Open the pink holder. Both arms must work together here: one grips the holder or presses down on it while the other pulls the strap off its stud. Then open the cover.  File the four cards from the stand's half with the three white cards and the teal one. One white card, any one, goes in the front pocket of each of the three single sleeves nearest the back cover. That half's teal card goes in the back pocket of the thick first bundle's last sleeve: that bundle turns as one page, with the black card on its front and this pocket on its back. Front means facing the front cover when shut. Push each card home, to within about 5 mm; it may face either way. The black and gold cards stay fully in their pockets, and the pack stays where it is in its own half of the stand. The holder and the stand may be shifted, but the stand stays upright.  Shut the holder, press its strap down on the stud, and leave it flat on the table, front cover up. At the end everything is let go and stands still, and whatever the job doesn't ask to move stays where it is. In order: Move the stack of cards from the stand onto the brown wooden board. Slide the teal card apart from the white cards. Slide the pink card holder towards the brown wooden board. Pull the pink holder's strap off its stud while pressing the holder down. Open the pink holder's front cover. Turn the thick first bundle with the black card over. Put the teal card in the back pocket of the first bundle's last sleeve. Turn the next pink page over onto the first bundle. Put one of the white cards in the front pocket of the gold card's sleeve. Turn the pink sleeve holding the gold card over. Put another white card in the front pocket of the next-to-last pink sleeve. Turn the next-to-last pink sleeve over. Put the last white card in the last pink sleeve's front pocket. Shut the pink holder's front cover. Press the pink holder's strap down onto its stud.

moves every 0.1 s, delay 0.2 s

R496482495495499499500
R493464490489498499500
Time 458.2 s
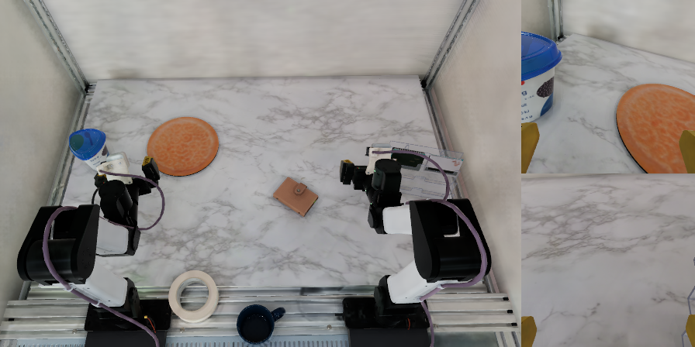C560 R570726391501546589600502498093 L410716385482521596597487521093

R501456492487493495494
R509462495487488491494
R519493490481484486491
R526513486478481484494
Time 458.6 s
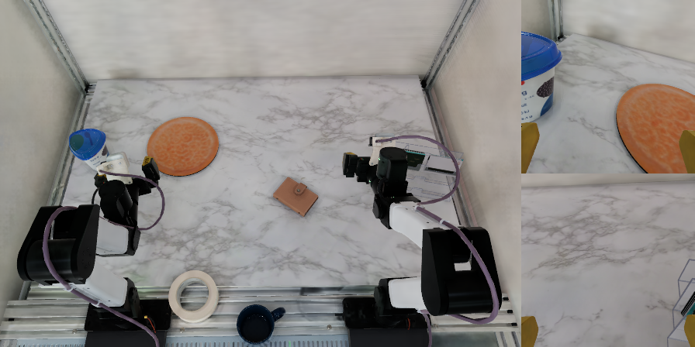C560 R571711392499548587600499502088 L410716385482521596597487521093

R524510488480478484491
R521503493483475484493
R519500495485474485491
R519500495485473485494
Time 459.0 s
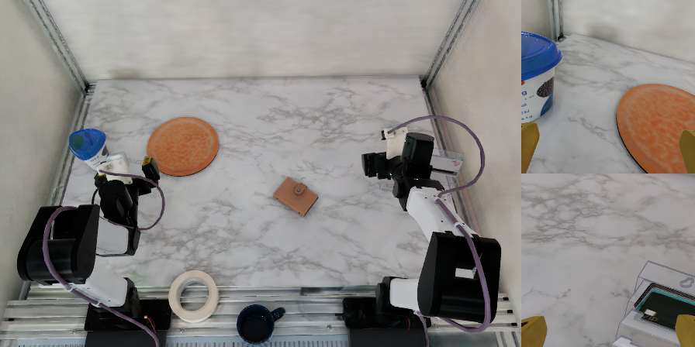C560 R582713389497565576597485517077 L410716385482521596597487521093

R520500494485474485491
R520500494486474485494
R520499493486474486491
R521500492485474486494
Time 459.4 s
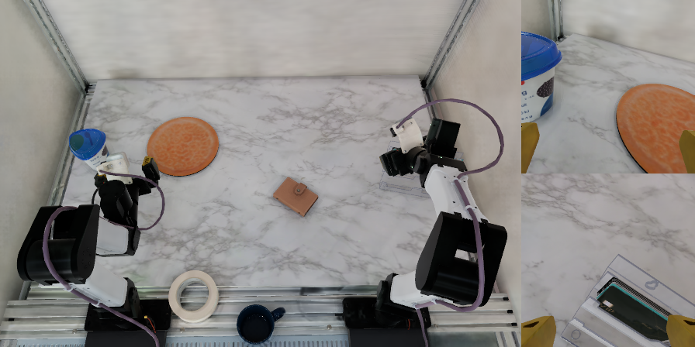C560 R592711390494575566588473539066 L410716385482521596597487521093

R522499492485475486491
R522500491485475487494
R523500489484475487491
R524501488484476486494
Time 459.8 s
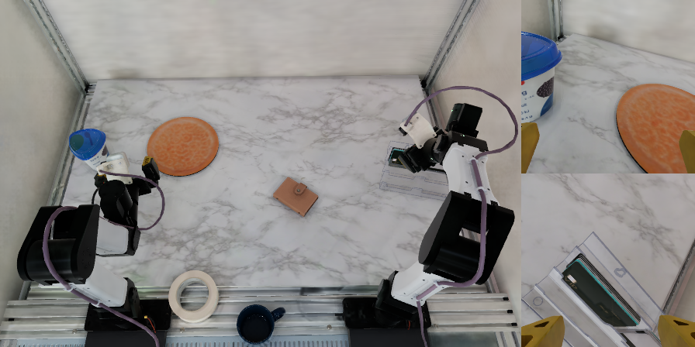C560 R601710391494583556573466559055 L410716385482521596597487521093

R525501487483477486491
R526502486483478486494
R526502486483479486491
R523503485484481488494
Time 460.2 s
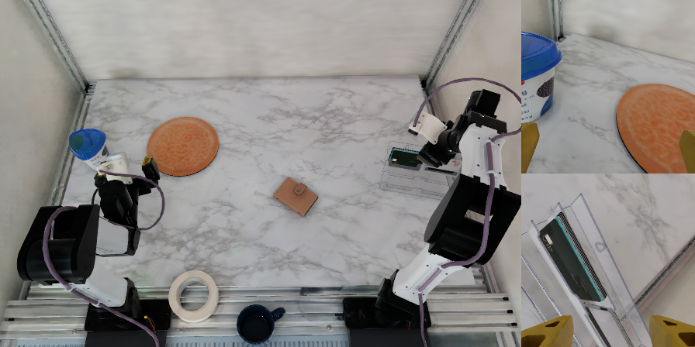C560 R610708392496589545553463576044 L410716385482521596597487521093

R518503485485484490500
R511504486488489494500
R509504486489491495494
R509504488490492496494
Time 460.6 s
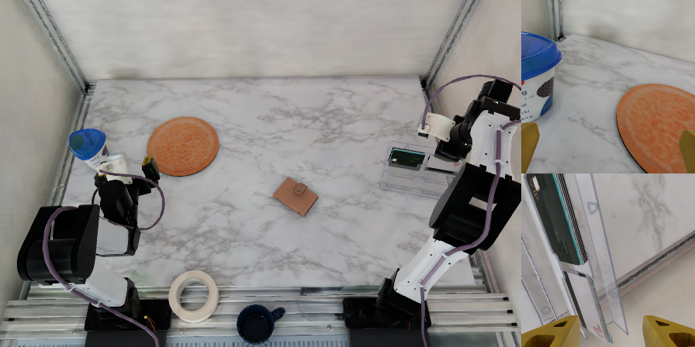C560 R617707391502593537536465586039 L410716385482521596597487521093

R511503490490493496500
R511502490491493496500
R510503489491494497500
R509503489491494497500
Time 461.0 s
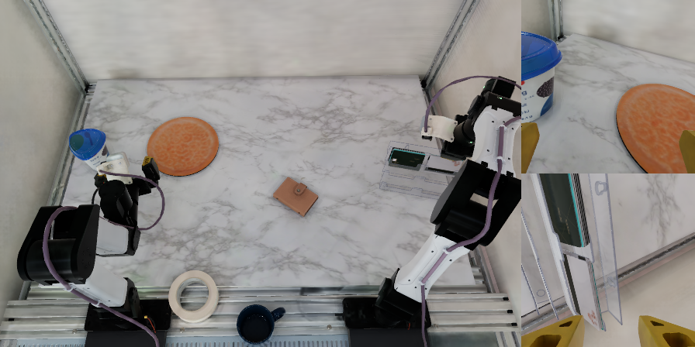C560 R620707391504594533527467590033 L410716385482521596597487521093

R508503490491495498500
R505504490492497499500
R502504490493498500500
R501504489494499501500
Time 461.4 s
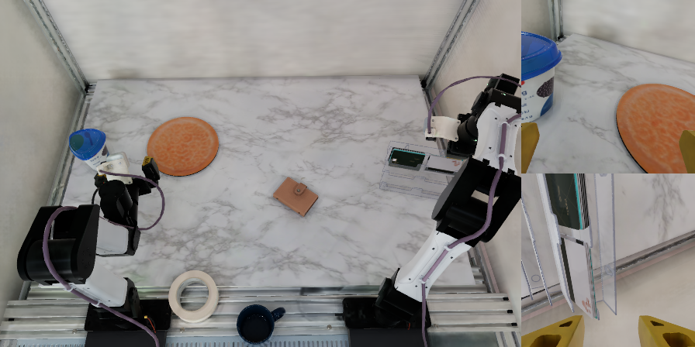C560 R622707391507595531522469592033 L410716385482521596597487521093

R500504490494499502500
R500504491495500502500
R500503492495500502500
R499503494497500501500
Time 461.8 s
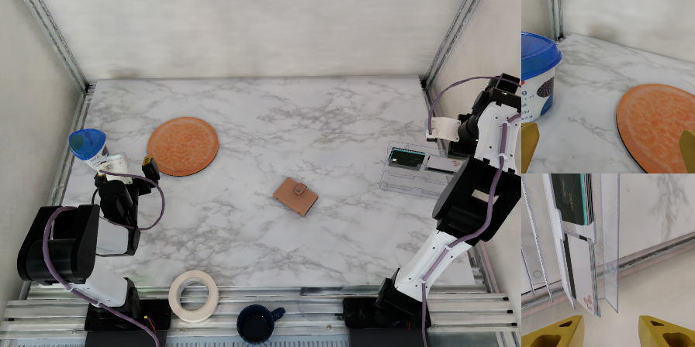C560 R622707390506596528521471593033 L410716385482521596597487521093

R499501496
hold
hold
hold
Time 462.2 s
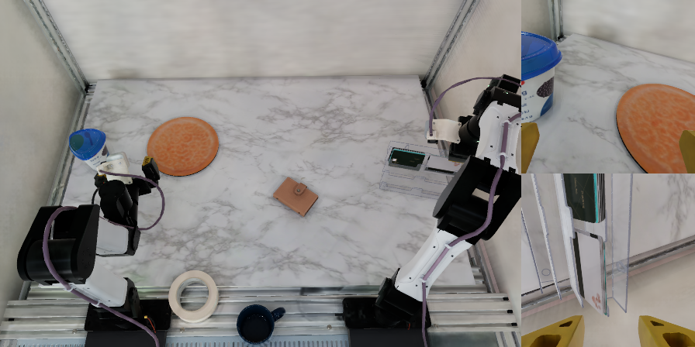C560 R622708388506596526521474594033 L410716385482521596597487521093

hold
R500507501
R501514501
R501520502
R502519504
R504515508
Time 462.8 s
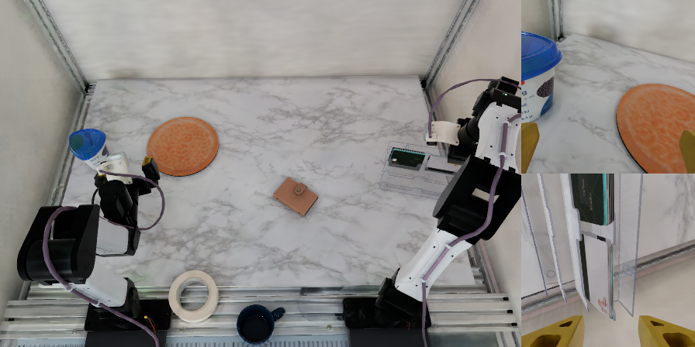C560 R621711387504597523521477595033 L410716385482521596597487521093

R504510508503500499500
R504510508
R503512507
R502515506
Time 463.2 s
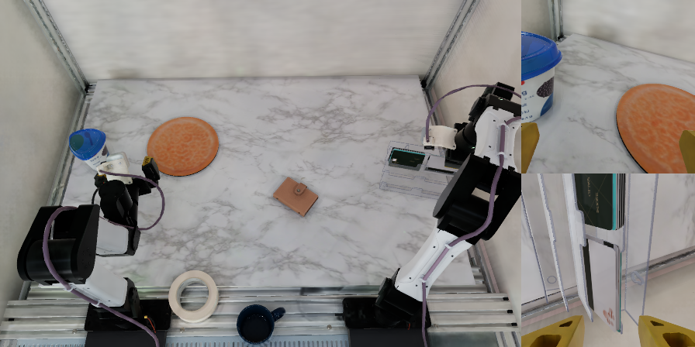C560 R622713387505597524521475595033 L410716385482521596597487521093

R502517506
R502515506
R502512506
R502509506
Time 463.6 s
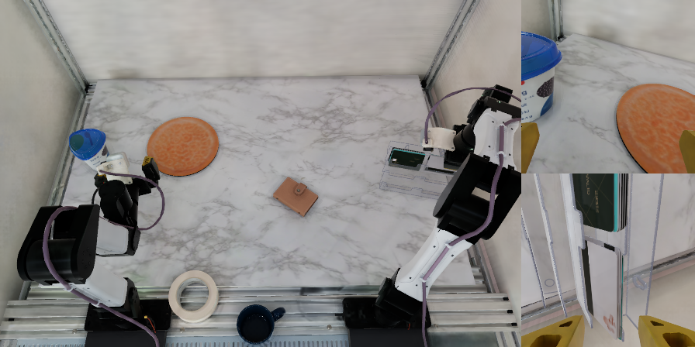C560 R622716387505597524521476595033 L410716385482521596597487521093

R502507506
R501507505
R501507505
R501507504
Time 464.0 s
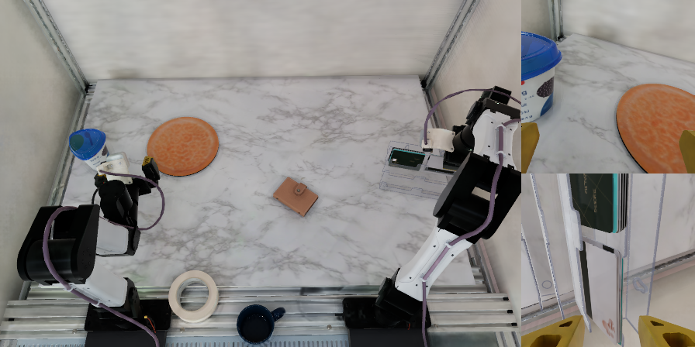C560 R622717388505597524521475595033 L410716385482521596597487521093

R501506504
R500503503
R500501502
hold
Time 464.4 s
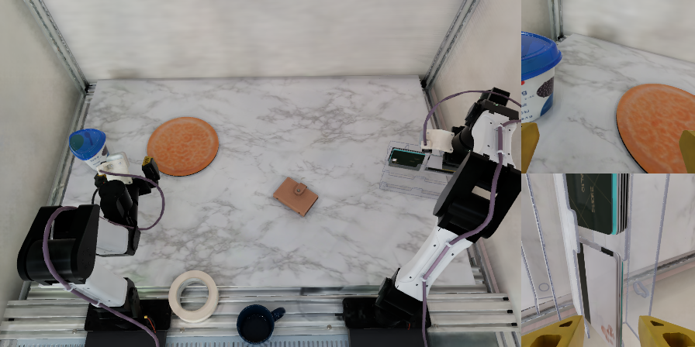C560 R623719389505597525521475594033 L410716385482521596597487521093

hold
hold
hold
hold
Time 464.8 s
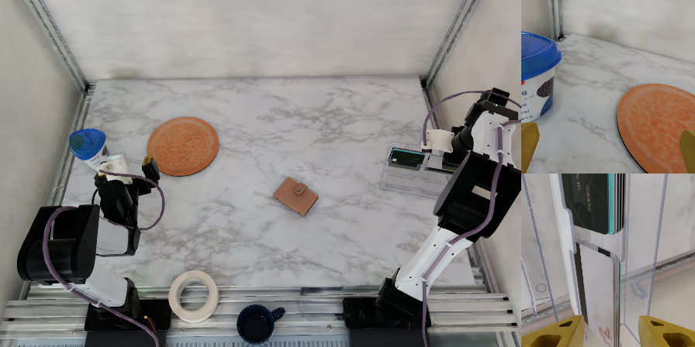C560 R623719389505597525521474594033 L410716385482521596597487521093

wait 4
R499502500
R499505500
R499505500
R500506501
R501506503
R501506503
R501503503
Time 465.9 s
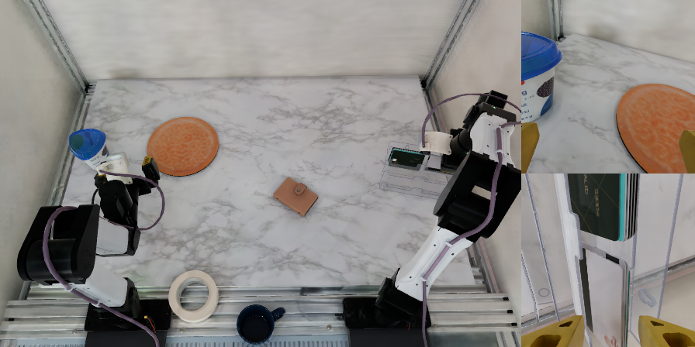C560 R622721388504597524521475595033 L410716385482521596597487521093

R501502503
R501501502
R500501502
R500501502
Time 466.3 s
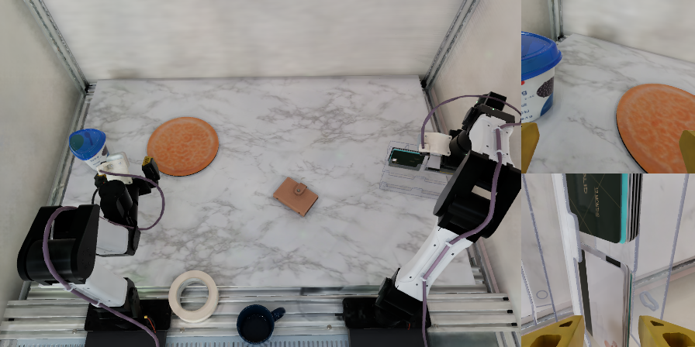C560 R622722389505597525521475594033 L410716385482521596597487521093

hold
hold
hold
hold
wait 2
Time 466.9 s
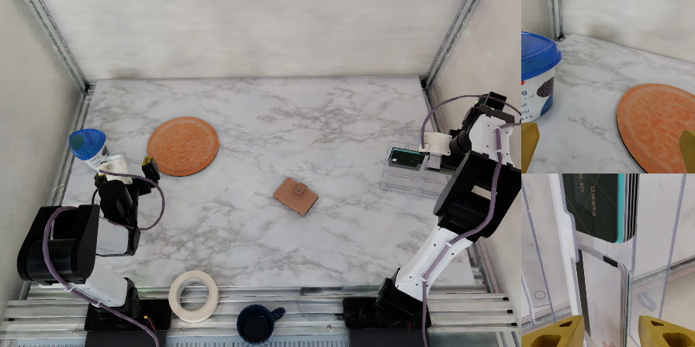C560 R623722389505597525521474594033 L410716385482521596597487521093

hold
R499500497
R499499494499500500500
R498499494
R498497493499500500495
R498496491498500500495
R498495491499500499494
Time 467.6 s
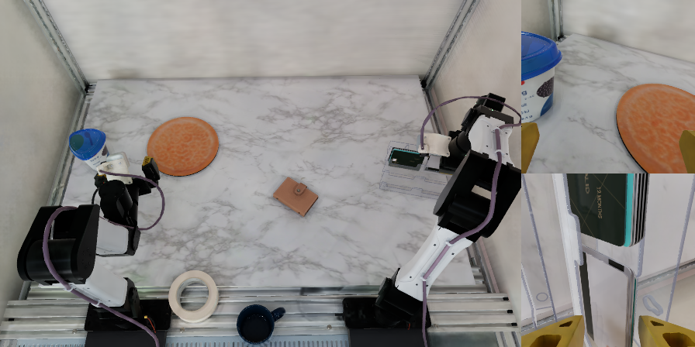C560 R622723388504597524521475595031 L410716385482521596597487521093

R499494491498500499494
R499494490498500499494
R500491492499500499494
R500491492499500499494
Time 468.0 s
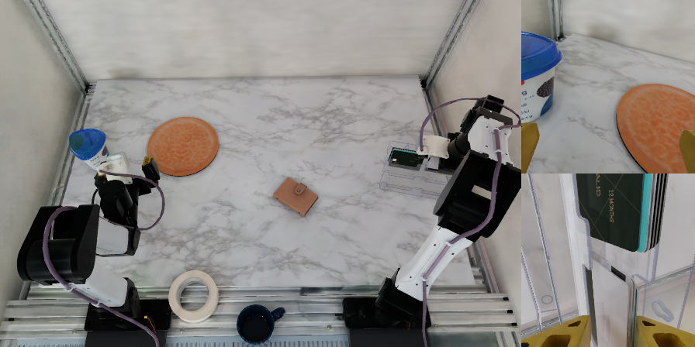C560 R622724387504597523521476595022 L410716385482521596597487521093

R500491492499500499494
R500491492499500499494
R500491492499500499494
R500492492499500499495
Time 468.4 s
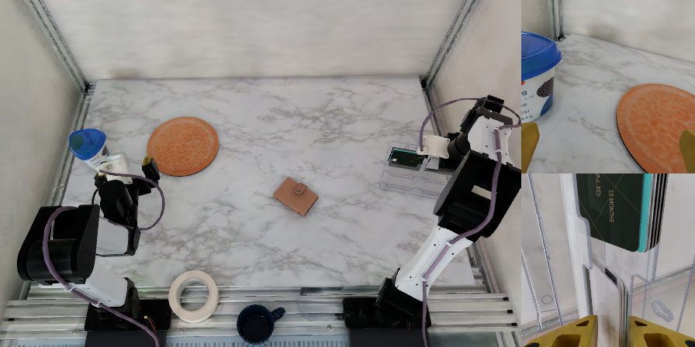C560 R622724387504597523521477595014 L410716385482521596597487521093

R500492493
R501493495
R501495497
R502499498
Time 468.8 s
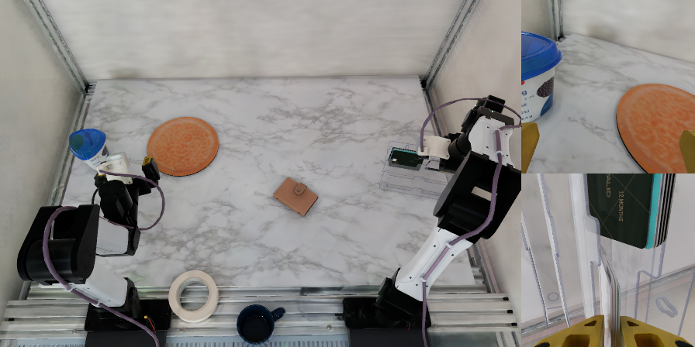C560 R621722386504597523521477595008 L410716385482521596597487521093

R501501499
hold
hold
R500500501500500500495
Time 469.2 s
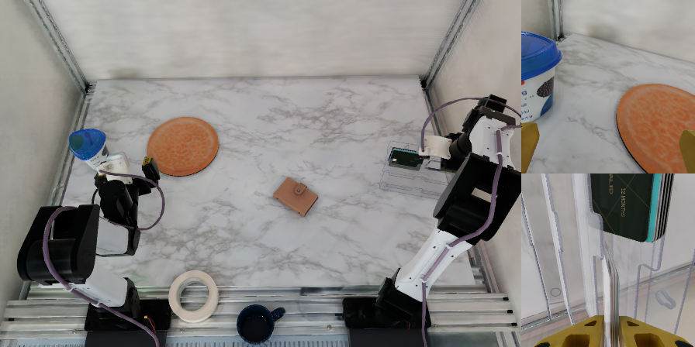C560 R622722385504597522521477595008 L410716385482521596597487521093

R500500501500500500495
hold
hold
hold
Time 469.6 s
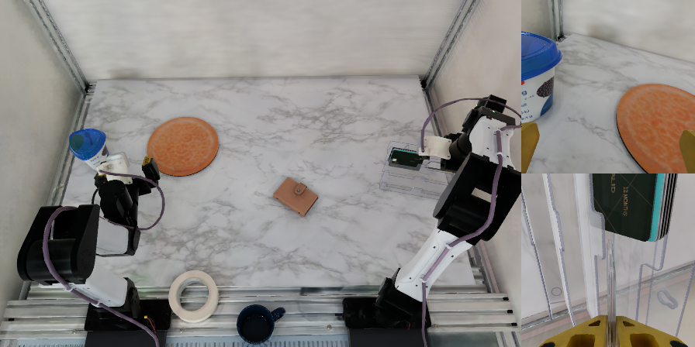C560 R622722385504597522521477595004 L410716385482521596597487521093

R500500501500500500507
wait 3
R500493501501500500500
R500486501503500499500
R500477500505500499500
R500469499507500498500
R498459492512500497500
R495454485516499497500
R481462486516497498500
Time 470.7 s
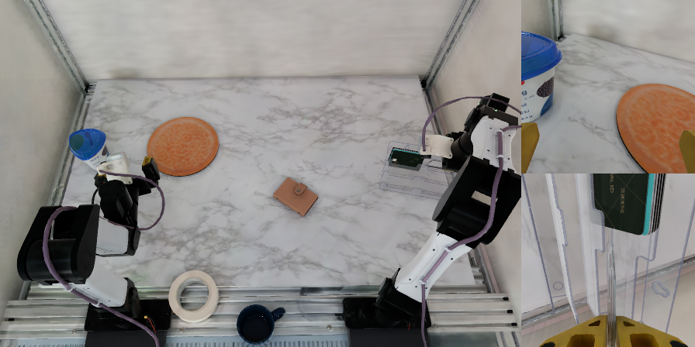C560 R622716384507596526521473594004 L410716385482521596597487521093

R469472494516494499500
R466483504513492500500
R460493513511491502500
R456495520510490502500
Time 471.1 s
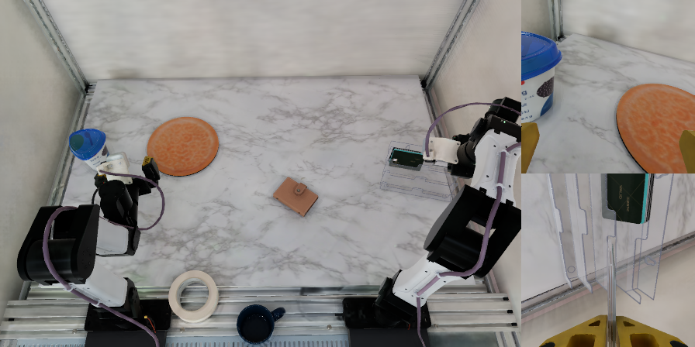C560 R615705375509593536519463591004 L410716385482521596597487521093

R452497521509491502500
R451496520509492502500
R452496519510493502500
R454496518509494502500
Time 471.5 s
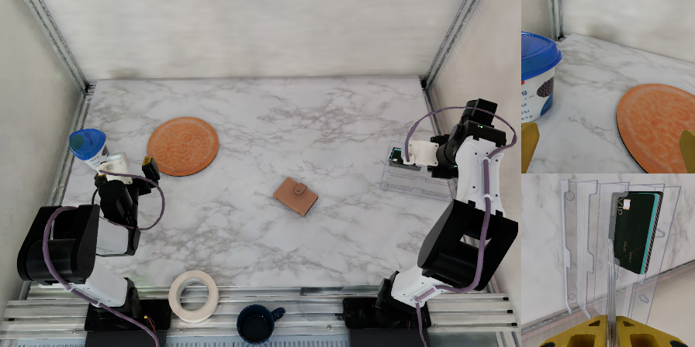C560 R601706377503592539508461592004 L410716385482521596597487521093

R455497518509494502500
R456497518509495502500
R456498517509495502500
R456498517509496502500
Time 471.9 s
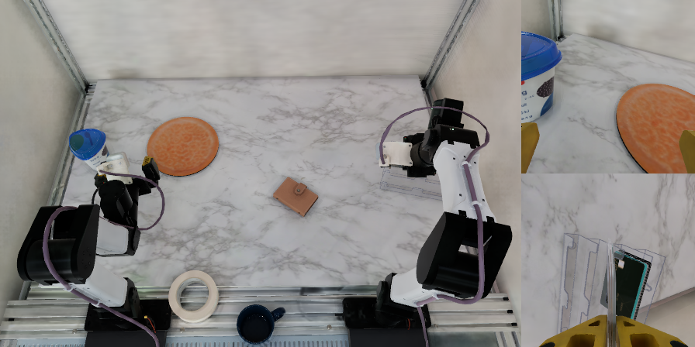C560 R586707379497591542499458591004 L410716385482521596597487521093

R455497518509496502500
R455497518509496502500
R455497519509496502500
R456498518509496502500
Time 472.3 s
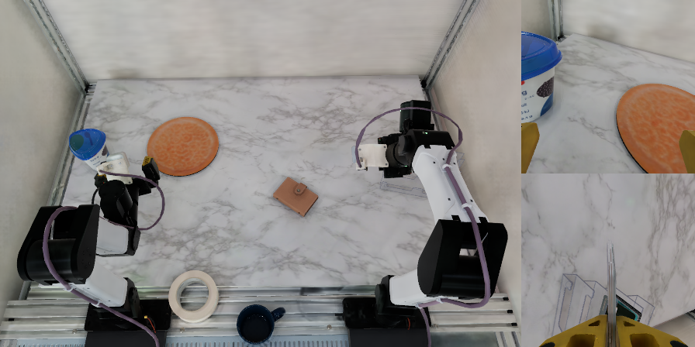C560 R569708381492589544490455589004 L410716385482521596597487521093

R455499519509496502500
R454502518508496503500
R453504519508496503500
R453507519507496503500
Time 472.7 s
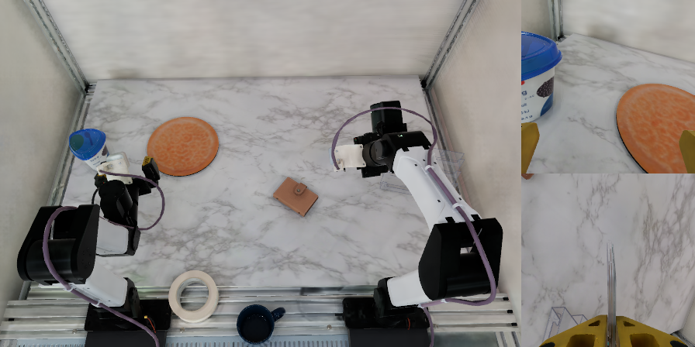C560 R555707383488587548483451585004 L410716385482521596597487521093

R467508517505498502500
R466508517505498503500
R463506518506498503500
R452506519507495503500
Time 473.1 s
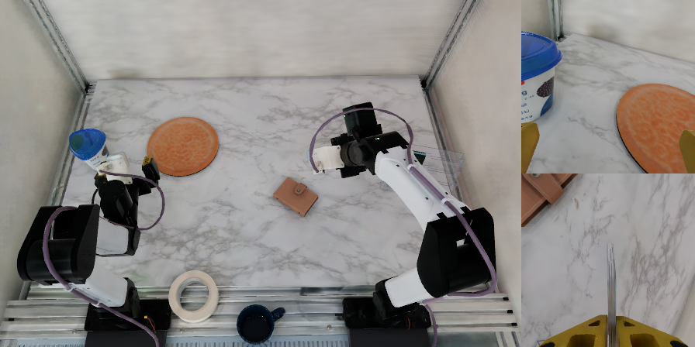C560 R546709384485586548479450584004 L410716385482521596597487521093

R462503518506497503500
R462501520507497504500
R459497523508497505500
R448497524509495505500
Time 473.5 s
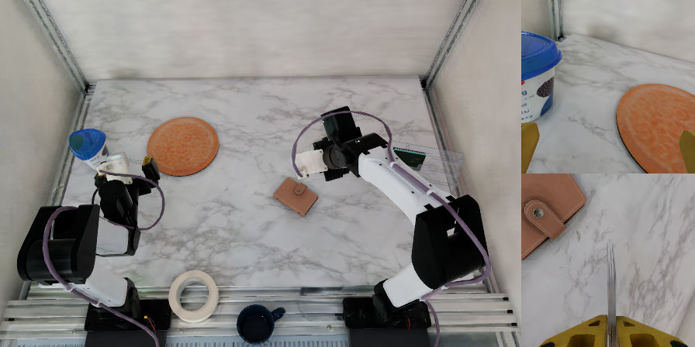C560 R536713384482587546473450582004 L410716385482521596597487521093

R443498524509494505500
R443499523509495506500
R444499523509495506500
R458496521509498506500
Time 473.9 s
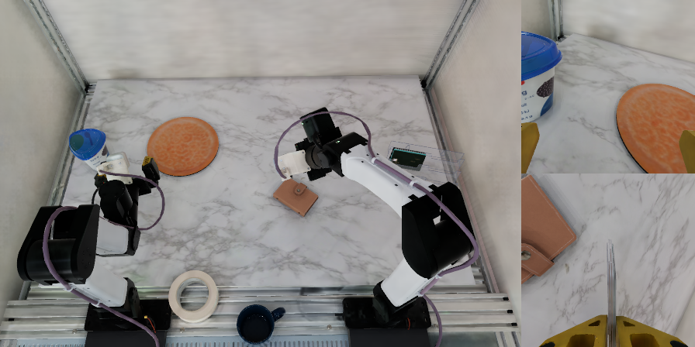C560 R522715386478586546466448579004 L410716385482521596597487521093

R457496521509497506500
R454497521508496506500
R444499522508495506500
R440502520508494506500
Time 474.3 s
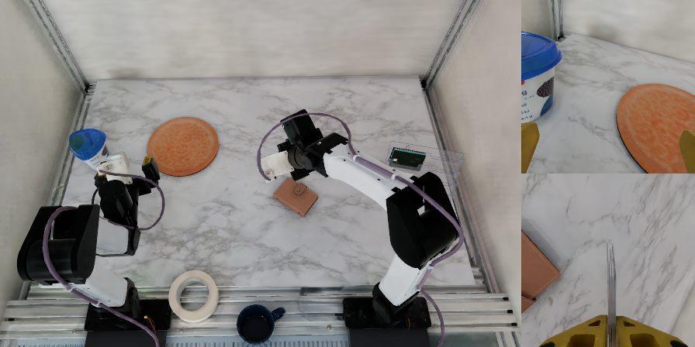C560 R512717388474584547462446575004 L410716385482521596597487521093

R440502518508494506500
R441502519508494506500
R456499518507496506500
R455500517507496506500
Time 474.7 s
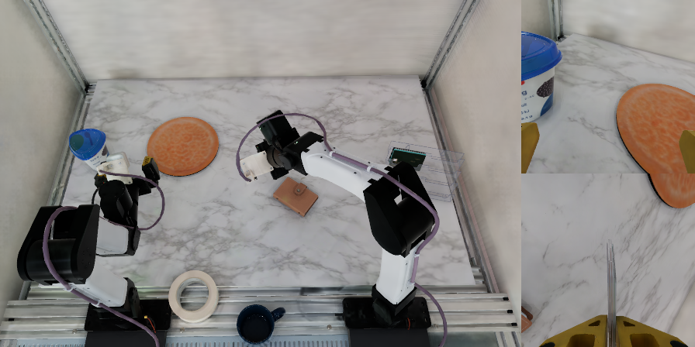C560 R497720390469583547456444570004 L410716385482521596597487521093

R453502516507495506500
R443504516508493506500
R438507514507492506500
R438508513507492505500
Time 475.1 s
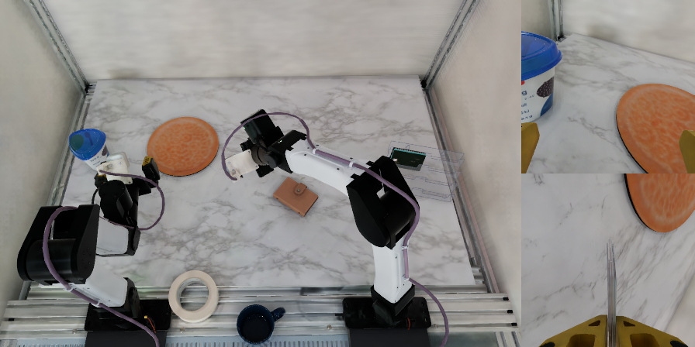C560 R487721393466581547454442567004 L410716385482521596597487521093

R442506514508492506500
R455504512507494505500
R461504510506494505500
R463503511506495505500
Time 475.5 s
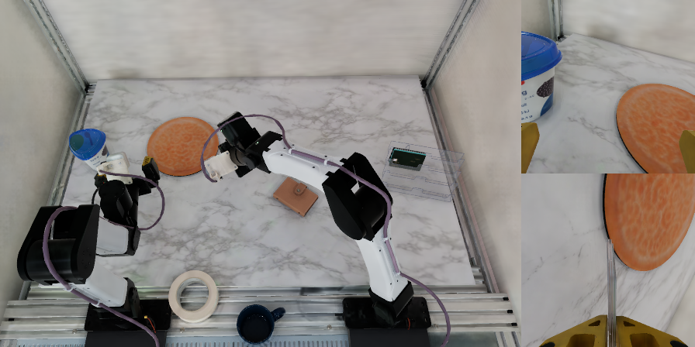C560 R473724394461580546450440562004 L410716385482521596597487521093

R463504510506495505500
R464506507505495504500
R467506505505495504500
R470505505504495504500
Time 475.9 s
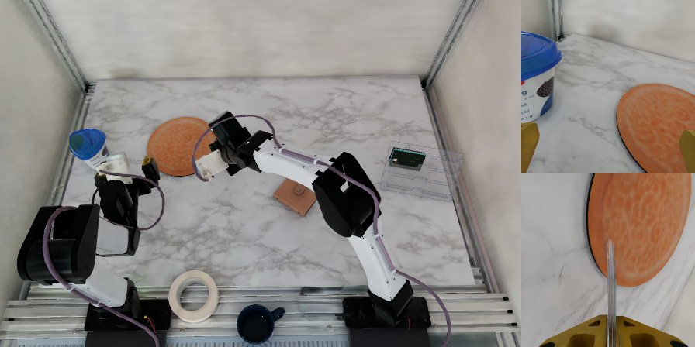C560 R467725396459578547449438559004 L410716385482521596597487521093

R473504504504496504500
R474504505504496504500
R475506503503496503500
R474507502503496503500
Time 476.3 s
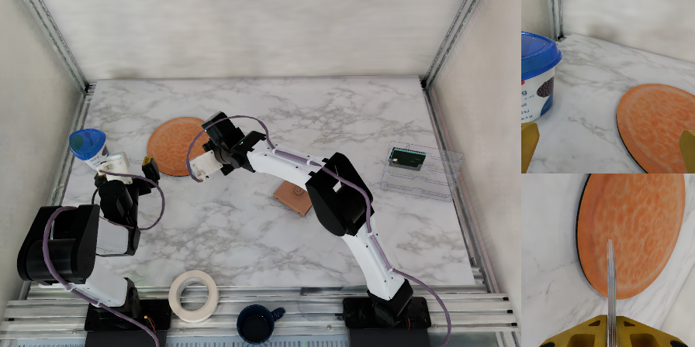C560 R463725397458577547448436557004 L410716385482521596597487521093

R477508501503497503500
R481508500502497502500
R483507501502497502500
R484506502502498502500
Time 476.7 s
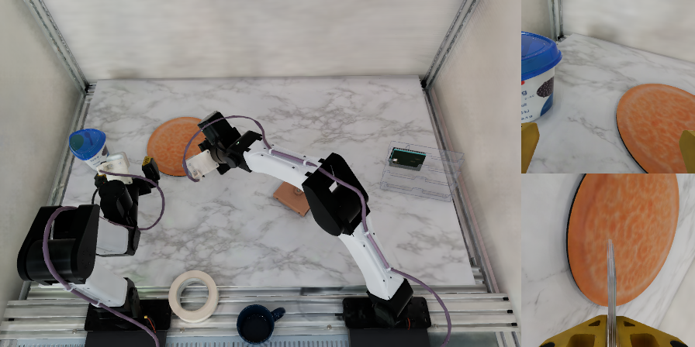C560 R461725398456577547447436556004 L410716385482521596597487521093

R485507501502498502500
R486508500502498502500
R488507500501498502500
R489502502502499503500
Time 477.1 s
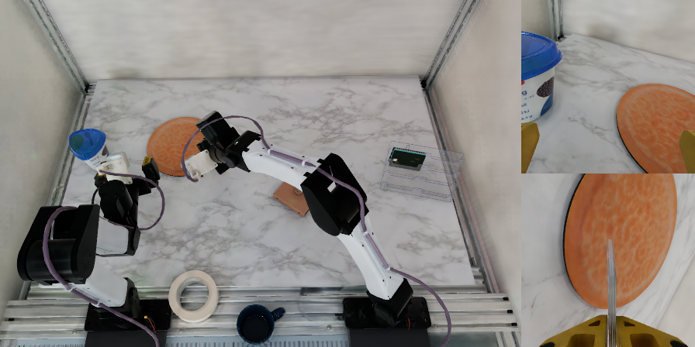C560 R460727398456577547447436555004 L410716385482521596597487521093

R492495504503499504500
R494492504503500504500
R496493503502500503500
R499496500
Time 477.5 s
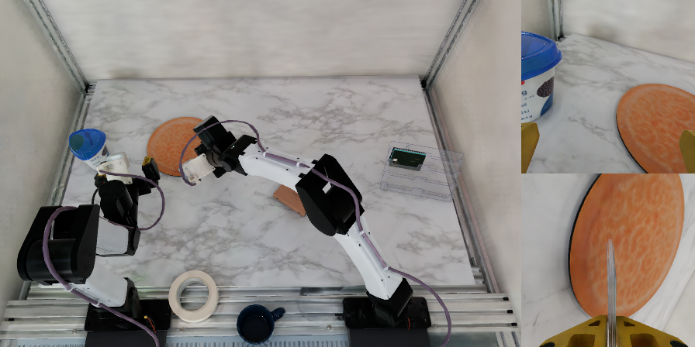C560 R457728398455575548447434554004 L410716385482521596597487521093

R500498499
hold
R501499498
R501499498
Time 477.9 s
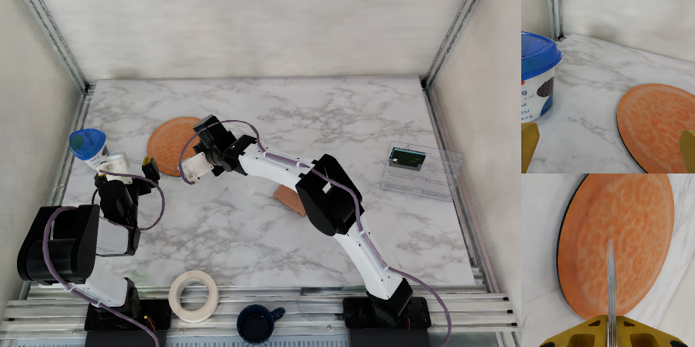C560 R457727398454574548448433553004 L410716385482521596597487521093

R501499498
R501499499
hold
hold
R501500499
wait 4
R495506504
R489512510
R485517515
R483526516500500500500
R491533509
R496532505498500497500
R497521504499500498514
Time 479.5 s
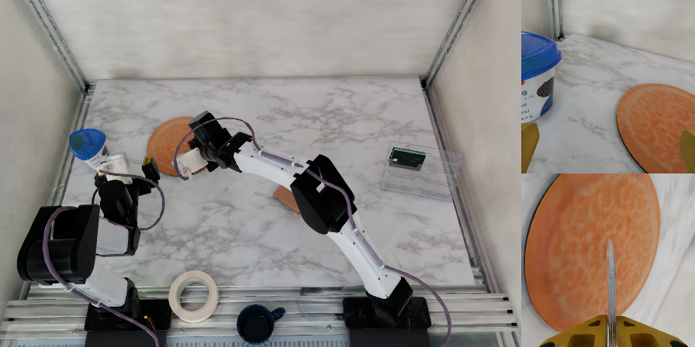C560 R452730402452573549449431552004 L410716385482521596597487521093

R496512505
R496508505
R497510505500500500494
R498513504499500499511
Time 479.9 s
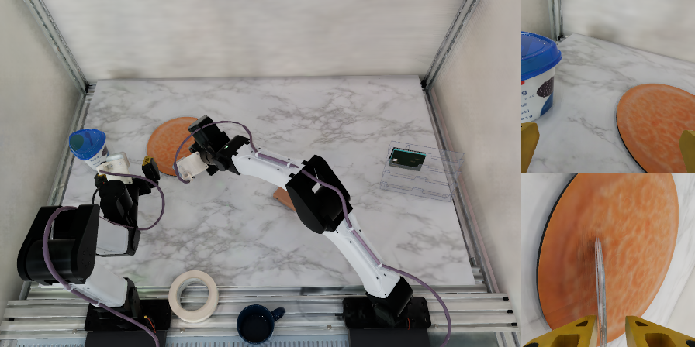C560 R452732402453573549449432552017 L410716385482521596597487521093

R499514504499500498513
R501518502495500495515
R503520500492500492506
R506523498490500489500
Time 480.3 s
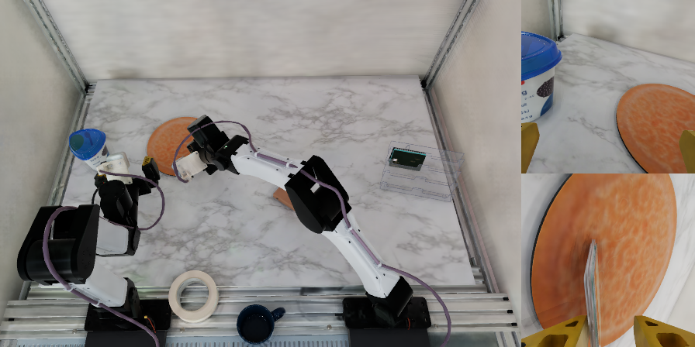C560 R451733403453574549449432552030 L410716385482521596597487521093

R511528494487500487500
R516530489488500488500
R519530486490500489500
R519527487491501491500
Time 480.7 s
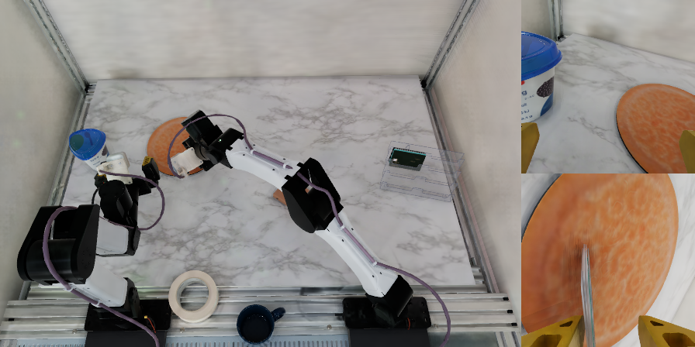C560 R449733404456578545445437555033 L410716385482521596597487521093

R518522488493501493500
R517514489495501495500
R516511490496501496500
R511499494
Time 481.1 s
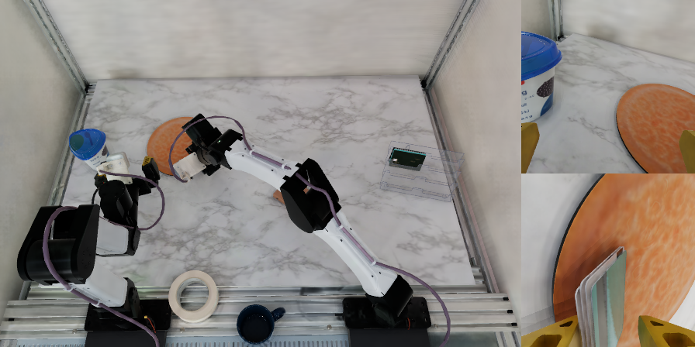C560 R453740401461583540441444559033 L410716385482521596597487521093

R510499495498501497500
R510500495497501497500
R510500495497501497500
R510500495497501497500
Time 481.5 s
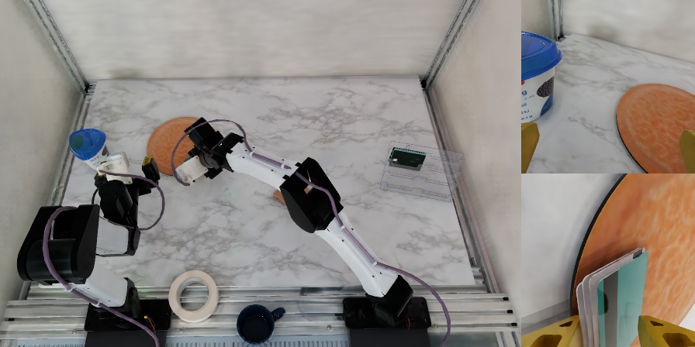C560 R453740401460582540442443558033 L410716385482521596597487521093

R510500495497501497500
R509500496498501497500
R507500498
R503496501
R500494503
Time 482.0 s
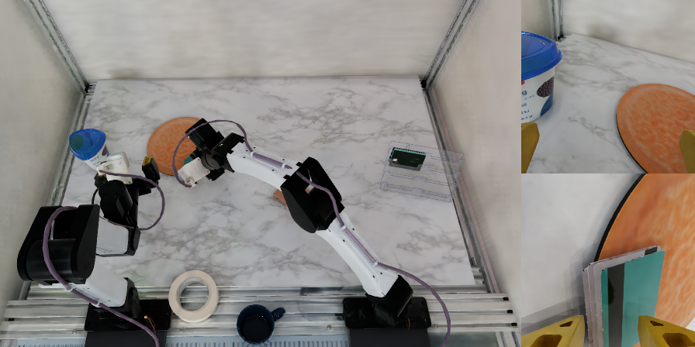C560 R455742398463585538440447560033 L410716385482521596597487521093

R498494503
R497494504
R498494504
R498494504
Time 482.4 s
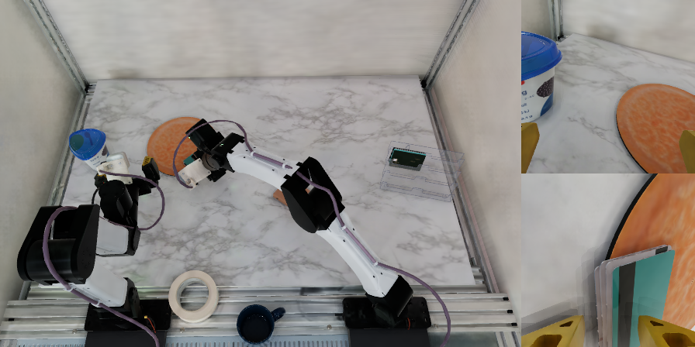C560 R456742398464586537440448561033 L410716385482521596597487521093

R497494504
R497496503
R498497503
R498498503
R498498503
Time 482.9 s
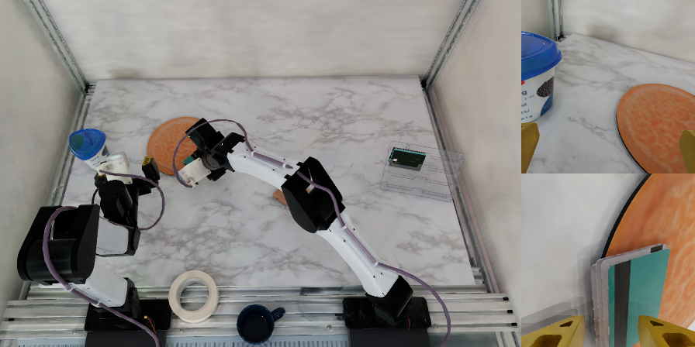C560 R456741398464585538440448561033 L410716385482521596597487521093

R497498502
R498498502
R499499502
R499499502
hold
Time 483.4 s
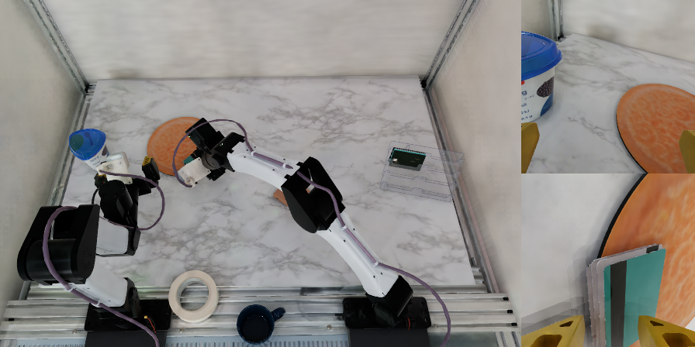C560 R455740399463585538440447560033 L410716385482521596597487521093

hold
R504490496
R509481491501500501500
R512467488503500504500 L507502503495504502500
R511458489506500507500 L514504506489508505500
R505464494506500507500 L514503507489509505500
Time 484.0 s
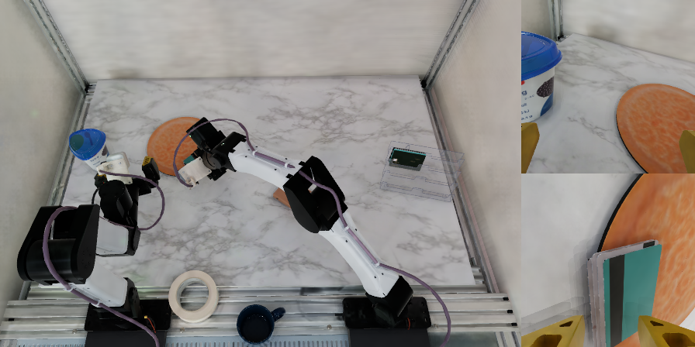C560 R458736397463584539441446560033 L410717385482522596597488521093

R513482494500506505507 L521501509487513507493
R524502491492513502507 L526508509483516509493
R536517485485518499509 L532511509479519510492
R541517483482521498506 L533511508478521510500
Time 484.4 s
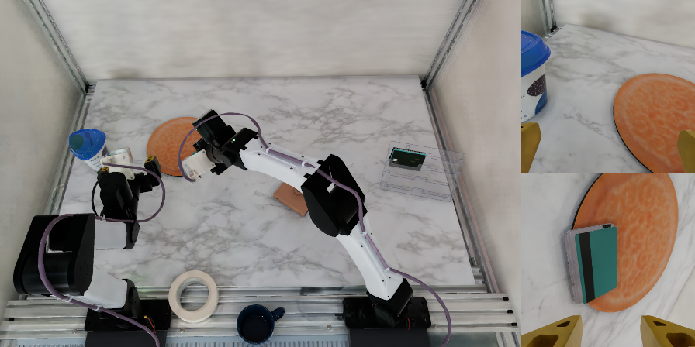C560 R460724394457579544448439560039 L414718388488532594599494515087

R546515483481523497509 L533513506478521509494
R549513483480524497506 L532515504477522509500
R550514481480524496509 L534515503477523508494
R550516479479524496506 L534517502477524507500
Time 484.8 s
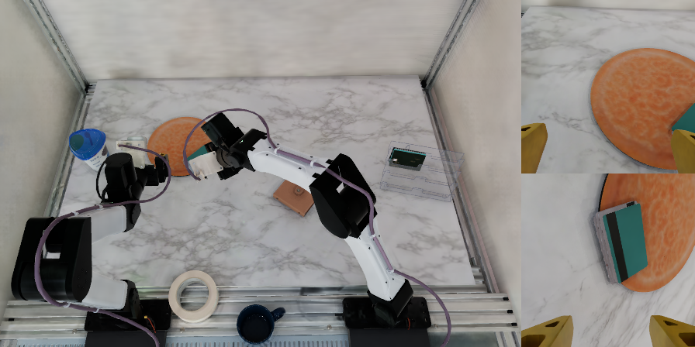C560 R470725391464584540463448577050 L422719393501548588600503497080

R550518476479524495509 L534522501476524507494
R550518475479524495506 L534524498475525506500
R550517474479524495509 L535523498476525505494
R550516474479525495506 L535520497476525504500
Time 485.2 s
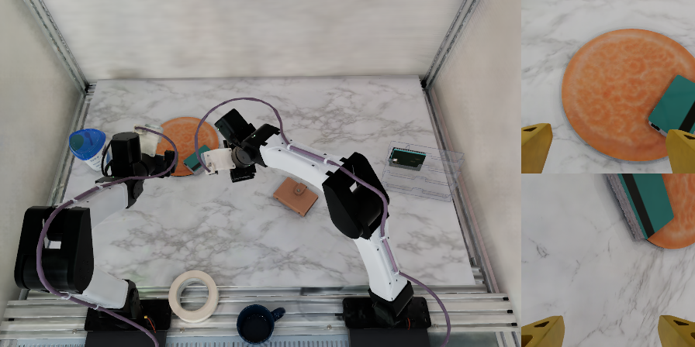C560 R482725388473590535482460590061 L430721397513564576597507477073

R550516474480525495509 L536519497477526503494
R549516472479525494506 L536519495476526502500
R548516470479525494508 L536519494476526500494
R548515470479525494506 L536519492476526499495
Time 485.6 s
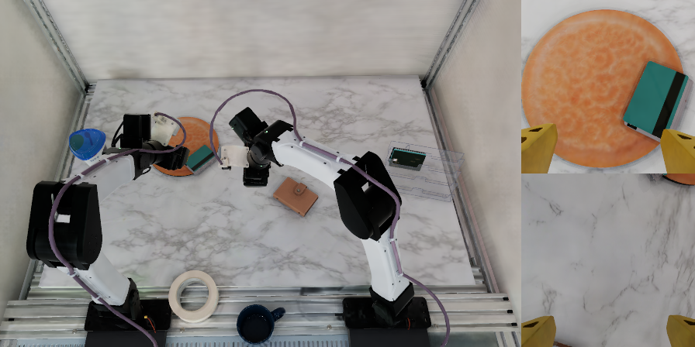C560 R496726385483595527508474596073 L440724402526578556588504454066

R549515468479525494509 L536519490476526498493
R548514467479525494506 L536518488475527497495
R535513471483517495500 L527515483480520497500
R532513471483516496506 L517511478485514497500
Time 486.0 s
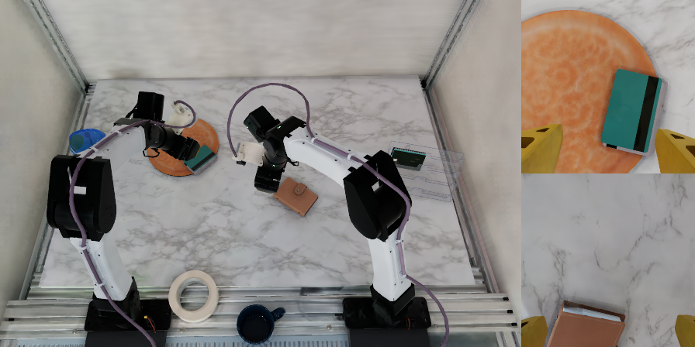C560 R507727382490597520529483594082 L448727407535585538578496438058

R530512471484515496506 L510509474488509498500
R531512471483515496500 L508505481491506498500
R525510474486511496500 L507504486493505498500
R522510474486509496506 L508503488494505497500
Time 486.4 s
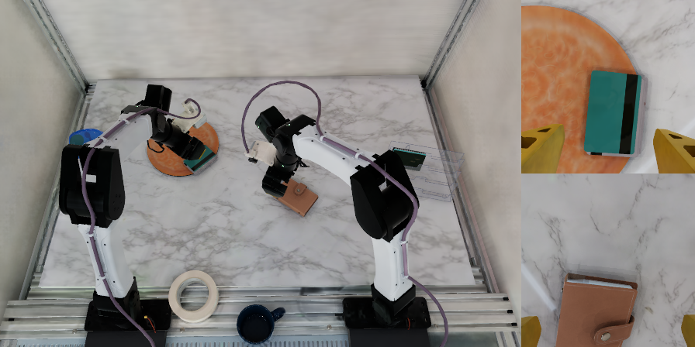C560 R514728380494599514544489589088 L451729404538588528573490432058

R520510474486508496506 L507503491495504498500
R521510474486508496500 L505503493496503498500
R521510475487507496500 L503503496
R520510475487507496500 L501501498
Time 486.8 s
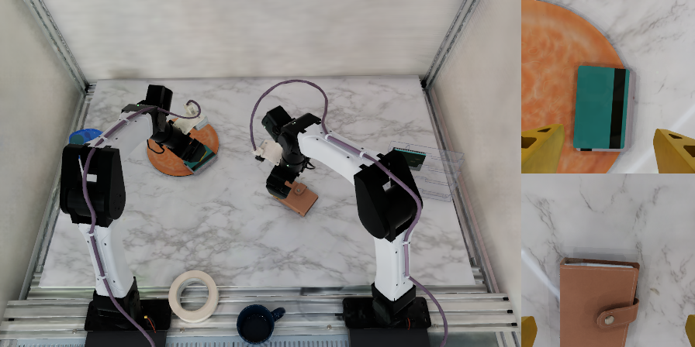C560 R517728378496599511551492585093 L452729402541588523570486430058

R519509475487506496500
R519509475487506496500
R518509475488505496500 L499499502
R515508476488503497500
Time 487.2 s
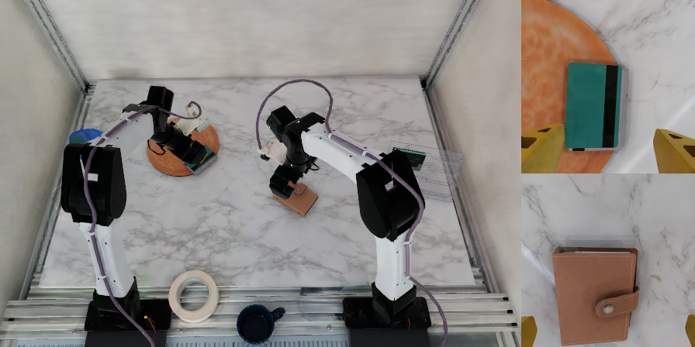C560 R520728378498600509557494582093 L453729401542588521569484430058

R512508477489502497500
R511507478489501497500
R510507479490501497500
R510507479490501497500
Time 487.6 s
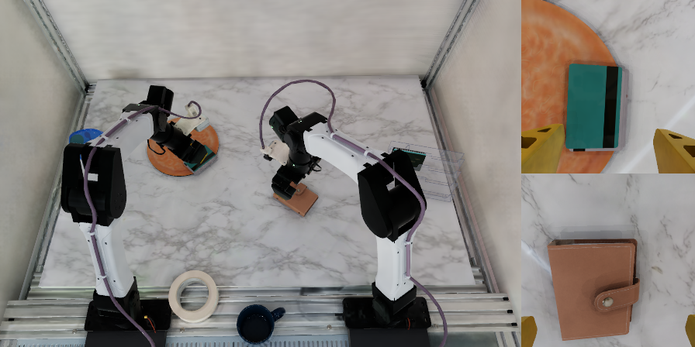C560 R521729377498600508559495581093 L453729401542588521569484430058

R509507481491500498500
R507505486493500498500
R504502492496500499500
R501501496
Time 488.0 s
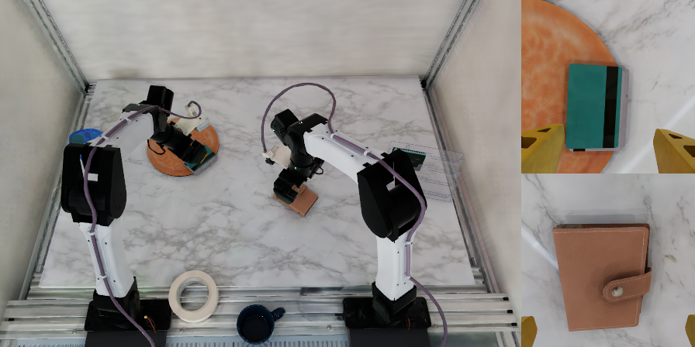C560 R523730372500600500559500581093 L453729401542588521569484430058

hold
hold
hold
hold
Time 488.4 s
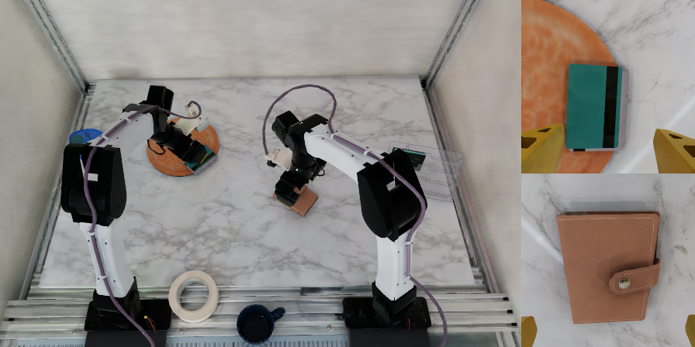C560 R524730371501600499559501580093 L453729401542588521569484430058

L504508501501500501520
L507515502502500501520
L507517502502500501511
L508520500501500501516
L506520499501499502516
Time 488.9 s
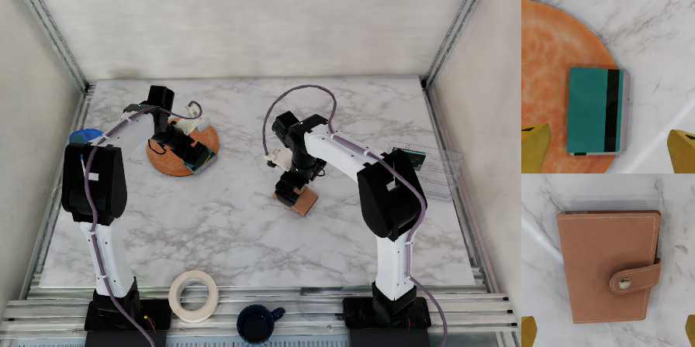C560 R524730371501600498559501580093 L454731402542588522569485429077

L505519499501499502509
L504518499
L502515499
L500515498500497502500
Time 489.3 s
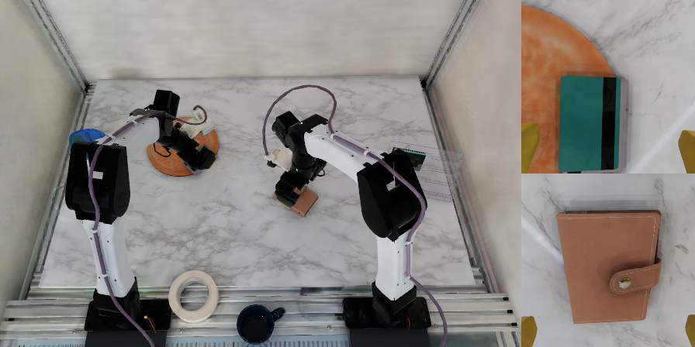C560 R524730371501600498559501580093 L456734403543588523567486427092

L499516497499497502500
L499518497499497502500
L499516497
L499513496
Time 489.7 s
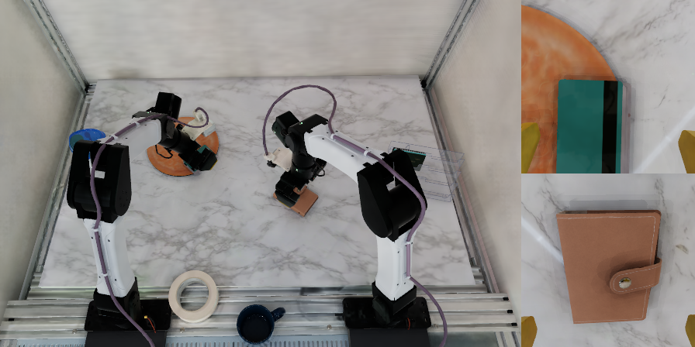C560 R524730371501600498559501580093 L456736403542587524568487428092

L499510496
L500509496
L499509496
L499509495
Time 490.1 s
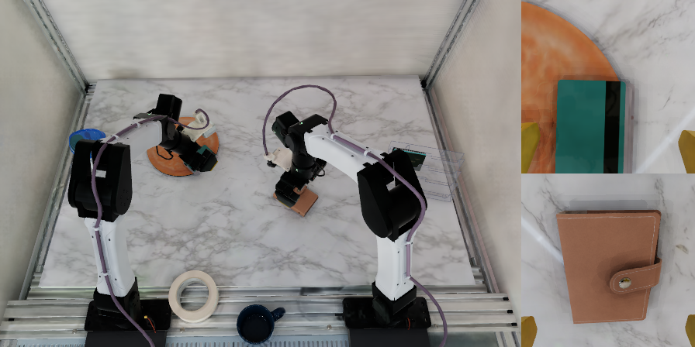C560 R524730371501600498559501580093 L456737403542587524568487428092

L499507496
L499503499
hold
hold
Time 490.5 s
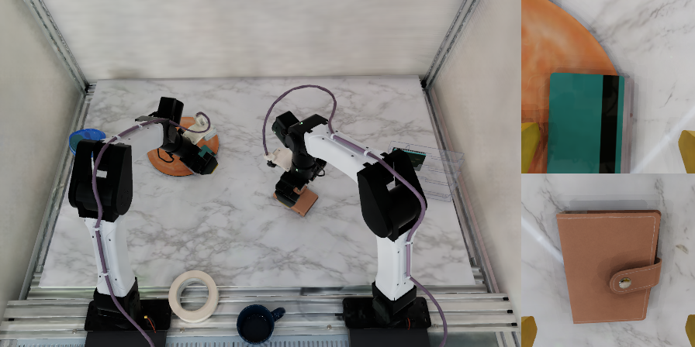C560 R524730371501600498559501580093 L456740402540588523569487429092

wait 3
L500501499
L501502499
L501503499
L501503500
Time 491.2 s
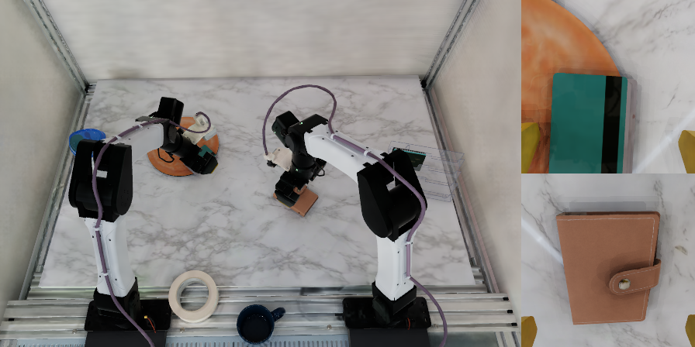C560 R524730371500600499559501580093 L456740402540588524570487429092

L501504500
L501505500501501500500
L501505500
L502505500
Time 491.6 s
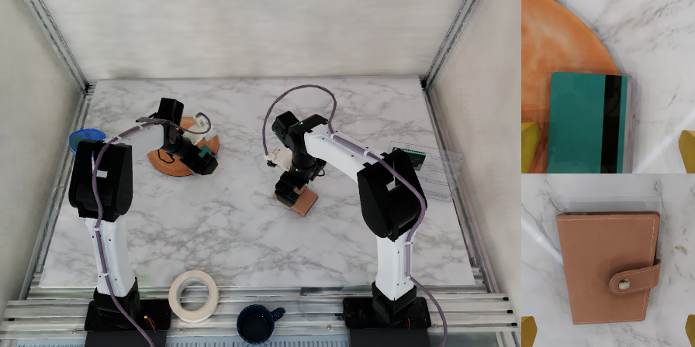C560 R524730371500600499559501580093 L456741402540588524570488429092

L500500500500500500500
hold
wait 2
L500500500500500500460
L500500500500500500460
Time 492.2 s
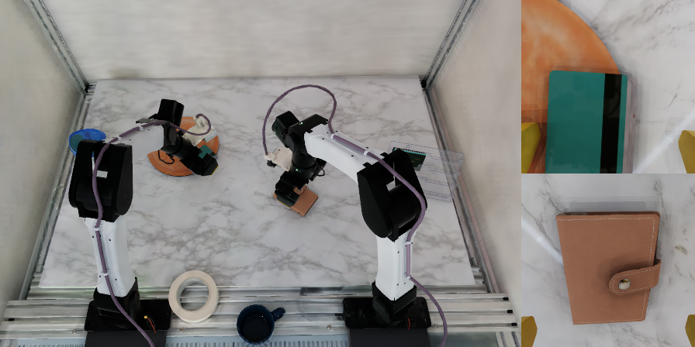C560 R524730371500600499559501580093 L456741402540588524570488429092

L501500500500500500460
L500500499500500500460
L500500499500500500464
L500500499500500500483
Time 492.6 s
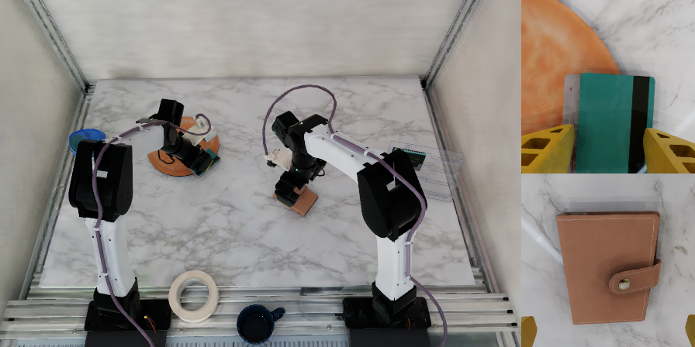C560 R524730371500600499559501580093 L456741402540588524570488429026

hold
hold
hold
hold
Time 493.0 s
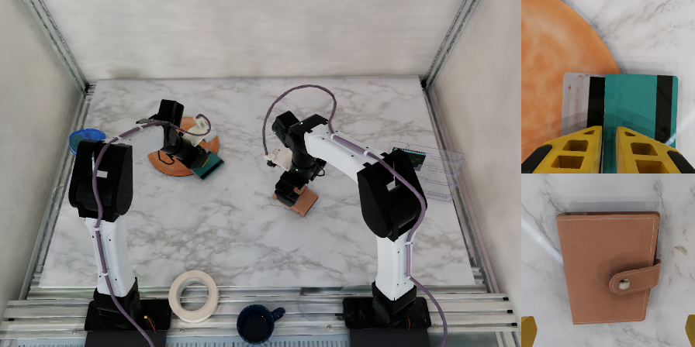C560 R524730371500600499559501580093 L456741402540588524570488429008

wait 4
R499510503 L501493501
R497520506 L500488501
R497527506 L500483501
R497532505 L500478501
R499536503 L504472490495496497500
R499539501497500498500 L508467480490491494500
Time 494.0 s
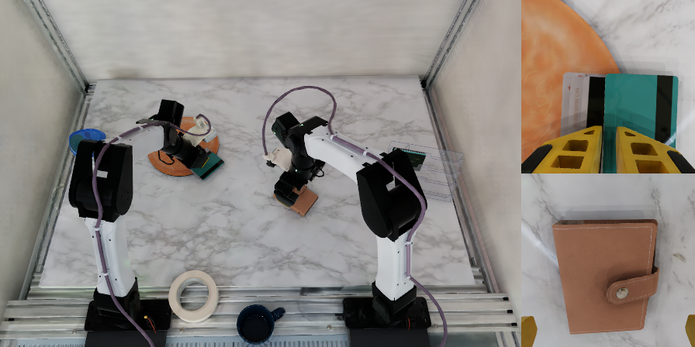C560 R523733373499600502559500581093 L456741401540589523570487430008

R500532501497500498500 L512463472486487491506
R500524501497500498500 L515462467485485489506
R500518501497500499500 L516467462482485488507
R500516499497500498500 L515475457480484488500
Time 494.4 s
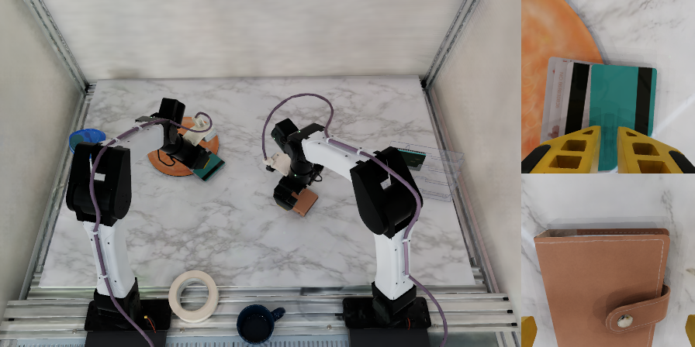C560 R523738373499600501559500581093 L458735396541589519576478439013

R501516499497500498500 L515481455478484488506
R501516498496500498500 L515483455478484488500
R502514498497500498500 L515484457478484487506
R501508499 L516484458479484487500
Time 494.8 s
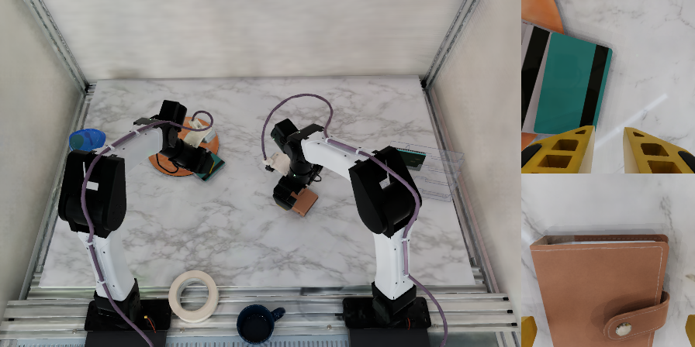C560 R523740373499600501559500581093 L462732386547588511582462457020

R500502500 L515486460481484487505
L514488465483486488500
L513488472486488489500
L510487484491492491500
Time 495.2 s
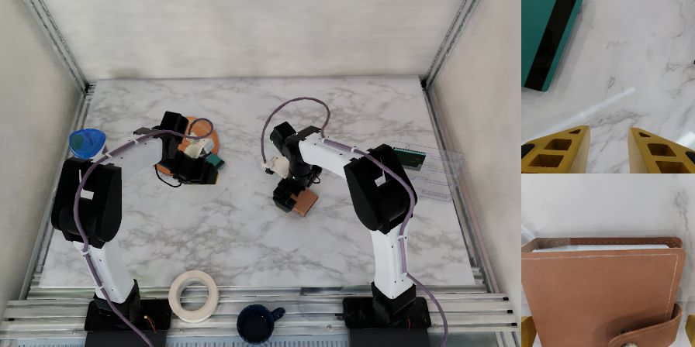C560 R523742373500600499559501581093 L466732373553585502583448479025

L510486489494494492500
L509486491496495493500
L509487490496495493500
L509487489496496493500
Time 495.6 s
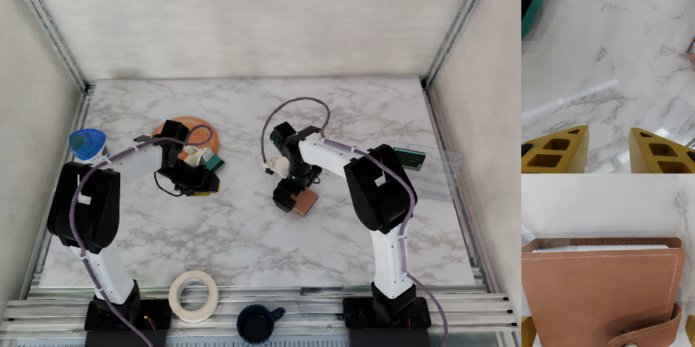C560 R523742373500600499559501581093 L467732368557582498582443492025

L508488490497496493500
L508487491497496493500
L508487491497496493500
L507486495499497494500
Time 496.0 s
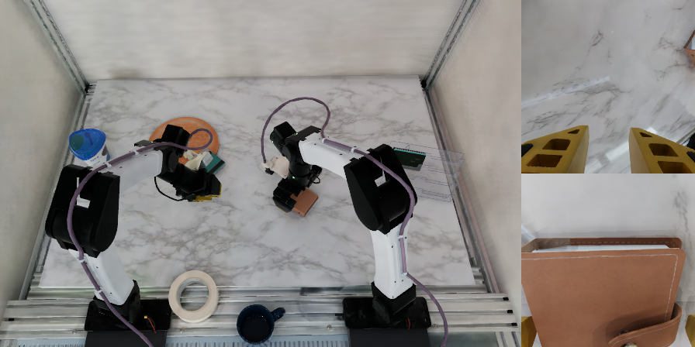C560 R523742373500600499559501581093 L468733365559581497581441498025

L506487497500499494500
L505487499501500495500
L505487499501501495500
L504487499501501496500
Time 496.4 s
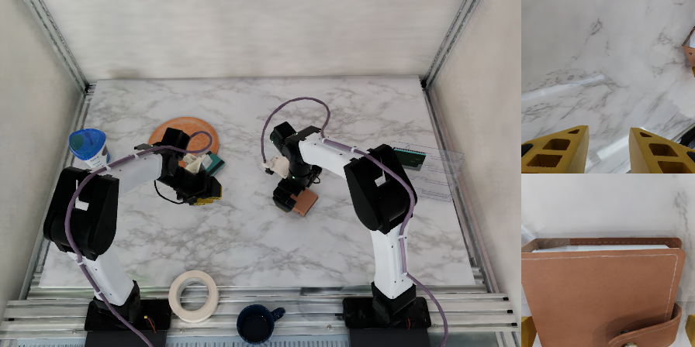C560 R523742373500600499559501581093 L469732364560580497580440502025

L504488499501501496500
L503489499501501497500
L502491499
L501495499
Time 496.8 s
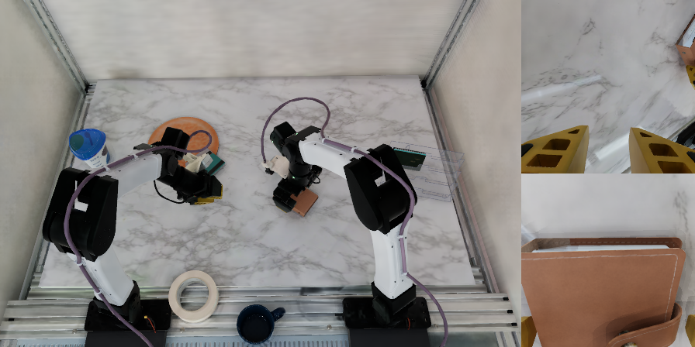C560 R523742373500600499559501581093 L470731364562578498578438501025

hold
hold
hold
R500500500499500500495
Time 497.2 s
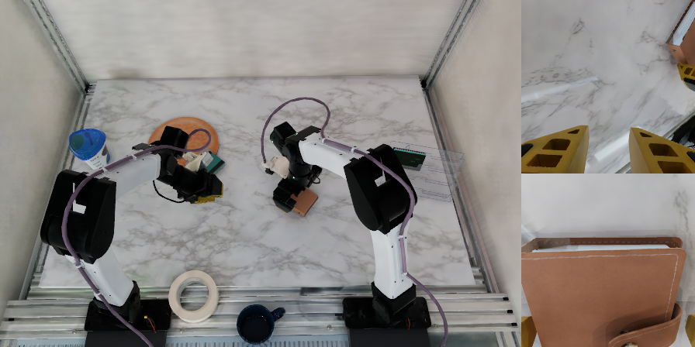C560 R523742373500600499559501581093 L470730364563577498577437501025

R500500500499500500495
R500500500500500500495
R500500500500500500495 L500499502
R500500500500500500495
R500500500500500500495
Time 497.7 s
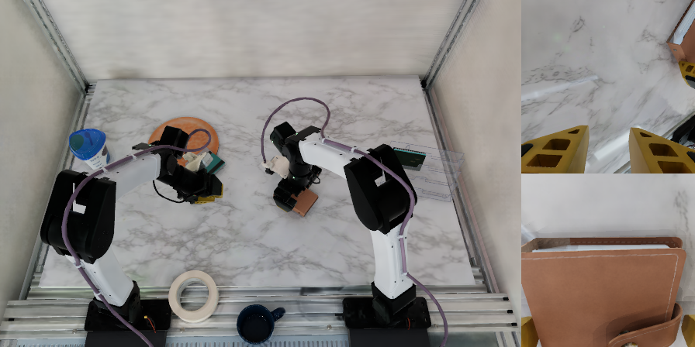C560 R523742373500600499559501581085 L470729364563577498577437501025

R500500500500500500495
R500500500500500500495
R500500500500500500495
R500500500500500500495
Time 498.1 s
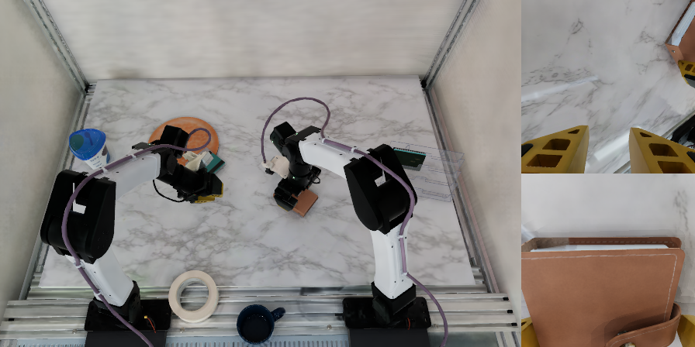C560 R523742373500600499559500581082 L470729364563577498577437501025

R500500500500500500508
hold
hold
hold
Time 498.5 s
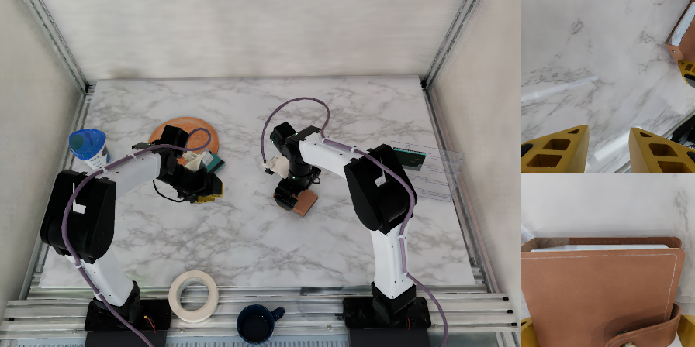C560 R523742373500600499559500581082 L470729364563577498577437501025

R499490499500503500500
R498481498500506500500
R494480495499513500500
R490479495500520500500
R486482494501525501500
R483485491502527501500
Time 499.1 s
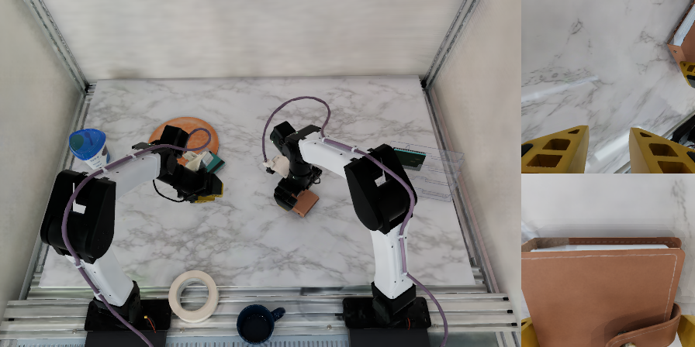C560 R523741372501600497566501575082 L470729364563577498577437500025

R482486491502528501500
R483486492502529501500
R483486492502530501500
R483486492502530501500
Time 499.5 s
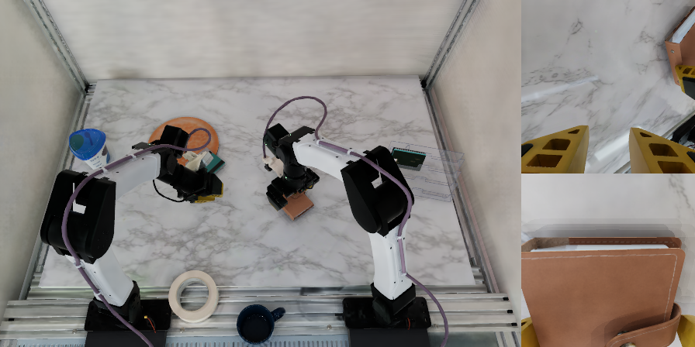C560 R519741369502600497582500557082 L470729364563577498577437500025

R483486493502530501500
R482486493502530502500
R482487493502530502500
R482488493502530502500
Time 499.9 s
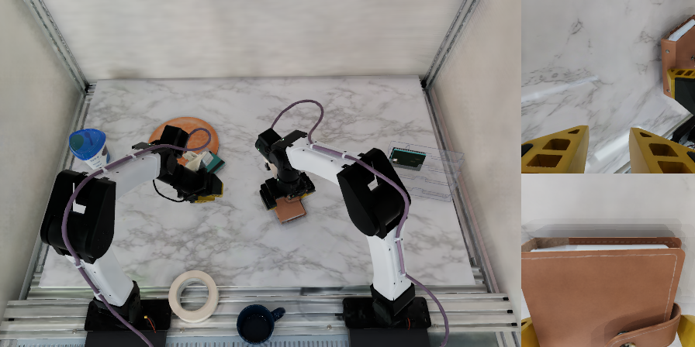C560 R515740366502600497594499533082 L470729364563577498577437500025

R483492494502526502500
R485495496502521502500
R488497498502517502500
R489497499502512502500
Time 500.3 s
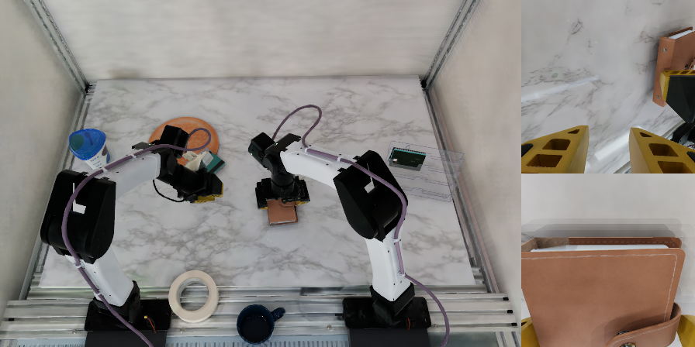C560 R512740364502600497600498509082 L470729364563577498577437500025

R491500500502508502500
R491503501502505502500
R492506501502503502500
R494508500
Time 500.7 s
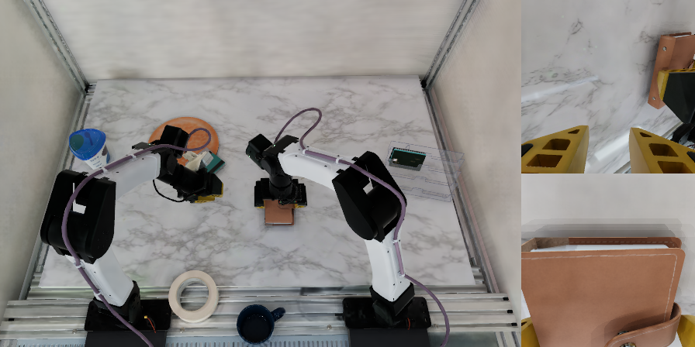C560 R511741364502600498600498500082 L470729364563577498577437500025

R495507499
R495504499
R494502500
R494501500
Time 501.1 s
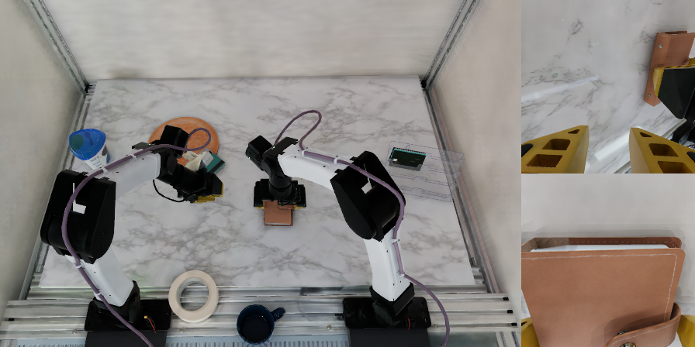C560 R511742364502600498600498499082 L470729364563577498577437500025

R494501500
R495501500
R497501499
hold
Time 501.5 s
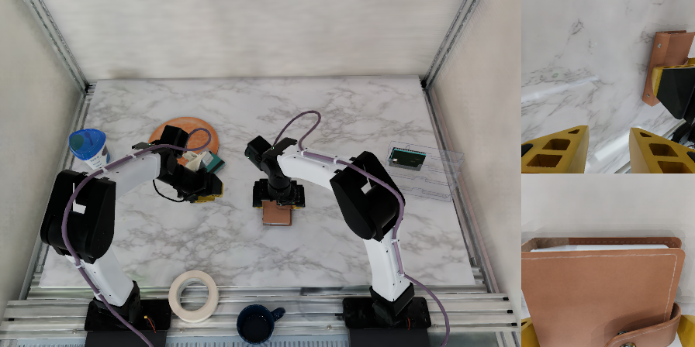C560 R510742364500600499600500499082 L470729364563577498577437500025

hold
hold
R500500499499500500514
R500500499499500500512
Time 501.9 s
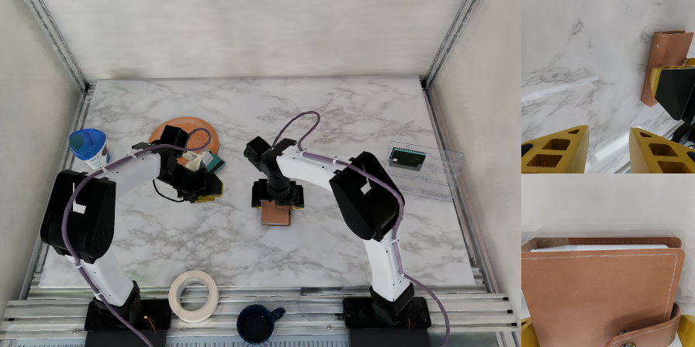C560 R509742364500600499600500499082 L470729364563577498577437500025

R500500499499500500508
hold
hold
hold
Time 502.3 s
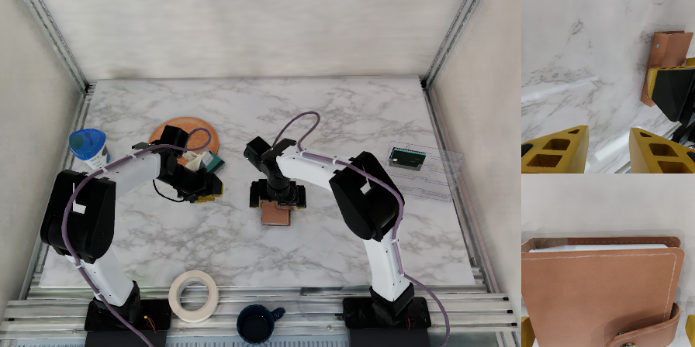C560 R510743363501600498600499498093 L470729364563577498577437500025

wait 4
R501487500501498500500
R501475500501496501500
R501472501503489503496
R501471502506483506500
R501472503509478508493
R503474503510475510495
R501479506511473511493
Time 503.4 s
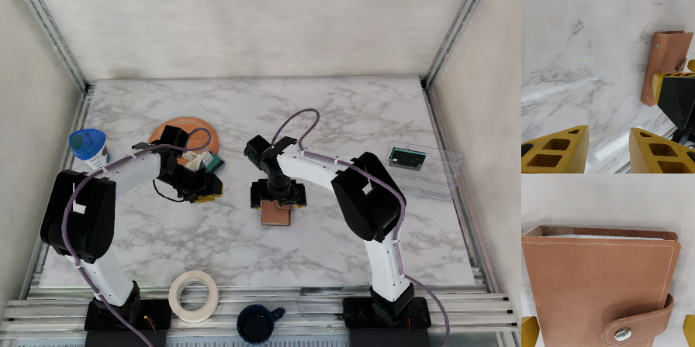C560 R510739362499600499600501509088 L470729364563577498577437500025

R499482508512473512495
R499483511513473512493
R498482513514473513495
R497481514514473514494
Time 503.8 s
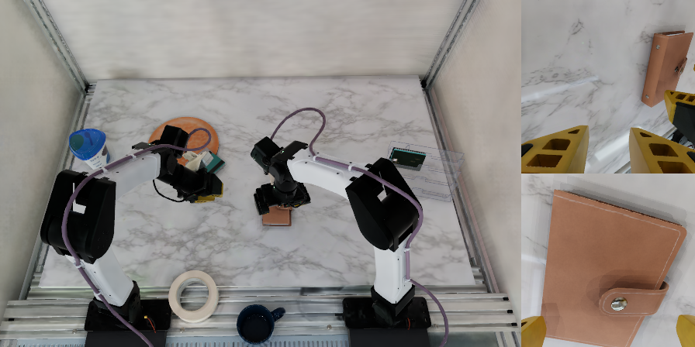C560 R512737360493600502594506533079 L470729364563577498577437500025

R496481513514473514500
R496481513514472514493
R496481512515472514495
R496481512515472514493
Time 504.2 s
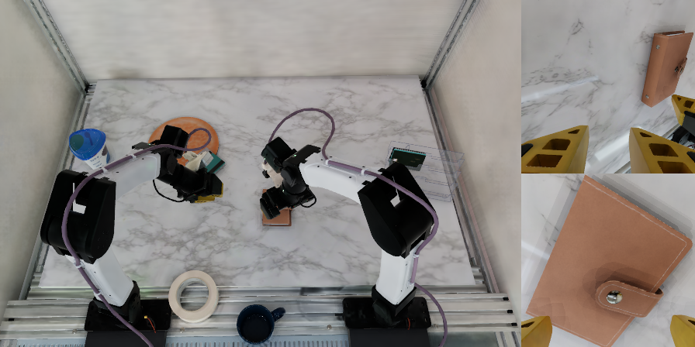C560 R513737360483598505583512555071 L470729364563577498577437500025

R495481512515472514500
R495481513515472515493
R495481512515472515500
R495481510515472515494
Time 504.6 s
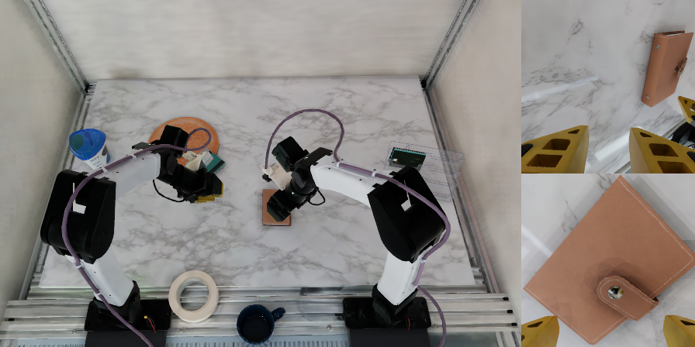C560 R514736361473596505566514574063 L470729364563577498577437500025

R494480510516472515500
R494480509516472515493 L514497500500499500506
R495480509515473514495 L529493499500499500506
R495480509514478513500 L531492499
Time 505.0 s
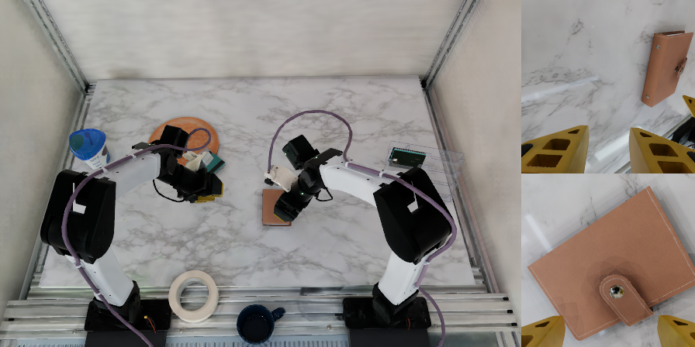C560 R514736361464593503545515588055 L471729364563578498578437501028

R495481509514479512500 L535495503
R495481508513480512500 L532500507501496499500
R496482507512482512500 L531503508501496500500
R497483507511486510500 L524501507501497499500
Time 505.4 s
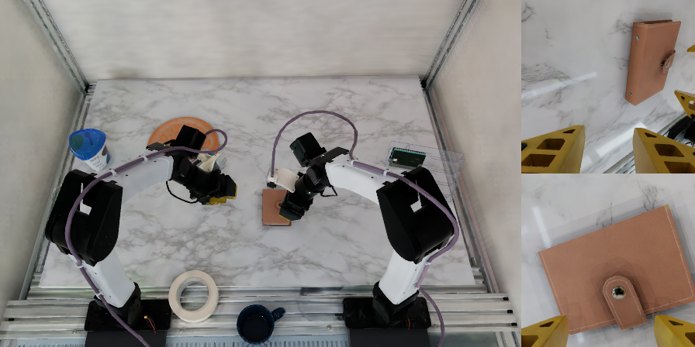C560 R514735361457590500526512596053 L481728362562578495578438500031

R497484506510488509492 L520501510502496499505
R497485506509489509492 L517503510503496499505
R498485506509490509495 L517504508503497499500
R498486506508491508500 L517504507502497498500
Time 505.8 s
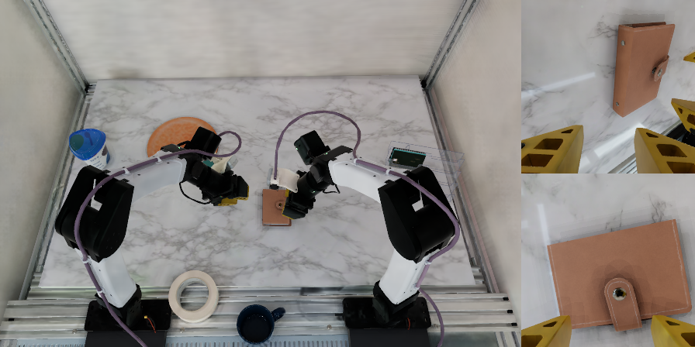C560 R514734362453588498514509599045 L487730362562579495579438501035

R498486505508492508500 L514502508502497498500
R498487505507493507500 L513502508502497498500
R498487505507493507500 L513501507503498499500
R499488505506494507500 L514501507503498498500
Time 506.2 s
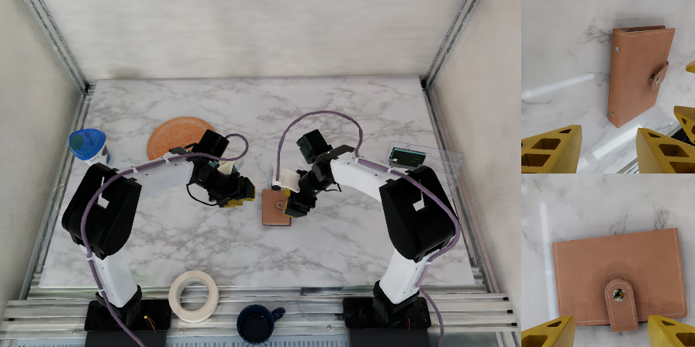C560 R514733362450587498508507599045 L490732362562579495579438501035

R499488505506494507500 L513500507503498498500
R499488505505496506500 L510499508502498498500
R498489505505497505500 L507498508502498498500
R498489505505497505500 L506497507503498498500
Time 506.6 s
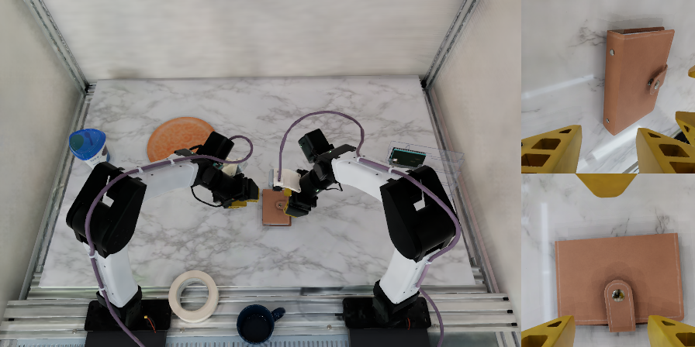C560 R514733362449586497503505600045 L493733362562579496579438501035

R498489505505498505500 L505497506503498499500
R498490505504498505500 L505497505502498499500
R498491504504499504500 L505498505
R498492503503499503500 L504497504
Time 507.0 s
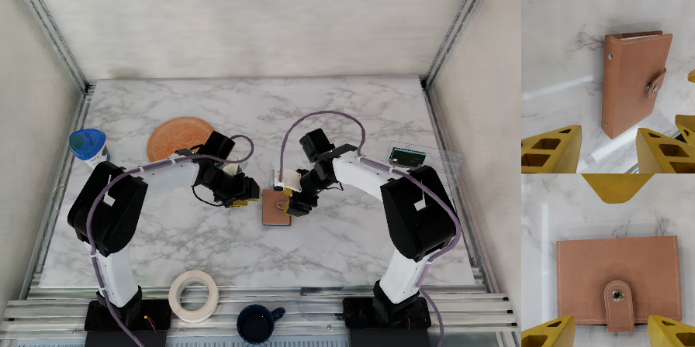C560 R514732362447585497502505600045 L493733363562579497579438501035

R498494502503500502500 L503498504
R500498501 L502498503
L501499502
hold
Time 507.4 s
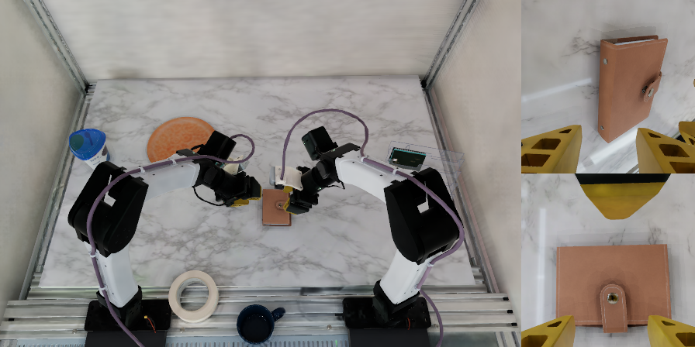C560 R513729363444583499500501600045 L494733364562578498578438502035

hold
hold
hold
R498507500499500499494 L508504498500501498481
R496512501499500499494 L515508497500501497481
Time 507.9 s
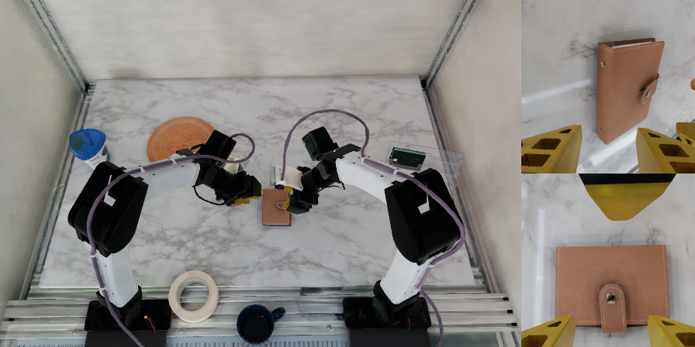C560 R514730363444583499501501600045 L494733364563578499578437501035

R496513501 L515508497500501497489
R496517500498500499495 L514509496499500497483
R496520499498500498495 L512508497499500496483
R496522498497500498500 L512508497499500496500
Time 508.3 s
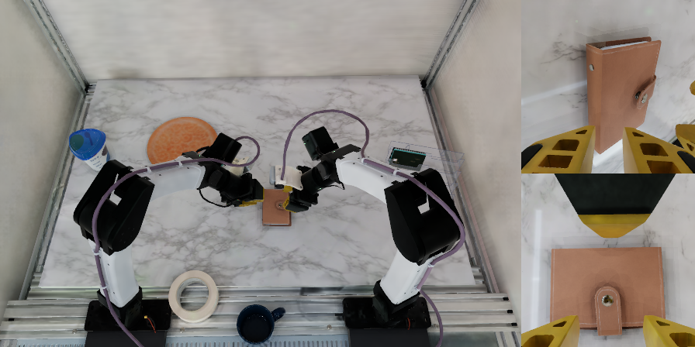C560 R513730364443582501501499600037 L499734364564577499577436500005

R496521498497500498500 L509509496499500497500
R496520498497500498500 L505509494
R496520497497500498500 L502510494
R496519496496500498500 L499511493
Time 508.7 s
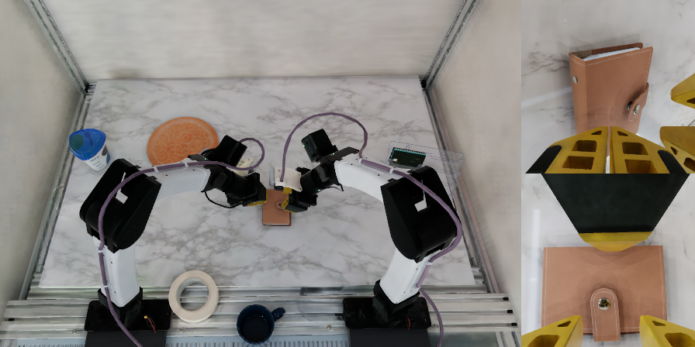C560 R513733365443582502501498600035 L502736365566575500575434499000

R496517496496500497500 L498515492496501500500
R496515496496500497500 L498517491496501500500
R496513496496500498500 L497515490496501500500
R497512496496500498500 L497511490497501500500
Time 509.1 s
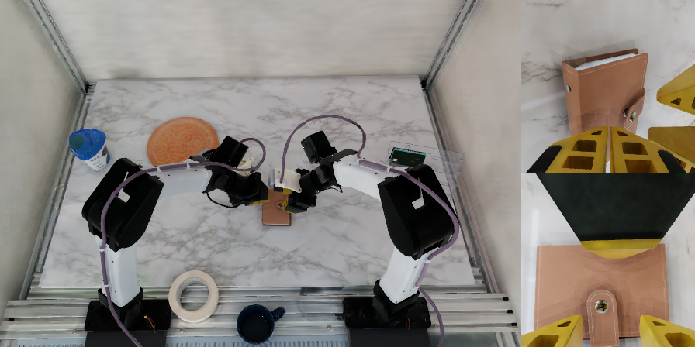C560 R513735365443582501500499600035 L503738365567575501575433499000

R497512495496500498500 L497508490497501500500
R497512495496500498500 L497507490497501500500
R497510496497500498500 L497508490497501500500
R498506498 L496508490497501500500
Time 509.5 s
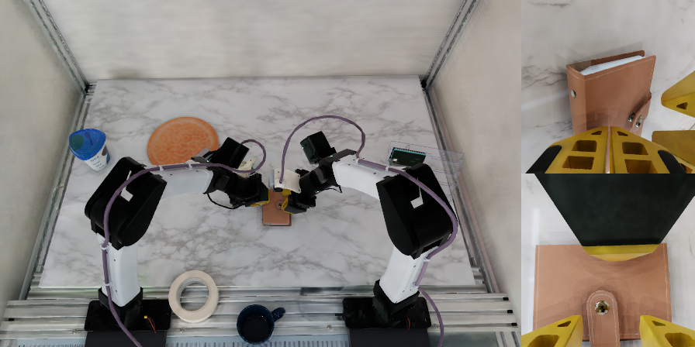C560 R512736364444583500500500600035 L503738365567575501575433499000

L497506491497501500500
L498504493
L498504493497500500500
L497504494497500501500
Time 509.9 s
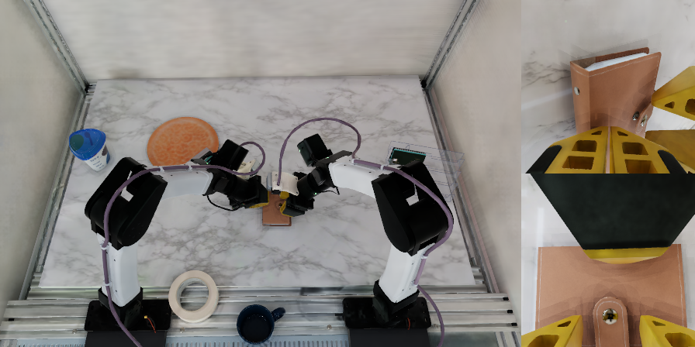C560 R512738364444583499500502600035 L503739365567574500574433499000

L497503494497500501500
L497503495497500502500
L497503495497500502500
L497503495498500502500
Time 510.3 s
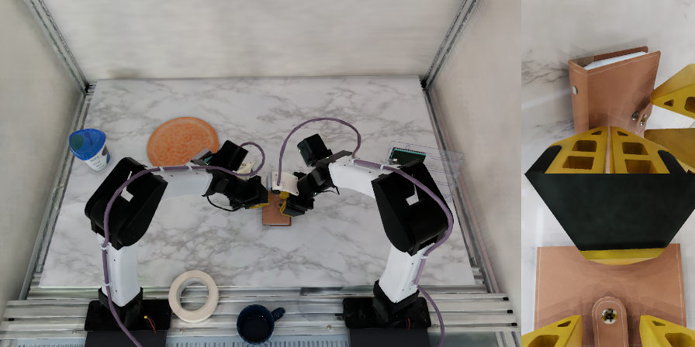C560 R512738364445583499501502600035 L503739364568573500573432499000

L497503496
R500499500500500500476 L497503496
R500499500500500500476 L498502497
R500499500500500500487 L498502497
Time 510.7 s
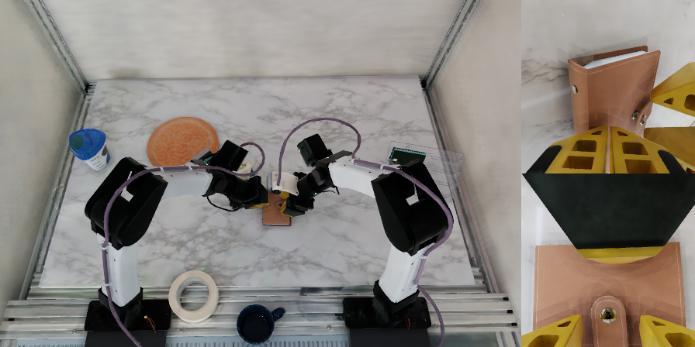C560 R512738364445583499501502600024 L503739364568573500573432500000

R500499500500500500490 L498502497
R500499500500500500490 L498502497
R500499500500500500490 L498502497
L498502498
L498502498
L498502498
L498502497
L498502498
L498502498
L498502498
L498502498
R501498500500500507490 L498502498
R502496500501500515490 L498502498
R503494500501500522490 L498502498
R502493499501500527490 L498502498
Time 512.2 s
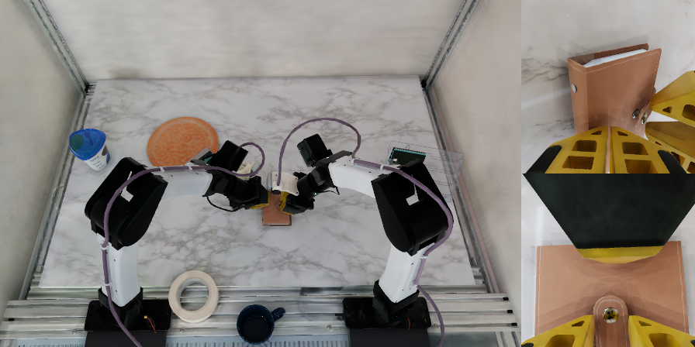C560 R512738364443582499501502600021 L503739364568573500573432500000

R502492499501500527490 L498502498
R503492499501500527490 L498502498
R503492500501500527490 L498502498
R503492500501499528490 L498502498
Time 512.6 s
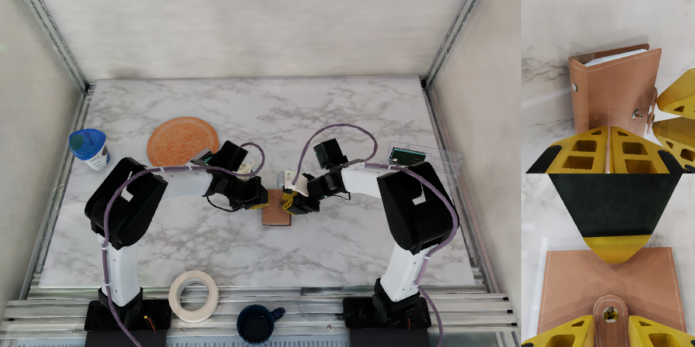C560 R513736364424565500501502600021 L503739364568573500573432500000

R502493500501499522490 L498502498
R501494500501499514490 L498502498
R500496500500499508490 L498502498
R499496500500499506490 L498502498
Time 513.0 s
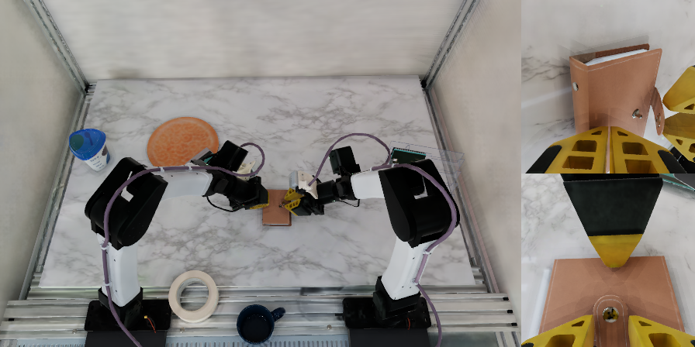C560 R514735363413549500501502600021 L503739364568573500573432500000

R499496500500499506490 L498502498
R499496500500500505490 L498502498
R499496501500500505490 L498501498
R500496501500500505490 L498502498
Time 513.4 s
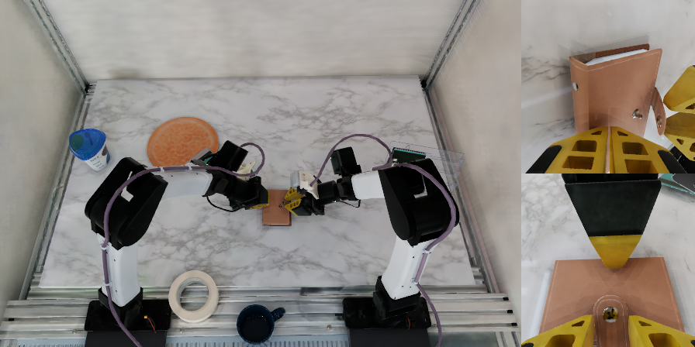C560 R514735363413549500501502600021 L503739364568573500573432500000

R500496501500500505514 L498501498
R500496501500500505500 L498502498
R499497500501499504500 L498502498
R501499498500499503491 L498501498
R502501497499500501491 L498502498
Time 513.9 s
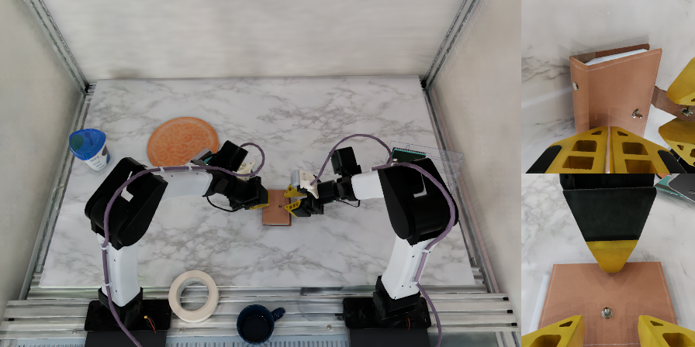C560 R513734364411545500500500600032 L503739364568573500573432500000

R502502497498500500495 L498502498
R501501498 L498502499
L498502498
L498502499
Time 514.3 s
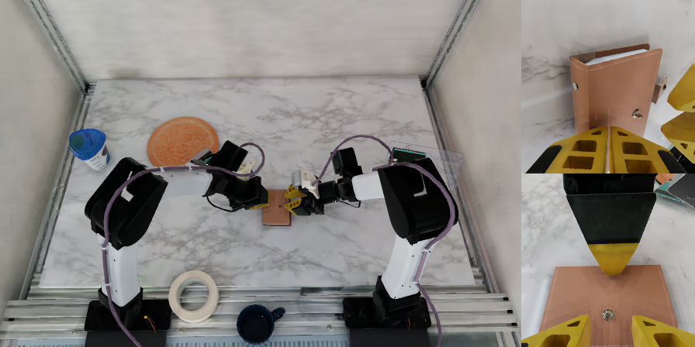C560 R513734364410544500500501600025 L503739364568573500573432500000

R501501499499500499513 L498502499
R501501499499500499513 L498501498
R501501500500500499508 L498502498
L498502499
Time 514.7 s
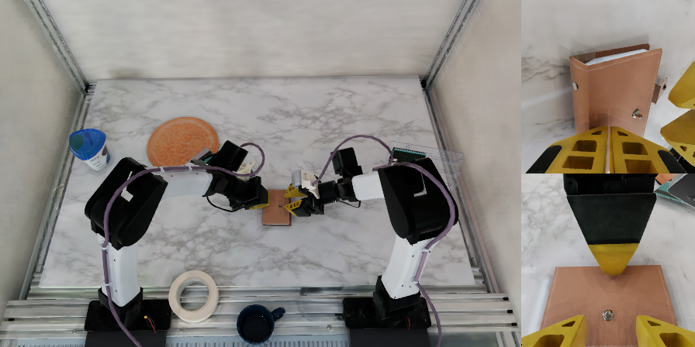C560 R514734364410544500500501600037 L503739364568573500573432500000

L498502498
L498502498
L498502498
L498502499
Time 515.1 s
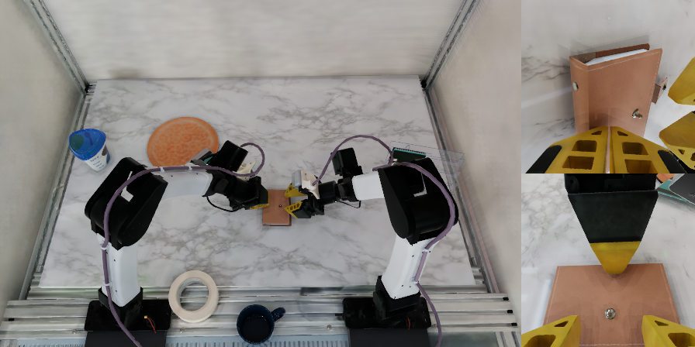C560 R514734363410545499500502600038 L503739364568573500573432500000

R501498499495504497500 L498502498
R503497496489509494500 L498502498
R504496494484512492500 L498502498
R504493492481515491500 L498502498
R504492491480516490500 L498502499
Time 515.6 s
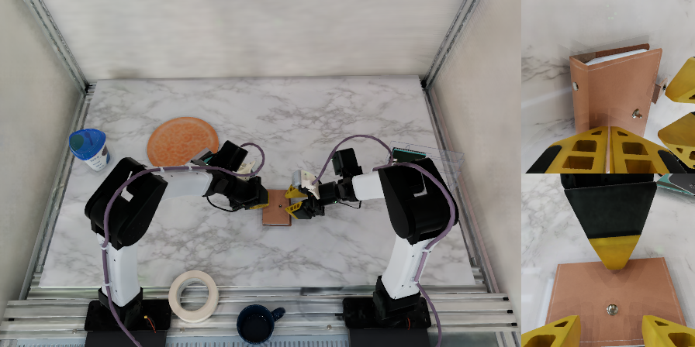C560 R515735363412548500505509599038 L503739364568573500573432500000

R504494488478516489500 L498502498
R503496487477516489500 L498502498
R503496486477516489500 L498501499
R503496488477517489500 L498502498
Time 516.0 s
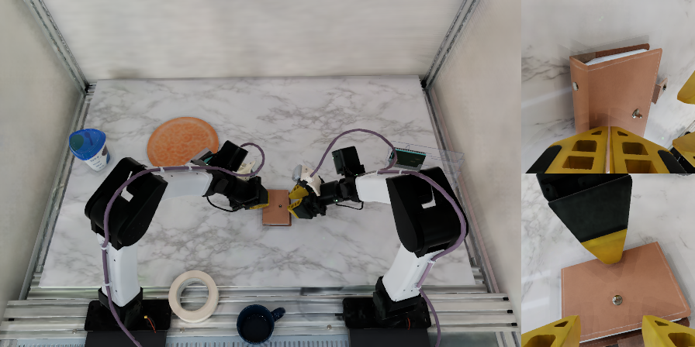C560 R516733361417555503521526594038 L503739364568573500573432500000

R502494490478517490500 L498502498
R502493493479517491500 L498502499
R501492496480518491500 L498502499
R500491498482518492500 L498502499
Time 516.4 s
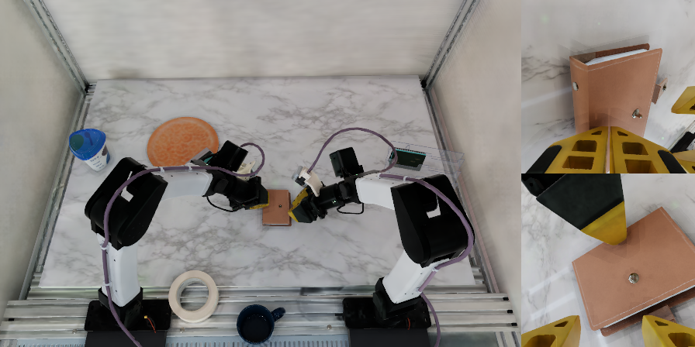C560 R518734357423563500537545581038 L503739364568573500573432500000

R499491498482518492500 L498502498
R499492500483519493500 L498502498
R499492501483520493500 L498502499
R498492502483520494500 L498502499
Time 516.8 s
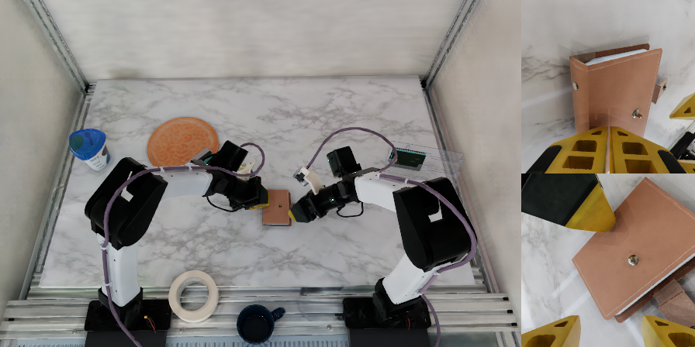C560 R519734356428569499553557563038 L503739364568573500573432500000

R497491503484521495500 L498502499
R497492504485521495500 L498502498
R497493504485521495500 L498502498
R497493505485521495500 L498502499
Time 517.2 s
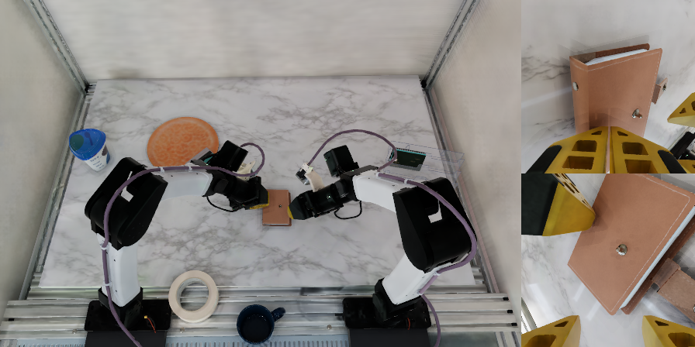C560 R519735355431573498566564540038 L503739364568573500573432500000

R497492506485522496500 L498502498
R497493506485522496500 L498502498
R497495505484522495500 L498501499
R496495505489516496500 L498502499
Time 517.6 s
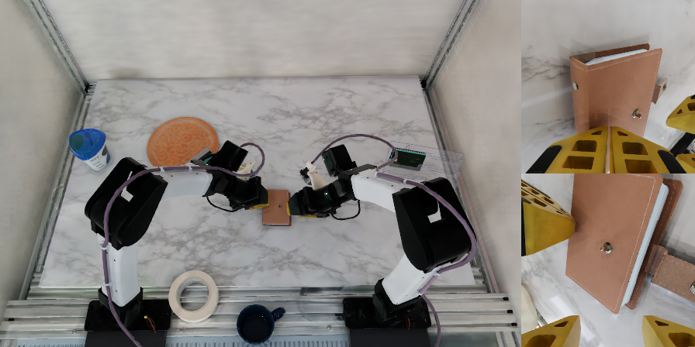C560 R519735355434575498574566515038 L503739364568573500573432500000

R496495505495510497500 L498502498
R497496503498505498500 L498502499
R497496503500503498500 L498502499
R497496503 L498502498
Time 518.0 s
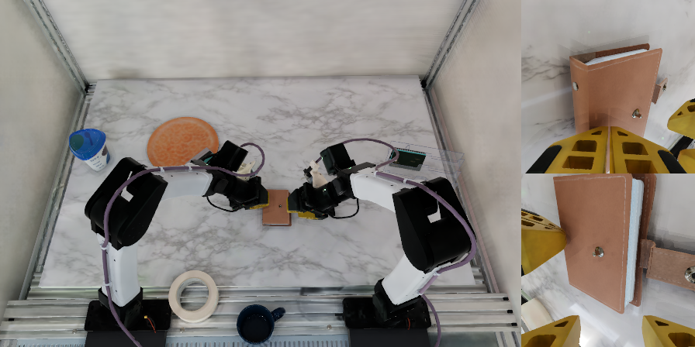C560 R519734356435576498576565500038 L503739364568573500573432500000

R497496503 L498502498
R497496503 L498502498
R498496503 L498502499
R499496503 L498502499
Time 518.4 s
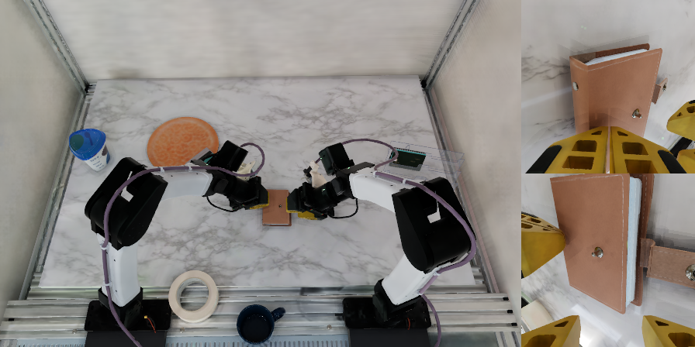C560 R518734356436577498577564498038 L503739364568573500573432500000

R500496503 L498502498
R500497501 L498501498
R499497501 L498502499
R500498500 L498502499
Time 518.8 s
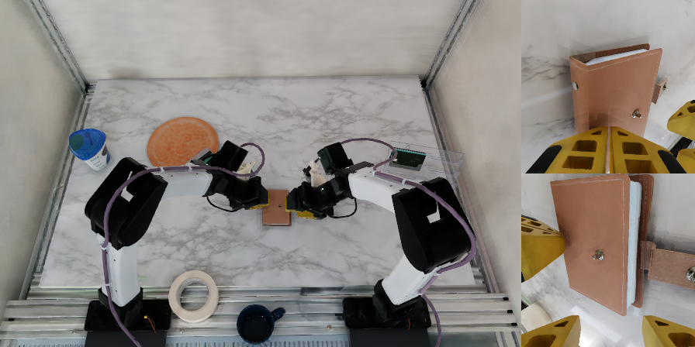C560 R518734356437577499577563498038 L503739364568573500573432500000

L498502498
L498502498
L498502498
L498502498
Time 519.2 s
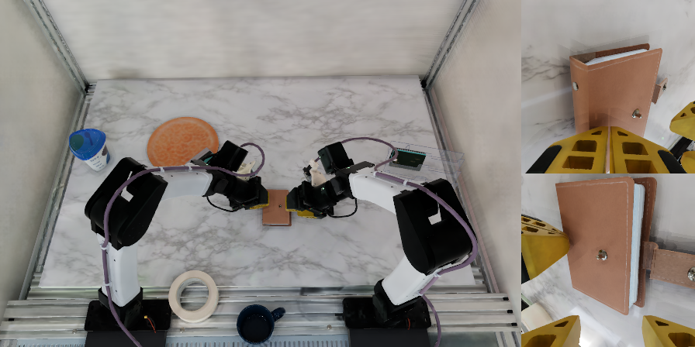C560 R518733356436577500577564498038 L503739364568573500573432500000

R498505499 L498501499
R496509499 L498502499
R495511499 L498502498
R496511500 L498502499
R497515500 L498502498
R498518499 L498502498
R497521498 L498502499
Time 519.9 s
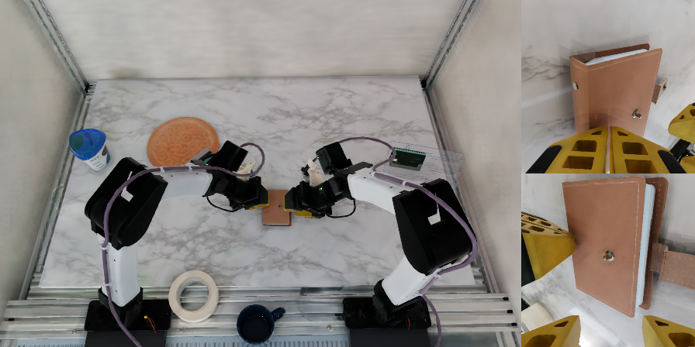C560 R517733357436577501577564500038 L503739364568573500573432500000

R497523497 L498502499
R498521497 L498502499
R500518498 L498502498
R501516498 L498502498
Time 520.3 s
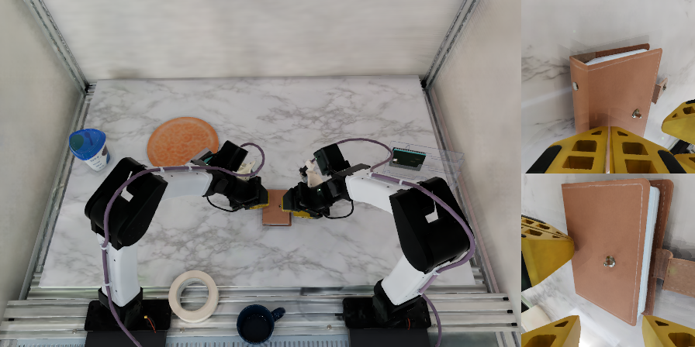C560 R516735357435576501576565500038 L503739364568573500573432500000

R501516498 L498501499
R502516497497501498500 L498502499
R502516497497501498500 L498502499
R502513497 L498501499
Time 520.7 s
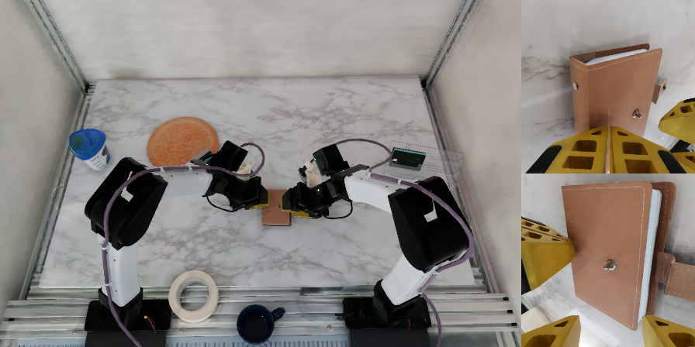C560 R516736357436577501577564499038 L503739364568573500573432500000

R501507498 L498502499
L498502499
L498501499
L498502499
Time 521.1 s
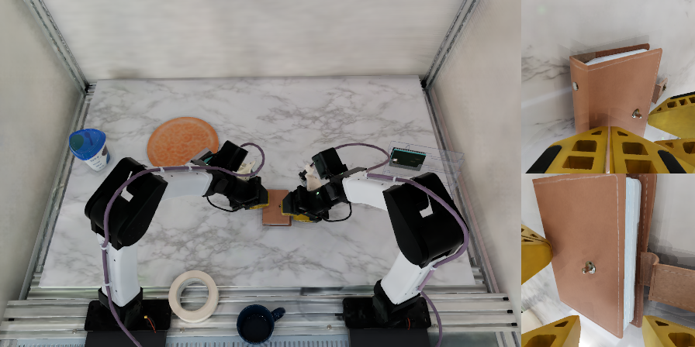C560 R516739356437577500577563498038 L503739364568573500573432500000

L498502499
L498501499
R497500499 L498502499
R494500499 L498502499
R492500500 L498502499
R491500502 L498502498
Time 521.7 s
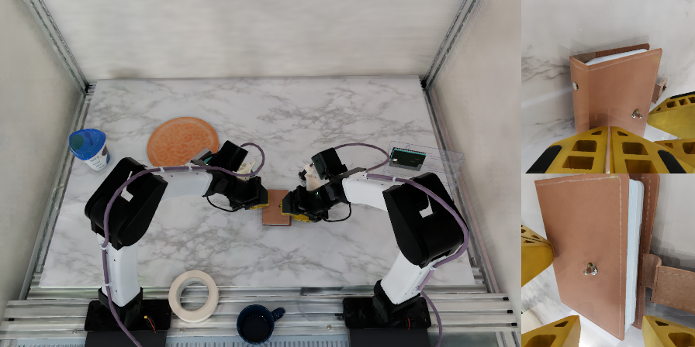C560 R515739356437577500577563498038 L503739364568573500573432500000

R494499503 L498502499
R496498505 L498502499
R497496505 L498502499
R497496505 L498502499
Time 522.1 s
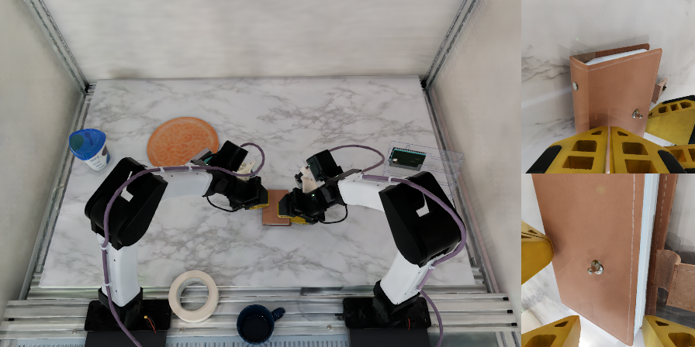C560 R514740355437578499578563498038 L503739364568573500573432500000

R497496505 L498502499
R497496505 L498502499
R497496505 L498502499
R497496505 L498502498
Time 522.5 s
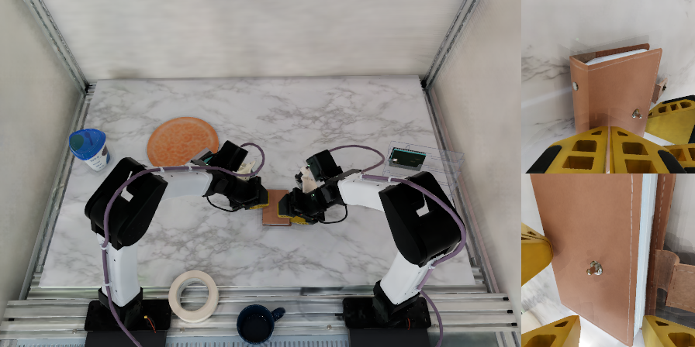C560 R514740355437578499578563497038 L503739364568573500573432500000

R497496505 L498502499
R498496505 L498502499
R498496504 L498501499
R498496504 L498502499
R498497503 L498501499
R498497502 L498502499
R498497502 L498502499
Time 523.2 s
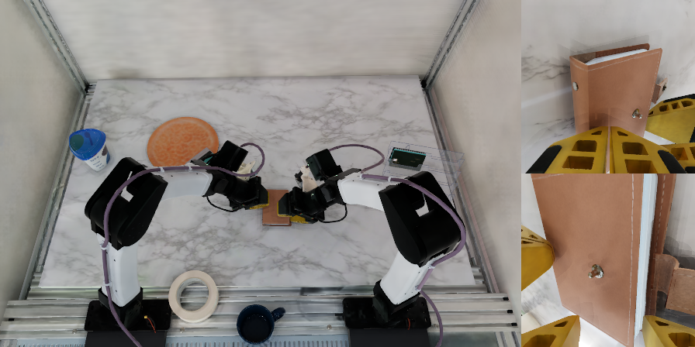C560 R514740356438578499578562497038 L503739364568573500573432500000

R498497502 L498502498
R498497502 L498502499
R498497502 L498502499
R498497502 L498501499
R498497502 L498502499
R498498502 L498502499
R498498502 L498501499
R498498501 L498501499
R498498501 L498502499
R498498501 L498502499
R498498501 L498501499
R498498501 L498501499
R498498501 L496492499
R498498501 L493483499
R499499501 L480477499499500501514
R502502498 L470471504501500500509
R505506494498500498500 L475471509504501498507
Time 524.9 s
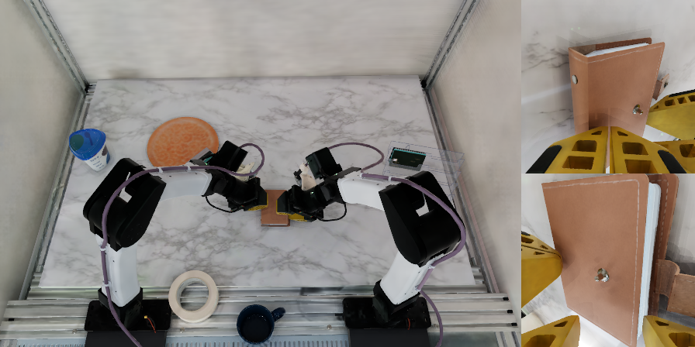C560 R512738358435576501576565499038 L501739361565576496576435503002

R506505491496500496500 L469472515507500498508
R504503491496500496500 L470469518509501495509
R503501491496500496500 L472467519511502494506
R501497494496500496500 L469469521512502494510
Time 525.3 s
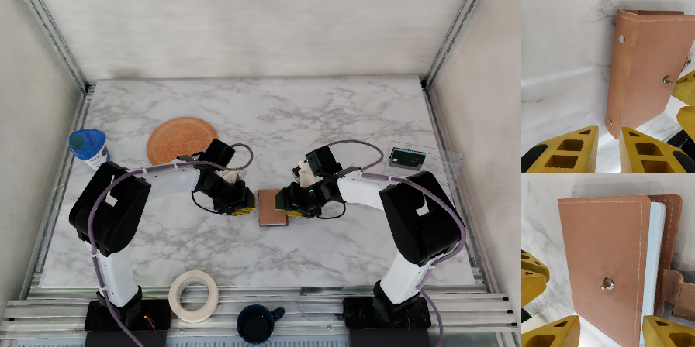C560 R511737359434575502575566501038 L489737357561579491579440508017

R500494496496501496500 L467473520512503494510
R500493497496501496500 L467477519512503495505
R499494497495501496500 L465479519512503495509
R499495497495501495500 L464480518512503495509
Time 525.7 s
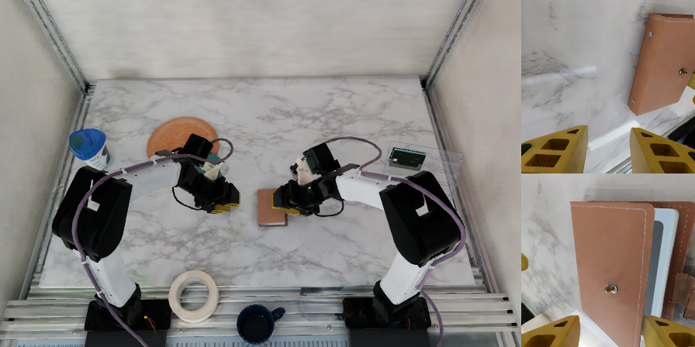C560 R508734360433574502574567503038 L476734359560579492580440509029

R499497497494501495500 L465481518512503495505
R497498498494502494500 L478482518512503495500
R496499499493502494500 L492482517513504495500
R493502499493502493500 L501481518513504495500
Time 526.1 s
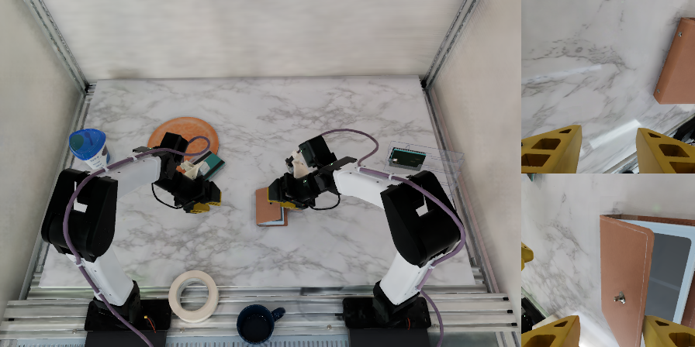C560 R505729363432573503573568504038 L466733359560580491580441510035

R492504499493502493500 L502481519513503495500
R491507496492503492500 L503481521513502495500
R490508496493503492500 L503481522513501495500
R489510495493504492500 L503482521512500495500
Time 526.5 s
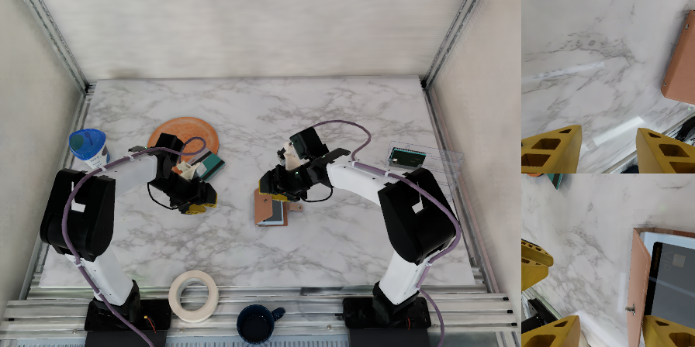C560 R499724365431572502572569505038 L465733358560579490580440506035

R488511495494504492500 L502486520510500496500
R486513495494504491500 L502490517508499497500
R484514497495504491500 L502494513505500498500
R485517498495504492500 L501498507
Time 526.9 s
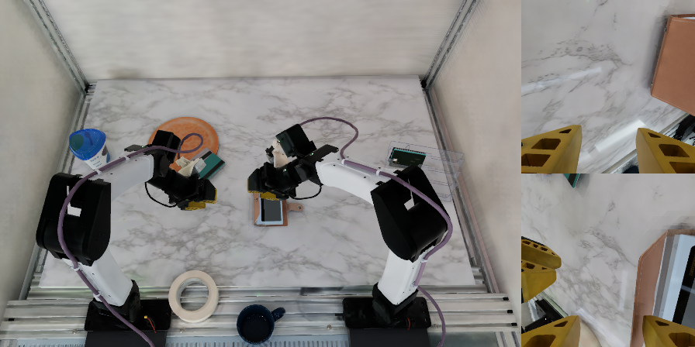C560 R491723364431572501572569504038 L465729361563578495578437502035

R489520498495505492500 L501499504
R493521500496505492500
R498518502497505493500 L500502499
R498515503499504494500 L500502499
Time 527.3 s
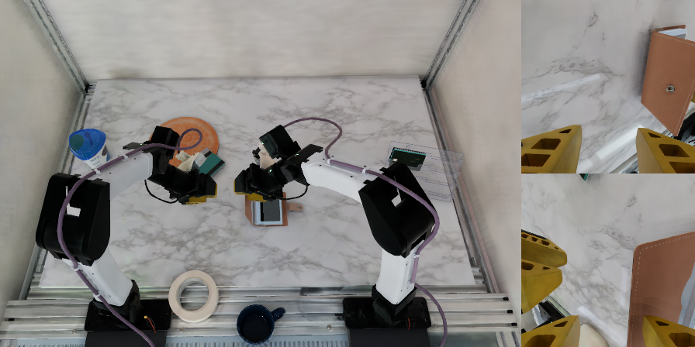C560 R484724363433574498574567502038 L466728363564577498577436500035

R499515504500504494500 L500502499
R498516503500504494500 L500502499
R497517503500503494500 L499502499
R498517504499503494500 L500502499
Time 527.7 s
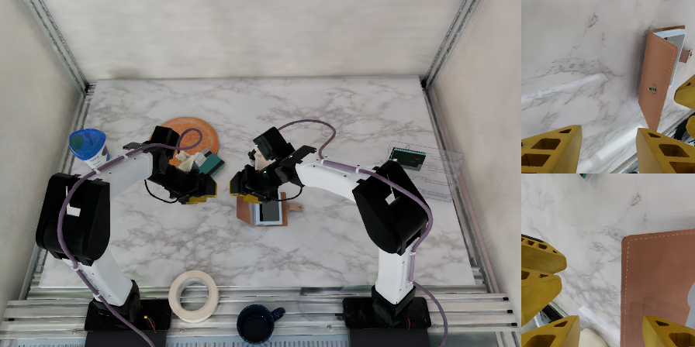C560 R481726363433574498574567501038 L466728363564577498577436499035

R498517504500503494500 L500502499
R501516504500504494500 L500502499
R503515503500504494500 L500502499
R505513503500504494500 L499502499
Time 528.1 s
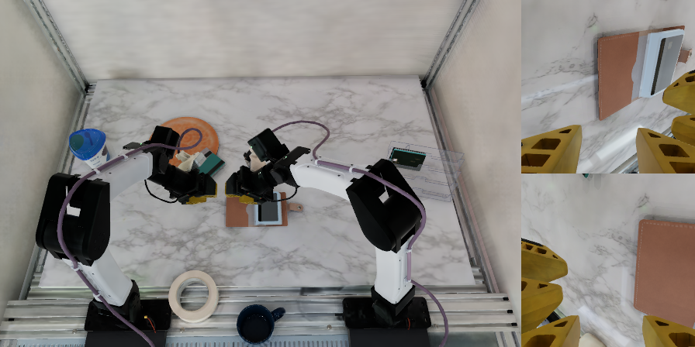C560 R479727363433574498574567501038 L466728363564577498577436499035

R506514503499503494500 L500502499
R506514503499503494500 L500502499
R506514503499503494500 L499502499
R506512501499503495500 L500502499
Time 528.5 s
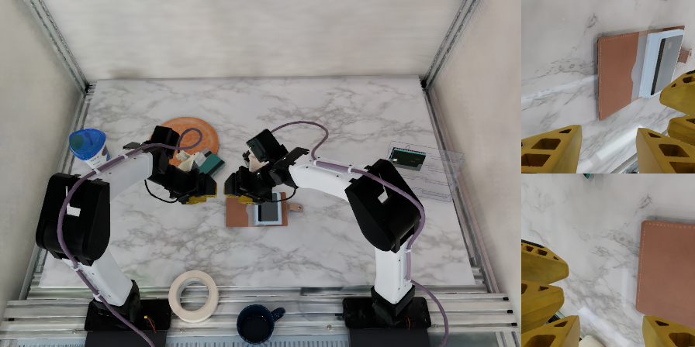C560 R479727364433574499574567501038 L466728363564577498577436499035

R506508500499502496500 L500502499
R504504499
R503504497
R503503497
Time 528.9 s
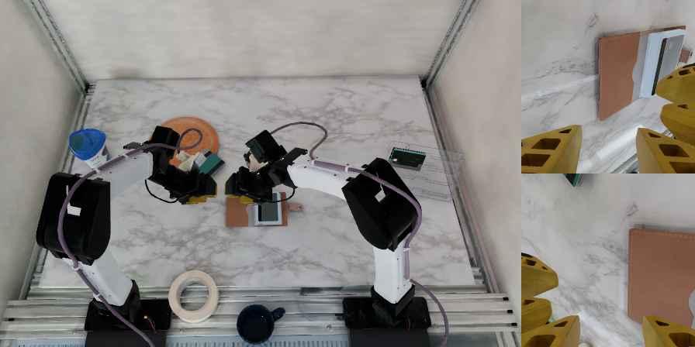C560 R480729365436577501577564499038 L466729363564577497577436500035

R502503497
R502502497
R501502498
R501501498
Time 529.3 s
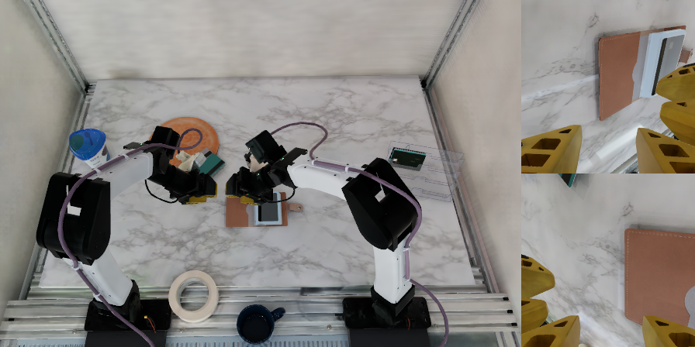C560 R480730364437577500577563499038 L466729363564577497577436500035

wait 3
R513494496
R526487494
R527486494
R535482495502499502491
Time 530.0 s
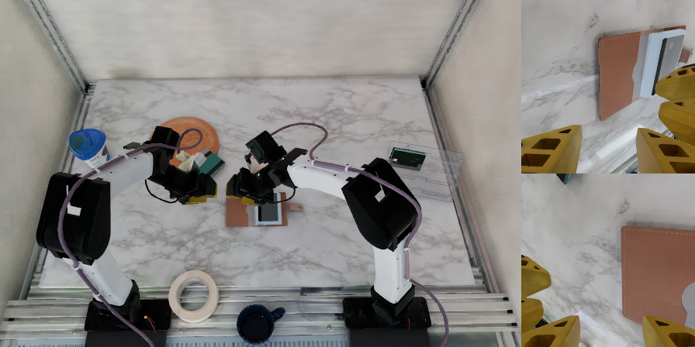C560 R482732363438579498579562497038 L466729363564577497577436500035

R539481497504498504491
R544486494503498504495
R545489493503497504492 L511501500500499505500
R544491492503496504492 L523501501500499509500
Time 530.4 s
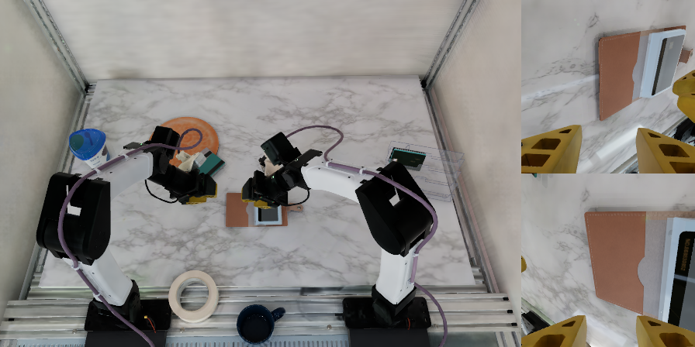C560 R494730361439580499579560495030 L466729363564577497577436500035

R545493491503496504495 L533501502501499513500
R531491493503496504500 L525500505502499511500
R531492492504496504492 L522501508502497512506
R532493491504495504492 L521503510502496514506
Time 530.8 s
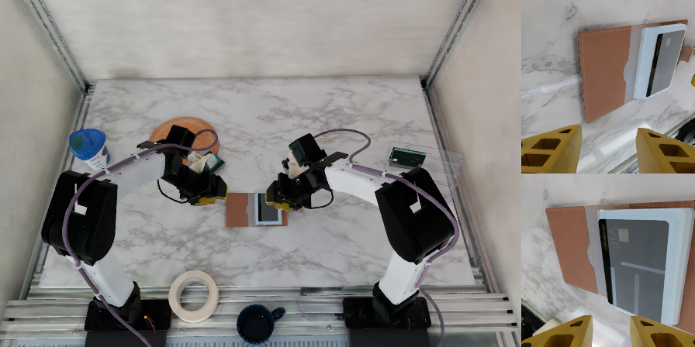C560 R508732360440580499580560493022 L475728361557582494582442498035

R536494490503496504500 L523503509502496515500
R532493493503497504500 L521503503502498513500
R518491493503496504500 L515503502501497513500
R507490493503495504500 L510504502500496513500
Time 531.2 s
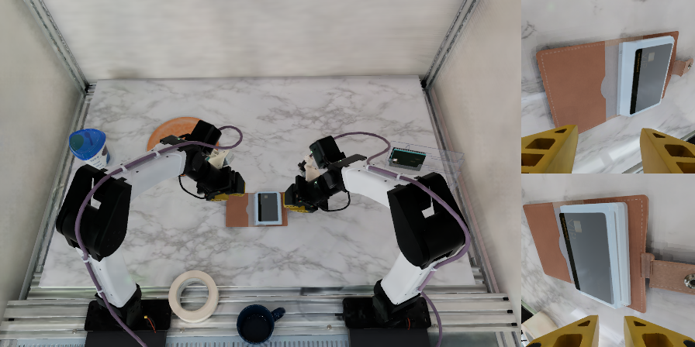C560 R519733359439579500579561494015 L485728364549587497587451497040

R502489493503496504500 L510503502500497512500
R502489495503497504500 L508503501500497511500
R502489495502498504500 L505503500500498510500
R502490495502498504500 L504503500501498509500
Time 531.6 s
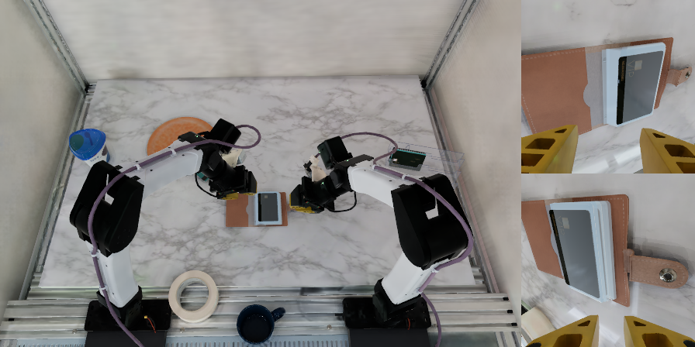C560 R519733359439579499579561497015 L490729365542591498591458498040

R501491497502499503500 L503503500501498508500
R501495498 L504502500501499508500
L505502500501499508500
L502502500501499507500
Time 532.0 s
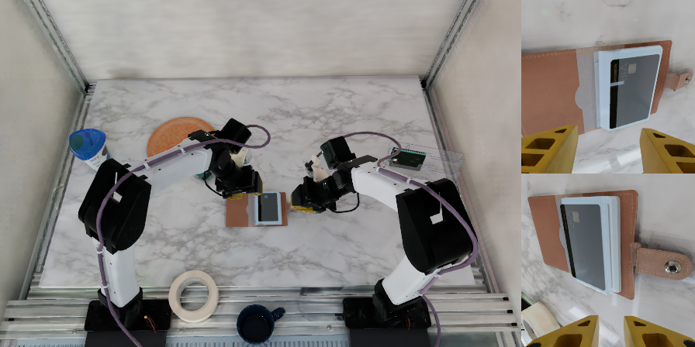C560 R519730358437577500577563499015 L492729365538592498592462499040

L499502499501499506500
L496502499501499505500
L496502500501499505500
L497501500501499504500
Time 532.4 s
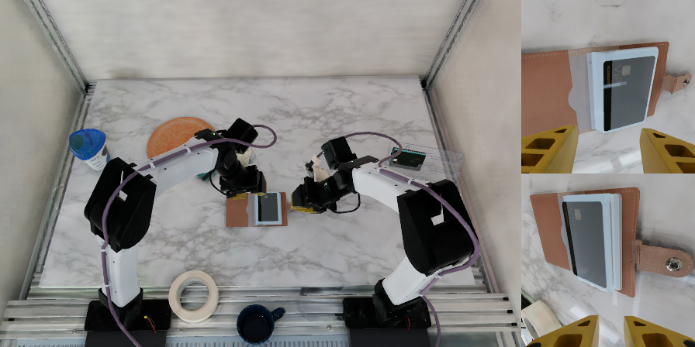C560 R520730358436577500577564499015 L493729365536593498593464499040

L497501500501500504500
L498501500501500503500
hold
hold
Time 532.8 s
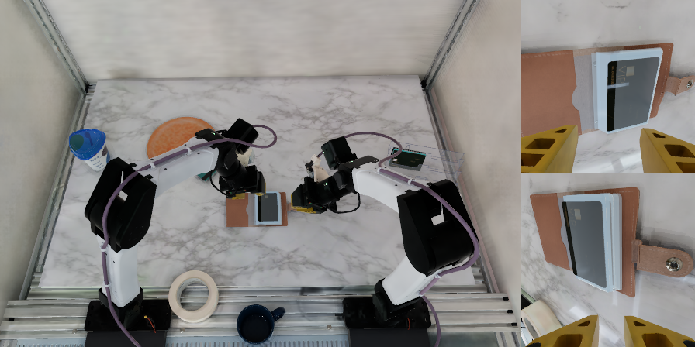C560 R520730358436577500577564499015 L493729365534594499594466500040

hold
hold
hold
hold
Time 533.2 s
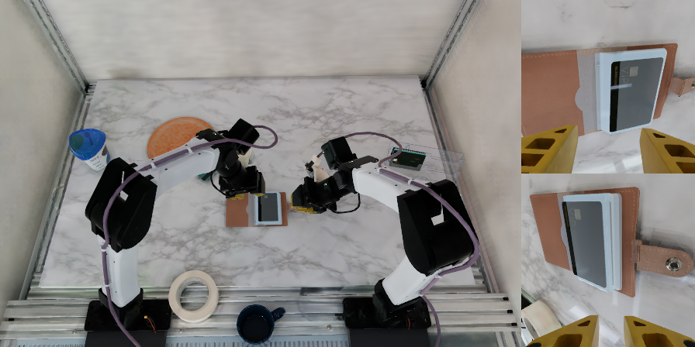C560 R520730358436577500577564499015 L492729365533595499595467499040

L504508502500499497482
L507515503500499495482
L508520503500499493489
L507518501500499494500
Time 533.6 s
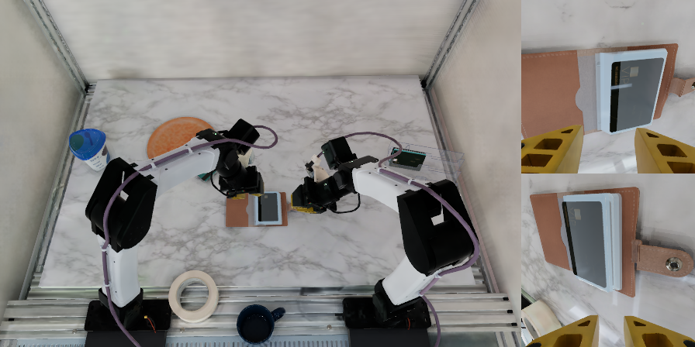C560 R520730358436577500577564499015 L493730366533594499594467500023

L507516501499499493477
L508513503500499492477
L508513503500499492493
L507514501499499493500
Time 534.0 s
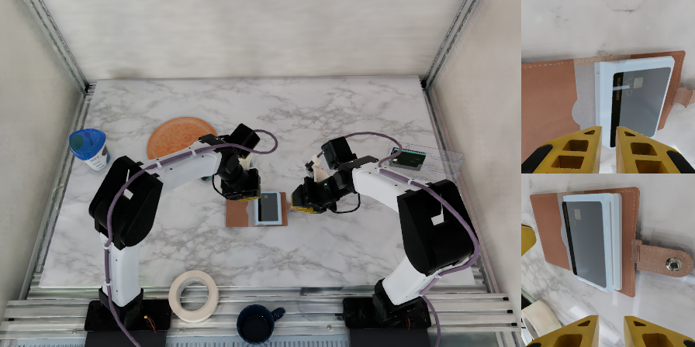C560 R520730358436577500577564499015 L494735366536593500593464501000

L507513501499499493500
L507512501499499493500
L506512501499499493500
L505510501500500494500
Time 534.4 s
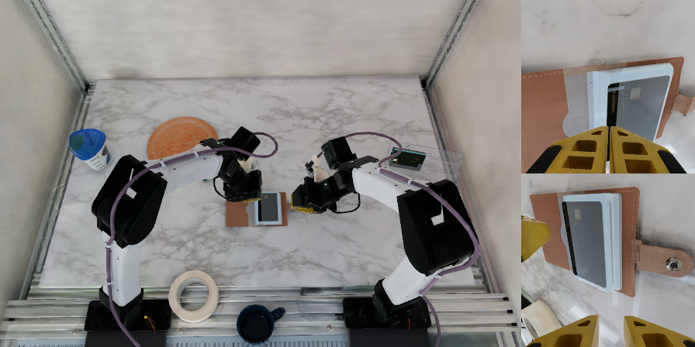C560 R520730358436577500577564499015 L496738367538592500592462501000

L503507500500500495500
L502505500500500496500
L501504499499500496500
L501504498499500496500
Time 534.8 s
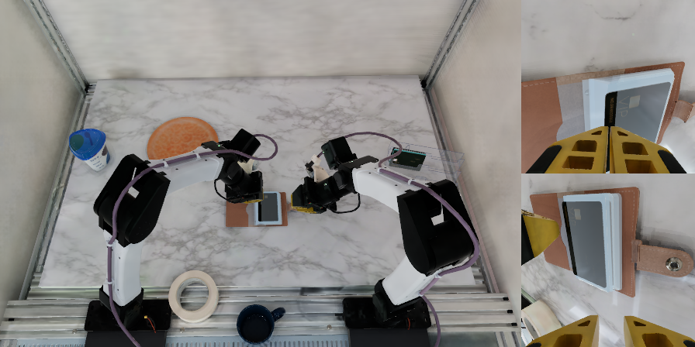C560 R520730358436577500577564499015 L497739367540592500592460501000

L500504498499500496500
L500503499499500497500
hold
L499499502
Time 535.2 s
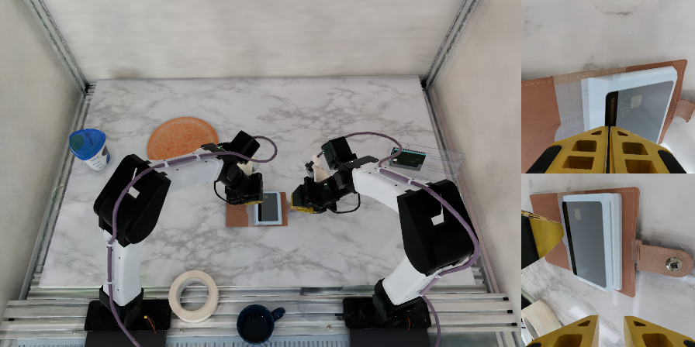C560 R520730358436577500577564499015 L497740366542591499591458501000

L499500502
L498500501
hold
hold
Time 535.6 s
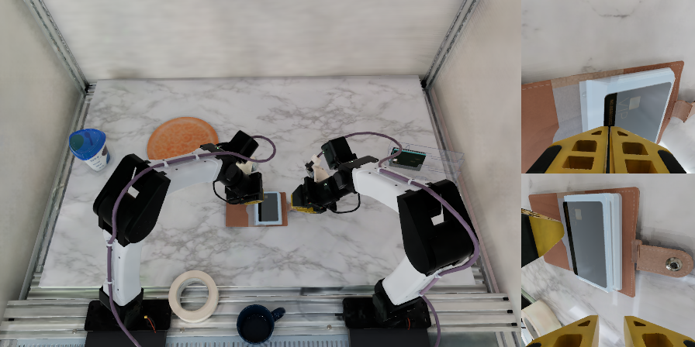C560 R520730358436577500577564499015 L497740367544590499590456502000

hold
L499502500
L499505499
L499507500
L500509500
L499508500
L499507500
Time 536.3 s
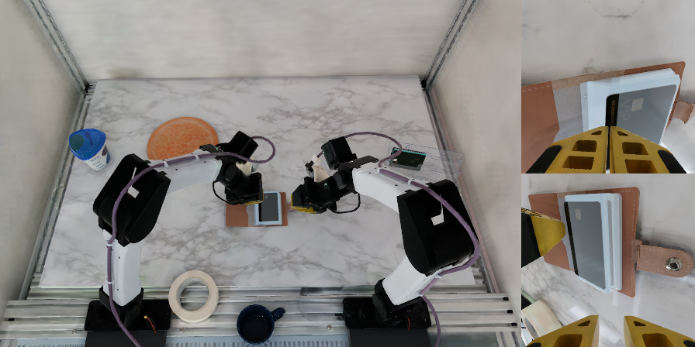C560 R520730358436577500577564499015 L497741367544590500590456502000

L498506500
L498506499
L498505499
L498505499
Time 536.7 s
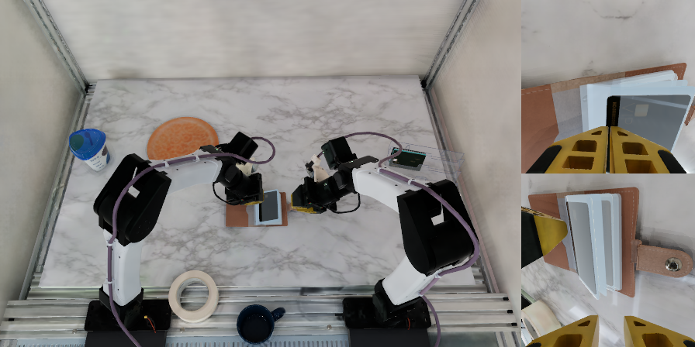C560 R520730358436577500577564499015 L497741367544590500590456502000

L498505499
L498504499
L498503499
L499503499
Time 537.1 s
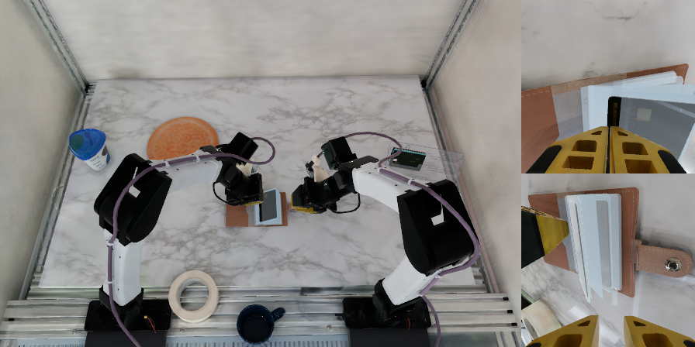C560 R520730358436577500577564499015 L497742367544590500590456502000

L499503499
L499503499
L499503499
L498503499
L499502499
L499502499
L499502499
L499502499
R490502498500499502500 L499502499
R483503496500498503500 L499502499
R479504496500498504500 L499502499
R476504497501497505500 L498502499
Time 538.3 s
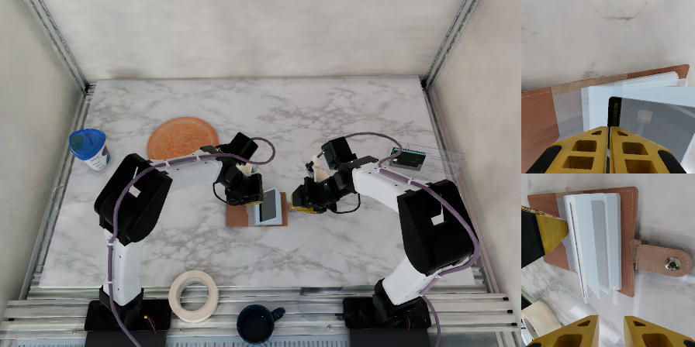C560 R519731357436577499577564498015 L497742367544590500590456502000

R481503500501498505500 L499502499
R482504501500499504505 L499502499
R483506501500499504505 L499502499
R482507500500498504500 L499502499
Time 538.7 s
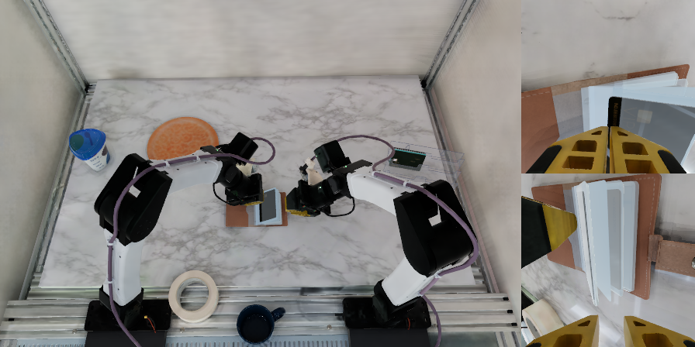C560 R515731356435576499576565499016 L497742367544590500590456502000

R483509500499498503500 L499502499
R484510500499498503500 L498502499
R484510499499498503500 L499502499
R486508500499498503500 L499502499
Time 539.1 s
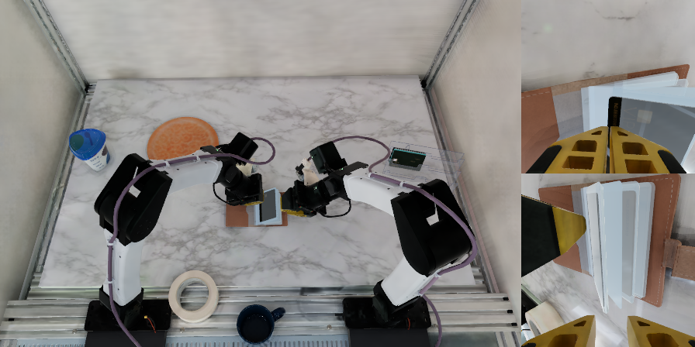C560 R512732356434575499575566500019 L497742367544590500590456502000

R489508500 L499502499
R491507500 L499502499
R491506500 L499502499
R492506500 L499502499
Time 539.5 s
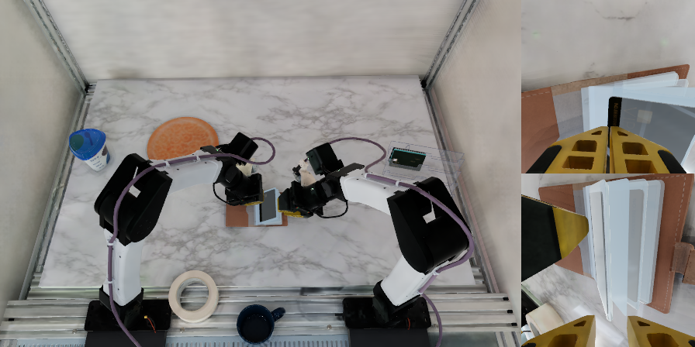C560 R511732356434575499575566500019 L497742367544590500590456502000

R492506499 L499502499
R493504499 L499502499
R494500500 L499502499
R496499500 L499502499
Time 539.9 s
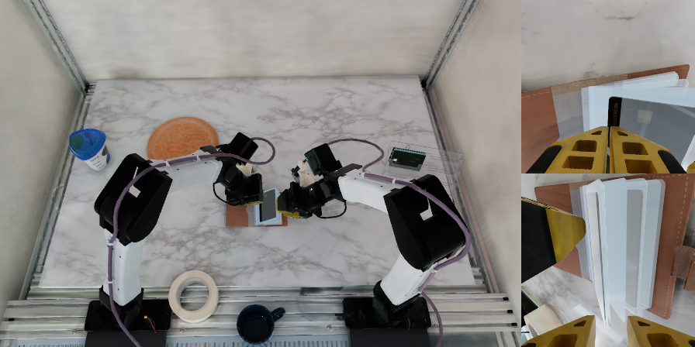C560 R510734356433574498574567500019 L497742367544590500590456502000

R498499501 L499502499
L499502499
L499502499
L499502499
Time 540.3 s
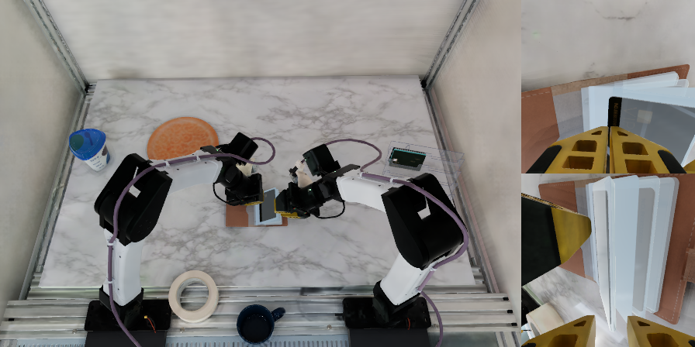C560 R509734356432573498573568501019 L497742367544590500590456502000

L499502499
R497501500 L499502499
R495502500 L499502499
R494503501 L499502499
R494503502 L499502499
R494503503 L499502499
R494502503 L499502499
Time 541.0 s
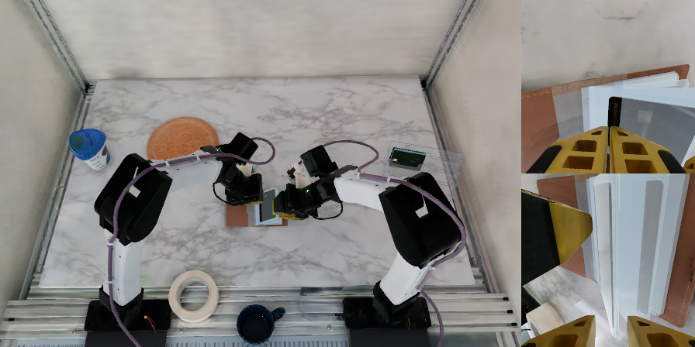C560 R507735355432573496573568500019 L497742367544590500590456502000

R496502503 L499502499
R499502503 L499502499
R500502503 L499502499
R500501503 L499502499
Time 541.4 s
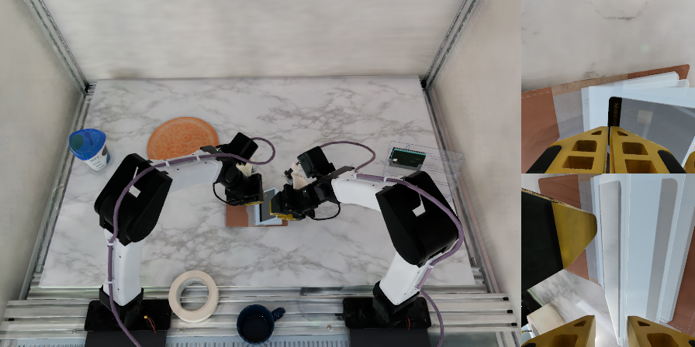C560 R506735355432573496573569500019 L497742367544590500590456502000

R500501503 L499502499
R500502503 L499502499
R500501503 L499502499
R500501503 L499502499
R501501503 L499502499
R501501503 L499502499
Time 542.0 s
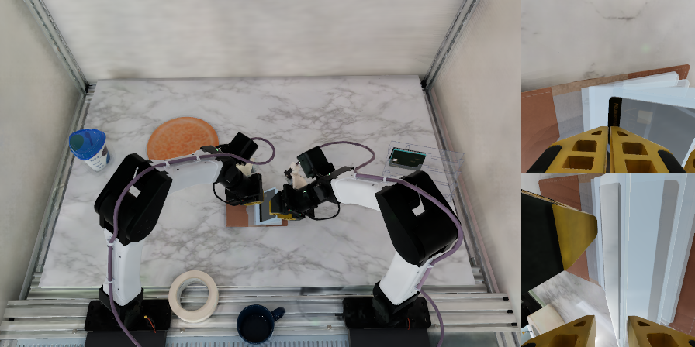C560 R506735355431573497573569500019 L497742367544590500590456502000

R501501502 L499502499
R501501502 L499502499
R501500502 L499502499
R501500502 L499502499
L499502499
L499502499
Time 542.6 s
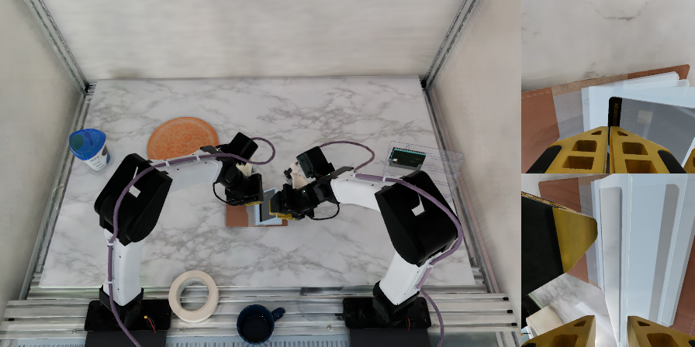C560 R506735356432573497573568501019 L497742367544590500590456502000

L499502499
L499502499
L499496499
L499489499
L495482499500500504500
L492474500500500507500
L480471498500500501500
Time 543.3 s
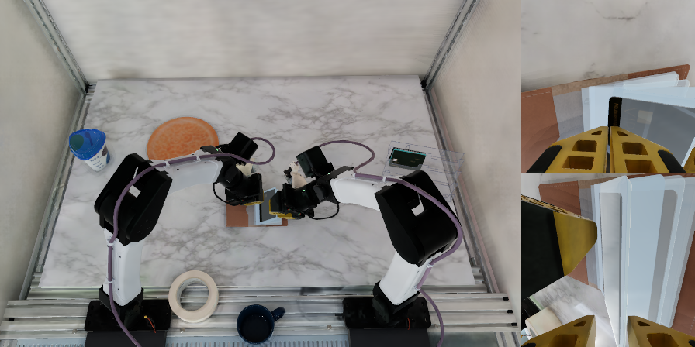C560 R506736356432573498573568501019 L497742367544590499590456502000

L472469498502500494500
L466471497503501486500
L471468497505502480500
L485467500508504477500
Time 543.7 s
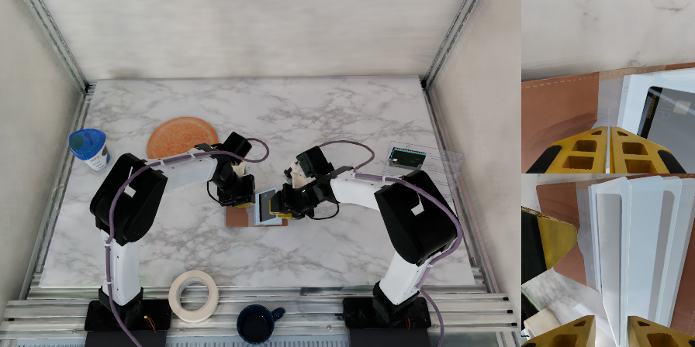C560 R506736356433574498574567501019 L485743364539592495592461509000

L501467503510506481500
L506469505510506482500
L506472505510506484500
L503474504509504484500
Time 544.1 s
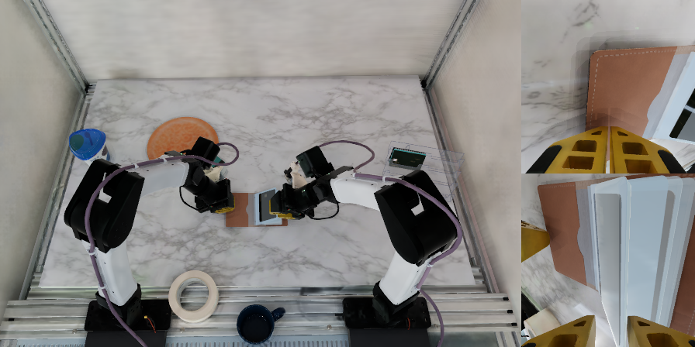C560 R506736356433574498574567501019 L478742361550587495586451510000

L502474505509504486500
L504474505510504487500
L504475505510504488500
L503475505509504488500
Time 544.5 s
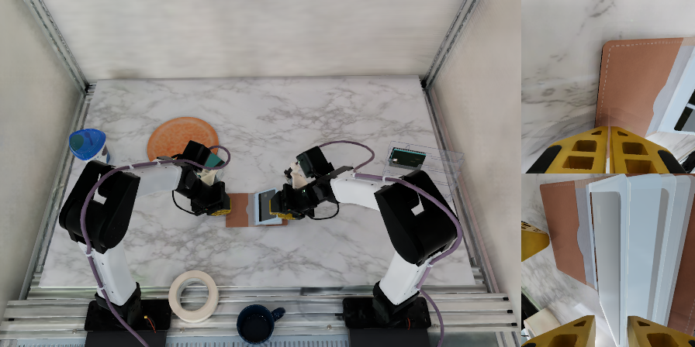C560 R506736356433574498574567500019 L476743360556583495583444510000

L502476505509503488500
L503476505508503490500
L505476505508503492500
L506476506508503494500
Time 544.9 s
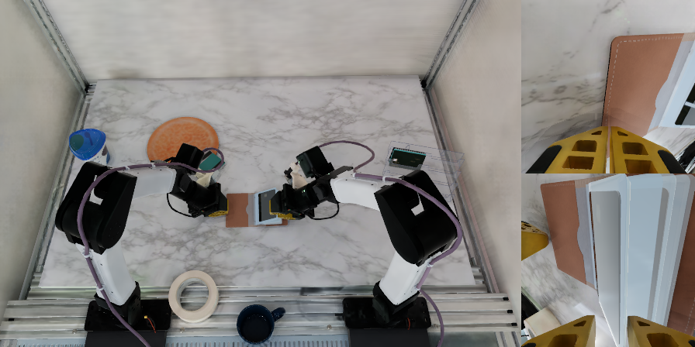C560 R506736356433574497574567500019 L475743360561579496579439509000

L506476506508503494500
L506476506508503494500
L506476506508503494500
L506478506507503494500
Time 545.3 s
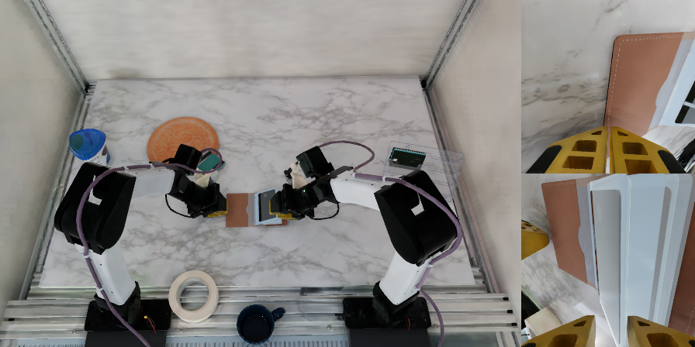C560 R506736356432574497574568500019 L475743360562579496579439508000

L505483505505502496500
L504491503503501497500
L502495502
L502497502
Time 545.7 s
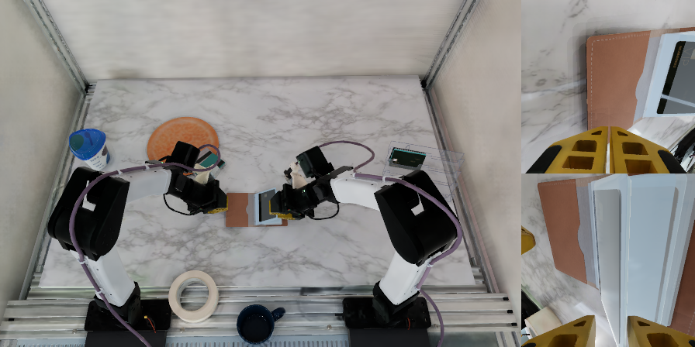C560 R506736356432574497574568500019 L476738361565576499576435503000

L501498502
L501499502
L501499502
L500499502
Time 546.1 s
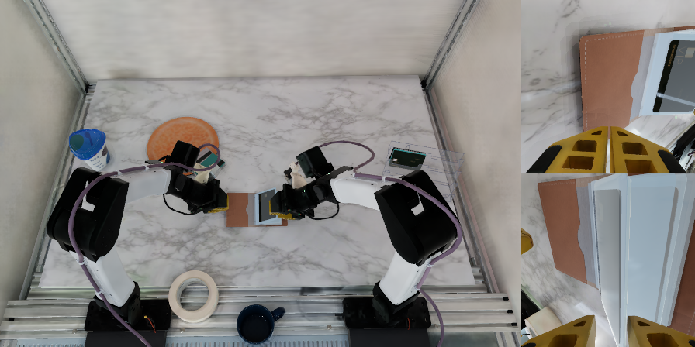C560 R506736356432574497574568500019 L476738361566576499576435503000

hold
hold
L501507503
L501516504
R495495501501500499491 L501519504
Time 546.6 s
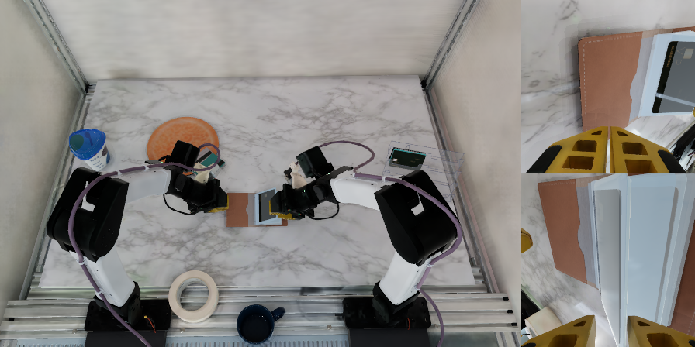C560 R506736356432574497574568500019 L476738361566575500575434502000

R490491502501500498491 L500522500
R487488503501500498494 L498525496496500502500
R488489502 L497525494495500502500
R490494502500501497500 L497523493494500502500
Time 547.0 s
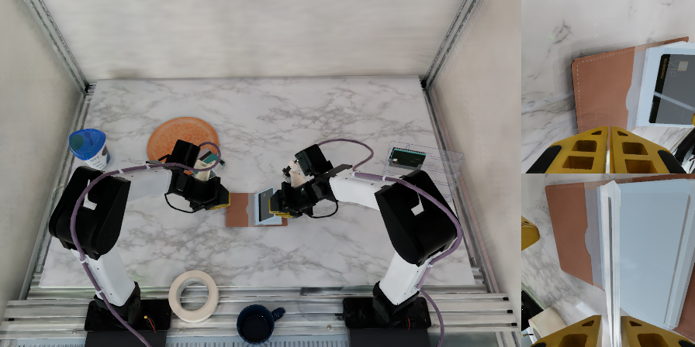C560 R503733357432573497573568502010 L477739364567574503574433500000

R492497502499502496500 L497521493495500502500
R490500503500502496500 L497519492495500502500
R489504503500502496500 L497518492495500502500
R489510503499501496500 L496518492494500502500
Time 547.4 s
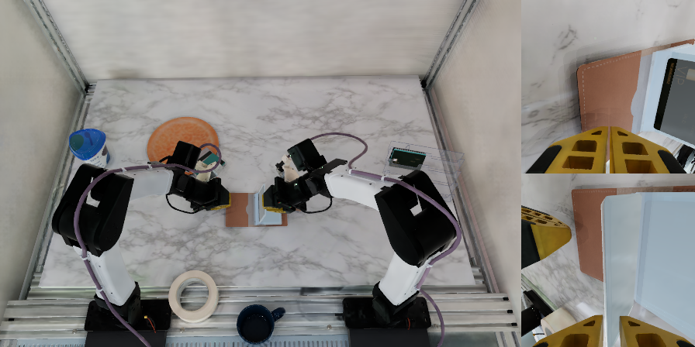C560 R499729358431573498572569502009 L477740364567574503574433499000

R490516504499501496500 L496518492494500502500
R491516503499502496509 L497515492495500502500
R493514502499502496509 L498509494497500501500
R492509503500502496513 L499503497
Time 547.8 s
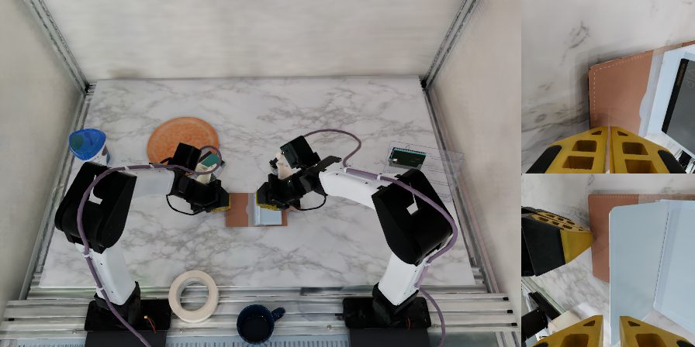C560 R496729358432573497573569501013 L477743363566575501575434502000

R491507504501501497509 L499503497
R487509504501501496505 L499503497
R484513503500501496500 L499503497
R482516503500501496500 L499503497
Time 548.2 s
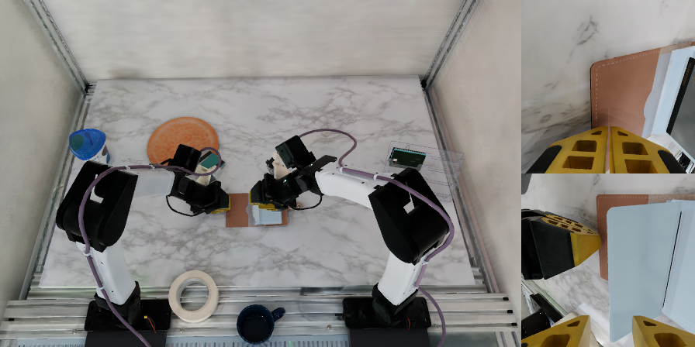C560 R493727359431573497573569502026 L477743363566575501575434502000

R483516503500502496500 L499503497
R485515505501502497500 L499503497
R489512507502502497500 L499503497
R490513508502502498500 L499503497
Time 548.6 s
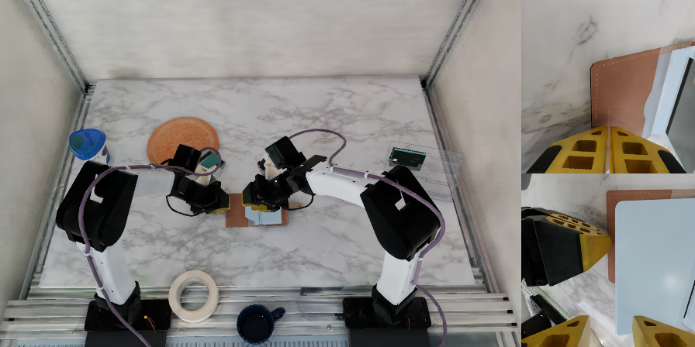C560 R488729358433574495574568501026 L477743363566575501575434502000

R491514508502502498500 L499503497
R490516507502502498500 L499503497
R489516506502502498500 L499503497
R488516507502501498500 L499503497
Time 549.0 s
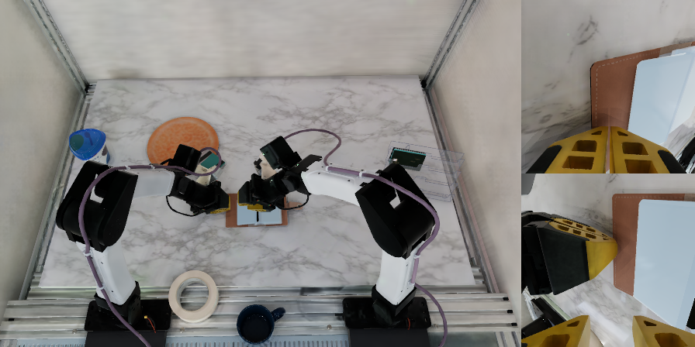C560 R486730359433574496574567500026 L477743363567575501575433502000

R491514507503501498500 L499503497
R494512507503501498500 L499503497
R496511505503502498500 L499503497
R496511505502502498500 L499503497
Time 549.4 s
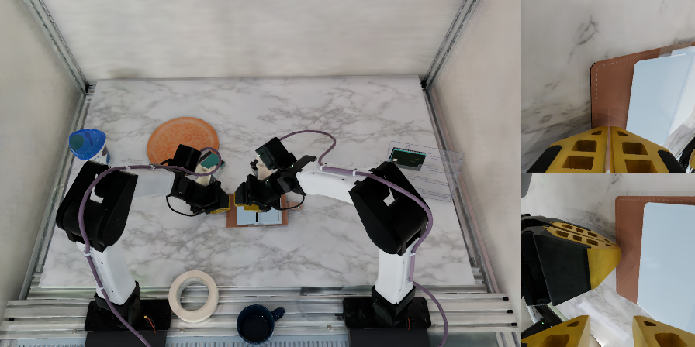C560 R484731359433574495574567500026 L477743363567575501575433502000

R496511505502501498500 L499503497
R497511504502501498500 L499503497
R497510504502501498500 L499503497
R498506503 L499503497
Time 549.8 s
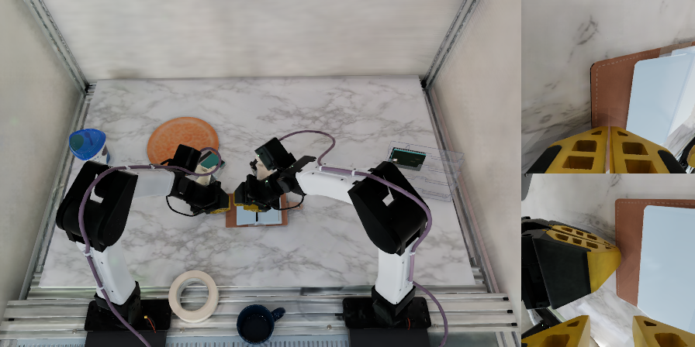C560 R483732360433574496574567500026 L477743363567575501575433502000

R499503502 L499503497
R500501501 L499503497
L499503498
L499503497
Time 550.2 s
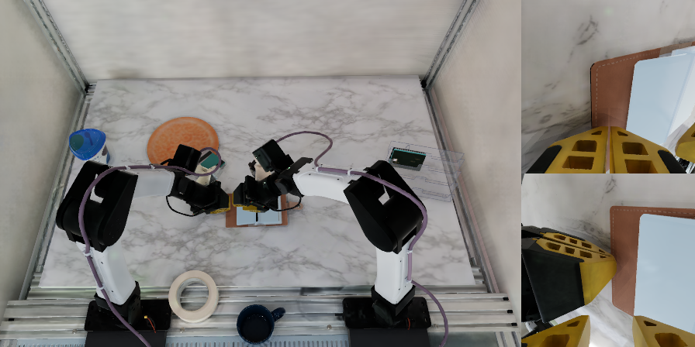C560 R483733360434575498575566501026 L477743363567575501575433502000

L499503497
L499503497
R512500501500500493488 L499503497
R523500503500500486488 L499503497
R533499505500499480487 L499503497
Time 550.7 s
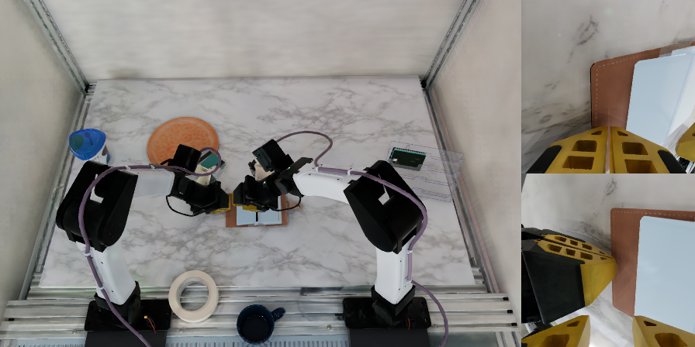C560 R483733361435576499576565500018 L477743363567575501575433502000

R539499504499499477493 L499503497
R536503499498499481500 L499503498
R537509497497499482495 L499503498
R536513496497499484495 L499503498
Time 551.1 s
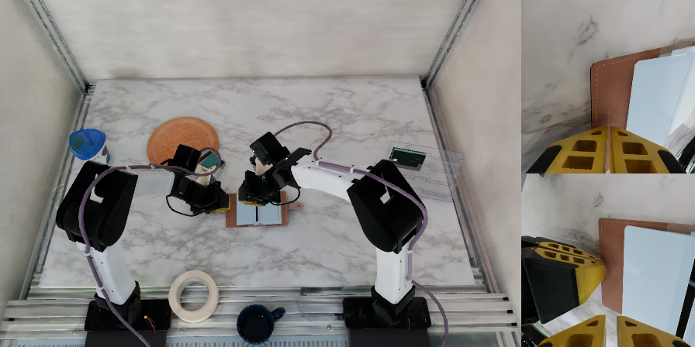C560 R488731363447585500585553502003 L477743363567575501575433502000

R533511498498499486500 L499502498
R526509500498499489500 L499502498
R522510499498499492500 L499502498
R518511499498499494500 L499502498
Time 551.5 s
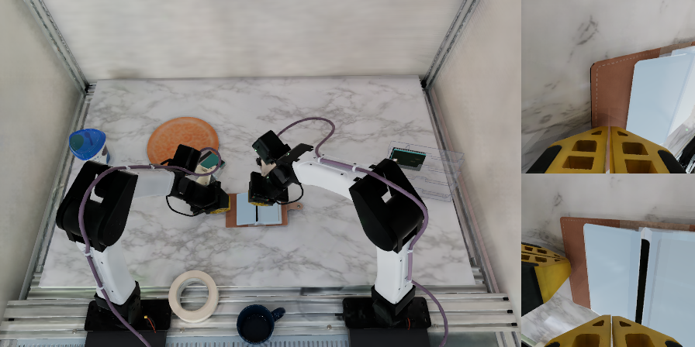C560 R494734363456590500590544502000 L477743363567575501574433502000

R517512498498499495500 L499502498
R517514497498499496500 L499502498
R517516497497499496500 L499502498
R517517496497500496500 L499502498
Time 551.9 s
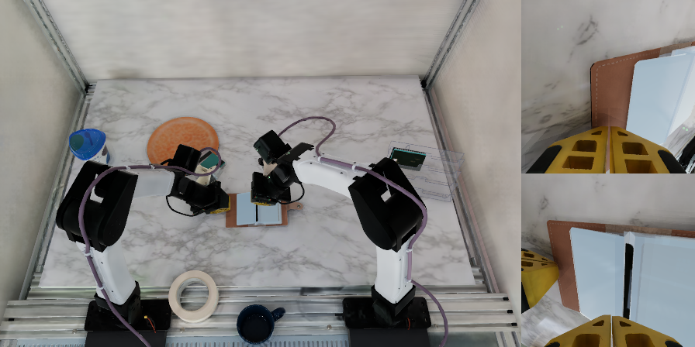C560 R495735363457590500590543502000 L477743363567575501574433502000

R515514497498500497500 L499502498
R514511496498499497500 L499502498
R513508498499499497500 L499502498
R512507498499499497500 L499502498
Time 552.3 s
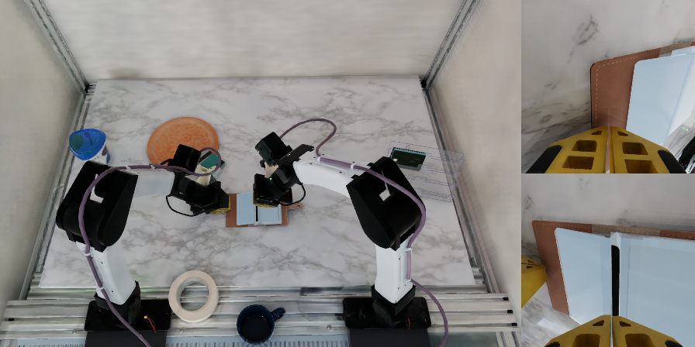C560 R496737363458591499591542502000 L477743363567574501574433502000

R512507498499500497500 L499502498
R512507498498500497500 L499502498
R511506498 L499502498
R508504498 L499502498
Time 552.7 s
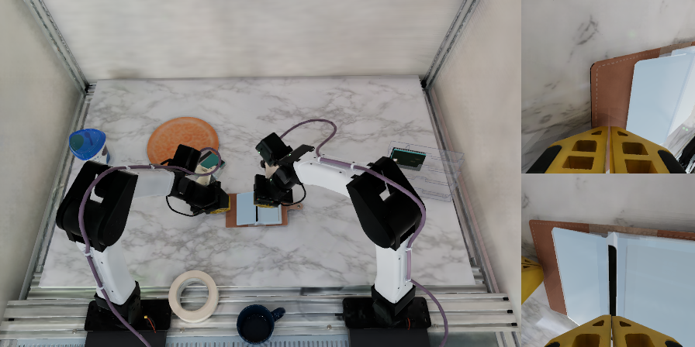C560 R497738363459591499591541502000 L477743363567574501574433502000

R505504496 L499502498
R503503495 L499502499
R502502496 L499502498
R502501497 L499502499
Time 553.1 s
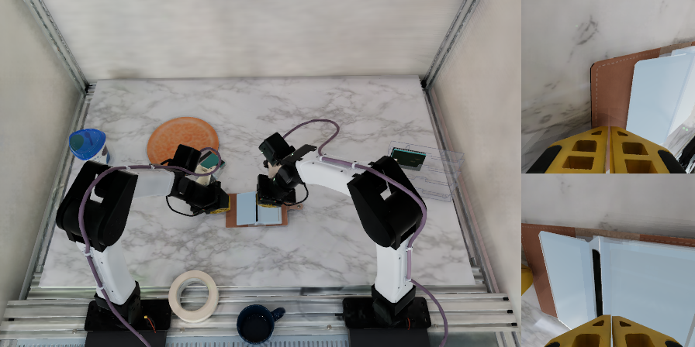C560 R499738364459591499591541502000 L477743363567574501574433502000

R501501497 L499502499
R501501498 L499502499
L499502499
L499502499
L499502499
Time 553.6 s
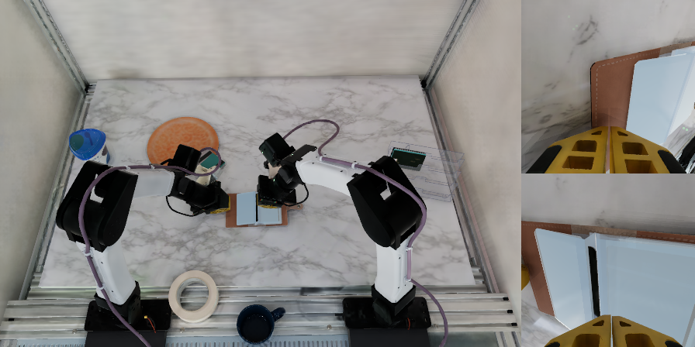C560 R499739363460592498592540502000 L477743363567574501574433502000

R495501499 L499502499
R490503499 L499502499
R486503500 L499502499
R482501501 L499502499
R477498502 L499502499
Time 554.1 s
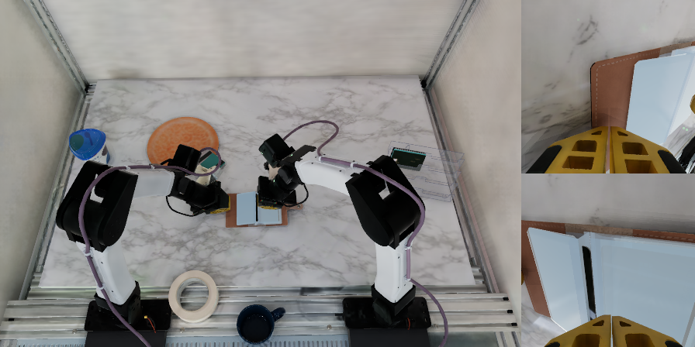C560 R499741362461592497592539501000 L477743363567574501574433502000

R476497503502501502500 L499502499
R481497503502501502500 L499502499
R486496503502501502500 L499502499
R493492504502502502500 L499502499
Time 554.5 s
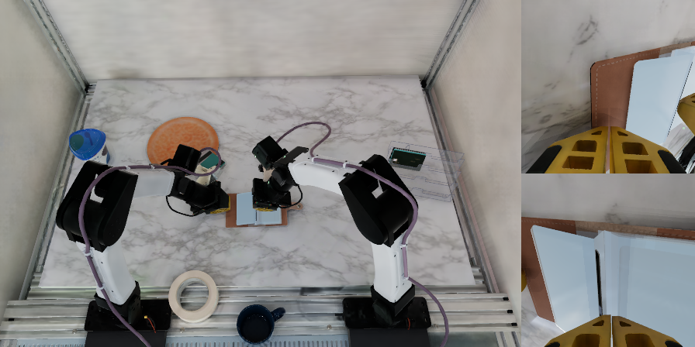C560 R496741362462592496592538502000 L477743363567574501574433502000

R498487505502502502500 L499502499
R498477505502502502500 L499502499
R496467506502502503500 L499502499
R495467505502501503500 L499502499
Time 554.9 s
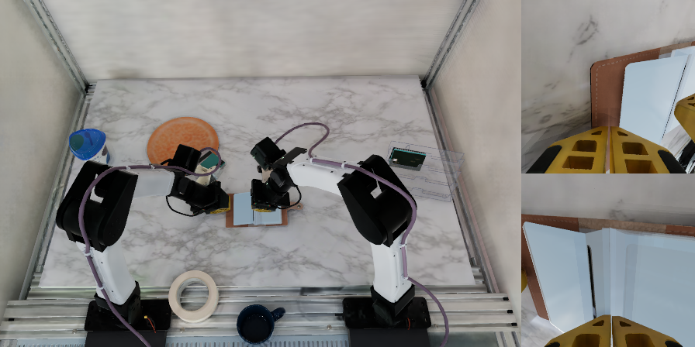C560 R495741361462592496592538502000 L477743363567574501574433502000

R494469506503501504500 L499502499
R494473507504501504500 L499502499
R494474507505501504500 L499502499
R493474509505501505500 L499502499
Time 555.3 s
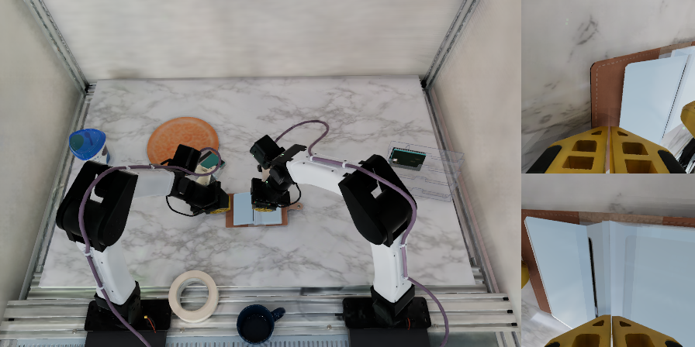C560 R496740360464593493593536501000 L477743363567574501574433502000

R492473510506502505500 L499502499
R492476509505501505500 L499502499
R495484506504501503500 L499502499
R498495502 L499502499
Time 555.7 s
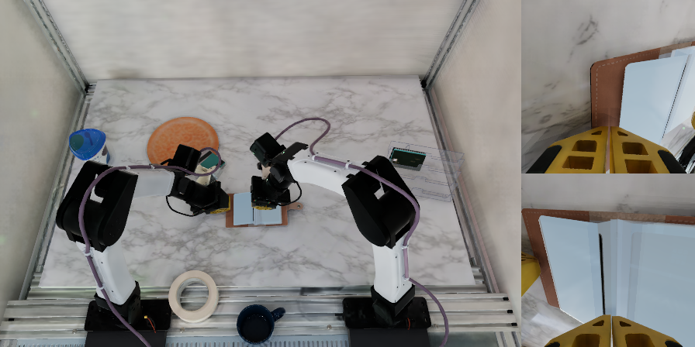C560 R495734362461592497592539503000 L477743363567574501574433502000

R500503499 L499502499
R501504499 L499502499
R500504499 L499502499
R500504499 L499502499
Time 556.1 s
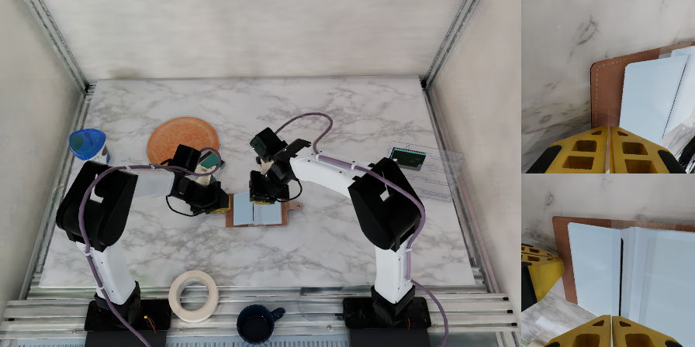C560 R494732363459591499591541503000 L477743363567574501574433502000

R500504499 L499502499
R501504499 L499502499
R501503499 L499502499
R501504499 L499502499
R501503499 L499502499
R501503499 L499502499
R501503499 L499502499
R501503499 L499502499
R501503499 L499502499
R501503499 L499502499
R501503499 L499502499
R501503499 L499502499
R501503499 L499502499
R501503499 L499502499
R499511498 L499502499
R498518498 L499502499
R498518499 L499502499
R495516503 L499502499
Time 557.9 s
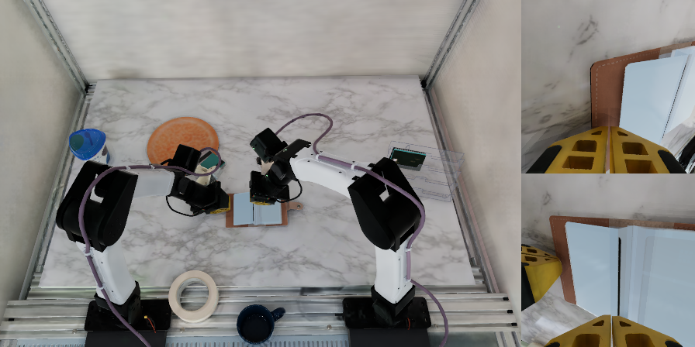C560 R495734362461592497592539502000 L477743363567574501574433502000

R491511505502500503500 L499502499
R490508506502500503500 L499502499
R490508504502500503500 L499502499
R490507503502500502500 L499502499
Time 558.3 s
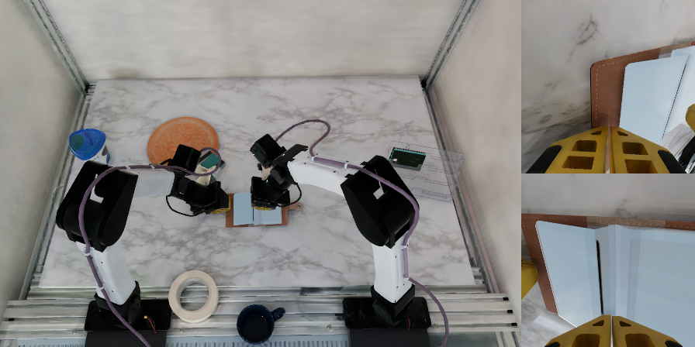C560 R495739362462592496592538501000 L477743363567574501574433502000

R490505503502500502500 L499502499
R489506502502500502500 L499502499
R488506502502500502500 L499502499
R488505502502500502500 L499502499
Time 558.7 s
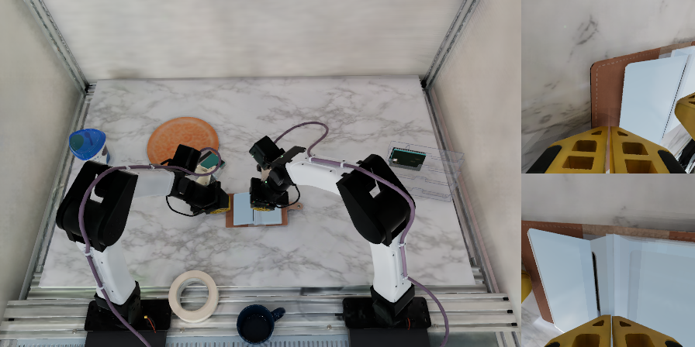C560 R494742362462592496592538500000 L477743363567574501574433502000

R489504502502500502500 L499502499
R491502501 L499502499
R492501501 L499502499
R493501502 L499502499
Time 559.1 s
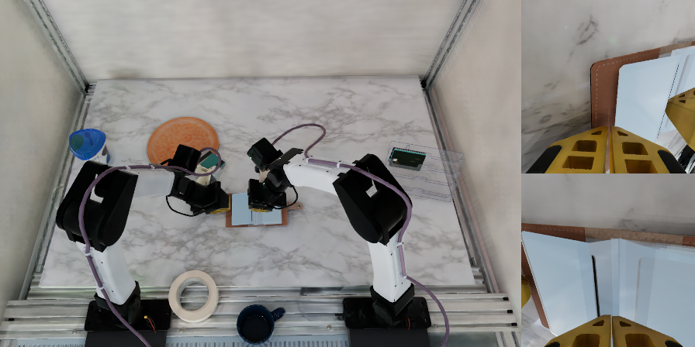C560 R493743362461592496592539500000 L477743363567574501574433502000

R493500501 L499502499
R494500501 L499502499
R495500501 L499502499
R495500501 L499502499
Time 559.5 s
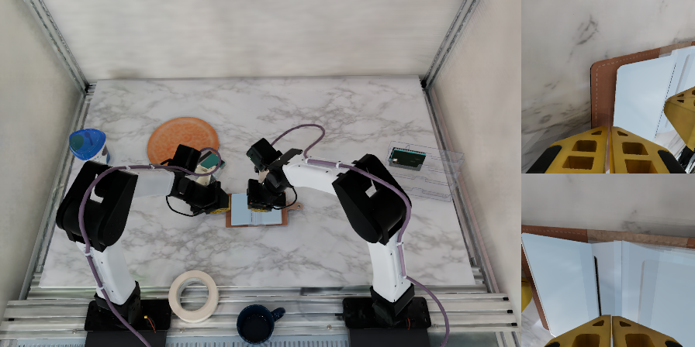C560 R493743362462592497592538500000 L477743363567574501574433502000

R495500501 L499502499
R495500501 L499502499
R495500501 L499502499
R498494501 L499502499
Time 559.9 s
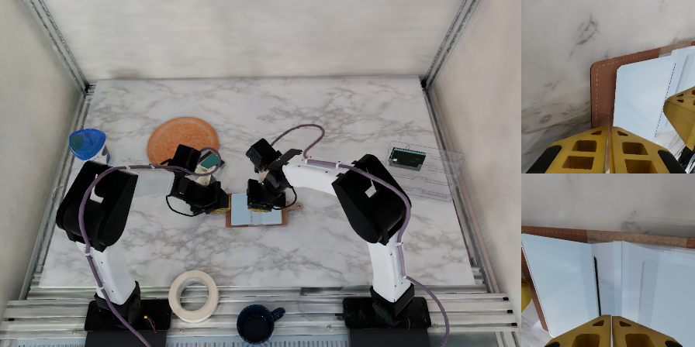C560 R493743362462593498593538500000 L477743363567574501574433502000

R501488502 L499502499
R502475501 L499502499
R503463501 L499502499
R503464501 L499502499
R503465502 L499502499
R504469500 L499502499
R505474499 L499502499
R505475500 L499502499
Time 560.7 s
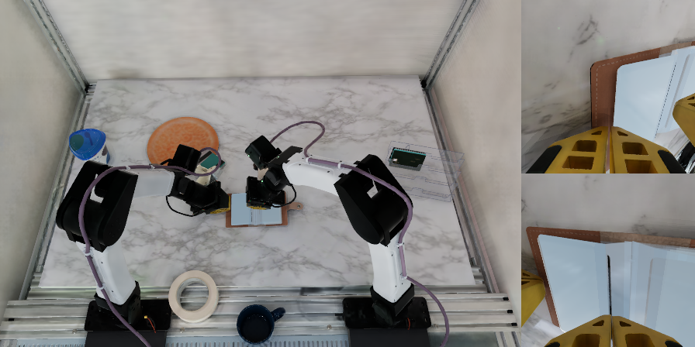C560 R492740363461592498592539500000 L477743363567574501574433502000

R504474500 L499502499
R503477500 L499502499
R503485499 L499502499
R503495498 L499502499
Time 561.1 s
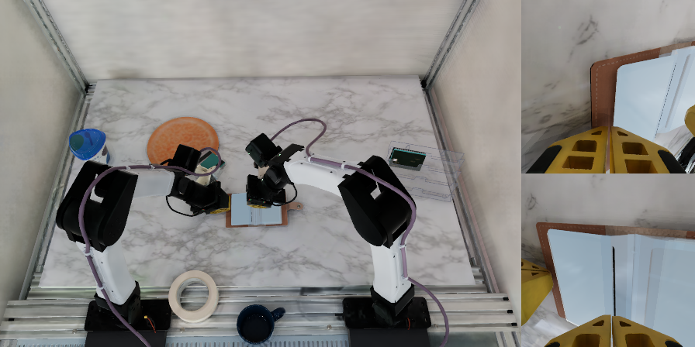C560 R492735363460592500592540501000 L477743363567574501574433502000

R504503498 L499502499
R503504499 L499502499
R502503501 L499502499
R501503502 L499502499
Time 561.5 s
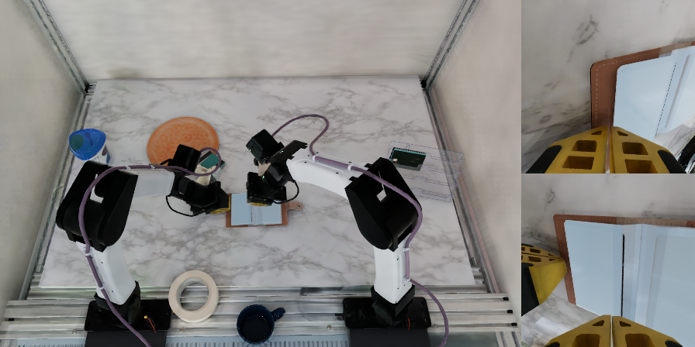C560 R493733362460592498592540502000 L477743363567574501574433502000

R500503501 L499502499
R500503501 L499502499
R500503501 L499502499
R500503500 L499502499
R500503500 L499502499
R500503500 L499502499
R500503500 L499502499
R500503500 L499502499
R500503500 L499502499
R500503500 L499502499
R500503500 L499502499
R500502500 L499502499
R500502500 L499502499
L499502499
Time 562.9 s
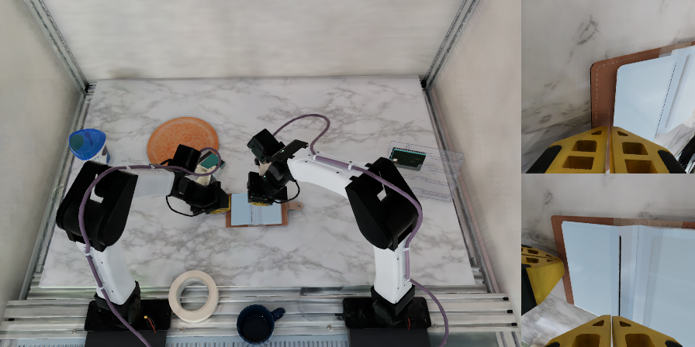C560 R493733362460592498592540502000 L477743363567574501574433502000

L499502499
L499502499
L499502499
R492495508506495499514 L493493499500500502514
R485491517511490498513 L487484498500500502506
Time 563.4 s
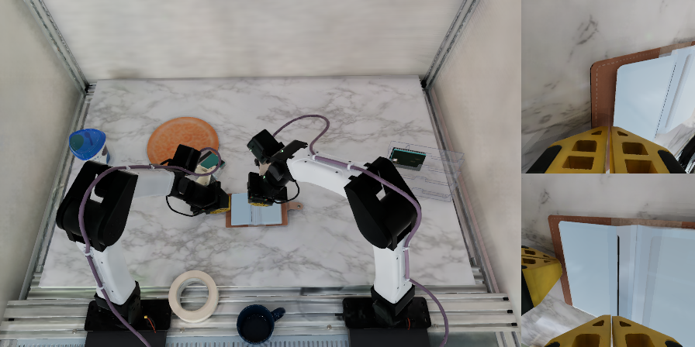C560 R493734362461592498592539501000 L477743363567574501574433502000

R481489521515487497524 L472480498499500503510
R483491520515486495514 L458479498499499505500
R486494514514486493508 L453474501502499504505
R487497513514486493514 L456469503505501503510
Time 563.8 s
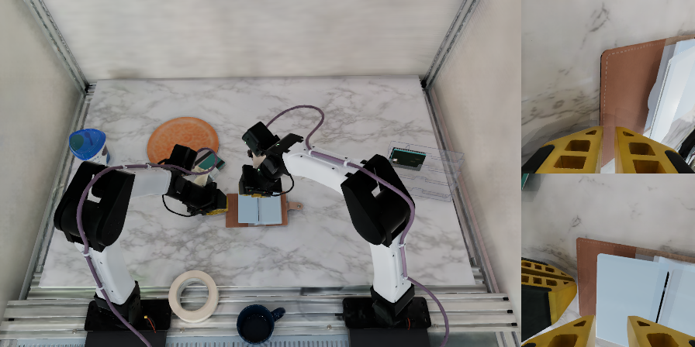C560 R488730370459591504591540513026 L471743361566575497575434506011

R488499513514487492514 L458466504506503502510
R488499513514487493507 L460465505507503501506
R486499514515487493514 L459464507508503501510
R485499515515487493514 L459463505508503501509
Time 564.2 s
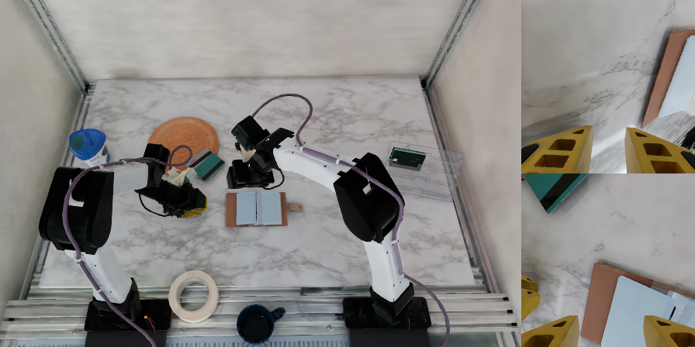C560 R483729375461592510589535529040 L456740360564577496576436509020

R484499516515487494507 L459463505507504501505
R481501519517485493514 L473468504507504501500
R479503522519484493514 L486474503507504501500
R477504523520483493521 L496479501505504501500
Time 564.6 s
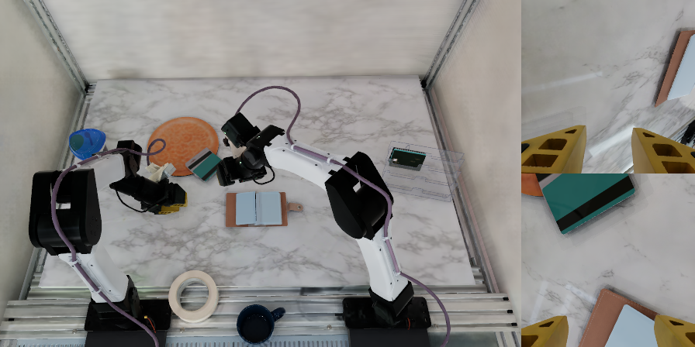C560 R478728380463591517586527543059 L443735361564576498576436508029

R478504522520484494514 L498480504506503501500
R479502521519486496507 L498480506506501501500
R483498517515491498500 L498480508506501502500
R484497516514492499514 L498482508506500501500
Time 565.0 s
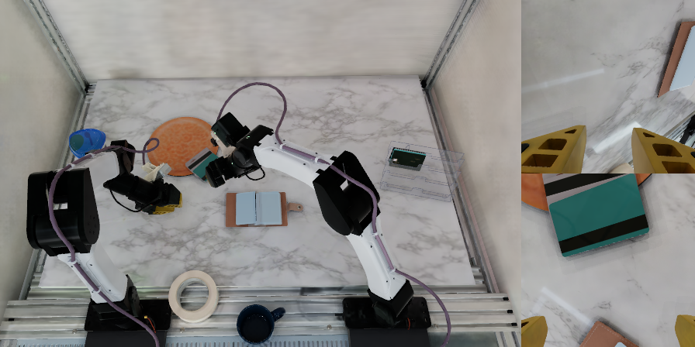C560 R474732385465591523579515559080 L443734359565576496576436506029

R484496515513493499514 L499488506504500501500
R483497514512493500508 L500496501
R483497513512494500500 L500500500
R483498511511494500500
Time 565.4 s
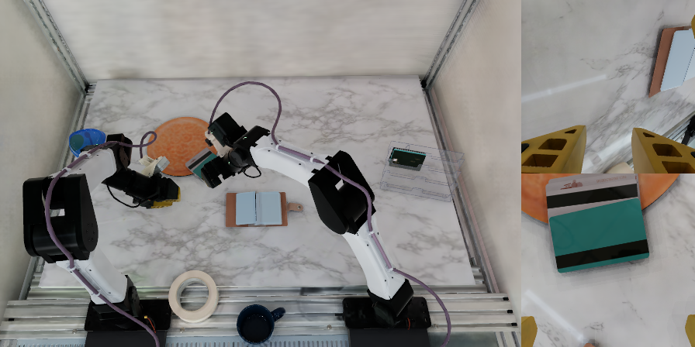C560 R471733389465589528575509566093 L443729361564577499577436502029

R483497511511495500500
R483497511511495500500
R485496509510496500500
R488495507509497500500
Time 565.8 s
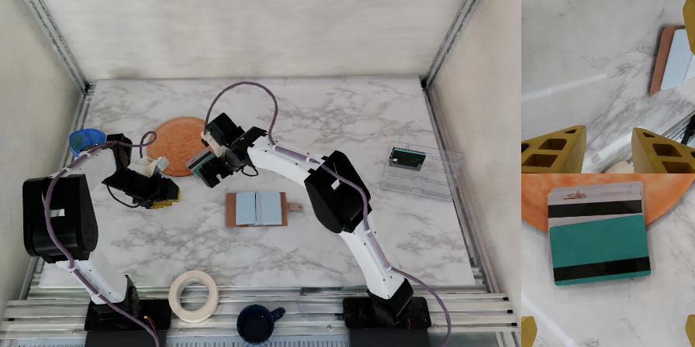C560 R470734390465589530572506569093 L443729361564577499577436502029

R489494506508498501500
R489494506507499501500
R490494505506500501500
R490495505506500501500
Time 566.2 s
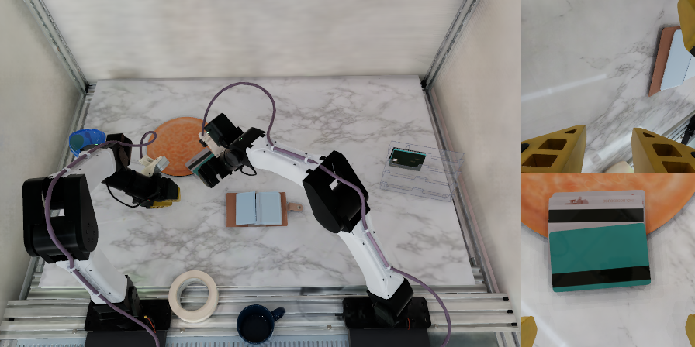C560 R469734391464588531571504571093 L443729361564577499577436502029

R491496503505500501500
R494497503503500501500
R498499503
R500500502
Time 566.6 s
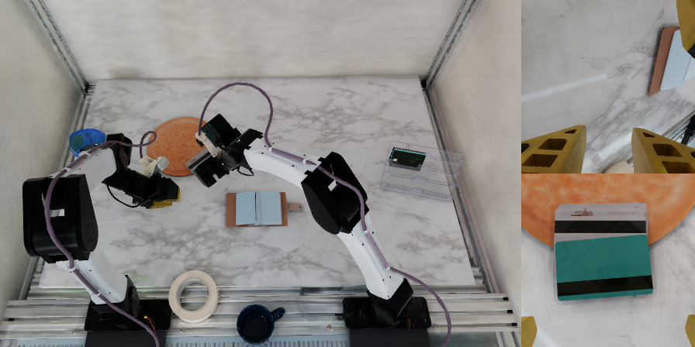C560 R466732392464586535570501571093 L443729361564577499577436502029

hold
hold
hold
R499506501500498500500
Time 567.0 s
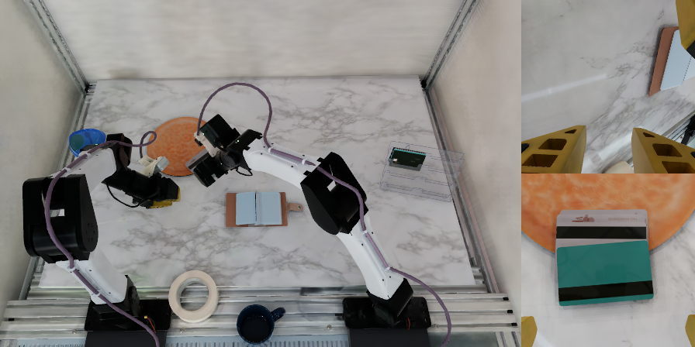C560 R466732392463586536570500571093 L443729361564577499577436502029

R496511502501497500500
R495513503501496501500
R496511502
R496508501
R496507500500497501500
R496509500499497501500
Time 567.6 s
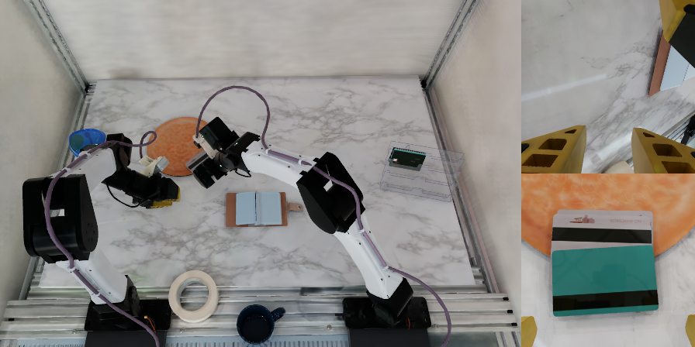C560 R465736394463585536569499573093 L443729361564577499577436502029

R496511500499496501500
R496510500499496501500
R496506500500497502500
R496502500499498502500
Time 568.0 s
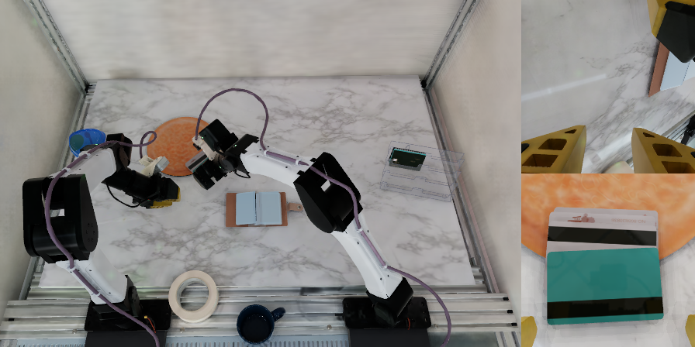C560 R464739394463586536567498574093 L443729361564577500577436502029

R497500499499498502500
R498501498
R498501498
R498501498
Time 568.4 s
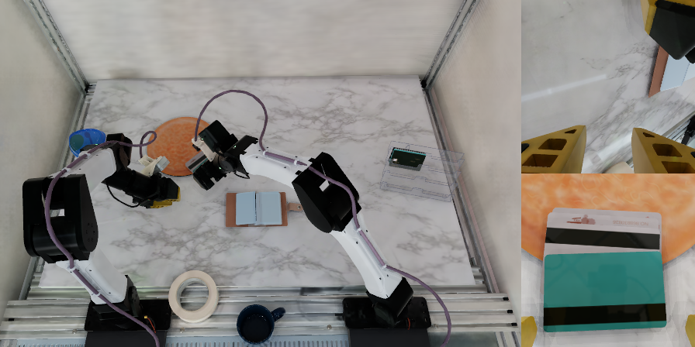C560 R464739394462585537567497574093 L443729361564577500577436502029

R499501498
hold
hold
hold
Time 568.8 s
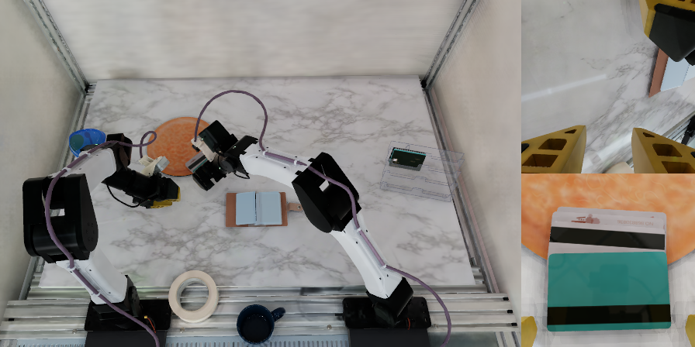C560 R463740394461585535566499576093 L443729361564577500577436502029

hold
hold
hold
R501503500
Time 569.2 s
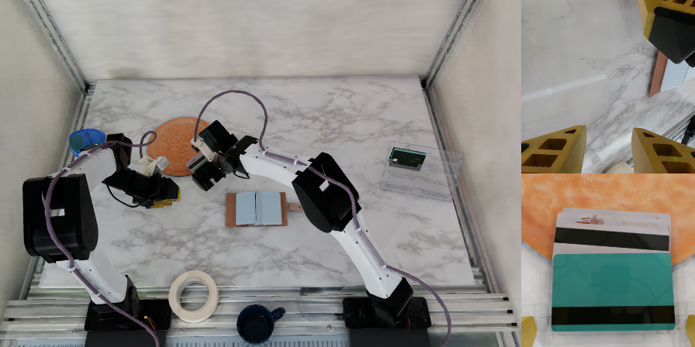C560 R463739394460585535565500576093 L443729361564577500577436502029

R501506500
R502509500
R502512499
R503512498
R504512497
R505511497
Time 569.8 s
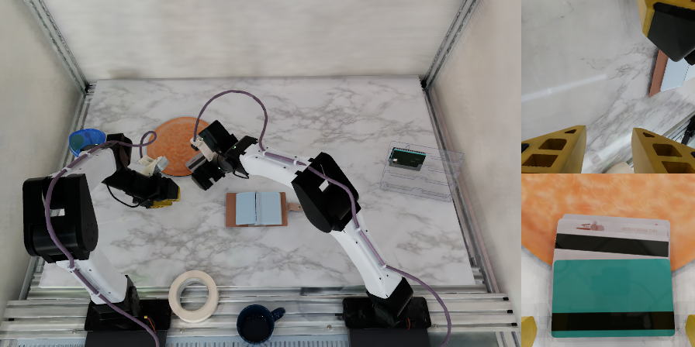C560 R462740394459584536565499576093 L443729361564577500577436502029

R505509497
R505509496
R505509496
R504508497
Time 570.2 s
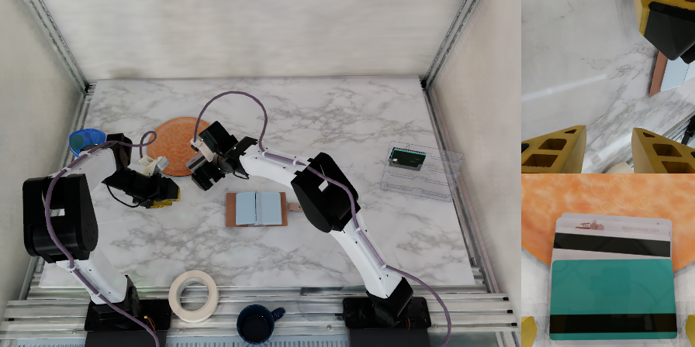C560 R462740394459584536565499576093 L443729361564577500577436502029

R502504499
hold
hold
hold
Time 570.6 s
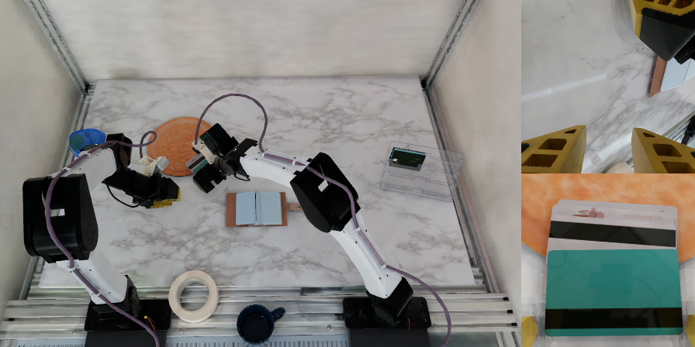C560 R463742393460585535565499576093 L443729361564577500577436502029

R501501500499500500495
R501501500499500500495
R501500500499500500495
R501500500499501500495
R501499501500501500495
R501499501500501500495
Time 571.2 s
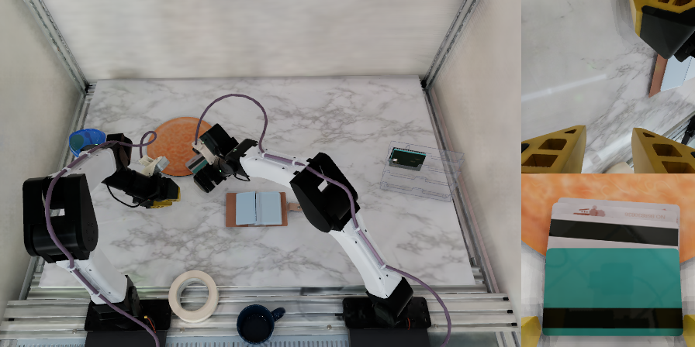C560 R463743393460585534565500576086 L443729361564577500577436502029

R501499501500501500495
R501499501500501500495
R501499501500501500509
hold
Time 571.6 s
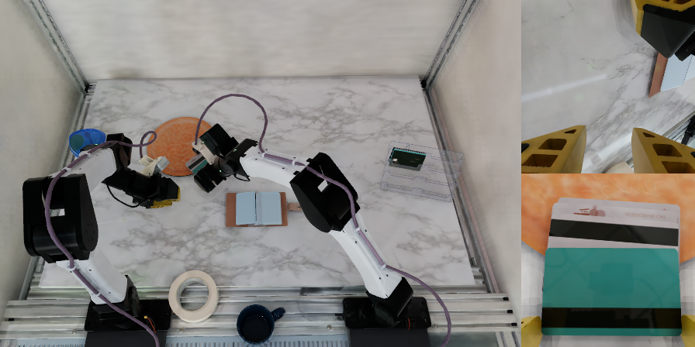C560 R463743393460585534565500576085 L443729361564577500577436502029

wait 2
R502492499
R503485498
R509474492500499500500
R516462487499498499500
R527458479499492497500
R532453475499486497500
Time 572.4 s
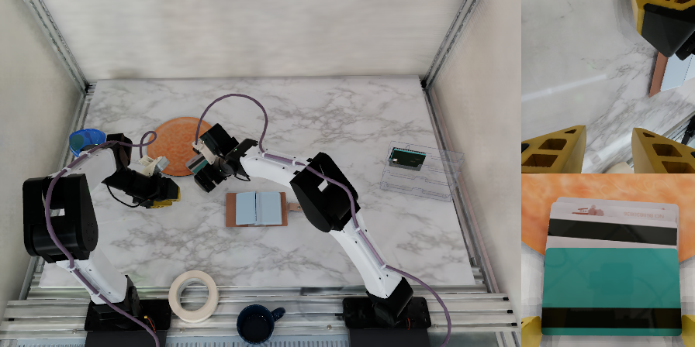C560 R465742392461586533565500576085 L443729361564577500577436502029

R524457479501486499500
R525463477500482498500
R527471472500478497500
R523477474499481497500
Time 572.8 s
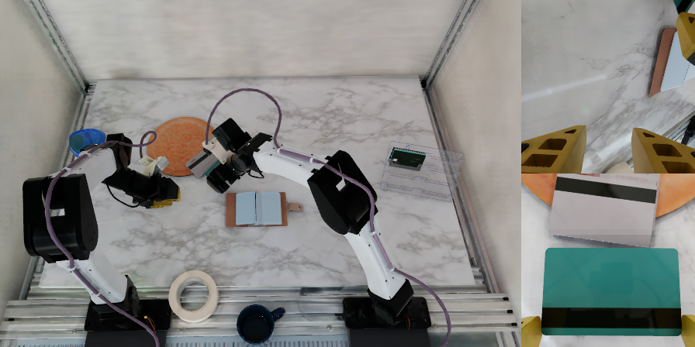C560 R475734387462588527556499583085 L443729361564577500577436502029

R523477475500481497500 L514495500
R521476476500480498500 L528490500
R522478474500481497500 L533488500
R525479473499480497500 L538488501502499500507
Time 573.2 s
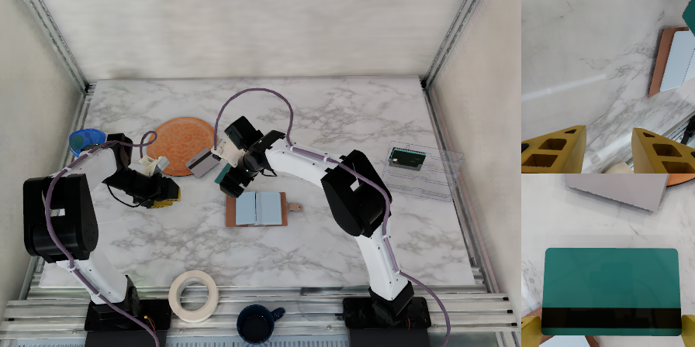C560 R482733382463591519544499590085 L445729361563577498577437503029

R527481472499479497500 L539488504503497500507
R525483473499480498500 L536490505504497500505
R526486472499480498500 L536498504503496499505
R524488473499480498500 L532503504503495500500
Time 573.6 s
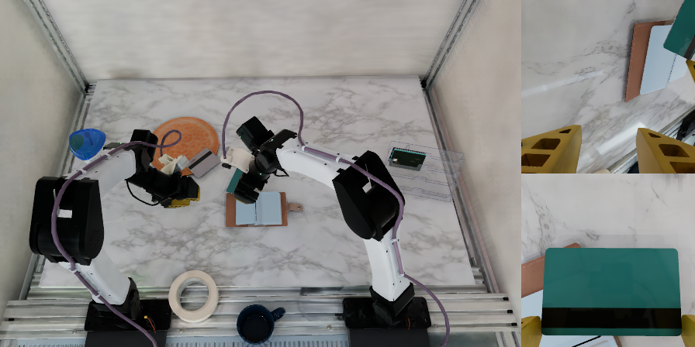C560 R490733376465593512530499596085 L459728361563577496578437501036

R522489473499481498500 L530506503502496500500
R517487477499485499500 L523505502502496500500
R515487479499486500500 L512504503502496500500
R513487480500487500500 L503505502501497500500
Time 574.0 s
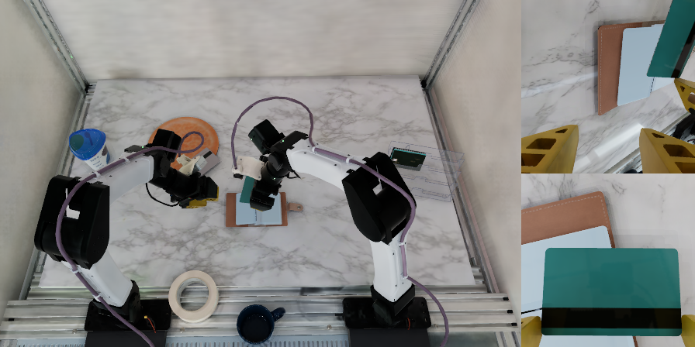C560 R497734372468594505515500599085 L469729361563577497577437501039

R513488481499488500500 L500505500
R512488482499490500500 L499505498
R510487483499491501500 L499505497
R510487483499492501500 L499505497
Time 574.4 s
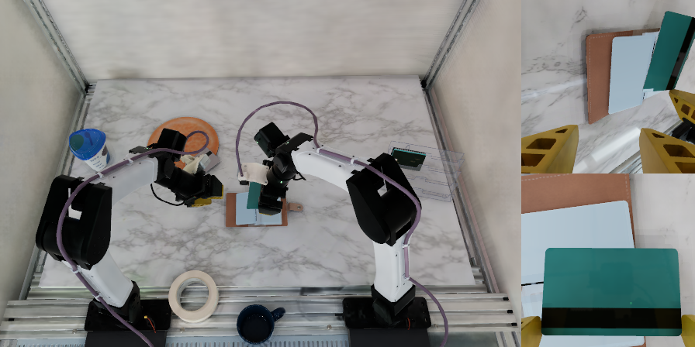C560 R501735369469595502507500600085 L470729362564577499577436503039

R509487483499492501500 L499504497
R508487484499492501500
R507487485499493501500
R505486486499494501500
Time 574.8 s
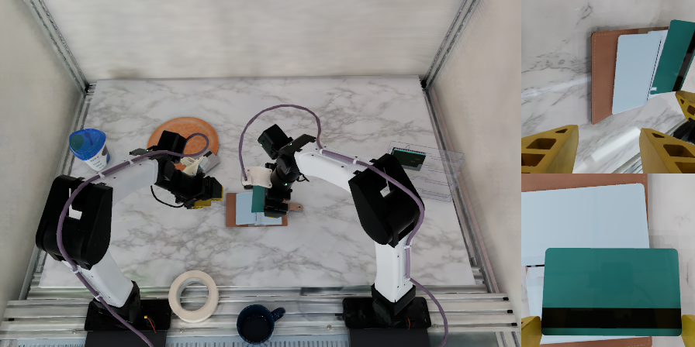C560 R503736367471596501502500600085 L469730361563578499577437504039

R504485488499496502500 L501498500
R503485488499496502500 L501498500
R503485489499497502500 L500498500
R502485489499497502500 L500498500
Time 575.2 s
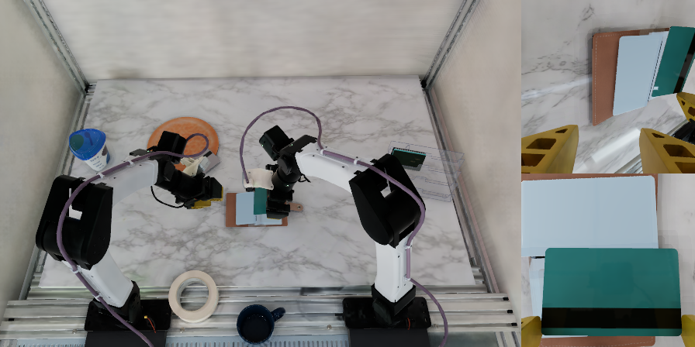C560 R504736366471596500499500600085 L469730362563578499578437503039

R501486490499498502500
R501492493
R501498495
R501502497
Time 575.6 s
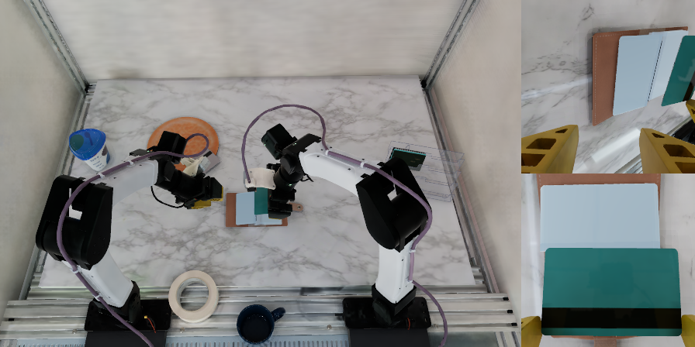C560 R505732365469595499497500600085 L469730362563578499578437503039

R500502499
R499502500
R499502501
R499502501
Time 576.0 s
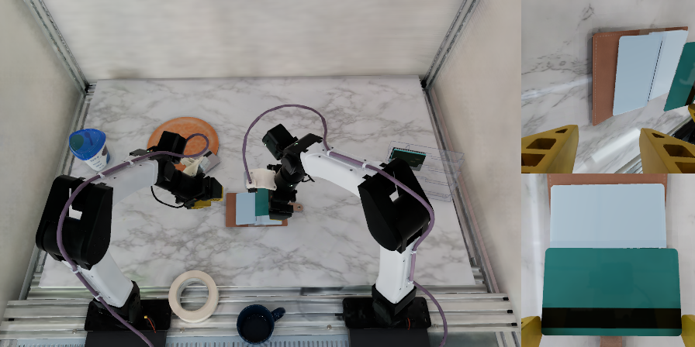C560 R505732364469595498497501600085 L469730362563577500577437503039

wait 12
L507509501501500499483
L512518501501500498483
L512519500500500499490
L512526499498499499484
L510530500497498499485
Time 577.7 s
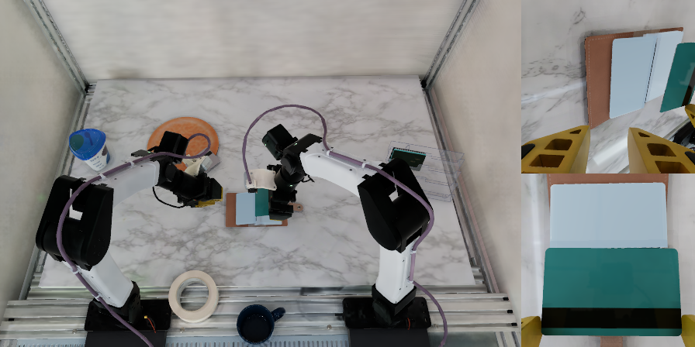C560 R505732364470595498497501600085 L472731362564577501577436500023

L510533498496498499493
L508529498496498499500
L507525499496498499493
L506523499497498499494
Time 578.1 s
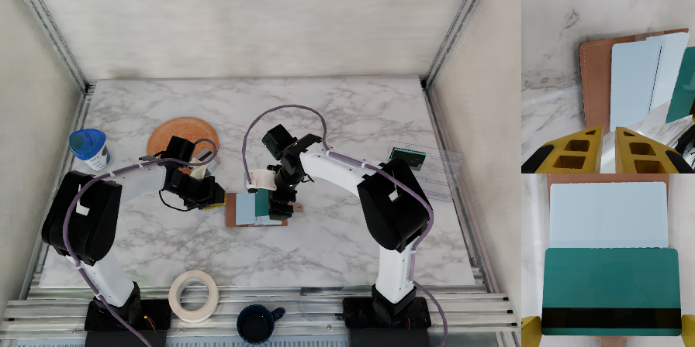C560 R505732364470595498497501600085 L475736362565576501576435499003

L505524497496498499500
L504524495495498499500
L503524495495498500500
L502523495495499500500
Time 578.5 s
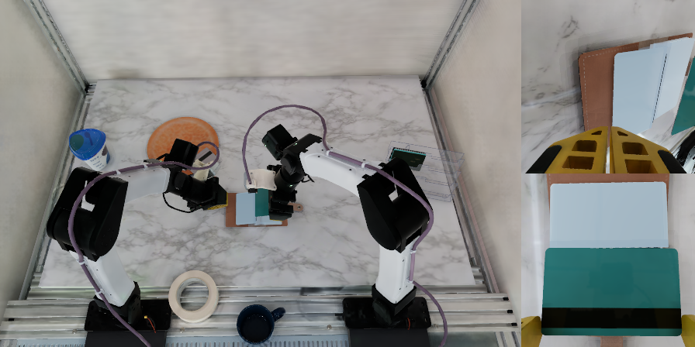C560 R505732364470595498497501600085 L476738363565576502576435499000

L501522494495499500500
L501520494495499500500
L500517494496499500500
L500516494496499500500
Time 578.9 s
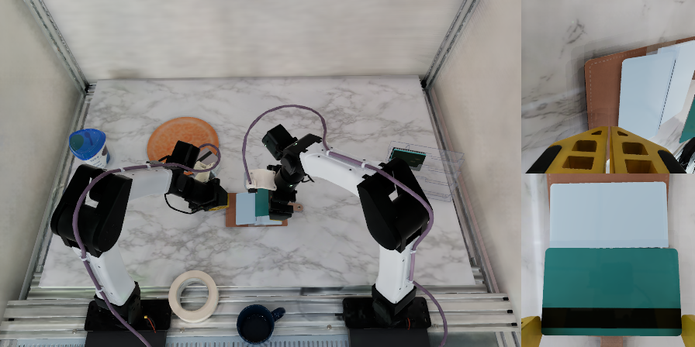C560 R505732364470595498497501600085 L476740363565576502576435499000

L500516493495499500500
L500516493495499500500
L500513493495499500500
L501507496497499499500
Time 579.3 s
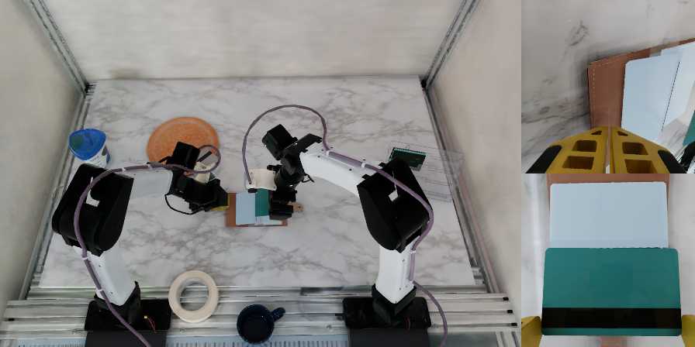C560 R505732364470595498497501600085 L476742363565576501576435500000

L501503497
L501503497
L500503497
L500503497
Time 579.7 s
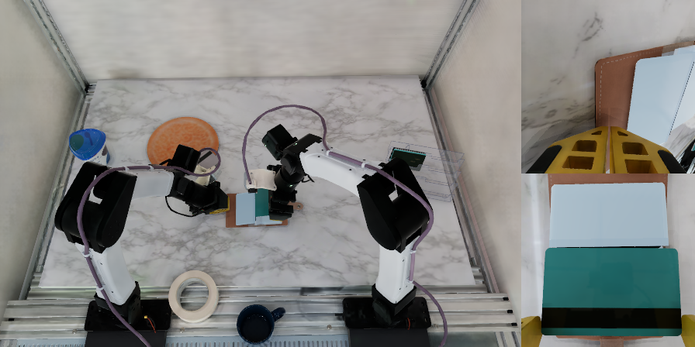C560 R505732364470595498497501600085 L476743363566575501575434502000

L500503497
L501496497
L501489497
L506487497
L510485498
L514484499
L511484501
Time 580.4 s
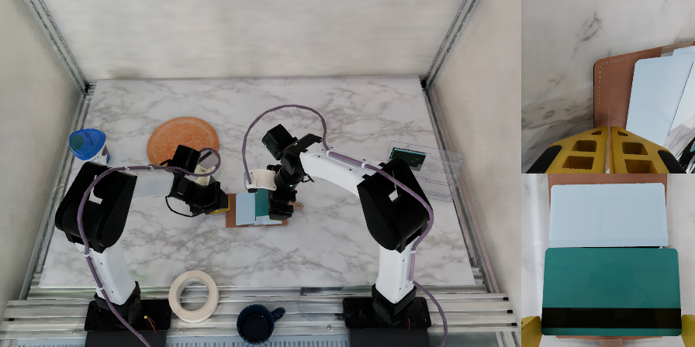C560 R505732364469595498497501600085 L477743362566575500575434503000

L508485506
L507485509502498501500
L509486510503499501500
L510488510503499501500
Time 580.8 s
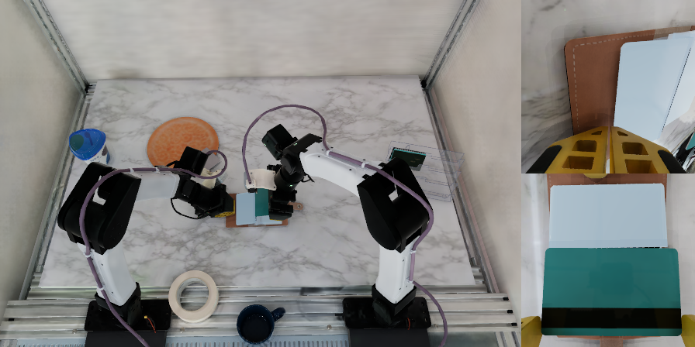C560 R505732364469595498497501600085 L481743359566575497575434504000

L508489510504499501500
L504490511504499501500
L502490512504498501500
L502490513504499501500
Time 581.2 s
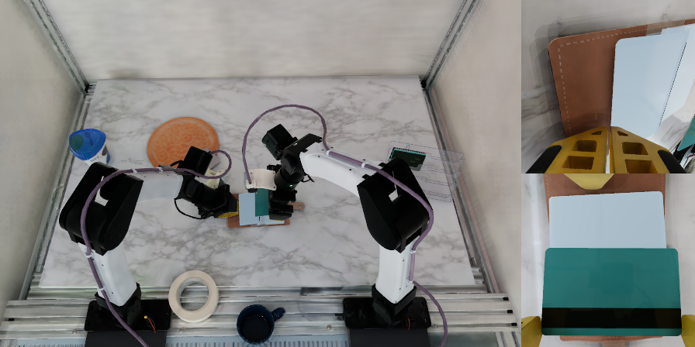C560 R505732364469595498497501600085 L483742359566575496575434504000

L502490512504499501500
L502490513505499501500
L501492510504499501500
L499495505
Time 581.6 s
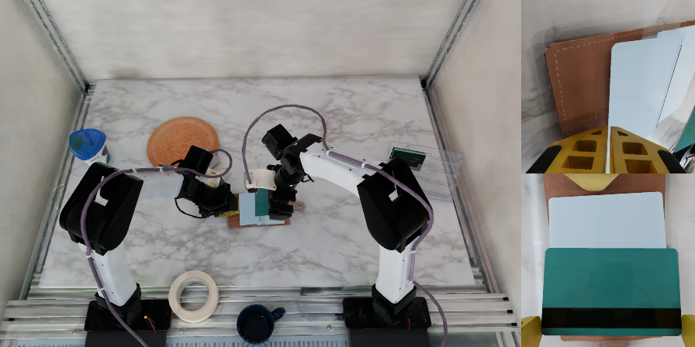C560 R505732364469595498497501600085 L483741361566575498575434503000

L499496502
L499496501
L500496501
L500495501
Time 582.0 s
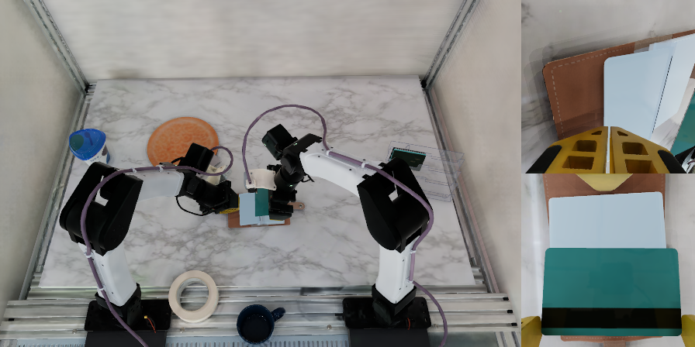C560 R505732364469595498497501600085 L483741362565576499576435503000

L500495501
L500496501
L500496501
L501496501
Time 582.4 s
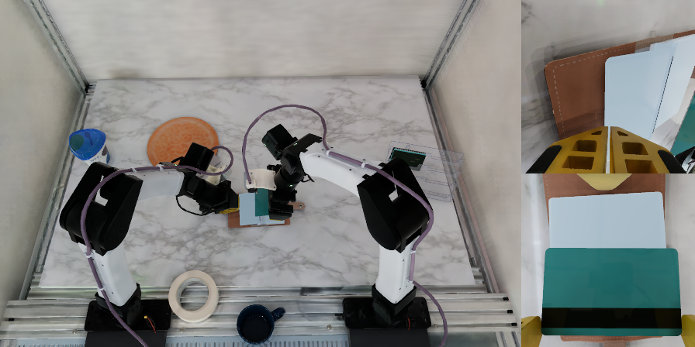C560 R505732364469595498497501600085 L483741361565576499576435503000

L500498501
hold
hold
hold
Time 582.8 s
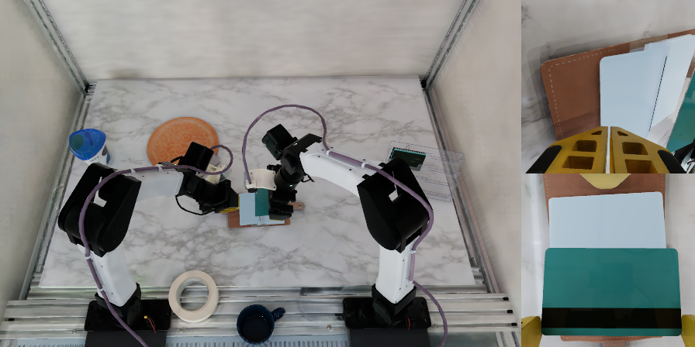C560 R505732364469595498497501600085 L483740362565576500576435503000

L503500500500499500500
L506500499500497499500
L509500499500496499500
L509500500501497499500
L506502500
L502503501
L501503501
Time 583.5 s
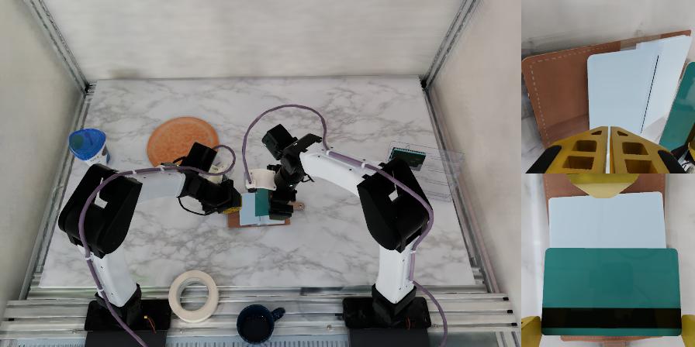C560 R505732364470595498497501600085 L485739362566575501575434506000

L500504500
L501503500
L500504499
L500504498
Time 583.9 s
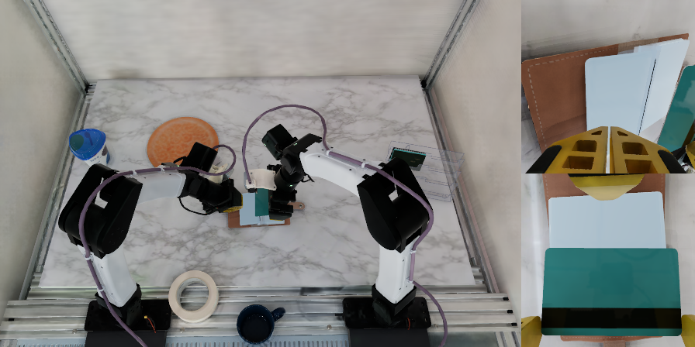C560 R505732364470595498497501600085 L486739362566575502575434506000

L499503498
L500501499
L500501499
hold
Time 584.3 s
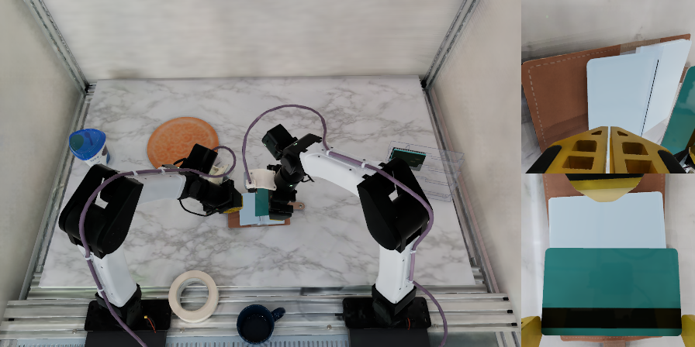C560 R505732364470595498497501600085 L486740362566575502575434505000

L500503499
L499505499
L499507499
L500509499
L500508500
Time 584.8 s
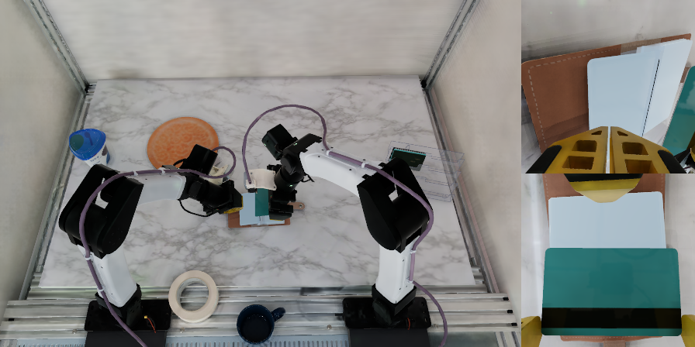C560 R505732364470595498497501600085 L486741362566575503575434505000

L500507500
L497508499
L494509498
L491509498
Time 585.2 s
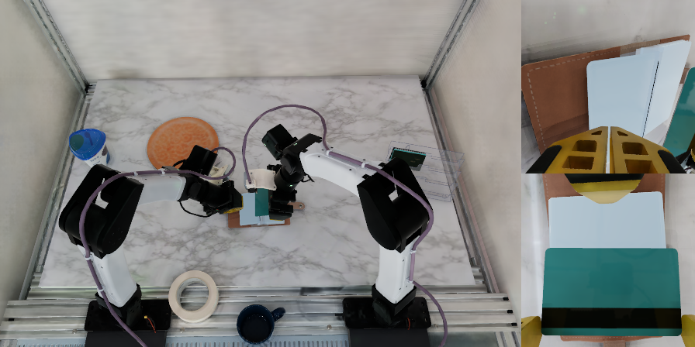C560 R505732364470595498497501600085 L486740362566575504575433504000

L490508498
L489507499
L487507499
L489506499
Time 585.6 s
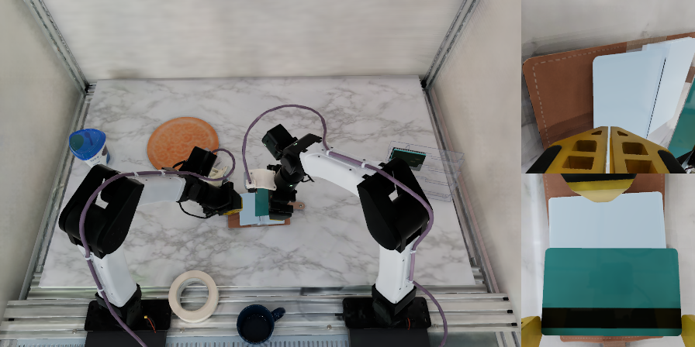C560 R505732364470595498497501600085 L485742361566575503575434505000

L492505499
L494504499
L495504499
L495504498
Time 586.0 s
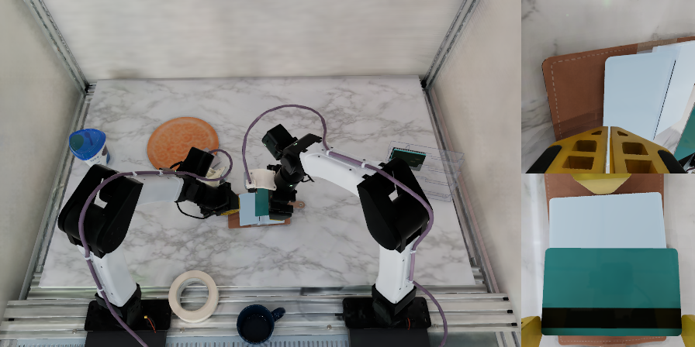C560 R505732364470595498497501600085 L483742361566575503575434505000

L494504498
L495504498
L497503497
L499503496
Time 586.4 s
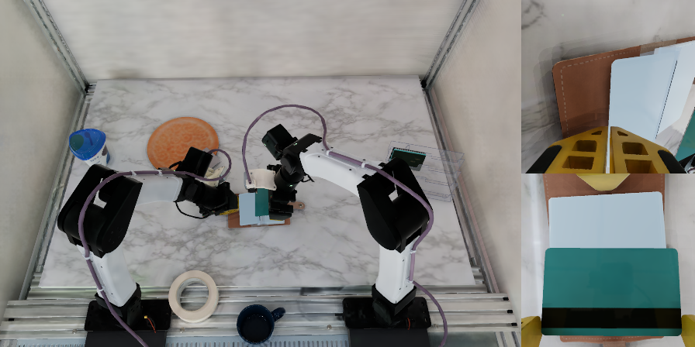C560 R505732364470595498497501600085 L482742362566575504575434504000

L500503496
L500503496
L500503497
L500503498
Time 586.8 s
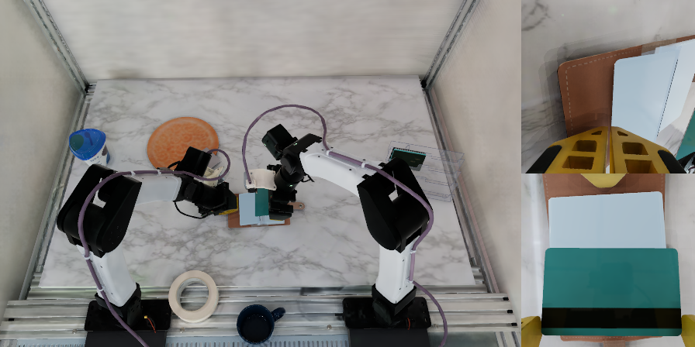C560 R505732364470595498497501600085 L482742361566575503575434504000

L500503499
L500503499
hold
hold
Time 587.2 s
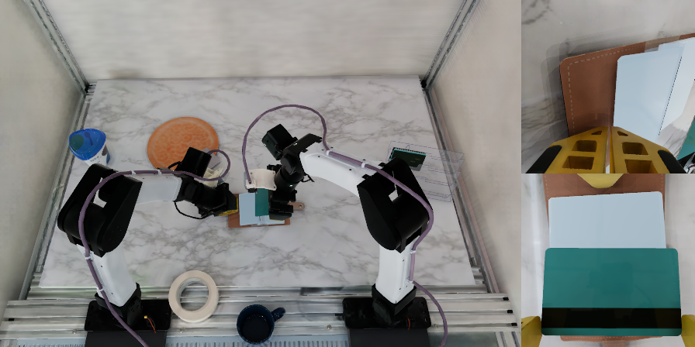C560 R505732364470595498497501600085 L482743361566575502575434504000

hold
L500497500
L500494500
L500491500
L500487501
L506485499
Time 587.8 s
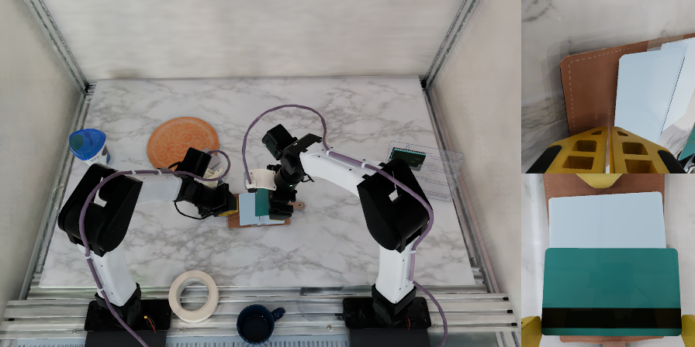C560 R505732364470595498497501600085 L482743360566575501575434505000

L511483498
L512482500
L514483500503499499500
L515484500504499499500
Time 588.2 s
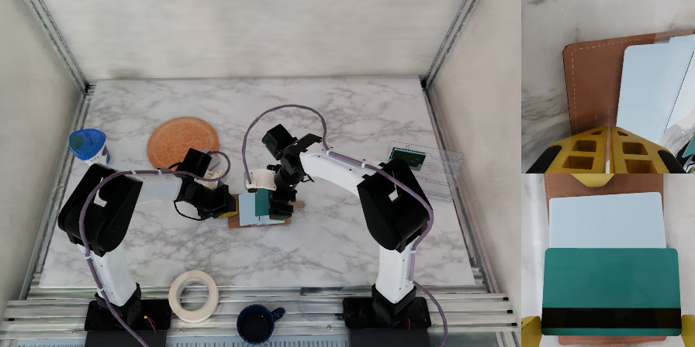C560 R505732364470595498497501600085 L482743359565576499576435507000

L515484501504499499500
L513484503505498499500
L512485505506498499500
L512485506506498499500
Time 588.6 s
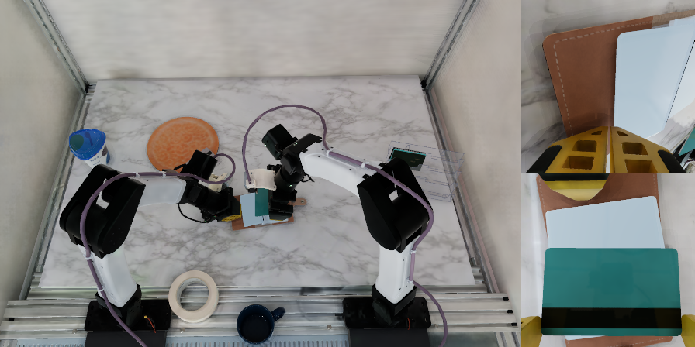C560 R505732364470595498497501600085 L485743356565576497576436508000

L514486505507498499500
L514486506507499498500
L512485508508498498500
L509485509508498498500
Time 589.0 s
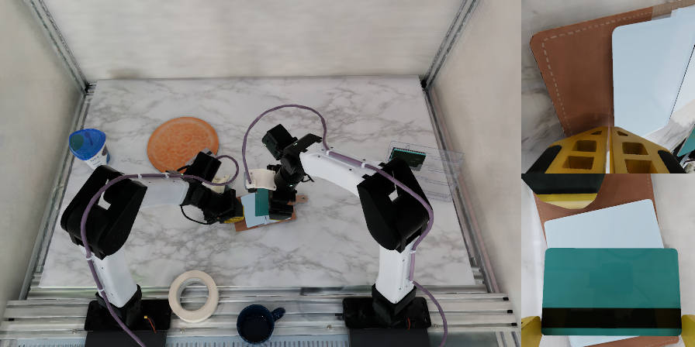C560 R505732364470595498497501600085 L487743355564577496577436509000

L508486510508498498500
L507486510508499498500
L507486510508499498500
L507486509508499498500
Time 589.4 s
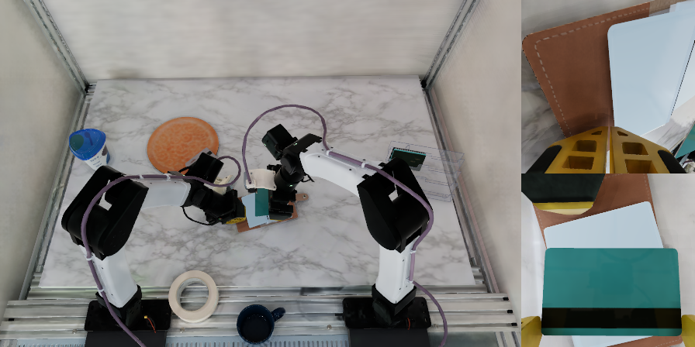C560 R505732364470595498497501600085 L487743355564577496577436509000

L506487509507499498500
L504490507505499499500
L501496504
hold
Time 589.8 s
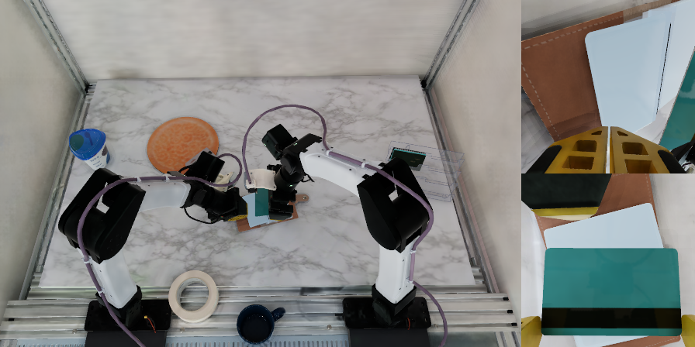C560 R505732364470595498497501600085 L489740357566575502575434505000

hold
hold
hold
L501502500
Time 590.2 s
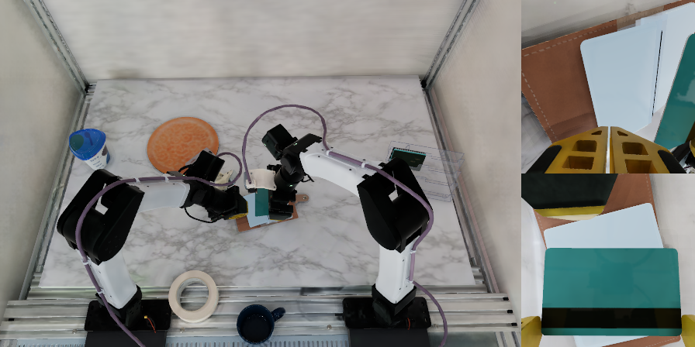C560 R505732364470595498497501600085 L489740357565576503576435506000

L500506500
L500508500
L499511500
L496512498
L493513497
L490514496
L489513497
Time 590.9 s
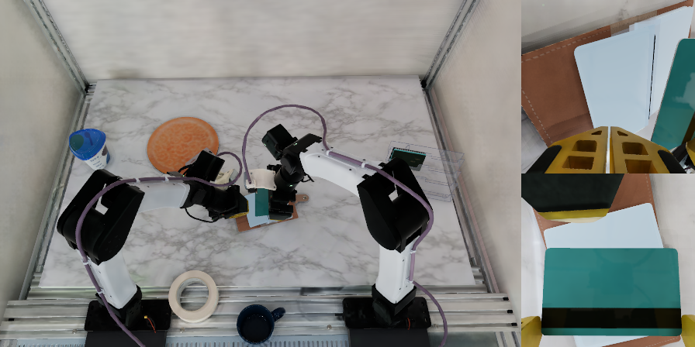C560 R505732364470595498497501600085 L489740358566575504575434505000

L488512498
L487510499
L487509499
L487508498
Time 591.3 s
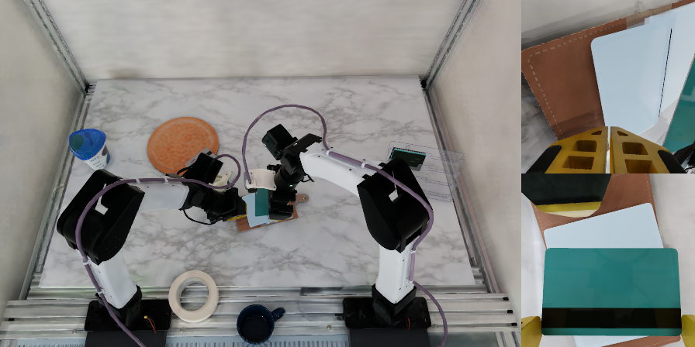C560 R505732364470595498497501600085 L487741357565576504576435506000

L487507497
L487506497
L490505496
L493503495499502499500
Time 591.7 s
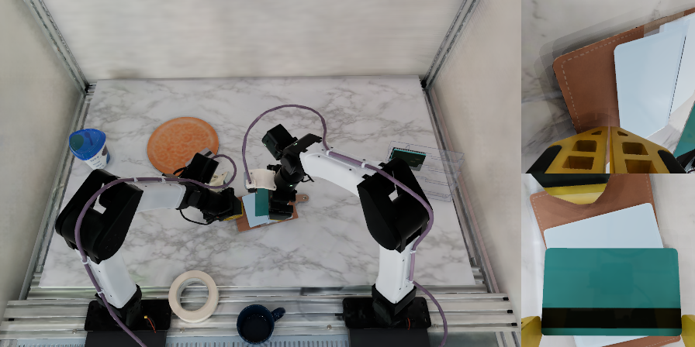C560 R505732364470595498497501600085 L485743358564576504576435506000

L494503495498502499500
L494503495
L495502496
L495502496
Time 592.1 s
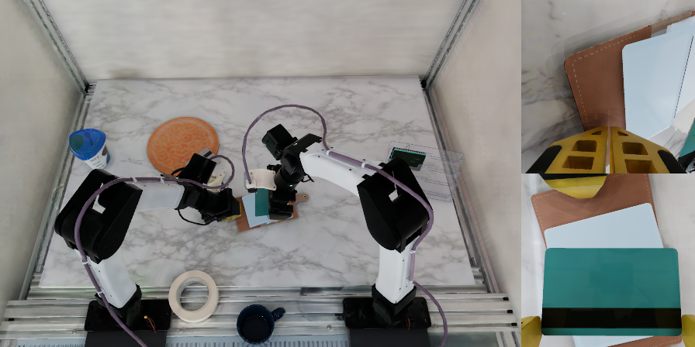C560 R505732364470595498497501600085 L484743358564576504576435506000

L495503496
L497503496
L498502496
L499502496
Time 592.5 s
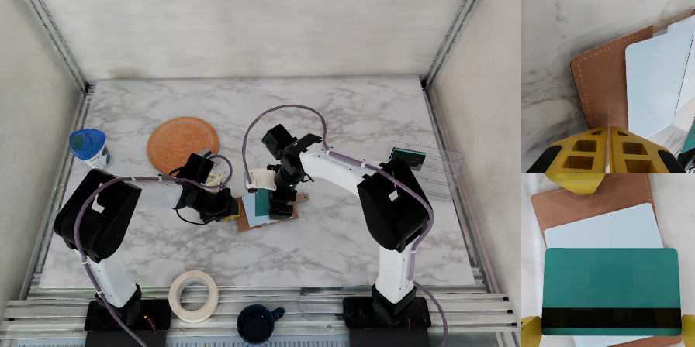C560 R505732364470595498497501600085 L483743358566575503575434505000

L499502496
L499502497
L499502498
hold
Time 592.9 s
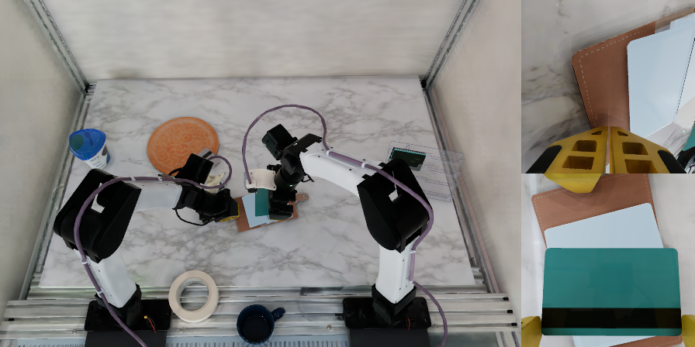C560 R505732364470595498497501600085 L483743357566575502575434505000

hold
hold
R506500503500493500500 L500496500
R513500507500486501500 L500490500
R517500510499480501500 L500485500
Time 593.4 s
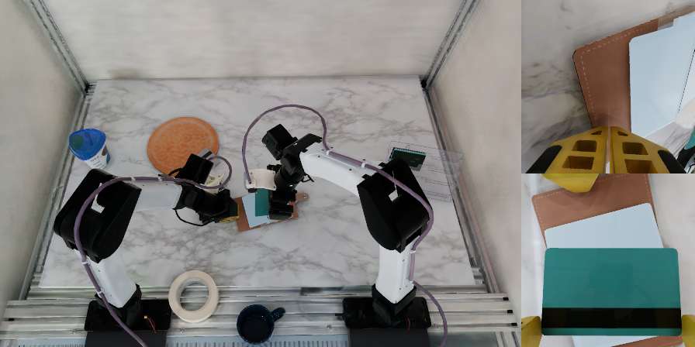C560 R505732364470595498496501600085 L483743356565576502575435505000

R521500508498477501500 L501480503
R514501500497481501500 L503476505
R507501492496486501500 L504475508503500499500
R502500488496491501500 L509477510504493498500
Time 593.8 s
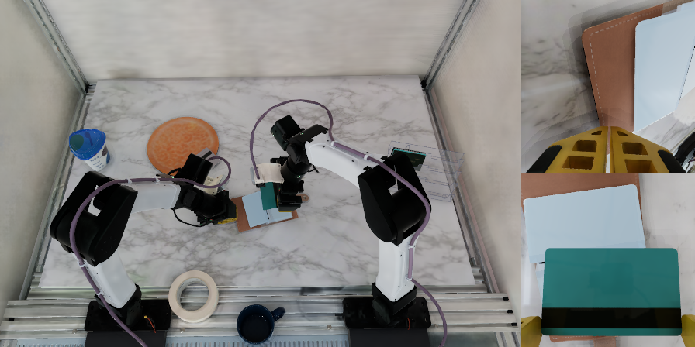C560 R510732370470595496481498598085 L481741354564577499577436507000

R500500490496494501500 L514481512504485498500
R499499491496496501500 L522487511504483499500
R499499491496497501500 L526493510504484499500
R499500493496498501500 L523494513504486499500
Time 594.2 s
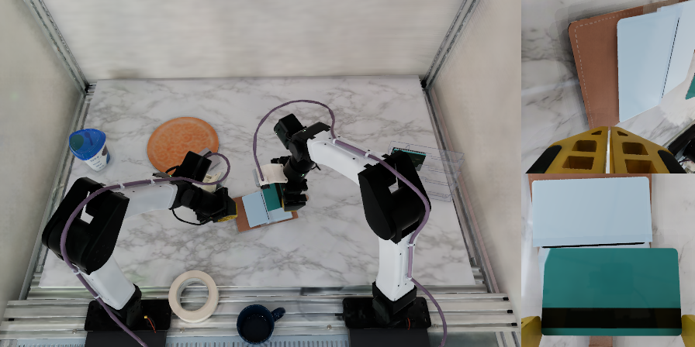C560 R511732369470595494476499597085 L483737354564576504576436513000

R500501495497499501500 L519495517505489499500
R500501497 L517497517505491499500
L517499515505494499500
L517500514505495499500
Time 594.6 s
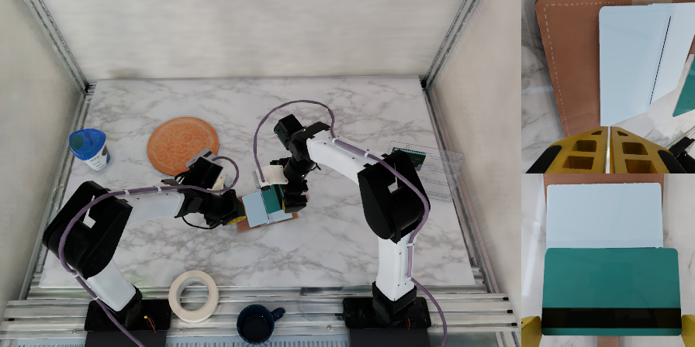C560 R511732367469595490473501596085 L488737354563577509575436519000

L515503514505496499500
L514505515505496499500
L514505515505497498500
L513504514505497499500
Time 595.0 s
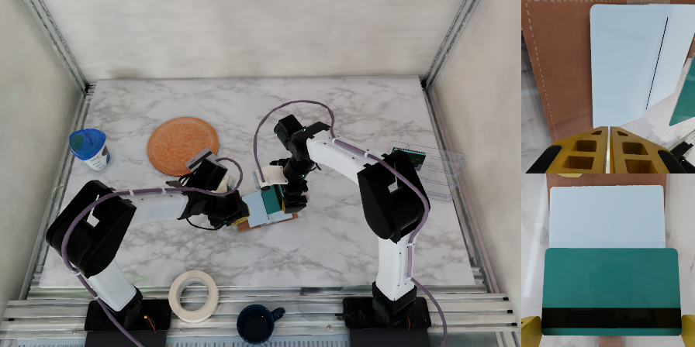C560 R510732367469595490473502596085 L490739354563577510575436520000

L512502513505497499500
L511499512505497499500
L510499512505497499500
L510499512504497499500
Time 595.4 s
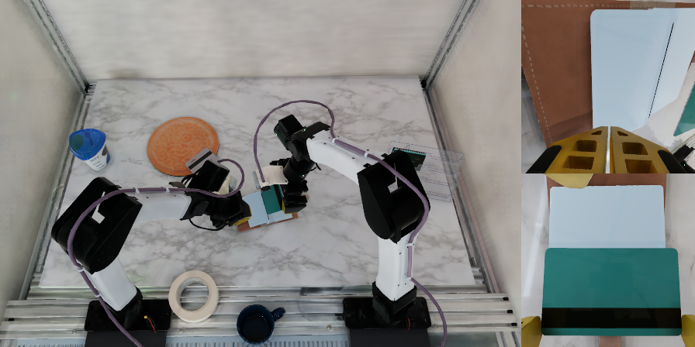C560 R510732367469595490473502596085 L491740355563577510574436520000

L510499512504498499500
L508498510504498499500
L507495510504498498500
L505495509503499498500
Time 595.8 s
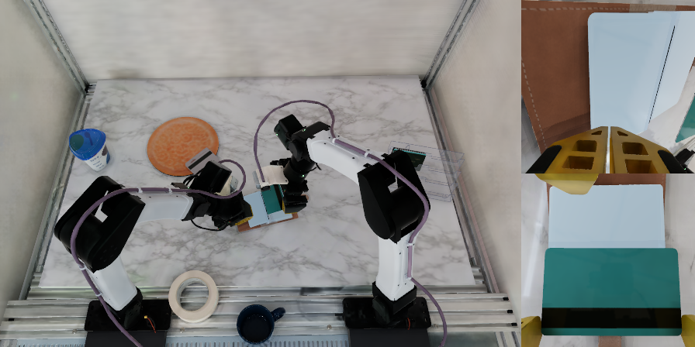C560 R511732367469595490474502596085 L492741355563577512574436520000

L503496506
L502498503
hold
hold
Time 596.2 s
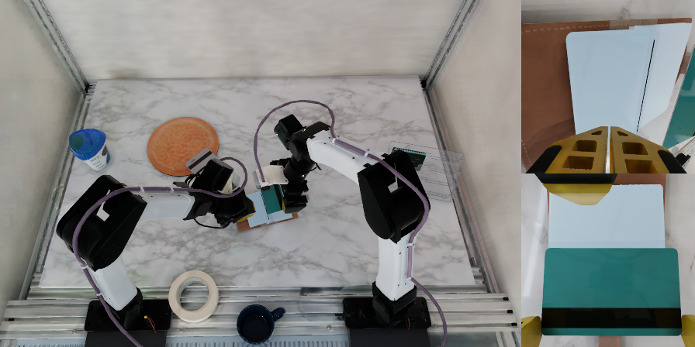C560 R511732367469595490474502596085 L493740358564576515573434519000

L499501499
hold
L499501499
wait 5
L500500498
hold
hold
hold
hold
L499503499
L499506498500499500500
L500509498
L500511498
L499510498
L498508497
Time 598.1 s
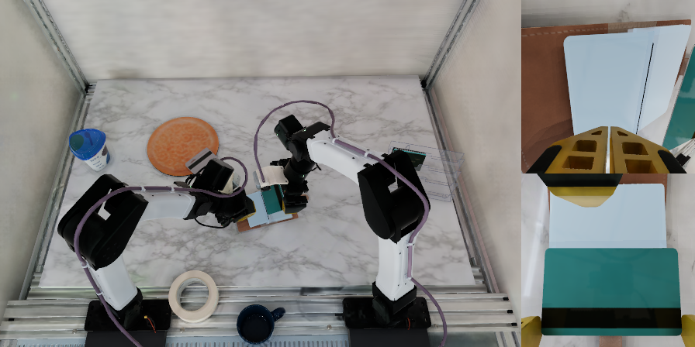C560 R511732367469595490474502596085 L494741358564575515573434519000

L496509496
L496509495
L496509495
L496509495
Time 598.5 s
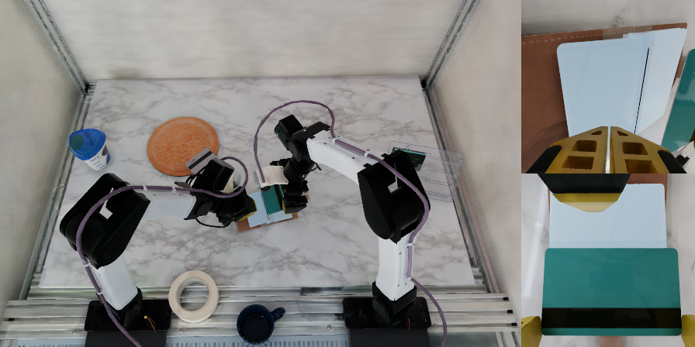C560 R511732367469595490474502596085 L494740359565575516572433518000

L496509495498499502500
L496508495498499502500
L496507495497499503500
L496508495497499503500
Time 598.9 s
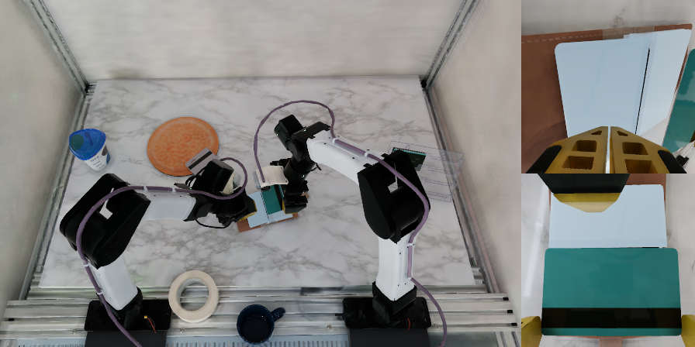C560 R511732367469595490474502596085 L494741359565574517572433518000

L493508494497499503500
L490509494498499503500
L488510493498499503500
L485510492497499503500
L483510491496500504500
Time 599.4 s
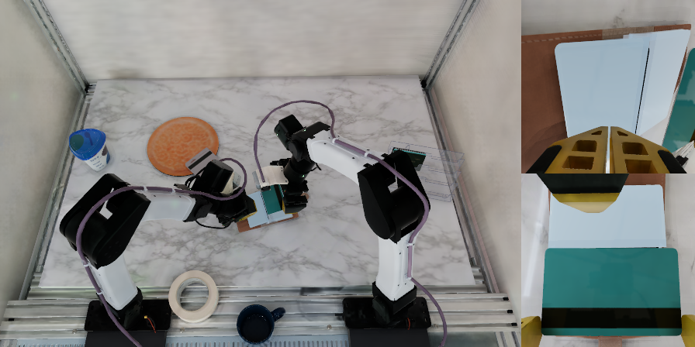C560 R511732367469595490474502596085 L494741359566573518571432517000

L481511489496500505500
L482510490496500505500
L483510491496500506500
L484509492496500506500
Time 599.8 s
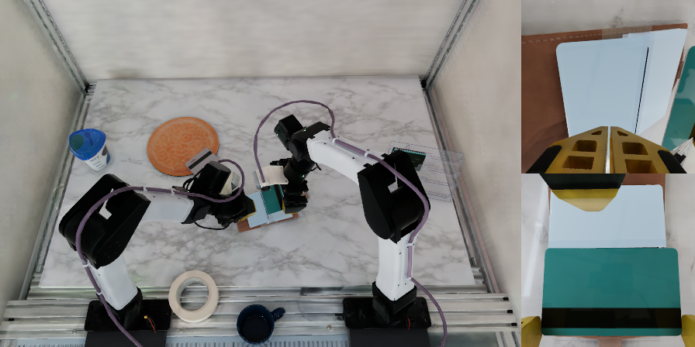C560 R511732367469595490474502596085 L494741359568571518569430517000

L485509492496500506500
L485509492496500506500
L485509492496500506500
L485509492496499506500
L486509492496499506500
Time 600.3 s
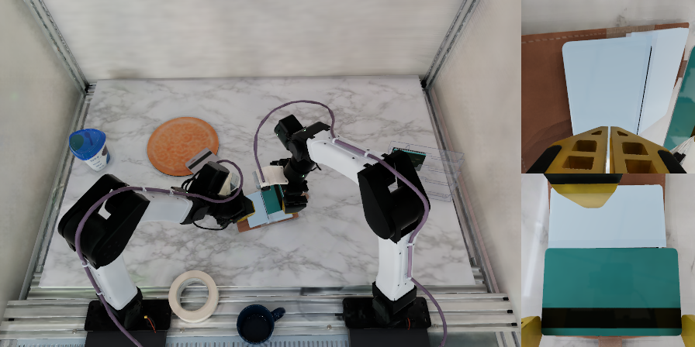C560 R511732367469595490474502596085 L493741359568571518569430517000

L486509492496499507500
L487509492496499506500
L488508492496499506500
L490508492497500505500
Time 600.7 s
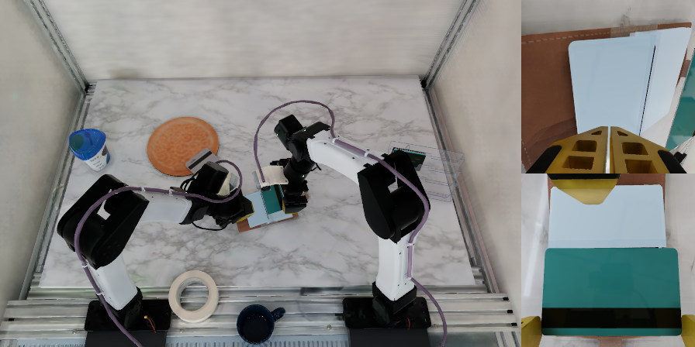C560 R511732367469595490474502596085 L493741358568572517570430517000

L490508493497500505500
L490508493497499505500
L489503493496499505500
L488499493496499505500
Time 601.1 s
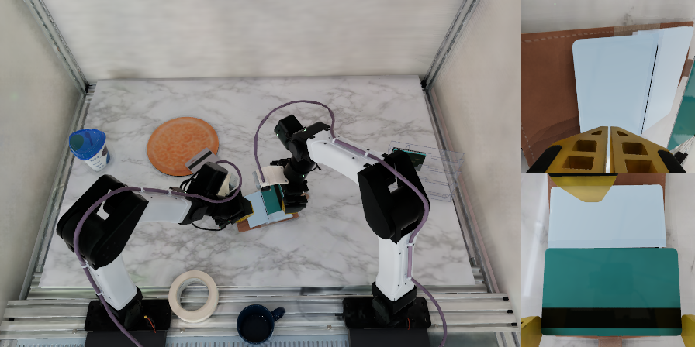C560 R511732367469595490474502596085 L492741358568572517570430517000

L483497495497499505500
L482495498498500504500
L483493500
L487490503
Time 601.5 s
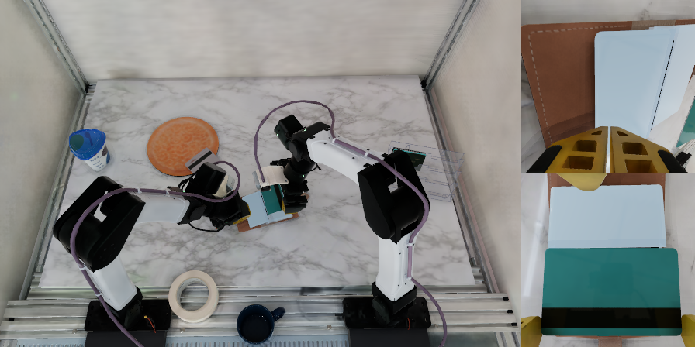C560 R511732367469595490474502596085 L488742356564575515573434521000

L493485505503501499500
L494484506503501498500
L495483507504501497500
L495482508504502496500
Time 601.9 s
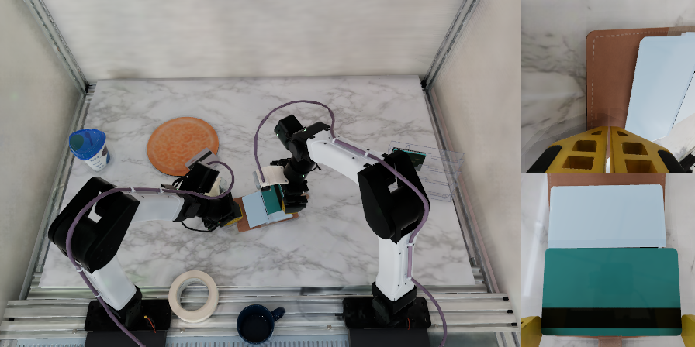C560 R511732367469595490474502596085 L484743356561578513575438523000

L499482507504502496500
L503482506504502496500
L506482505505503495500
L507481505505502495500
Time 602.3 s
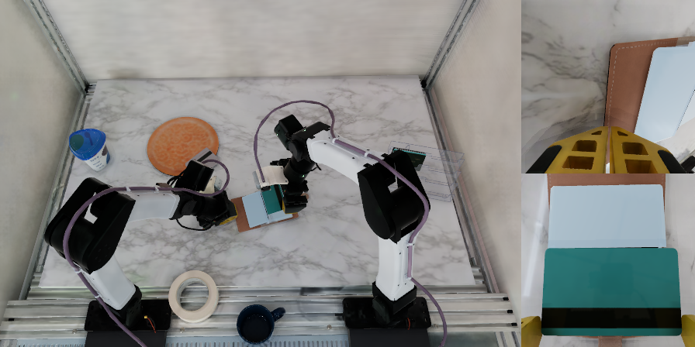C560 R511732367469595490474502596085 L481744356560579513575439524000

L507481506505502495500
L507482506505502495500
L507484505504502495500
L506489505503502496500
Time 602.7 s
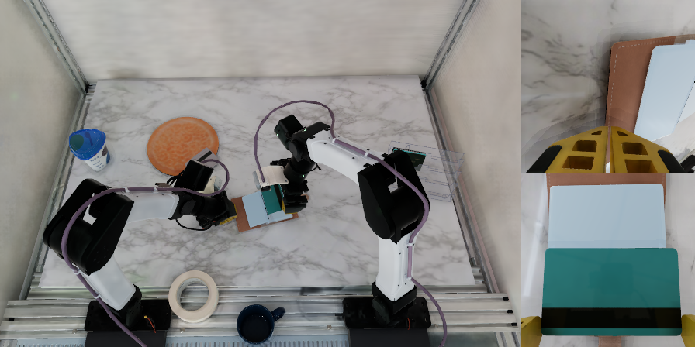C560 R511732367469595490474502596085 L481742357561578514575438522000

L504492504502501497500
L503494505
L503495505
L503496505
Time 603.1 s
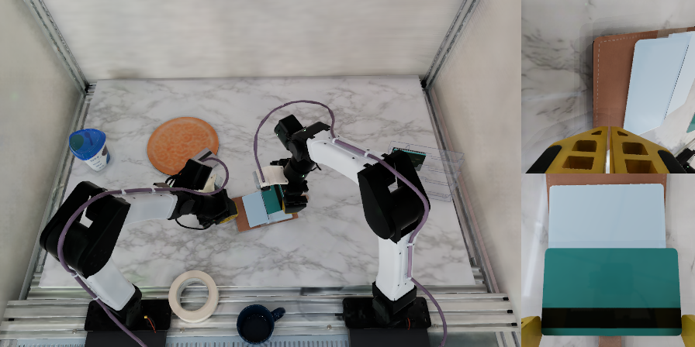C560 R511732367469595490474502596085 L482740356563577514574436521000

L502496505
L502496505
L502496505
L502497504
L501498502
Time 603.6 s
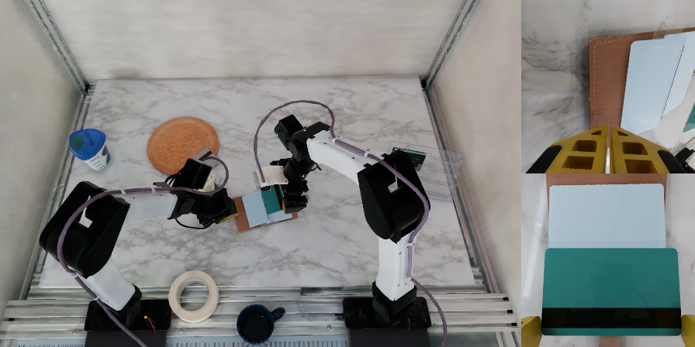C560 R511732367469595490474502596085 L482739357563576514573435521000

L501500501
hold
hold
hold
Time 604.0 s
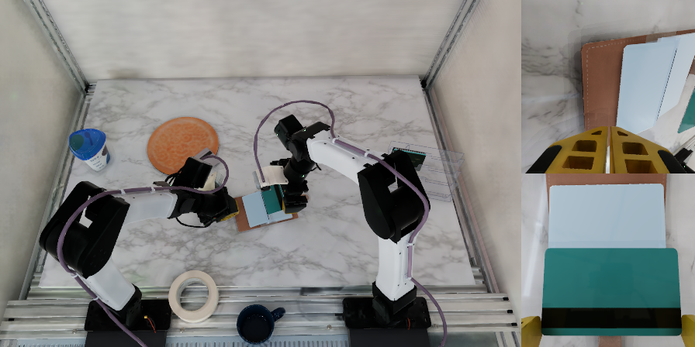C560 R511732367469595490474502596085 L482739358564576515573435520000

hold
hold
R502501500501499495500 L500507500
R504502500502499491500 L500511500
R505503499503499488500 L500514500
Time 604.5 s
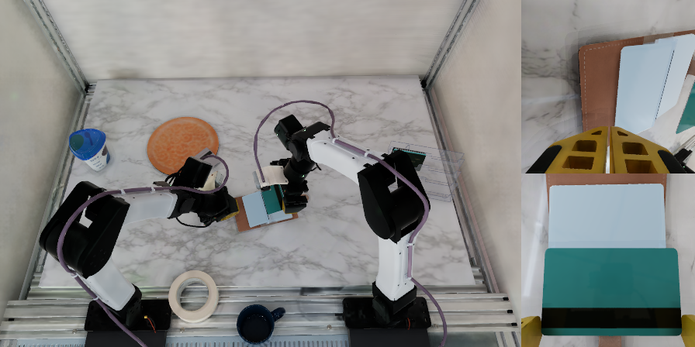C560 R511732367470595490474501596085 L483739358564575515573434519000

R504504499502499488500 L499518498
R502506497502498487500 L498522495497500502500
R501506497501498489500 L497522493496500503500
R500509496499499492500 L496522492496500503500
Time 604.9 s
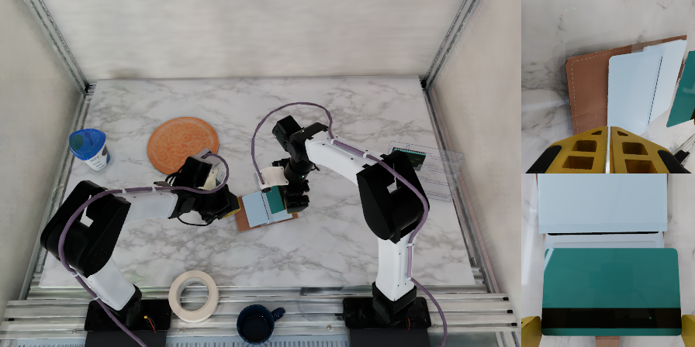C560 R513733369480598495474499596085 L484738360566573518571432517000

R499511496498499494500 L495523491495500503500
R498510496498499496500 L495524490495500504500
R497508496498499497500 L494523489494500504500
R496506496498499498500 L494521489494500504500
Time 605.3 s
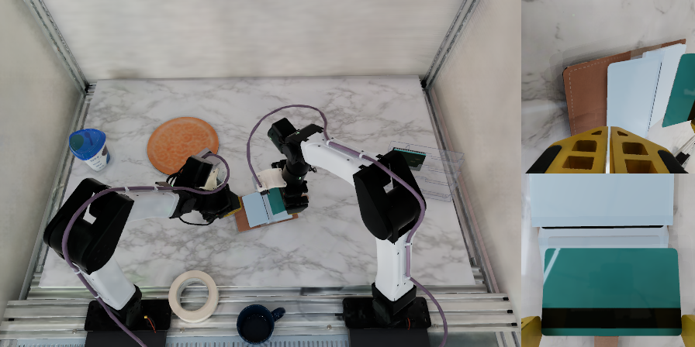C560 R514735369484599496474500596085 L484739361566573519571432517000

R496506496 L494520489495500503500
R496506496498499498500 L494520489495500504500
R496506496498499498500 L494521489495500504500
R496504496 L495518490495500503500
R497501498 L497511494497500502500
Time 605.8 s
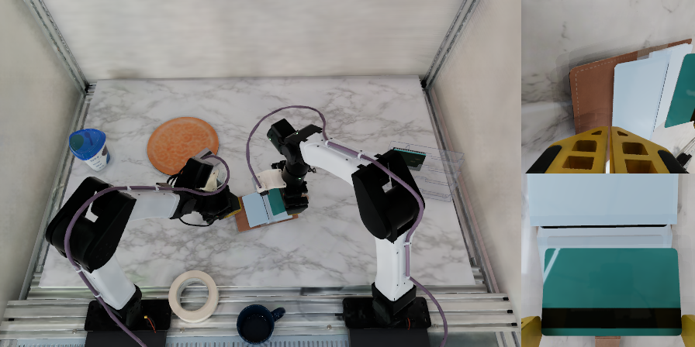C560 R514736368485599495474501596085 L484742360565574517572433518000

R499498500 L499504497
R500498501 L498504497
L498504497
L498504498
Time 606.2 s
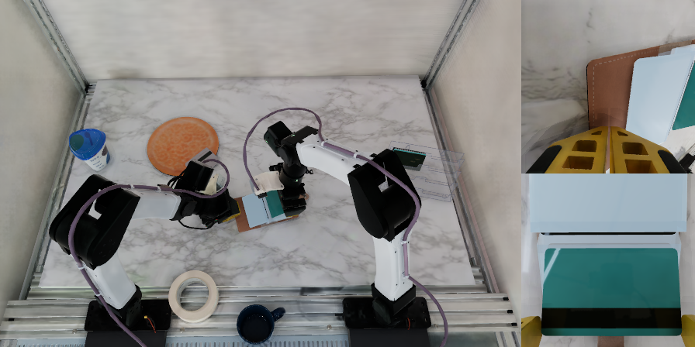C560 R513736368485599495473501596085 L483743359564575516572434519000

L498504497
L498504497
L498504497
L498504497
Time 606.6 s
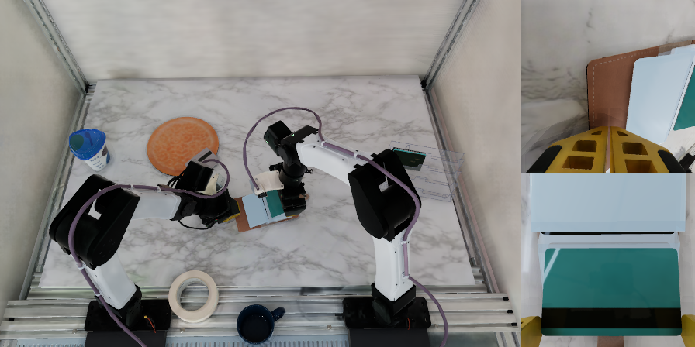C560 R513736368486599494473502596085 L483743359564575516572434519000

L498504497
R499501500501500499500 L498504497
R498503499501500498500 L498504497
R496503498 L498504497
R493503498 L498504497
R492503499 L498504497
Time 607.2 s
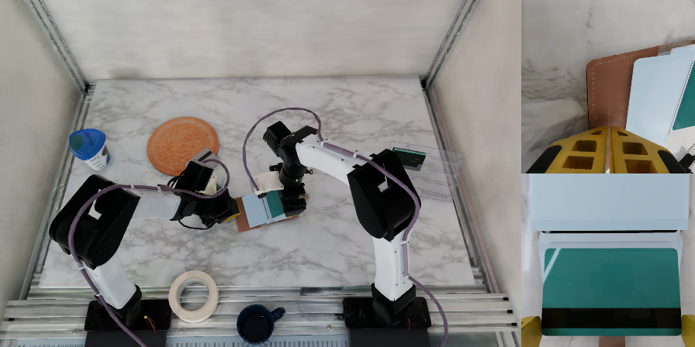C560 R513737367487599494473502596085 L483743359564575516572434519000

R492503499 L498504497
R492503499 L498504497
R492503499 L498504497
R493502500 L498504497
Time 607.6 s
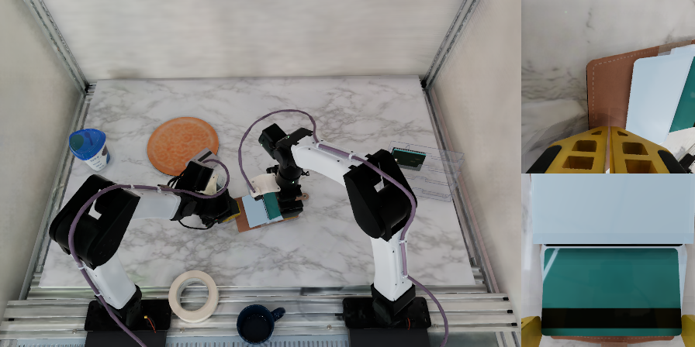C560 R511738366488599494473503596085 L483743359564575516572434519000

R495501501 L498504497
R496500503 L498504497
R497500503 L498504497
R497500503 L498504497
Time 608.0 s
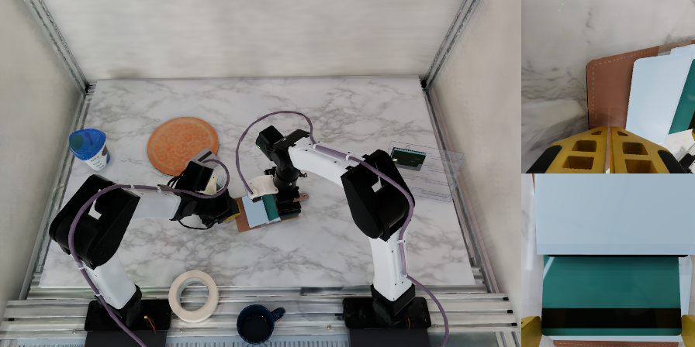C560 R510738366489599494473503596085 L483743359565575516572434519000

R497500503 L498504497
R497500503 L498504497
R497500503 L498504497
R498500502 L498504497
R498500502 L498504497
L498504497
L498504497
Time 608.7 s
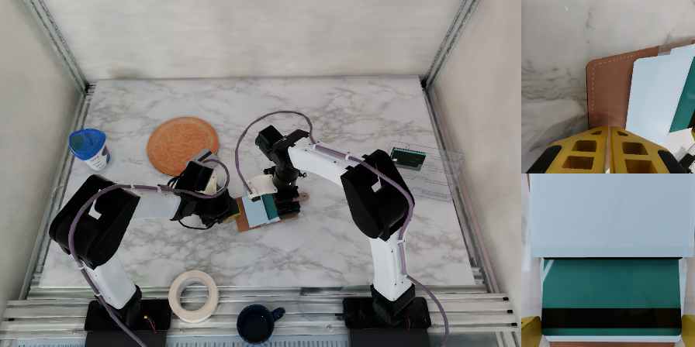C560 R509738366488599495473502596085 L483743359565575516572433519000

L498504497
L498504497
L498504497
R503498501 L498504497
R507497502 L498504497
R509495502 L498504497
R511494503 L498504497
R511494502 L498504498
R513493503500500499500 L498504498
R515491503 L498504497
R515491502 L498504497
R514491501 L498504497
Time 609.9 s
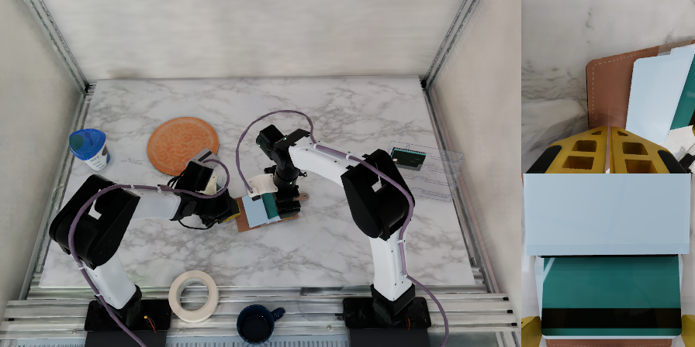C560 R510738367488599495474501596085 L483743359565575516572433519000

R512491500 L498504497
R511491499 L498504497
R511491499 L498504497
R510491499 L498504497
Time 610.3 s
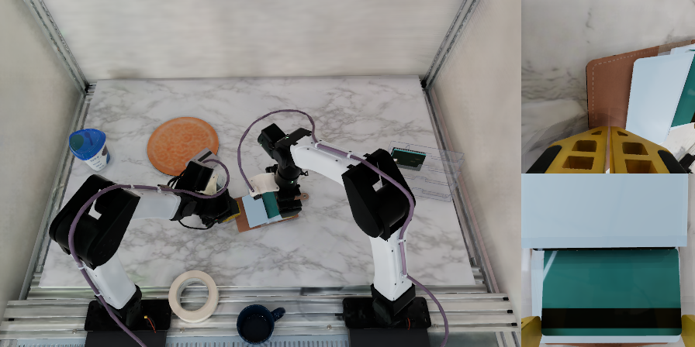C560 R511738368488599495473501596085 L483743359565575516572433519000

R508492498 L498504498
R504494498 L498504498
R500496497 L498504498
R499499498 L498504497
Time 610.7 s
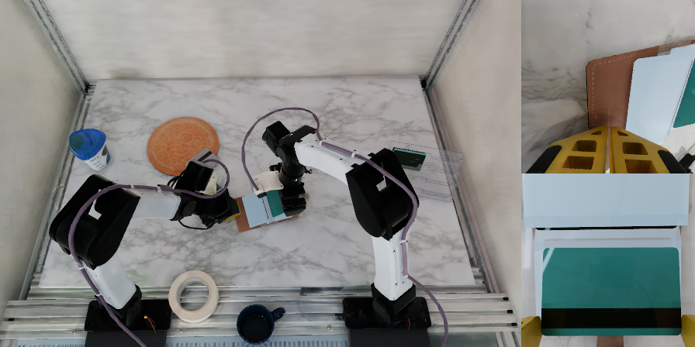C560 R514736368489599495474502596085 L483743359565575516572433519000

R498500499 L498504498
R498501499 L498504498
R498502499 L498504498
R499502499 L498504497
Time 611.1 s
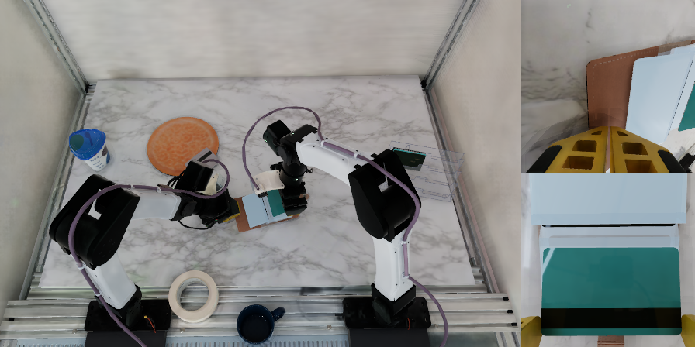C560 R514736368489599495473502596085 L483743359565575516572433519000

L498504498
L498504498
L498504498
L498504498
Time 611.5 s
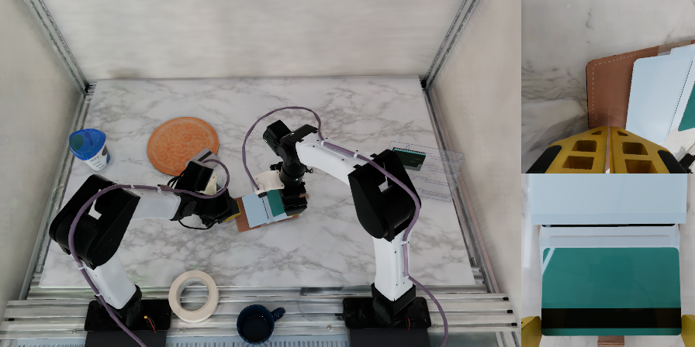C560 R514736368489599495473502596085 L483743359565575516572433519000

L498504498
L498504498
L498504498
L498504498
L498504498
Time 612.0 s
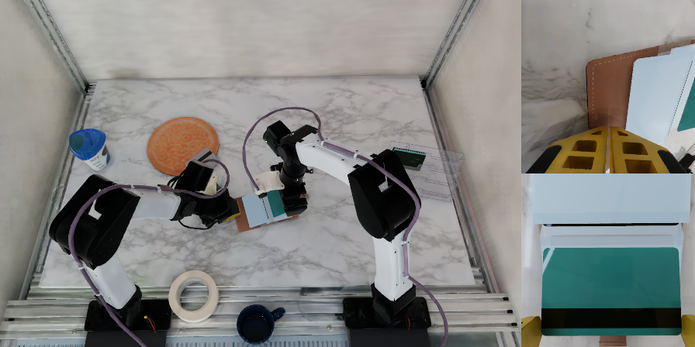C560 R514736367489599495473502596085 L483743359565575516572433519000

L498504497
L498504497
R499496501 L498504497
R499491501 L498504498
R499487501 L498504498
R499483501 L498504498
R498479501 L498504498
R498475501 L498504498
R493482499498500507500 L498504498
R488491496496501514500 L498504498
R483499493494500520500 L498504497
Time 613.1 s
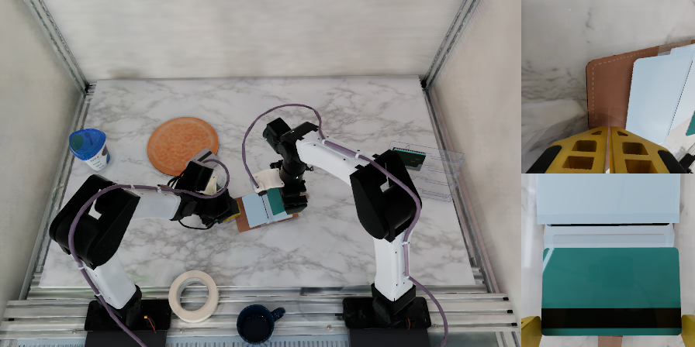C560 R513732368488599495473501596085 L483743359565575516572433519000

R480504494494501524500 L498504497
R476505497495501527500 L498504498
R473502500496500528500 L498503498
R475497502499500523500 L498504498
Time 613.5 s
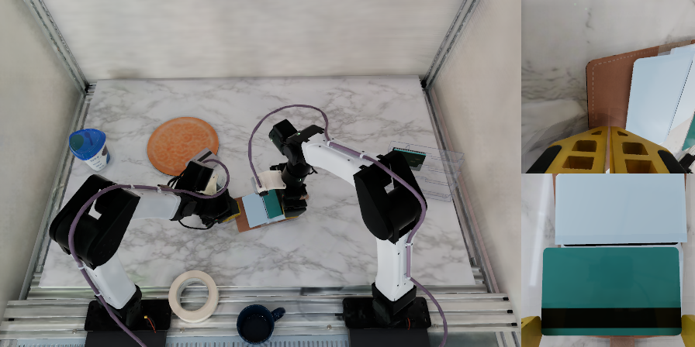C560 R511736364472595488475505597085 L483743359565575516572433519000

R477495504500499518500 L498504498
R480496504501499514500 L498504498
R483498503500500512500 L498504498
R487501501500500510500 L498504498
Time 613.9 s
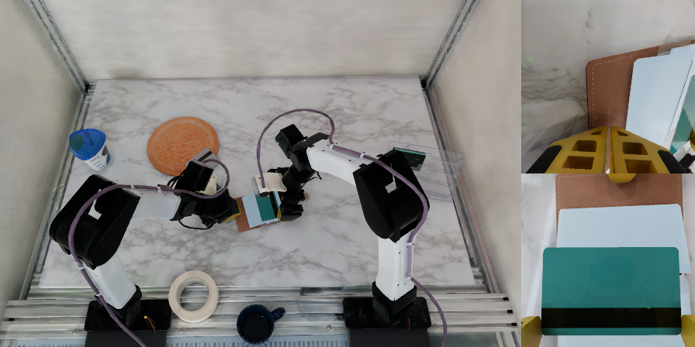C560 R506737364457589486475503597085 L483743359565575516572433519000

R489502501499500508500 L498503498
R489503502500500506500 L498504497
R489505502499500505500 L498504497
R491506500499500504500 L498504498
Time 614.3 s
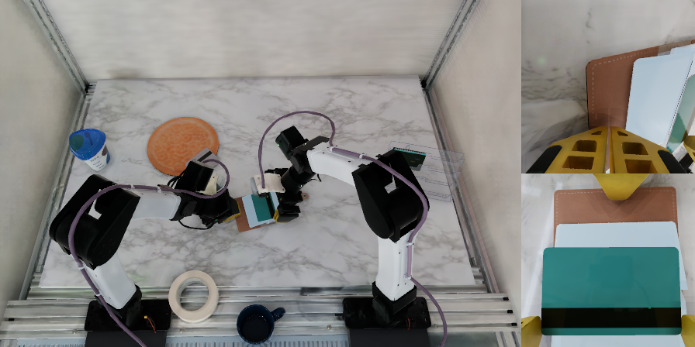C560 R504738364453587486474501597085 L483743359565575516572433519000

R493506500498501503500 L498504498
R495506499497501502500 L498504498
R495505499497501502500 L498504498
R495505498497501502500 L498504498
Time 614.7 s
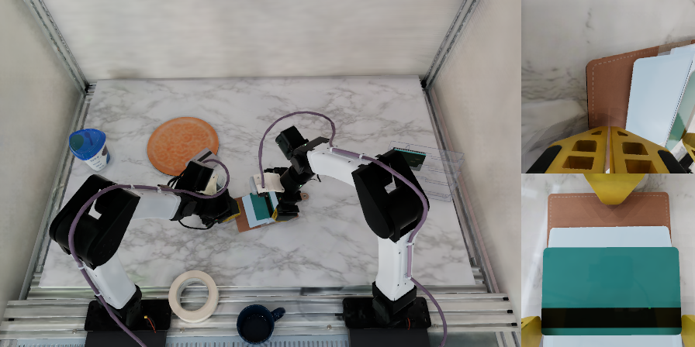C560 R503738365451586488474499597085 L483743359565575516572433519000

R495505498497501502500 L498503498
R496505498497501502500 L498503498
R497506498497501501500 L498504498
R499505498 L498504498
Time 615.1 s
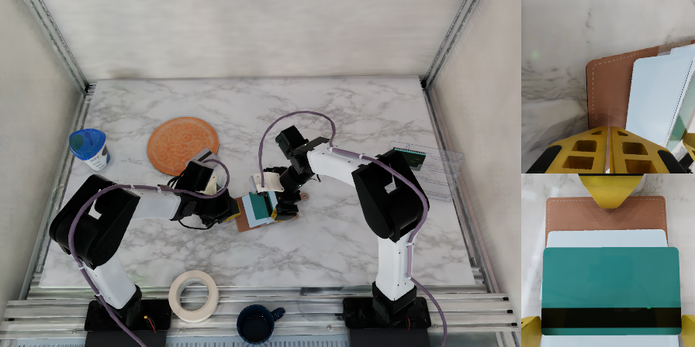C560 R502738365450586488475499597085 L483743359565575516572433519000

R499503498 L498504498
L498503498
L498504498
L498504498
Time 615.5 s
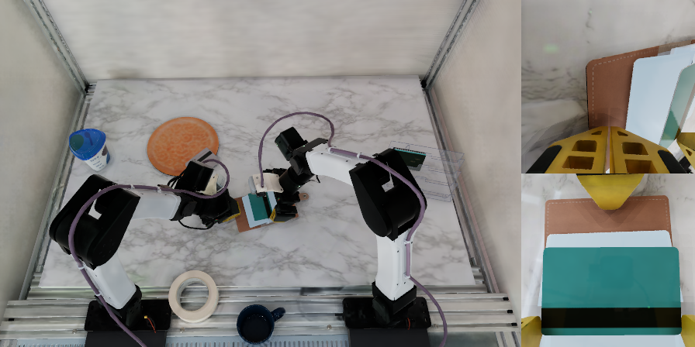C560 R502739364449585486476501597085 L483743359565575516572433519000

R499502499 L498504498
R497504499 L498504498
R495505498 L498504498
R494505498 L498504497
R493504498 L498504497
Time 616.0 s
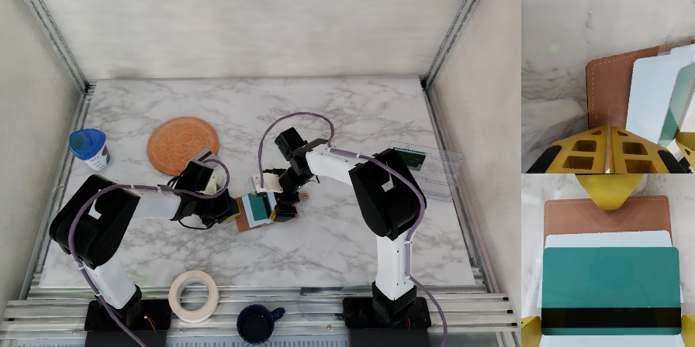C560 R502740364449585486476501597085 L483743359565575516572433519000

R493504499 L498504498
R493505498 L498504498
R493506498 L498504498
R494506498 L498504497
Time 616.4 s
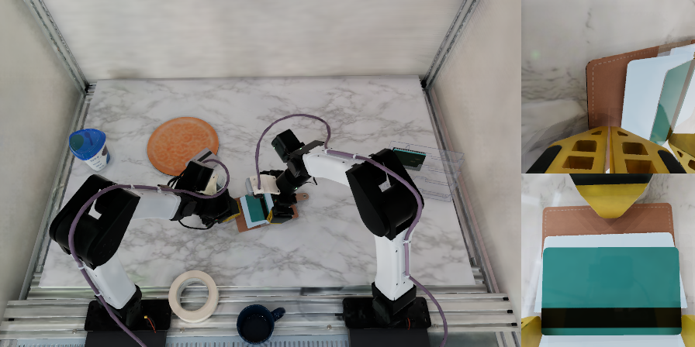C560 R499740364449585486475501597085 L483743359565575516572433519000

R495507499 L498503498
R497505499 L498504498
R498505499 L498504498
R498505500 L498504498
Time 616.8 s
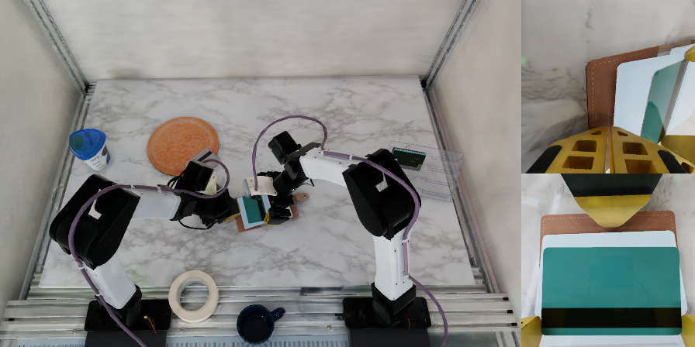C560 R498741363448584486476501597085 L483743359565575516572433519000

R498505499 L498503498
R498505499 L498504498
R498505499 L498504498
R499505500 L498504498
R499505500 L498504498
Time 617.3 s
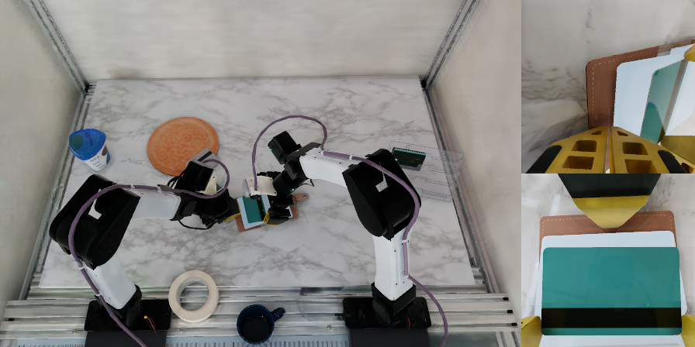C560 R498741363448584486476501597085 L483743359565575516572433519000

R499505499 L498504498
R499505500 L498503498
R500501500 L498504498
R500497500 L498504498
R501493500 L498504498
R502489500 L498504498
R502485501 L498504498
R503481502 L498504497
R511479504503498492500 L498503498
R517477506505498487500 L498504498
R518478507506498487500 L498504498
R521480506506498486500 L498504497
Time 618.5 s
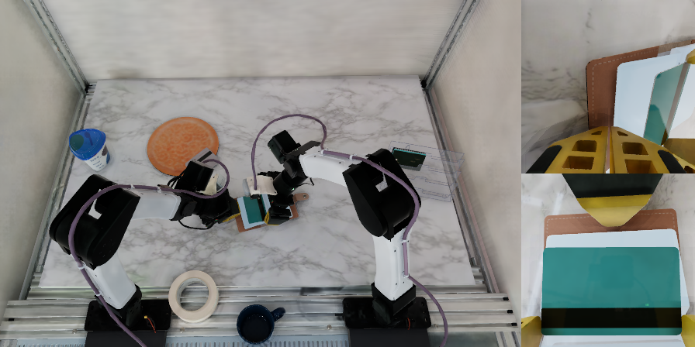C560 R499740364452587486476503597085 L483743359565575516572433519000

R522481504506498486500 L498504498
R520479506506498487500 L498504498
R518479506506498488500 L498504498
R515479506506498491500 L498503498
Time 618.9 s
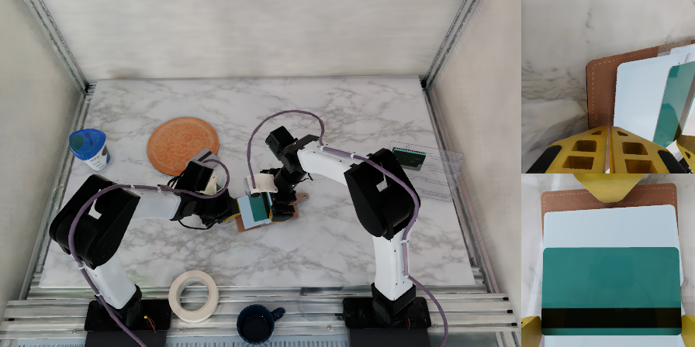C560 R503739364464592487477505597085 L483743359565575516572433519000

R516481505506498489500 L498504498
R517483505507497487500 L498504498
R517483506507497485500 L498504498
R515484506507498487500 L498504498
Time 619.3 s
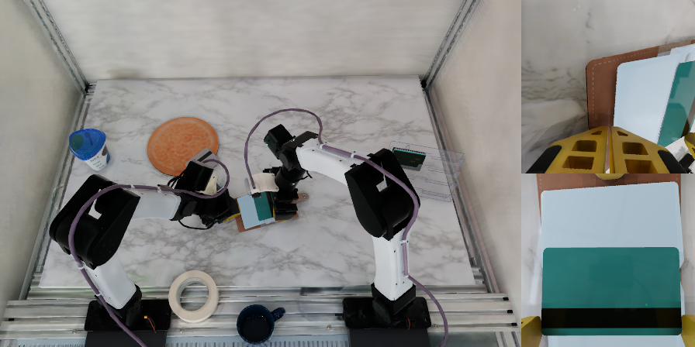C560 R506738365471595489477504597085 L483743359565575516572433519000

R513486505505498490500 L498504498
R512488503503499493500 L498504498
R511487503503499495500 L498504498
R509487504502499496500 L498504498
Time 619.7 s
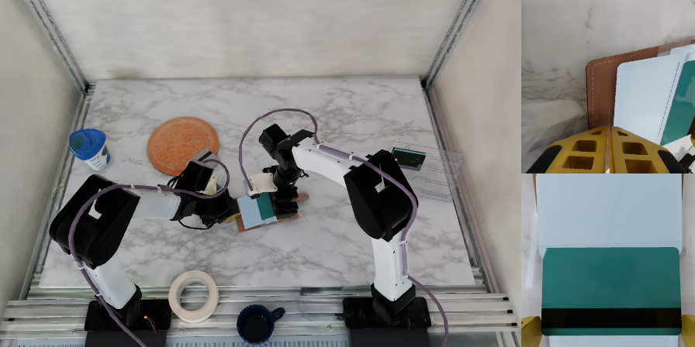C560 R507737365479597492475503597085 L483743359565575516572433519000

R508487504502499497500 L498504498
R506488503502499498500 L498504498
R506492502 L498504498
R505493501 L498504498
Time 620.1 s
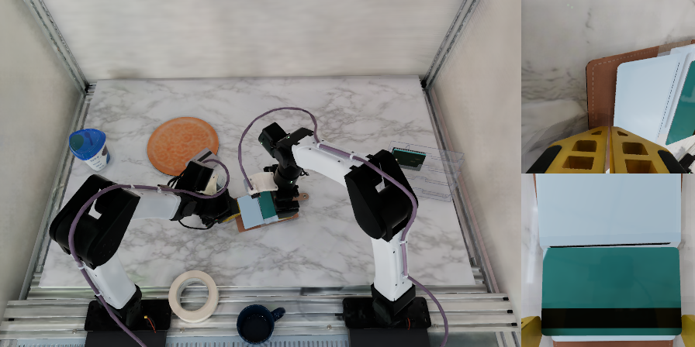C560 R508736366482598492475503597085 L483743359565575516572433519000

R502493502 L498504498
R500493502 L497504498
R499494502 L497504498
R499496502 L498504498
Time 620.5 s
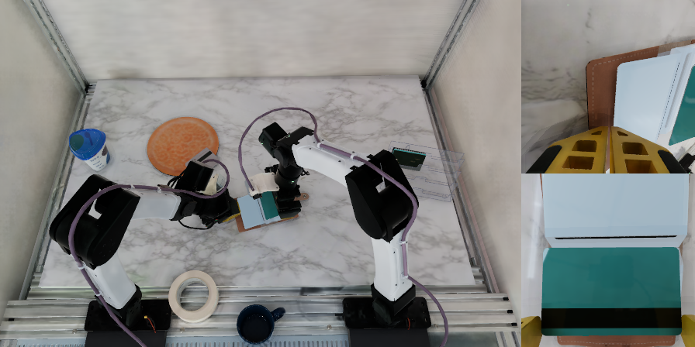C560 R509735365483598493474503597085 L483743359565575516572433519000

L498504497
L498504497
L498504498
R497501501501500495500 L498504498
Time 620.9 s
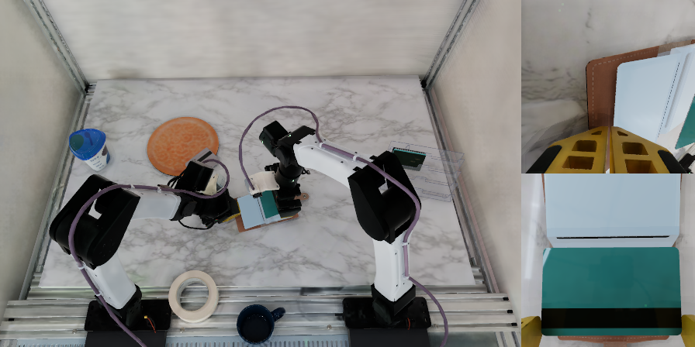C560 R509734366482598493474502597085 L483743359565575516572433519000

R494501500502500490500 L498503498
R495503500502500491500 L498504498
R495510495500500487500 L498504498
R498518491498501483500 L498504498
R499518493498502485500 L498504498
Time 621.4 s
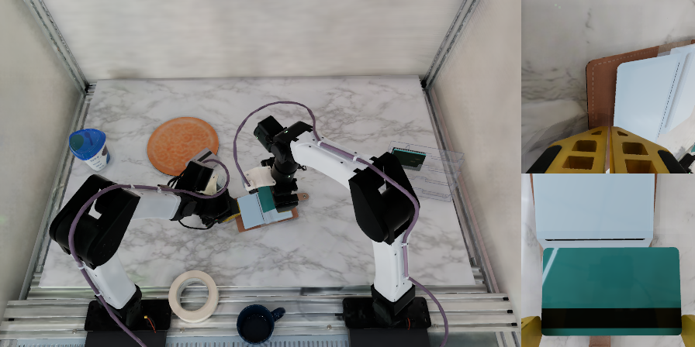C560 R507730368486599499472497596085 L483743359565575516572433519000

R501519492497502488500 L498504498
R506518492496503491500 L498504498
R505517495497503493500 L497504498
R503517495497502495500 L497504498
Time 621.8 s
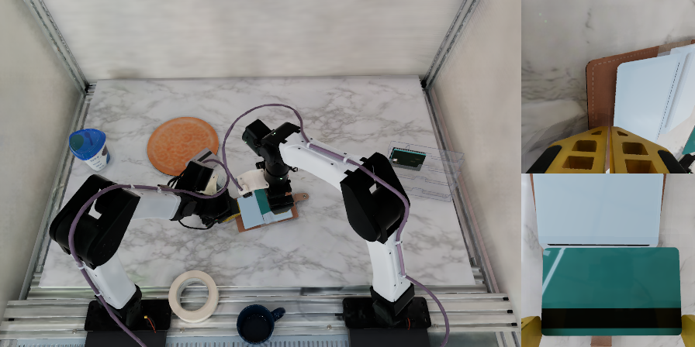C560 R506730367495600500471498596085 L483743359565575516572433519000

R502517495497502495500 L498503498
R501515495497502496500 L498504497
R500510496498501497500 L498504497
R500504497 L498504498
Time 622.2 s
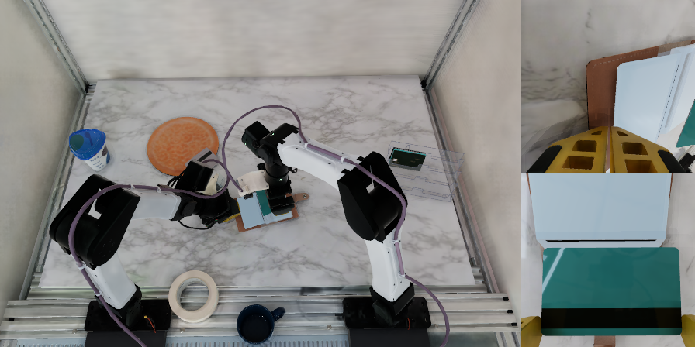C560 R507733367498600499473501596085 L483743359565575516572433519000

L498504498
L498504498
L498504498
R500502498499500501500 L498504498
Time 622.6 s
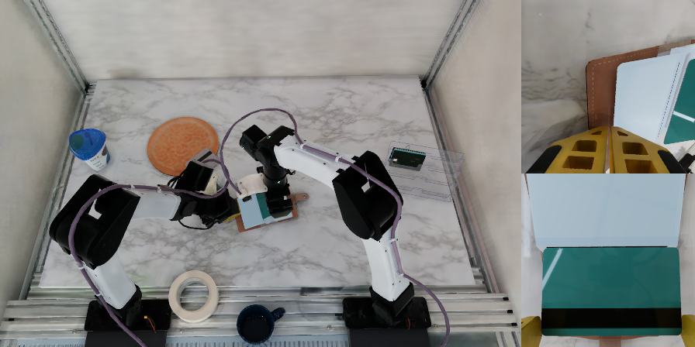C560 R506735366499600498474502596085 L483743359565575516572433519000

R500503497 L498504498
R500503498 L498504498
R500503498 L498504498
R500503498 L498504498
R500503498 L497504498
R500503498 L497504498
R500503498 L498504498
R499502499 L498504497
R498501501 L498504497
R497499502 L498504498
R497499502 L498504498
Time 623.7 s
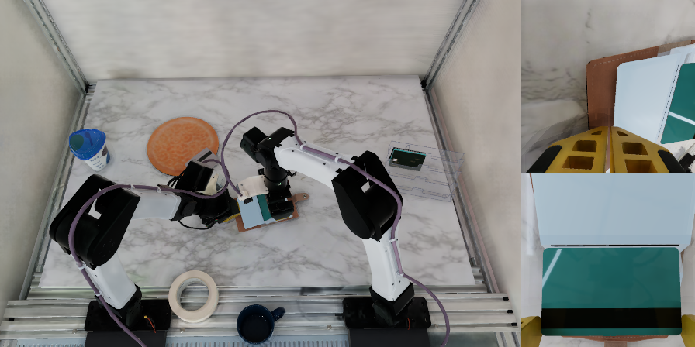C560 R507736365500600497474503596085 L483743359565575516572433519000

R498499501 L498504498
R498499501 L498504498
L498504498
L498504498
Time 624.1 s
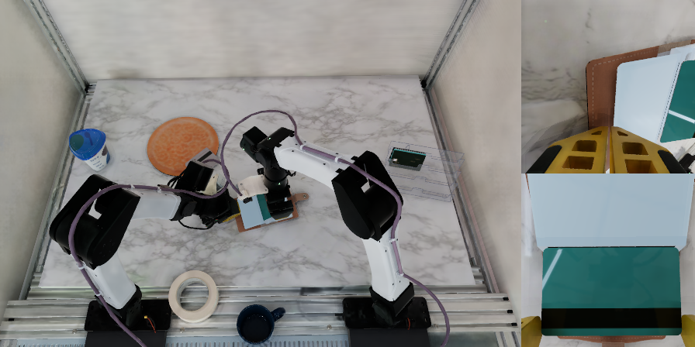C560 R507736366500600497474502596085 L483743359565575516572433519000

L498504498
R500501500 L498504498
R500503500 L498504498
R500503500 L497504498
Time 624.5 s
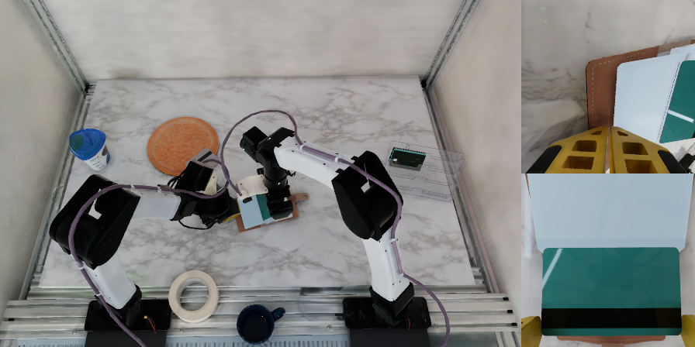C560 R507736366499600497474502596085 L483743359565575516572433519000

R500503500 L497504498
R498502500 L498504498
R497502499 L498504497
R496502499 L498504497
R495503499 L498504498
R493503499 L498504498
R493503498 L498504498
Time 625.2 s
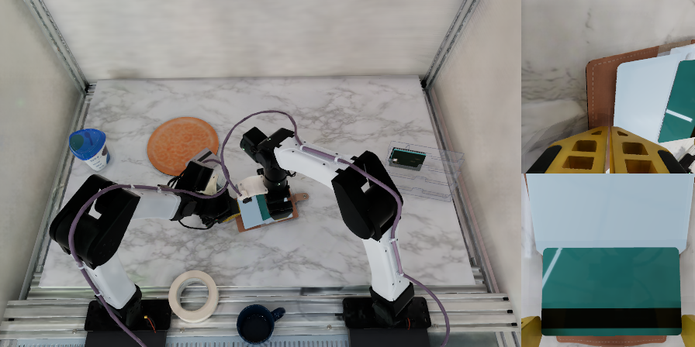C560 R506736365499600497474502597085 L483743359565575516572433519000

R495503499 L498504498
R496503501 L498504498
R496503501 L498504498
R496503501 L498504498
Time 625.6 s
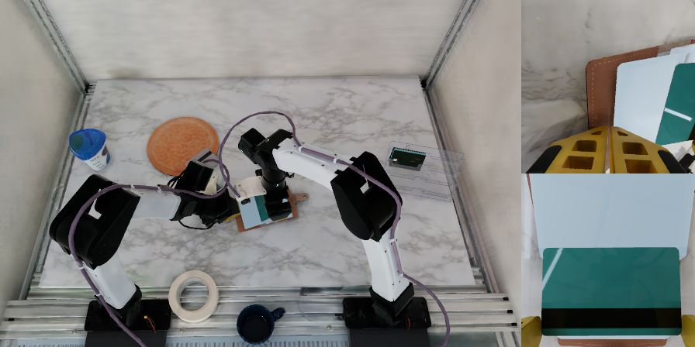C560 R505736365499600498474502596085 L483743359565575516572433519000

R496503501 L498504498
R496502501 L497504498
R496502501 L498504498
R496500500 L498504498
R496500500 L498504497
R496500500 L498504498
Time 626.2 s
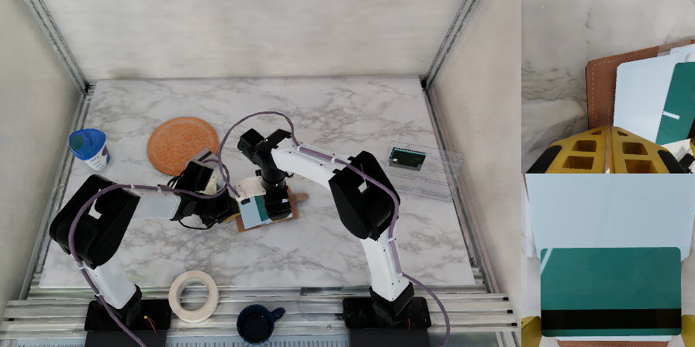C560 R506737365500600497474503597085 L483743359565575516572433519000

R496499500 L498504498
R496499500 L497504498
R497500500 L497504498
R499498500501499499500 L498504498
R500496500503499496500 L498504497
R502494500504500493500 L498504497
R503492501505500492500 L498504498
R504493501504501494500 L498504498
R509494503503501495500 L498504498
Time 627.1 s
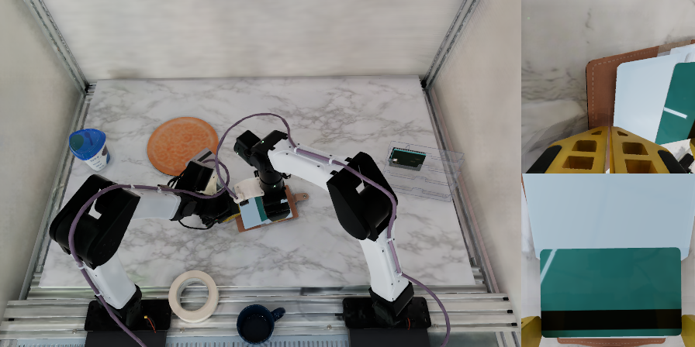C560 R503736364504600501473500596085 L483743359565575516572433519000

R513494505502502495500 L497504498
R514494504502501495500 L497504498
R514494505502501495500 L498504498
R514494505502501495500 L498504497
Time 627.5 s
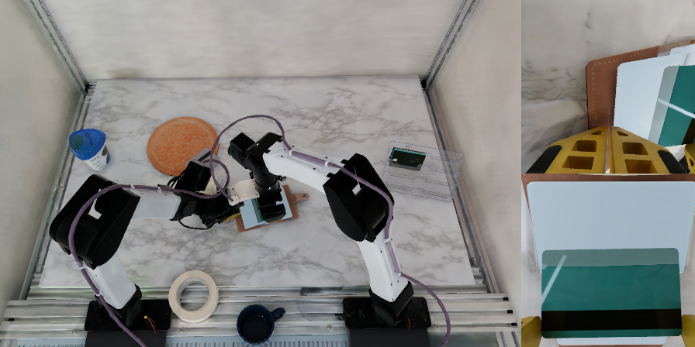C560 R503736364504600501473500596085 L483743359565575516572433519000

R513494504502501495500 L498504497
R512495503501501496500 L498503498
R511496502501501497500 L498504498
R509496501 L498504498
R508497500 L498504498
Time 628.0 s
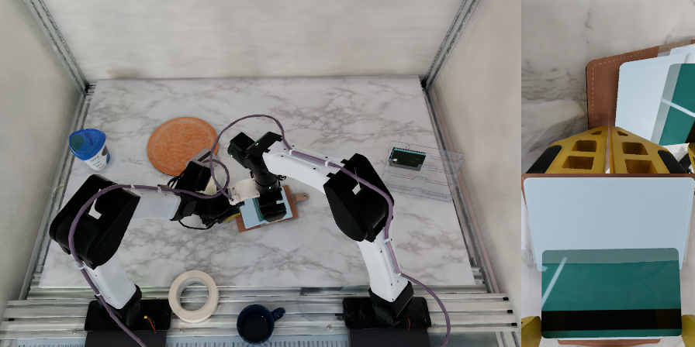C560 R503736365506600502473500596085 L483743359565575516572433519000

R508497500 L498504498
R507497500 L498504498
R507497500 L498503498
R505497500 L498504498
R503498499 L497504498
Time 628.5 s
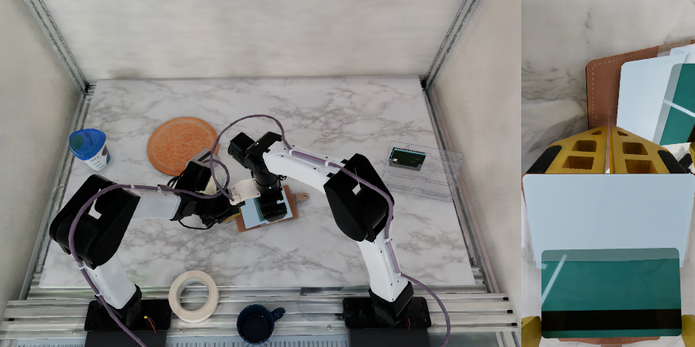C560 R504735365508600503473499596085 L483743359565575516572433519000

L497504498
R497500498 L498504498
R495500498 L498504497
R495500498 L498504497
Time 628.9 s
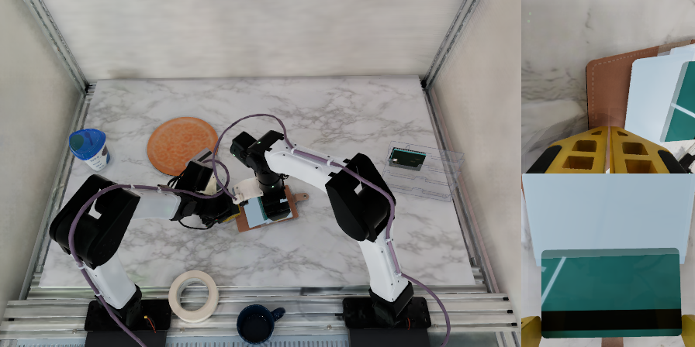C560 R507735365510599503474500597085 L483743359565575516572433519000

R495500498 L498504498
R495500499 L498504498
R495500500 L497504498
R495500500 L498504498
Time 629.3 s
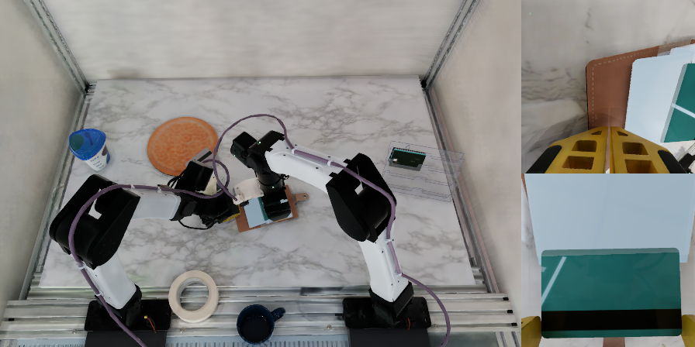C560 R507735365510599503474500597085 L483743359565575516572433519000

R495500500 L498504498
R495500500 L498504497
R496500501 L497504498
R497500502 L497504498
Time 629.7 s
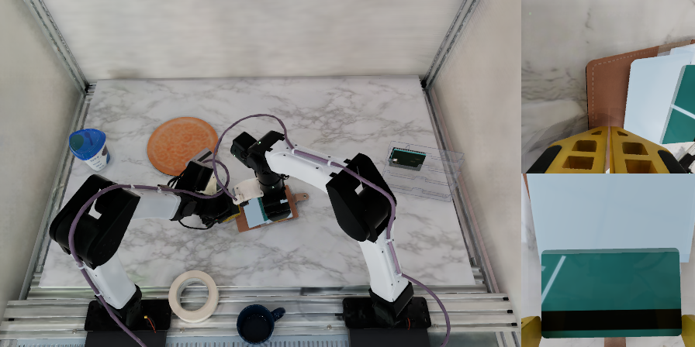C560 R507735365509600502474500597085 L483743359565575516572433519000

R498500502 L498504498
R499500502 L498504497
R499500502 L498504497
L498504498
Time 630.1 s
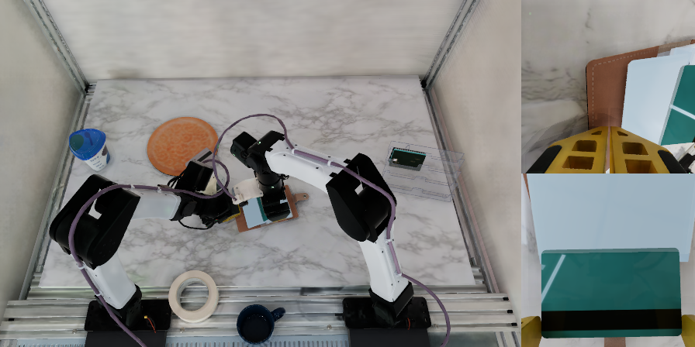C560 R506735365508600502474500597085 L483743359565575516572433519000

L498504498
L498504498
L497504498
L497504498
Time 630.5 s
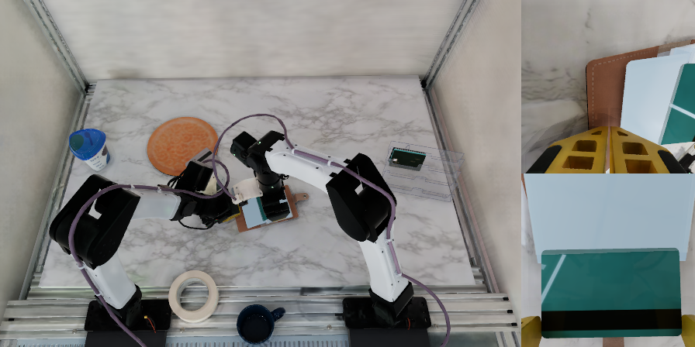C560 R506735365508600503474500597085 L483743359565575516572433519000

L498504498
R499502501499500502500 L498504497
R497503500499500504500 L498504497
R495505499498500506500 L498504498
R495506498497500508500 L497504498
R494505498496500510500 L497504498
R493504498496500512500 L498504498
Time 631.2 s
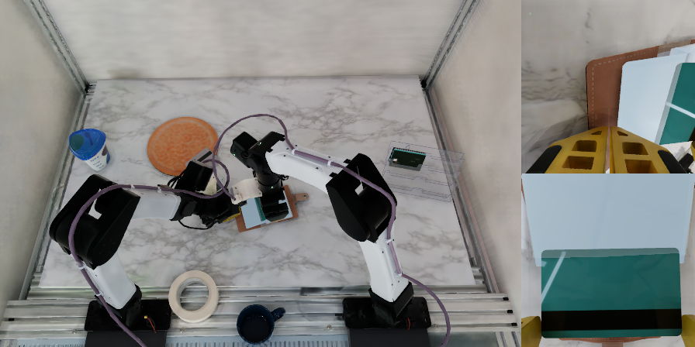C560 R504736365504600502474499597085 L483743359565575516572433519000

R494502498497499509500 L498504497
R494501499498499507500 L498504497
R495500499499499505500 L498504498
R497500499499499503500 L497504498
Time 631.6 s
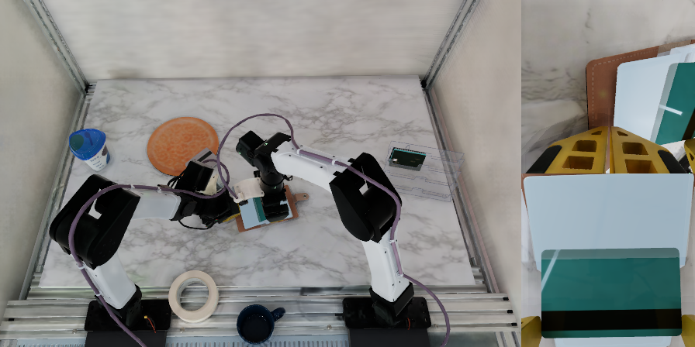C560 R503737365497600499475500597085 L483743359565575516572433519000

R498500499 L497504498
L498504498
L498504497
L498504497
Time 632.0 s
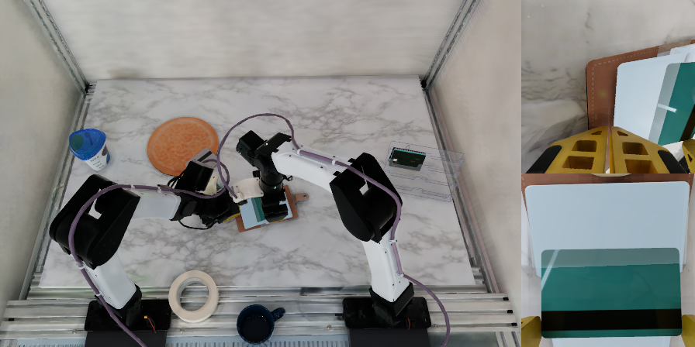C560 R503737365495600499475500597085 L483743359565575516572433519000

L498504498
L497504498
L497504498
R495500498498499506500 L498504498
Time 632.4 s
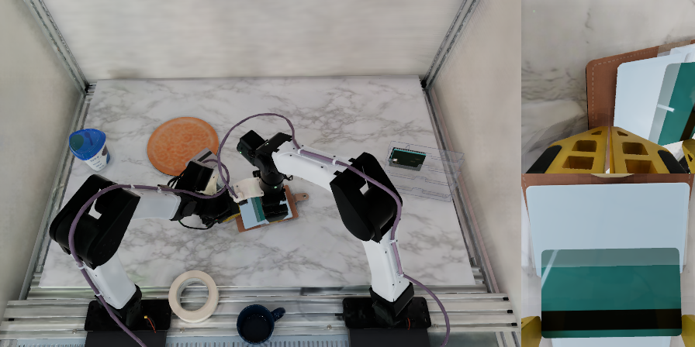C560 R503737365494600499474500597085 L483743359565575516572433519000

R492501497496499512500 L498504497
R492500498497499511500 L498504497
R490500498497500511500 L498504498
R487500498497500511500 L497504498
R488500498497500510500 L497504498
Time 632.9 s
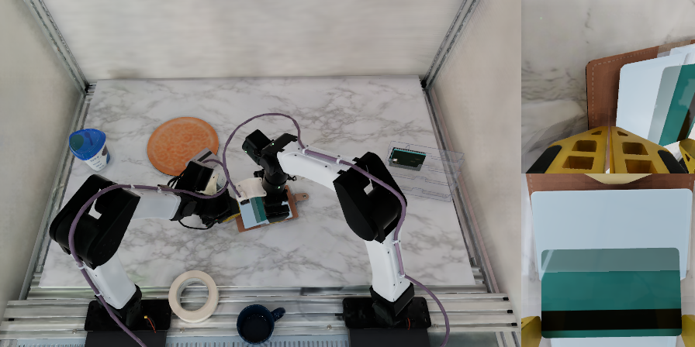C560 R503738364486599496474501597085 L483743359565574516572433519000

R487501498498500509500 L498504498
R487501498498500509500 L498504497
R488501497498500507500 L498504497
R490500499498500505500 L497504498
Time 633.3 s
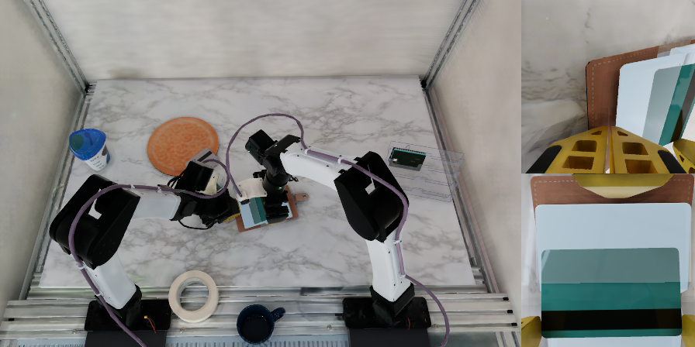C560 R500739363479598494473501596085 L483743359565574516572433519000

R492499499499501504500 L497504498
R493499499499501503500 L497504498
R493499499499501503500 L498504497
R494499499499501503500 L498504497
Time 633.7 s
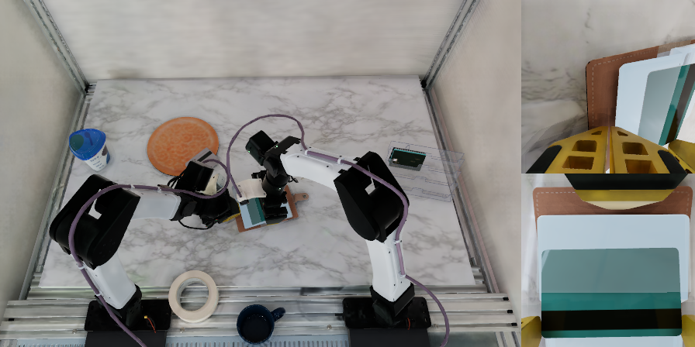C560 R500740363477597493473501596085 L483743359565574516572433519000

R494499499499501503500 L498504497
R495499500 L497504498
R496499500 L497504498
R496499500 L497504498
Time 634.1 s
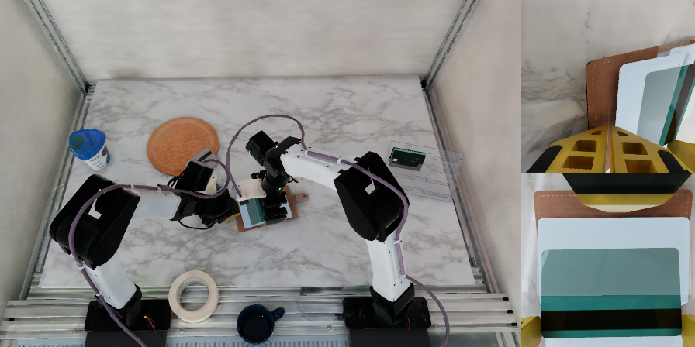C560 R499740363476597493473501596085 L483743359565574516572433519000

R496499500 L498504498
R497499501 L498504497
R497499501 L498504498
R497499501 L497504498
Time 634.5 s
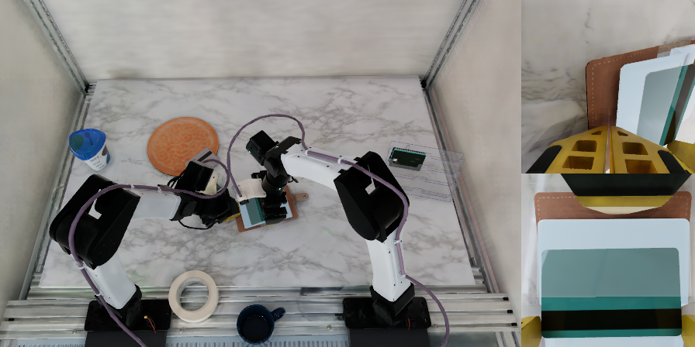C560 R499740363476597492473501596085 L483743359565574516572433519000

R498499501 L497504498
R498499501 L497504498
L498504497
L498504498
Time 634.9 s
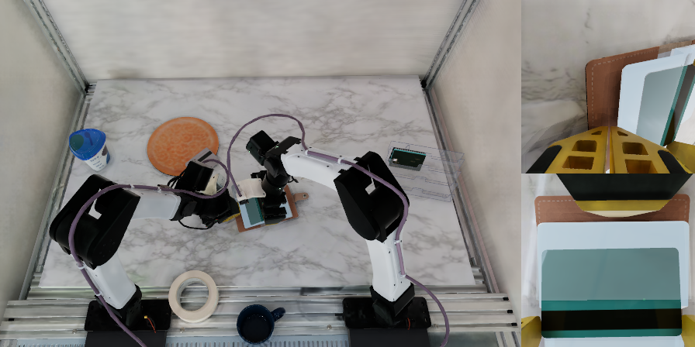C560 R499739363475596492474501596085 L483743359565574516572433519000

L497504498
L497504498
R499502501500500501500 L497504498
R498503501499500503500 L497504498
R497505501498500505500 L497504498
R498508500497500506500 L497504498
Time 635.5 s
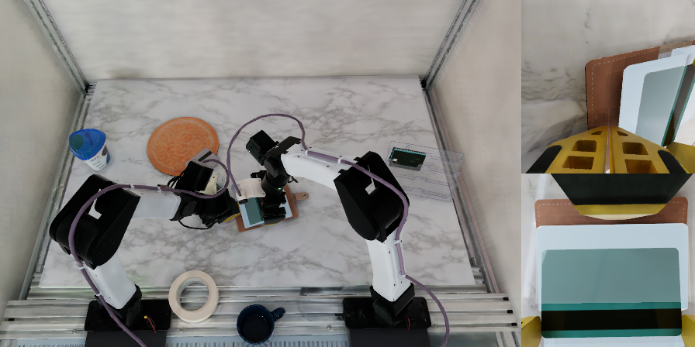C560 R498739363474596492474501597085 L483743359565574516572433519000

R499508499498499505500 L497504498
R499507499499499503500 L497504497
R500505500 L498504497
R501504500 L497504497
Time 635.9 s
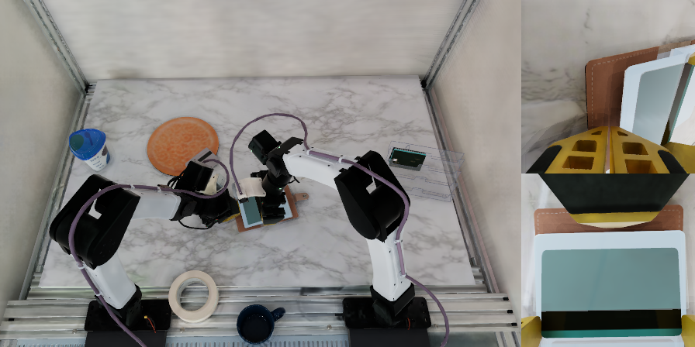C560 R497740363469594490475502597085 L483743359565574516572433519000

R501504500 L497504498
R501504500 L497504498
R501504500 L497504498
R501504501 L498504498
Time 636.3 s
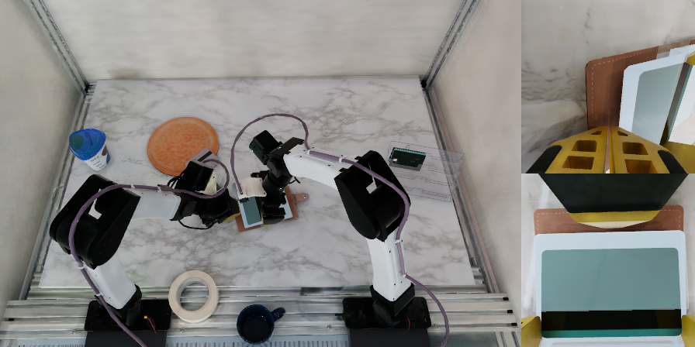C560 R497740363468594490475502597085 L483743359565574516572433519000

R501504501 L498504497
R501503501 L498503497
R501503500500499499514 L497504498
R501503500500499499508 L497504498
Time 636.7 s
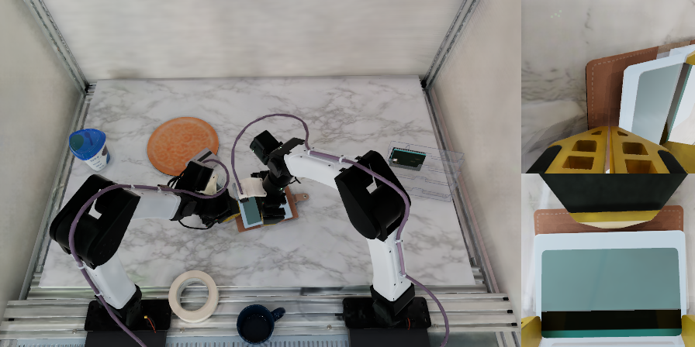C560 R497740363468594490475502597085 L483743359565574516572433519000

R501503500500499499505 L497503498
R506505498499499496500 L498503498
R509506496499499495500 L498504498
R510506496498499494500 L498503498
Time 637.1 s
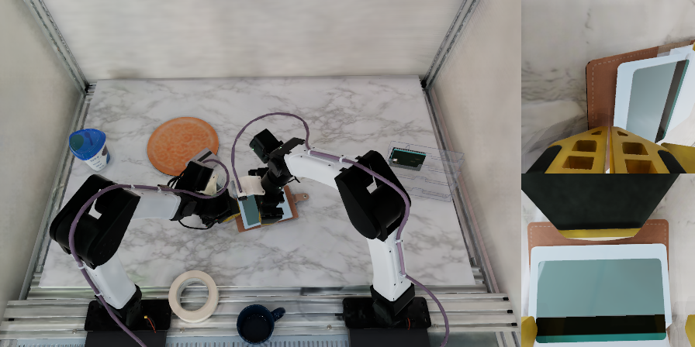C560 R495740364463593491475499597092 L483743359565574516572433519000

R509506496499500495500 L497503498
R508506496499500495500 L497503498
R508505497499500495500 L497503498
R507505497498500496500 L498503497
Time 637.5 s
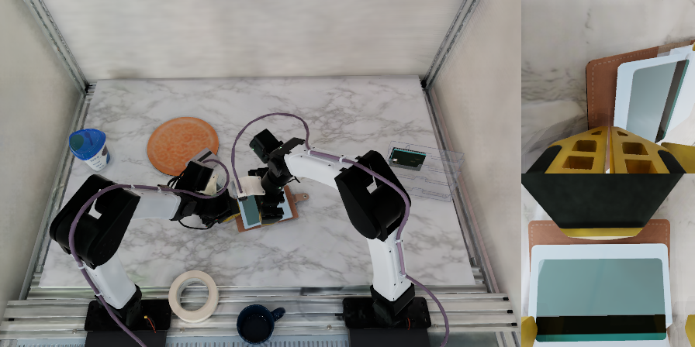C560 R496740364465593491474499597092 L483743359565574516572433519000

R505504497498500497500 L498503497
R504504498499500497500 L498504497
R504504498 L497503498
R503504499 L497503498
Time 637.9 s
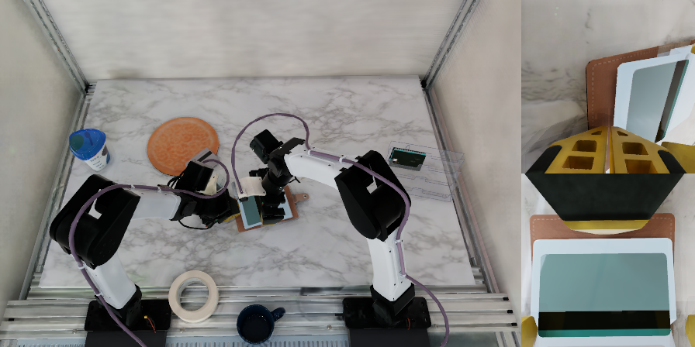C560 R496740364466593491474500597092 L483743359565574516572433519000

R502503499 L497504498
R500502499 L498503497
L498503497
R498501500 L498503497
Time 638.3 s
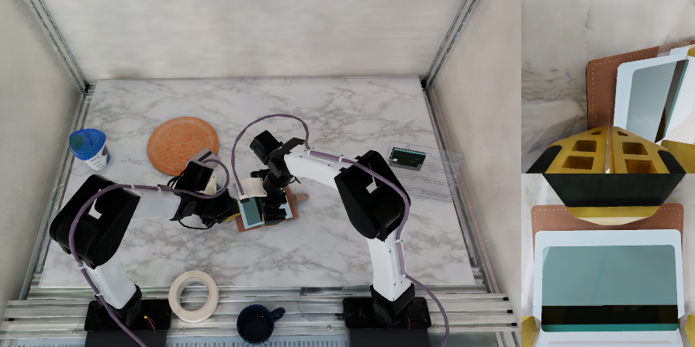C560 R497741363468594490474501597092 L483743359565574516572433519000

L497503498
L497503498
L497503498
L498503497
L498503497
L498503498
L497503498
L497503498
L498503498
L498503497
R499493500 L498498498
R499485500 L497493498
R499478500 L497489498
R499471500 L498483499
R497474500499507500500 L485478495499500502514
R497477500499514499500 L472473493499500502510
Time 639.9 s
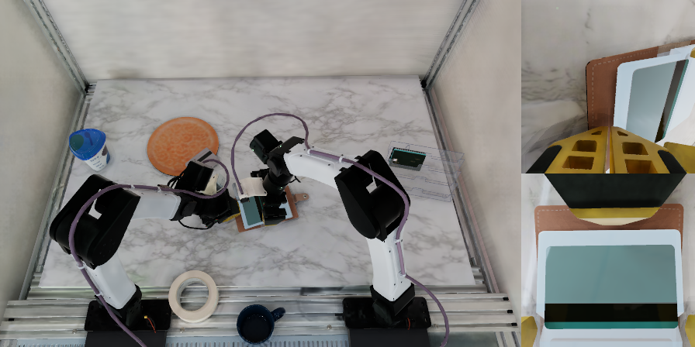C560 R497739363469594489474502596092 L483743359565575516572434519000

R497481500499516499500 L472473494501500501507
R497481501500519498500 L467473492501500500509
R498481503500522498500 L467473489501502500509
R498480503501520498500 L473473491502503498506
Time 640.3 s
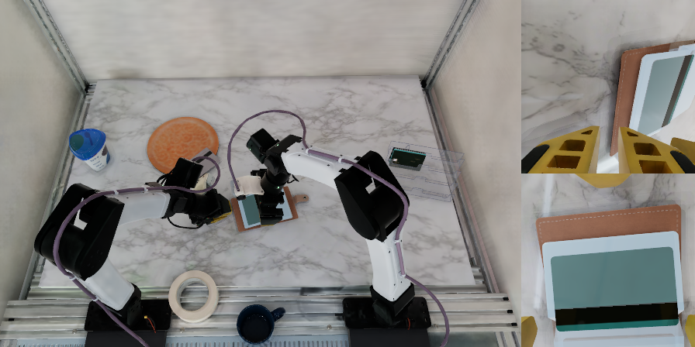C560 R497738362471595489485507599092 L474740357560578515575438523014

R498479504501519499500 L476472491503504497511
R498479504502518499500 L480474489502505497511
R497478505502517499500 L481475489502505497506
R497478505502515500500 L484475490502504496500
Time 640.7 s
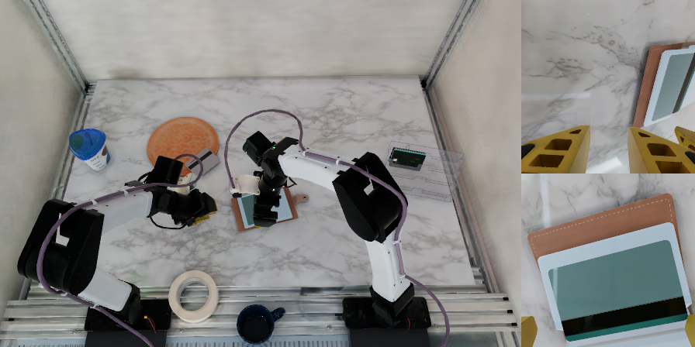C560 R496739362474596491503510599092 L464736355558580515576440525029

R497477506503512501500 L492477493503504496500
R497477506503516500496 L499479496504504495500
R496477505502521499500 L504480499504504495500
R494477505501526498500 L504480501504503495500
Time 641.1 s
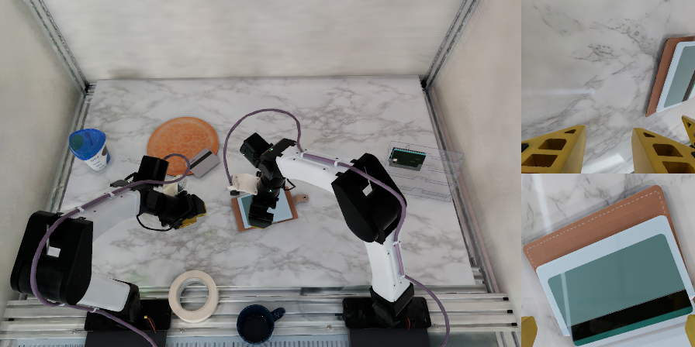C560 R496739361476597493515511598092 L458735352557581513577442525029

R494477505501529497500 L504480503505502495500
R495478506501530497500 L504480504505501495500
R497481505500531496500 L504481506505501495500
R498483504499531495500 L504487505504501496500
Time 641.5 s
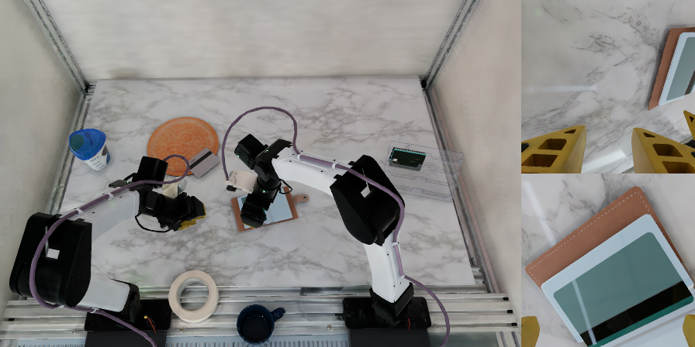C560 R494737361479598496538512592089 L459733351559580512577440523029

R499485504499531495500 L503492505502501498500
R499488503498531494494 L502495504
R501490502498532494494 L501497504
R500490502498532494500 L500499502
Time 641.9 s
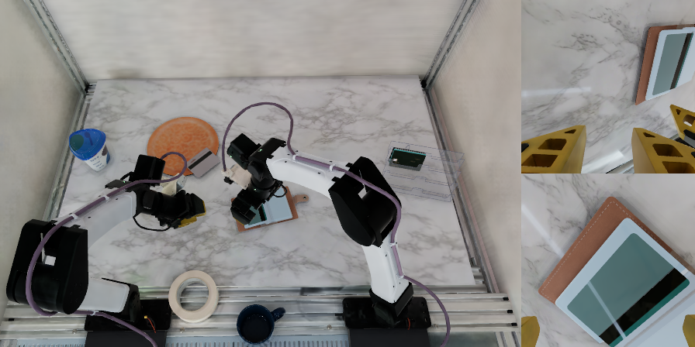C560 R493735360484599498562512578087 L459730352561578513575437521029

R501489502498532494500
R500488502499531493500
R501488502499531493500
R501489501498531493500
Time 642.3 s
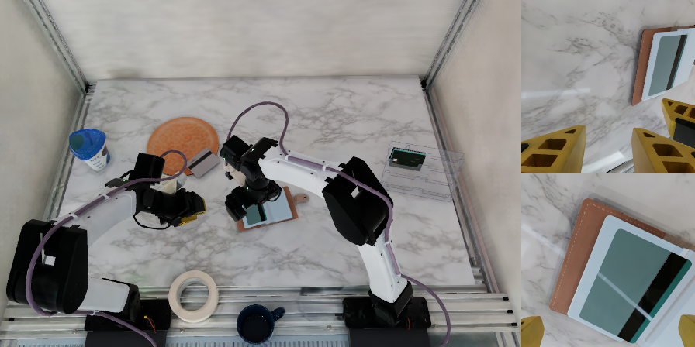C560 R491735360489599498582510556084 L460730352561578514575437520029

R502489501498531493500
R504490502499523494500
R506490501501515496500
R506489501502509497500
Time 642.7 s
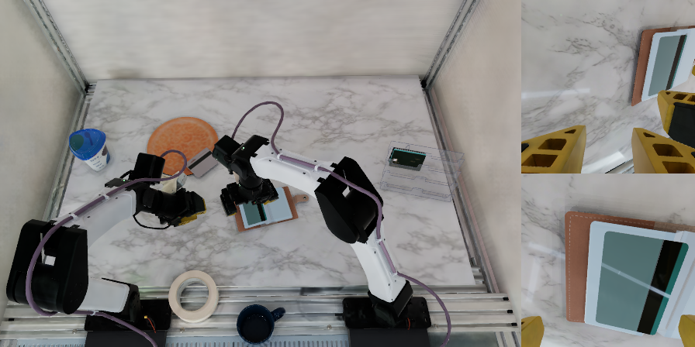C560 R490735360494600496594507532084 L460730352562578514575437520029

R505489502502505498500
R505489502502503499500
R504489503502502499500
R503489504503502500500
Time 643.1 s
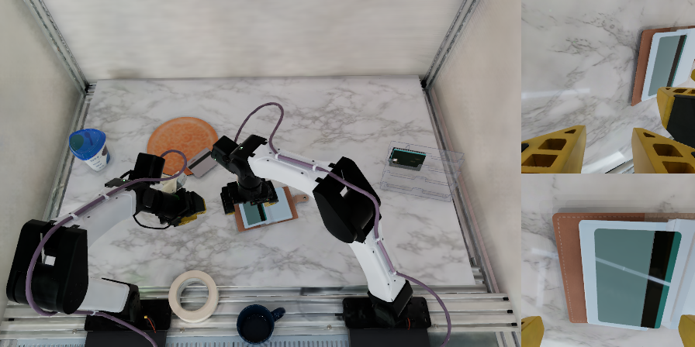C560 R491735359496600496596505527084 L460730352562578514575437520029

R501490504
R500491503
R500491503
R499491502
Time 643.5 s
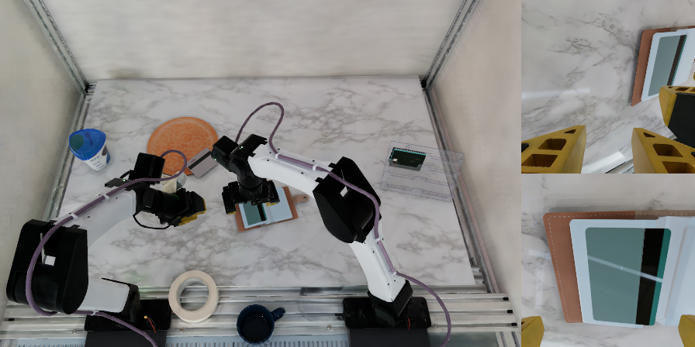C560 R492735360498600497597503525084 L460730352562578514575437520029

R499491502
R499492501
R500496501
hold
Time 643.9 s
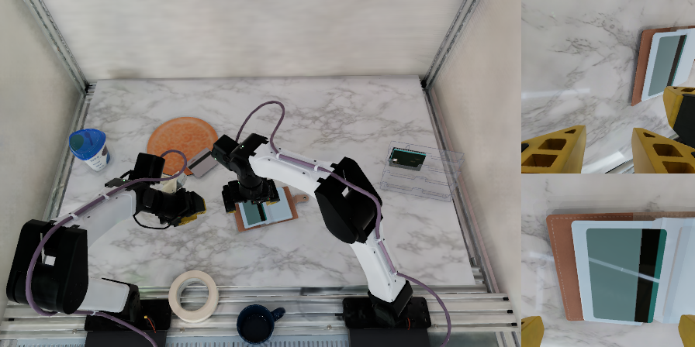C560 R491733360497600498597504525084 L460730352562578514575437520029

hold
R501502500
R500502500
R500502500
R500502500
R500502500
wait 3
R500502500
R500508500500500496500
R500513501501500494500
R500516502501500492500
R500518500500500493500
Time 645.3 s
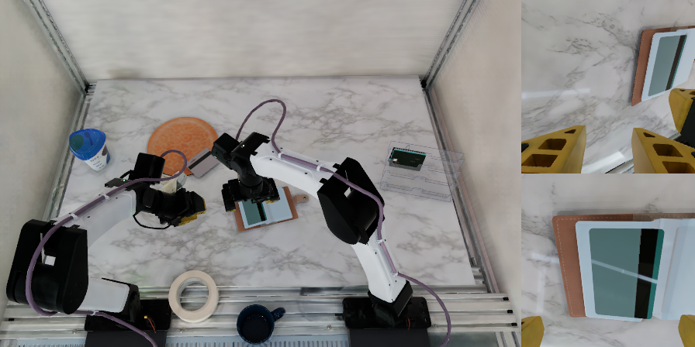C560 R491732361497600500597503525084 L460730352561578514575437520029

R500521497499500492495
R501520496499500492495
R500520497500500491500
R500521497500500491500
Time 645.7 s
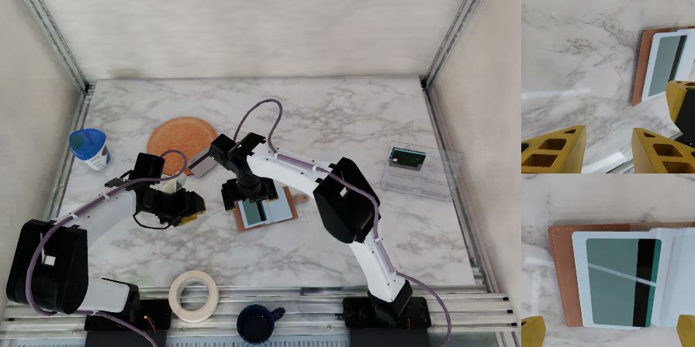C560 R491734361501600501597499525080 L460730353561578514575437520029

R501521497500500491500
R502518497499500492500
R503515497499500494500
R502513497499500495500
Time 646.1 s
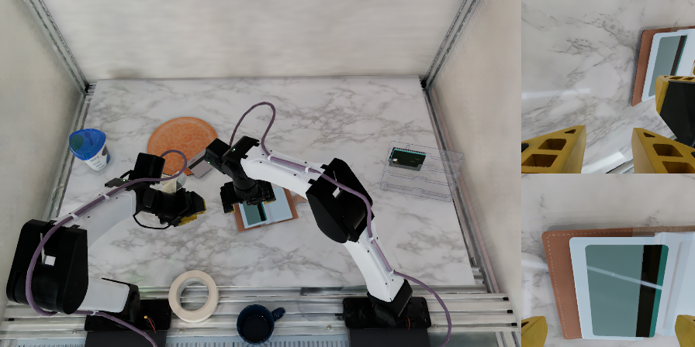C560 R491737362505600502597494525079 L460730353561578514575437520029

R502512496499500496500
R502512496498500496500
R502512496498500496500
R502511496498500496500
R501508497499500497500
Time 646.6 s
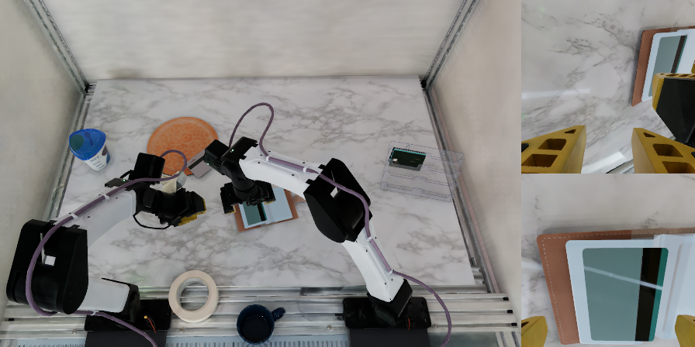C560 R491738362507600502597493525079 L460730353561578514575437520029

R500502498
hold
R500498501
hold
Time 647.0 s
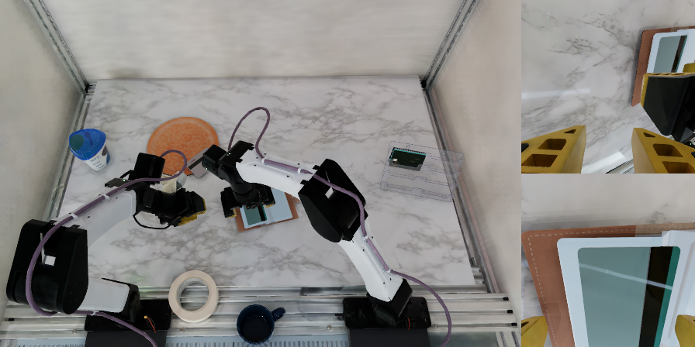C560 R491740361510600501596490525079 L460730353561578514575437520029

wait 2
R500501500
R501504500
R501506500
R501508500
R501508500
R501508500
R501507500
R501507500
R501506501
R499504501
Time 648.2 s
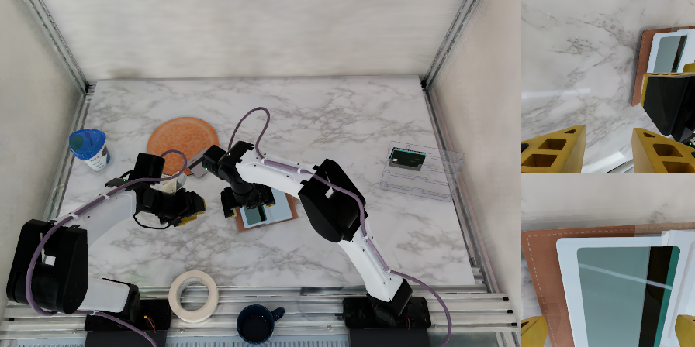C560 R492741360510599501596490525079 L460730353561578514575437520029

R499502502
hold
hold
hold
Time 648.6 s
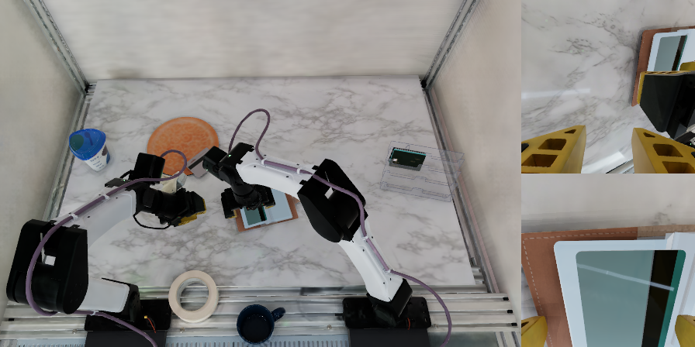C560 R491742361509600501596491525079 L460730353561578514575437520029

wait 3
R501501499500500500495
R501501499500500500495
R500500500500500500492
R500498501500500500492
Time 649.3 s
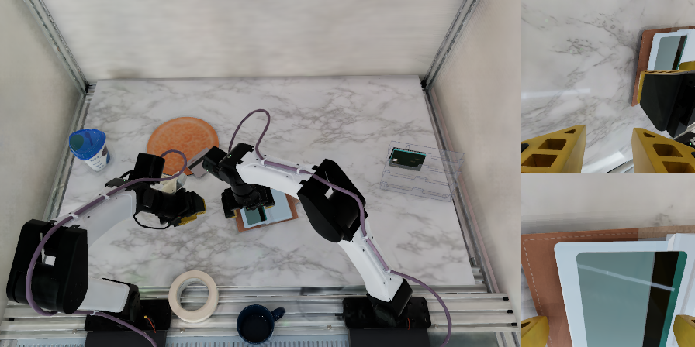C560 R491742360510600501596490525075 L460730353561578514575437520029

R499498501500500500492
R499498500500500500492
R499498500500500500492
R499498501500500500492
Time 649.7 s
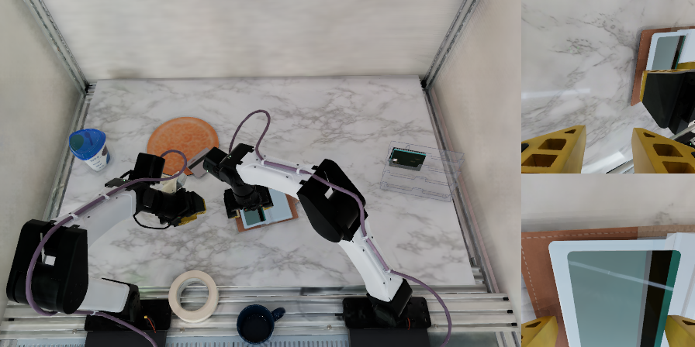C560 R491742360510600501596490525063 L460730353561578514575437520029

R499498501500500500494
hold
hold
hold
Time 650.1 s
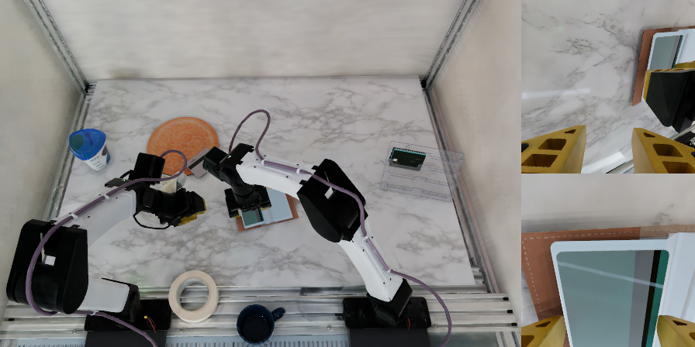C560 R491742361510600501596490525057 L460730353561578514575437520029

hold
hold
hold
hold
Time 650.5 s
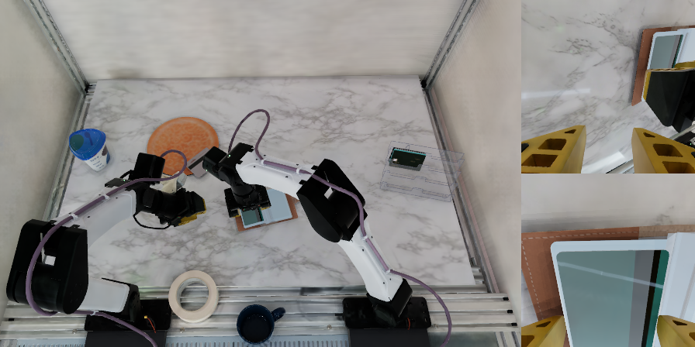C560 R491742361510600501596490525057 L460730353561578514575437520029

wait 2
R501500499500500500512
R501500499500500500512
R501500500500500500507
hold
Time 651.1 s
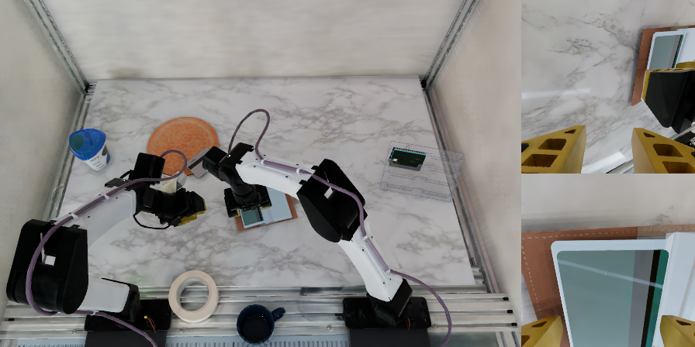C560 R491742361510600501596490525067 L460730353561578514575437520029

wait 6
R500491499
R501482499
R501473499
R499466501
R498470501
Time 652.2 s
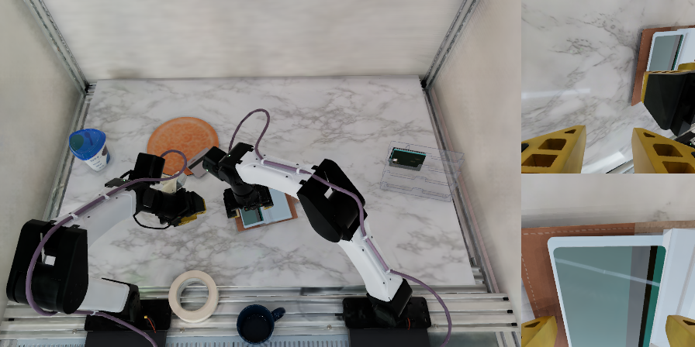C560 R492741360511599500596489525068 L460730353561578514575437520029

R500477501
R512483500499500508491
R522483503498500516491
R528482504496500524486
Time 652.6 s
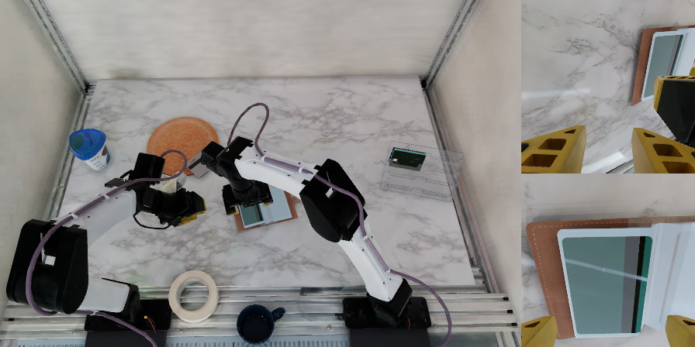C560 R492737360512599500596489525064 L460730353561578514575437520029

R522479512498500531491
R513481514499498534486
R509484511499496535490
R505486509499495534486 L514495503499500504500
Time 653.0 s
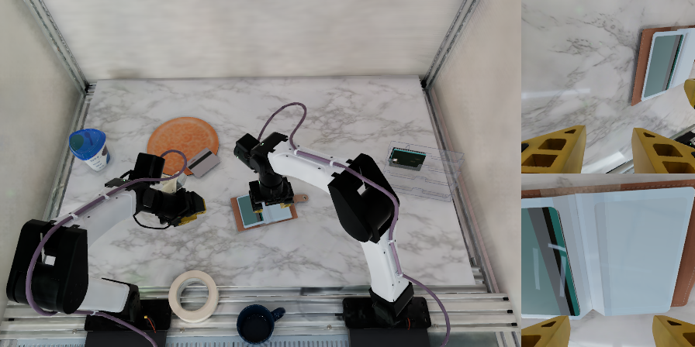C560 R508735360495600492598506520047 L460730353561578514575437520029

R505485509500495532491 L527490507498500507500
R500483509502494529495 L533488509498499508500
R500482508502494528490 L536491509497497510507
R502482507502494528490 L534496508495495512507
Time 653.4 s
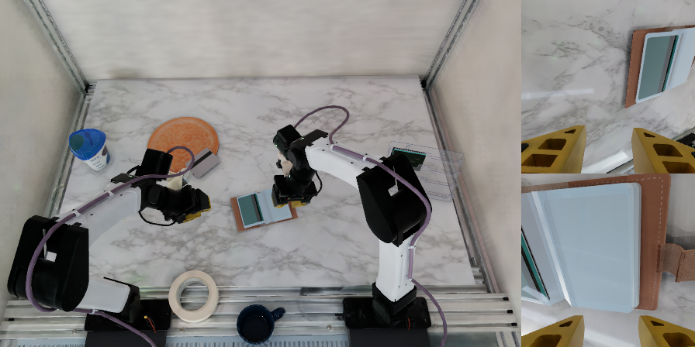C560 R516735361473595486594529517033 L466727355558580513578440516029

R503482506502495527495 L531499507495495512500
R506482506502496527491 L531503508495494513505
R505481506503496527491 L530507508495494513505
R505480506503496526495 L529509507495495513500
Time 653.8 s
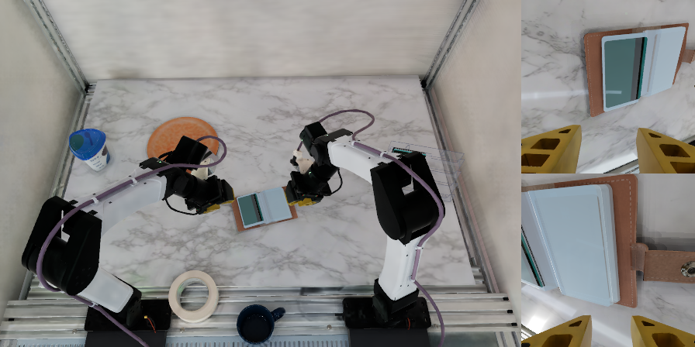C560 R522735362456588482588546514020 L478725358550586511584449518037

R499481504505496521500 L518508503497495510500
R493483501505495516500 L512507502497495509500
R490486498504495512500 L510508501498495508500
R489486499504496510500 L514508502498496507500
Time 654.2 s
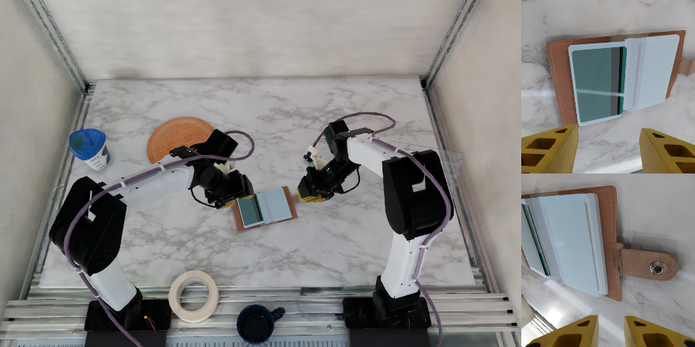C560 R526734364444581483580558514015 L486726361541591509588458520040

R490487499503497509500 L513508500498497506500
R491487499503498508500 L511507499498498506500
R493489500502499507500 L509506499499498505500
R494491501502499505500 L508506499499498505500
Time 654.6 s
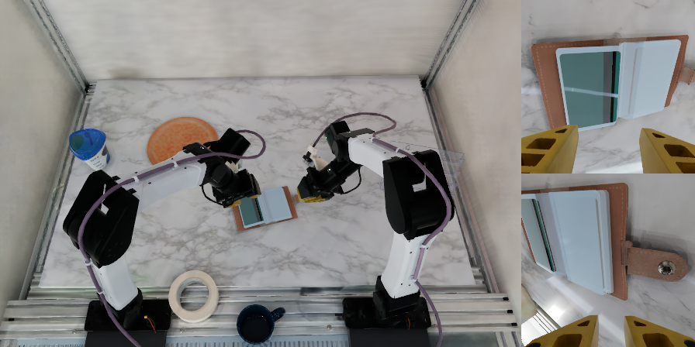C560 R525733364441579482577561517015 L491728362537593508590462522040

R496494502502500503500 L508506498499498505500
R498497502 L509506499499498505500
R500498502 L507505498499498504500
L504504497499498503500
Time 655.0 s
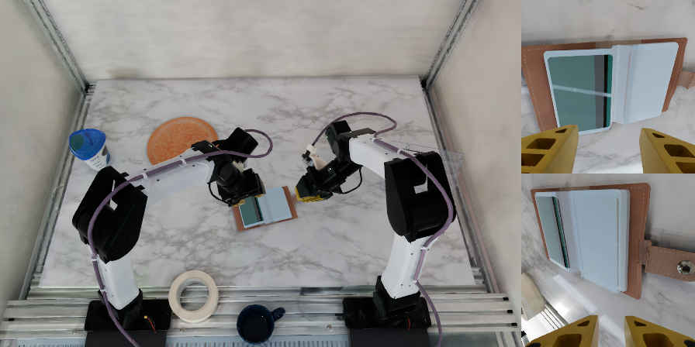C560 R523730364438576482574565518015 L493729363534594507591465522040

L502504496499498503500
L501503497499498503500
L502503497
L502503497
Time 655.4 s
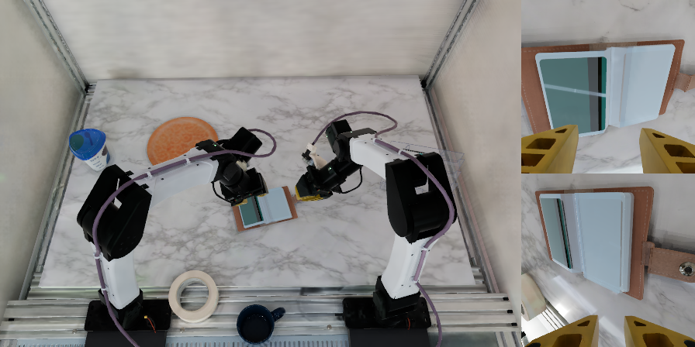C560 R523730364438576483574565519015 L494729364534594508591465522040

L501503497
L500502498
hold
hold
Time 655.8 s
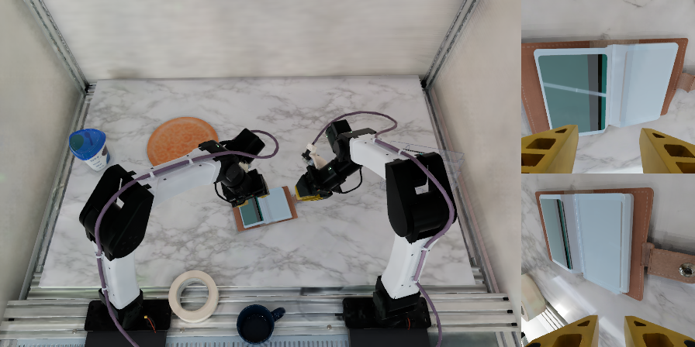C560 R523730364437576483574565519015 L494730363532595507592467524040

hold
hold
L505507503500501500489
L509514507500501501489
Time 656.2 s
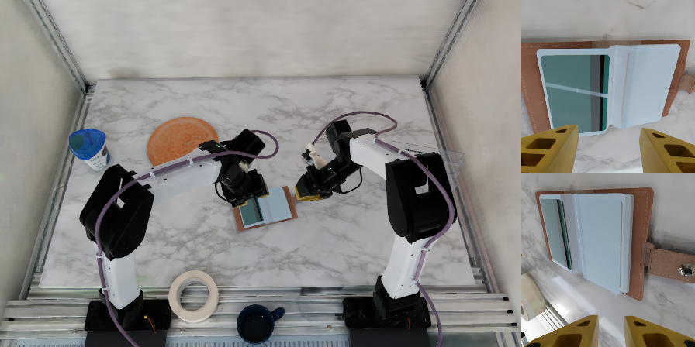C560 R523730364437576483574565519015 L494730363531595508591468524040

L512519509500500501479
L511518509500500501485
L511512510501500500492
L510504511503500498500
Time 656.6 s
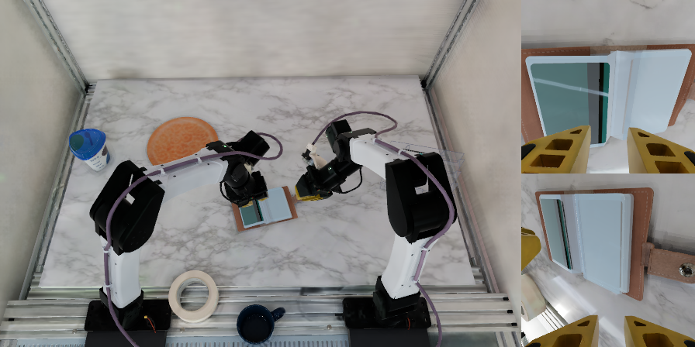C560 R523730364437576483574565519015 L496736363528596504593472525016

L509503511503500498484
L508503509503500498484
L509506509502500498500
L509507509
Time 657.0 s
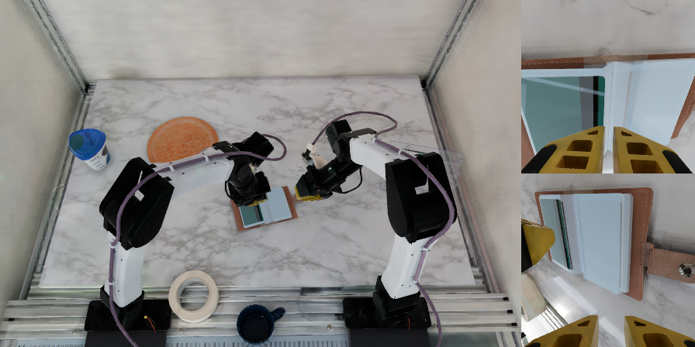C560 R523730364438576483574565519015 L498738365527596504593473525000

L509506509
L509505509503500498500
L508502508503500498500
L507500507503500498500
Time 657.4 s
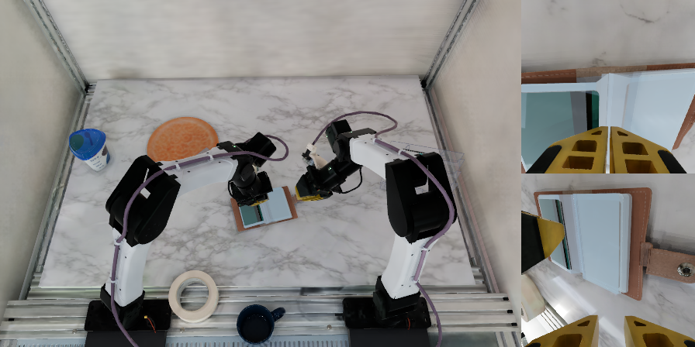C560 R523730364438577483574564519015 L499741366526596504593473525000

L506499506502500498500
L505499505502500498500
L504500505502500498500
L503500503
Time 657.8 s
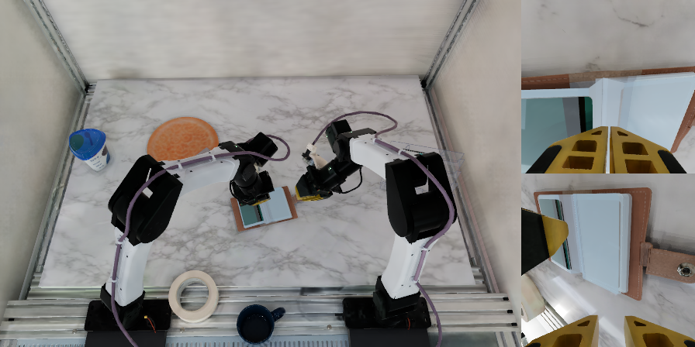C560 R523730364438577483574564519015 L500741367527596505593473525000

L502500502
hold
hold
hold
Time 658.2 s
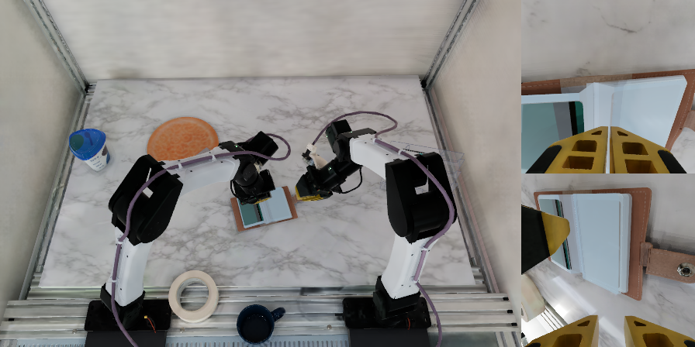C560 R523730364438577483574564519015 L500740368528596506593471524000

L499502499
L499502499
L499502498
L499502498
L499501499
L499501499
L499501499
L499501499
L499501499
L499501499
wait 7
L499503499
L499506499
L499508499
L500509500
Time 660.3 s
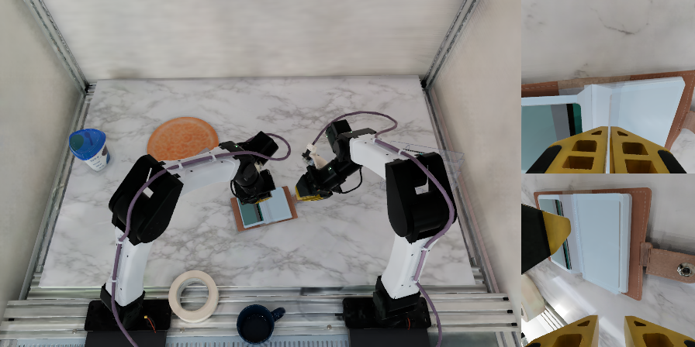C560 R523730364438577483574564519015 L500741368528596506593471524000

L501506501
L501504501
L501502502
L502500502
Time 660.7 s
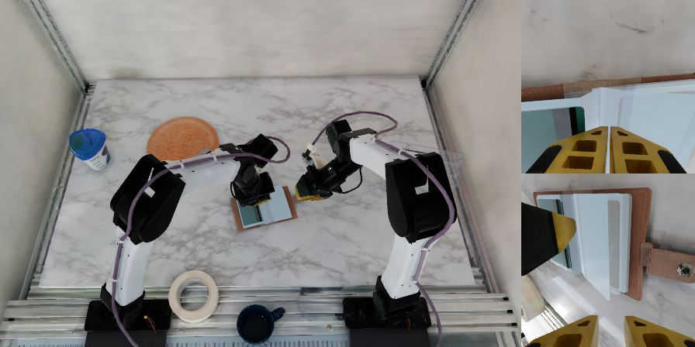C560 R523730364438577483574564519015 L500743367527596505593472524000

L502500502
L502499502
L502499502
L502499502
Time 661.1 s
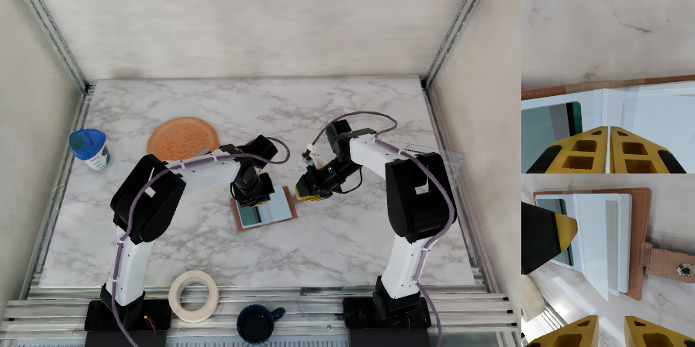C560 R523730364438577483574564519015 L500744367527596505593472524000

L502499502
L501499502
hold
hold
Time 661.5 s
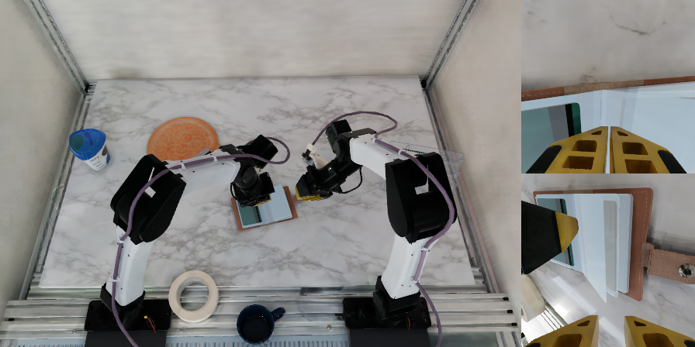C560 R523730364438577483574564519015 L500744368528596506593472524000

hold
R495506496499500502500
R491511494499500503500
R488514493499500504500
R485511496500500505500
R485507499501499505500
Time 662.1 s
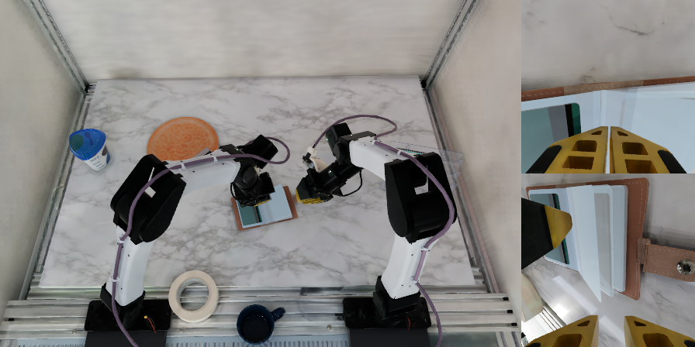C560 R524733362438577482575564517015 L500744368528596506593472524000

R486505500501500505500
R486504500500500505500
R485505498499500504500
R484504498499499504500
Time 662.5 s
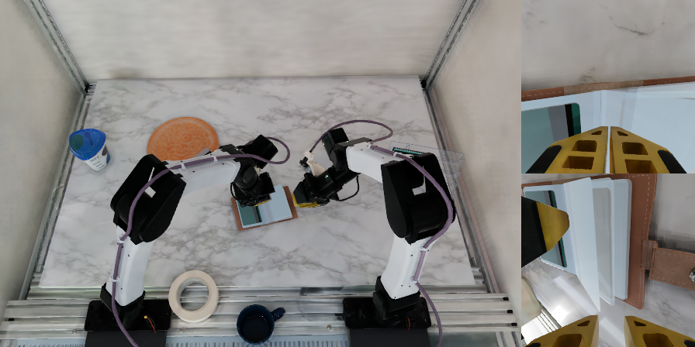C560 R521735361437576483574565518015 L500744368528596506593472524000

R484505498499499504500
R487505498499499504500
R490505498498500503500
R492505498498500503500
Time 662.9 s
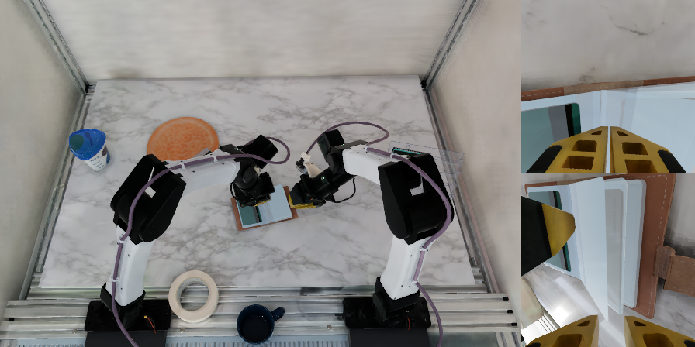C560 R519736361436575484573566518015 L500744368528596506593472524000

R492504498498499503500
R493504498498499503500
R493503498498499503500
R494504498
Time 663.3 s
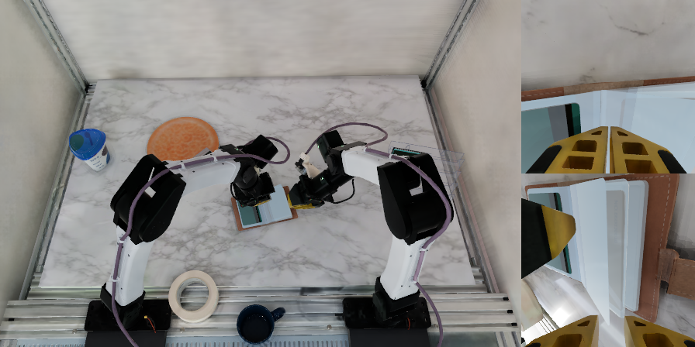C560 R518736361435575484572567518015 L500744368528596506593472524000

R496504499
R498503499
hold
hold
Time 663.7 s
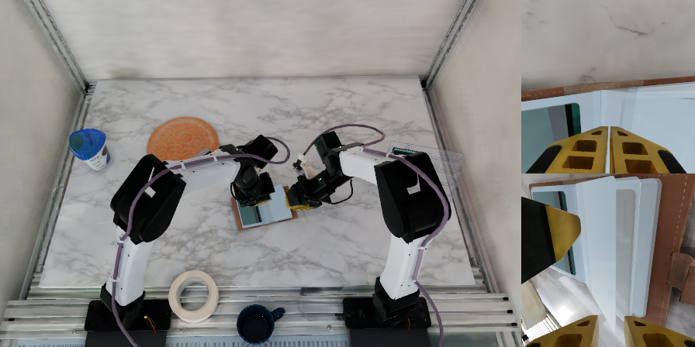C560 R517737360434573482571568517015 L500744368528596506593472524000

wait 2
R498501499
R495502499
R494503499
R494504498
R494505498
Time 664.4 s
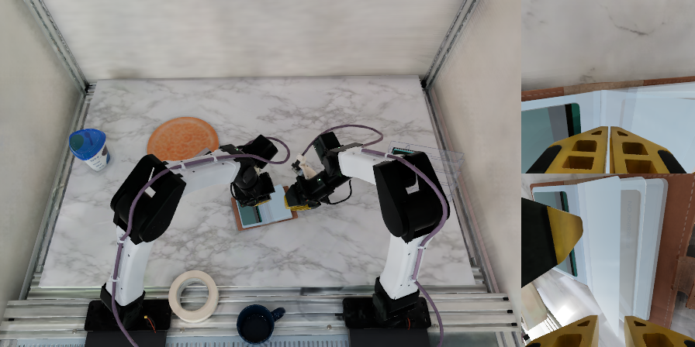C560 R515737360434573482571569518015 L500744368528596506593472524000

R495504498
R497503499
R499502500
R501502500
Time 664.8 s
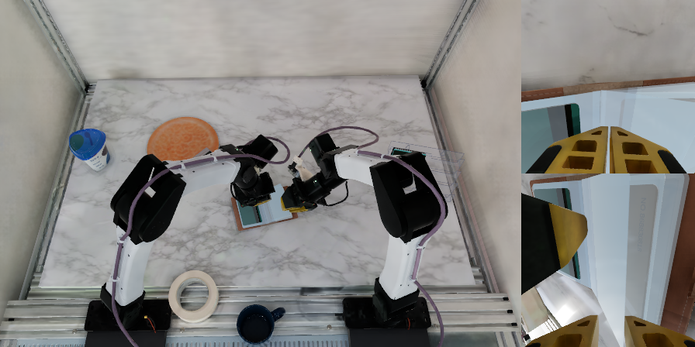C560 R513737359434573482571569517015 L500744368528596506593471524000

R501502500
R501502500
hold
hold
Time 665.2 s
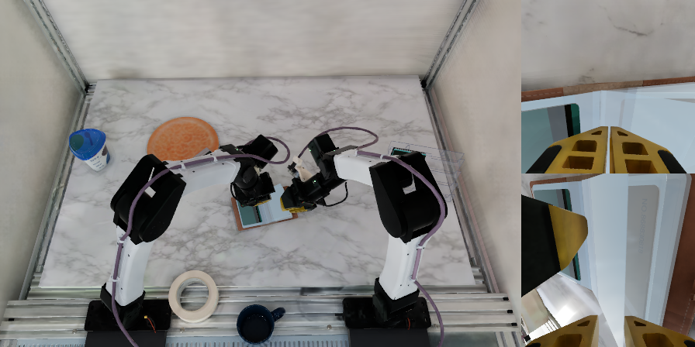C560 R513738359434573482571569517015 L500744368528596506593471524000

L500493499
L500487500
L497478499501500497500
L493471497501500495500
L480471490502500489500
L468469484504500482500
L463474483505501478500
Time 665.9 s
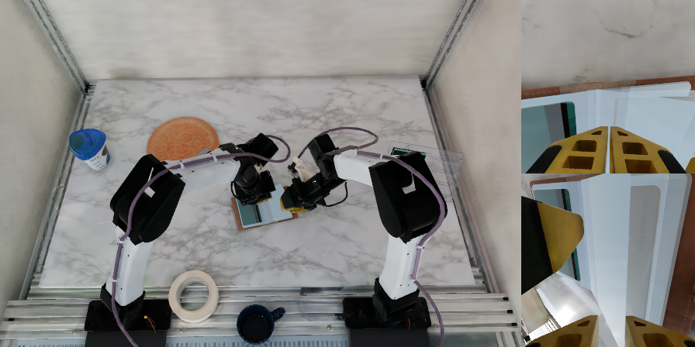C560 R513738359434573482571569517015 L500741368530595507592469524000

L473478488508502476500
L486482493509504477500
L497483496508505482500
L500484497508505484500
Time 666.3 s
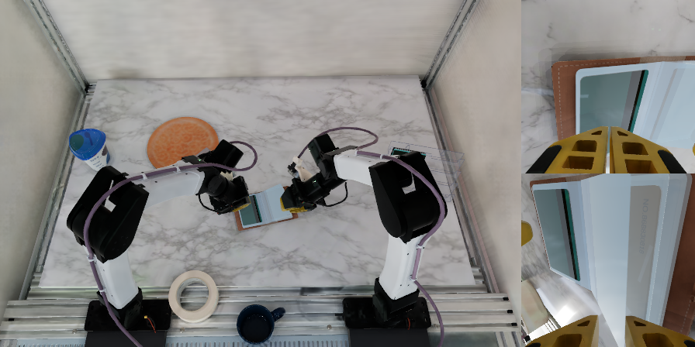C560 R513738359434573482571569517015 L486739361544589510585455528000

L500486497508505486500
L496488494507504487500
L496489495506504489500
L498488496506504489500
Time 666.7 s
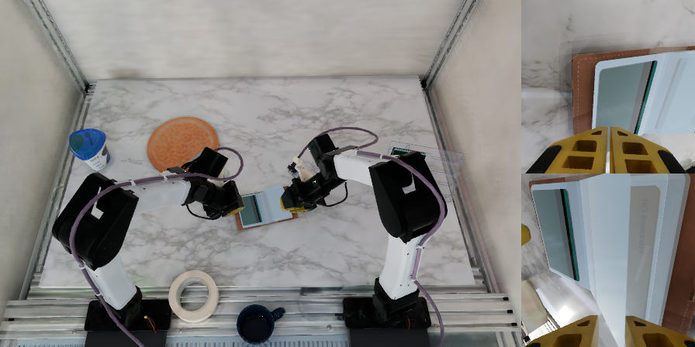C560 R513738359434573482571568517015 L484740360553584512580446526000

L499487496506504490500
L498488495506503490500
L497488494506503490500
L498487496506503491500
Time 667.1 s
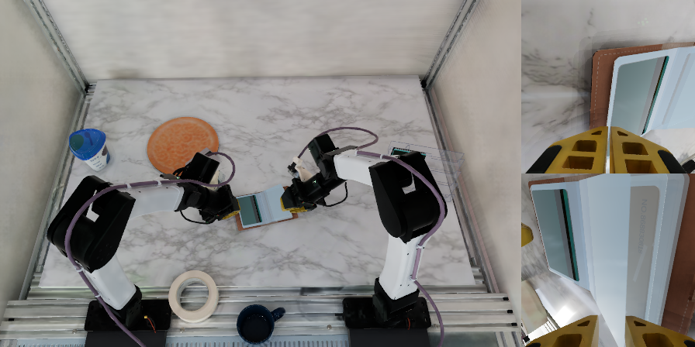C560 R513738359434573482571568517015 L482741359557581512577442525000

L501486498506503493500
L503485500506503494500
L503485499505503495500
L502486498504503495500
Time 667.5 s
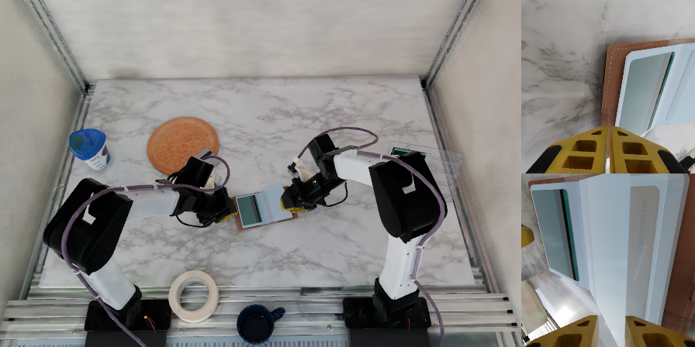C560 R513738359434573482571568517015 L481741358560579514575439524000

L501487497504503495500
L501489498503503496500
L500494499502502498500
hold
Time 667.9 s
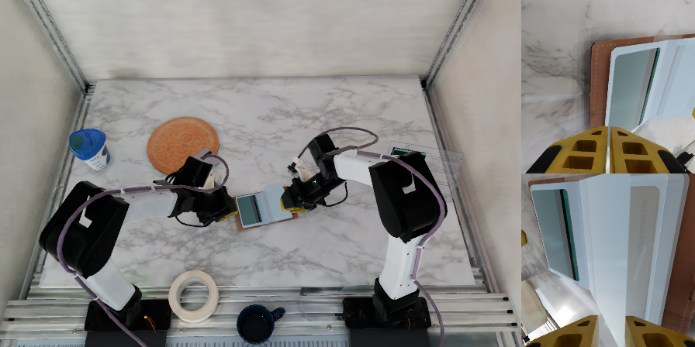C560 R513738359434573482571568517015 L482738358563576515573435521000

hold
hold
hold
L501509502
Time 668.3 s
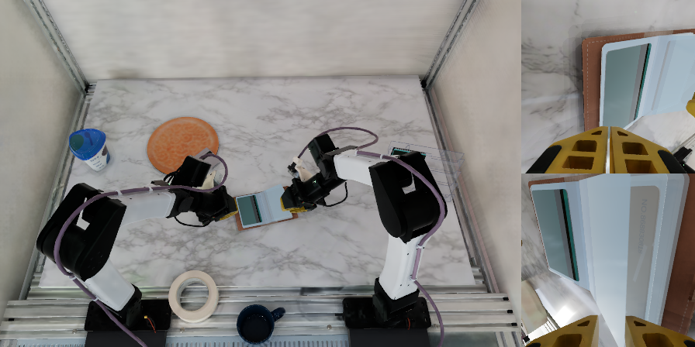C560 R513738359434573482571568517015 L482738358564576515573435519000

L503517504500501500500
R496494500501500499500 L503519504
R492489501501501499500 L502522502
R489484502501501498493 L501521500
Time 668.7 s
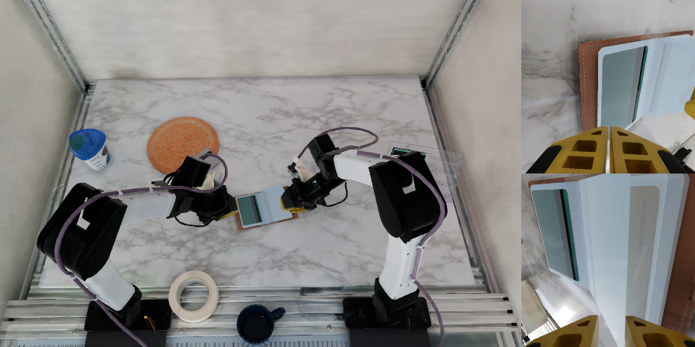C560 R513738359434573482571568517015 L482739359564575516573434518000

R487478504502502499493 L500519500
R487475508503502500500 L500516500
R488472508503502500500 L500513499
R487472508503501501500 L499512499497500501500
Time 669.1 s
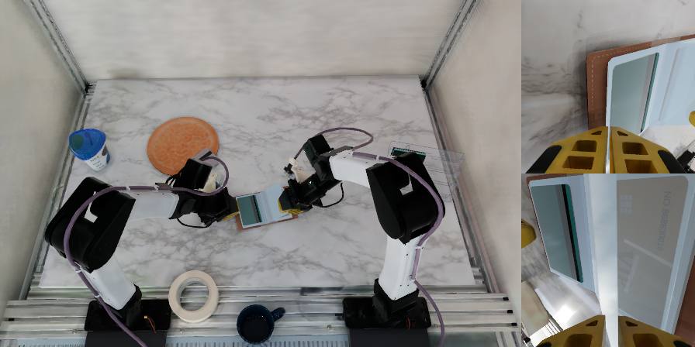C560 R511738358436574481573567515007 L483742359565575516573433517000

R486473506503501501500 L499512498497500501500
R485477505503501501500 L499512498497500502500
R484480505503501501500 L499512498497500502500
R484483506504501501500 L499510498497500502500
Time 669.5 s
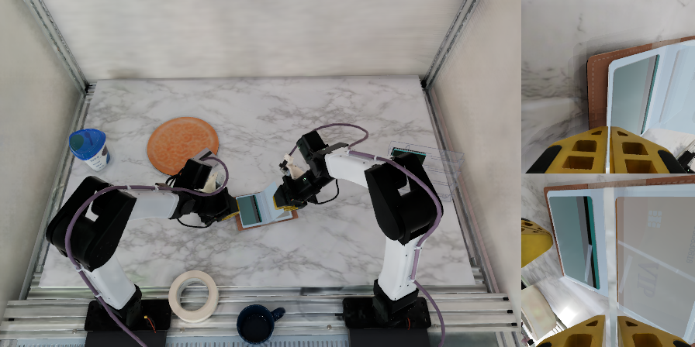C560 R507735359436575481573566515007 L483742360565574516572433517000

R482486507504500502500 L499508498
R482485506504500503510 L499508498
R483483508504500503510 L499508498
R485483509504501503516 L499507498
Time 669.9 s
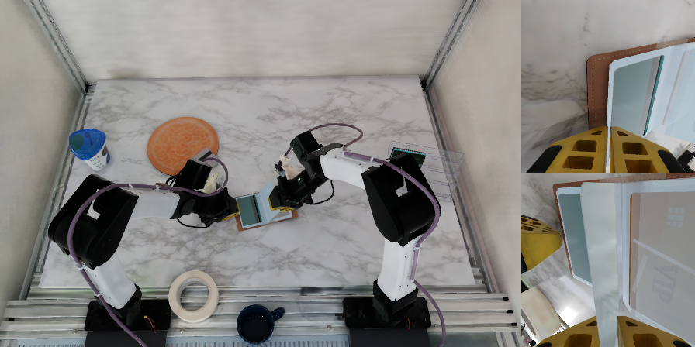C560 R504735358437575480574565515010 L483743359565574515572433518000

R485482509504501503510 L499507498
R481484507504501502506 L499508498
R477486507504500502500 L499507498
R474487508505500503500 L499508498
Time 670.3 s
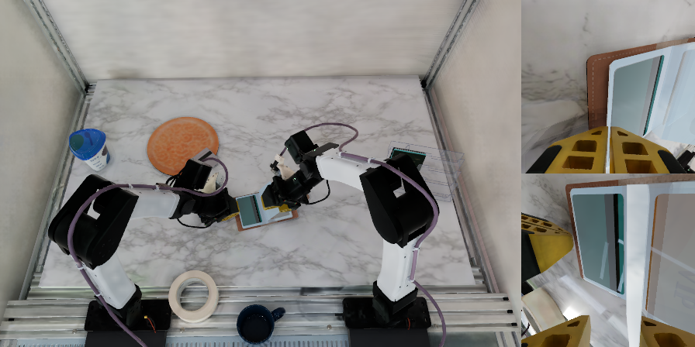C560 R501734358437575480574566514026 L483743359565574515572433518000

R476490509505501503500 L499508498
R480494509504502502500 L499507498
R485495510503502501500 L499507498
R486495511503501501500 L499508498
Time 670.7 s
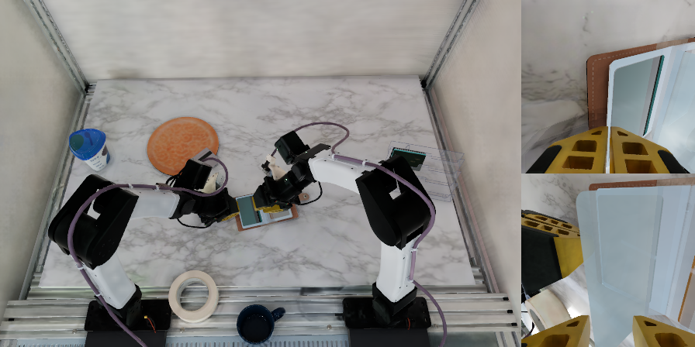C560 R495733356437575481574566515026 L483743359565574515572433518000

R486495511504501502500 L499507498
R485495510504501502500 L499507498
R485496509504501502500 L499508498
R485497509504500502500 L499507498
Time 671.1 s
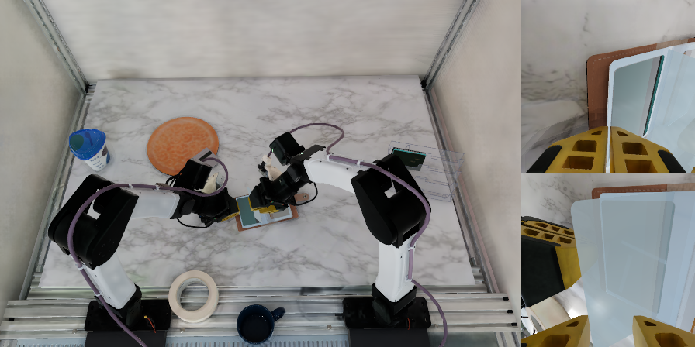C560 R493733357437575481574566515026 L483743359565574515572433518000

R488496510504500502500 L499507498
R490494511504501502500 L499507498
R492492511504501502500 L499508498
R492492511504501502500 L499507498
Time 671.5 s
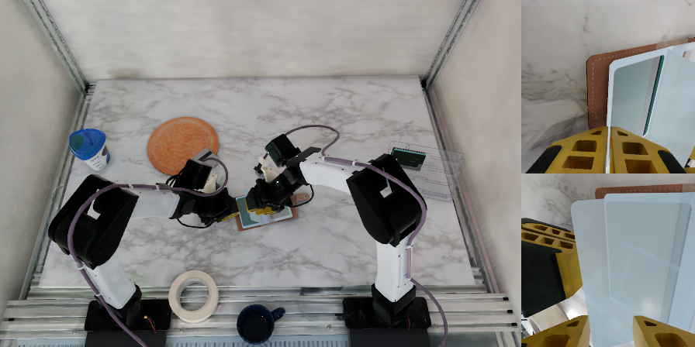C560 R491735357437575481574566514026 L483743359565574515572433518000

R493492510504500502500 L499507498
R492492510504500502500 L499507498
R493493508504500502500 L499507498
R496496505 L499508498
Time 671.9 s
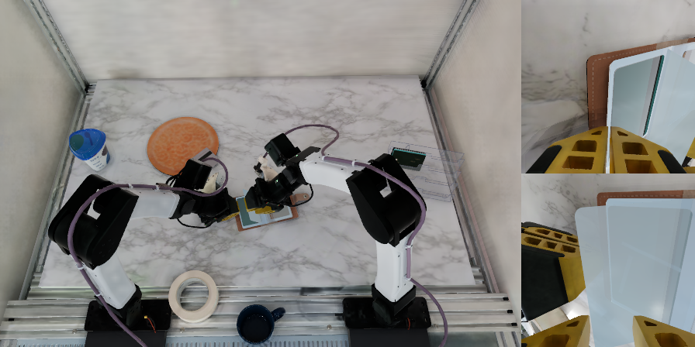C560 R491734358437575482574566515026 L483743359565574515572433518000

R498499501 L499508498
L499507498
L499507498
L499507498
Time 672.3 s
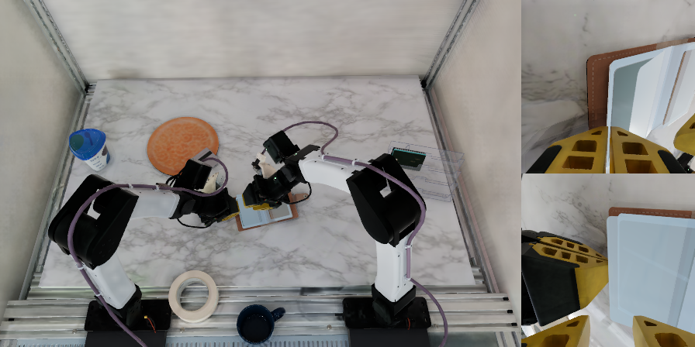C560 R490733359436575484573566517026 L483743359566574515572433518000

L499508498
L499508498
R502505503501500496483 L498500498498500502514
R504511505502500493483 L498493499498500503505
R505516505502500491489 L488485502498500504512
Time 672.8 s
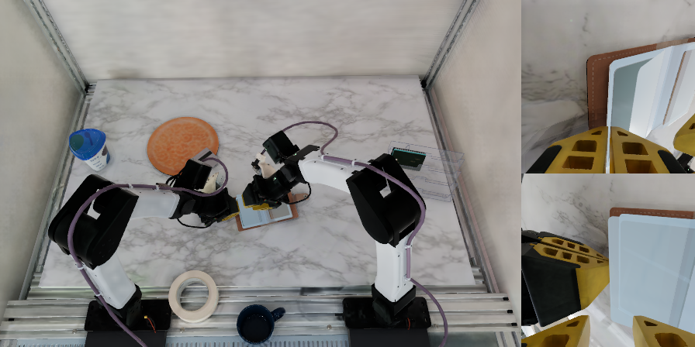C560 R489733359436575484573566517019 L483743359566574515572433518002

R506521501500500490500 L478476507498500504508
R507522499500500490494 L470466512499500504523
R506521498500499490500 L467462511500500504516
R506515497499499493500 L477466512500497509516
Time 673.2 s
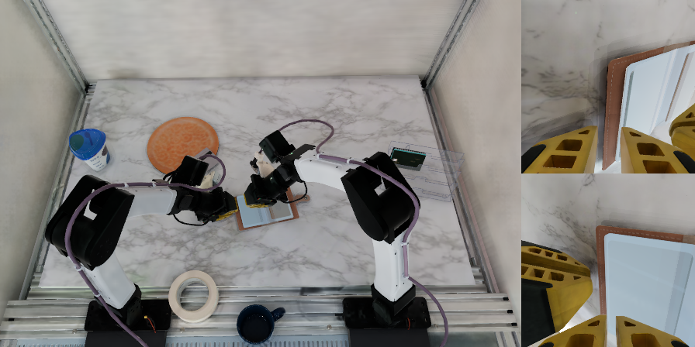C560 R489737362441580487578560518000 L477740362563576515574436520021

R506509497499499495500 L484472512501493514509
R508499497499500496500 L488479516501489519513
R509491497498499497500 L486482519502484522509
R510484497498499497500 L485483521502482524513
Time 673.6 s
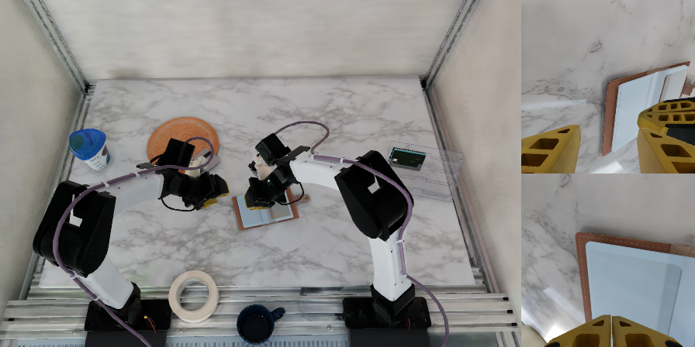C560 R489740362444582488580557519000 L471733368555581519578442522041

R510478497 L483486523502480524509
R525484499499499499500 L481490522502479524513
R539489502499499501500 L481498518500480523508
R545491503 L481502512499482521505
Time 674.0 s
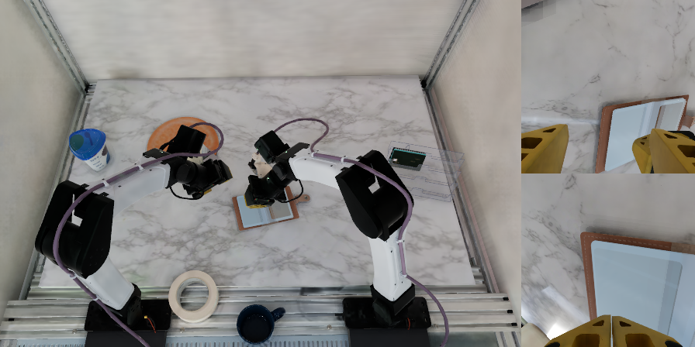C560 R490738362446583486581556518000 L470727376536588530584455530057

R547498500499499503500 L481501515500481521509
R541503494498497503500 L480499518502480523509
R529507490498495504500 L481498522503479524512
R520507492499496504500 L479499522503478526508
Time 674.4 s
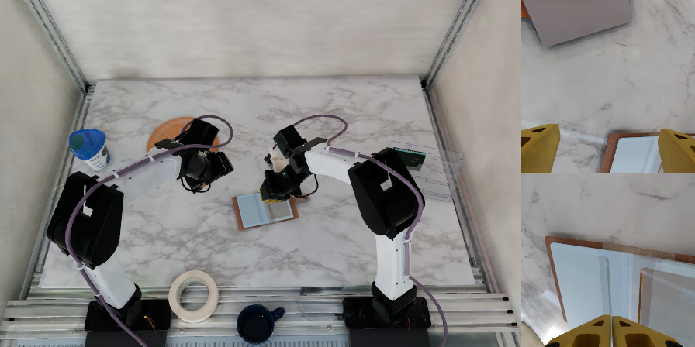C560 R504740366446583488582556516000 L467729383513593535585472543070

R511503492499496504500 L477501521503478526513
R508502491499497503500 L476503520504477527509
R513491492498500502500 L475503518504477528513
R518479493498502502500 L475503518505478528509
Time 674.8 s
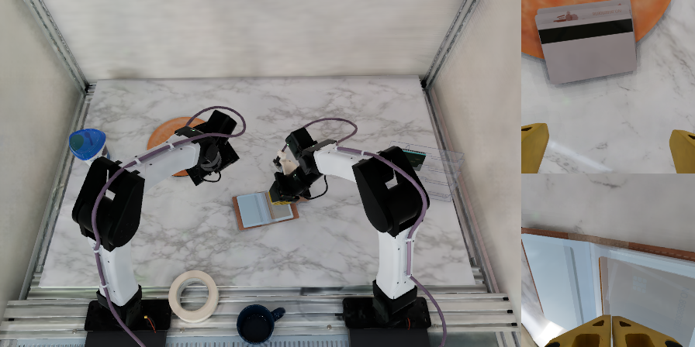C560 R506741366444582487580557518000 L465731391492592538582485555084

R522479492498510503500 L478499509504483522505
R522480491499517505500 L480494500503488517500
R520486490499523506500 L483489494502493512500
R515490496500526507500 L489488496502495510500
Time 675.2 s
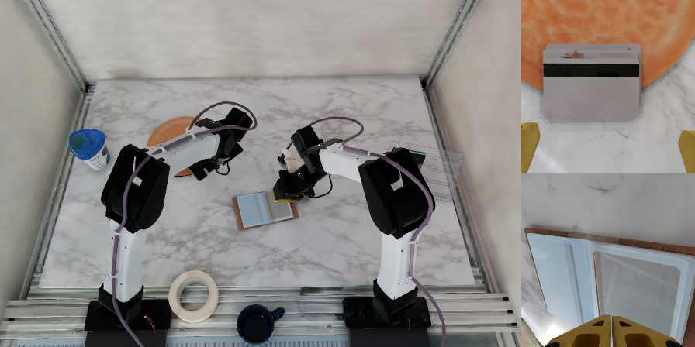C560 R510738365443581491580558512000 L461735396471588537574496567092

R513491503502528508500 L492489496501496508500
R513491507503529508500 L493489496501497508500
R514491510504530508500 L493493496500498507500
R514490511504530507500 L492498495499498506500
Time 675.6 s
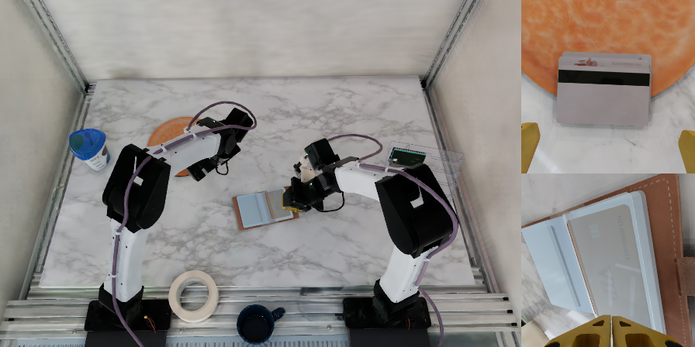C560 R514739361438579503578562492000 L461732396467587538572497569092

R515491512505530507500 L494500497499499504500
R515491512505531507500 L496500499
R513496511505526506500
R511499511505522506500
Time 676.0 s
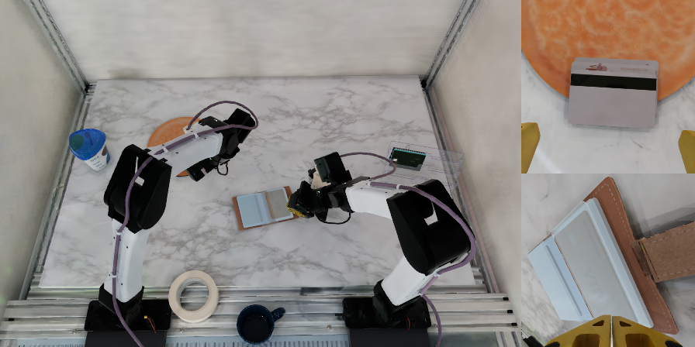C560 R518739361438576521570565472000 L459731395462585537571502570092

R507501511505515504500
R505502509505509503500
R503502508505505502500
R503507504503503501500
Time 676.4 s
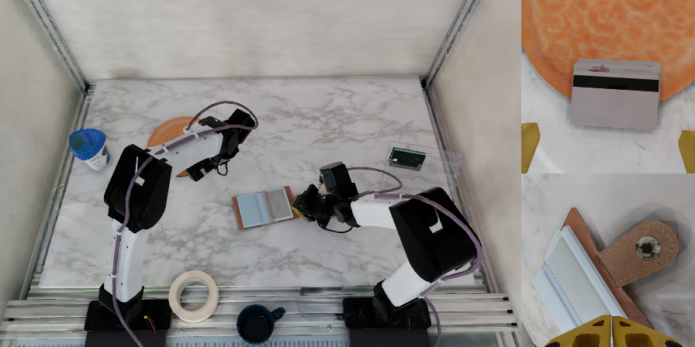C560 R520740363440573533562568462000 L458731395462585537571502570092

R504510500
R505512498
R505511498
R505511498
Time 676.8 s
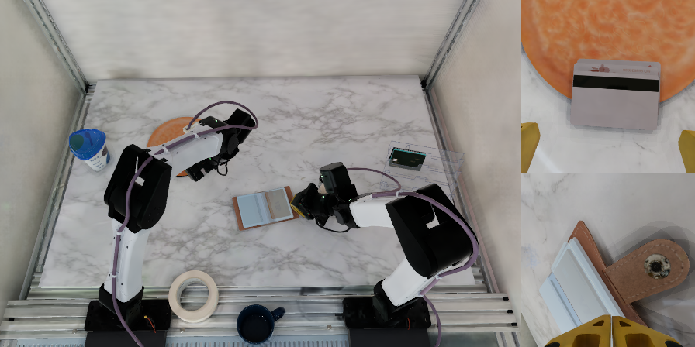C560 R520742365439572534561570462000 L458731395462585537571502570092

R505508498
R505505498
R505505497
R505505496
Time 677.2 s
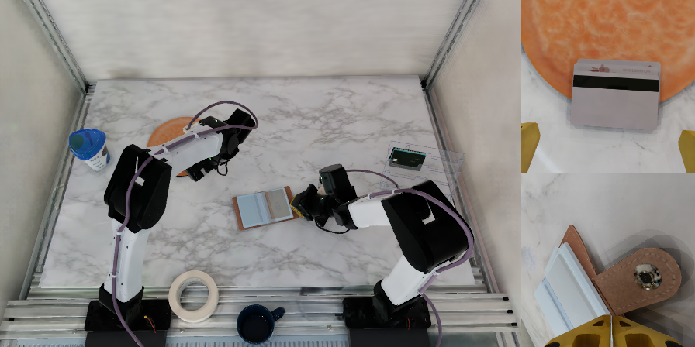C560 R520743365440571535561570462000 L458731395462585537571502570092

R505505496
R505505496
R504504497
R503503497
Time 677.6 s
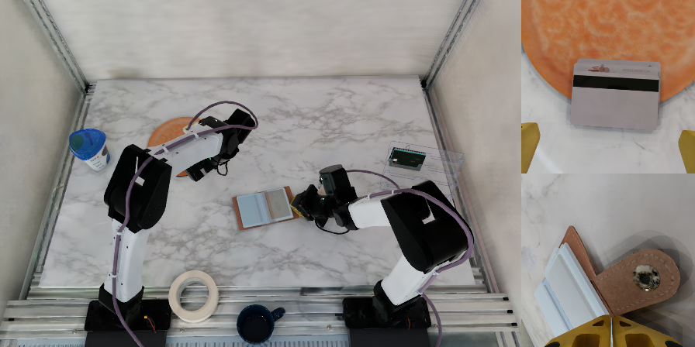C560 R520744365440571536561570463000 L458731395462585537571502570092

R503503497
R503503497
R503503497
R503503497
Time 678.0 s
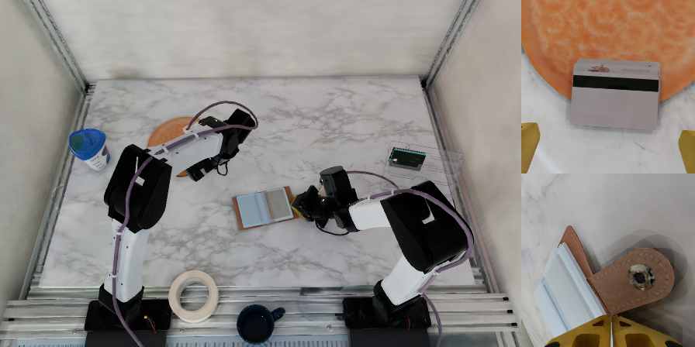C560 R520744365440571537560571463000 L458731395462585537572502570092

R502503497
R502503497
R501503497
R501503497
R501502497
R502502497
R502502497
R501502497
R501502497
R501502498
R501502498
R501502498
R501501498
R501502498
R501502498
R501502498 L500507500
R501501498 L500513500
R501501498 L500517500
R501501498 L499517498
R501501498 L497520495
R501502498 L496521494497501501500
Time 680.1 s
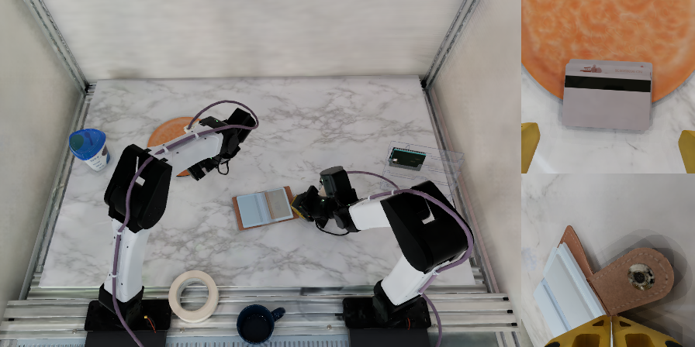C560 R520744365440571537560571463000 L460732397464585539572499570092

R501502498 L495521494497501501500
R500501498 L496521494497501501500
R500501498 L497521495497501502500
R500501499 L496520495497501502500
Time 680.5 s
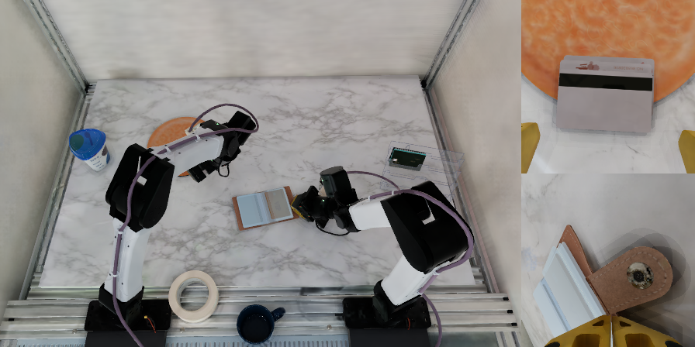C560 R520744365440571537560571463000 L460735397464585539572499569092

R501501499 L496518494497500502500
L495515493497500502500
L495513493497500502500
L495512493497500502500
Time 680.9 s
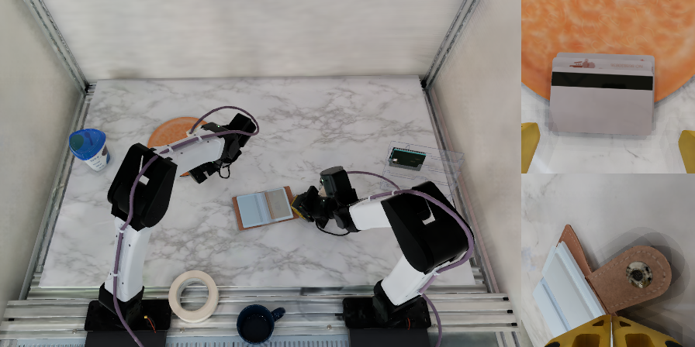C560 R520744365440571536561570463000 L460737397465585539573499569092

L495512492497500502500
L494512492496500502500
L495510493497500502500
L497506496
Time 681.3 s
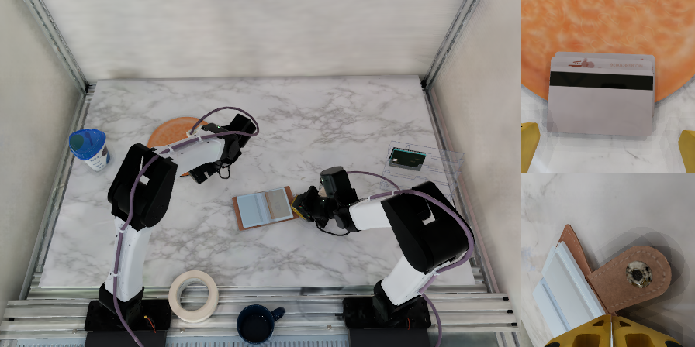C560 R520744365440571536561570463000 L460738396464585539573499569092

L498503498
hold
hold
hold
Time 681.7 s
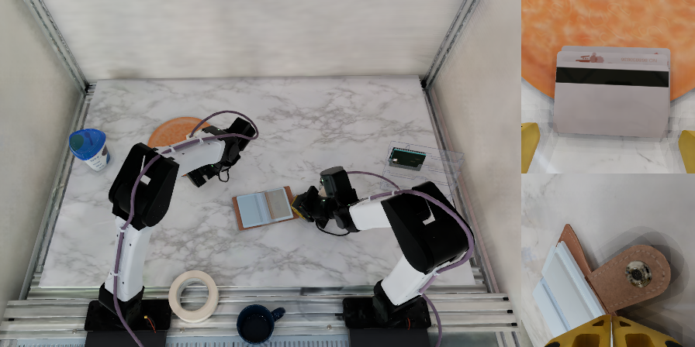C560 R520744365440571536561570463000 L459740395463585537573501569092

L499503500
L499506500
L499505501
L500506501
L500507502
L499505501
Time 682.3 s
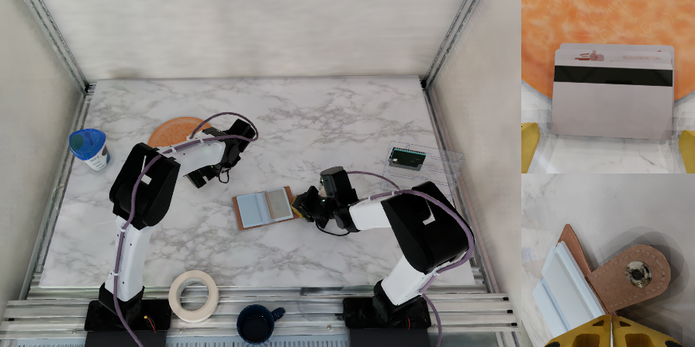C560 R520744365440571536561570463000 L459742395463585537573502569092

L499503501
hold
hold
hold
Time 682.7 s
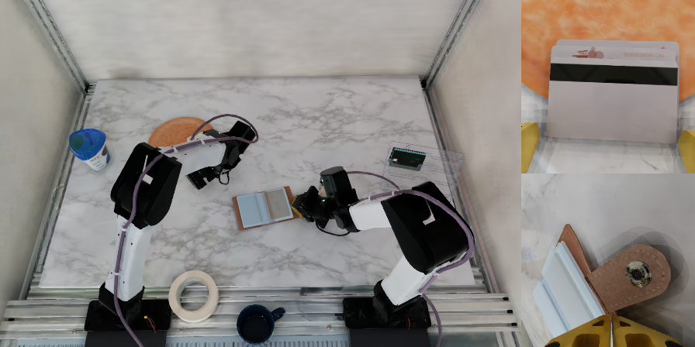C560 R520744365440571536561570463000 L459743395463585537573502568092

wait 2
L499499501501499500495
L499500501500499500495
L499500501500499500495
L499500501500499500495
L500499501501500500495
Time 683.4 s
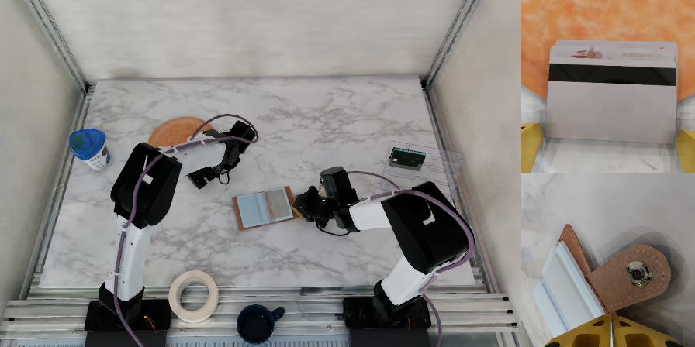C560 R520744365440571536561570463000 L459743395463585537573501568088

L500499501501500500495
L500499501501500500495
L500499501500500500495
L499499500500500500509
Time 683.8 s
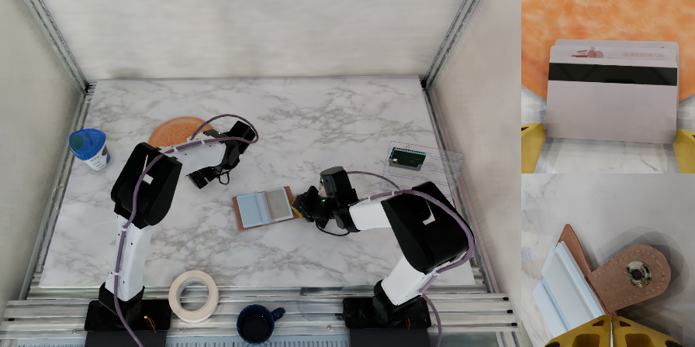C560 R520744365440571536561570463000 L459743395463585537573501568084

hold
hold
hold
L501491499
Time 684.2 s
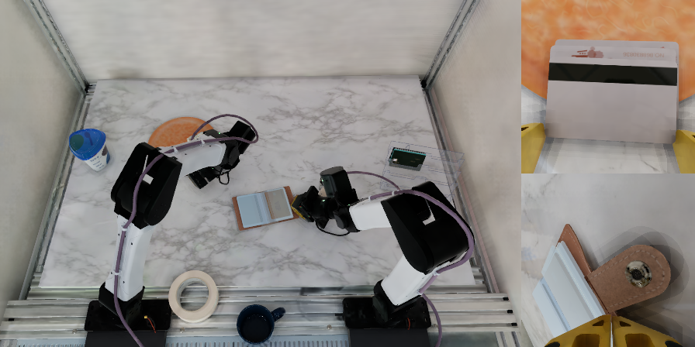C560 R520744365440571536561570463000 L459743395463585537573501569085

L503483497
L508471492500502500500
L514458486500505501500
L518453484499513501500
L522449484499520500500
L522452484498525499500
L519461482496527500500
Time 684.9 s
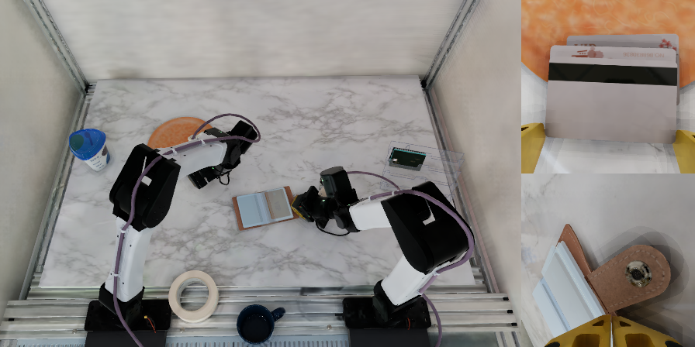C560 R520744365440571536561570463000 L462735393466585539579504561085

L517473479494529501500
L518479479493530502500
L521479480494531501500
L523477482495531499500
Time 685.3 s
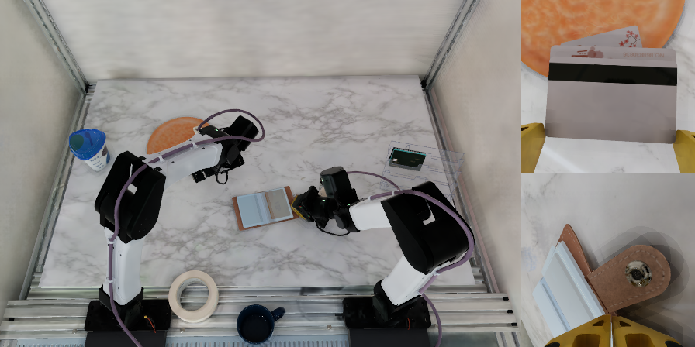C560 R520744365440571536561570463000 L464730389472587541590509543085

L523477482496531499500
L524478483496531498500
L525480484497531497500
L526481484497532497500
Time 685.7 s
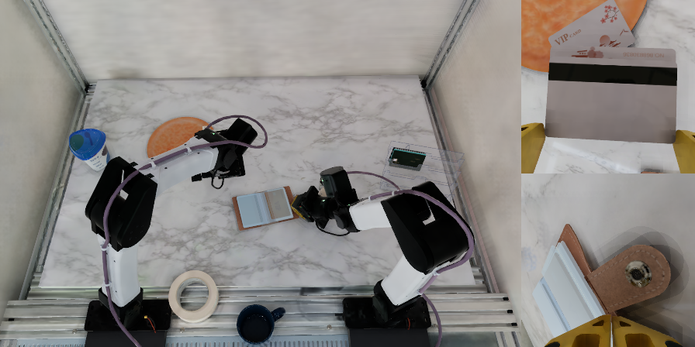C560 R520744365440571536561570463000 L467727384481590540598514517085

L526482483497532497500
L527482484497532496500
L527483483497532496500
L527484483497532496500
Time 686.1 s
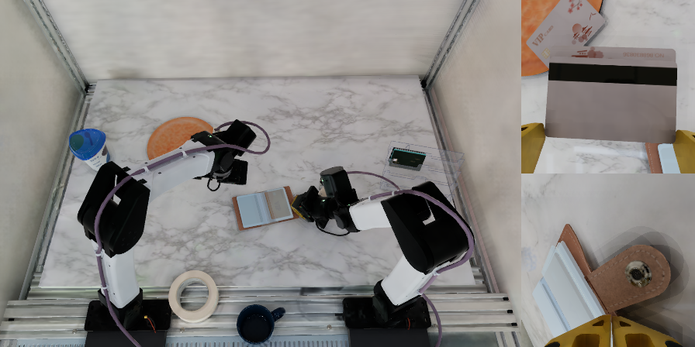C560 R520744365440571536561570463000 L471726380490592537598515489085

L527486482497532496500
L527486482497532496500
L527488481497532495500
L527488480497532495500
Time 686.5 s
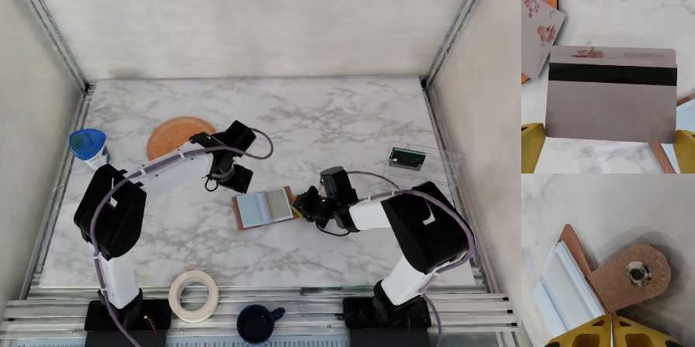C560 R520744365440571536561570463000 L475727377498595532592514463085

L526489479497532495500
L527489480497532495500
L526491479497532495500
L526493478496532495500
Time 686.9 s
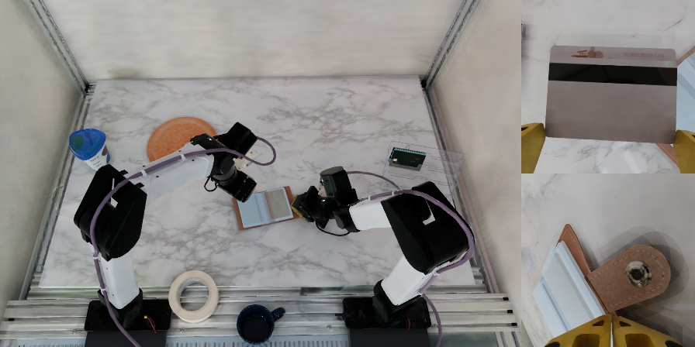C560 R520744365440571536561570463000 L479728373506596526579512440085

L525497477495532496500
L525500476494532497500
L523504476494531497500
L522507477493528498500
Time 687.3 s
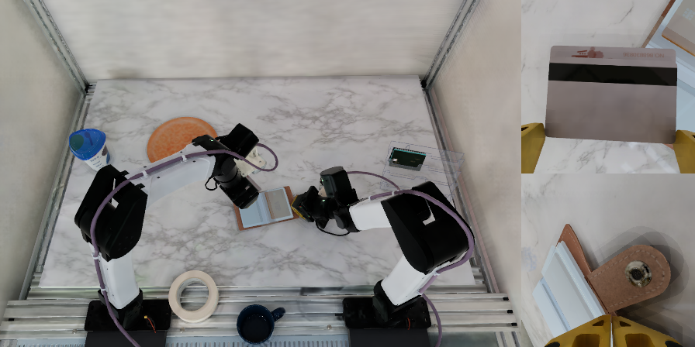C560 R520744365440571536561570463000 L483728370513597520560509421085

L520507479493524498500
L517504483495518498500
L517500485496515497500
L517499486496514496500
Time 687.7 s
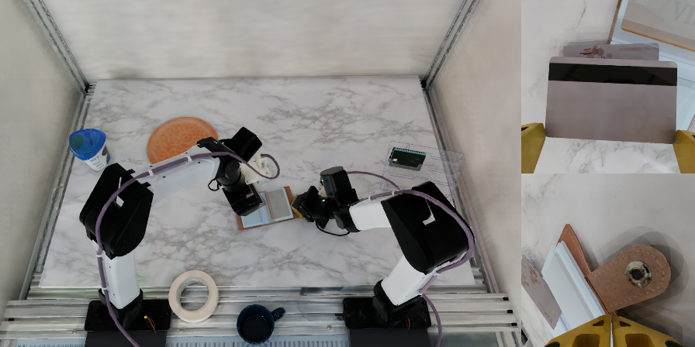C560 R520744365440571536561570463000 L486732367515598513543506410085

L517500485495515497500
L518502484495515497500
L518501484495515497500
L517498486495512496500
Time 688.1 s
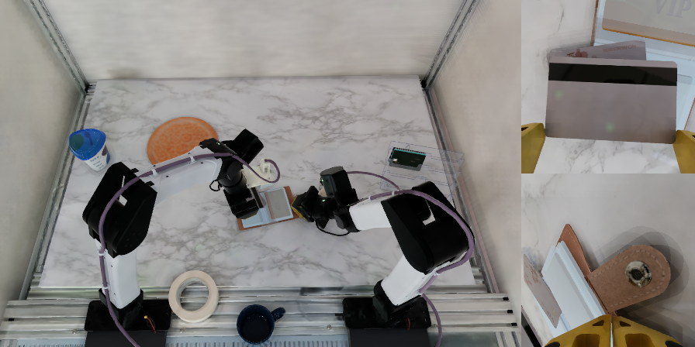C560 R520744365440571536561570463000 L487734365516598510534504406085

L516495489496509496500
L514494490497507496500
L514493490497506496500
L513493490497505496500
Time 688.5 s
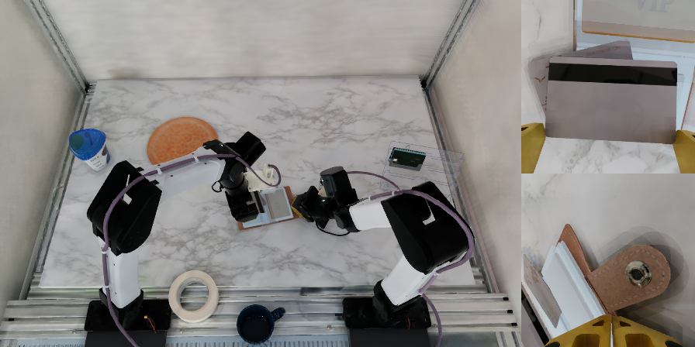C560 R520744365440571536561570463000 L488735364516598508527503404085

L513493490497504496500
L511494492497504497500
L507496494498502498500
L503498497
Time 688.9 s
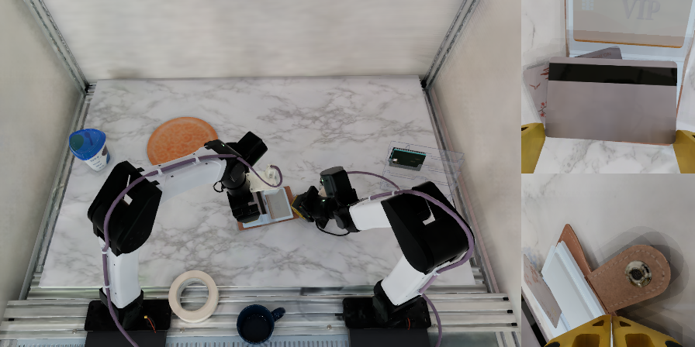C560 R520744365440571536561570463000 L490734363519598506524501403085

hold
hold
hold
hold
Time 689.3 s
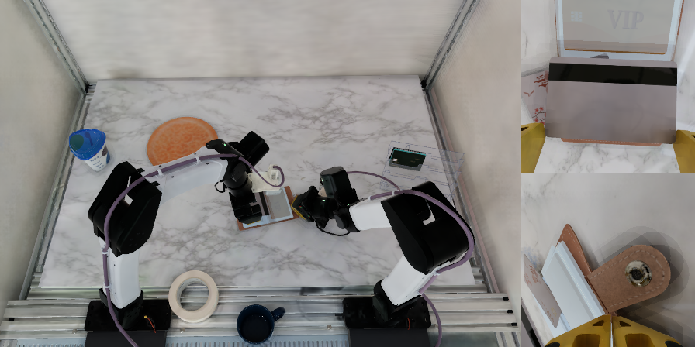C560 R520744365440571536561570463000 L491733362520598504523500403085

hold
L502503501499500504500
L504505501499501508500
L504507502499501510500
L500509501500500510500
L495509501500498508500
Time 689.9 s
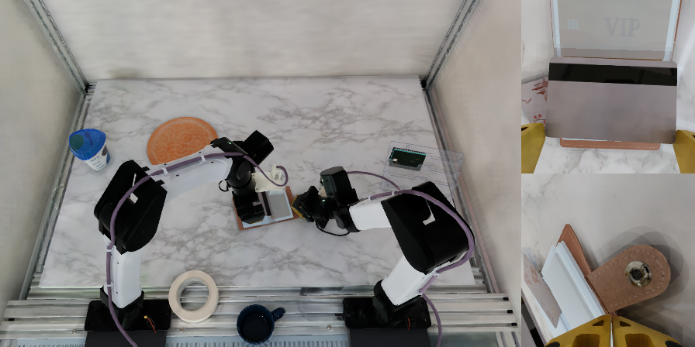C560 R520744365440571536561570463000 L494734362517599502521499402085

L493509502501497506500
L494506503501497505500
L495504504502497504500
L495503503502497503500
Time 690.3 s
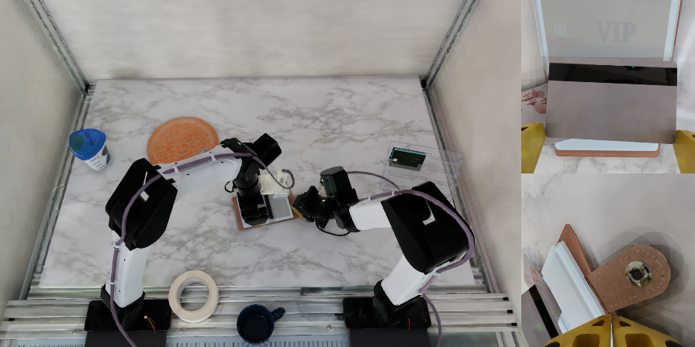C560 R520744365440571536561570463000 L494736361513599501520499402085

L495502503502497503500
L495501503502497503500
L495501503501497503500
L496501503501498502500
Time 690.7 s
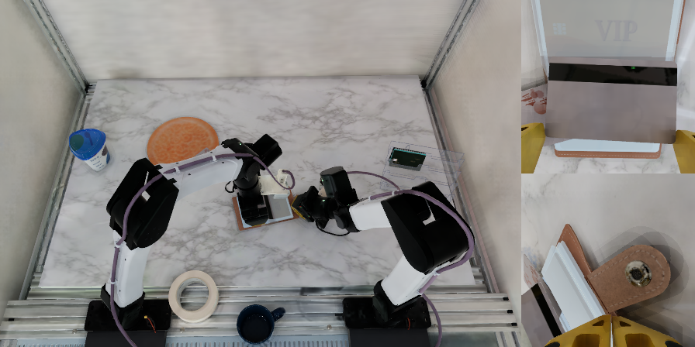C560 R520744365440571536561570463000 L494736362512599502520499402085

L497501502
L498501501
hold
hold
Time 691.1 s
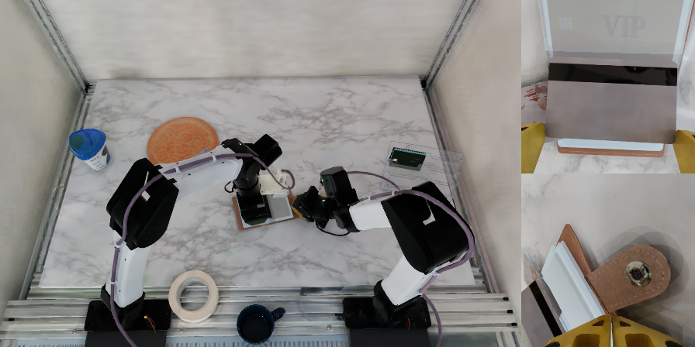C560 R520744365440571536561570463000 L493737362510599503522501402085

hold
L500503500
L500505499500499500500
L501505499
L501504499
L502504500
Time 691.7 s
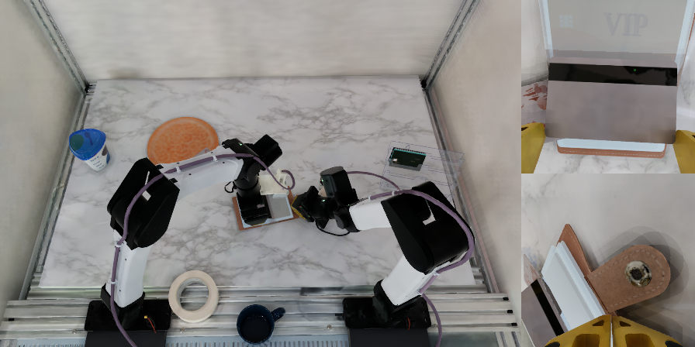C560 R520744365440571536561570463000 L493737362509600503523501403085

L504504500
L505503500
L507502501
L508501502
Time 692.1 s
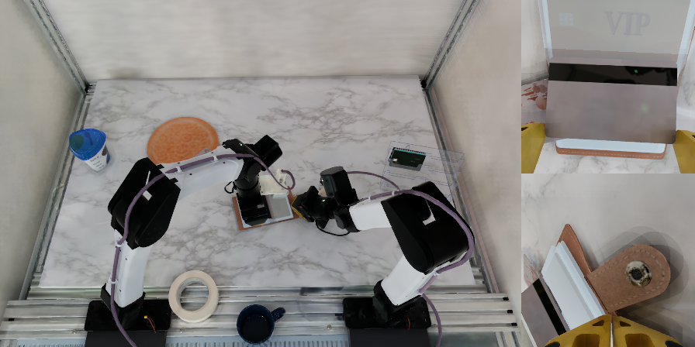C560 R520744365440571536561570463000 L493738362509600502523500403085

L509500502
L508499502
L507499501
L506499501
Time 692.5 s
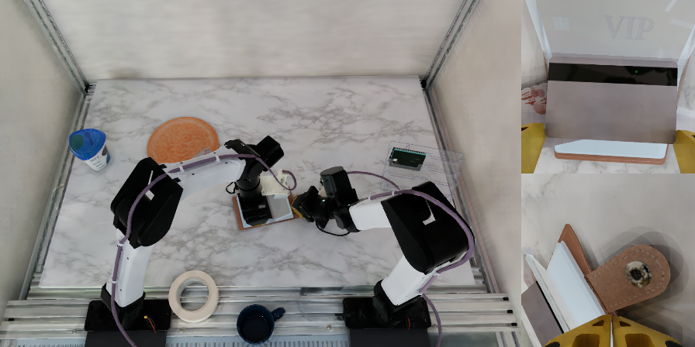C560 R520744365440571536561570463000 L494738362508600502524500403085

L505499501
L505499501
L505499501
L505499501
L505499501
L504499501
L503500501
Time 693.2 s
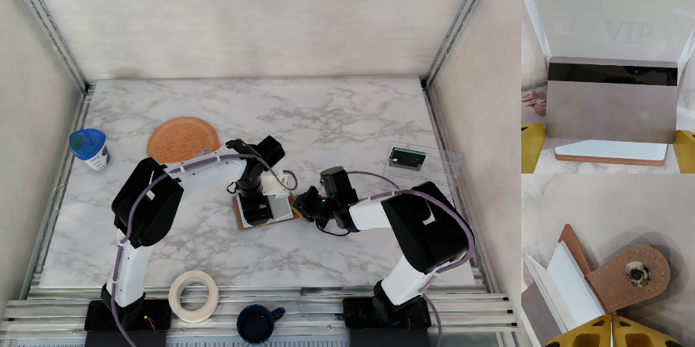C560 R520744365440571536561570463000 L494738362508600503523501403085

L503500501
L503500500
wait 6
L500499499
L498498499
R500497500 L497497499499500500500
R500494500 L496497499
R500492500 L496496498
R499489502 L495495498
R498486505 L493494498
R497483508504500502500 L493494498
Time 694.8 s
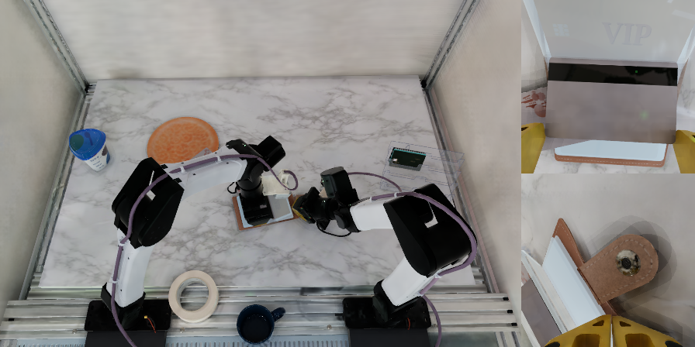C560 R521744362441573534562568460000 L494738362508600503523501403085

R495483510505500502500 L493494498
R494483513506500503500 L493494498
R493483516507500503500 L493494498
R493483517508500503500 L494494498
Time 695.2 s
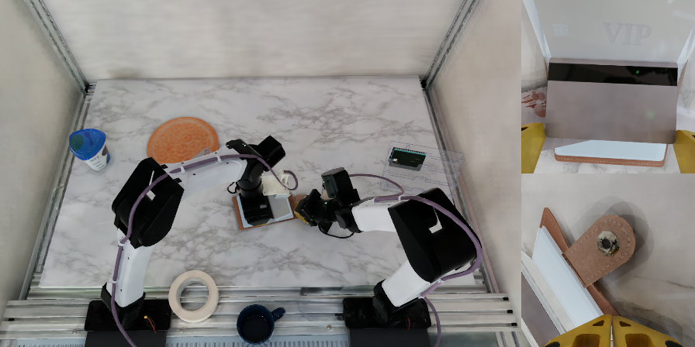C560 R522744360442575531563566458000 L494738362508600503523501403085

R492483517508500503500 L495494497
R493483517508500503500 L495494497
R493483517508500504500 L495495498
R493484516508500504500 L496496500
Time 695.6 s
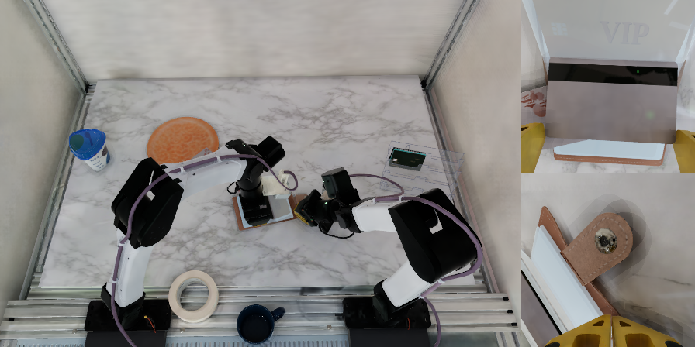C560 R522744360442575531563565458000 L494738362509600502523500403085

R493485516508500504500 L496498501
R493485515508500503500 L496499501
R494486514507500503500 L497500500
R495489511506500503500 L497500500
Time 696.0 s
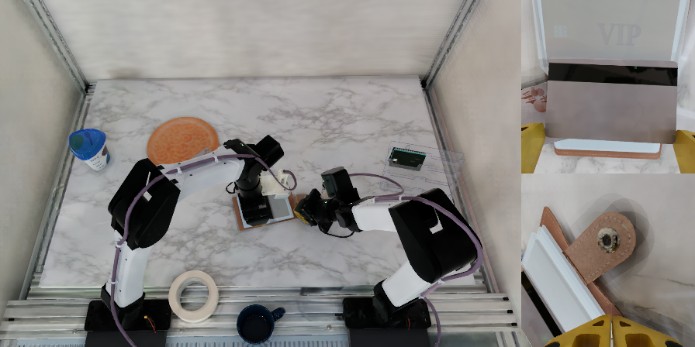C560 R522743361442575532562566458000 L494737361510599502522500403085

R497492508505500502500
R498496504
R499499502
hold
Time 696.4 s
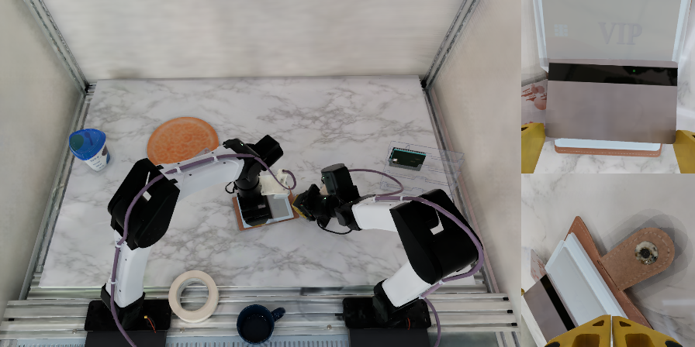C560 R520740364440572536561570462000 L494737361510600502523500403085

hold
R501502498
R501502498
R501502498
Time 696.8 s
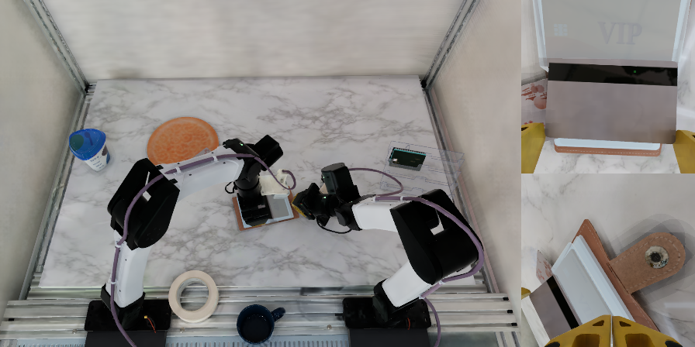C560 R520739364440571536560570463000 L493737361509600502523500403085

R501502498
R501502498
R500502498
R500502498
R501502498
R501502499
R501502499
R501502498
R501502498 L500502500500500501500
R500502498 L501503500501501502500
R496502497 L501503500
R493503497 L501503500
R492503496 L502503499
R491506496 L502503499
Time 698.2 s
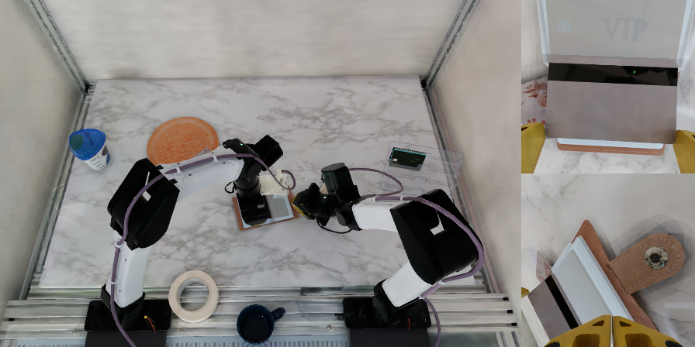C560 R520740364440571537561570463000 L493737362508600503523501403085

R493508498 L503503498
R495509498 L502503499
R497513497 L502503499
R497515496 L502503500
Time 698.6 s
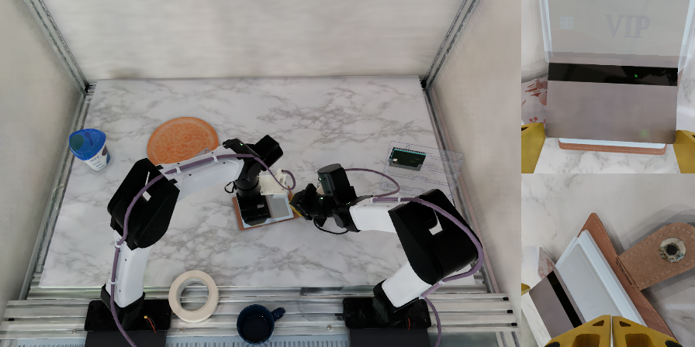C560 R518739364440571537561571464000 L493737362508600504523502403085

R497513496 L502503500
R497510497 L502503499
R498507497 L502503500
R498507497 L502502500
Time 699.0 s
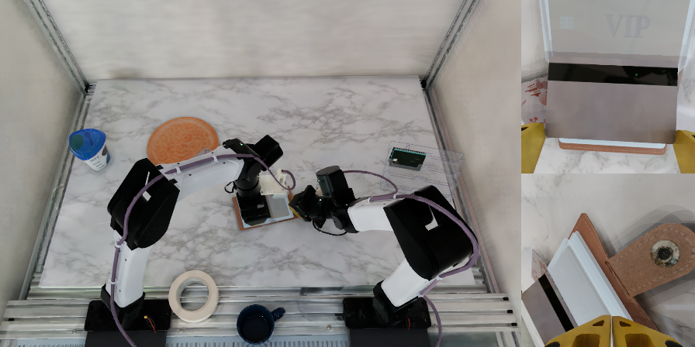C560 R518741364440571537561571463000 L493737362508600504523502403085

R498508496 L502502500
R498508496 L501502500
R499507496 L501502500
R499506495497499500500
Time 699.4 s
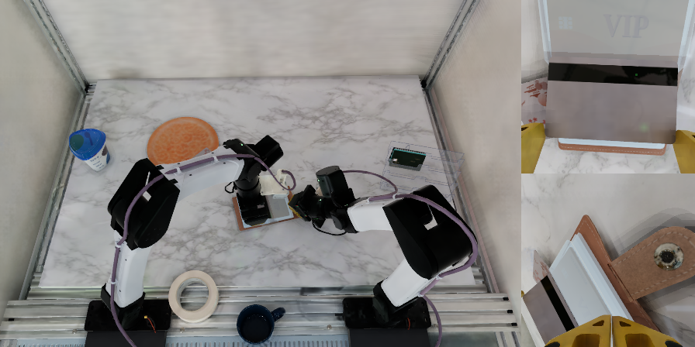C560 R518742365441571539560571463000 L493737362508600503522502403085

R498505494497499500500
R499505494497499500500
R499505494497499500500
R500505494497499499500
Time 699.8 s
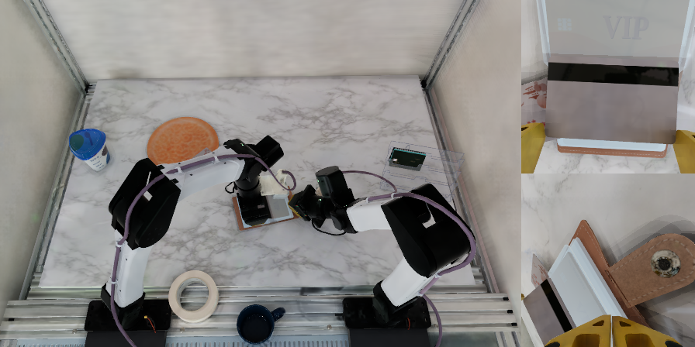C560 R518742365441570539560571463000 L493737362507600503522501403085

R500505494497499499500
R500505494497499499500
R500505495497499499500
R501505494497499499500
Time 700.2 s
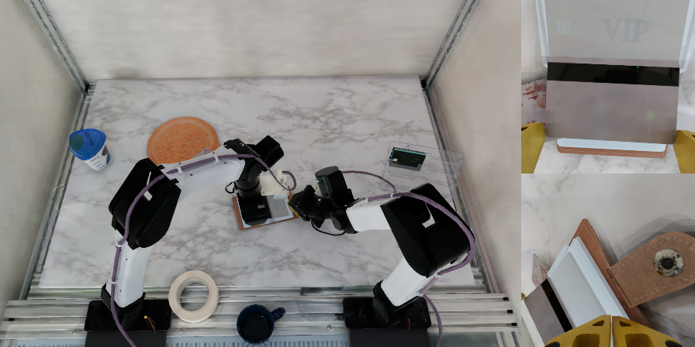C560 R518742365440570539560571463000 L493737362507600503522502403085

R501505495497499499500
R501505495497499499500
R501505495497499499500 L502501500
R501505494497499499500 L503501501
R501504495497499499500 L504501501
R501505495497499499500 L505501501500500499500
R501505495497499499500 L505501501
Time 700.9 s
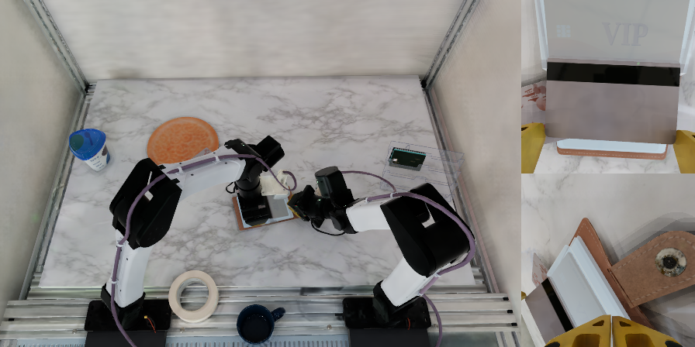C560 R517742365440570539560571463000 L494738362507600503522501402085

R501505495497499499500 L506501502
R501504495497499499500 L506501501
R501504495497499499500 L505500501
R501504495497499499500 L503499501
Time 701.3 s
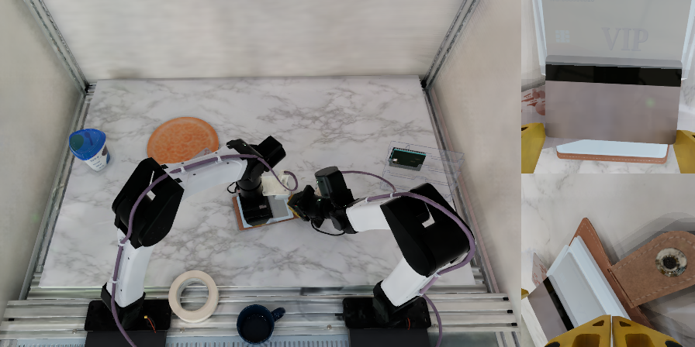C560 R517742365440570539560571463000 L494738362507600503522501402085

R501505495497499499500 L503499501
R501504495497499499500 L503499501
R501504495497499499500 L503499501
R501504495497499499500 L503499501
R501504495497499499500 L503499501
R501505495497499499500 L503499501
R501504495497499499500 L503499501
R501504495497499499500 L503499501
R501504495497499499500 L502499500
R501504495497499499500
R501504495497499499500
R501504495497499499500
R501504495497499499500
R501504496
R501503496 L502501501501499496500
R501503496 L504503501501499494500
R501503496 L506504502502499492500
R501503496 L504504501502499492500
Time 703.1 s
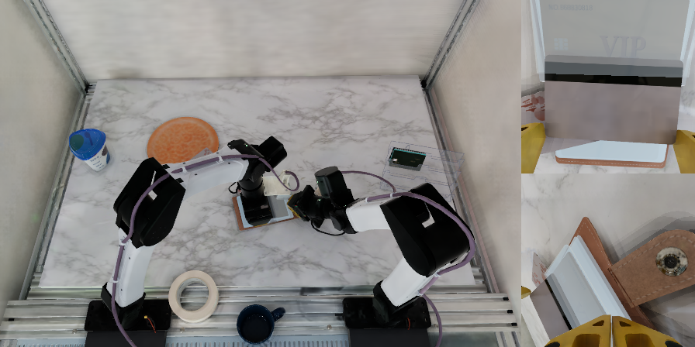C560 R517742365440570539560571463000 L496739362510599503522501402085

R501503496 L504502502502499493500
R501503496 L504499502502499493500
R501503496 L503497501502499494500
R501503497 L501496501501499495500
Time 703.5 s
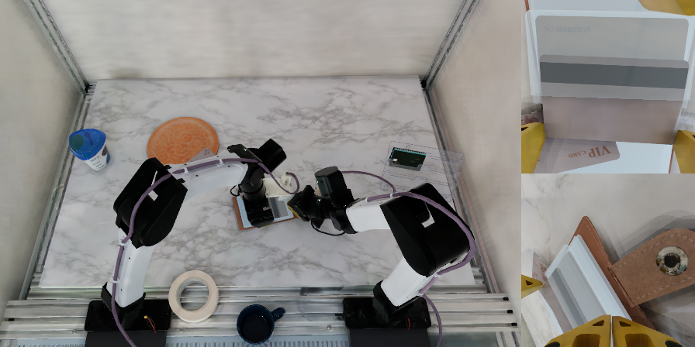C560 R517742365440570538560571463000 L498741363515599504522501402085

R501503497 L500496501501499496500
R501503496 L500496501501499496500
R501503497 L500496500501500496500
R501503497 L499496500501500497500
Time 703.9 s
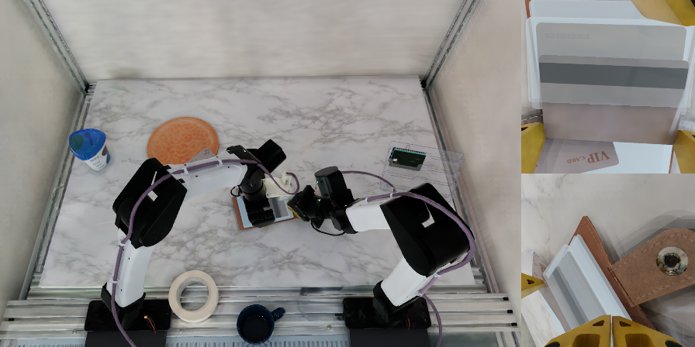C560 R517742365440570538560571463000 L499741363516599504522501403085

R501503497 L500496500
R501503497 L500496500
R501503497 L499496500
R501503496 L499496500
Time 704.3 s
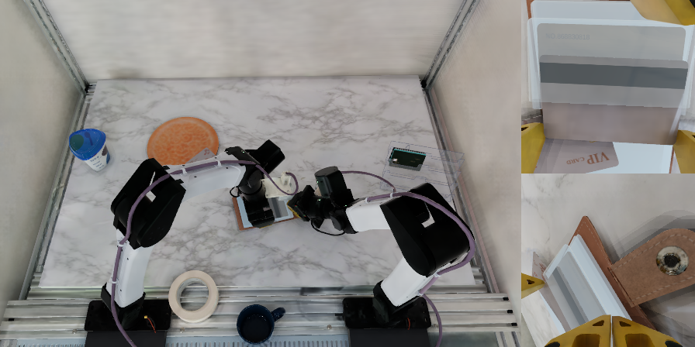C560 R517742365440570538560571463000 L499741363518598505523501403085

R501503497 L500496500
R501503497 L499496500
R501503496 L499496500
R501503497 L499496500
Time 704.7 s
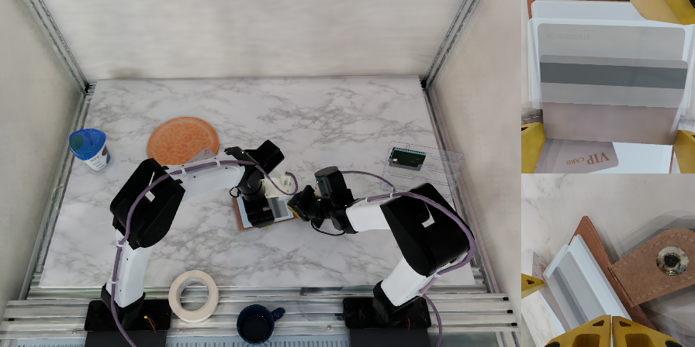C560 R517742365440570538560571463000 L499741363519598505523501403085

R501503497 L499497500
R501503497 L499497500
R502503497 L499498500
R502503497
R502503497
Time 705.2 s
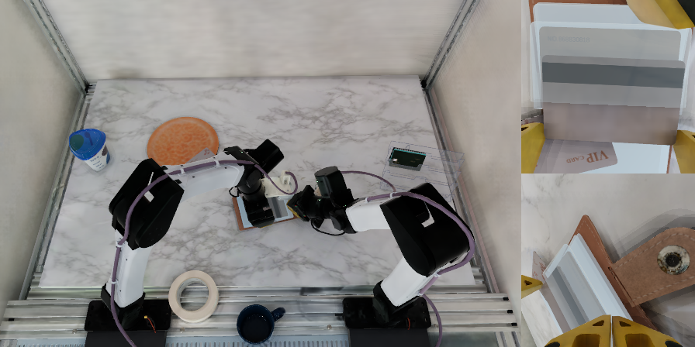C560 R517742365440570538560571463000 L499741363520598505523500403085

R502503497
R502503497 L501500502
R502503497 L504500504
R502503497 L506501505500499500500
R502503497 L508501507
R501502498 L508502507
R502502499 L507505506
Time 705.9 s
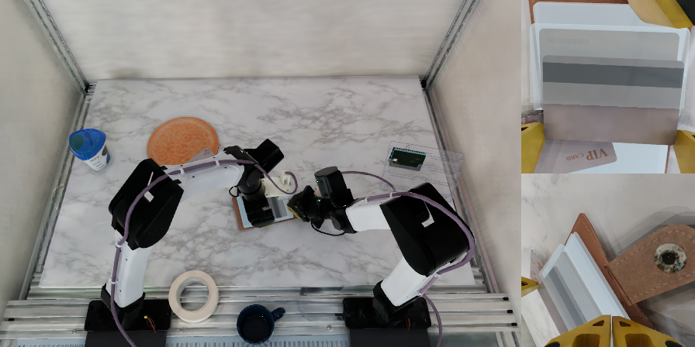C560 R517742364440571537560571463000 L499740362519598505523500403085

R502502499 L507506506
R502502499 L507506506
R502502499 L507506506
R502502499 L507506506
R502502499 L507506506
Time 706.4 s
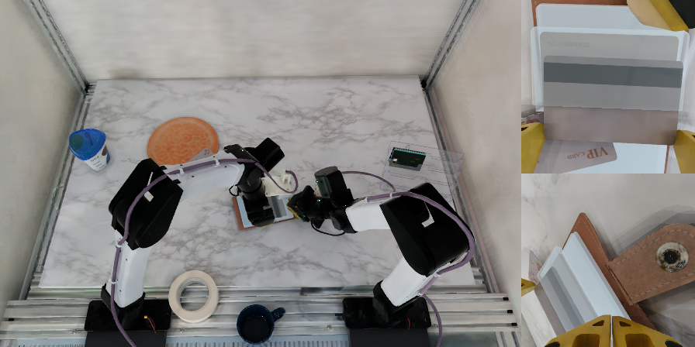C560 R517742364440570537560571463000 L499739362519598504523500403085

R502502499 L506506505
R502502499 L504505503
R502502499 L502504502
R502502499 L501503501
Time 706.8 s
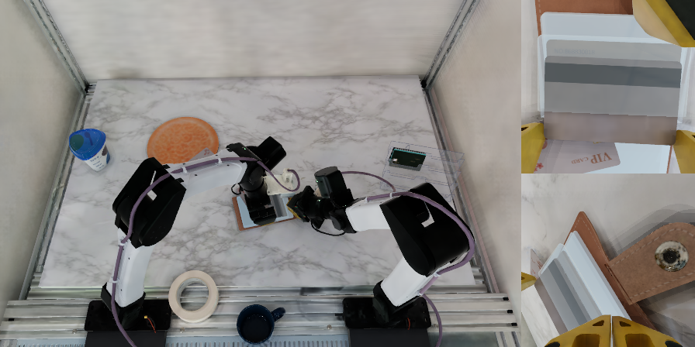C560 R517742364439571537560571463000 L500740364519598504523500403085

R502502499 L500503501
R502502499 L499503500
R502502499 L499503501
R502502499 L499503500
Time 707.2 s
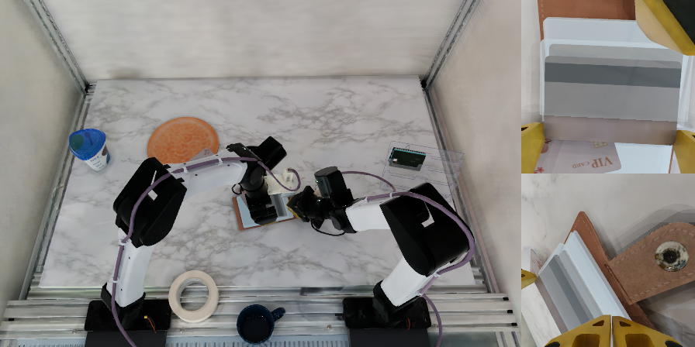C560 R517742364440571536560570463000 L501740364520598505523500403085

R502502499 L499502500
R502502499 L499502500
R502502499 L499502500
R502502499 L498502500
R502502499 L499502500
R502502499 L499502500
R502502499 L499502500
R502502499 L498502501
R502502499 L498502501
R502502499 L499502500
R502502499 L499502500
R502502499 L499502500
R503497500 L499502500
R504492500 L499502500
R509493501 L499502500
R513495502 L499502500
R512498503 L499502500
R510501504 L498501499
R508504505 L497500498
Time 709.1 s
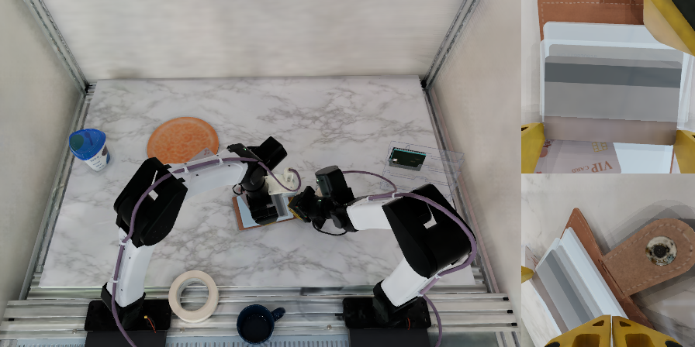C560 R518742363439572534561569462000 L502741364521598505523500403085

R508507505503502500500 L496500498
R508507505503502500500 L496500498
R507507504503503499500 L499501497500500498500
R508506505502503498500 L502502496500501496500
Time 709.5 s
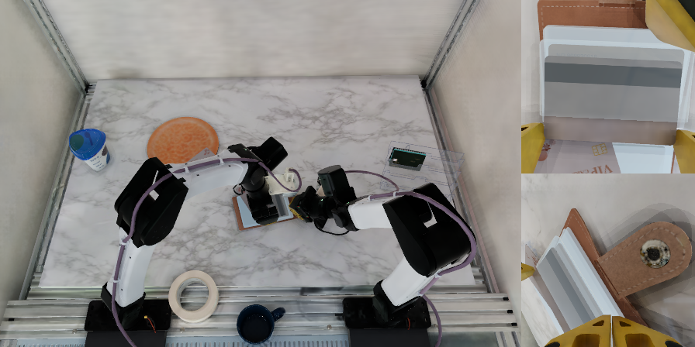C560 R518742363437571533560571463000 L502741364521598505523500403085

R509506505502504498500 L504504496501501493500
R508507505502503498500 L505505496501501491500
R507507503502503498500 L504504496501501493500
R505506502502502498500 L502501496500501495500
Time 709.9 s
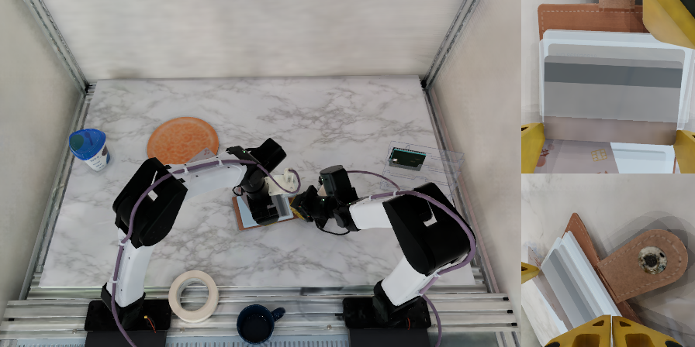C560 R519742364438570535560571462000 L503742365526596507524501403085

R500500500500500500500 L500500500500500500500
hold
L500499500
L500498499
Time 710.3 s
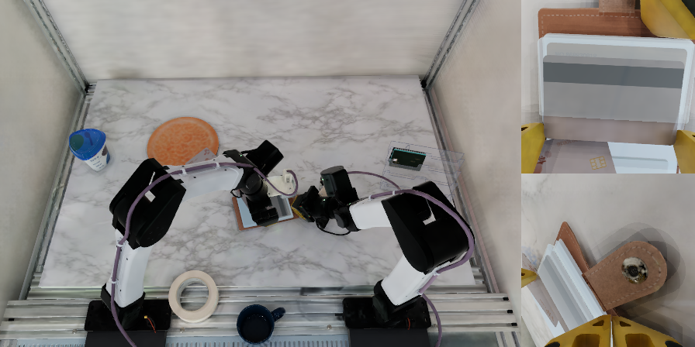C560 R520744364439571535560570462000 L503742365528596508524501403085

L500497499
L500496498
R500499500 L499495498
R501498500 L499494498
R501497500 L498494498
R501496500 L498493498
R502495500 L498492497
R502495500 L498491497
R502494500 L497490497
R502494500 L497490497
R502494500 L497490497500500500514
R502494500 L497490497500500500508
R502494500 L498490497499500500506
R502494500 L498490496
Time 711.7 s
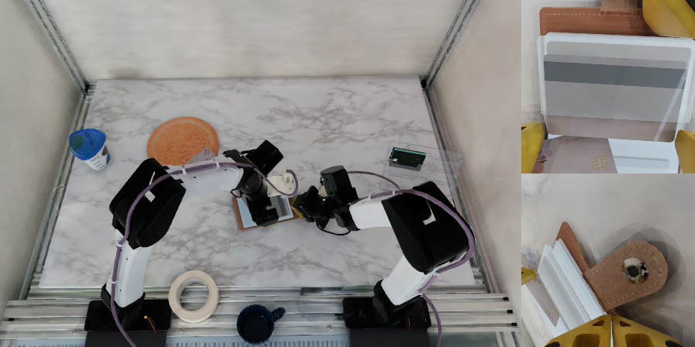C560 R520744364439571535560570462000 L502742365527596509524502403092

R502494500 L499490497
R502494500 L500490498
R502494500 L502490500
R502494500 L503491501
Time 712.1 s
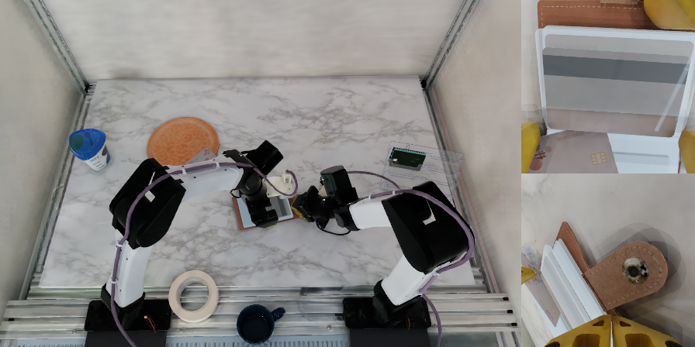C560 R520744364439571535560570462000 L502742364526596508524501403092

R502494500 L503494501
R502494500 L503496501
R502494500 L503498501
R502494500 L503498501
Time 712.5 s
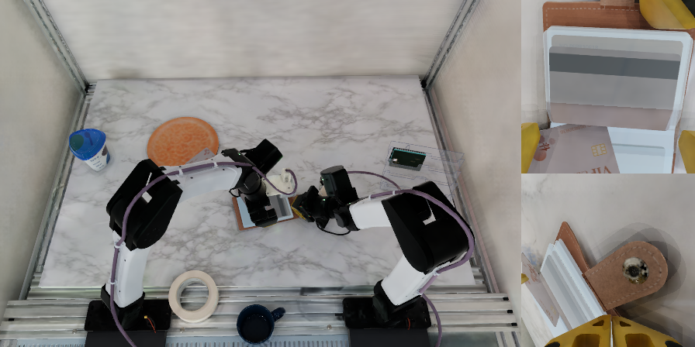C560 R520744364439571535560570462000 L502741364526596508524501403092

R502494500 L503498501
R502494500 L502498502
R502494500 L501499501
R502494500
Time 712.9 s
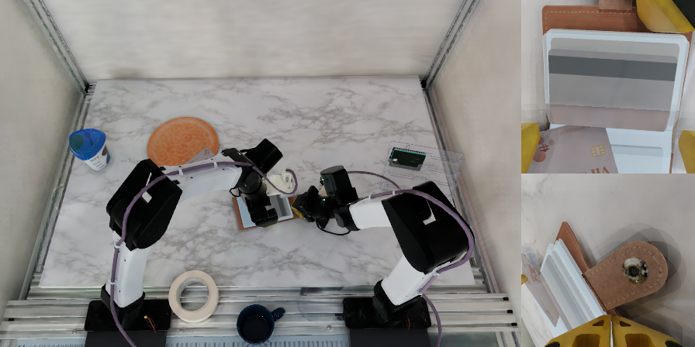C560 R520744364439571535560570462000 L502740364528596508524501403092

R502494500
R502494500
R502494500 L499496500
R502494500 L499492500
R502494500 L500487501
R502494500 L500484501
R502494500 L499488500
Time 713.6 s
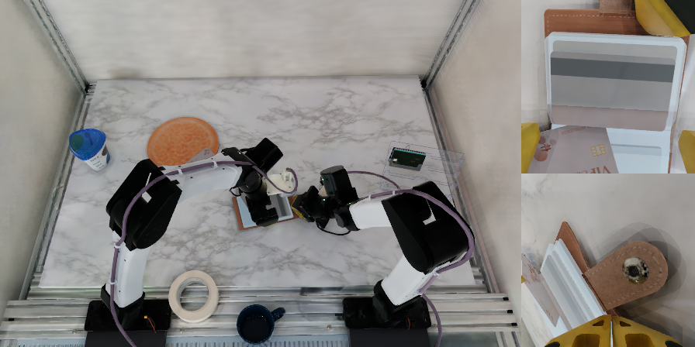C560 R520744364439571535561570462000 L502739364528596508524501403092

R502494500 L498494499
R502494500 L486496500501494496500
R502494500 L476494503502488492500
R502494500 L469492504503484489500
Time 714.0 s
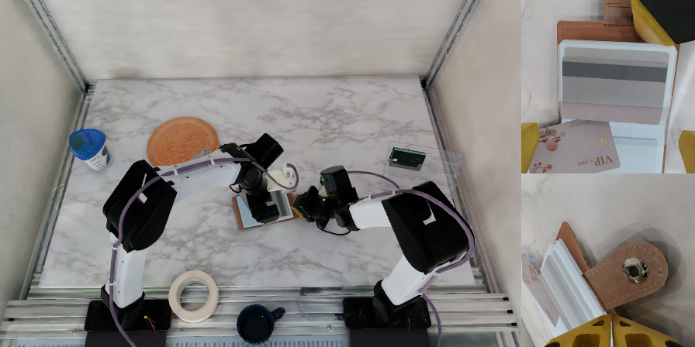C560 R520744364439571535561570462000 L502735365529595508525501403092

R502494500 L475492508505484488500
R502494500 L485495509505487488500
R502494500 L494500506504492491500
R502494500 L496501506503493492500
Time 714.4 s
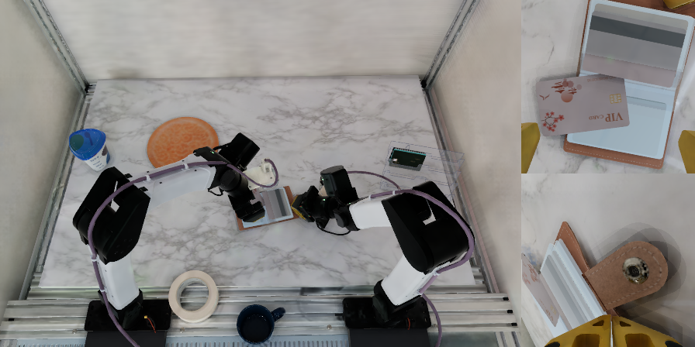C560 R520744364439571535561570462000 L491731365535592516540500408092

R502494500 L495501505503494493500
R501494502 L493501504503494493500
R500494503 L493500504503494494500
R498494505 L495501505503494494500
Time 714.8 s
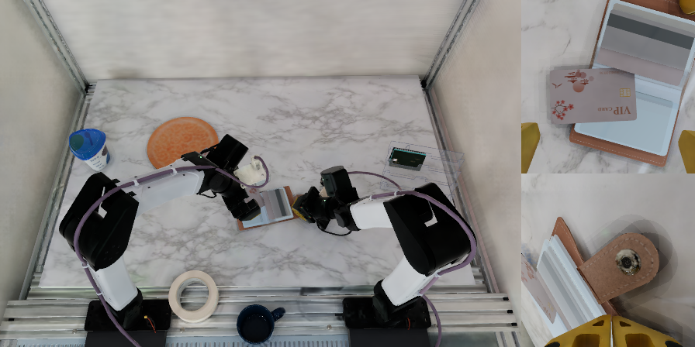C560 R521744363440573533561568460000 L488730366540590520547499412092

R498494505503500502500 L495501504503495495500
R498494505503500502500 L494502504503495495500
R498494505503500502500 L496503503503496496500
R498494505503500502500 L499503503502497496500
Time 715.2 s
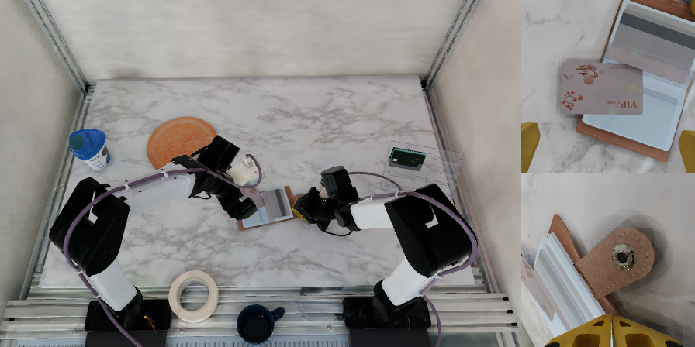C560 R521744362440573533561568460000 L486729366541588523551499414092

R498495505503500501500 L501504503502499497500
R498495505 L501505503
R498495505 L501505502
R498495505 L501506501
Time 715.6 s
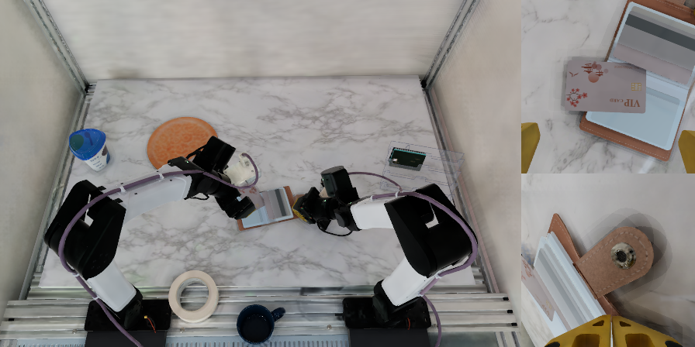C560 R521744362440573532561568460000 L485728367543587525553498415092

R498496504 L501505501
R498496505 L501502502
R499496504 L501500502
R498496504
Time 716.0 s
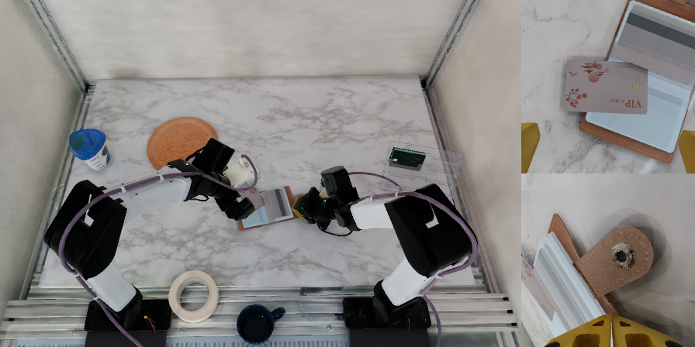C560 R521744362440573532561568460000 L485730367544586526553499415092

R498496504
R499497504 L499502499
R499497504 L499502499
R499497504 L499502499
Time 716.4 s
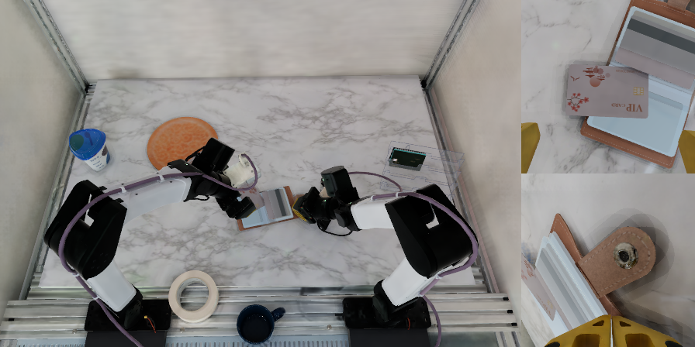C560 R521743363440573533561568460000 L486729367544586526553499415092

R499497504
R499497503
R499498503
R500499502
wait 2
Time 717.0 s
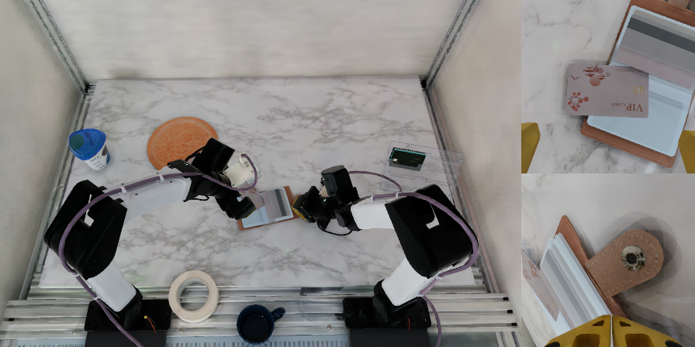C560 R521743363439572534561569461000 L486729367544586526553499415092

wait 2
L502508501499499502500
L505515503498499503500
L507521505498499503500
L508523506498500504500
L509517508500500503500
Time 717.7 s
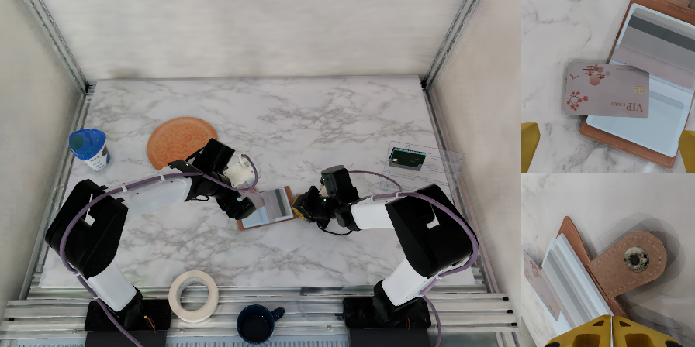C560 R520743363439572534561569462000 L486732367543587525553497416092

L509508509
L510504510503500501500
L511503511503500501500
L512505511503500502500
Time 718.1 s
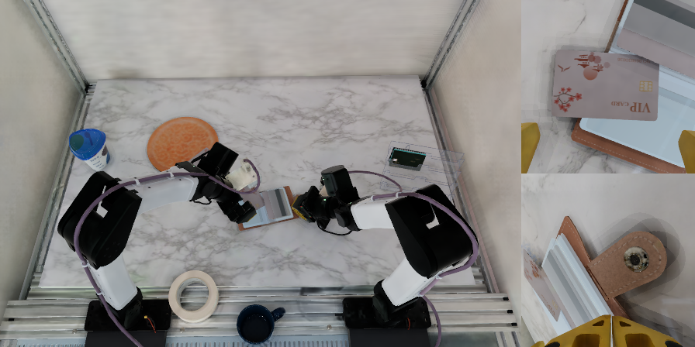C560 R520743363439572534561569462000 L486737367541589522554496416092

L512506511503500502500
L512507510503500502500
L511504509503500502500
L510502509503500502500
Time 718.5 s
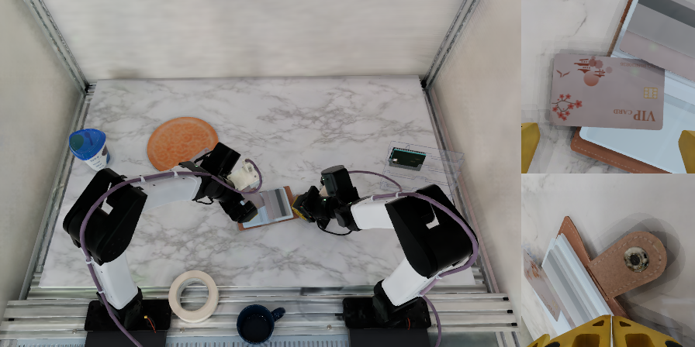C560 R520743363439572534561569462000 L486740368540589521554496416092

L509499509503501501500
L509498508503501501500
L508499507503501501500
L508500507503501501500
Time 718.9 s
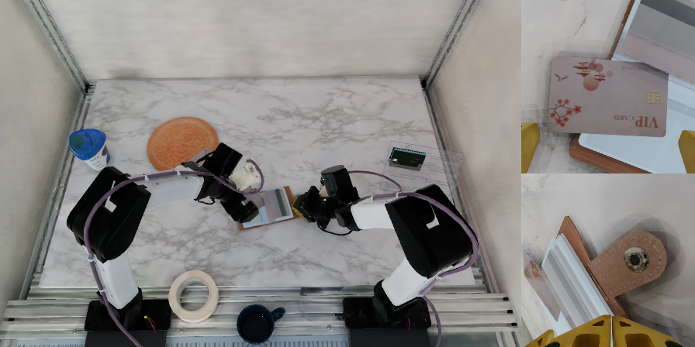C560 R520743363439572534561569462000 L487740369540589522554496416092

L506500505
L504500503
L502499502
L501499502
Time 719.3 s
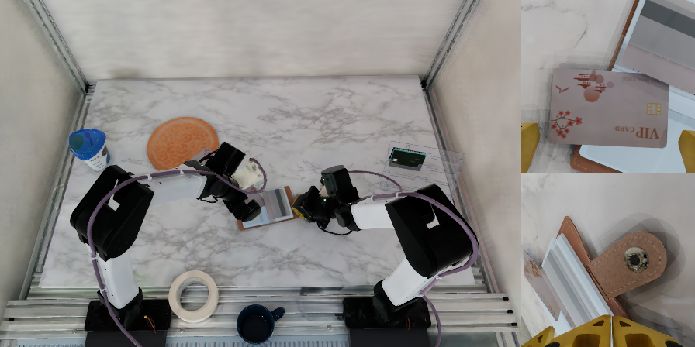C560 R521743363439572534561569462000 L489740370539589523554498416092

hold
hold
hold
hold
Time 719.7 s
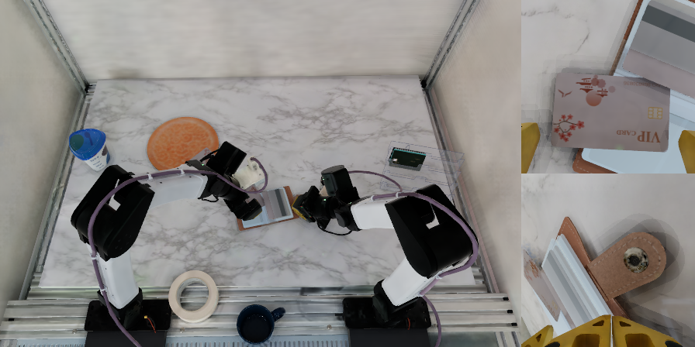C560 R521743363439572534561569462000 L489740370539589524554499416092

L501502498
L502503498501501501500
L501503498
L500503498
L498502499
L498503498
L498503498
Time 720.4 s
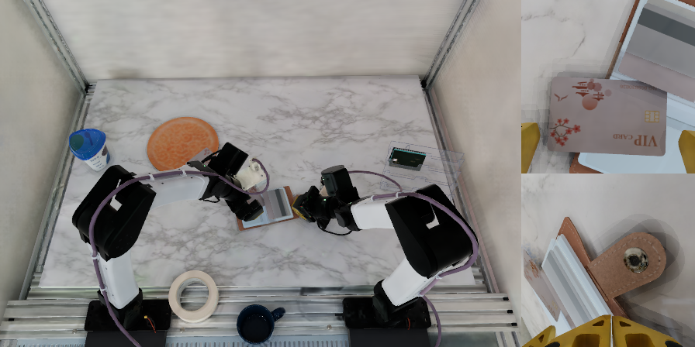C560 R521743363439572534561569462000 L490740370539589525554500416092

L498503498
L498503498
L498503497
L498503497
L498503497
L498503497
L498503497
L498502498
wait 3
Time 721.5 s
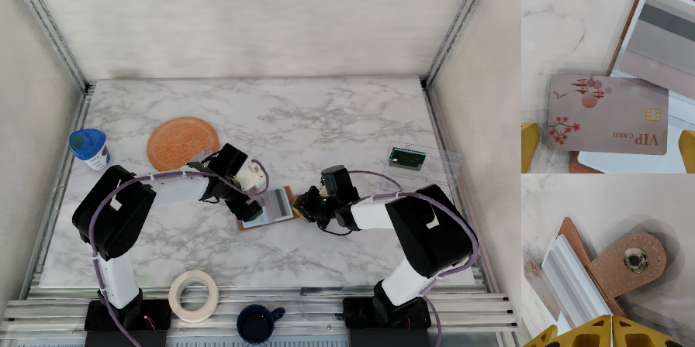C560 R521743363439572534561569462000 L489741370539589524553500415092

L499501500
L499502499
L499504499
L500504500
L501504501
L500505501
L500506500
L500500500
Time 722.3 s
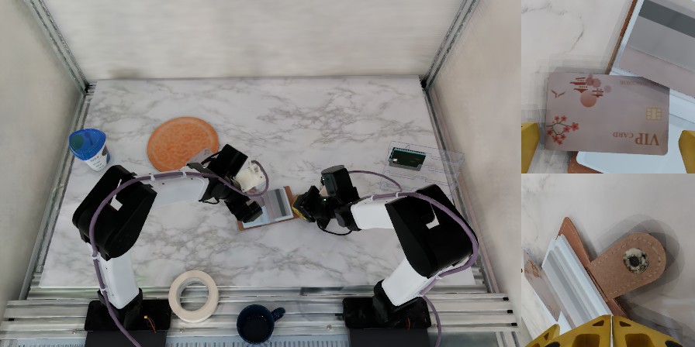C560 R521742363439572534561569462000 L489742370539589525553500415092

hold
hold
hold
L500500500500500500495
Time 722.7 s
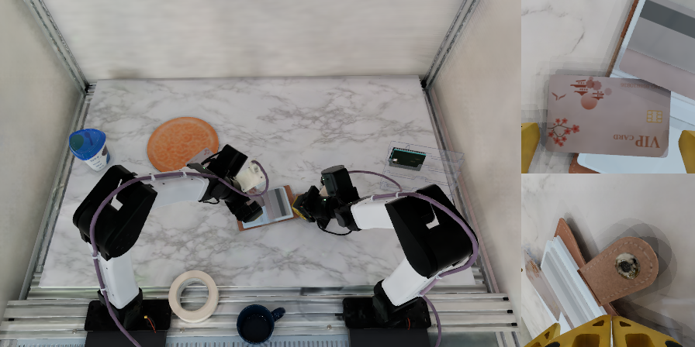C560 R521742363439572534561569462000 L489742370539589525553500415092

L500500500500500500495
L500500500500500500495
L500500500500500500495
L500500500500500500495
L500500500500500500495
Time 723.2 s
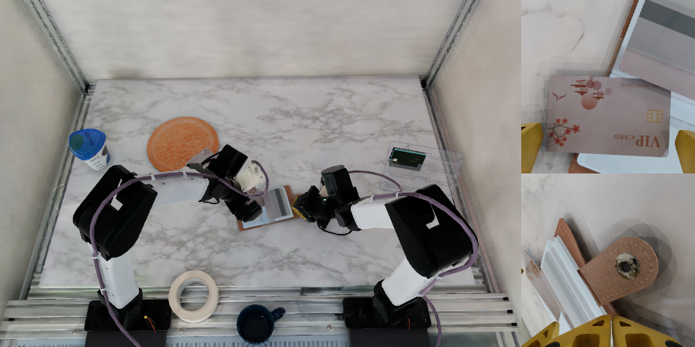C560 R521742363439572534561569462000 L490742370539589525553500415086

L500500500500500500495
L500500500500500500495
L500500500500500500495
L500500500500500500509
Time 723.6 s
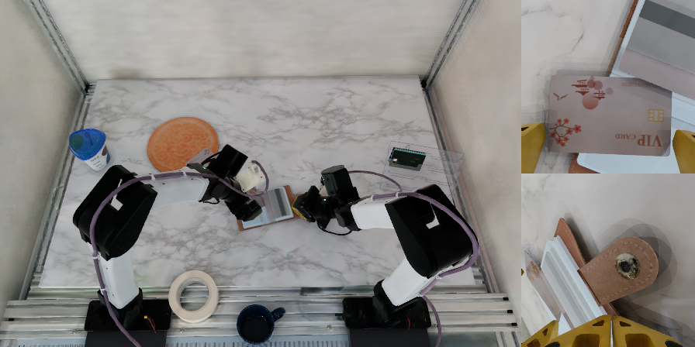C560 R521742363439572534561569462000 L490742370539589525553500415084

hold
hold
hold
L498499499
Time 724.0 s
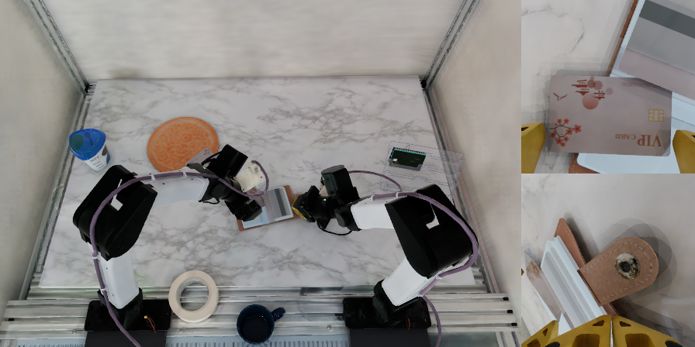C560 R521742363439572534561569462000 L489742370539588525553500415084

L496498497
L493497495
L489496493
L485491491
L483485488
L483478488
L483472491
L486475495
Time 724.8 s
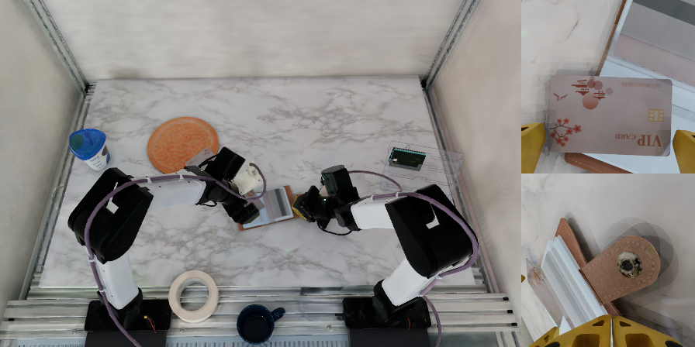C560 R521742363439572534561569462000 L487741367538589524552500415084

L489482497
L492489498
L494491498
L495491499
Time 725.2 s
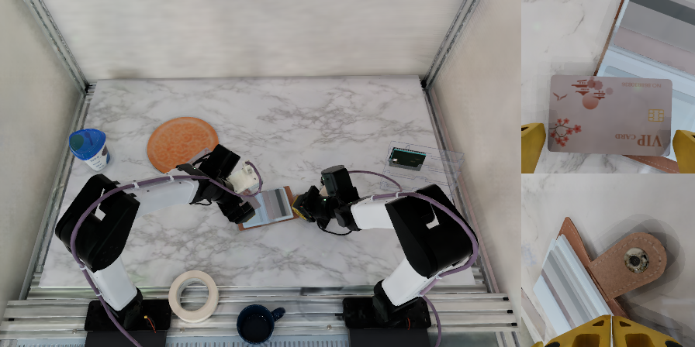C560 R521742363439572534561569462000 L485737366538589524552501415084

L496491500
L499493500
L501496499
L501499498
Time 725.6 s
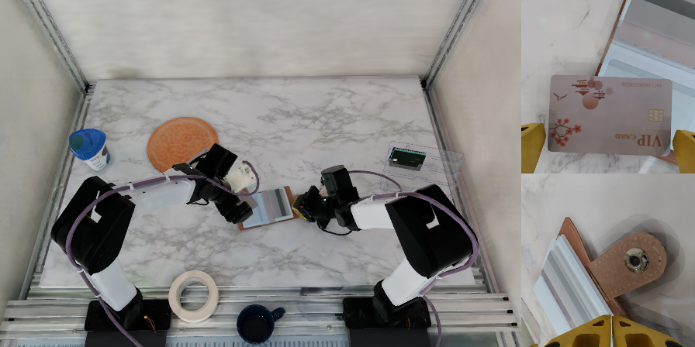C560 R521742363439572534561569462000 L483735366538589525553501415084

hold
hold
hold
hold
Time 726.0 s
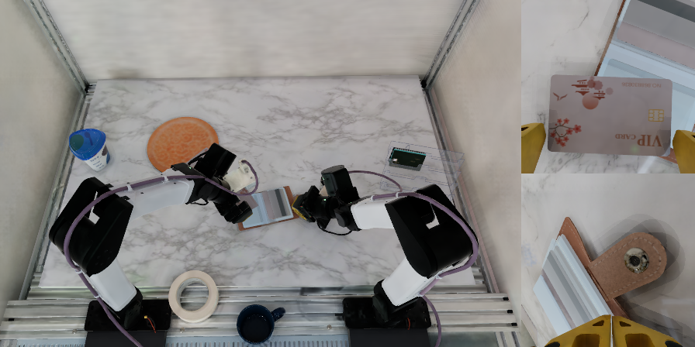C560 R521742363439572534561569462000 L483735365539589524553500415084

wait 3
L497497505500492500500
L494495510500484500500
L491493514501477500500
L488492517501472500500
R501492500 L487493519501470501500
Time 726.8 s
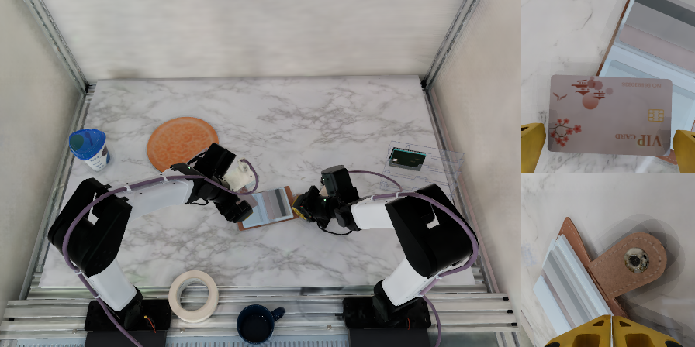C560 R521742363439572534561569462000 L483734366538589527559499420084

R503485501 L487493520501469501500
R505478501 L487493521502469501500
R505471501 L488491523503469500500
R503478498 L489490525503468500500
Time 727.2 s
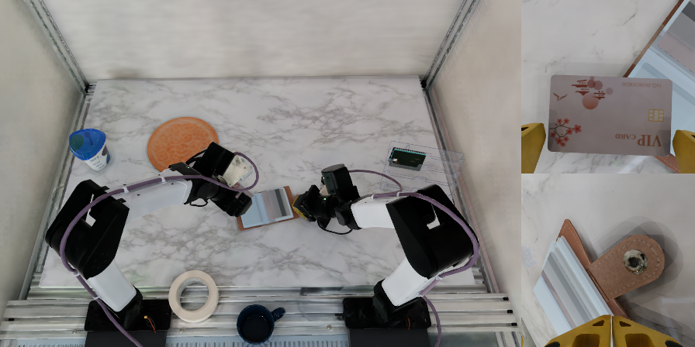C560 R521741364440573534561569460000 L479733369529589534578499437084

R501488495 L490490526504468500500
R497495493497493495514 L490492525503468501500
R493495494497487490510 L488497523502468502500
R489493497498483486517 L488503521501468502500
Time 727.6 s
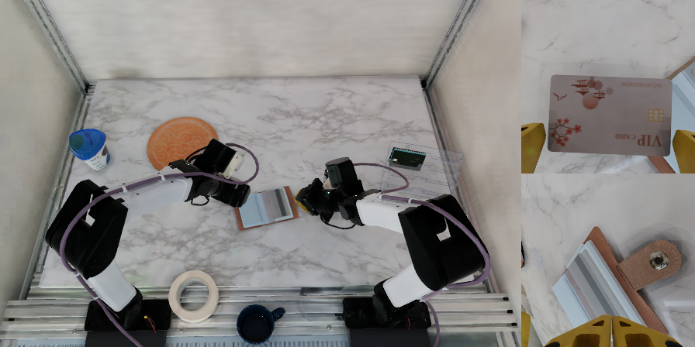C560 R522735366441573534563568462007 L475729375519588543593498463084

R490499493496481482509 L487507520501468503500
R492508485493480479515 L486508519501468503500
R494511482492480478510 L487507520501468503500
R496510482492480477516 L487506520501468503500
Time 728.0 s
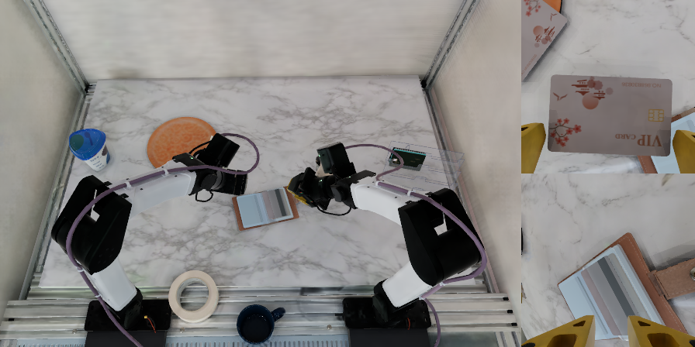C560 R518731369445579528574561473024 L472730379508588546599498486084

R496509483493479477511 L486507519501468503500
R497508483493479477516 L484509518501468504500
R499508483493479476510 L483510517501468504500
R500507482493480476516 L482511516501468505500
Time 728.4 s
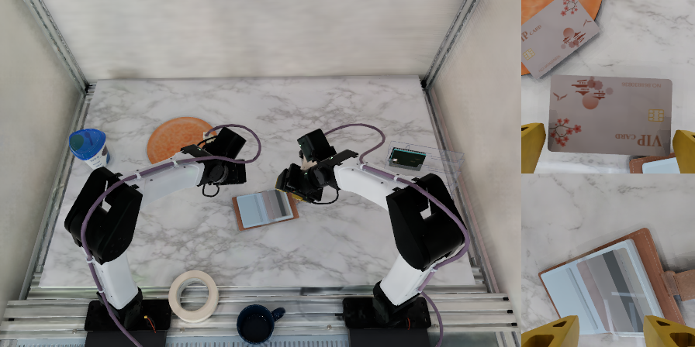C560 R514730370456589516588546487044 L470730384496589546599497513084

R501507482493480476511 L481512516501468505500
R502506482493481477516 L480513516501469506500
R504506483493483478510 L479513514501471506500
R506506482493485480506 L479513512501475506500
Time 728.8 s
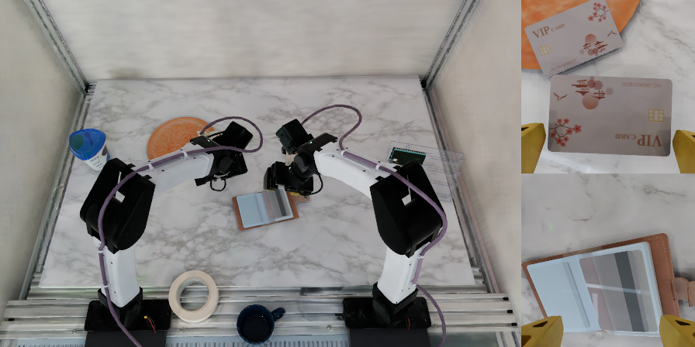C560 R510730371471595509596529503064 L468731388485589544592497538084

R508506482493490485500 L482510507501482506500
R508506482493491486510 L484510507501484507500
R507505484493491486510 L485510508501484507500
R505505485494492488506 L487510509501487507500
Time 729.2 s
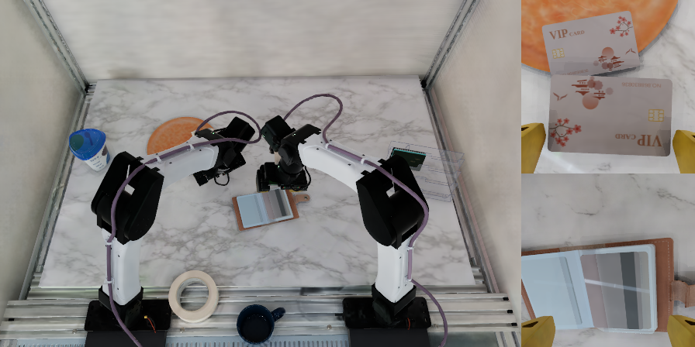C560 R509730370483598504598516514076 L466733390478589540584496554084

R505505484495494491500 L487510506500490507500
R508505483495496493500 L487509504500493507500
R507505485495497494500 L489508504500494507500
R506505486495497494500 L489508504501495508500
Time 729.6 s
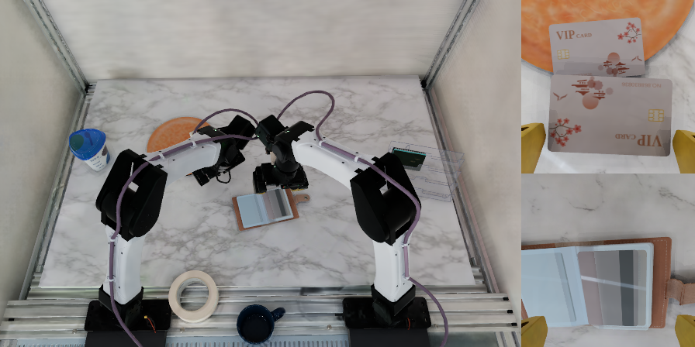C560 R509730370487599503598513517080 L465733391476589539580496559084

R506505486495497494500 L490507504501495508500
R505504488496498495500 L491507503500496507500
R503503492497499497500 L493503502500498505500
R502501496 L496500501
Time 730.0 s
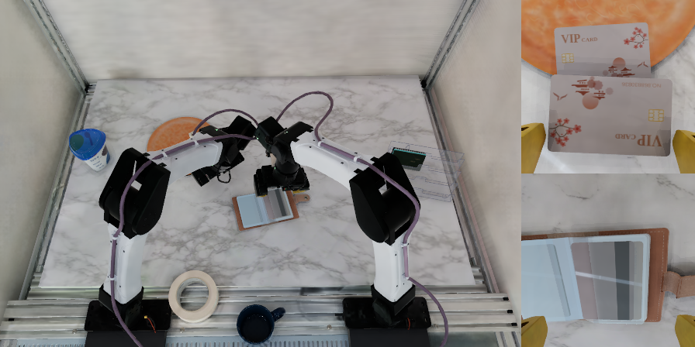C560 R510731367490600500598509519080 L463735392471588538578499562084

L498498501
hold
hold
hold
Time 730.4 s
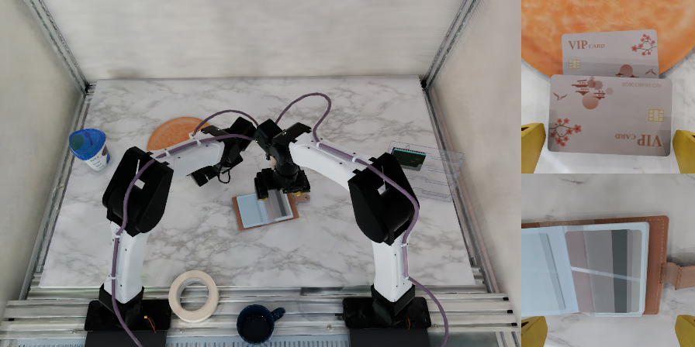C560 R511731366492600498598508519080 L462735392468587538578501563084

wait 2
L496505505500499499500
L493509509500498499500
L492511510
L495512511500498498500
L499510511
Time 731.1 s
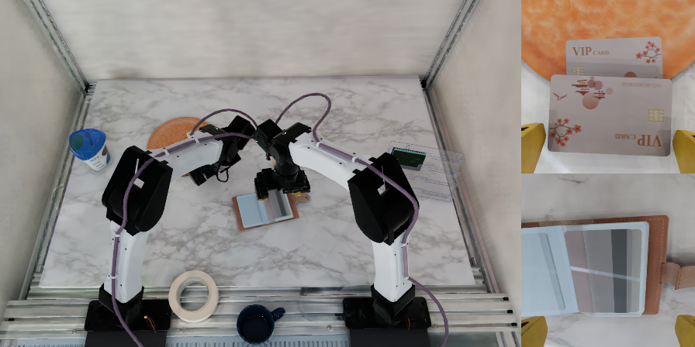C560 R511731366492600498598508519080 L459737393466587536576503565084

L502508511502500497500
L502507511502500497500
L504506510502501497500
L504507509502501497500
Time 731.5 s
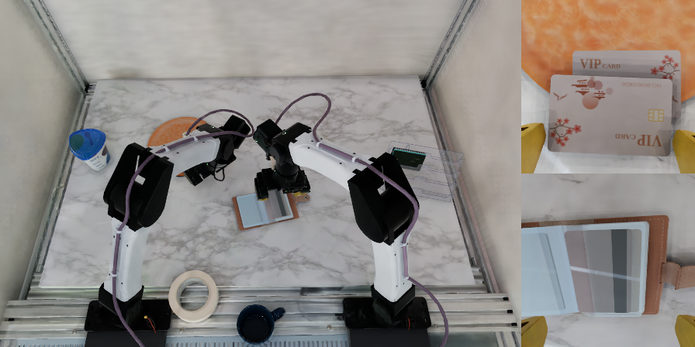C560 R511731366492600498598508519080 L457739395465587534574504567084

L505509508502502497500
L505510507501502497500
L505509505501502498500
L505507503500502498500
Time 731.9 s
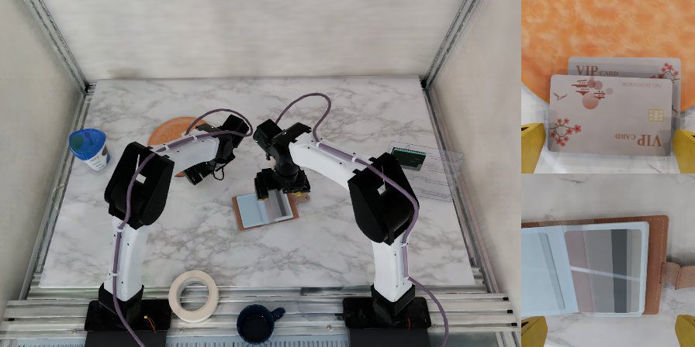C560 R511731366492600498598508519080 L456741396465587535573502568084

L505505503500503498500
L505505503500503498500
L506505503501503498500
L505505502
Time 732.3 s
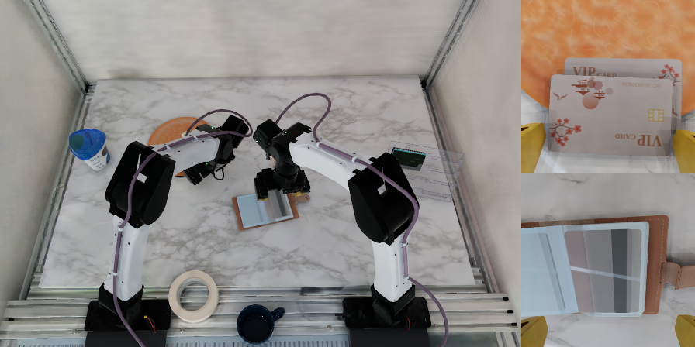C560 R511731366492600498598508519080 L456741397465587535574502568084

L504504500
L502505497
L500505496
L499504496
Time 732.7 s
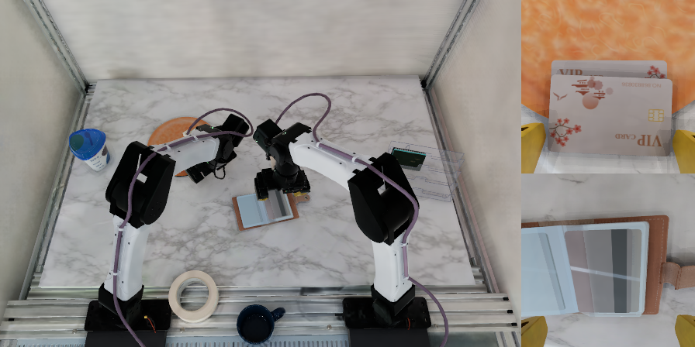C560 R511731366492600498598508519080 L458741398468587538575499566084

L499502497
L500502497
L500501498
L499501498
L499501498
L499501498
L500501498
L500501498499500500514
L500501498499500500509
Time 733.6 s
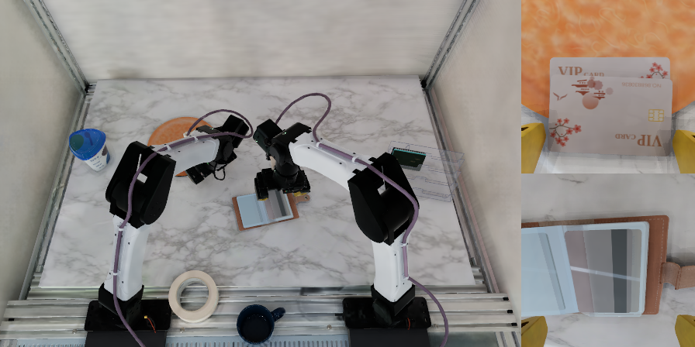C560 R511731366492600498598508519080 L458742398468587537575500566084

L500500499499500500506
L501498502
L501498502
L501498502
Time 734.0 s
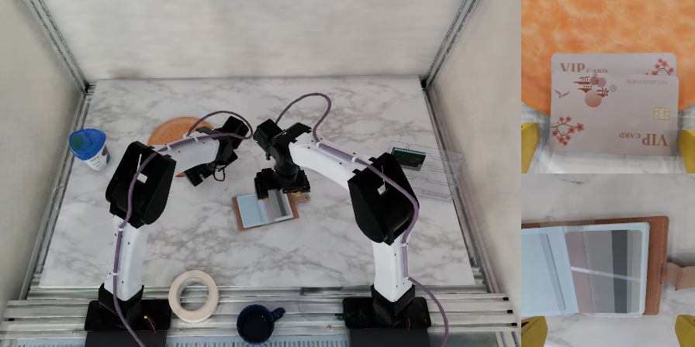C560 R511731366492600499598508519080 L458743397468588536575500566092

L501497502
L501496502
L501496502
L501496502
L501497502
hold
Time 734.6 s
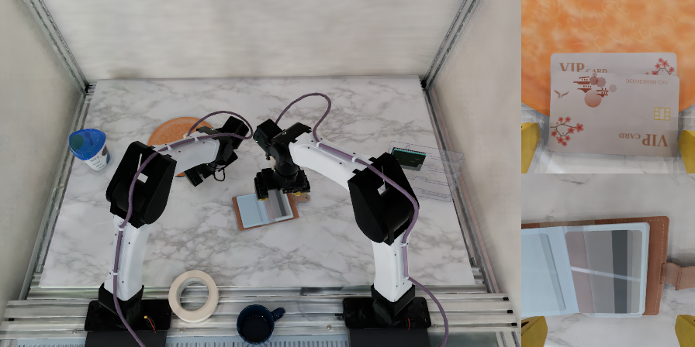C560 R511731366492600499598508519080 L458743397468587536575500566092

hold
hold
hold
hold
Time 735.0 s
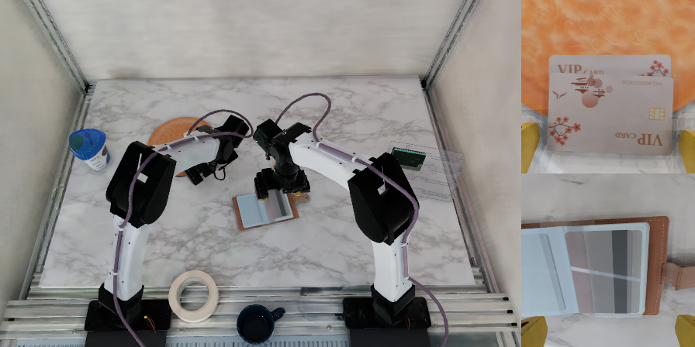C560 R511731366492600499598508519080 L458742397468587536575500566092

hold
L500494500
L499489500
L500484500
L499481500
L504478490500504494493
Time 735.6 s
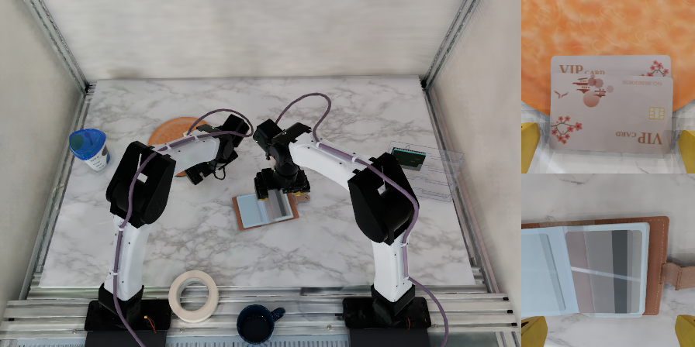C560 R511731366492600499598508519080 L458741397467588536575501566092

L509476480500509487493
L513473471499513482487
L518468472501515478491
L522470477502515475487
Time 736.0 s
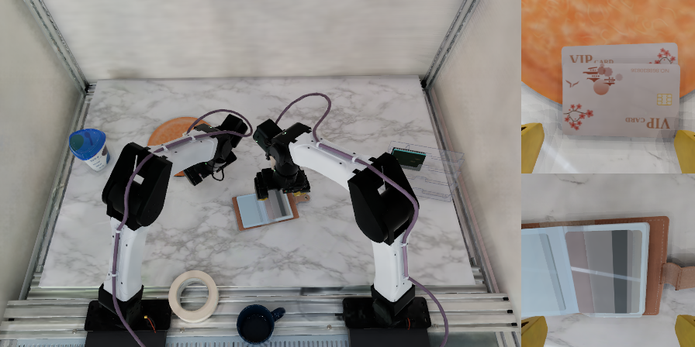C560 R511731366492600499598508519080 L458739391474591532578501562082

L523475477502516474492
L522480475501516474487
L523481475501517474491
L525481476502517473487
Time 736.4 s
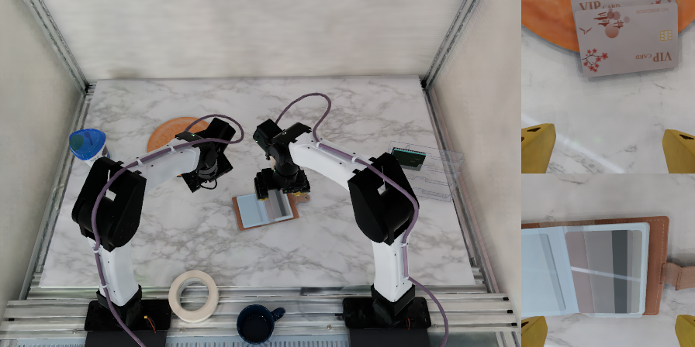C560 R511731366492600499598508519080 L462733380500596530585484550064

L526482476503517473492
R499502501500498498500 L526483476503517473487
R497503501500497497500 L527484475503517472491
R496504501500496496500 L526485478504517473487
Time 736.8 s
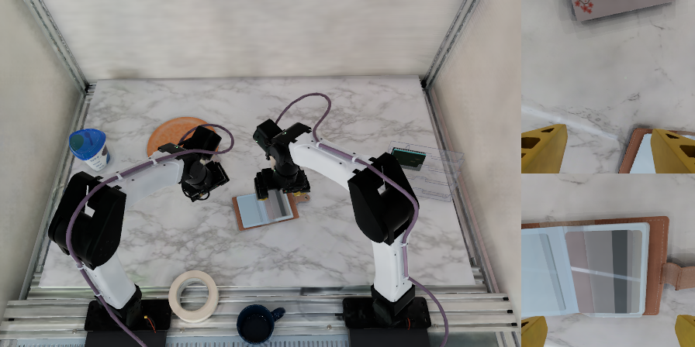C560 R511731366492600499598508519080 L466733371520595525586471541051

R497503502501496496500 L524486481504515475491
R499501502501496495500 L523485485505513477495
R502499502501497496500 L519483493506510482500
R503499501501497496500 L517483495507509483492
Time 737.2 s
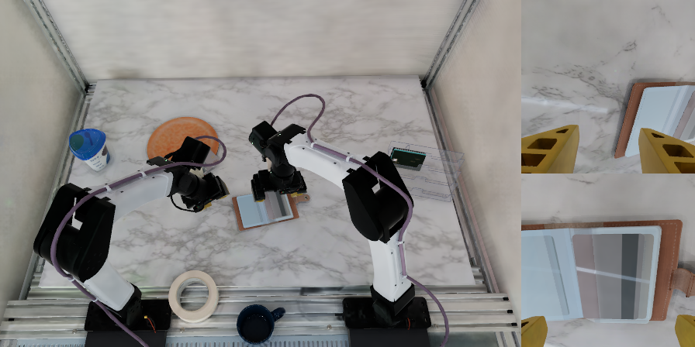C560 R508733366493600498597507522080 L470734363540590517584457533038

R505499500500498496500 L515483496507508484492
R504499500500498496500 L513485494507507485495
R504499499500498497500 L512485494506507486500
R504499498499498497500 L512484495507507486500
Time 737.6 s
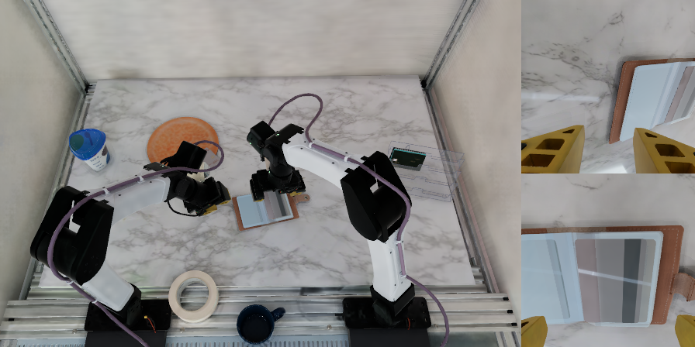C560 R508733367494600499597506523080 L473734360549586514581450529031

R504499498 L512484496507507486500
R502499499 L511485496507506487500
L510484498507505489500
L508484501507503490500
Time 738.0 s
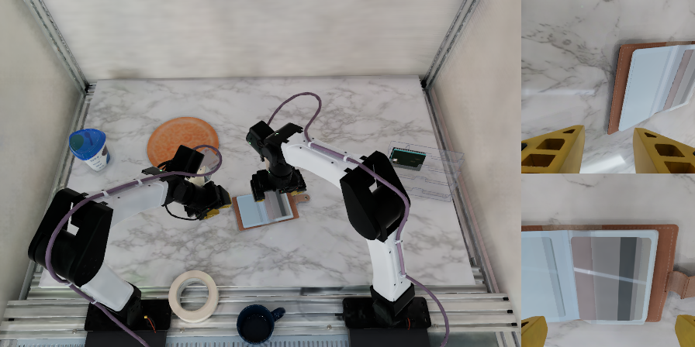C560 R509732367497600498597504525080 L474734358554583511579445526031

L507484502507503491500
L506484502507502492500
L506485502507502492500
L506485502507502493500
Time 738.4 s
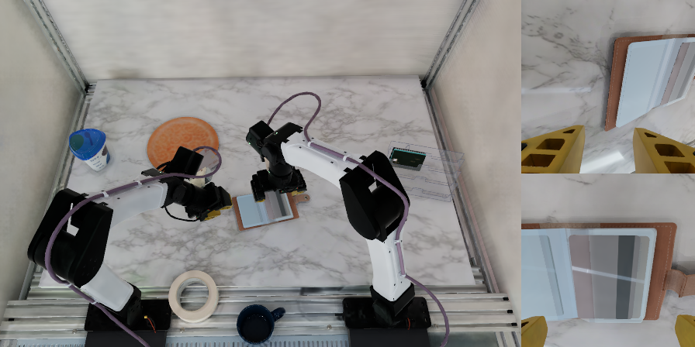C560 R509732367497600498597503525080 L475734357556582510578443525031

L505487503506502494500
L504491504504502496500
L502497502502501498500
hold
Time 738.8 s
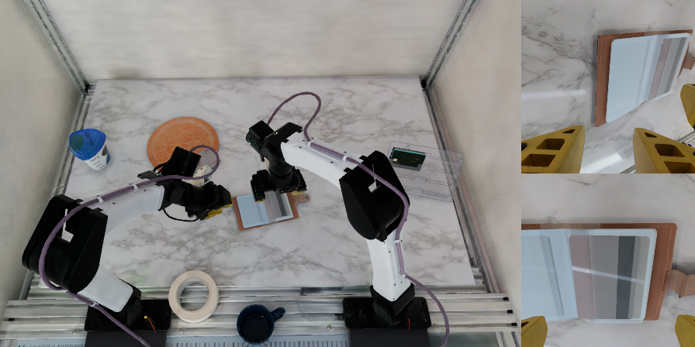C560 R509732367497600498597503525080 L476730358561578514575437521031

hold
hold
hold
hold
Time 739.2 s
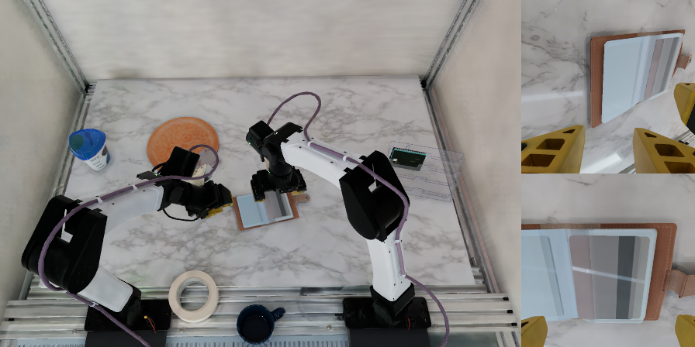C560 R509732367497600498597503525080 L476730358562577514575437520031

R501506500
R502512499501501500500
R503516499
R503515499
R502514500
R501513502
R502515501501501499500
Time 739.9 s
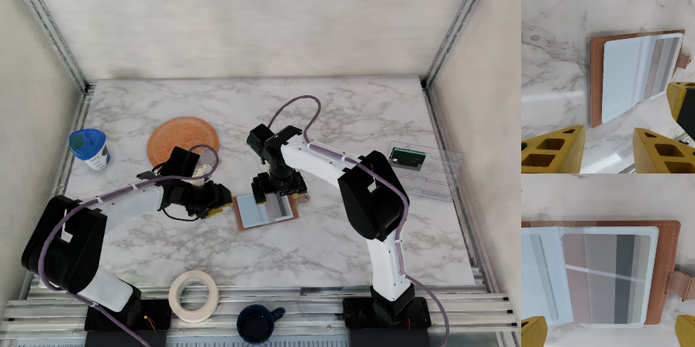C560 R510735366497600498597503525080 L476730358562577514575437520031

R503516500
R504517500
R504514499
R503511500
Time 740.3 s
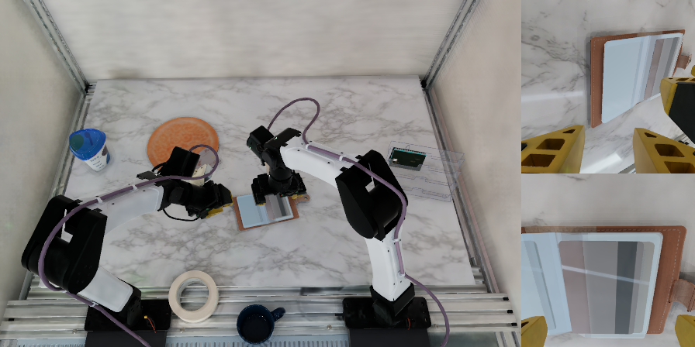C560 R510738366498600498597503525080 L476730358562577514575437520031

R502508501
R502507501
R503507500
R503507500
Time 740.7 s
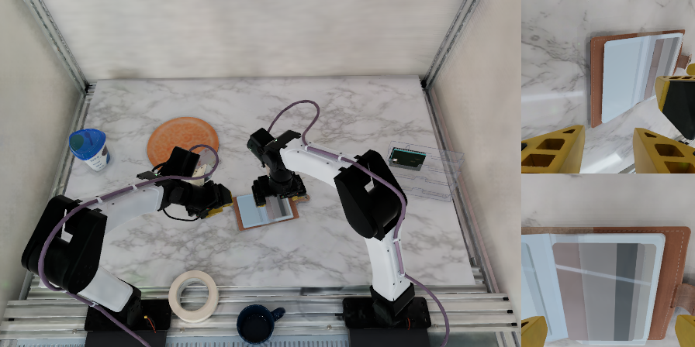C560 R510739366498600498597503525080 L476730358562577514575437520031

R503506500
R501503501
hold
hold
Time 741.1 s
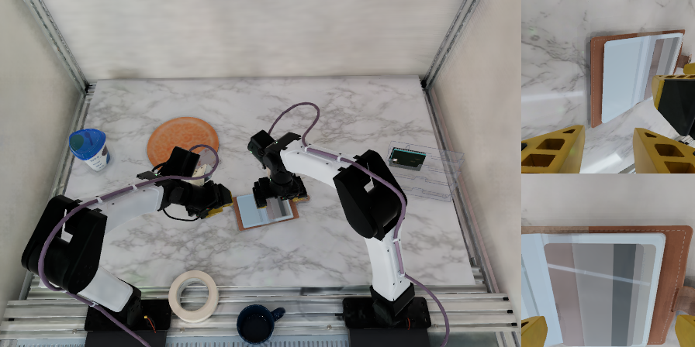C560 R510740366498600498597502525080 L476730358562577514575437520031

hold
hold
hold
R501502500
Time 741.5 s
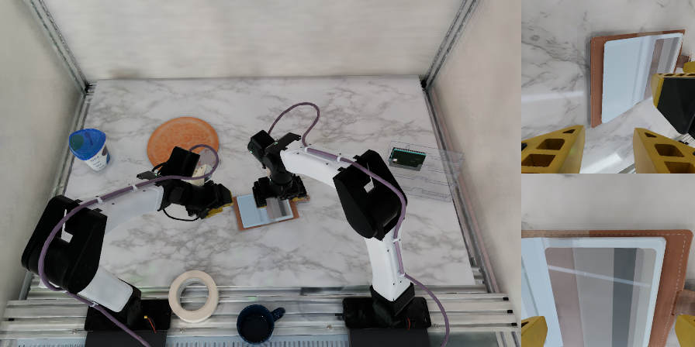C560 R510740366498600499597502525080 L476730358562577514575437520031

R501504500
R501506500
R501507500
R501505501
R500502501
hold
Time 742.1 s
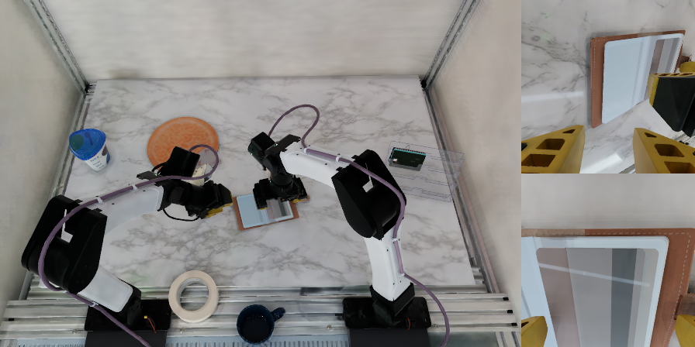C560 R511742366499600498597502525080 L476730358562577514575437520031

hold
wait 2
R500500501500501500495
R501500501500500500495
R500500501500500500492
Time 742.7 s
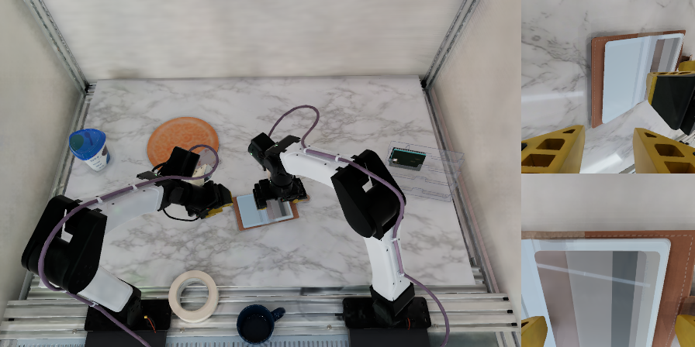C560 R511743366498600499597502524077 L476730358562578514575437520031

R500500500500500499492
R500500500500500499492
R501500501500500499492
R500499501500500500492
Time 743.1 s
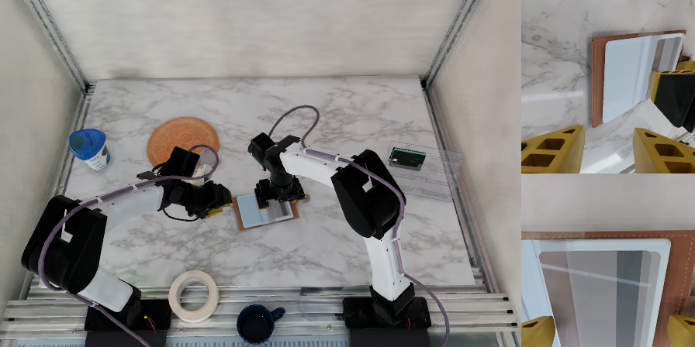C560 R511743366498600499597502524067 L476730358562578514575437520031

R500499501500500500492
R500499500500500500493
R499499500500500500495
hold
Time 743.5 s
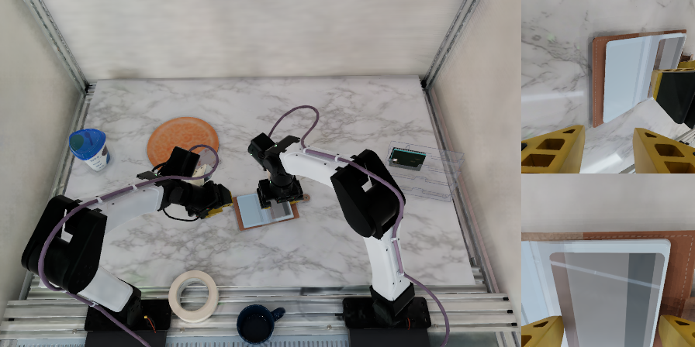C560 R511743366499600499597501524059 L476730358562578514575437520031

hold
R499498500500500501506
R499498500
R499498500
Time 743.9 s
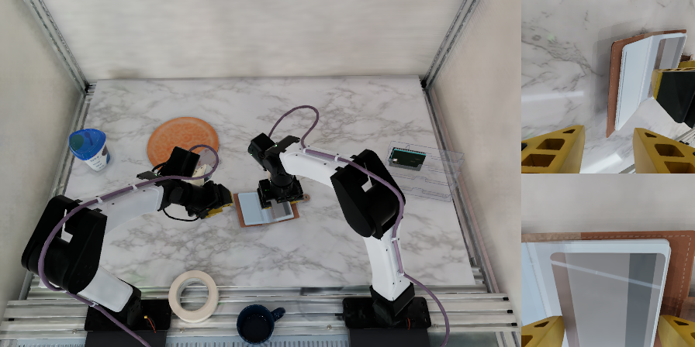C560 R511743366499600499597501524058 L476730358562578514575437520031

R499498500
R499498500
R498498500
R498498499
R499498500
R499498500
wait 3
R499499500500500500514
R499499500500500500512
R499499500500500500507
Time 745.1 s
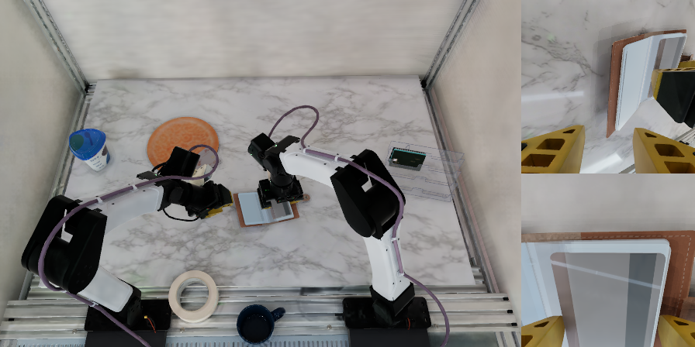C560 R511743366499600499597501524062 L476730358562578514575437520031

hold
hold
hold
hold
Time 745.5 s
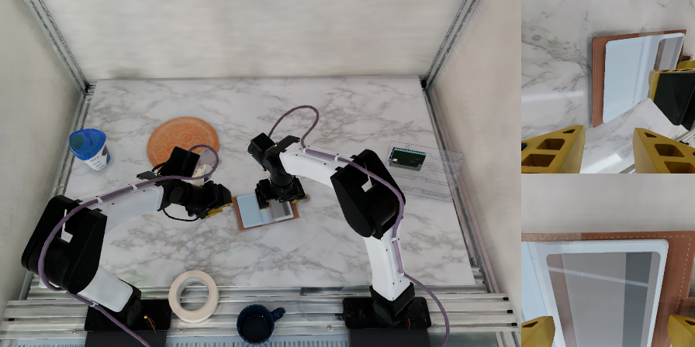C560 R511743366499600499597501524070 L476730358562578514575437520031

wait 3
R501491499
R501482499
R501474499
R501469499
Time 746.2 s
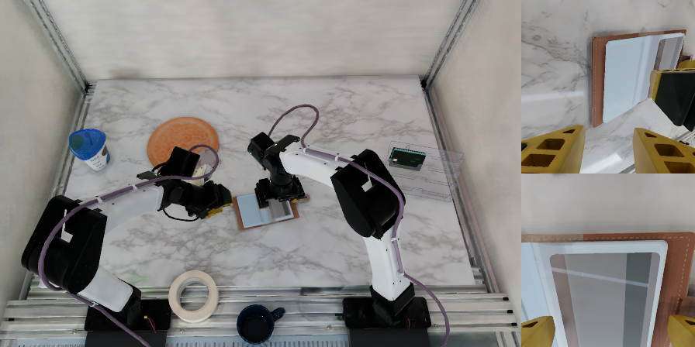C560 R511741367499600499597501524070 L476730358562578514575437520031

R502475497
R503481497
R509487496499500508489
R513489496497500516489
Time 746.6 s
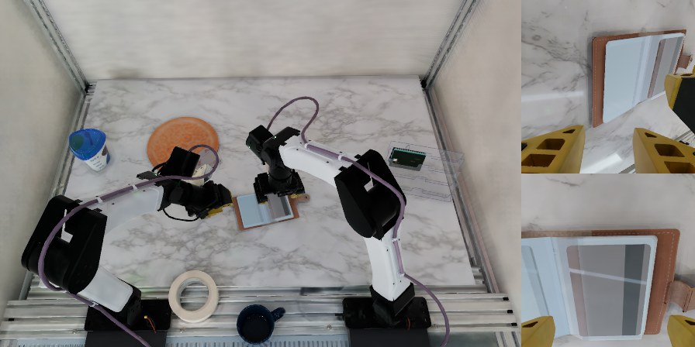C560 R510736367500600498597501524070 L476730358562578514575437520031

R517489496496500522483
R517490501497499526488
R511491502498497529482 L513494503498500506504
R506492500498495530488 L525488506497500512500
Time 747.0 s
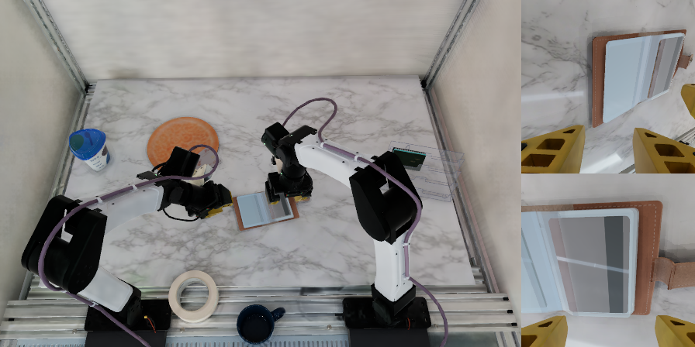C560 R518734365482598491596519518046 L476730358561578514575437520031

R500493501501494523494 L524488507497500511500
R499492501502494523488 L521500505495498514505
R499491500502495522488 L513514501491496518505
R502491499501495522494 L513517502491496519500
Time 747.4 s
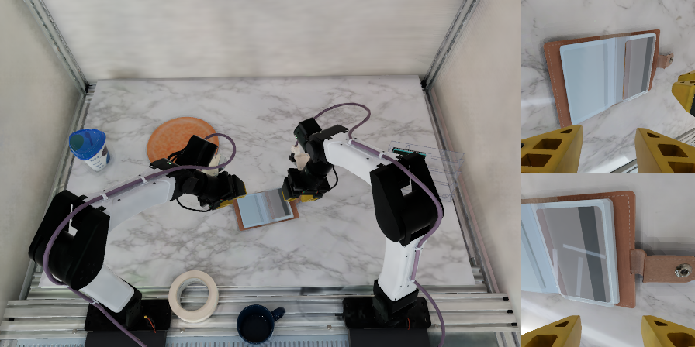C560 R521733364465593487592537517032 L485723361557581515579441516036

R504491501502497519489 L514516501493497516506
R501492501503496517489 L508516500494497514506
R499493499503496515494 L504518500494496512500
R499493499504496513500 L503518499495497511500
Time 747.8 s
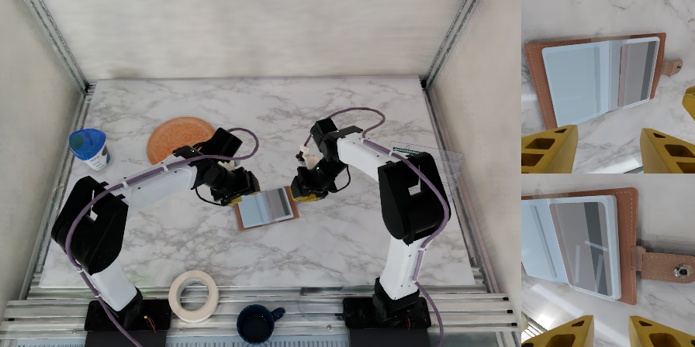C560 R523733364451586484585551515015 L491725363545589511587454519043

R500494499504497512500 L503516499496497510500
R501494499504497511500 L504514499496498509500
R501494500504497510500 L505513500497498508500
R501494501504498510500 L504514500496498508500
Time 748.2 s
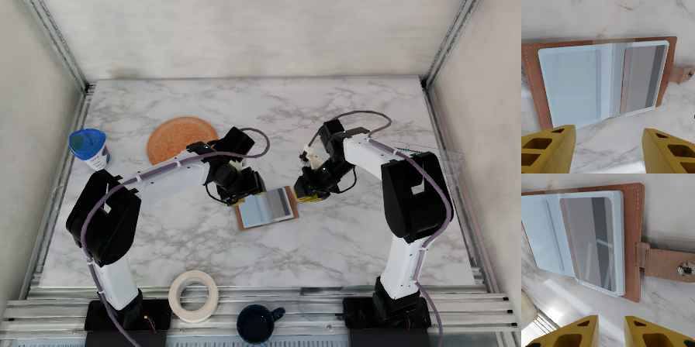C560 R523732364445581483580558515015 L494727363539592509589460521043

R500495500503498508500 L502514499497498507500
R500496499503498507500 L499513499497499506500
R499497498503498505500 L498511498497499505500
R500498498503498505500 L498510498497499504500
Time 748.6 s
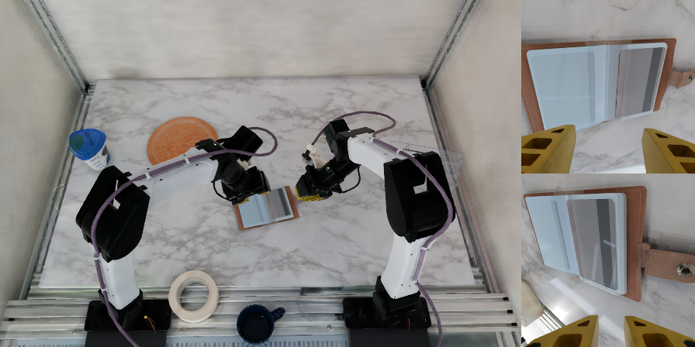C560 R524731364441579483577562515015 L495728364535593508591464522043

R500498498503498504500 L498510499498499504500
R500497500503498504500 L498511498498499504500
R499496502503499503500 L499509498498499503500
R499496502503499502500 L500506498
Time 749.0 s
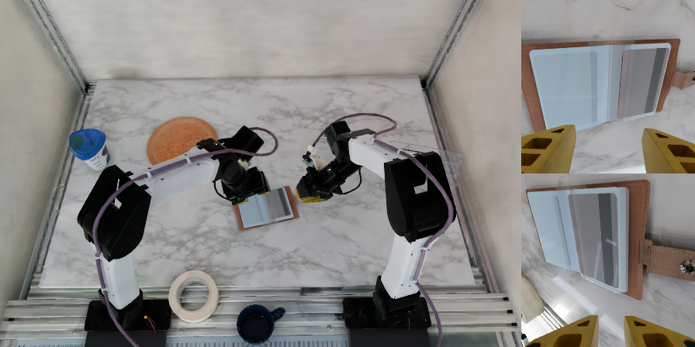C560 R524731363439577482576563516015 L495729364533594508591466523043

L500501500
hold
hold
hold
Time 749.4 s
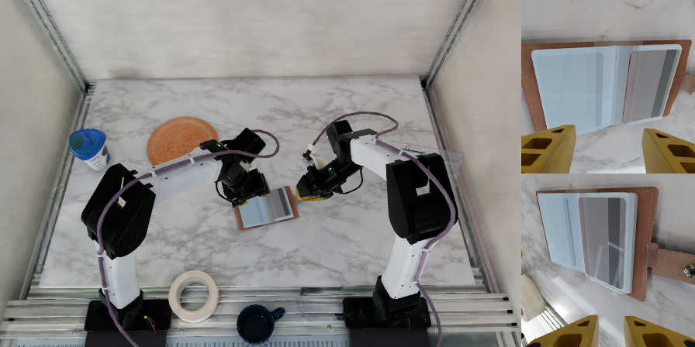C560 R524730364438576484574564519015 L495730364532594507591467523043

hold
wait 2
L505508503500500501486
L510515507500500501486
L513520509499500502477
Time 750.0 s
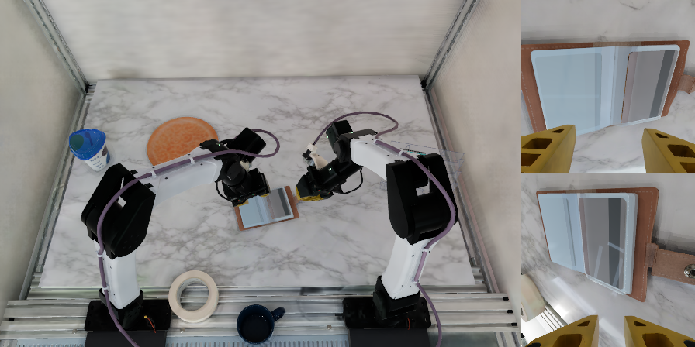C560 R524730364438576484574564519015 L495730364532594507591467524038

L513518508500501501484
L513512509501500500492
L510505508
L510503509503500498485
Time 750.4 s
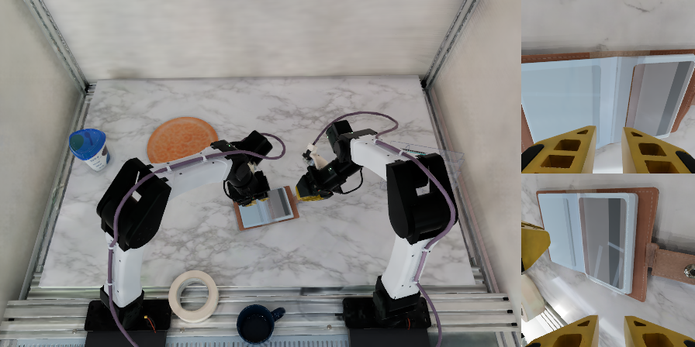C560 R524730364438576484574564519015 L497737365528596503593472524015

L510504509503500498485
L510506509503500499500
L511506509
L511506508
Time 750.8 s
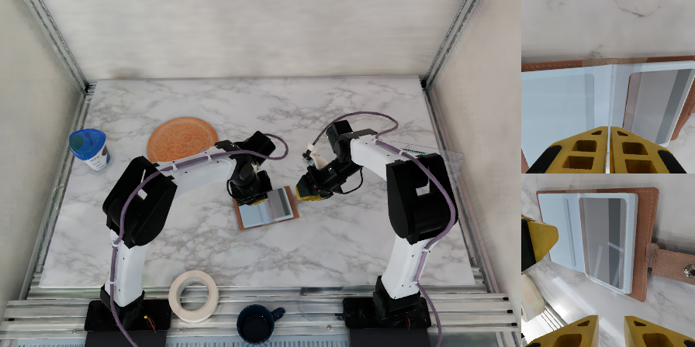C560 R524730364438576484574564519015 L499739366528596504593472524000

L510505509
L509503508502500498500
L507501507502500498500
L506500506502500498500
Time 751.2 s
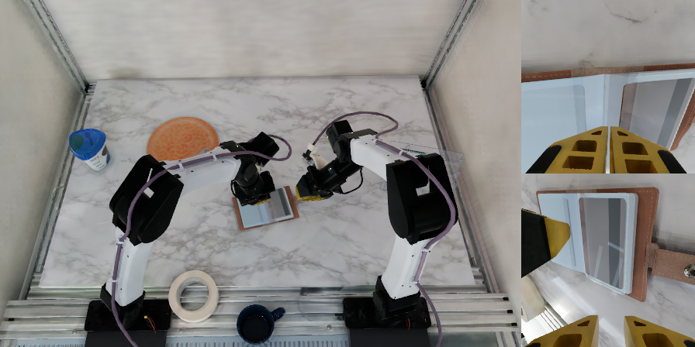C560 R524730364438576484574564519015 L501741367527596504593473524000

L505500504
L505500504
L505500504
L504500504
L503500503
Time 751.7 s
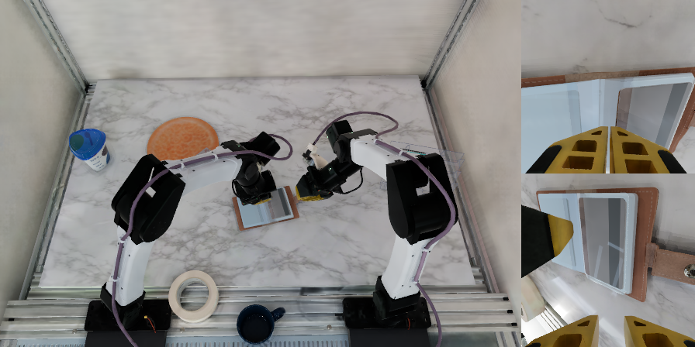C560 R524730364438576484574564519015 L501741368527596504593472524000

L502499502
hold
hold
hold
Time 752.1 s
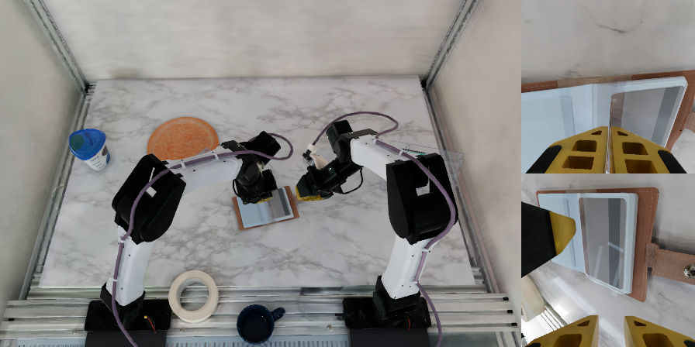C560 R524730364438576484574564519015 L502741369529596505593471524000

L500503499
L500505499
L500508499
L499510498
L498509497
L497507497
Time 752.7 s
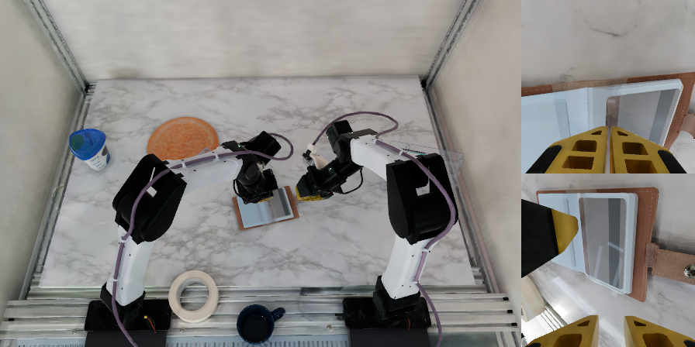C560 R524730364438576484574564519015 L503742369529595506592470523000

L497507496
L496507495
L496507495
L496507495
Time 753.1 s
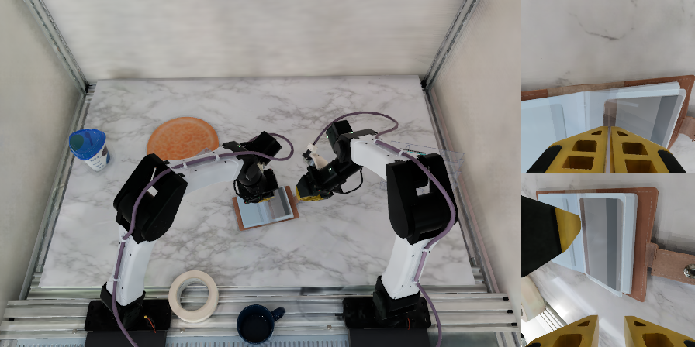C560 R524730364438577484574564519015 L503742370530595507592469523000

L496507495
L496507495
L496506495
L496504496
L497503496
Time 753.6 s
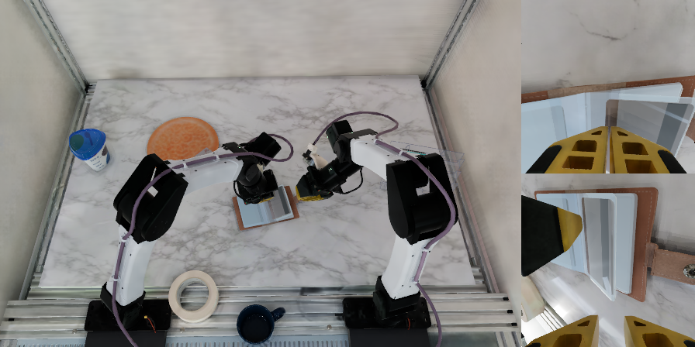C560 R524730364438577484574564519015 L503743369530595507592469523000

L497503497
R496508497499500501505 L497503497
R494513494499501503505 L497503497
R491516494499501504500 L497503497
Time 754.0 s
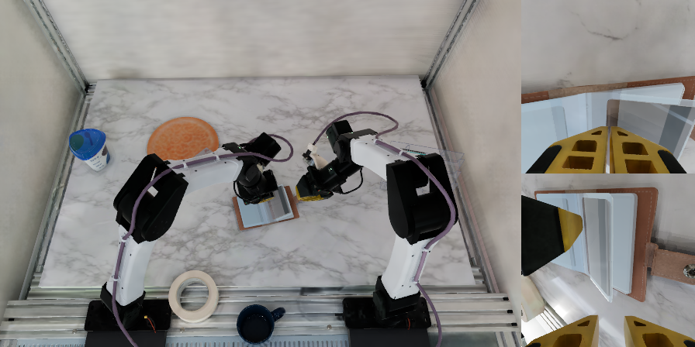C560 R524730364438577484574564519017 L503743369530595507592469523000

R489514497500501505500 L497503497
R488508503502500505500 L498503498
R485506503502499505500 L498502498
R483505501501499505500 L498502498
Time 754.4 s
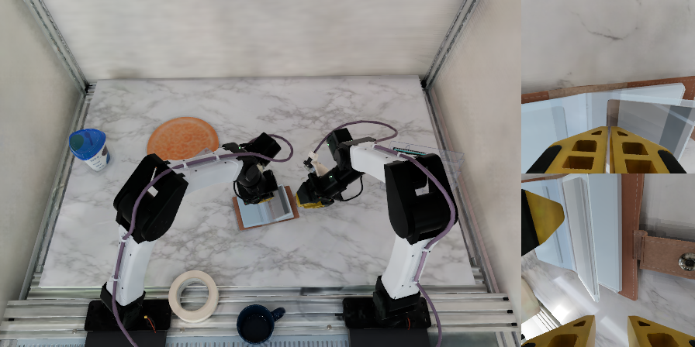C560 R524735361438576484575564516019 L503743369530595507592469523000

R482505499500499505500 L498502498
R482505498500499505500 L498502498
R482506498500499505500 L498503498
R484504499500499505500 L498502498
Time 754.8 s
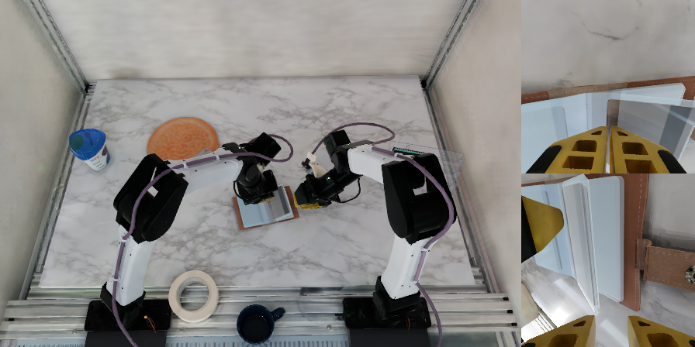C560 R522737361437576484574565516019 L503743369530595507592469523000

R486503499500499504500 L498502498
R488501500500499504500 L498502498
R489501500500498504500 L498502498
R489501499500498504500 L498502498
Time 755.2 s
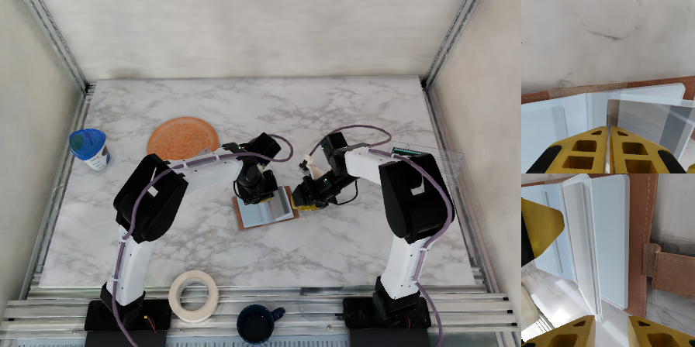C560 R521738361436576485574565516019 L503743369530595507592469523000

R489500499500498504500 L498502498
R491500499500498503500 L498502498
R494499500 L498502498
R497499501 L498502498
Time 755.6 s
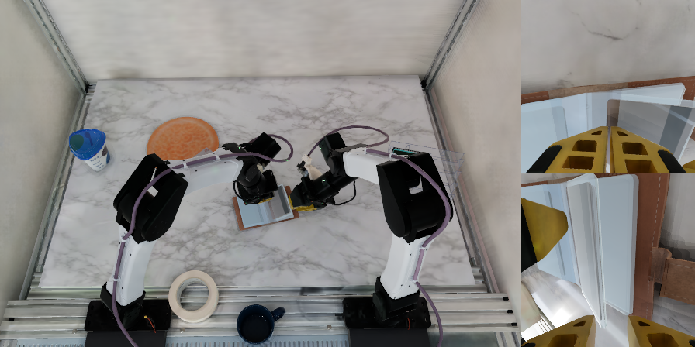C560 R519738360435574484572567517019 L503743369530595507592469523000

L498502498
R500499502 L498502498
R500499502 L498502498
R500499502 L498502498
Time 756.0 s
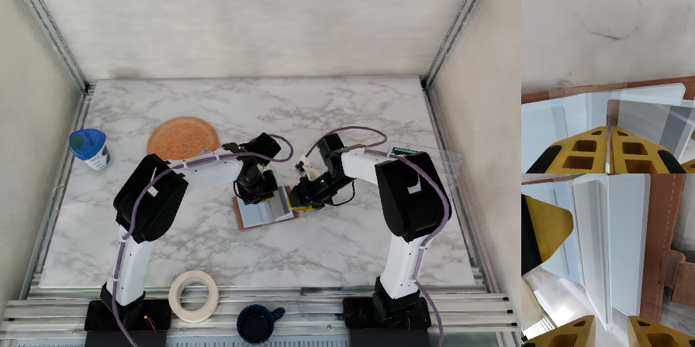C560 R518738360434573483572568517019 L503743369530595507592469523000

R500499502 L498502498
R500499502 L498502498
R500499502 L498502498
R500499502 L498502498
L498502498
L498502498
L498502498
L498502498
L498502498
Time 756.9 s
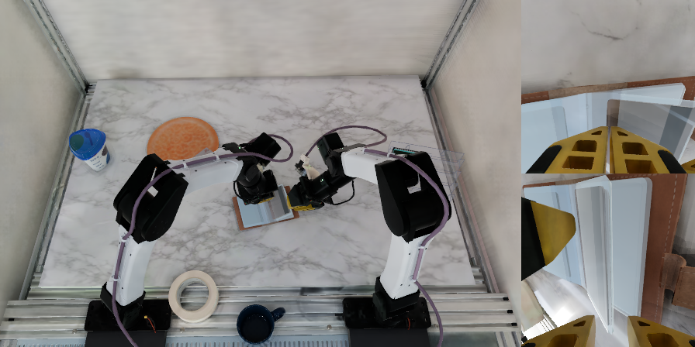C560 R518738361434573483571568517019 L503743369530595507592469523000

R498501499 L498502498
R495502498 L498502498
R495503498 L498502498
R493504498 L498502498
R493505499 L498502498
R494505498 L498502498
R496504498 L498502498
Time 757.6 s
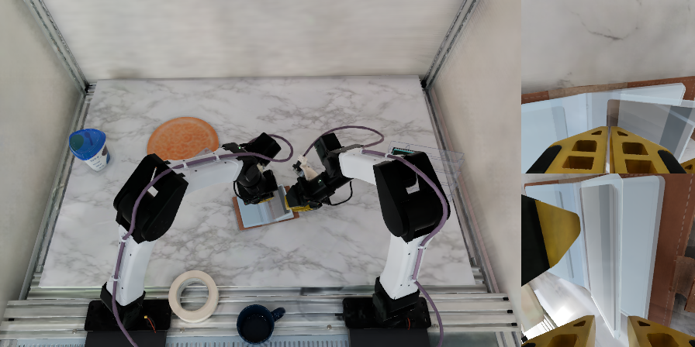C560 R516738360434573483571568517019 L503743369530595507592469523000

R499504499 L498502498
R500504498 L498502498
R501504498 L498502498
R501504498 L498502498
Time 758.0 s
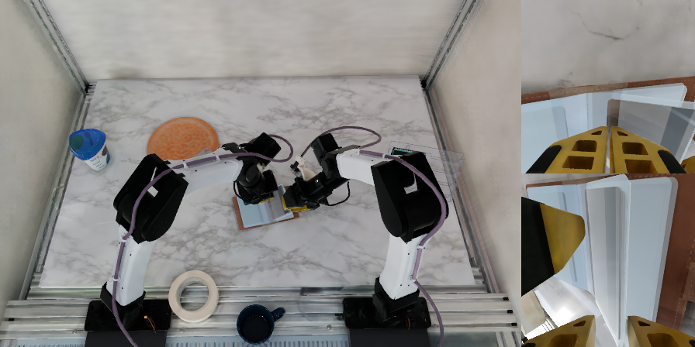C560 R515738360434573483571568517019 L503743369530595507592470523000

R501504497 L498502498
R501504496 L498502498
R502504496 L498502498
R502502498 L498502498
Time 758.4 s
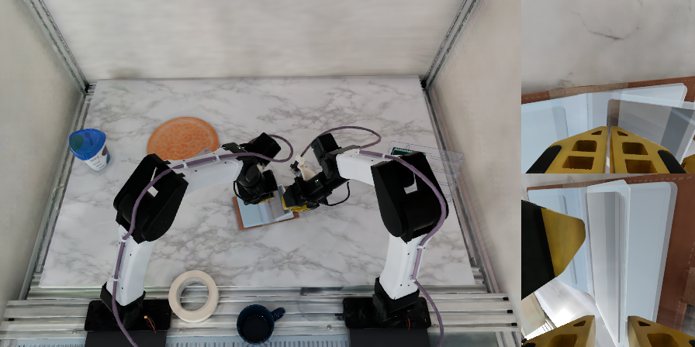C560 R515738360434573483571568517019 L503743369530595507592470523000

L498502498
L498502498
L498502498
L498496498
L498489498
L494481497500500498500
L490473497501500496500
L478470492503500489500
L472464490505501481500
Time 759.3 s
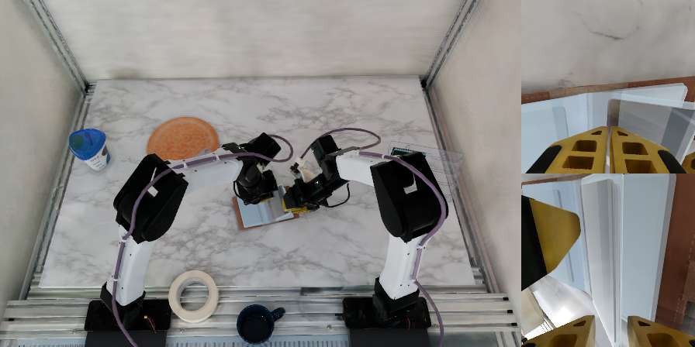C560 R515739360434573483572568517019 L502743368529596506593471524000

L470464493508501476500
L476468501510501475500
L488471506512502475500
L503469513513504479500
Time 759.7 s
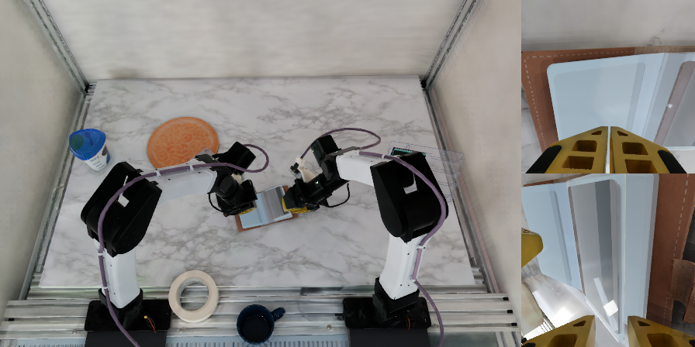C560 R515739360435574483572568517019 L487742359538592504588462528000

L505472513513504481500
L506474513513504483500
L502476510512503484500
L501477510511502486500
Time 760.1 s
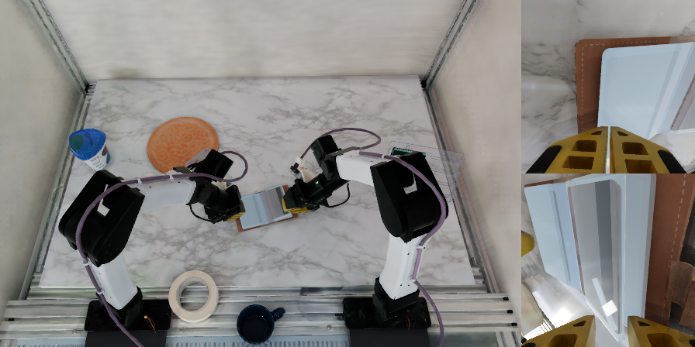C560 R515739360435574483572568517019 L484742357550586507582450527000

L500478510510502488500
L500480509510502489500
L501478510510502489500
L502476511511503488500
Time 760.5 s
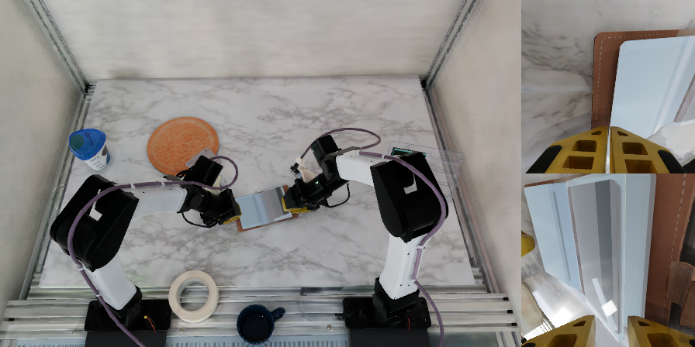C560 R515739360435574483572568517019 L482743355555583508579445526000

L502477511510502490500
L504477512509502491500
L505477513509502493500
L505476513508502493500
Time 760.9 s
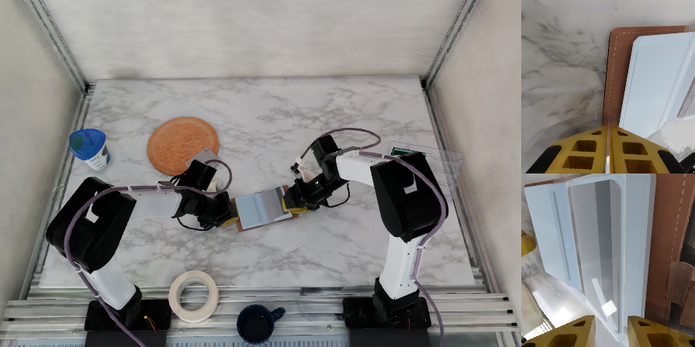C560 R515739360435574483572568517019 L481743355559580510576441525000

L505476513508502494500
L505477513508502494500
L505478512508502494500
L505482510507502495500
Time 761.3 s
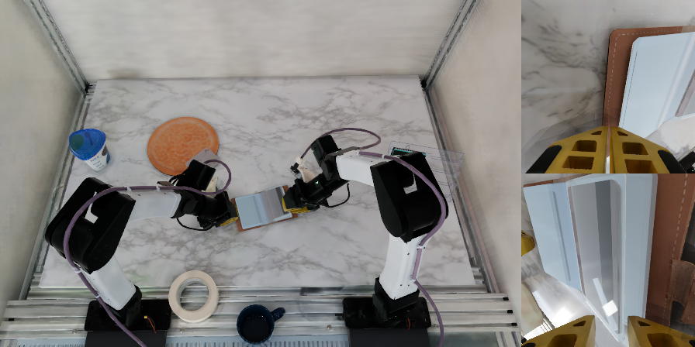C560 R515739360435574483572568517019 L481742356560579511576439524000

L505488508505501496500
L504493506503501498500
L503495505
L502496504
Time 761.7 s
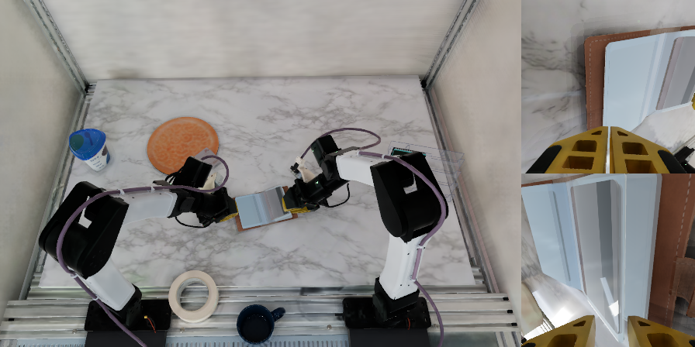C560 R515739360435574483572568517019 L482739357563576513574435520000

L502497504
L501497504
L501498503
hold
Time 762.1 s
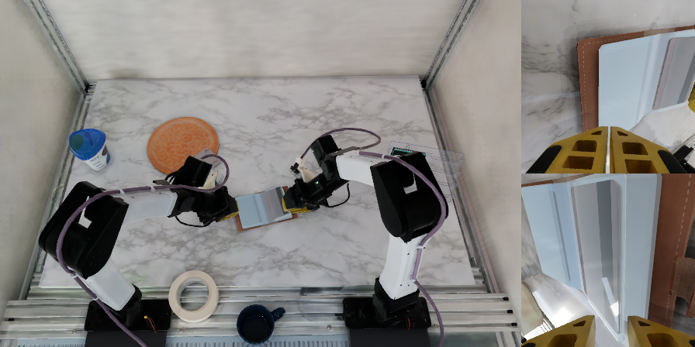C560 R515739360435574483572568517019 L483738358564576514573435519000

hold
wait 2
L499510500
L499518500500499500500
R495494500500500500494 L499521500
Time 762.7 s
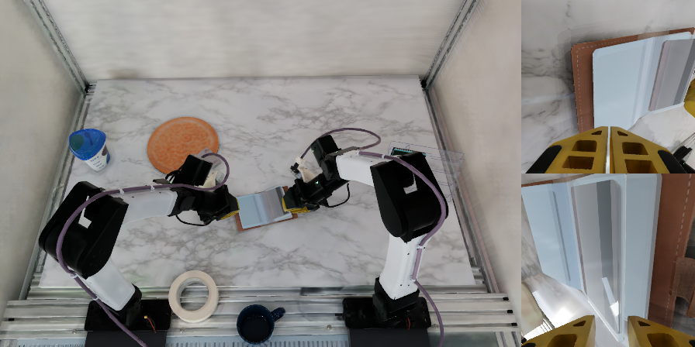C560 R515739360435574483572568517019 L483737358564575514573434519000

R491488499500500500494 L497526496498499501500
R488483500501500499492 L494528492496499502500
R485478500501500499495 L494527491495499503500
R486476501 L494523491495499503500
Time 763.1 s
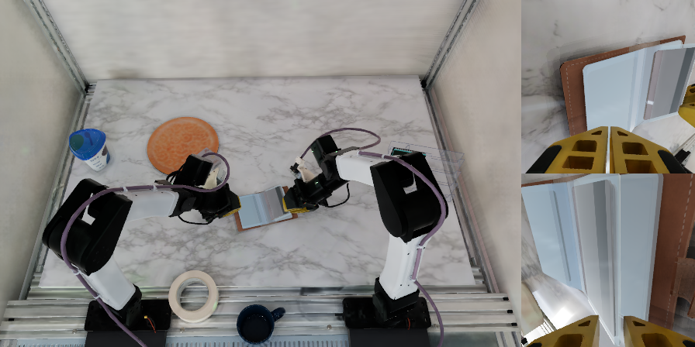C560 R514739360435574483572568517012 L484739361566573517572432516000

R489476501 L494520491495499503500
R489478501 L494519490495499503500
R488480500 L494519490495499503500
R486484499 L494519489495499503500
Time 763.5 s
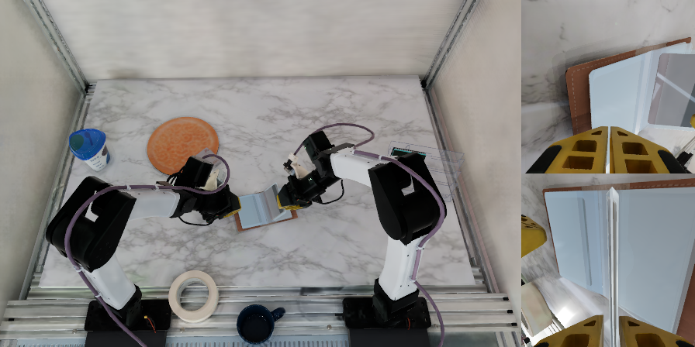C560 R510735360434573483571568518009 L484740361566573518572432516000

R485486499 L493520489495499503500
R485490500 L494517490495499503500
R484494502 L496511494496499502500
R483491501501501500508 L496510494496499502500
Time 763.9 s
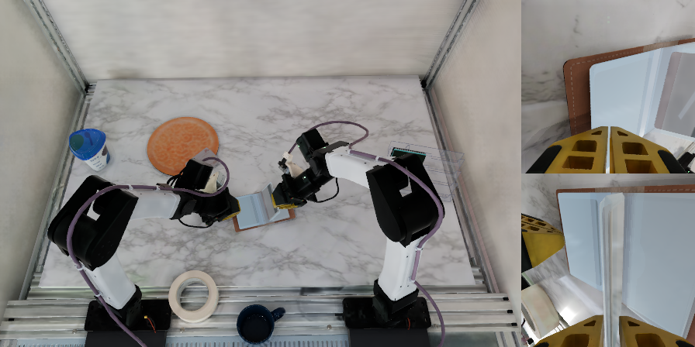C560 R507734360436575482573567517009 L484742360566574517572432517000

R482489500501501501508 L495510494496499503500
R483489500501500501514 L495510493496499503500
R487489502501501501510 L494510494496499503500
R483489503502502501506 L494510494496499503500
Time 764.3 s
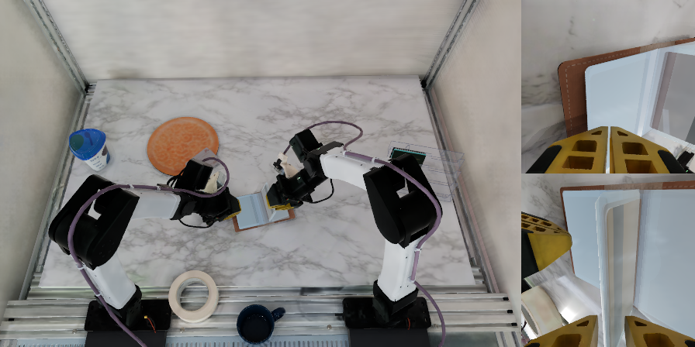C560 R503733359437575481573566517020 L484742360566573517571432516000

R478491501 L494510493496499504500
R475493501 L494510493496499504500
R476494503 L494510493496499504500
R479496506502502500500 L494510494496499504500
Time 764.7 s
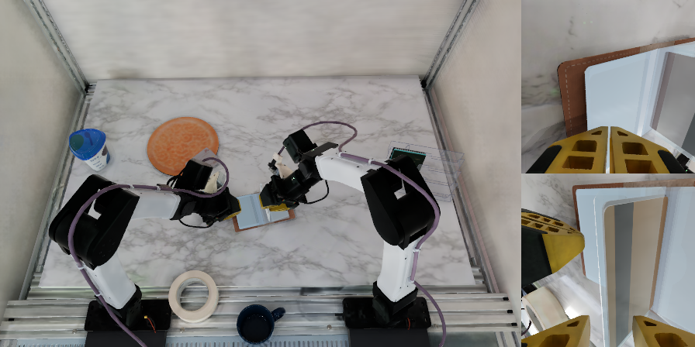C560 R499732357436574481573567517026 L484742360567573517571431516000

R486499507502502500500 L494510494496499504500
R488502507 L494510493496499504500
R490504505 L494510494496499504500
R488505505 L494510494496499504500
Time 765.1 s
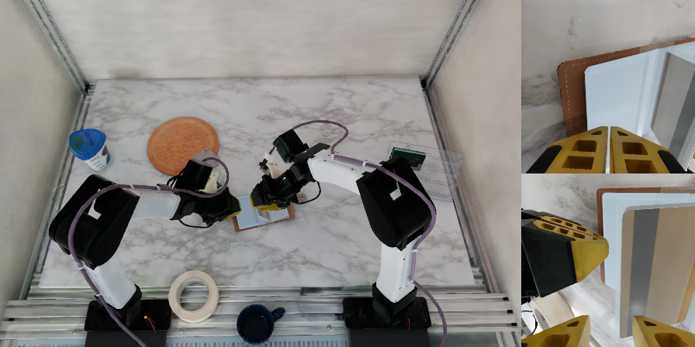C560 R495731357435574482572568517026 L484742360567573517571431516000

R487505505 L494510493496499504500
R487505506 L494510493496499504500
R489503506502502499500 L494510494496499504500
R491502506502502499500 L494510493496499504500
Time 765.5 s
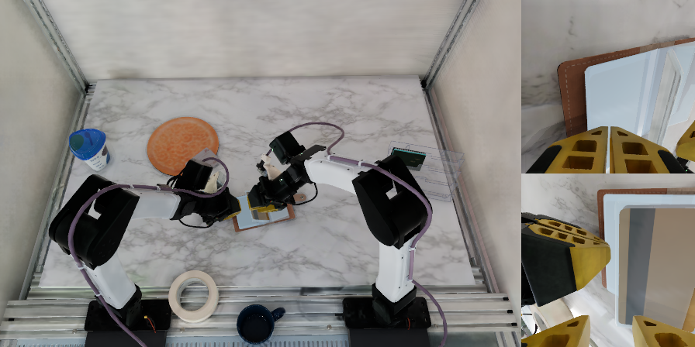C560 R492732357435574481572568517026 L484742360567573517571431516000

R493500506502502499500 L494510493496499504500
R494500506 L494510493496499504500
R495500506 L494510494496499504500
R495501506 L494510493496499504500
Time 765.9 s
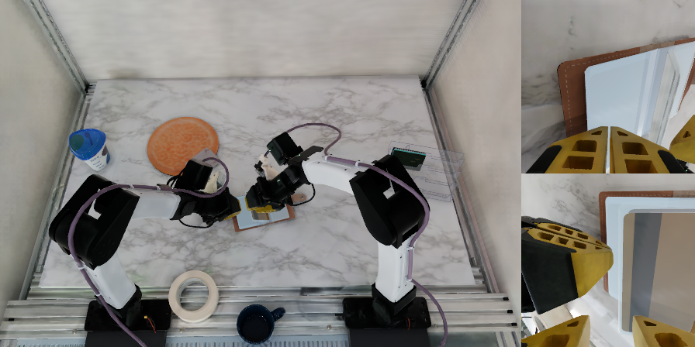C560 R491733357435574481572567516026 L484742360567573517571431516000

R496501505 L494510494496499504500
R497501503 L494510493496499504500
L494510494496499504500
L494510494496499504500
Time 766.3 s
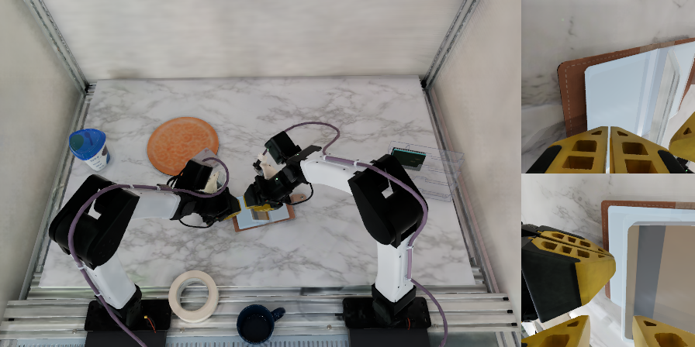C560 R490733358436575483573567516026 L484742360567573517571431516000

L494510494496499504500
L494510493496499504500
L494510493496499504500
L494505494496499504500
L494500493496499504500
L494496493496499504500
L494491494496499504500
L489486495497501504500
L483482496497503503500
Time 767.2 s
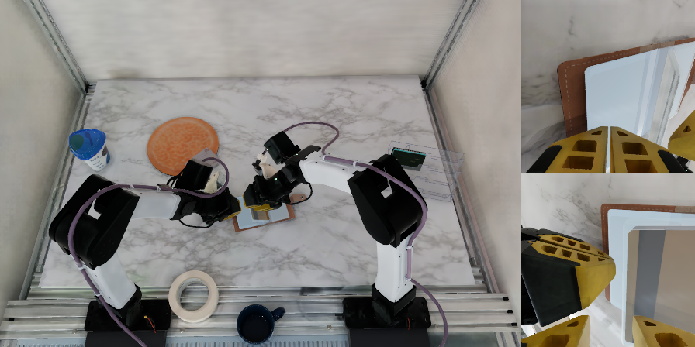C560 R490733359436575484573566516026 L484742360566573517571432517000

L486482498499503502500
L492483499501503501500
L501481501503504499500
L505478504505504497500
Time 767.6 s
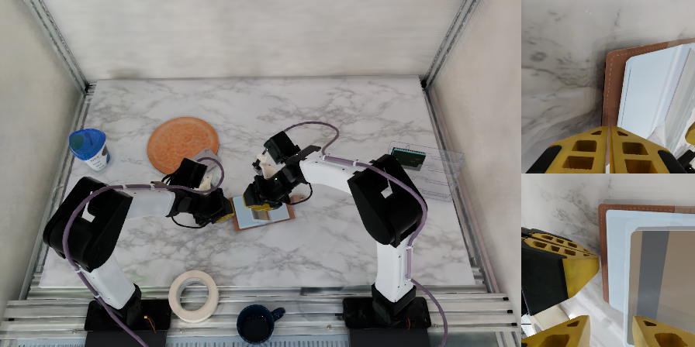C560 R490733359436575484573566516026 L478743357562578511574437523000

L506477507506503497500
L506476508506503496500
L507478508506503496500
L505485506504502497500
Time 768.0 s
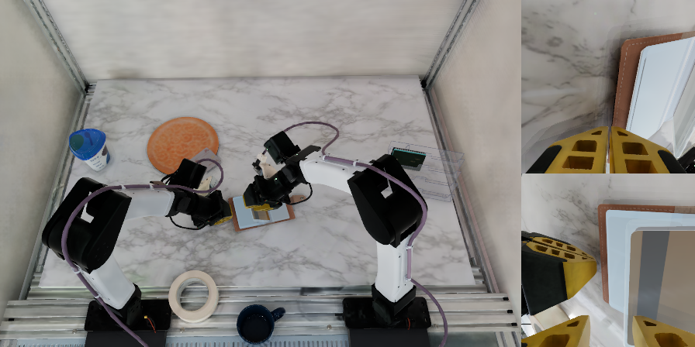C560 R490733359436575484573566516026 L478742357562578511575437521000

L503494502
hold
hold
hold
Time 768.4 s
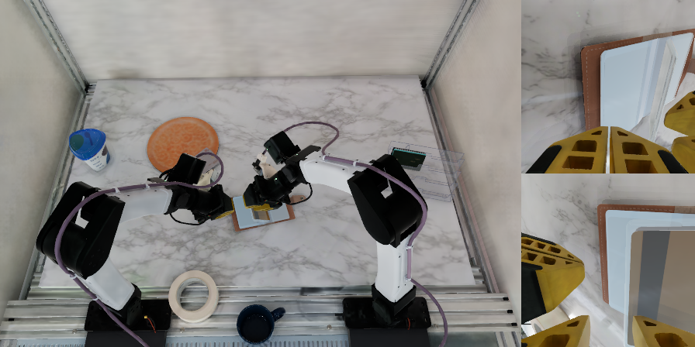C560 R490733359436575484573566516026 L479738358564576512574435517000

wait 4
L502509501
L504517501500498500500
L504519501
L503522499
R500506502501500496484 L500522497
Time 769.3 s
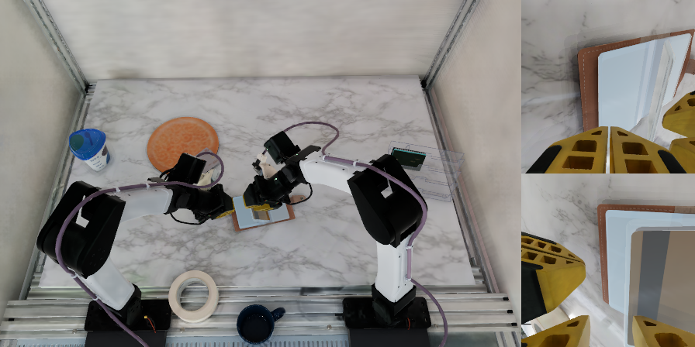C560 R490733359436575484573566516026 L480738360565575514573434516000

R501511505502501493484 L499523495498498501500
R501511505502501493491 L499520494498498502500
R505514503501501492500 L498518493497498502500
R506514502501501492500 L498515493497498502500
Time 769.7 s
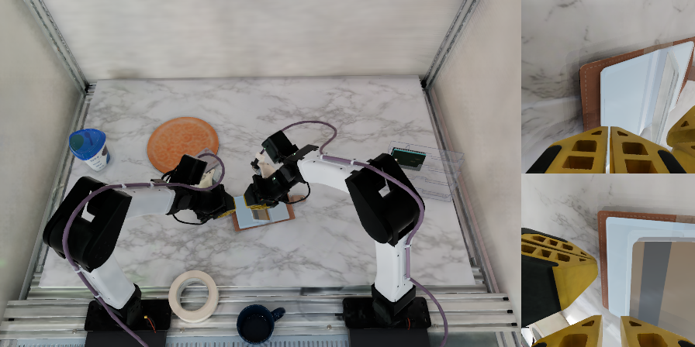C560 R489734360437576485574564518010 L480741360565574515572433516000

R507514501501501492500 L498515493497498502500
R507511499500501494500 L498516493497498502500
R506511499500501494490 L498516492497498502500
R506512500500501494490 L498514493497499502500
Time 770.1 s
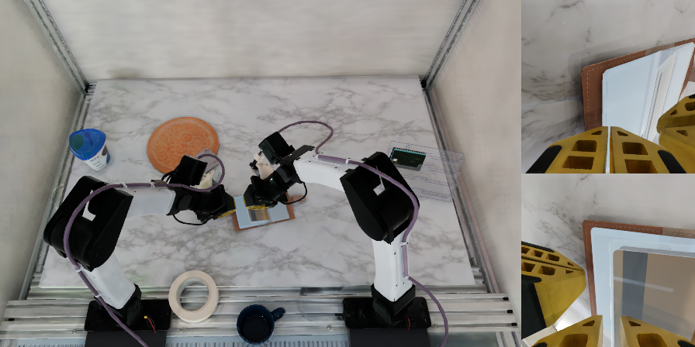C560 R489737361441579486577561518010 L481741361566574515572433517000

R506514500500500493500 L499508496
R506512500500500494500 L499507497
R506509500500500495500 L499507497
R506505499500500496500 L499507497
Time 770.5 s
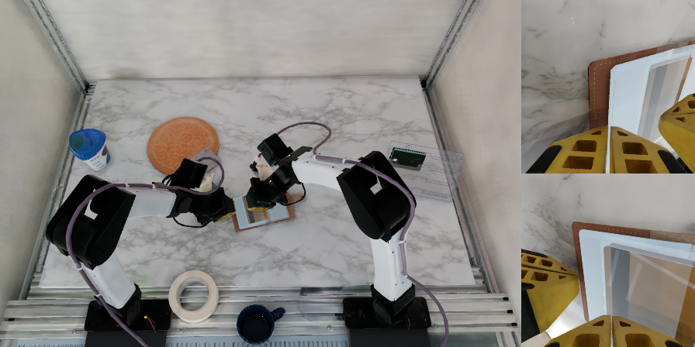C560 R490740361443581486579558518000 L480743360565574515572433518000

R505504499500500496500 L499507497
R505504498500500496500 L499507497
R505504498500500496500 L499507497
R506504497500500497500 L499507497
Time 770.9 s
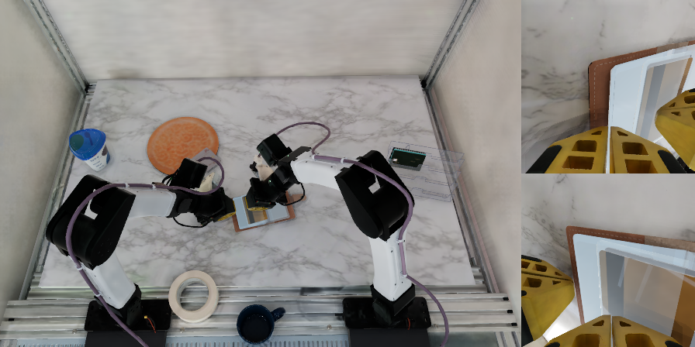C560 R490740362444582487580558518000 L480743360565574515572433518000

R505504497 L499507497
R504503497 L499507497
R504503497 L499507497
R504503497 L499507497
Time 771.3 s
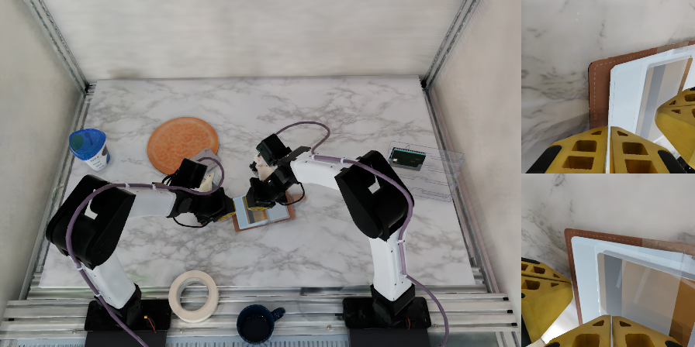C560 R490741362445582488580557519000 L480743360565574515572433518000

R504503497 L499507497
R504503497 L499507497
R504503497 L499507497
R504503497 L499507497
R503502497 L499507497
R503498497 L499501497
R503493497 L499496497
R503489497 L499490497
R503484497 L499485497
R513482496498500500500 L499485497
R521478498499500502500 L500484500
R527480502500500504500 L508482511502500503500
R527480506501501505500 L514482518502500505500
R517481508502500506500 L514482518502500505500
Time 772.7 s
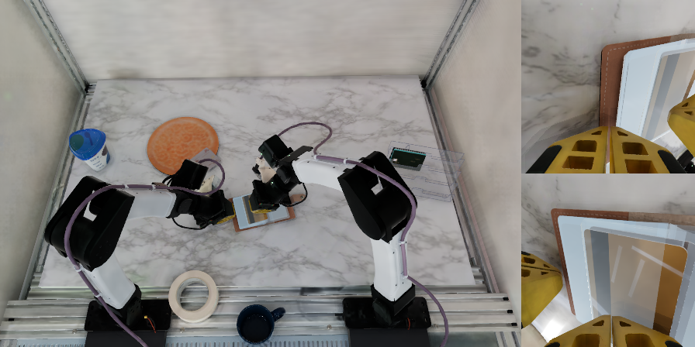C560 R497740360448584485583554517000 L481742358563577512574436520000

R511483506502499507500 L511490515499499506500
R509484506502498507500 L505500509496498508500
R509484507502499508500 L505502508496498508500
R506483507502500508500 L504499507497499506500
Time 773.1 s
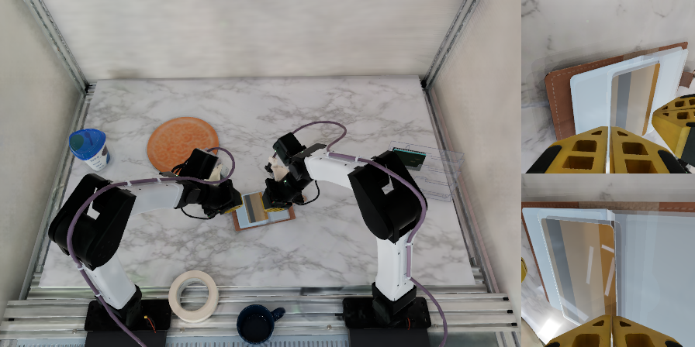C560 R503741361449584484583553517000 L486739363560579513577439518000

R501482505502500507500 L501500505498499505500
R497481504502500507500 L501502504499499503500
R496480505502500507500 L501503503
R496481505502500507500 L502503503
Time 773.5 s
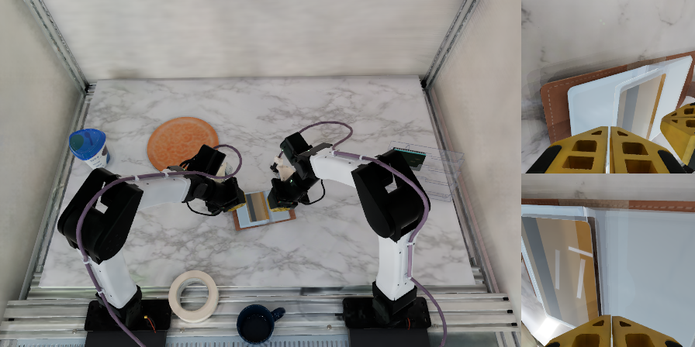C560 R505741361449584484583554517000 L486740364557581512579442519000

R496481505502500507500 L503503503
R495481505502500507500 L503502503
R496483505502501507500 L503501504
R496488504501500505500 L503500504
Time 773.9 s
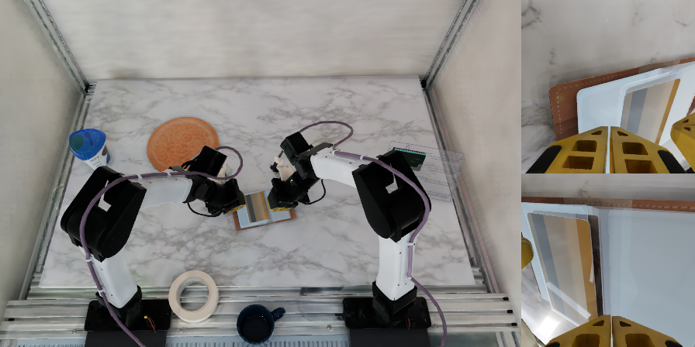C560 R505739361447583485582555518000 L486742364556582511580443520000

R497494503500500503500 L503500504
R498498502 L503500504
R498499502 L503500504
R499500502 L503499504
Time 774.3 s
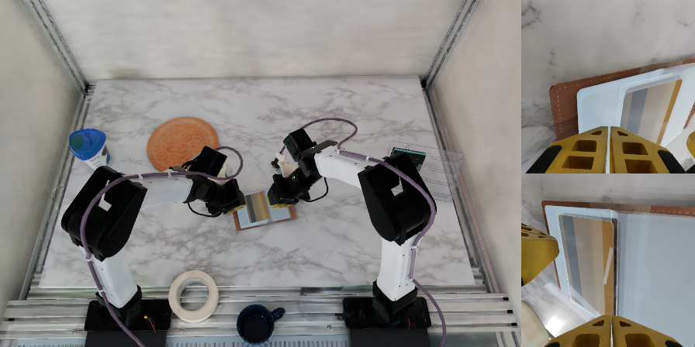C560 R504736362443581485579559518000 L486742364556582511580443520000

R499500503 L503500504
R499500503 L503500504
R499500502 L503499504
L503499504
R501503500 L503499504
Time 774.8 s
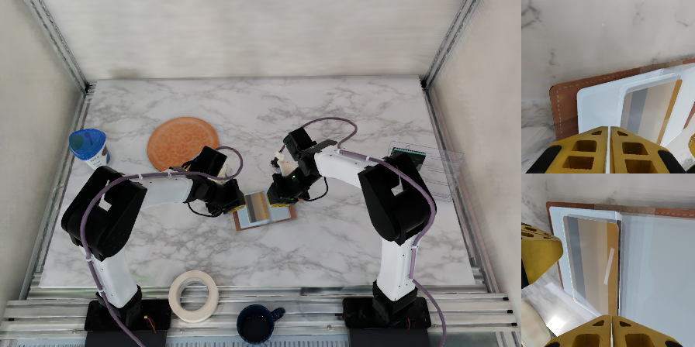C560 R504736362443581486579559518000 L486742364556582511580443520000

R501503500 L503499504
R501502500 L503500504
R501503500 L503500504
R501502500 L503499504
R501502500 L503500504
R501502500 L503499504
R500502500 L503500504
R500502500 L503500504
R500502500 L503500504
R500502500 L503500504
R500502500 L503500504
R500502500 L503499504
L503499504
L503500504
L503499504
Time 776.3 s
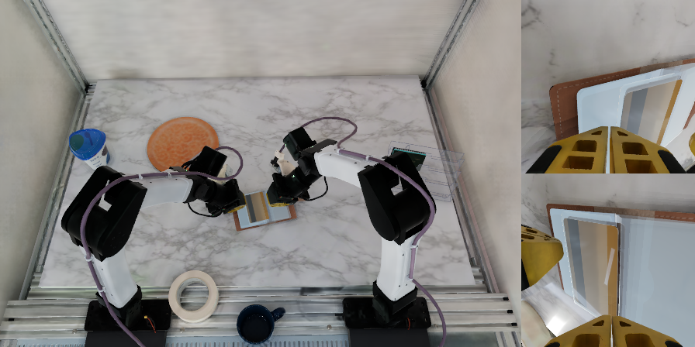C560 R504736362443581485579559518000 L486742364556582512580443520000

L503500504
R501503500 L502496503
R503506500 L501493503
R504508500 L500489503
R505510501 L499486503
R504509500 L502487503
R503507499 L505487504
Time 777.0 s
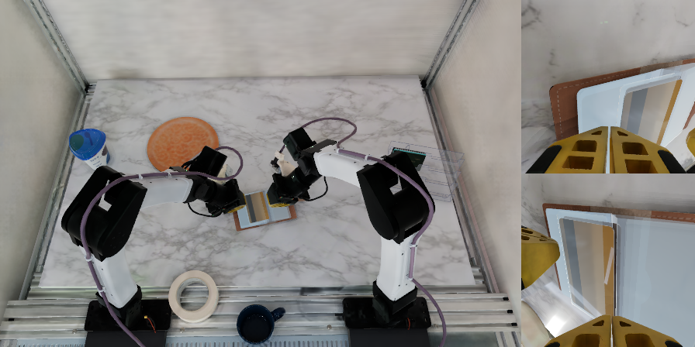C560 R504737363443581485579559518000 L486742364556582511580443520000

R502506498 L508487505
R502505498 L510488505
R502505498 L511489505
R502505498 L508492505
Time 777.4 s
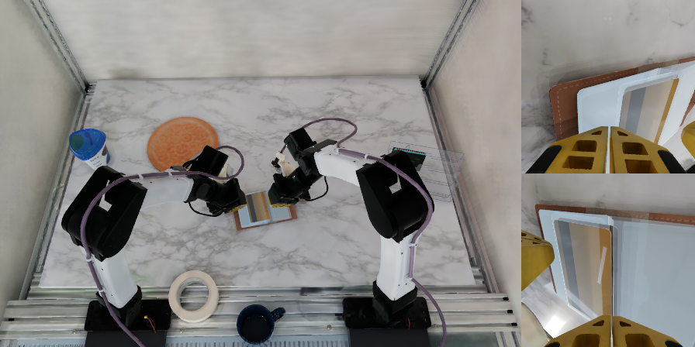C560 R505737363444581485579558517000 L488741365556582512580443520000

R502505499 L505494504
R501503500 L501494504
L500494504
L500494504
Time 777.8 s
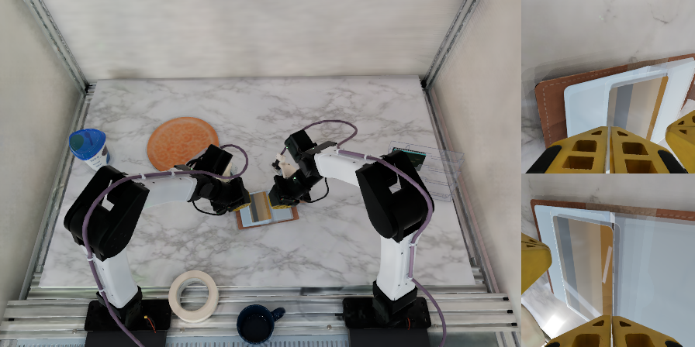C560 R505739362444581485579558518000 L489740365556582512579442519000

L500494504
L499495503
L498498501
L498499499
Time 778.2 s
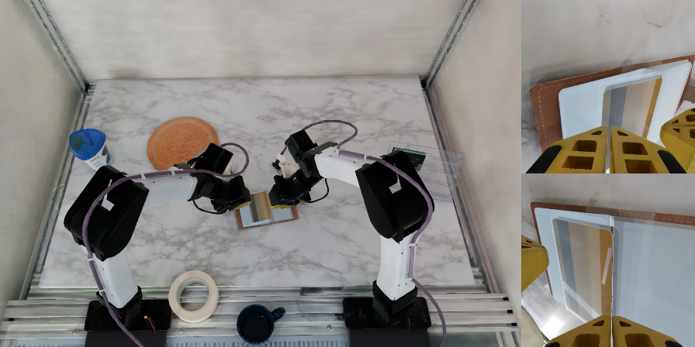C560 R505739362443581485579559518000 L490739366557581513579442519000

hold
hold
L500498501
L500498502
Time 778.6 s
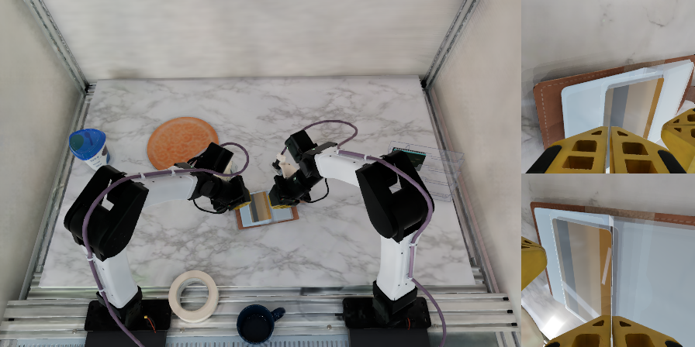C560 R505739362443581485579559518000 L489740365556582512580443520000

L501498502
L501498501
L501498501
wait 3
L501502501
L501505501
L501507501
L501510501
L501510501
L500510500
L499510499
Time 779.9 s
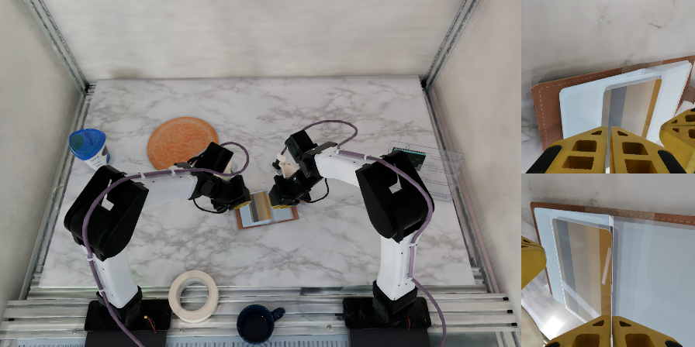C560 R505739362443581485579559518000 L490739366556582513579442519000

L499510499
L499510498
L499511498
L499510498
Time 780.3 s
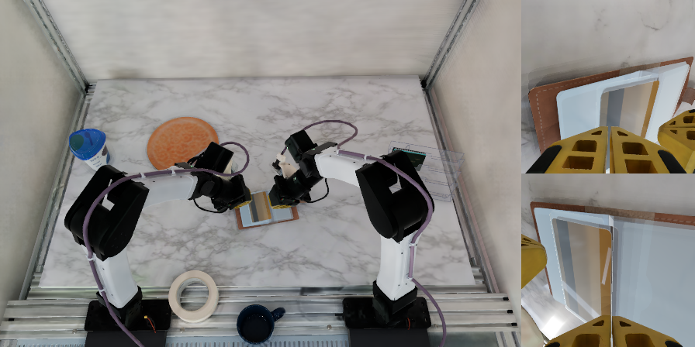C560 R505739362443581485579559518000 L490740366556582513579442519000

L498508497
L498505497
L498504497
L498504496
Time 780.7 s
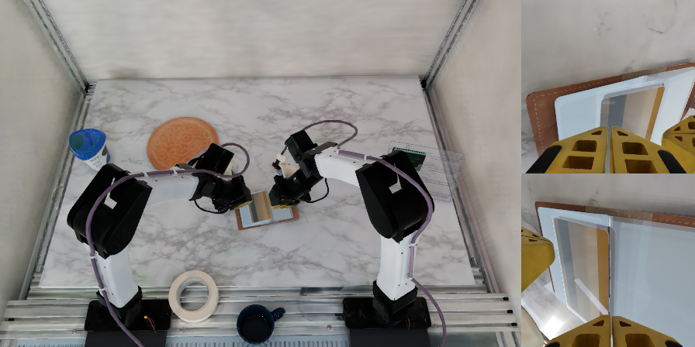C560 R505739362443581485579559518000 L490741367557581513579442519000

L498504496
R500502500 L498504496
R501505500 L497504496
R501508501 L497504496
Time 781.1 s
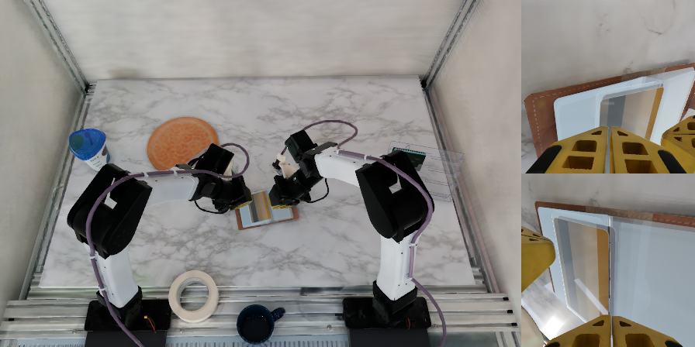C560 R505739362443581485579559518000 L490741367557581514579442519000

R500509501 L497504496
R499510503 L497504496
R499511502 L497504496
R499510502 L497504496
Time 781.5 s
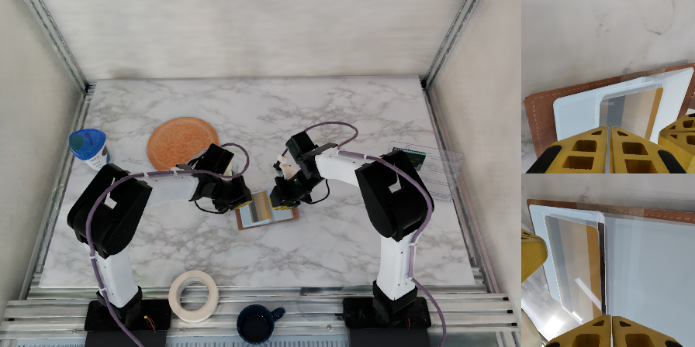C560 R506741362444581485579558517000 L490741367557581514579441519000

R500509501 L498504496
R500509501 L498504495
R500509501 L498504496
R500509501 L497504496
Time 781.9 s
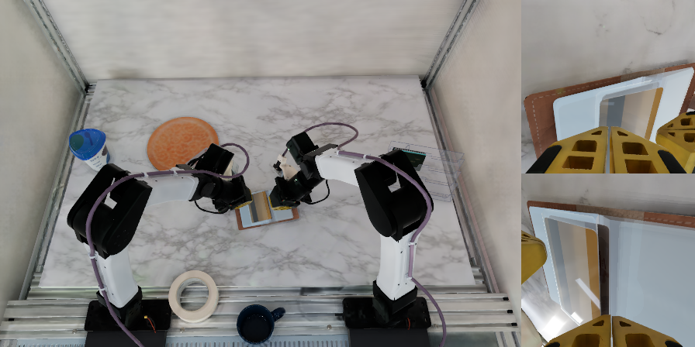C560 R506741362442580485579559517000 L491741367557581514579441519000

R500509501 L497504496
R501509501 L497504496
R502509500 L497503496
R502509500 L497504496
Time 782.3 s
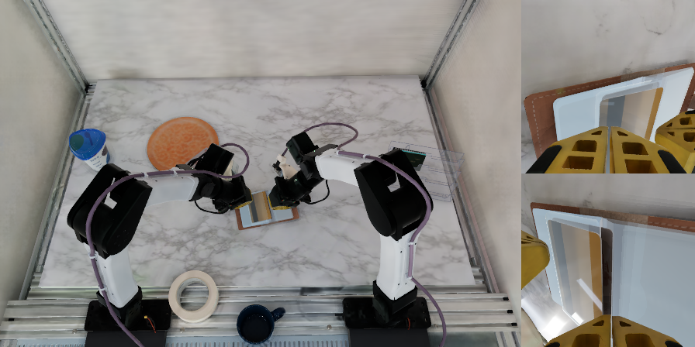C560 R505741362441580485578560518000 L491741367557581514579441519000

R503508499 L497504496
R503508499500500497500 L497504496
R503508499500500497500 L497504496
R503509499500500497500 L497503496
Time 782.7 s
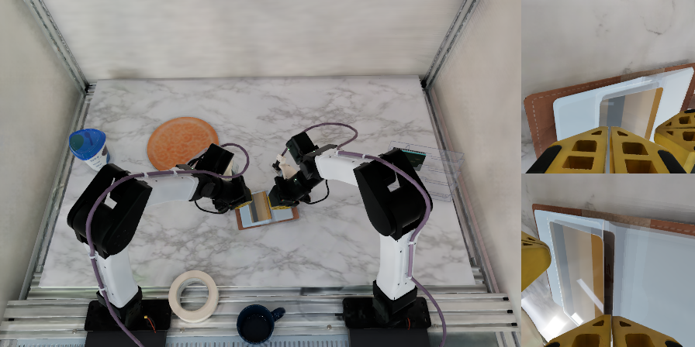C560 R505741363441579485577561518000 L491741367557581514579441519000

R503510499500500497500 L497504496
R504511499500500497500 L498504496
R504512499500500497500 L498504496
R504511499500500496500 L497504496
R504511498500500496500 L497504496
R504511498500501496500 L497503496
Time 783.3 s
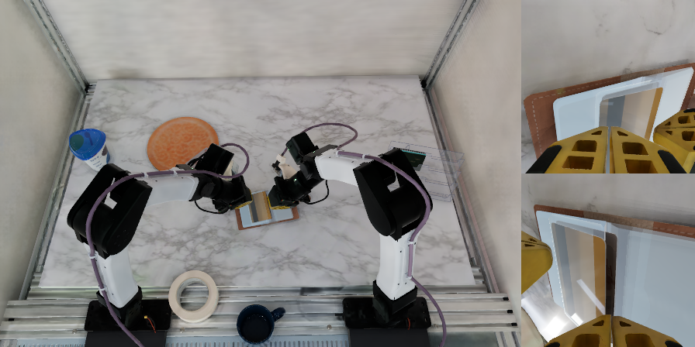C560 R504741363440579485577562518000 L491741367557581514579441519000

R504511498500501496500 L497503496
R505511498499501496500 L497504496
R505511498499501496500 L497504496498500502500
R504510498499500496500 L497504496498500502500
R504510498499500496500 L496504496498500502500
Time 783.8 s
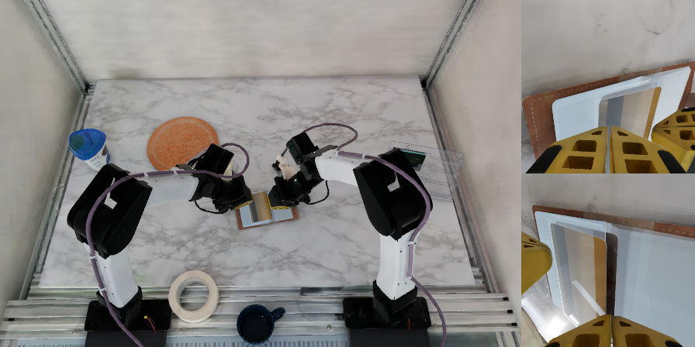C560 R504741363440579486576562519000 L491741367557581514579441519000

R504510498499500496500 L496504496498500502500
R504510498499500496500 L496504496498500502500
R504509498499501497514 L497504496498500502500
R503507498499501499507 L497504496498500502500
R502506498498502500508 L496504496498500502500
R504505499498502499500 L495505496497500503500
R502503499498503500508 L495505496497500503500
R502502499498503501506 L496505495497500503500
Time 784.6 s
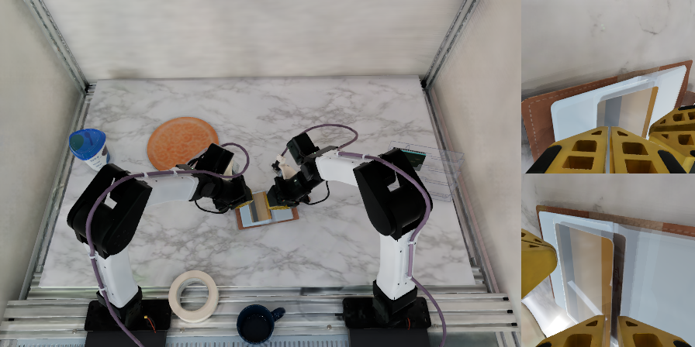C560 R503740363437577485574564519010 L491741367558580514578440518000

R502501499498504501509 L496505495497500503500
R502500499498504501506 L496505495497500503500
R503501499498503499500 L495505495497500503500
R504502500499503498500 L495505495497500503500
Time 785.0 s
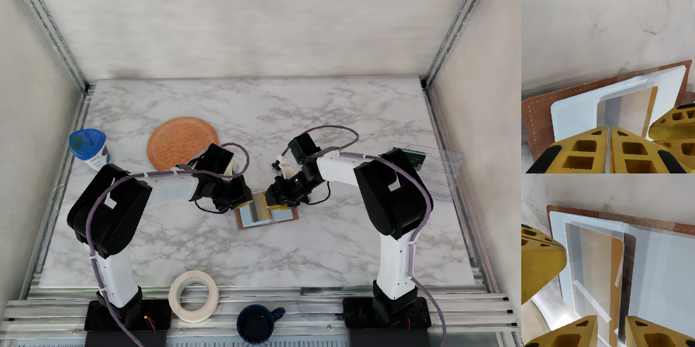C560 R503739362433573484571568517019 L491741367558580514578440518000

R504502499499503497500 L495505495497500503500
R504503500499503497500 L496505495497500503500
R504503500499503496500 L496505495497500503500
R504503500499503496500 L496505495497500503500
R504503500499503496500 L495505496497500503500
R504502499499503497500 L495505496497500503500
R504502499499502497500 L495505495497500503500
R504502499499502497500 L496505495497500503500
R502502499499502496500 L496505495497500503500
R500502499499503496500 L496505495497500503500
R499502499499503496500 L495505495497500503500
R498502499499503497500 L495505496497500503500
R496502499500502497500 L495505496497500503500
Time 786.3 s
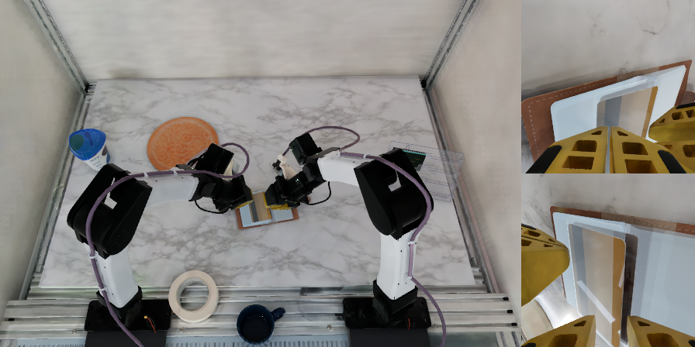C560 R502739362433572484571569516019 L491741367558580514578440518000

R495502498500502497500 L496505495497500503500
R493502498500501497500 L496505495497500503500
R492502497500501496500 L496505495497500503500
R493502497500501497500 L495505495497500503500
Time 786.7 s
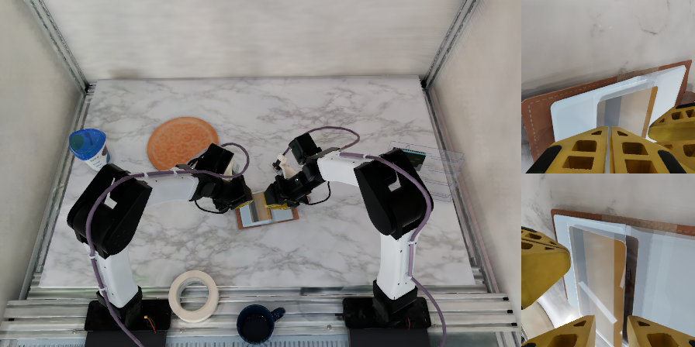C560 R502739363433572485571569515019 L491741367558580514578440518000

R494502497500501497500 L495505495497500503500
R494501497500501497500 L495505495497500503500
R494501497501500497500 L496505495497500503500
R494502497501500497500 L496505495497500503500
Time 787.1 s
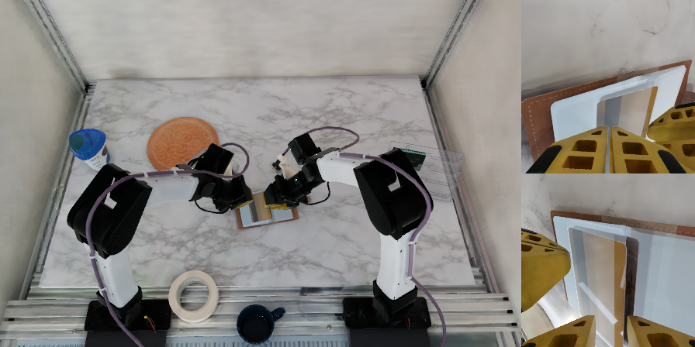C560 R502739363433572485571569514019 L491740367558580514578440518000

R494502497501500497500 L495505495497500503500
R494502497501500497500 L495505496497500503500
R494502497501500497500 L495505495497500503500
R494501497501500497500 L496505495497500503500
R494501497501500497500 L496505495497500503500
R494501497501500497500 L496505495497500503500
R495500497501500497500 L495505496497500503500
R496500497501500497500 L495505496497500503500
R497499498501500497500 L495505495497500503500
R497498498501500497500 L496505495497500503500
R498498498501500497500 L496505495497500503500
R498498498500500497500 L496505495497500503500
R498498498500500497500 L495505495497500503500
R498498498500500497500 L495505495497500503500
R498498498501500497500 L495505495497500503500
R498498498501500497500 L496505495497500503500
R498498498501500497500 L496505495497500503500
R498498498500500497500 L495505495497500503500
R498498498500500497500 L495505496497500503500
R498498498500500497500 L495505496497500503500
R498498498501500497500 L496505495497500503500
R498498498501500497500 L496505495497500503500
R498498498501500497500 L496505495497500503500
R498496498500500497500 L495505495497500503500
R499494498500500497500 L495505495497500503500
R499493498501500497500 L495505495497500503500
R499491499501500497500 L495505495497500503500
R499491499 L496505495497500503500
R499491499 L496505495497500503500
R499491499 L495505495497500503500
R499491499 L495505496497500503500
R499491499 L495505496497500503500
R499491499 L496505495497500503500
R499491499 L496505495497500503500
R499491499 L496505495497500503500
R499492500 L495505495497500503500
R499492500 L495505495497500503500
R497493501 L496505495498500503500
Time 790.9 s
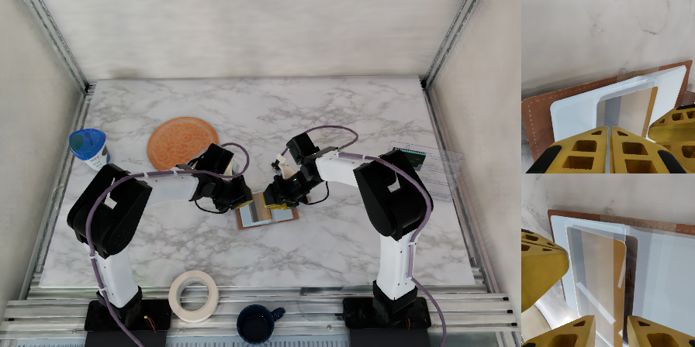C560 R502739362436575485574566514019 L491741367558580514578440518000

R497493501 L497504496
R496495502 L497503497
R496495502501500503500 L497503497
R496495502501500503500 L498502497
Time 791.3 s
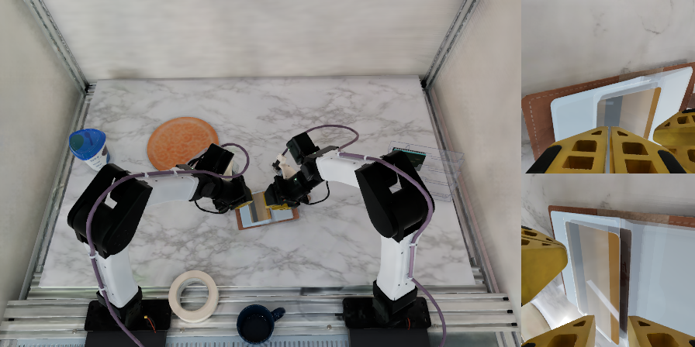C560 R503739362437576485575565514020 L491741367558581514578441519000

R496495502501500503500 L498502497
R496496502 L498502497
R497497501 L498502497
R497498501 L498502497
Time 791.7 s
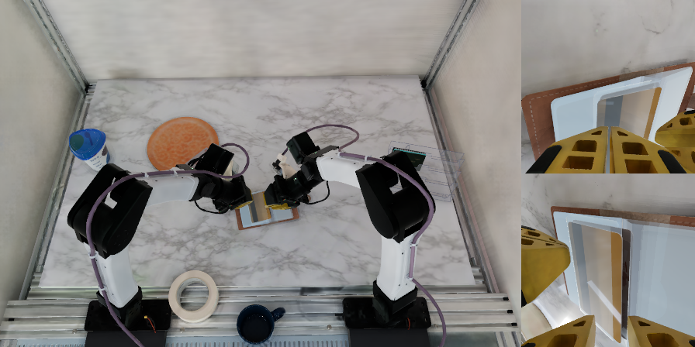C560 R503738362437576486575565514020 L491741367558581514578441519000

R497498501 L498502497
R497499501 L498502497
R498499502 L498502497
R499500502 L498502497
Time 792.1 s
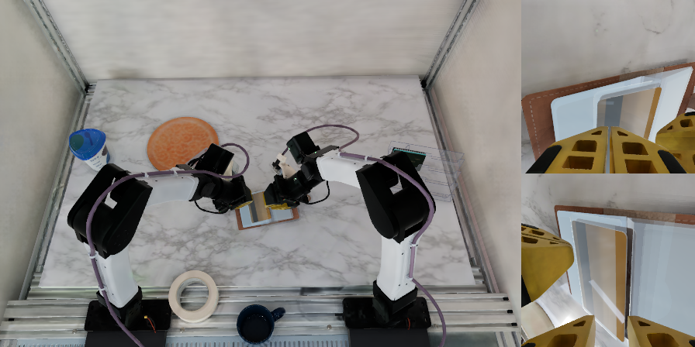C560 R502738362436575485574566513020 L491741367558581514578441519000

L498502497
L498502497
L498502498
L498502497
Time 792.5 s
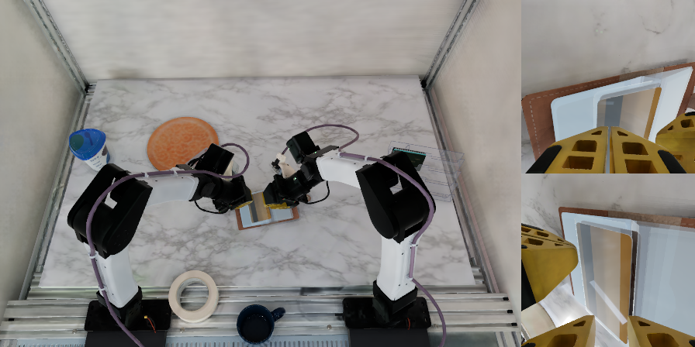C560 R502738362435575486573567514020 L491741367558581514578441519000

L498502497
R503502500501500496500 L498502497
R506502500502500492500 L498502497
R506502500501500492500 L498502497
R507503498500500492500 L498502497
R508504497499501494500 L498502497
R508506495499501494500 L498502497
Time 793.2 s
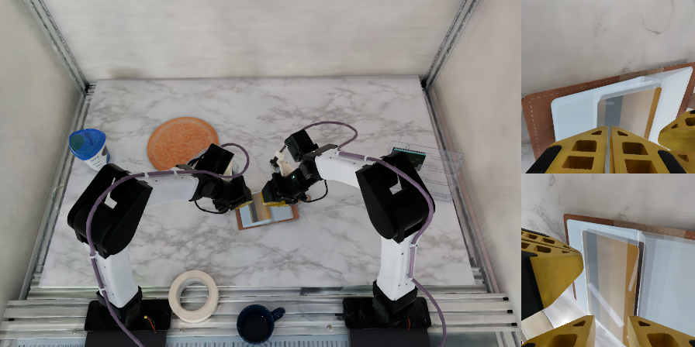C560 R501737364436576488574565516020 L491741367558581514578441519000

R508506495499501494500 L498502497
R508506495499500495500 L498502497
R507504495499500496500 L498502498
R505503495499500497500 L498502497
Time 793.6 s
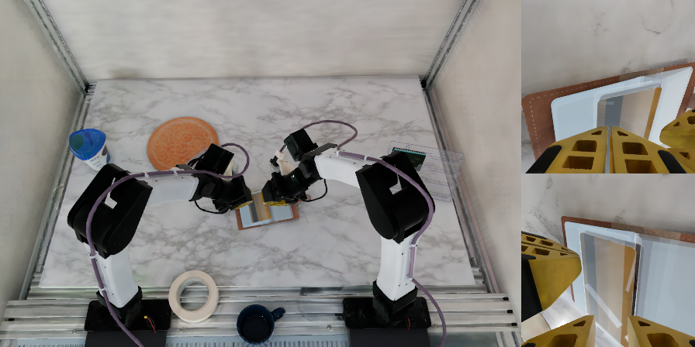C560 R502737364438578488576563516020 L491741367558581514578441519000

R504502496 L498502497
R502502497 L498502497
R502503497 L498502497
R501503497 L498502497
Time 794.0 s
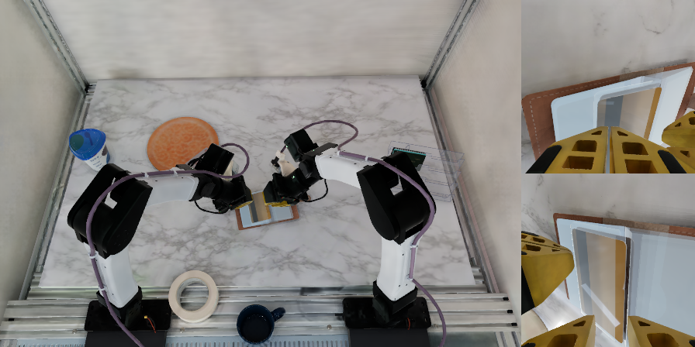C560 R503737363440579488577561516020 L491741367558581514578441519000

R501503497 L498502497
R500502499 L498502497
L498502498
L498502497
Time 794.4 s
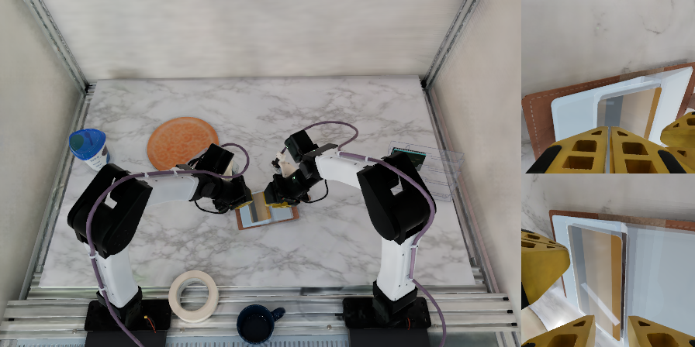C560 R503738363440579488578561515020 L491741367558581514578441519000

L498502497
R499502500 L498502497
R499503500 L498502498
R500504500 L498502497
R500505500 L498502497
R500506500 L498502497
R500507501 L498502498
R500508502 L498502498
R499508502 L498502497
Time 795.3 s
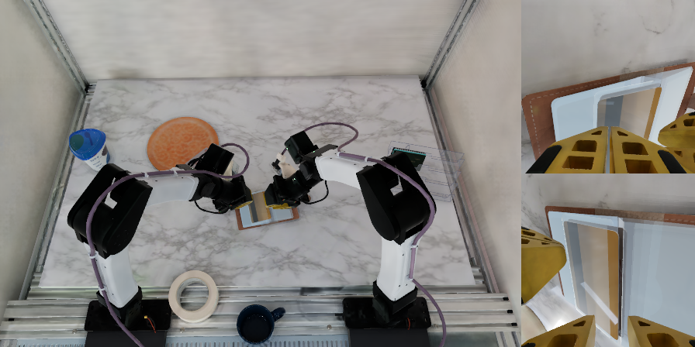C560 R504738362441579487578561515020 L491741367558581514578441519000

R499508503 L498502497
R499507503 L498502497
R499507503 L498502497
R499507503 L498502497
R499507503 L498502497
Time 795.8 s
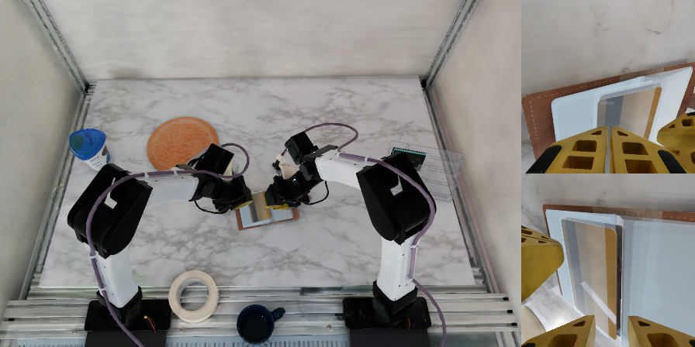C560 R504739362441579487578561515020 L491741367558581514578441519000

R499507502 L498502497
R500500500 L498502497
R500500500500500500500 L498502497
L498502497
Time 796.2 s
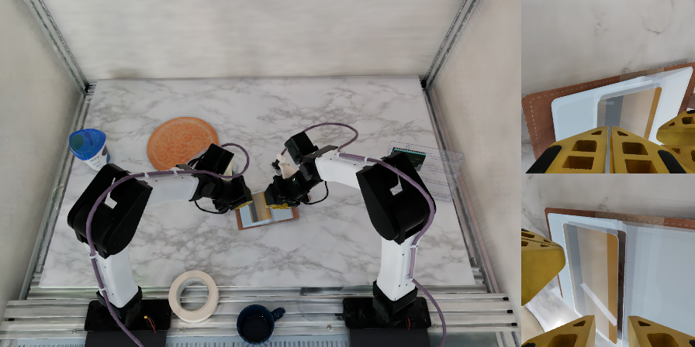C560 R503739363440579488578561516020 L491741367557581514578441519000

L498502498
R498499499 L498502497
R496499499 L498502497
R494499498498500500500 L498502498
R492499498 L498502497
R492499499 L498502497
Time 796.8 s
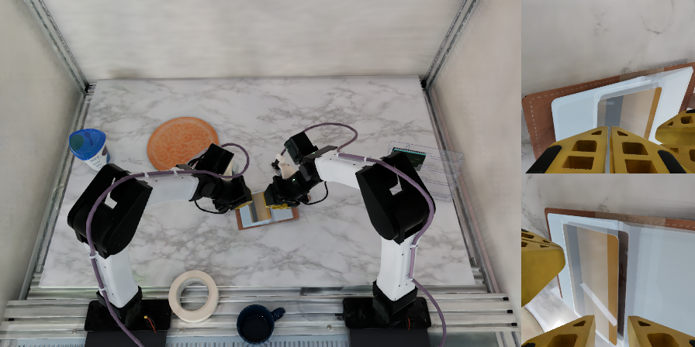C560 R503739362440579487577561516020 L491741367557581514578441519000

R491498500 L498502497
R490498501 L498502498
R489497502 L498502498
R489497502 L498502497
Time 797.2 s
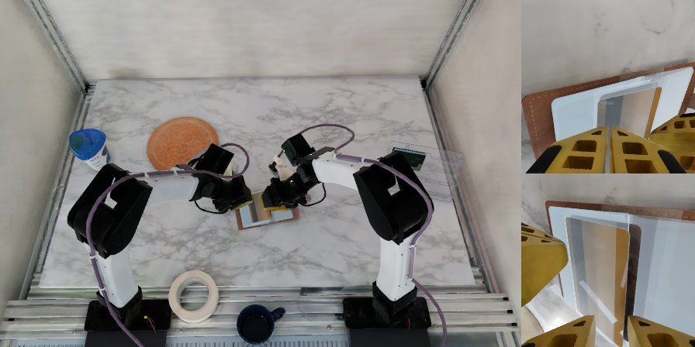C560 R502739361441579486577561517020 L491741367557581514578441519000

R489497502 L498502498
R489497502 L498502498
R490497502 L498502497
R490497502 L498502497
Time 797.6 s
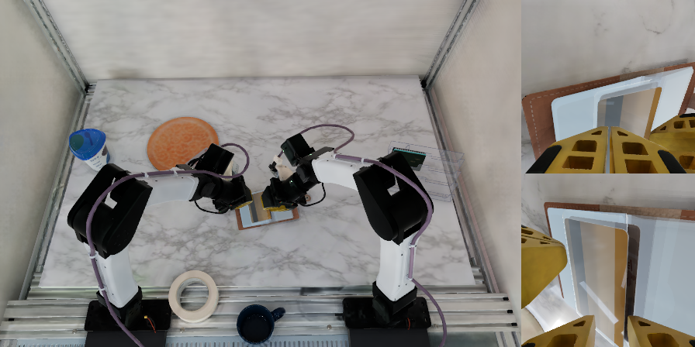C560 R502739361441580487578560516020 L491741367557581514579441519000

R490497502 L498502497
R490497502 L498502498
R490497502 L498502497
R490497502 L498502498
R490497502 L498502497
R492497502 L498496497
R495497502 L498490497
R498497501 L498484498
R501497501 L498479498
R501497501 L499479499
R500497501 L501479502
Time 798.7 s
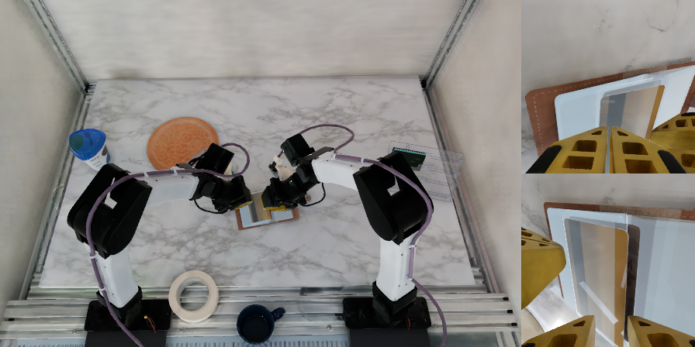C560 R502739361441580487578561516020 L490741365555582511580444521000

R501497501 L505479506504500497500
R501497501 L509475511506500495500
R501497501 L503476507508501492500
R501497501 L499478503508502490500
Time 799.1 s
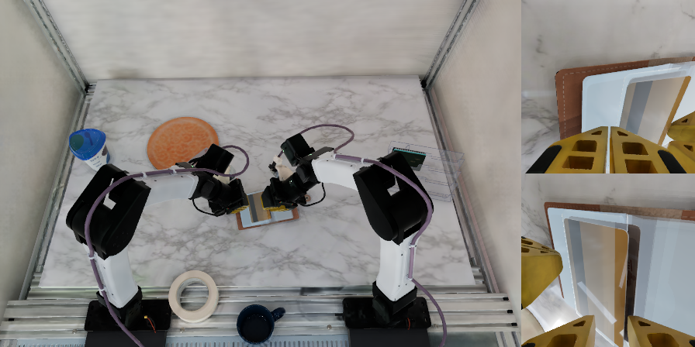C560 R502739361441580487578561516020 L487742363552585507582448524000

R500498500 L495483499508503489500
R500498500 L497489501506503490500
R499498500 L500490503506503490500
R499498500 L503488504507504489500
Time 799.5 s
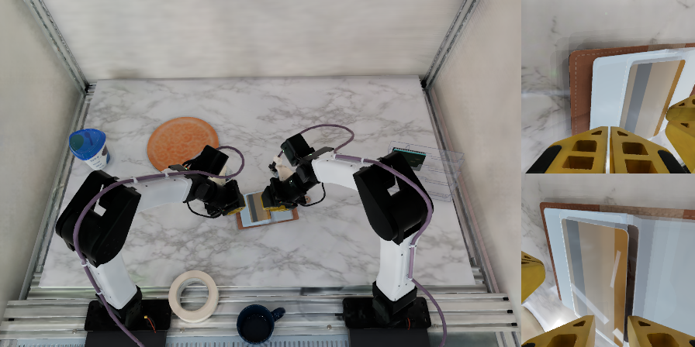C560 R502739361441579487578561516020 L484740360553584508581446523000

R500498500 L502487503508504488500
L502487504508504489500
L502486504508504489500
L503486505508504489500
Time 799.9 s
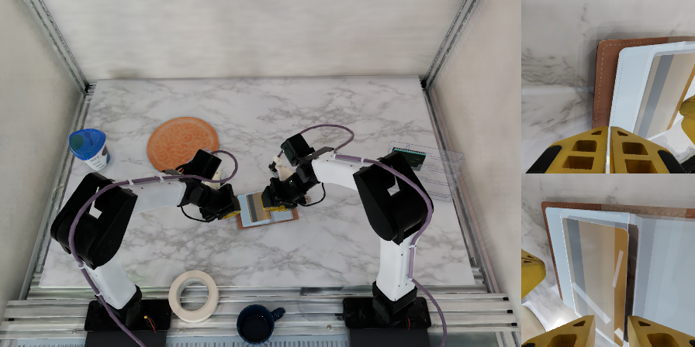C560 R501739361440579486577561516020 L482741358556582508580444522000

L503486505508503489500
L506486507507503490500
L508486508507503491500
L508486509507503492500
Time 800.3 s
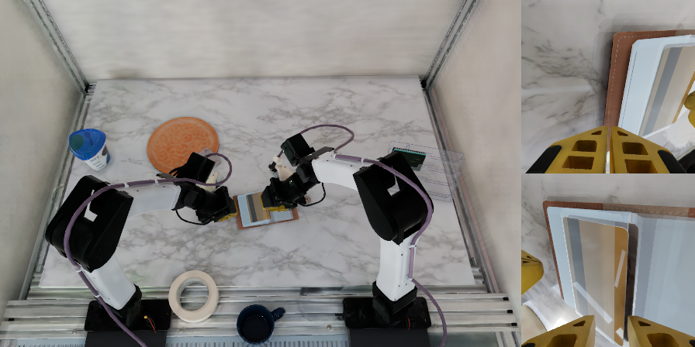C560 R501739361440579486577562515020 L480741357558581508578441522000

L508486509507503492500
L508486509507502492500
L507488508507502493500
L505491506505501495500
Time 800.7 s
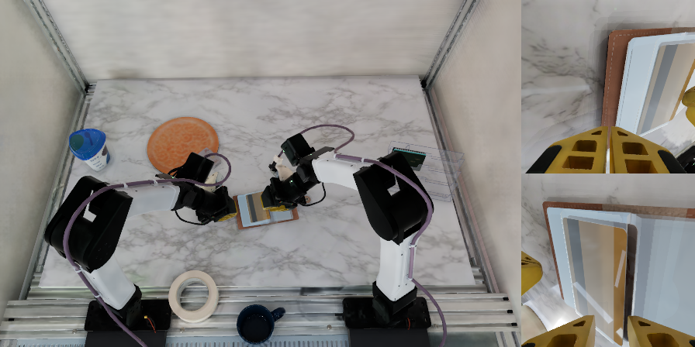C560 R501739361440579486577562515020 L481740358561579508577439519000

L503495504503501497500
L501498502
hold
hold
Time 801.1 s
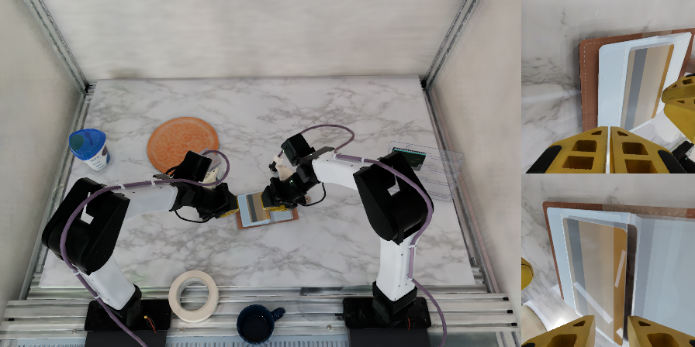C560 R501739361440579486577562515020 L483737359565575511574434515000

L499502499
hold
L500507500
L501511502
L501514502
L501517502
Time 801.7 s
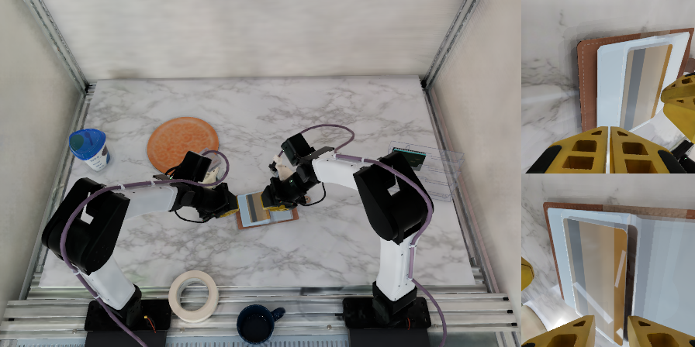C560 R501739361440579486577562515020 L483737359565575512573434515000

L500518500
L499519499497500502500
L499519499497500502500
L499517499497500502500
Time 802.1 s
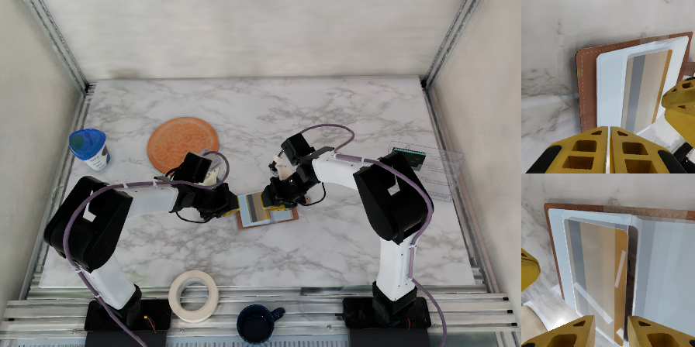C560 R501739361440579486577562515020 L483739360566574513573433514000

L499519498497500502500
L499519498497500502500
L499518498497500502500
L498516497497500502500
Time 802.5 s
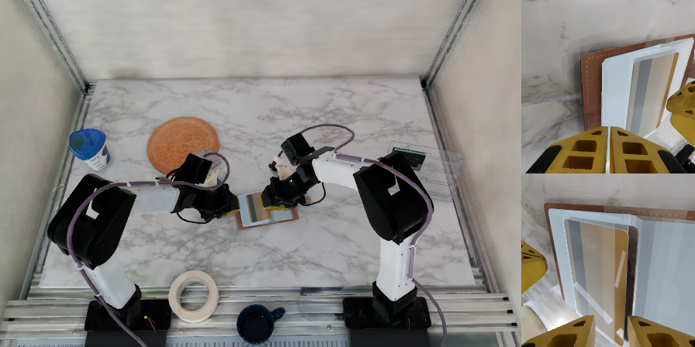C560 R501739361440579486577562515020 L483741361566574513573433514000

L498513497498500502500
L499512497497500502500
L499512498497500502500
L499511498497500502500
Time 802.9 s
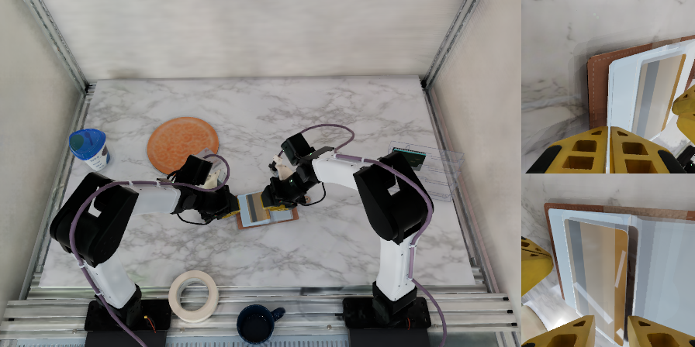C560 R501739361440579486577562515020 L483742360566574513573433514000

L499510498
L499507499
L499507499
L499507499
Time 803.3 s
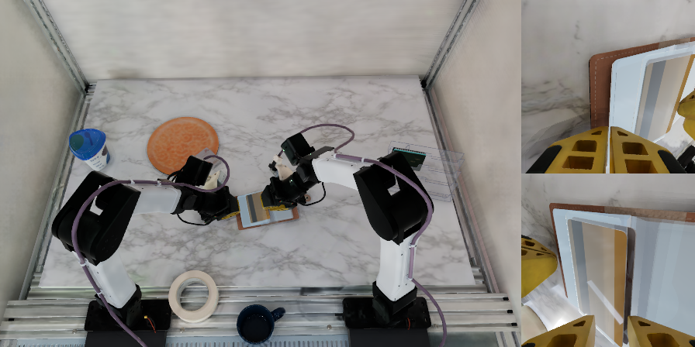C560 R501739361440579486577562516020 L483743360566574512573433514000

R498501501501500496500 L499507499
R497501502502500492500 L499507499
R495502501502500491500 L499507499
R493504498501500491500 L499507499
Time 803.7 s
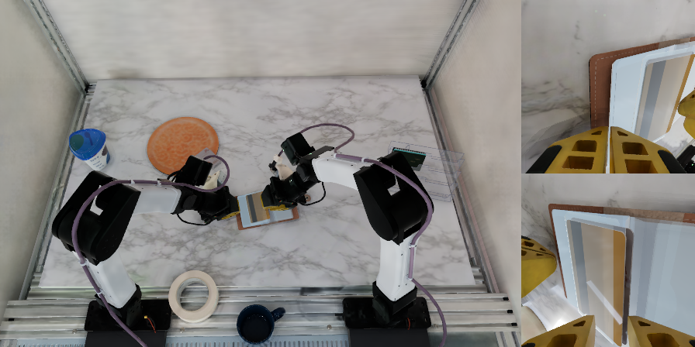C560 R502738363441580488579560516020 L483743360566574512573433514000

R492507493499500493500 L499506499
R492508492498501494500 L499507499
R492508493497501495500 L499506499
R491508493497501496500 L499506499
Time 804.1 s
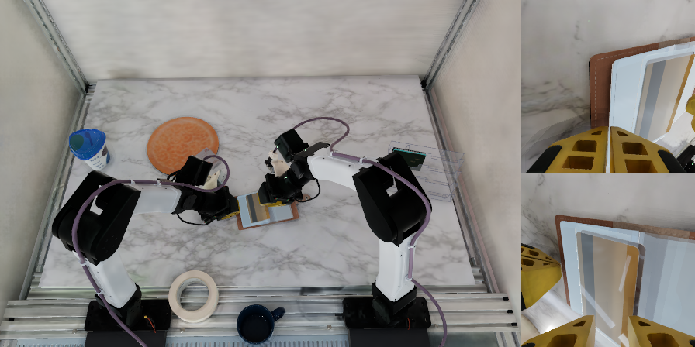C560 R500737363446583490581555519020 L483743360566574512573433514000

R493508494497501497500 L499506499
R495510494497501497500 L499506499
R497511494497501497500 L499506499
R497511494497500498500 L499506499
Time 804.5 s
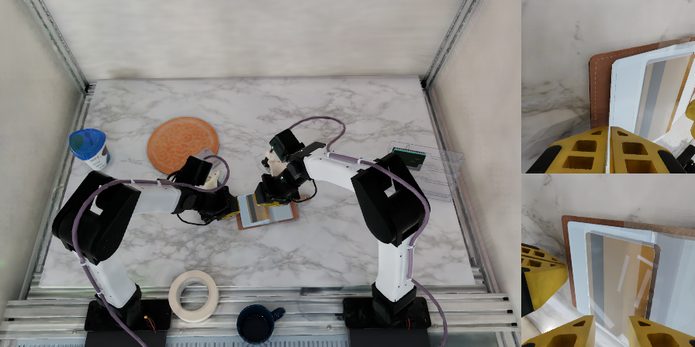C560 R498736363447584491582554518020 L483743360566574512573433514000

R497511494497500498500 L499506499
R497510494497500498500 L499506499
R497509495498500498500 L499506499
R498506497 L499506499
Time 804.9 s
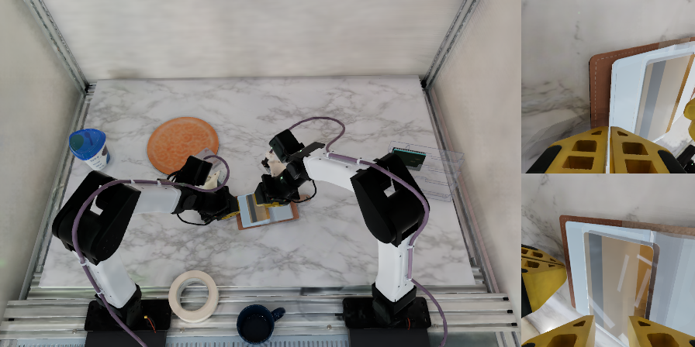C560 R498737362448585490583553517020 L483743360566574512573433514000

R499503499 L499506499
R500503500 L499506499
R501502500 L499506499
R501502500 L499506499
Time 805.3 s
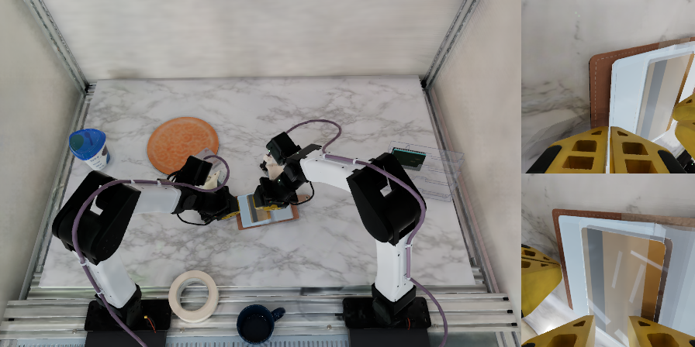C560 R497739361449585489583553517020 L483743360566574512573433514000

R501502500 L499506499
R501502500 L499506499
R501502500 L499506499
L499506499
L499506499
L499506499
L499506499
L499506499
L499506499
L499506499
L499506499
L499506499
L499506499
L499506499
R501497500 L499506499
R501493500 L499506499
R501489500 L499506499
R501486500 L499506499
R503485502501500492510 L499506499
R505485504503500485510 L499506499
R506487504504500478514 L499506499
R508491500504500475509 L499506499
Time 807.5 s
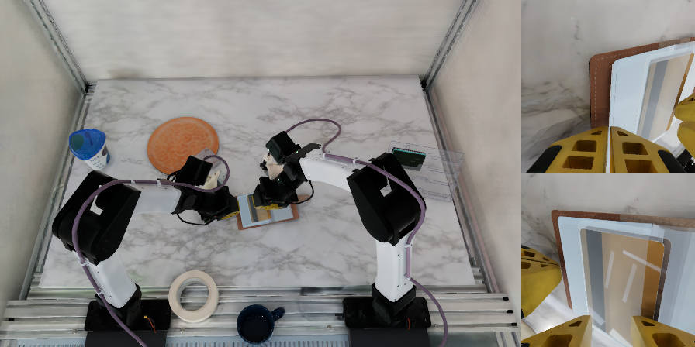C560 R498737363453588491586548517029 L483743360566574512573433514000

R510496497502501479509 L499506499
R512499496501501484505 L499506499
R513500498500502489500 L499506499
R509500499500502491500 L499506499
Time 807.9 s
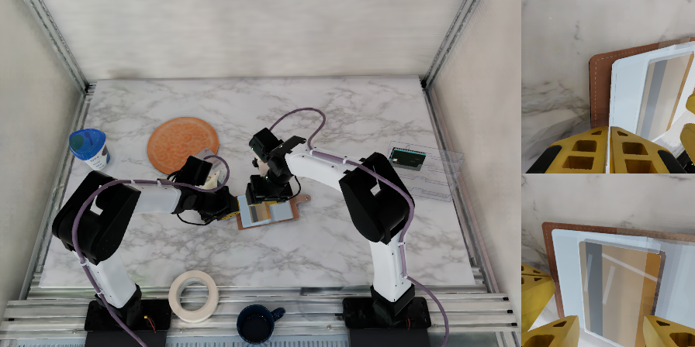C560 R498738363471596494593530521042 L483743360566574512573433514000

R503495500500501495500 L499506499
R501492499500501497500 L499506499
R499489499 L499506499
R499489498 L499506499
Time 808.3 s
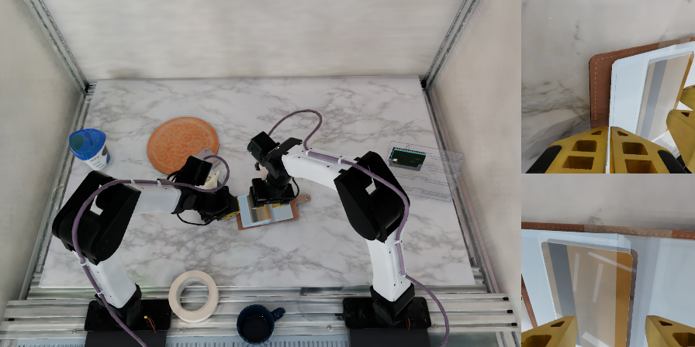C560 R501741363477597494595523520042 L483743360566574512573433514000

R499488498 L499506499
R499488499 L499506499
R499489499 L499506499
R499491499 L499506499
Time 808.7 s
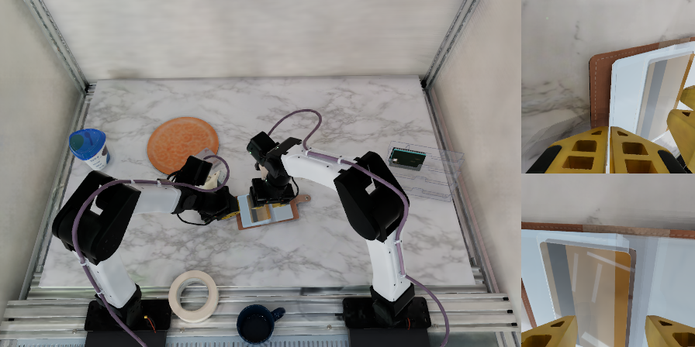C560 R501740363478597494595522520042 L483743360566574512573433514000

R500494498 L499506499
R499495499 L499506499
R498495501 L499506499
R498494502 L499506499
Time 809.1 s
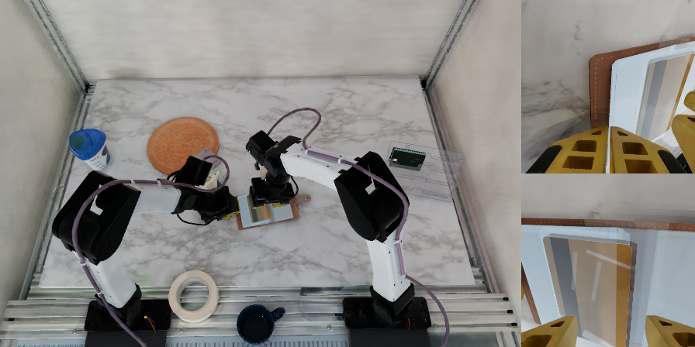C560 R501739363479598493596522519042 L483743360566574512573433514000

R498495502 L499506499
R498495502 L499506499
R499495501 L499506499
R499496501 L499506499
R499496501 L499506499
R499498501 L499506499
L499506499
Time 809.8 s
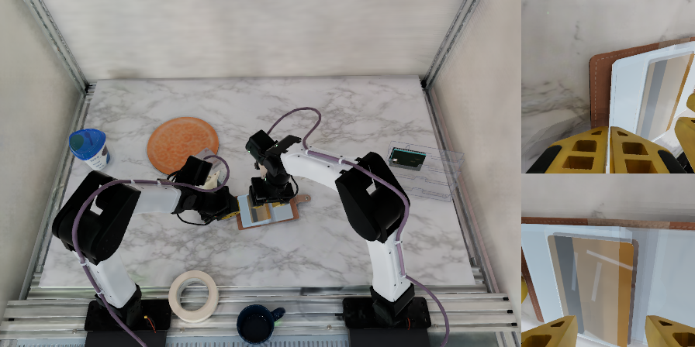C560 R501738363479598494596522519042 L483743360566574512573433514000

L499506499
L499506499
R501503501500500502489 L499506499
R503505502499500504489 L499506499
R503506502499500504493 L499506499
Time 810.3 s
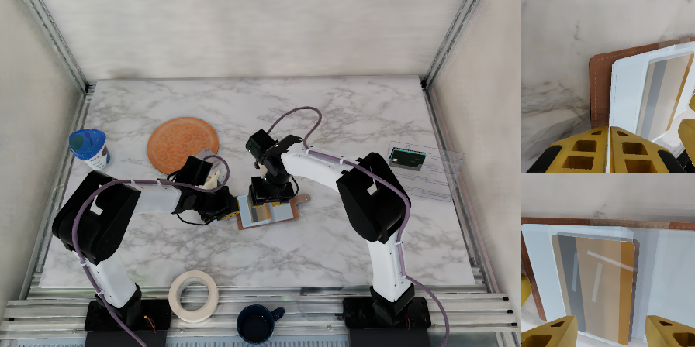C560 R500738363478597494596522519038 L483743360566574512573433514000

R503508500499499504500 L499506499
R503508500499499503500 L499506499
R503509501 L499506499
R502508501 L499506499
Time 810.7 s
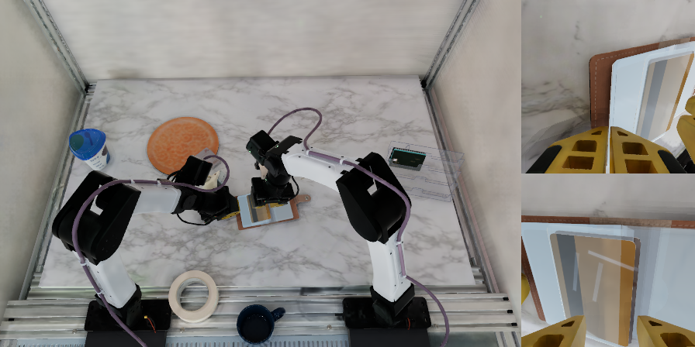C560 R501739362478597494595523519031 L483743360566574512573433514000

R503510501 L499506499
R503511500 L499506499
R503510500 L499506499
R503509500 L499506499
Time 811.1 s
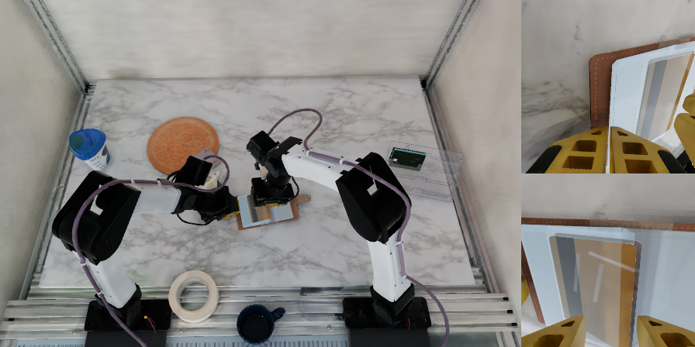C560 R500739363477597494595524519031 L483743360566574512573433514000

R504509500 L499506499
R504509499 L499506499
R504509499 L499506499
R503508499 L499506499
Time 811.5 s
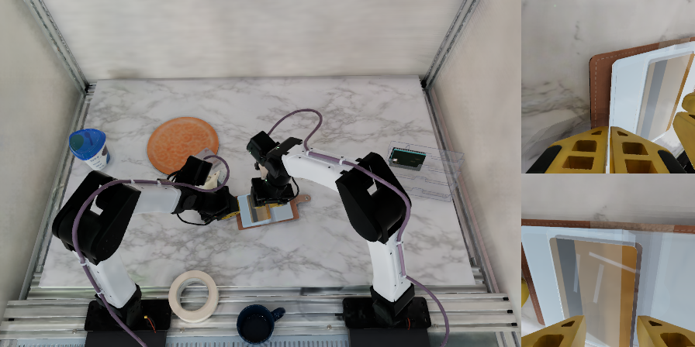C560 R500740363477597494595524520031 L483743360566574512573433514000

R501505500 L499506499
R500504500 L499506499
R500503499 L499506499
R501503499 L499506499
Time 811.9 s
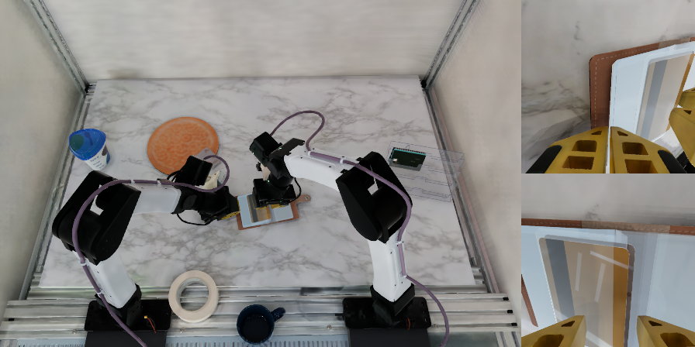C560 R501741363475597494595526520031 L483743360566574512573433514000

R501503499 L499506499
R501503499 L499506499
R501503499 L499506499
R501503499 L499506499
R501503499 L499506499
R501503499 L499506499
R501503499 L499506499
R501503499 L499506499
R501503499 L499506499
R501502500 L499506499
L499506499
L499506499
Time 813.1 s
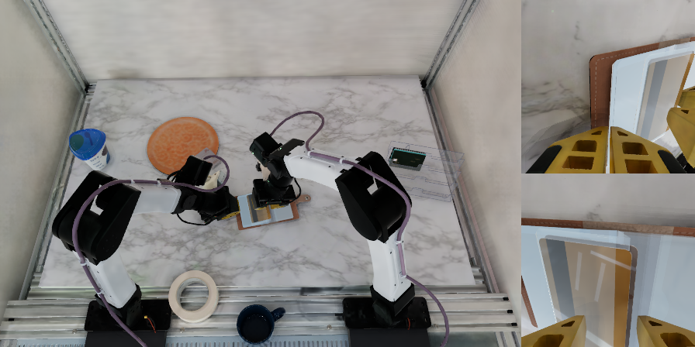C560 R501741363475597493595526520031 L483743360566574511573433514000

L499506499
L499506499
R498499500 L499506499
R496497500 L499506499
R493497500 L499506499
R491496499 L499506499
R489495500 L499506499
R487494500 L499506499
R485494498 L499506499
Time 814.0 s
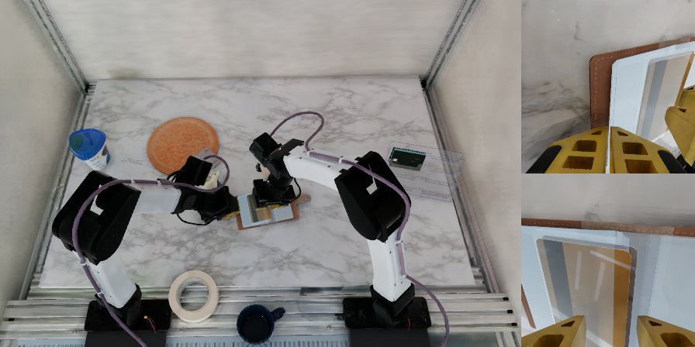C560 R501742363475597493595526520031 L483743360566574511573433514000

R484494496 L499506499
R484494496 L499506499
R484494497 L499506499
R488495497 L499506499
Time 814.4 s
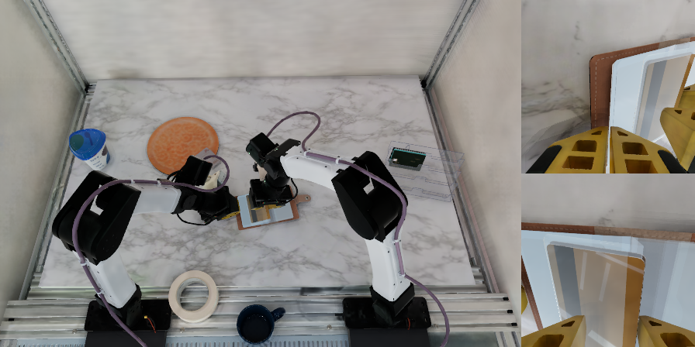C560 R498742363475597493594526520031 L483743360566574511573433514000

R491495497 L499506499
R493495498 L499506499
R494495498 L499506499
R494495498 L499506499
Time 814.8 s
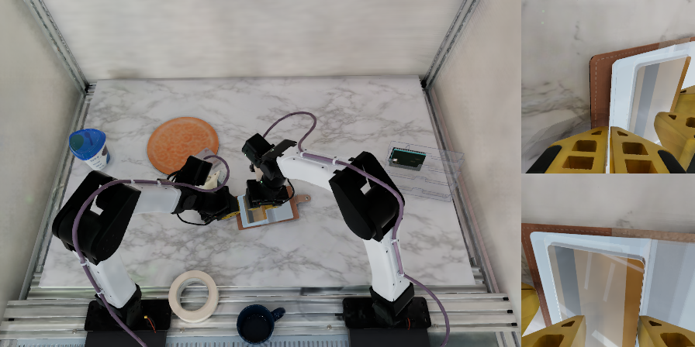C560 R496742363475596493594526520031 L483743360566574511573433514000

R494495498 L499506499
R495495498 L499506499
R497496499 L499506499
R498497500 L499506499
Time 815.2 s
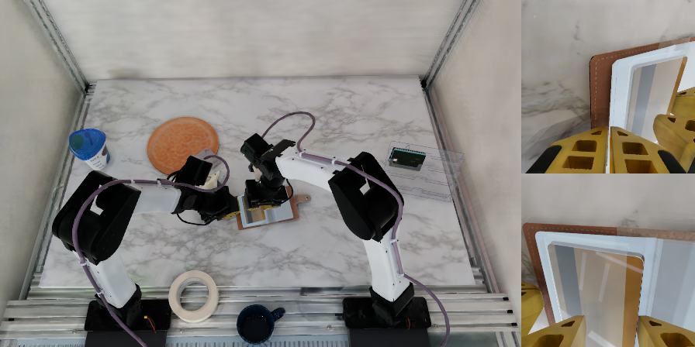C560 R495741362475597493595526520031 L483743360566574511573433514000

L499506499
L499506499
L499506499
L499506499
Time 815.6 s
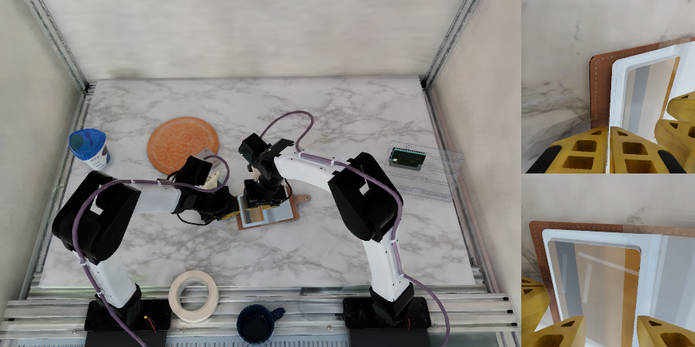C560 R495740362476597493595525519031 L483743360566574511573433514000

R501496501 L499499499499500502514
R503492501 L498492499499500502505
R504488501 L488483504499500503512
R506485501 L479475508499499505508
R513487502499500509488 L471466513499499505523
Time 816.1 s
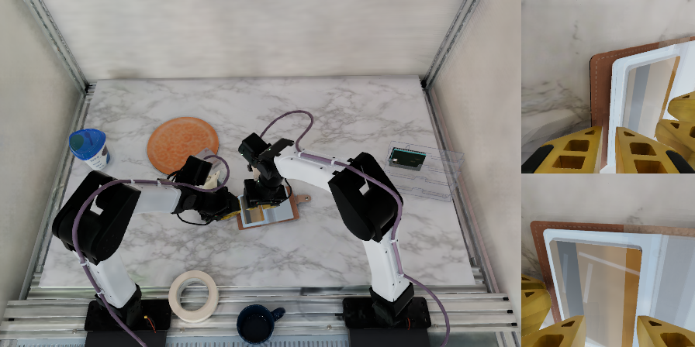C560 R495740362476597493595525519031 L483743360566575510573433515006

R519489503498501517488 L467462513500499505516
R524490503497501524484 L474466514501496509517
R523489508498500529489 L482472513502492514509
R515491509501498529486 L486478515502488519513
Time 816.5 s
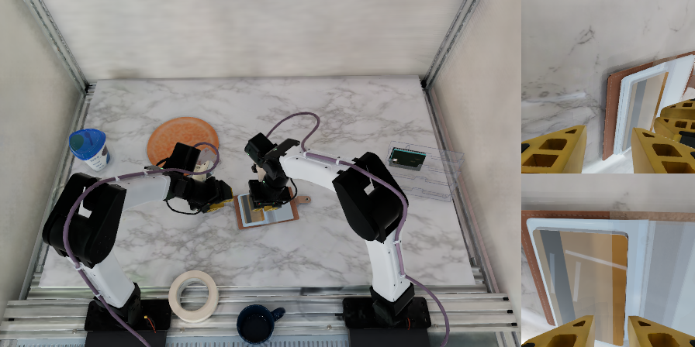C560 R501741360470595488594532515015 L474735366562577513575437517033

R510493508502497529492 L486480518503484522509
R505498505504496522500 L487481520504482523513
R503502505505496516500 L485484521504480523509
R503502505506496509500 L482488522504478524513
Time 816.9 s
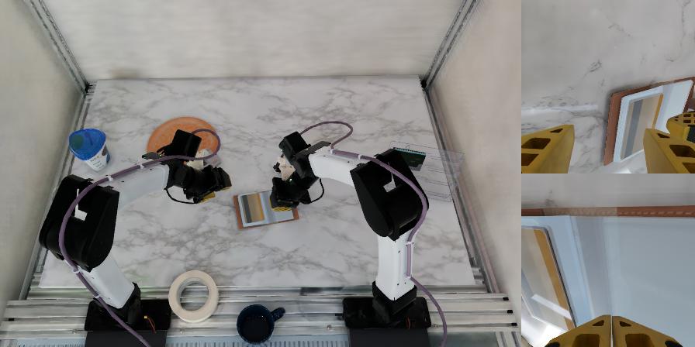C560 R507742362449585485585552509000 L472731372546586521584450522049

R503502504506497506500 L480492522504477524508
R509491504505500504500 L479499521503477525512
R515479503504503504500 L478501520502477525509
R518479502504512505500 L478501521503477525513
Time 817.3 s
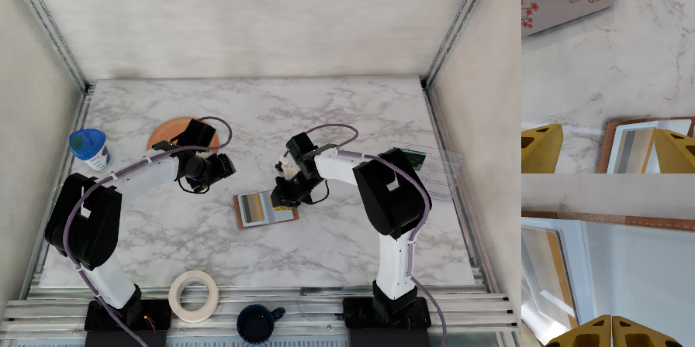C560 R507742363445582485581557512000 L469729380524592532587465534064

R518480502505519507500 L478500521504477525509
R515486500504524508500 L477501520505477526513
R511490506505527508500 L477502519505477526509
R509491511506529508500 L476503518506477527513
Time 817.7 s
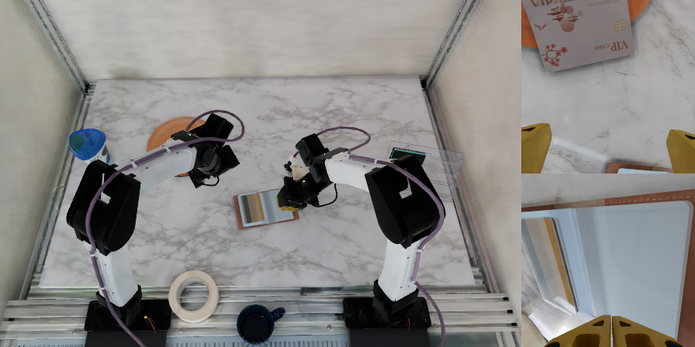C560 R512739360442581493581559502000 L467731388499593537586482548080

R509490514508530508500 L476503518506478527509
R509488516509531509500 L478498510505483521505
R509488516509531509500 L481494502504488515500
R508488517509532509500 L484489495502492511500
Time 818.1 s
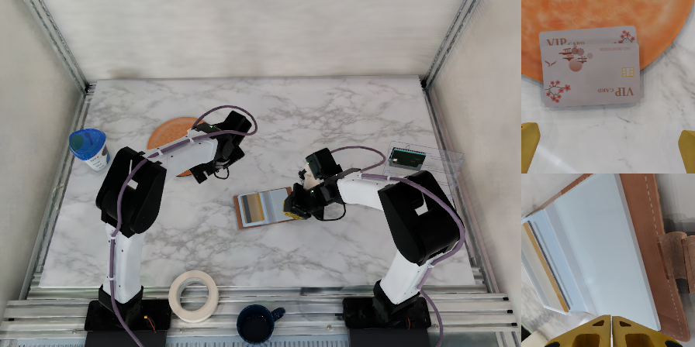C560 R515741358440579509577561480000 L464736396475589538578496562092

R507489516509531509500 L489488496502495508500
R504492515509524508500 L492488496502496507500
R503493516509517507500 L493490496502497507500
R502494516509511506500 L494491497501497506500
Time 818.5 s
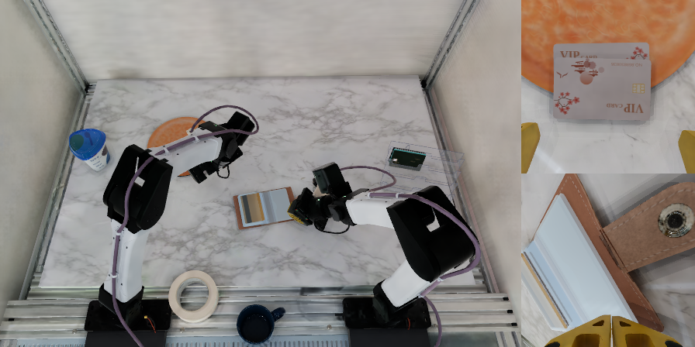C560 R518742358442577526566564461000 L462735395469587538576498565092

R502498512508508504500 L495493498501498504500
R501498508507505503500 L496496499
R501502506506503502500 L497500498
R501504504505502502500 L499501498
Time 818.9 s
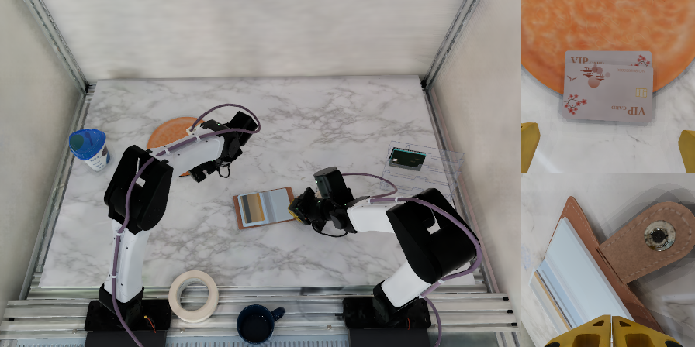C560 R518742361442574534561567458000 L460733395464585539574501567092

R502506504505502501500
R503506501504501501500
R505506499503501500500
R506505497
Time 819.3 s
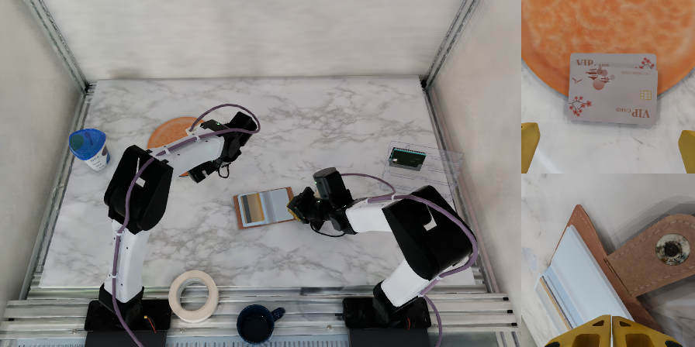C560 R517742363441572537559570459000 L460733395463585538574501567092

R506506497
R506506497
R506506497
R506505497
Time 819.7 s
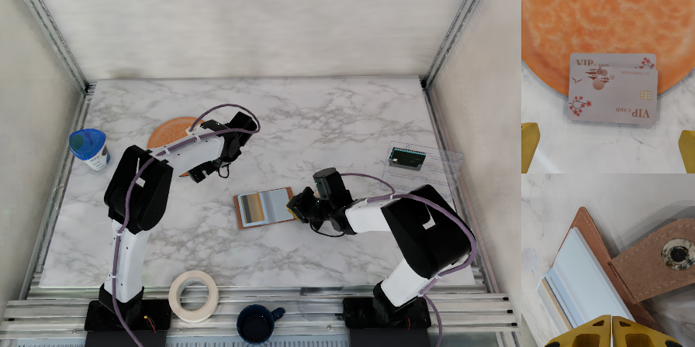C560 R517742363440571537559571460000 L460733395463585538574501567092

R506505497
R505505497
R505505497498501498500
R505505497498501498500
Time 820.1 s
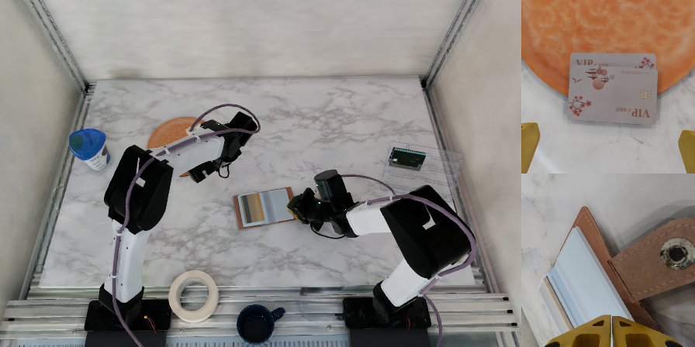C560 R517742363440569539558572462000 L460733395463585538574502567092

R505505497498501498500
R504505497498501498500
R504505496498501498500
R503505497
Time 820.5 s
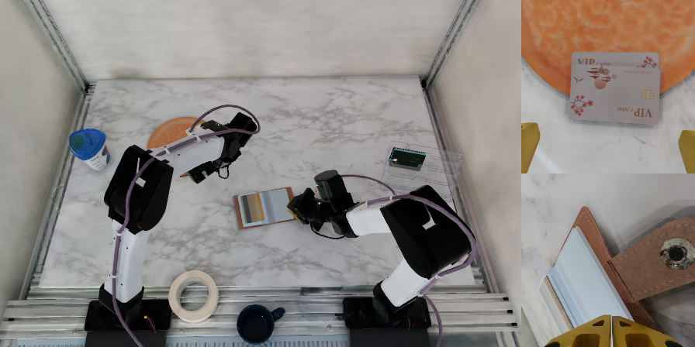C560 R517742363439569539558572462000 L460733394463585538574502567092

R503505497
R504504498
R504504498498501498500
R504504498 L500505502
R503504497 L499510503
R503504497 L498513504499501499500
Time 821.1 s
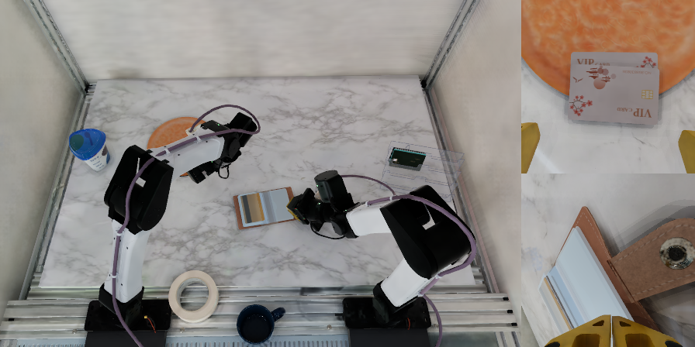C560 R517742363439569539558572462000 L460733394463585538574502567092

R503504497 L498511504
R503504497 L498511504
R503504498 L497513504
R503504498 L496516503
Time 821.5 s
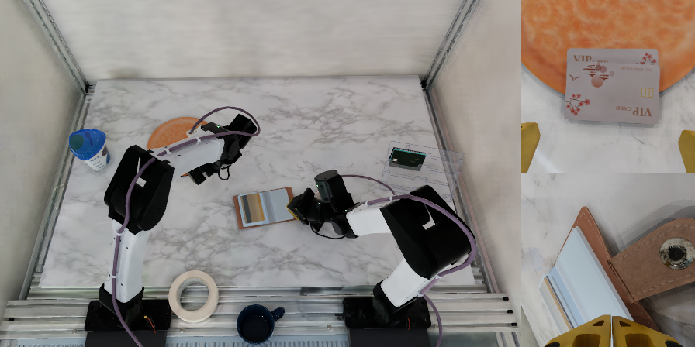C560 R517742363439569539558572462000 L461735395465585539575500567092

R503504498 L495518503
R503504497 L494519503
R503504498 L494515503
R504504498 L494512503
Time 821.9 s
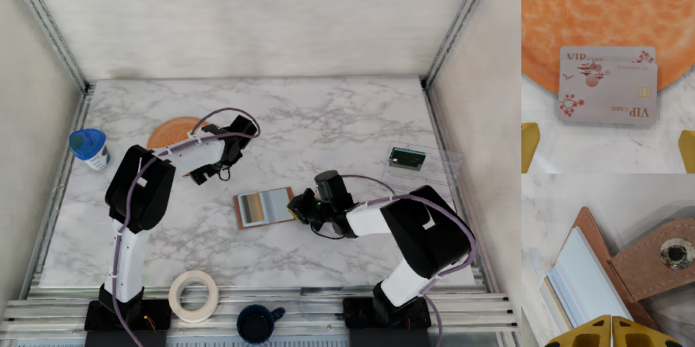C560 R517742363439569539558572462000 L461737395465585539575500566092

R504504498 L494510503
R503504497 L493509502
R503504497 L493509502
R503504497 L493510502
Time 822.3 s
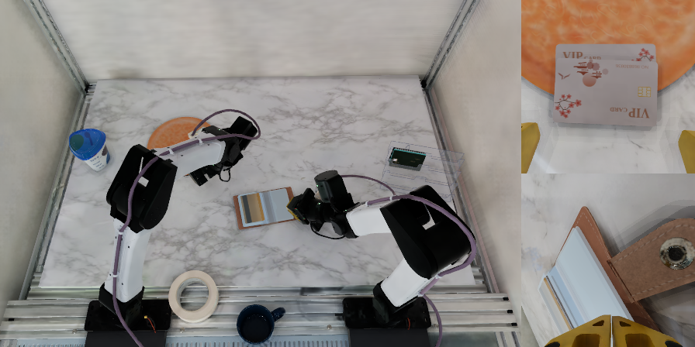C560 R517742363439569539558572462000 L461738395466585540575499566092

R503504498 L493508501
R503504497 L495505501
R503504498
R503504498
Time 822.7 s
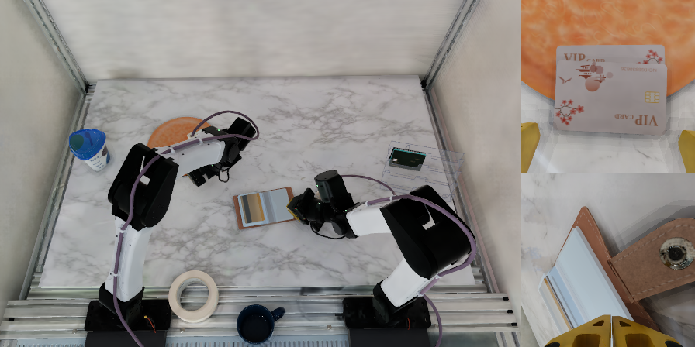C560 R517742363439569539558572462000 L459740396464586538575502566092

R503504498
R503504497
R503504498 L500503500
R504504498 L500506500
R503504498 L500508501
R503504497 L500510501
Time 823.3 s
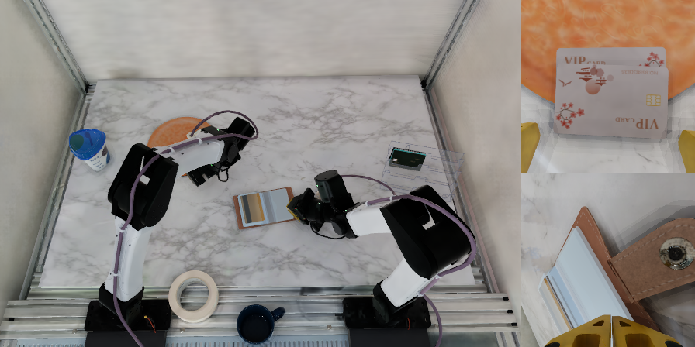C560 R517742363439569539558572462000 L459740396465585538575502566092

R503504497 L500508501
R503504498 L499504501
R504504498
R503504498
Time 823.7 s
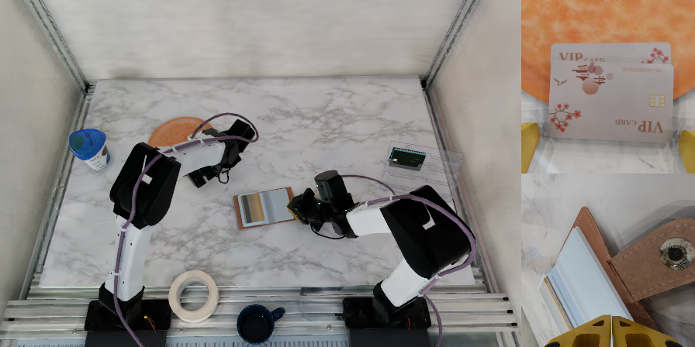C560 R517742363439569539558572462000 L459743396465586538575502566092

R503504497
R503504497
R503504498
R504504498
R503504498
R503504497
R503504497
R503504498 L500500500501500500495
R503504498 L500501500501500500495
R503504497 L500500500501500500495
R503504498 L501499500501500500495
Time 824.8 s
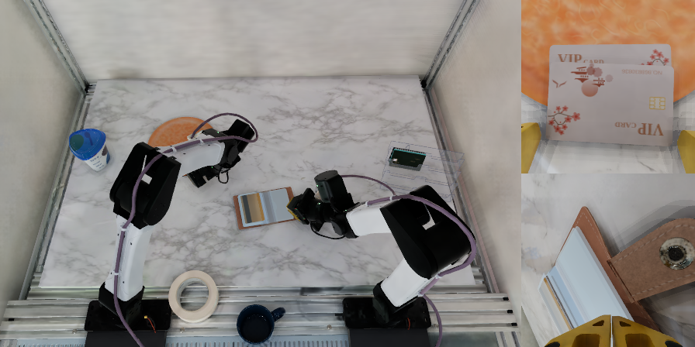C560 R517742363439569539558572462000 L459743396465586538575502566088

R503504498 L501498500501500500495
R503504498 L500499500500500500495
R503504498 L500498500500500500495
R503504498 L500498500500500500495
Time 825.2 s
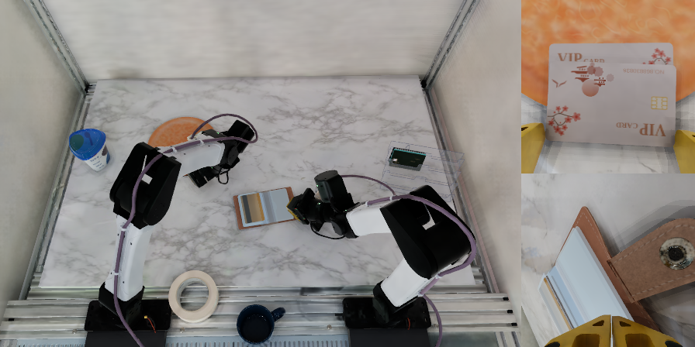C560 R517742363439569539558572462000 L459743396465585538575502566084

R503504498 L500498500500500500509
R503504497
R503504497
R503504498
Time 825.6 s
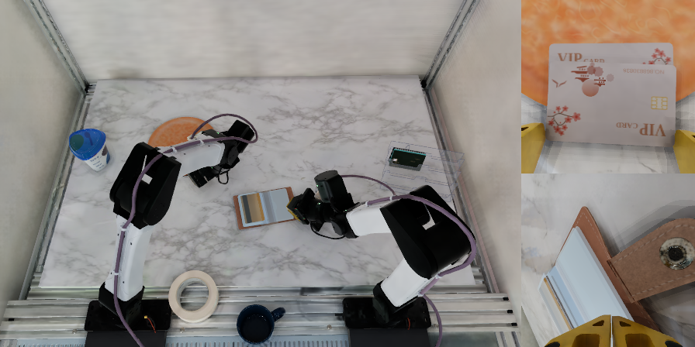C560 R517742363439569539558572462000 L459743396465585538575502566084

R503504498
R503504498 L501498501
R503504498 L501499501
R503504498 L501498501
R503504498 L501499501
R503504498 L501499501
R503504498 L501499501
R503504498
R503504498
R503504498
R503504498
R503504497 L502491499
R503504497 L503484498
R503504498 L508472493
R504504498 L512460488
R503504498 L510463489
R503504497 L508469491
R503504497 L503479493
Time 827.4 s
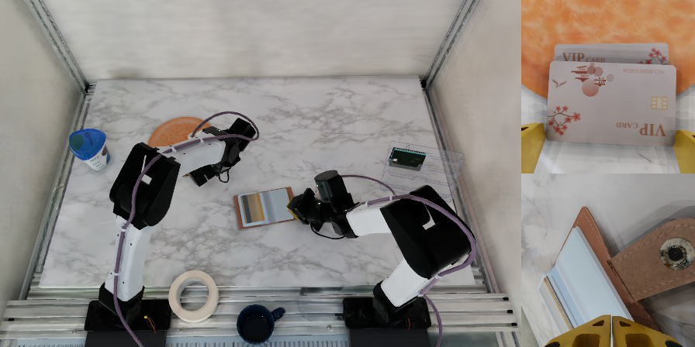C560 R517742363439569539558572462000 L461739395465586538575502566084

R503504497 L500485494
R503504498 L501487497
R503504498 L502489499
R503504498 L502493501
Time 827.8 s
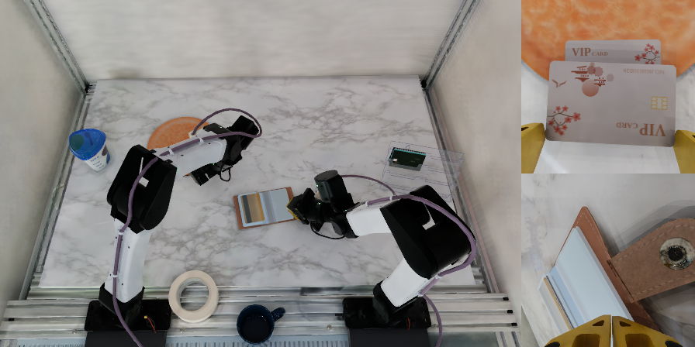C560 R517742363439569539558572462000 L461735393464586537575503566084

R503504498 L501498501
R503504498
R503504498
R503504497
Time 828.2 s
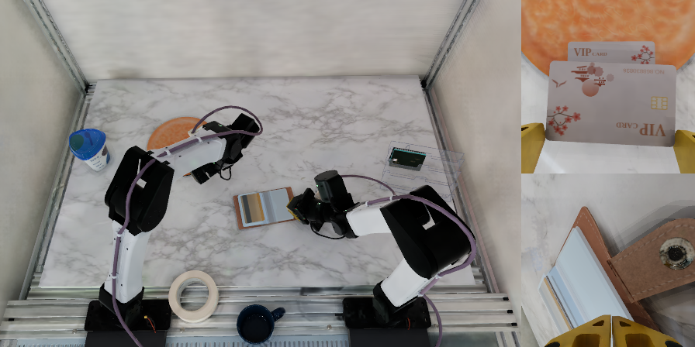C560 R517742363439569539558572462000 L462733393465585538575501567084

R503504497
R503504498
R503504498 L504495497499508501500
R503504498 L508490493497516502500
R503504498 L512485489495523502500
R503504498 L513484486494528502500
R503504498 L514489484493530502500
R503504498 L515495484491531502500
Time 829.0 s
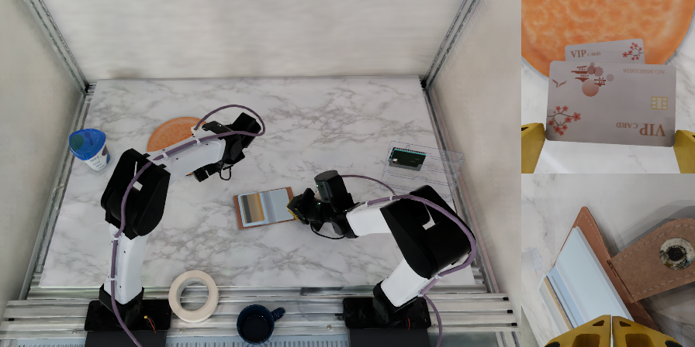C560 R517742363439569539558572462000 L464727391469585542584504555084

R503504498 L517499484491531502500
R503504498 L519500485491531502500
R503504498 L519501484491532501500
R503504498 L519500485491532501500
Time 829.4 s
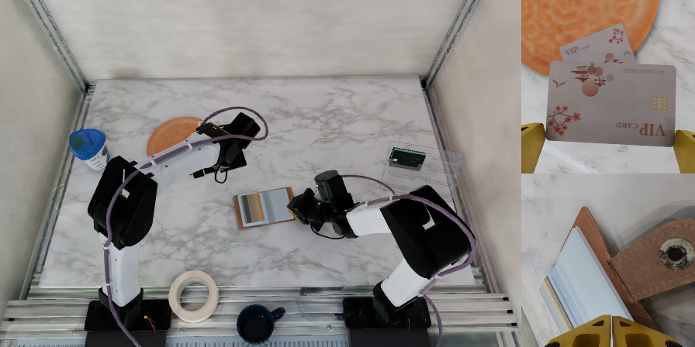C560 R517742363439569539558572462000 L467723387476587543595511530084

R503504498 L519501484491532500500
R503504498 L519502484492532500500
R503504498 L519504483491532500500
R503504497 L521505483492533500500
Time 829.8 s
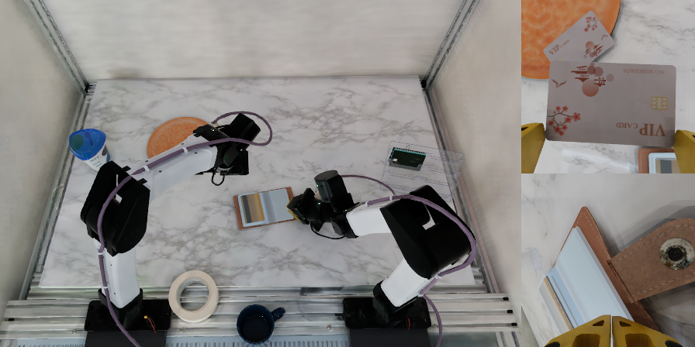C560 R517742363439569539558572462000 L471721383486590542599515503084

R503504497 L521506484492533500500
R503504498 L521506482491533499500
R503504498 L521507482491532499500
R503504498 L520508482491532499500
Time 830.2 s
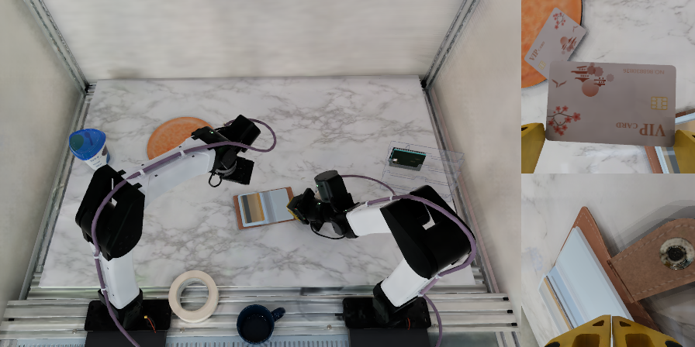C560 R517742363439569539558572462000 L475721380494592538595516475084

R503504497 L520509480491533499500
R503504497 L519509479491533500500
R503504498 L519510478491533500500
R503504498 L519512477490533500500
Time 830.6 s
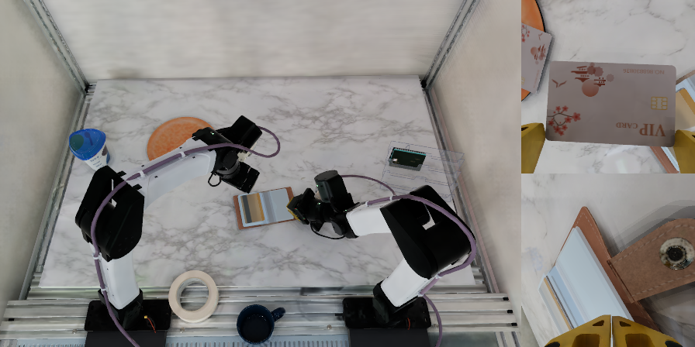C560 R517742363439569539558572462000 L480721376502594533585516449084

R503504498 L519514477490533500500
R503504497 L519515478489533500500
R503504498 L519518478489533500500
R503504498 L520521479489533500500
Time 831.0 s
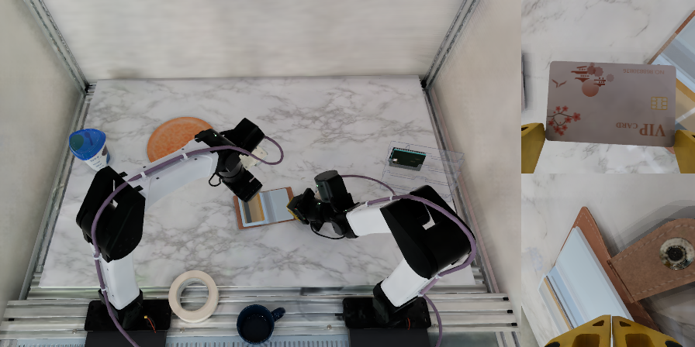C560 R517742363439569539558572462000 L483722372507596526567515427084

R503504498 L520525480489532500500
R503504497 L519526481489529500500
R503504497 L517525483489525500500
R503504498 L514520487491518499500
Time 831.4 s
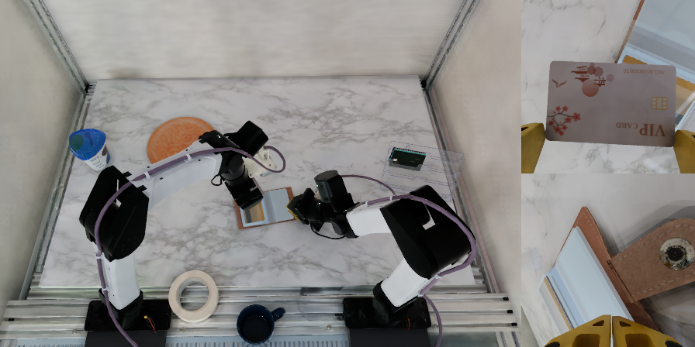C560 R517742363439569539558572462000 L487725368511598519545512412084

R503504498 L513518488491515498500
R503504498 L512518488491514498500
R503504498 L512520487491515499500
R503504498 L513521486491515499500
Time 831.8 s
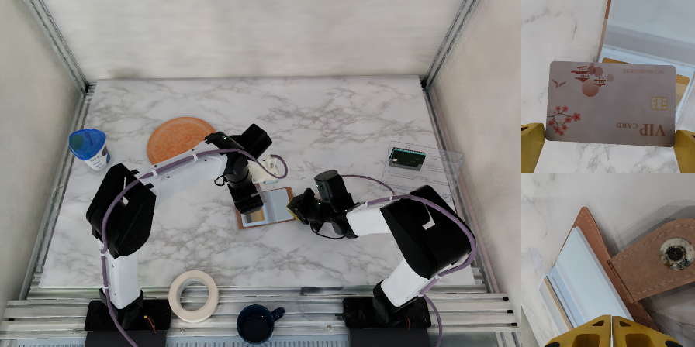C560 R517742363439569539558572462000 L489727367512598514533509406084

R503504498 L512521485491515499500
R503504498 L511519487491512499500
R503504498 L509517489492509498500
R503504497 L508515490492507498500
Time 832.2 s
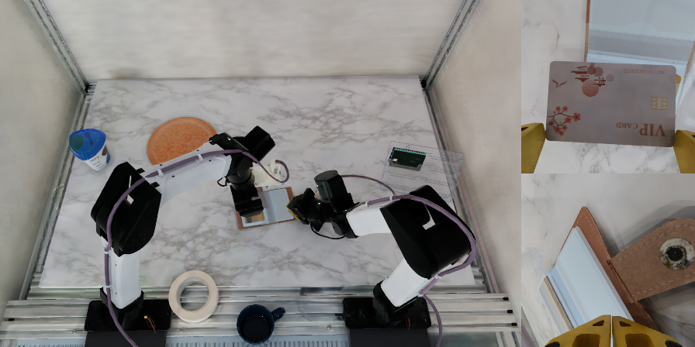C560 R517742363439569539558572462000 L491729365512599511523508403084

R503504498 L507515491492506498500
R503504497 L507514491492505498500
R503504498 L507515491492504498500
R503504497 L505513491494503498500
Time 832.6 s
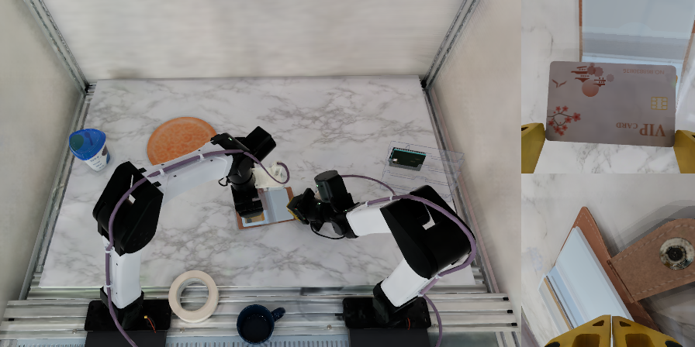C560 R517742363439569539558572462000 L491730365512599509520507402084

R503504498 L504507494496502498500
R503504497 L502503496498501498500
R503504498 L501503498
R503504498 L500503499
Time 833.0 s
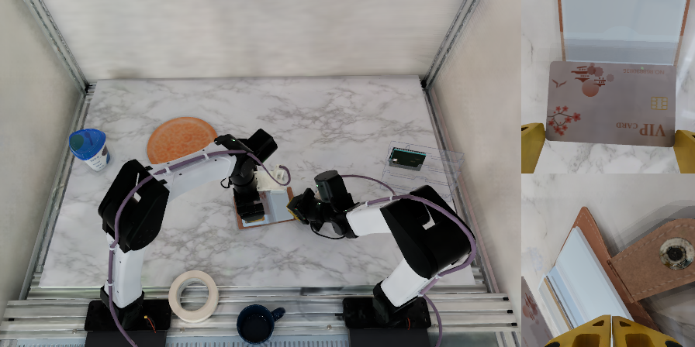C560 R517742363439569539558572462000 L493732363514599504517501402084

R503504498 L499503500
R503504497 L498503500
R503504497 L498503500
R503504498 L498502500
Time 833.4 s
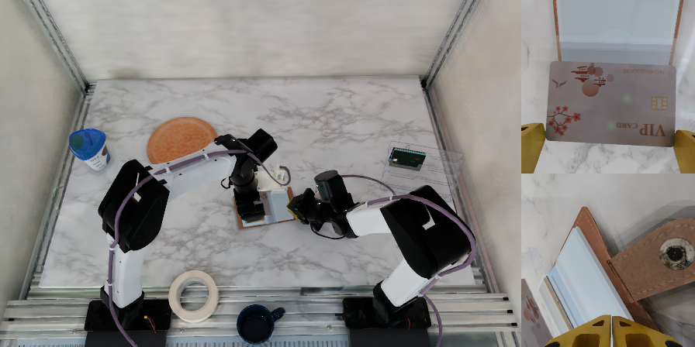C560 R517742363439569539558572462000 L493732362515599503517501401084

R503504498
R503504498
R503504498
R503504498 L502503501500500504500
R503504498 L505505502499500507500
R503504498 L507506503499499509500
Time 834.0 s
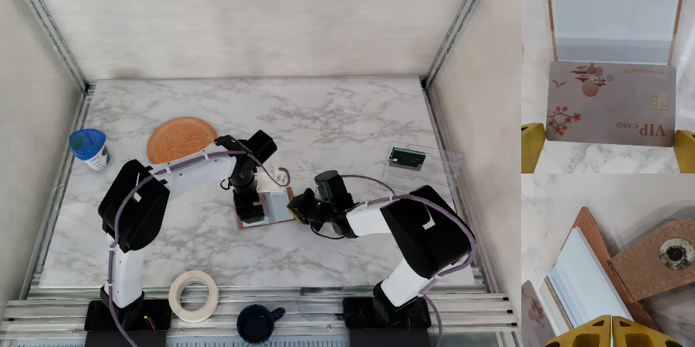C560 R517742363439569539558572462000 L493734362513599502517500401084

R503504498 L507501503500499509500
R503504497 L502499501501498507500
R503504497 L500499501501498506500
R503504497 L499501501500497505500
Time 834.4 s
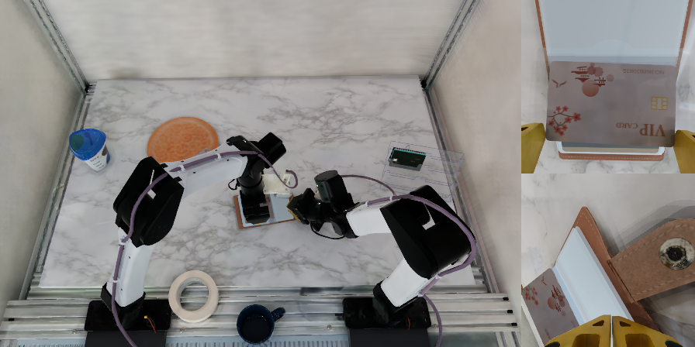C560 R517742363439569539558572462000 L496737363508600501515500401084

R503504497 L499500502500497504500
R503504497 L499498501501498503500
R503504498 L499495501501498503500
R503504498 L499494501501498503500
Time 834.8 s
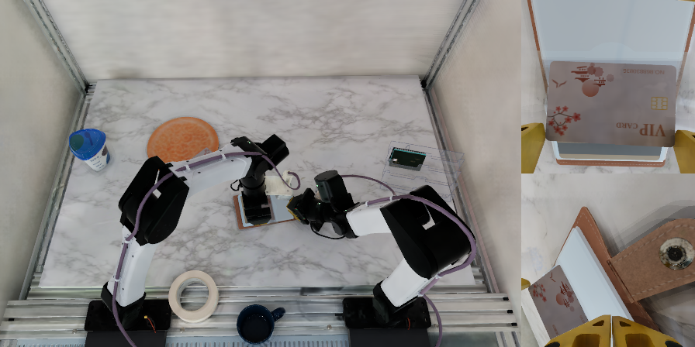C560 R517742363440569539558572462000 L496738363507600500516499401084

R503504498 L499494501501498503500
R503504498 L499494501501498502500
R503504498 L499496501
R503504498 L498498500
R503504497 L498498500
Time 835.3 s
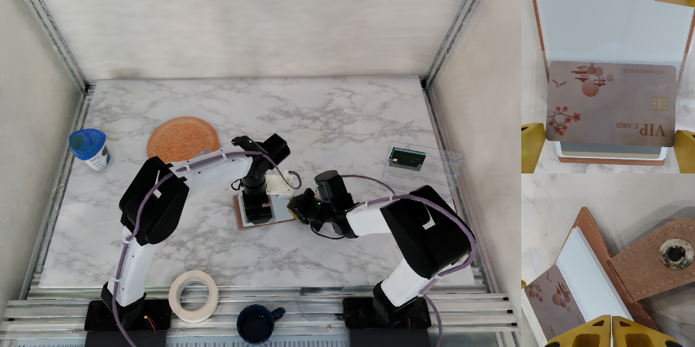C560 R517742363440569539558572462000 L496738363505600501517500401085

R503504497
R503504497
R503504498
R503504498
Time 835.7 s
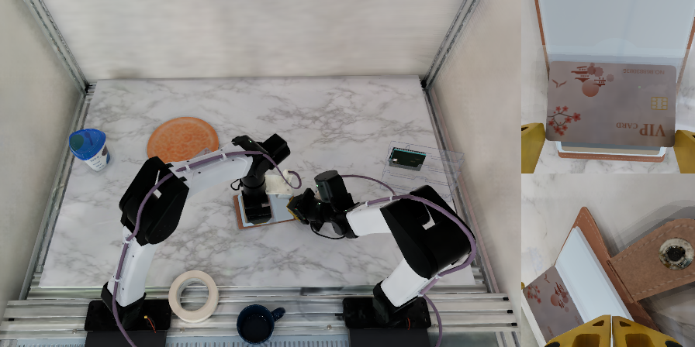C560 R517742363440569539558572462000 L495737363504600501518500402085

R503504497 L501502500
R503504497 L501504499500499500500
R503504497 L501505499
R503504497 L501505499
R503504497 L502505500
R503504498 L503505500
R503504498 L504505501
R503504497 L506504501
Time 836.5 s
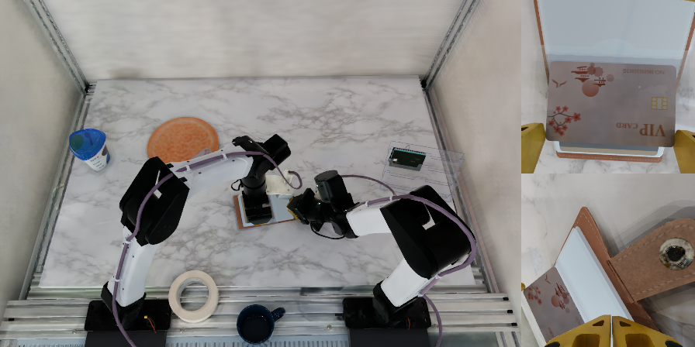C560 R517742363440569539558572462000 L496737362504600501518500402085

R503504497 L507503502
R503504498 L506503502
R503504498 L505503502
R503504497 L505503502
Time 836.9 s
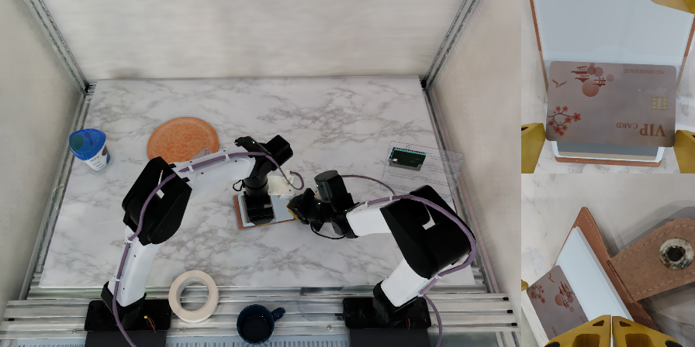C560 R517742363440569539558572462000 L496738362503600501518500402085

R503504497 L505503502
R503504497 L505503502
R503504498 L504503502
R503504498 L504503502
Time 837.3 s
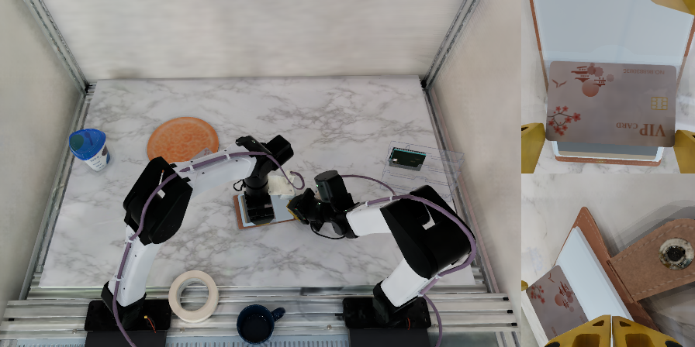C560 R517742363440569539558572462000 L496738362503600501519500402085

R503504498 L504503502
R503504497 L504503501
R503504497 L503503501
R503504497 L503502501
R503504497 L503502501
R503504497 L503501501
R503504498 L504501501
R503504498 L504500501
R503504497 L504500501
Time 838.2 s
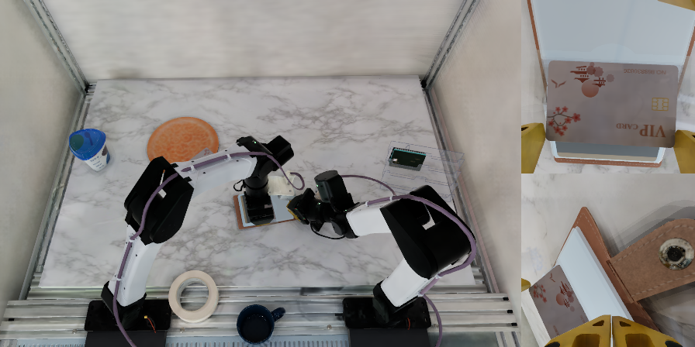C560 R517742363440569539558572462000 L496739362502600500519500402085

R503504497 L504500501
R503504497 L504499501
R503504498 L502499500501501499500
R503504498 L500499500502501501500
R503504498 L498500499
R503504497 L496500499502500503500
R503504497 L496500499502500502500
R503504497 L496501499
R503504497 L498500499
R503504497 L500501500
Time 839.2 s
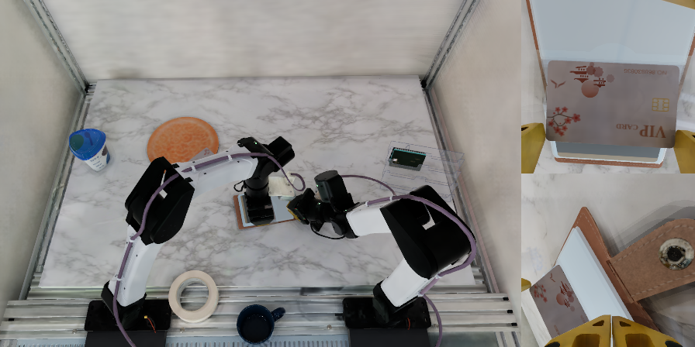C560 R517742363440569539558572462000 L496739362501600501518501402085

R503504497 L501500500
R503504497 L502500500
R503504497 L504500500
R503504497 L505500501
R503504497 L505500501
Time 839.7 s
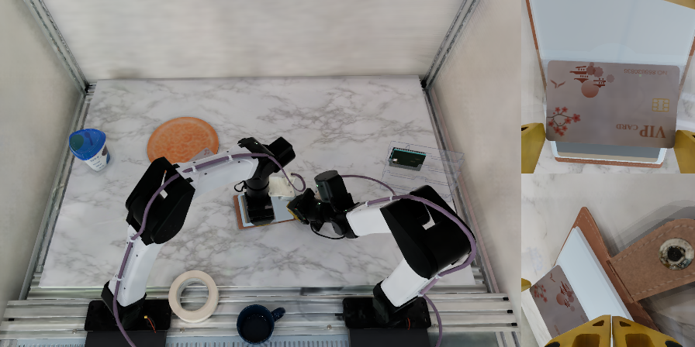C560 R517742363440569539558572462000 L496739362500600502518502402085

R503504497 L505500501
R503504497 L505500501
R503504497 L505500501
R503504497 L505500501
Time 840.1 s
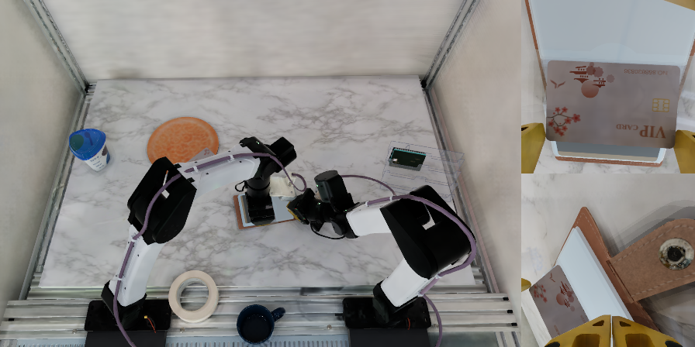C560 R517742363440569539558572462000 L496739362498600502518502402085

R503504497 L505500501
R503504497 L505500501
R503504497 L505500501
R503504497 L505500501
R503504498 L505500501
R503504498 L502499500
R503504497 L499498500501500500500
R503504497 L499498500
R503504497 L496497499
R503504497 L494495499
R503504497 L494496499
R503504497 L494496498
R503504497 L494496498
R503504497 L494496498
R503504497 L494496498
R503504497 L494496499
R503504497 L494494498
R503504498 L493492498
R503504498 L493491498
R503504498 L495491499
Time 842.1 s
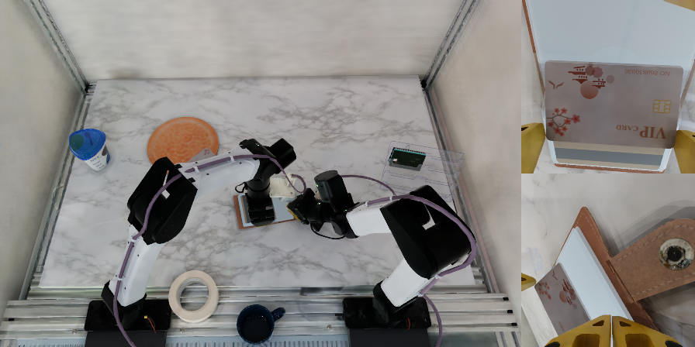C560 R517742363440569539558572462000 L496740363500600503518503402085

R503504497 L495492499
R503504497 L495493499
R503504497 L495494499
R503504497 L496495499
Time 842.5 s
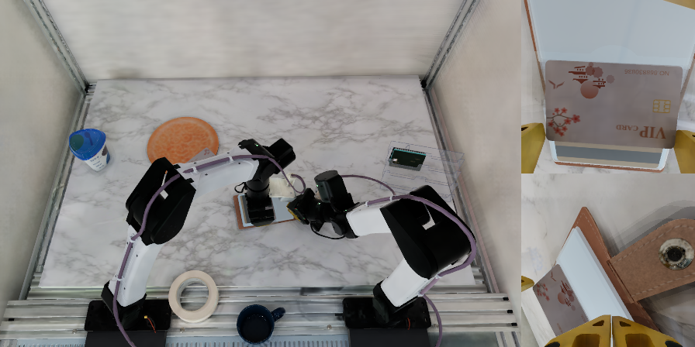C560 R517742363440569539558572462000 L496739362500600503518503402085

R503504497 L497497499
R503504497 L498499499
R503504497 L498503499
R503504497 L499505500
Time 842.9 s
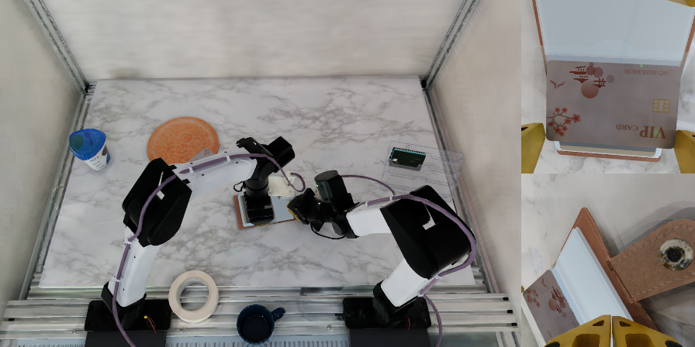C560 R517742363440569540558572462000 L496737362501600504518503402085

R502504497 L499505501
R502504497 L500504501
R503504497 L500504501
R503504498 L500504501
R503504497 L500504501
R502504497 L500504501
R502504497 L501504501
R503504497 L501504500
R503504497 L501504500
R503504497 L500503500
R503504497 L500503501
R503504497
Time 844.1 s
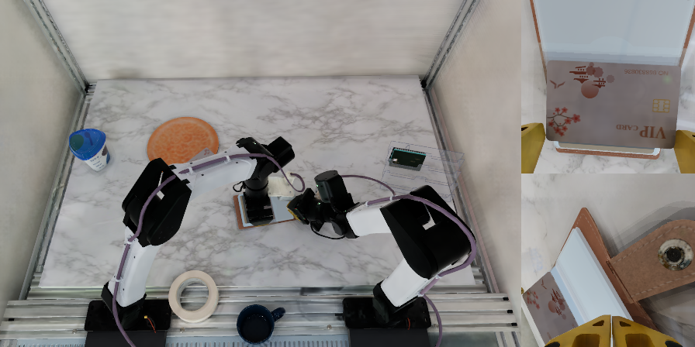C560 R517742363440569540558572462000 L495737362500600503518503402085

R503504497
R502504497
R502504497
R503504497
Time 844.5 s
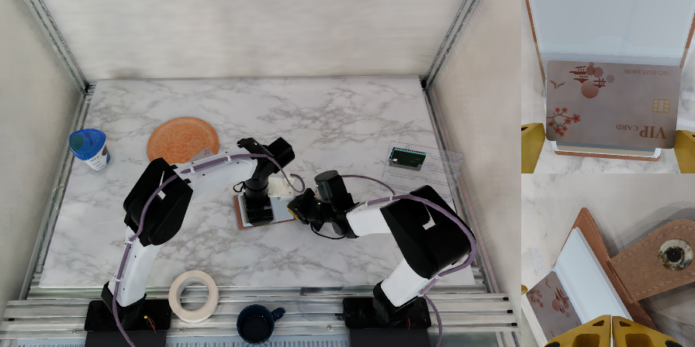C560 R517742363440569540558572462000 L495738362499600502518503402085

R503504497 L500500502500500502500
R503504497 L500501503500500503500
R502504497 L499503502500500503500
R502504497 L496504499499500503500
R503504497 L495504497499500503500
R503504498 L496505497
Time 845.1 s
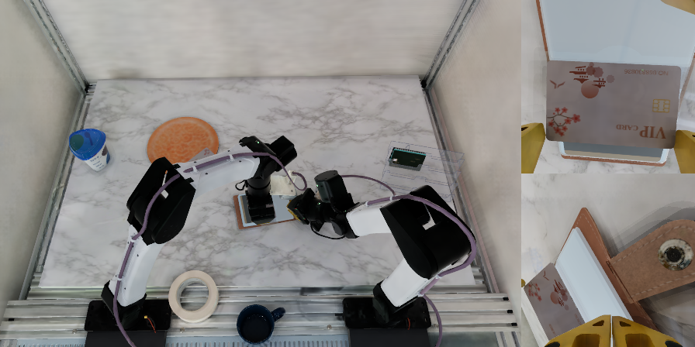C560 R517742363440569540558572462000 L496738363498600504518504402085

R503504497 L496504497
R502504497 L496503497
R502504497 L497503497
R503504497 L497503497
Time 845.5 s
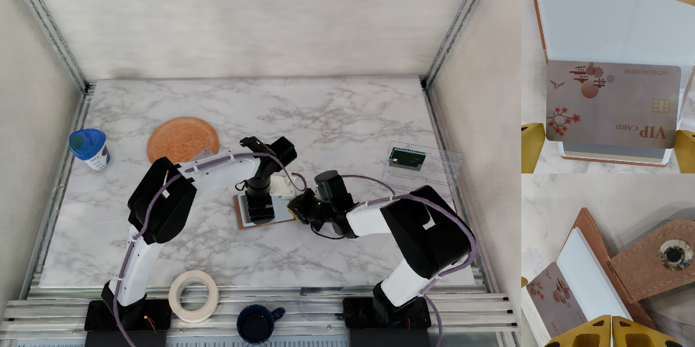C560 R517742363440569540558572462000 L496739363497600504518504402085

R503504497 L497503497
R503504497 L496502498
R502504497 L496502498
R503504497 L497502498
R503504497 L497503497
R503504497 L497502497
R502504497 L498501498
R502504497 L498501498
R503504497 L499501498
R503504498
R503504497 L500500500
R502504497
R502504497
R503504497
R503504497 L500500499
R503504497 L500500498
R502504497 L500500497
R503504497 L500500496498500500500
R503504497 L500500497
R503504497 L499500497
R502504497 L501500497
R502504497 L503500498
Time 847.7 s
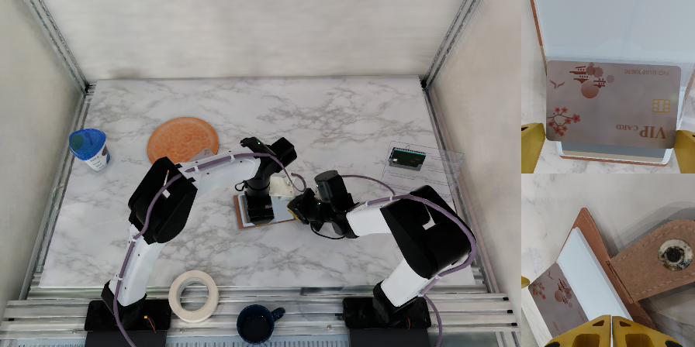C560 R517742363440569540558572462000 L495739363496600503518503402085

R503504497 L505500500
R503504498 L507500500
R503504498 L508500501
R502504497 L510500501
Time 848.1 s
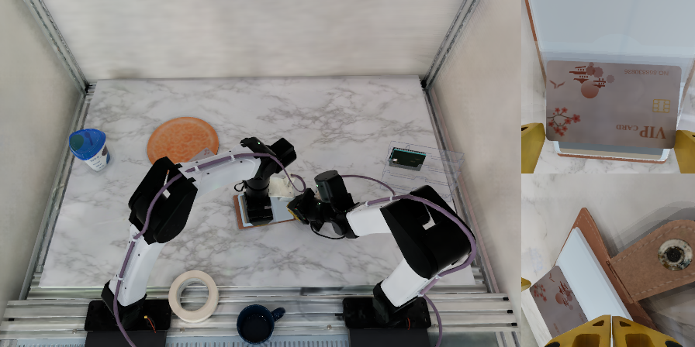C560 R517742363440569540558572462000 L495739363495600502518503402085

R502504497 L510500501
R502504497 L510500501
R503504498 L510499501
R503504497 L510498501501500497500
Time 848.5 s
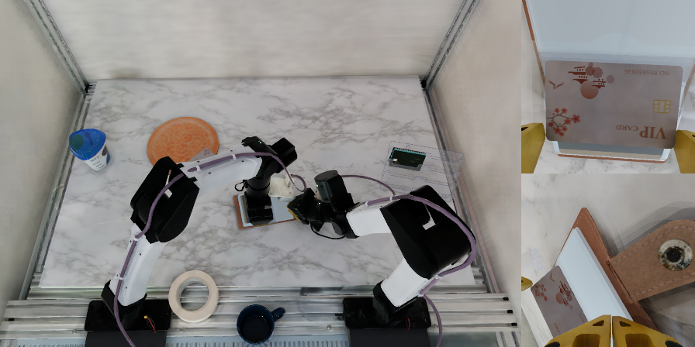C560 R517742363440569540558572462000 L494740363494600501518502402085

R503504497 L510497501501500497500
R502504497 L510497501502500497500
R503504497 L508497502501500497500
R503504497 L505497503501499497500
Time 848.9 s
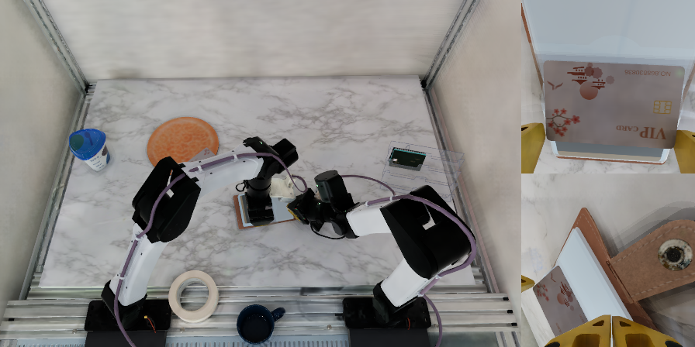C560 R517742363440569540558572462000 L496740362493600501517502401085

R503504497 L503497505501498497500
R502504497 L503498505501498497500
R502504497 L503498504501498497500
R503504497 L503498504
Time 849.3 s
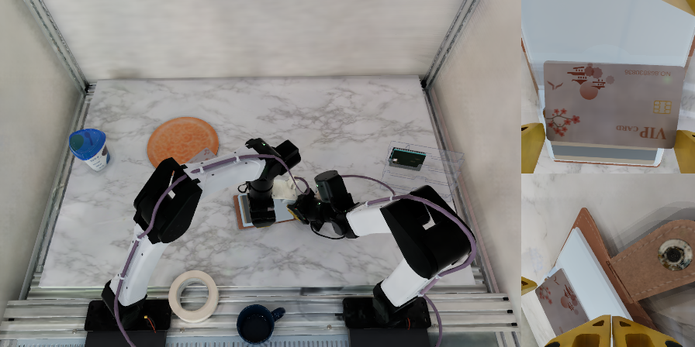C560 R517742363440569540558572462000 L496740362494600501517502401085

R503504497 L502498503
R503504497 L502498502
R502504497 L502498502
R503504497 L502498502
R503504497 L502498502
R503504497 L502498502
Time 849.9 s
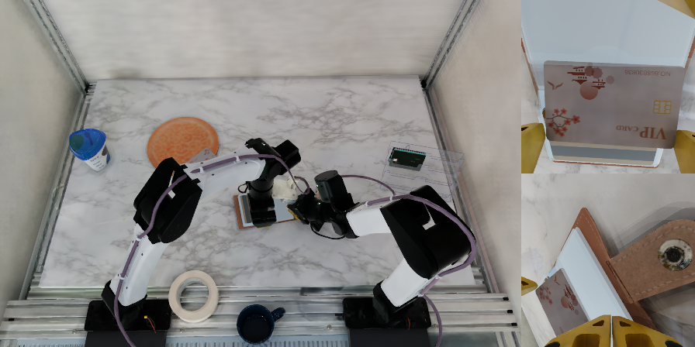C560 R517742363440569540558572462000 L497740361494600501517502402085

R502504497 L501498502
R502504497 L501498502
R502504497 L501498502
R503504497 L501498502
R503504497 L501498502
R503504497 L501498502
R502504497 L501498502
R502504497 L501498502
R503504497 L501498502
R503504498 L501499502
R503504497 L500500502
R502504497 L498500500501501499500
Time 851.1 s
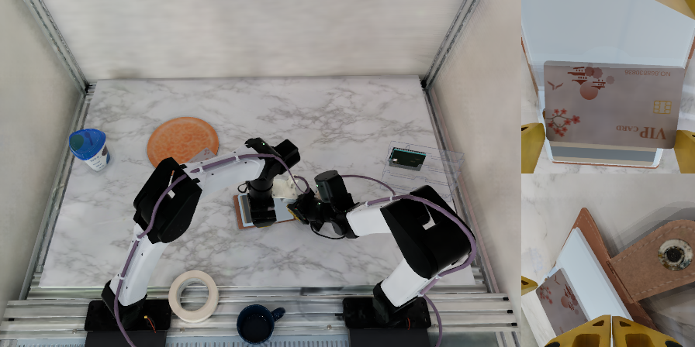C560 R517742363440569540558572462000 L497740362496600501518502402085

R502504497 L496501499
R503500497 L496501500
R505496498 L496501500500501500500
R505493498 L496501499
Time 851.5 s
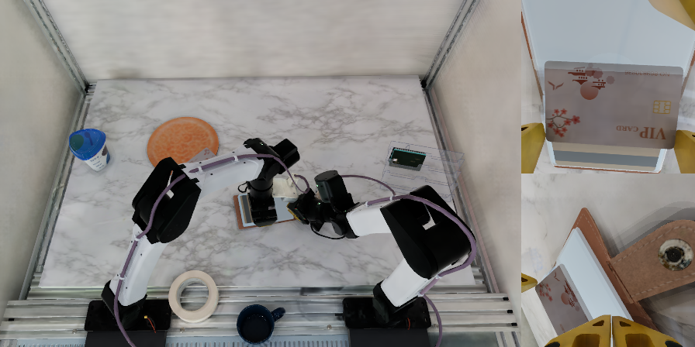C560 R517742363440569540558572462000 L498740362498600501518502402085

R505490498 L494501498
R507491495 L493501496
R507492493 L492500495499502503500
R506493492 L492500495499502503500
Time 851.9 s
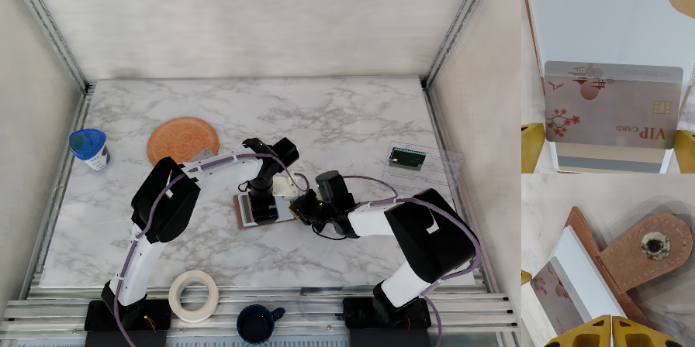C560 R519742361443572538559569459000 L499740363500600502519502402085

R502492494502498502500 L492500495499502503500
R497490501504497504500 L492500496499501503500
R495493503504497504500 L493501497499501503500
R495495503504497504500 L494501497499501503500
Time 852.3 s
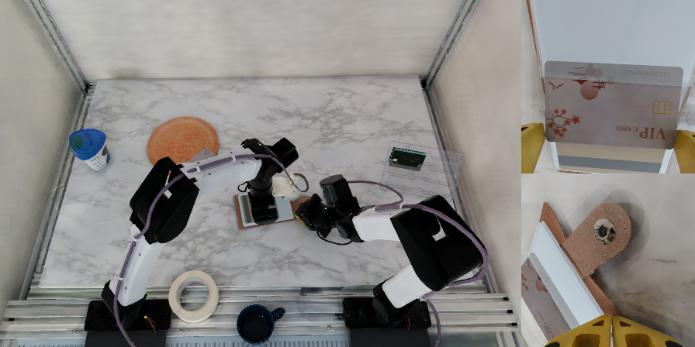C560 R522744358445574537560567456000 L498740363501600503519503402085

R495498503504497504500 L494501497499501503500
R495501503503497503500 L494501497499500503500
R495502503502497503500 L494501497499500503500
R495502503502497503500 L495501497
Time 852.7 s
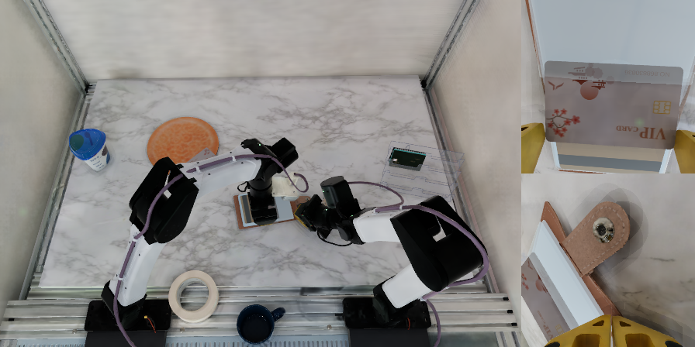C560 R522744358444573539559568458000 L498740363501600503518503402085

R496502503502497502500 L496501497
R496502502501497501500 L497501498
R496502502501497501500
R496502502
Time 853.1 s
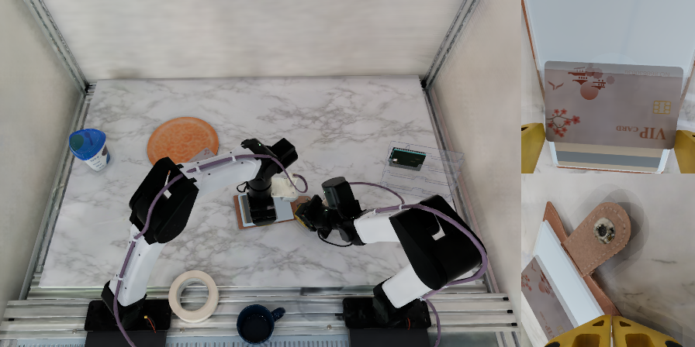C560 R522744358442572539558570458000 L497740363499600502518502402085

R496502502
R496502502
R496502502
R496502502
R496502502
R496502502 L502498500500500497500
R496502502 L504496501500499494500
R496502502 L507497502501499492500
R496502502 L512498505502500490500
R496502502 L517499506502500489500
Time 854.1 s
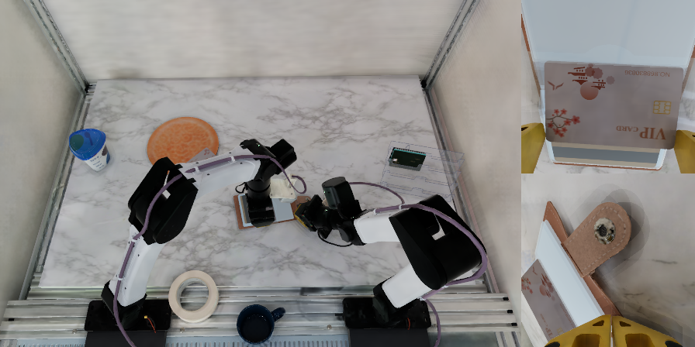C560 R522744358442572539558570458000 L495740362498600502518502402085

R496502502 L521498507503500488500
R496502502 L523497507503500487500
R496502502 L522496507503500487500
R496502502 L520496507502500489500
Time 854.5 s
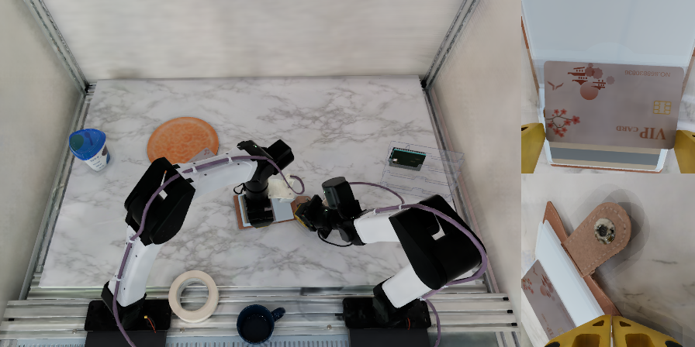C560 R522744358442572539558570458000 L496741362502600502518502402085

R496502502 L518496506502500490500
R496502502 L517496506502500491500
R496502502 L517496506502500491500
R496502502 L516495506501500491500
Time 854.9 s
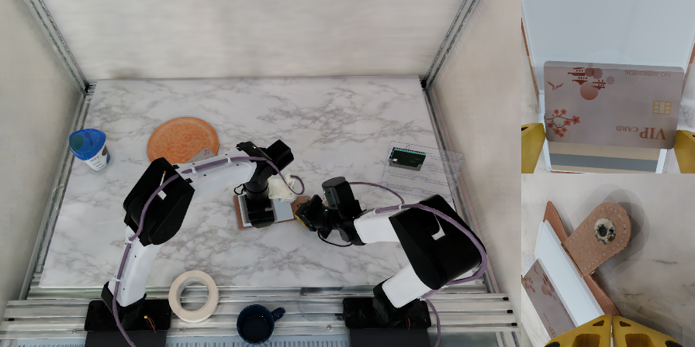C560 R522744358442572539558570458000 L497741362504600503518502402085

R496502502 L515495505501500492500
R496502502 L513496503501501494500
R496502502 L508496503501501496500
R496502502 L504497502
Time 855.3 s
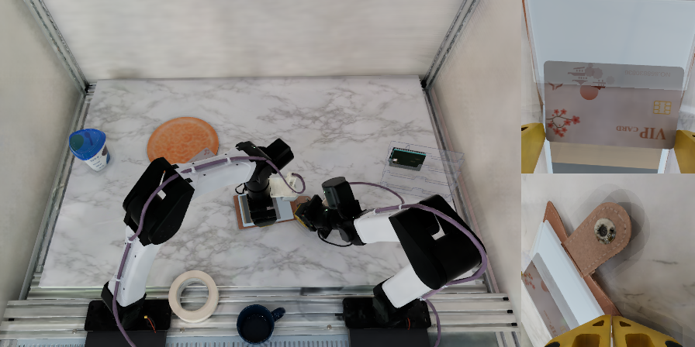C560 R522744358442572539558570458000 L500741363510599503519501402085

R496502502 L501497501
R496502502 L500498501
R496502502
R496502502
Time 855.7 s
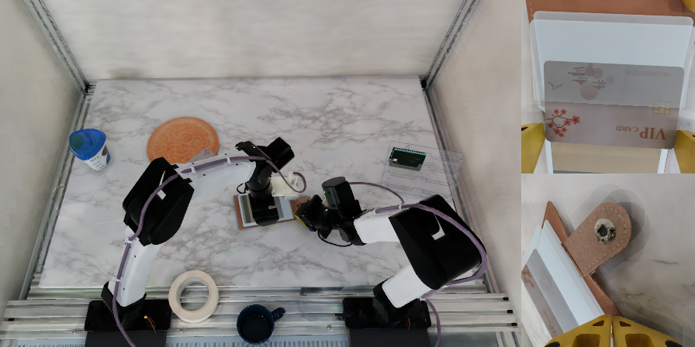C560 R522744358442572539558570458000 L501740363512599503519501402085

R496502502
R496502502
R496502502
R496502502
R496502502
R496502502 L502501501
R496502502 L504502502501499499500
R496502502 L506504502
R496502502 L508505503501499497500
R496502502 L510507503501499496500
R496502502 L511508504501499495500
R496502502 L511508503501499495500
R496502502 L510509502501499496500
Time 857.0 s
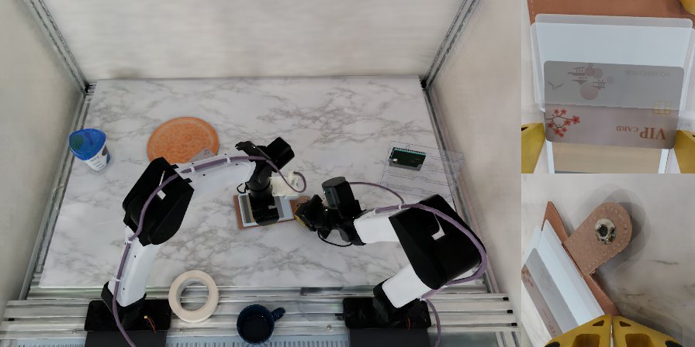C560 R522744359442572539558570459000 L502740364513599504518502402085

R497502501 L508509501500499497500
R497502501 L508508500500499497500
R497502501 L508508500500499497500
R497502501 L508508500500499497500
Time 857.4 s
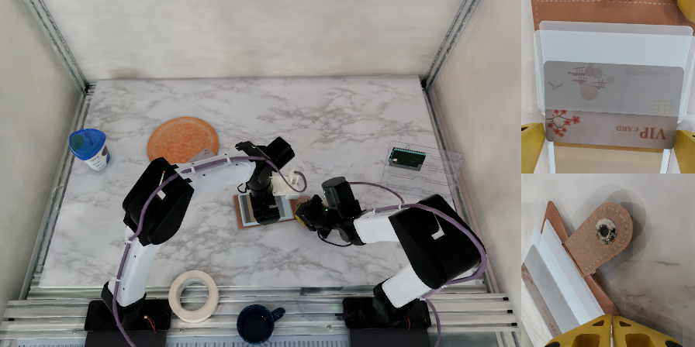C560 R522744359442571539558570459000 L502740364514599504518502402085

R497502501 L506508500
R497502501 L504507500
R497502501 L501507499
R497502501 L500506499
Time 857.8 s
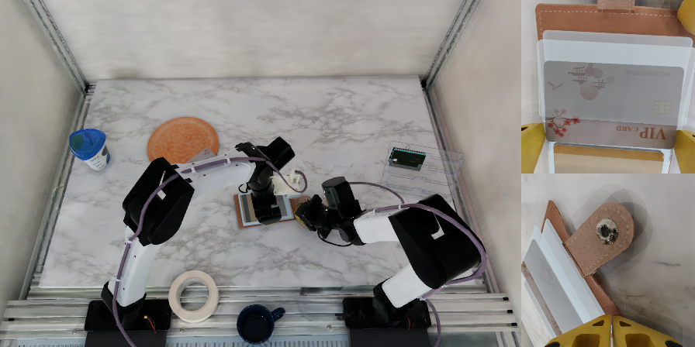C560 R522744359442571539558570459000 L504741365517598506519502402085

R497502501 L500505499
R497502501 L499505499
R497502501 L499505499
R497502501 L499505499
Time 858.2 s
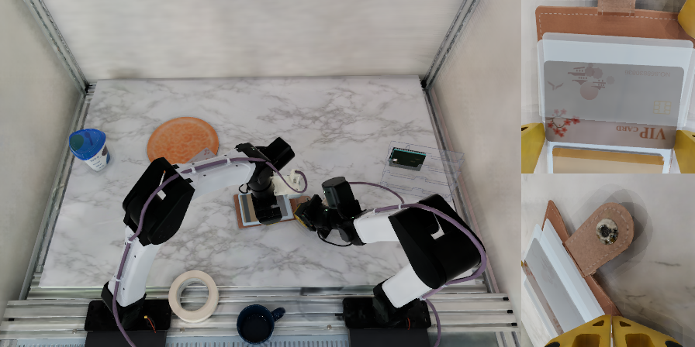C560 R522744359442571539558570459000 L504741365517598506519502402085

R497502501 L499504499
R497502501 L499504499
R497502501 L498503499
R497502501 L498502499
R497502501 L498501499
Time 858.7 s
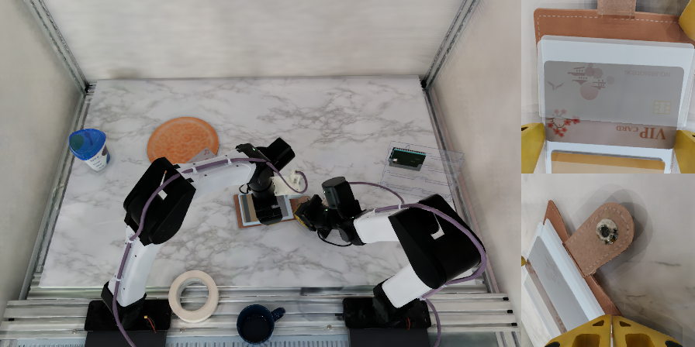C560 R522744359442571539558570459000 L504742365518598505519502402085

R497502501 L497501499
R497502501 L498501499
R497502501 L497501499
R497502501 L498501499
R497502501 L498500499
R497502501 L498500499
R497502501 L498500499
R497502501 L498500499
R497502501 L498500499500500501514
R497502501 L498500499500500501508
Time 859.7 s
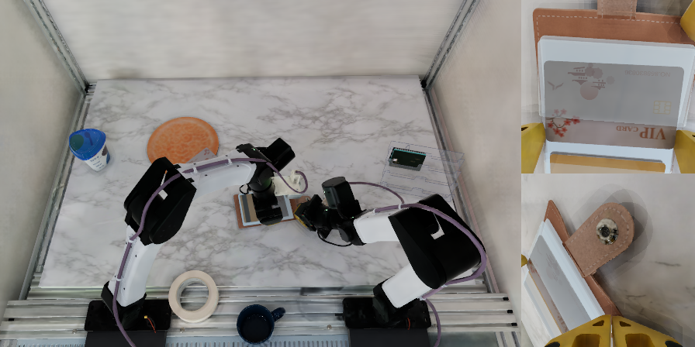C560 R522744359442571539558570459000 L504742365517598505519502402085

R497502501 L498500499500500501506
R497502501
R497502501
R497502501
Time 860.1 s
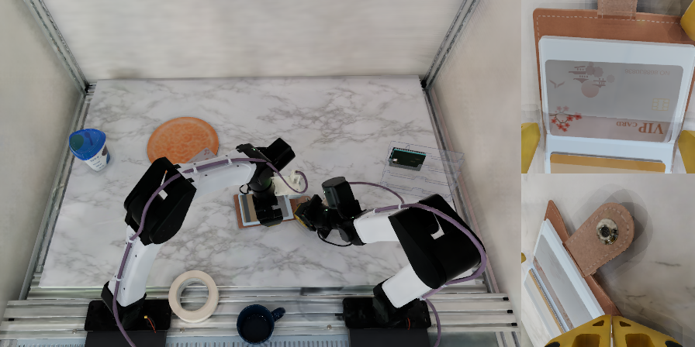C560 R522744359442571539558570459000 L504742365517598505519502402092

R497502501
R497502501
R497502501
R497502501
R497502501
R497502501
R497502501
R497502501
R497502501 L500496499
R497502501 L500492499
R497502501 L500488500
R497502501 L500484500
R497502501 L497483500498494497495
R497502501 L494483500495487494495
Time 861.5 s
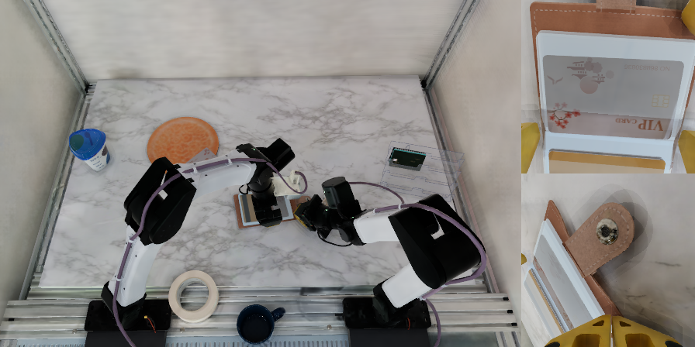C560 R522744359442571539558570459000 L503742364516599504519501402092

R499494501 L490482499493481491492
R500487502 L487481497491478489494
R501479503 L485479499491475487491
R503472503 L485480499490474487494
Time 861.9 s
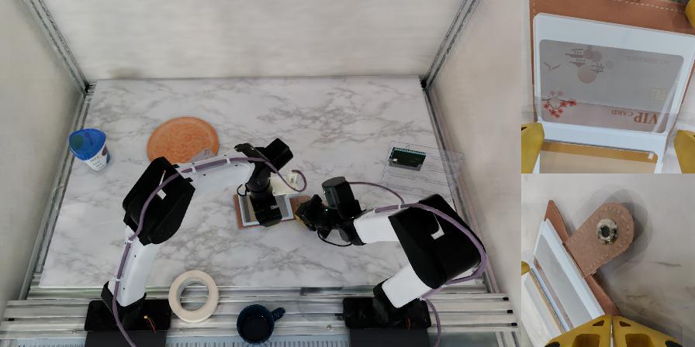C560 R522744359442572539559570459000 L502741363518598502531496405083

R499472506503498502500 L486482499490474487492
R493473511505497504500 L489483499490475486494
R485471518507491501514 L491482499491475485491
R480470521507485496510 L492481499491475485494
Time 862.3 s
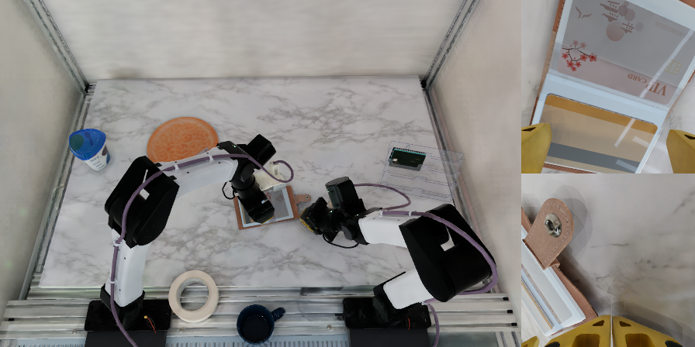C560 R526744354447578534561563452000 L495740362525597497554484417073

R476470522507481492517 L492481500491475485491
R476475518505478490509 L493481501492475485494
R476480512502477488515 L494480502492475485491
R478482510501476488511 L494479503493476484494
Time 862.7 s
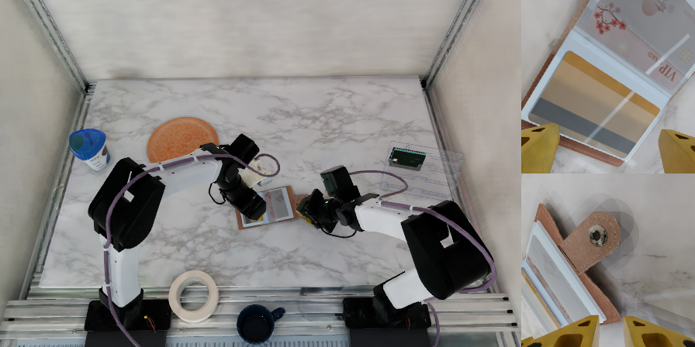C560 R524740359451583528572556460020 L490739360533594495571472435062

R478482510502476487516 L495478504493476484491
R478482509501476487511 L495477505494476484494
R478483509501477487515 L495477505494476484491
R478483510501477488510 L495477505495476483494
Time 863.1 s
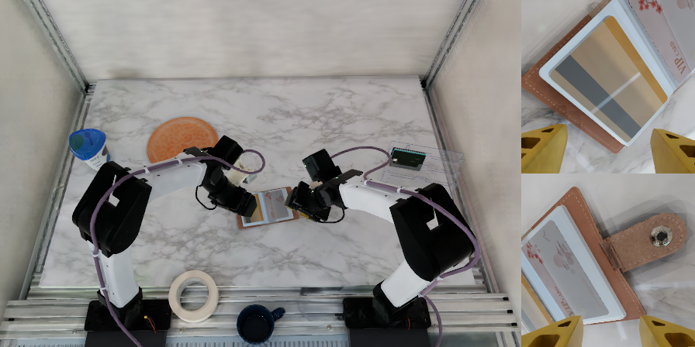C560 R520738360463592515588540474040 L485738359540591495582461458052

R480483509500478488516 L495478505495475483491
R480484508500478488511 L495477506495475484494
R481484508500479488516 L497477508495477484491
R482485507500481490510 L498478509497480485494
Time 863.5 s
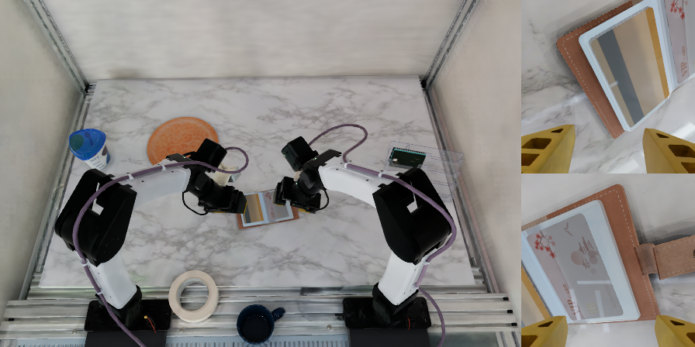C560 R516737362477597506597524491059 L480737357548588499586452483041

R483486506499483492506 L498479508498483486500
R485487506499485493511 L498480507498485487494
R484487506500485494511 L498479507499485487494
R483487506500486494505 L498480507499485488500
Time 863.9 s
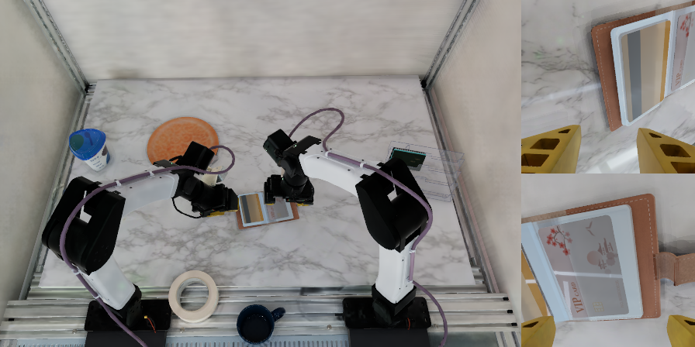C560 R514735363490600500599510506074 L477735357554584502584446503033

R483488506500488497500 L499481507500488489500
R485489505501491500500 L502481508502493490500
R488490504501494502500 L504483508504496492500
R487490504501496504500 L504484507505498492500
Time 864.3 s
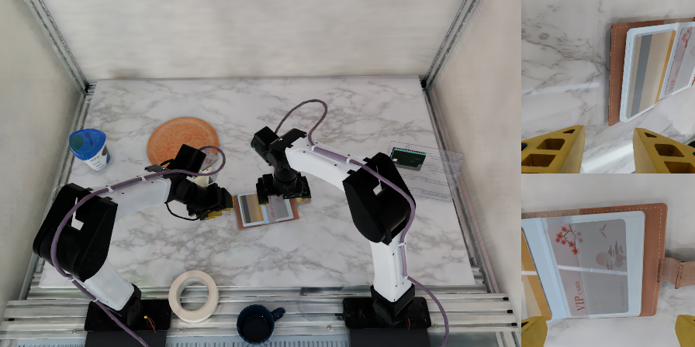C560 R513735364500600497599501516080 L476734357557582506581443517031

R484490506502497505500 L504484507505499493500
R483491507503497506500 L504484507505500493500
R485492506502498506500 L504485507505500494500
R489496503501498504500 L503491505504500496500
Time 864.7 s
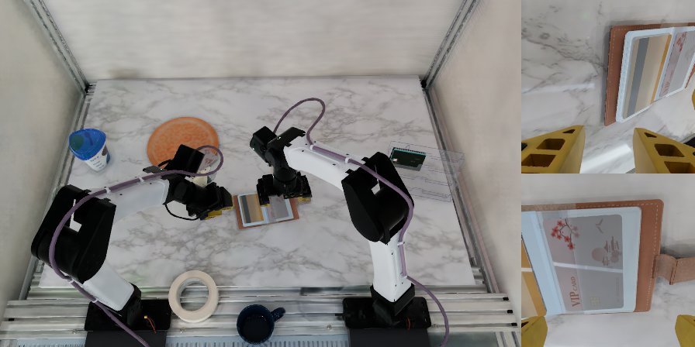C560 R512733364500600497598500518080 L476732357559580508578440518031

R491497503501499504500 L502496502
R494499501
R496501500
R497501501
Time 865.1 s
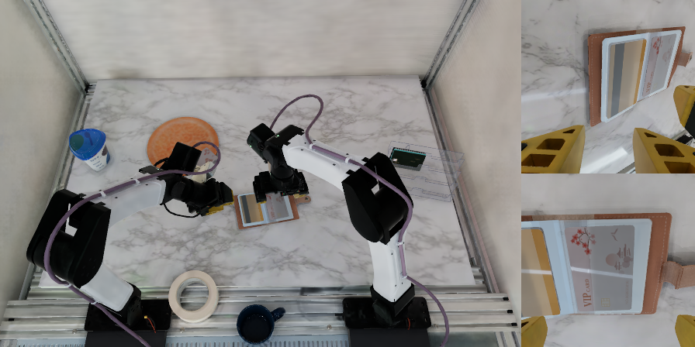C560 R510732365499600498598502519080 L477730359562578511576437515031

R498501501
hold
hold
hold
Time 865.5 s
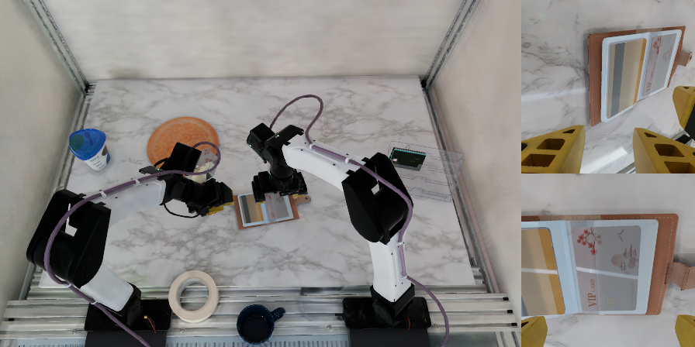C560 R509732365497600499598503520080 L477730359562578511576437515031

hold
R501501499
R502501499
R502501499
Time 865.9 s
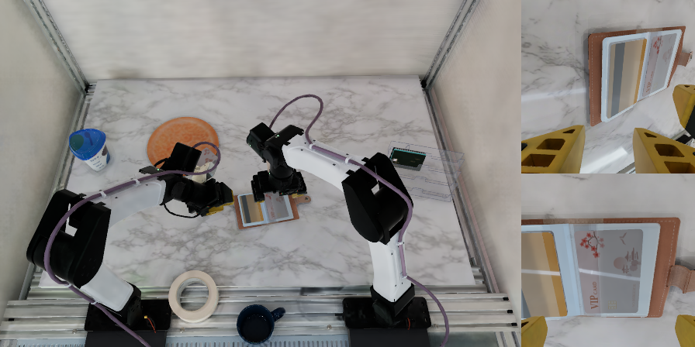C560 R509732365496600499598504520080 L477730359562578511576437515031

R502501498
R501500499
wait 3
R502506497
R504512494500500499500
R505516492
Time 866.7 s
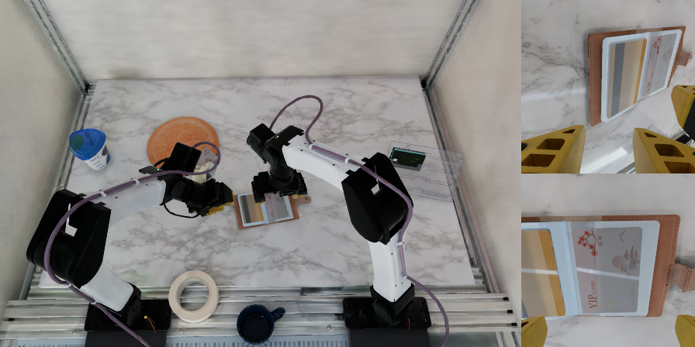C560 R510733365497600499598503520080 L477730359562578511576437515031

R502509496
R500505500
R499504501503501501500
R500505499
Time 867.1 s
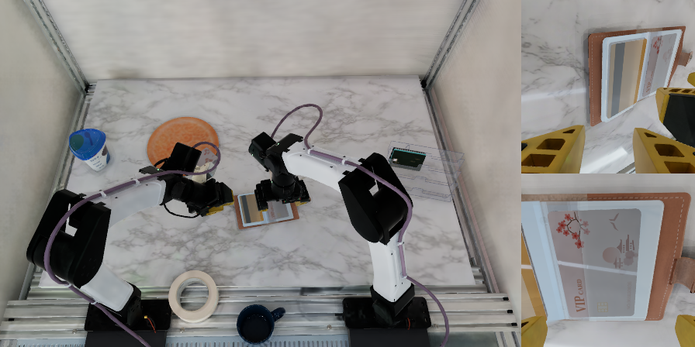C560 R512738362499600496598502520080 L477730359562578511576437515031

R500504499
R500503500
R501503500503501501500
R501501501503501501500
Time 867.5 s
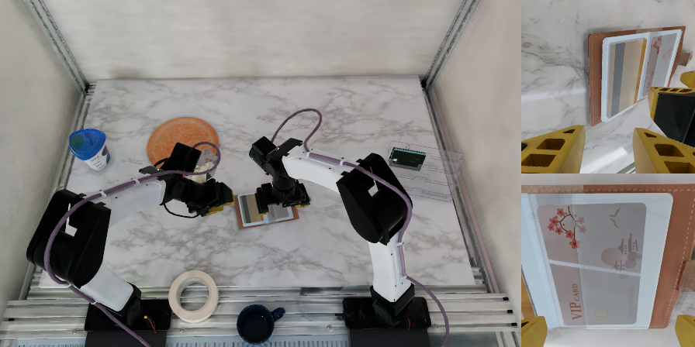C560 R512741360499600496598502521080 L477730359562578511576437515031

R500498502503501501500
R498495504503501501500
R498494504503501501500
R498494503503501501500
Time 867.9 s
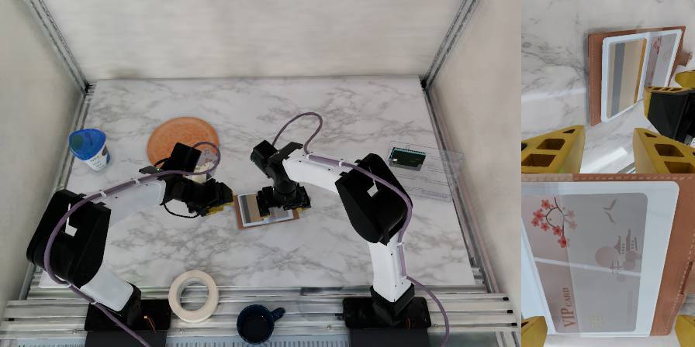C560 R513743360499600496598502521080 L477730359562578511576437515031

R499494503503501501500
R499494503
R500494503
R500494502
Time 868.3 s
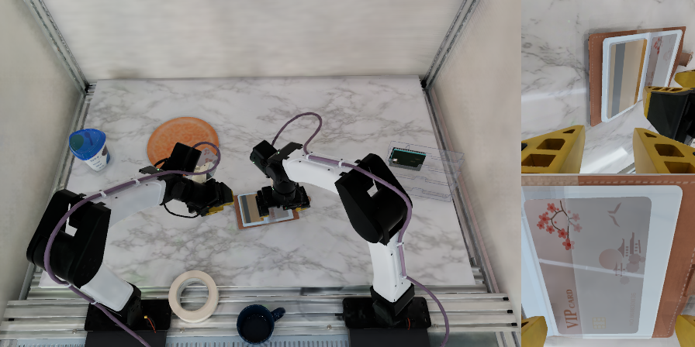C560 R512743360499600496598502521080 L477730359562578511576437515031

R501496502
R501498501
hold
hold
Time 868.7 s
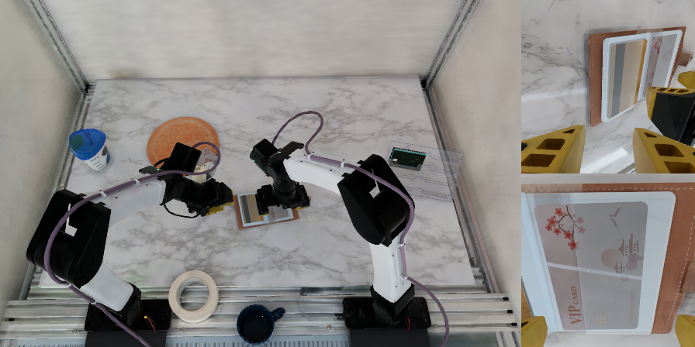C560 R512741361498600498598502520080 L477730359562578511576437515031

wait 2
R501503500
R501505500
R501506500
R501507501
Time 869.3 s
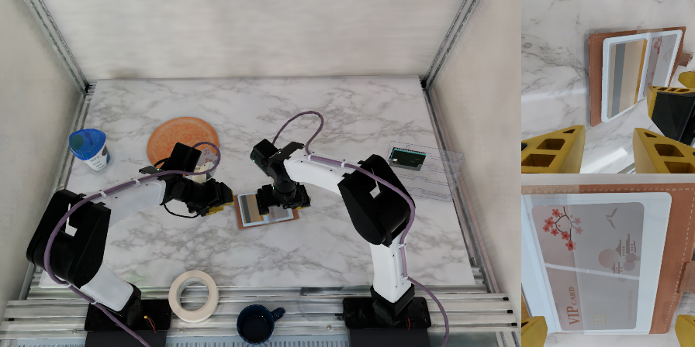C560 R512742361498600499598502520080 L477730359562578511576437515031

R500506502
R500505502
R500504501
R501504501
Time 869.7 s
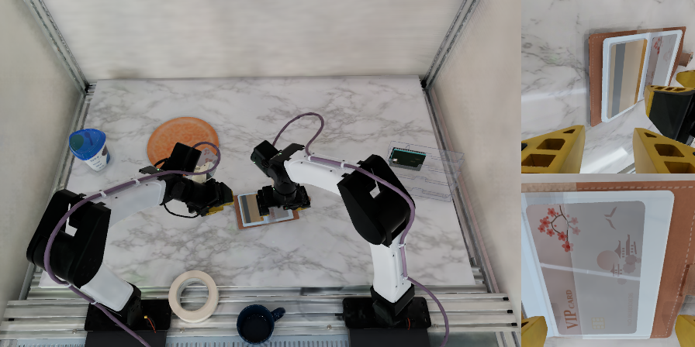C560 R512742361498600499598502520080 L477730359562578511576437515031

R501504500
R501504500
R501504500
R501504500
R501504500
R501504500
R501504500
R501503500
R501503500
hold
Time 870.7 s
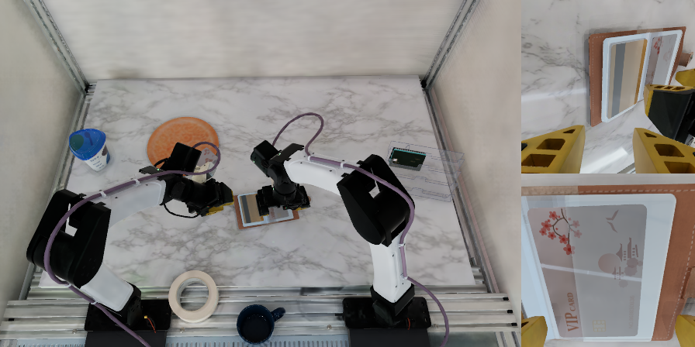C560 R512743361498600499598502520080 L477730359562578511576437515031

hold
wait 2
R500500500500500499495
R500500500500500499495
R500499500500500499492
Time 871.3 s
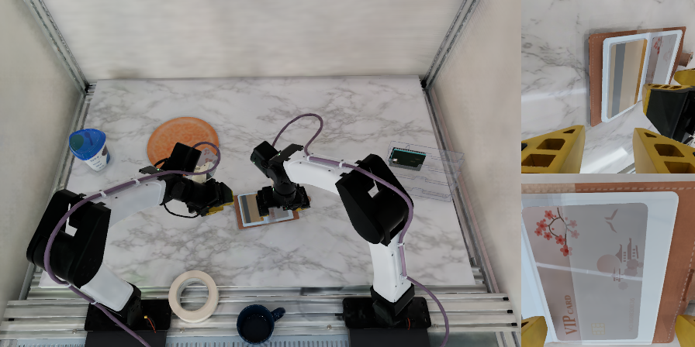C560 R512743361498600499598502520078 L477730359562578511576437515031

R500498501500500500492
R500498501500500500492
R500498501500500500492
R499498501500500500492
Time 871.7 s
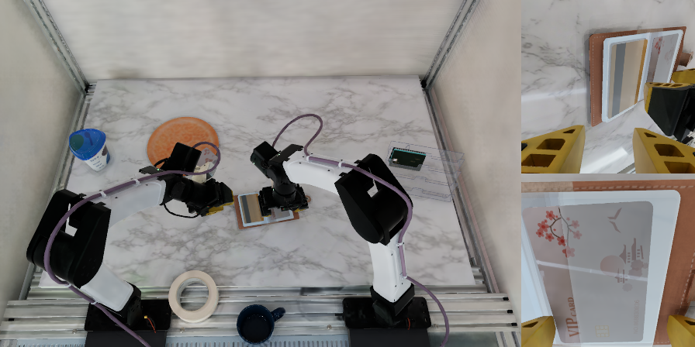C560 R513744361499600498598501520067 L477730359562578511576437515031

R500498501500500500492
R500499500500500500493
hold
hold
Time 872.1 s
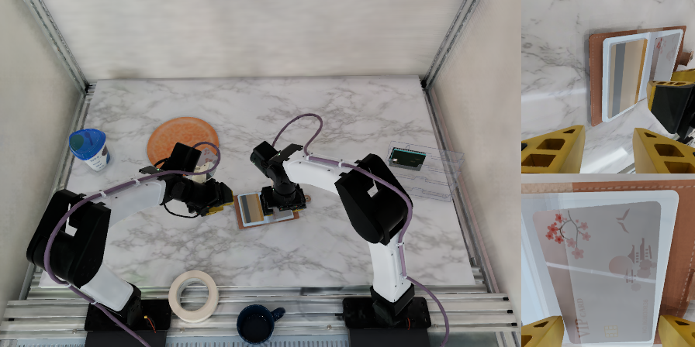C560 R513744361499600499598501520058 L477730359562578511576437515031

hold
R500499500500500500507
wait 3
R500499500500500500514
R500499499500500500512
R500500499500500500506
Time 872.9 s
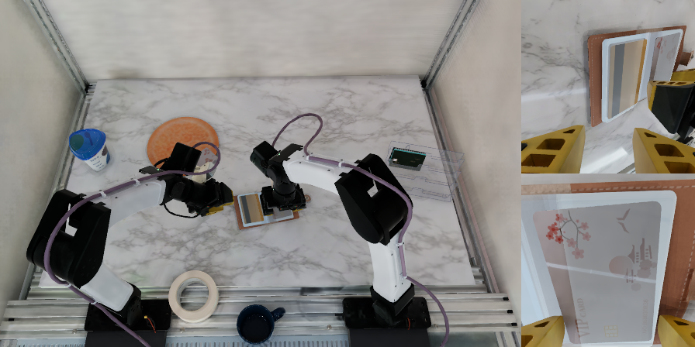C560 R512744361499600499598501520062 L477730359562578511576437515031

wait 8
R501494499
R501487499
R501481499
R499475501
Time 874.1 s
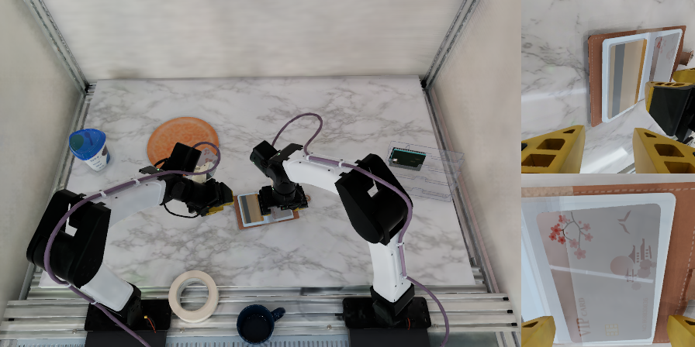C560 R513743361500600498598501520069 L477730359562578511576437516031

R497476503
R497479504
R497483503502500502500
R497485504502500502500
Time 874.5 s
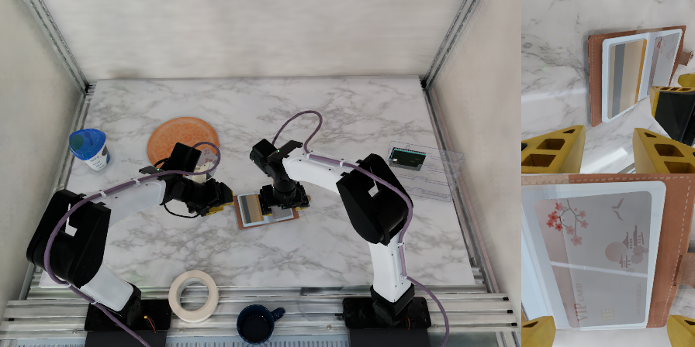C560 R513741360501600496598500520069 L477730359562578511576437516031

R496485505503500503500
R496486505503500503500
R497488504503500502500
R497491503
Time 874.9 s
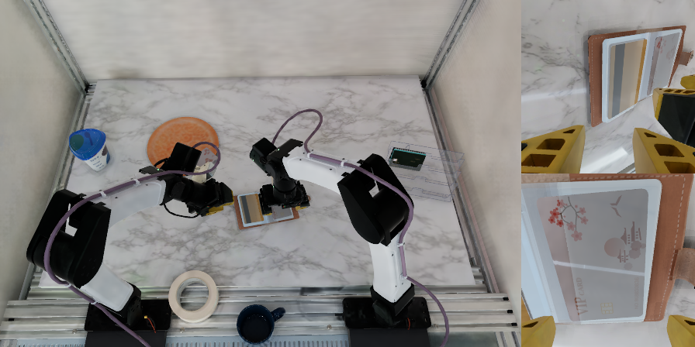C560 R513739360501600497598500520069 L477730359562578511576437516031

R499496502
hold
hold
hold
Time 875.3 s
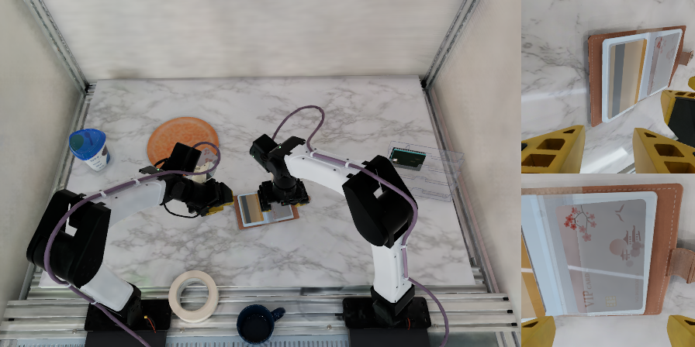C560 R512737361499600498598501520069 L477730359562578511576437516031

R498504508
R496507516
R496507515
R498515515
R503522513496499497500
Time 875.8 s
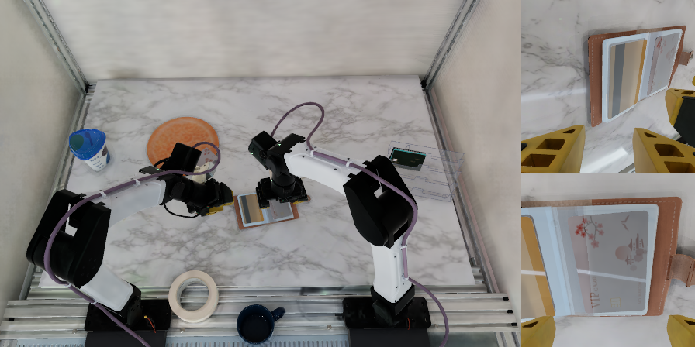C560 R510734364496600502598503520069 L477730359562578511576437516031

R503524514496499496500
R503521510496499497500
R502519507497498497500
R502518506497498497500
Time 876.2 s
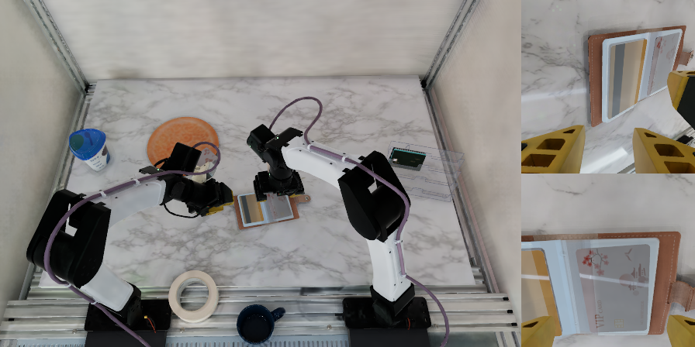C560 R509736369497600501598503520069 L477730359562578511576437516031

R502519508497499497500
R503520508496499497500
R504520508496499497500
R504520507496499497500
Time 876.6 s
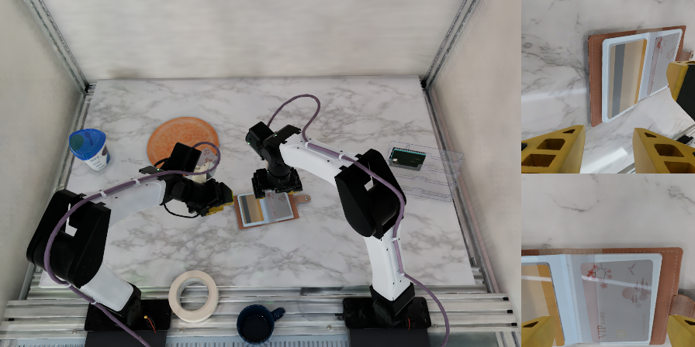C560 R508736371496600502598503521069 L477730359562578511576437516031

R504519504496499497500
R504519501496499497500
R505518499496499497500
R505518499496500497500
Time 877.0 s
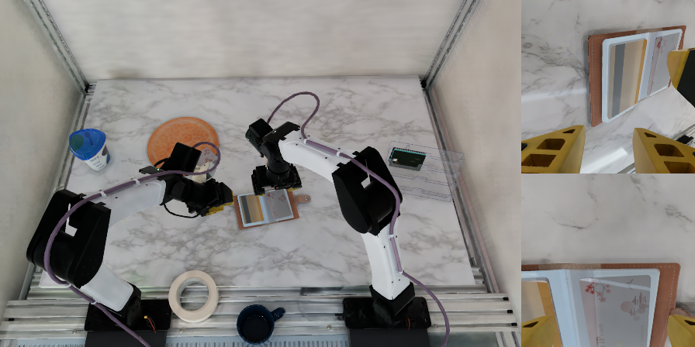C560 R508737373497600502598503521069 L477730359562578511576437516031

R504518499496500497500
R504518499496500497500
R504515499497500497500
R503509500
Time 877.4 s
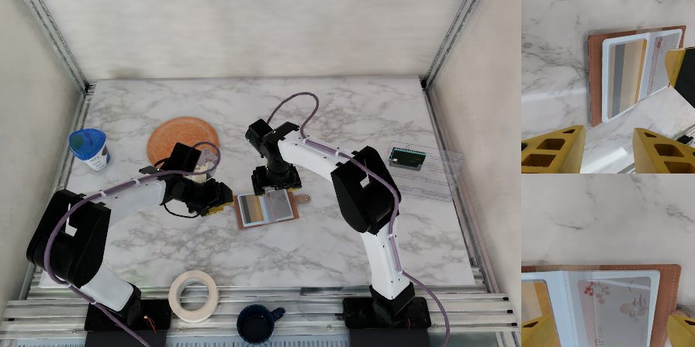C560 R508739373498600500598502521069 L477730359562578511576437516031

R501502501
hold
hold
R500502501
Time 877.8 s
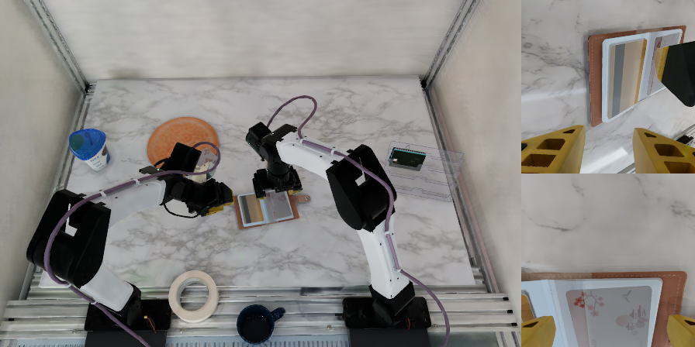C560 R509741373500600498598501521069 L477730359562578511576437516031

R501505501
R501507502
R501509502
R501508502
R500506502
R499505502
R499504502
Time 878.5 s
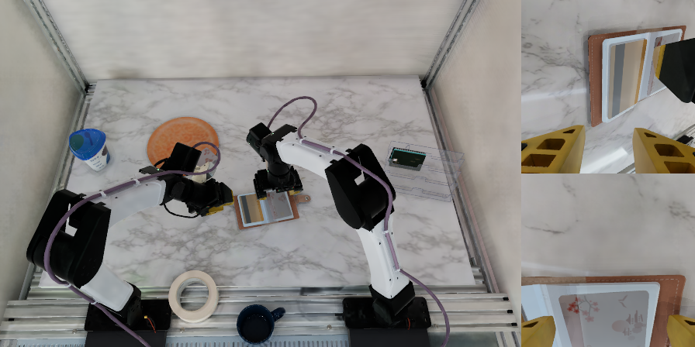C560 R510742373500600498598500521069 L477730359562578511576437516031

R500504501
R501504499
R501503498
R501502499
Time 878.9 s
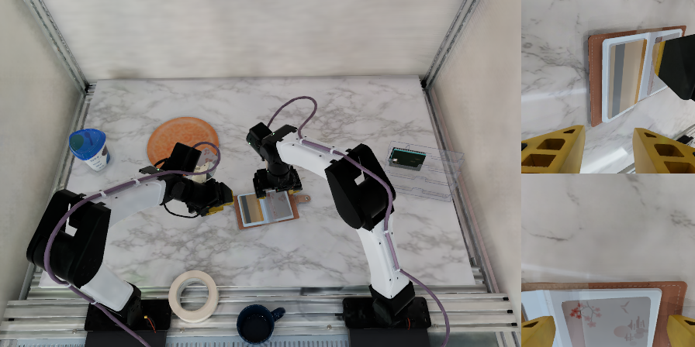C560 R509743373499600499598501521069 L477730359562578511576437516031

hold
hold
R500500499500500500495
R500500499500500500495
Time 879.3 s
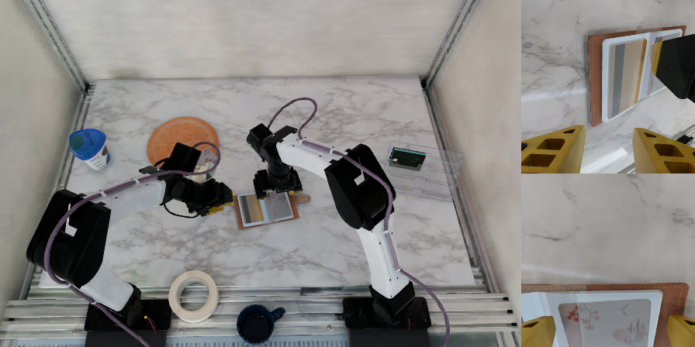C560 R510744373499600499598501521069 L477730359562578511576437516031

R500500500500500500492
R500499500500500501492
R500499500500500500492
R500499500500500500495
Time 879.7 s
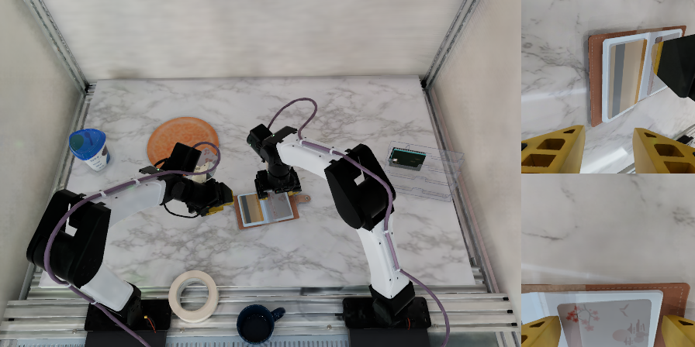C560 R510744373499600499598501521059 L477730359562578511576437516031

hold
hold
hold
R499499500500500501507
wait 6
R499499499500500500514
R499499500500500501512
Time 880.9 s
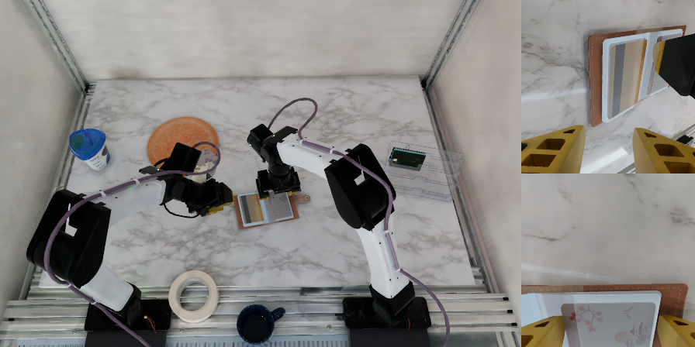C560 R510744373500600499598501521058 L477730359562578511576437516031

R499499500500500501507
hold
hold
hold
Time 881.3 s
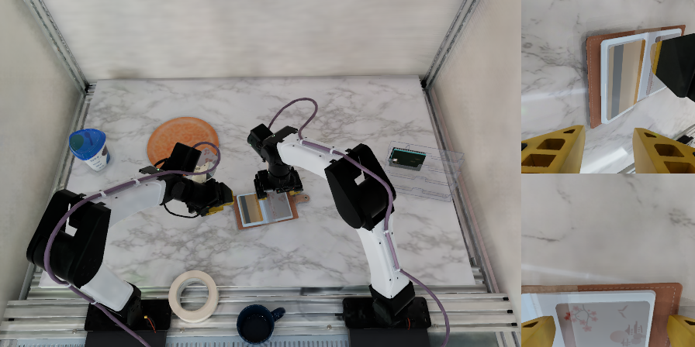C560 R510744373500600499598501521069 L477730359562578511576437516031

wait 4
R499492500
R499486500
R499480500
R499473500
R499474500
R500476500
R500480500
R500482500
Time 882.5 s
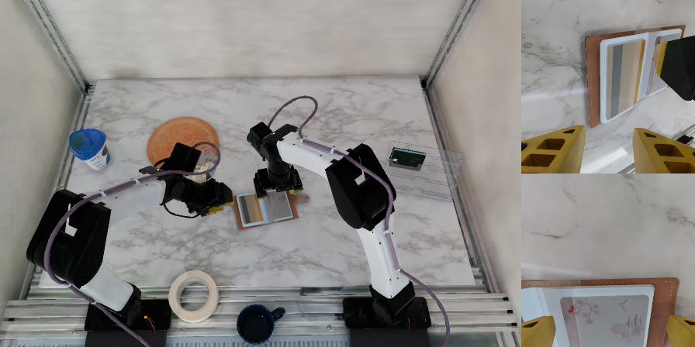C560 R510742373499600498598501521069 L477730359562578511576437516031

R500483500
R500483501
R499485501
R500489501
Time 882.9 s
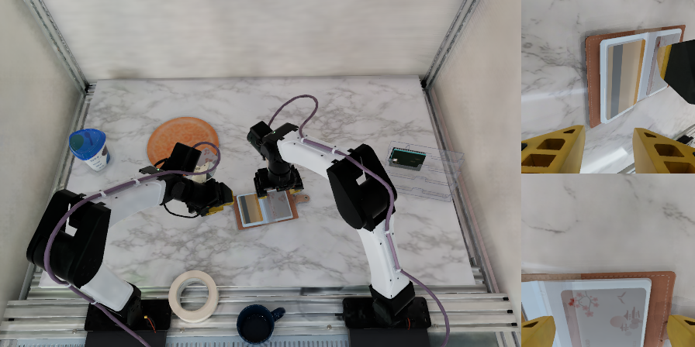C560 R510739373499600498598501521069 L477730359562578511576437516031

R501496500
hold
R501502499
R500502500
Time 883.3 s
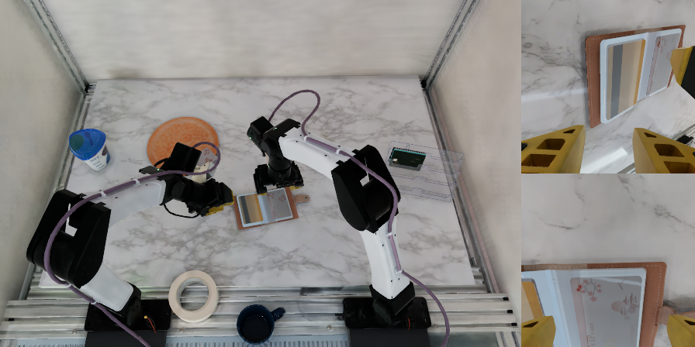C560 R510737373499600499598501521069 L477730359562578511576437516031

R500502501
R500502501
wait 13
R500493500
R500484500
R500476499
R503472496
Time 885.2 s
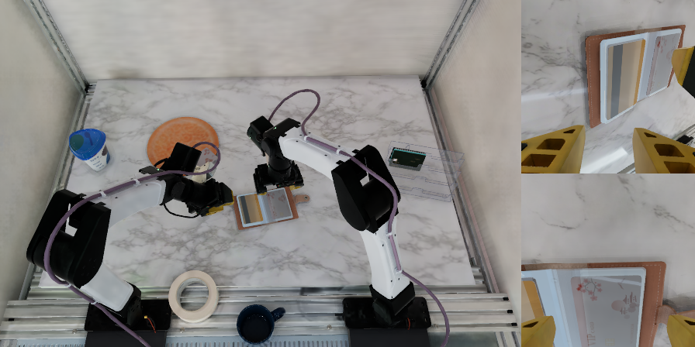C560 R509735374498600500598502521069 L477730359562578511576437516030

R505479494498500498500
R506486492498500498500
R511492489496499506489
R516495486495499514489
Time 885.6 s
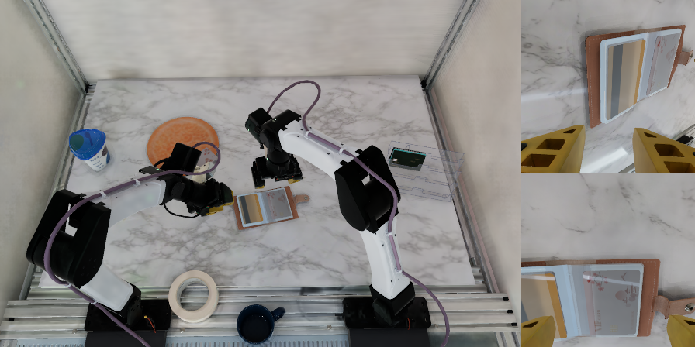C560 R509730375498600499598502521067 L477730359562578511576437516030

R520495484495500521482
R516493487497500526488
R507493490498498529483 L512494504498500507504
R502494490499497530489 L524488507497500513500
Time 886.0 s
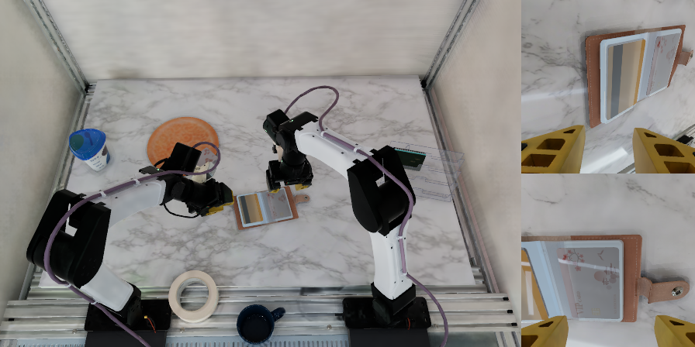C560 R518731370486599492597515517048 L477730359562578511576437516030

R496495493500496524494 L524488509498499512500
R497494493500496523488 L525496508497498514506
R496492493501496523488 L517508505494496517506
R499493492501497522494 L517511507494495518500
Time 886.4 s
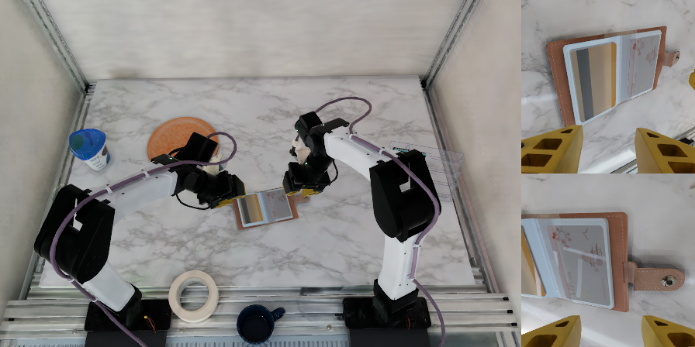C560 R521732368465593488592536516032 L485724361556582510581443513036

R501492492501498519489 L517511506496497515505
R497491493501498517489 L512511504496496513505
R496491493502497515493 L508513504497497512500
R496491494502498513500 L507512503497497511500
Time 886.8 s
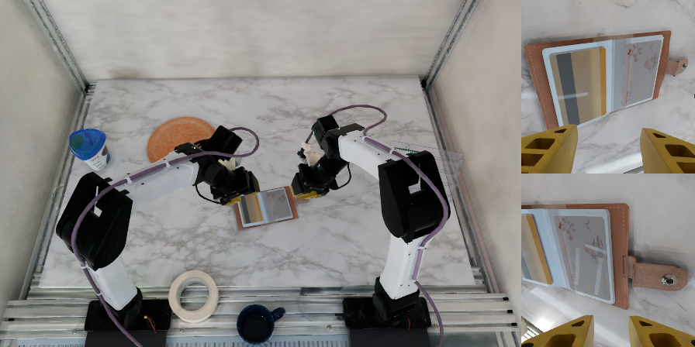C560 R524732366451586486585550514016 L491726363544589507588455517043

R497492494502498512500 L507511503498498509500
R497492494501498511500 L507509503498498508500
R498492494501498510500 L507509503499498508500
R498493493501498510500 L508510503499498508500
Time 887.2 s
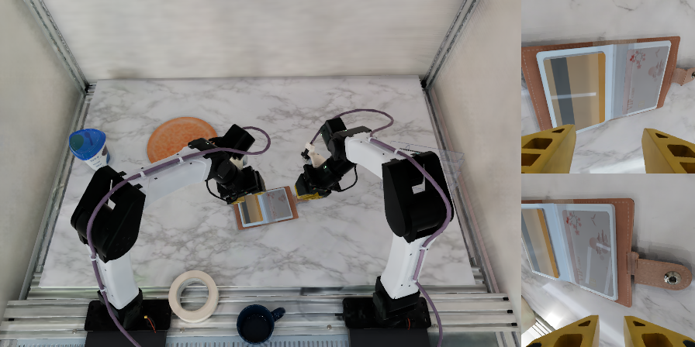C560 R524732366445582485581557515015 L493728364538592506590462519043

R497494492501499509500 L507509502499499506500
R496495492501499507500 L504508501499499505500
R495494494501499506500 L502506501499499504500
R495493496502499505500 L502506502499499503500
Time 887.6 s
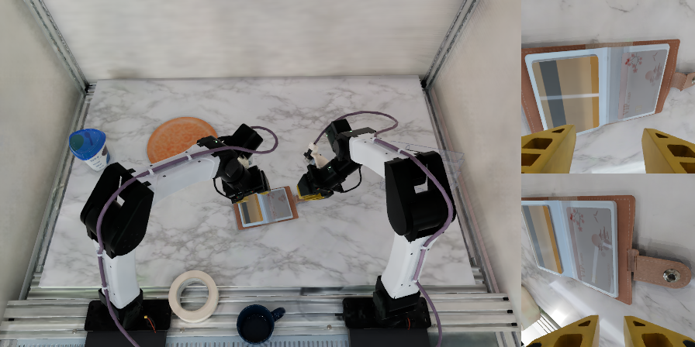C560 R525732365441579484578561514015 L495729365535593506592465519043

R496493496502499505500 L503505502500499503500
R496493496502499504500 L502506501500499503500
R497494497501499504500 L502505501
R498496498 L501503500
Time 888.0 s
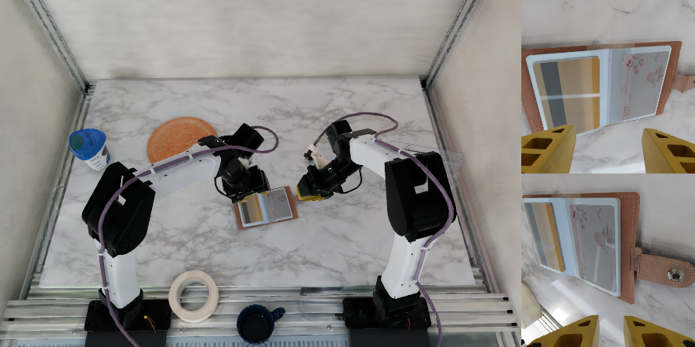C560 R524731365439578485576563515015 L495729365533594506592466520043

R499499499
R500500499
hold
hold
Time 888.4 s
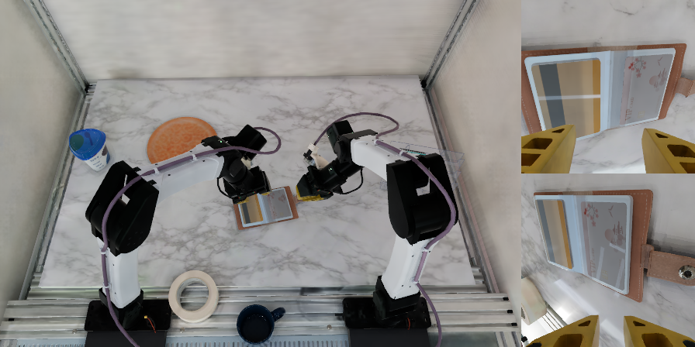C560 R524730364437576485575565516015 L496730365532595506592467520043

L505508502499501504486
L509516505498500509486
L511521506497500512477
L507522504497500512485
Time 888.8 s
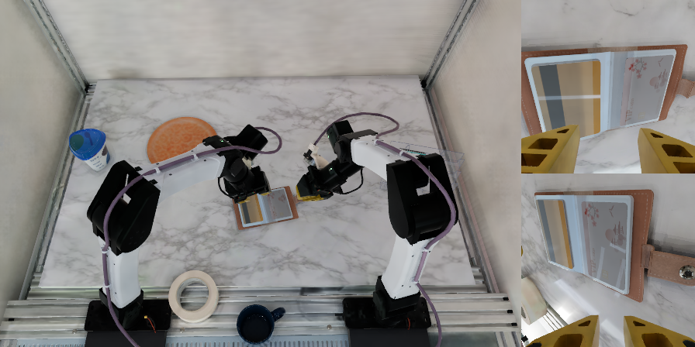C560 R524730364437576485575565516015 L497732366529596505593470520030

L501518501497499512492
L496511500498499509500
L496509500498499507484
L497509499498499507484
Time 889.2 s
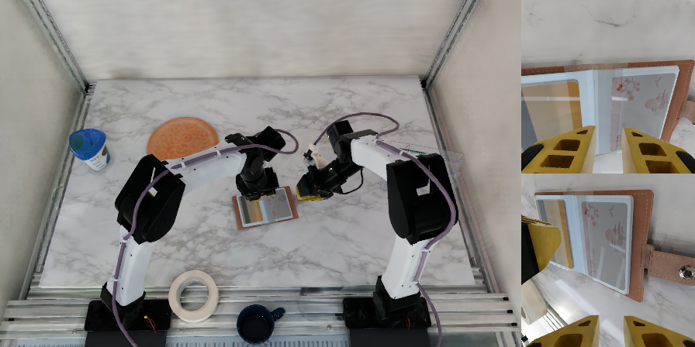C560 R524730364437576485575565516015 L501737368520598504596480520016

L499510500498499507500
L499511499498499507500
L498511499497499507500
L497511499497499507500
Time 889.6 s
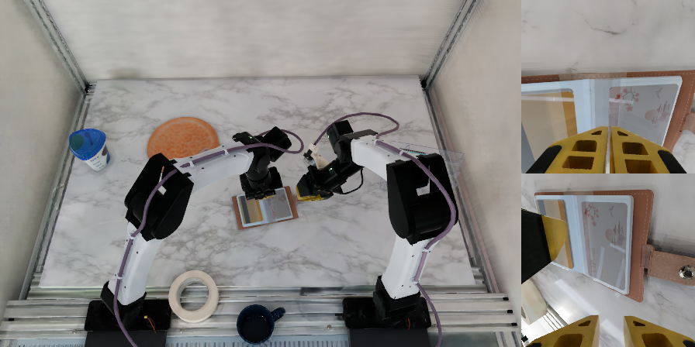C560 R524730364437576485575565516015 L503739369515599503597485520000

L496508499498499506500
L494506497498499505500
L494504496498500504500
L495503497498500503500
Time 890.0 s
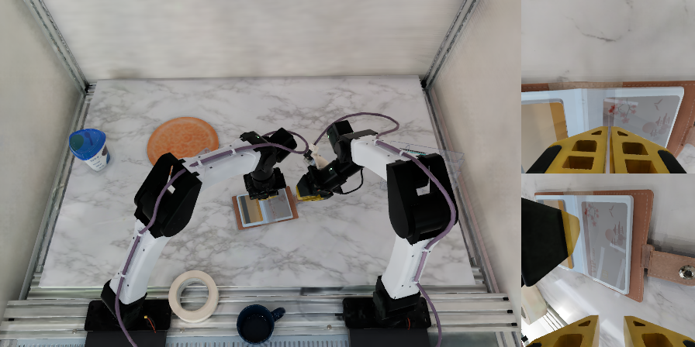C560 R524730364437576485575565516015 L503741370511599502597489521000

L495504497
L495504497
L495504497
L497503498
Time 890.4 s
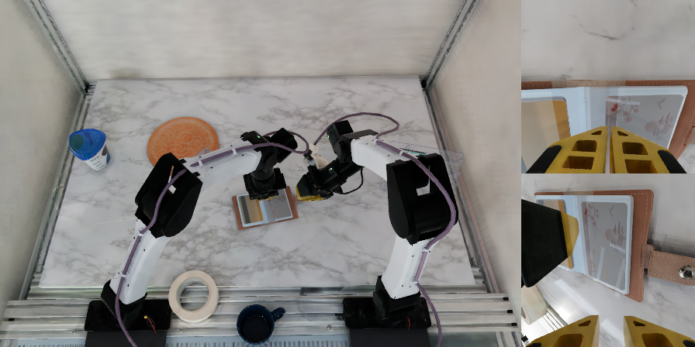C560 R524730364437576485575565516015 L503741369510599501597490521000

L498502499
hold
hold
hold
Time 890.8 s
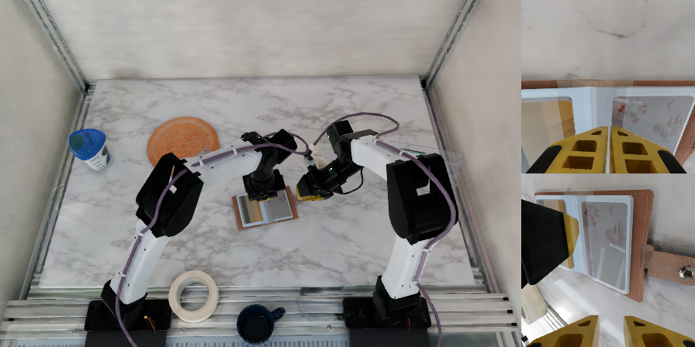C560 R524730364437576485575565516015 L502742369509600501597491521000

L499503500
L499505500
L499508500
L499510500
L500509500
L500508501
L500506501
L500506501
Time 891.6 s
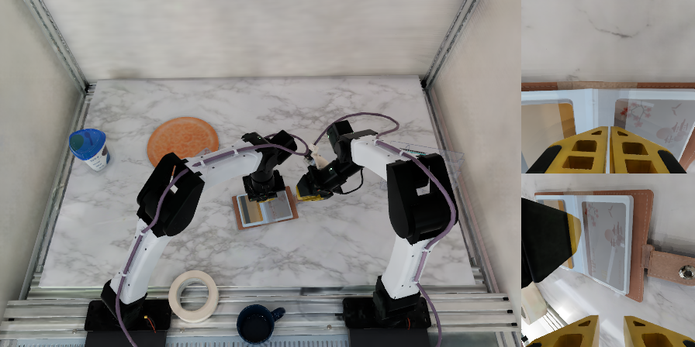C560 R524730364437576485575565516015 L502743369508600500597492521000

L500506501
L500506501
L500505501
L500504501
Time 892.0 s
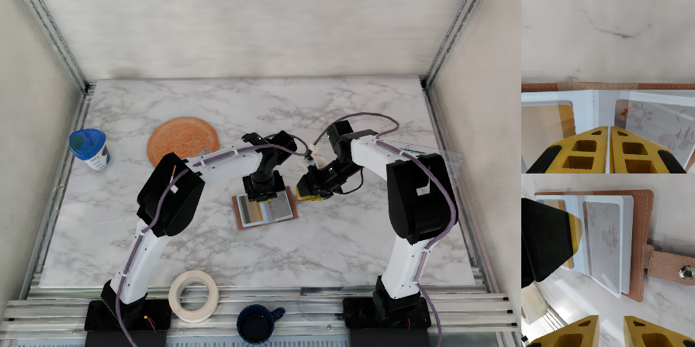C560 R524730364437576485575565516015 L502744369508600500597492521000

L499504500
L499503500
R498509496499501503500 L499504500
R496516493499500506500 L499504500
R495516493499500506500 L499503500
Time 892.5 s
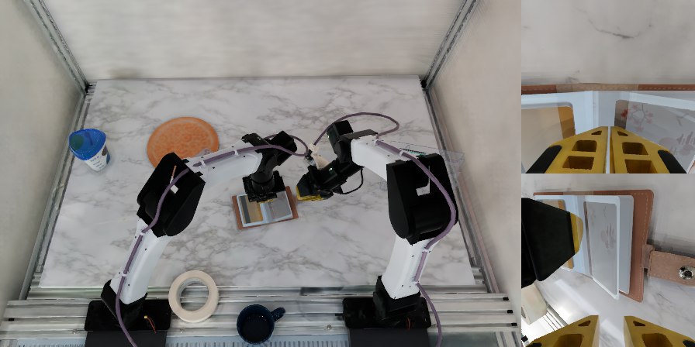C560 R524731364437576484575565516015 L502744369508600500597492521000

R491513498500500508500 L499503500
R489512501502500509500 L499503500
R489514500501500509500 L499504500
R490514499499500509500 L499503500
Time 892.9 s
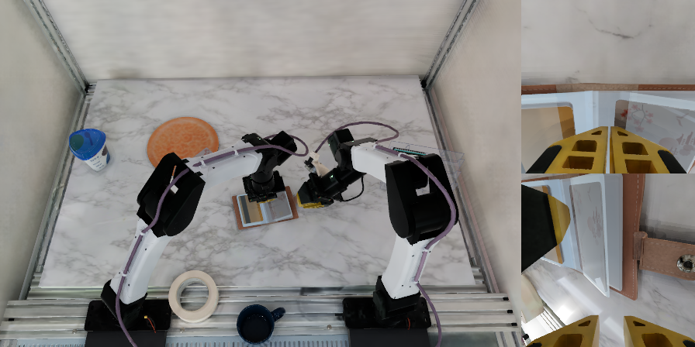C560 R524735361435574484573567515015 L502744369508600500597492521000

R490511501499500508500 L499503500
R489511501499500506500 L499503500
R488511499499500505500 L499503500
R486511498498500504500 L499503500
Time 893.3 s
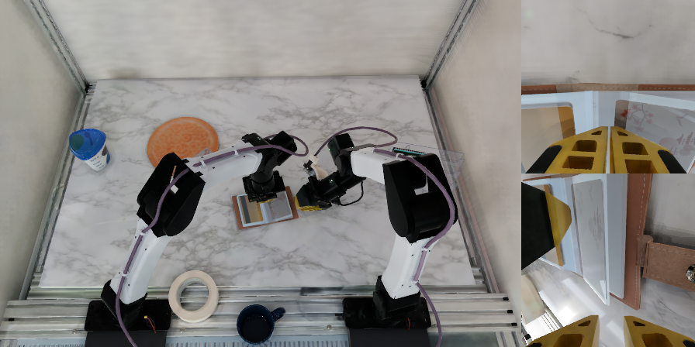C560 R523737360432571485570570516015 L502744369508600500597492521000

R486510498497501504500 L499503500
R487509498497500504500 L499503500
R488508497496500504500 L499503500
R490508496496500503500 L499504500
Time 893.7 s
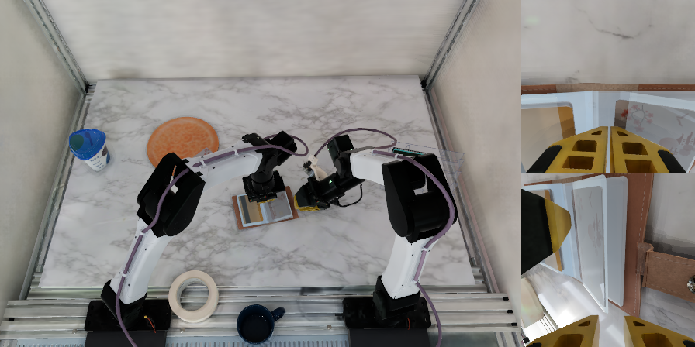C560 R522738361431571486569570516015 L502744369508600500597492521000

R491508496496499503500 L499503500
R491508496496499503500 L499503500
R491508496496499503500 L499504500
R492506496497499502500 L499503500
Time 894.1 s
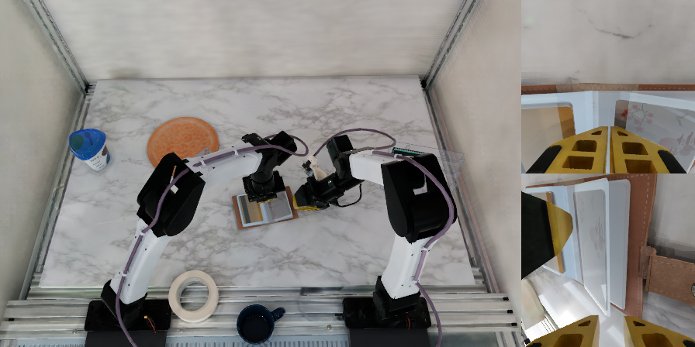C560 R521738361430570486569571516015 L502744369508600500597492521000

R495502498 L499503500
R497500500 L499503500
L499503500
L499504500
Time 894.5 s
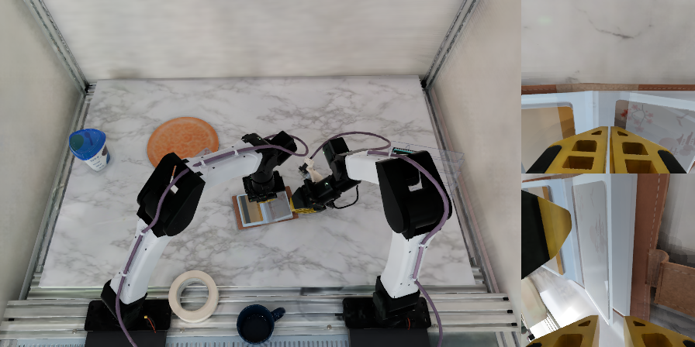C560 R519739360429569484567573515015 L502744369508600500597492521000

L499504499
L499503500
L499503500
R498501499 L499503500
R495502498 L499503500
R494502498 L499503500
R494503498 L499503500
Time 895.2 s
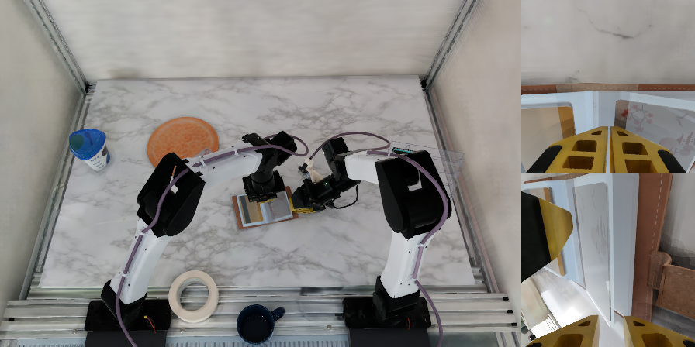C560 R518740360429568483567573515015 L502744369508600500597492521000

R494503499 L499503500
R495503500 L499503500
R496502501 L499503500
R498501501 L499503500
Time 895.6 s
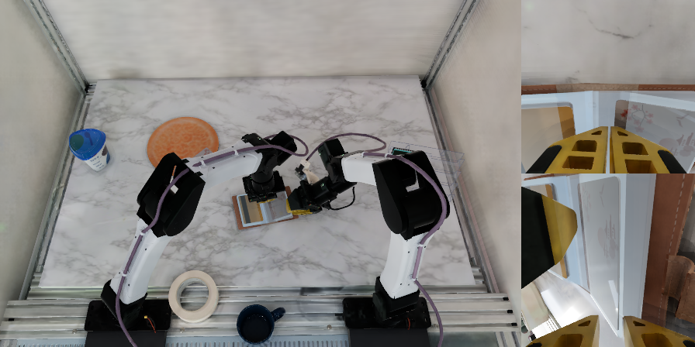C560 R516740359429568483567573514015 L502744369508600500597492521000

L499503500
L499503500
L499503499
L499503500
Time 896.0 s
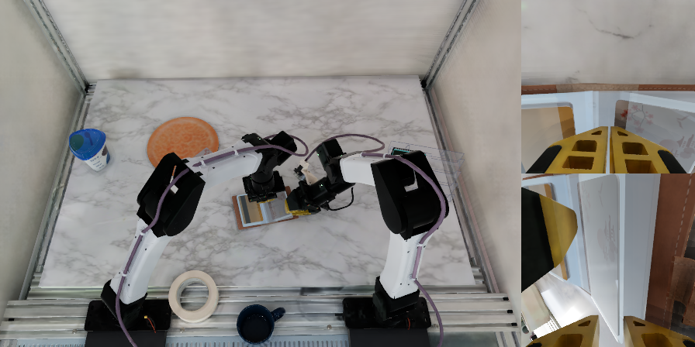C560 R516740359429568483567573514015 L502744369508600500597492521000

L499503500
L499503500
L499503500
L499503500
L499504500
L499499499
L499495499
L499491500
L500486500
L500482501
L500478501
L497474500503500492500
L494470500504499484500
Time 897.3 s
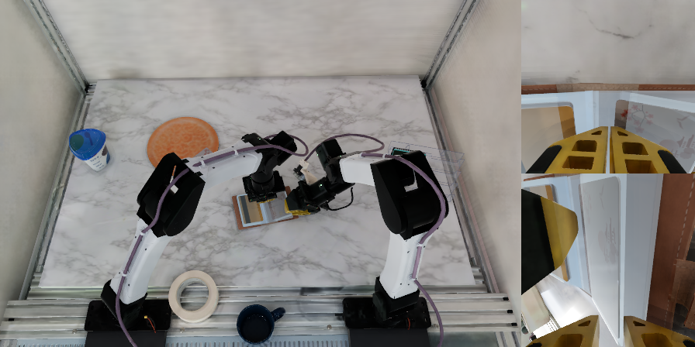C560 R516740359429568483567573514015 L502744369508600500597492521000

L492466498506500477500
L492461502507500472500
L492464504509501469500
L490468503510502468500
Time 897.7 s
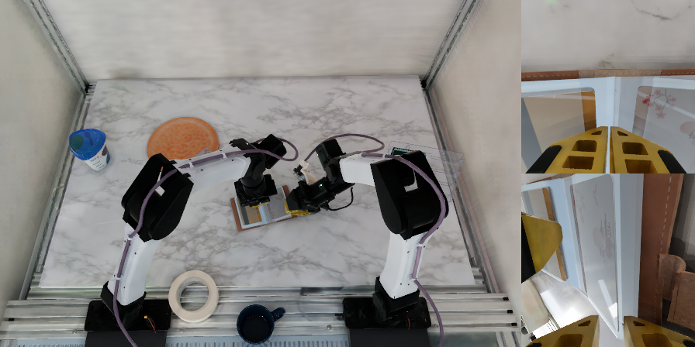C560 R516740359429569483567573514015 L496742365518598501596482524000

L491471501511503467500
L493473502512504469500
L496474503512504472500
L504474506510504479500
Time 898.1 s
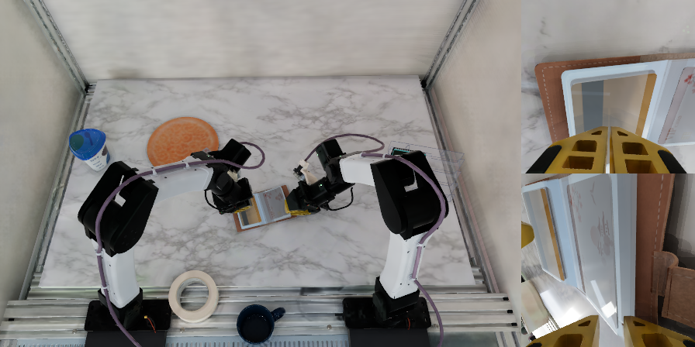C560 R516741359429569483567573514015 L486741361540592505588461526000

L506477505509504483500
L505480504509504485500
L502481502508504486500
L500482501507504487500
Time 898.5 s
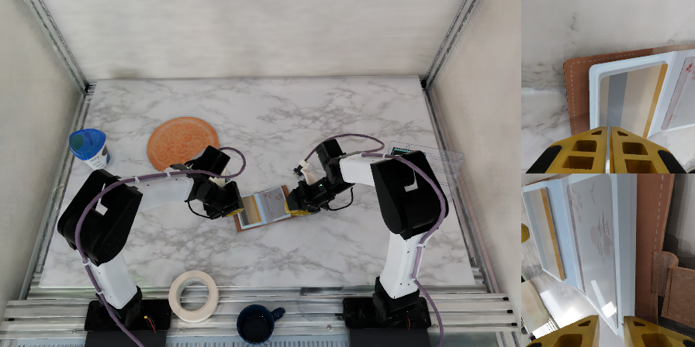C560 R516741359429569483567573514014 L484741360551585508582448524000

L500484501507503489500
L499485500506503490500
L497487499506503491500
L496488499505503491500
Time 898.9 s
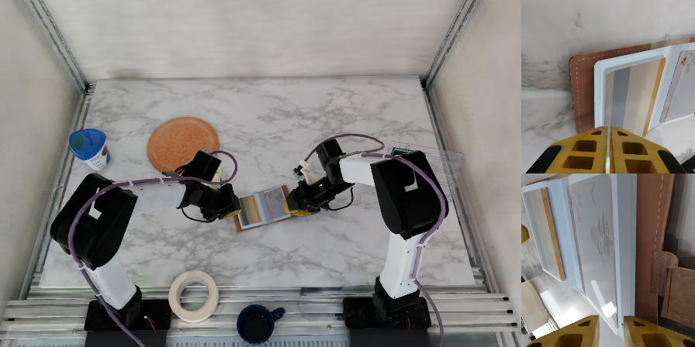C560 R516741359429569483567573514014 L483741359558580511578441521000

L497488499504502493500
L502484502504503493500
L508478507507503492500
L508478507507503492500
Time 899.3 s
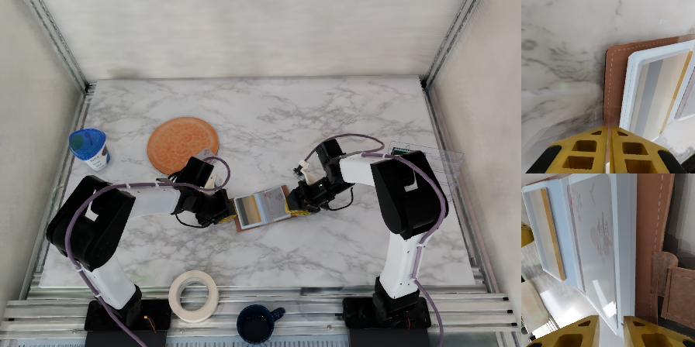C560 R516741359429569483567573514014 L480743357559580510577441523000

L508478507507503493500
L508478507506503493500
L507479507506503493500
L505484507505502495500
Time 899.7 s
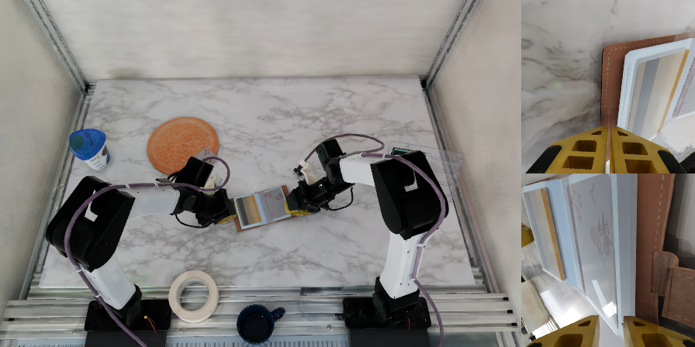C560 R516741359429569483567573514014 L481742357560579510576439521000

L504490505503501497500
L502495503
L502498503
L501498503
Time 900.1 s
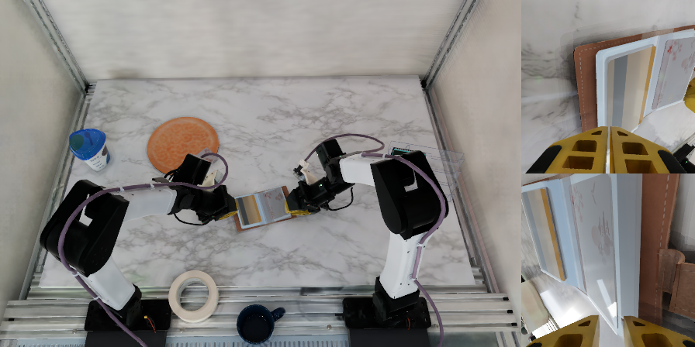C560 R516741359429569483567573514014 L482738358564576512574435518000

L501498503
L501498503
L501498503
L501499502
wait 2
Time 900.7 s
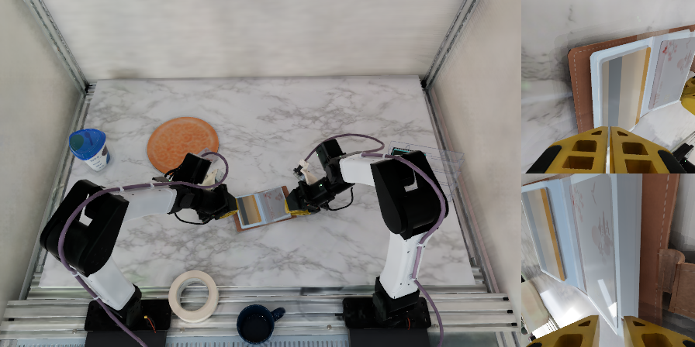C560 R516741359429569483567573514014 L482738359564576513574434517000

hold
L499507499500498500500
L498511498500497500500
L497515497500496501500
L495520494498495502500
L495522493496496502500
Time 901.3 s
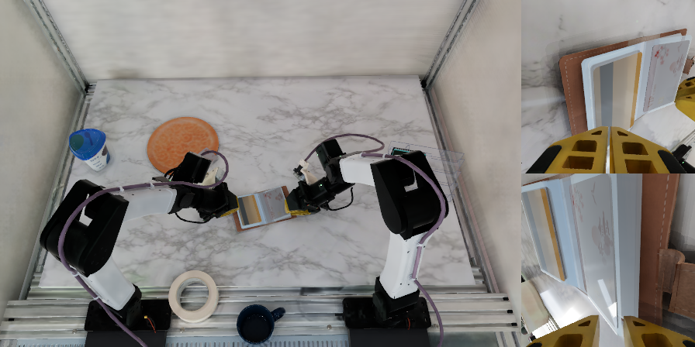C560 R516741359429569483567573514014 L483737360566574515572433516000

L495523493496496502500
L496522493496497503500
L495525491495497503500
L495525491495497504500
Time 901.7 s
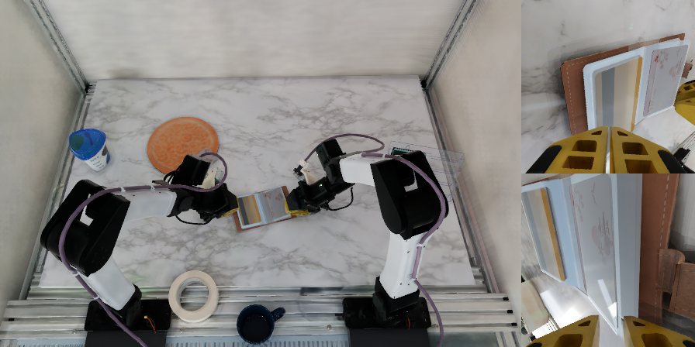C560 R516741359429569483567573514014 L483738360566573517571432516000

L494524491495497504500
L494522491495498504500
L494520491495498504500
L494520490495498504500
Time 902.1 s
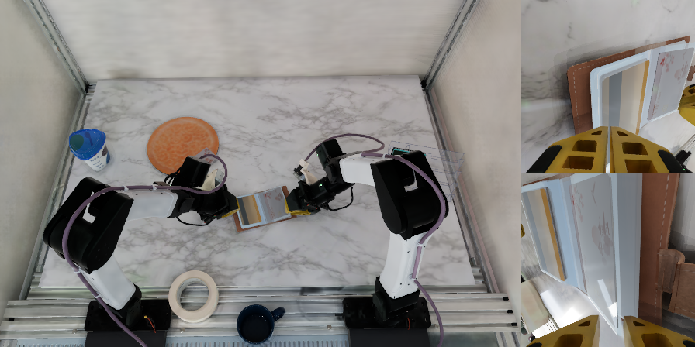C560 R516741359429569483567573514014 L483740361566573518571432516000

L495520490495498504500
L494520490495498504500
L494517491495498503500
L494515492496498503500
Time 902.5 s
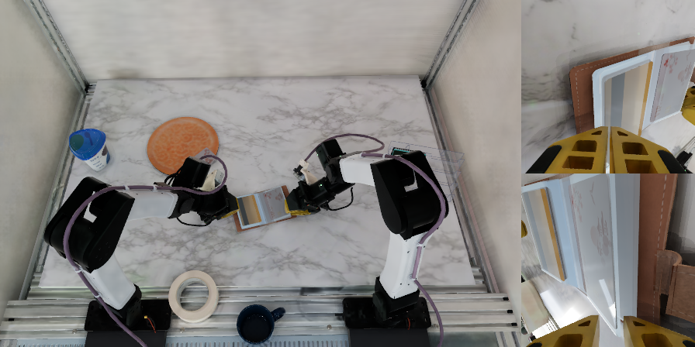C560 R516740359429569483567573514014 L483741361566573518571432517000

L494515491495499504500
L494515491495499504500
L494515491495499505500
L493515491495499505500
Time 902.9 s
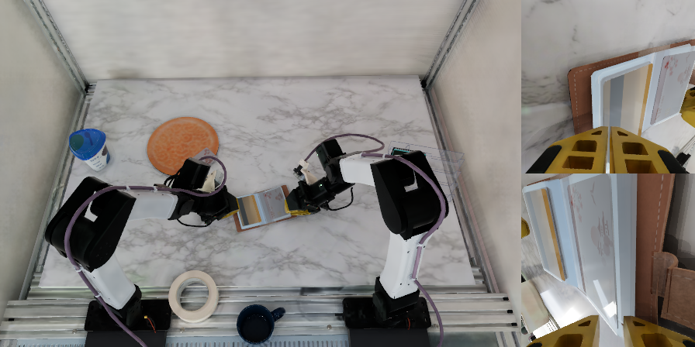C560 R516740359429569483567573514014 L483741361567572519570431517000

R498497501501500498500 L493515490495499505500
R495495502501500496500 L493515490495499505500
R492489502502500495500 L493515490494499505500
R488484503502500493500 L494514490494500504500
R487479504502500494494 L494514490495500504500
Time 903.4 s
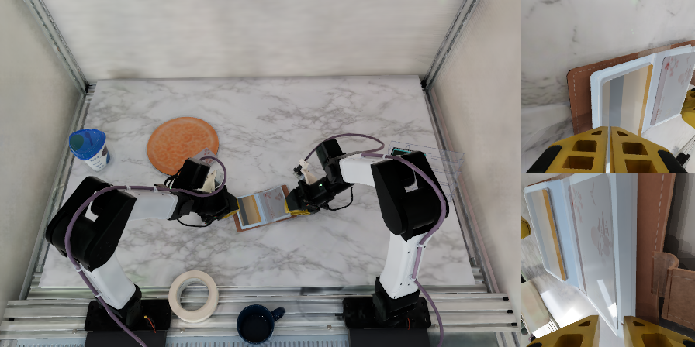C560 R515740359431570483569571514014 L483741361567572519570431517000

R488475505501501495494 L494514490495500504500
R490475504501501497500 L493514490495500505500
R491478502 L493514490495500505500
R490481501 L493514490495500505500
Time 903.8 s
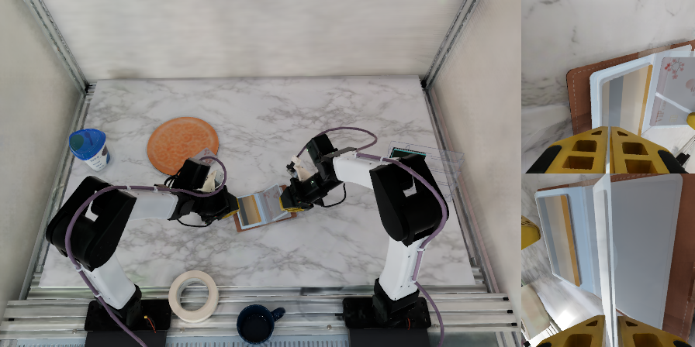C560 R511735360434574485572567517007 L483741361567572519570430517000

R487482502 L493514490494500505500
R486485502 L493514490494500505500
R486487502 L493514490494500505500
R487489502 L493514490494500505500
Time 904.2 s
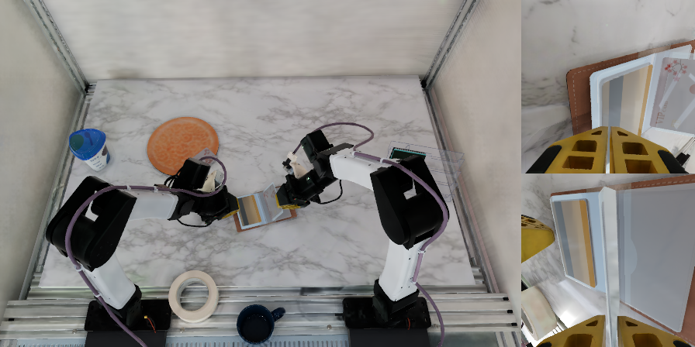C560 R509733360435575485573566516007 L483741361567572519570430517000

R485491503 L493514490495500505500
R483493502 L493514490494500505500
R481494502 L493514490494500505500
R481495503501499503500 L493514490494500505500
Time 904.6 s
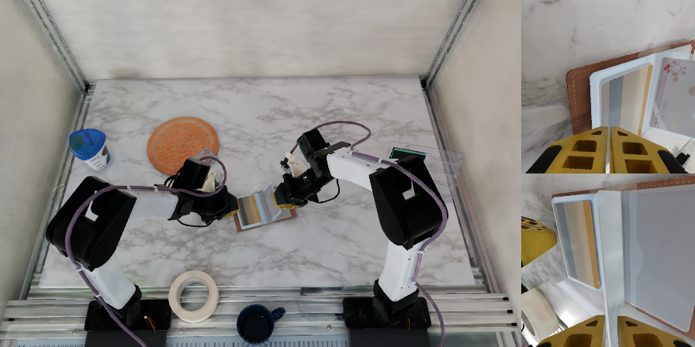C560 R508733360437576485575565514007 L483741361567572519570430517000

R482495503501499503500 L493514490495500505500
R483496503501499503500 L493514490495500505500
R484496503501499504500 L493514490494500505500
R484496503501499504500 L493514490494500505500
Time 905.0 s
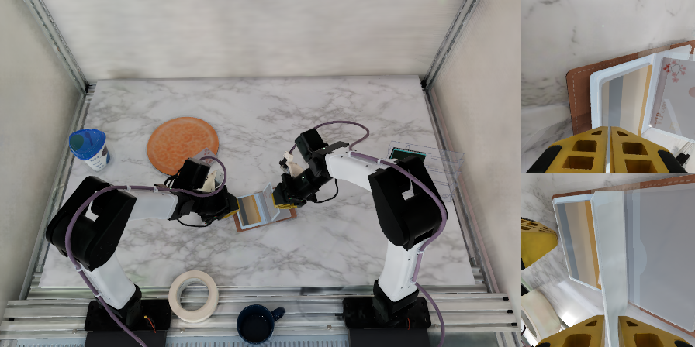C560 R507733360438577485576564513008 L483741361567572519570430517000

R484496503501499504500 L493514490494500505500
R484496503501499504500 L493514490494500505500
R484496503501499504500 L493514490494500505500
R484496503502499504500 L493514490494500505500
R484496503502499504500 L493514490494500505500
R484496503502498504500 L493514490494500505500
R485493503502496504500 L493514490494500505500
R486491502502494504500 L493514490494500505500
R484489501502494504500 L493514490494500505500
R482488500501494505500 L493514490494500505500
R483490501501495505500 L493514490494500505500
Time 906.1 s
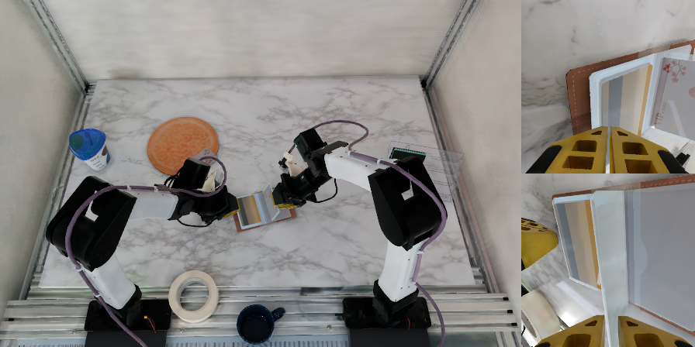C560 R507732360439577484576563514008 L483741361567572519570430517000

R483491501501495505500 L493513490494500505500
R484492501501495505500 L493514490494500505500
R485493501501496506500 L493514490494500505500
R485494502501496506500 L493514490494500505500
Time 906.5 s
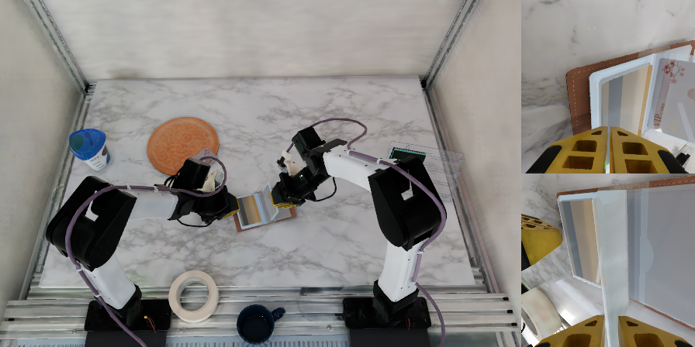C560 R507731360439578484576563515008 L483741361567572519570430517000

R485494501501496506500 L493514490494500505500
R486494502501496506500 L493513490495500505500
R487495502501497506500 L493513490495500505500
R488495502500498506500 L493514490494500505500
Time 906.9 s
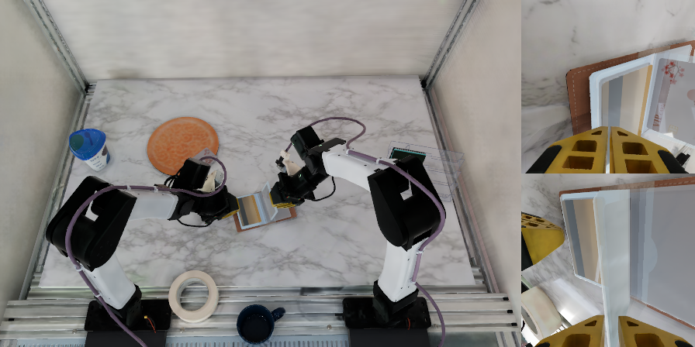C560 R506731359440578483576563516008 L483741361567572519570430517000

R488495502500498506500 L493514490494500505500
R489494502500498506500 L493513490494500505500
R489493503500498506500 L493513490495500505500
R490492503500498506500 L493514490494500505500
R490491503500498506500 L493514490494500505500
R490491503501498506500 L493513490494500505500
R490491503501498506500 L493513490495500505500
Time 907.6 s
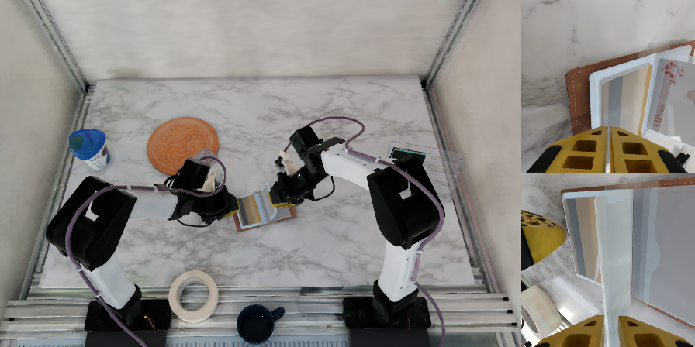C560 R506731359440578482576563517008 L483741361567572519570430517000

R490491503501499506500 L493514490494500505500
R490491503501499506500 L493514490494500505500
R490491503501499506500 L493513490494500505500
R491491503501499506500 L493513490494500505500
R491492503500499506500 L493513490494500505500
R491492503501499505500 L493514490494500505500
R492492503501499505500 L493513490494500505500
R492493503501499505500 L493514490494500505500
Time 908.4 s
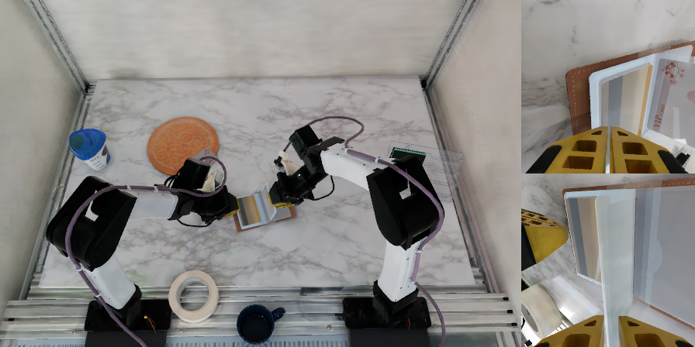C560 R505731359440578482576563517008 L483741361567572519570430517000

R492493503501499505500 L493513490494500505500
R493493503501499505500 L493513490494500505500
R494494503501499505500 L493514490494500505500
R495496503501499505500 L493514489494500505500
R497497502501499505506 L493513490494500505500
R498498502501500505506 L493514490494500505500
R499500502501500502512 L493514490494500505500
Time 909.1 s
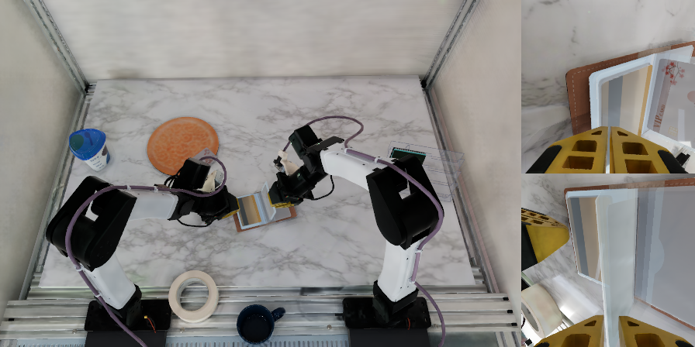C560 R504730359438576481574565518010 L483741361567572519570430517000

R504504500500501497509 L493514490494500505500
R501507498500501495505 L493514490494500505500
R498509498499502494500 L493513490494500505500
R495512498499503494500 L493514490494500505500
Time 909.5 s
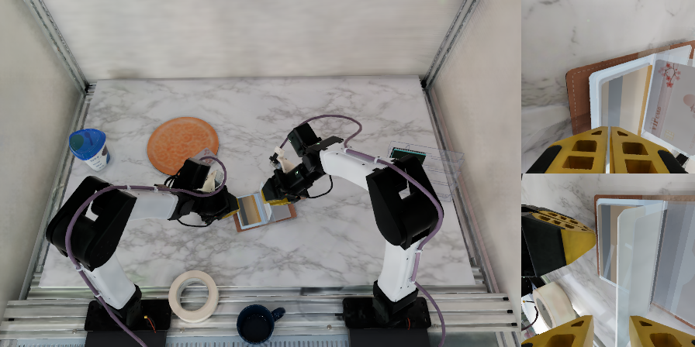C560 R500727360432571481568570521022 L483741361567572519570430517000

R495515499498504493500 L493514490494500505500
R497519500498504493500 L493514490494500505500
R499520502498505492500 L493513490494500505500
R502520503498505492500 L493513490494500505500
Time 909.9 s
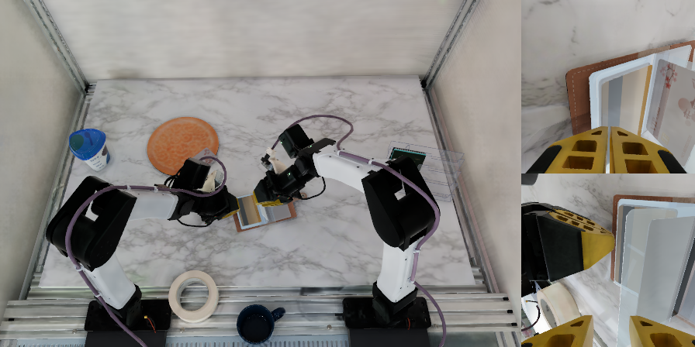C560 R495727358432570480567571523022 L483741361567572519570430517000

R506517504499505492500 L493514490494500505500
R507517505499505492500 L493514490494500505500
R508518505499505492500 L493513490494500505500
R507520504499505492500 L493513490494500505500
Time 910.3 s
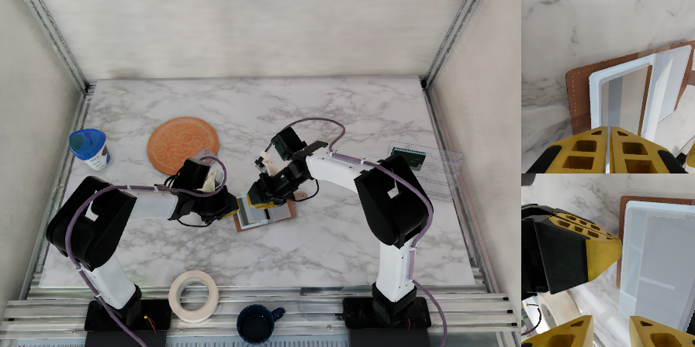C560 R492728358432570479567571522022 L483741361567572519570430517000

R506522503499505491500 L493513490494500505500
R508520503500505491500 L493513490494500505500
R510519503500505491500 L493514490494500505500
R513517505500505491500 L493514490494500505500
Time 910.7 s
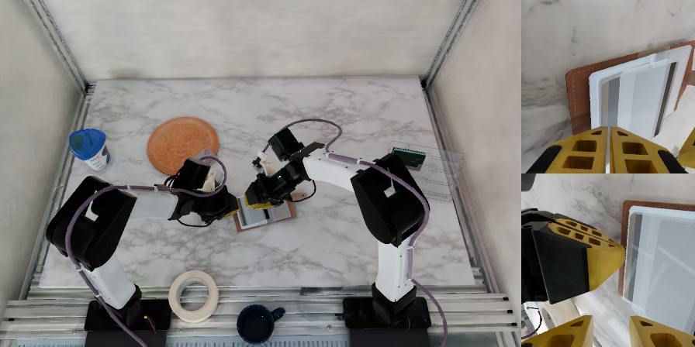C560 R490730358431570479566572522022 L483741361567572519570430517000

R515517505500505491500 L493514490494500505500
R515518504499505491500 L493513490494500505500
R515518504499505491500 L493513490494500505500
R515517504499505491500 L493514490494500505500
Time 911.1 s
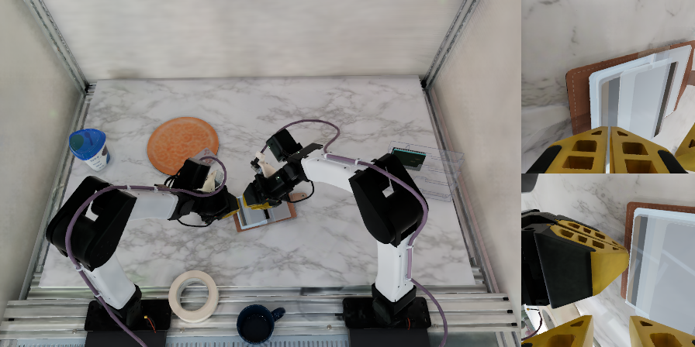C560 R489730358431570479566572522022 L483741361567572519570430517000

R514514503500504492500 L493514490494500505500
R511511500500503494500 L493514490494500505500
R509509499499502495500 L493514490494500505500
R506505499499501497500 L493514490494500505500
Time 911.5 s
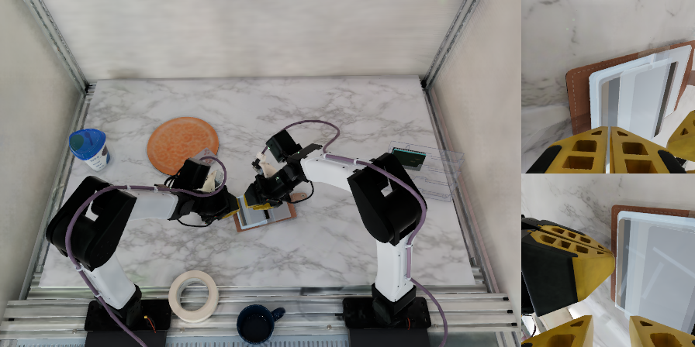C560 R491733359435573481570568520022 L483741361567572519570430517000

R504501500 L493513490494500505500
R502500499 L493513490494500505500
L493514490494500505500
L493513490494500505500
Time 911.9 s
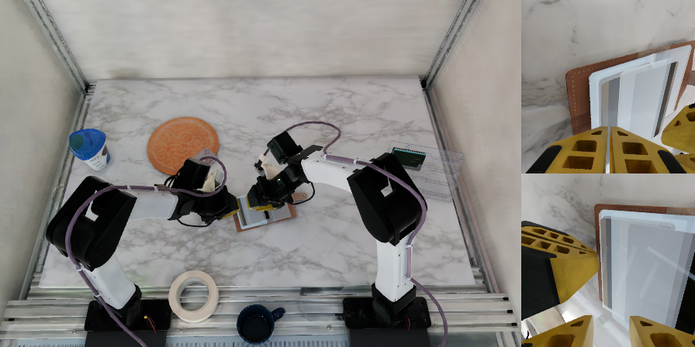C560 R492734359436575483572566520022 L483741361567572519570430517000

L493513490494500505500
L493514490494500505500
L493514490494500505500
L493514490494500505500
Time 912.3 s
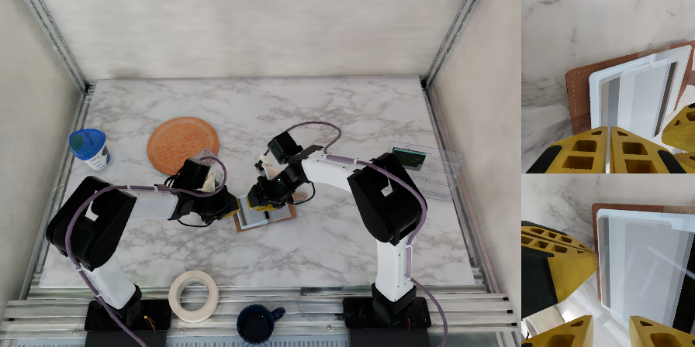C560 R492734359436575482573566519022 L483741361567572519570430517000

L493514490494500505500
R505499503502500493500 L493514490494500505500
R510498507504500485500 L493514490494500505500
R515497511507500478505 L493513490494500505500
R517496515509499475505 L493514490494500505500
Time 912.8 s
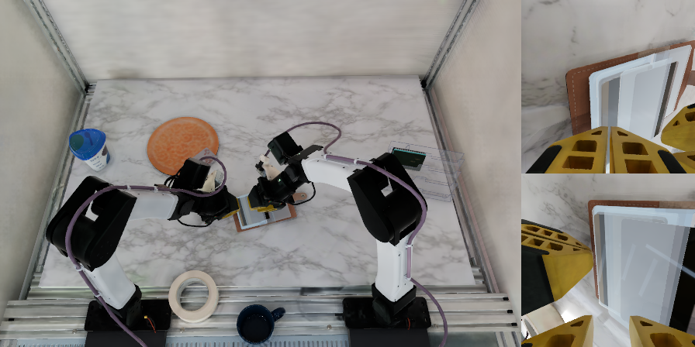C560 R494735359440578482576562518022 L483741361567572519570430517000

R518502511508498473506 L493514489494500505500
R519507506506497473500 L493513490494500505500
R518509503505497477500 L493514490494500505500
R515509501504497484500 L493514490494500505500
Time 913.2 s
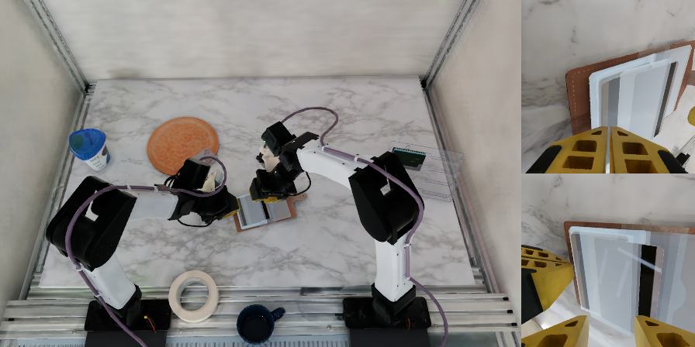C560 R498733364458590489588543521029 L483741361567572519570430517000

R510508501503497490500 L493514490494500505500
R506508502503497494500 L493514490494500505500
R503509502503497496500 L493514490494500505500
R502509502503497497500 L493513490494500505500
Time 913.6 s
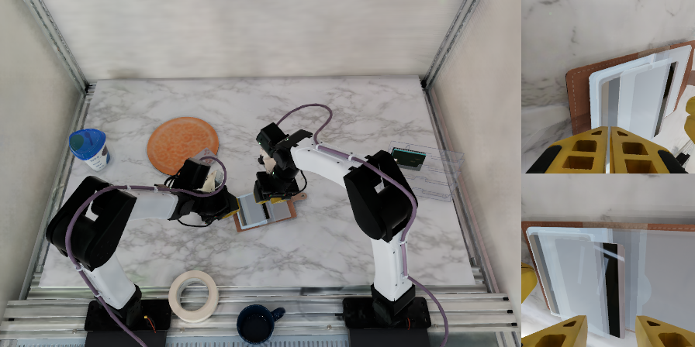C560 R502736364469595490592532521029 L483741361567572519570430517000

R502509501503497497500 L493514490494500505500
R501508501502497498500 L493514490494500505500
R500507501502497498500 L493514490494500505500
R499505502503497499500 L493514489494500505500
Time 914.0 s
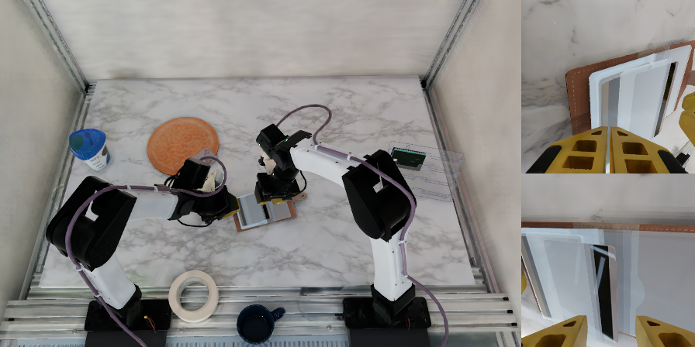C560 R503737364471595490593530522029 L483741361567572519570430517000

R499504503503498499500 L493513490494500505500
R499504503503498499500 L493514490494500505500
R499503502503498499500 L493513490494500505500
R499503501 L493514490494500505500
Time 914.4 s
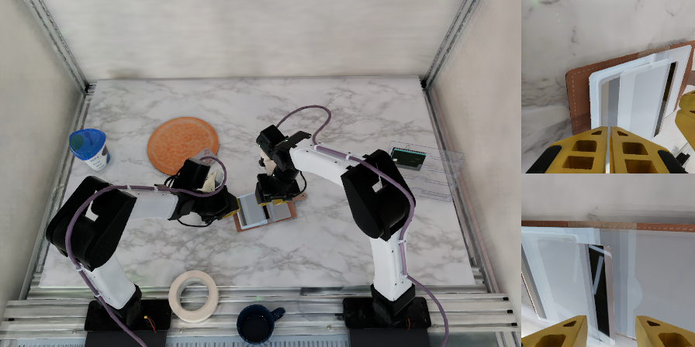C560 R503738364472595490593530522029 L483741361567572519570430517000

R499502500 L493514490494500505500
R498501499 L493513490494500505500
L493514490494500505500
L493514490494500505500
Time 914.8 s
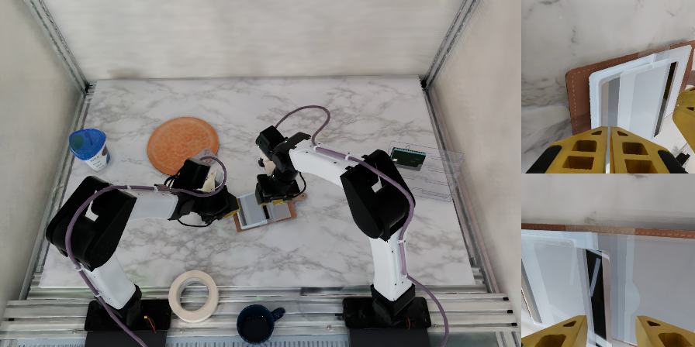C560 R503739365472596491593529524029 L483741361567572519570430517000

L493514490494500505500
L493513490494500505500
L493513490494500505500
R498501499 L493514489494500505500
R495502499 L493514490494500505500
R494502498 L493514490494500505500
R492502498 L493514490494500505500
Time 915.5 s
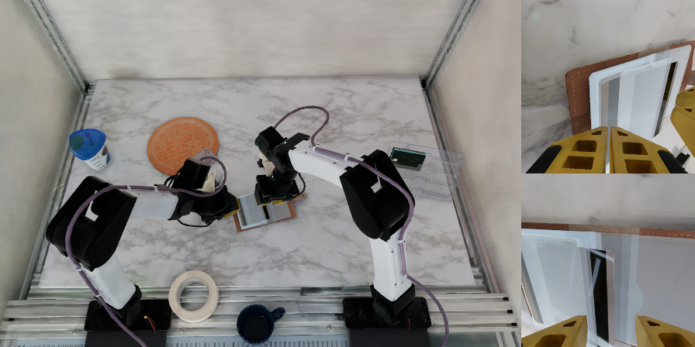C560 R502739364473596491592529525029 L483741361567572519570430517000

R491501499 L493513490494500505500
R492500501 L493513490494500505500
R492499502 L493514490494500505500
R491497503500503501500 L493514490494500505500
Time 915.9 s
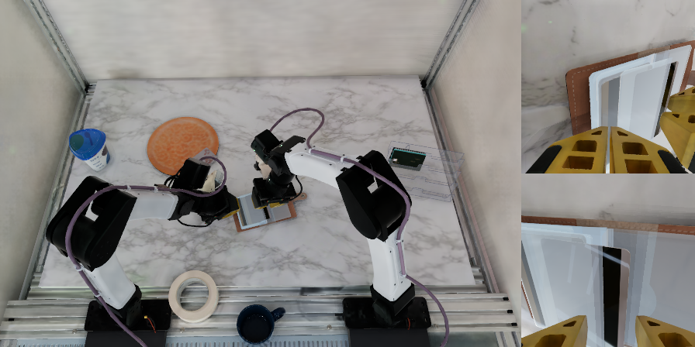C560 R500740362473596490592528527029 L483741361567572519570430517000

R491496503500503501500 L493513490494500505500
R489495504500503501500 L493514490494500505500
R487496504501503501500 L493514490494500505500
R489496504501503501500 L493514489494500505500
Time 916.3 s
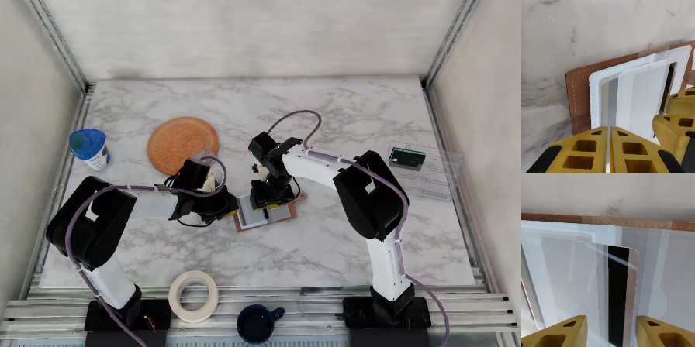C560 R499741362473596490592528527029 L483741361567572519570430517000

R490495504501503501500 L493514490494500505500
R490495505501503501500 L493514490494500505500
R488495505501503501500 L493514489494500505500
R487495504501503501500 L493513490494500505500
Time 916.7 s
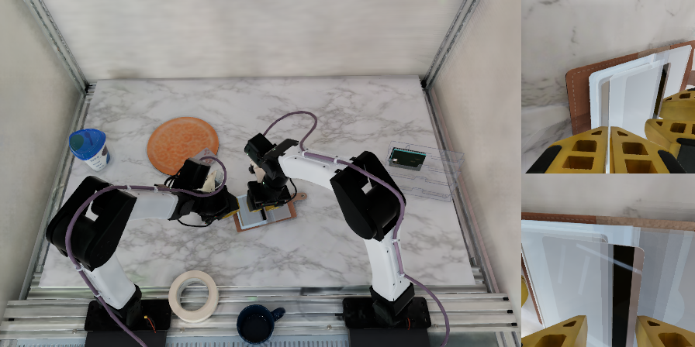C560 R497741361473596490592528527029 L483741361567572519570430517000

R489495504501503501500 L493514490494500505500
R492495504500503501500 L493514490494500505500
R493495504500503502500 L493513490494500505500
R493495504 L493514489494500505500
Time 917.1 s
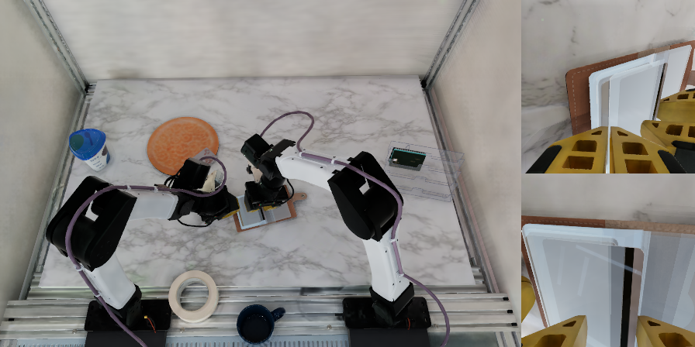C560 R496741361474596490592527526030 L483741361567572519570430517000

R493495504 L493514490494500505500
R494495504 L493513490494500505500
R495495503 L493513490495500505500
R496496501 L493514490494500505500
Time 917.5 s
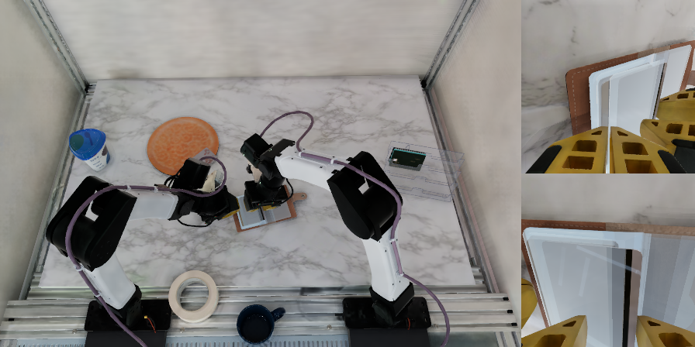C560 R495741362474596491593528525030 L483741361567572519570430517000

R497496501 L493514490494500505500
R497496501 L493514489494500505500
R497496501 L493513490494500505500
R497496501 L493514490494500505500
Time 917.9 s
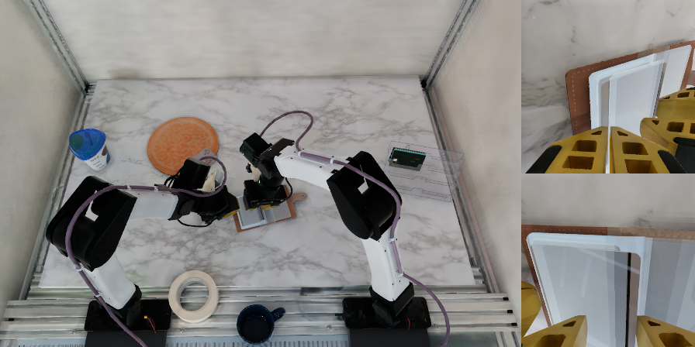C560 R495741362474596491593528524030 L483741361567572519570430517000

R497497501 L493514490494500505500
R497497501 L493514490494500505500
R497497501 L493514489494500505500
R497497501 L493514489494500505500
R497497501 L493514490494500505500
R498498501 L493513490494500505500
R498498501 L493514490494500505500
R498498501 L493514490494500505500
R498498501 L493513489494500505500
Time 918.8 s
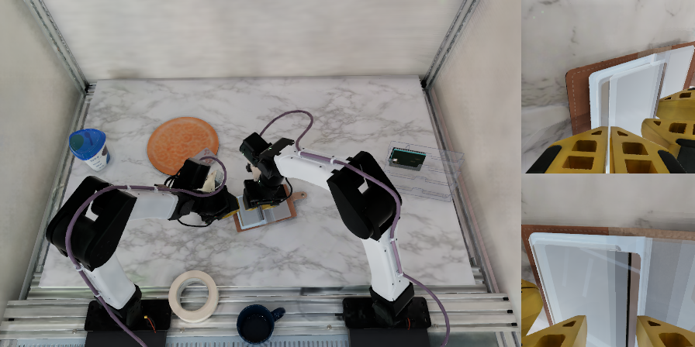C560 R495741362474596491593528524030 L483741361567572519570430517000

R498498501 L493513490495500505500
R498498501 L493514490494500505500
R498498501 L493514490494500505500
R498498501 L493514490494500505500
R498498500 L493513490494500505500
R498499501 L493513489494500505500
R498499501 L493514489494500505500
R500499501 L493514490494500505500
R502499502 L493514490494500505500
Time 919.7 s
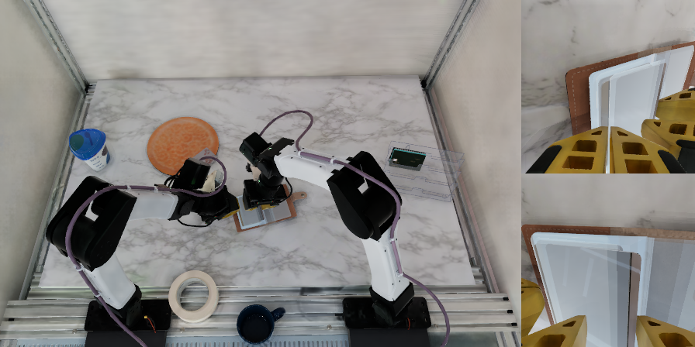C560 R495741362473596491593528524030 L483741361567572519570430517000

R506501502501500498500 L493514489494500505500
R508501503501500497500 L493514489494500505500
R509501504502500494492 L493514490494500505500
R511501505503500491492 L493514490494500505500
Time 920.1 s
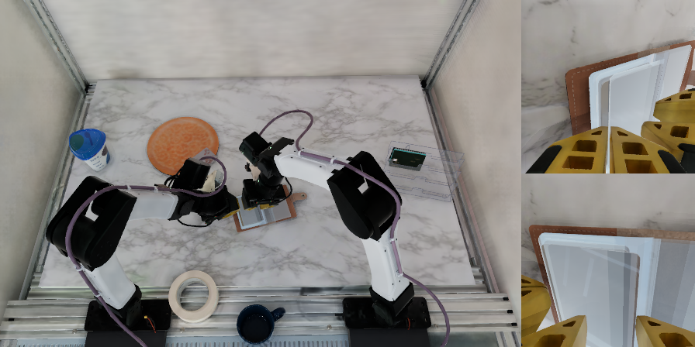C560 R494740362472596490593529524030 L483741361567572519570430517000

R510500505503500492495 L493514489494500505500
R508502504502499494500 L493514489494500505500
R507505501501499494500 L493514489494500505500
R510508499501499493500 L493514489494500505500
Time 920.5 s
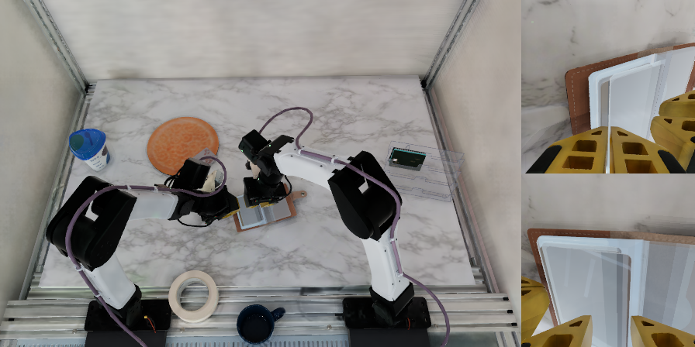C560 R493738364473596493593528524023 L483741361567572519570430517000

R516513494499499491500 L493514489494500505500
R518515492498500490500 L493514489494500505500
R518515492498500490500 L493514489494500505500
R516514493498500491500 L493514489494500505500
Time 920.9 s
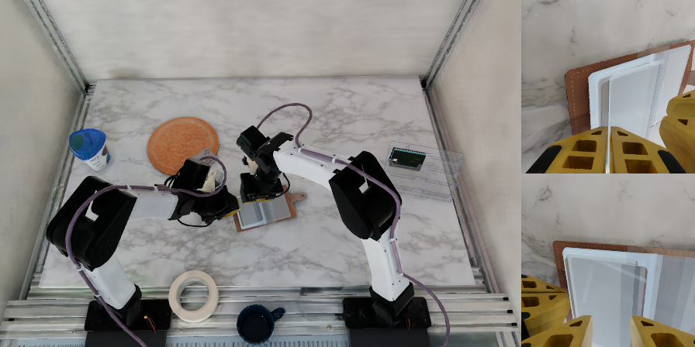C560 R492737365471596495592529525023 L483741361567572519570430517000

R515513493498500492500 L493514490494500505500
R512510493497500494500 L493514489494500505500
R508507495498500496500 L493514489494500505500
R504503497 L493514490494500505500
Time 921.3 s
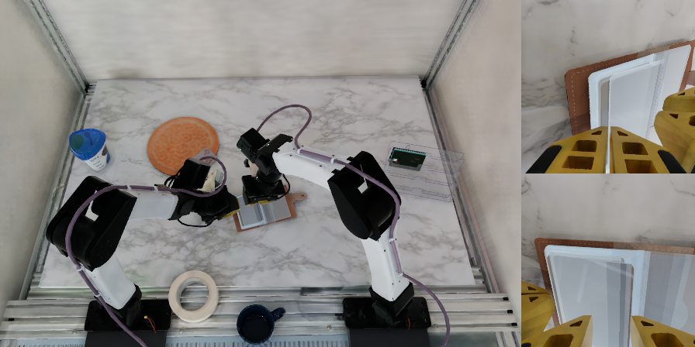C560 R495739364477597494594524525023 L483741361567572519570430517000

L493514489494500505500
L493514489494500505500
L493514489494500505500
L493514489494500505500
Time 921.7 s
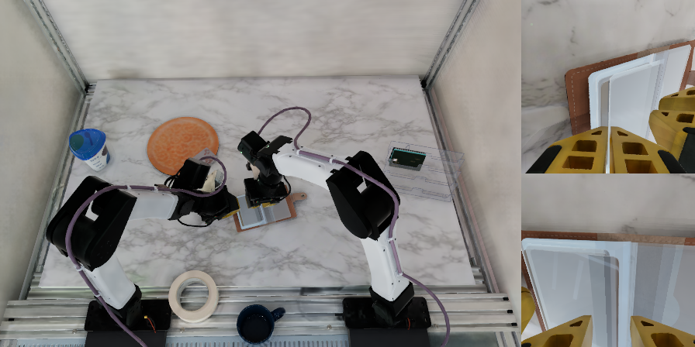C560 R496740363479598493594522525023 L483741361567572519570430517000

R499495500 L491507489494500505500
R500490501 L489501488494500505500
R500486501 L480492492494499506514
R499481502 L473482495495499506513
R497481504500500509490 L465474500495500507527
R495481505499500516490 L464466507498501506517
R494482505498501523488 L476462519503498509518
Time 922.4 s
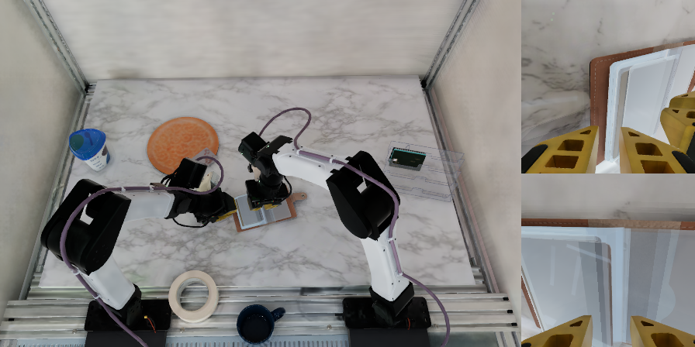C560 R498740362482598490595520525019 L476741359562577515573436524020

R493481506498501527493 L484465523505494513509
R488483510500501526492 L489473524505491517513
R481484512503500524500 L488477526505488519509
R478486512504500520500 L489479527504486520513
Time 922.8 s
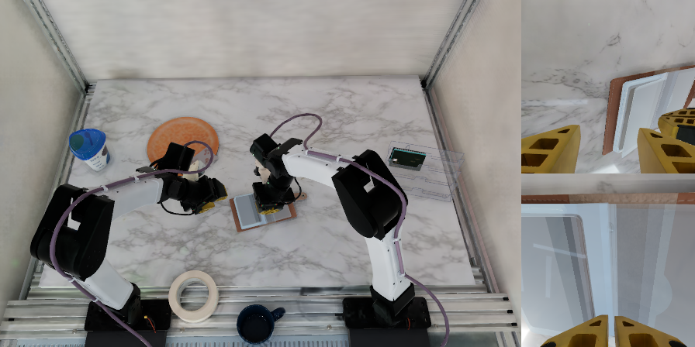C560 R501743359470594482592534521000 L470734366552583520579445527040

R480489512505500517500 L487483528504483521509
R483487513505500515500 L485490529503482522513
R484487513505500513500 L483494527502481523508
R486480514506500512500 L482495528502481523512
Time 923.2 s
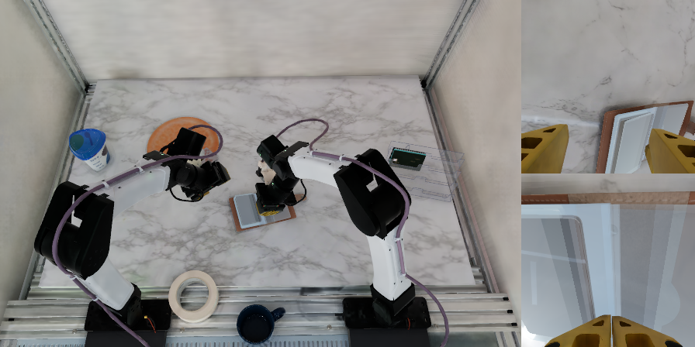C560 R499744359461590481589542520000 L468730375532590530584458535057

R488474514506500513500 L482494528503481523509
R489468513506500514500 L482495528504481523513
R490462512505500514500 L481496527504482524509
R504470514504501516500 L481498526504482523513
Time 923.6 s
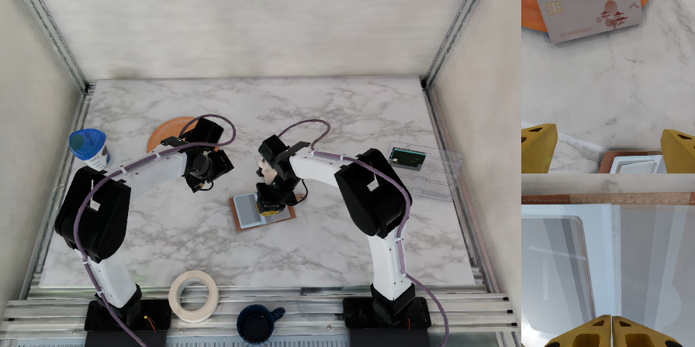C560 R499743359460589480588544520000 L465731384507593535584476548072

R518480517504501517500 L481498524504482523509
R520487516503501516500 L483496517503486518505
R513492515504500514500 L483496516503486519509
R502493514506498513500 L482497518504485520509
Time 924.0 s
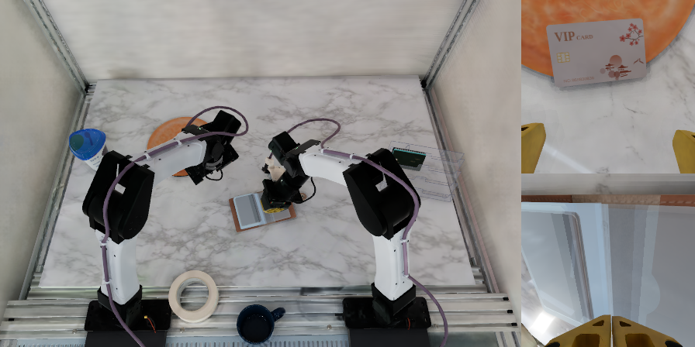C560 R505742360453586480585550516000 L463734393483591538579490560084

R499497513507498511500 L486495515503488517505
R500502512506499509500 L488494505502492512500
R501502512505500507500 L489489497501496508500
R500501512506500504500 L492487497501498506500
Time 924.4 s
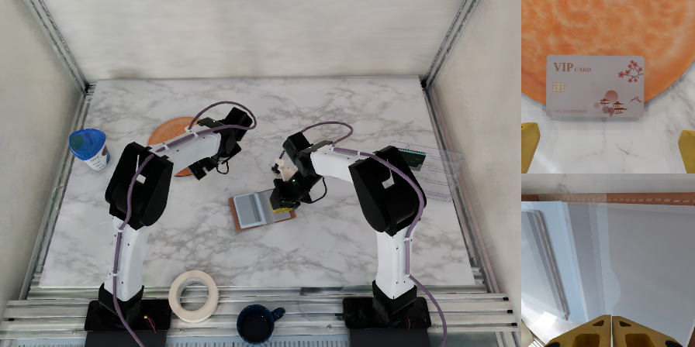C560 R507743361447582479580557518000 L460737399468587537573499568092

R505490513506502503500 L494487498501498504500
R510479514505504503500 L495488498500499504500
R514479512505511504500 L497488499
R516479511506518505500 L499490500
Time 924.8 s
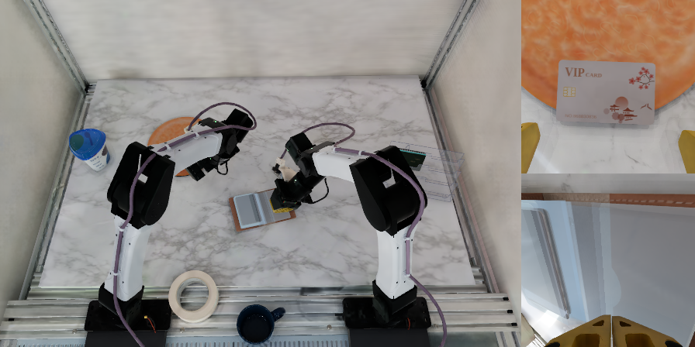C560 R507743361445581479579558519000 L458736398464586536572501569092

R513479508506523507500 L499494500
R507479514508526509500 L499497499
R505480520509528510500 L500497500
R505480523510529510500 L501497501
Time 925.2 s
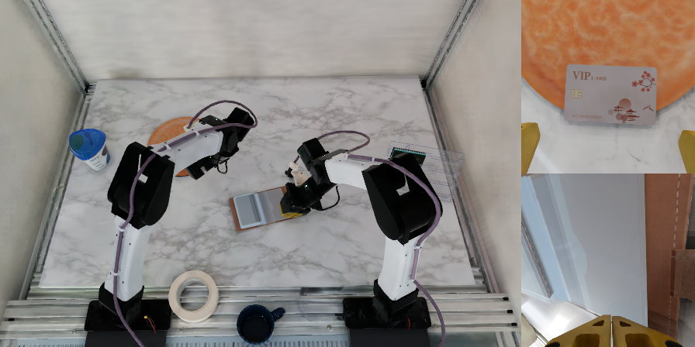C560 R514743357443581486582558505000 L458734398462585536572503569092

R505480524510530510500 L501497502
R505480524510530510500 L501497502
R502480525509523509500 L501498502
R502480526509522508500
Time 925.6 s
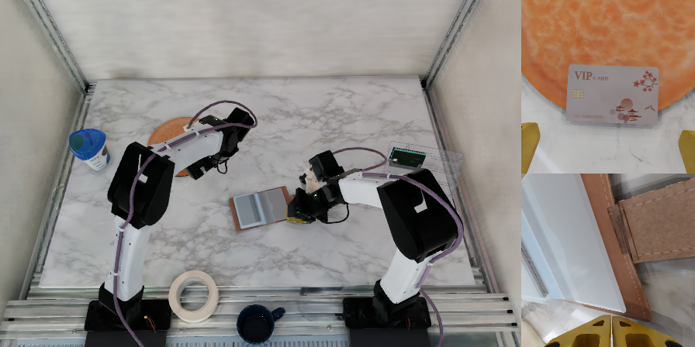C560 R517743355439579503579560487000 L458734398462585536572503569092

R503479525509521508500
R504479524510521508500
R504478523511521509500
R503477523511521509500
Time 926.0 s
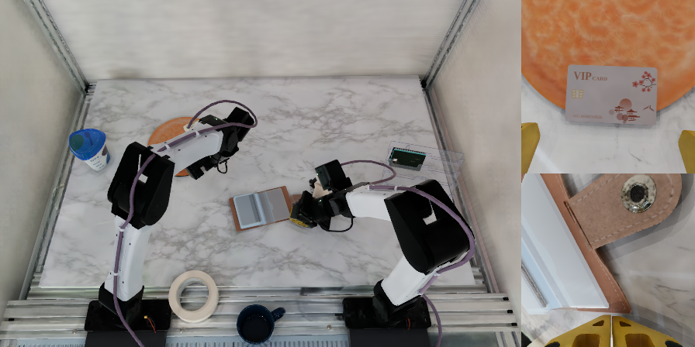C560 R520744355440579514574561472000 L458734398462585536572503569092

R502477523511520509500
R499476524510516508500
R497476524510511508500
R495476522510507507500
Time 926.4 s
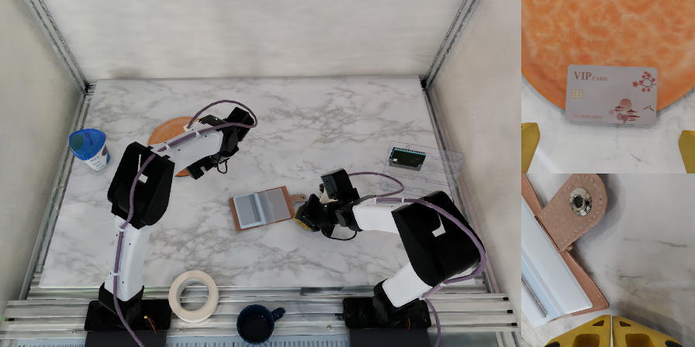C560 R523744355442578524568563462000 L458734398462585536572503569092

R494477520510504507500
R494477518510503506500
R494478518510503506500
R495480516509503506500
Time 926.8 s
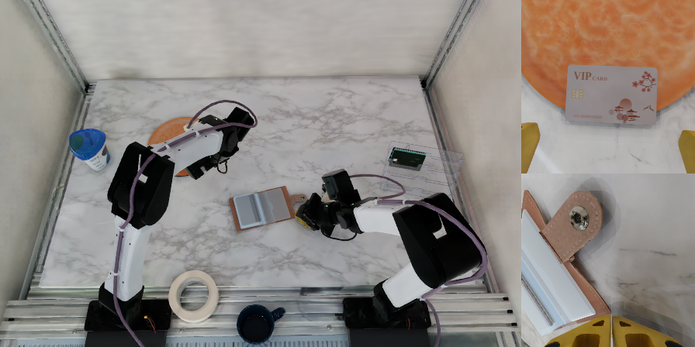C560 R523743357442577527566564460000 L458734398462585536572503569092

R496487512506502504500
R498494506503501502500
R499498503
hold
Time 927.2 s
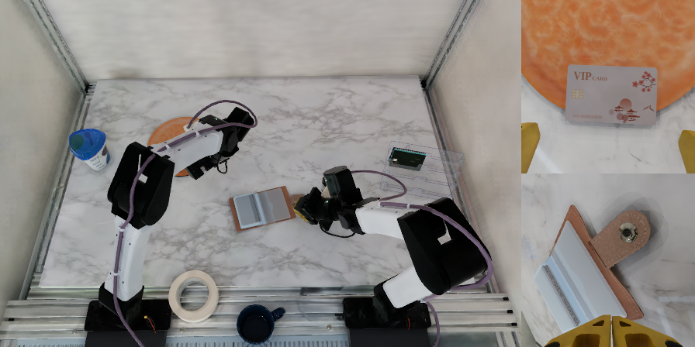C560 R521738360439572534562570464000 L458734398462585536572503569092

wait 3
R498505500
R496509499
R496512500
R497514498
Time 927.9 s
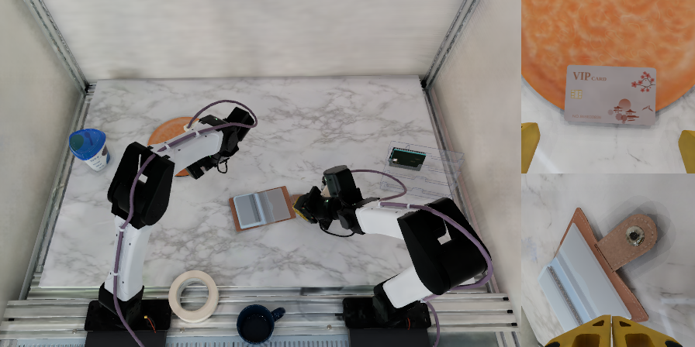C560 R521737361438570535561571465000 L458734398462585536572502569092

R497516496
R497515495
R497515495
R498516495
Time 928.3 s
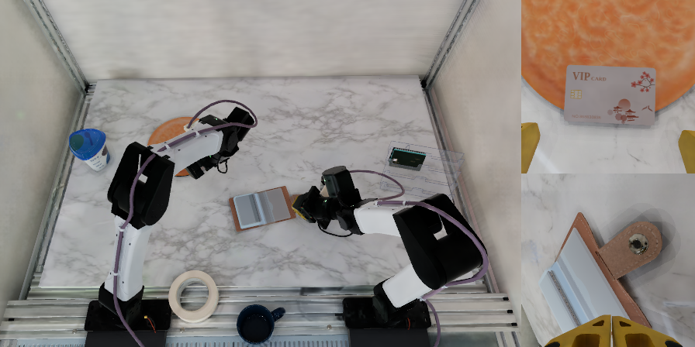C560 R520739362438570536561571465000 L458734398462585536572502569092

R498516495
R498514495
R498511495
R498509495
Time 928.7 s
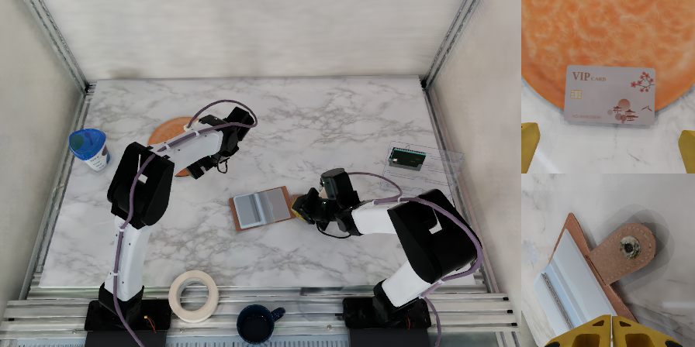C560 R520742362439570536561571465000 L458734398462585536572502569092

R499509495
R499509495497500499500
R499510494497500499500
R500509495497500499500
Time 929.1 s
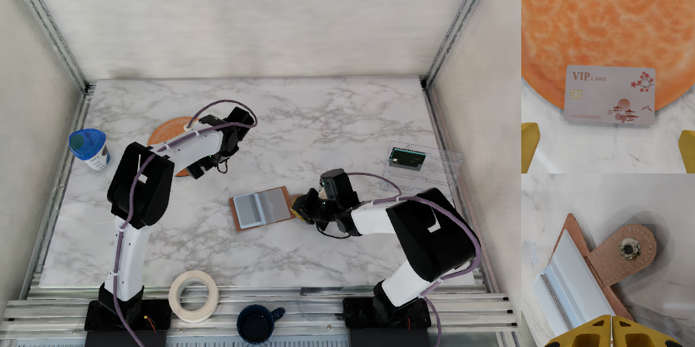C560 R519742362438570536561572465000 L458734398462585536572502569092

R500506497
R500502499
R501502499
R501502499 L499505501
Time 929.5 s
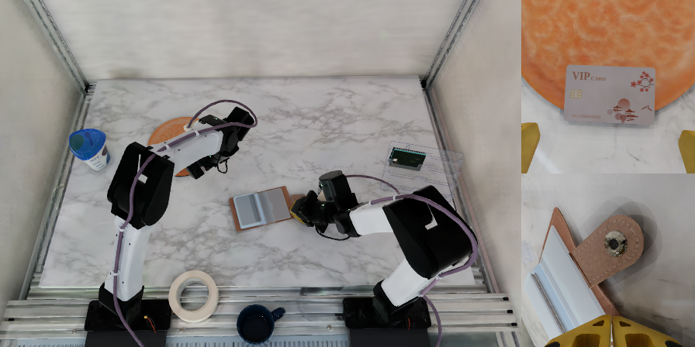C560 R519744361439571535561571464000 L458734398462585536572502569092

R501502499 L498509502
R501502499 L497513502
R501502499 L497513500
R501502499 L495516498
R501502499 L493520497497500502500
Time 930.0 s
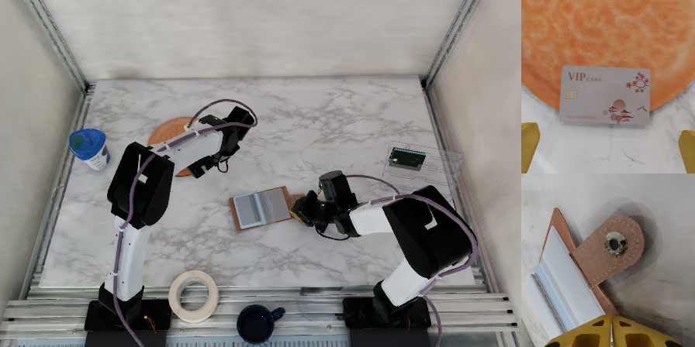C560 R519744361439571535561571464000 L459733399464585538572499569092

L491522496496501502500
L490524496496501502500
R501501499 L489525496495501502500
L490522496496500503500
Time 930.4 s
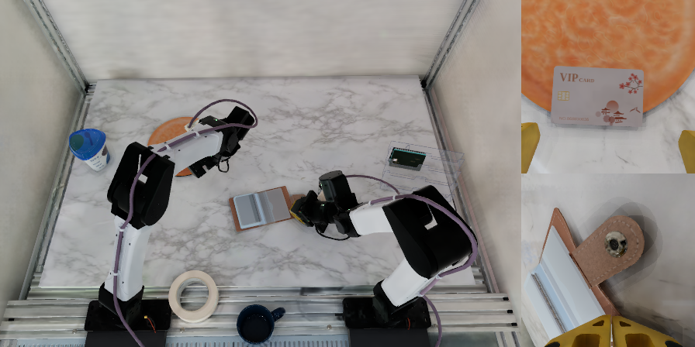C560 R519744361439571535561571464000 L459735400465585539572498569092

R501502499 L491519496496500503500
R501502499 L492519494495501503500
R501502499 L491519494495500504500
L491520493495500504500
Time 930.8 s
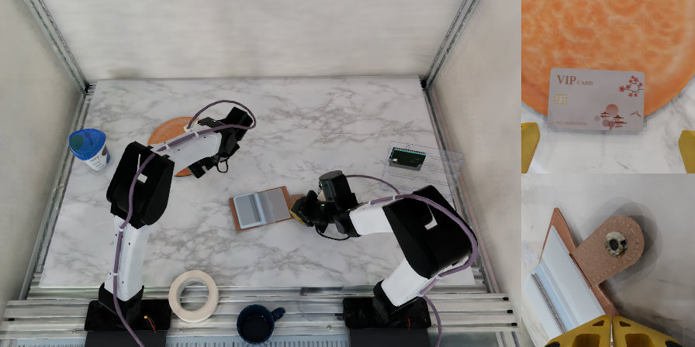C560 R519744361439571535561571464000 L459735401466585540572497569092

R501501499 L491520493495500504500
R501502499 L491518494495500503500
R501502499 L493515496496500503500
R501501499 L496512497497500502500
R501501499 L499509497498501502500
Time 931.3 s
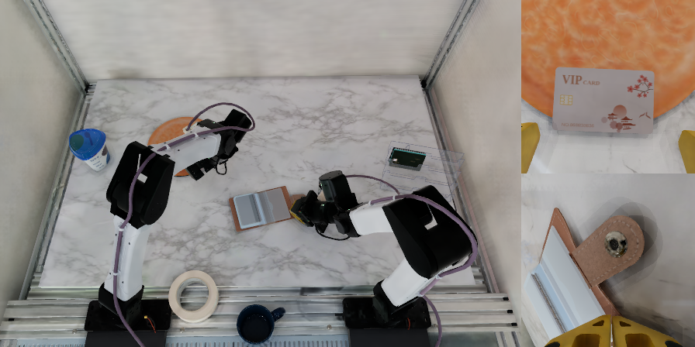C560 R519744361439571535561571464000 L457738400464585538572499569092

R501502499 L500505498
R501502499
hold
R501501499
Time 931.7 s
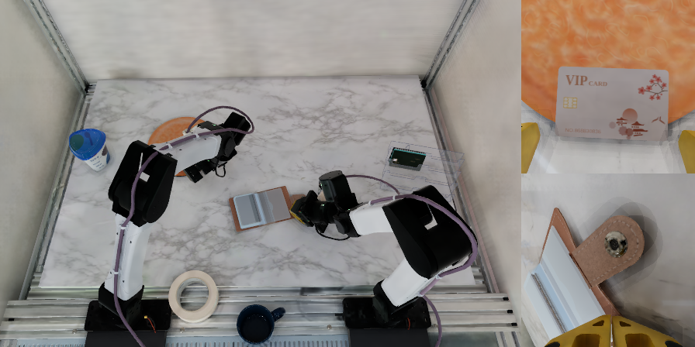C560 R519744361439571535561571464000 L457740399463586536572502569092

R501501499
R501502499 L501502500
R501502499 L501505500
R501501499 L501506500
L500508499
R501502499 L501508499501499501500
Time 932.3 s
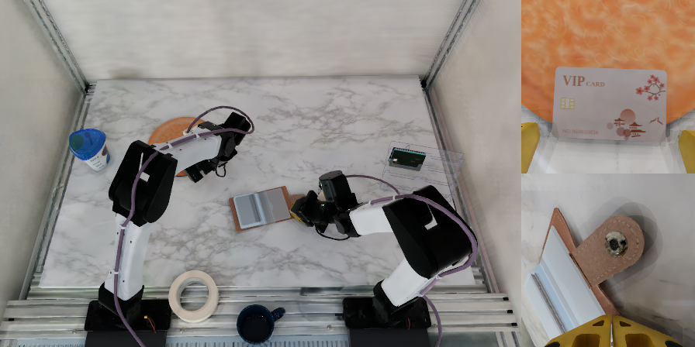C560 R519744361439571535561571464000 L457741399463586537572502569092

R501501499 L501506499
L501503500
hold
R501502499
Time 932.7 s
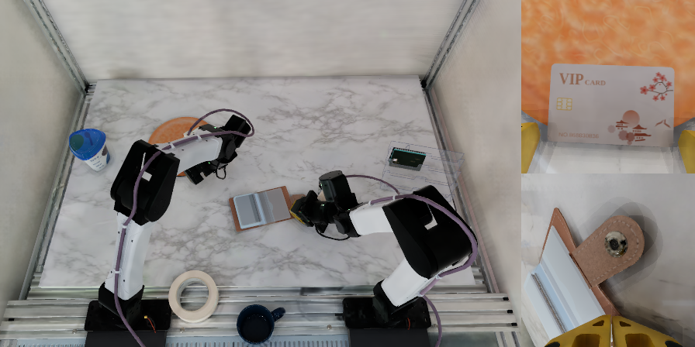C560 R519744361439571535561571464000 L457743399463586536572502569092

R501502499
R501502499
R501501499
R501501499
R501502499
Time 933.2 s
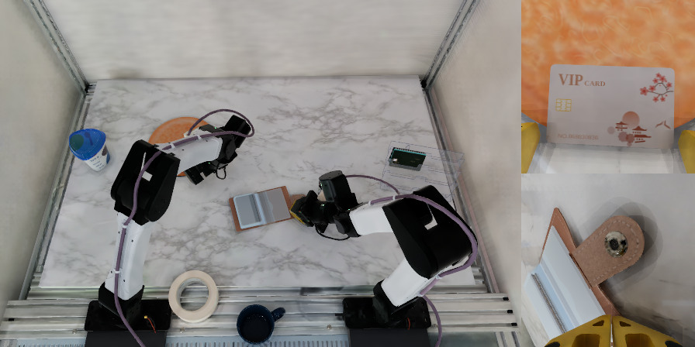C560 R519744361439571535561571464000 L456743399462585537572502569092

R501501499
R501501499
R501502499
R501501499
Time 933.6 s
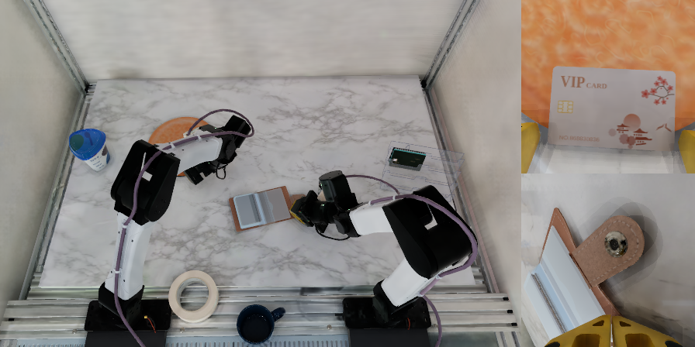C560 R519744361439571535561571464000 L456743399462585537571502570092

R501502499 L502501499
R501502499 L502500499
R501502499
R501502499
hold
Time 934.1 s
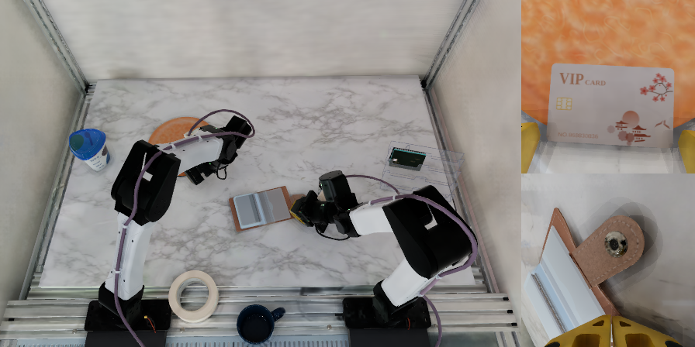C560 R519744361439571535561571464000 L457743399462585537572501570092

hold
R501501499
hold
R501501499
R501502499
R501502499
R501501499 L500500501500500500495
R501501499 L500500501500500500495
R501502499 L500500501500500500495
R501502499 L501499501500500500495
R501502499 L501499501500500499495
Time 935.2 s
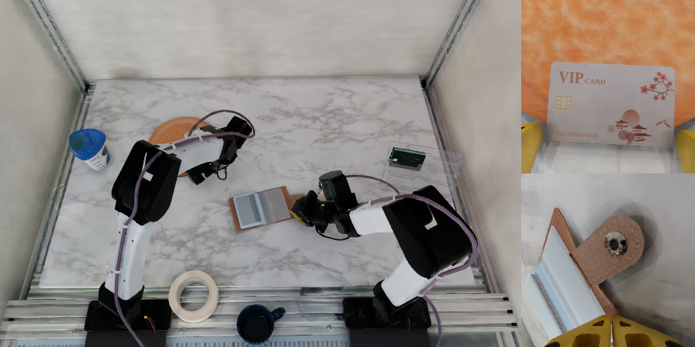C560 R519744361439571535561571464000 L457743399462585537572502570088

R501501499 L501499501500500499495
R501501499 L501499502500500499495
R501502499 L501499501500500499495
R501502499 L501499501500500499509
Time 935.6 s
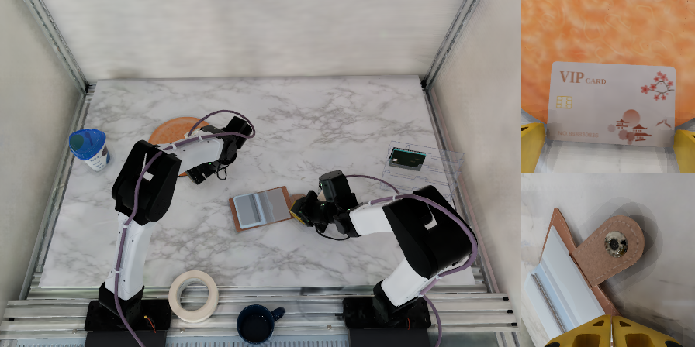C560 R519744361439571535561571464000 L457743399462585537572502570084

R501501499 L501499502
R501502499
R501502499
R501501499 L502499501
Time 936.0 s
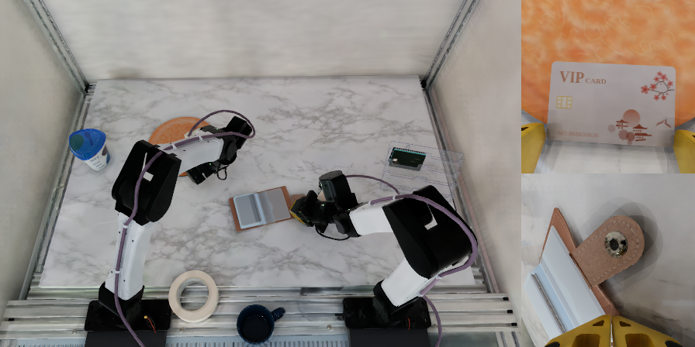C560 R519744361439571535561571464000 L457743399462585537572502570084

R501501499 L502499501
R501501499
R501502499
R501502499
hold
R501502499 L501492498
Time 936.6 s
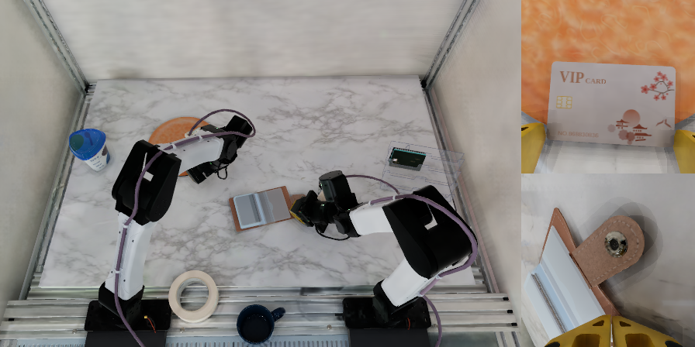C560 R519744361439571535561571464000 L457743399463585537572501570084

L502485497
R501502499 L507472491500503501500
R501502499 L511461483498506501500
R501502499 L514458478496513502500
R501502499 L515453478496519501500
L513455480496524501500
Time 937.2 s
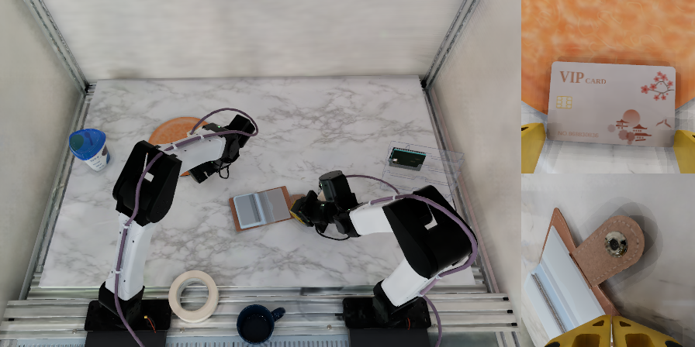C560 R519744361439571535561571464000 L460740397463586536574504567084

R501501499 L510462480494526502500
R501501499 L508473476492528504500
R501502499 L509480475491529505500
R501501499 L509483473491530505500
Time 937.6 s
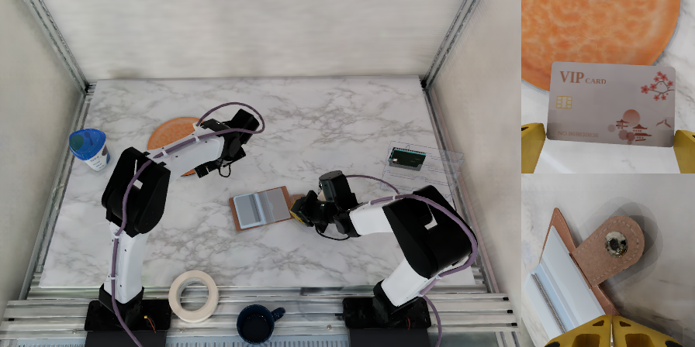C560 R519744361439571535561571464000 L466729394473587542587504550084

R501502499 L510481475491530504500
R501502499 L510481476492530504500
R501501499 L510481476493530503500
L510484475492530503500
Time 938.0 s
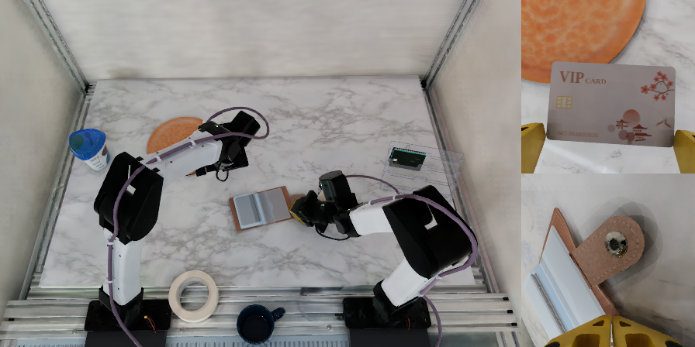C560 R519744361439571535561571464000 L469726390480589541596510525084

R501502499 L510485474492530503500
R501502499 L511486475493530503500
R501502499 L510488474493531503500
R501502499 L510489473492531503500
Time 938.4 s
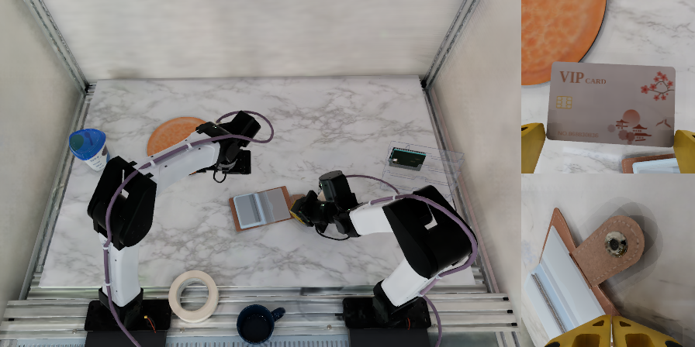C560 R519744361439571535561571464000 L473724386488592538599513499084

R501502499 L510490474492531502500
R501502499 L511491474492531502500
R501501499 L511491473493531501500
R501501499 L511492473493531501500
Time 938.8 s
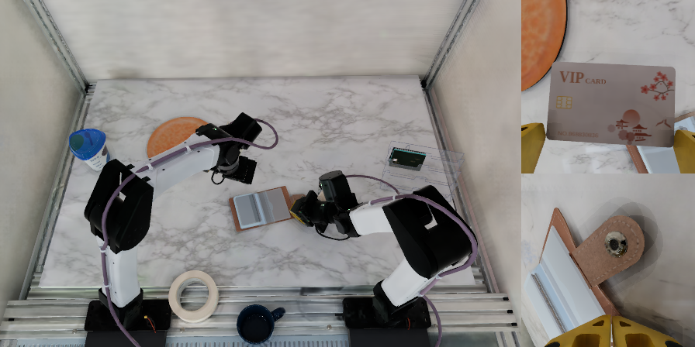C560 R519744361439571535561571464000 L477724381496594533595514472084

R501502499 L511492473493531501500
R501502499 L511494473493531501500
R501501499 L511495473493530501500
R501501499 L512496473492530501500
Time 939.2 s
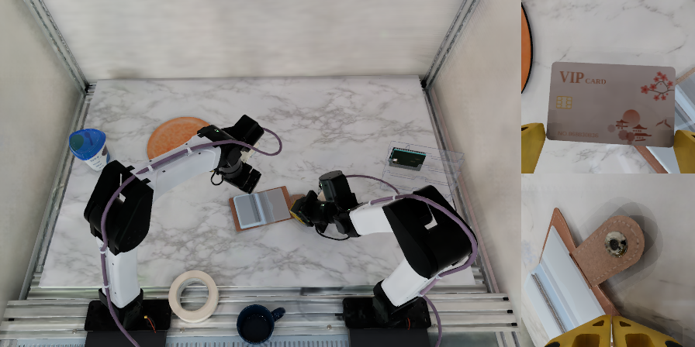C560 R519744361439571535561571464000 L481725377501596527584514447084

R501502499 L512498473492531501500
R501502499 L512501473492531501500
R501501499 L513503474492531501500
R501501499 L513507476492529501500
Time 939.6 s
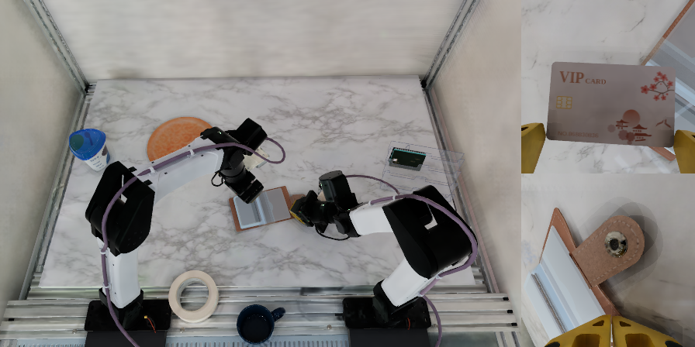C560 R519744361439571535561571464000 L484726372506598520567511426084

R501502499 L512509478492527501500
R501502499 L510510480492523501500
R501501499 L507505484494517500500
R501501499 L506502486495514500500
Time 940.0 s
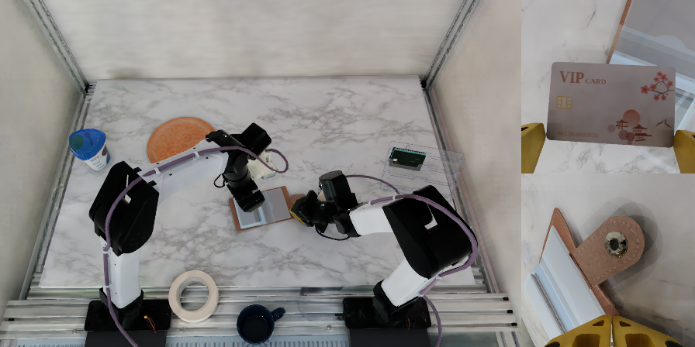C560 R519744361439571535561571464000 L487729367508599513548508412084

R501502499 L506502486495513500500
R501502499 L507504486494514500500
R501501499 L507505485494514500500
R501501499 L507505484494514500500
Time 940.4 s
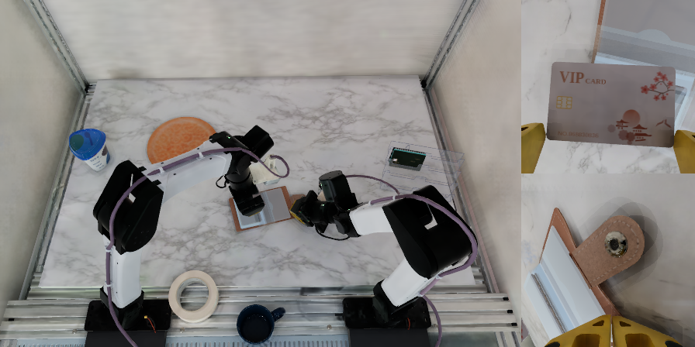C560 R519744361439571535561571464000 L489730366508599510538506408084

R501502499 L505503485495512500500
R501502499 L504501487495509500500
R501501499 L503499489496506500500
R501501499 L502499490496505500500
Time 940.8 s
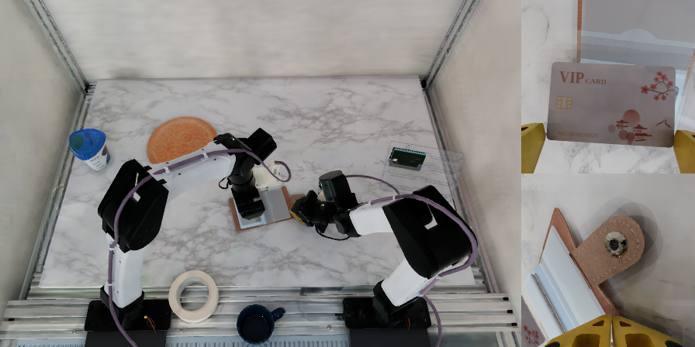C560 R519744361439571535561571464000 L490732364508599507530504405084

R501502499 L501499490496504499500
R501502499 L501499489496504499500
L501499491497503500500
R501502499 L500499493497502500500
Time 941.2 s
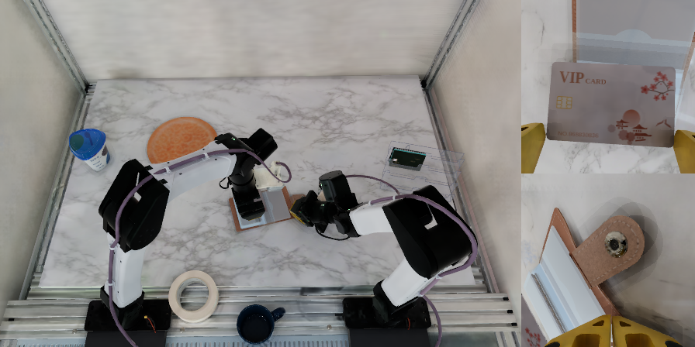C560 R519744361439571535561571464000 L490732364509599506528503404084

R501502499 L500499496
R501501499
R501501499
R501502499 L500499502
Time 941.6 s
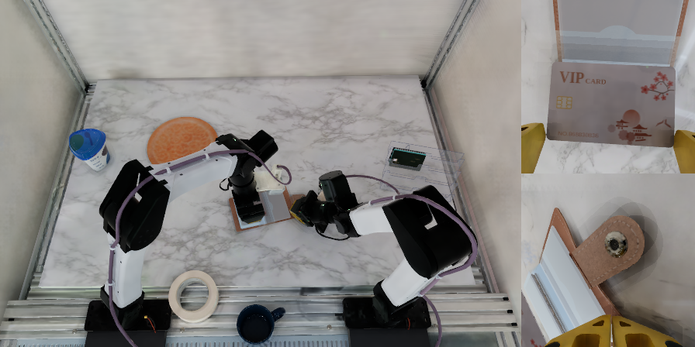C560 R519744361439571535561571464000 L490732361509600502526500403084

R501502499 L500499502
R501502499
R501502499
R501501499
R501502499 L503503502501500503500
R501501499 L505506502500501506500
R501502499 L506509501500501509500
R501502499 L503512498499501511500
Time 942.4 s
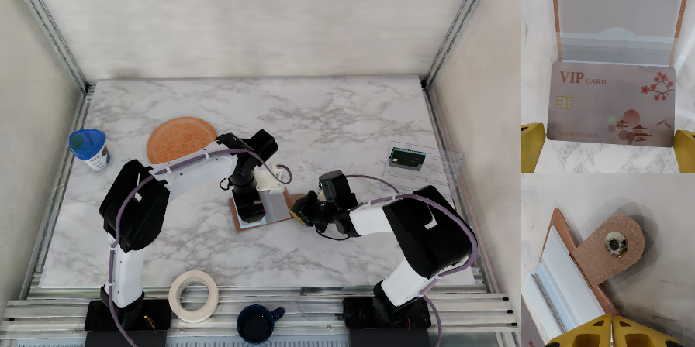C560 R519744361439571535561571464000 L492731362509600503526500403085

R501502499 L497510497499500510500
R501502499 L495509498500498508500
R501501499 L494509500501498506500
R501501499 L496511500501498505500
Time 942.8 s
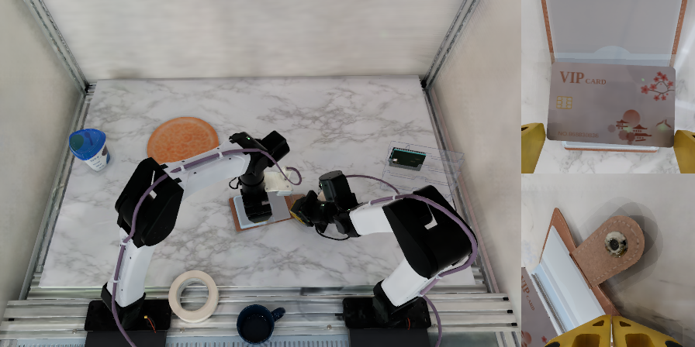C560 R519744361439571535561571464000 L494734362503600501523500403085

R501502499 L497511500501498505500
R501502499 L498509500501498504500
R501502499 L498506501501498503500
R501502499 L498505501502498503500
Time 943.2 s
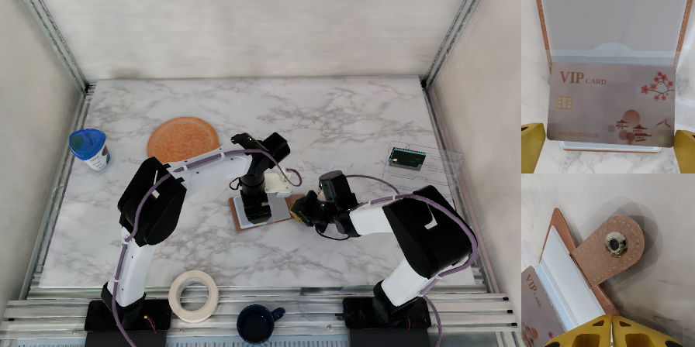C560 R519744361439571535561571464000 L494735362501600500522500403085

R501501499 L498504501502498503500
R501502499 L498504501502498503500
R501502499 L498504501501498503500
R501502499 L498504501
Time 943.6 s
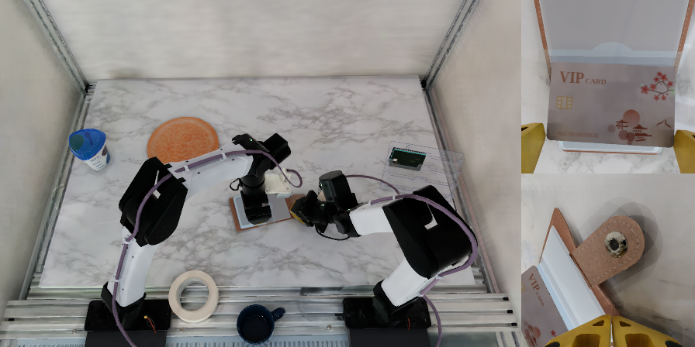C560 R519744361439571535561571464000 L494736362500600501523501403085

R501502499 L499502501
R501501499
R501501499
R501502499
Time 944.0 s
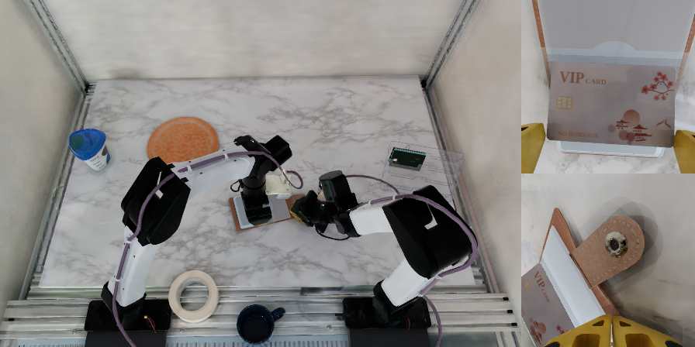C560 R519744361439571535561571464000 L494737362499600501525502403085

R501501499
R501502499
R501502499
R501501499 L499501499500500499500
R501501499 L499502499
R501501499 L499504499500500498500
R501502499 L499505500
R501501499 L499506500501500497500
R501501499 L499506500501500497500
R501502499 L499505500501500497500
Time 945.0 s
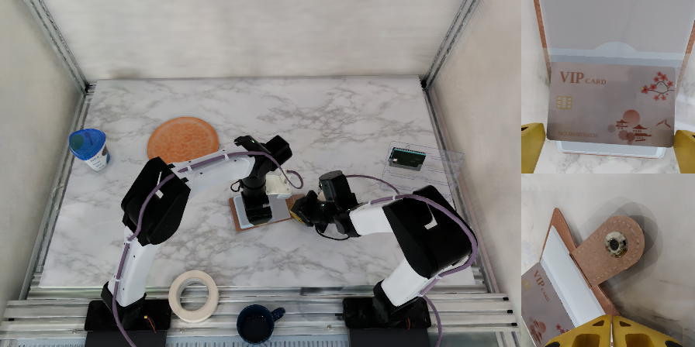C560 R519744361439571535561571464000 L494737362499600502525502403085

R501502499 L500500500500500500500
R501502499
R501501499
hold
R501501499 L500499500501500498500
R501501499 L500498501501500497500
R501502499 L501498501501500497500
R501501499 L502499501501500497500
L502499501501500497500
R501501499 L502500501501500497500
R501501499 L502500501501500497500
R501501499 L502501501
R501501499 L502501501501500497500
L502501501501500497500
R501502499 L504501501501500497500
L505501502501500497500
L506501501
L507501502
L507501502
L507501502
L507501502
L508501503
L507501502
L506501502
L506501502
L506501502
L506501502
L505501501
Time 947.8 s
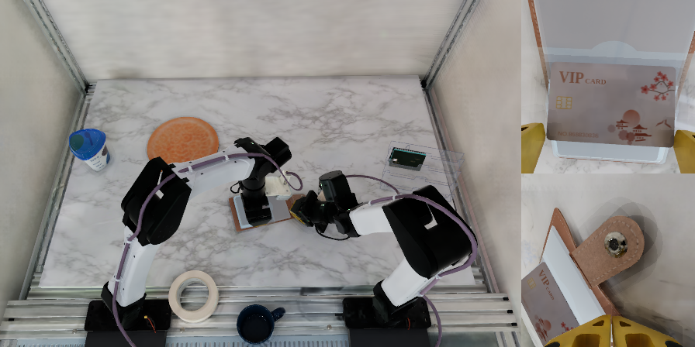C560 R519744361439571535561571464000 L494738362499600502525502403085

hold
L497500498
L497500498
L496500498
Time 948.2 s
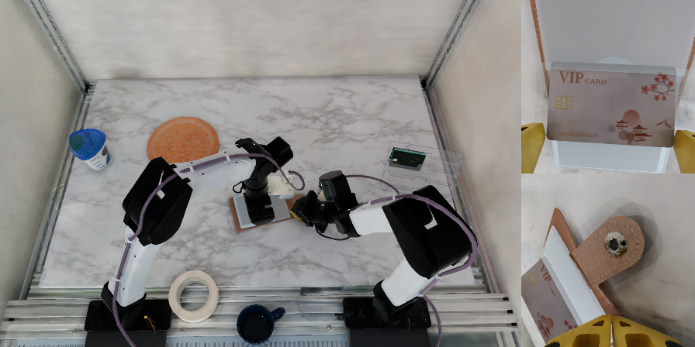C560 R519744361439571535561571464000 L496739363502600503525502403085

L497499498
L497500499
L498499499
L498499499
L498499500
L498499500
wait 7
L500497500501500497500
L501495499502500494500
L504498500503501489500
L507499500504501485500
L508498501504501486500
L511496504504501485500
L514496504504502484500
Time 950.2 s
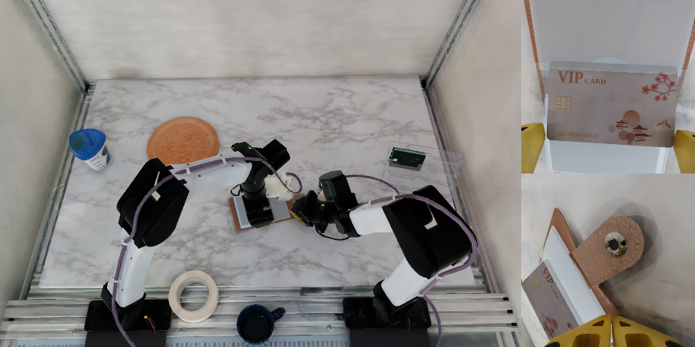C560 R519744361439571535561571464000 L496740362508600504525502403085

L514495504504502485500
L514494504503502487500
L514494504503503489500
L511493504503502491500
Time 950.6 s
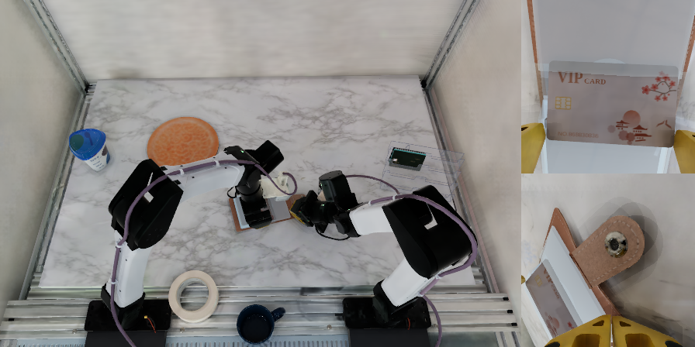C560 R519744361439571535561571464000 L496741362514599505526501404085

L511493504503502491500
L511493504503502491500
L511493504503502491500
L511493504503502492500
L511494504503502493500
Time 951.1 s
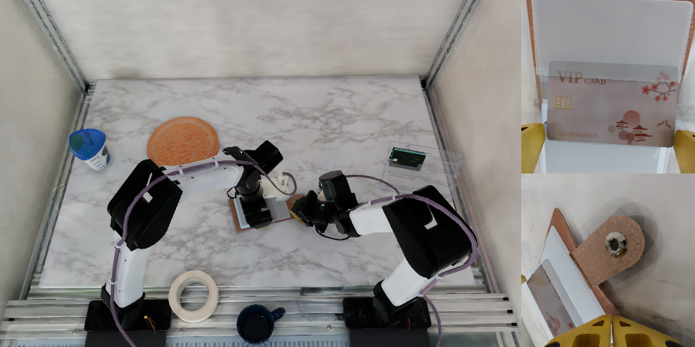C560 R519744361439571535561571464000 L496741362516599505526501404085

L509494504503502495500
L508494504502501496500
L506494504502500497500
L505494503502500497500
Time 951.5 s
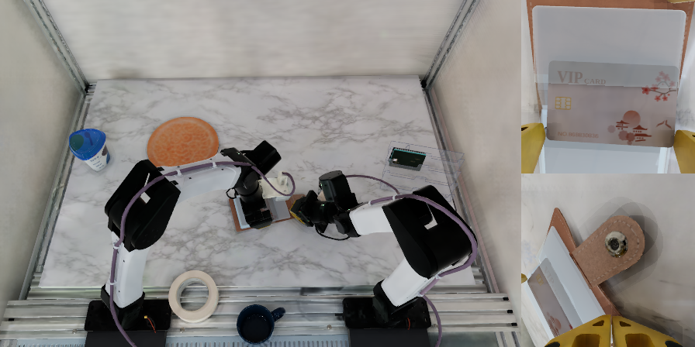C560 R519744361439571535561571464000 L497741362520598506524501403085

L500496502
L495498500
L495499500501499503500
L495499500501499503500
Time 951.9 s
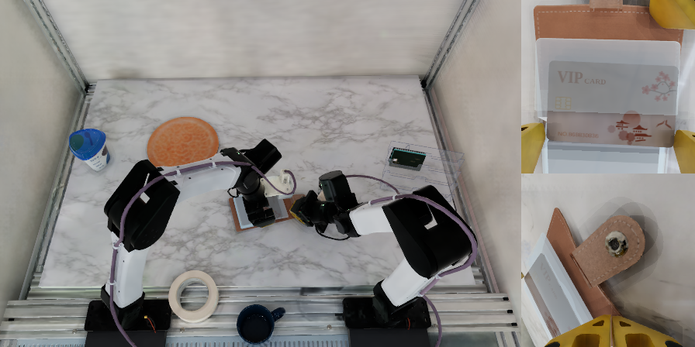C560 R519744361439571535561571464000 L500740363525597506524500403085

L495499501501499503500
L495499501
L496500501
L496500501
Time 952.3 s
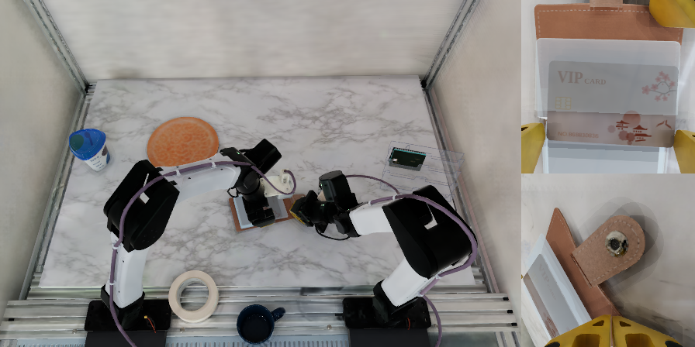C560 R519744361439571535561571464000 L500739363524597507524501403085

L497500501
L498501501
hold
hold
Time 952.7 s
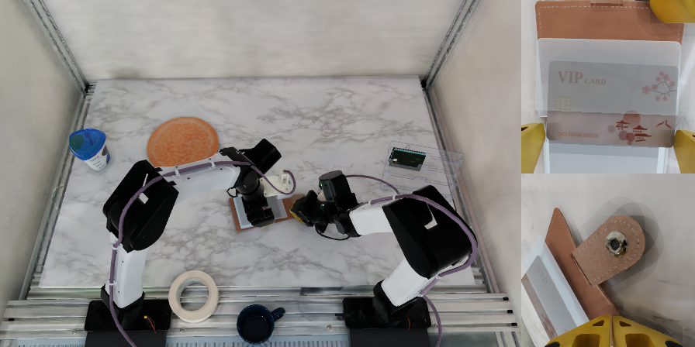C560 R519744361439571535561571464000 L499739363523597507524502403085

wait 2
L503503501
L505505501499499501500
L506506502
L508508502499499500500
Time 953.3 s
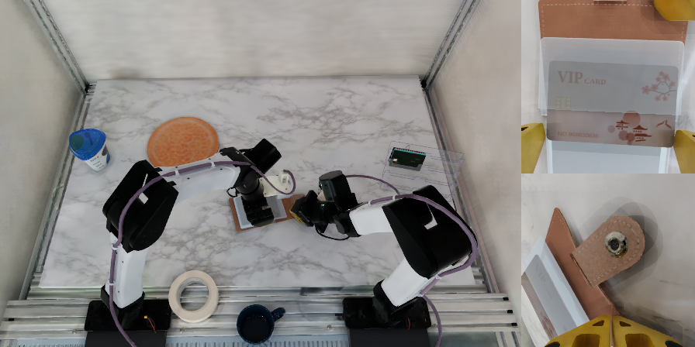C560 R519744361439571535561571464000 L499739363522597508525502403085

L510511503499499498500
L512513504500500497500
R500501498 L511513504
L511513504
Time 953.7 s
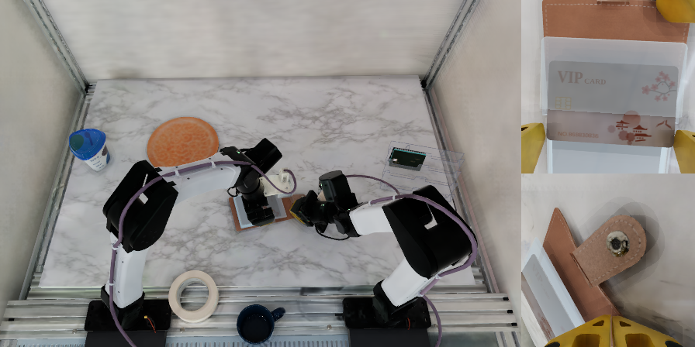C560 R519744361439571535561571464000 L499738363522597508526502403085

L511513503
L511513503
L511513503
L509511503
L506507501
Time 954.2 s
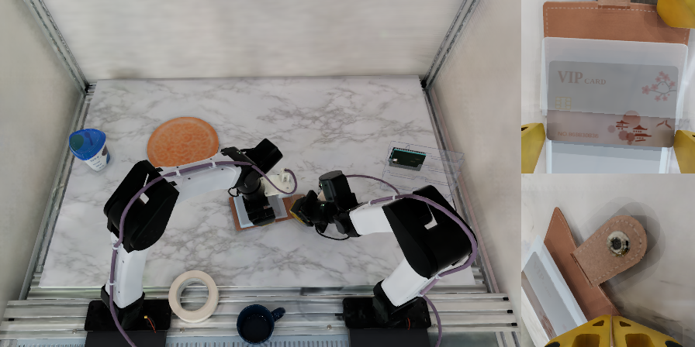C560 R519744361439571535561571464000 L500740364523597509526503403085

L501505498
L500503498
L499502498
L498502497
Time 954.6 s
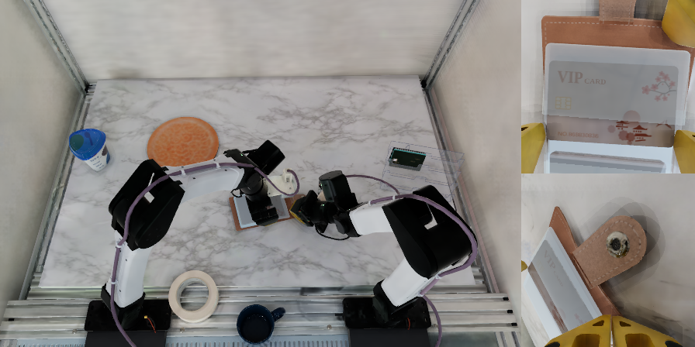C560 R519744361439571535561571464000 L502741365525596510526503403085

L498501497
L498500497
L498500498
L498500498
L498500498
L498500498
L498500498
L498500498
L498501499
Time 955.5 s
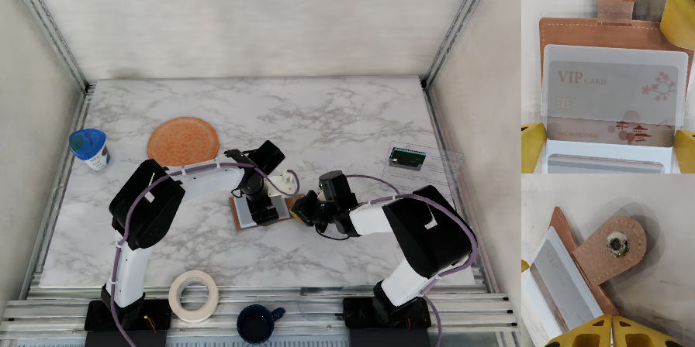C560 R519744361439571535561571464000 L502741364525596509525503403085

L498501499
L498501499
hold
hold
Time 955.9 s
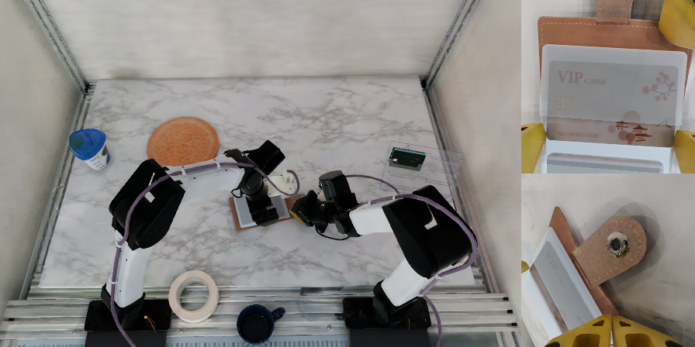C560 R519744361439571535561571464000 L502741364525596509525502403085

L499500500500500500514
L499500500500500500508
L499500500500500500506
hold
hold
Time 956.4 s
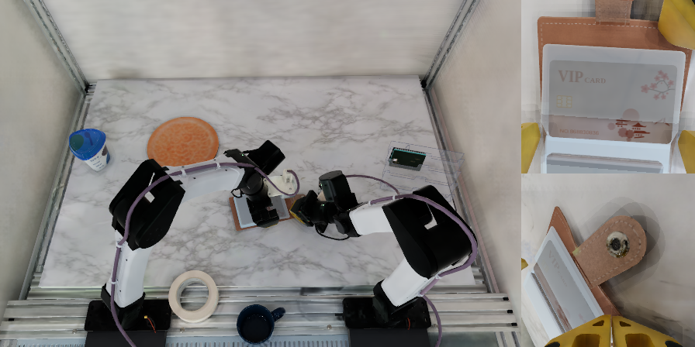C560 R519744361439571535561571464000 L502741364525596509525502403092

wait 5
L499495499
L499490499
L500484500
L501478501
L501477502499493497500
L500479501496485495500
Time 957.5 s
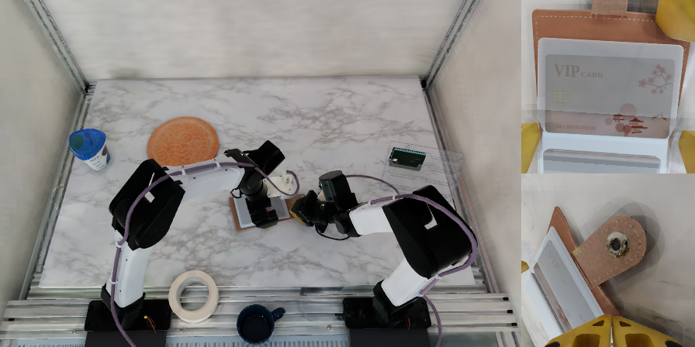C560 R519744361439571535561571464000 L501741363523597507525501403092

L498480499494479494500
L498478500494476493500
L496477501494474492495
L494477501493473492495
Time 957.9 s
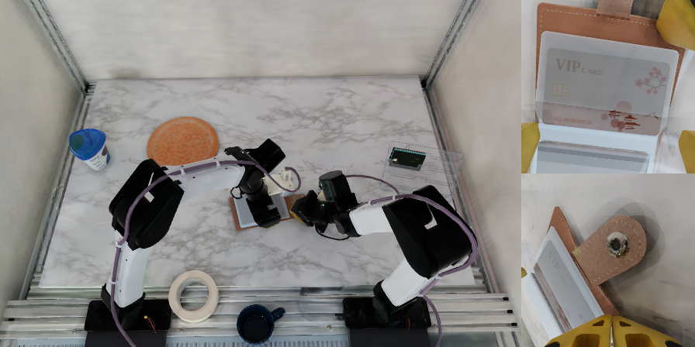C560 R519744361439571535561571464000 L502739362524597505538495408092

L492480500492472492494
L492483499492472492500
L492484498491472492500
L493484499492473492500
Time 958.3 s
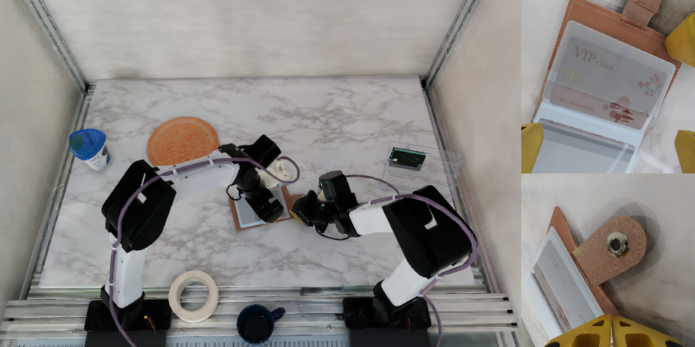C560 R519744361439571535561571464000 L500736362528596504560486421086

L495482501493473492495
L496482502493472492495
R502493500 L496482502494472491495
R504485501 L496482503494472491500
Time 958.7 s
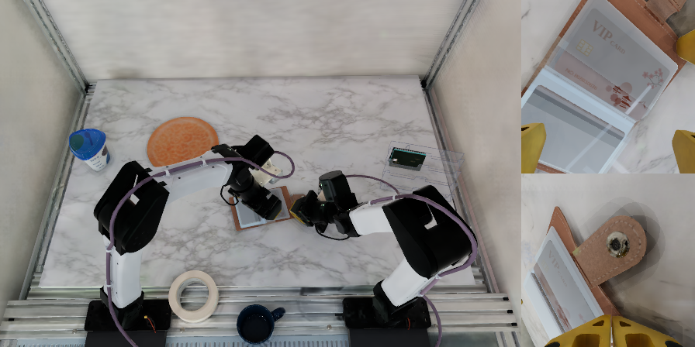C560 R519744361439571535561571464000 L498735360531595502578475443081

R505478501 L496482504494472491500
R505471504 L498481506495472490500
R502472509504500502500 L497482505495472490495
R498473516508499503500 L496483504495472490495
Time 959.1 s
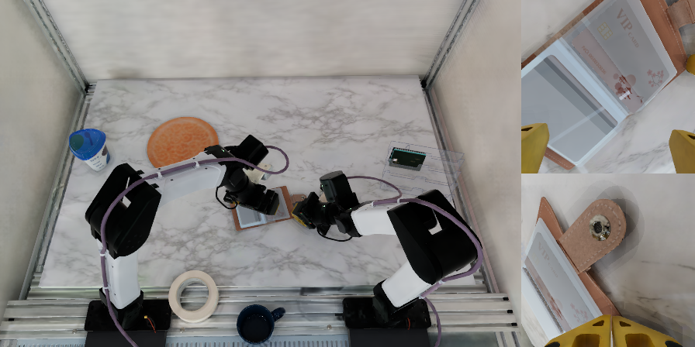C560 R521743357441575530563566459000 L496733359534594502588469464079

R493475520509494498514 L496483505495472490494
R489474523509488494510 L495482505495472489500
R485472525509484490517 L494483505496473489493
R484479520507481487509 L492483504496473489495
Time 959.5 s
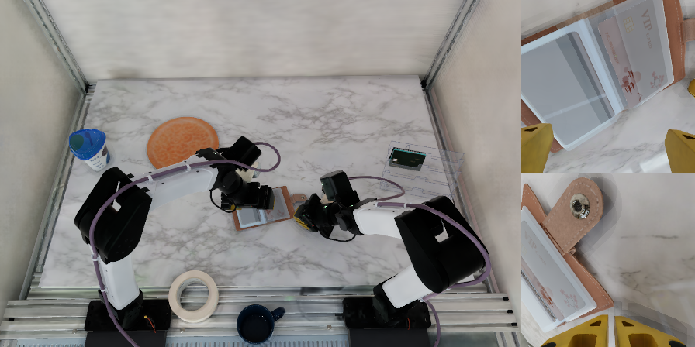C560 R521741357444578526567562459012 L494732358537593503592463491072

R486488511504479485515 L483486501497475488484
R488491508502479484510 L474490497498477486487
R491491508502481485516 L466494495501484486474
R492490509503483488511 L468495496504490486481
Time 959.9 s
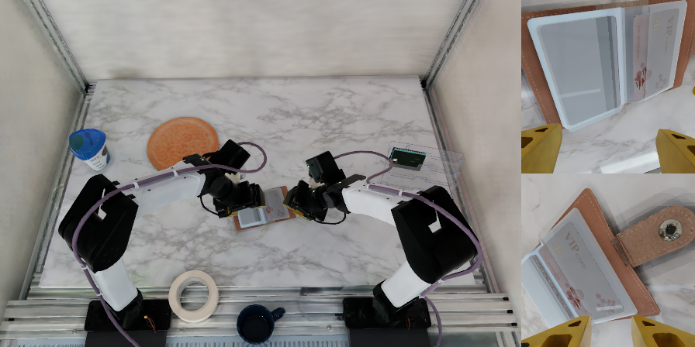C560 R517737361452586517581551473029 L487732355542590505589457516055

R493491508504485490506 L475494499507496487489
R494491508504488493500 L482493501508499488500
R491490510503486491510 L493490505508501491500
R488488514503484489510 L500489507508502493500
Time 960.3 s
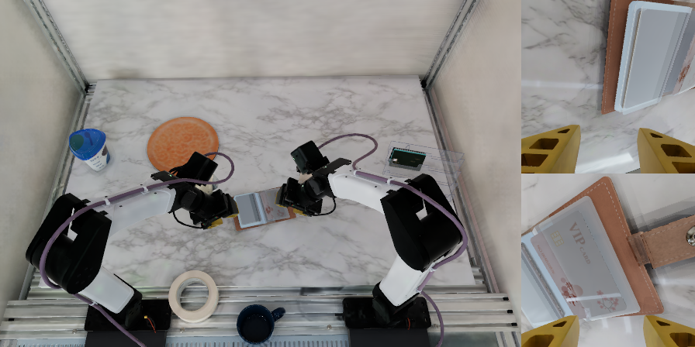C560 R515737360463593508591538485042 L475734350549587508582450528036

R485487515503481487516 L504489508508503495500
R487488513503480486511 L503490508508502496500
R493491508502485490506 L502491507508502496500
R496493507501486490511 L502491507507502497500
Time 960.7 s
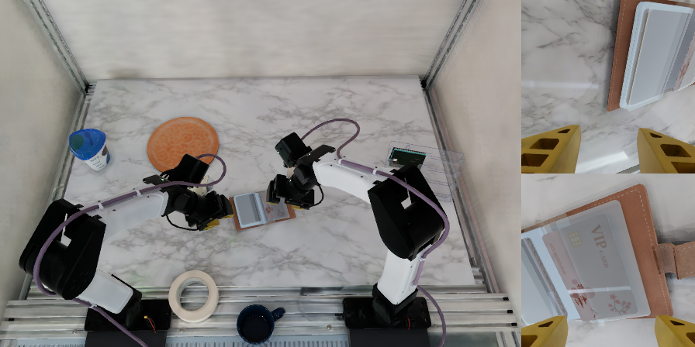C560 R511735363473596503596527499059 L475733350551585509581448527036

R496493507501486490511 L501492506506501497500
R492492510502486490506 L501495505504501498500
R491492510502486490510 L500498503
R493492509501486490510
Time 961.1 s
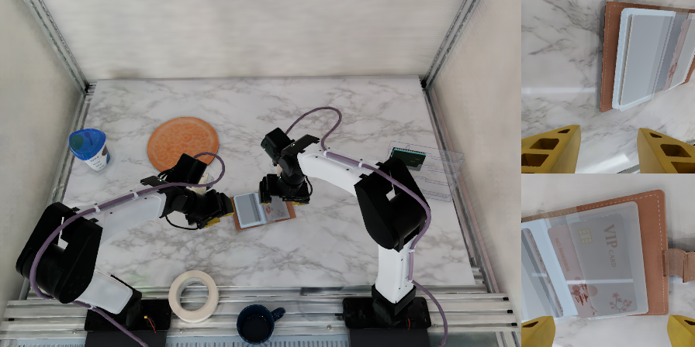C560 R509734363485599499598515511070 L475731352554583513580444522036

R494492509501486490506
R496493508501490493500
R498494506501493497500
R500495506501496499500
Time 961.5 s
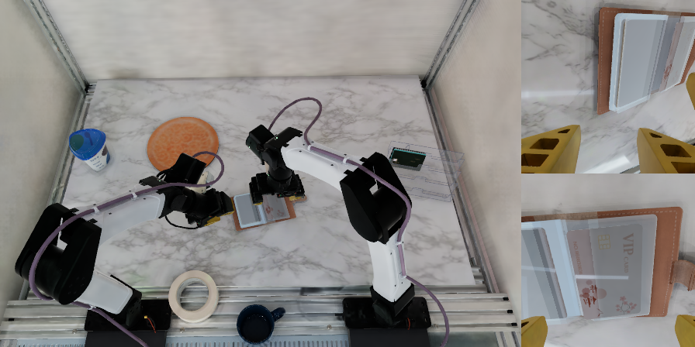C560 R507733364496600497597505522080 L476731352555583513580444521036

R498495507502497501500
R496495509503498502500
R495495510503498502500
R495496509503499502500
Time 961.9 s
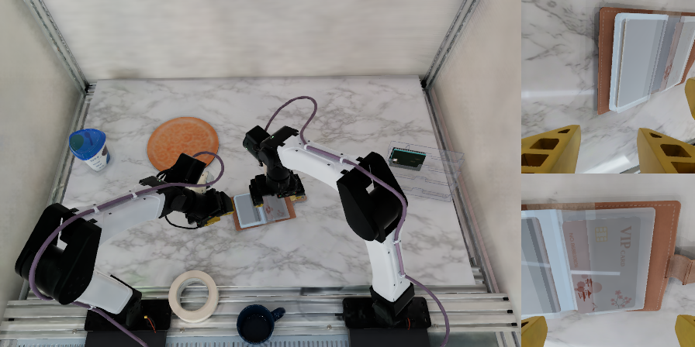C560 R508733364499600496597503524080 L476731352555583513580444521036

R497497507
R499500504
R499500503
R499500503
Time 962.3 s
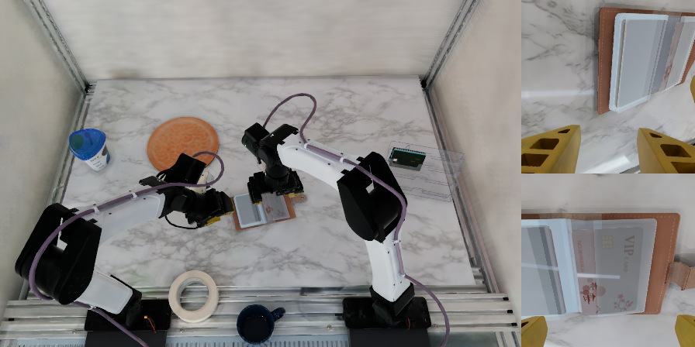C560 R507732365497600497597503526080 L475731352555583513580444521036

R499500503
R499500503
R499500502
R498500502
R498500502
R499500502
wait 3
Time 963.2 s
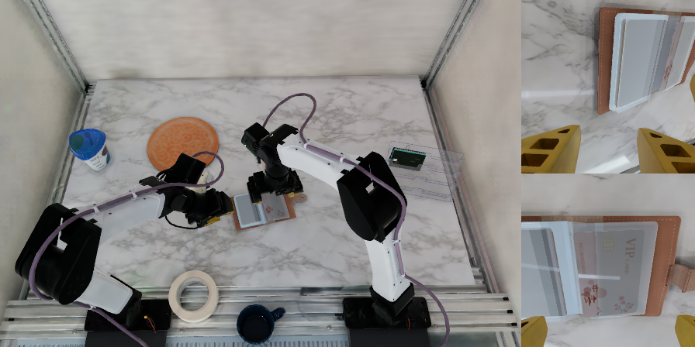C560 R507732365497600498597503526080 L475731352555583513580444521036

hold
R502506496499500501500
R504512493499500503500
R506516490499501503500
R507511490498501503500
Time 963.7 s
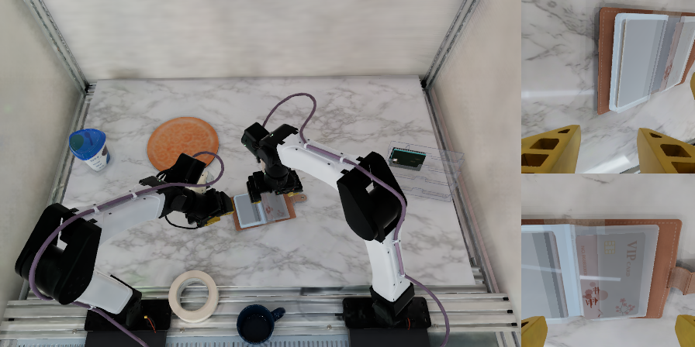C560 R506733366496600499597504526080 L475731352555583513580444521036

R503503494499501505500
R501499497501501506500
R502500494500501506500
R502499492499501506500
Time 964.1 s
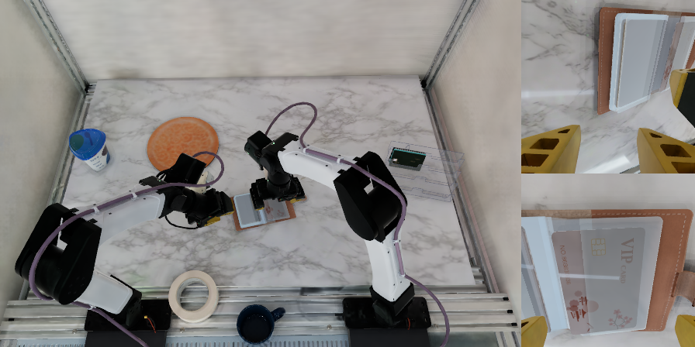C560 R509739364497600497597503525080 L475731352555583513580444521036

R501496493500501507500
R500495493500501507500
R500493494500500506500
R500492494500500505500
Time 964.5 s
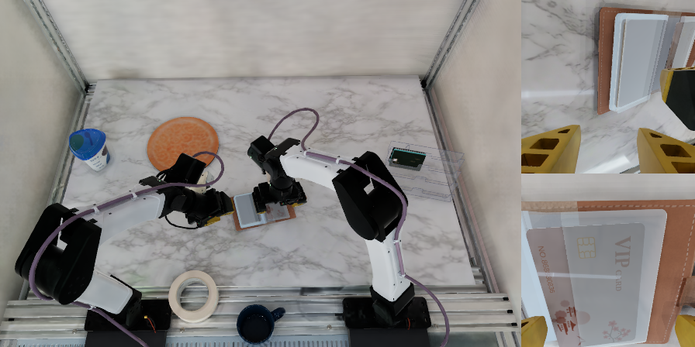C560 R510742363496600497597505525080 L475731352555583513580444521036

R501492494499500505500
R501492494499500504500
R501492494499500504500
R501492494499500504500
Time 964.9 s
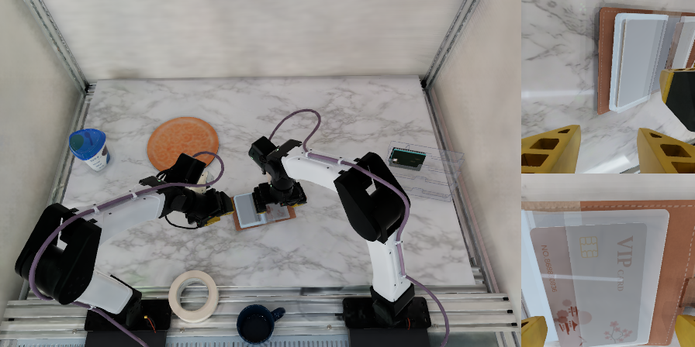C560 R510742363495600498597506525080 L475731352555583513580444521036

R501492495499500503500
R500493497
R499496498
R500499498
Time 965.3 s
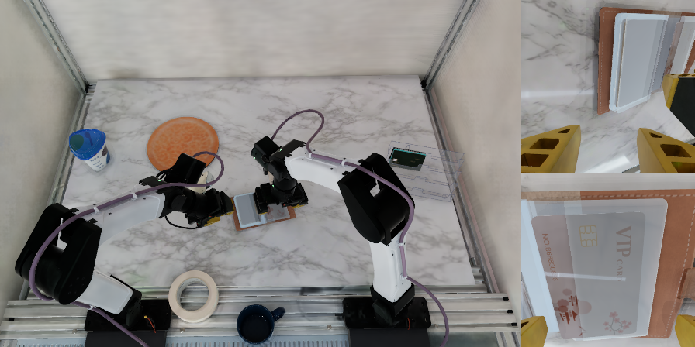C560 R510741362492600497597509524080 L475731352555583513580444521036

R501500498
R501501498
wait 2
R501503499
R501505499
R502508499
R501509500
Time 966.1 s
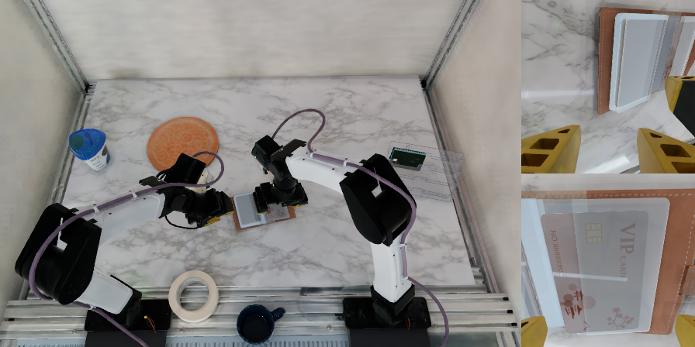C560 R510741361491600496597509525080 L475731352555583513580444521036

R499508502
R497505505
R497504505
R497504505
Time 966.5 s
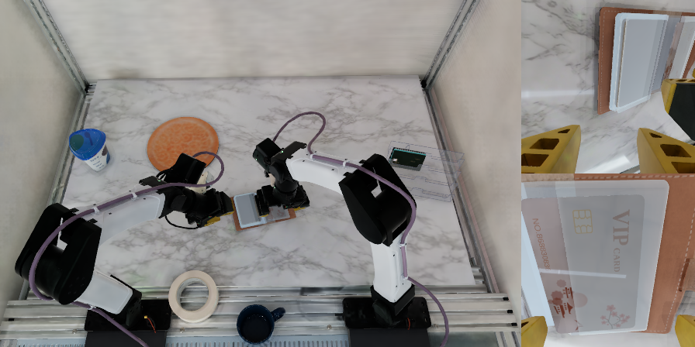C560 R511742360492600495597509524080 L475731352555583513580444521036

R497504505
R497504504
R498504504
R499504503
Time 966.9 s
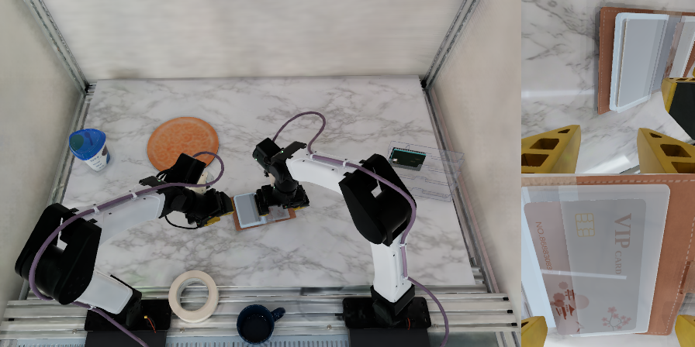C560 R510742361491600496596509525080 L475731352554583513580444522036

R500504502
R501504500
R501504500
R501504500
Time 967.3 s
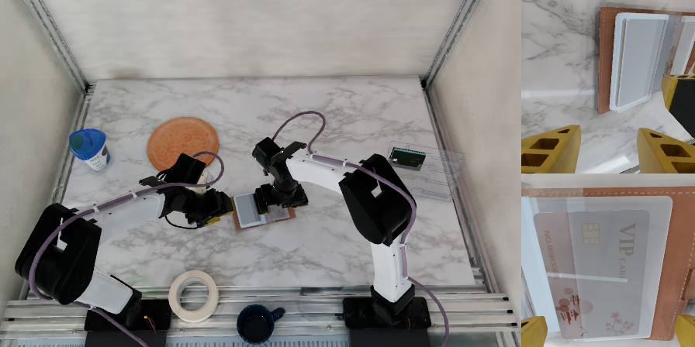C560 R510742361490600497596510525080 L475731352554583513580444522036

R501504499
R501503500
hold
hold
hold
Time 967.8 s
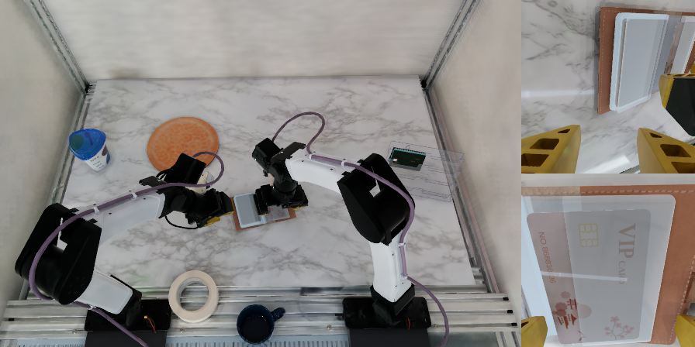C560 R510743361491600497596509525080 L475731352554583513580444522036

hold
R500501500
R500502500
R499502500
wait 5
R500501500500501500495
R500501500500501500495
R500501500500501500492
R500501499500500500492
R499501499500500500492
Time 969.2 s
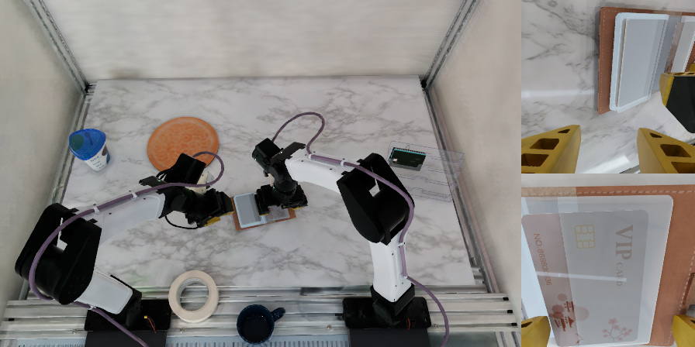C560 R510743361492600497597509525074 L475731352554583513580444522036

R500501499500500500492
R500500498499500501492
R499500498499500501492
R499500498499500501493
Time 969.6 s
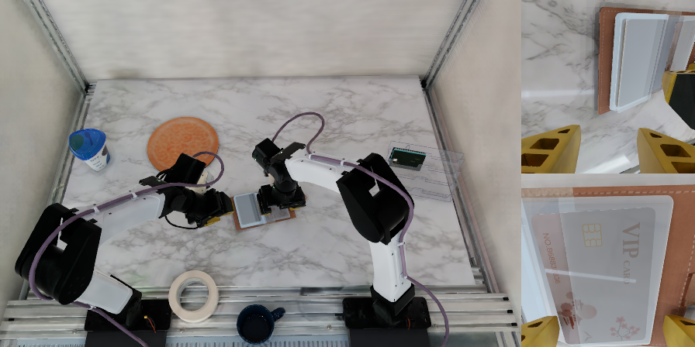C560 R510743362492600497597508525061 L475731352554583513580444522036

hold
hold
hold
hold
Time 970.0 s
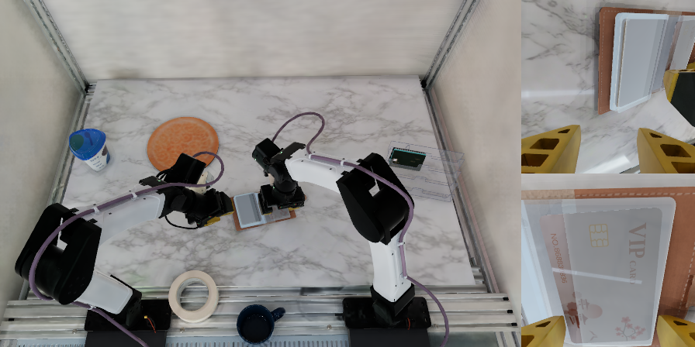C560 R510743362491600497597509524056 L475731352554583513580444522036

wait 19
R500500499500500500512
R500500499500500500512
R501501499500500499507
R504501500
R505501500
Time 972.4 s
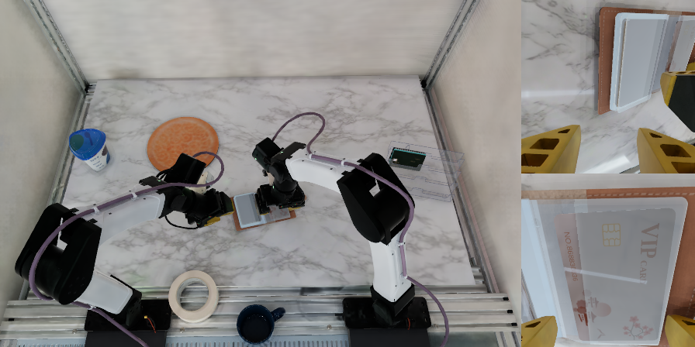C560 R509743361489599496596512524067 L475731352554583513580444522036

R505501501
R505501501
R505502500
R504501500
R504501500
R505502500
R505502501
R505502501
R505502501
R505497500
R504493500
R504489500
R505485501
R503485510
R501485517
R499487523502500498500
R500492523502500497500
R503496518501499496500
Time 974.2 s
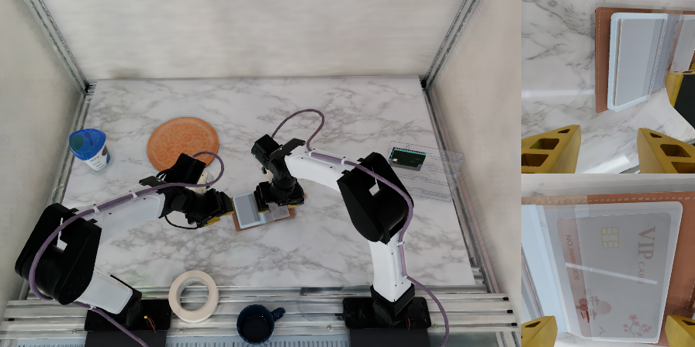C560 R507741364488599496596513524067 L475731352554583513580444522036

R504497515501499496500
R504497514501499496500
R505497514501499496500
R504496514501499496500
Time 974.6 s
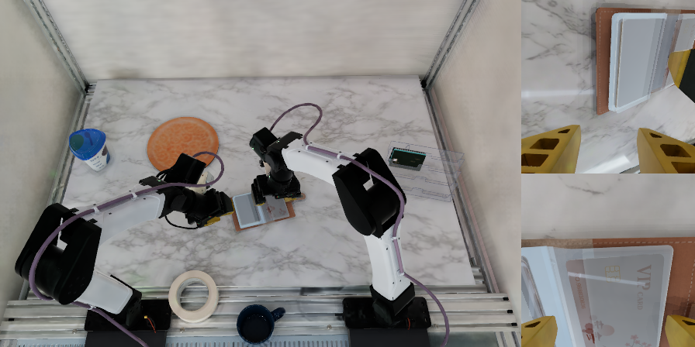C560 R506742368488599496597513523067 L475731352554583513580444522036

R504496514501499496500
R504496512502499497500
R505496510502499497500
R505494508502499497500
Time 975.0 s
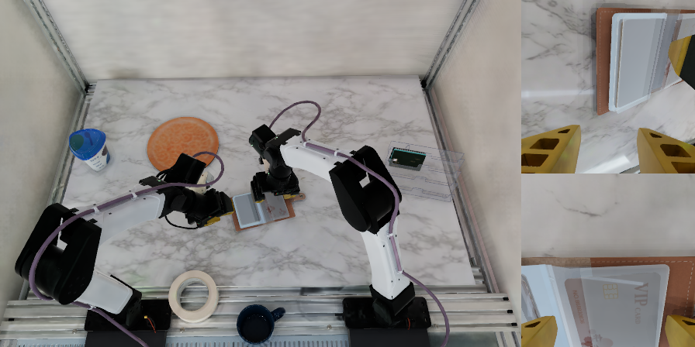C560 R506743370489599495597512523067 L475731352554583513580444522036

R505494508502498497500
R505494508502499497500
R505494507502499497500
R505495506502499497500
R505497503501499497500
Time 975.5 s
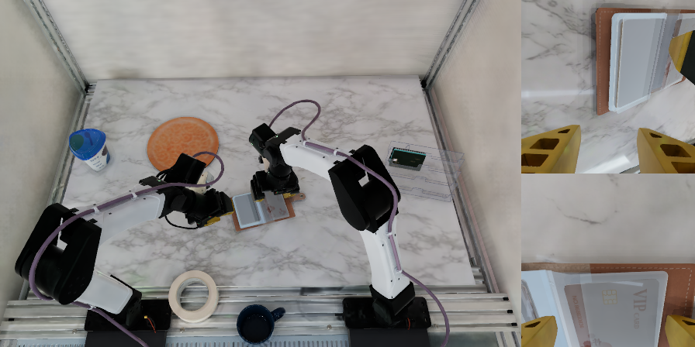C560 R506742372488599496596513523067 L475731352554583513580444522036

R505499502501499497500
R504500501
R503501501
hold
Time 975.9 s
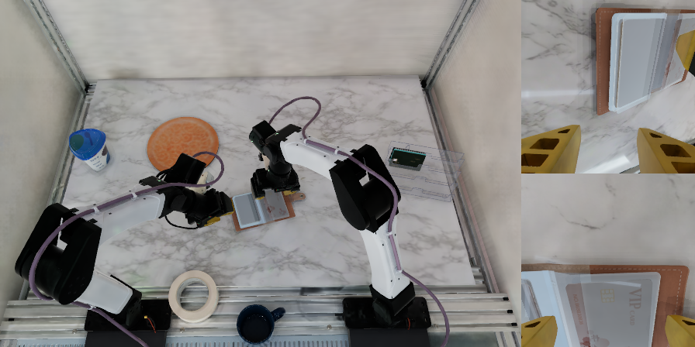C560 R507741372490599496596511525067 L475731352554583513580444522036

hold
hold
hold
hold
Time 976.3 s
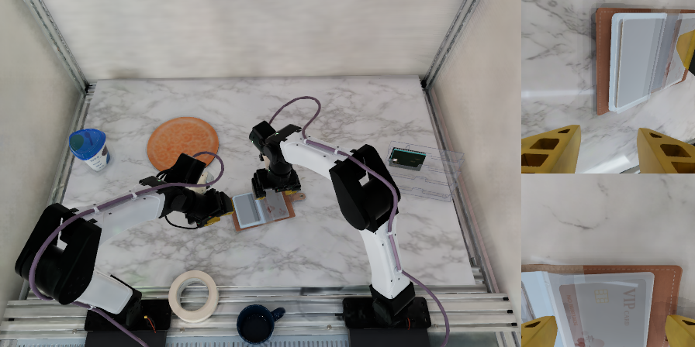C560 R507741372491600496596510525067 L475731352554583513580444522036

R497501500
R495501499
R496503500
R496504500
R496505500
R496506500
R495505500
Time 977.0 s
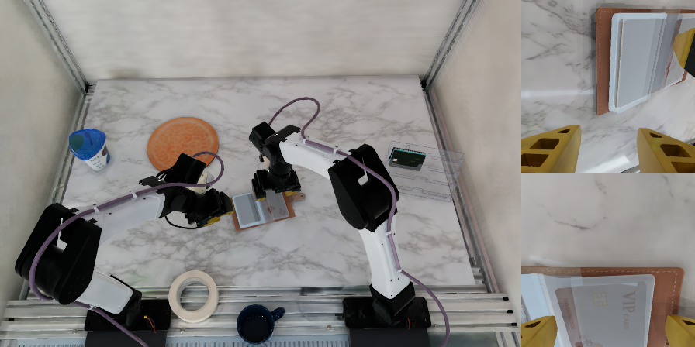C560 R507742372492600496596509525067 L475731352554583513580444522036

R495505501
R496504501
R496504501
R495504500
R495504501
R496504501
R498504500
R499504499
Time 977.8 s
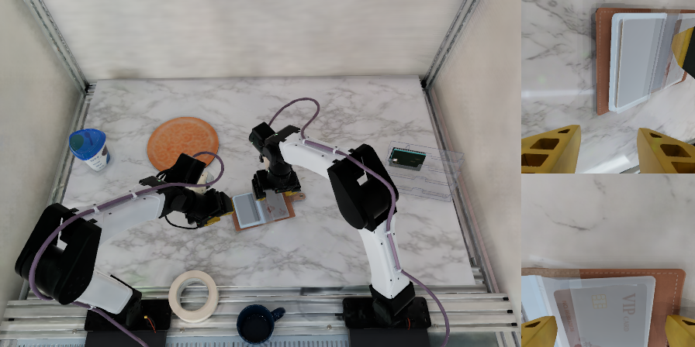C560 R507743372491600496596509525067 L475731352554583513580444522036

R499503499
R499503499
R499501499
R499499500
R498498501
R498498502
R497498504
R496498506
R496498507
R497498506
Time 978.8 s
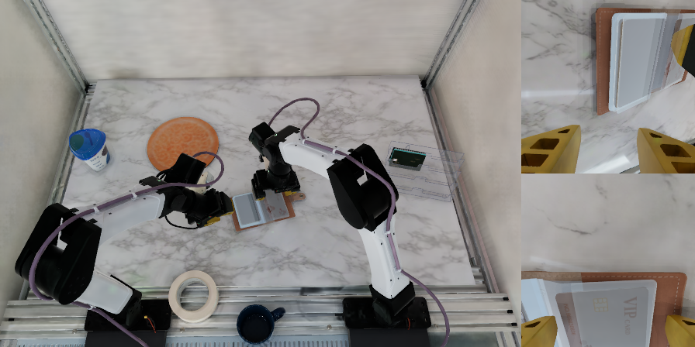C560 R507743373491600496597510524067 L475731352554583513580444522036

R498498504
R498499504
R498500503
R498502503
R498502502
R498502503
R498502503
R498502503
R498502503
R498502503
R498501503
R498501503
R498502503
R498502502
R498502502501500498500
R499502502501500495500
R500502503501501495500
R500502503502500496500
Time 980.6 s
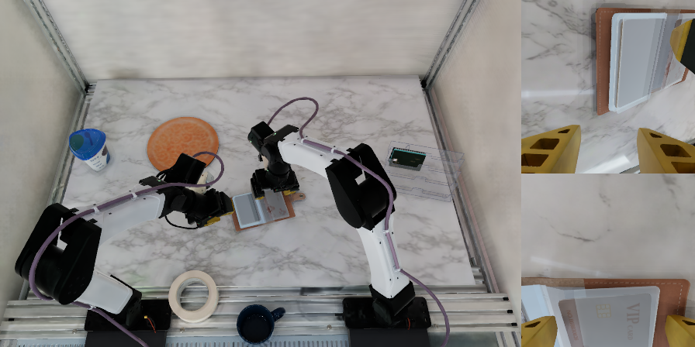C560 R506743373492600496597509524067 L475731352554583513580444522036

R500502502
R500501502
R500501502
R500501503
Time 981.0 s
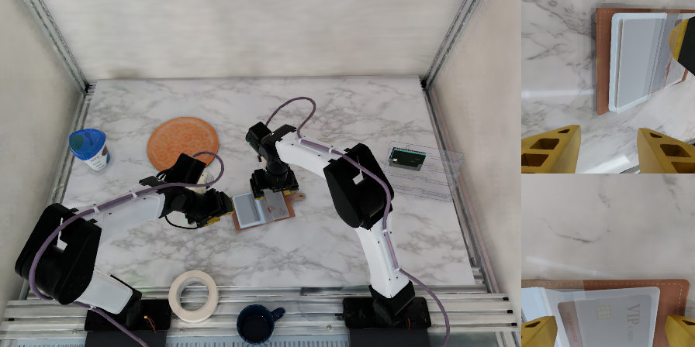C560 R506743373494600496597507524067 L475731352554583513580444522036

R500501502
R500501503
R500501503
R500501502
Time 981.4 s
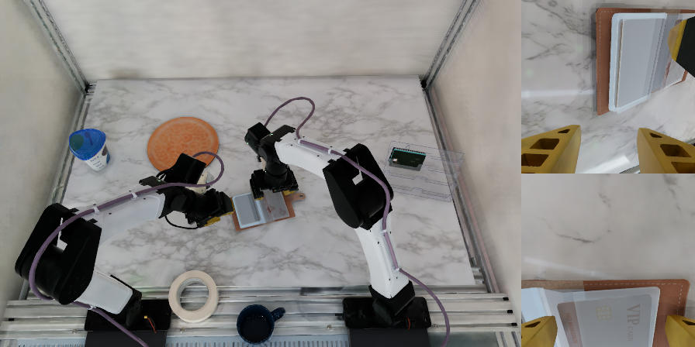C560 R506744373495600497597506525067 L475731352554583513580444522036

R500501503
R500501502500501500495
R500501502500501500495
R499500502500501500490
R498500502500500501490
R498500501500500501493
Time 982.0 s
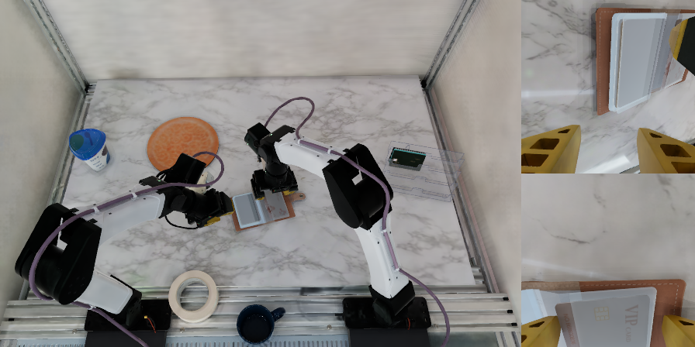C560 R507744373496600497597504524061 L475731352554583513580444522036

R499500501
hold
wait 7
R499500501499501501510
R499500501499501501510
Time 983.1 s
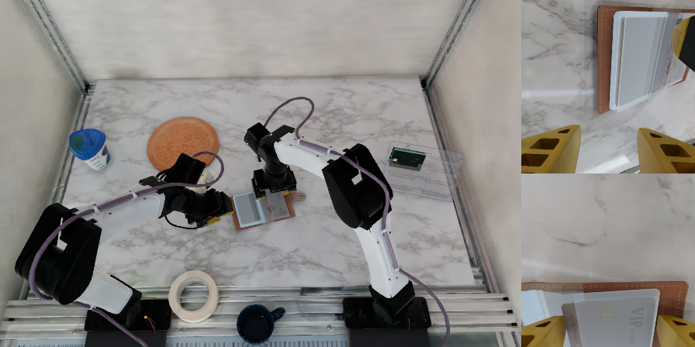C560 R507744374496600498597504524057 L475731352554583513580444522036

R499500501499501501507
hold
hold
hold
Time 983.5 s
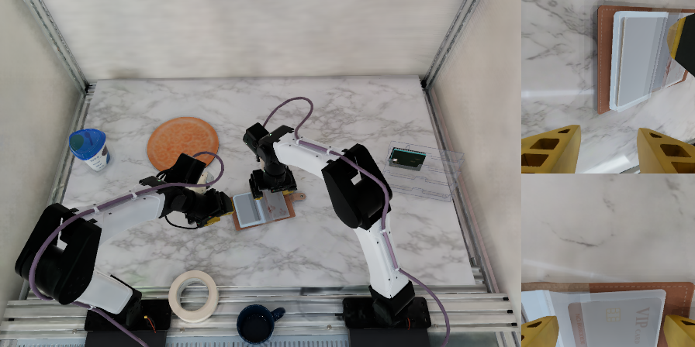C560 R506744374496600498597505524065 L475731352554583513580444522036

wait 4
R501495500
R500490500
R500486500
R500481501
R507477492497499508482
R515474483495497515482
R519473477495500522477
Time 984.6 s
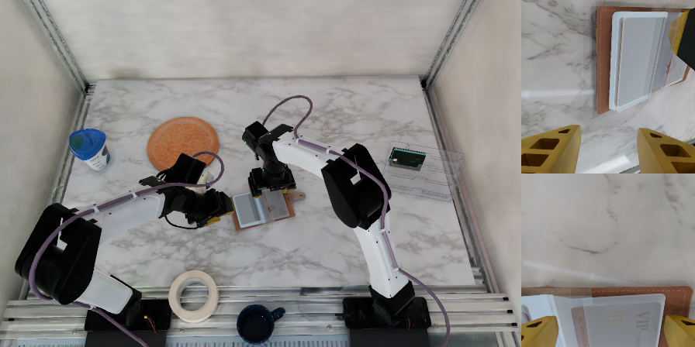C560 R505743375495600499597505524058 L475731352554583513580444522036

R519471474495504525481
R510472480499509527474
R500473486502512527474
R495474490504516526468
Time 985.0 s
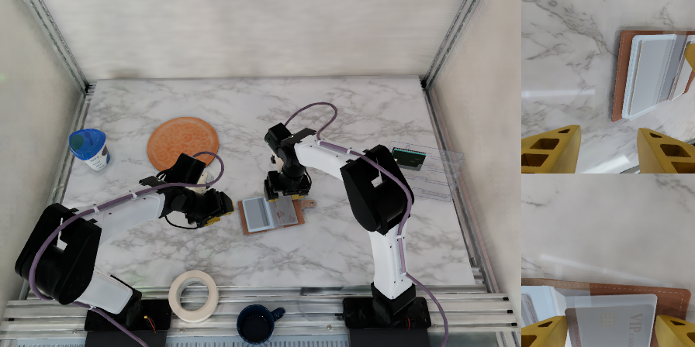C560 R515742368478597495596523516054 L475731352554583513580444522036

R494476493504519526469
R493478492503521525463
R493481490501522525463
R493483488500522525460
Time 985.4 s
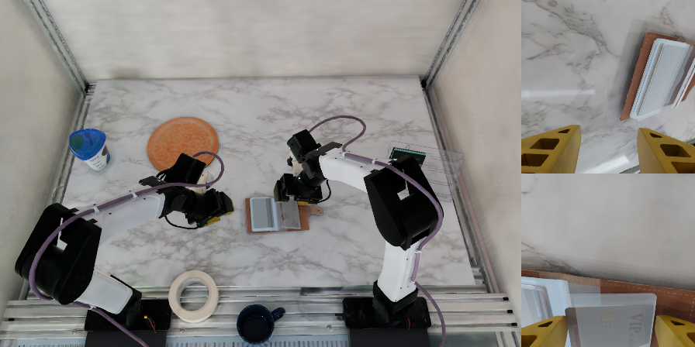C560 R518741367464593506593536502054 L475731352554583513580444522036

R493484487500522525460
R494486485499520524460
R494488483497518523490
R494491482495514521490
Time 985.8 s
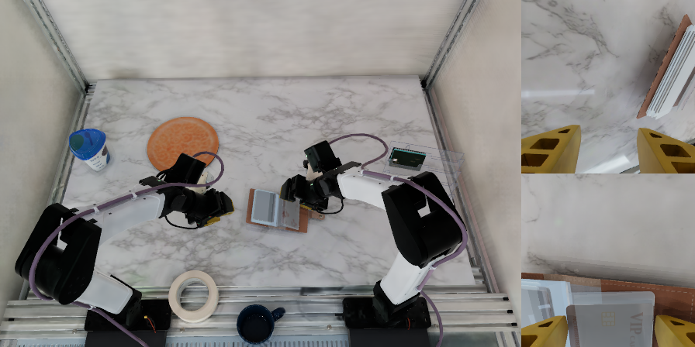C560 R520739367452585523584552485054 L475731352554583513580444522036

R495493481494514520490
R496495479494514519490
R497496477493512518490
R496497478492507514490
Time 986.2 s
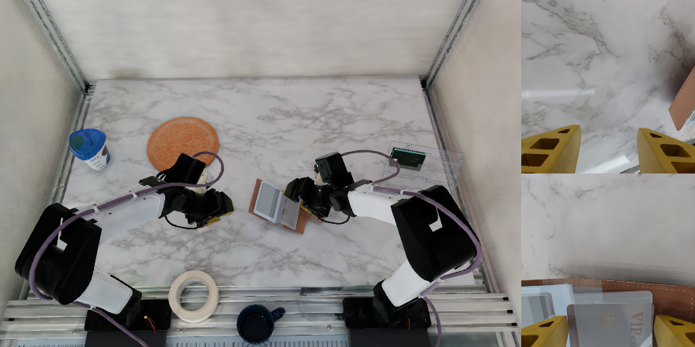C560 R521737367445576535572564475053 L475731352554583513580444522036

R495499479491503510490
R494500478490500508490
R494501477491498507490
R495501477491497506490
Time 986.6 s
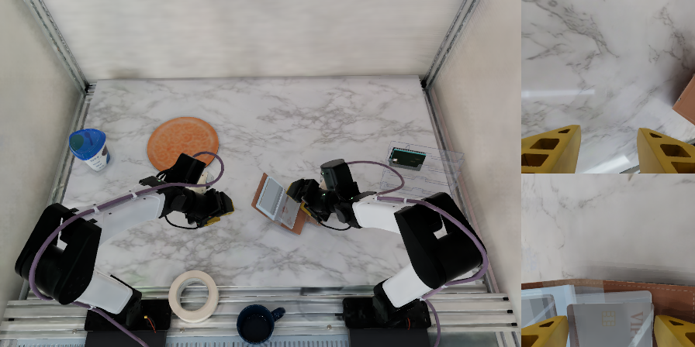C560 R521737367443572541565569469053 L475731352554583513580444522036

R495501477491496506490
R494501477491496505490
R494501477491496505490
R495501477491496505490
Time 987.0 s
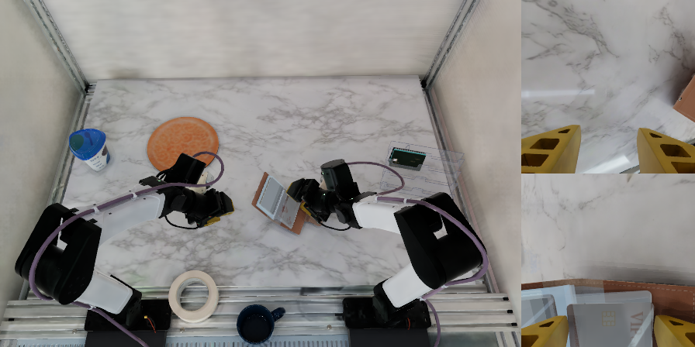C560 R521737367443571541565569468053 L475731352554583513580444522036

R495501477491496505490
R495501481493497505490
R496500484494497504490
R497499489496498502490
R498499493497498501490
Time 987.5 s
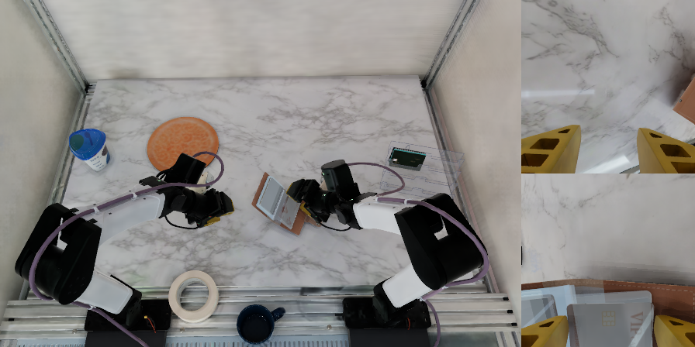C560 R521737366442571541564570468053 L475731352554583513580444522036

R499499497499499500490
R500498500500499499490
R498498502499497496490
R497498503498495493490
R494497505498492489490
R492498505498489487490
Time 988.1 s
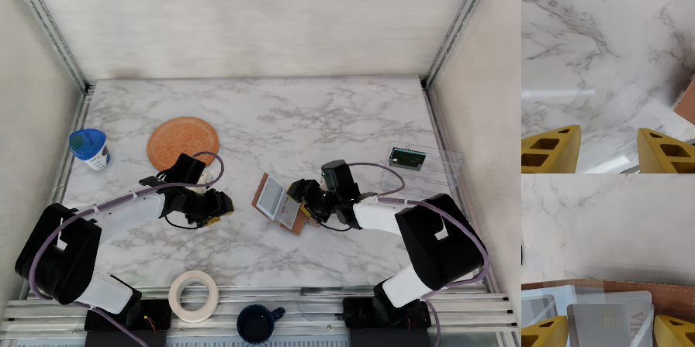C560 R521737366443573539565568466053 L475731352554583513580444522036

R491498505499487486490
R490498506500486487490
R489498507501486487490
R489497508501485487490
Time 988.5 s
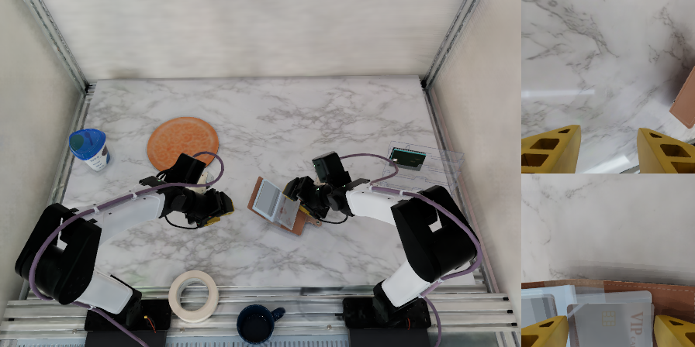C560 R520738366450582529575557467053 L475731352554583513580444522036

R488497510502485488490
R487497511502484488490
R486496512503484489490
R485496513503483489490
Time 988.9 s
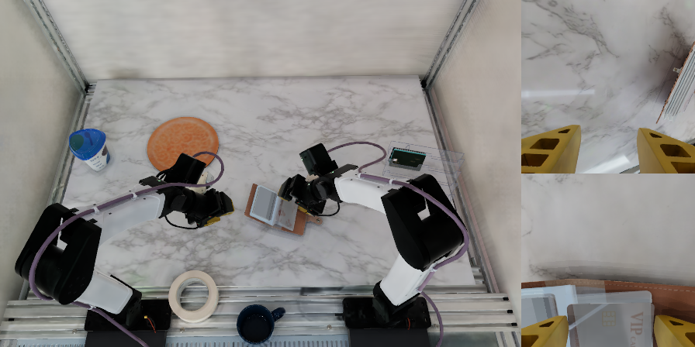C560 R518740366460590518585544471053 L475731352554583513580444522036

R485495514503483490490
R485495515503483490490
R486496514503484490490
R488497511502484488490
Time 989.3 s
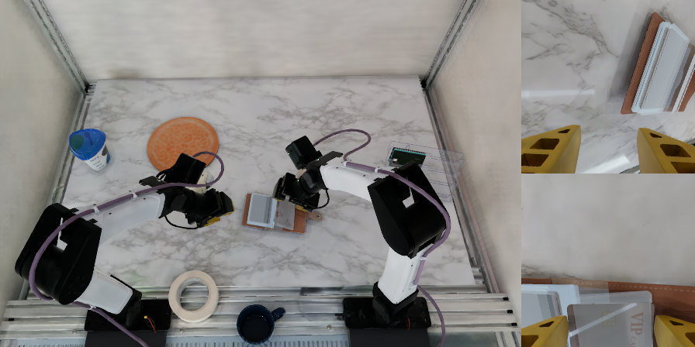C560 R515741367468594510592533480053 L475731352554583513580444522036

R491498510501485487490
R491499509500485487490
R493501508500485486490
R493503507499485486490
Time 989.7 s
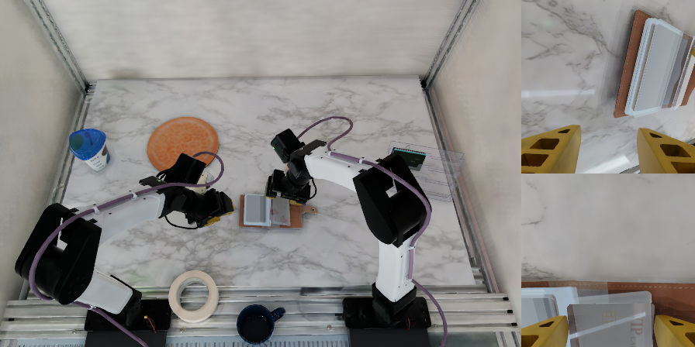C560 R511740369477597504597523490053 L475731352554583513580444522036

R495504506501487490490
R494506506500487490490
R493509506500486490490
R492509507500487491490
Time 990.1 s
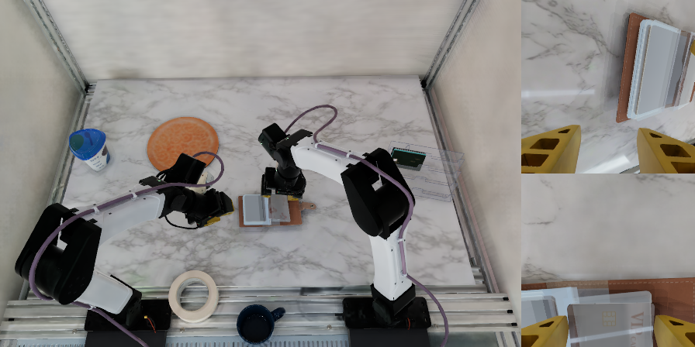C560 R510740370487599500599513498053 L475731352554583513580444522036

R494512505501490494490
R495515504502492497490
R494515504502493498490
R495515504502493498490
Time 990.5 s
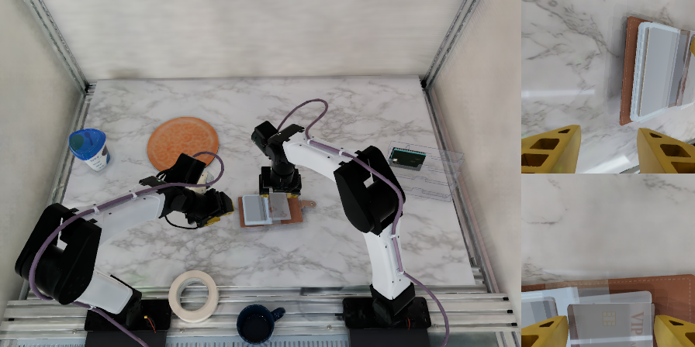C560 R510739371493600497600507502053 L475731352554583513580444522036

R495515504501493498490
R494515504501493498490
R494515504501493498490
R494515504502493498490
R494515504502493499490
R494515504502493499490
R495515504502493499490
R494515504502493499490
R496513503502493499490
R498512503502493499490
R500510502502493500490
R502509502501493500490
R503509501501494500490
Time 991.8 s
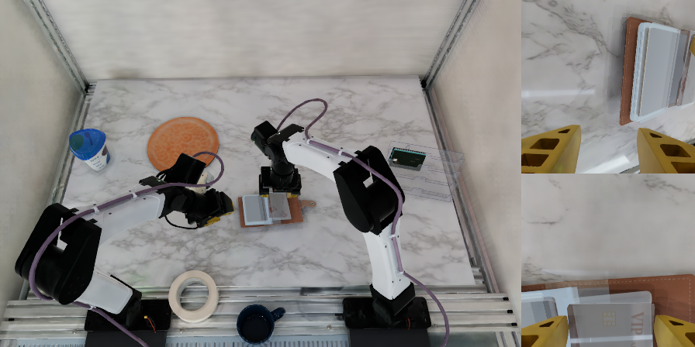C560 R510739371494600497600506503053 L475731352554583513580444522036

R505509501501494501490
R507510501501494501490
R508511502501495501490
R507512501500495501490
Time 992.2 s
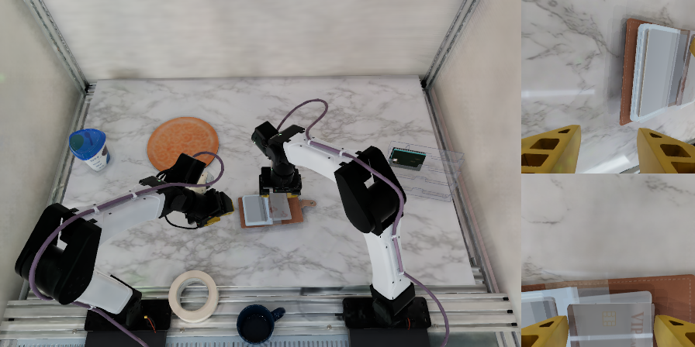C560 R510739371493600499600508505053 L475731352554583513580444522036

R508513501500495500490
R507512501500495499490
R507512501500495498490
R507512500500495498490
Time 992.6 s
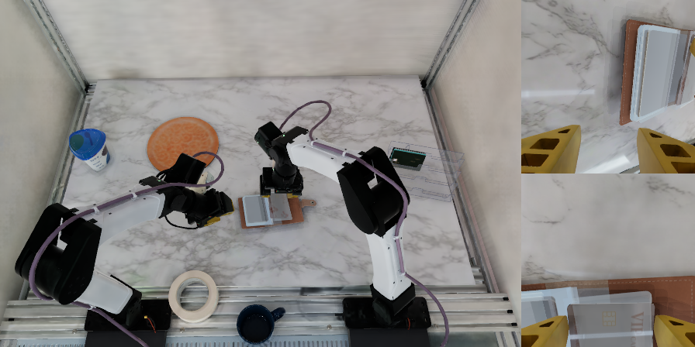C560 R510740371489599499599511505053 L475731352554583513580444522036

R507512500500495498490
R507512500500496498490
R507512500499496498490
R507512500499496498490
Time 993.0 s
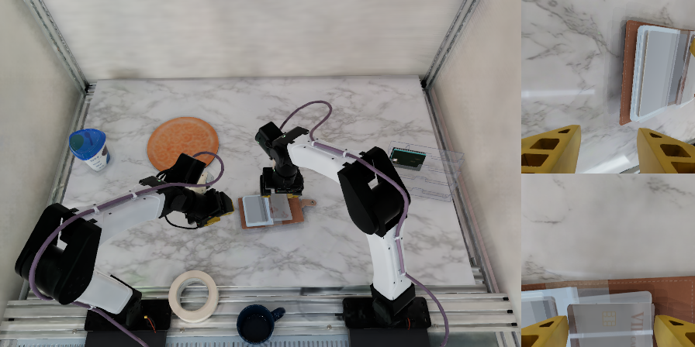C560 R510740371489599499599511505053 L475731352554583513580444522036

R507512500499496498490
R507512500499496497490
R507512500500496497490
R508511501500496497490
R510510501500496497490
R512510501499496497490
R513509501499496497490
R514509501500496497490
R516510501500496497490
R516510501500496496490
R516509501500496495490
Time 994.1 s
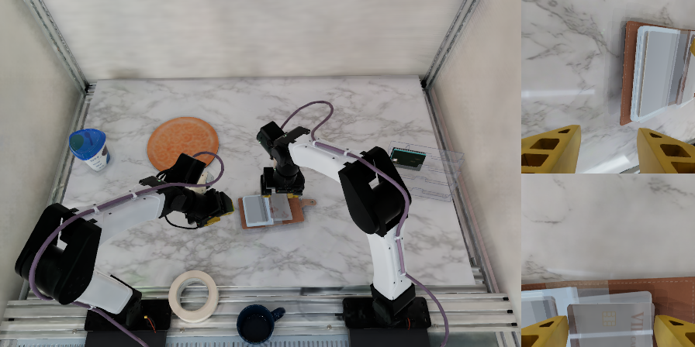C560 R510740371487599499599513506053 L475731352554583513580444522036

R514509501500496495490
R513509501500497495490
R513509501500497495490
R513509501500497495490
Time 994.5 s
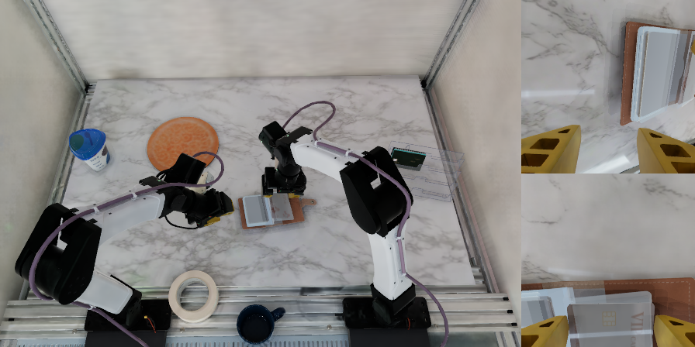C560 R511740371487599498599513506053 L475731352554583513580444522036

R512509501500497495490
R512509501500497495490
R511508501500497495490
R508508501500497496490
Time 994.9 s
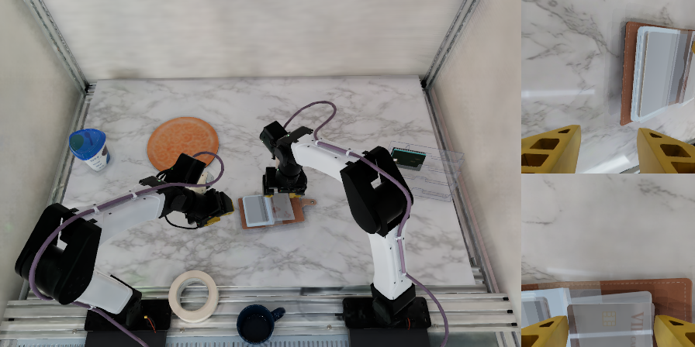C560 R512740371488599498599512506053 L475731352554583513580444522036

R506506501500496497490
R504504501500497499490
R502500502
R502500501
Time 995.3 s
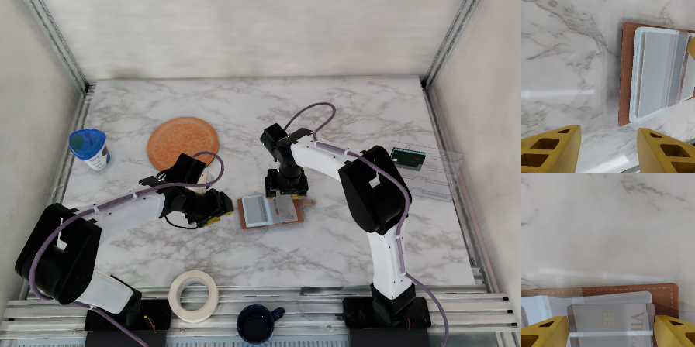C560 R514742371491600498599509507053 L475731352554583513580444522036

R502500501
R502500501501498500516
R502500501501498500516
R502500502501499500514
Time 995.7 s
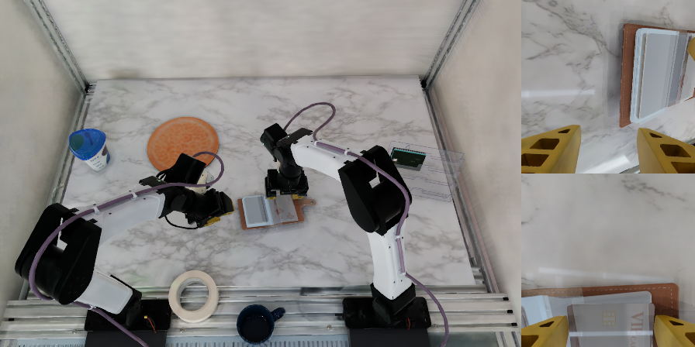C560 R514742371491600498599509508053 L475731352554583513580444522036

R499497505
R499497505
R499497505
R498497505
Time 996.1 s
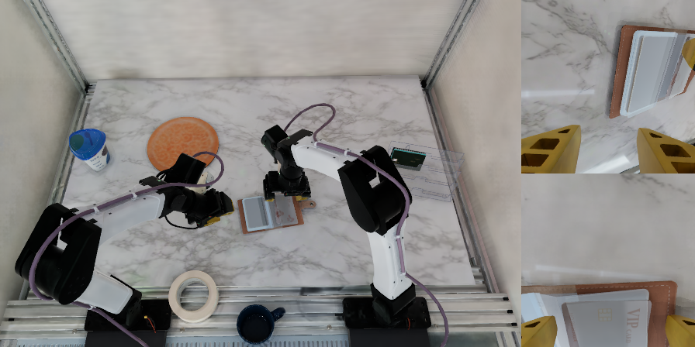C560 R514743370492600497599508510067 L475731352554583513580444522036

R498497504
R498497504
R498497503
R499497503
R499497503
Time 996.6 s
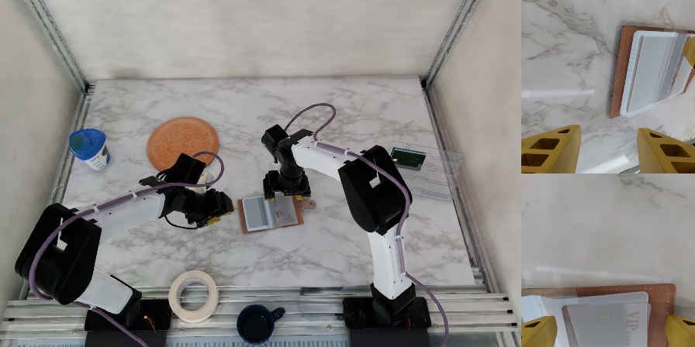C560 R514743371492600498599508509067 L475731352554583513580444522036

R499497502
R499497502
R499497502
R499497502
R499498501
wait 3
R498498503500501500500
R497497505500503500500
R497497506500503500500
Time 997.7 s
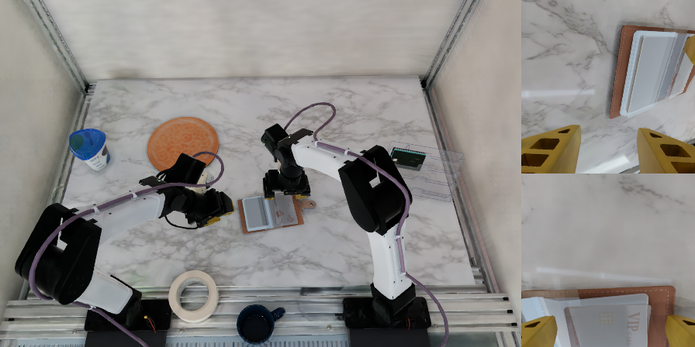C560 R514742371491600498599509509067 L475731352554583513580444522036

R499502503498503498500
R501506501497502496500
R503509499496502496500
R505511494495501495500
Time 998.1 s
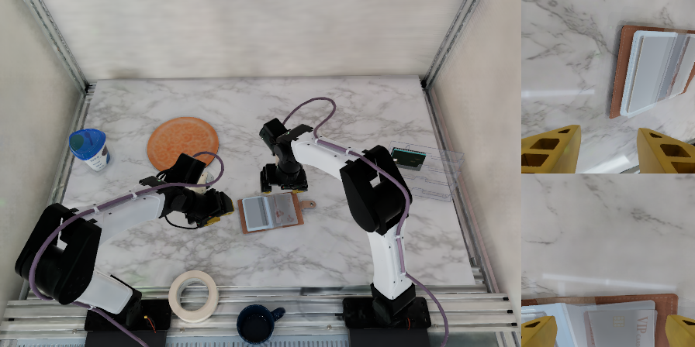C560 R511739376489599503599511508067 L475731352554583513580444522036

R507512490494501495500
R506510491494501496500
R505510491494500496500
R505510491495500496500
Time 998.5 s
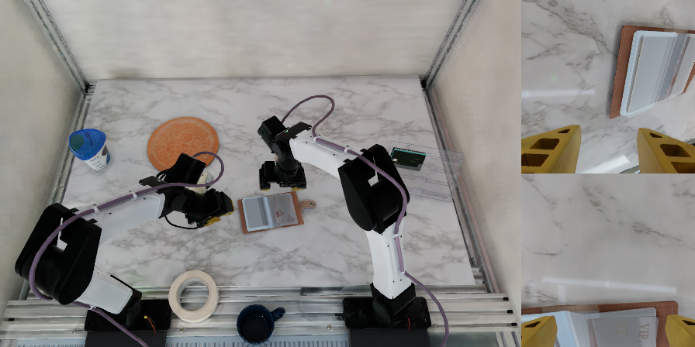C560 R511739376490599503599510507067 L475731352554583513580444522036

R505509492495500497500
R504506493497500498500
R502503495
R501502497
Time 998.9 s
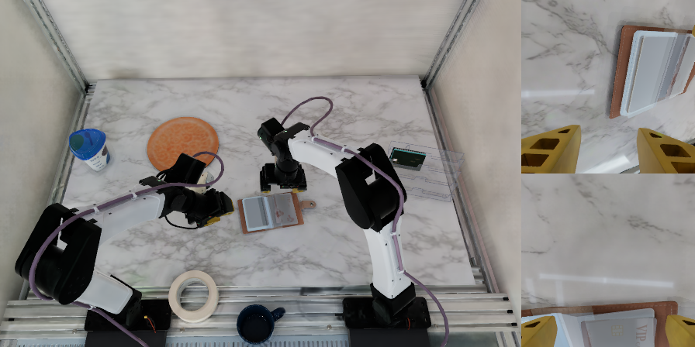C560 R512741375493600500600508506067 L475731352554583513580444522036

R501502497
R501502498
R501502498
R501502498
R501502498
R501501498
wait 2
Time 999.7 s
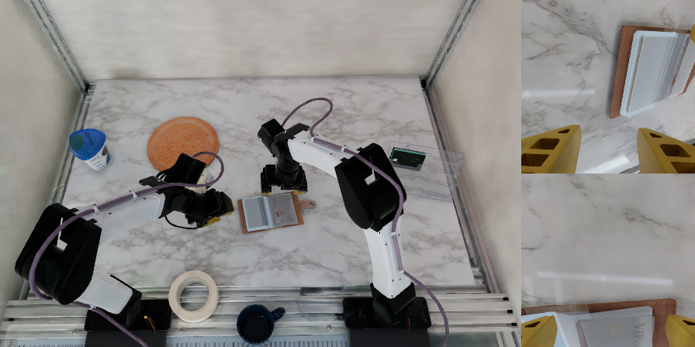C560 R513742374493600499600507506067 L475731352554583513580444522036

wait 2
R499501501
R499503501500500499500
R499504501
R499506502
R500505502
R499504502
R499503503
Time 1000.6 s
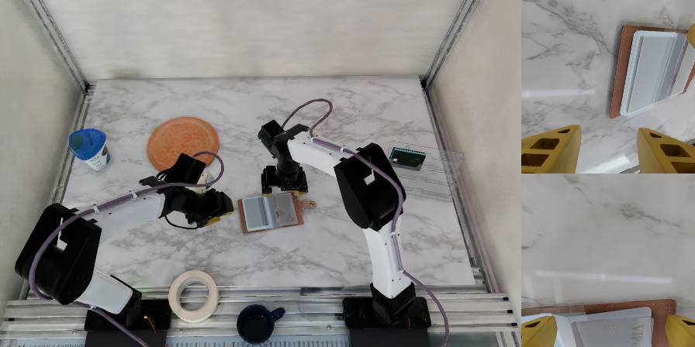C560 R513743374494600498600506506067 L475731352554583513580444522036

R499503503
R499503503
R499503503
R499502503
R498501503
R498500503
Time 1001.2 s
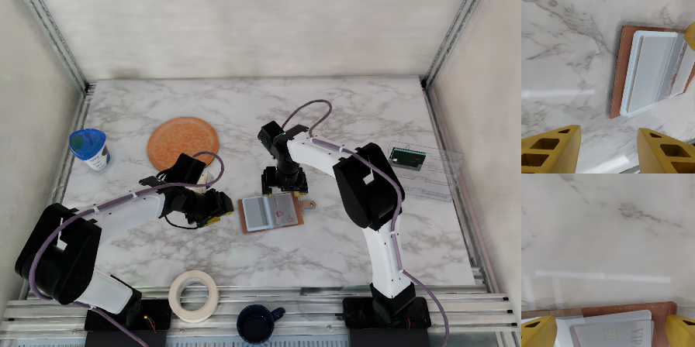C560 R513743374494600497600506506067 L475731352554583513580444522036

R498500503
R498500503
R498500503
R498500503
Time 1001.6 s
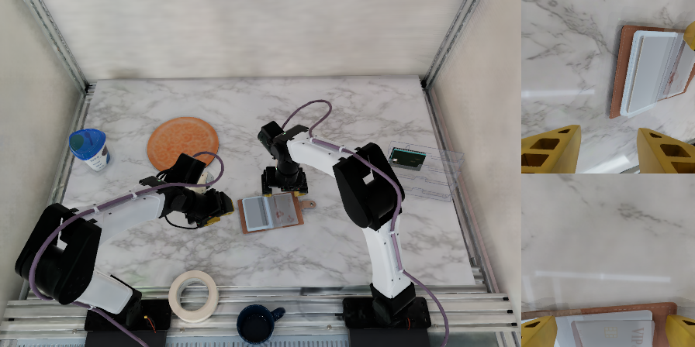C560 R513743374494600497600506506067 L475731352554583513580444522036

R499500502
R499500502
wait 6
R499500502501500499495
R499500501501500499495
R499500501501500500492
R497500501501499501492
R497500501500499501492
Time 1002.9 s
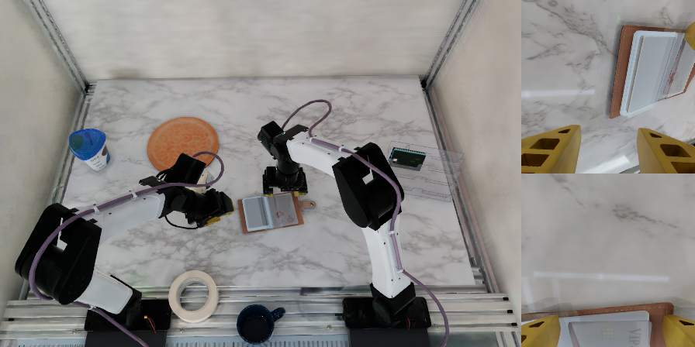C560 R514744374496600498600504505061 L475731352554583513580444522036

R496499500500499502494
R497499499
R497499498
R497499498
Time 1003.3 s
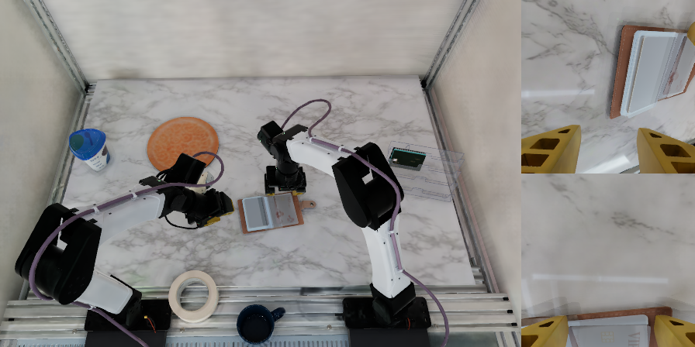C560 R514744375496600499600504505052 L475731352554583513580444522036

R497499498
R498499498
R498499498
R498500498
R498499498
R498499498
R498499498
R498500498
R499500498
R499500498
R499500498
R499500498
R499500498499500501495
R499500498499500501495
R499500498499500501495
R499500498
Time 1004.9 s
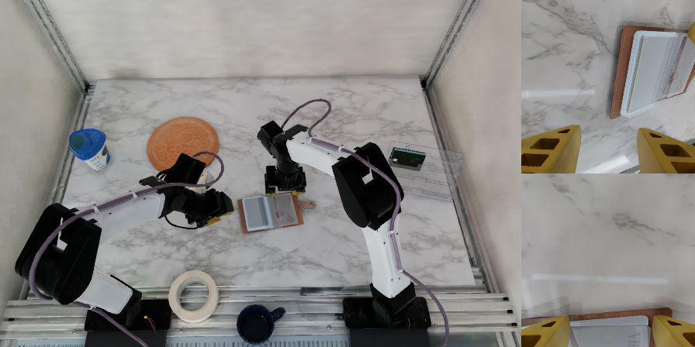C560 R514744375496600499600504506050 L475731352554583513580444522036

R499500498
R499500498499500500506
R499500498
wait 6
R499500499499500500490
hold
hold
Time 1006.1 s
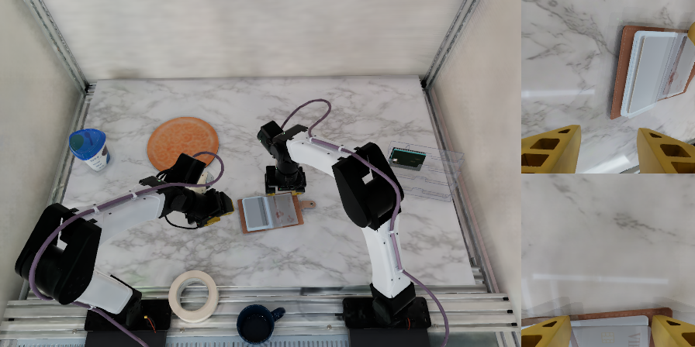C560 R514744375496600499600504506050 L475731352554583513580444522036

hold
hold
hold
hold
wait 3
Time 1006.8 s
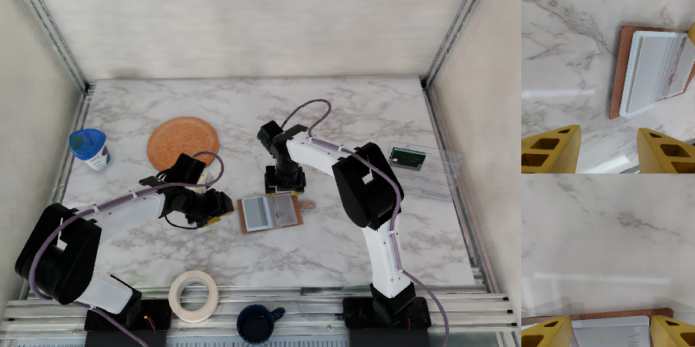C560 R513744375495600498600505506049 L475731352554583513580444522036

hold
hold
R502500500501500499520
R502500501501500499520
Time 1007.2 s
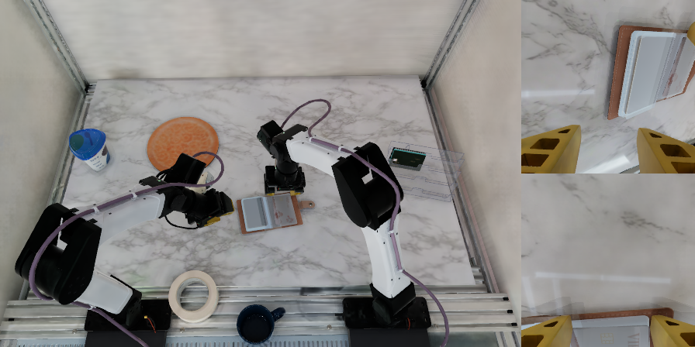C560 R513744375495600498600506506049 L475731352554583513580444522036

R503500500501501499514
R510501501501502497500
R510501501501502497500
R509501501500501497500
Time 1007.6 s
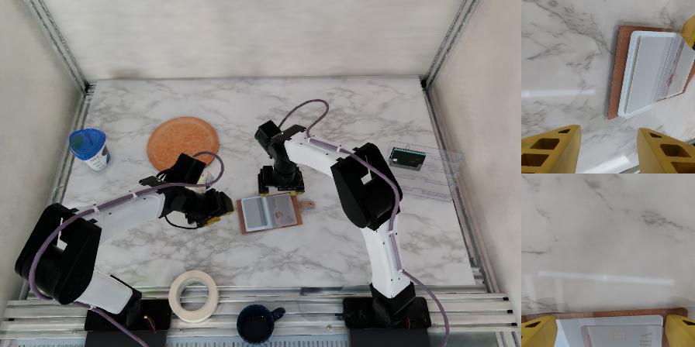C560 R511743374493600498599507507067 L475731352554583513580444522036

R509501501
R508501500
R507501499
R507501499
R507501499
R507501499
R507501499
R507501499
R507497499
R507493499
R507489499
R507485499
R507481499
R506478499
R501477503
R497477506503501502500
R499475498503498507500
R503472489503496511500
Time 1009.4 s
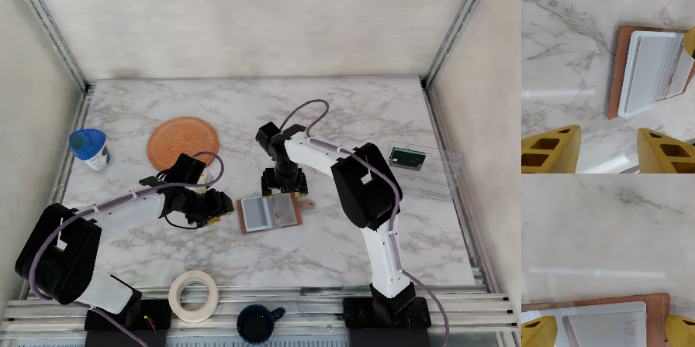C560 R514743372498600495600502507067 L475731352554583513580444522036

R506469482502495514500
R500468486503494516500
R494471491504493517500
R489478497504494515500
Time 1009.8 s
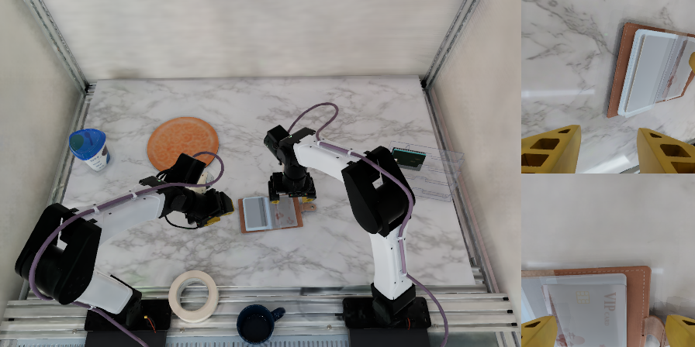C560 R520739366495600494599505508067 L475731352554583513580444522036

R489480497504495514500
R488480499504495513500
R490479499504496513500
R489478500504496513500
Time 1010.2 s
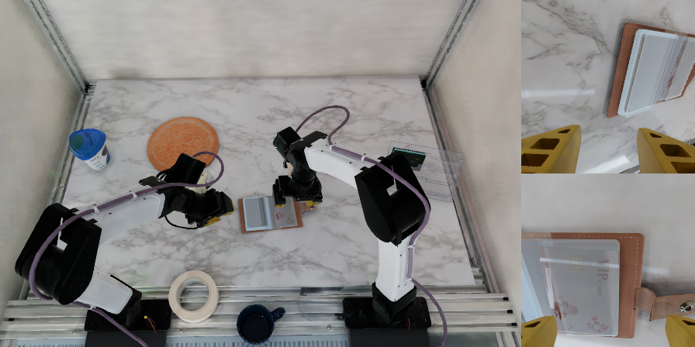C560 R521738362490599492599511512067 L475731352554583513580444522036

R490478500504496513500
R490479499504496512500
R490479500504496512500
R489480502504497511500
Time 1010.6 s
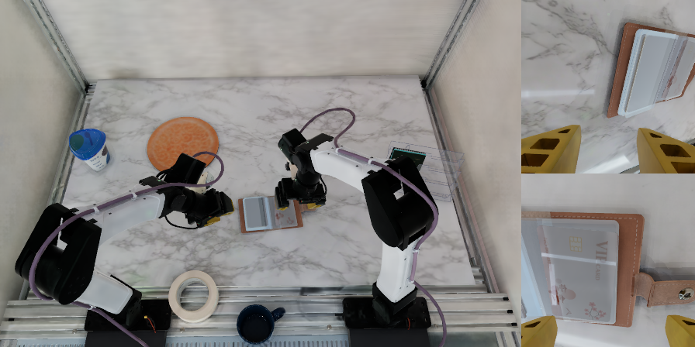C560 R522737360486599491598515514067 L475731352554583513580444522036

R488481505504497510500
R487482506505498510500
R487483506505498509500
R487483506504498509500
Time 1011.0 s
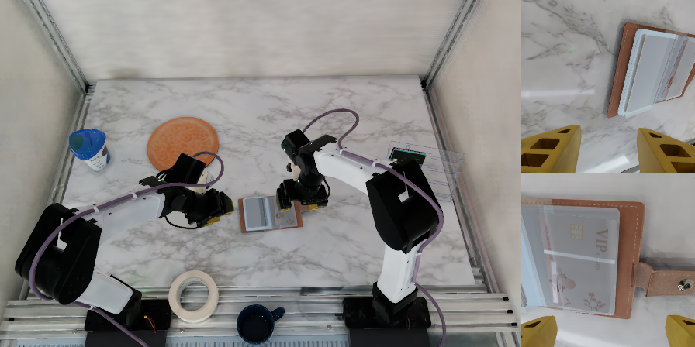C560 R522736359484598491597517515067 L475731352554583513580444522036

R487483506504498509500
R489484506504499508500
R492488506503499506500
R495493505502500503500
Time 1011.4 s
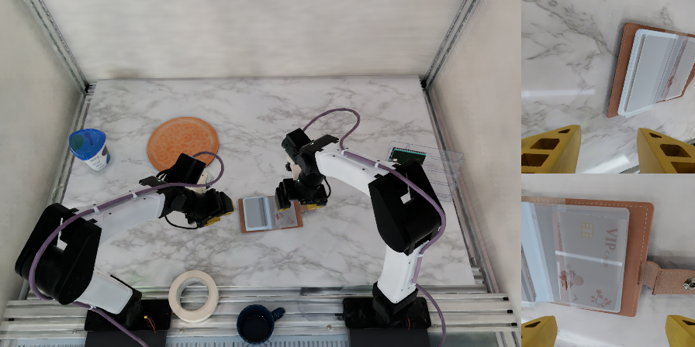C560 R520733359480598493596521517067 L475731352554583513580444522036

R497497504
R498498504
R498499503
hold
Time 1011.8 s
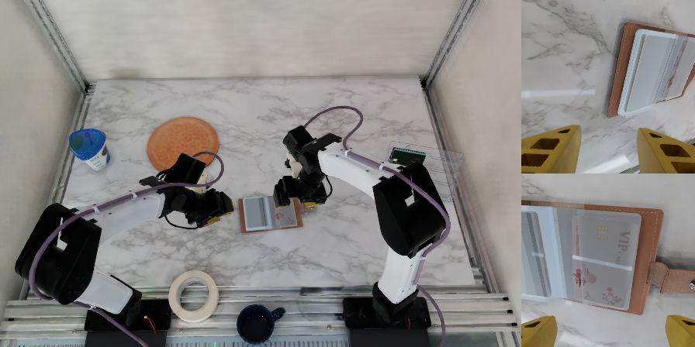C560 R519732360477597494596524517067 L475731352554583513580444522036

hold
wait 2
R502503498501507504491 L511505500500504501500
R503505497502513509491 L522511500499508503500
R505506494502519512485 L529516502499511503500
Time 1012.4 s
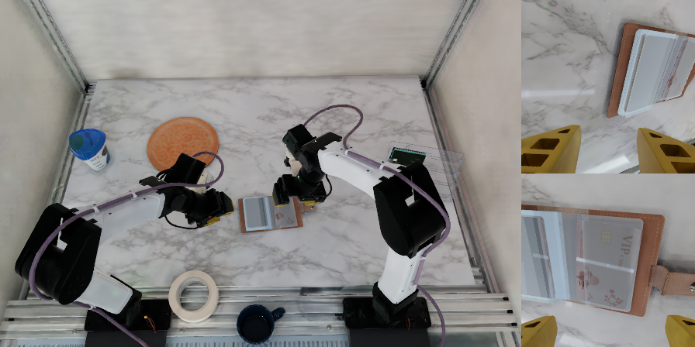C560 R519731361476597495595524517064 L475731352554583513580444522036

R505505494503523514490 L534516504501513503500
R501503497504525516485 L528515506503509501500
R500503498504525517489 L523515507505506500500
R499503500504526518484 L515510507505503500500
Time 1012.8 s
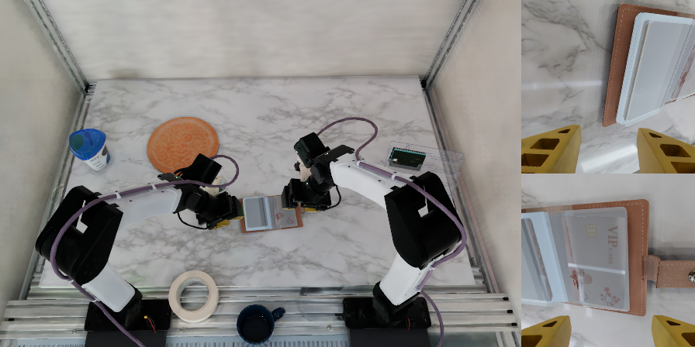C560 R522734357466594503594534500045 L483738351552585503584448516036

R499503502505526518490 L510504508505502500500
R499502502505526518485 L507501507504501500500
R499501503505526518490 L506501506503501500500
R500500504505526518485 L506501505503501500500
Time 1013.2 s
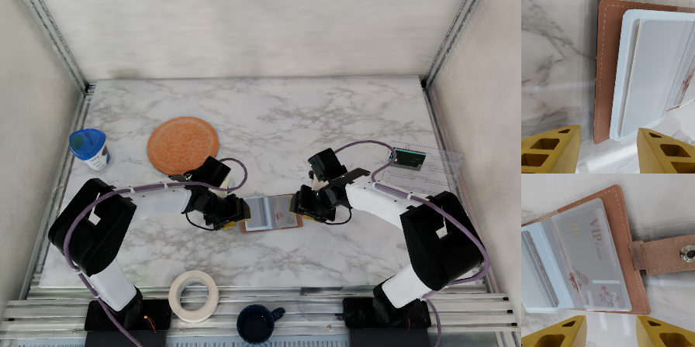C560 R523736355455588516586547480026 L486740352552585503584448514036

R500500505506526519490 L505501505503501500500
R501499505506526519484 L505500504
R501498506506526519489 L504499504
R500498509506520514500 L503499503
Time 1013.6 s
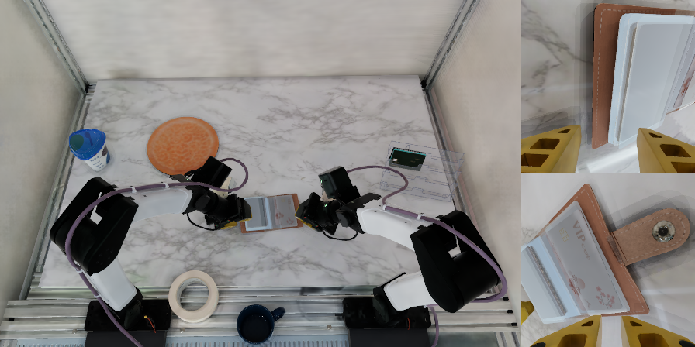C560 R524738353447579531569561461001 L487741352552585505584448513036

R499500511506513509500
R498501511506508505500
R499506507504505503500
R501513502502504501500
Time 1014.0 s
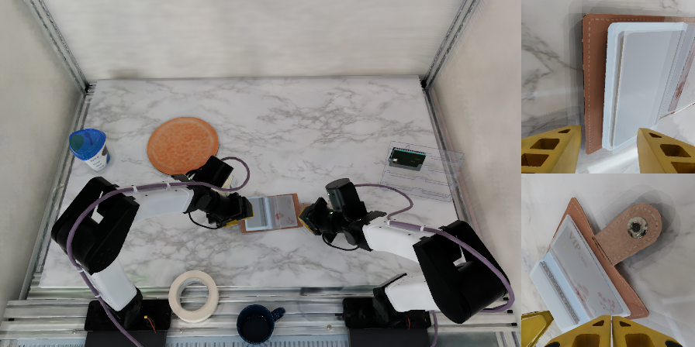C560 R524738355444572540558569456000 L487740353552585506584447512036

R502514499
R502511499
R502507500
R502506499
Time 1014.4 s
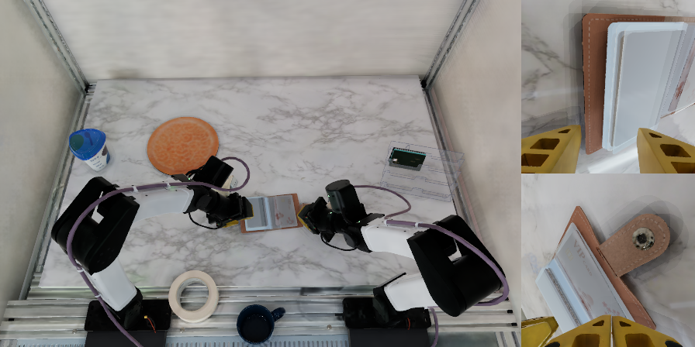C560 R524739356443571542556570456000 L487740353552585506584447512036

R503508498
R503508497
R502507497
R501504499
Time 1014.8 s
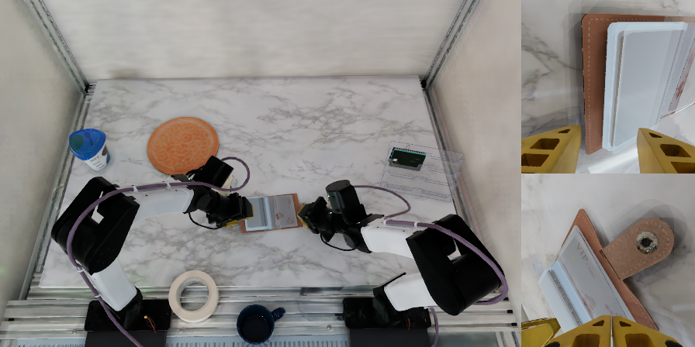C560 R524740355444571543556570456000 L487740353552585506584447512036

hold
hold
hold
hold
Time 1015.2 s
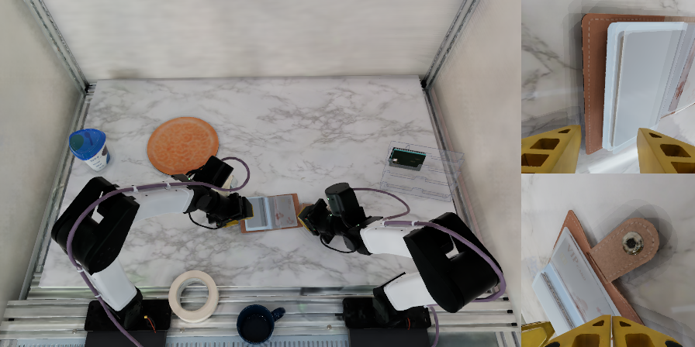C560 R524741355445571544555570456000 L487740353552585506584447512036

hold
R500503499 L499501498
R500506499 L498503497
R500506499 L498503497500501500500
R500506500 L498503497
R499505502 L498503497
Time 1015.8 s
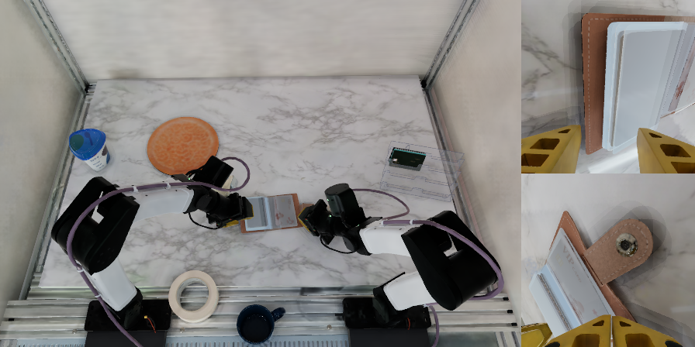C560 R525743355445572543556569455000 L487740353552585506584447511036

R499504502 L498503497
R500503501 L498503497
R501502499 L498503497
R501502499 L498503496
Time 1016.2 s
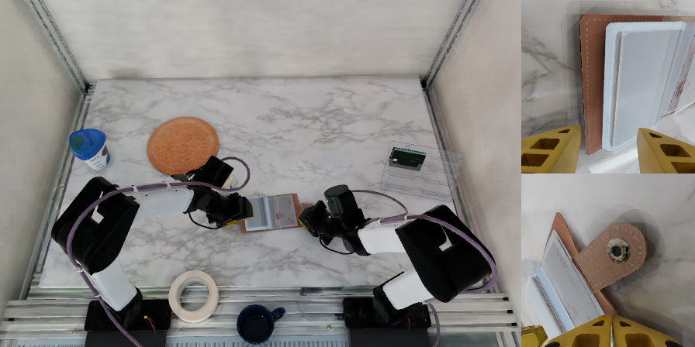C560 R524744356444571544555571456000 L487740353553585506584447510036

R501503499 L498503497
R501503498 L499501498
R501503498
R501502498
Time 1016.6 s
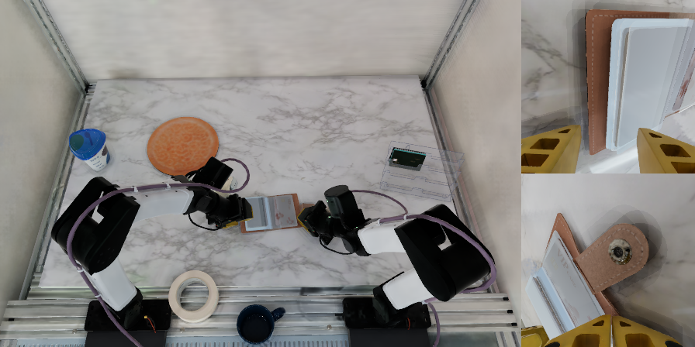C560 R524744356444570544555571456000 L487741352552585505584447511036

R501502498
R501502498
R501502498
R501502498
R501502498
R501502498
R501502498
R501502498
R501502498
R501502498
R501502498
R501502498
R501502498
R501502499
R501502498
R501502499
R501502499
R501502499
R501502499
hold
L500501500
L500502500
L500504500
L500504500
L501505501
L501505502
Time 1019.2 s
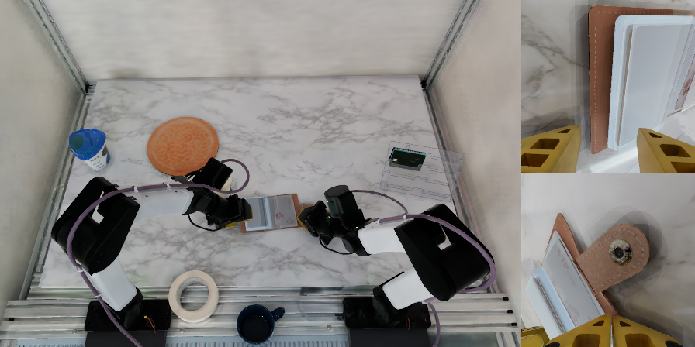C560 R524744356444570544555571456000 L487741352552585505584448511036

L501506502
L501507501
L501507500
L500507500
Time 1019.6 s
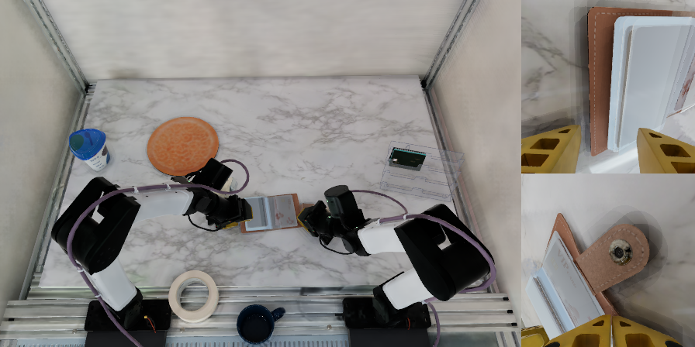C560 R524744356444570544555571456000 L487742352553585506584447510036

L500507500
L500507500
L500507500
L499507499
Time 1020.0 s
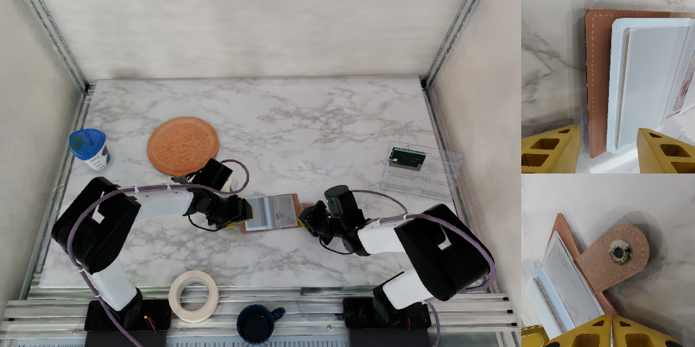C560 R524744356444570544555571456000 L487742353554584506584446510036

L500500500500500500500
L500500500
hold
hold
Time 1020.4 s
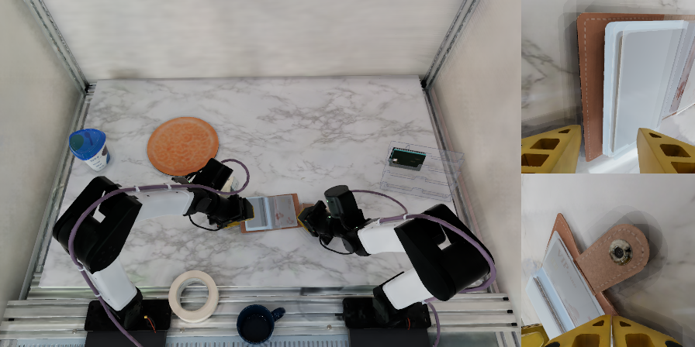C560 R524744356444570544555571456000 L488742353555584506583445510036

L500500499499500501500
L500500499498500503500
L503500499498500503500
L506500499498500503500
L508499500
L509497500
L508497500
L507497500
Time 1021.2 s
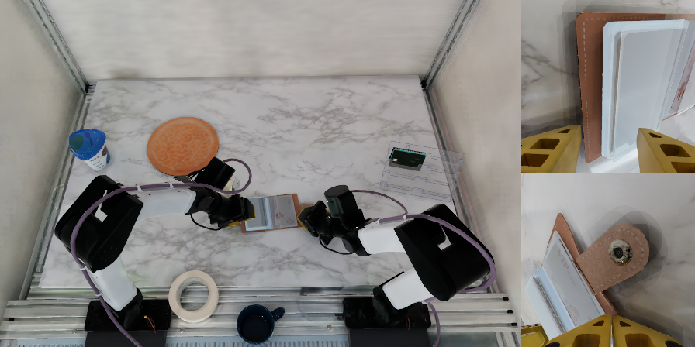C560 R524744356444570544555571456000 L489742353552585505584447510036

L507497500
L507497500
L507497500
L507497500
L507497500
L507497500
L507497500
L507497500
L509496500
L510496500
L510496500
L510495500
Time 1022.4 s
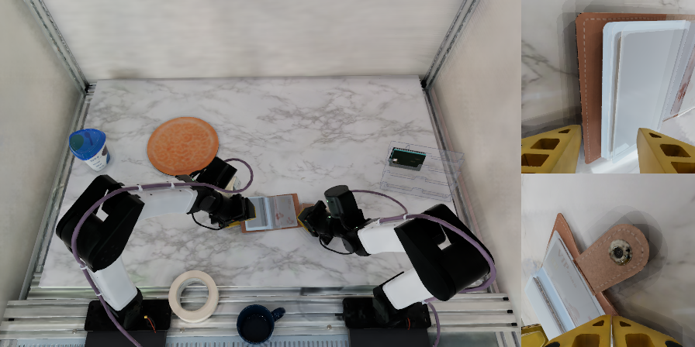C560 R524744356444570544555571456000 L489742353551586505585448510036

L510495500
L510495500
L510495500
L510495500
L510495500
L510495500
L510495500
L510495500
L511495500
L511494500
L512493500
L513492501
L513492501
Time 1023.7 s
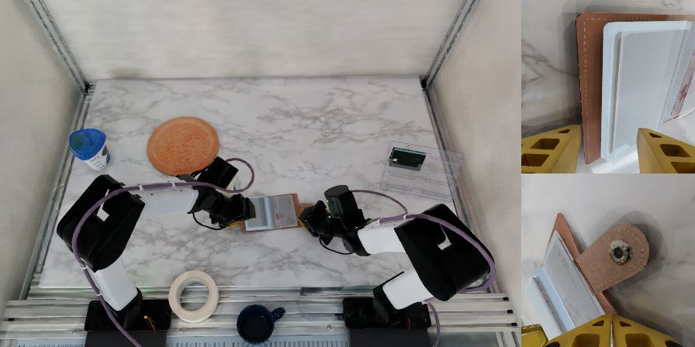C560 R524744356444570544555571456000 L489742353550586505586450510036

L513492500500500497500
L513492500500500496500
L513492501500500496500
L513492500500500496500
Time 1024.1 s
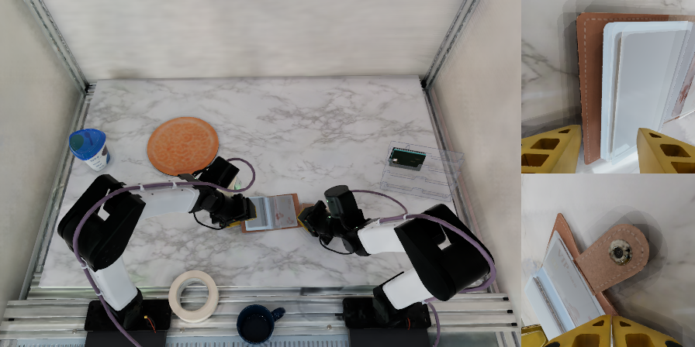C560 R524744356444570544555571456000 L489742353550587505586450511036

L513492500500501496500
L512492500500501496500
L513492500500501496500
L512492500500501496500
L513492500500501496500
L512491500500501496500
L511491500500501496500
L511491500500501496500
L511491500500501496500
L511491500500501496500
L511491500500501496500
L511491500500501496500
L511491500500501496500
L511491500500501496500
L511491500500501496500
L511491500500501496500
L511491500500501496500
L511490500500500496500
L511489500500500496500
L511488500500501496500
L511487500500501496500
L511487500500501496500
L511487500500501496500
L511487500500501496500
L511487500500501496500
L511487500500501496500
L510487501500500496500
L508488502501500496500
L508489503501500496500
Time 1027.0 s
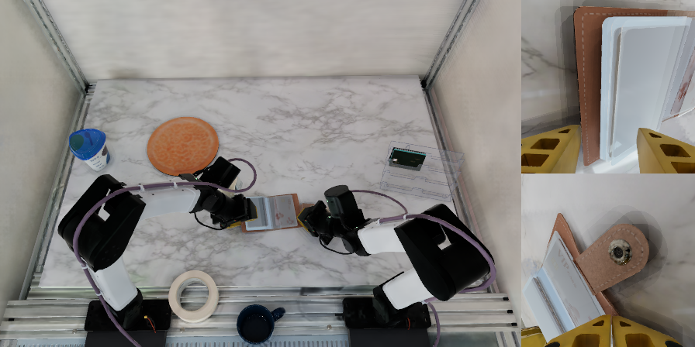C560 R524744356444570544555571456000 L489741352549587504586451511036

L507489504501500496500
L505491504502500497500
L502494504
L499497504
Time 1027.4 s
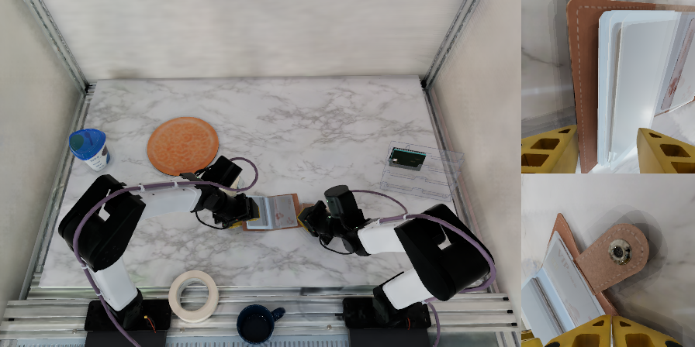C560 R524744356444570544555571456000 L492740352552585503585448511036

L498497504
L498497504
L498498504
L498500503
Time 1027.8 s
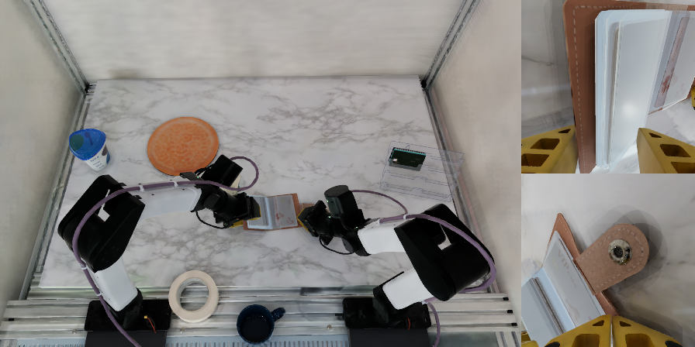C560 R524744356444570544555571456000 L492739352553585503584447511036

L497502503
L497502502
L497502502
L498502501
L498502501
L498502500
L498502500
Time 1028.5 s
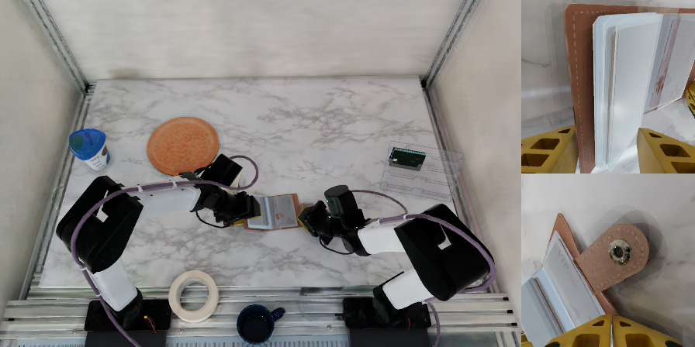C560 R524744356444570544555571456000 L492738353553585504584447510036

L498502499
L498502499
L499502498
L499502498
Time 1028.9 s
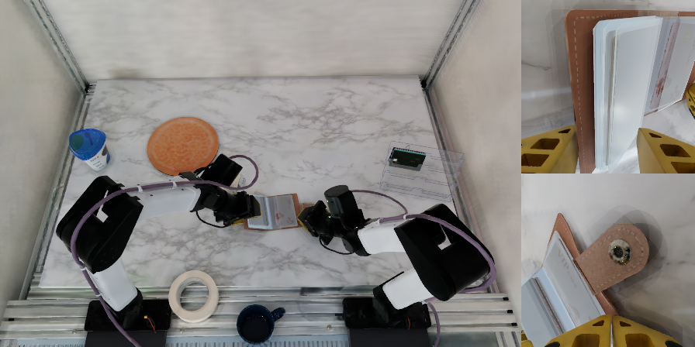C560 R524744356444570544555571456000 L492738353553585505584447510036

L505497499
L510491500
L516486501499500501508
L522480502499500500508
R503495499 L526480502499500500513
R505489498 L525485500497499501509
R506483497 L524491499496498503514
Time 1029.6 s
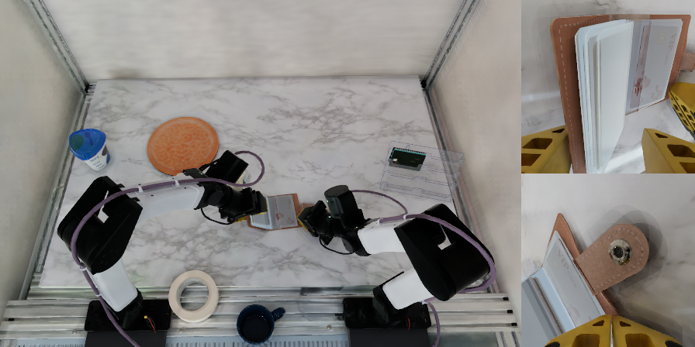C560 R524744356444570544555571456000 L498732355555583507583445507047

R507478498 L524497498495498504510
R512475506502491499514 L525503498494498505511
R515471515504483499506 L525508498493498505506
R515467522506476500505 L524511498494499505500
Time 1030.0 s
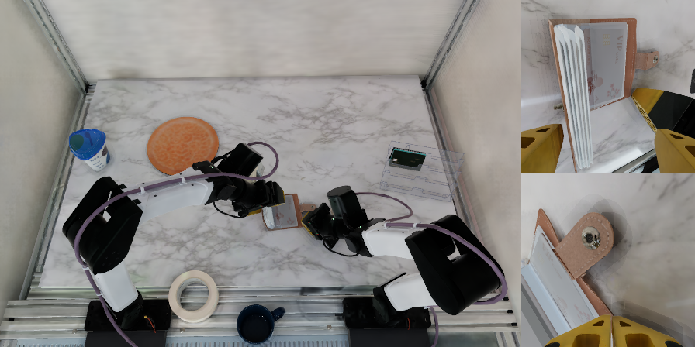C560 R529744352448576538558564450003 L507725356556582509582443506063

R514470516507470499500 L524513498494499505500
R507477510505466499505 L521519498494498506489
R504482507505465499500 L518525498494498506489
R499484507505465499506 L506530498495498503474
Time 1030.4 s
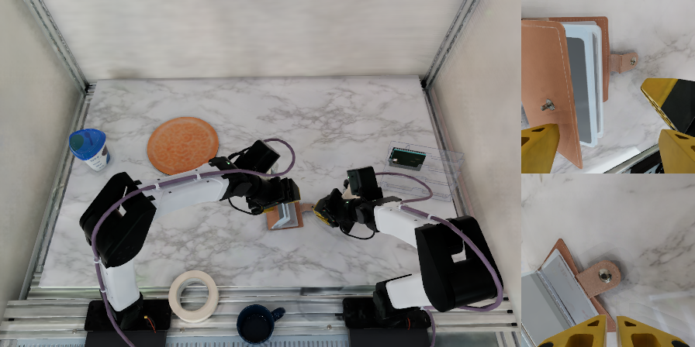C560 R537738359445579528568562459007 L516725357556582508582443506061

R498485509506466500500 L497533498495499501480
R497486511506467500506 L492531500497499497472
R497488512506470500500 L490530499497500495482
R497488508506477501500 L491523501497499495490
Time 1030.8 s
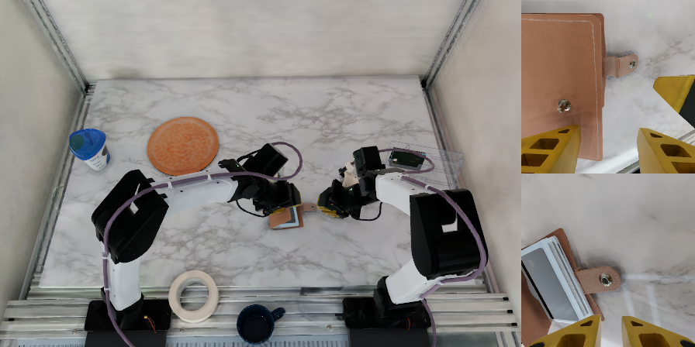C560 R538737361443581508579558480014 L517730356556583508582444508028

R497489508506479502505 L494514503498500494490
R498489509505480502505 L497509503499501494491
R498490513505481502500 L496508501499501494495
R499490511506486502500 L495507501499501494490
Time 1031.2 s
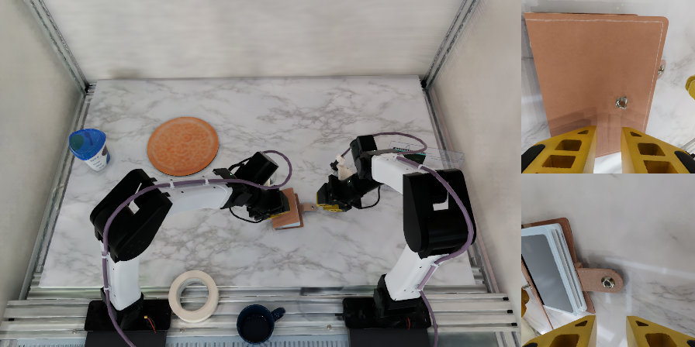C560 R538737362444583495583556496020 L514736356558581508580441510010

R499490507506491502500 L494506500499502494490
R499490506505495502500 L493505501499502494500
R499490509506497502500 L495503501499502495500
R499490511506498502500 L495503500499502497500
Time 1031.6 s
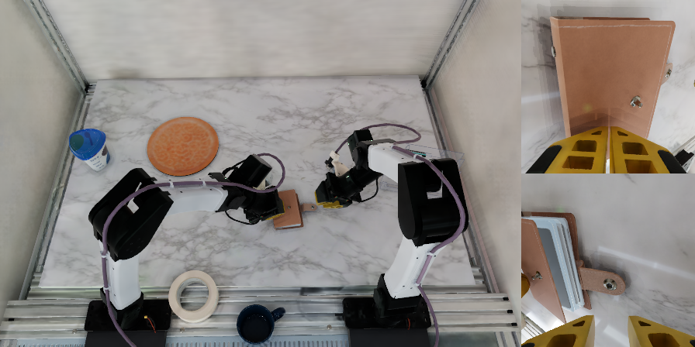C560 R538737362445583489583556505020 L512738357563578507577437510000

R498491512507498502500 L496503500
R499492511506499502500 L496503499
R499494508504499502500 L496503499
R499495506503500502500 L496503499
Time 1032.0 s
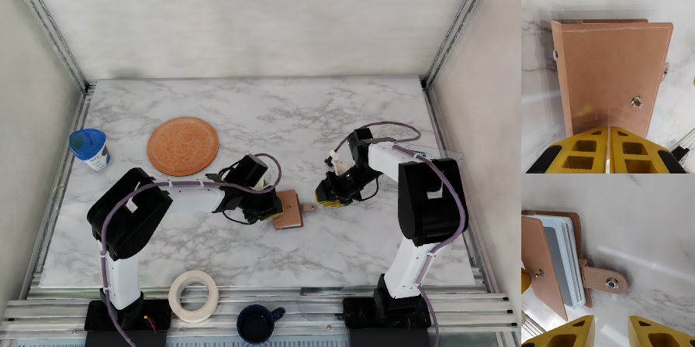C560 R538736363445583490582556507020 L512738357564576507576435510000

R498495504503500502500 L497502499
R498497502 L499502499
R498497501 L500501498
R498497501 L500501498
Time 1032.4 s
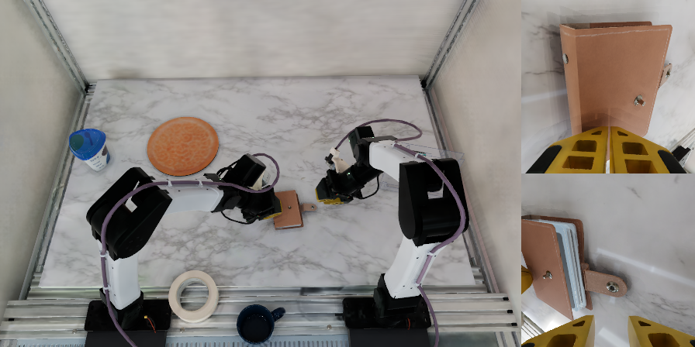C560 R538735364444583491582556509020 L511738357565576507575435510000

R498498501 L500502498
R499498501 L500502499
hold
hold
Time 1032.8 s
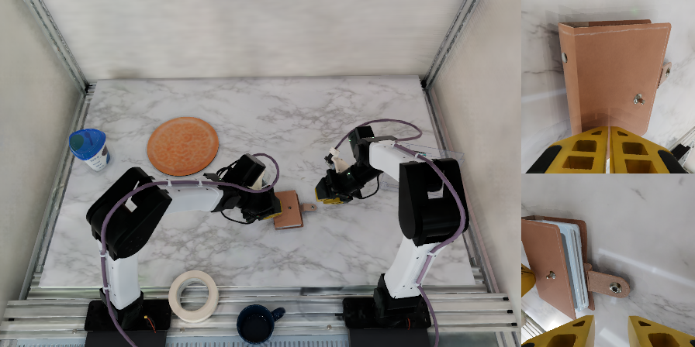C560 R538735365443582492581557509020 L511738357565576506575435509000

hold
R500502498
R500502498
R500502498
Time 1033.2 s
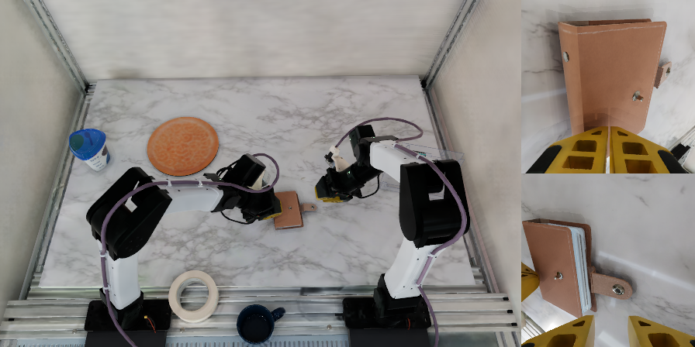C560 R538734365443582493581557510020 L511738357565576506575435509000

hold
hold
hold
hold
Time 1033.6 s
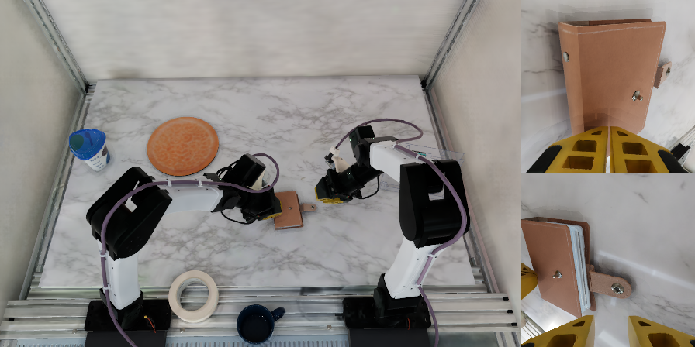C560 R538734365443582493581557510020 L511738357565576506575435509000

R500506500
R499511500 L500502500
R499514500 L500503500
R499515500 L500503500
R499516501 L500504500
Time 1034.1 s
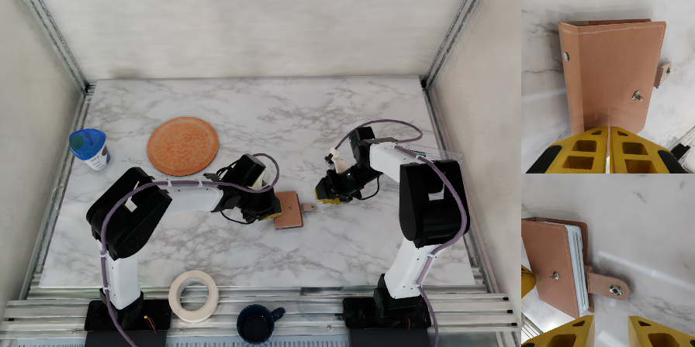C560 R538736365443582493581557510020 L511738357565576506575435509000

R498517500 L500504500
R498518499497499499500 L500505500
R498519498496500499500 L500506500
R498517498496500499500 L500506500
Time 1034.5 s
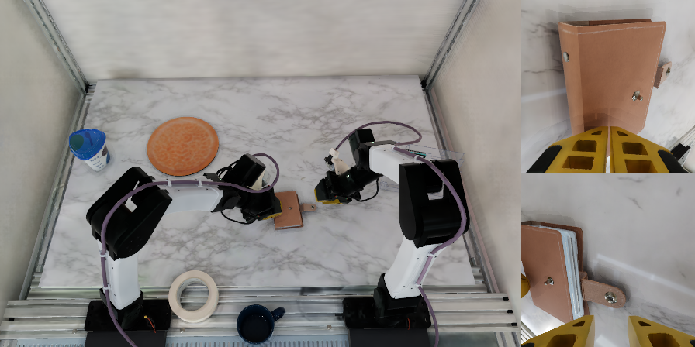C560 R538738366443582495581557511020 L511738357565576506575435509000

R498514498496500499500 L500506500
R498512497496500499500 L500506500
R498511497496500499500 L500506500
R499511496496500499500 L500505500
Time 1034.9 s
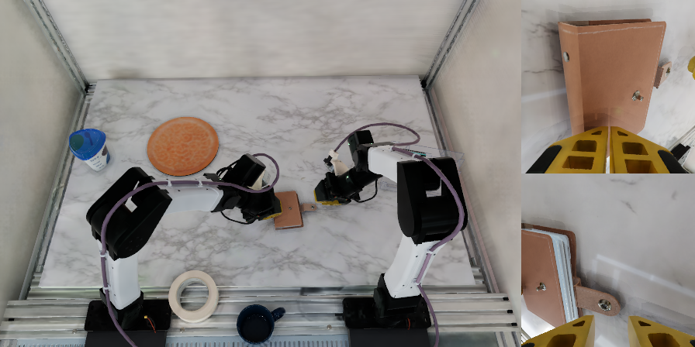C560 R538739366443582495581557511020 L511739357565576506575435509000

R499511496496500499500 L499504500
R499509496496500499500 L499504499
R499505497 L498504499
R499502499 L498504499
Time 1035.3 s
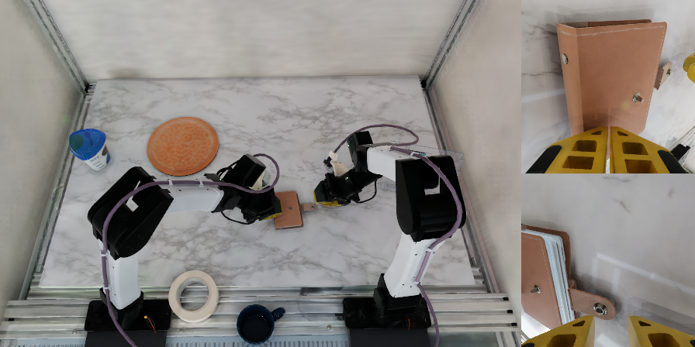C560 R537741365443582493581557510020 L511739357566575506575434509000

L498504499
L498504499
L498504499
R499501500 L498503499
R497503500 L498503499
R495503500 L498503499
R493503500 L498503499
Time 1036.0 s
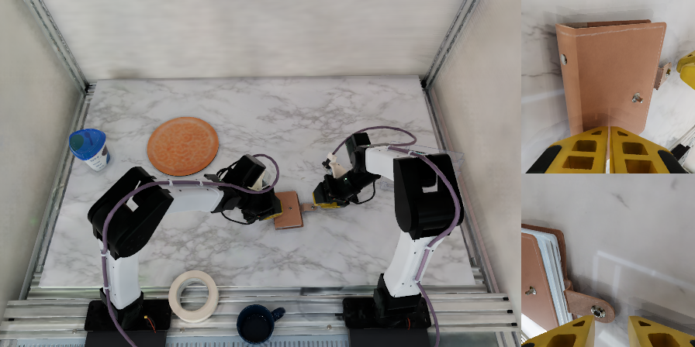C560 R537742365443582492581557509020 L512739357566575506575434509000

R492502500 L498503499
R492502499 L498503499
R495501499 L498503499
R496500499 L498503499
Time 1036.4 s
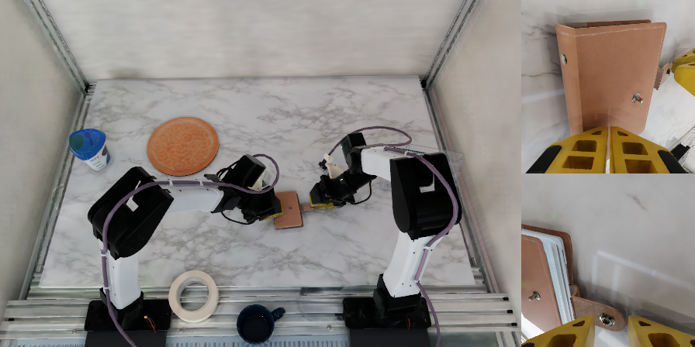C560 R535742365444582492582557509020 L512739357566575506575434509000

R496500499 L498503499
R496500499 L498503499
R496500499 L498503499
R496500499 L498503499
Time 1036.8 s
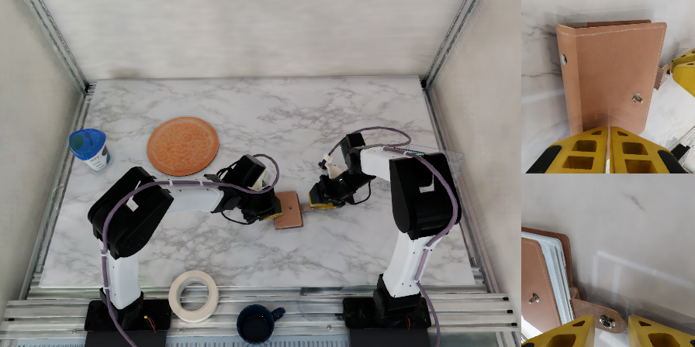C560 R535742365444582492582557508020 L512739357566575506575434509000

R496500499 L498503499
R496500499 L498503499
R496500499 L498503499
R496500499 L498503499
R495498499 L498503499
R495496499 L498503499
R494494499 L498503499
R494492499 L498503499
R494490499 L498503499
R494487499 L498503499
R494487499 L498503499
R494487499502498501500 L498503499
R494487499502498502500 L498503499
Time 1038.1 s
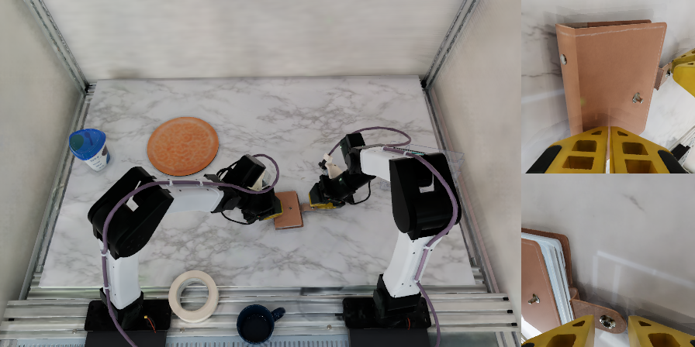C560 R535742365444583492582556507020 L512739357566575506575434509000

R494487499502498502500 L498503499
R494487499502498502500 L498503499
R494487499502498502500 L498503499
R494487499502498502500 L498503499
R494488499501499503500 L498503499
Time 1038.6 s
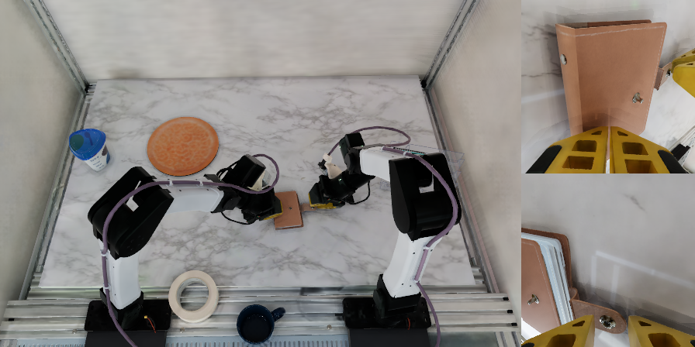C560 R535742365446584492583555508021 L512739357566575506575434509000

R494490499500499504500 L498503499
R494494500500499504500 L498503499
R494496500500499503500 L498503499
R499499502 L498503499
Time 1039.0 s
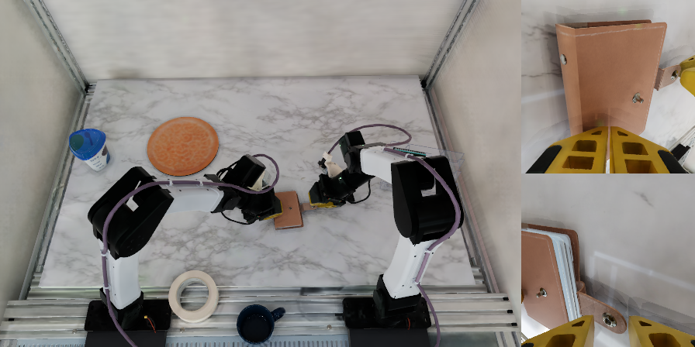C560 R533740364444583492582556509021 L512739357566575506575434509000

R505501505 L498503499
R506502505 L498503499
R506502505 L498503499
R505502503 L498503499
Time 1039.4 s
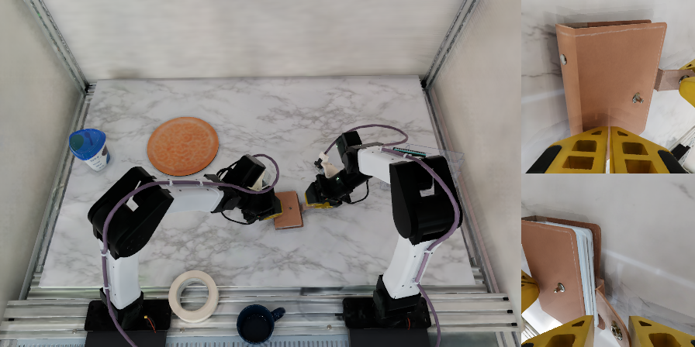C560 R531739364442581491580559510021 L512739357566575506575434509000

R505502503 L498502499
R505502503 L498503499
R505502503 L498503499
R504502502 L498503499
R503502502 L498503499
R501501501 L498503499
L498502499
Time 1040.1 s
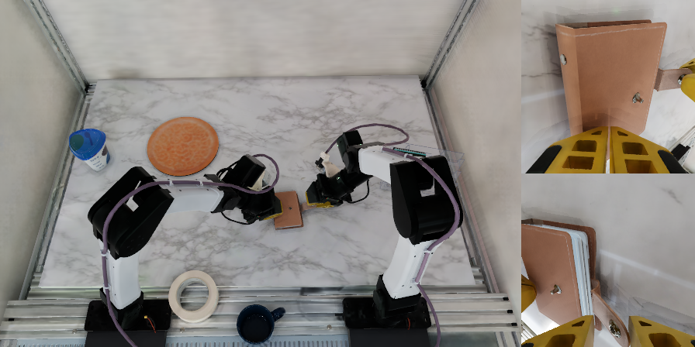C560 R532739364444582491581557510021 L512739357566575506575434509000

L498503499
L498503499
R497494500 L498503499
R495489500 L498503499
R490484499500500501507 L498502499
R487481497499501501507 L498503499
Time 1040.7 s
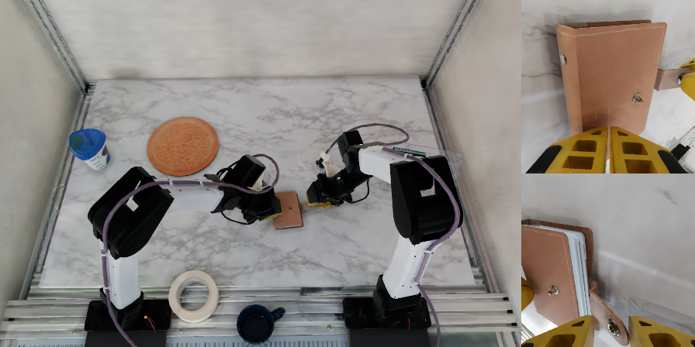C560 R532739365444582492582557510021 L512739357566575506575434509000

R482482493498501500506 L498503499
R478484490496500500500 L498503499
R476488490496500500500 L498503499
R477492491496501500500 L498502499
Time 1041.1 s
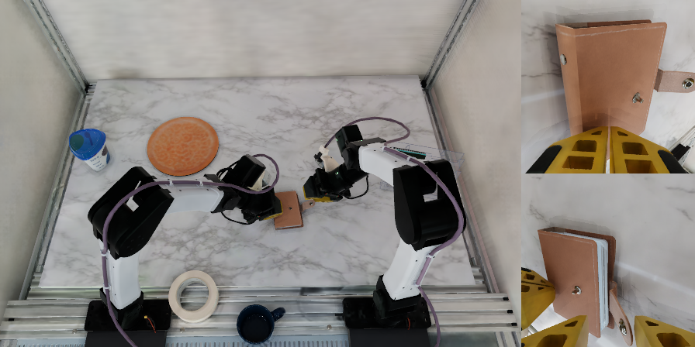C560 R529733366443582495581557512029 L512739357566575506575434509000

R482496491496502499500 L498502499
R484498493497502498500 L498503499
R486499496498502497500 L498502499
R486500498499501497500 L498503499
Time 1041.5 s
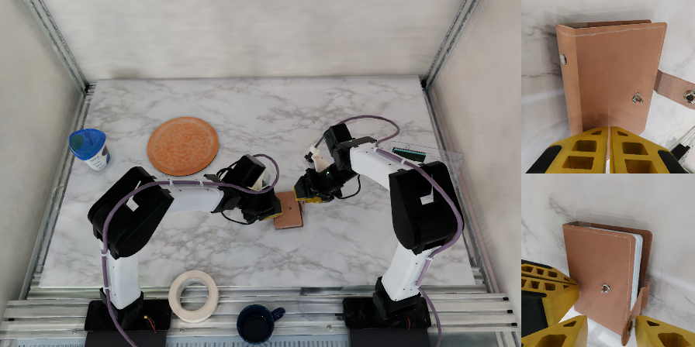C560 R524732364444582492582557511029 L512739357566575506575434509000

R487499499 L498503499
R488502499500501497500 L498503499
R489505499501501495500 L498503499
R488506499501501494500 L498503499
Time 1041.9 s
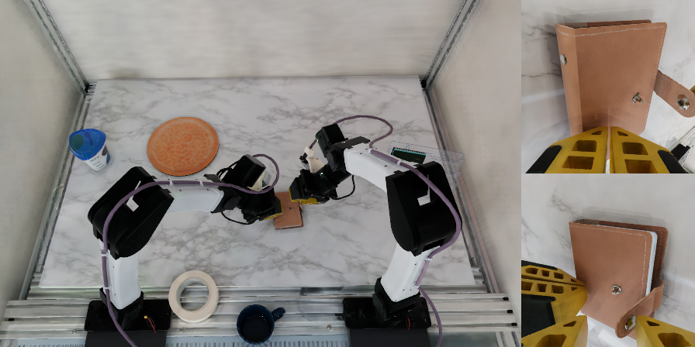C560 R521732363447584492584554510029 L512739357566575506575434509000

R490505499500501495500 L498503499
R492504499 L498503499
R493504500 L498502499
R493503499 L498502499
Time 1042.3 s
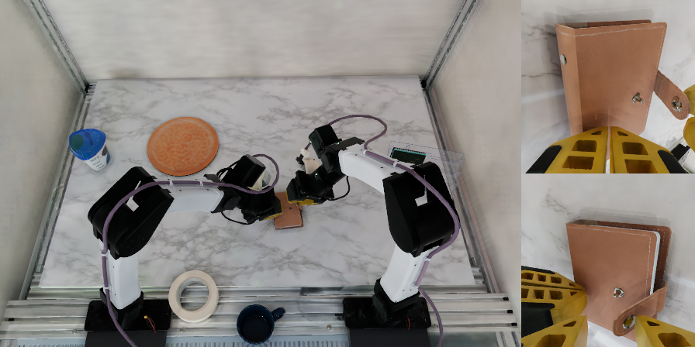C560 R520733363451587493586550510029 L512739357566575506575434509000

R493503499 L498502499
R492503499 L498502499
R493503499 L498503499
R494503499 L498502499
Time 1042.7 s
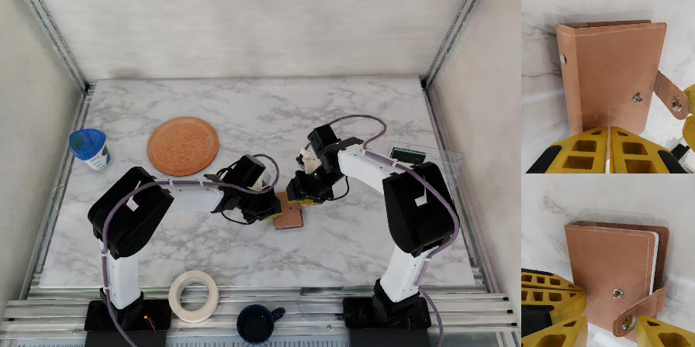C560 R520733363452588493587548509029 L512739357566575506575434509000

R495502499 L498502499
R495502499 L498503499
R496502500 L498503499
R497502500 L498503499
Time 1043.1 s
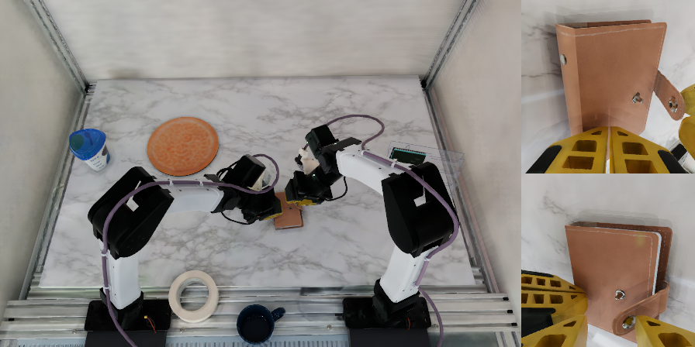C560 R519733363453588494587548510029 L512739357566575506574434509000

R498501500 L498502499
L498502499
L498503499
L498502499
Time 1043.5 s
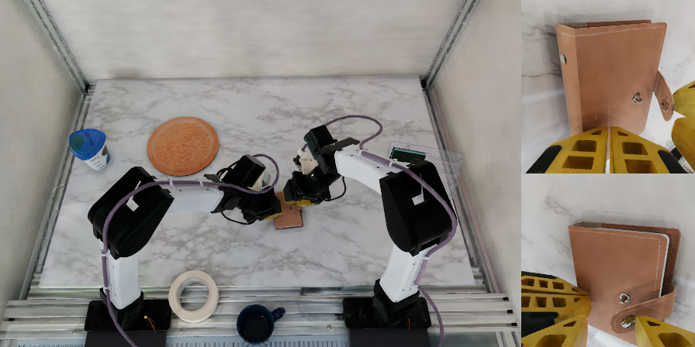C560 R518733362452587493587549509029 L512739357566575506574434509000

L498503499
R499502500501499498493 L498503499
R497504499501499496493 L498502499
R496505499501500494493 L498502499
R498506500501500493500 L498503499
R504506502501502493500 L498503499
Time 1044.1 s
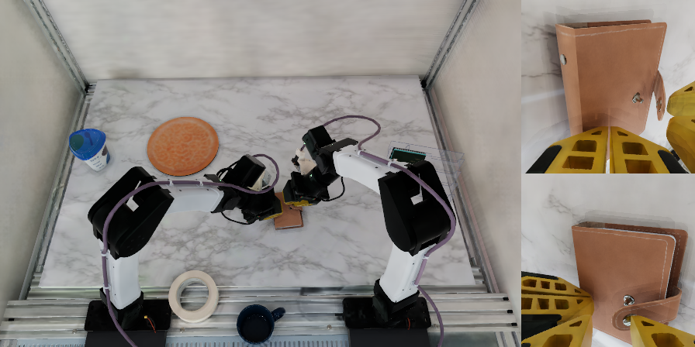C560 R516734362452587492586549511022 L512739357566575506575434509000

R505505501501502494500 L498502499
R505504500500501495500 L498502499
R504504500500501495500 L498502499
R504504500500501496500 L498502499
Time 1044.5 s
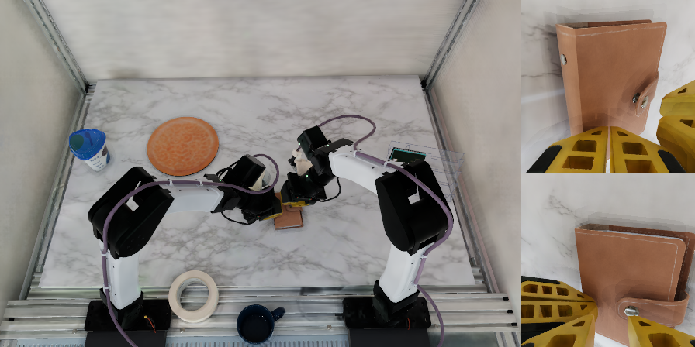C560 R516734362454588493588547511020 L512739357566575506574434509000

R504503499500501496500 L498502499
R504503499500500496500 L498502499
R504502499 L498503499
R503502499 L498502499
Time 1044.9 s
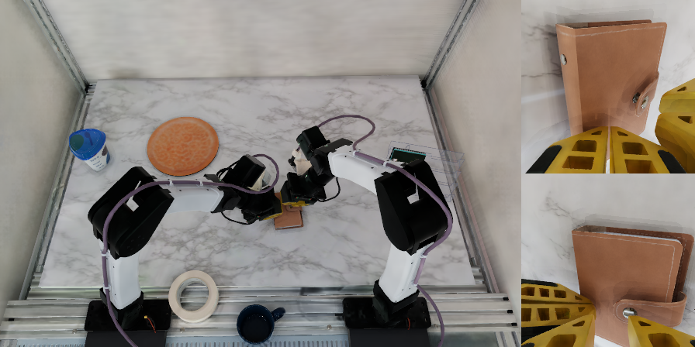C560 R516735363456589494589545511020 L512739357566575506574434509000

R503501499 L498502499
R502501499 L498502499
R502500499 L498502499
R502500499 L498502499
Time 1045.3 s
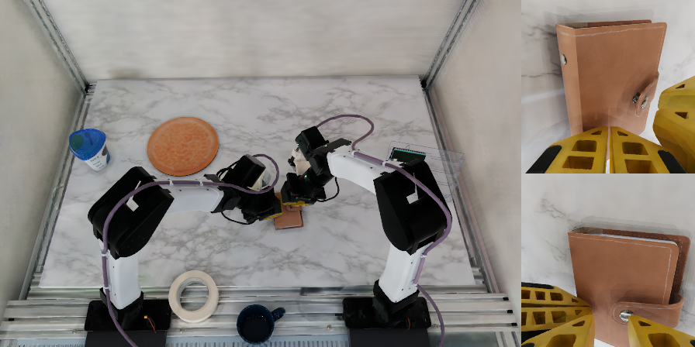C560 R516735363457590494589544511020 L512739357566575506574434509000

R502500499 L498502499
L498502499
R502500499 L498502499
L498502499
L498502499
L498502499
L498503499
L498502499
R501500501500500500494 L498502499
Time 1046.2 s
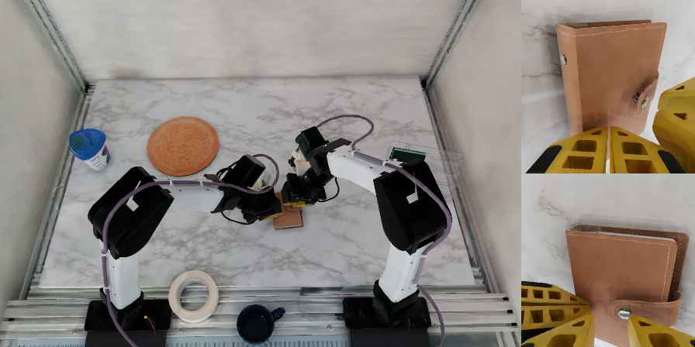C560 R517735362457590493590543511020 L512739357566575506574434509000

R501500501501500500494 L498502499
R502500500501500501491 L498502499
R502500500500500501494 L498502499
R503500500500500501489 L498502499
R502501499500500501493 L498502499
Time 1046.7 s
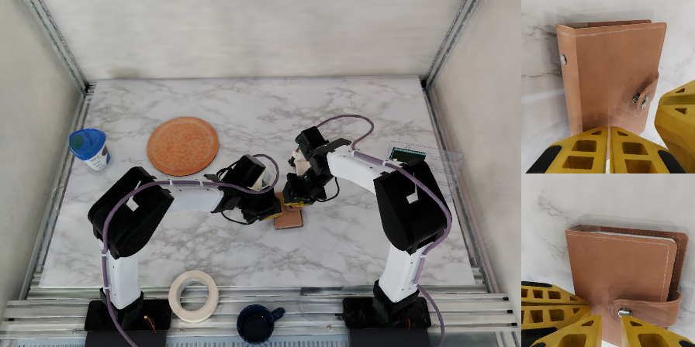C560 R517735362457590493590543511008 L512739357566575506574434509000

R502503499 L498502499
R502507499 L498503499
R502508499 L498502499
R502510499 L498502499
R502512498 L498502499
R502513498 L498502499
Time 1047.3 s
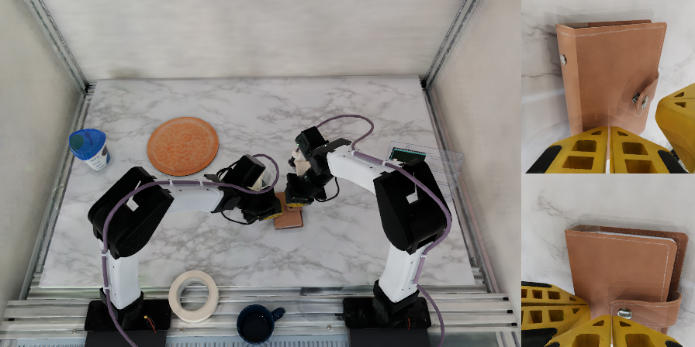C560 R517736362458590493590543511000 L512739357566575506574434509000

R502513499 L498502499
R502512499 L498502499
R501510500 L498502499
R501510500 L498502499
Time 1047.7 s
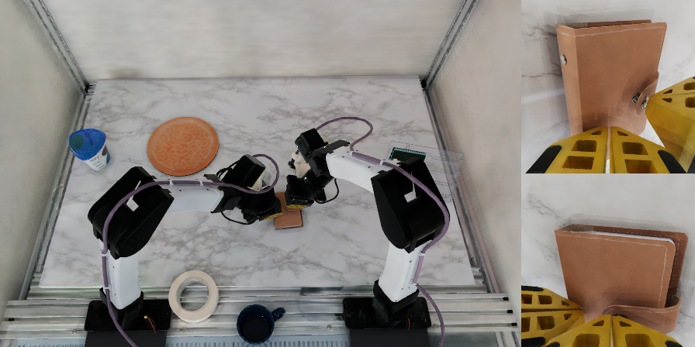C560 R517737362458590492590543510000 L512739357566575506574434509000

R501510500 L498503499
R502510500 L498502499
R502510500 L498502499
R502509499 L498502499
R502509499 L498502499
R502509500 L498502499
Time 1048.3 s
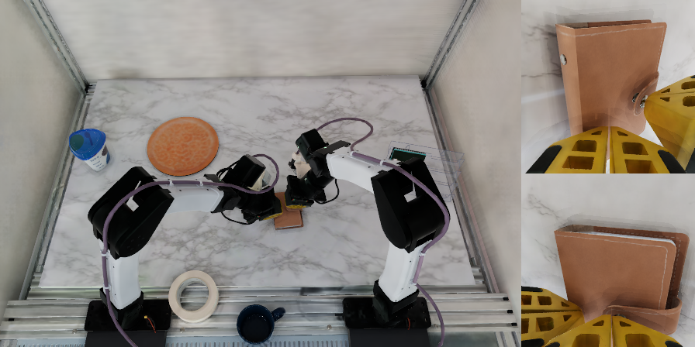C560 R517737362457590492589544510000 L512739357566575506574434509000

R502508500 L498503499
R502508500 L498502499
R502508500 L498502499
R502508500 L498502499
R502509499 L498502499
R501511499 L498502499
R501512499 L498502499
R500512499 L498502499
R501512499 L498502499
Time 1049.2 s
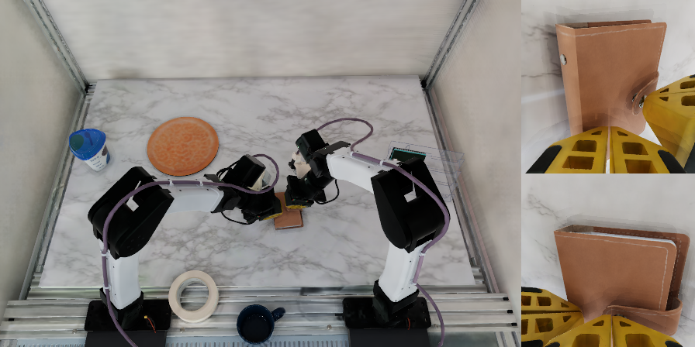C560 R517738362457590493589544510000 L512739357566575506574434509000

R501512500 L498502499
R501512500 L498502499
R501511500 L498502499
R501512500 L498502499
R501512500 L498502499
R501512500 L498502499
R501511500 L498502499
R501512500 L498502499
R501511500 L498502499
R505505500 L498497499
R508498501 L498492499
R510492500 L498488499
R513485501 L498483499
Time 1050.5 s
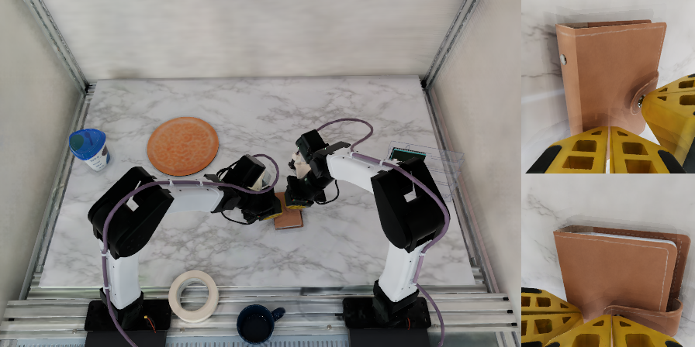C560 R517738362456590492589544510000 L512739357566575506574434509000

R524475500501500500515 L484474497500499502514
R534467497501500502515 L470464496500499503513
R534462497502499504533 L463462495500499503532
R527464495503498505522 L464464494501500502522
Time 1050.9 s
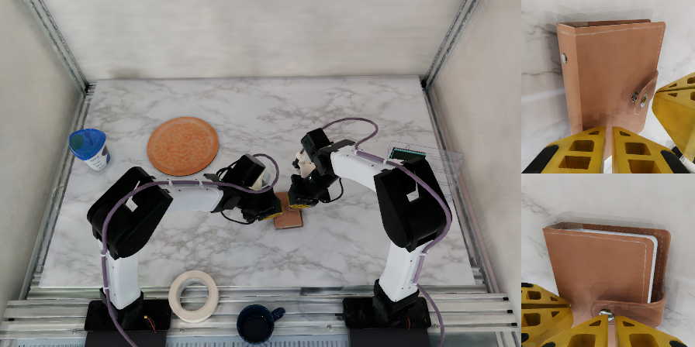C560 R523736362457590491589544508014 L509737356564576505576435510012

R513473492502497505512 L479469495502502500512
R509477492501497505522 L485471494503503499524
R508478492501497505522 L487472495503503498523
R509477494501498505512 L487470496503502497512
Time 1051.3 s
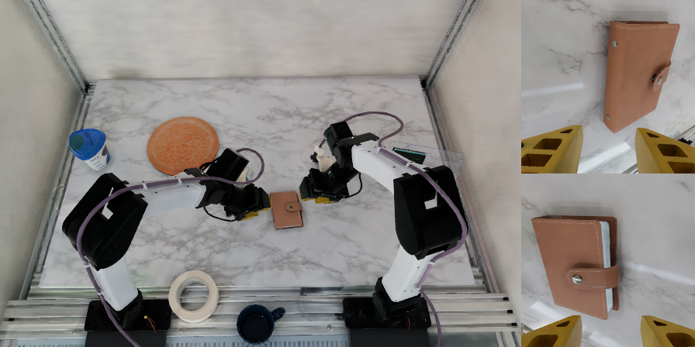C560 R530730362456589493589545509046 L499734356560580505579439513044

R506478495502498505500 L492470497503502496500
R503479496502498505522 L495471497503503496524
R503479497502498505522 L496472496503503496524
R504478498502499505512 L495472496503503495513
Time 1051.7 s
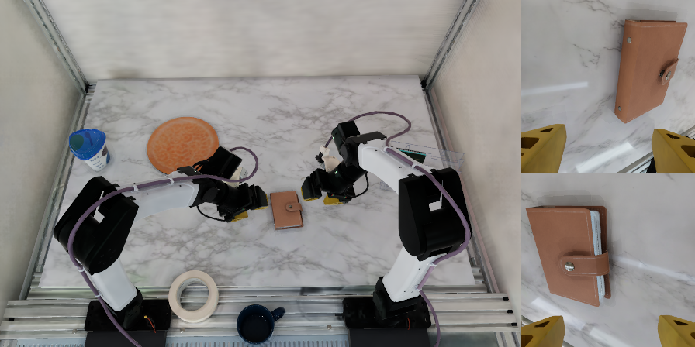C560 R534729361455589492589545509068 L495732355559581505580441513067

R504477498502499505500 L494470497504502495500
R504477497503499505500 L494470497504502495500
R502478497503499505500 L496471497504502495500
R500480497503499505500 L499473497503502495500
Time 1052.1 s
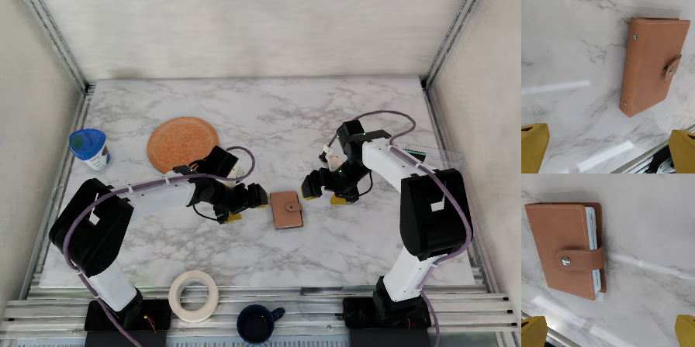C560 R536728361455589491588546509079 L492731355559581505580441513079

R498482497502499505500 L501475497503502495500
R498483498502500505500 L502476498503502495500
R498483498502500504500 L502476498503502495500
R498483498502500504500 L502476498503502495500
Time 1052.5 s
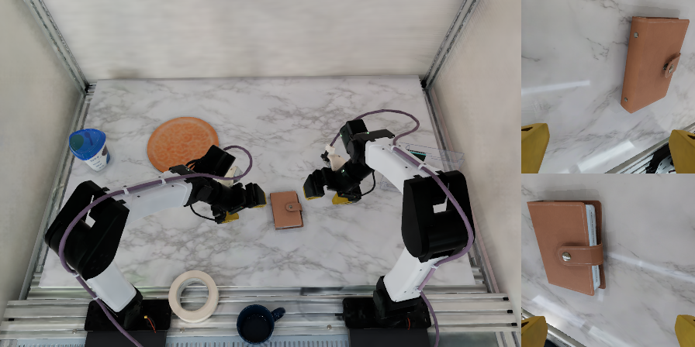C560 R536727361454588491588547510079 L492730354559581505580441513079

R497485499502500504500 L502478499504502495500
R498490500501500503500 L502483501503502497500
R499497499 L502491501
L501497501
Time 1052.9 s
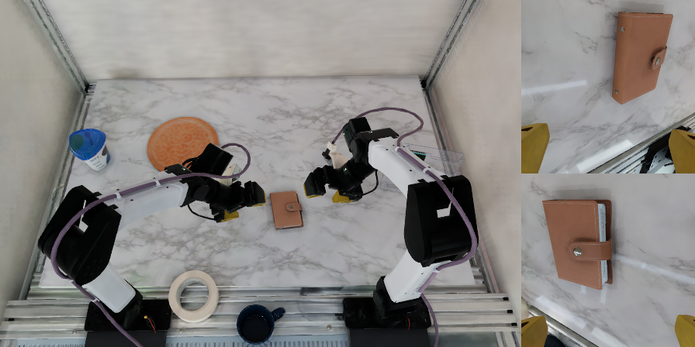C560 R536723361451587493586550510079 L492725354562578506578438510079

L502497503
L503496504
L503496504
L502497504
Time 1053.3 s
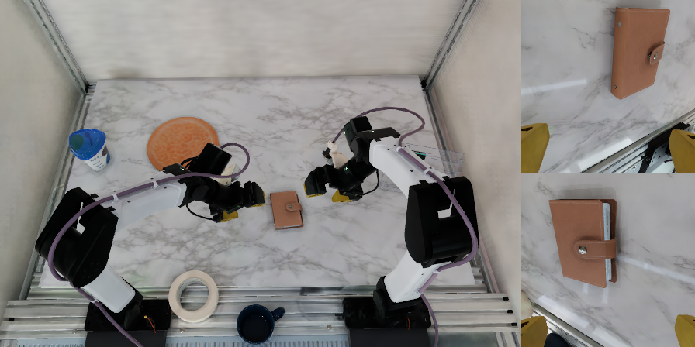C560 R536723361450586493586550510079 L492725353562579505578438510079

L501499502
hold
hold
hold
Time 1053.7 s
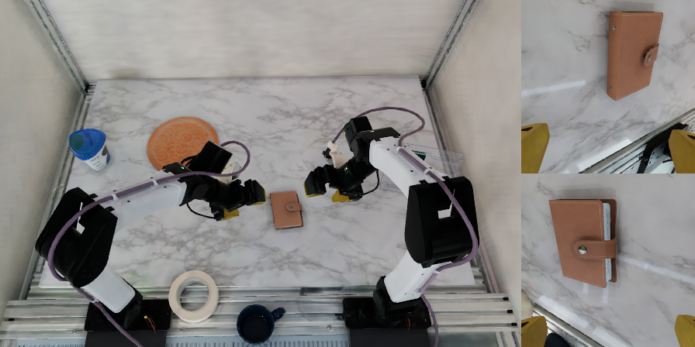C560 R536723361450586493586550510079 L492724354562578505578438509079

hold
hold
hold
hold
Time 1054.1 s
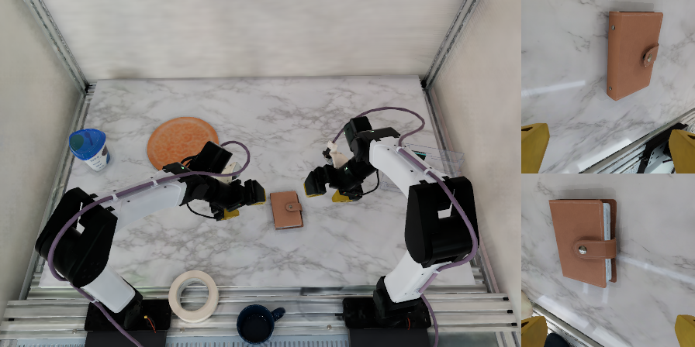C560 R536723361450586493586550510079 L492724354562578505578438509079

hold
hold
hold
hold
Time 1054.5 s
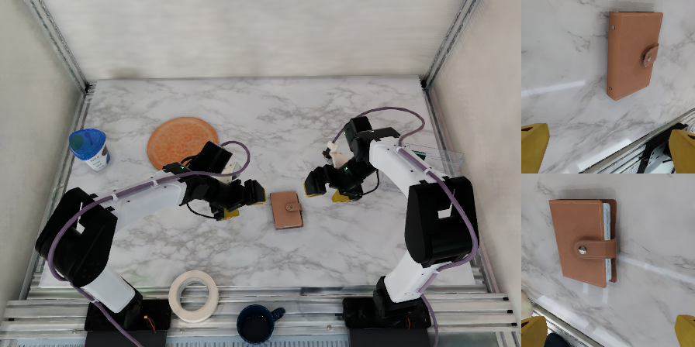C560 R536723361450586493586550510079 L492724354562578505578438509079

hold
hold
hold
hold
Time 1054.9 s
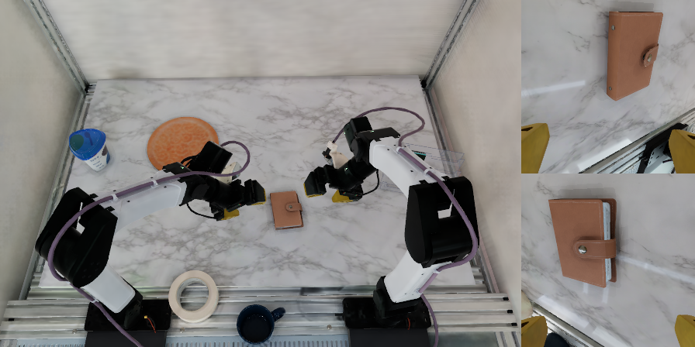C560 R536723361450586493586550510079 L492724354562578505578438509079

done
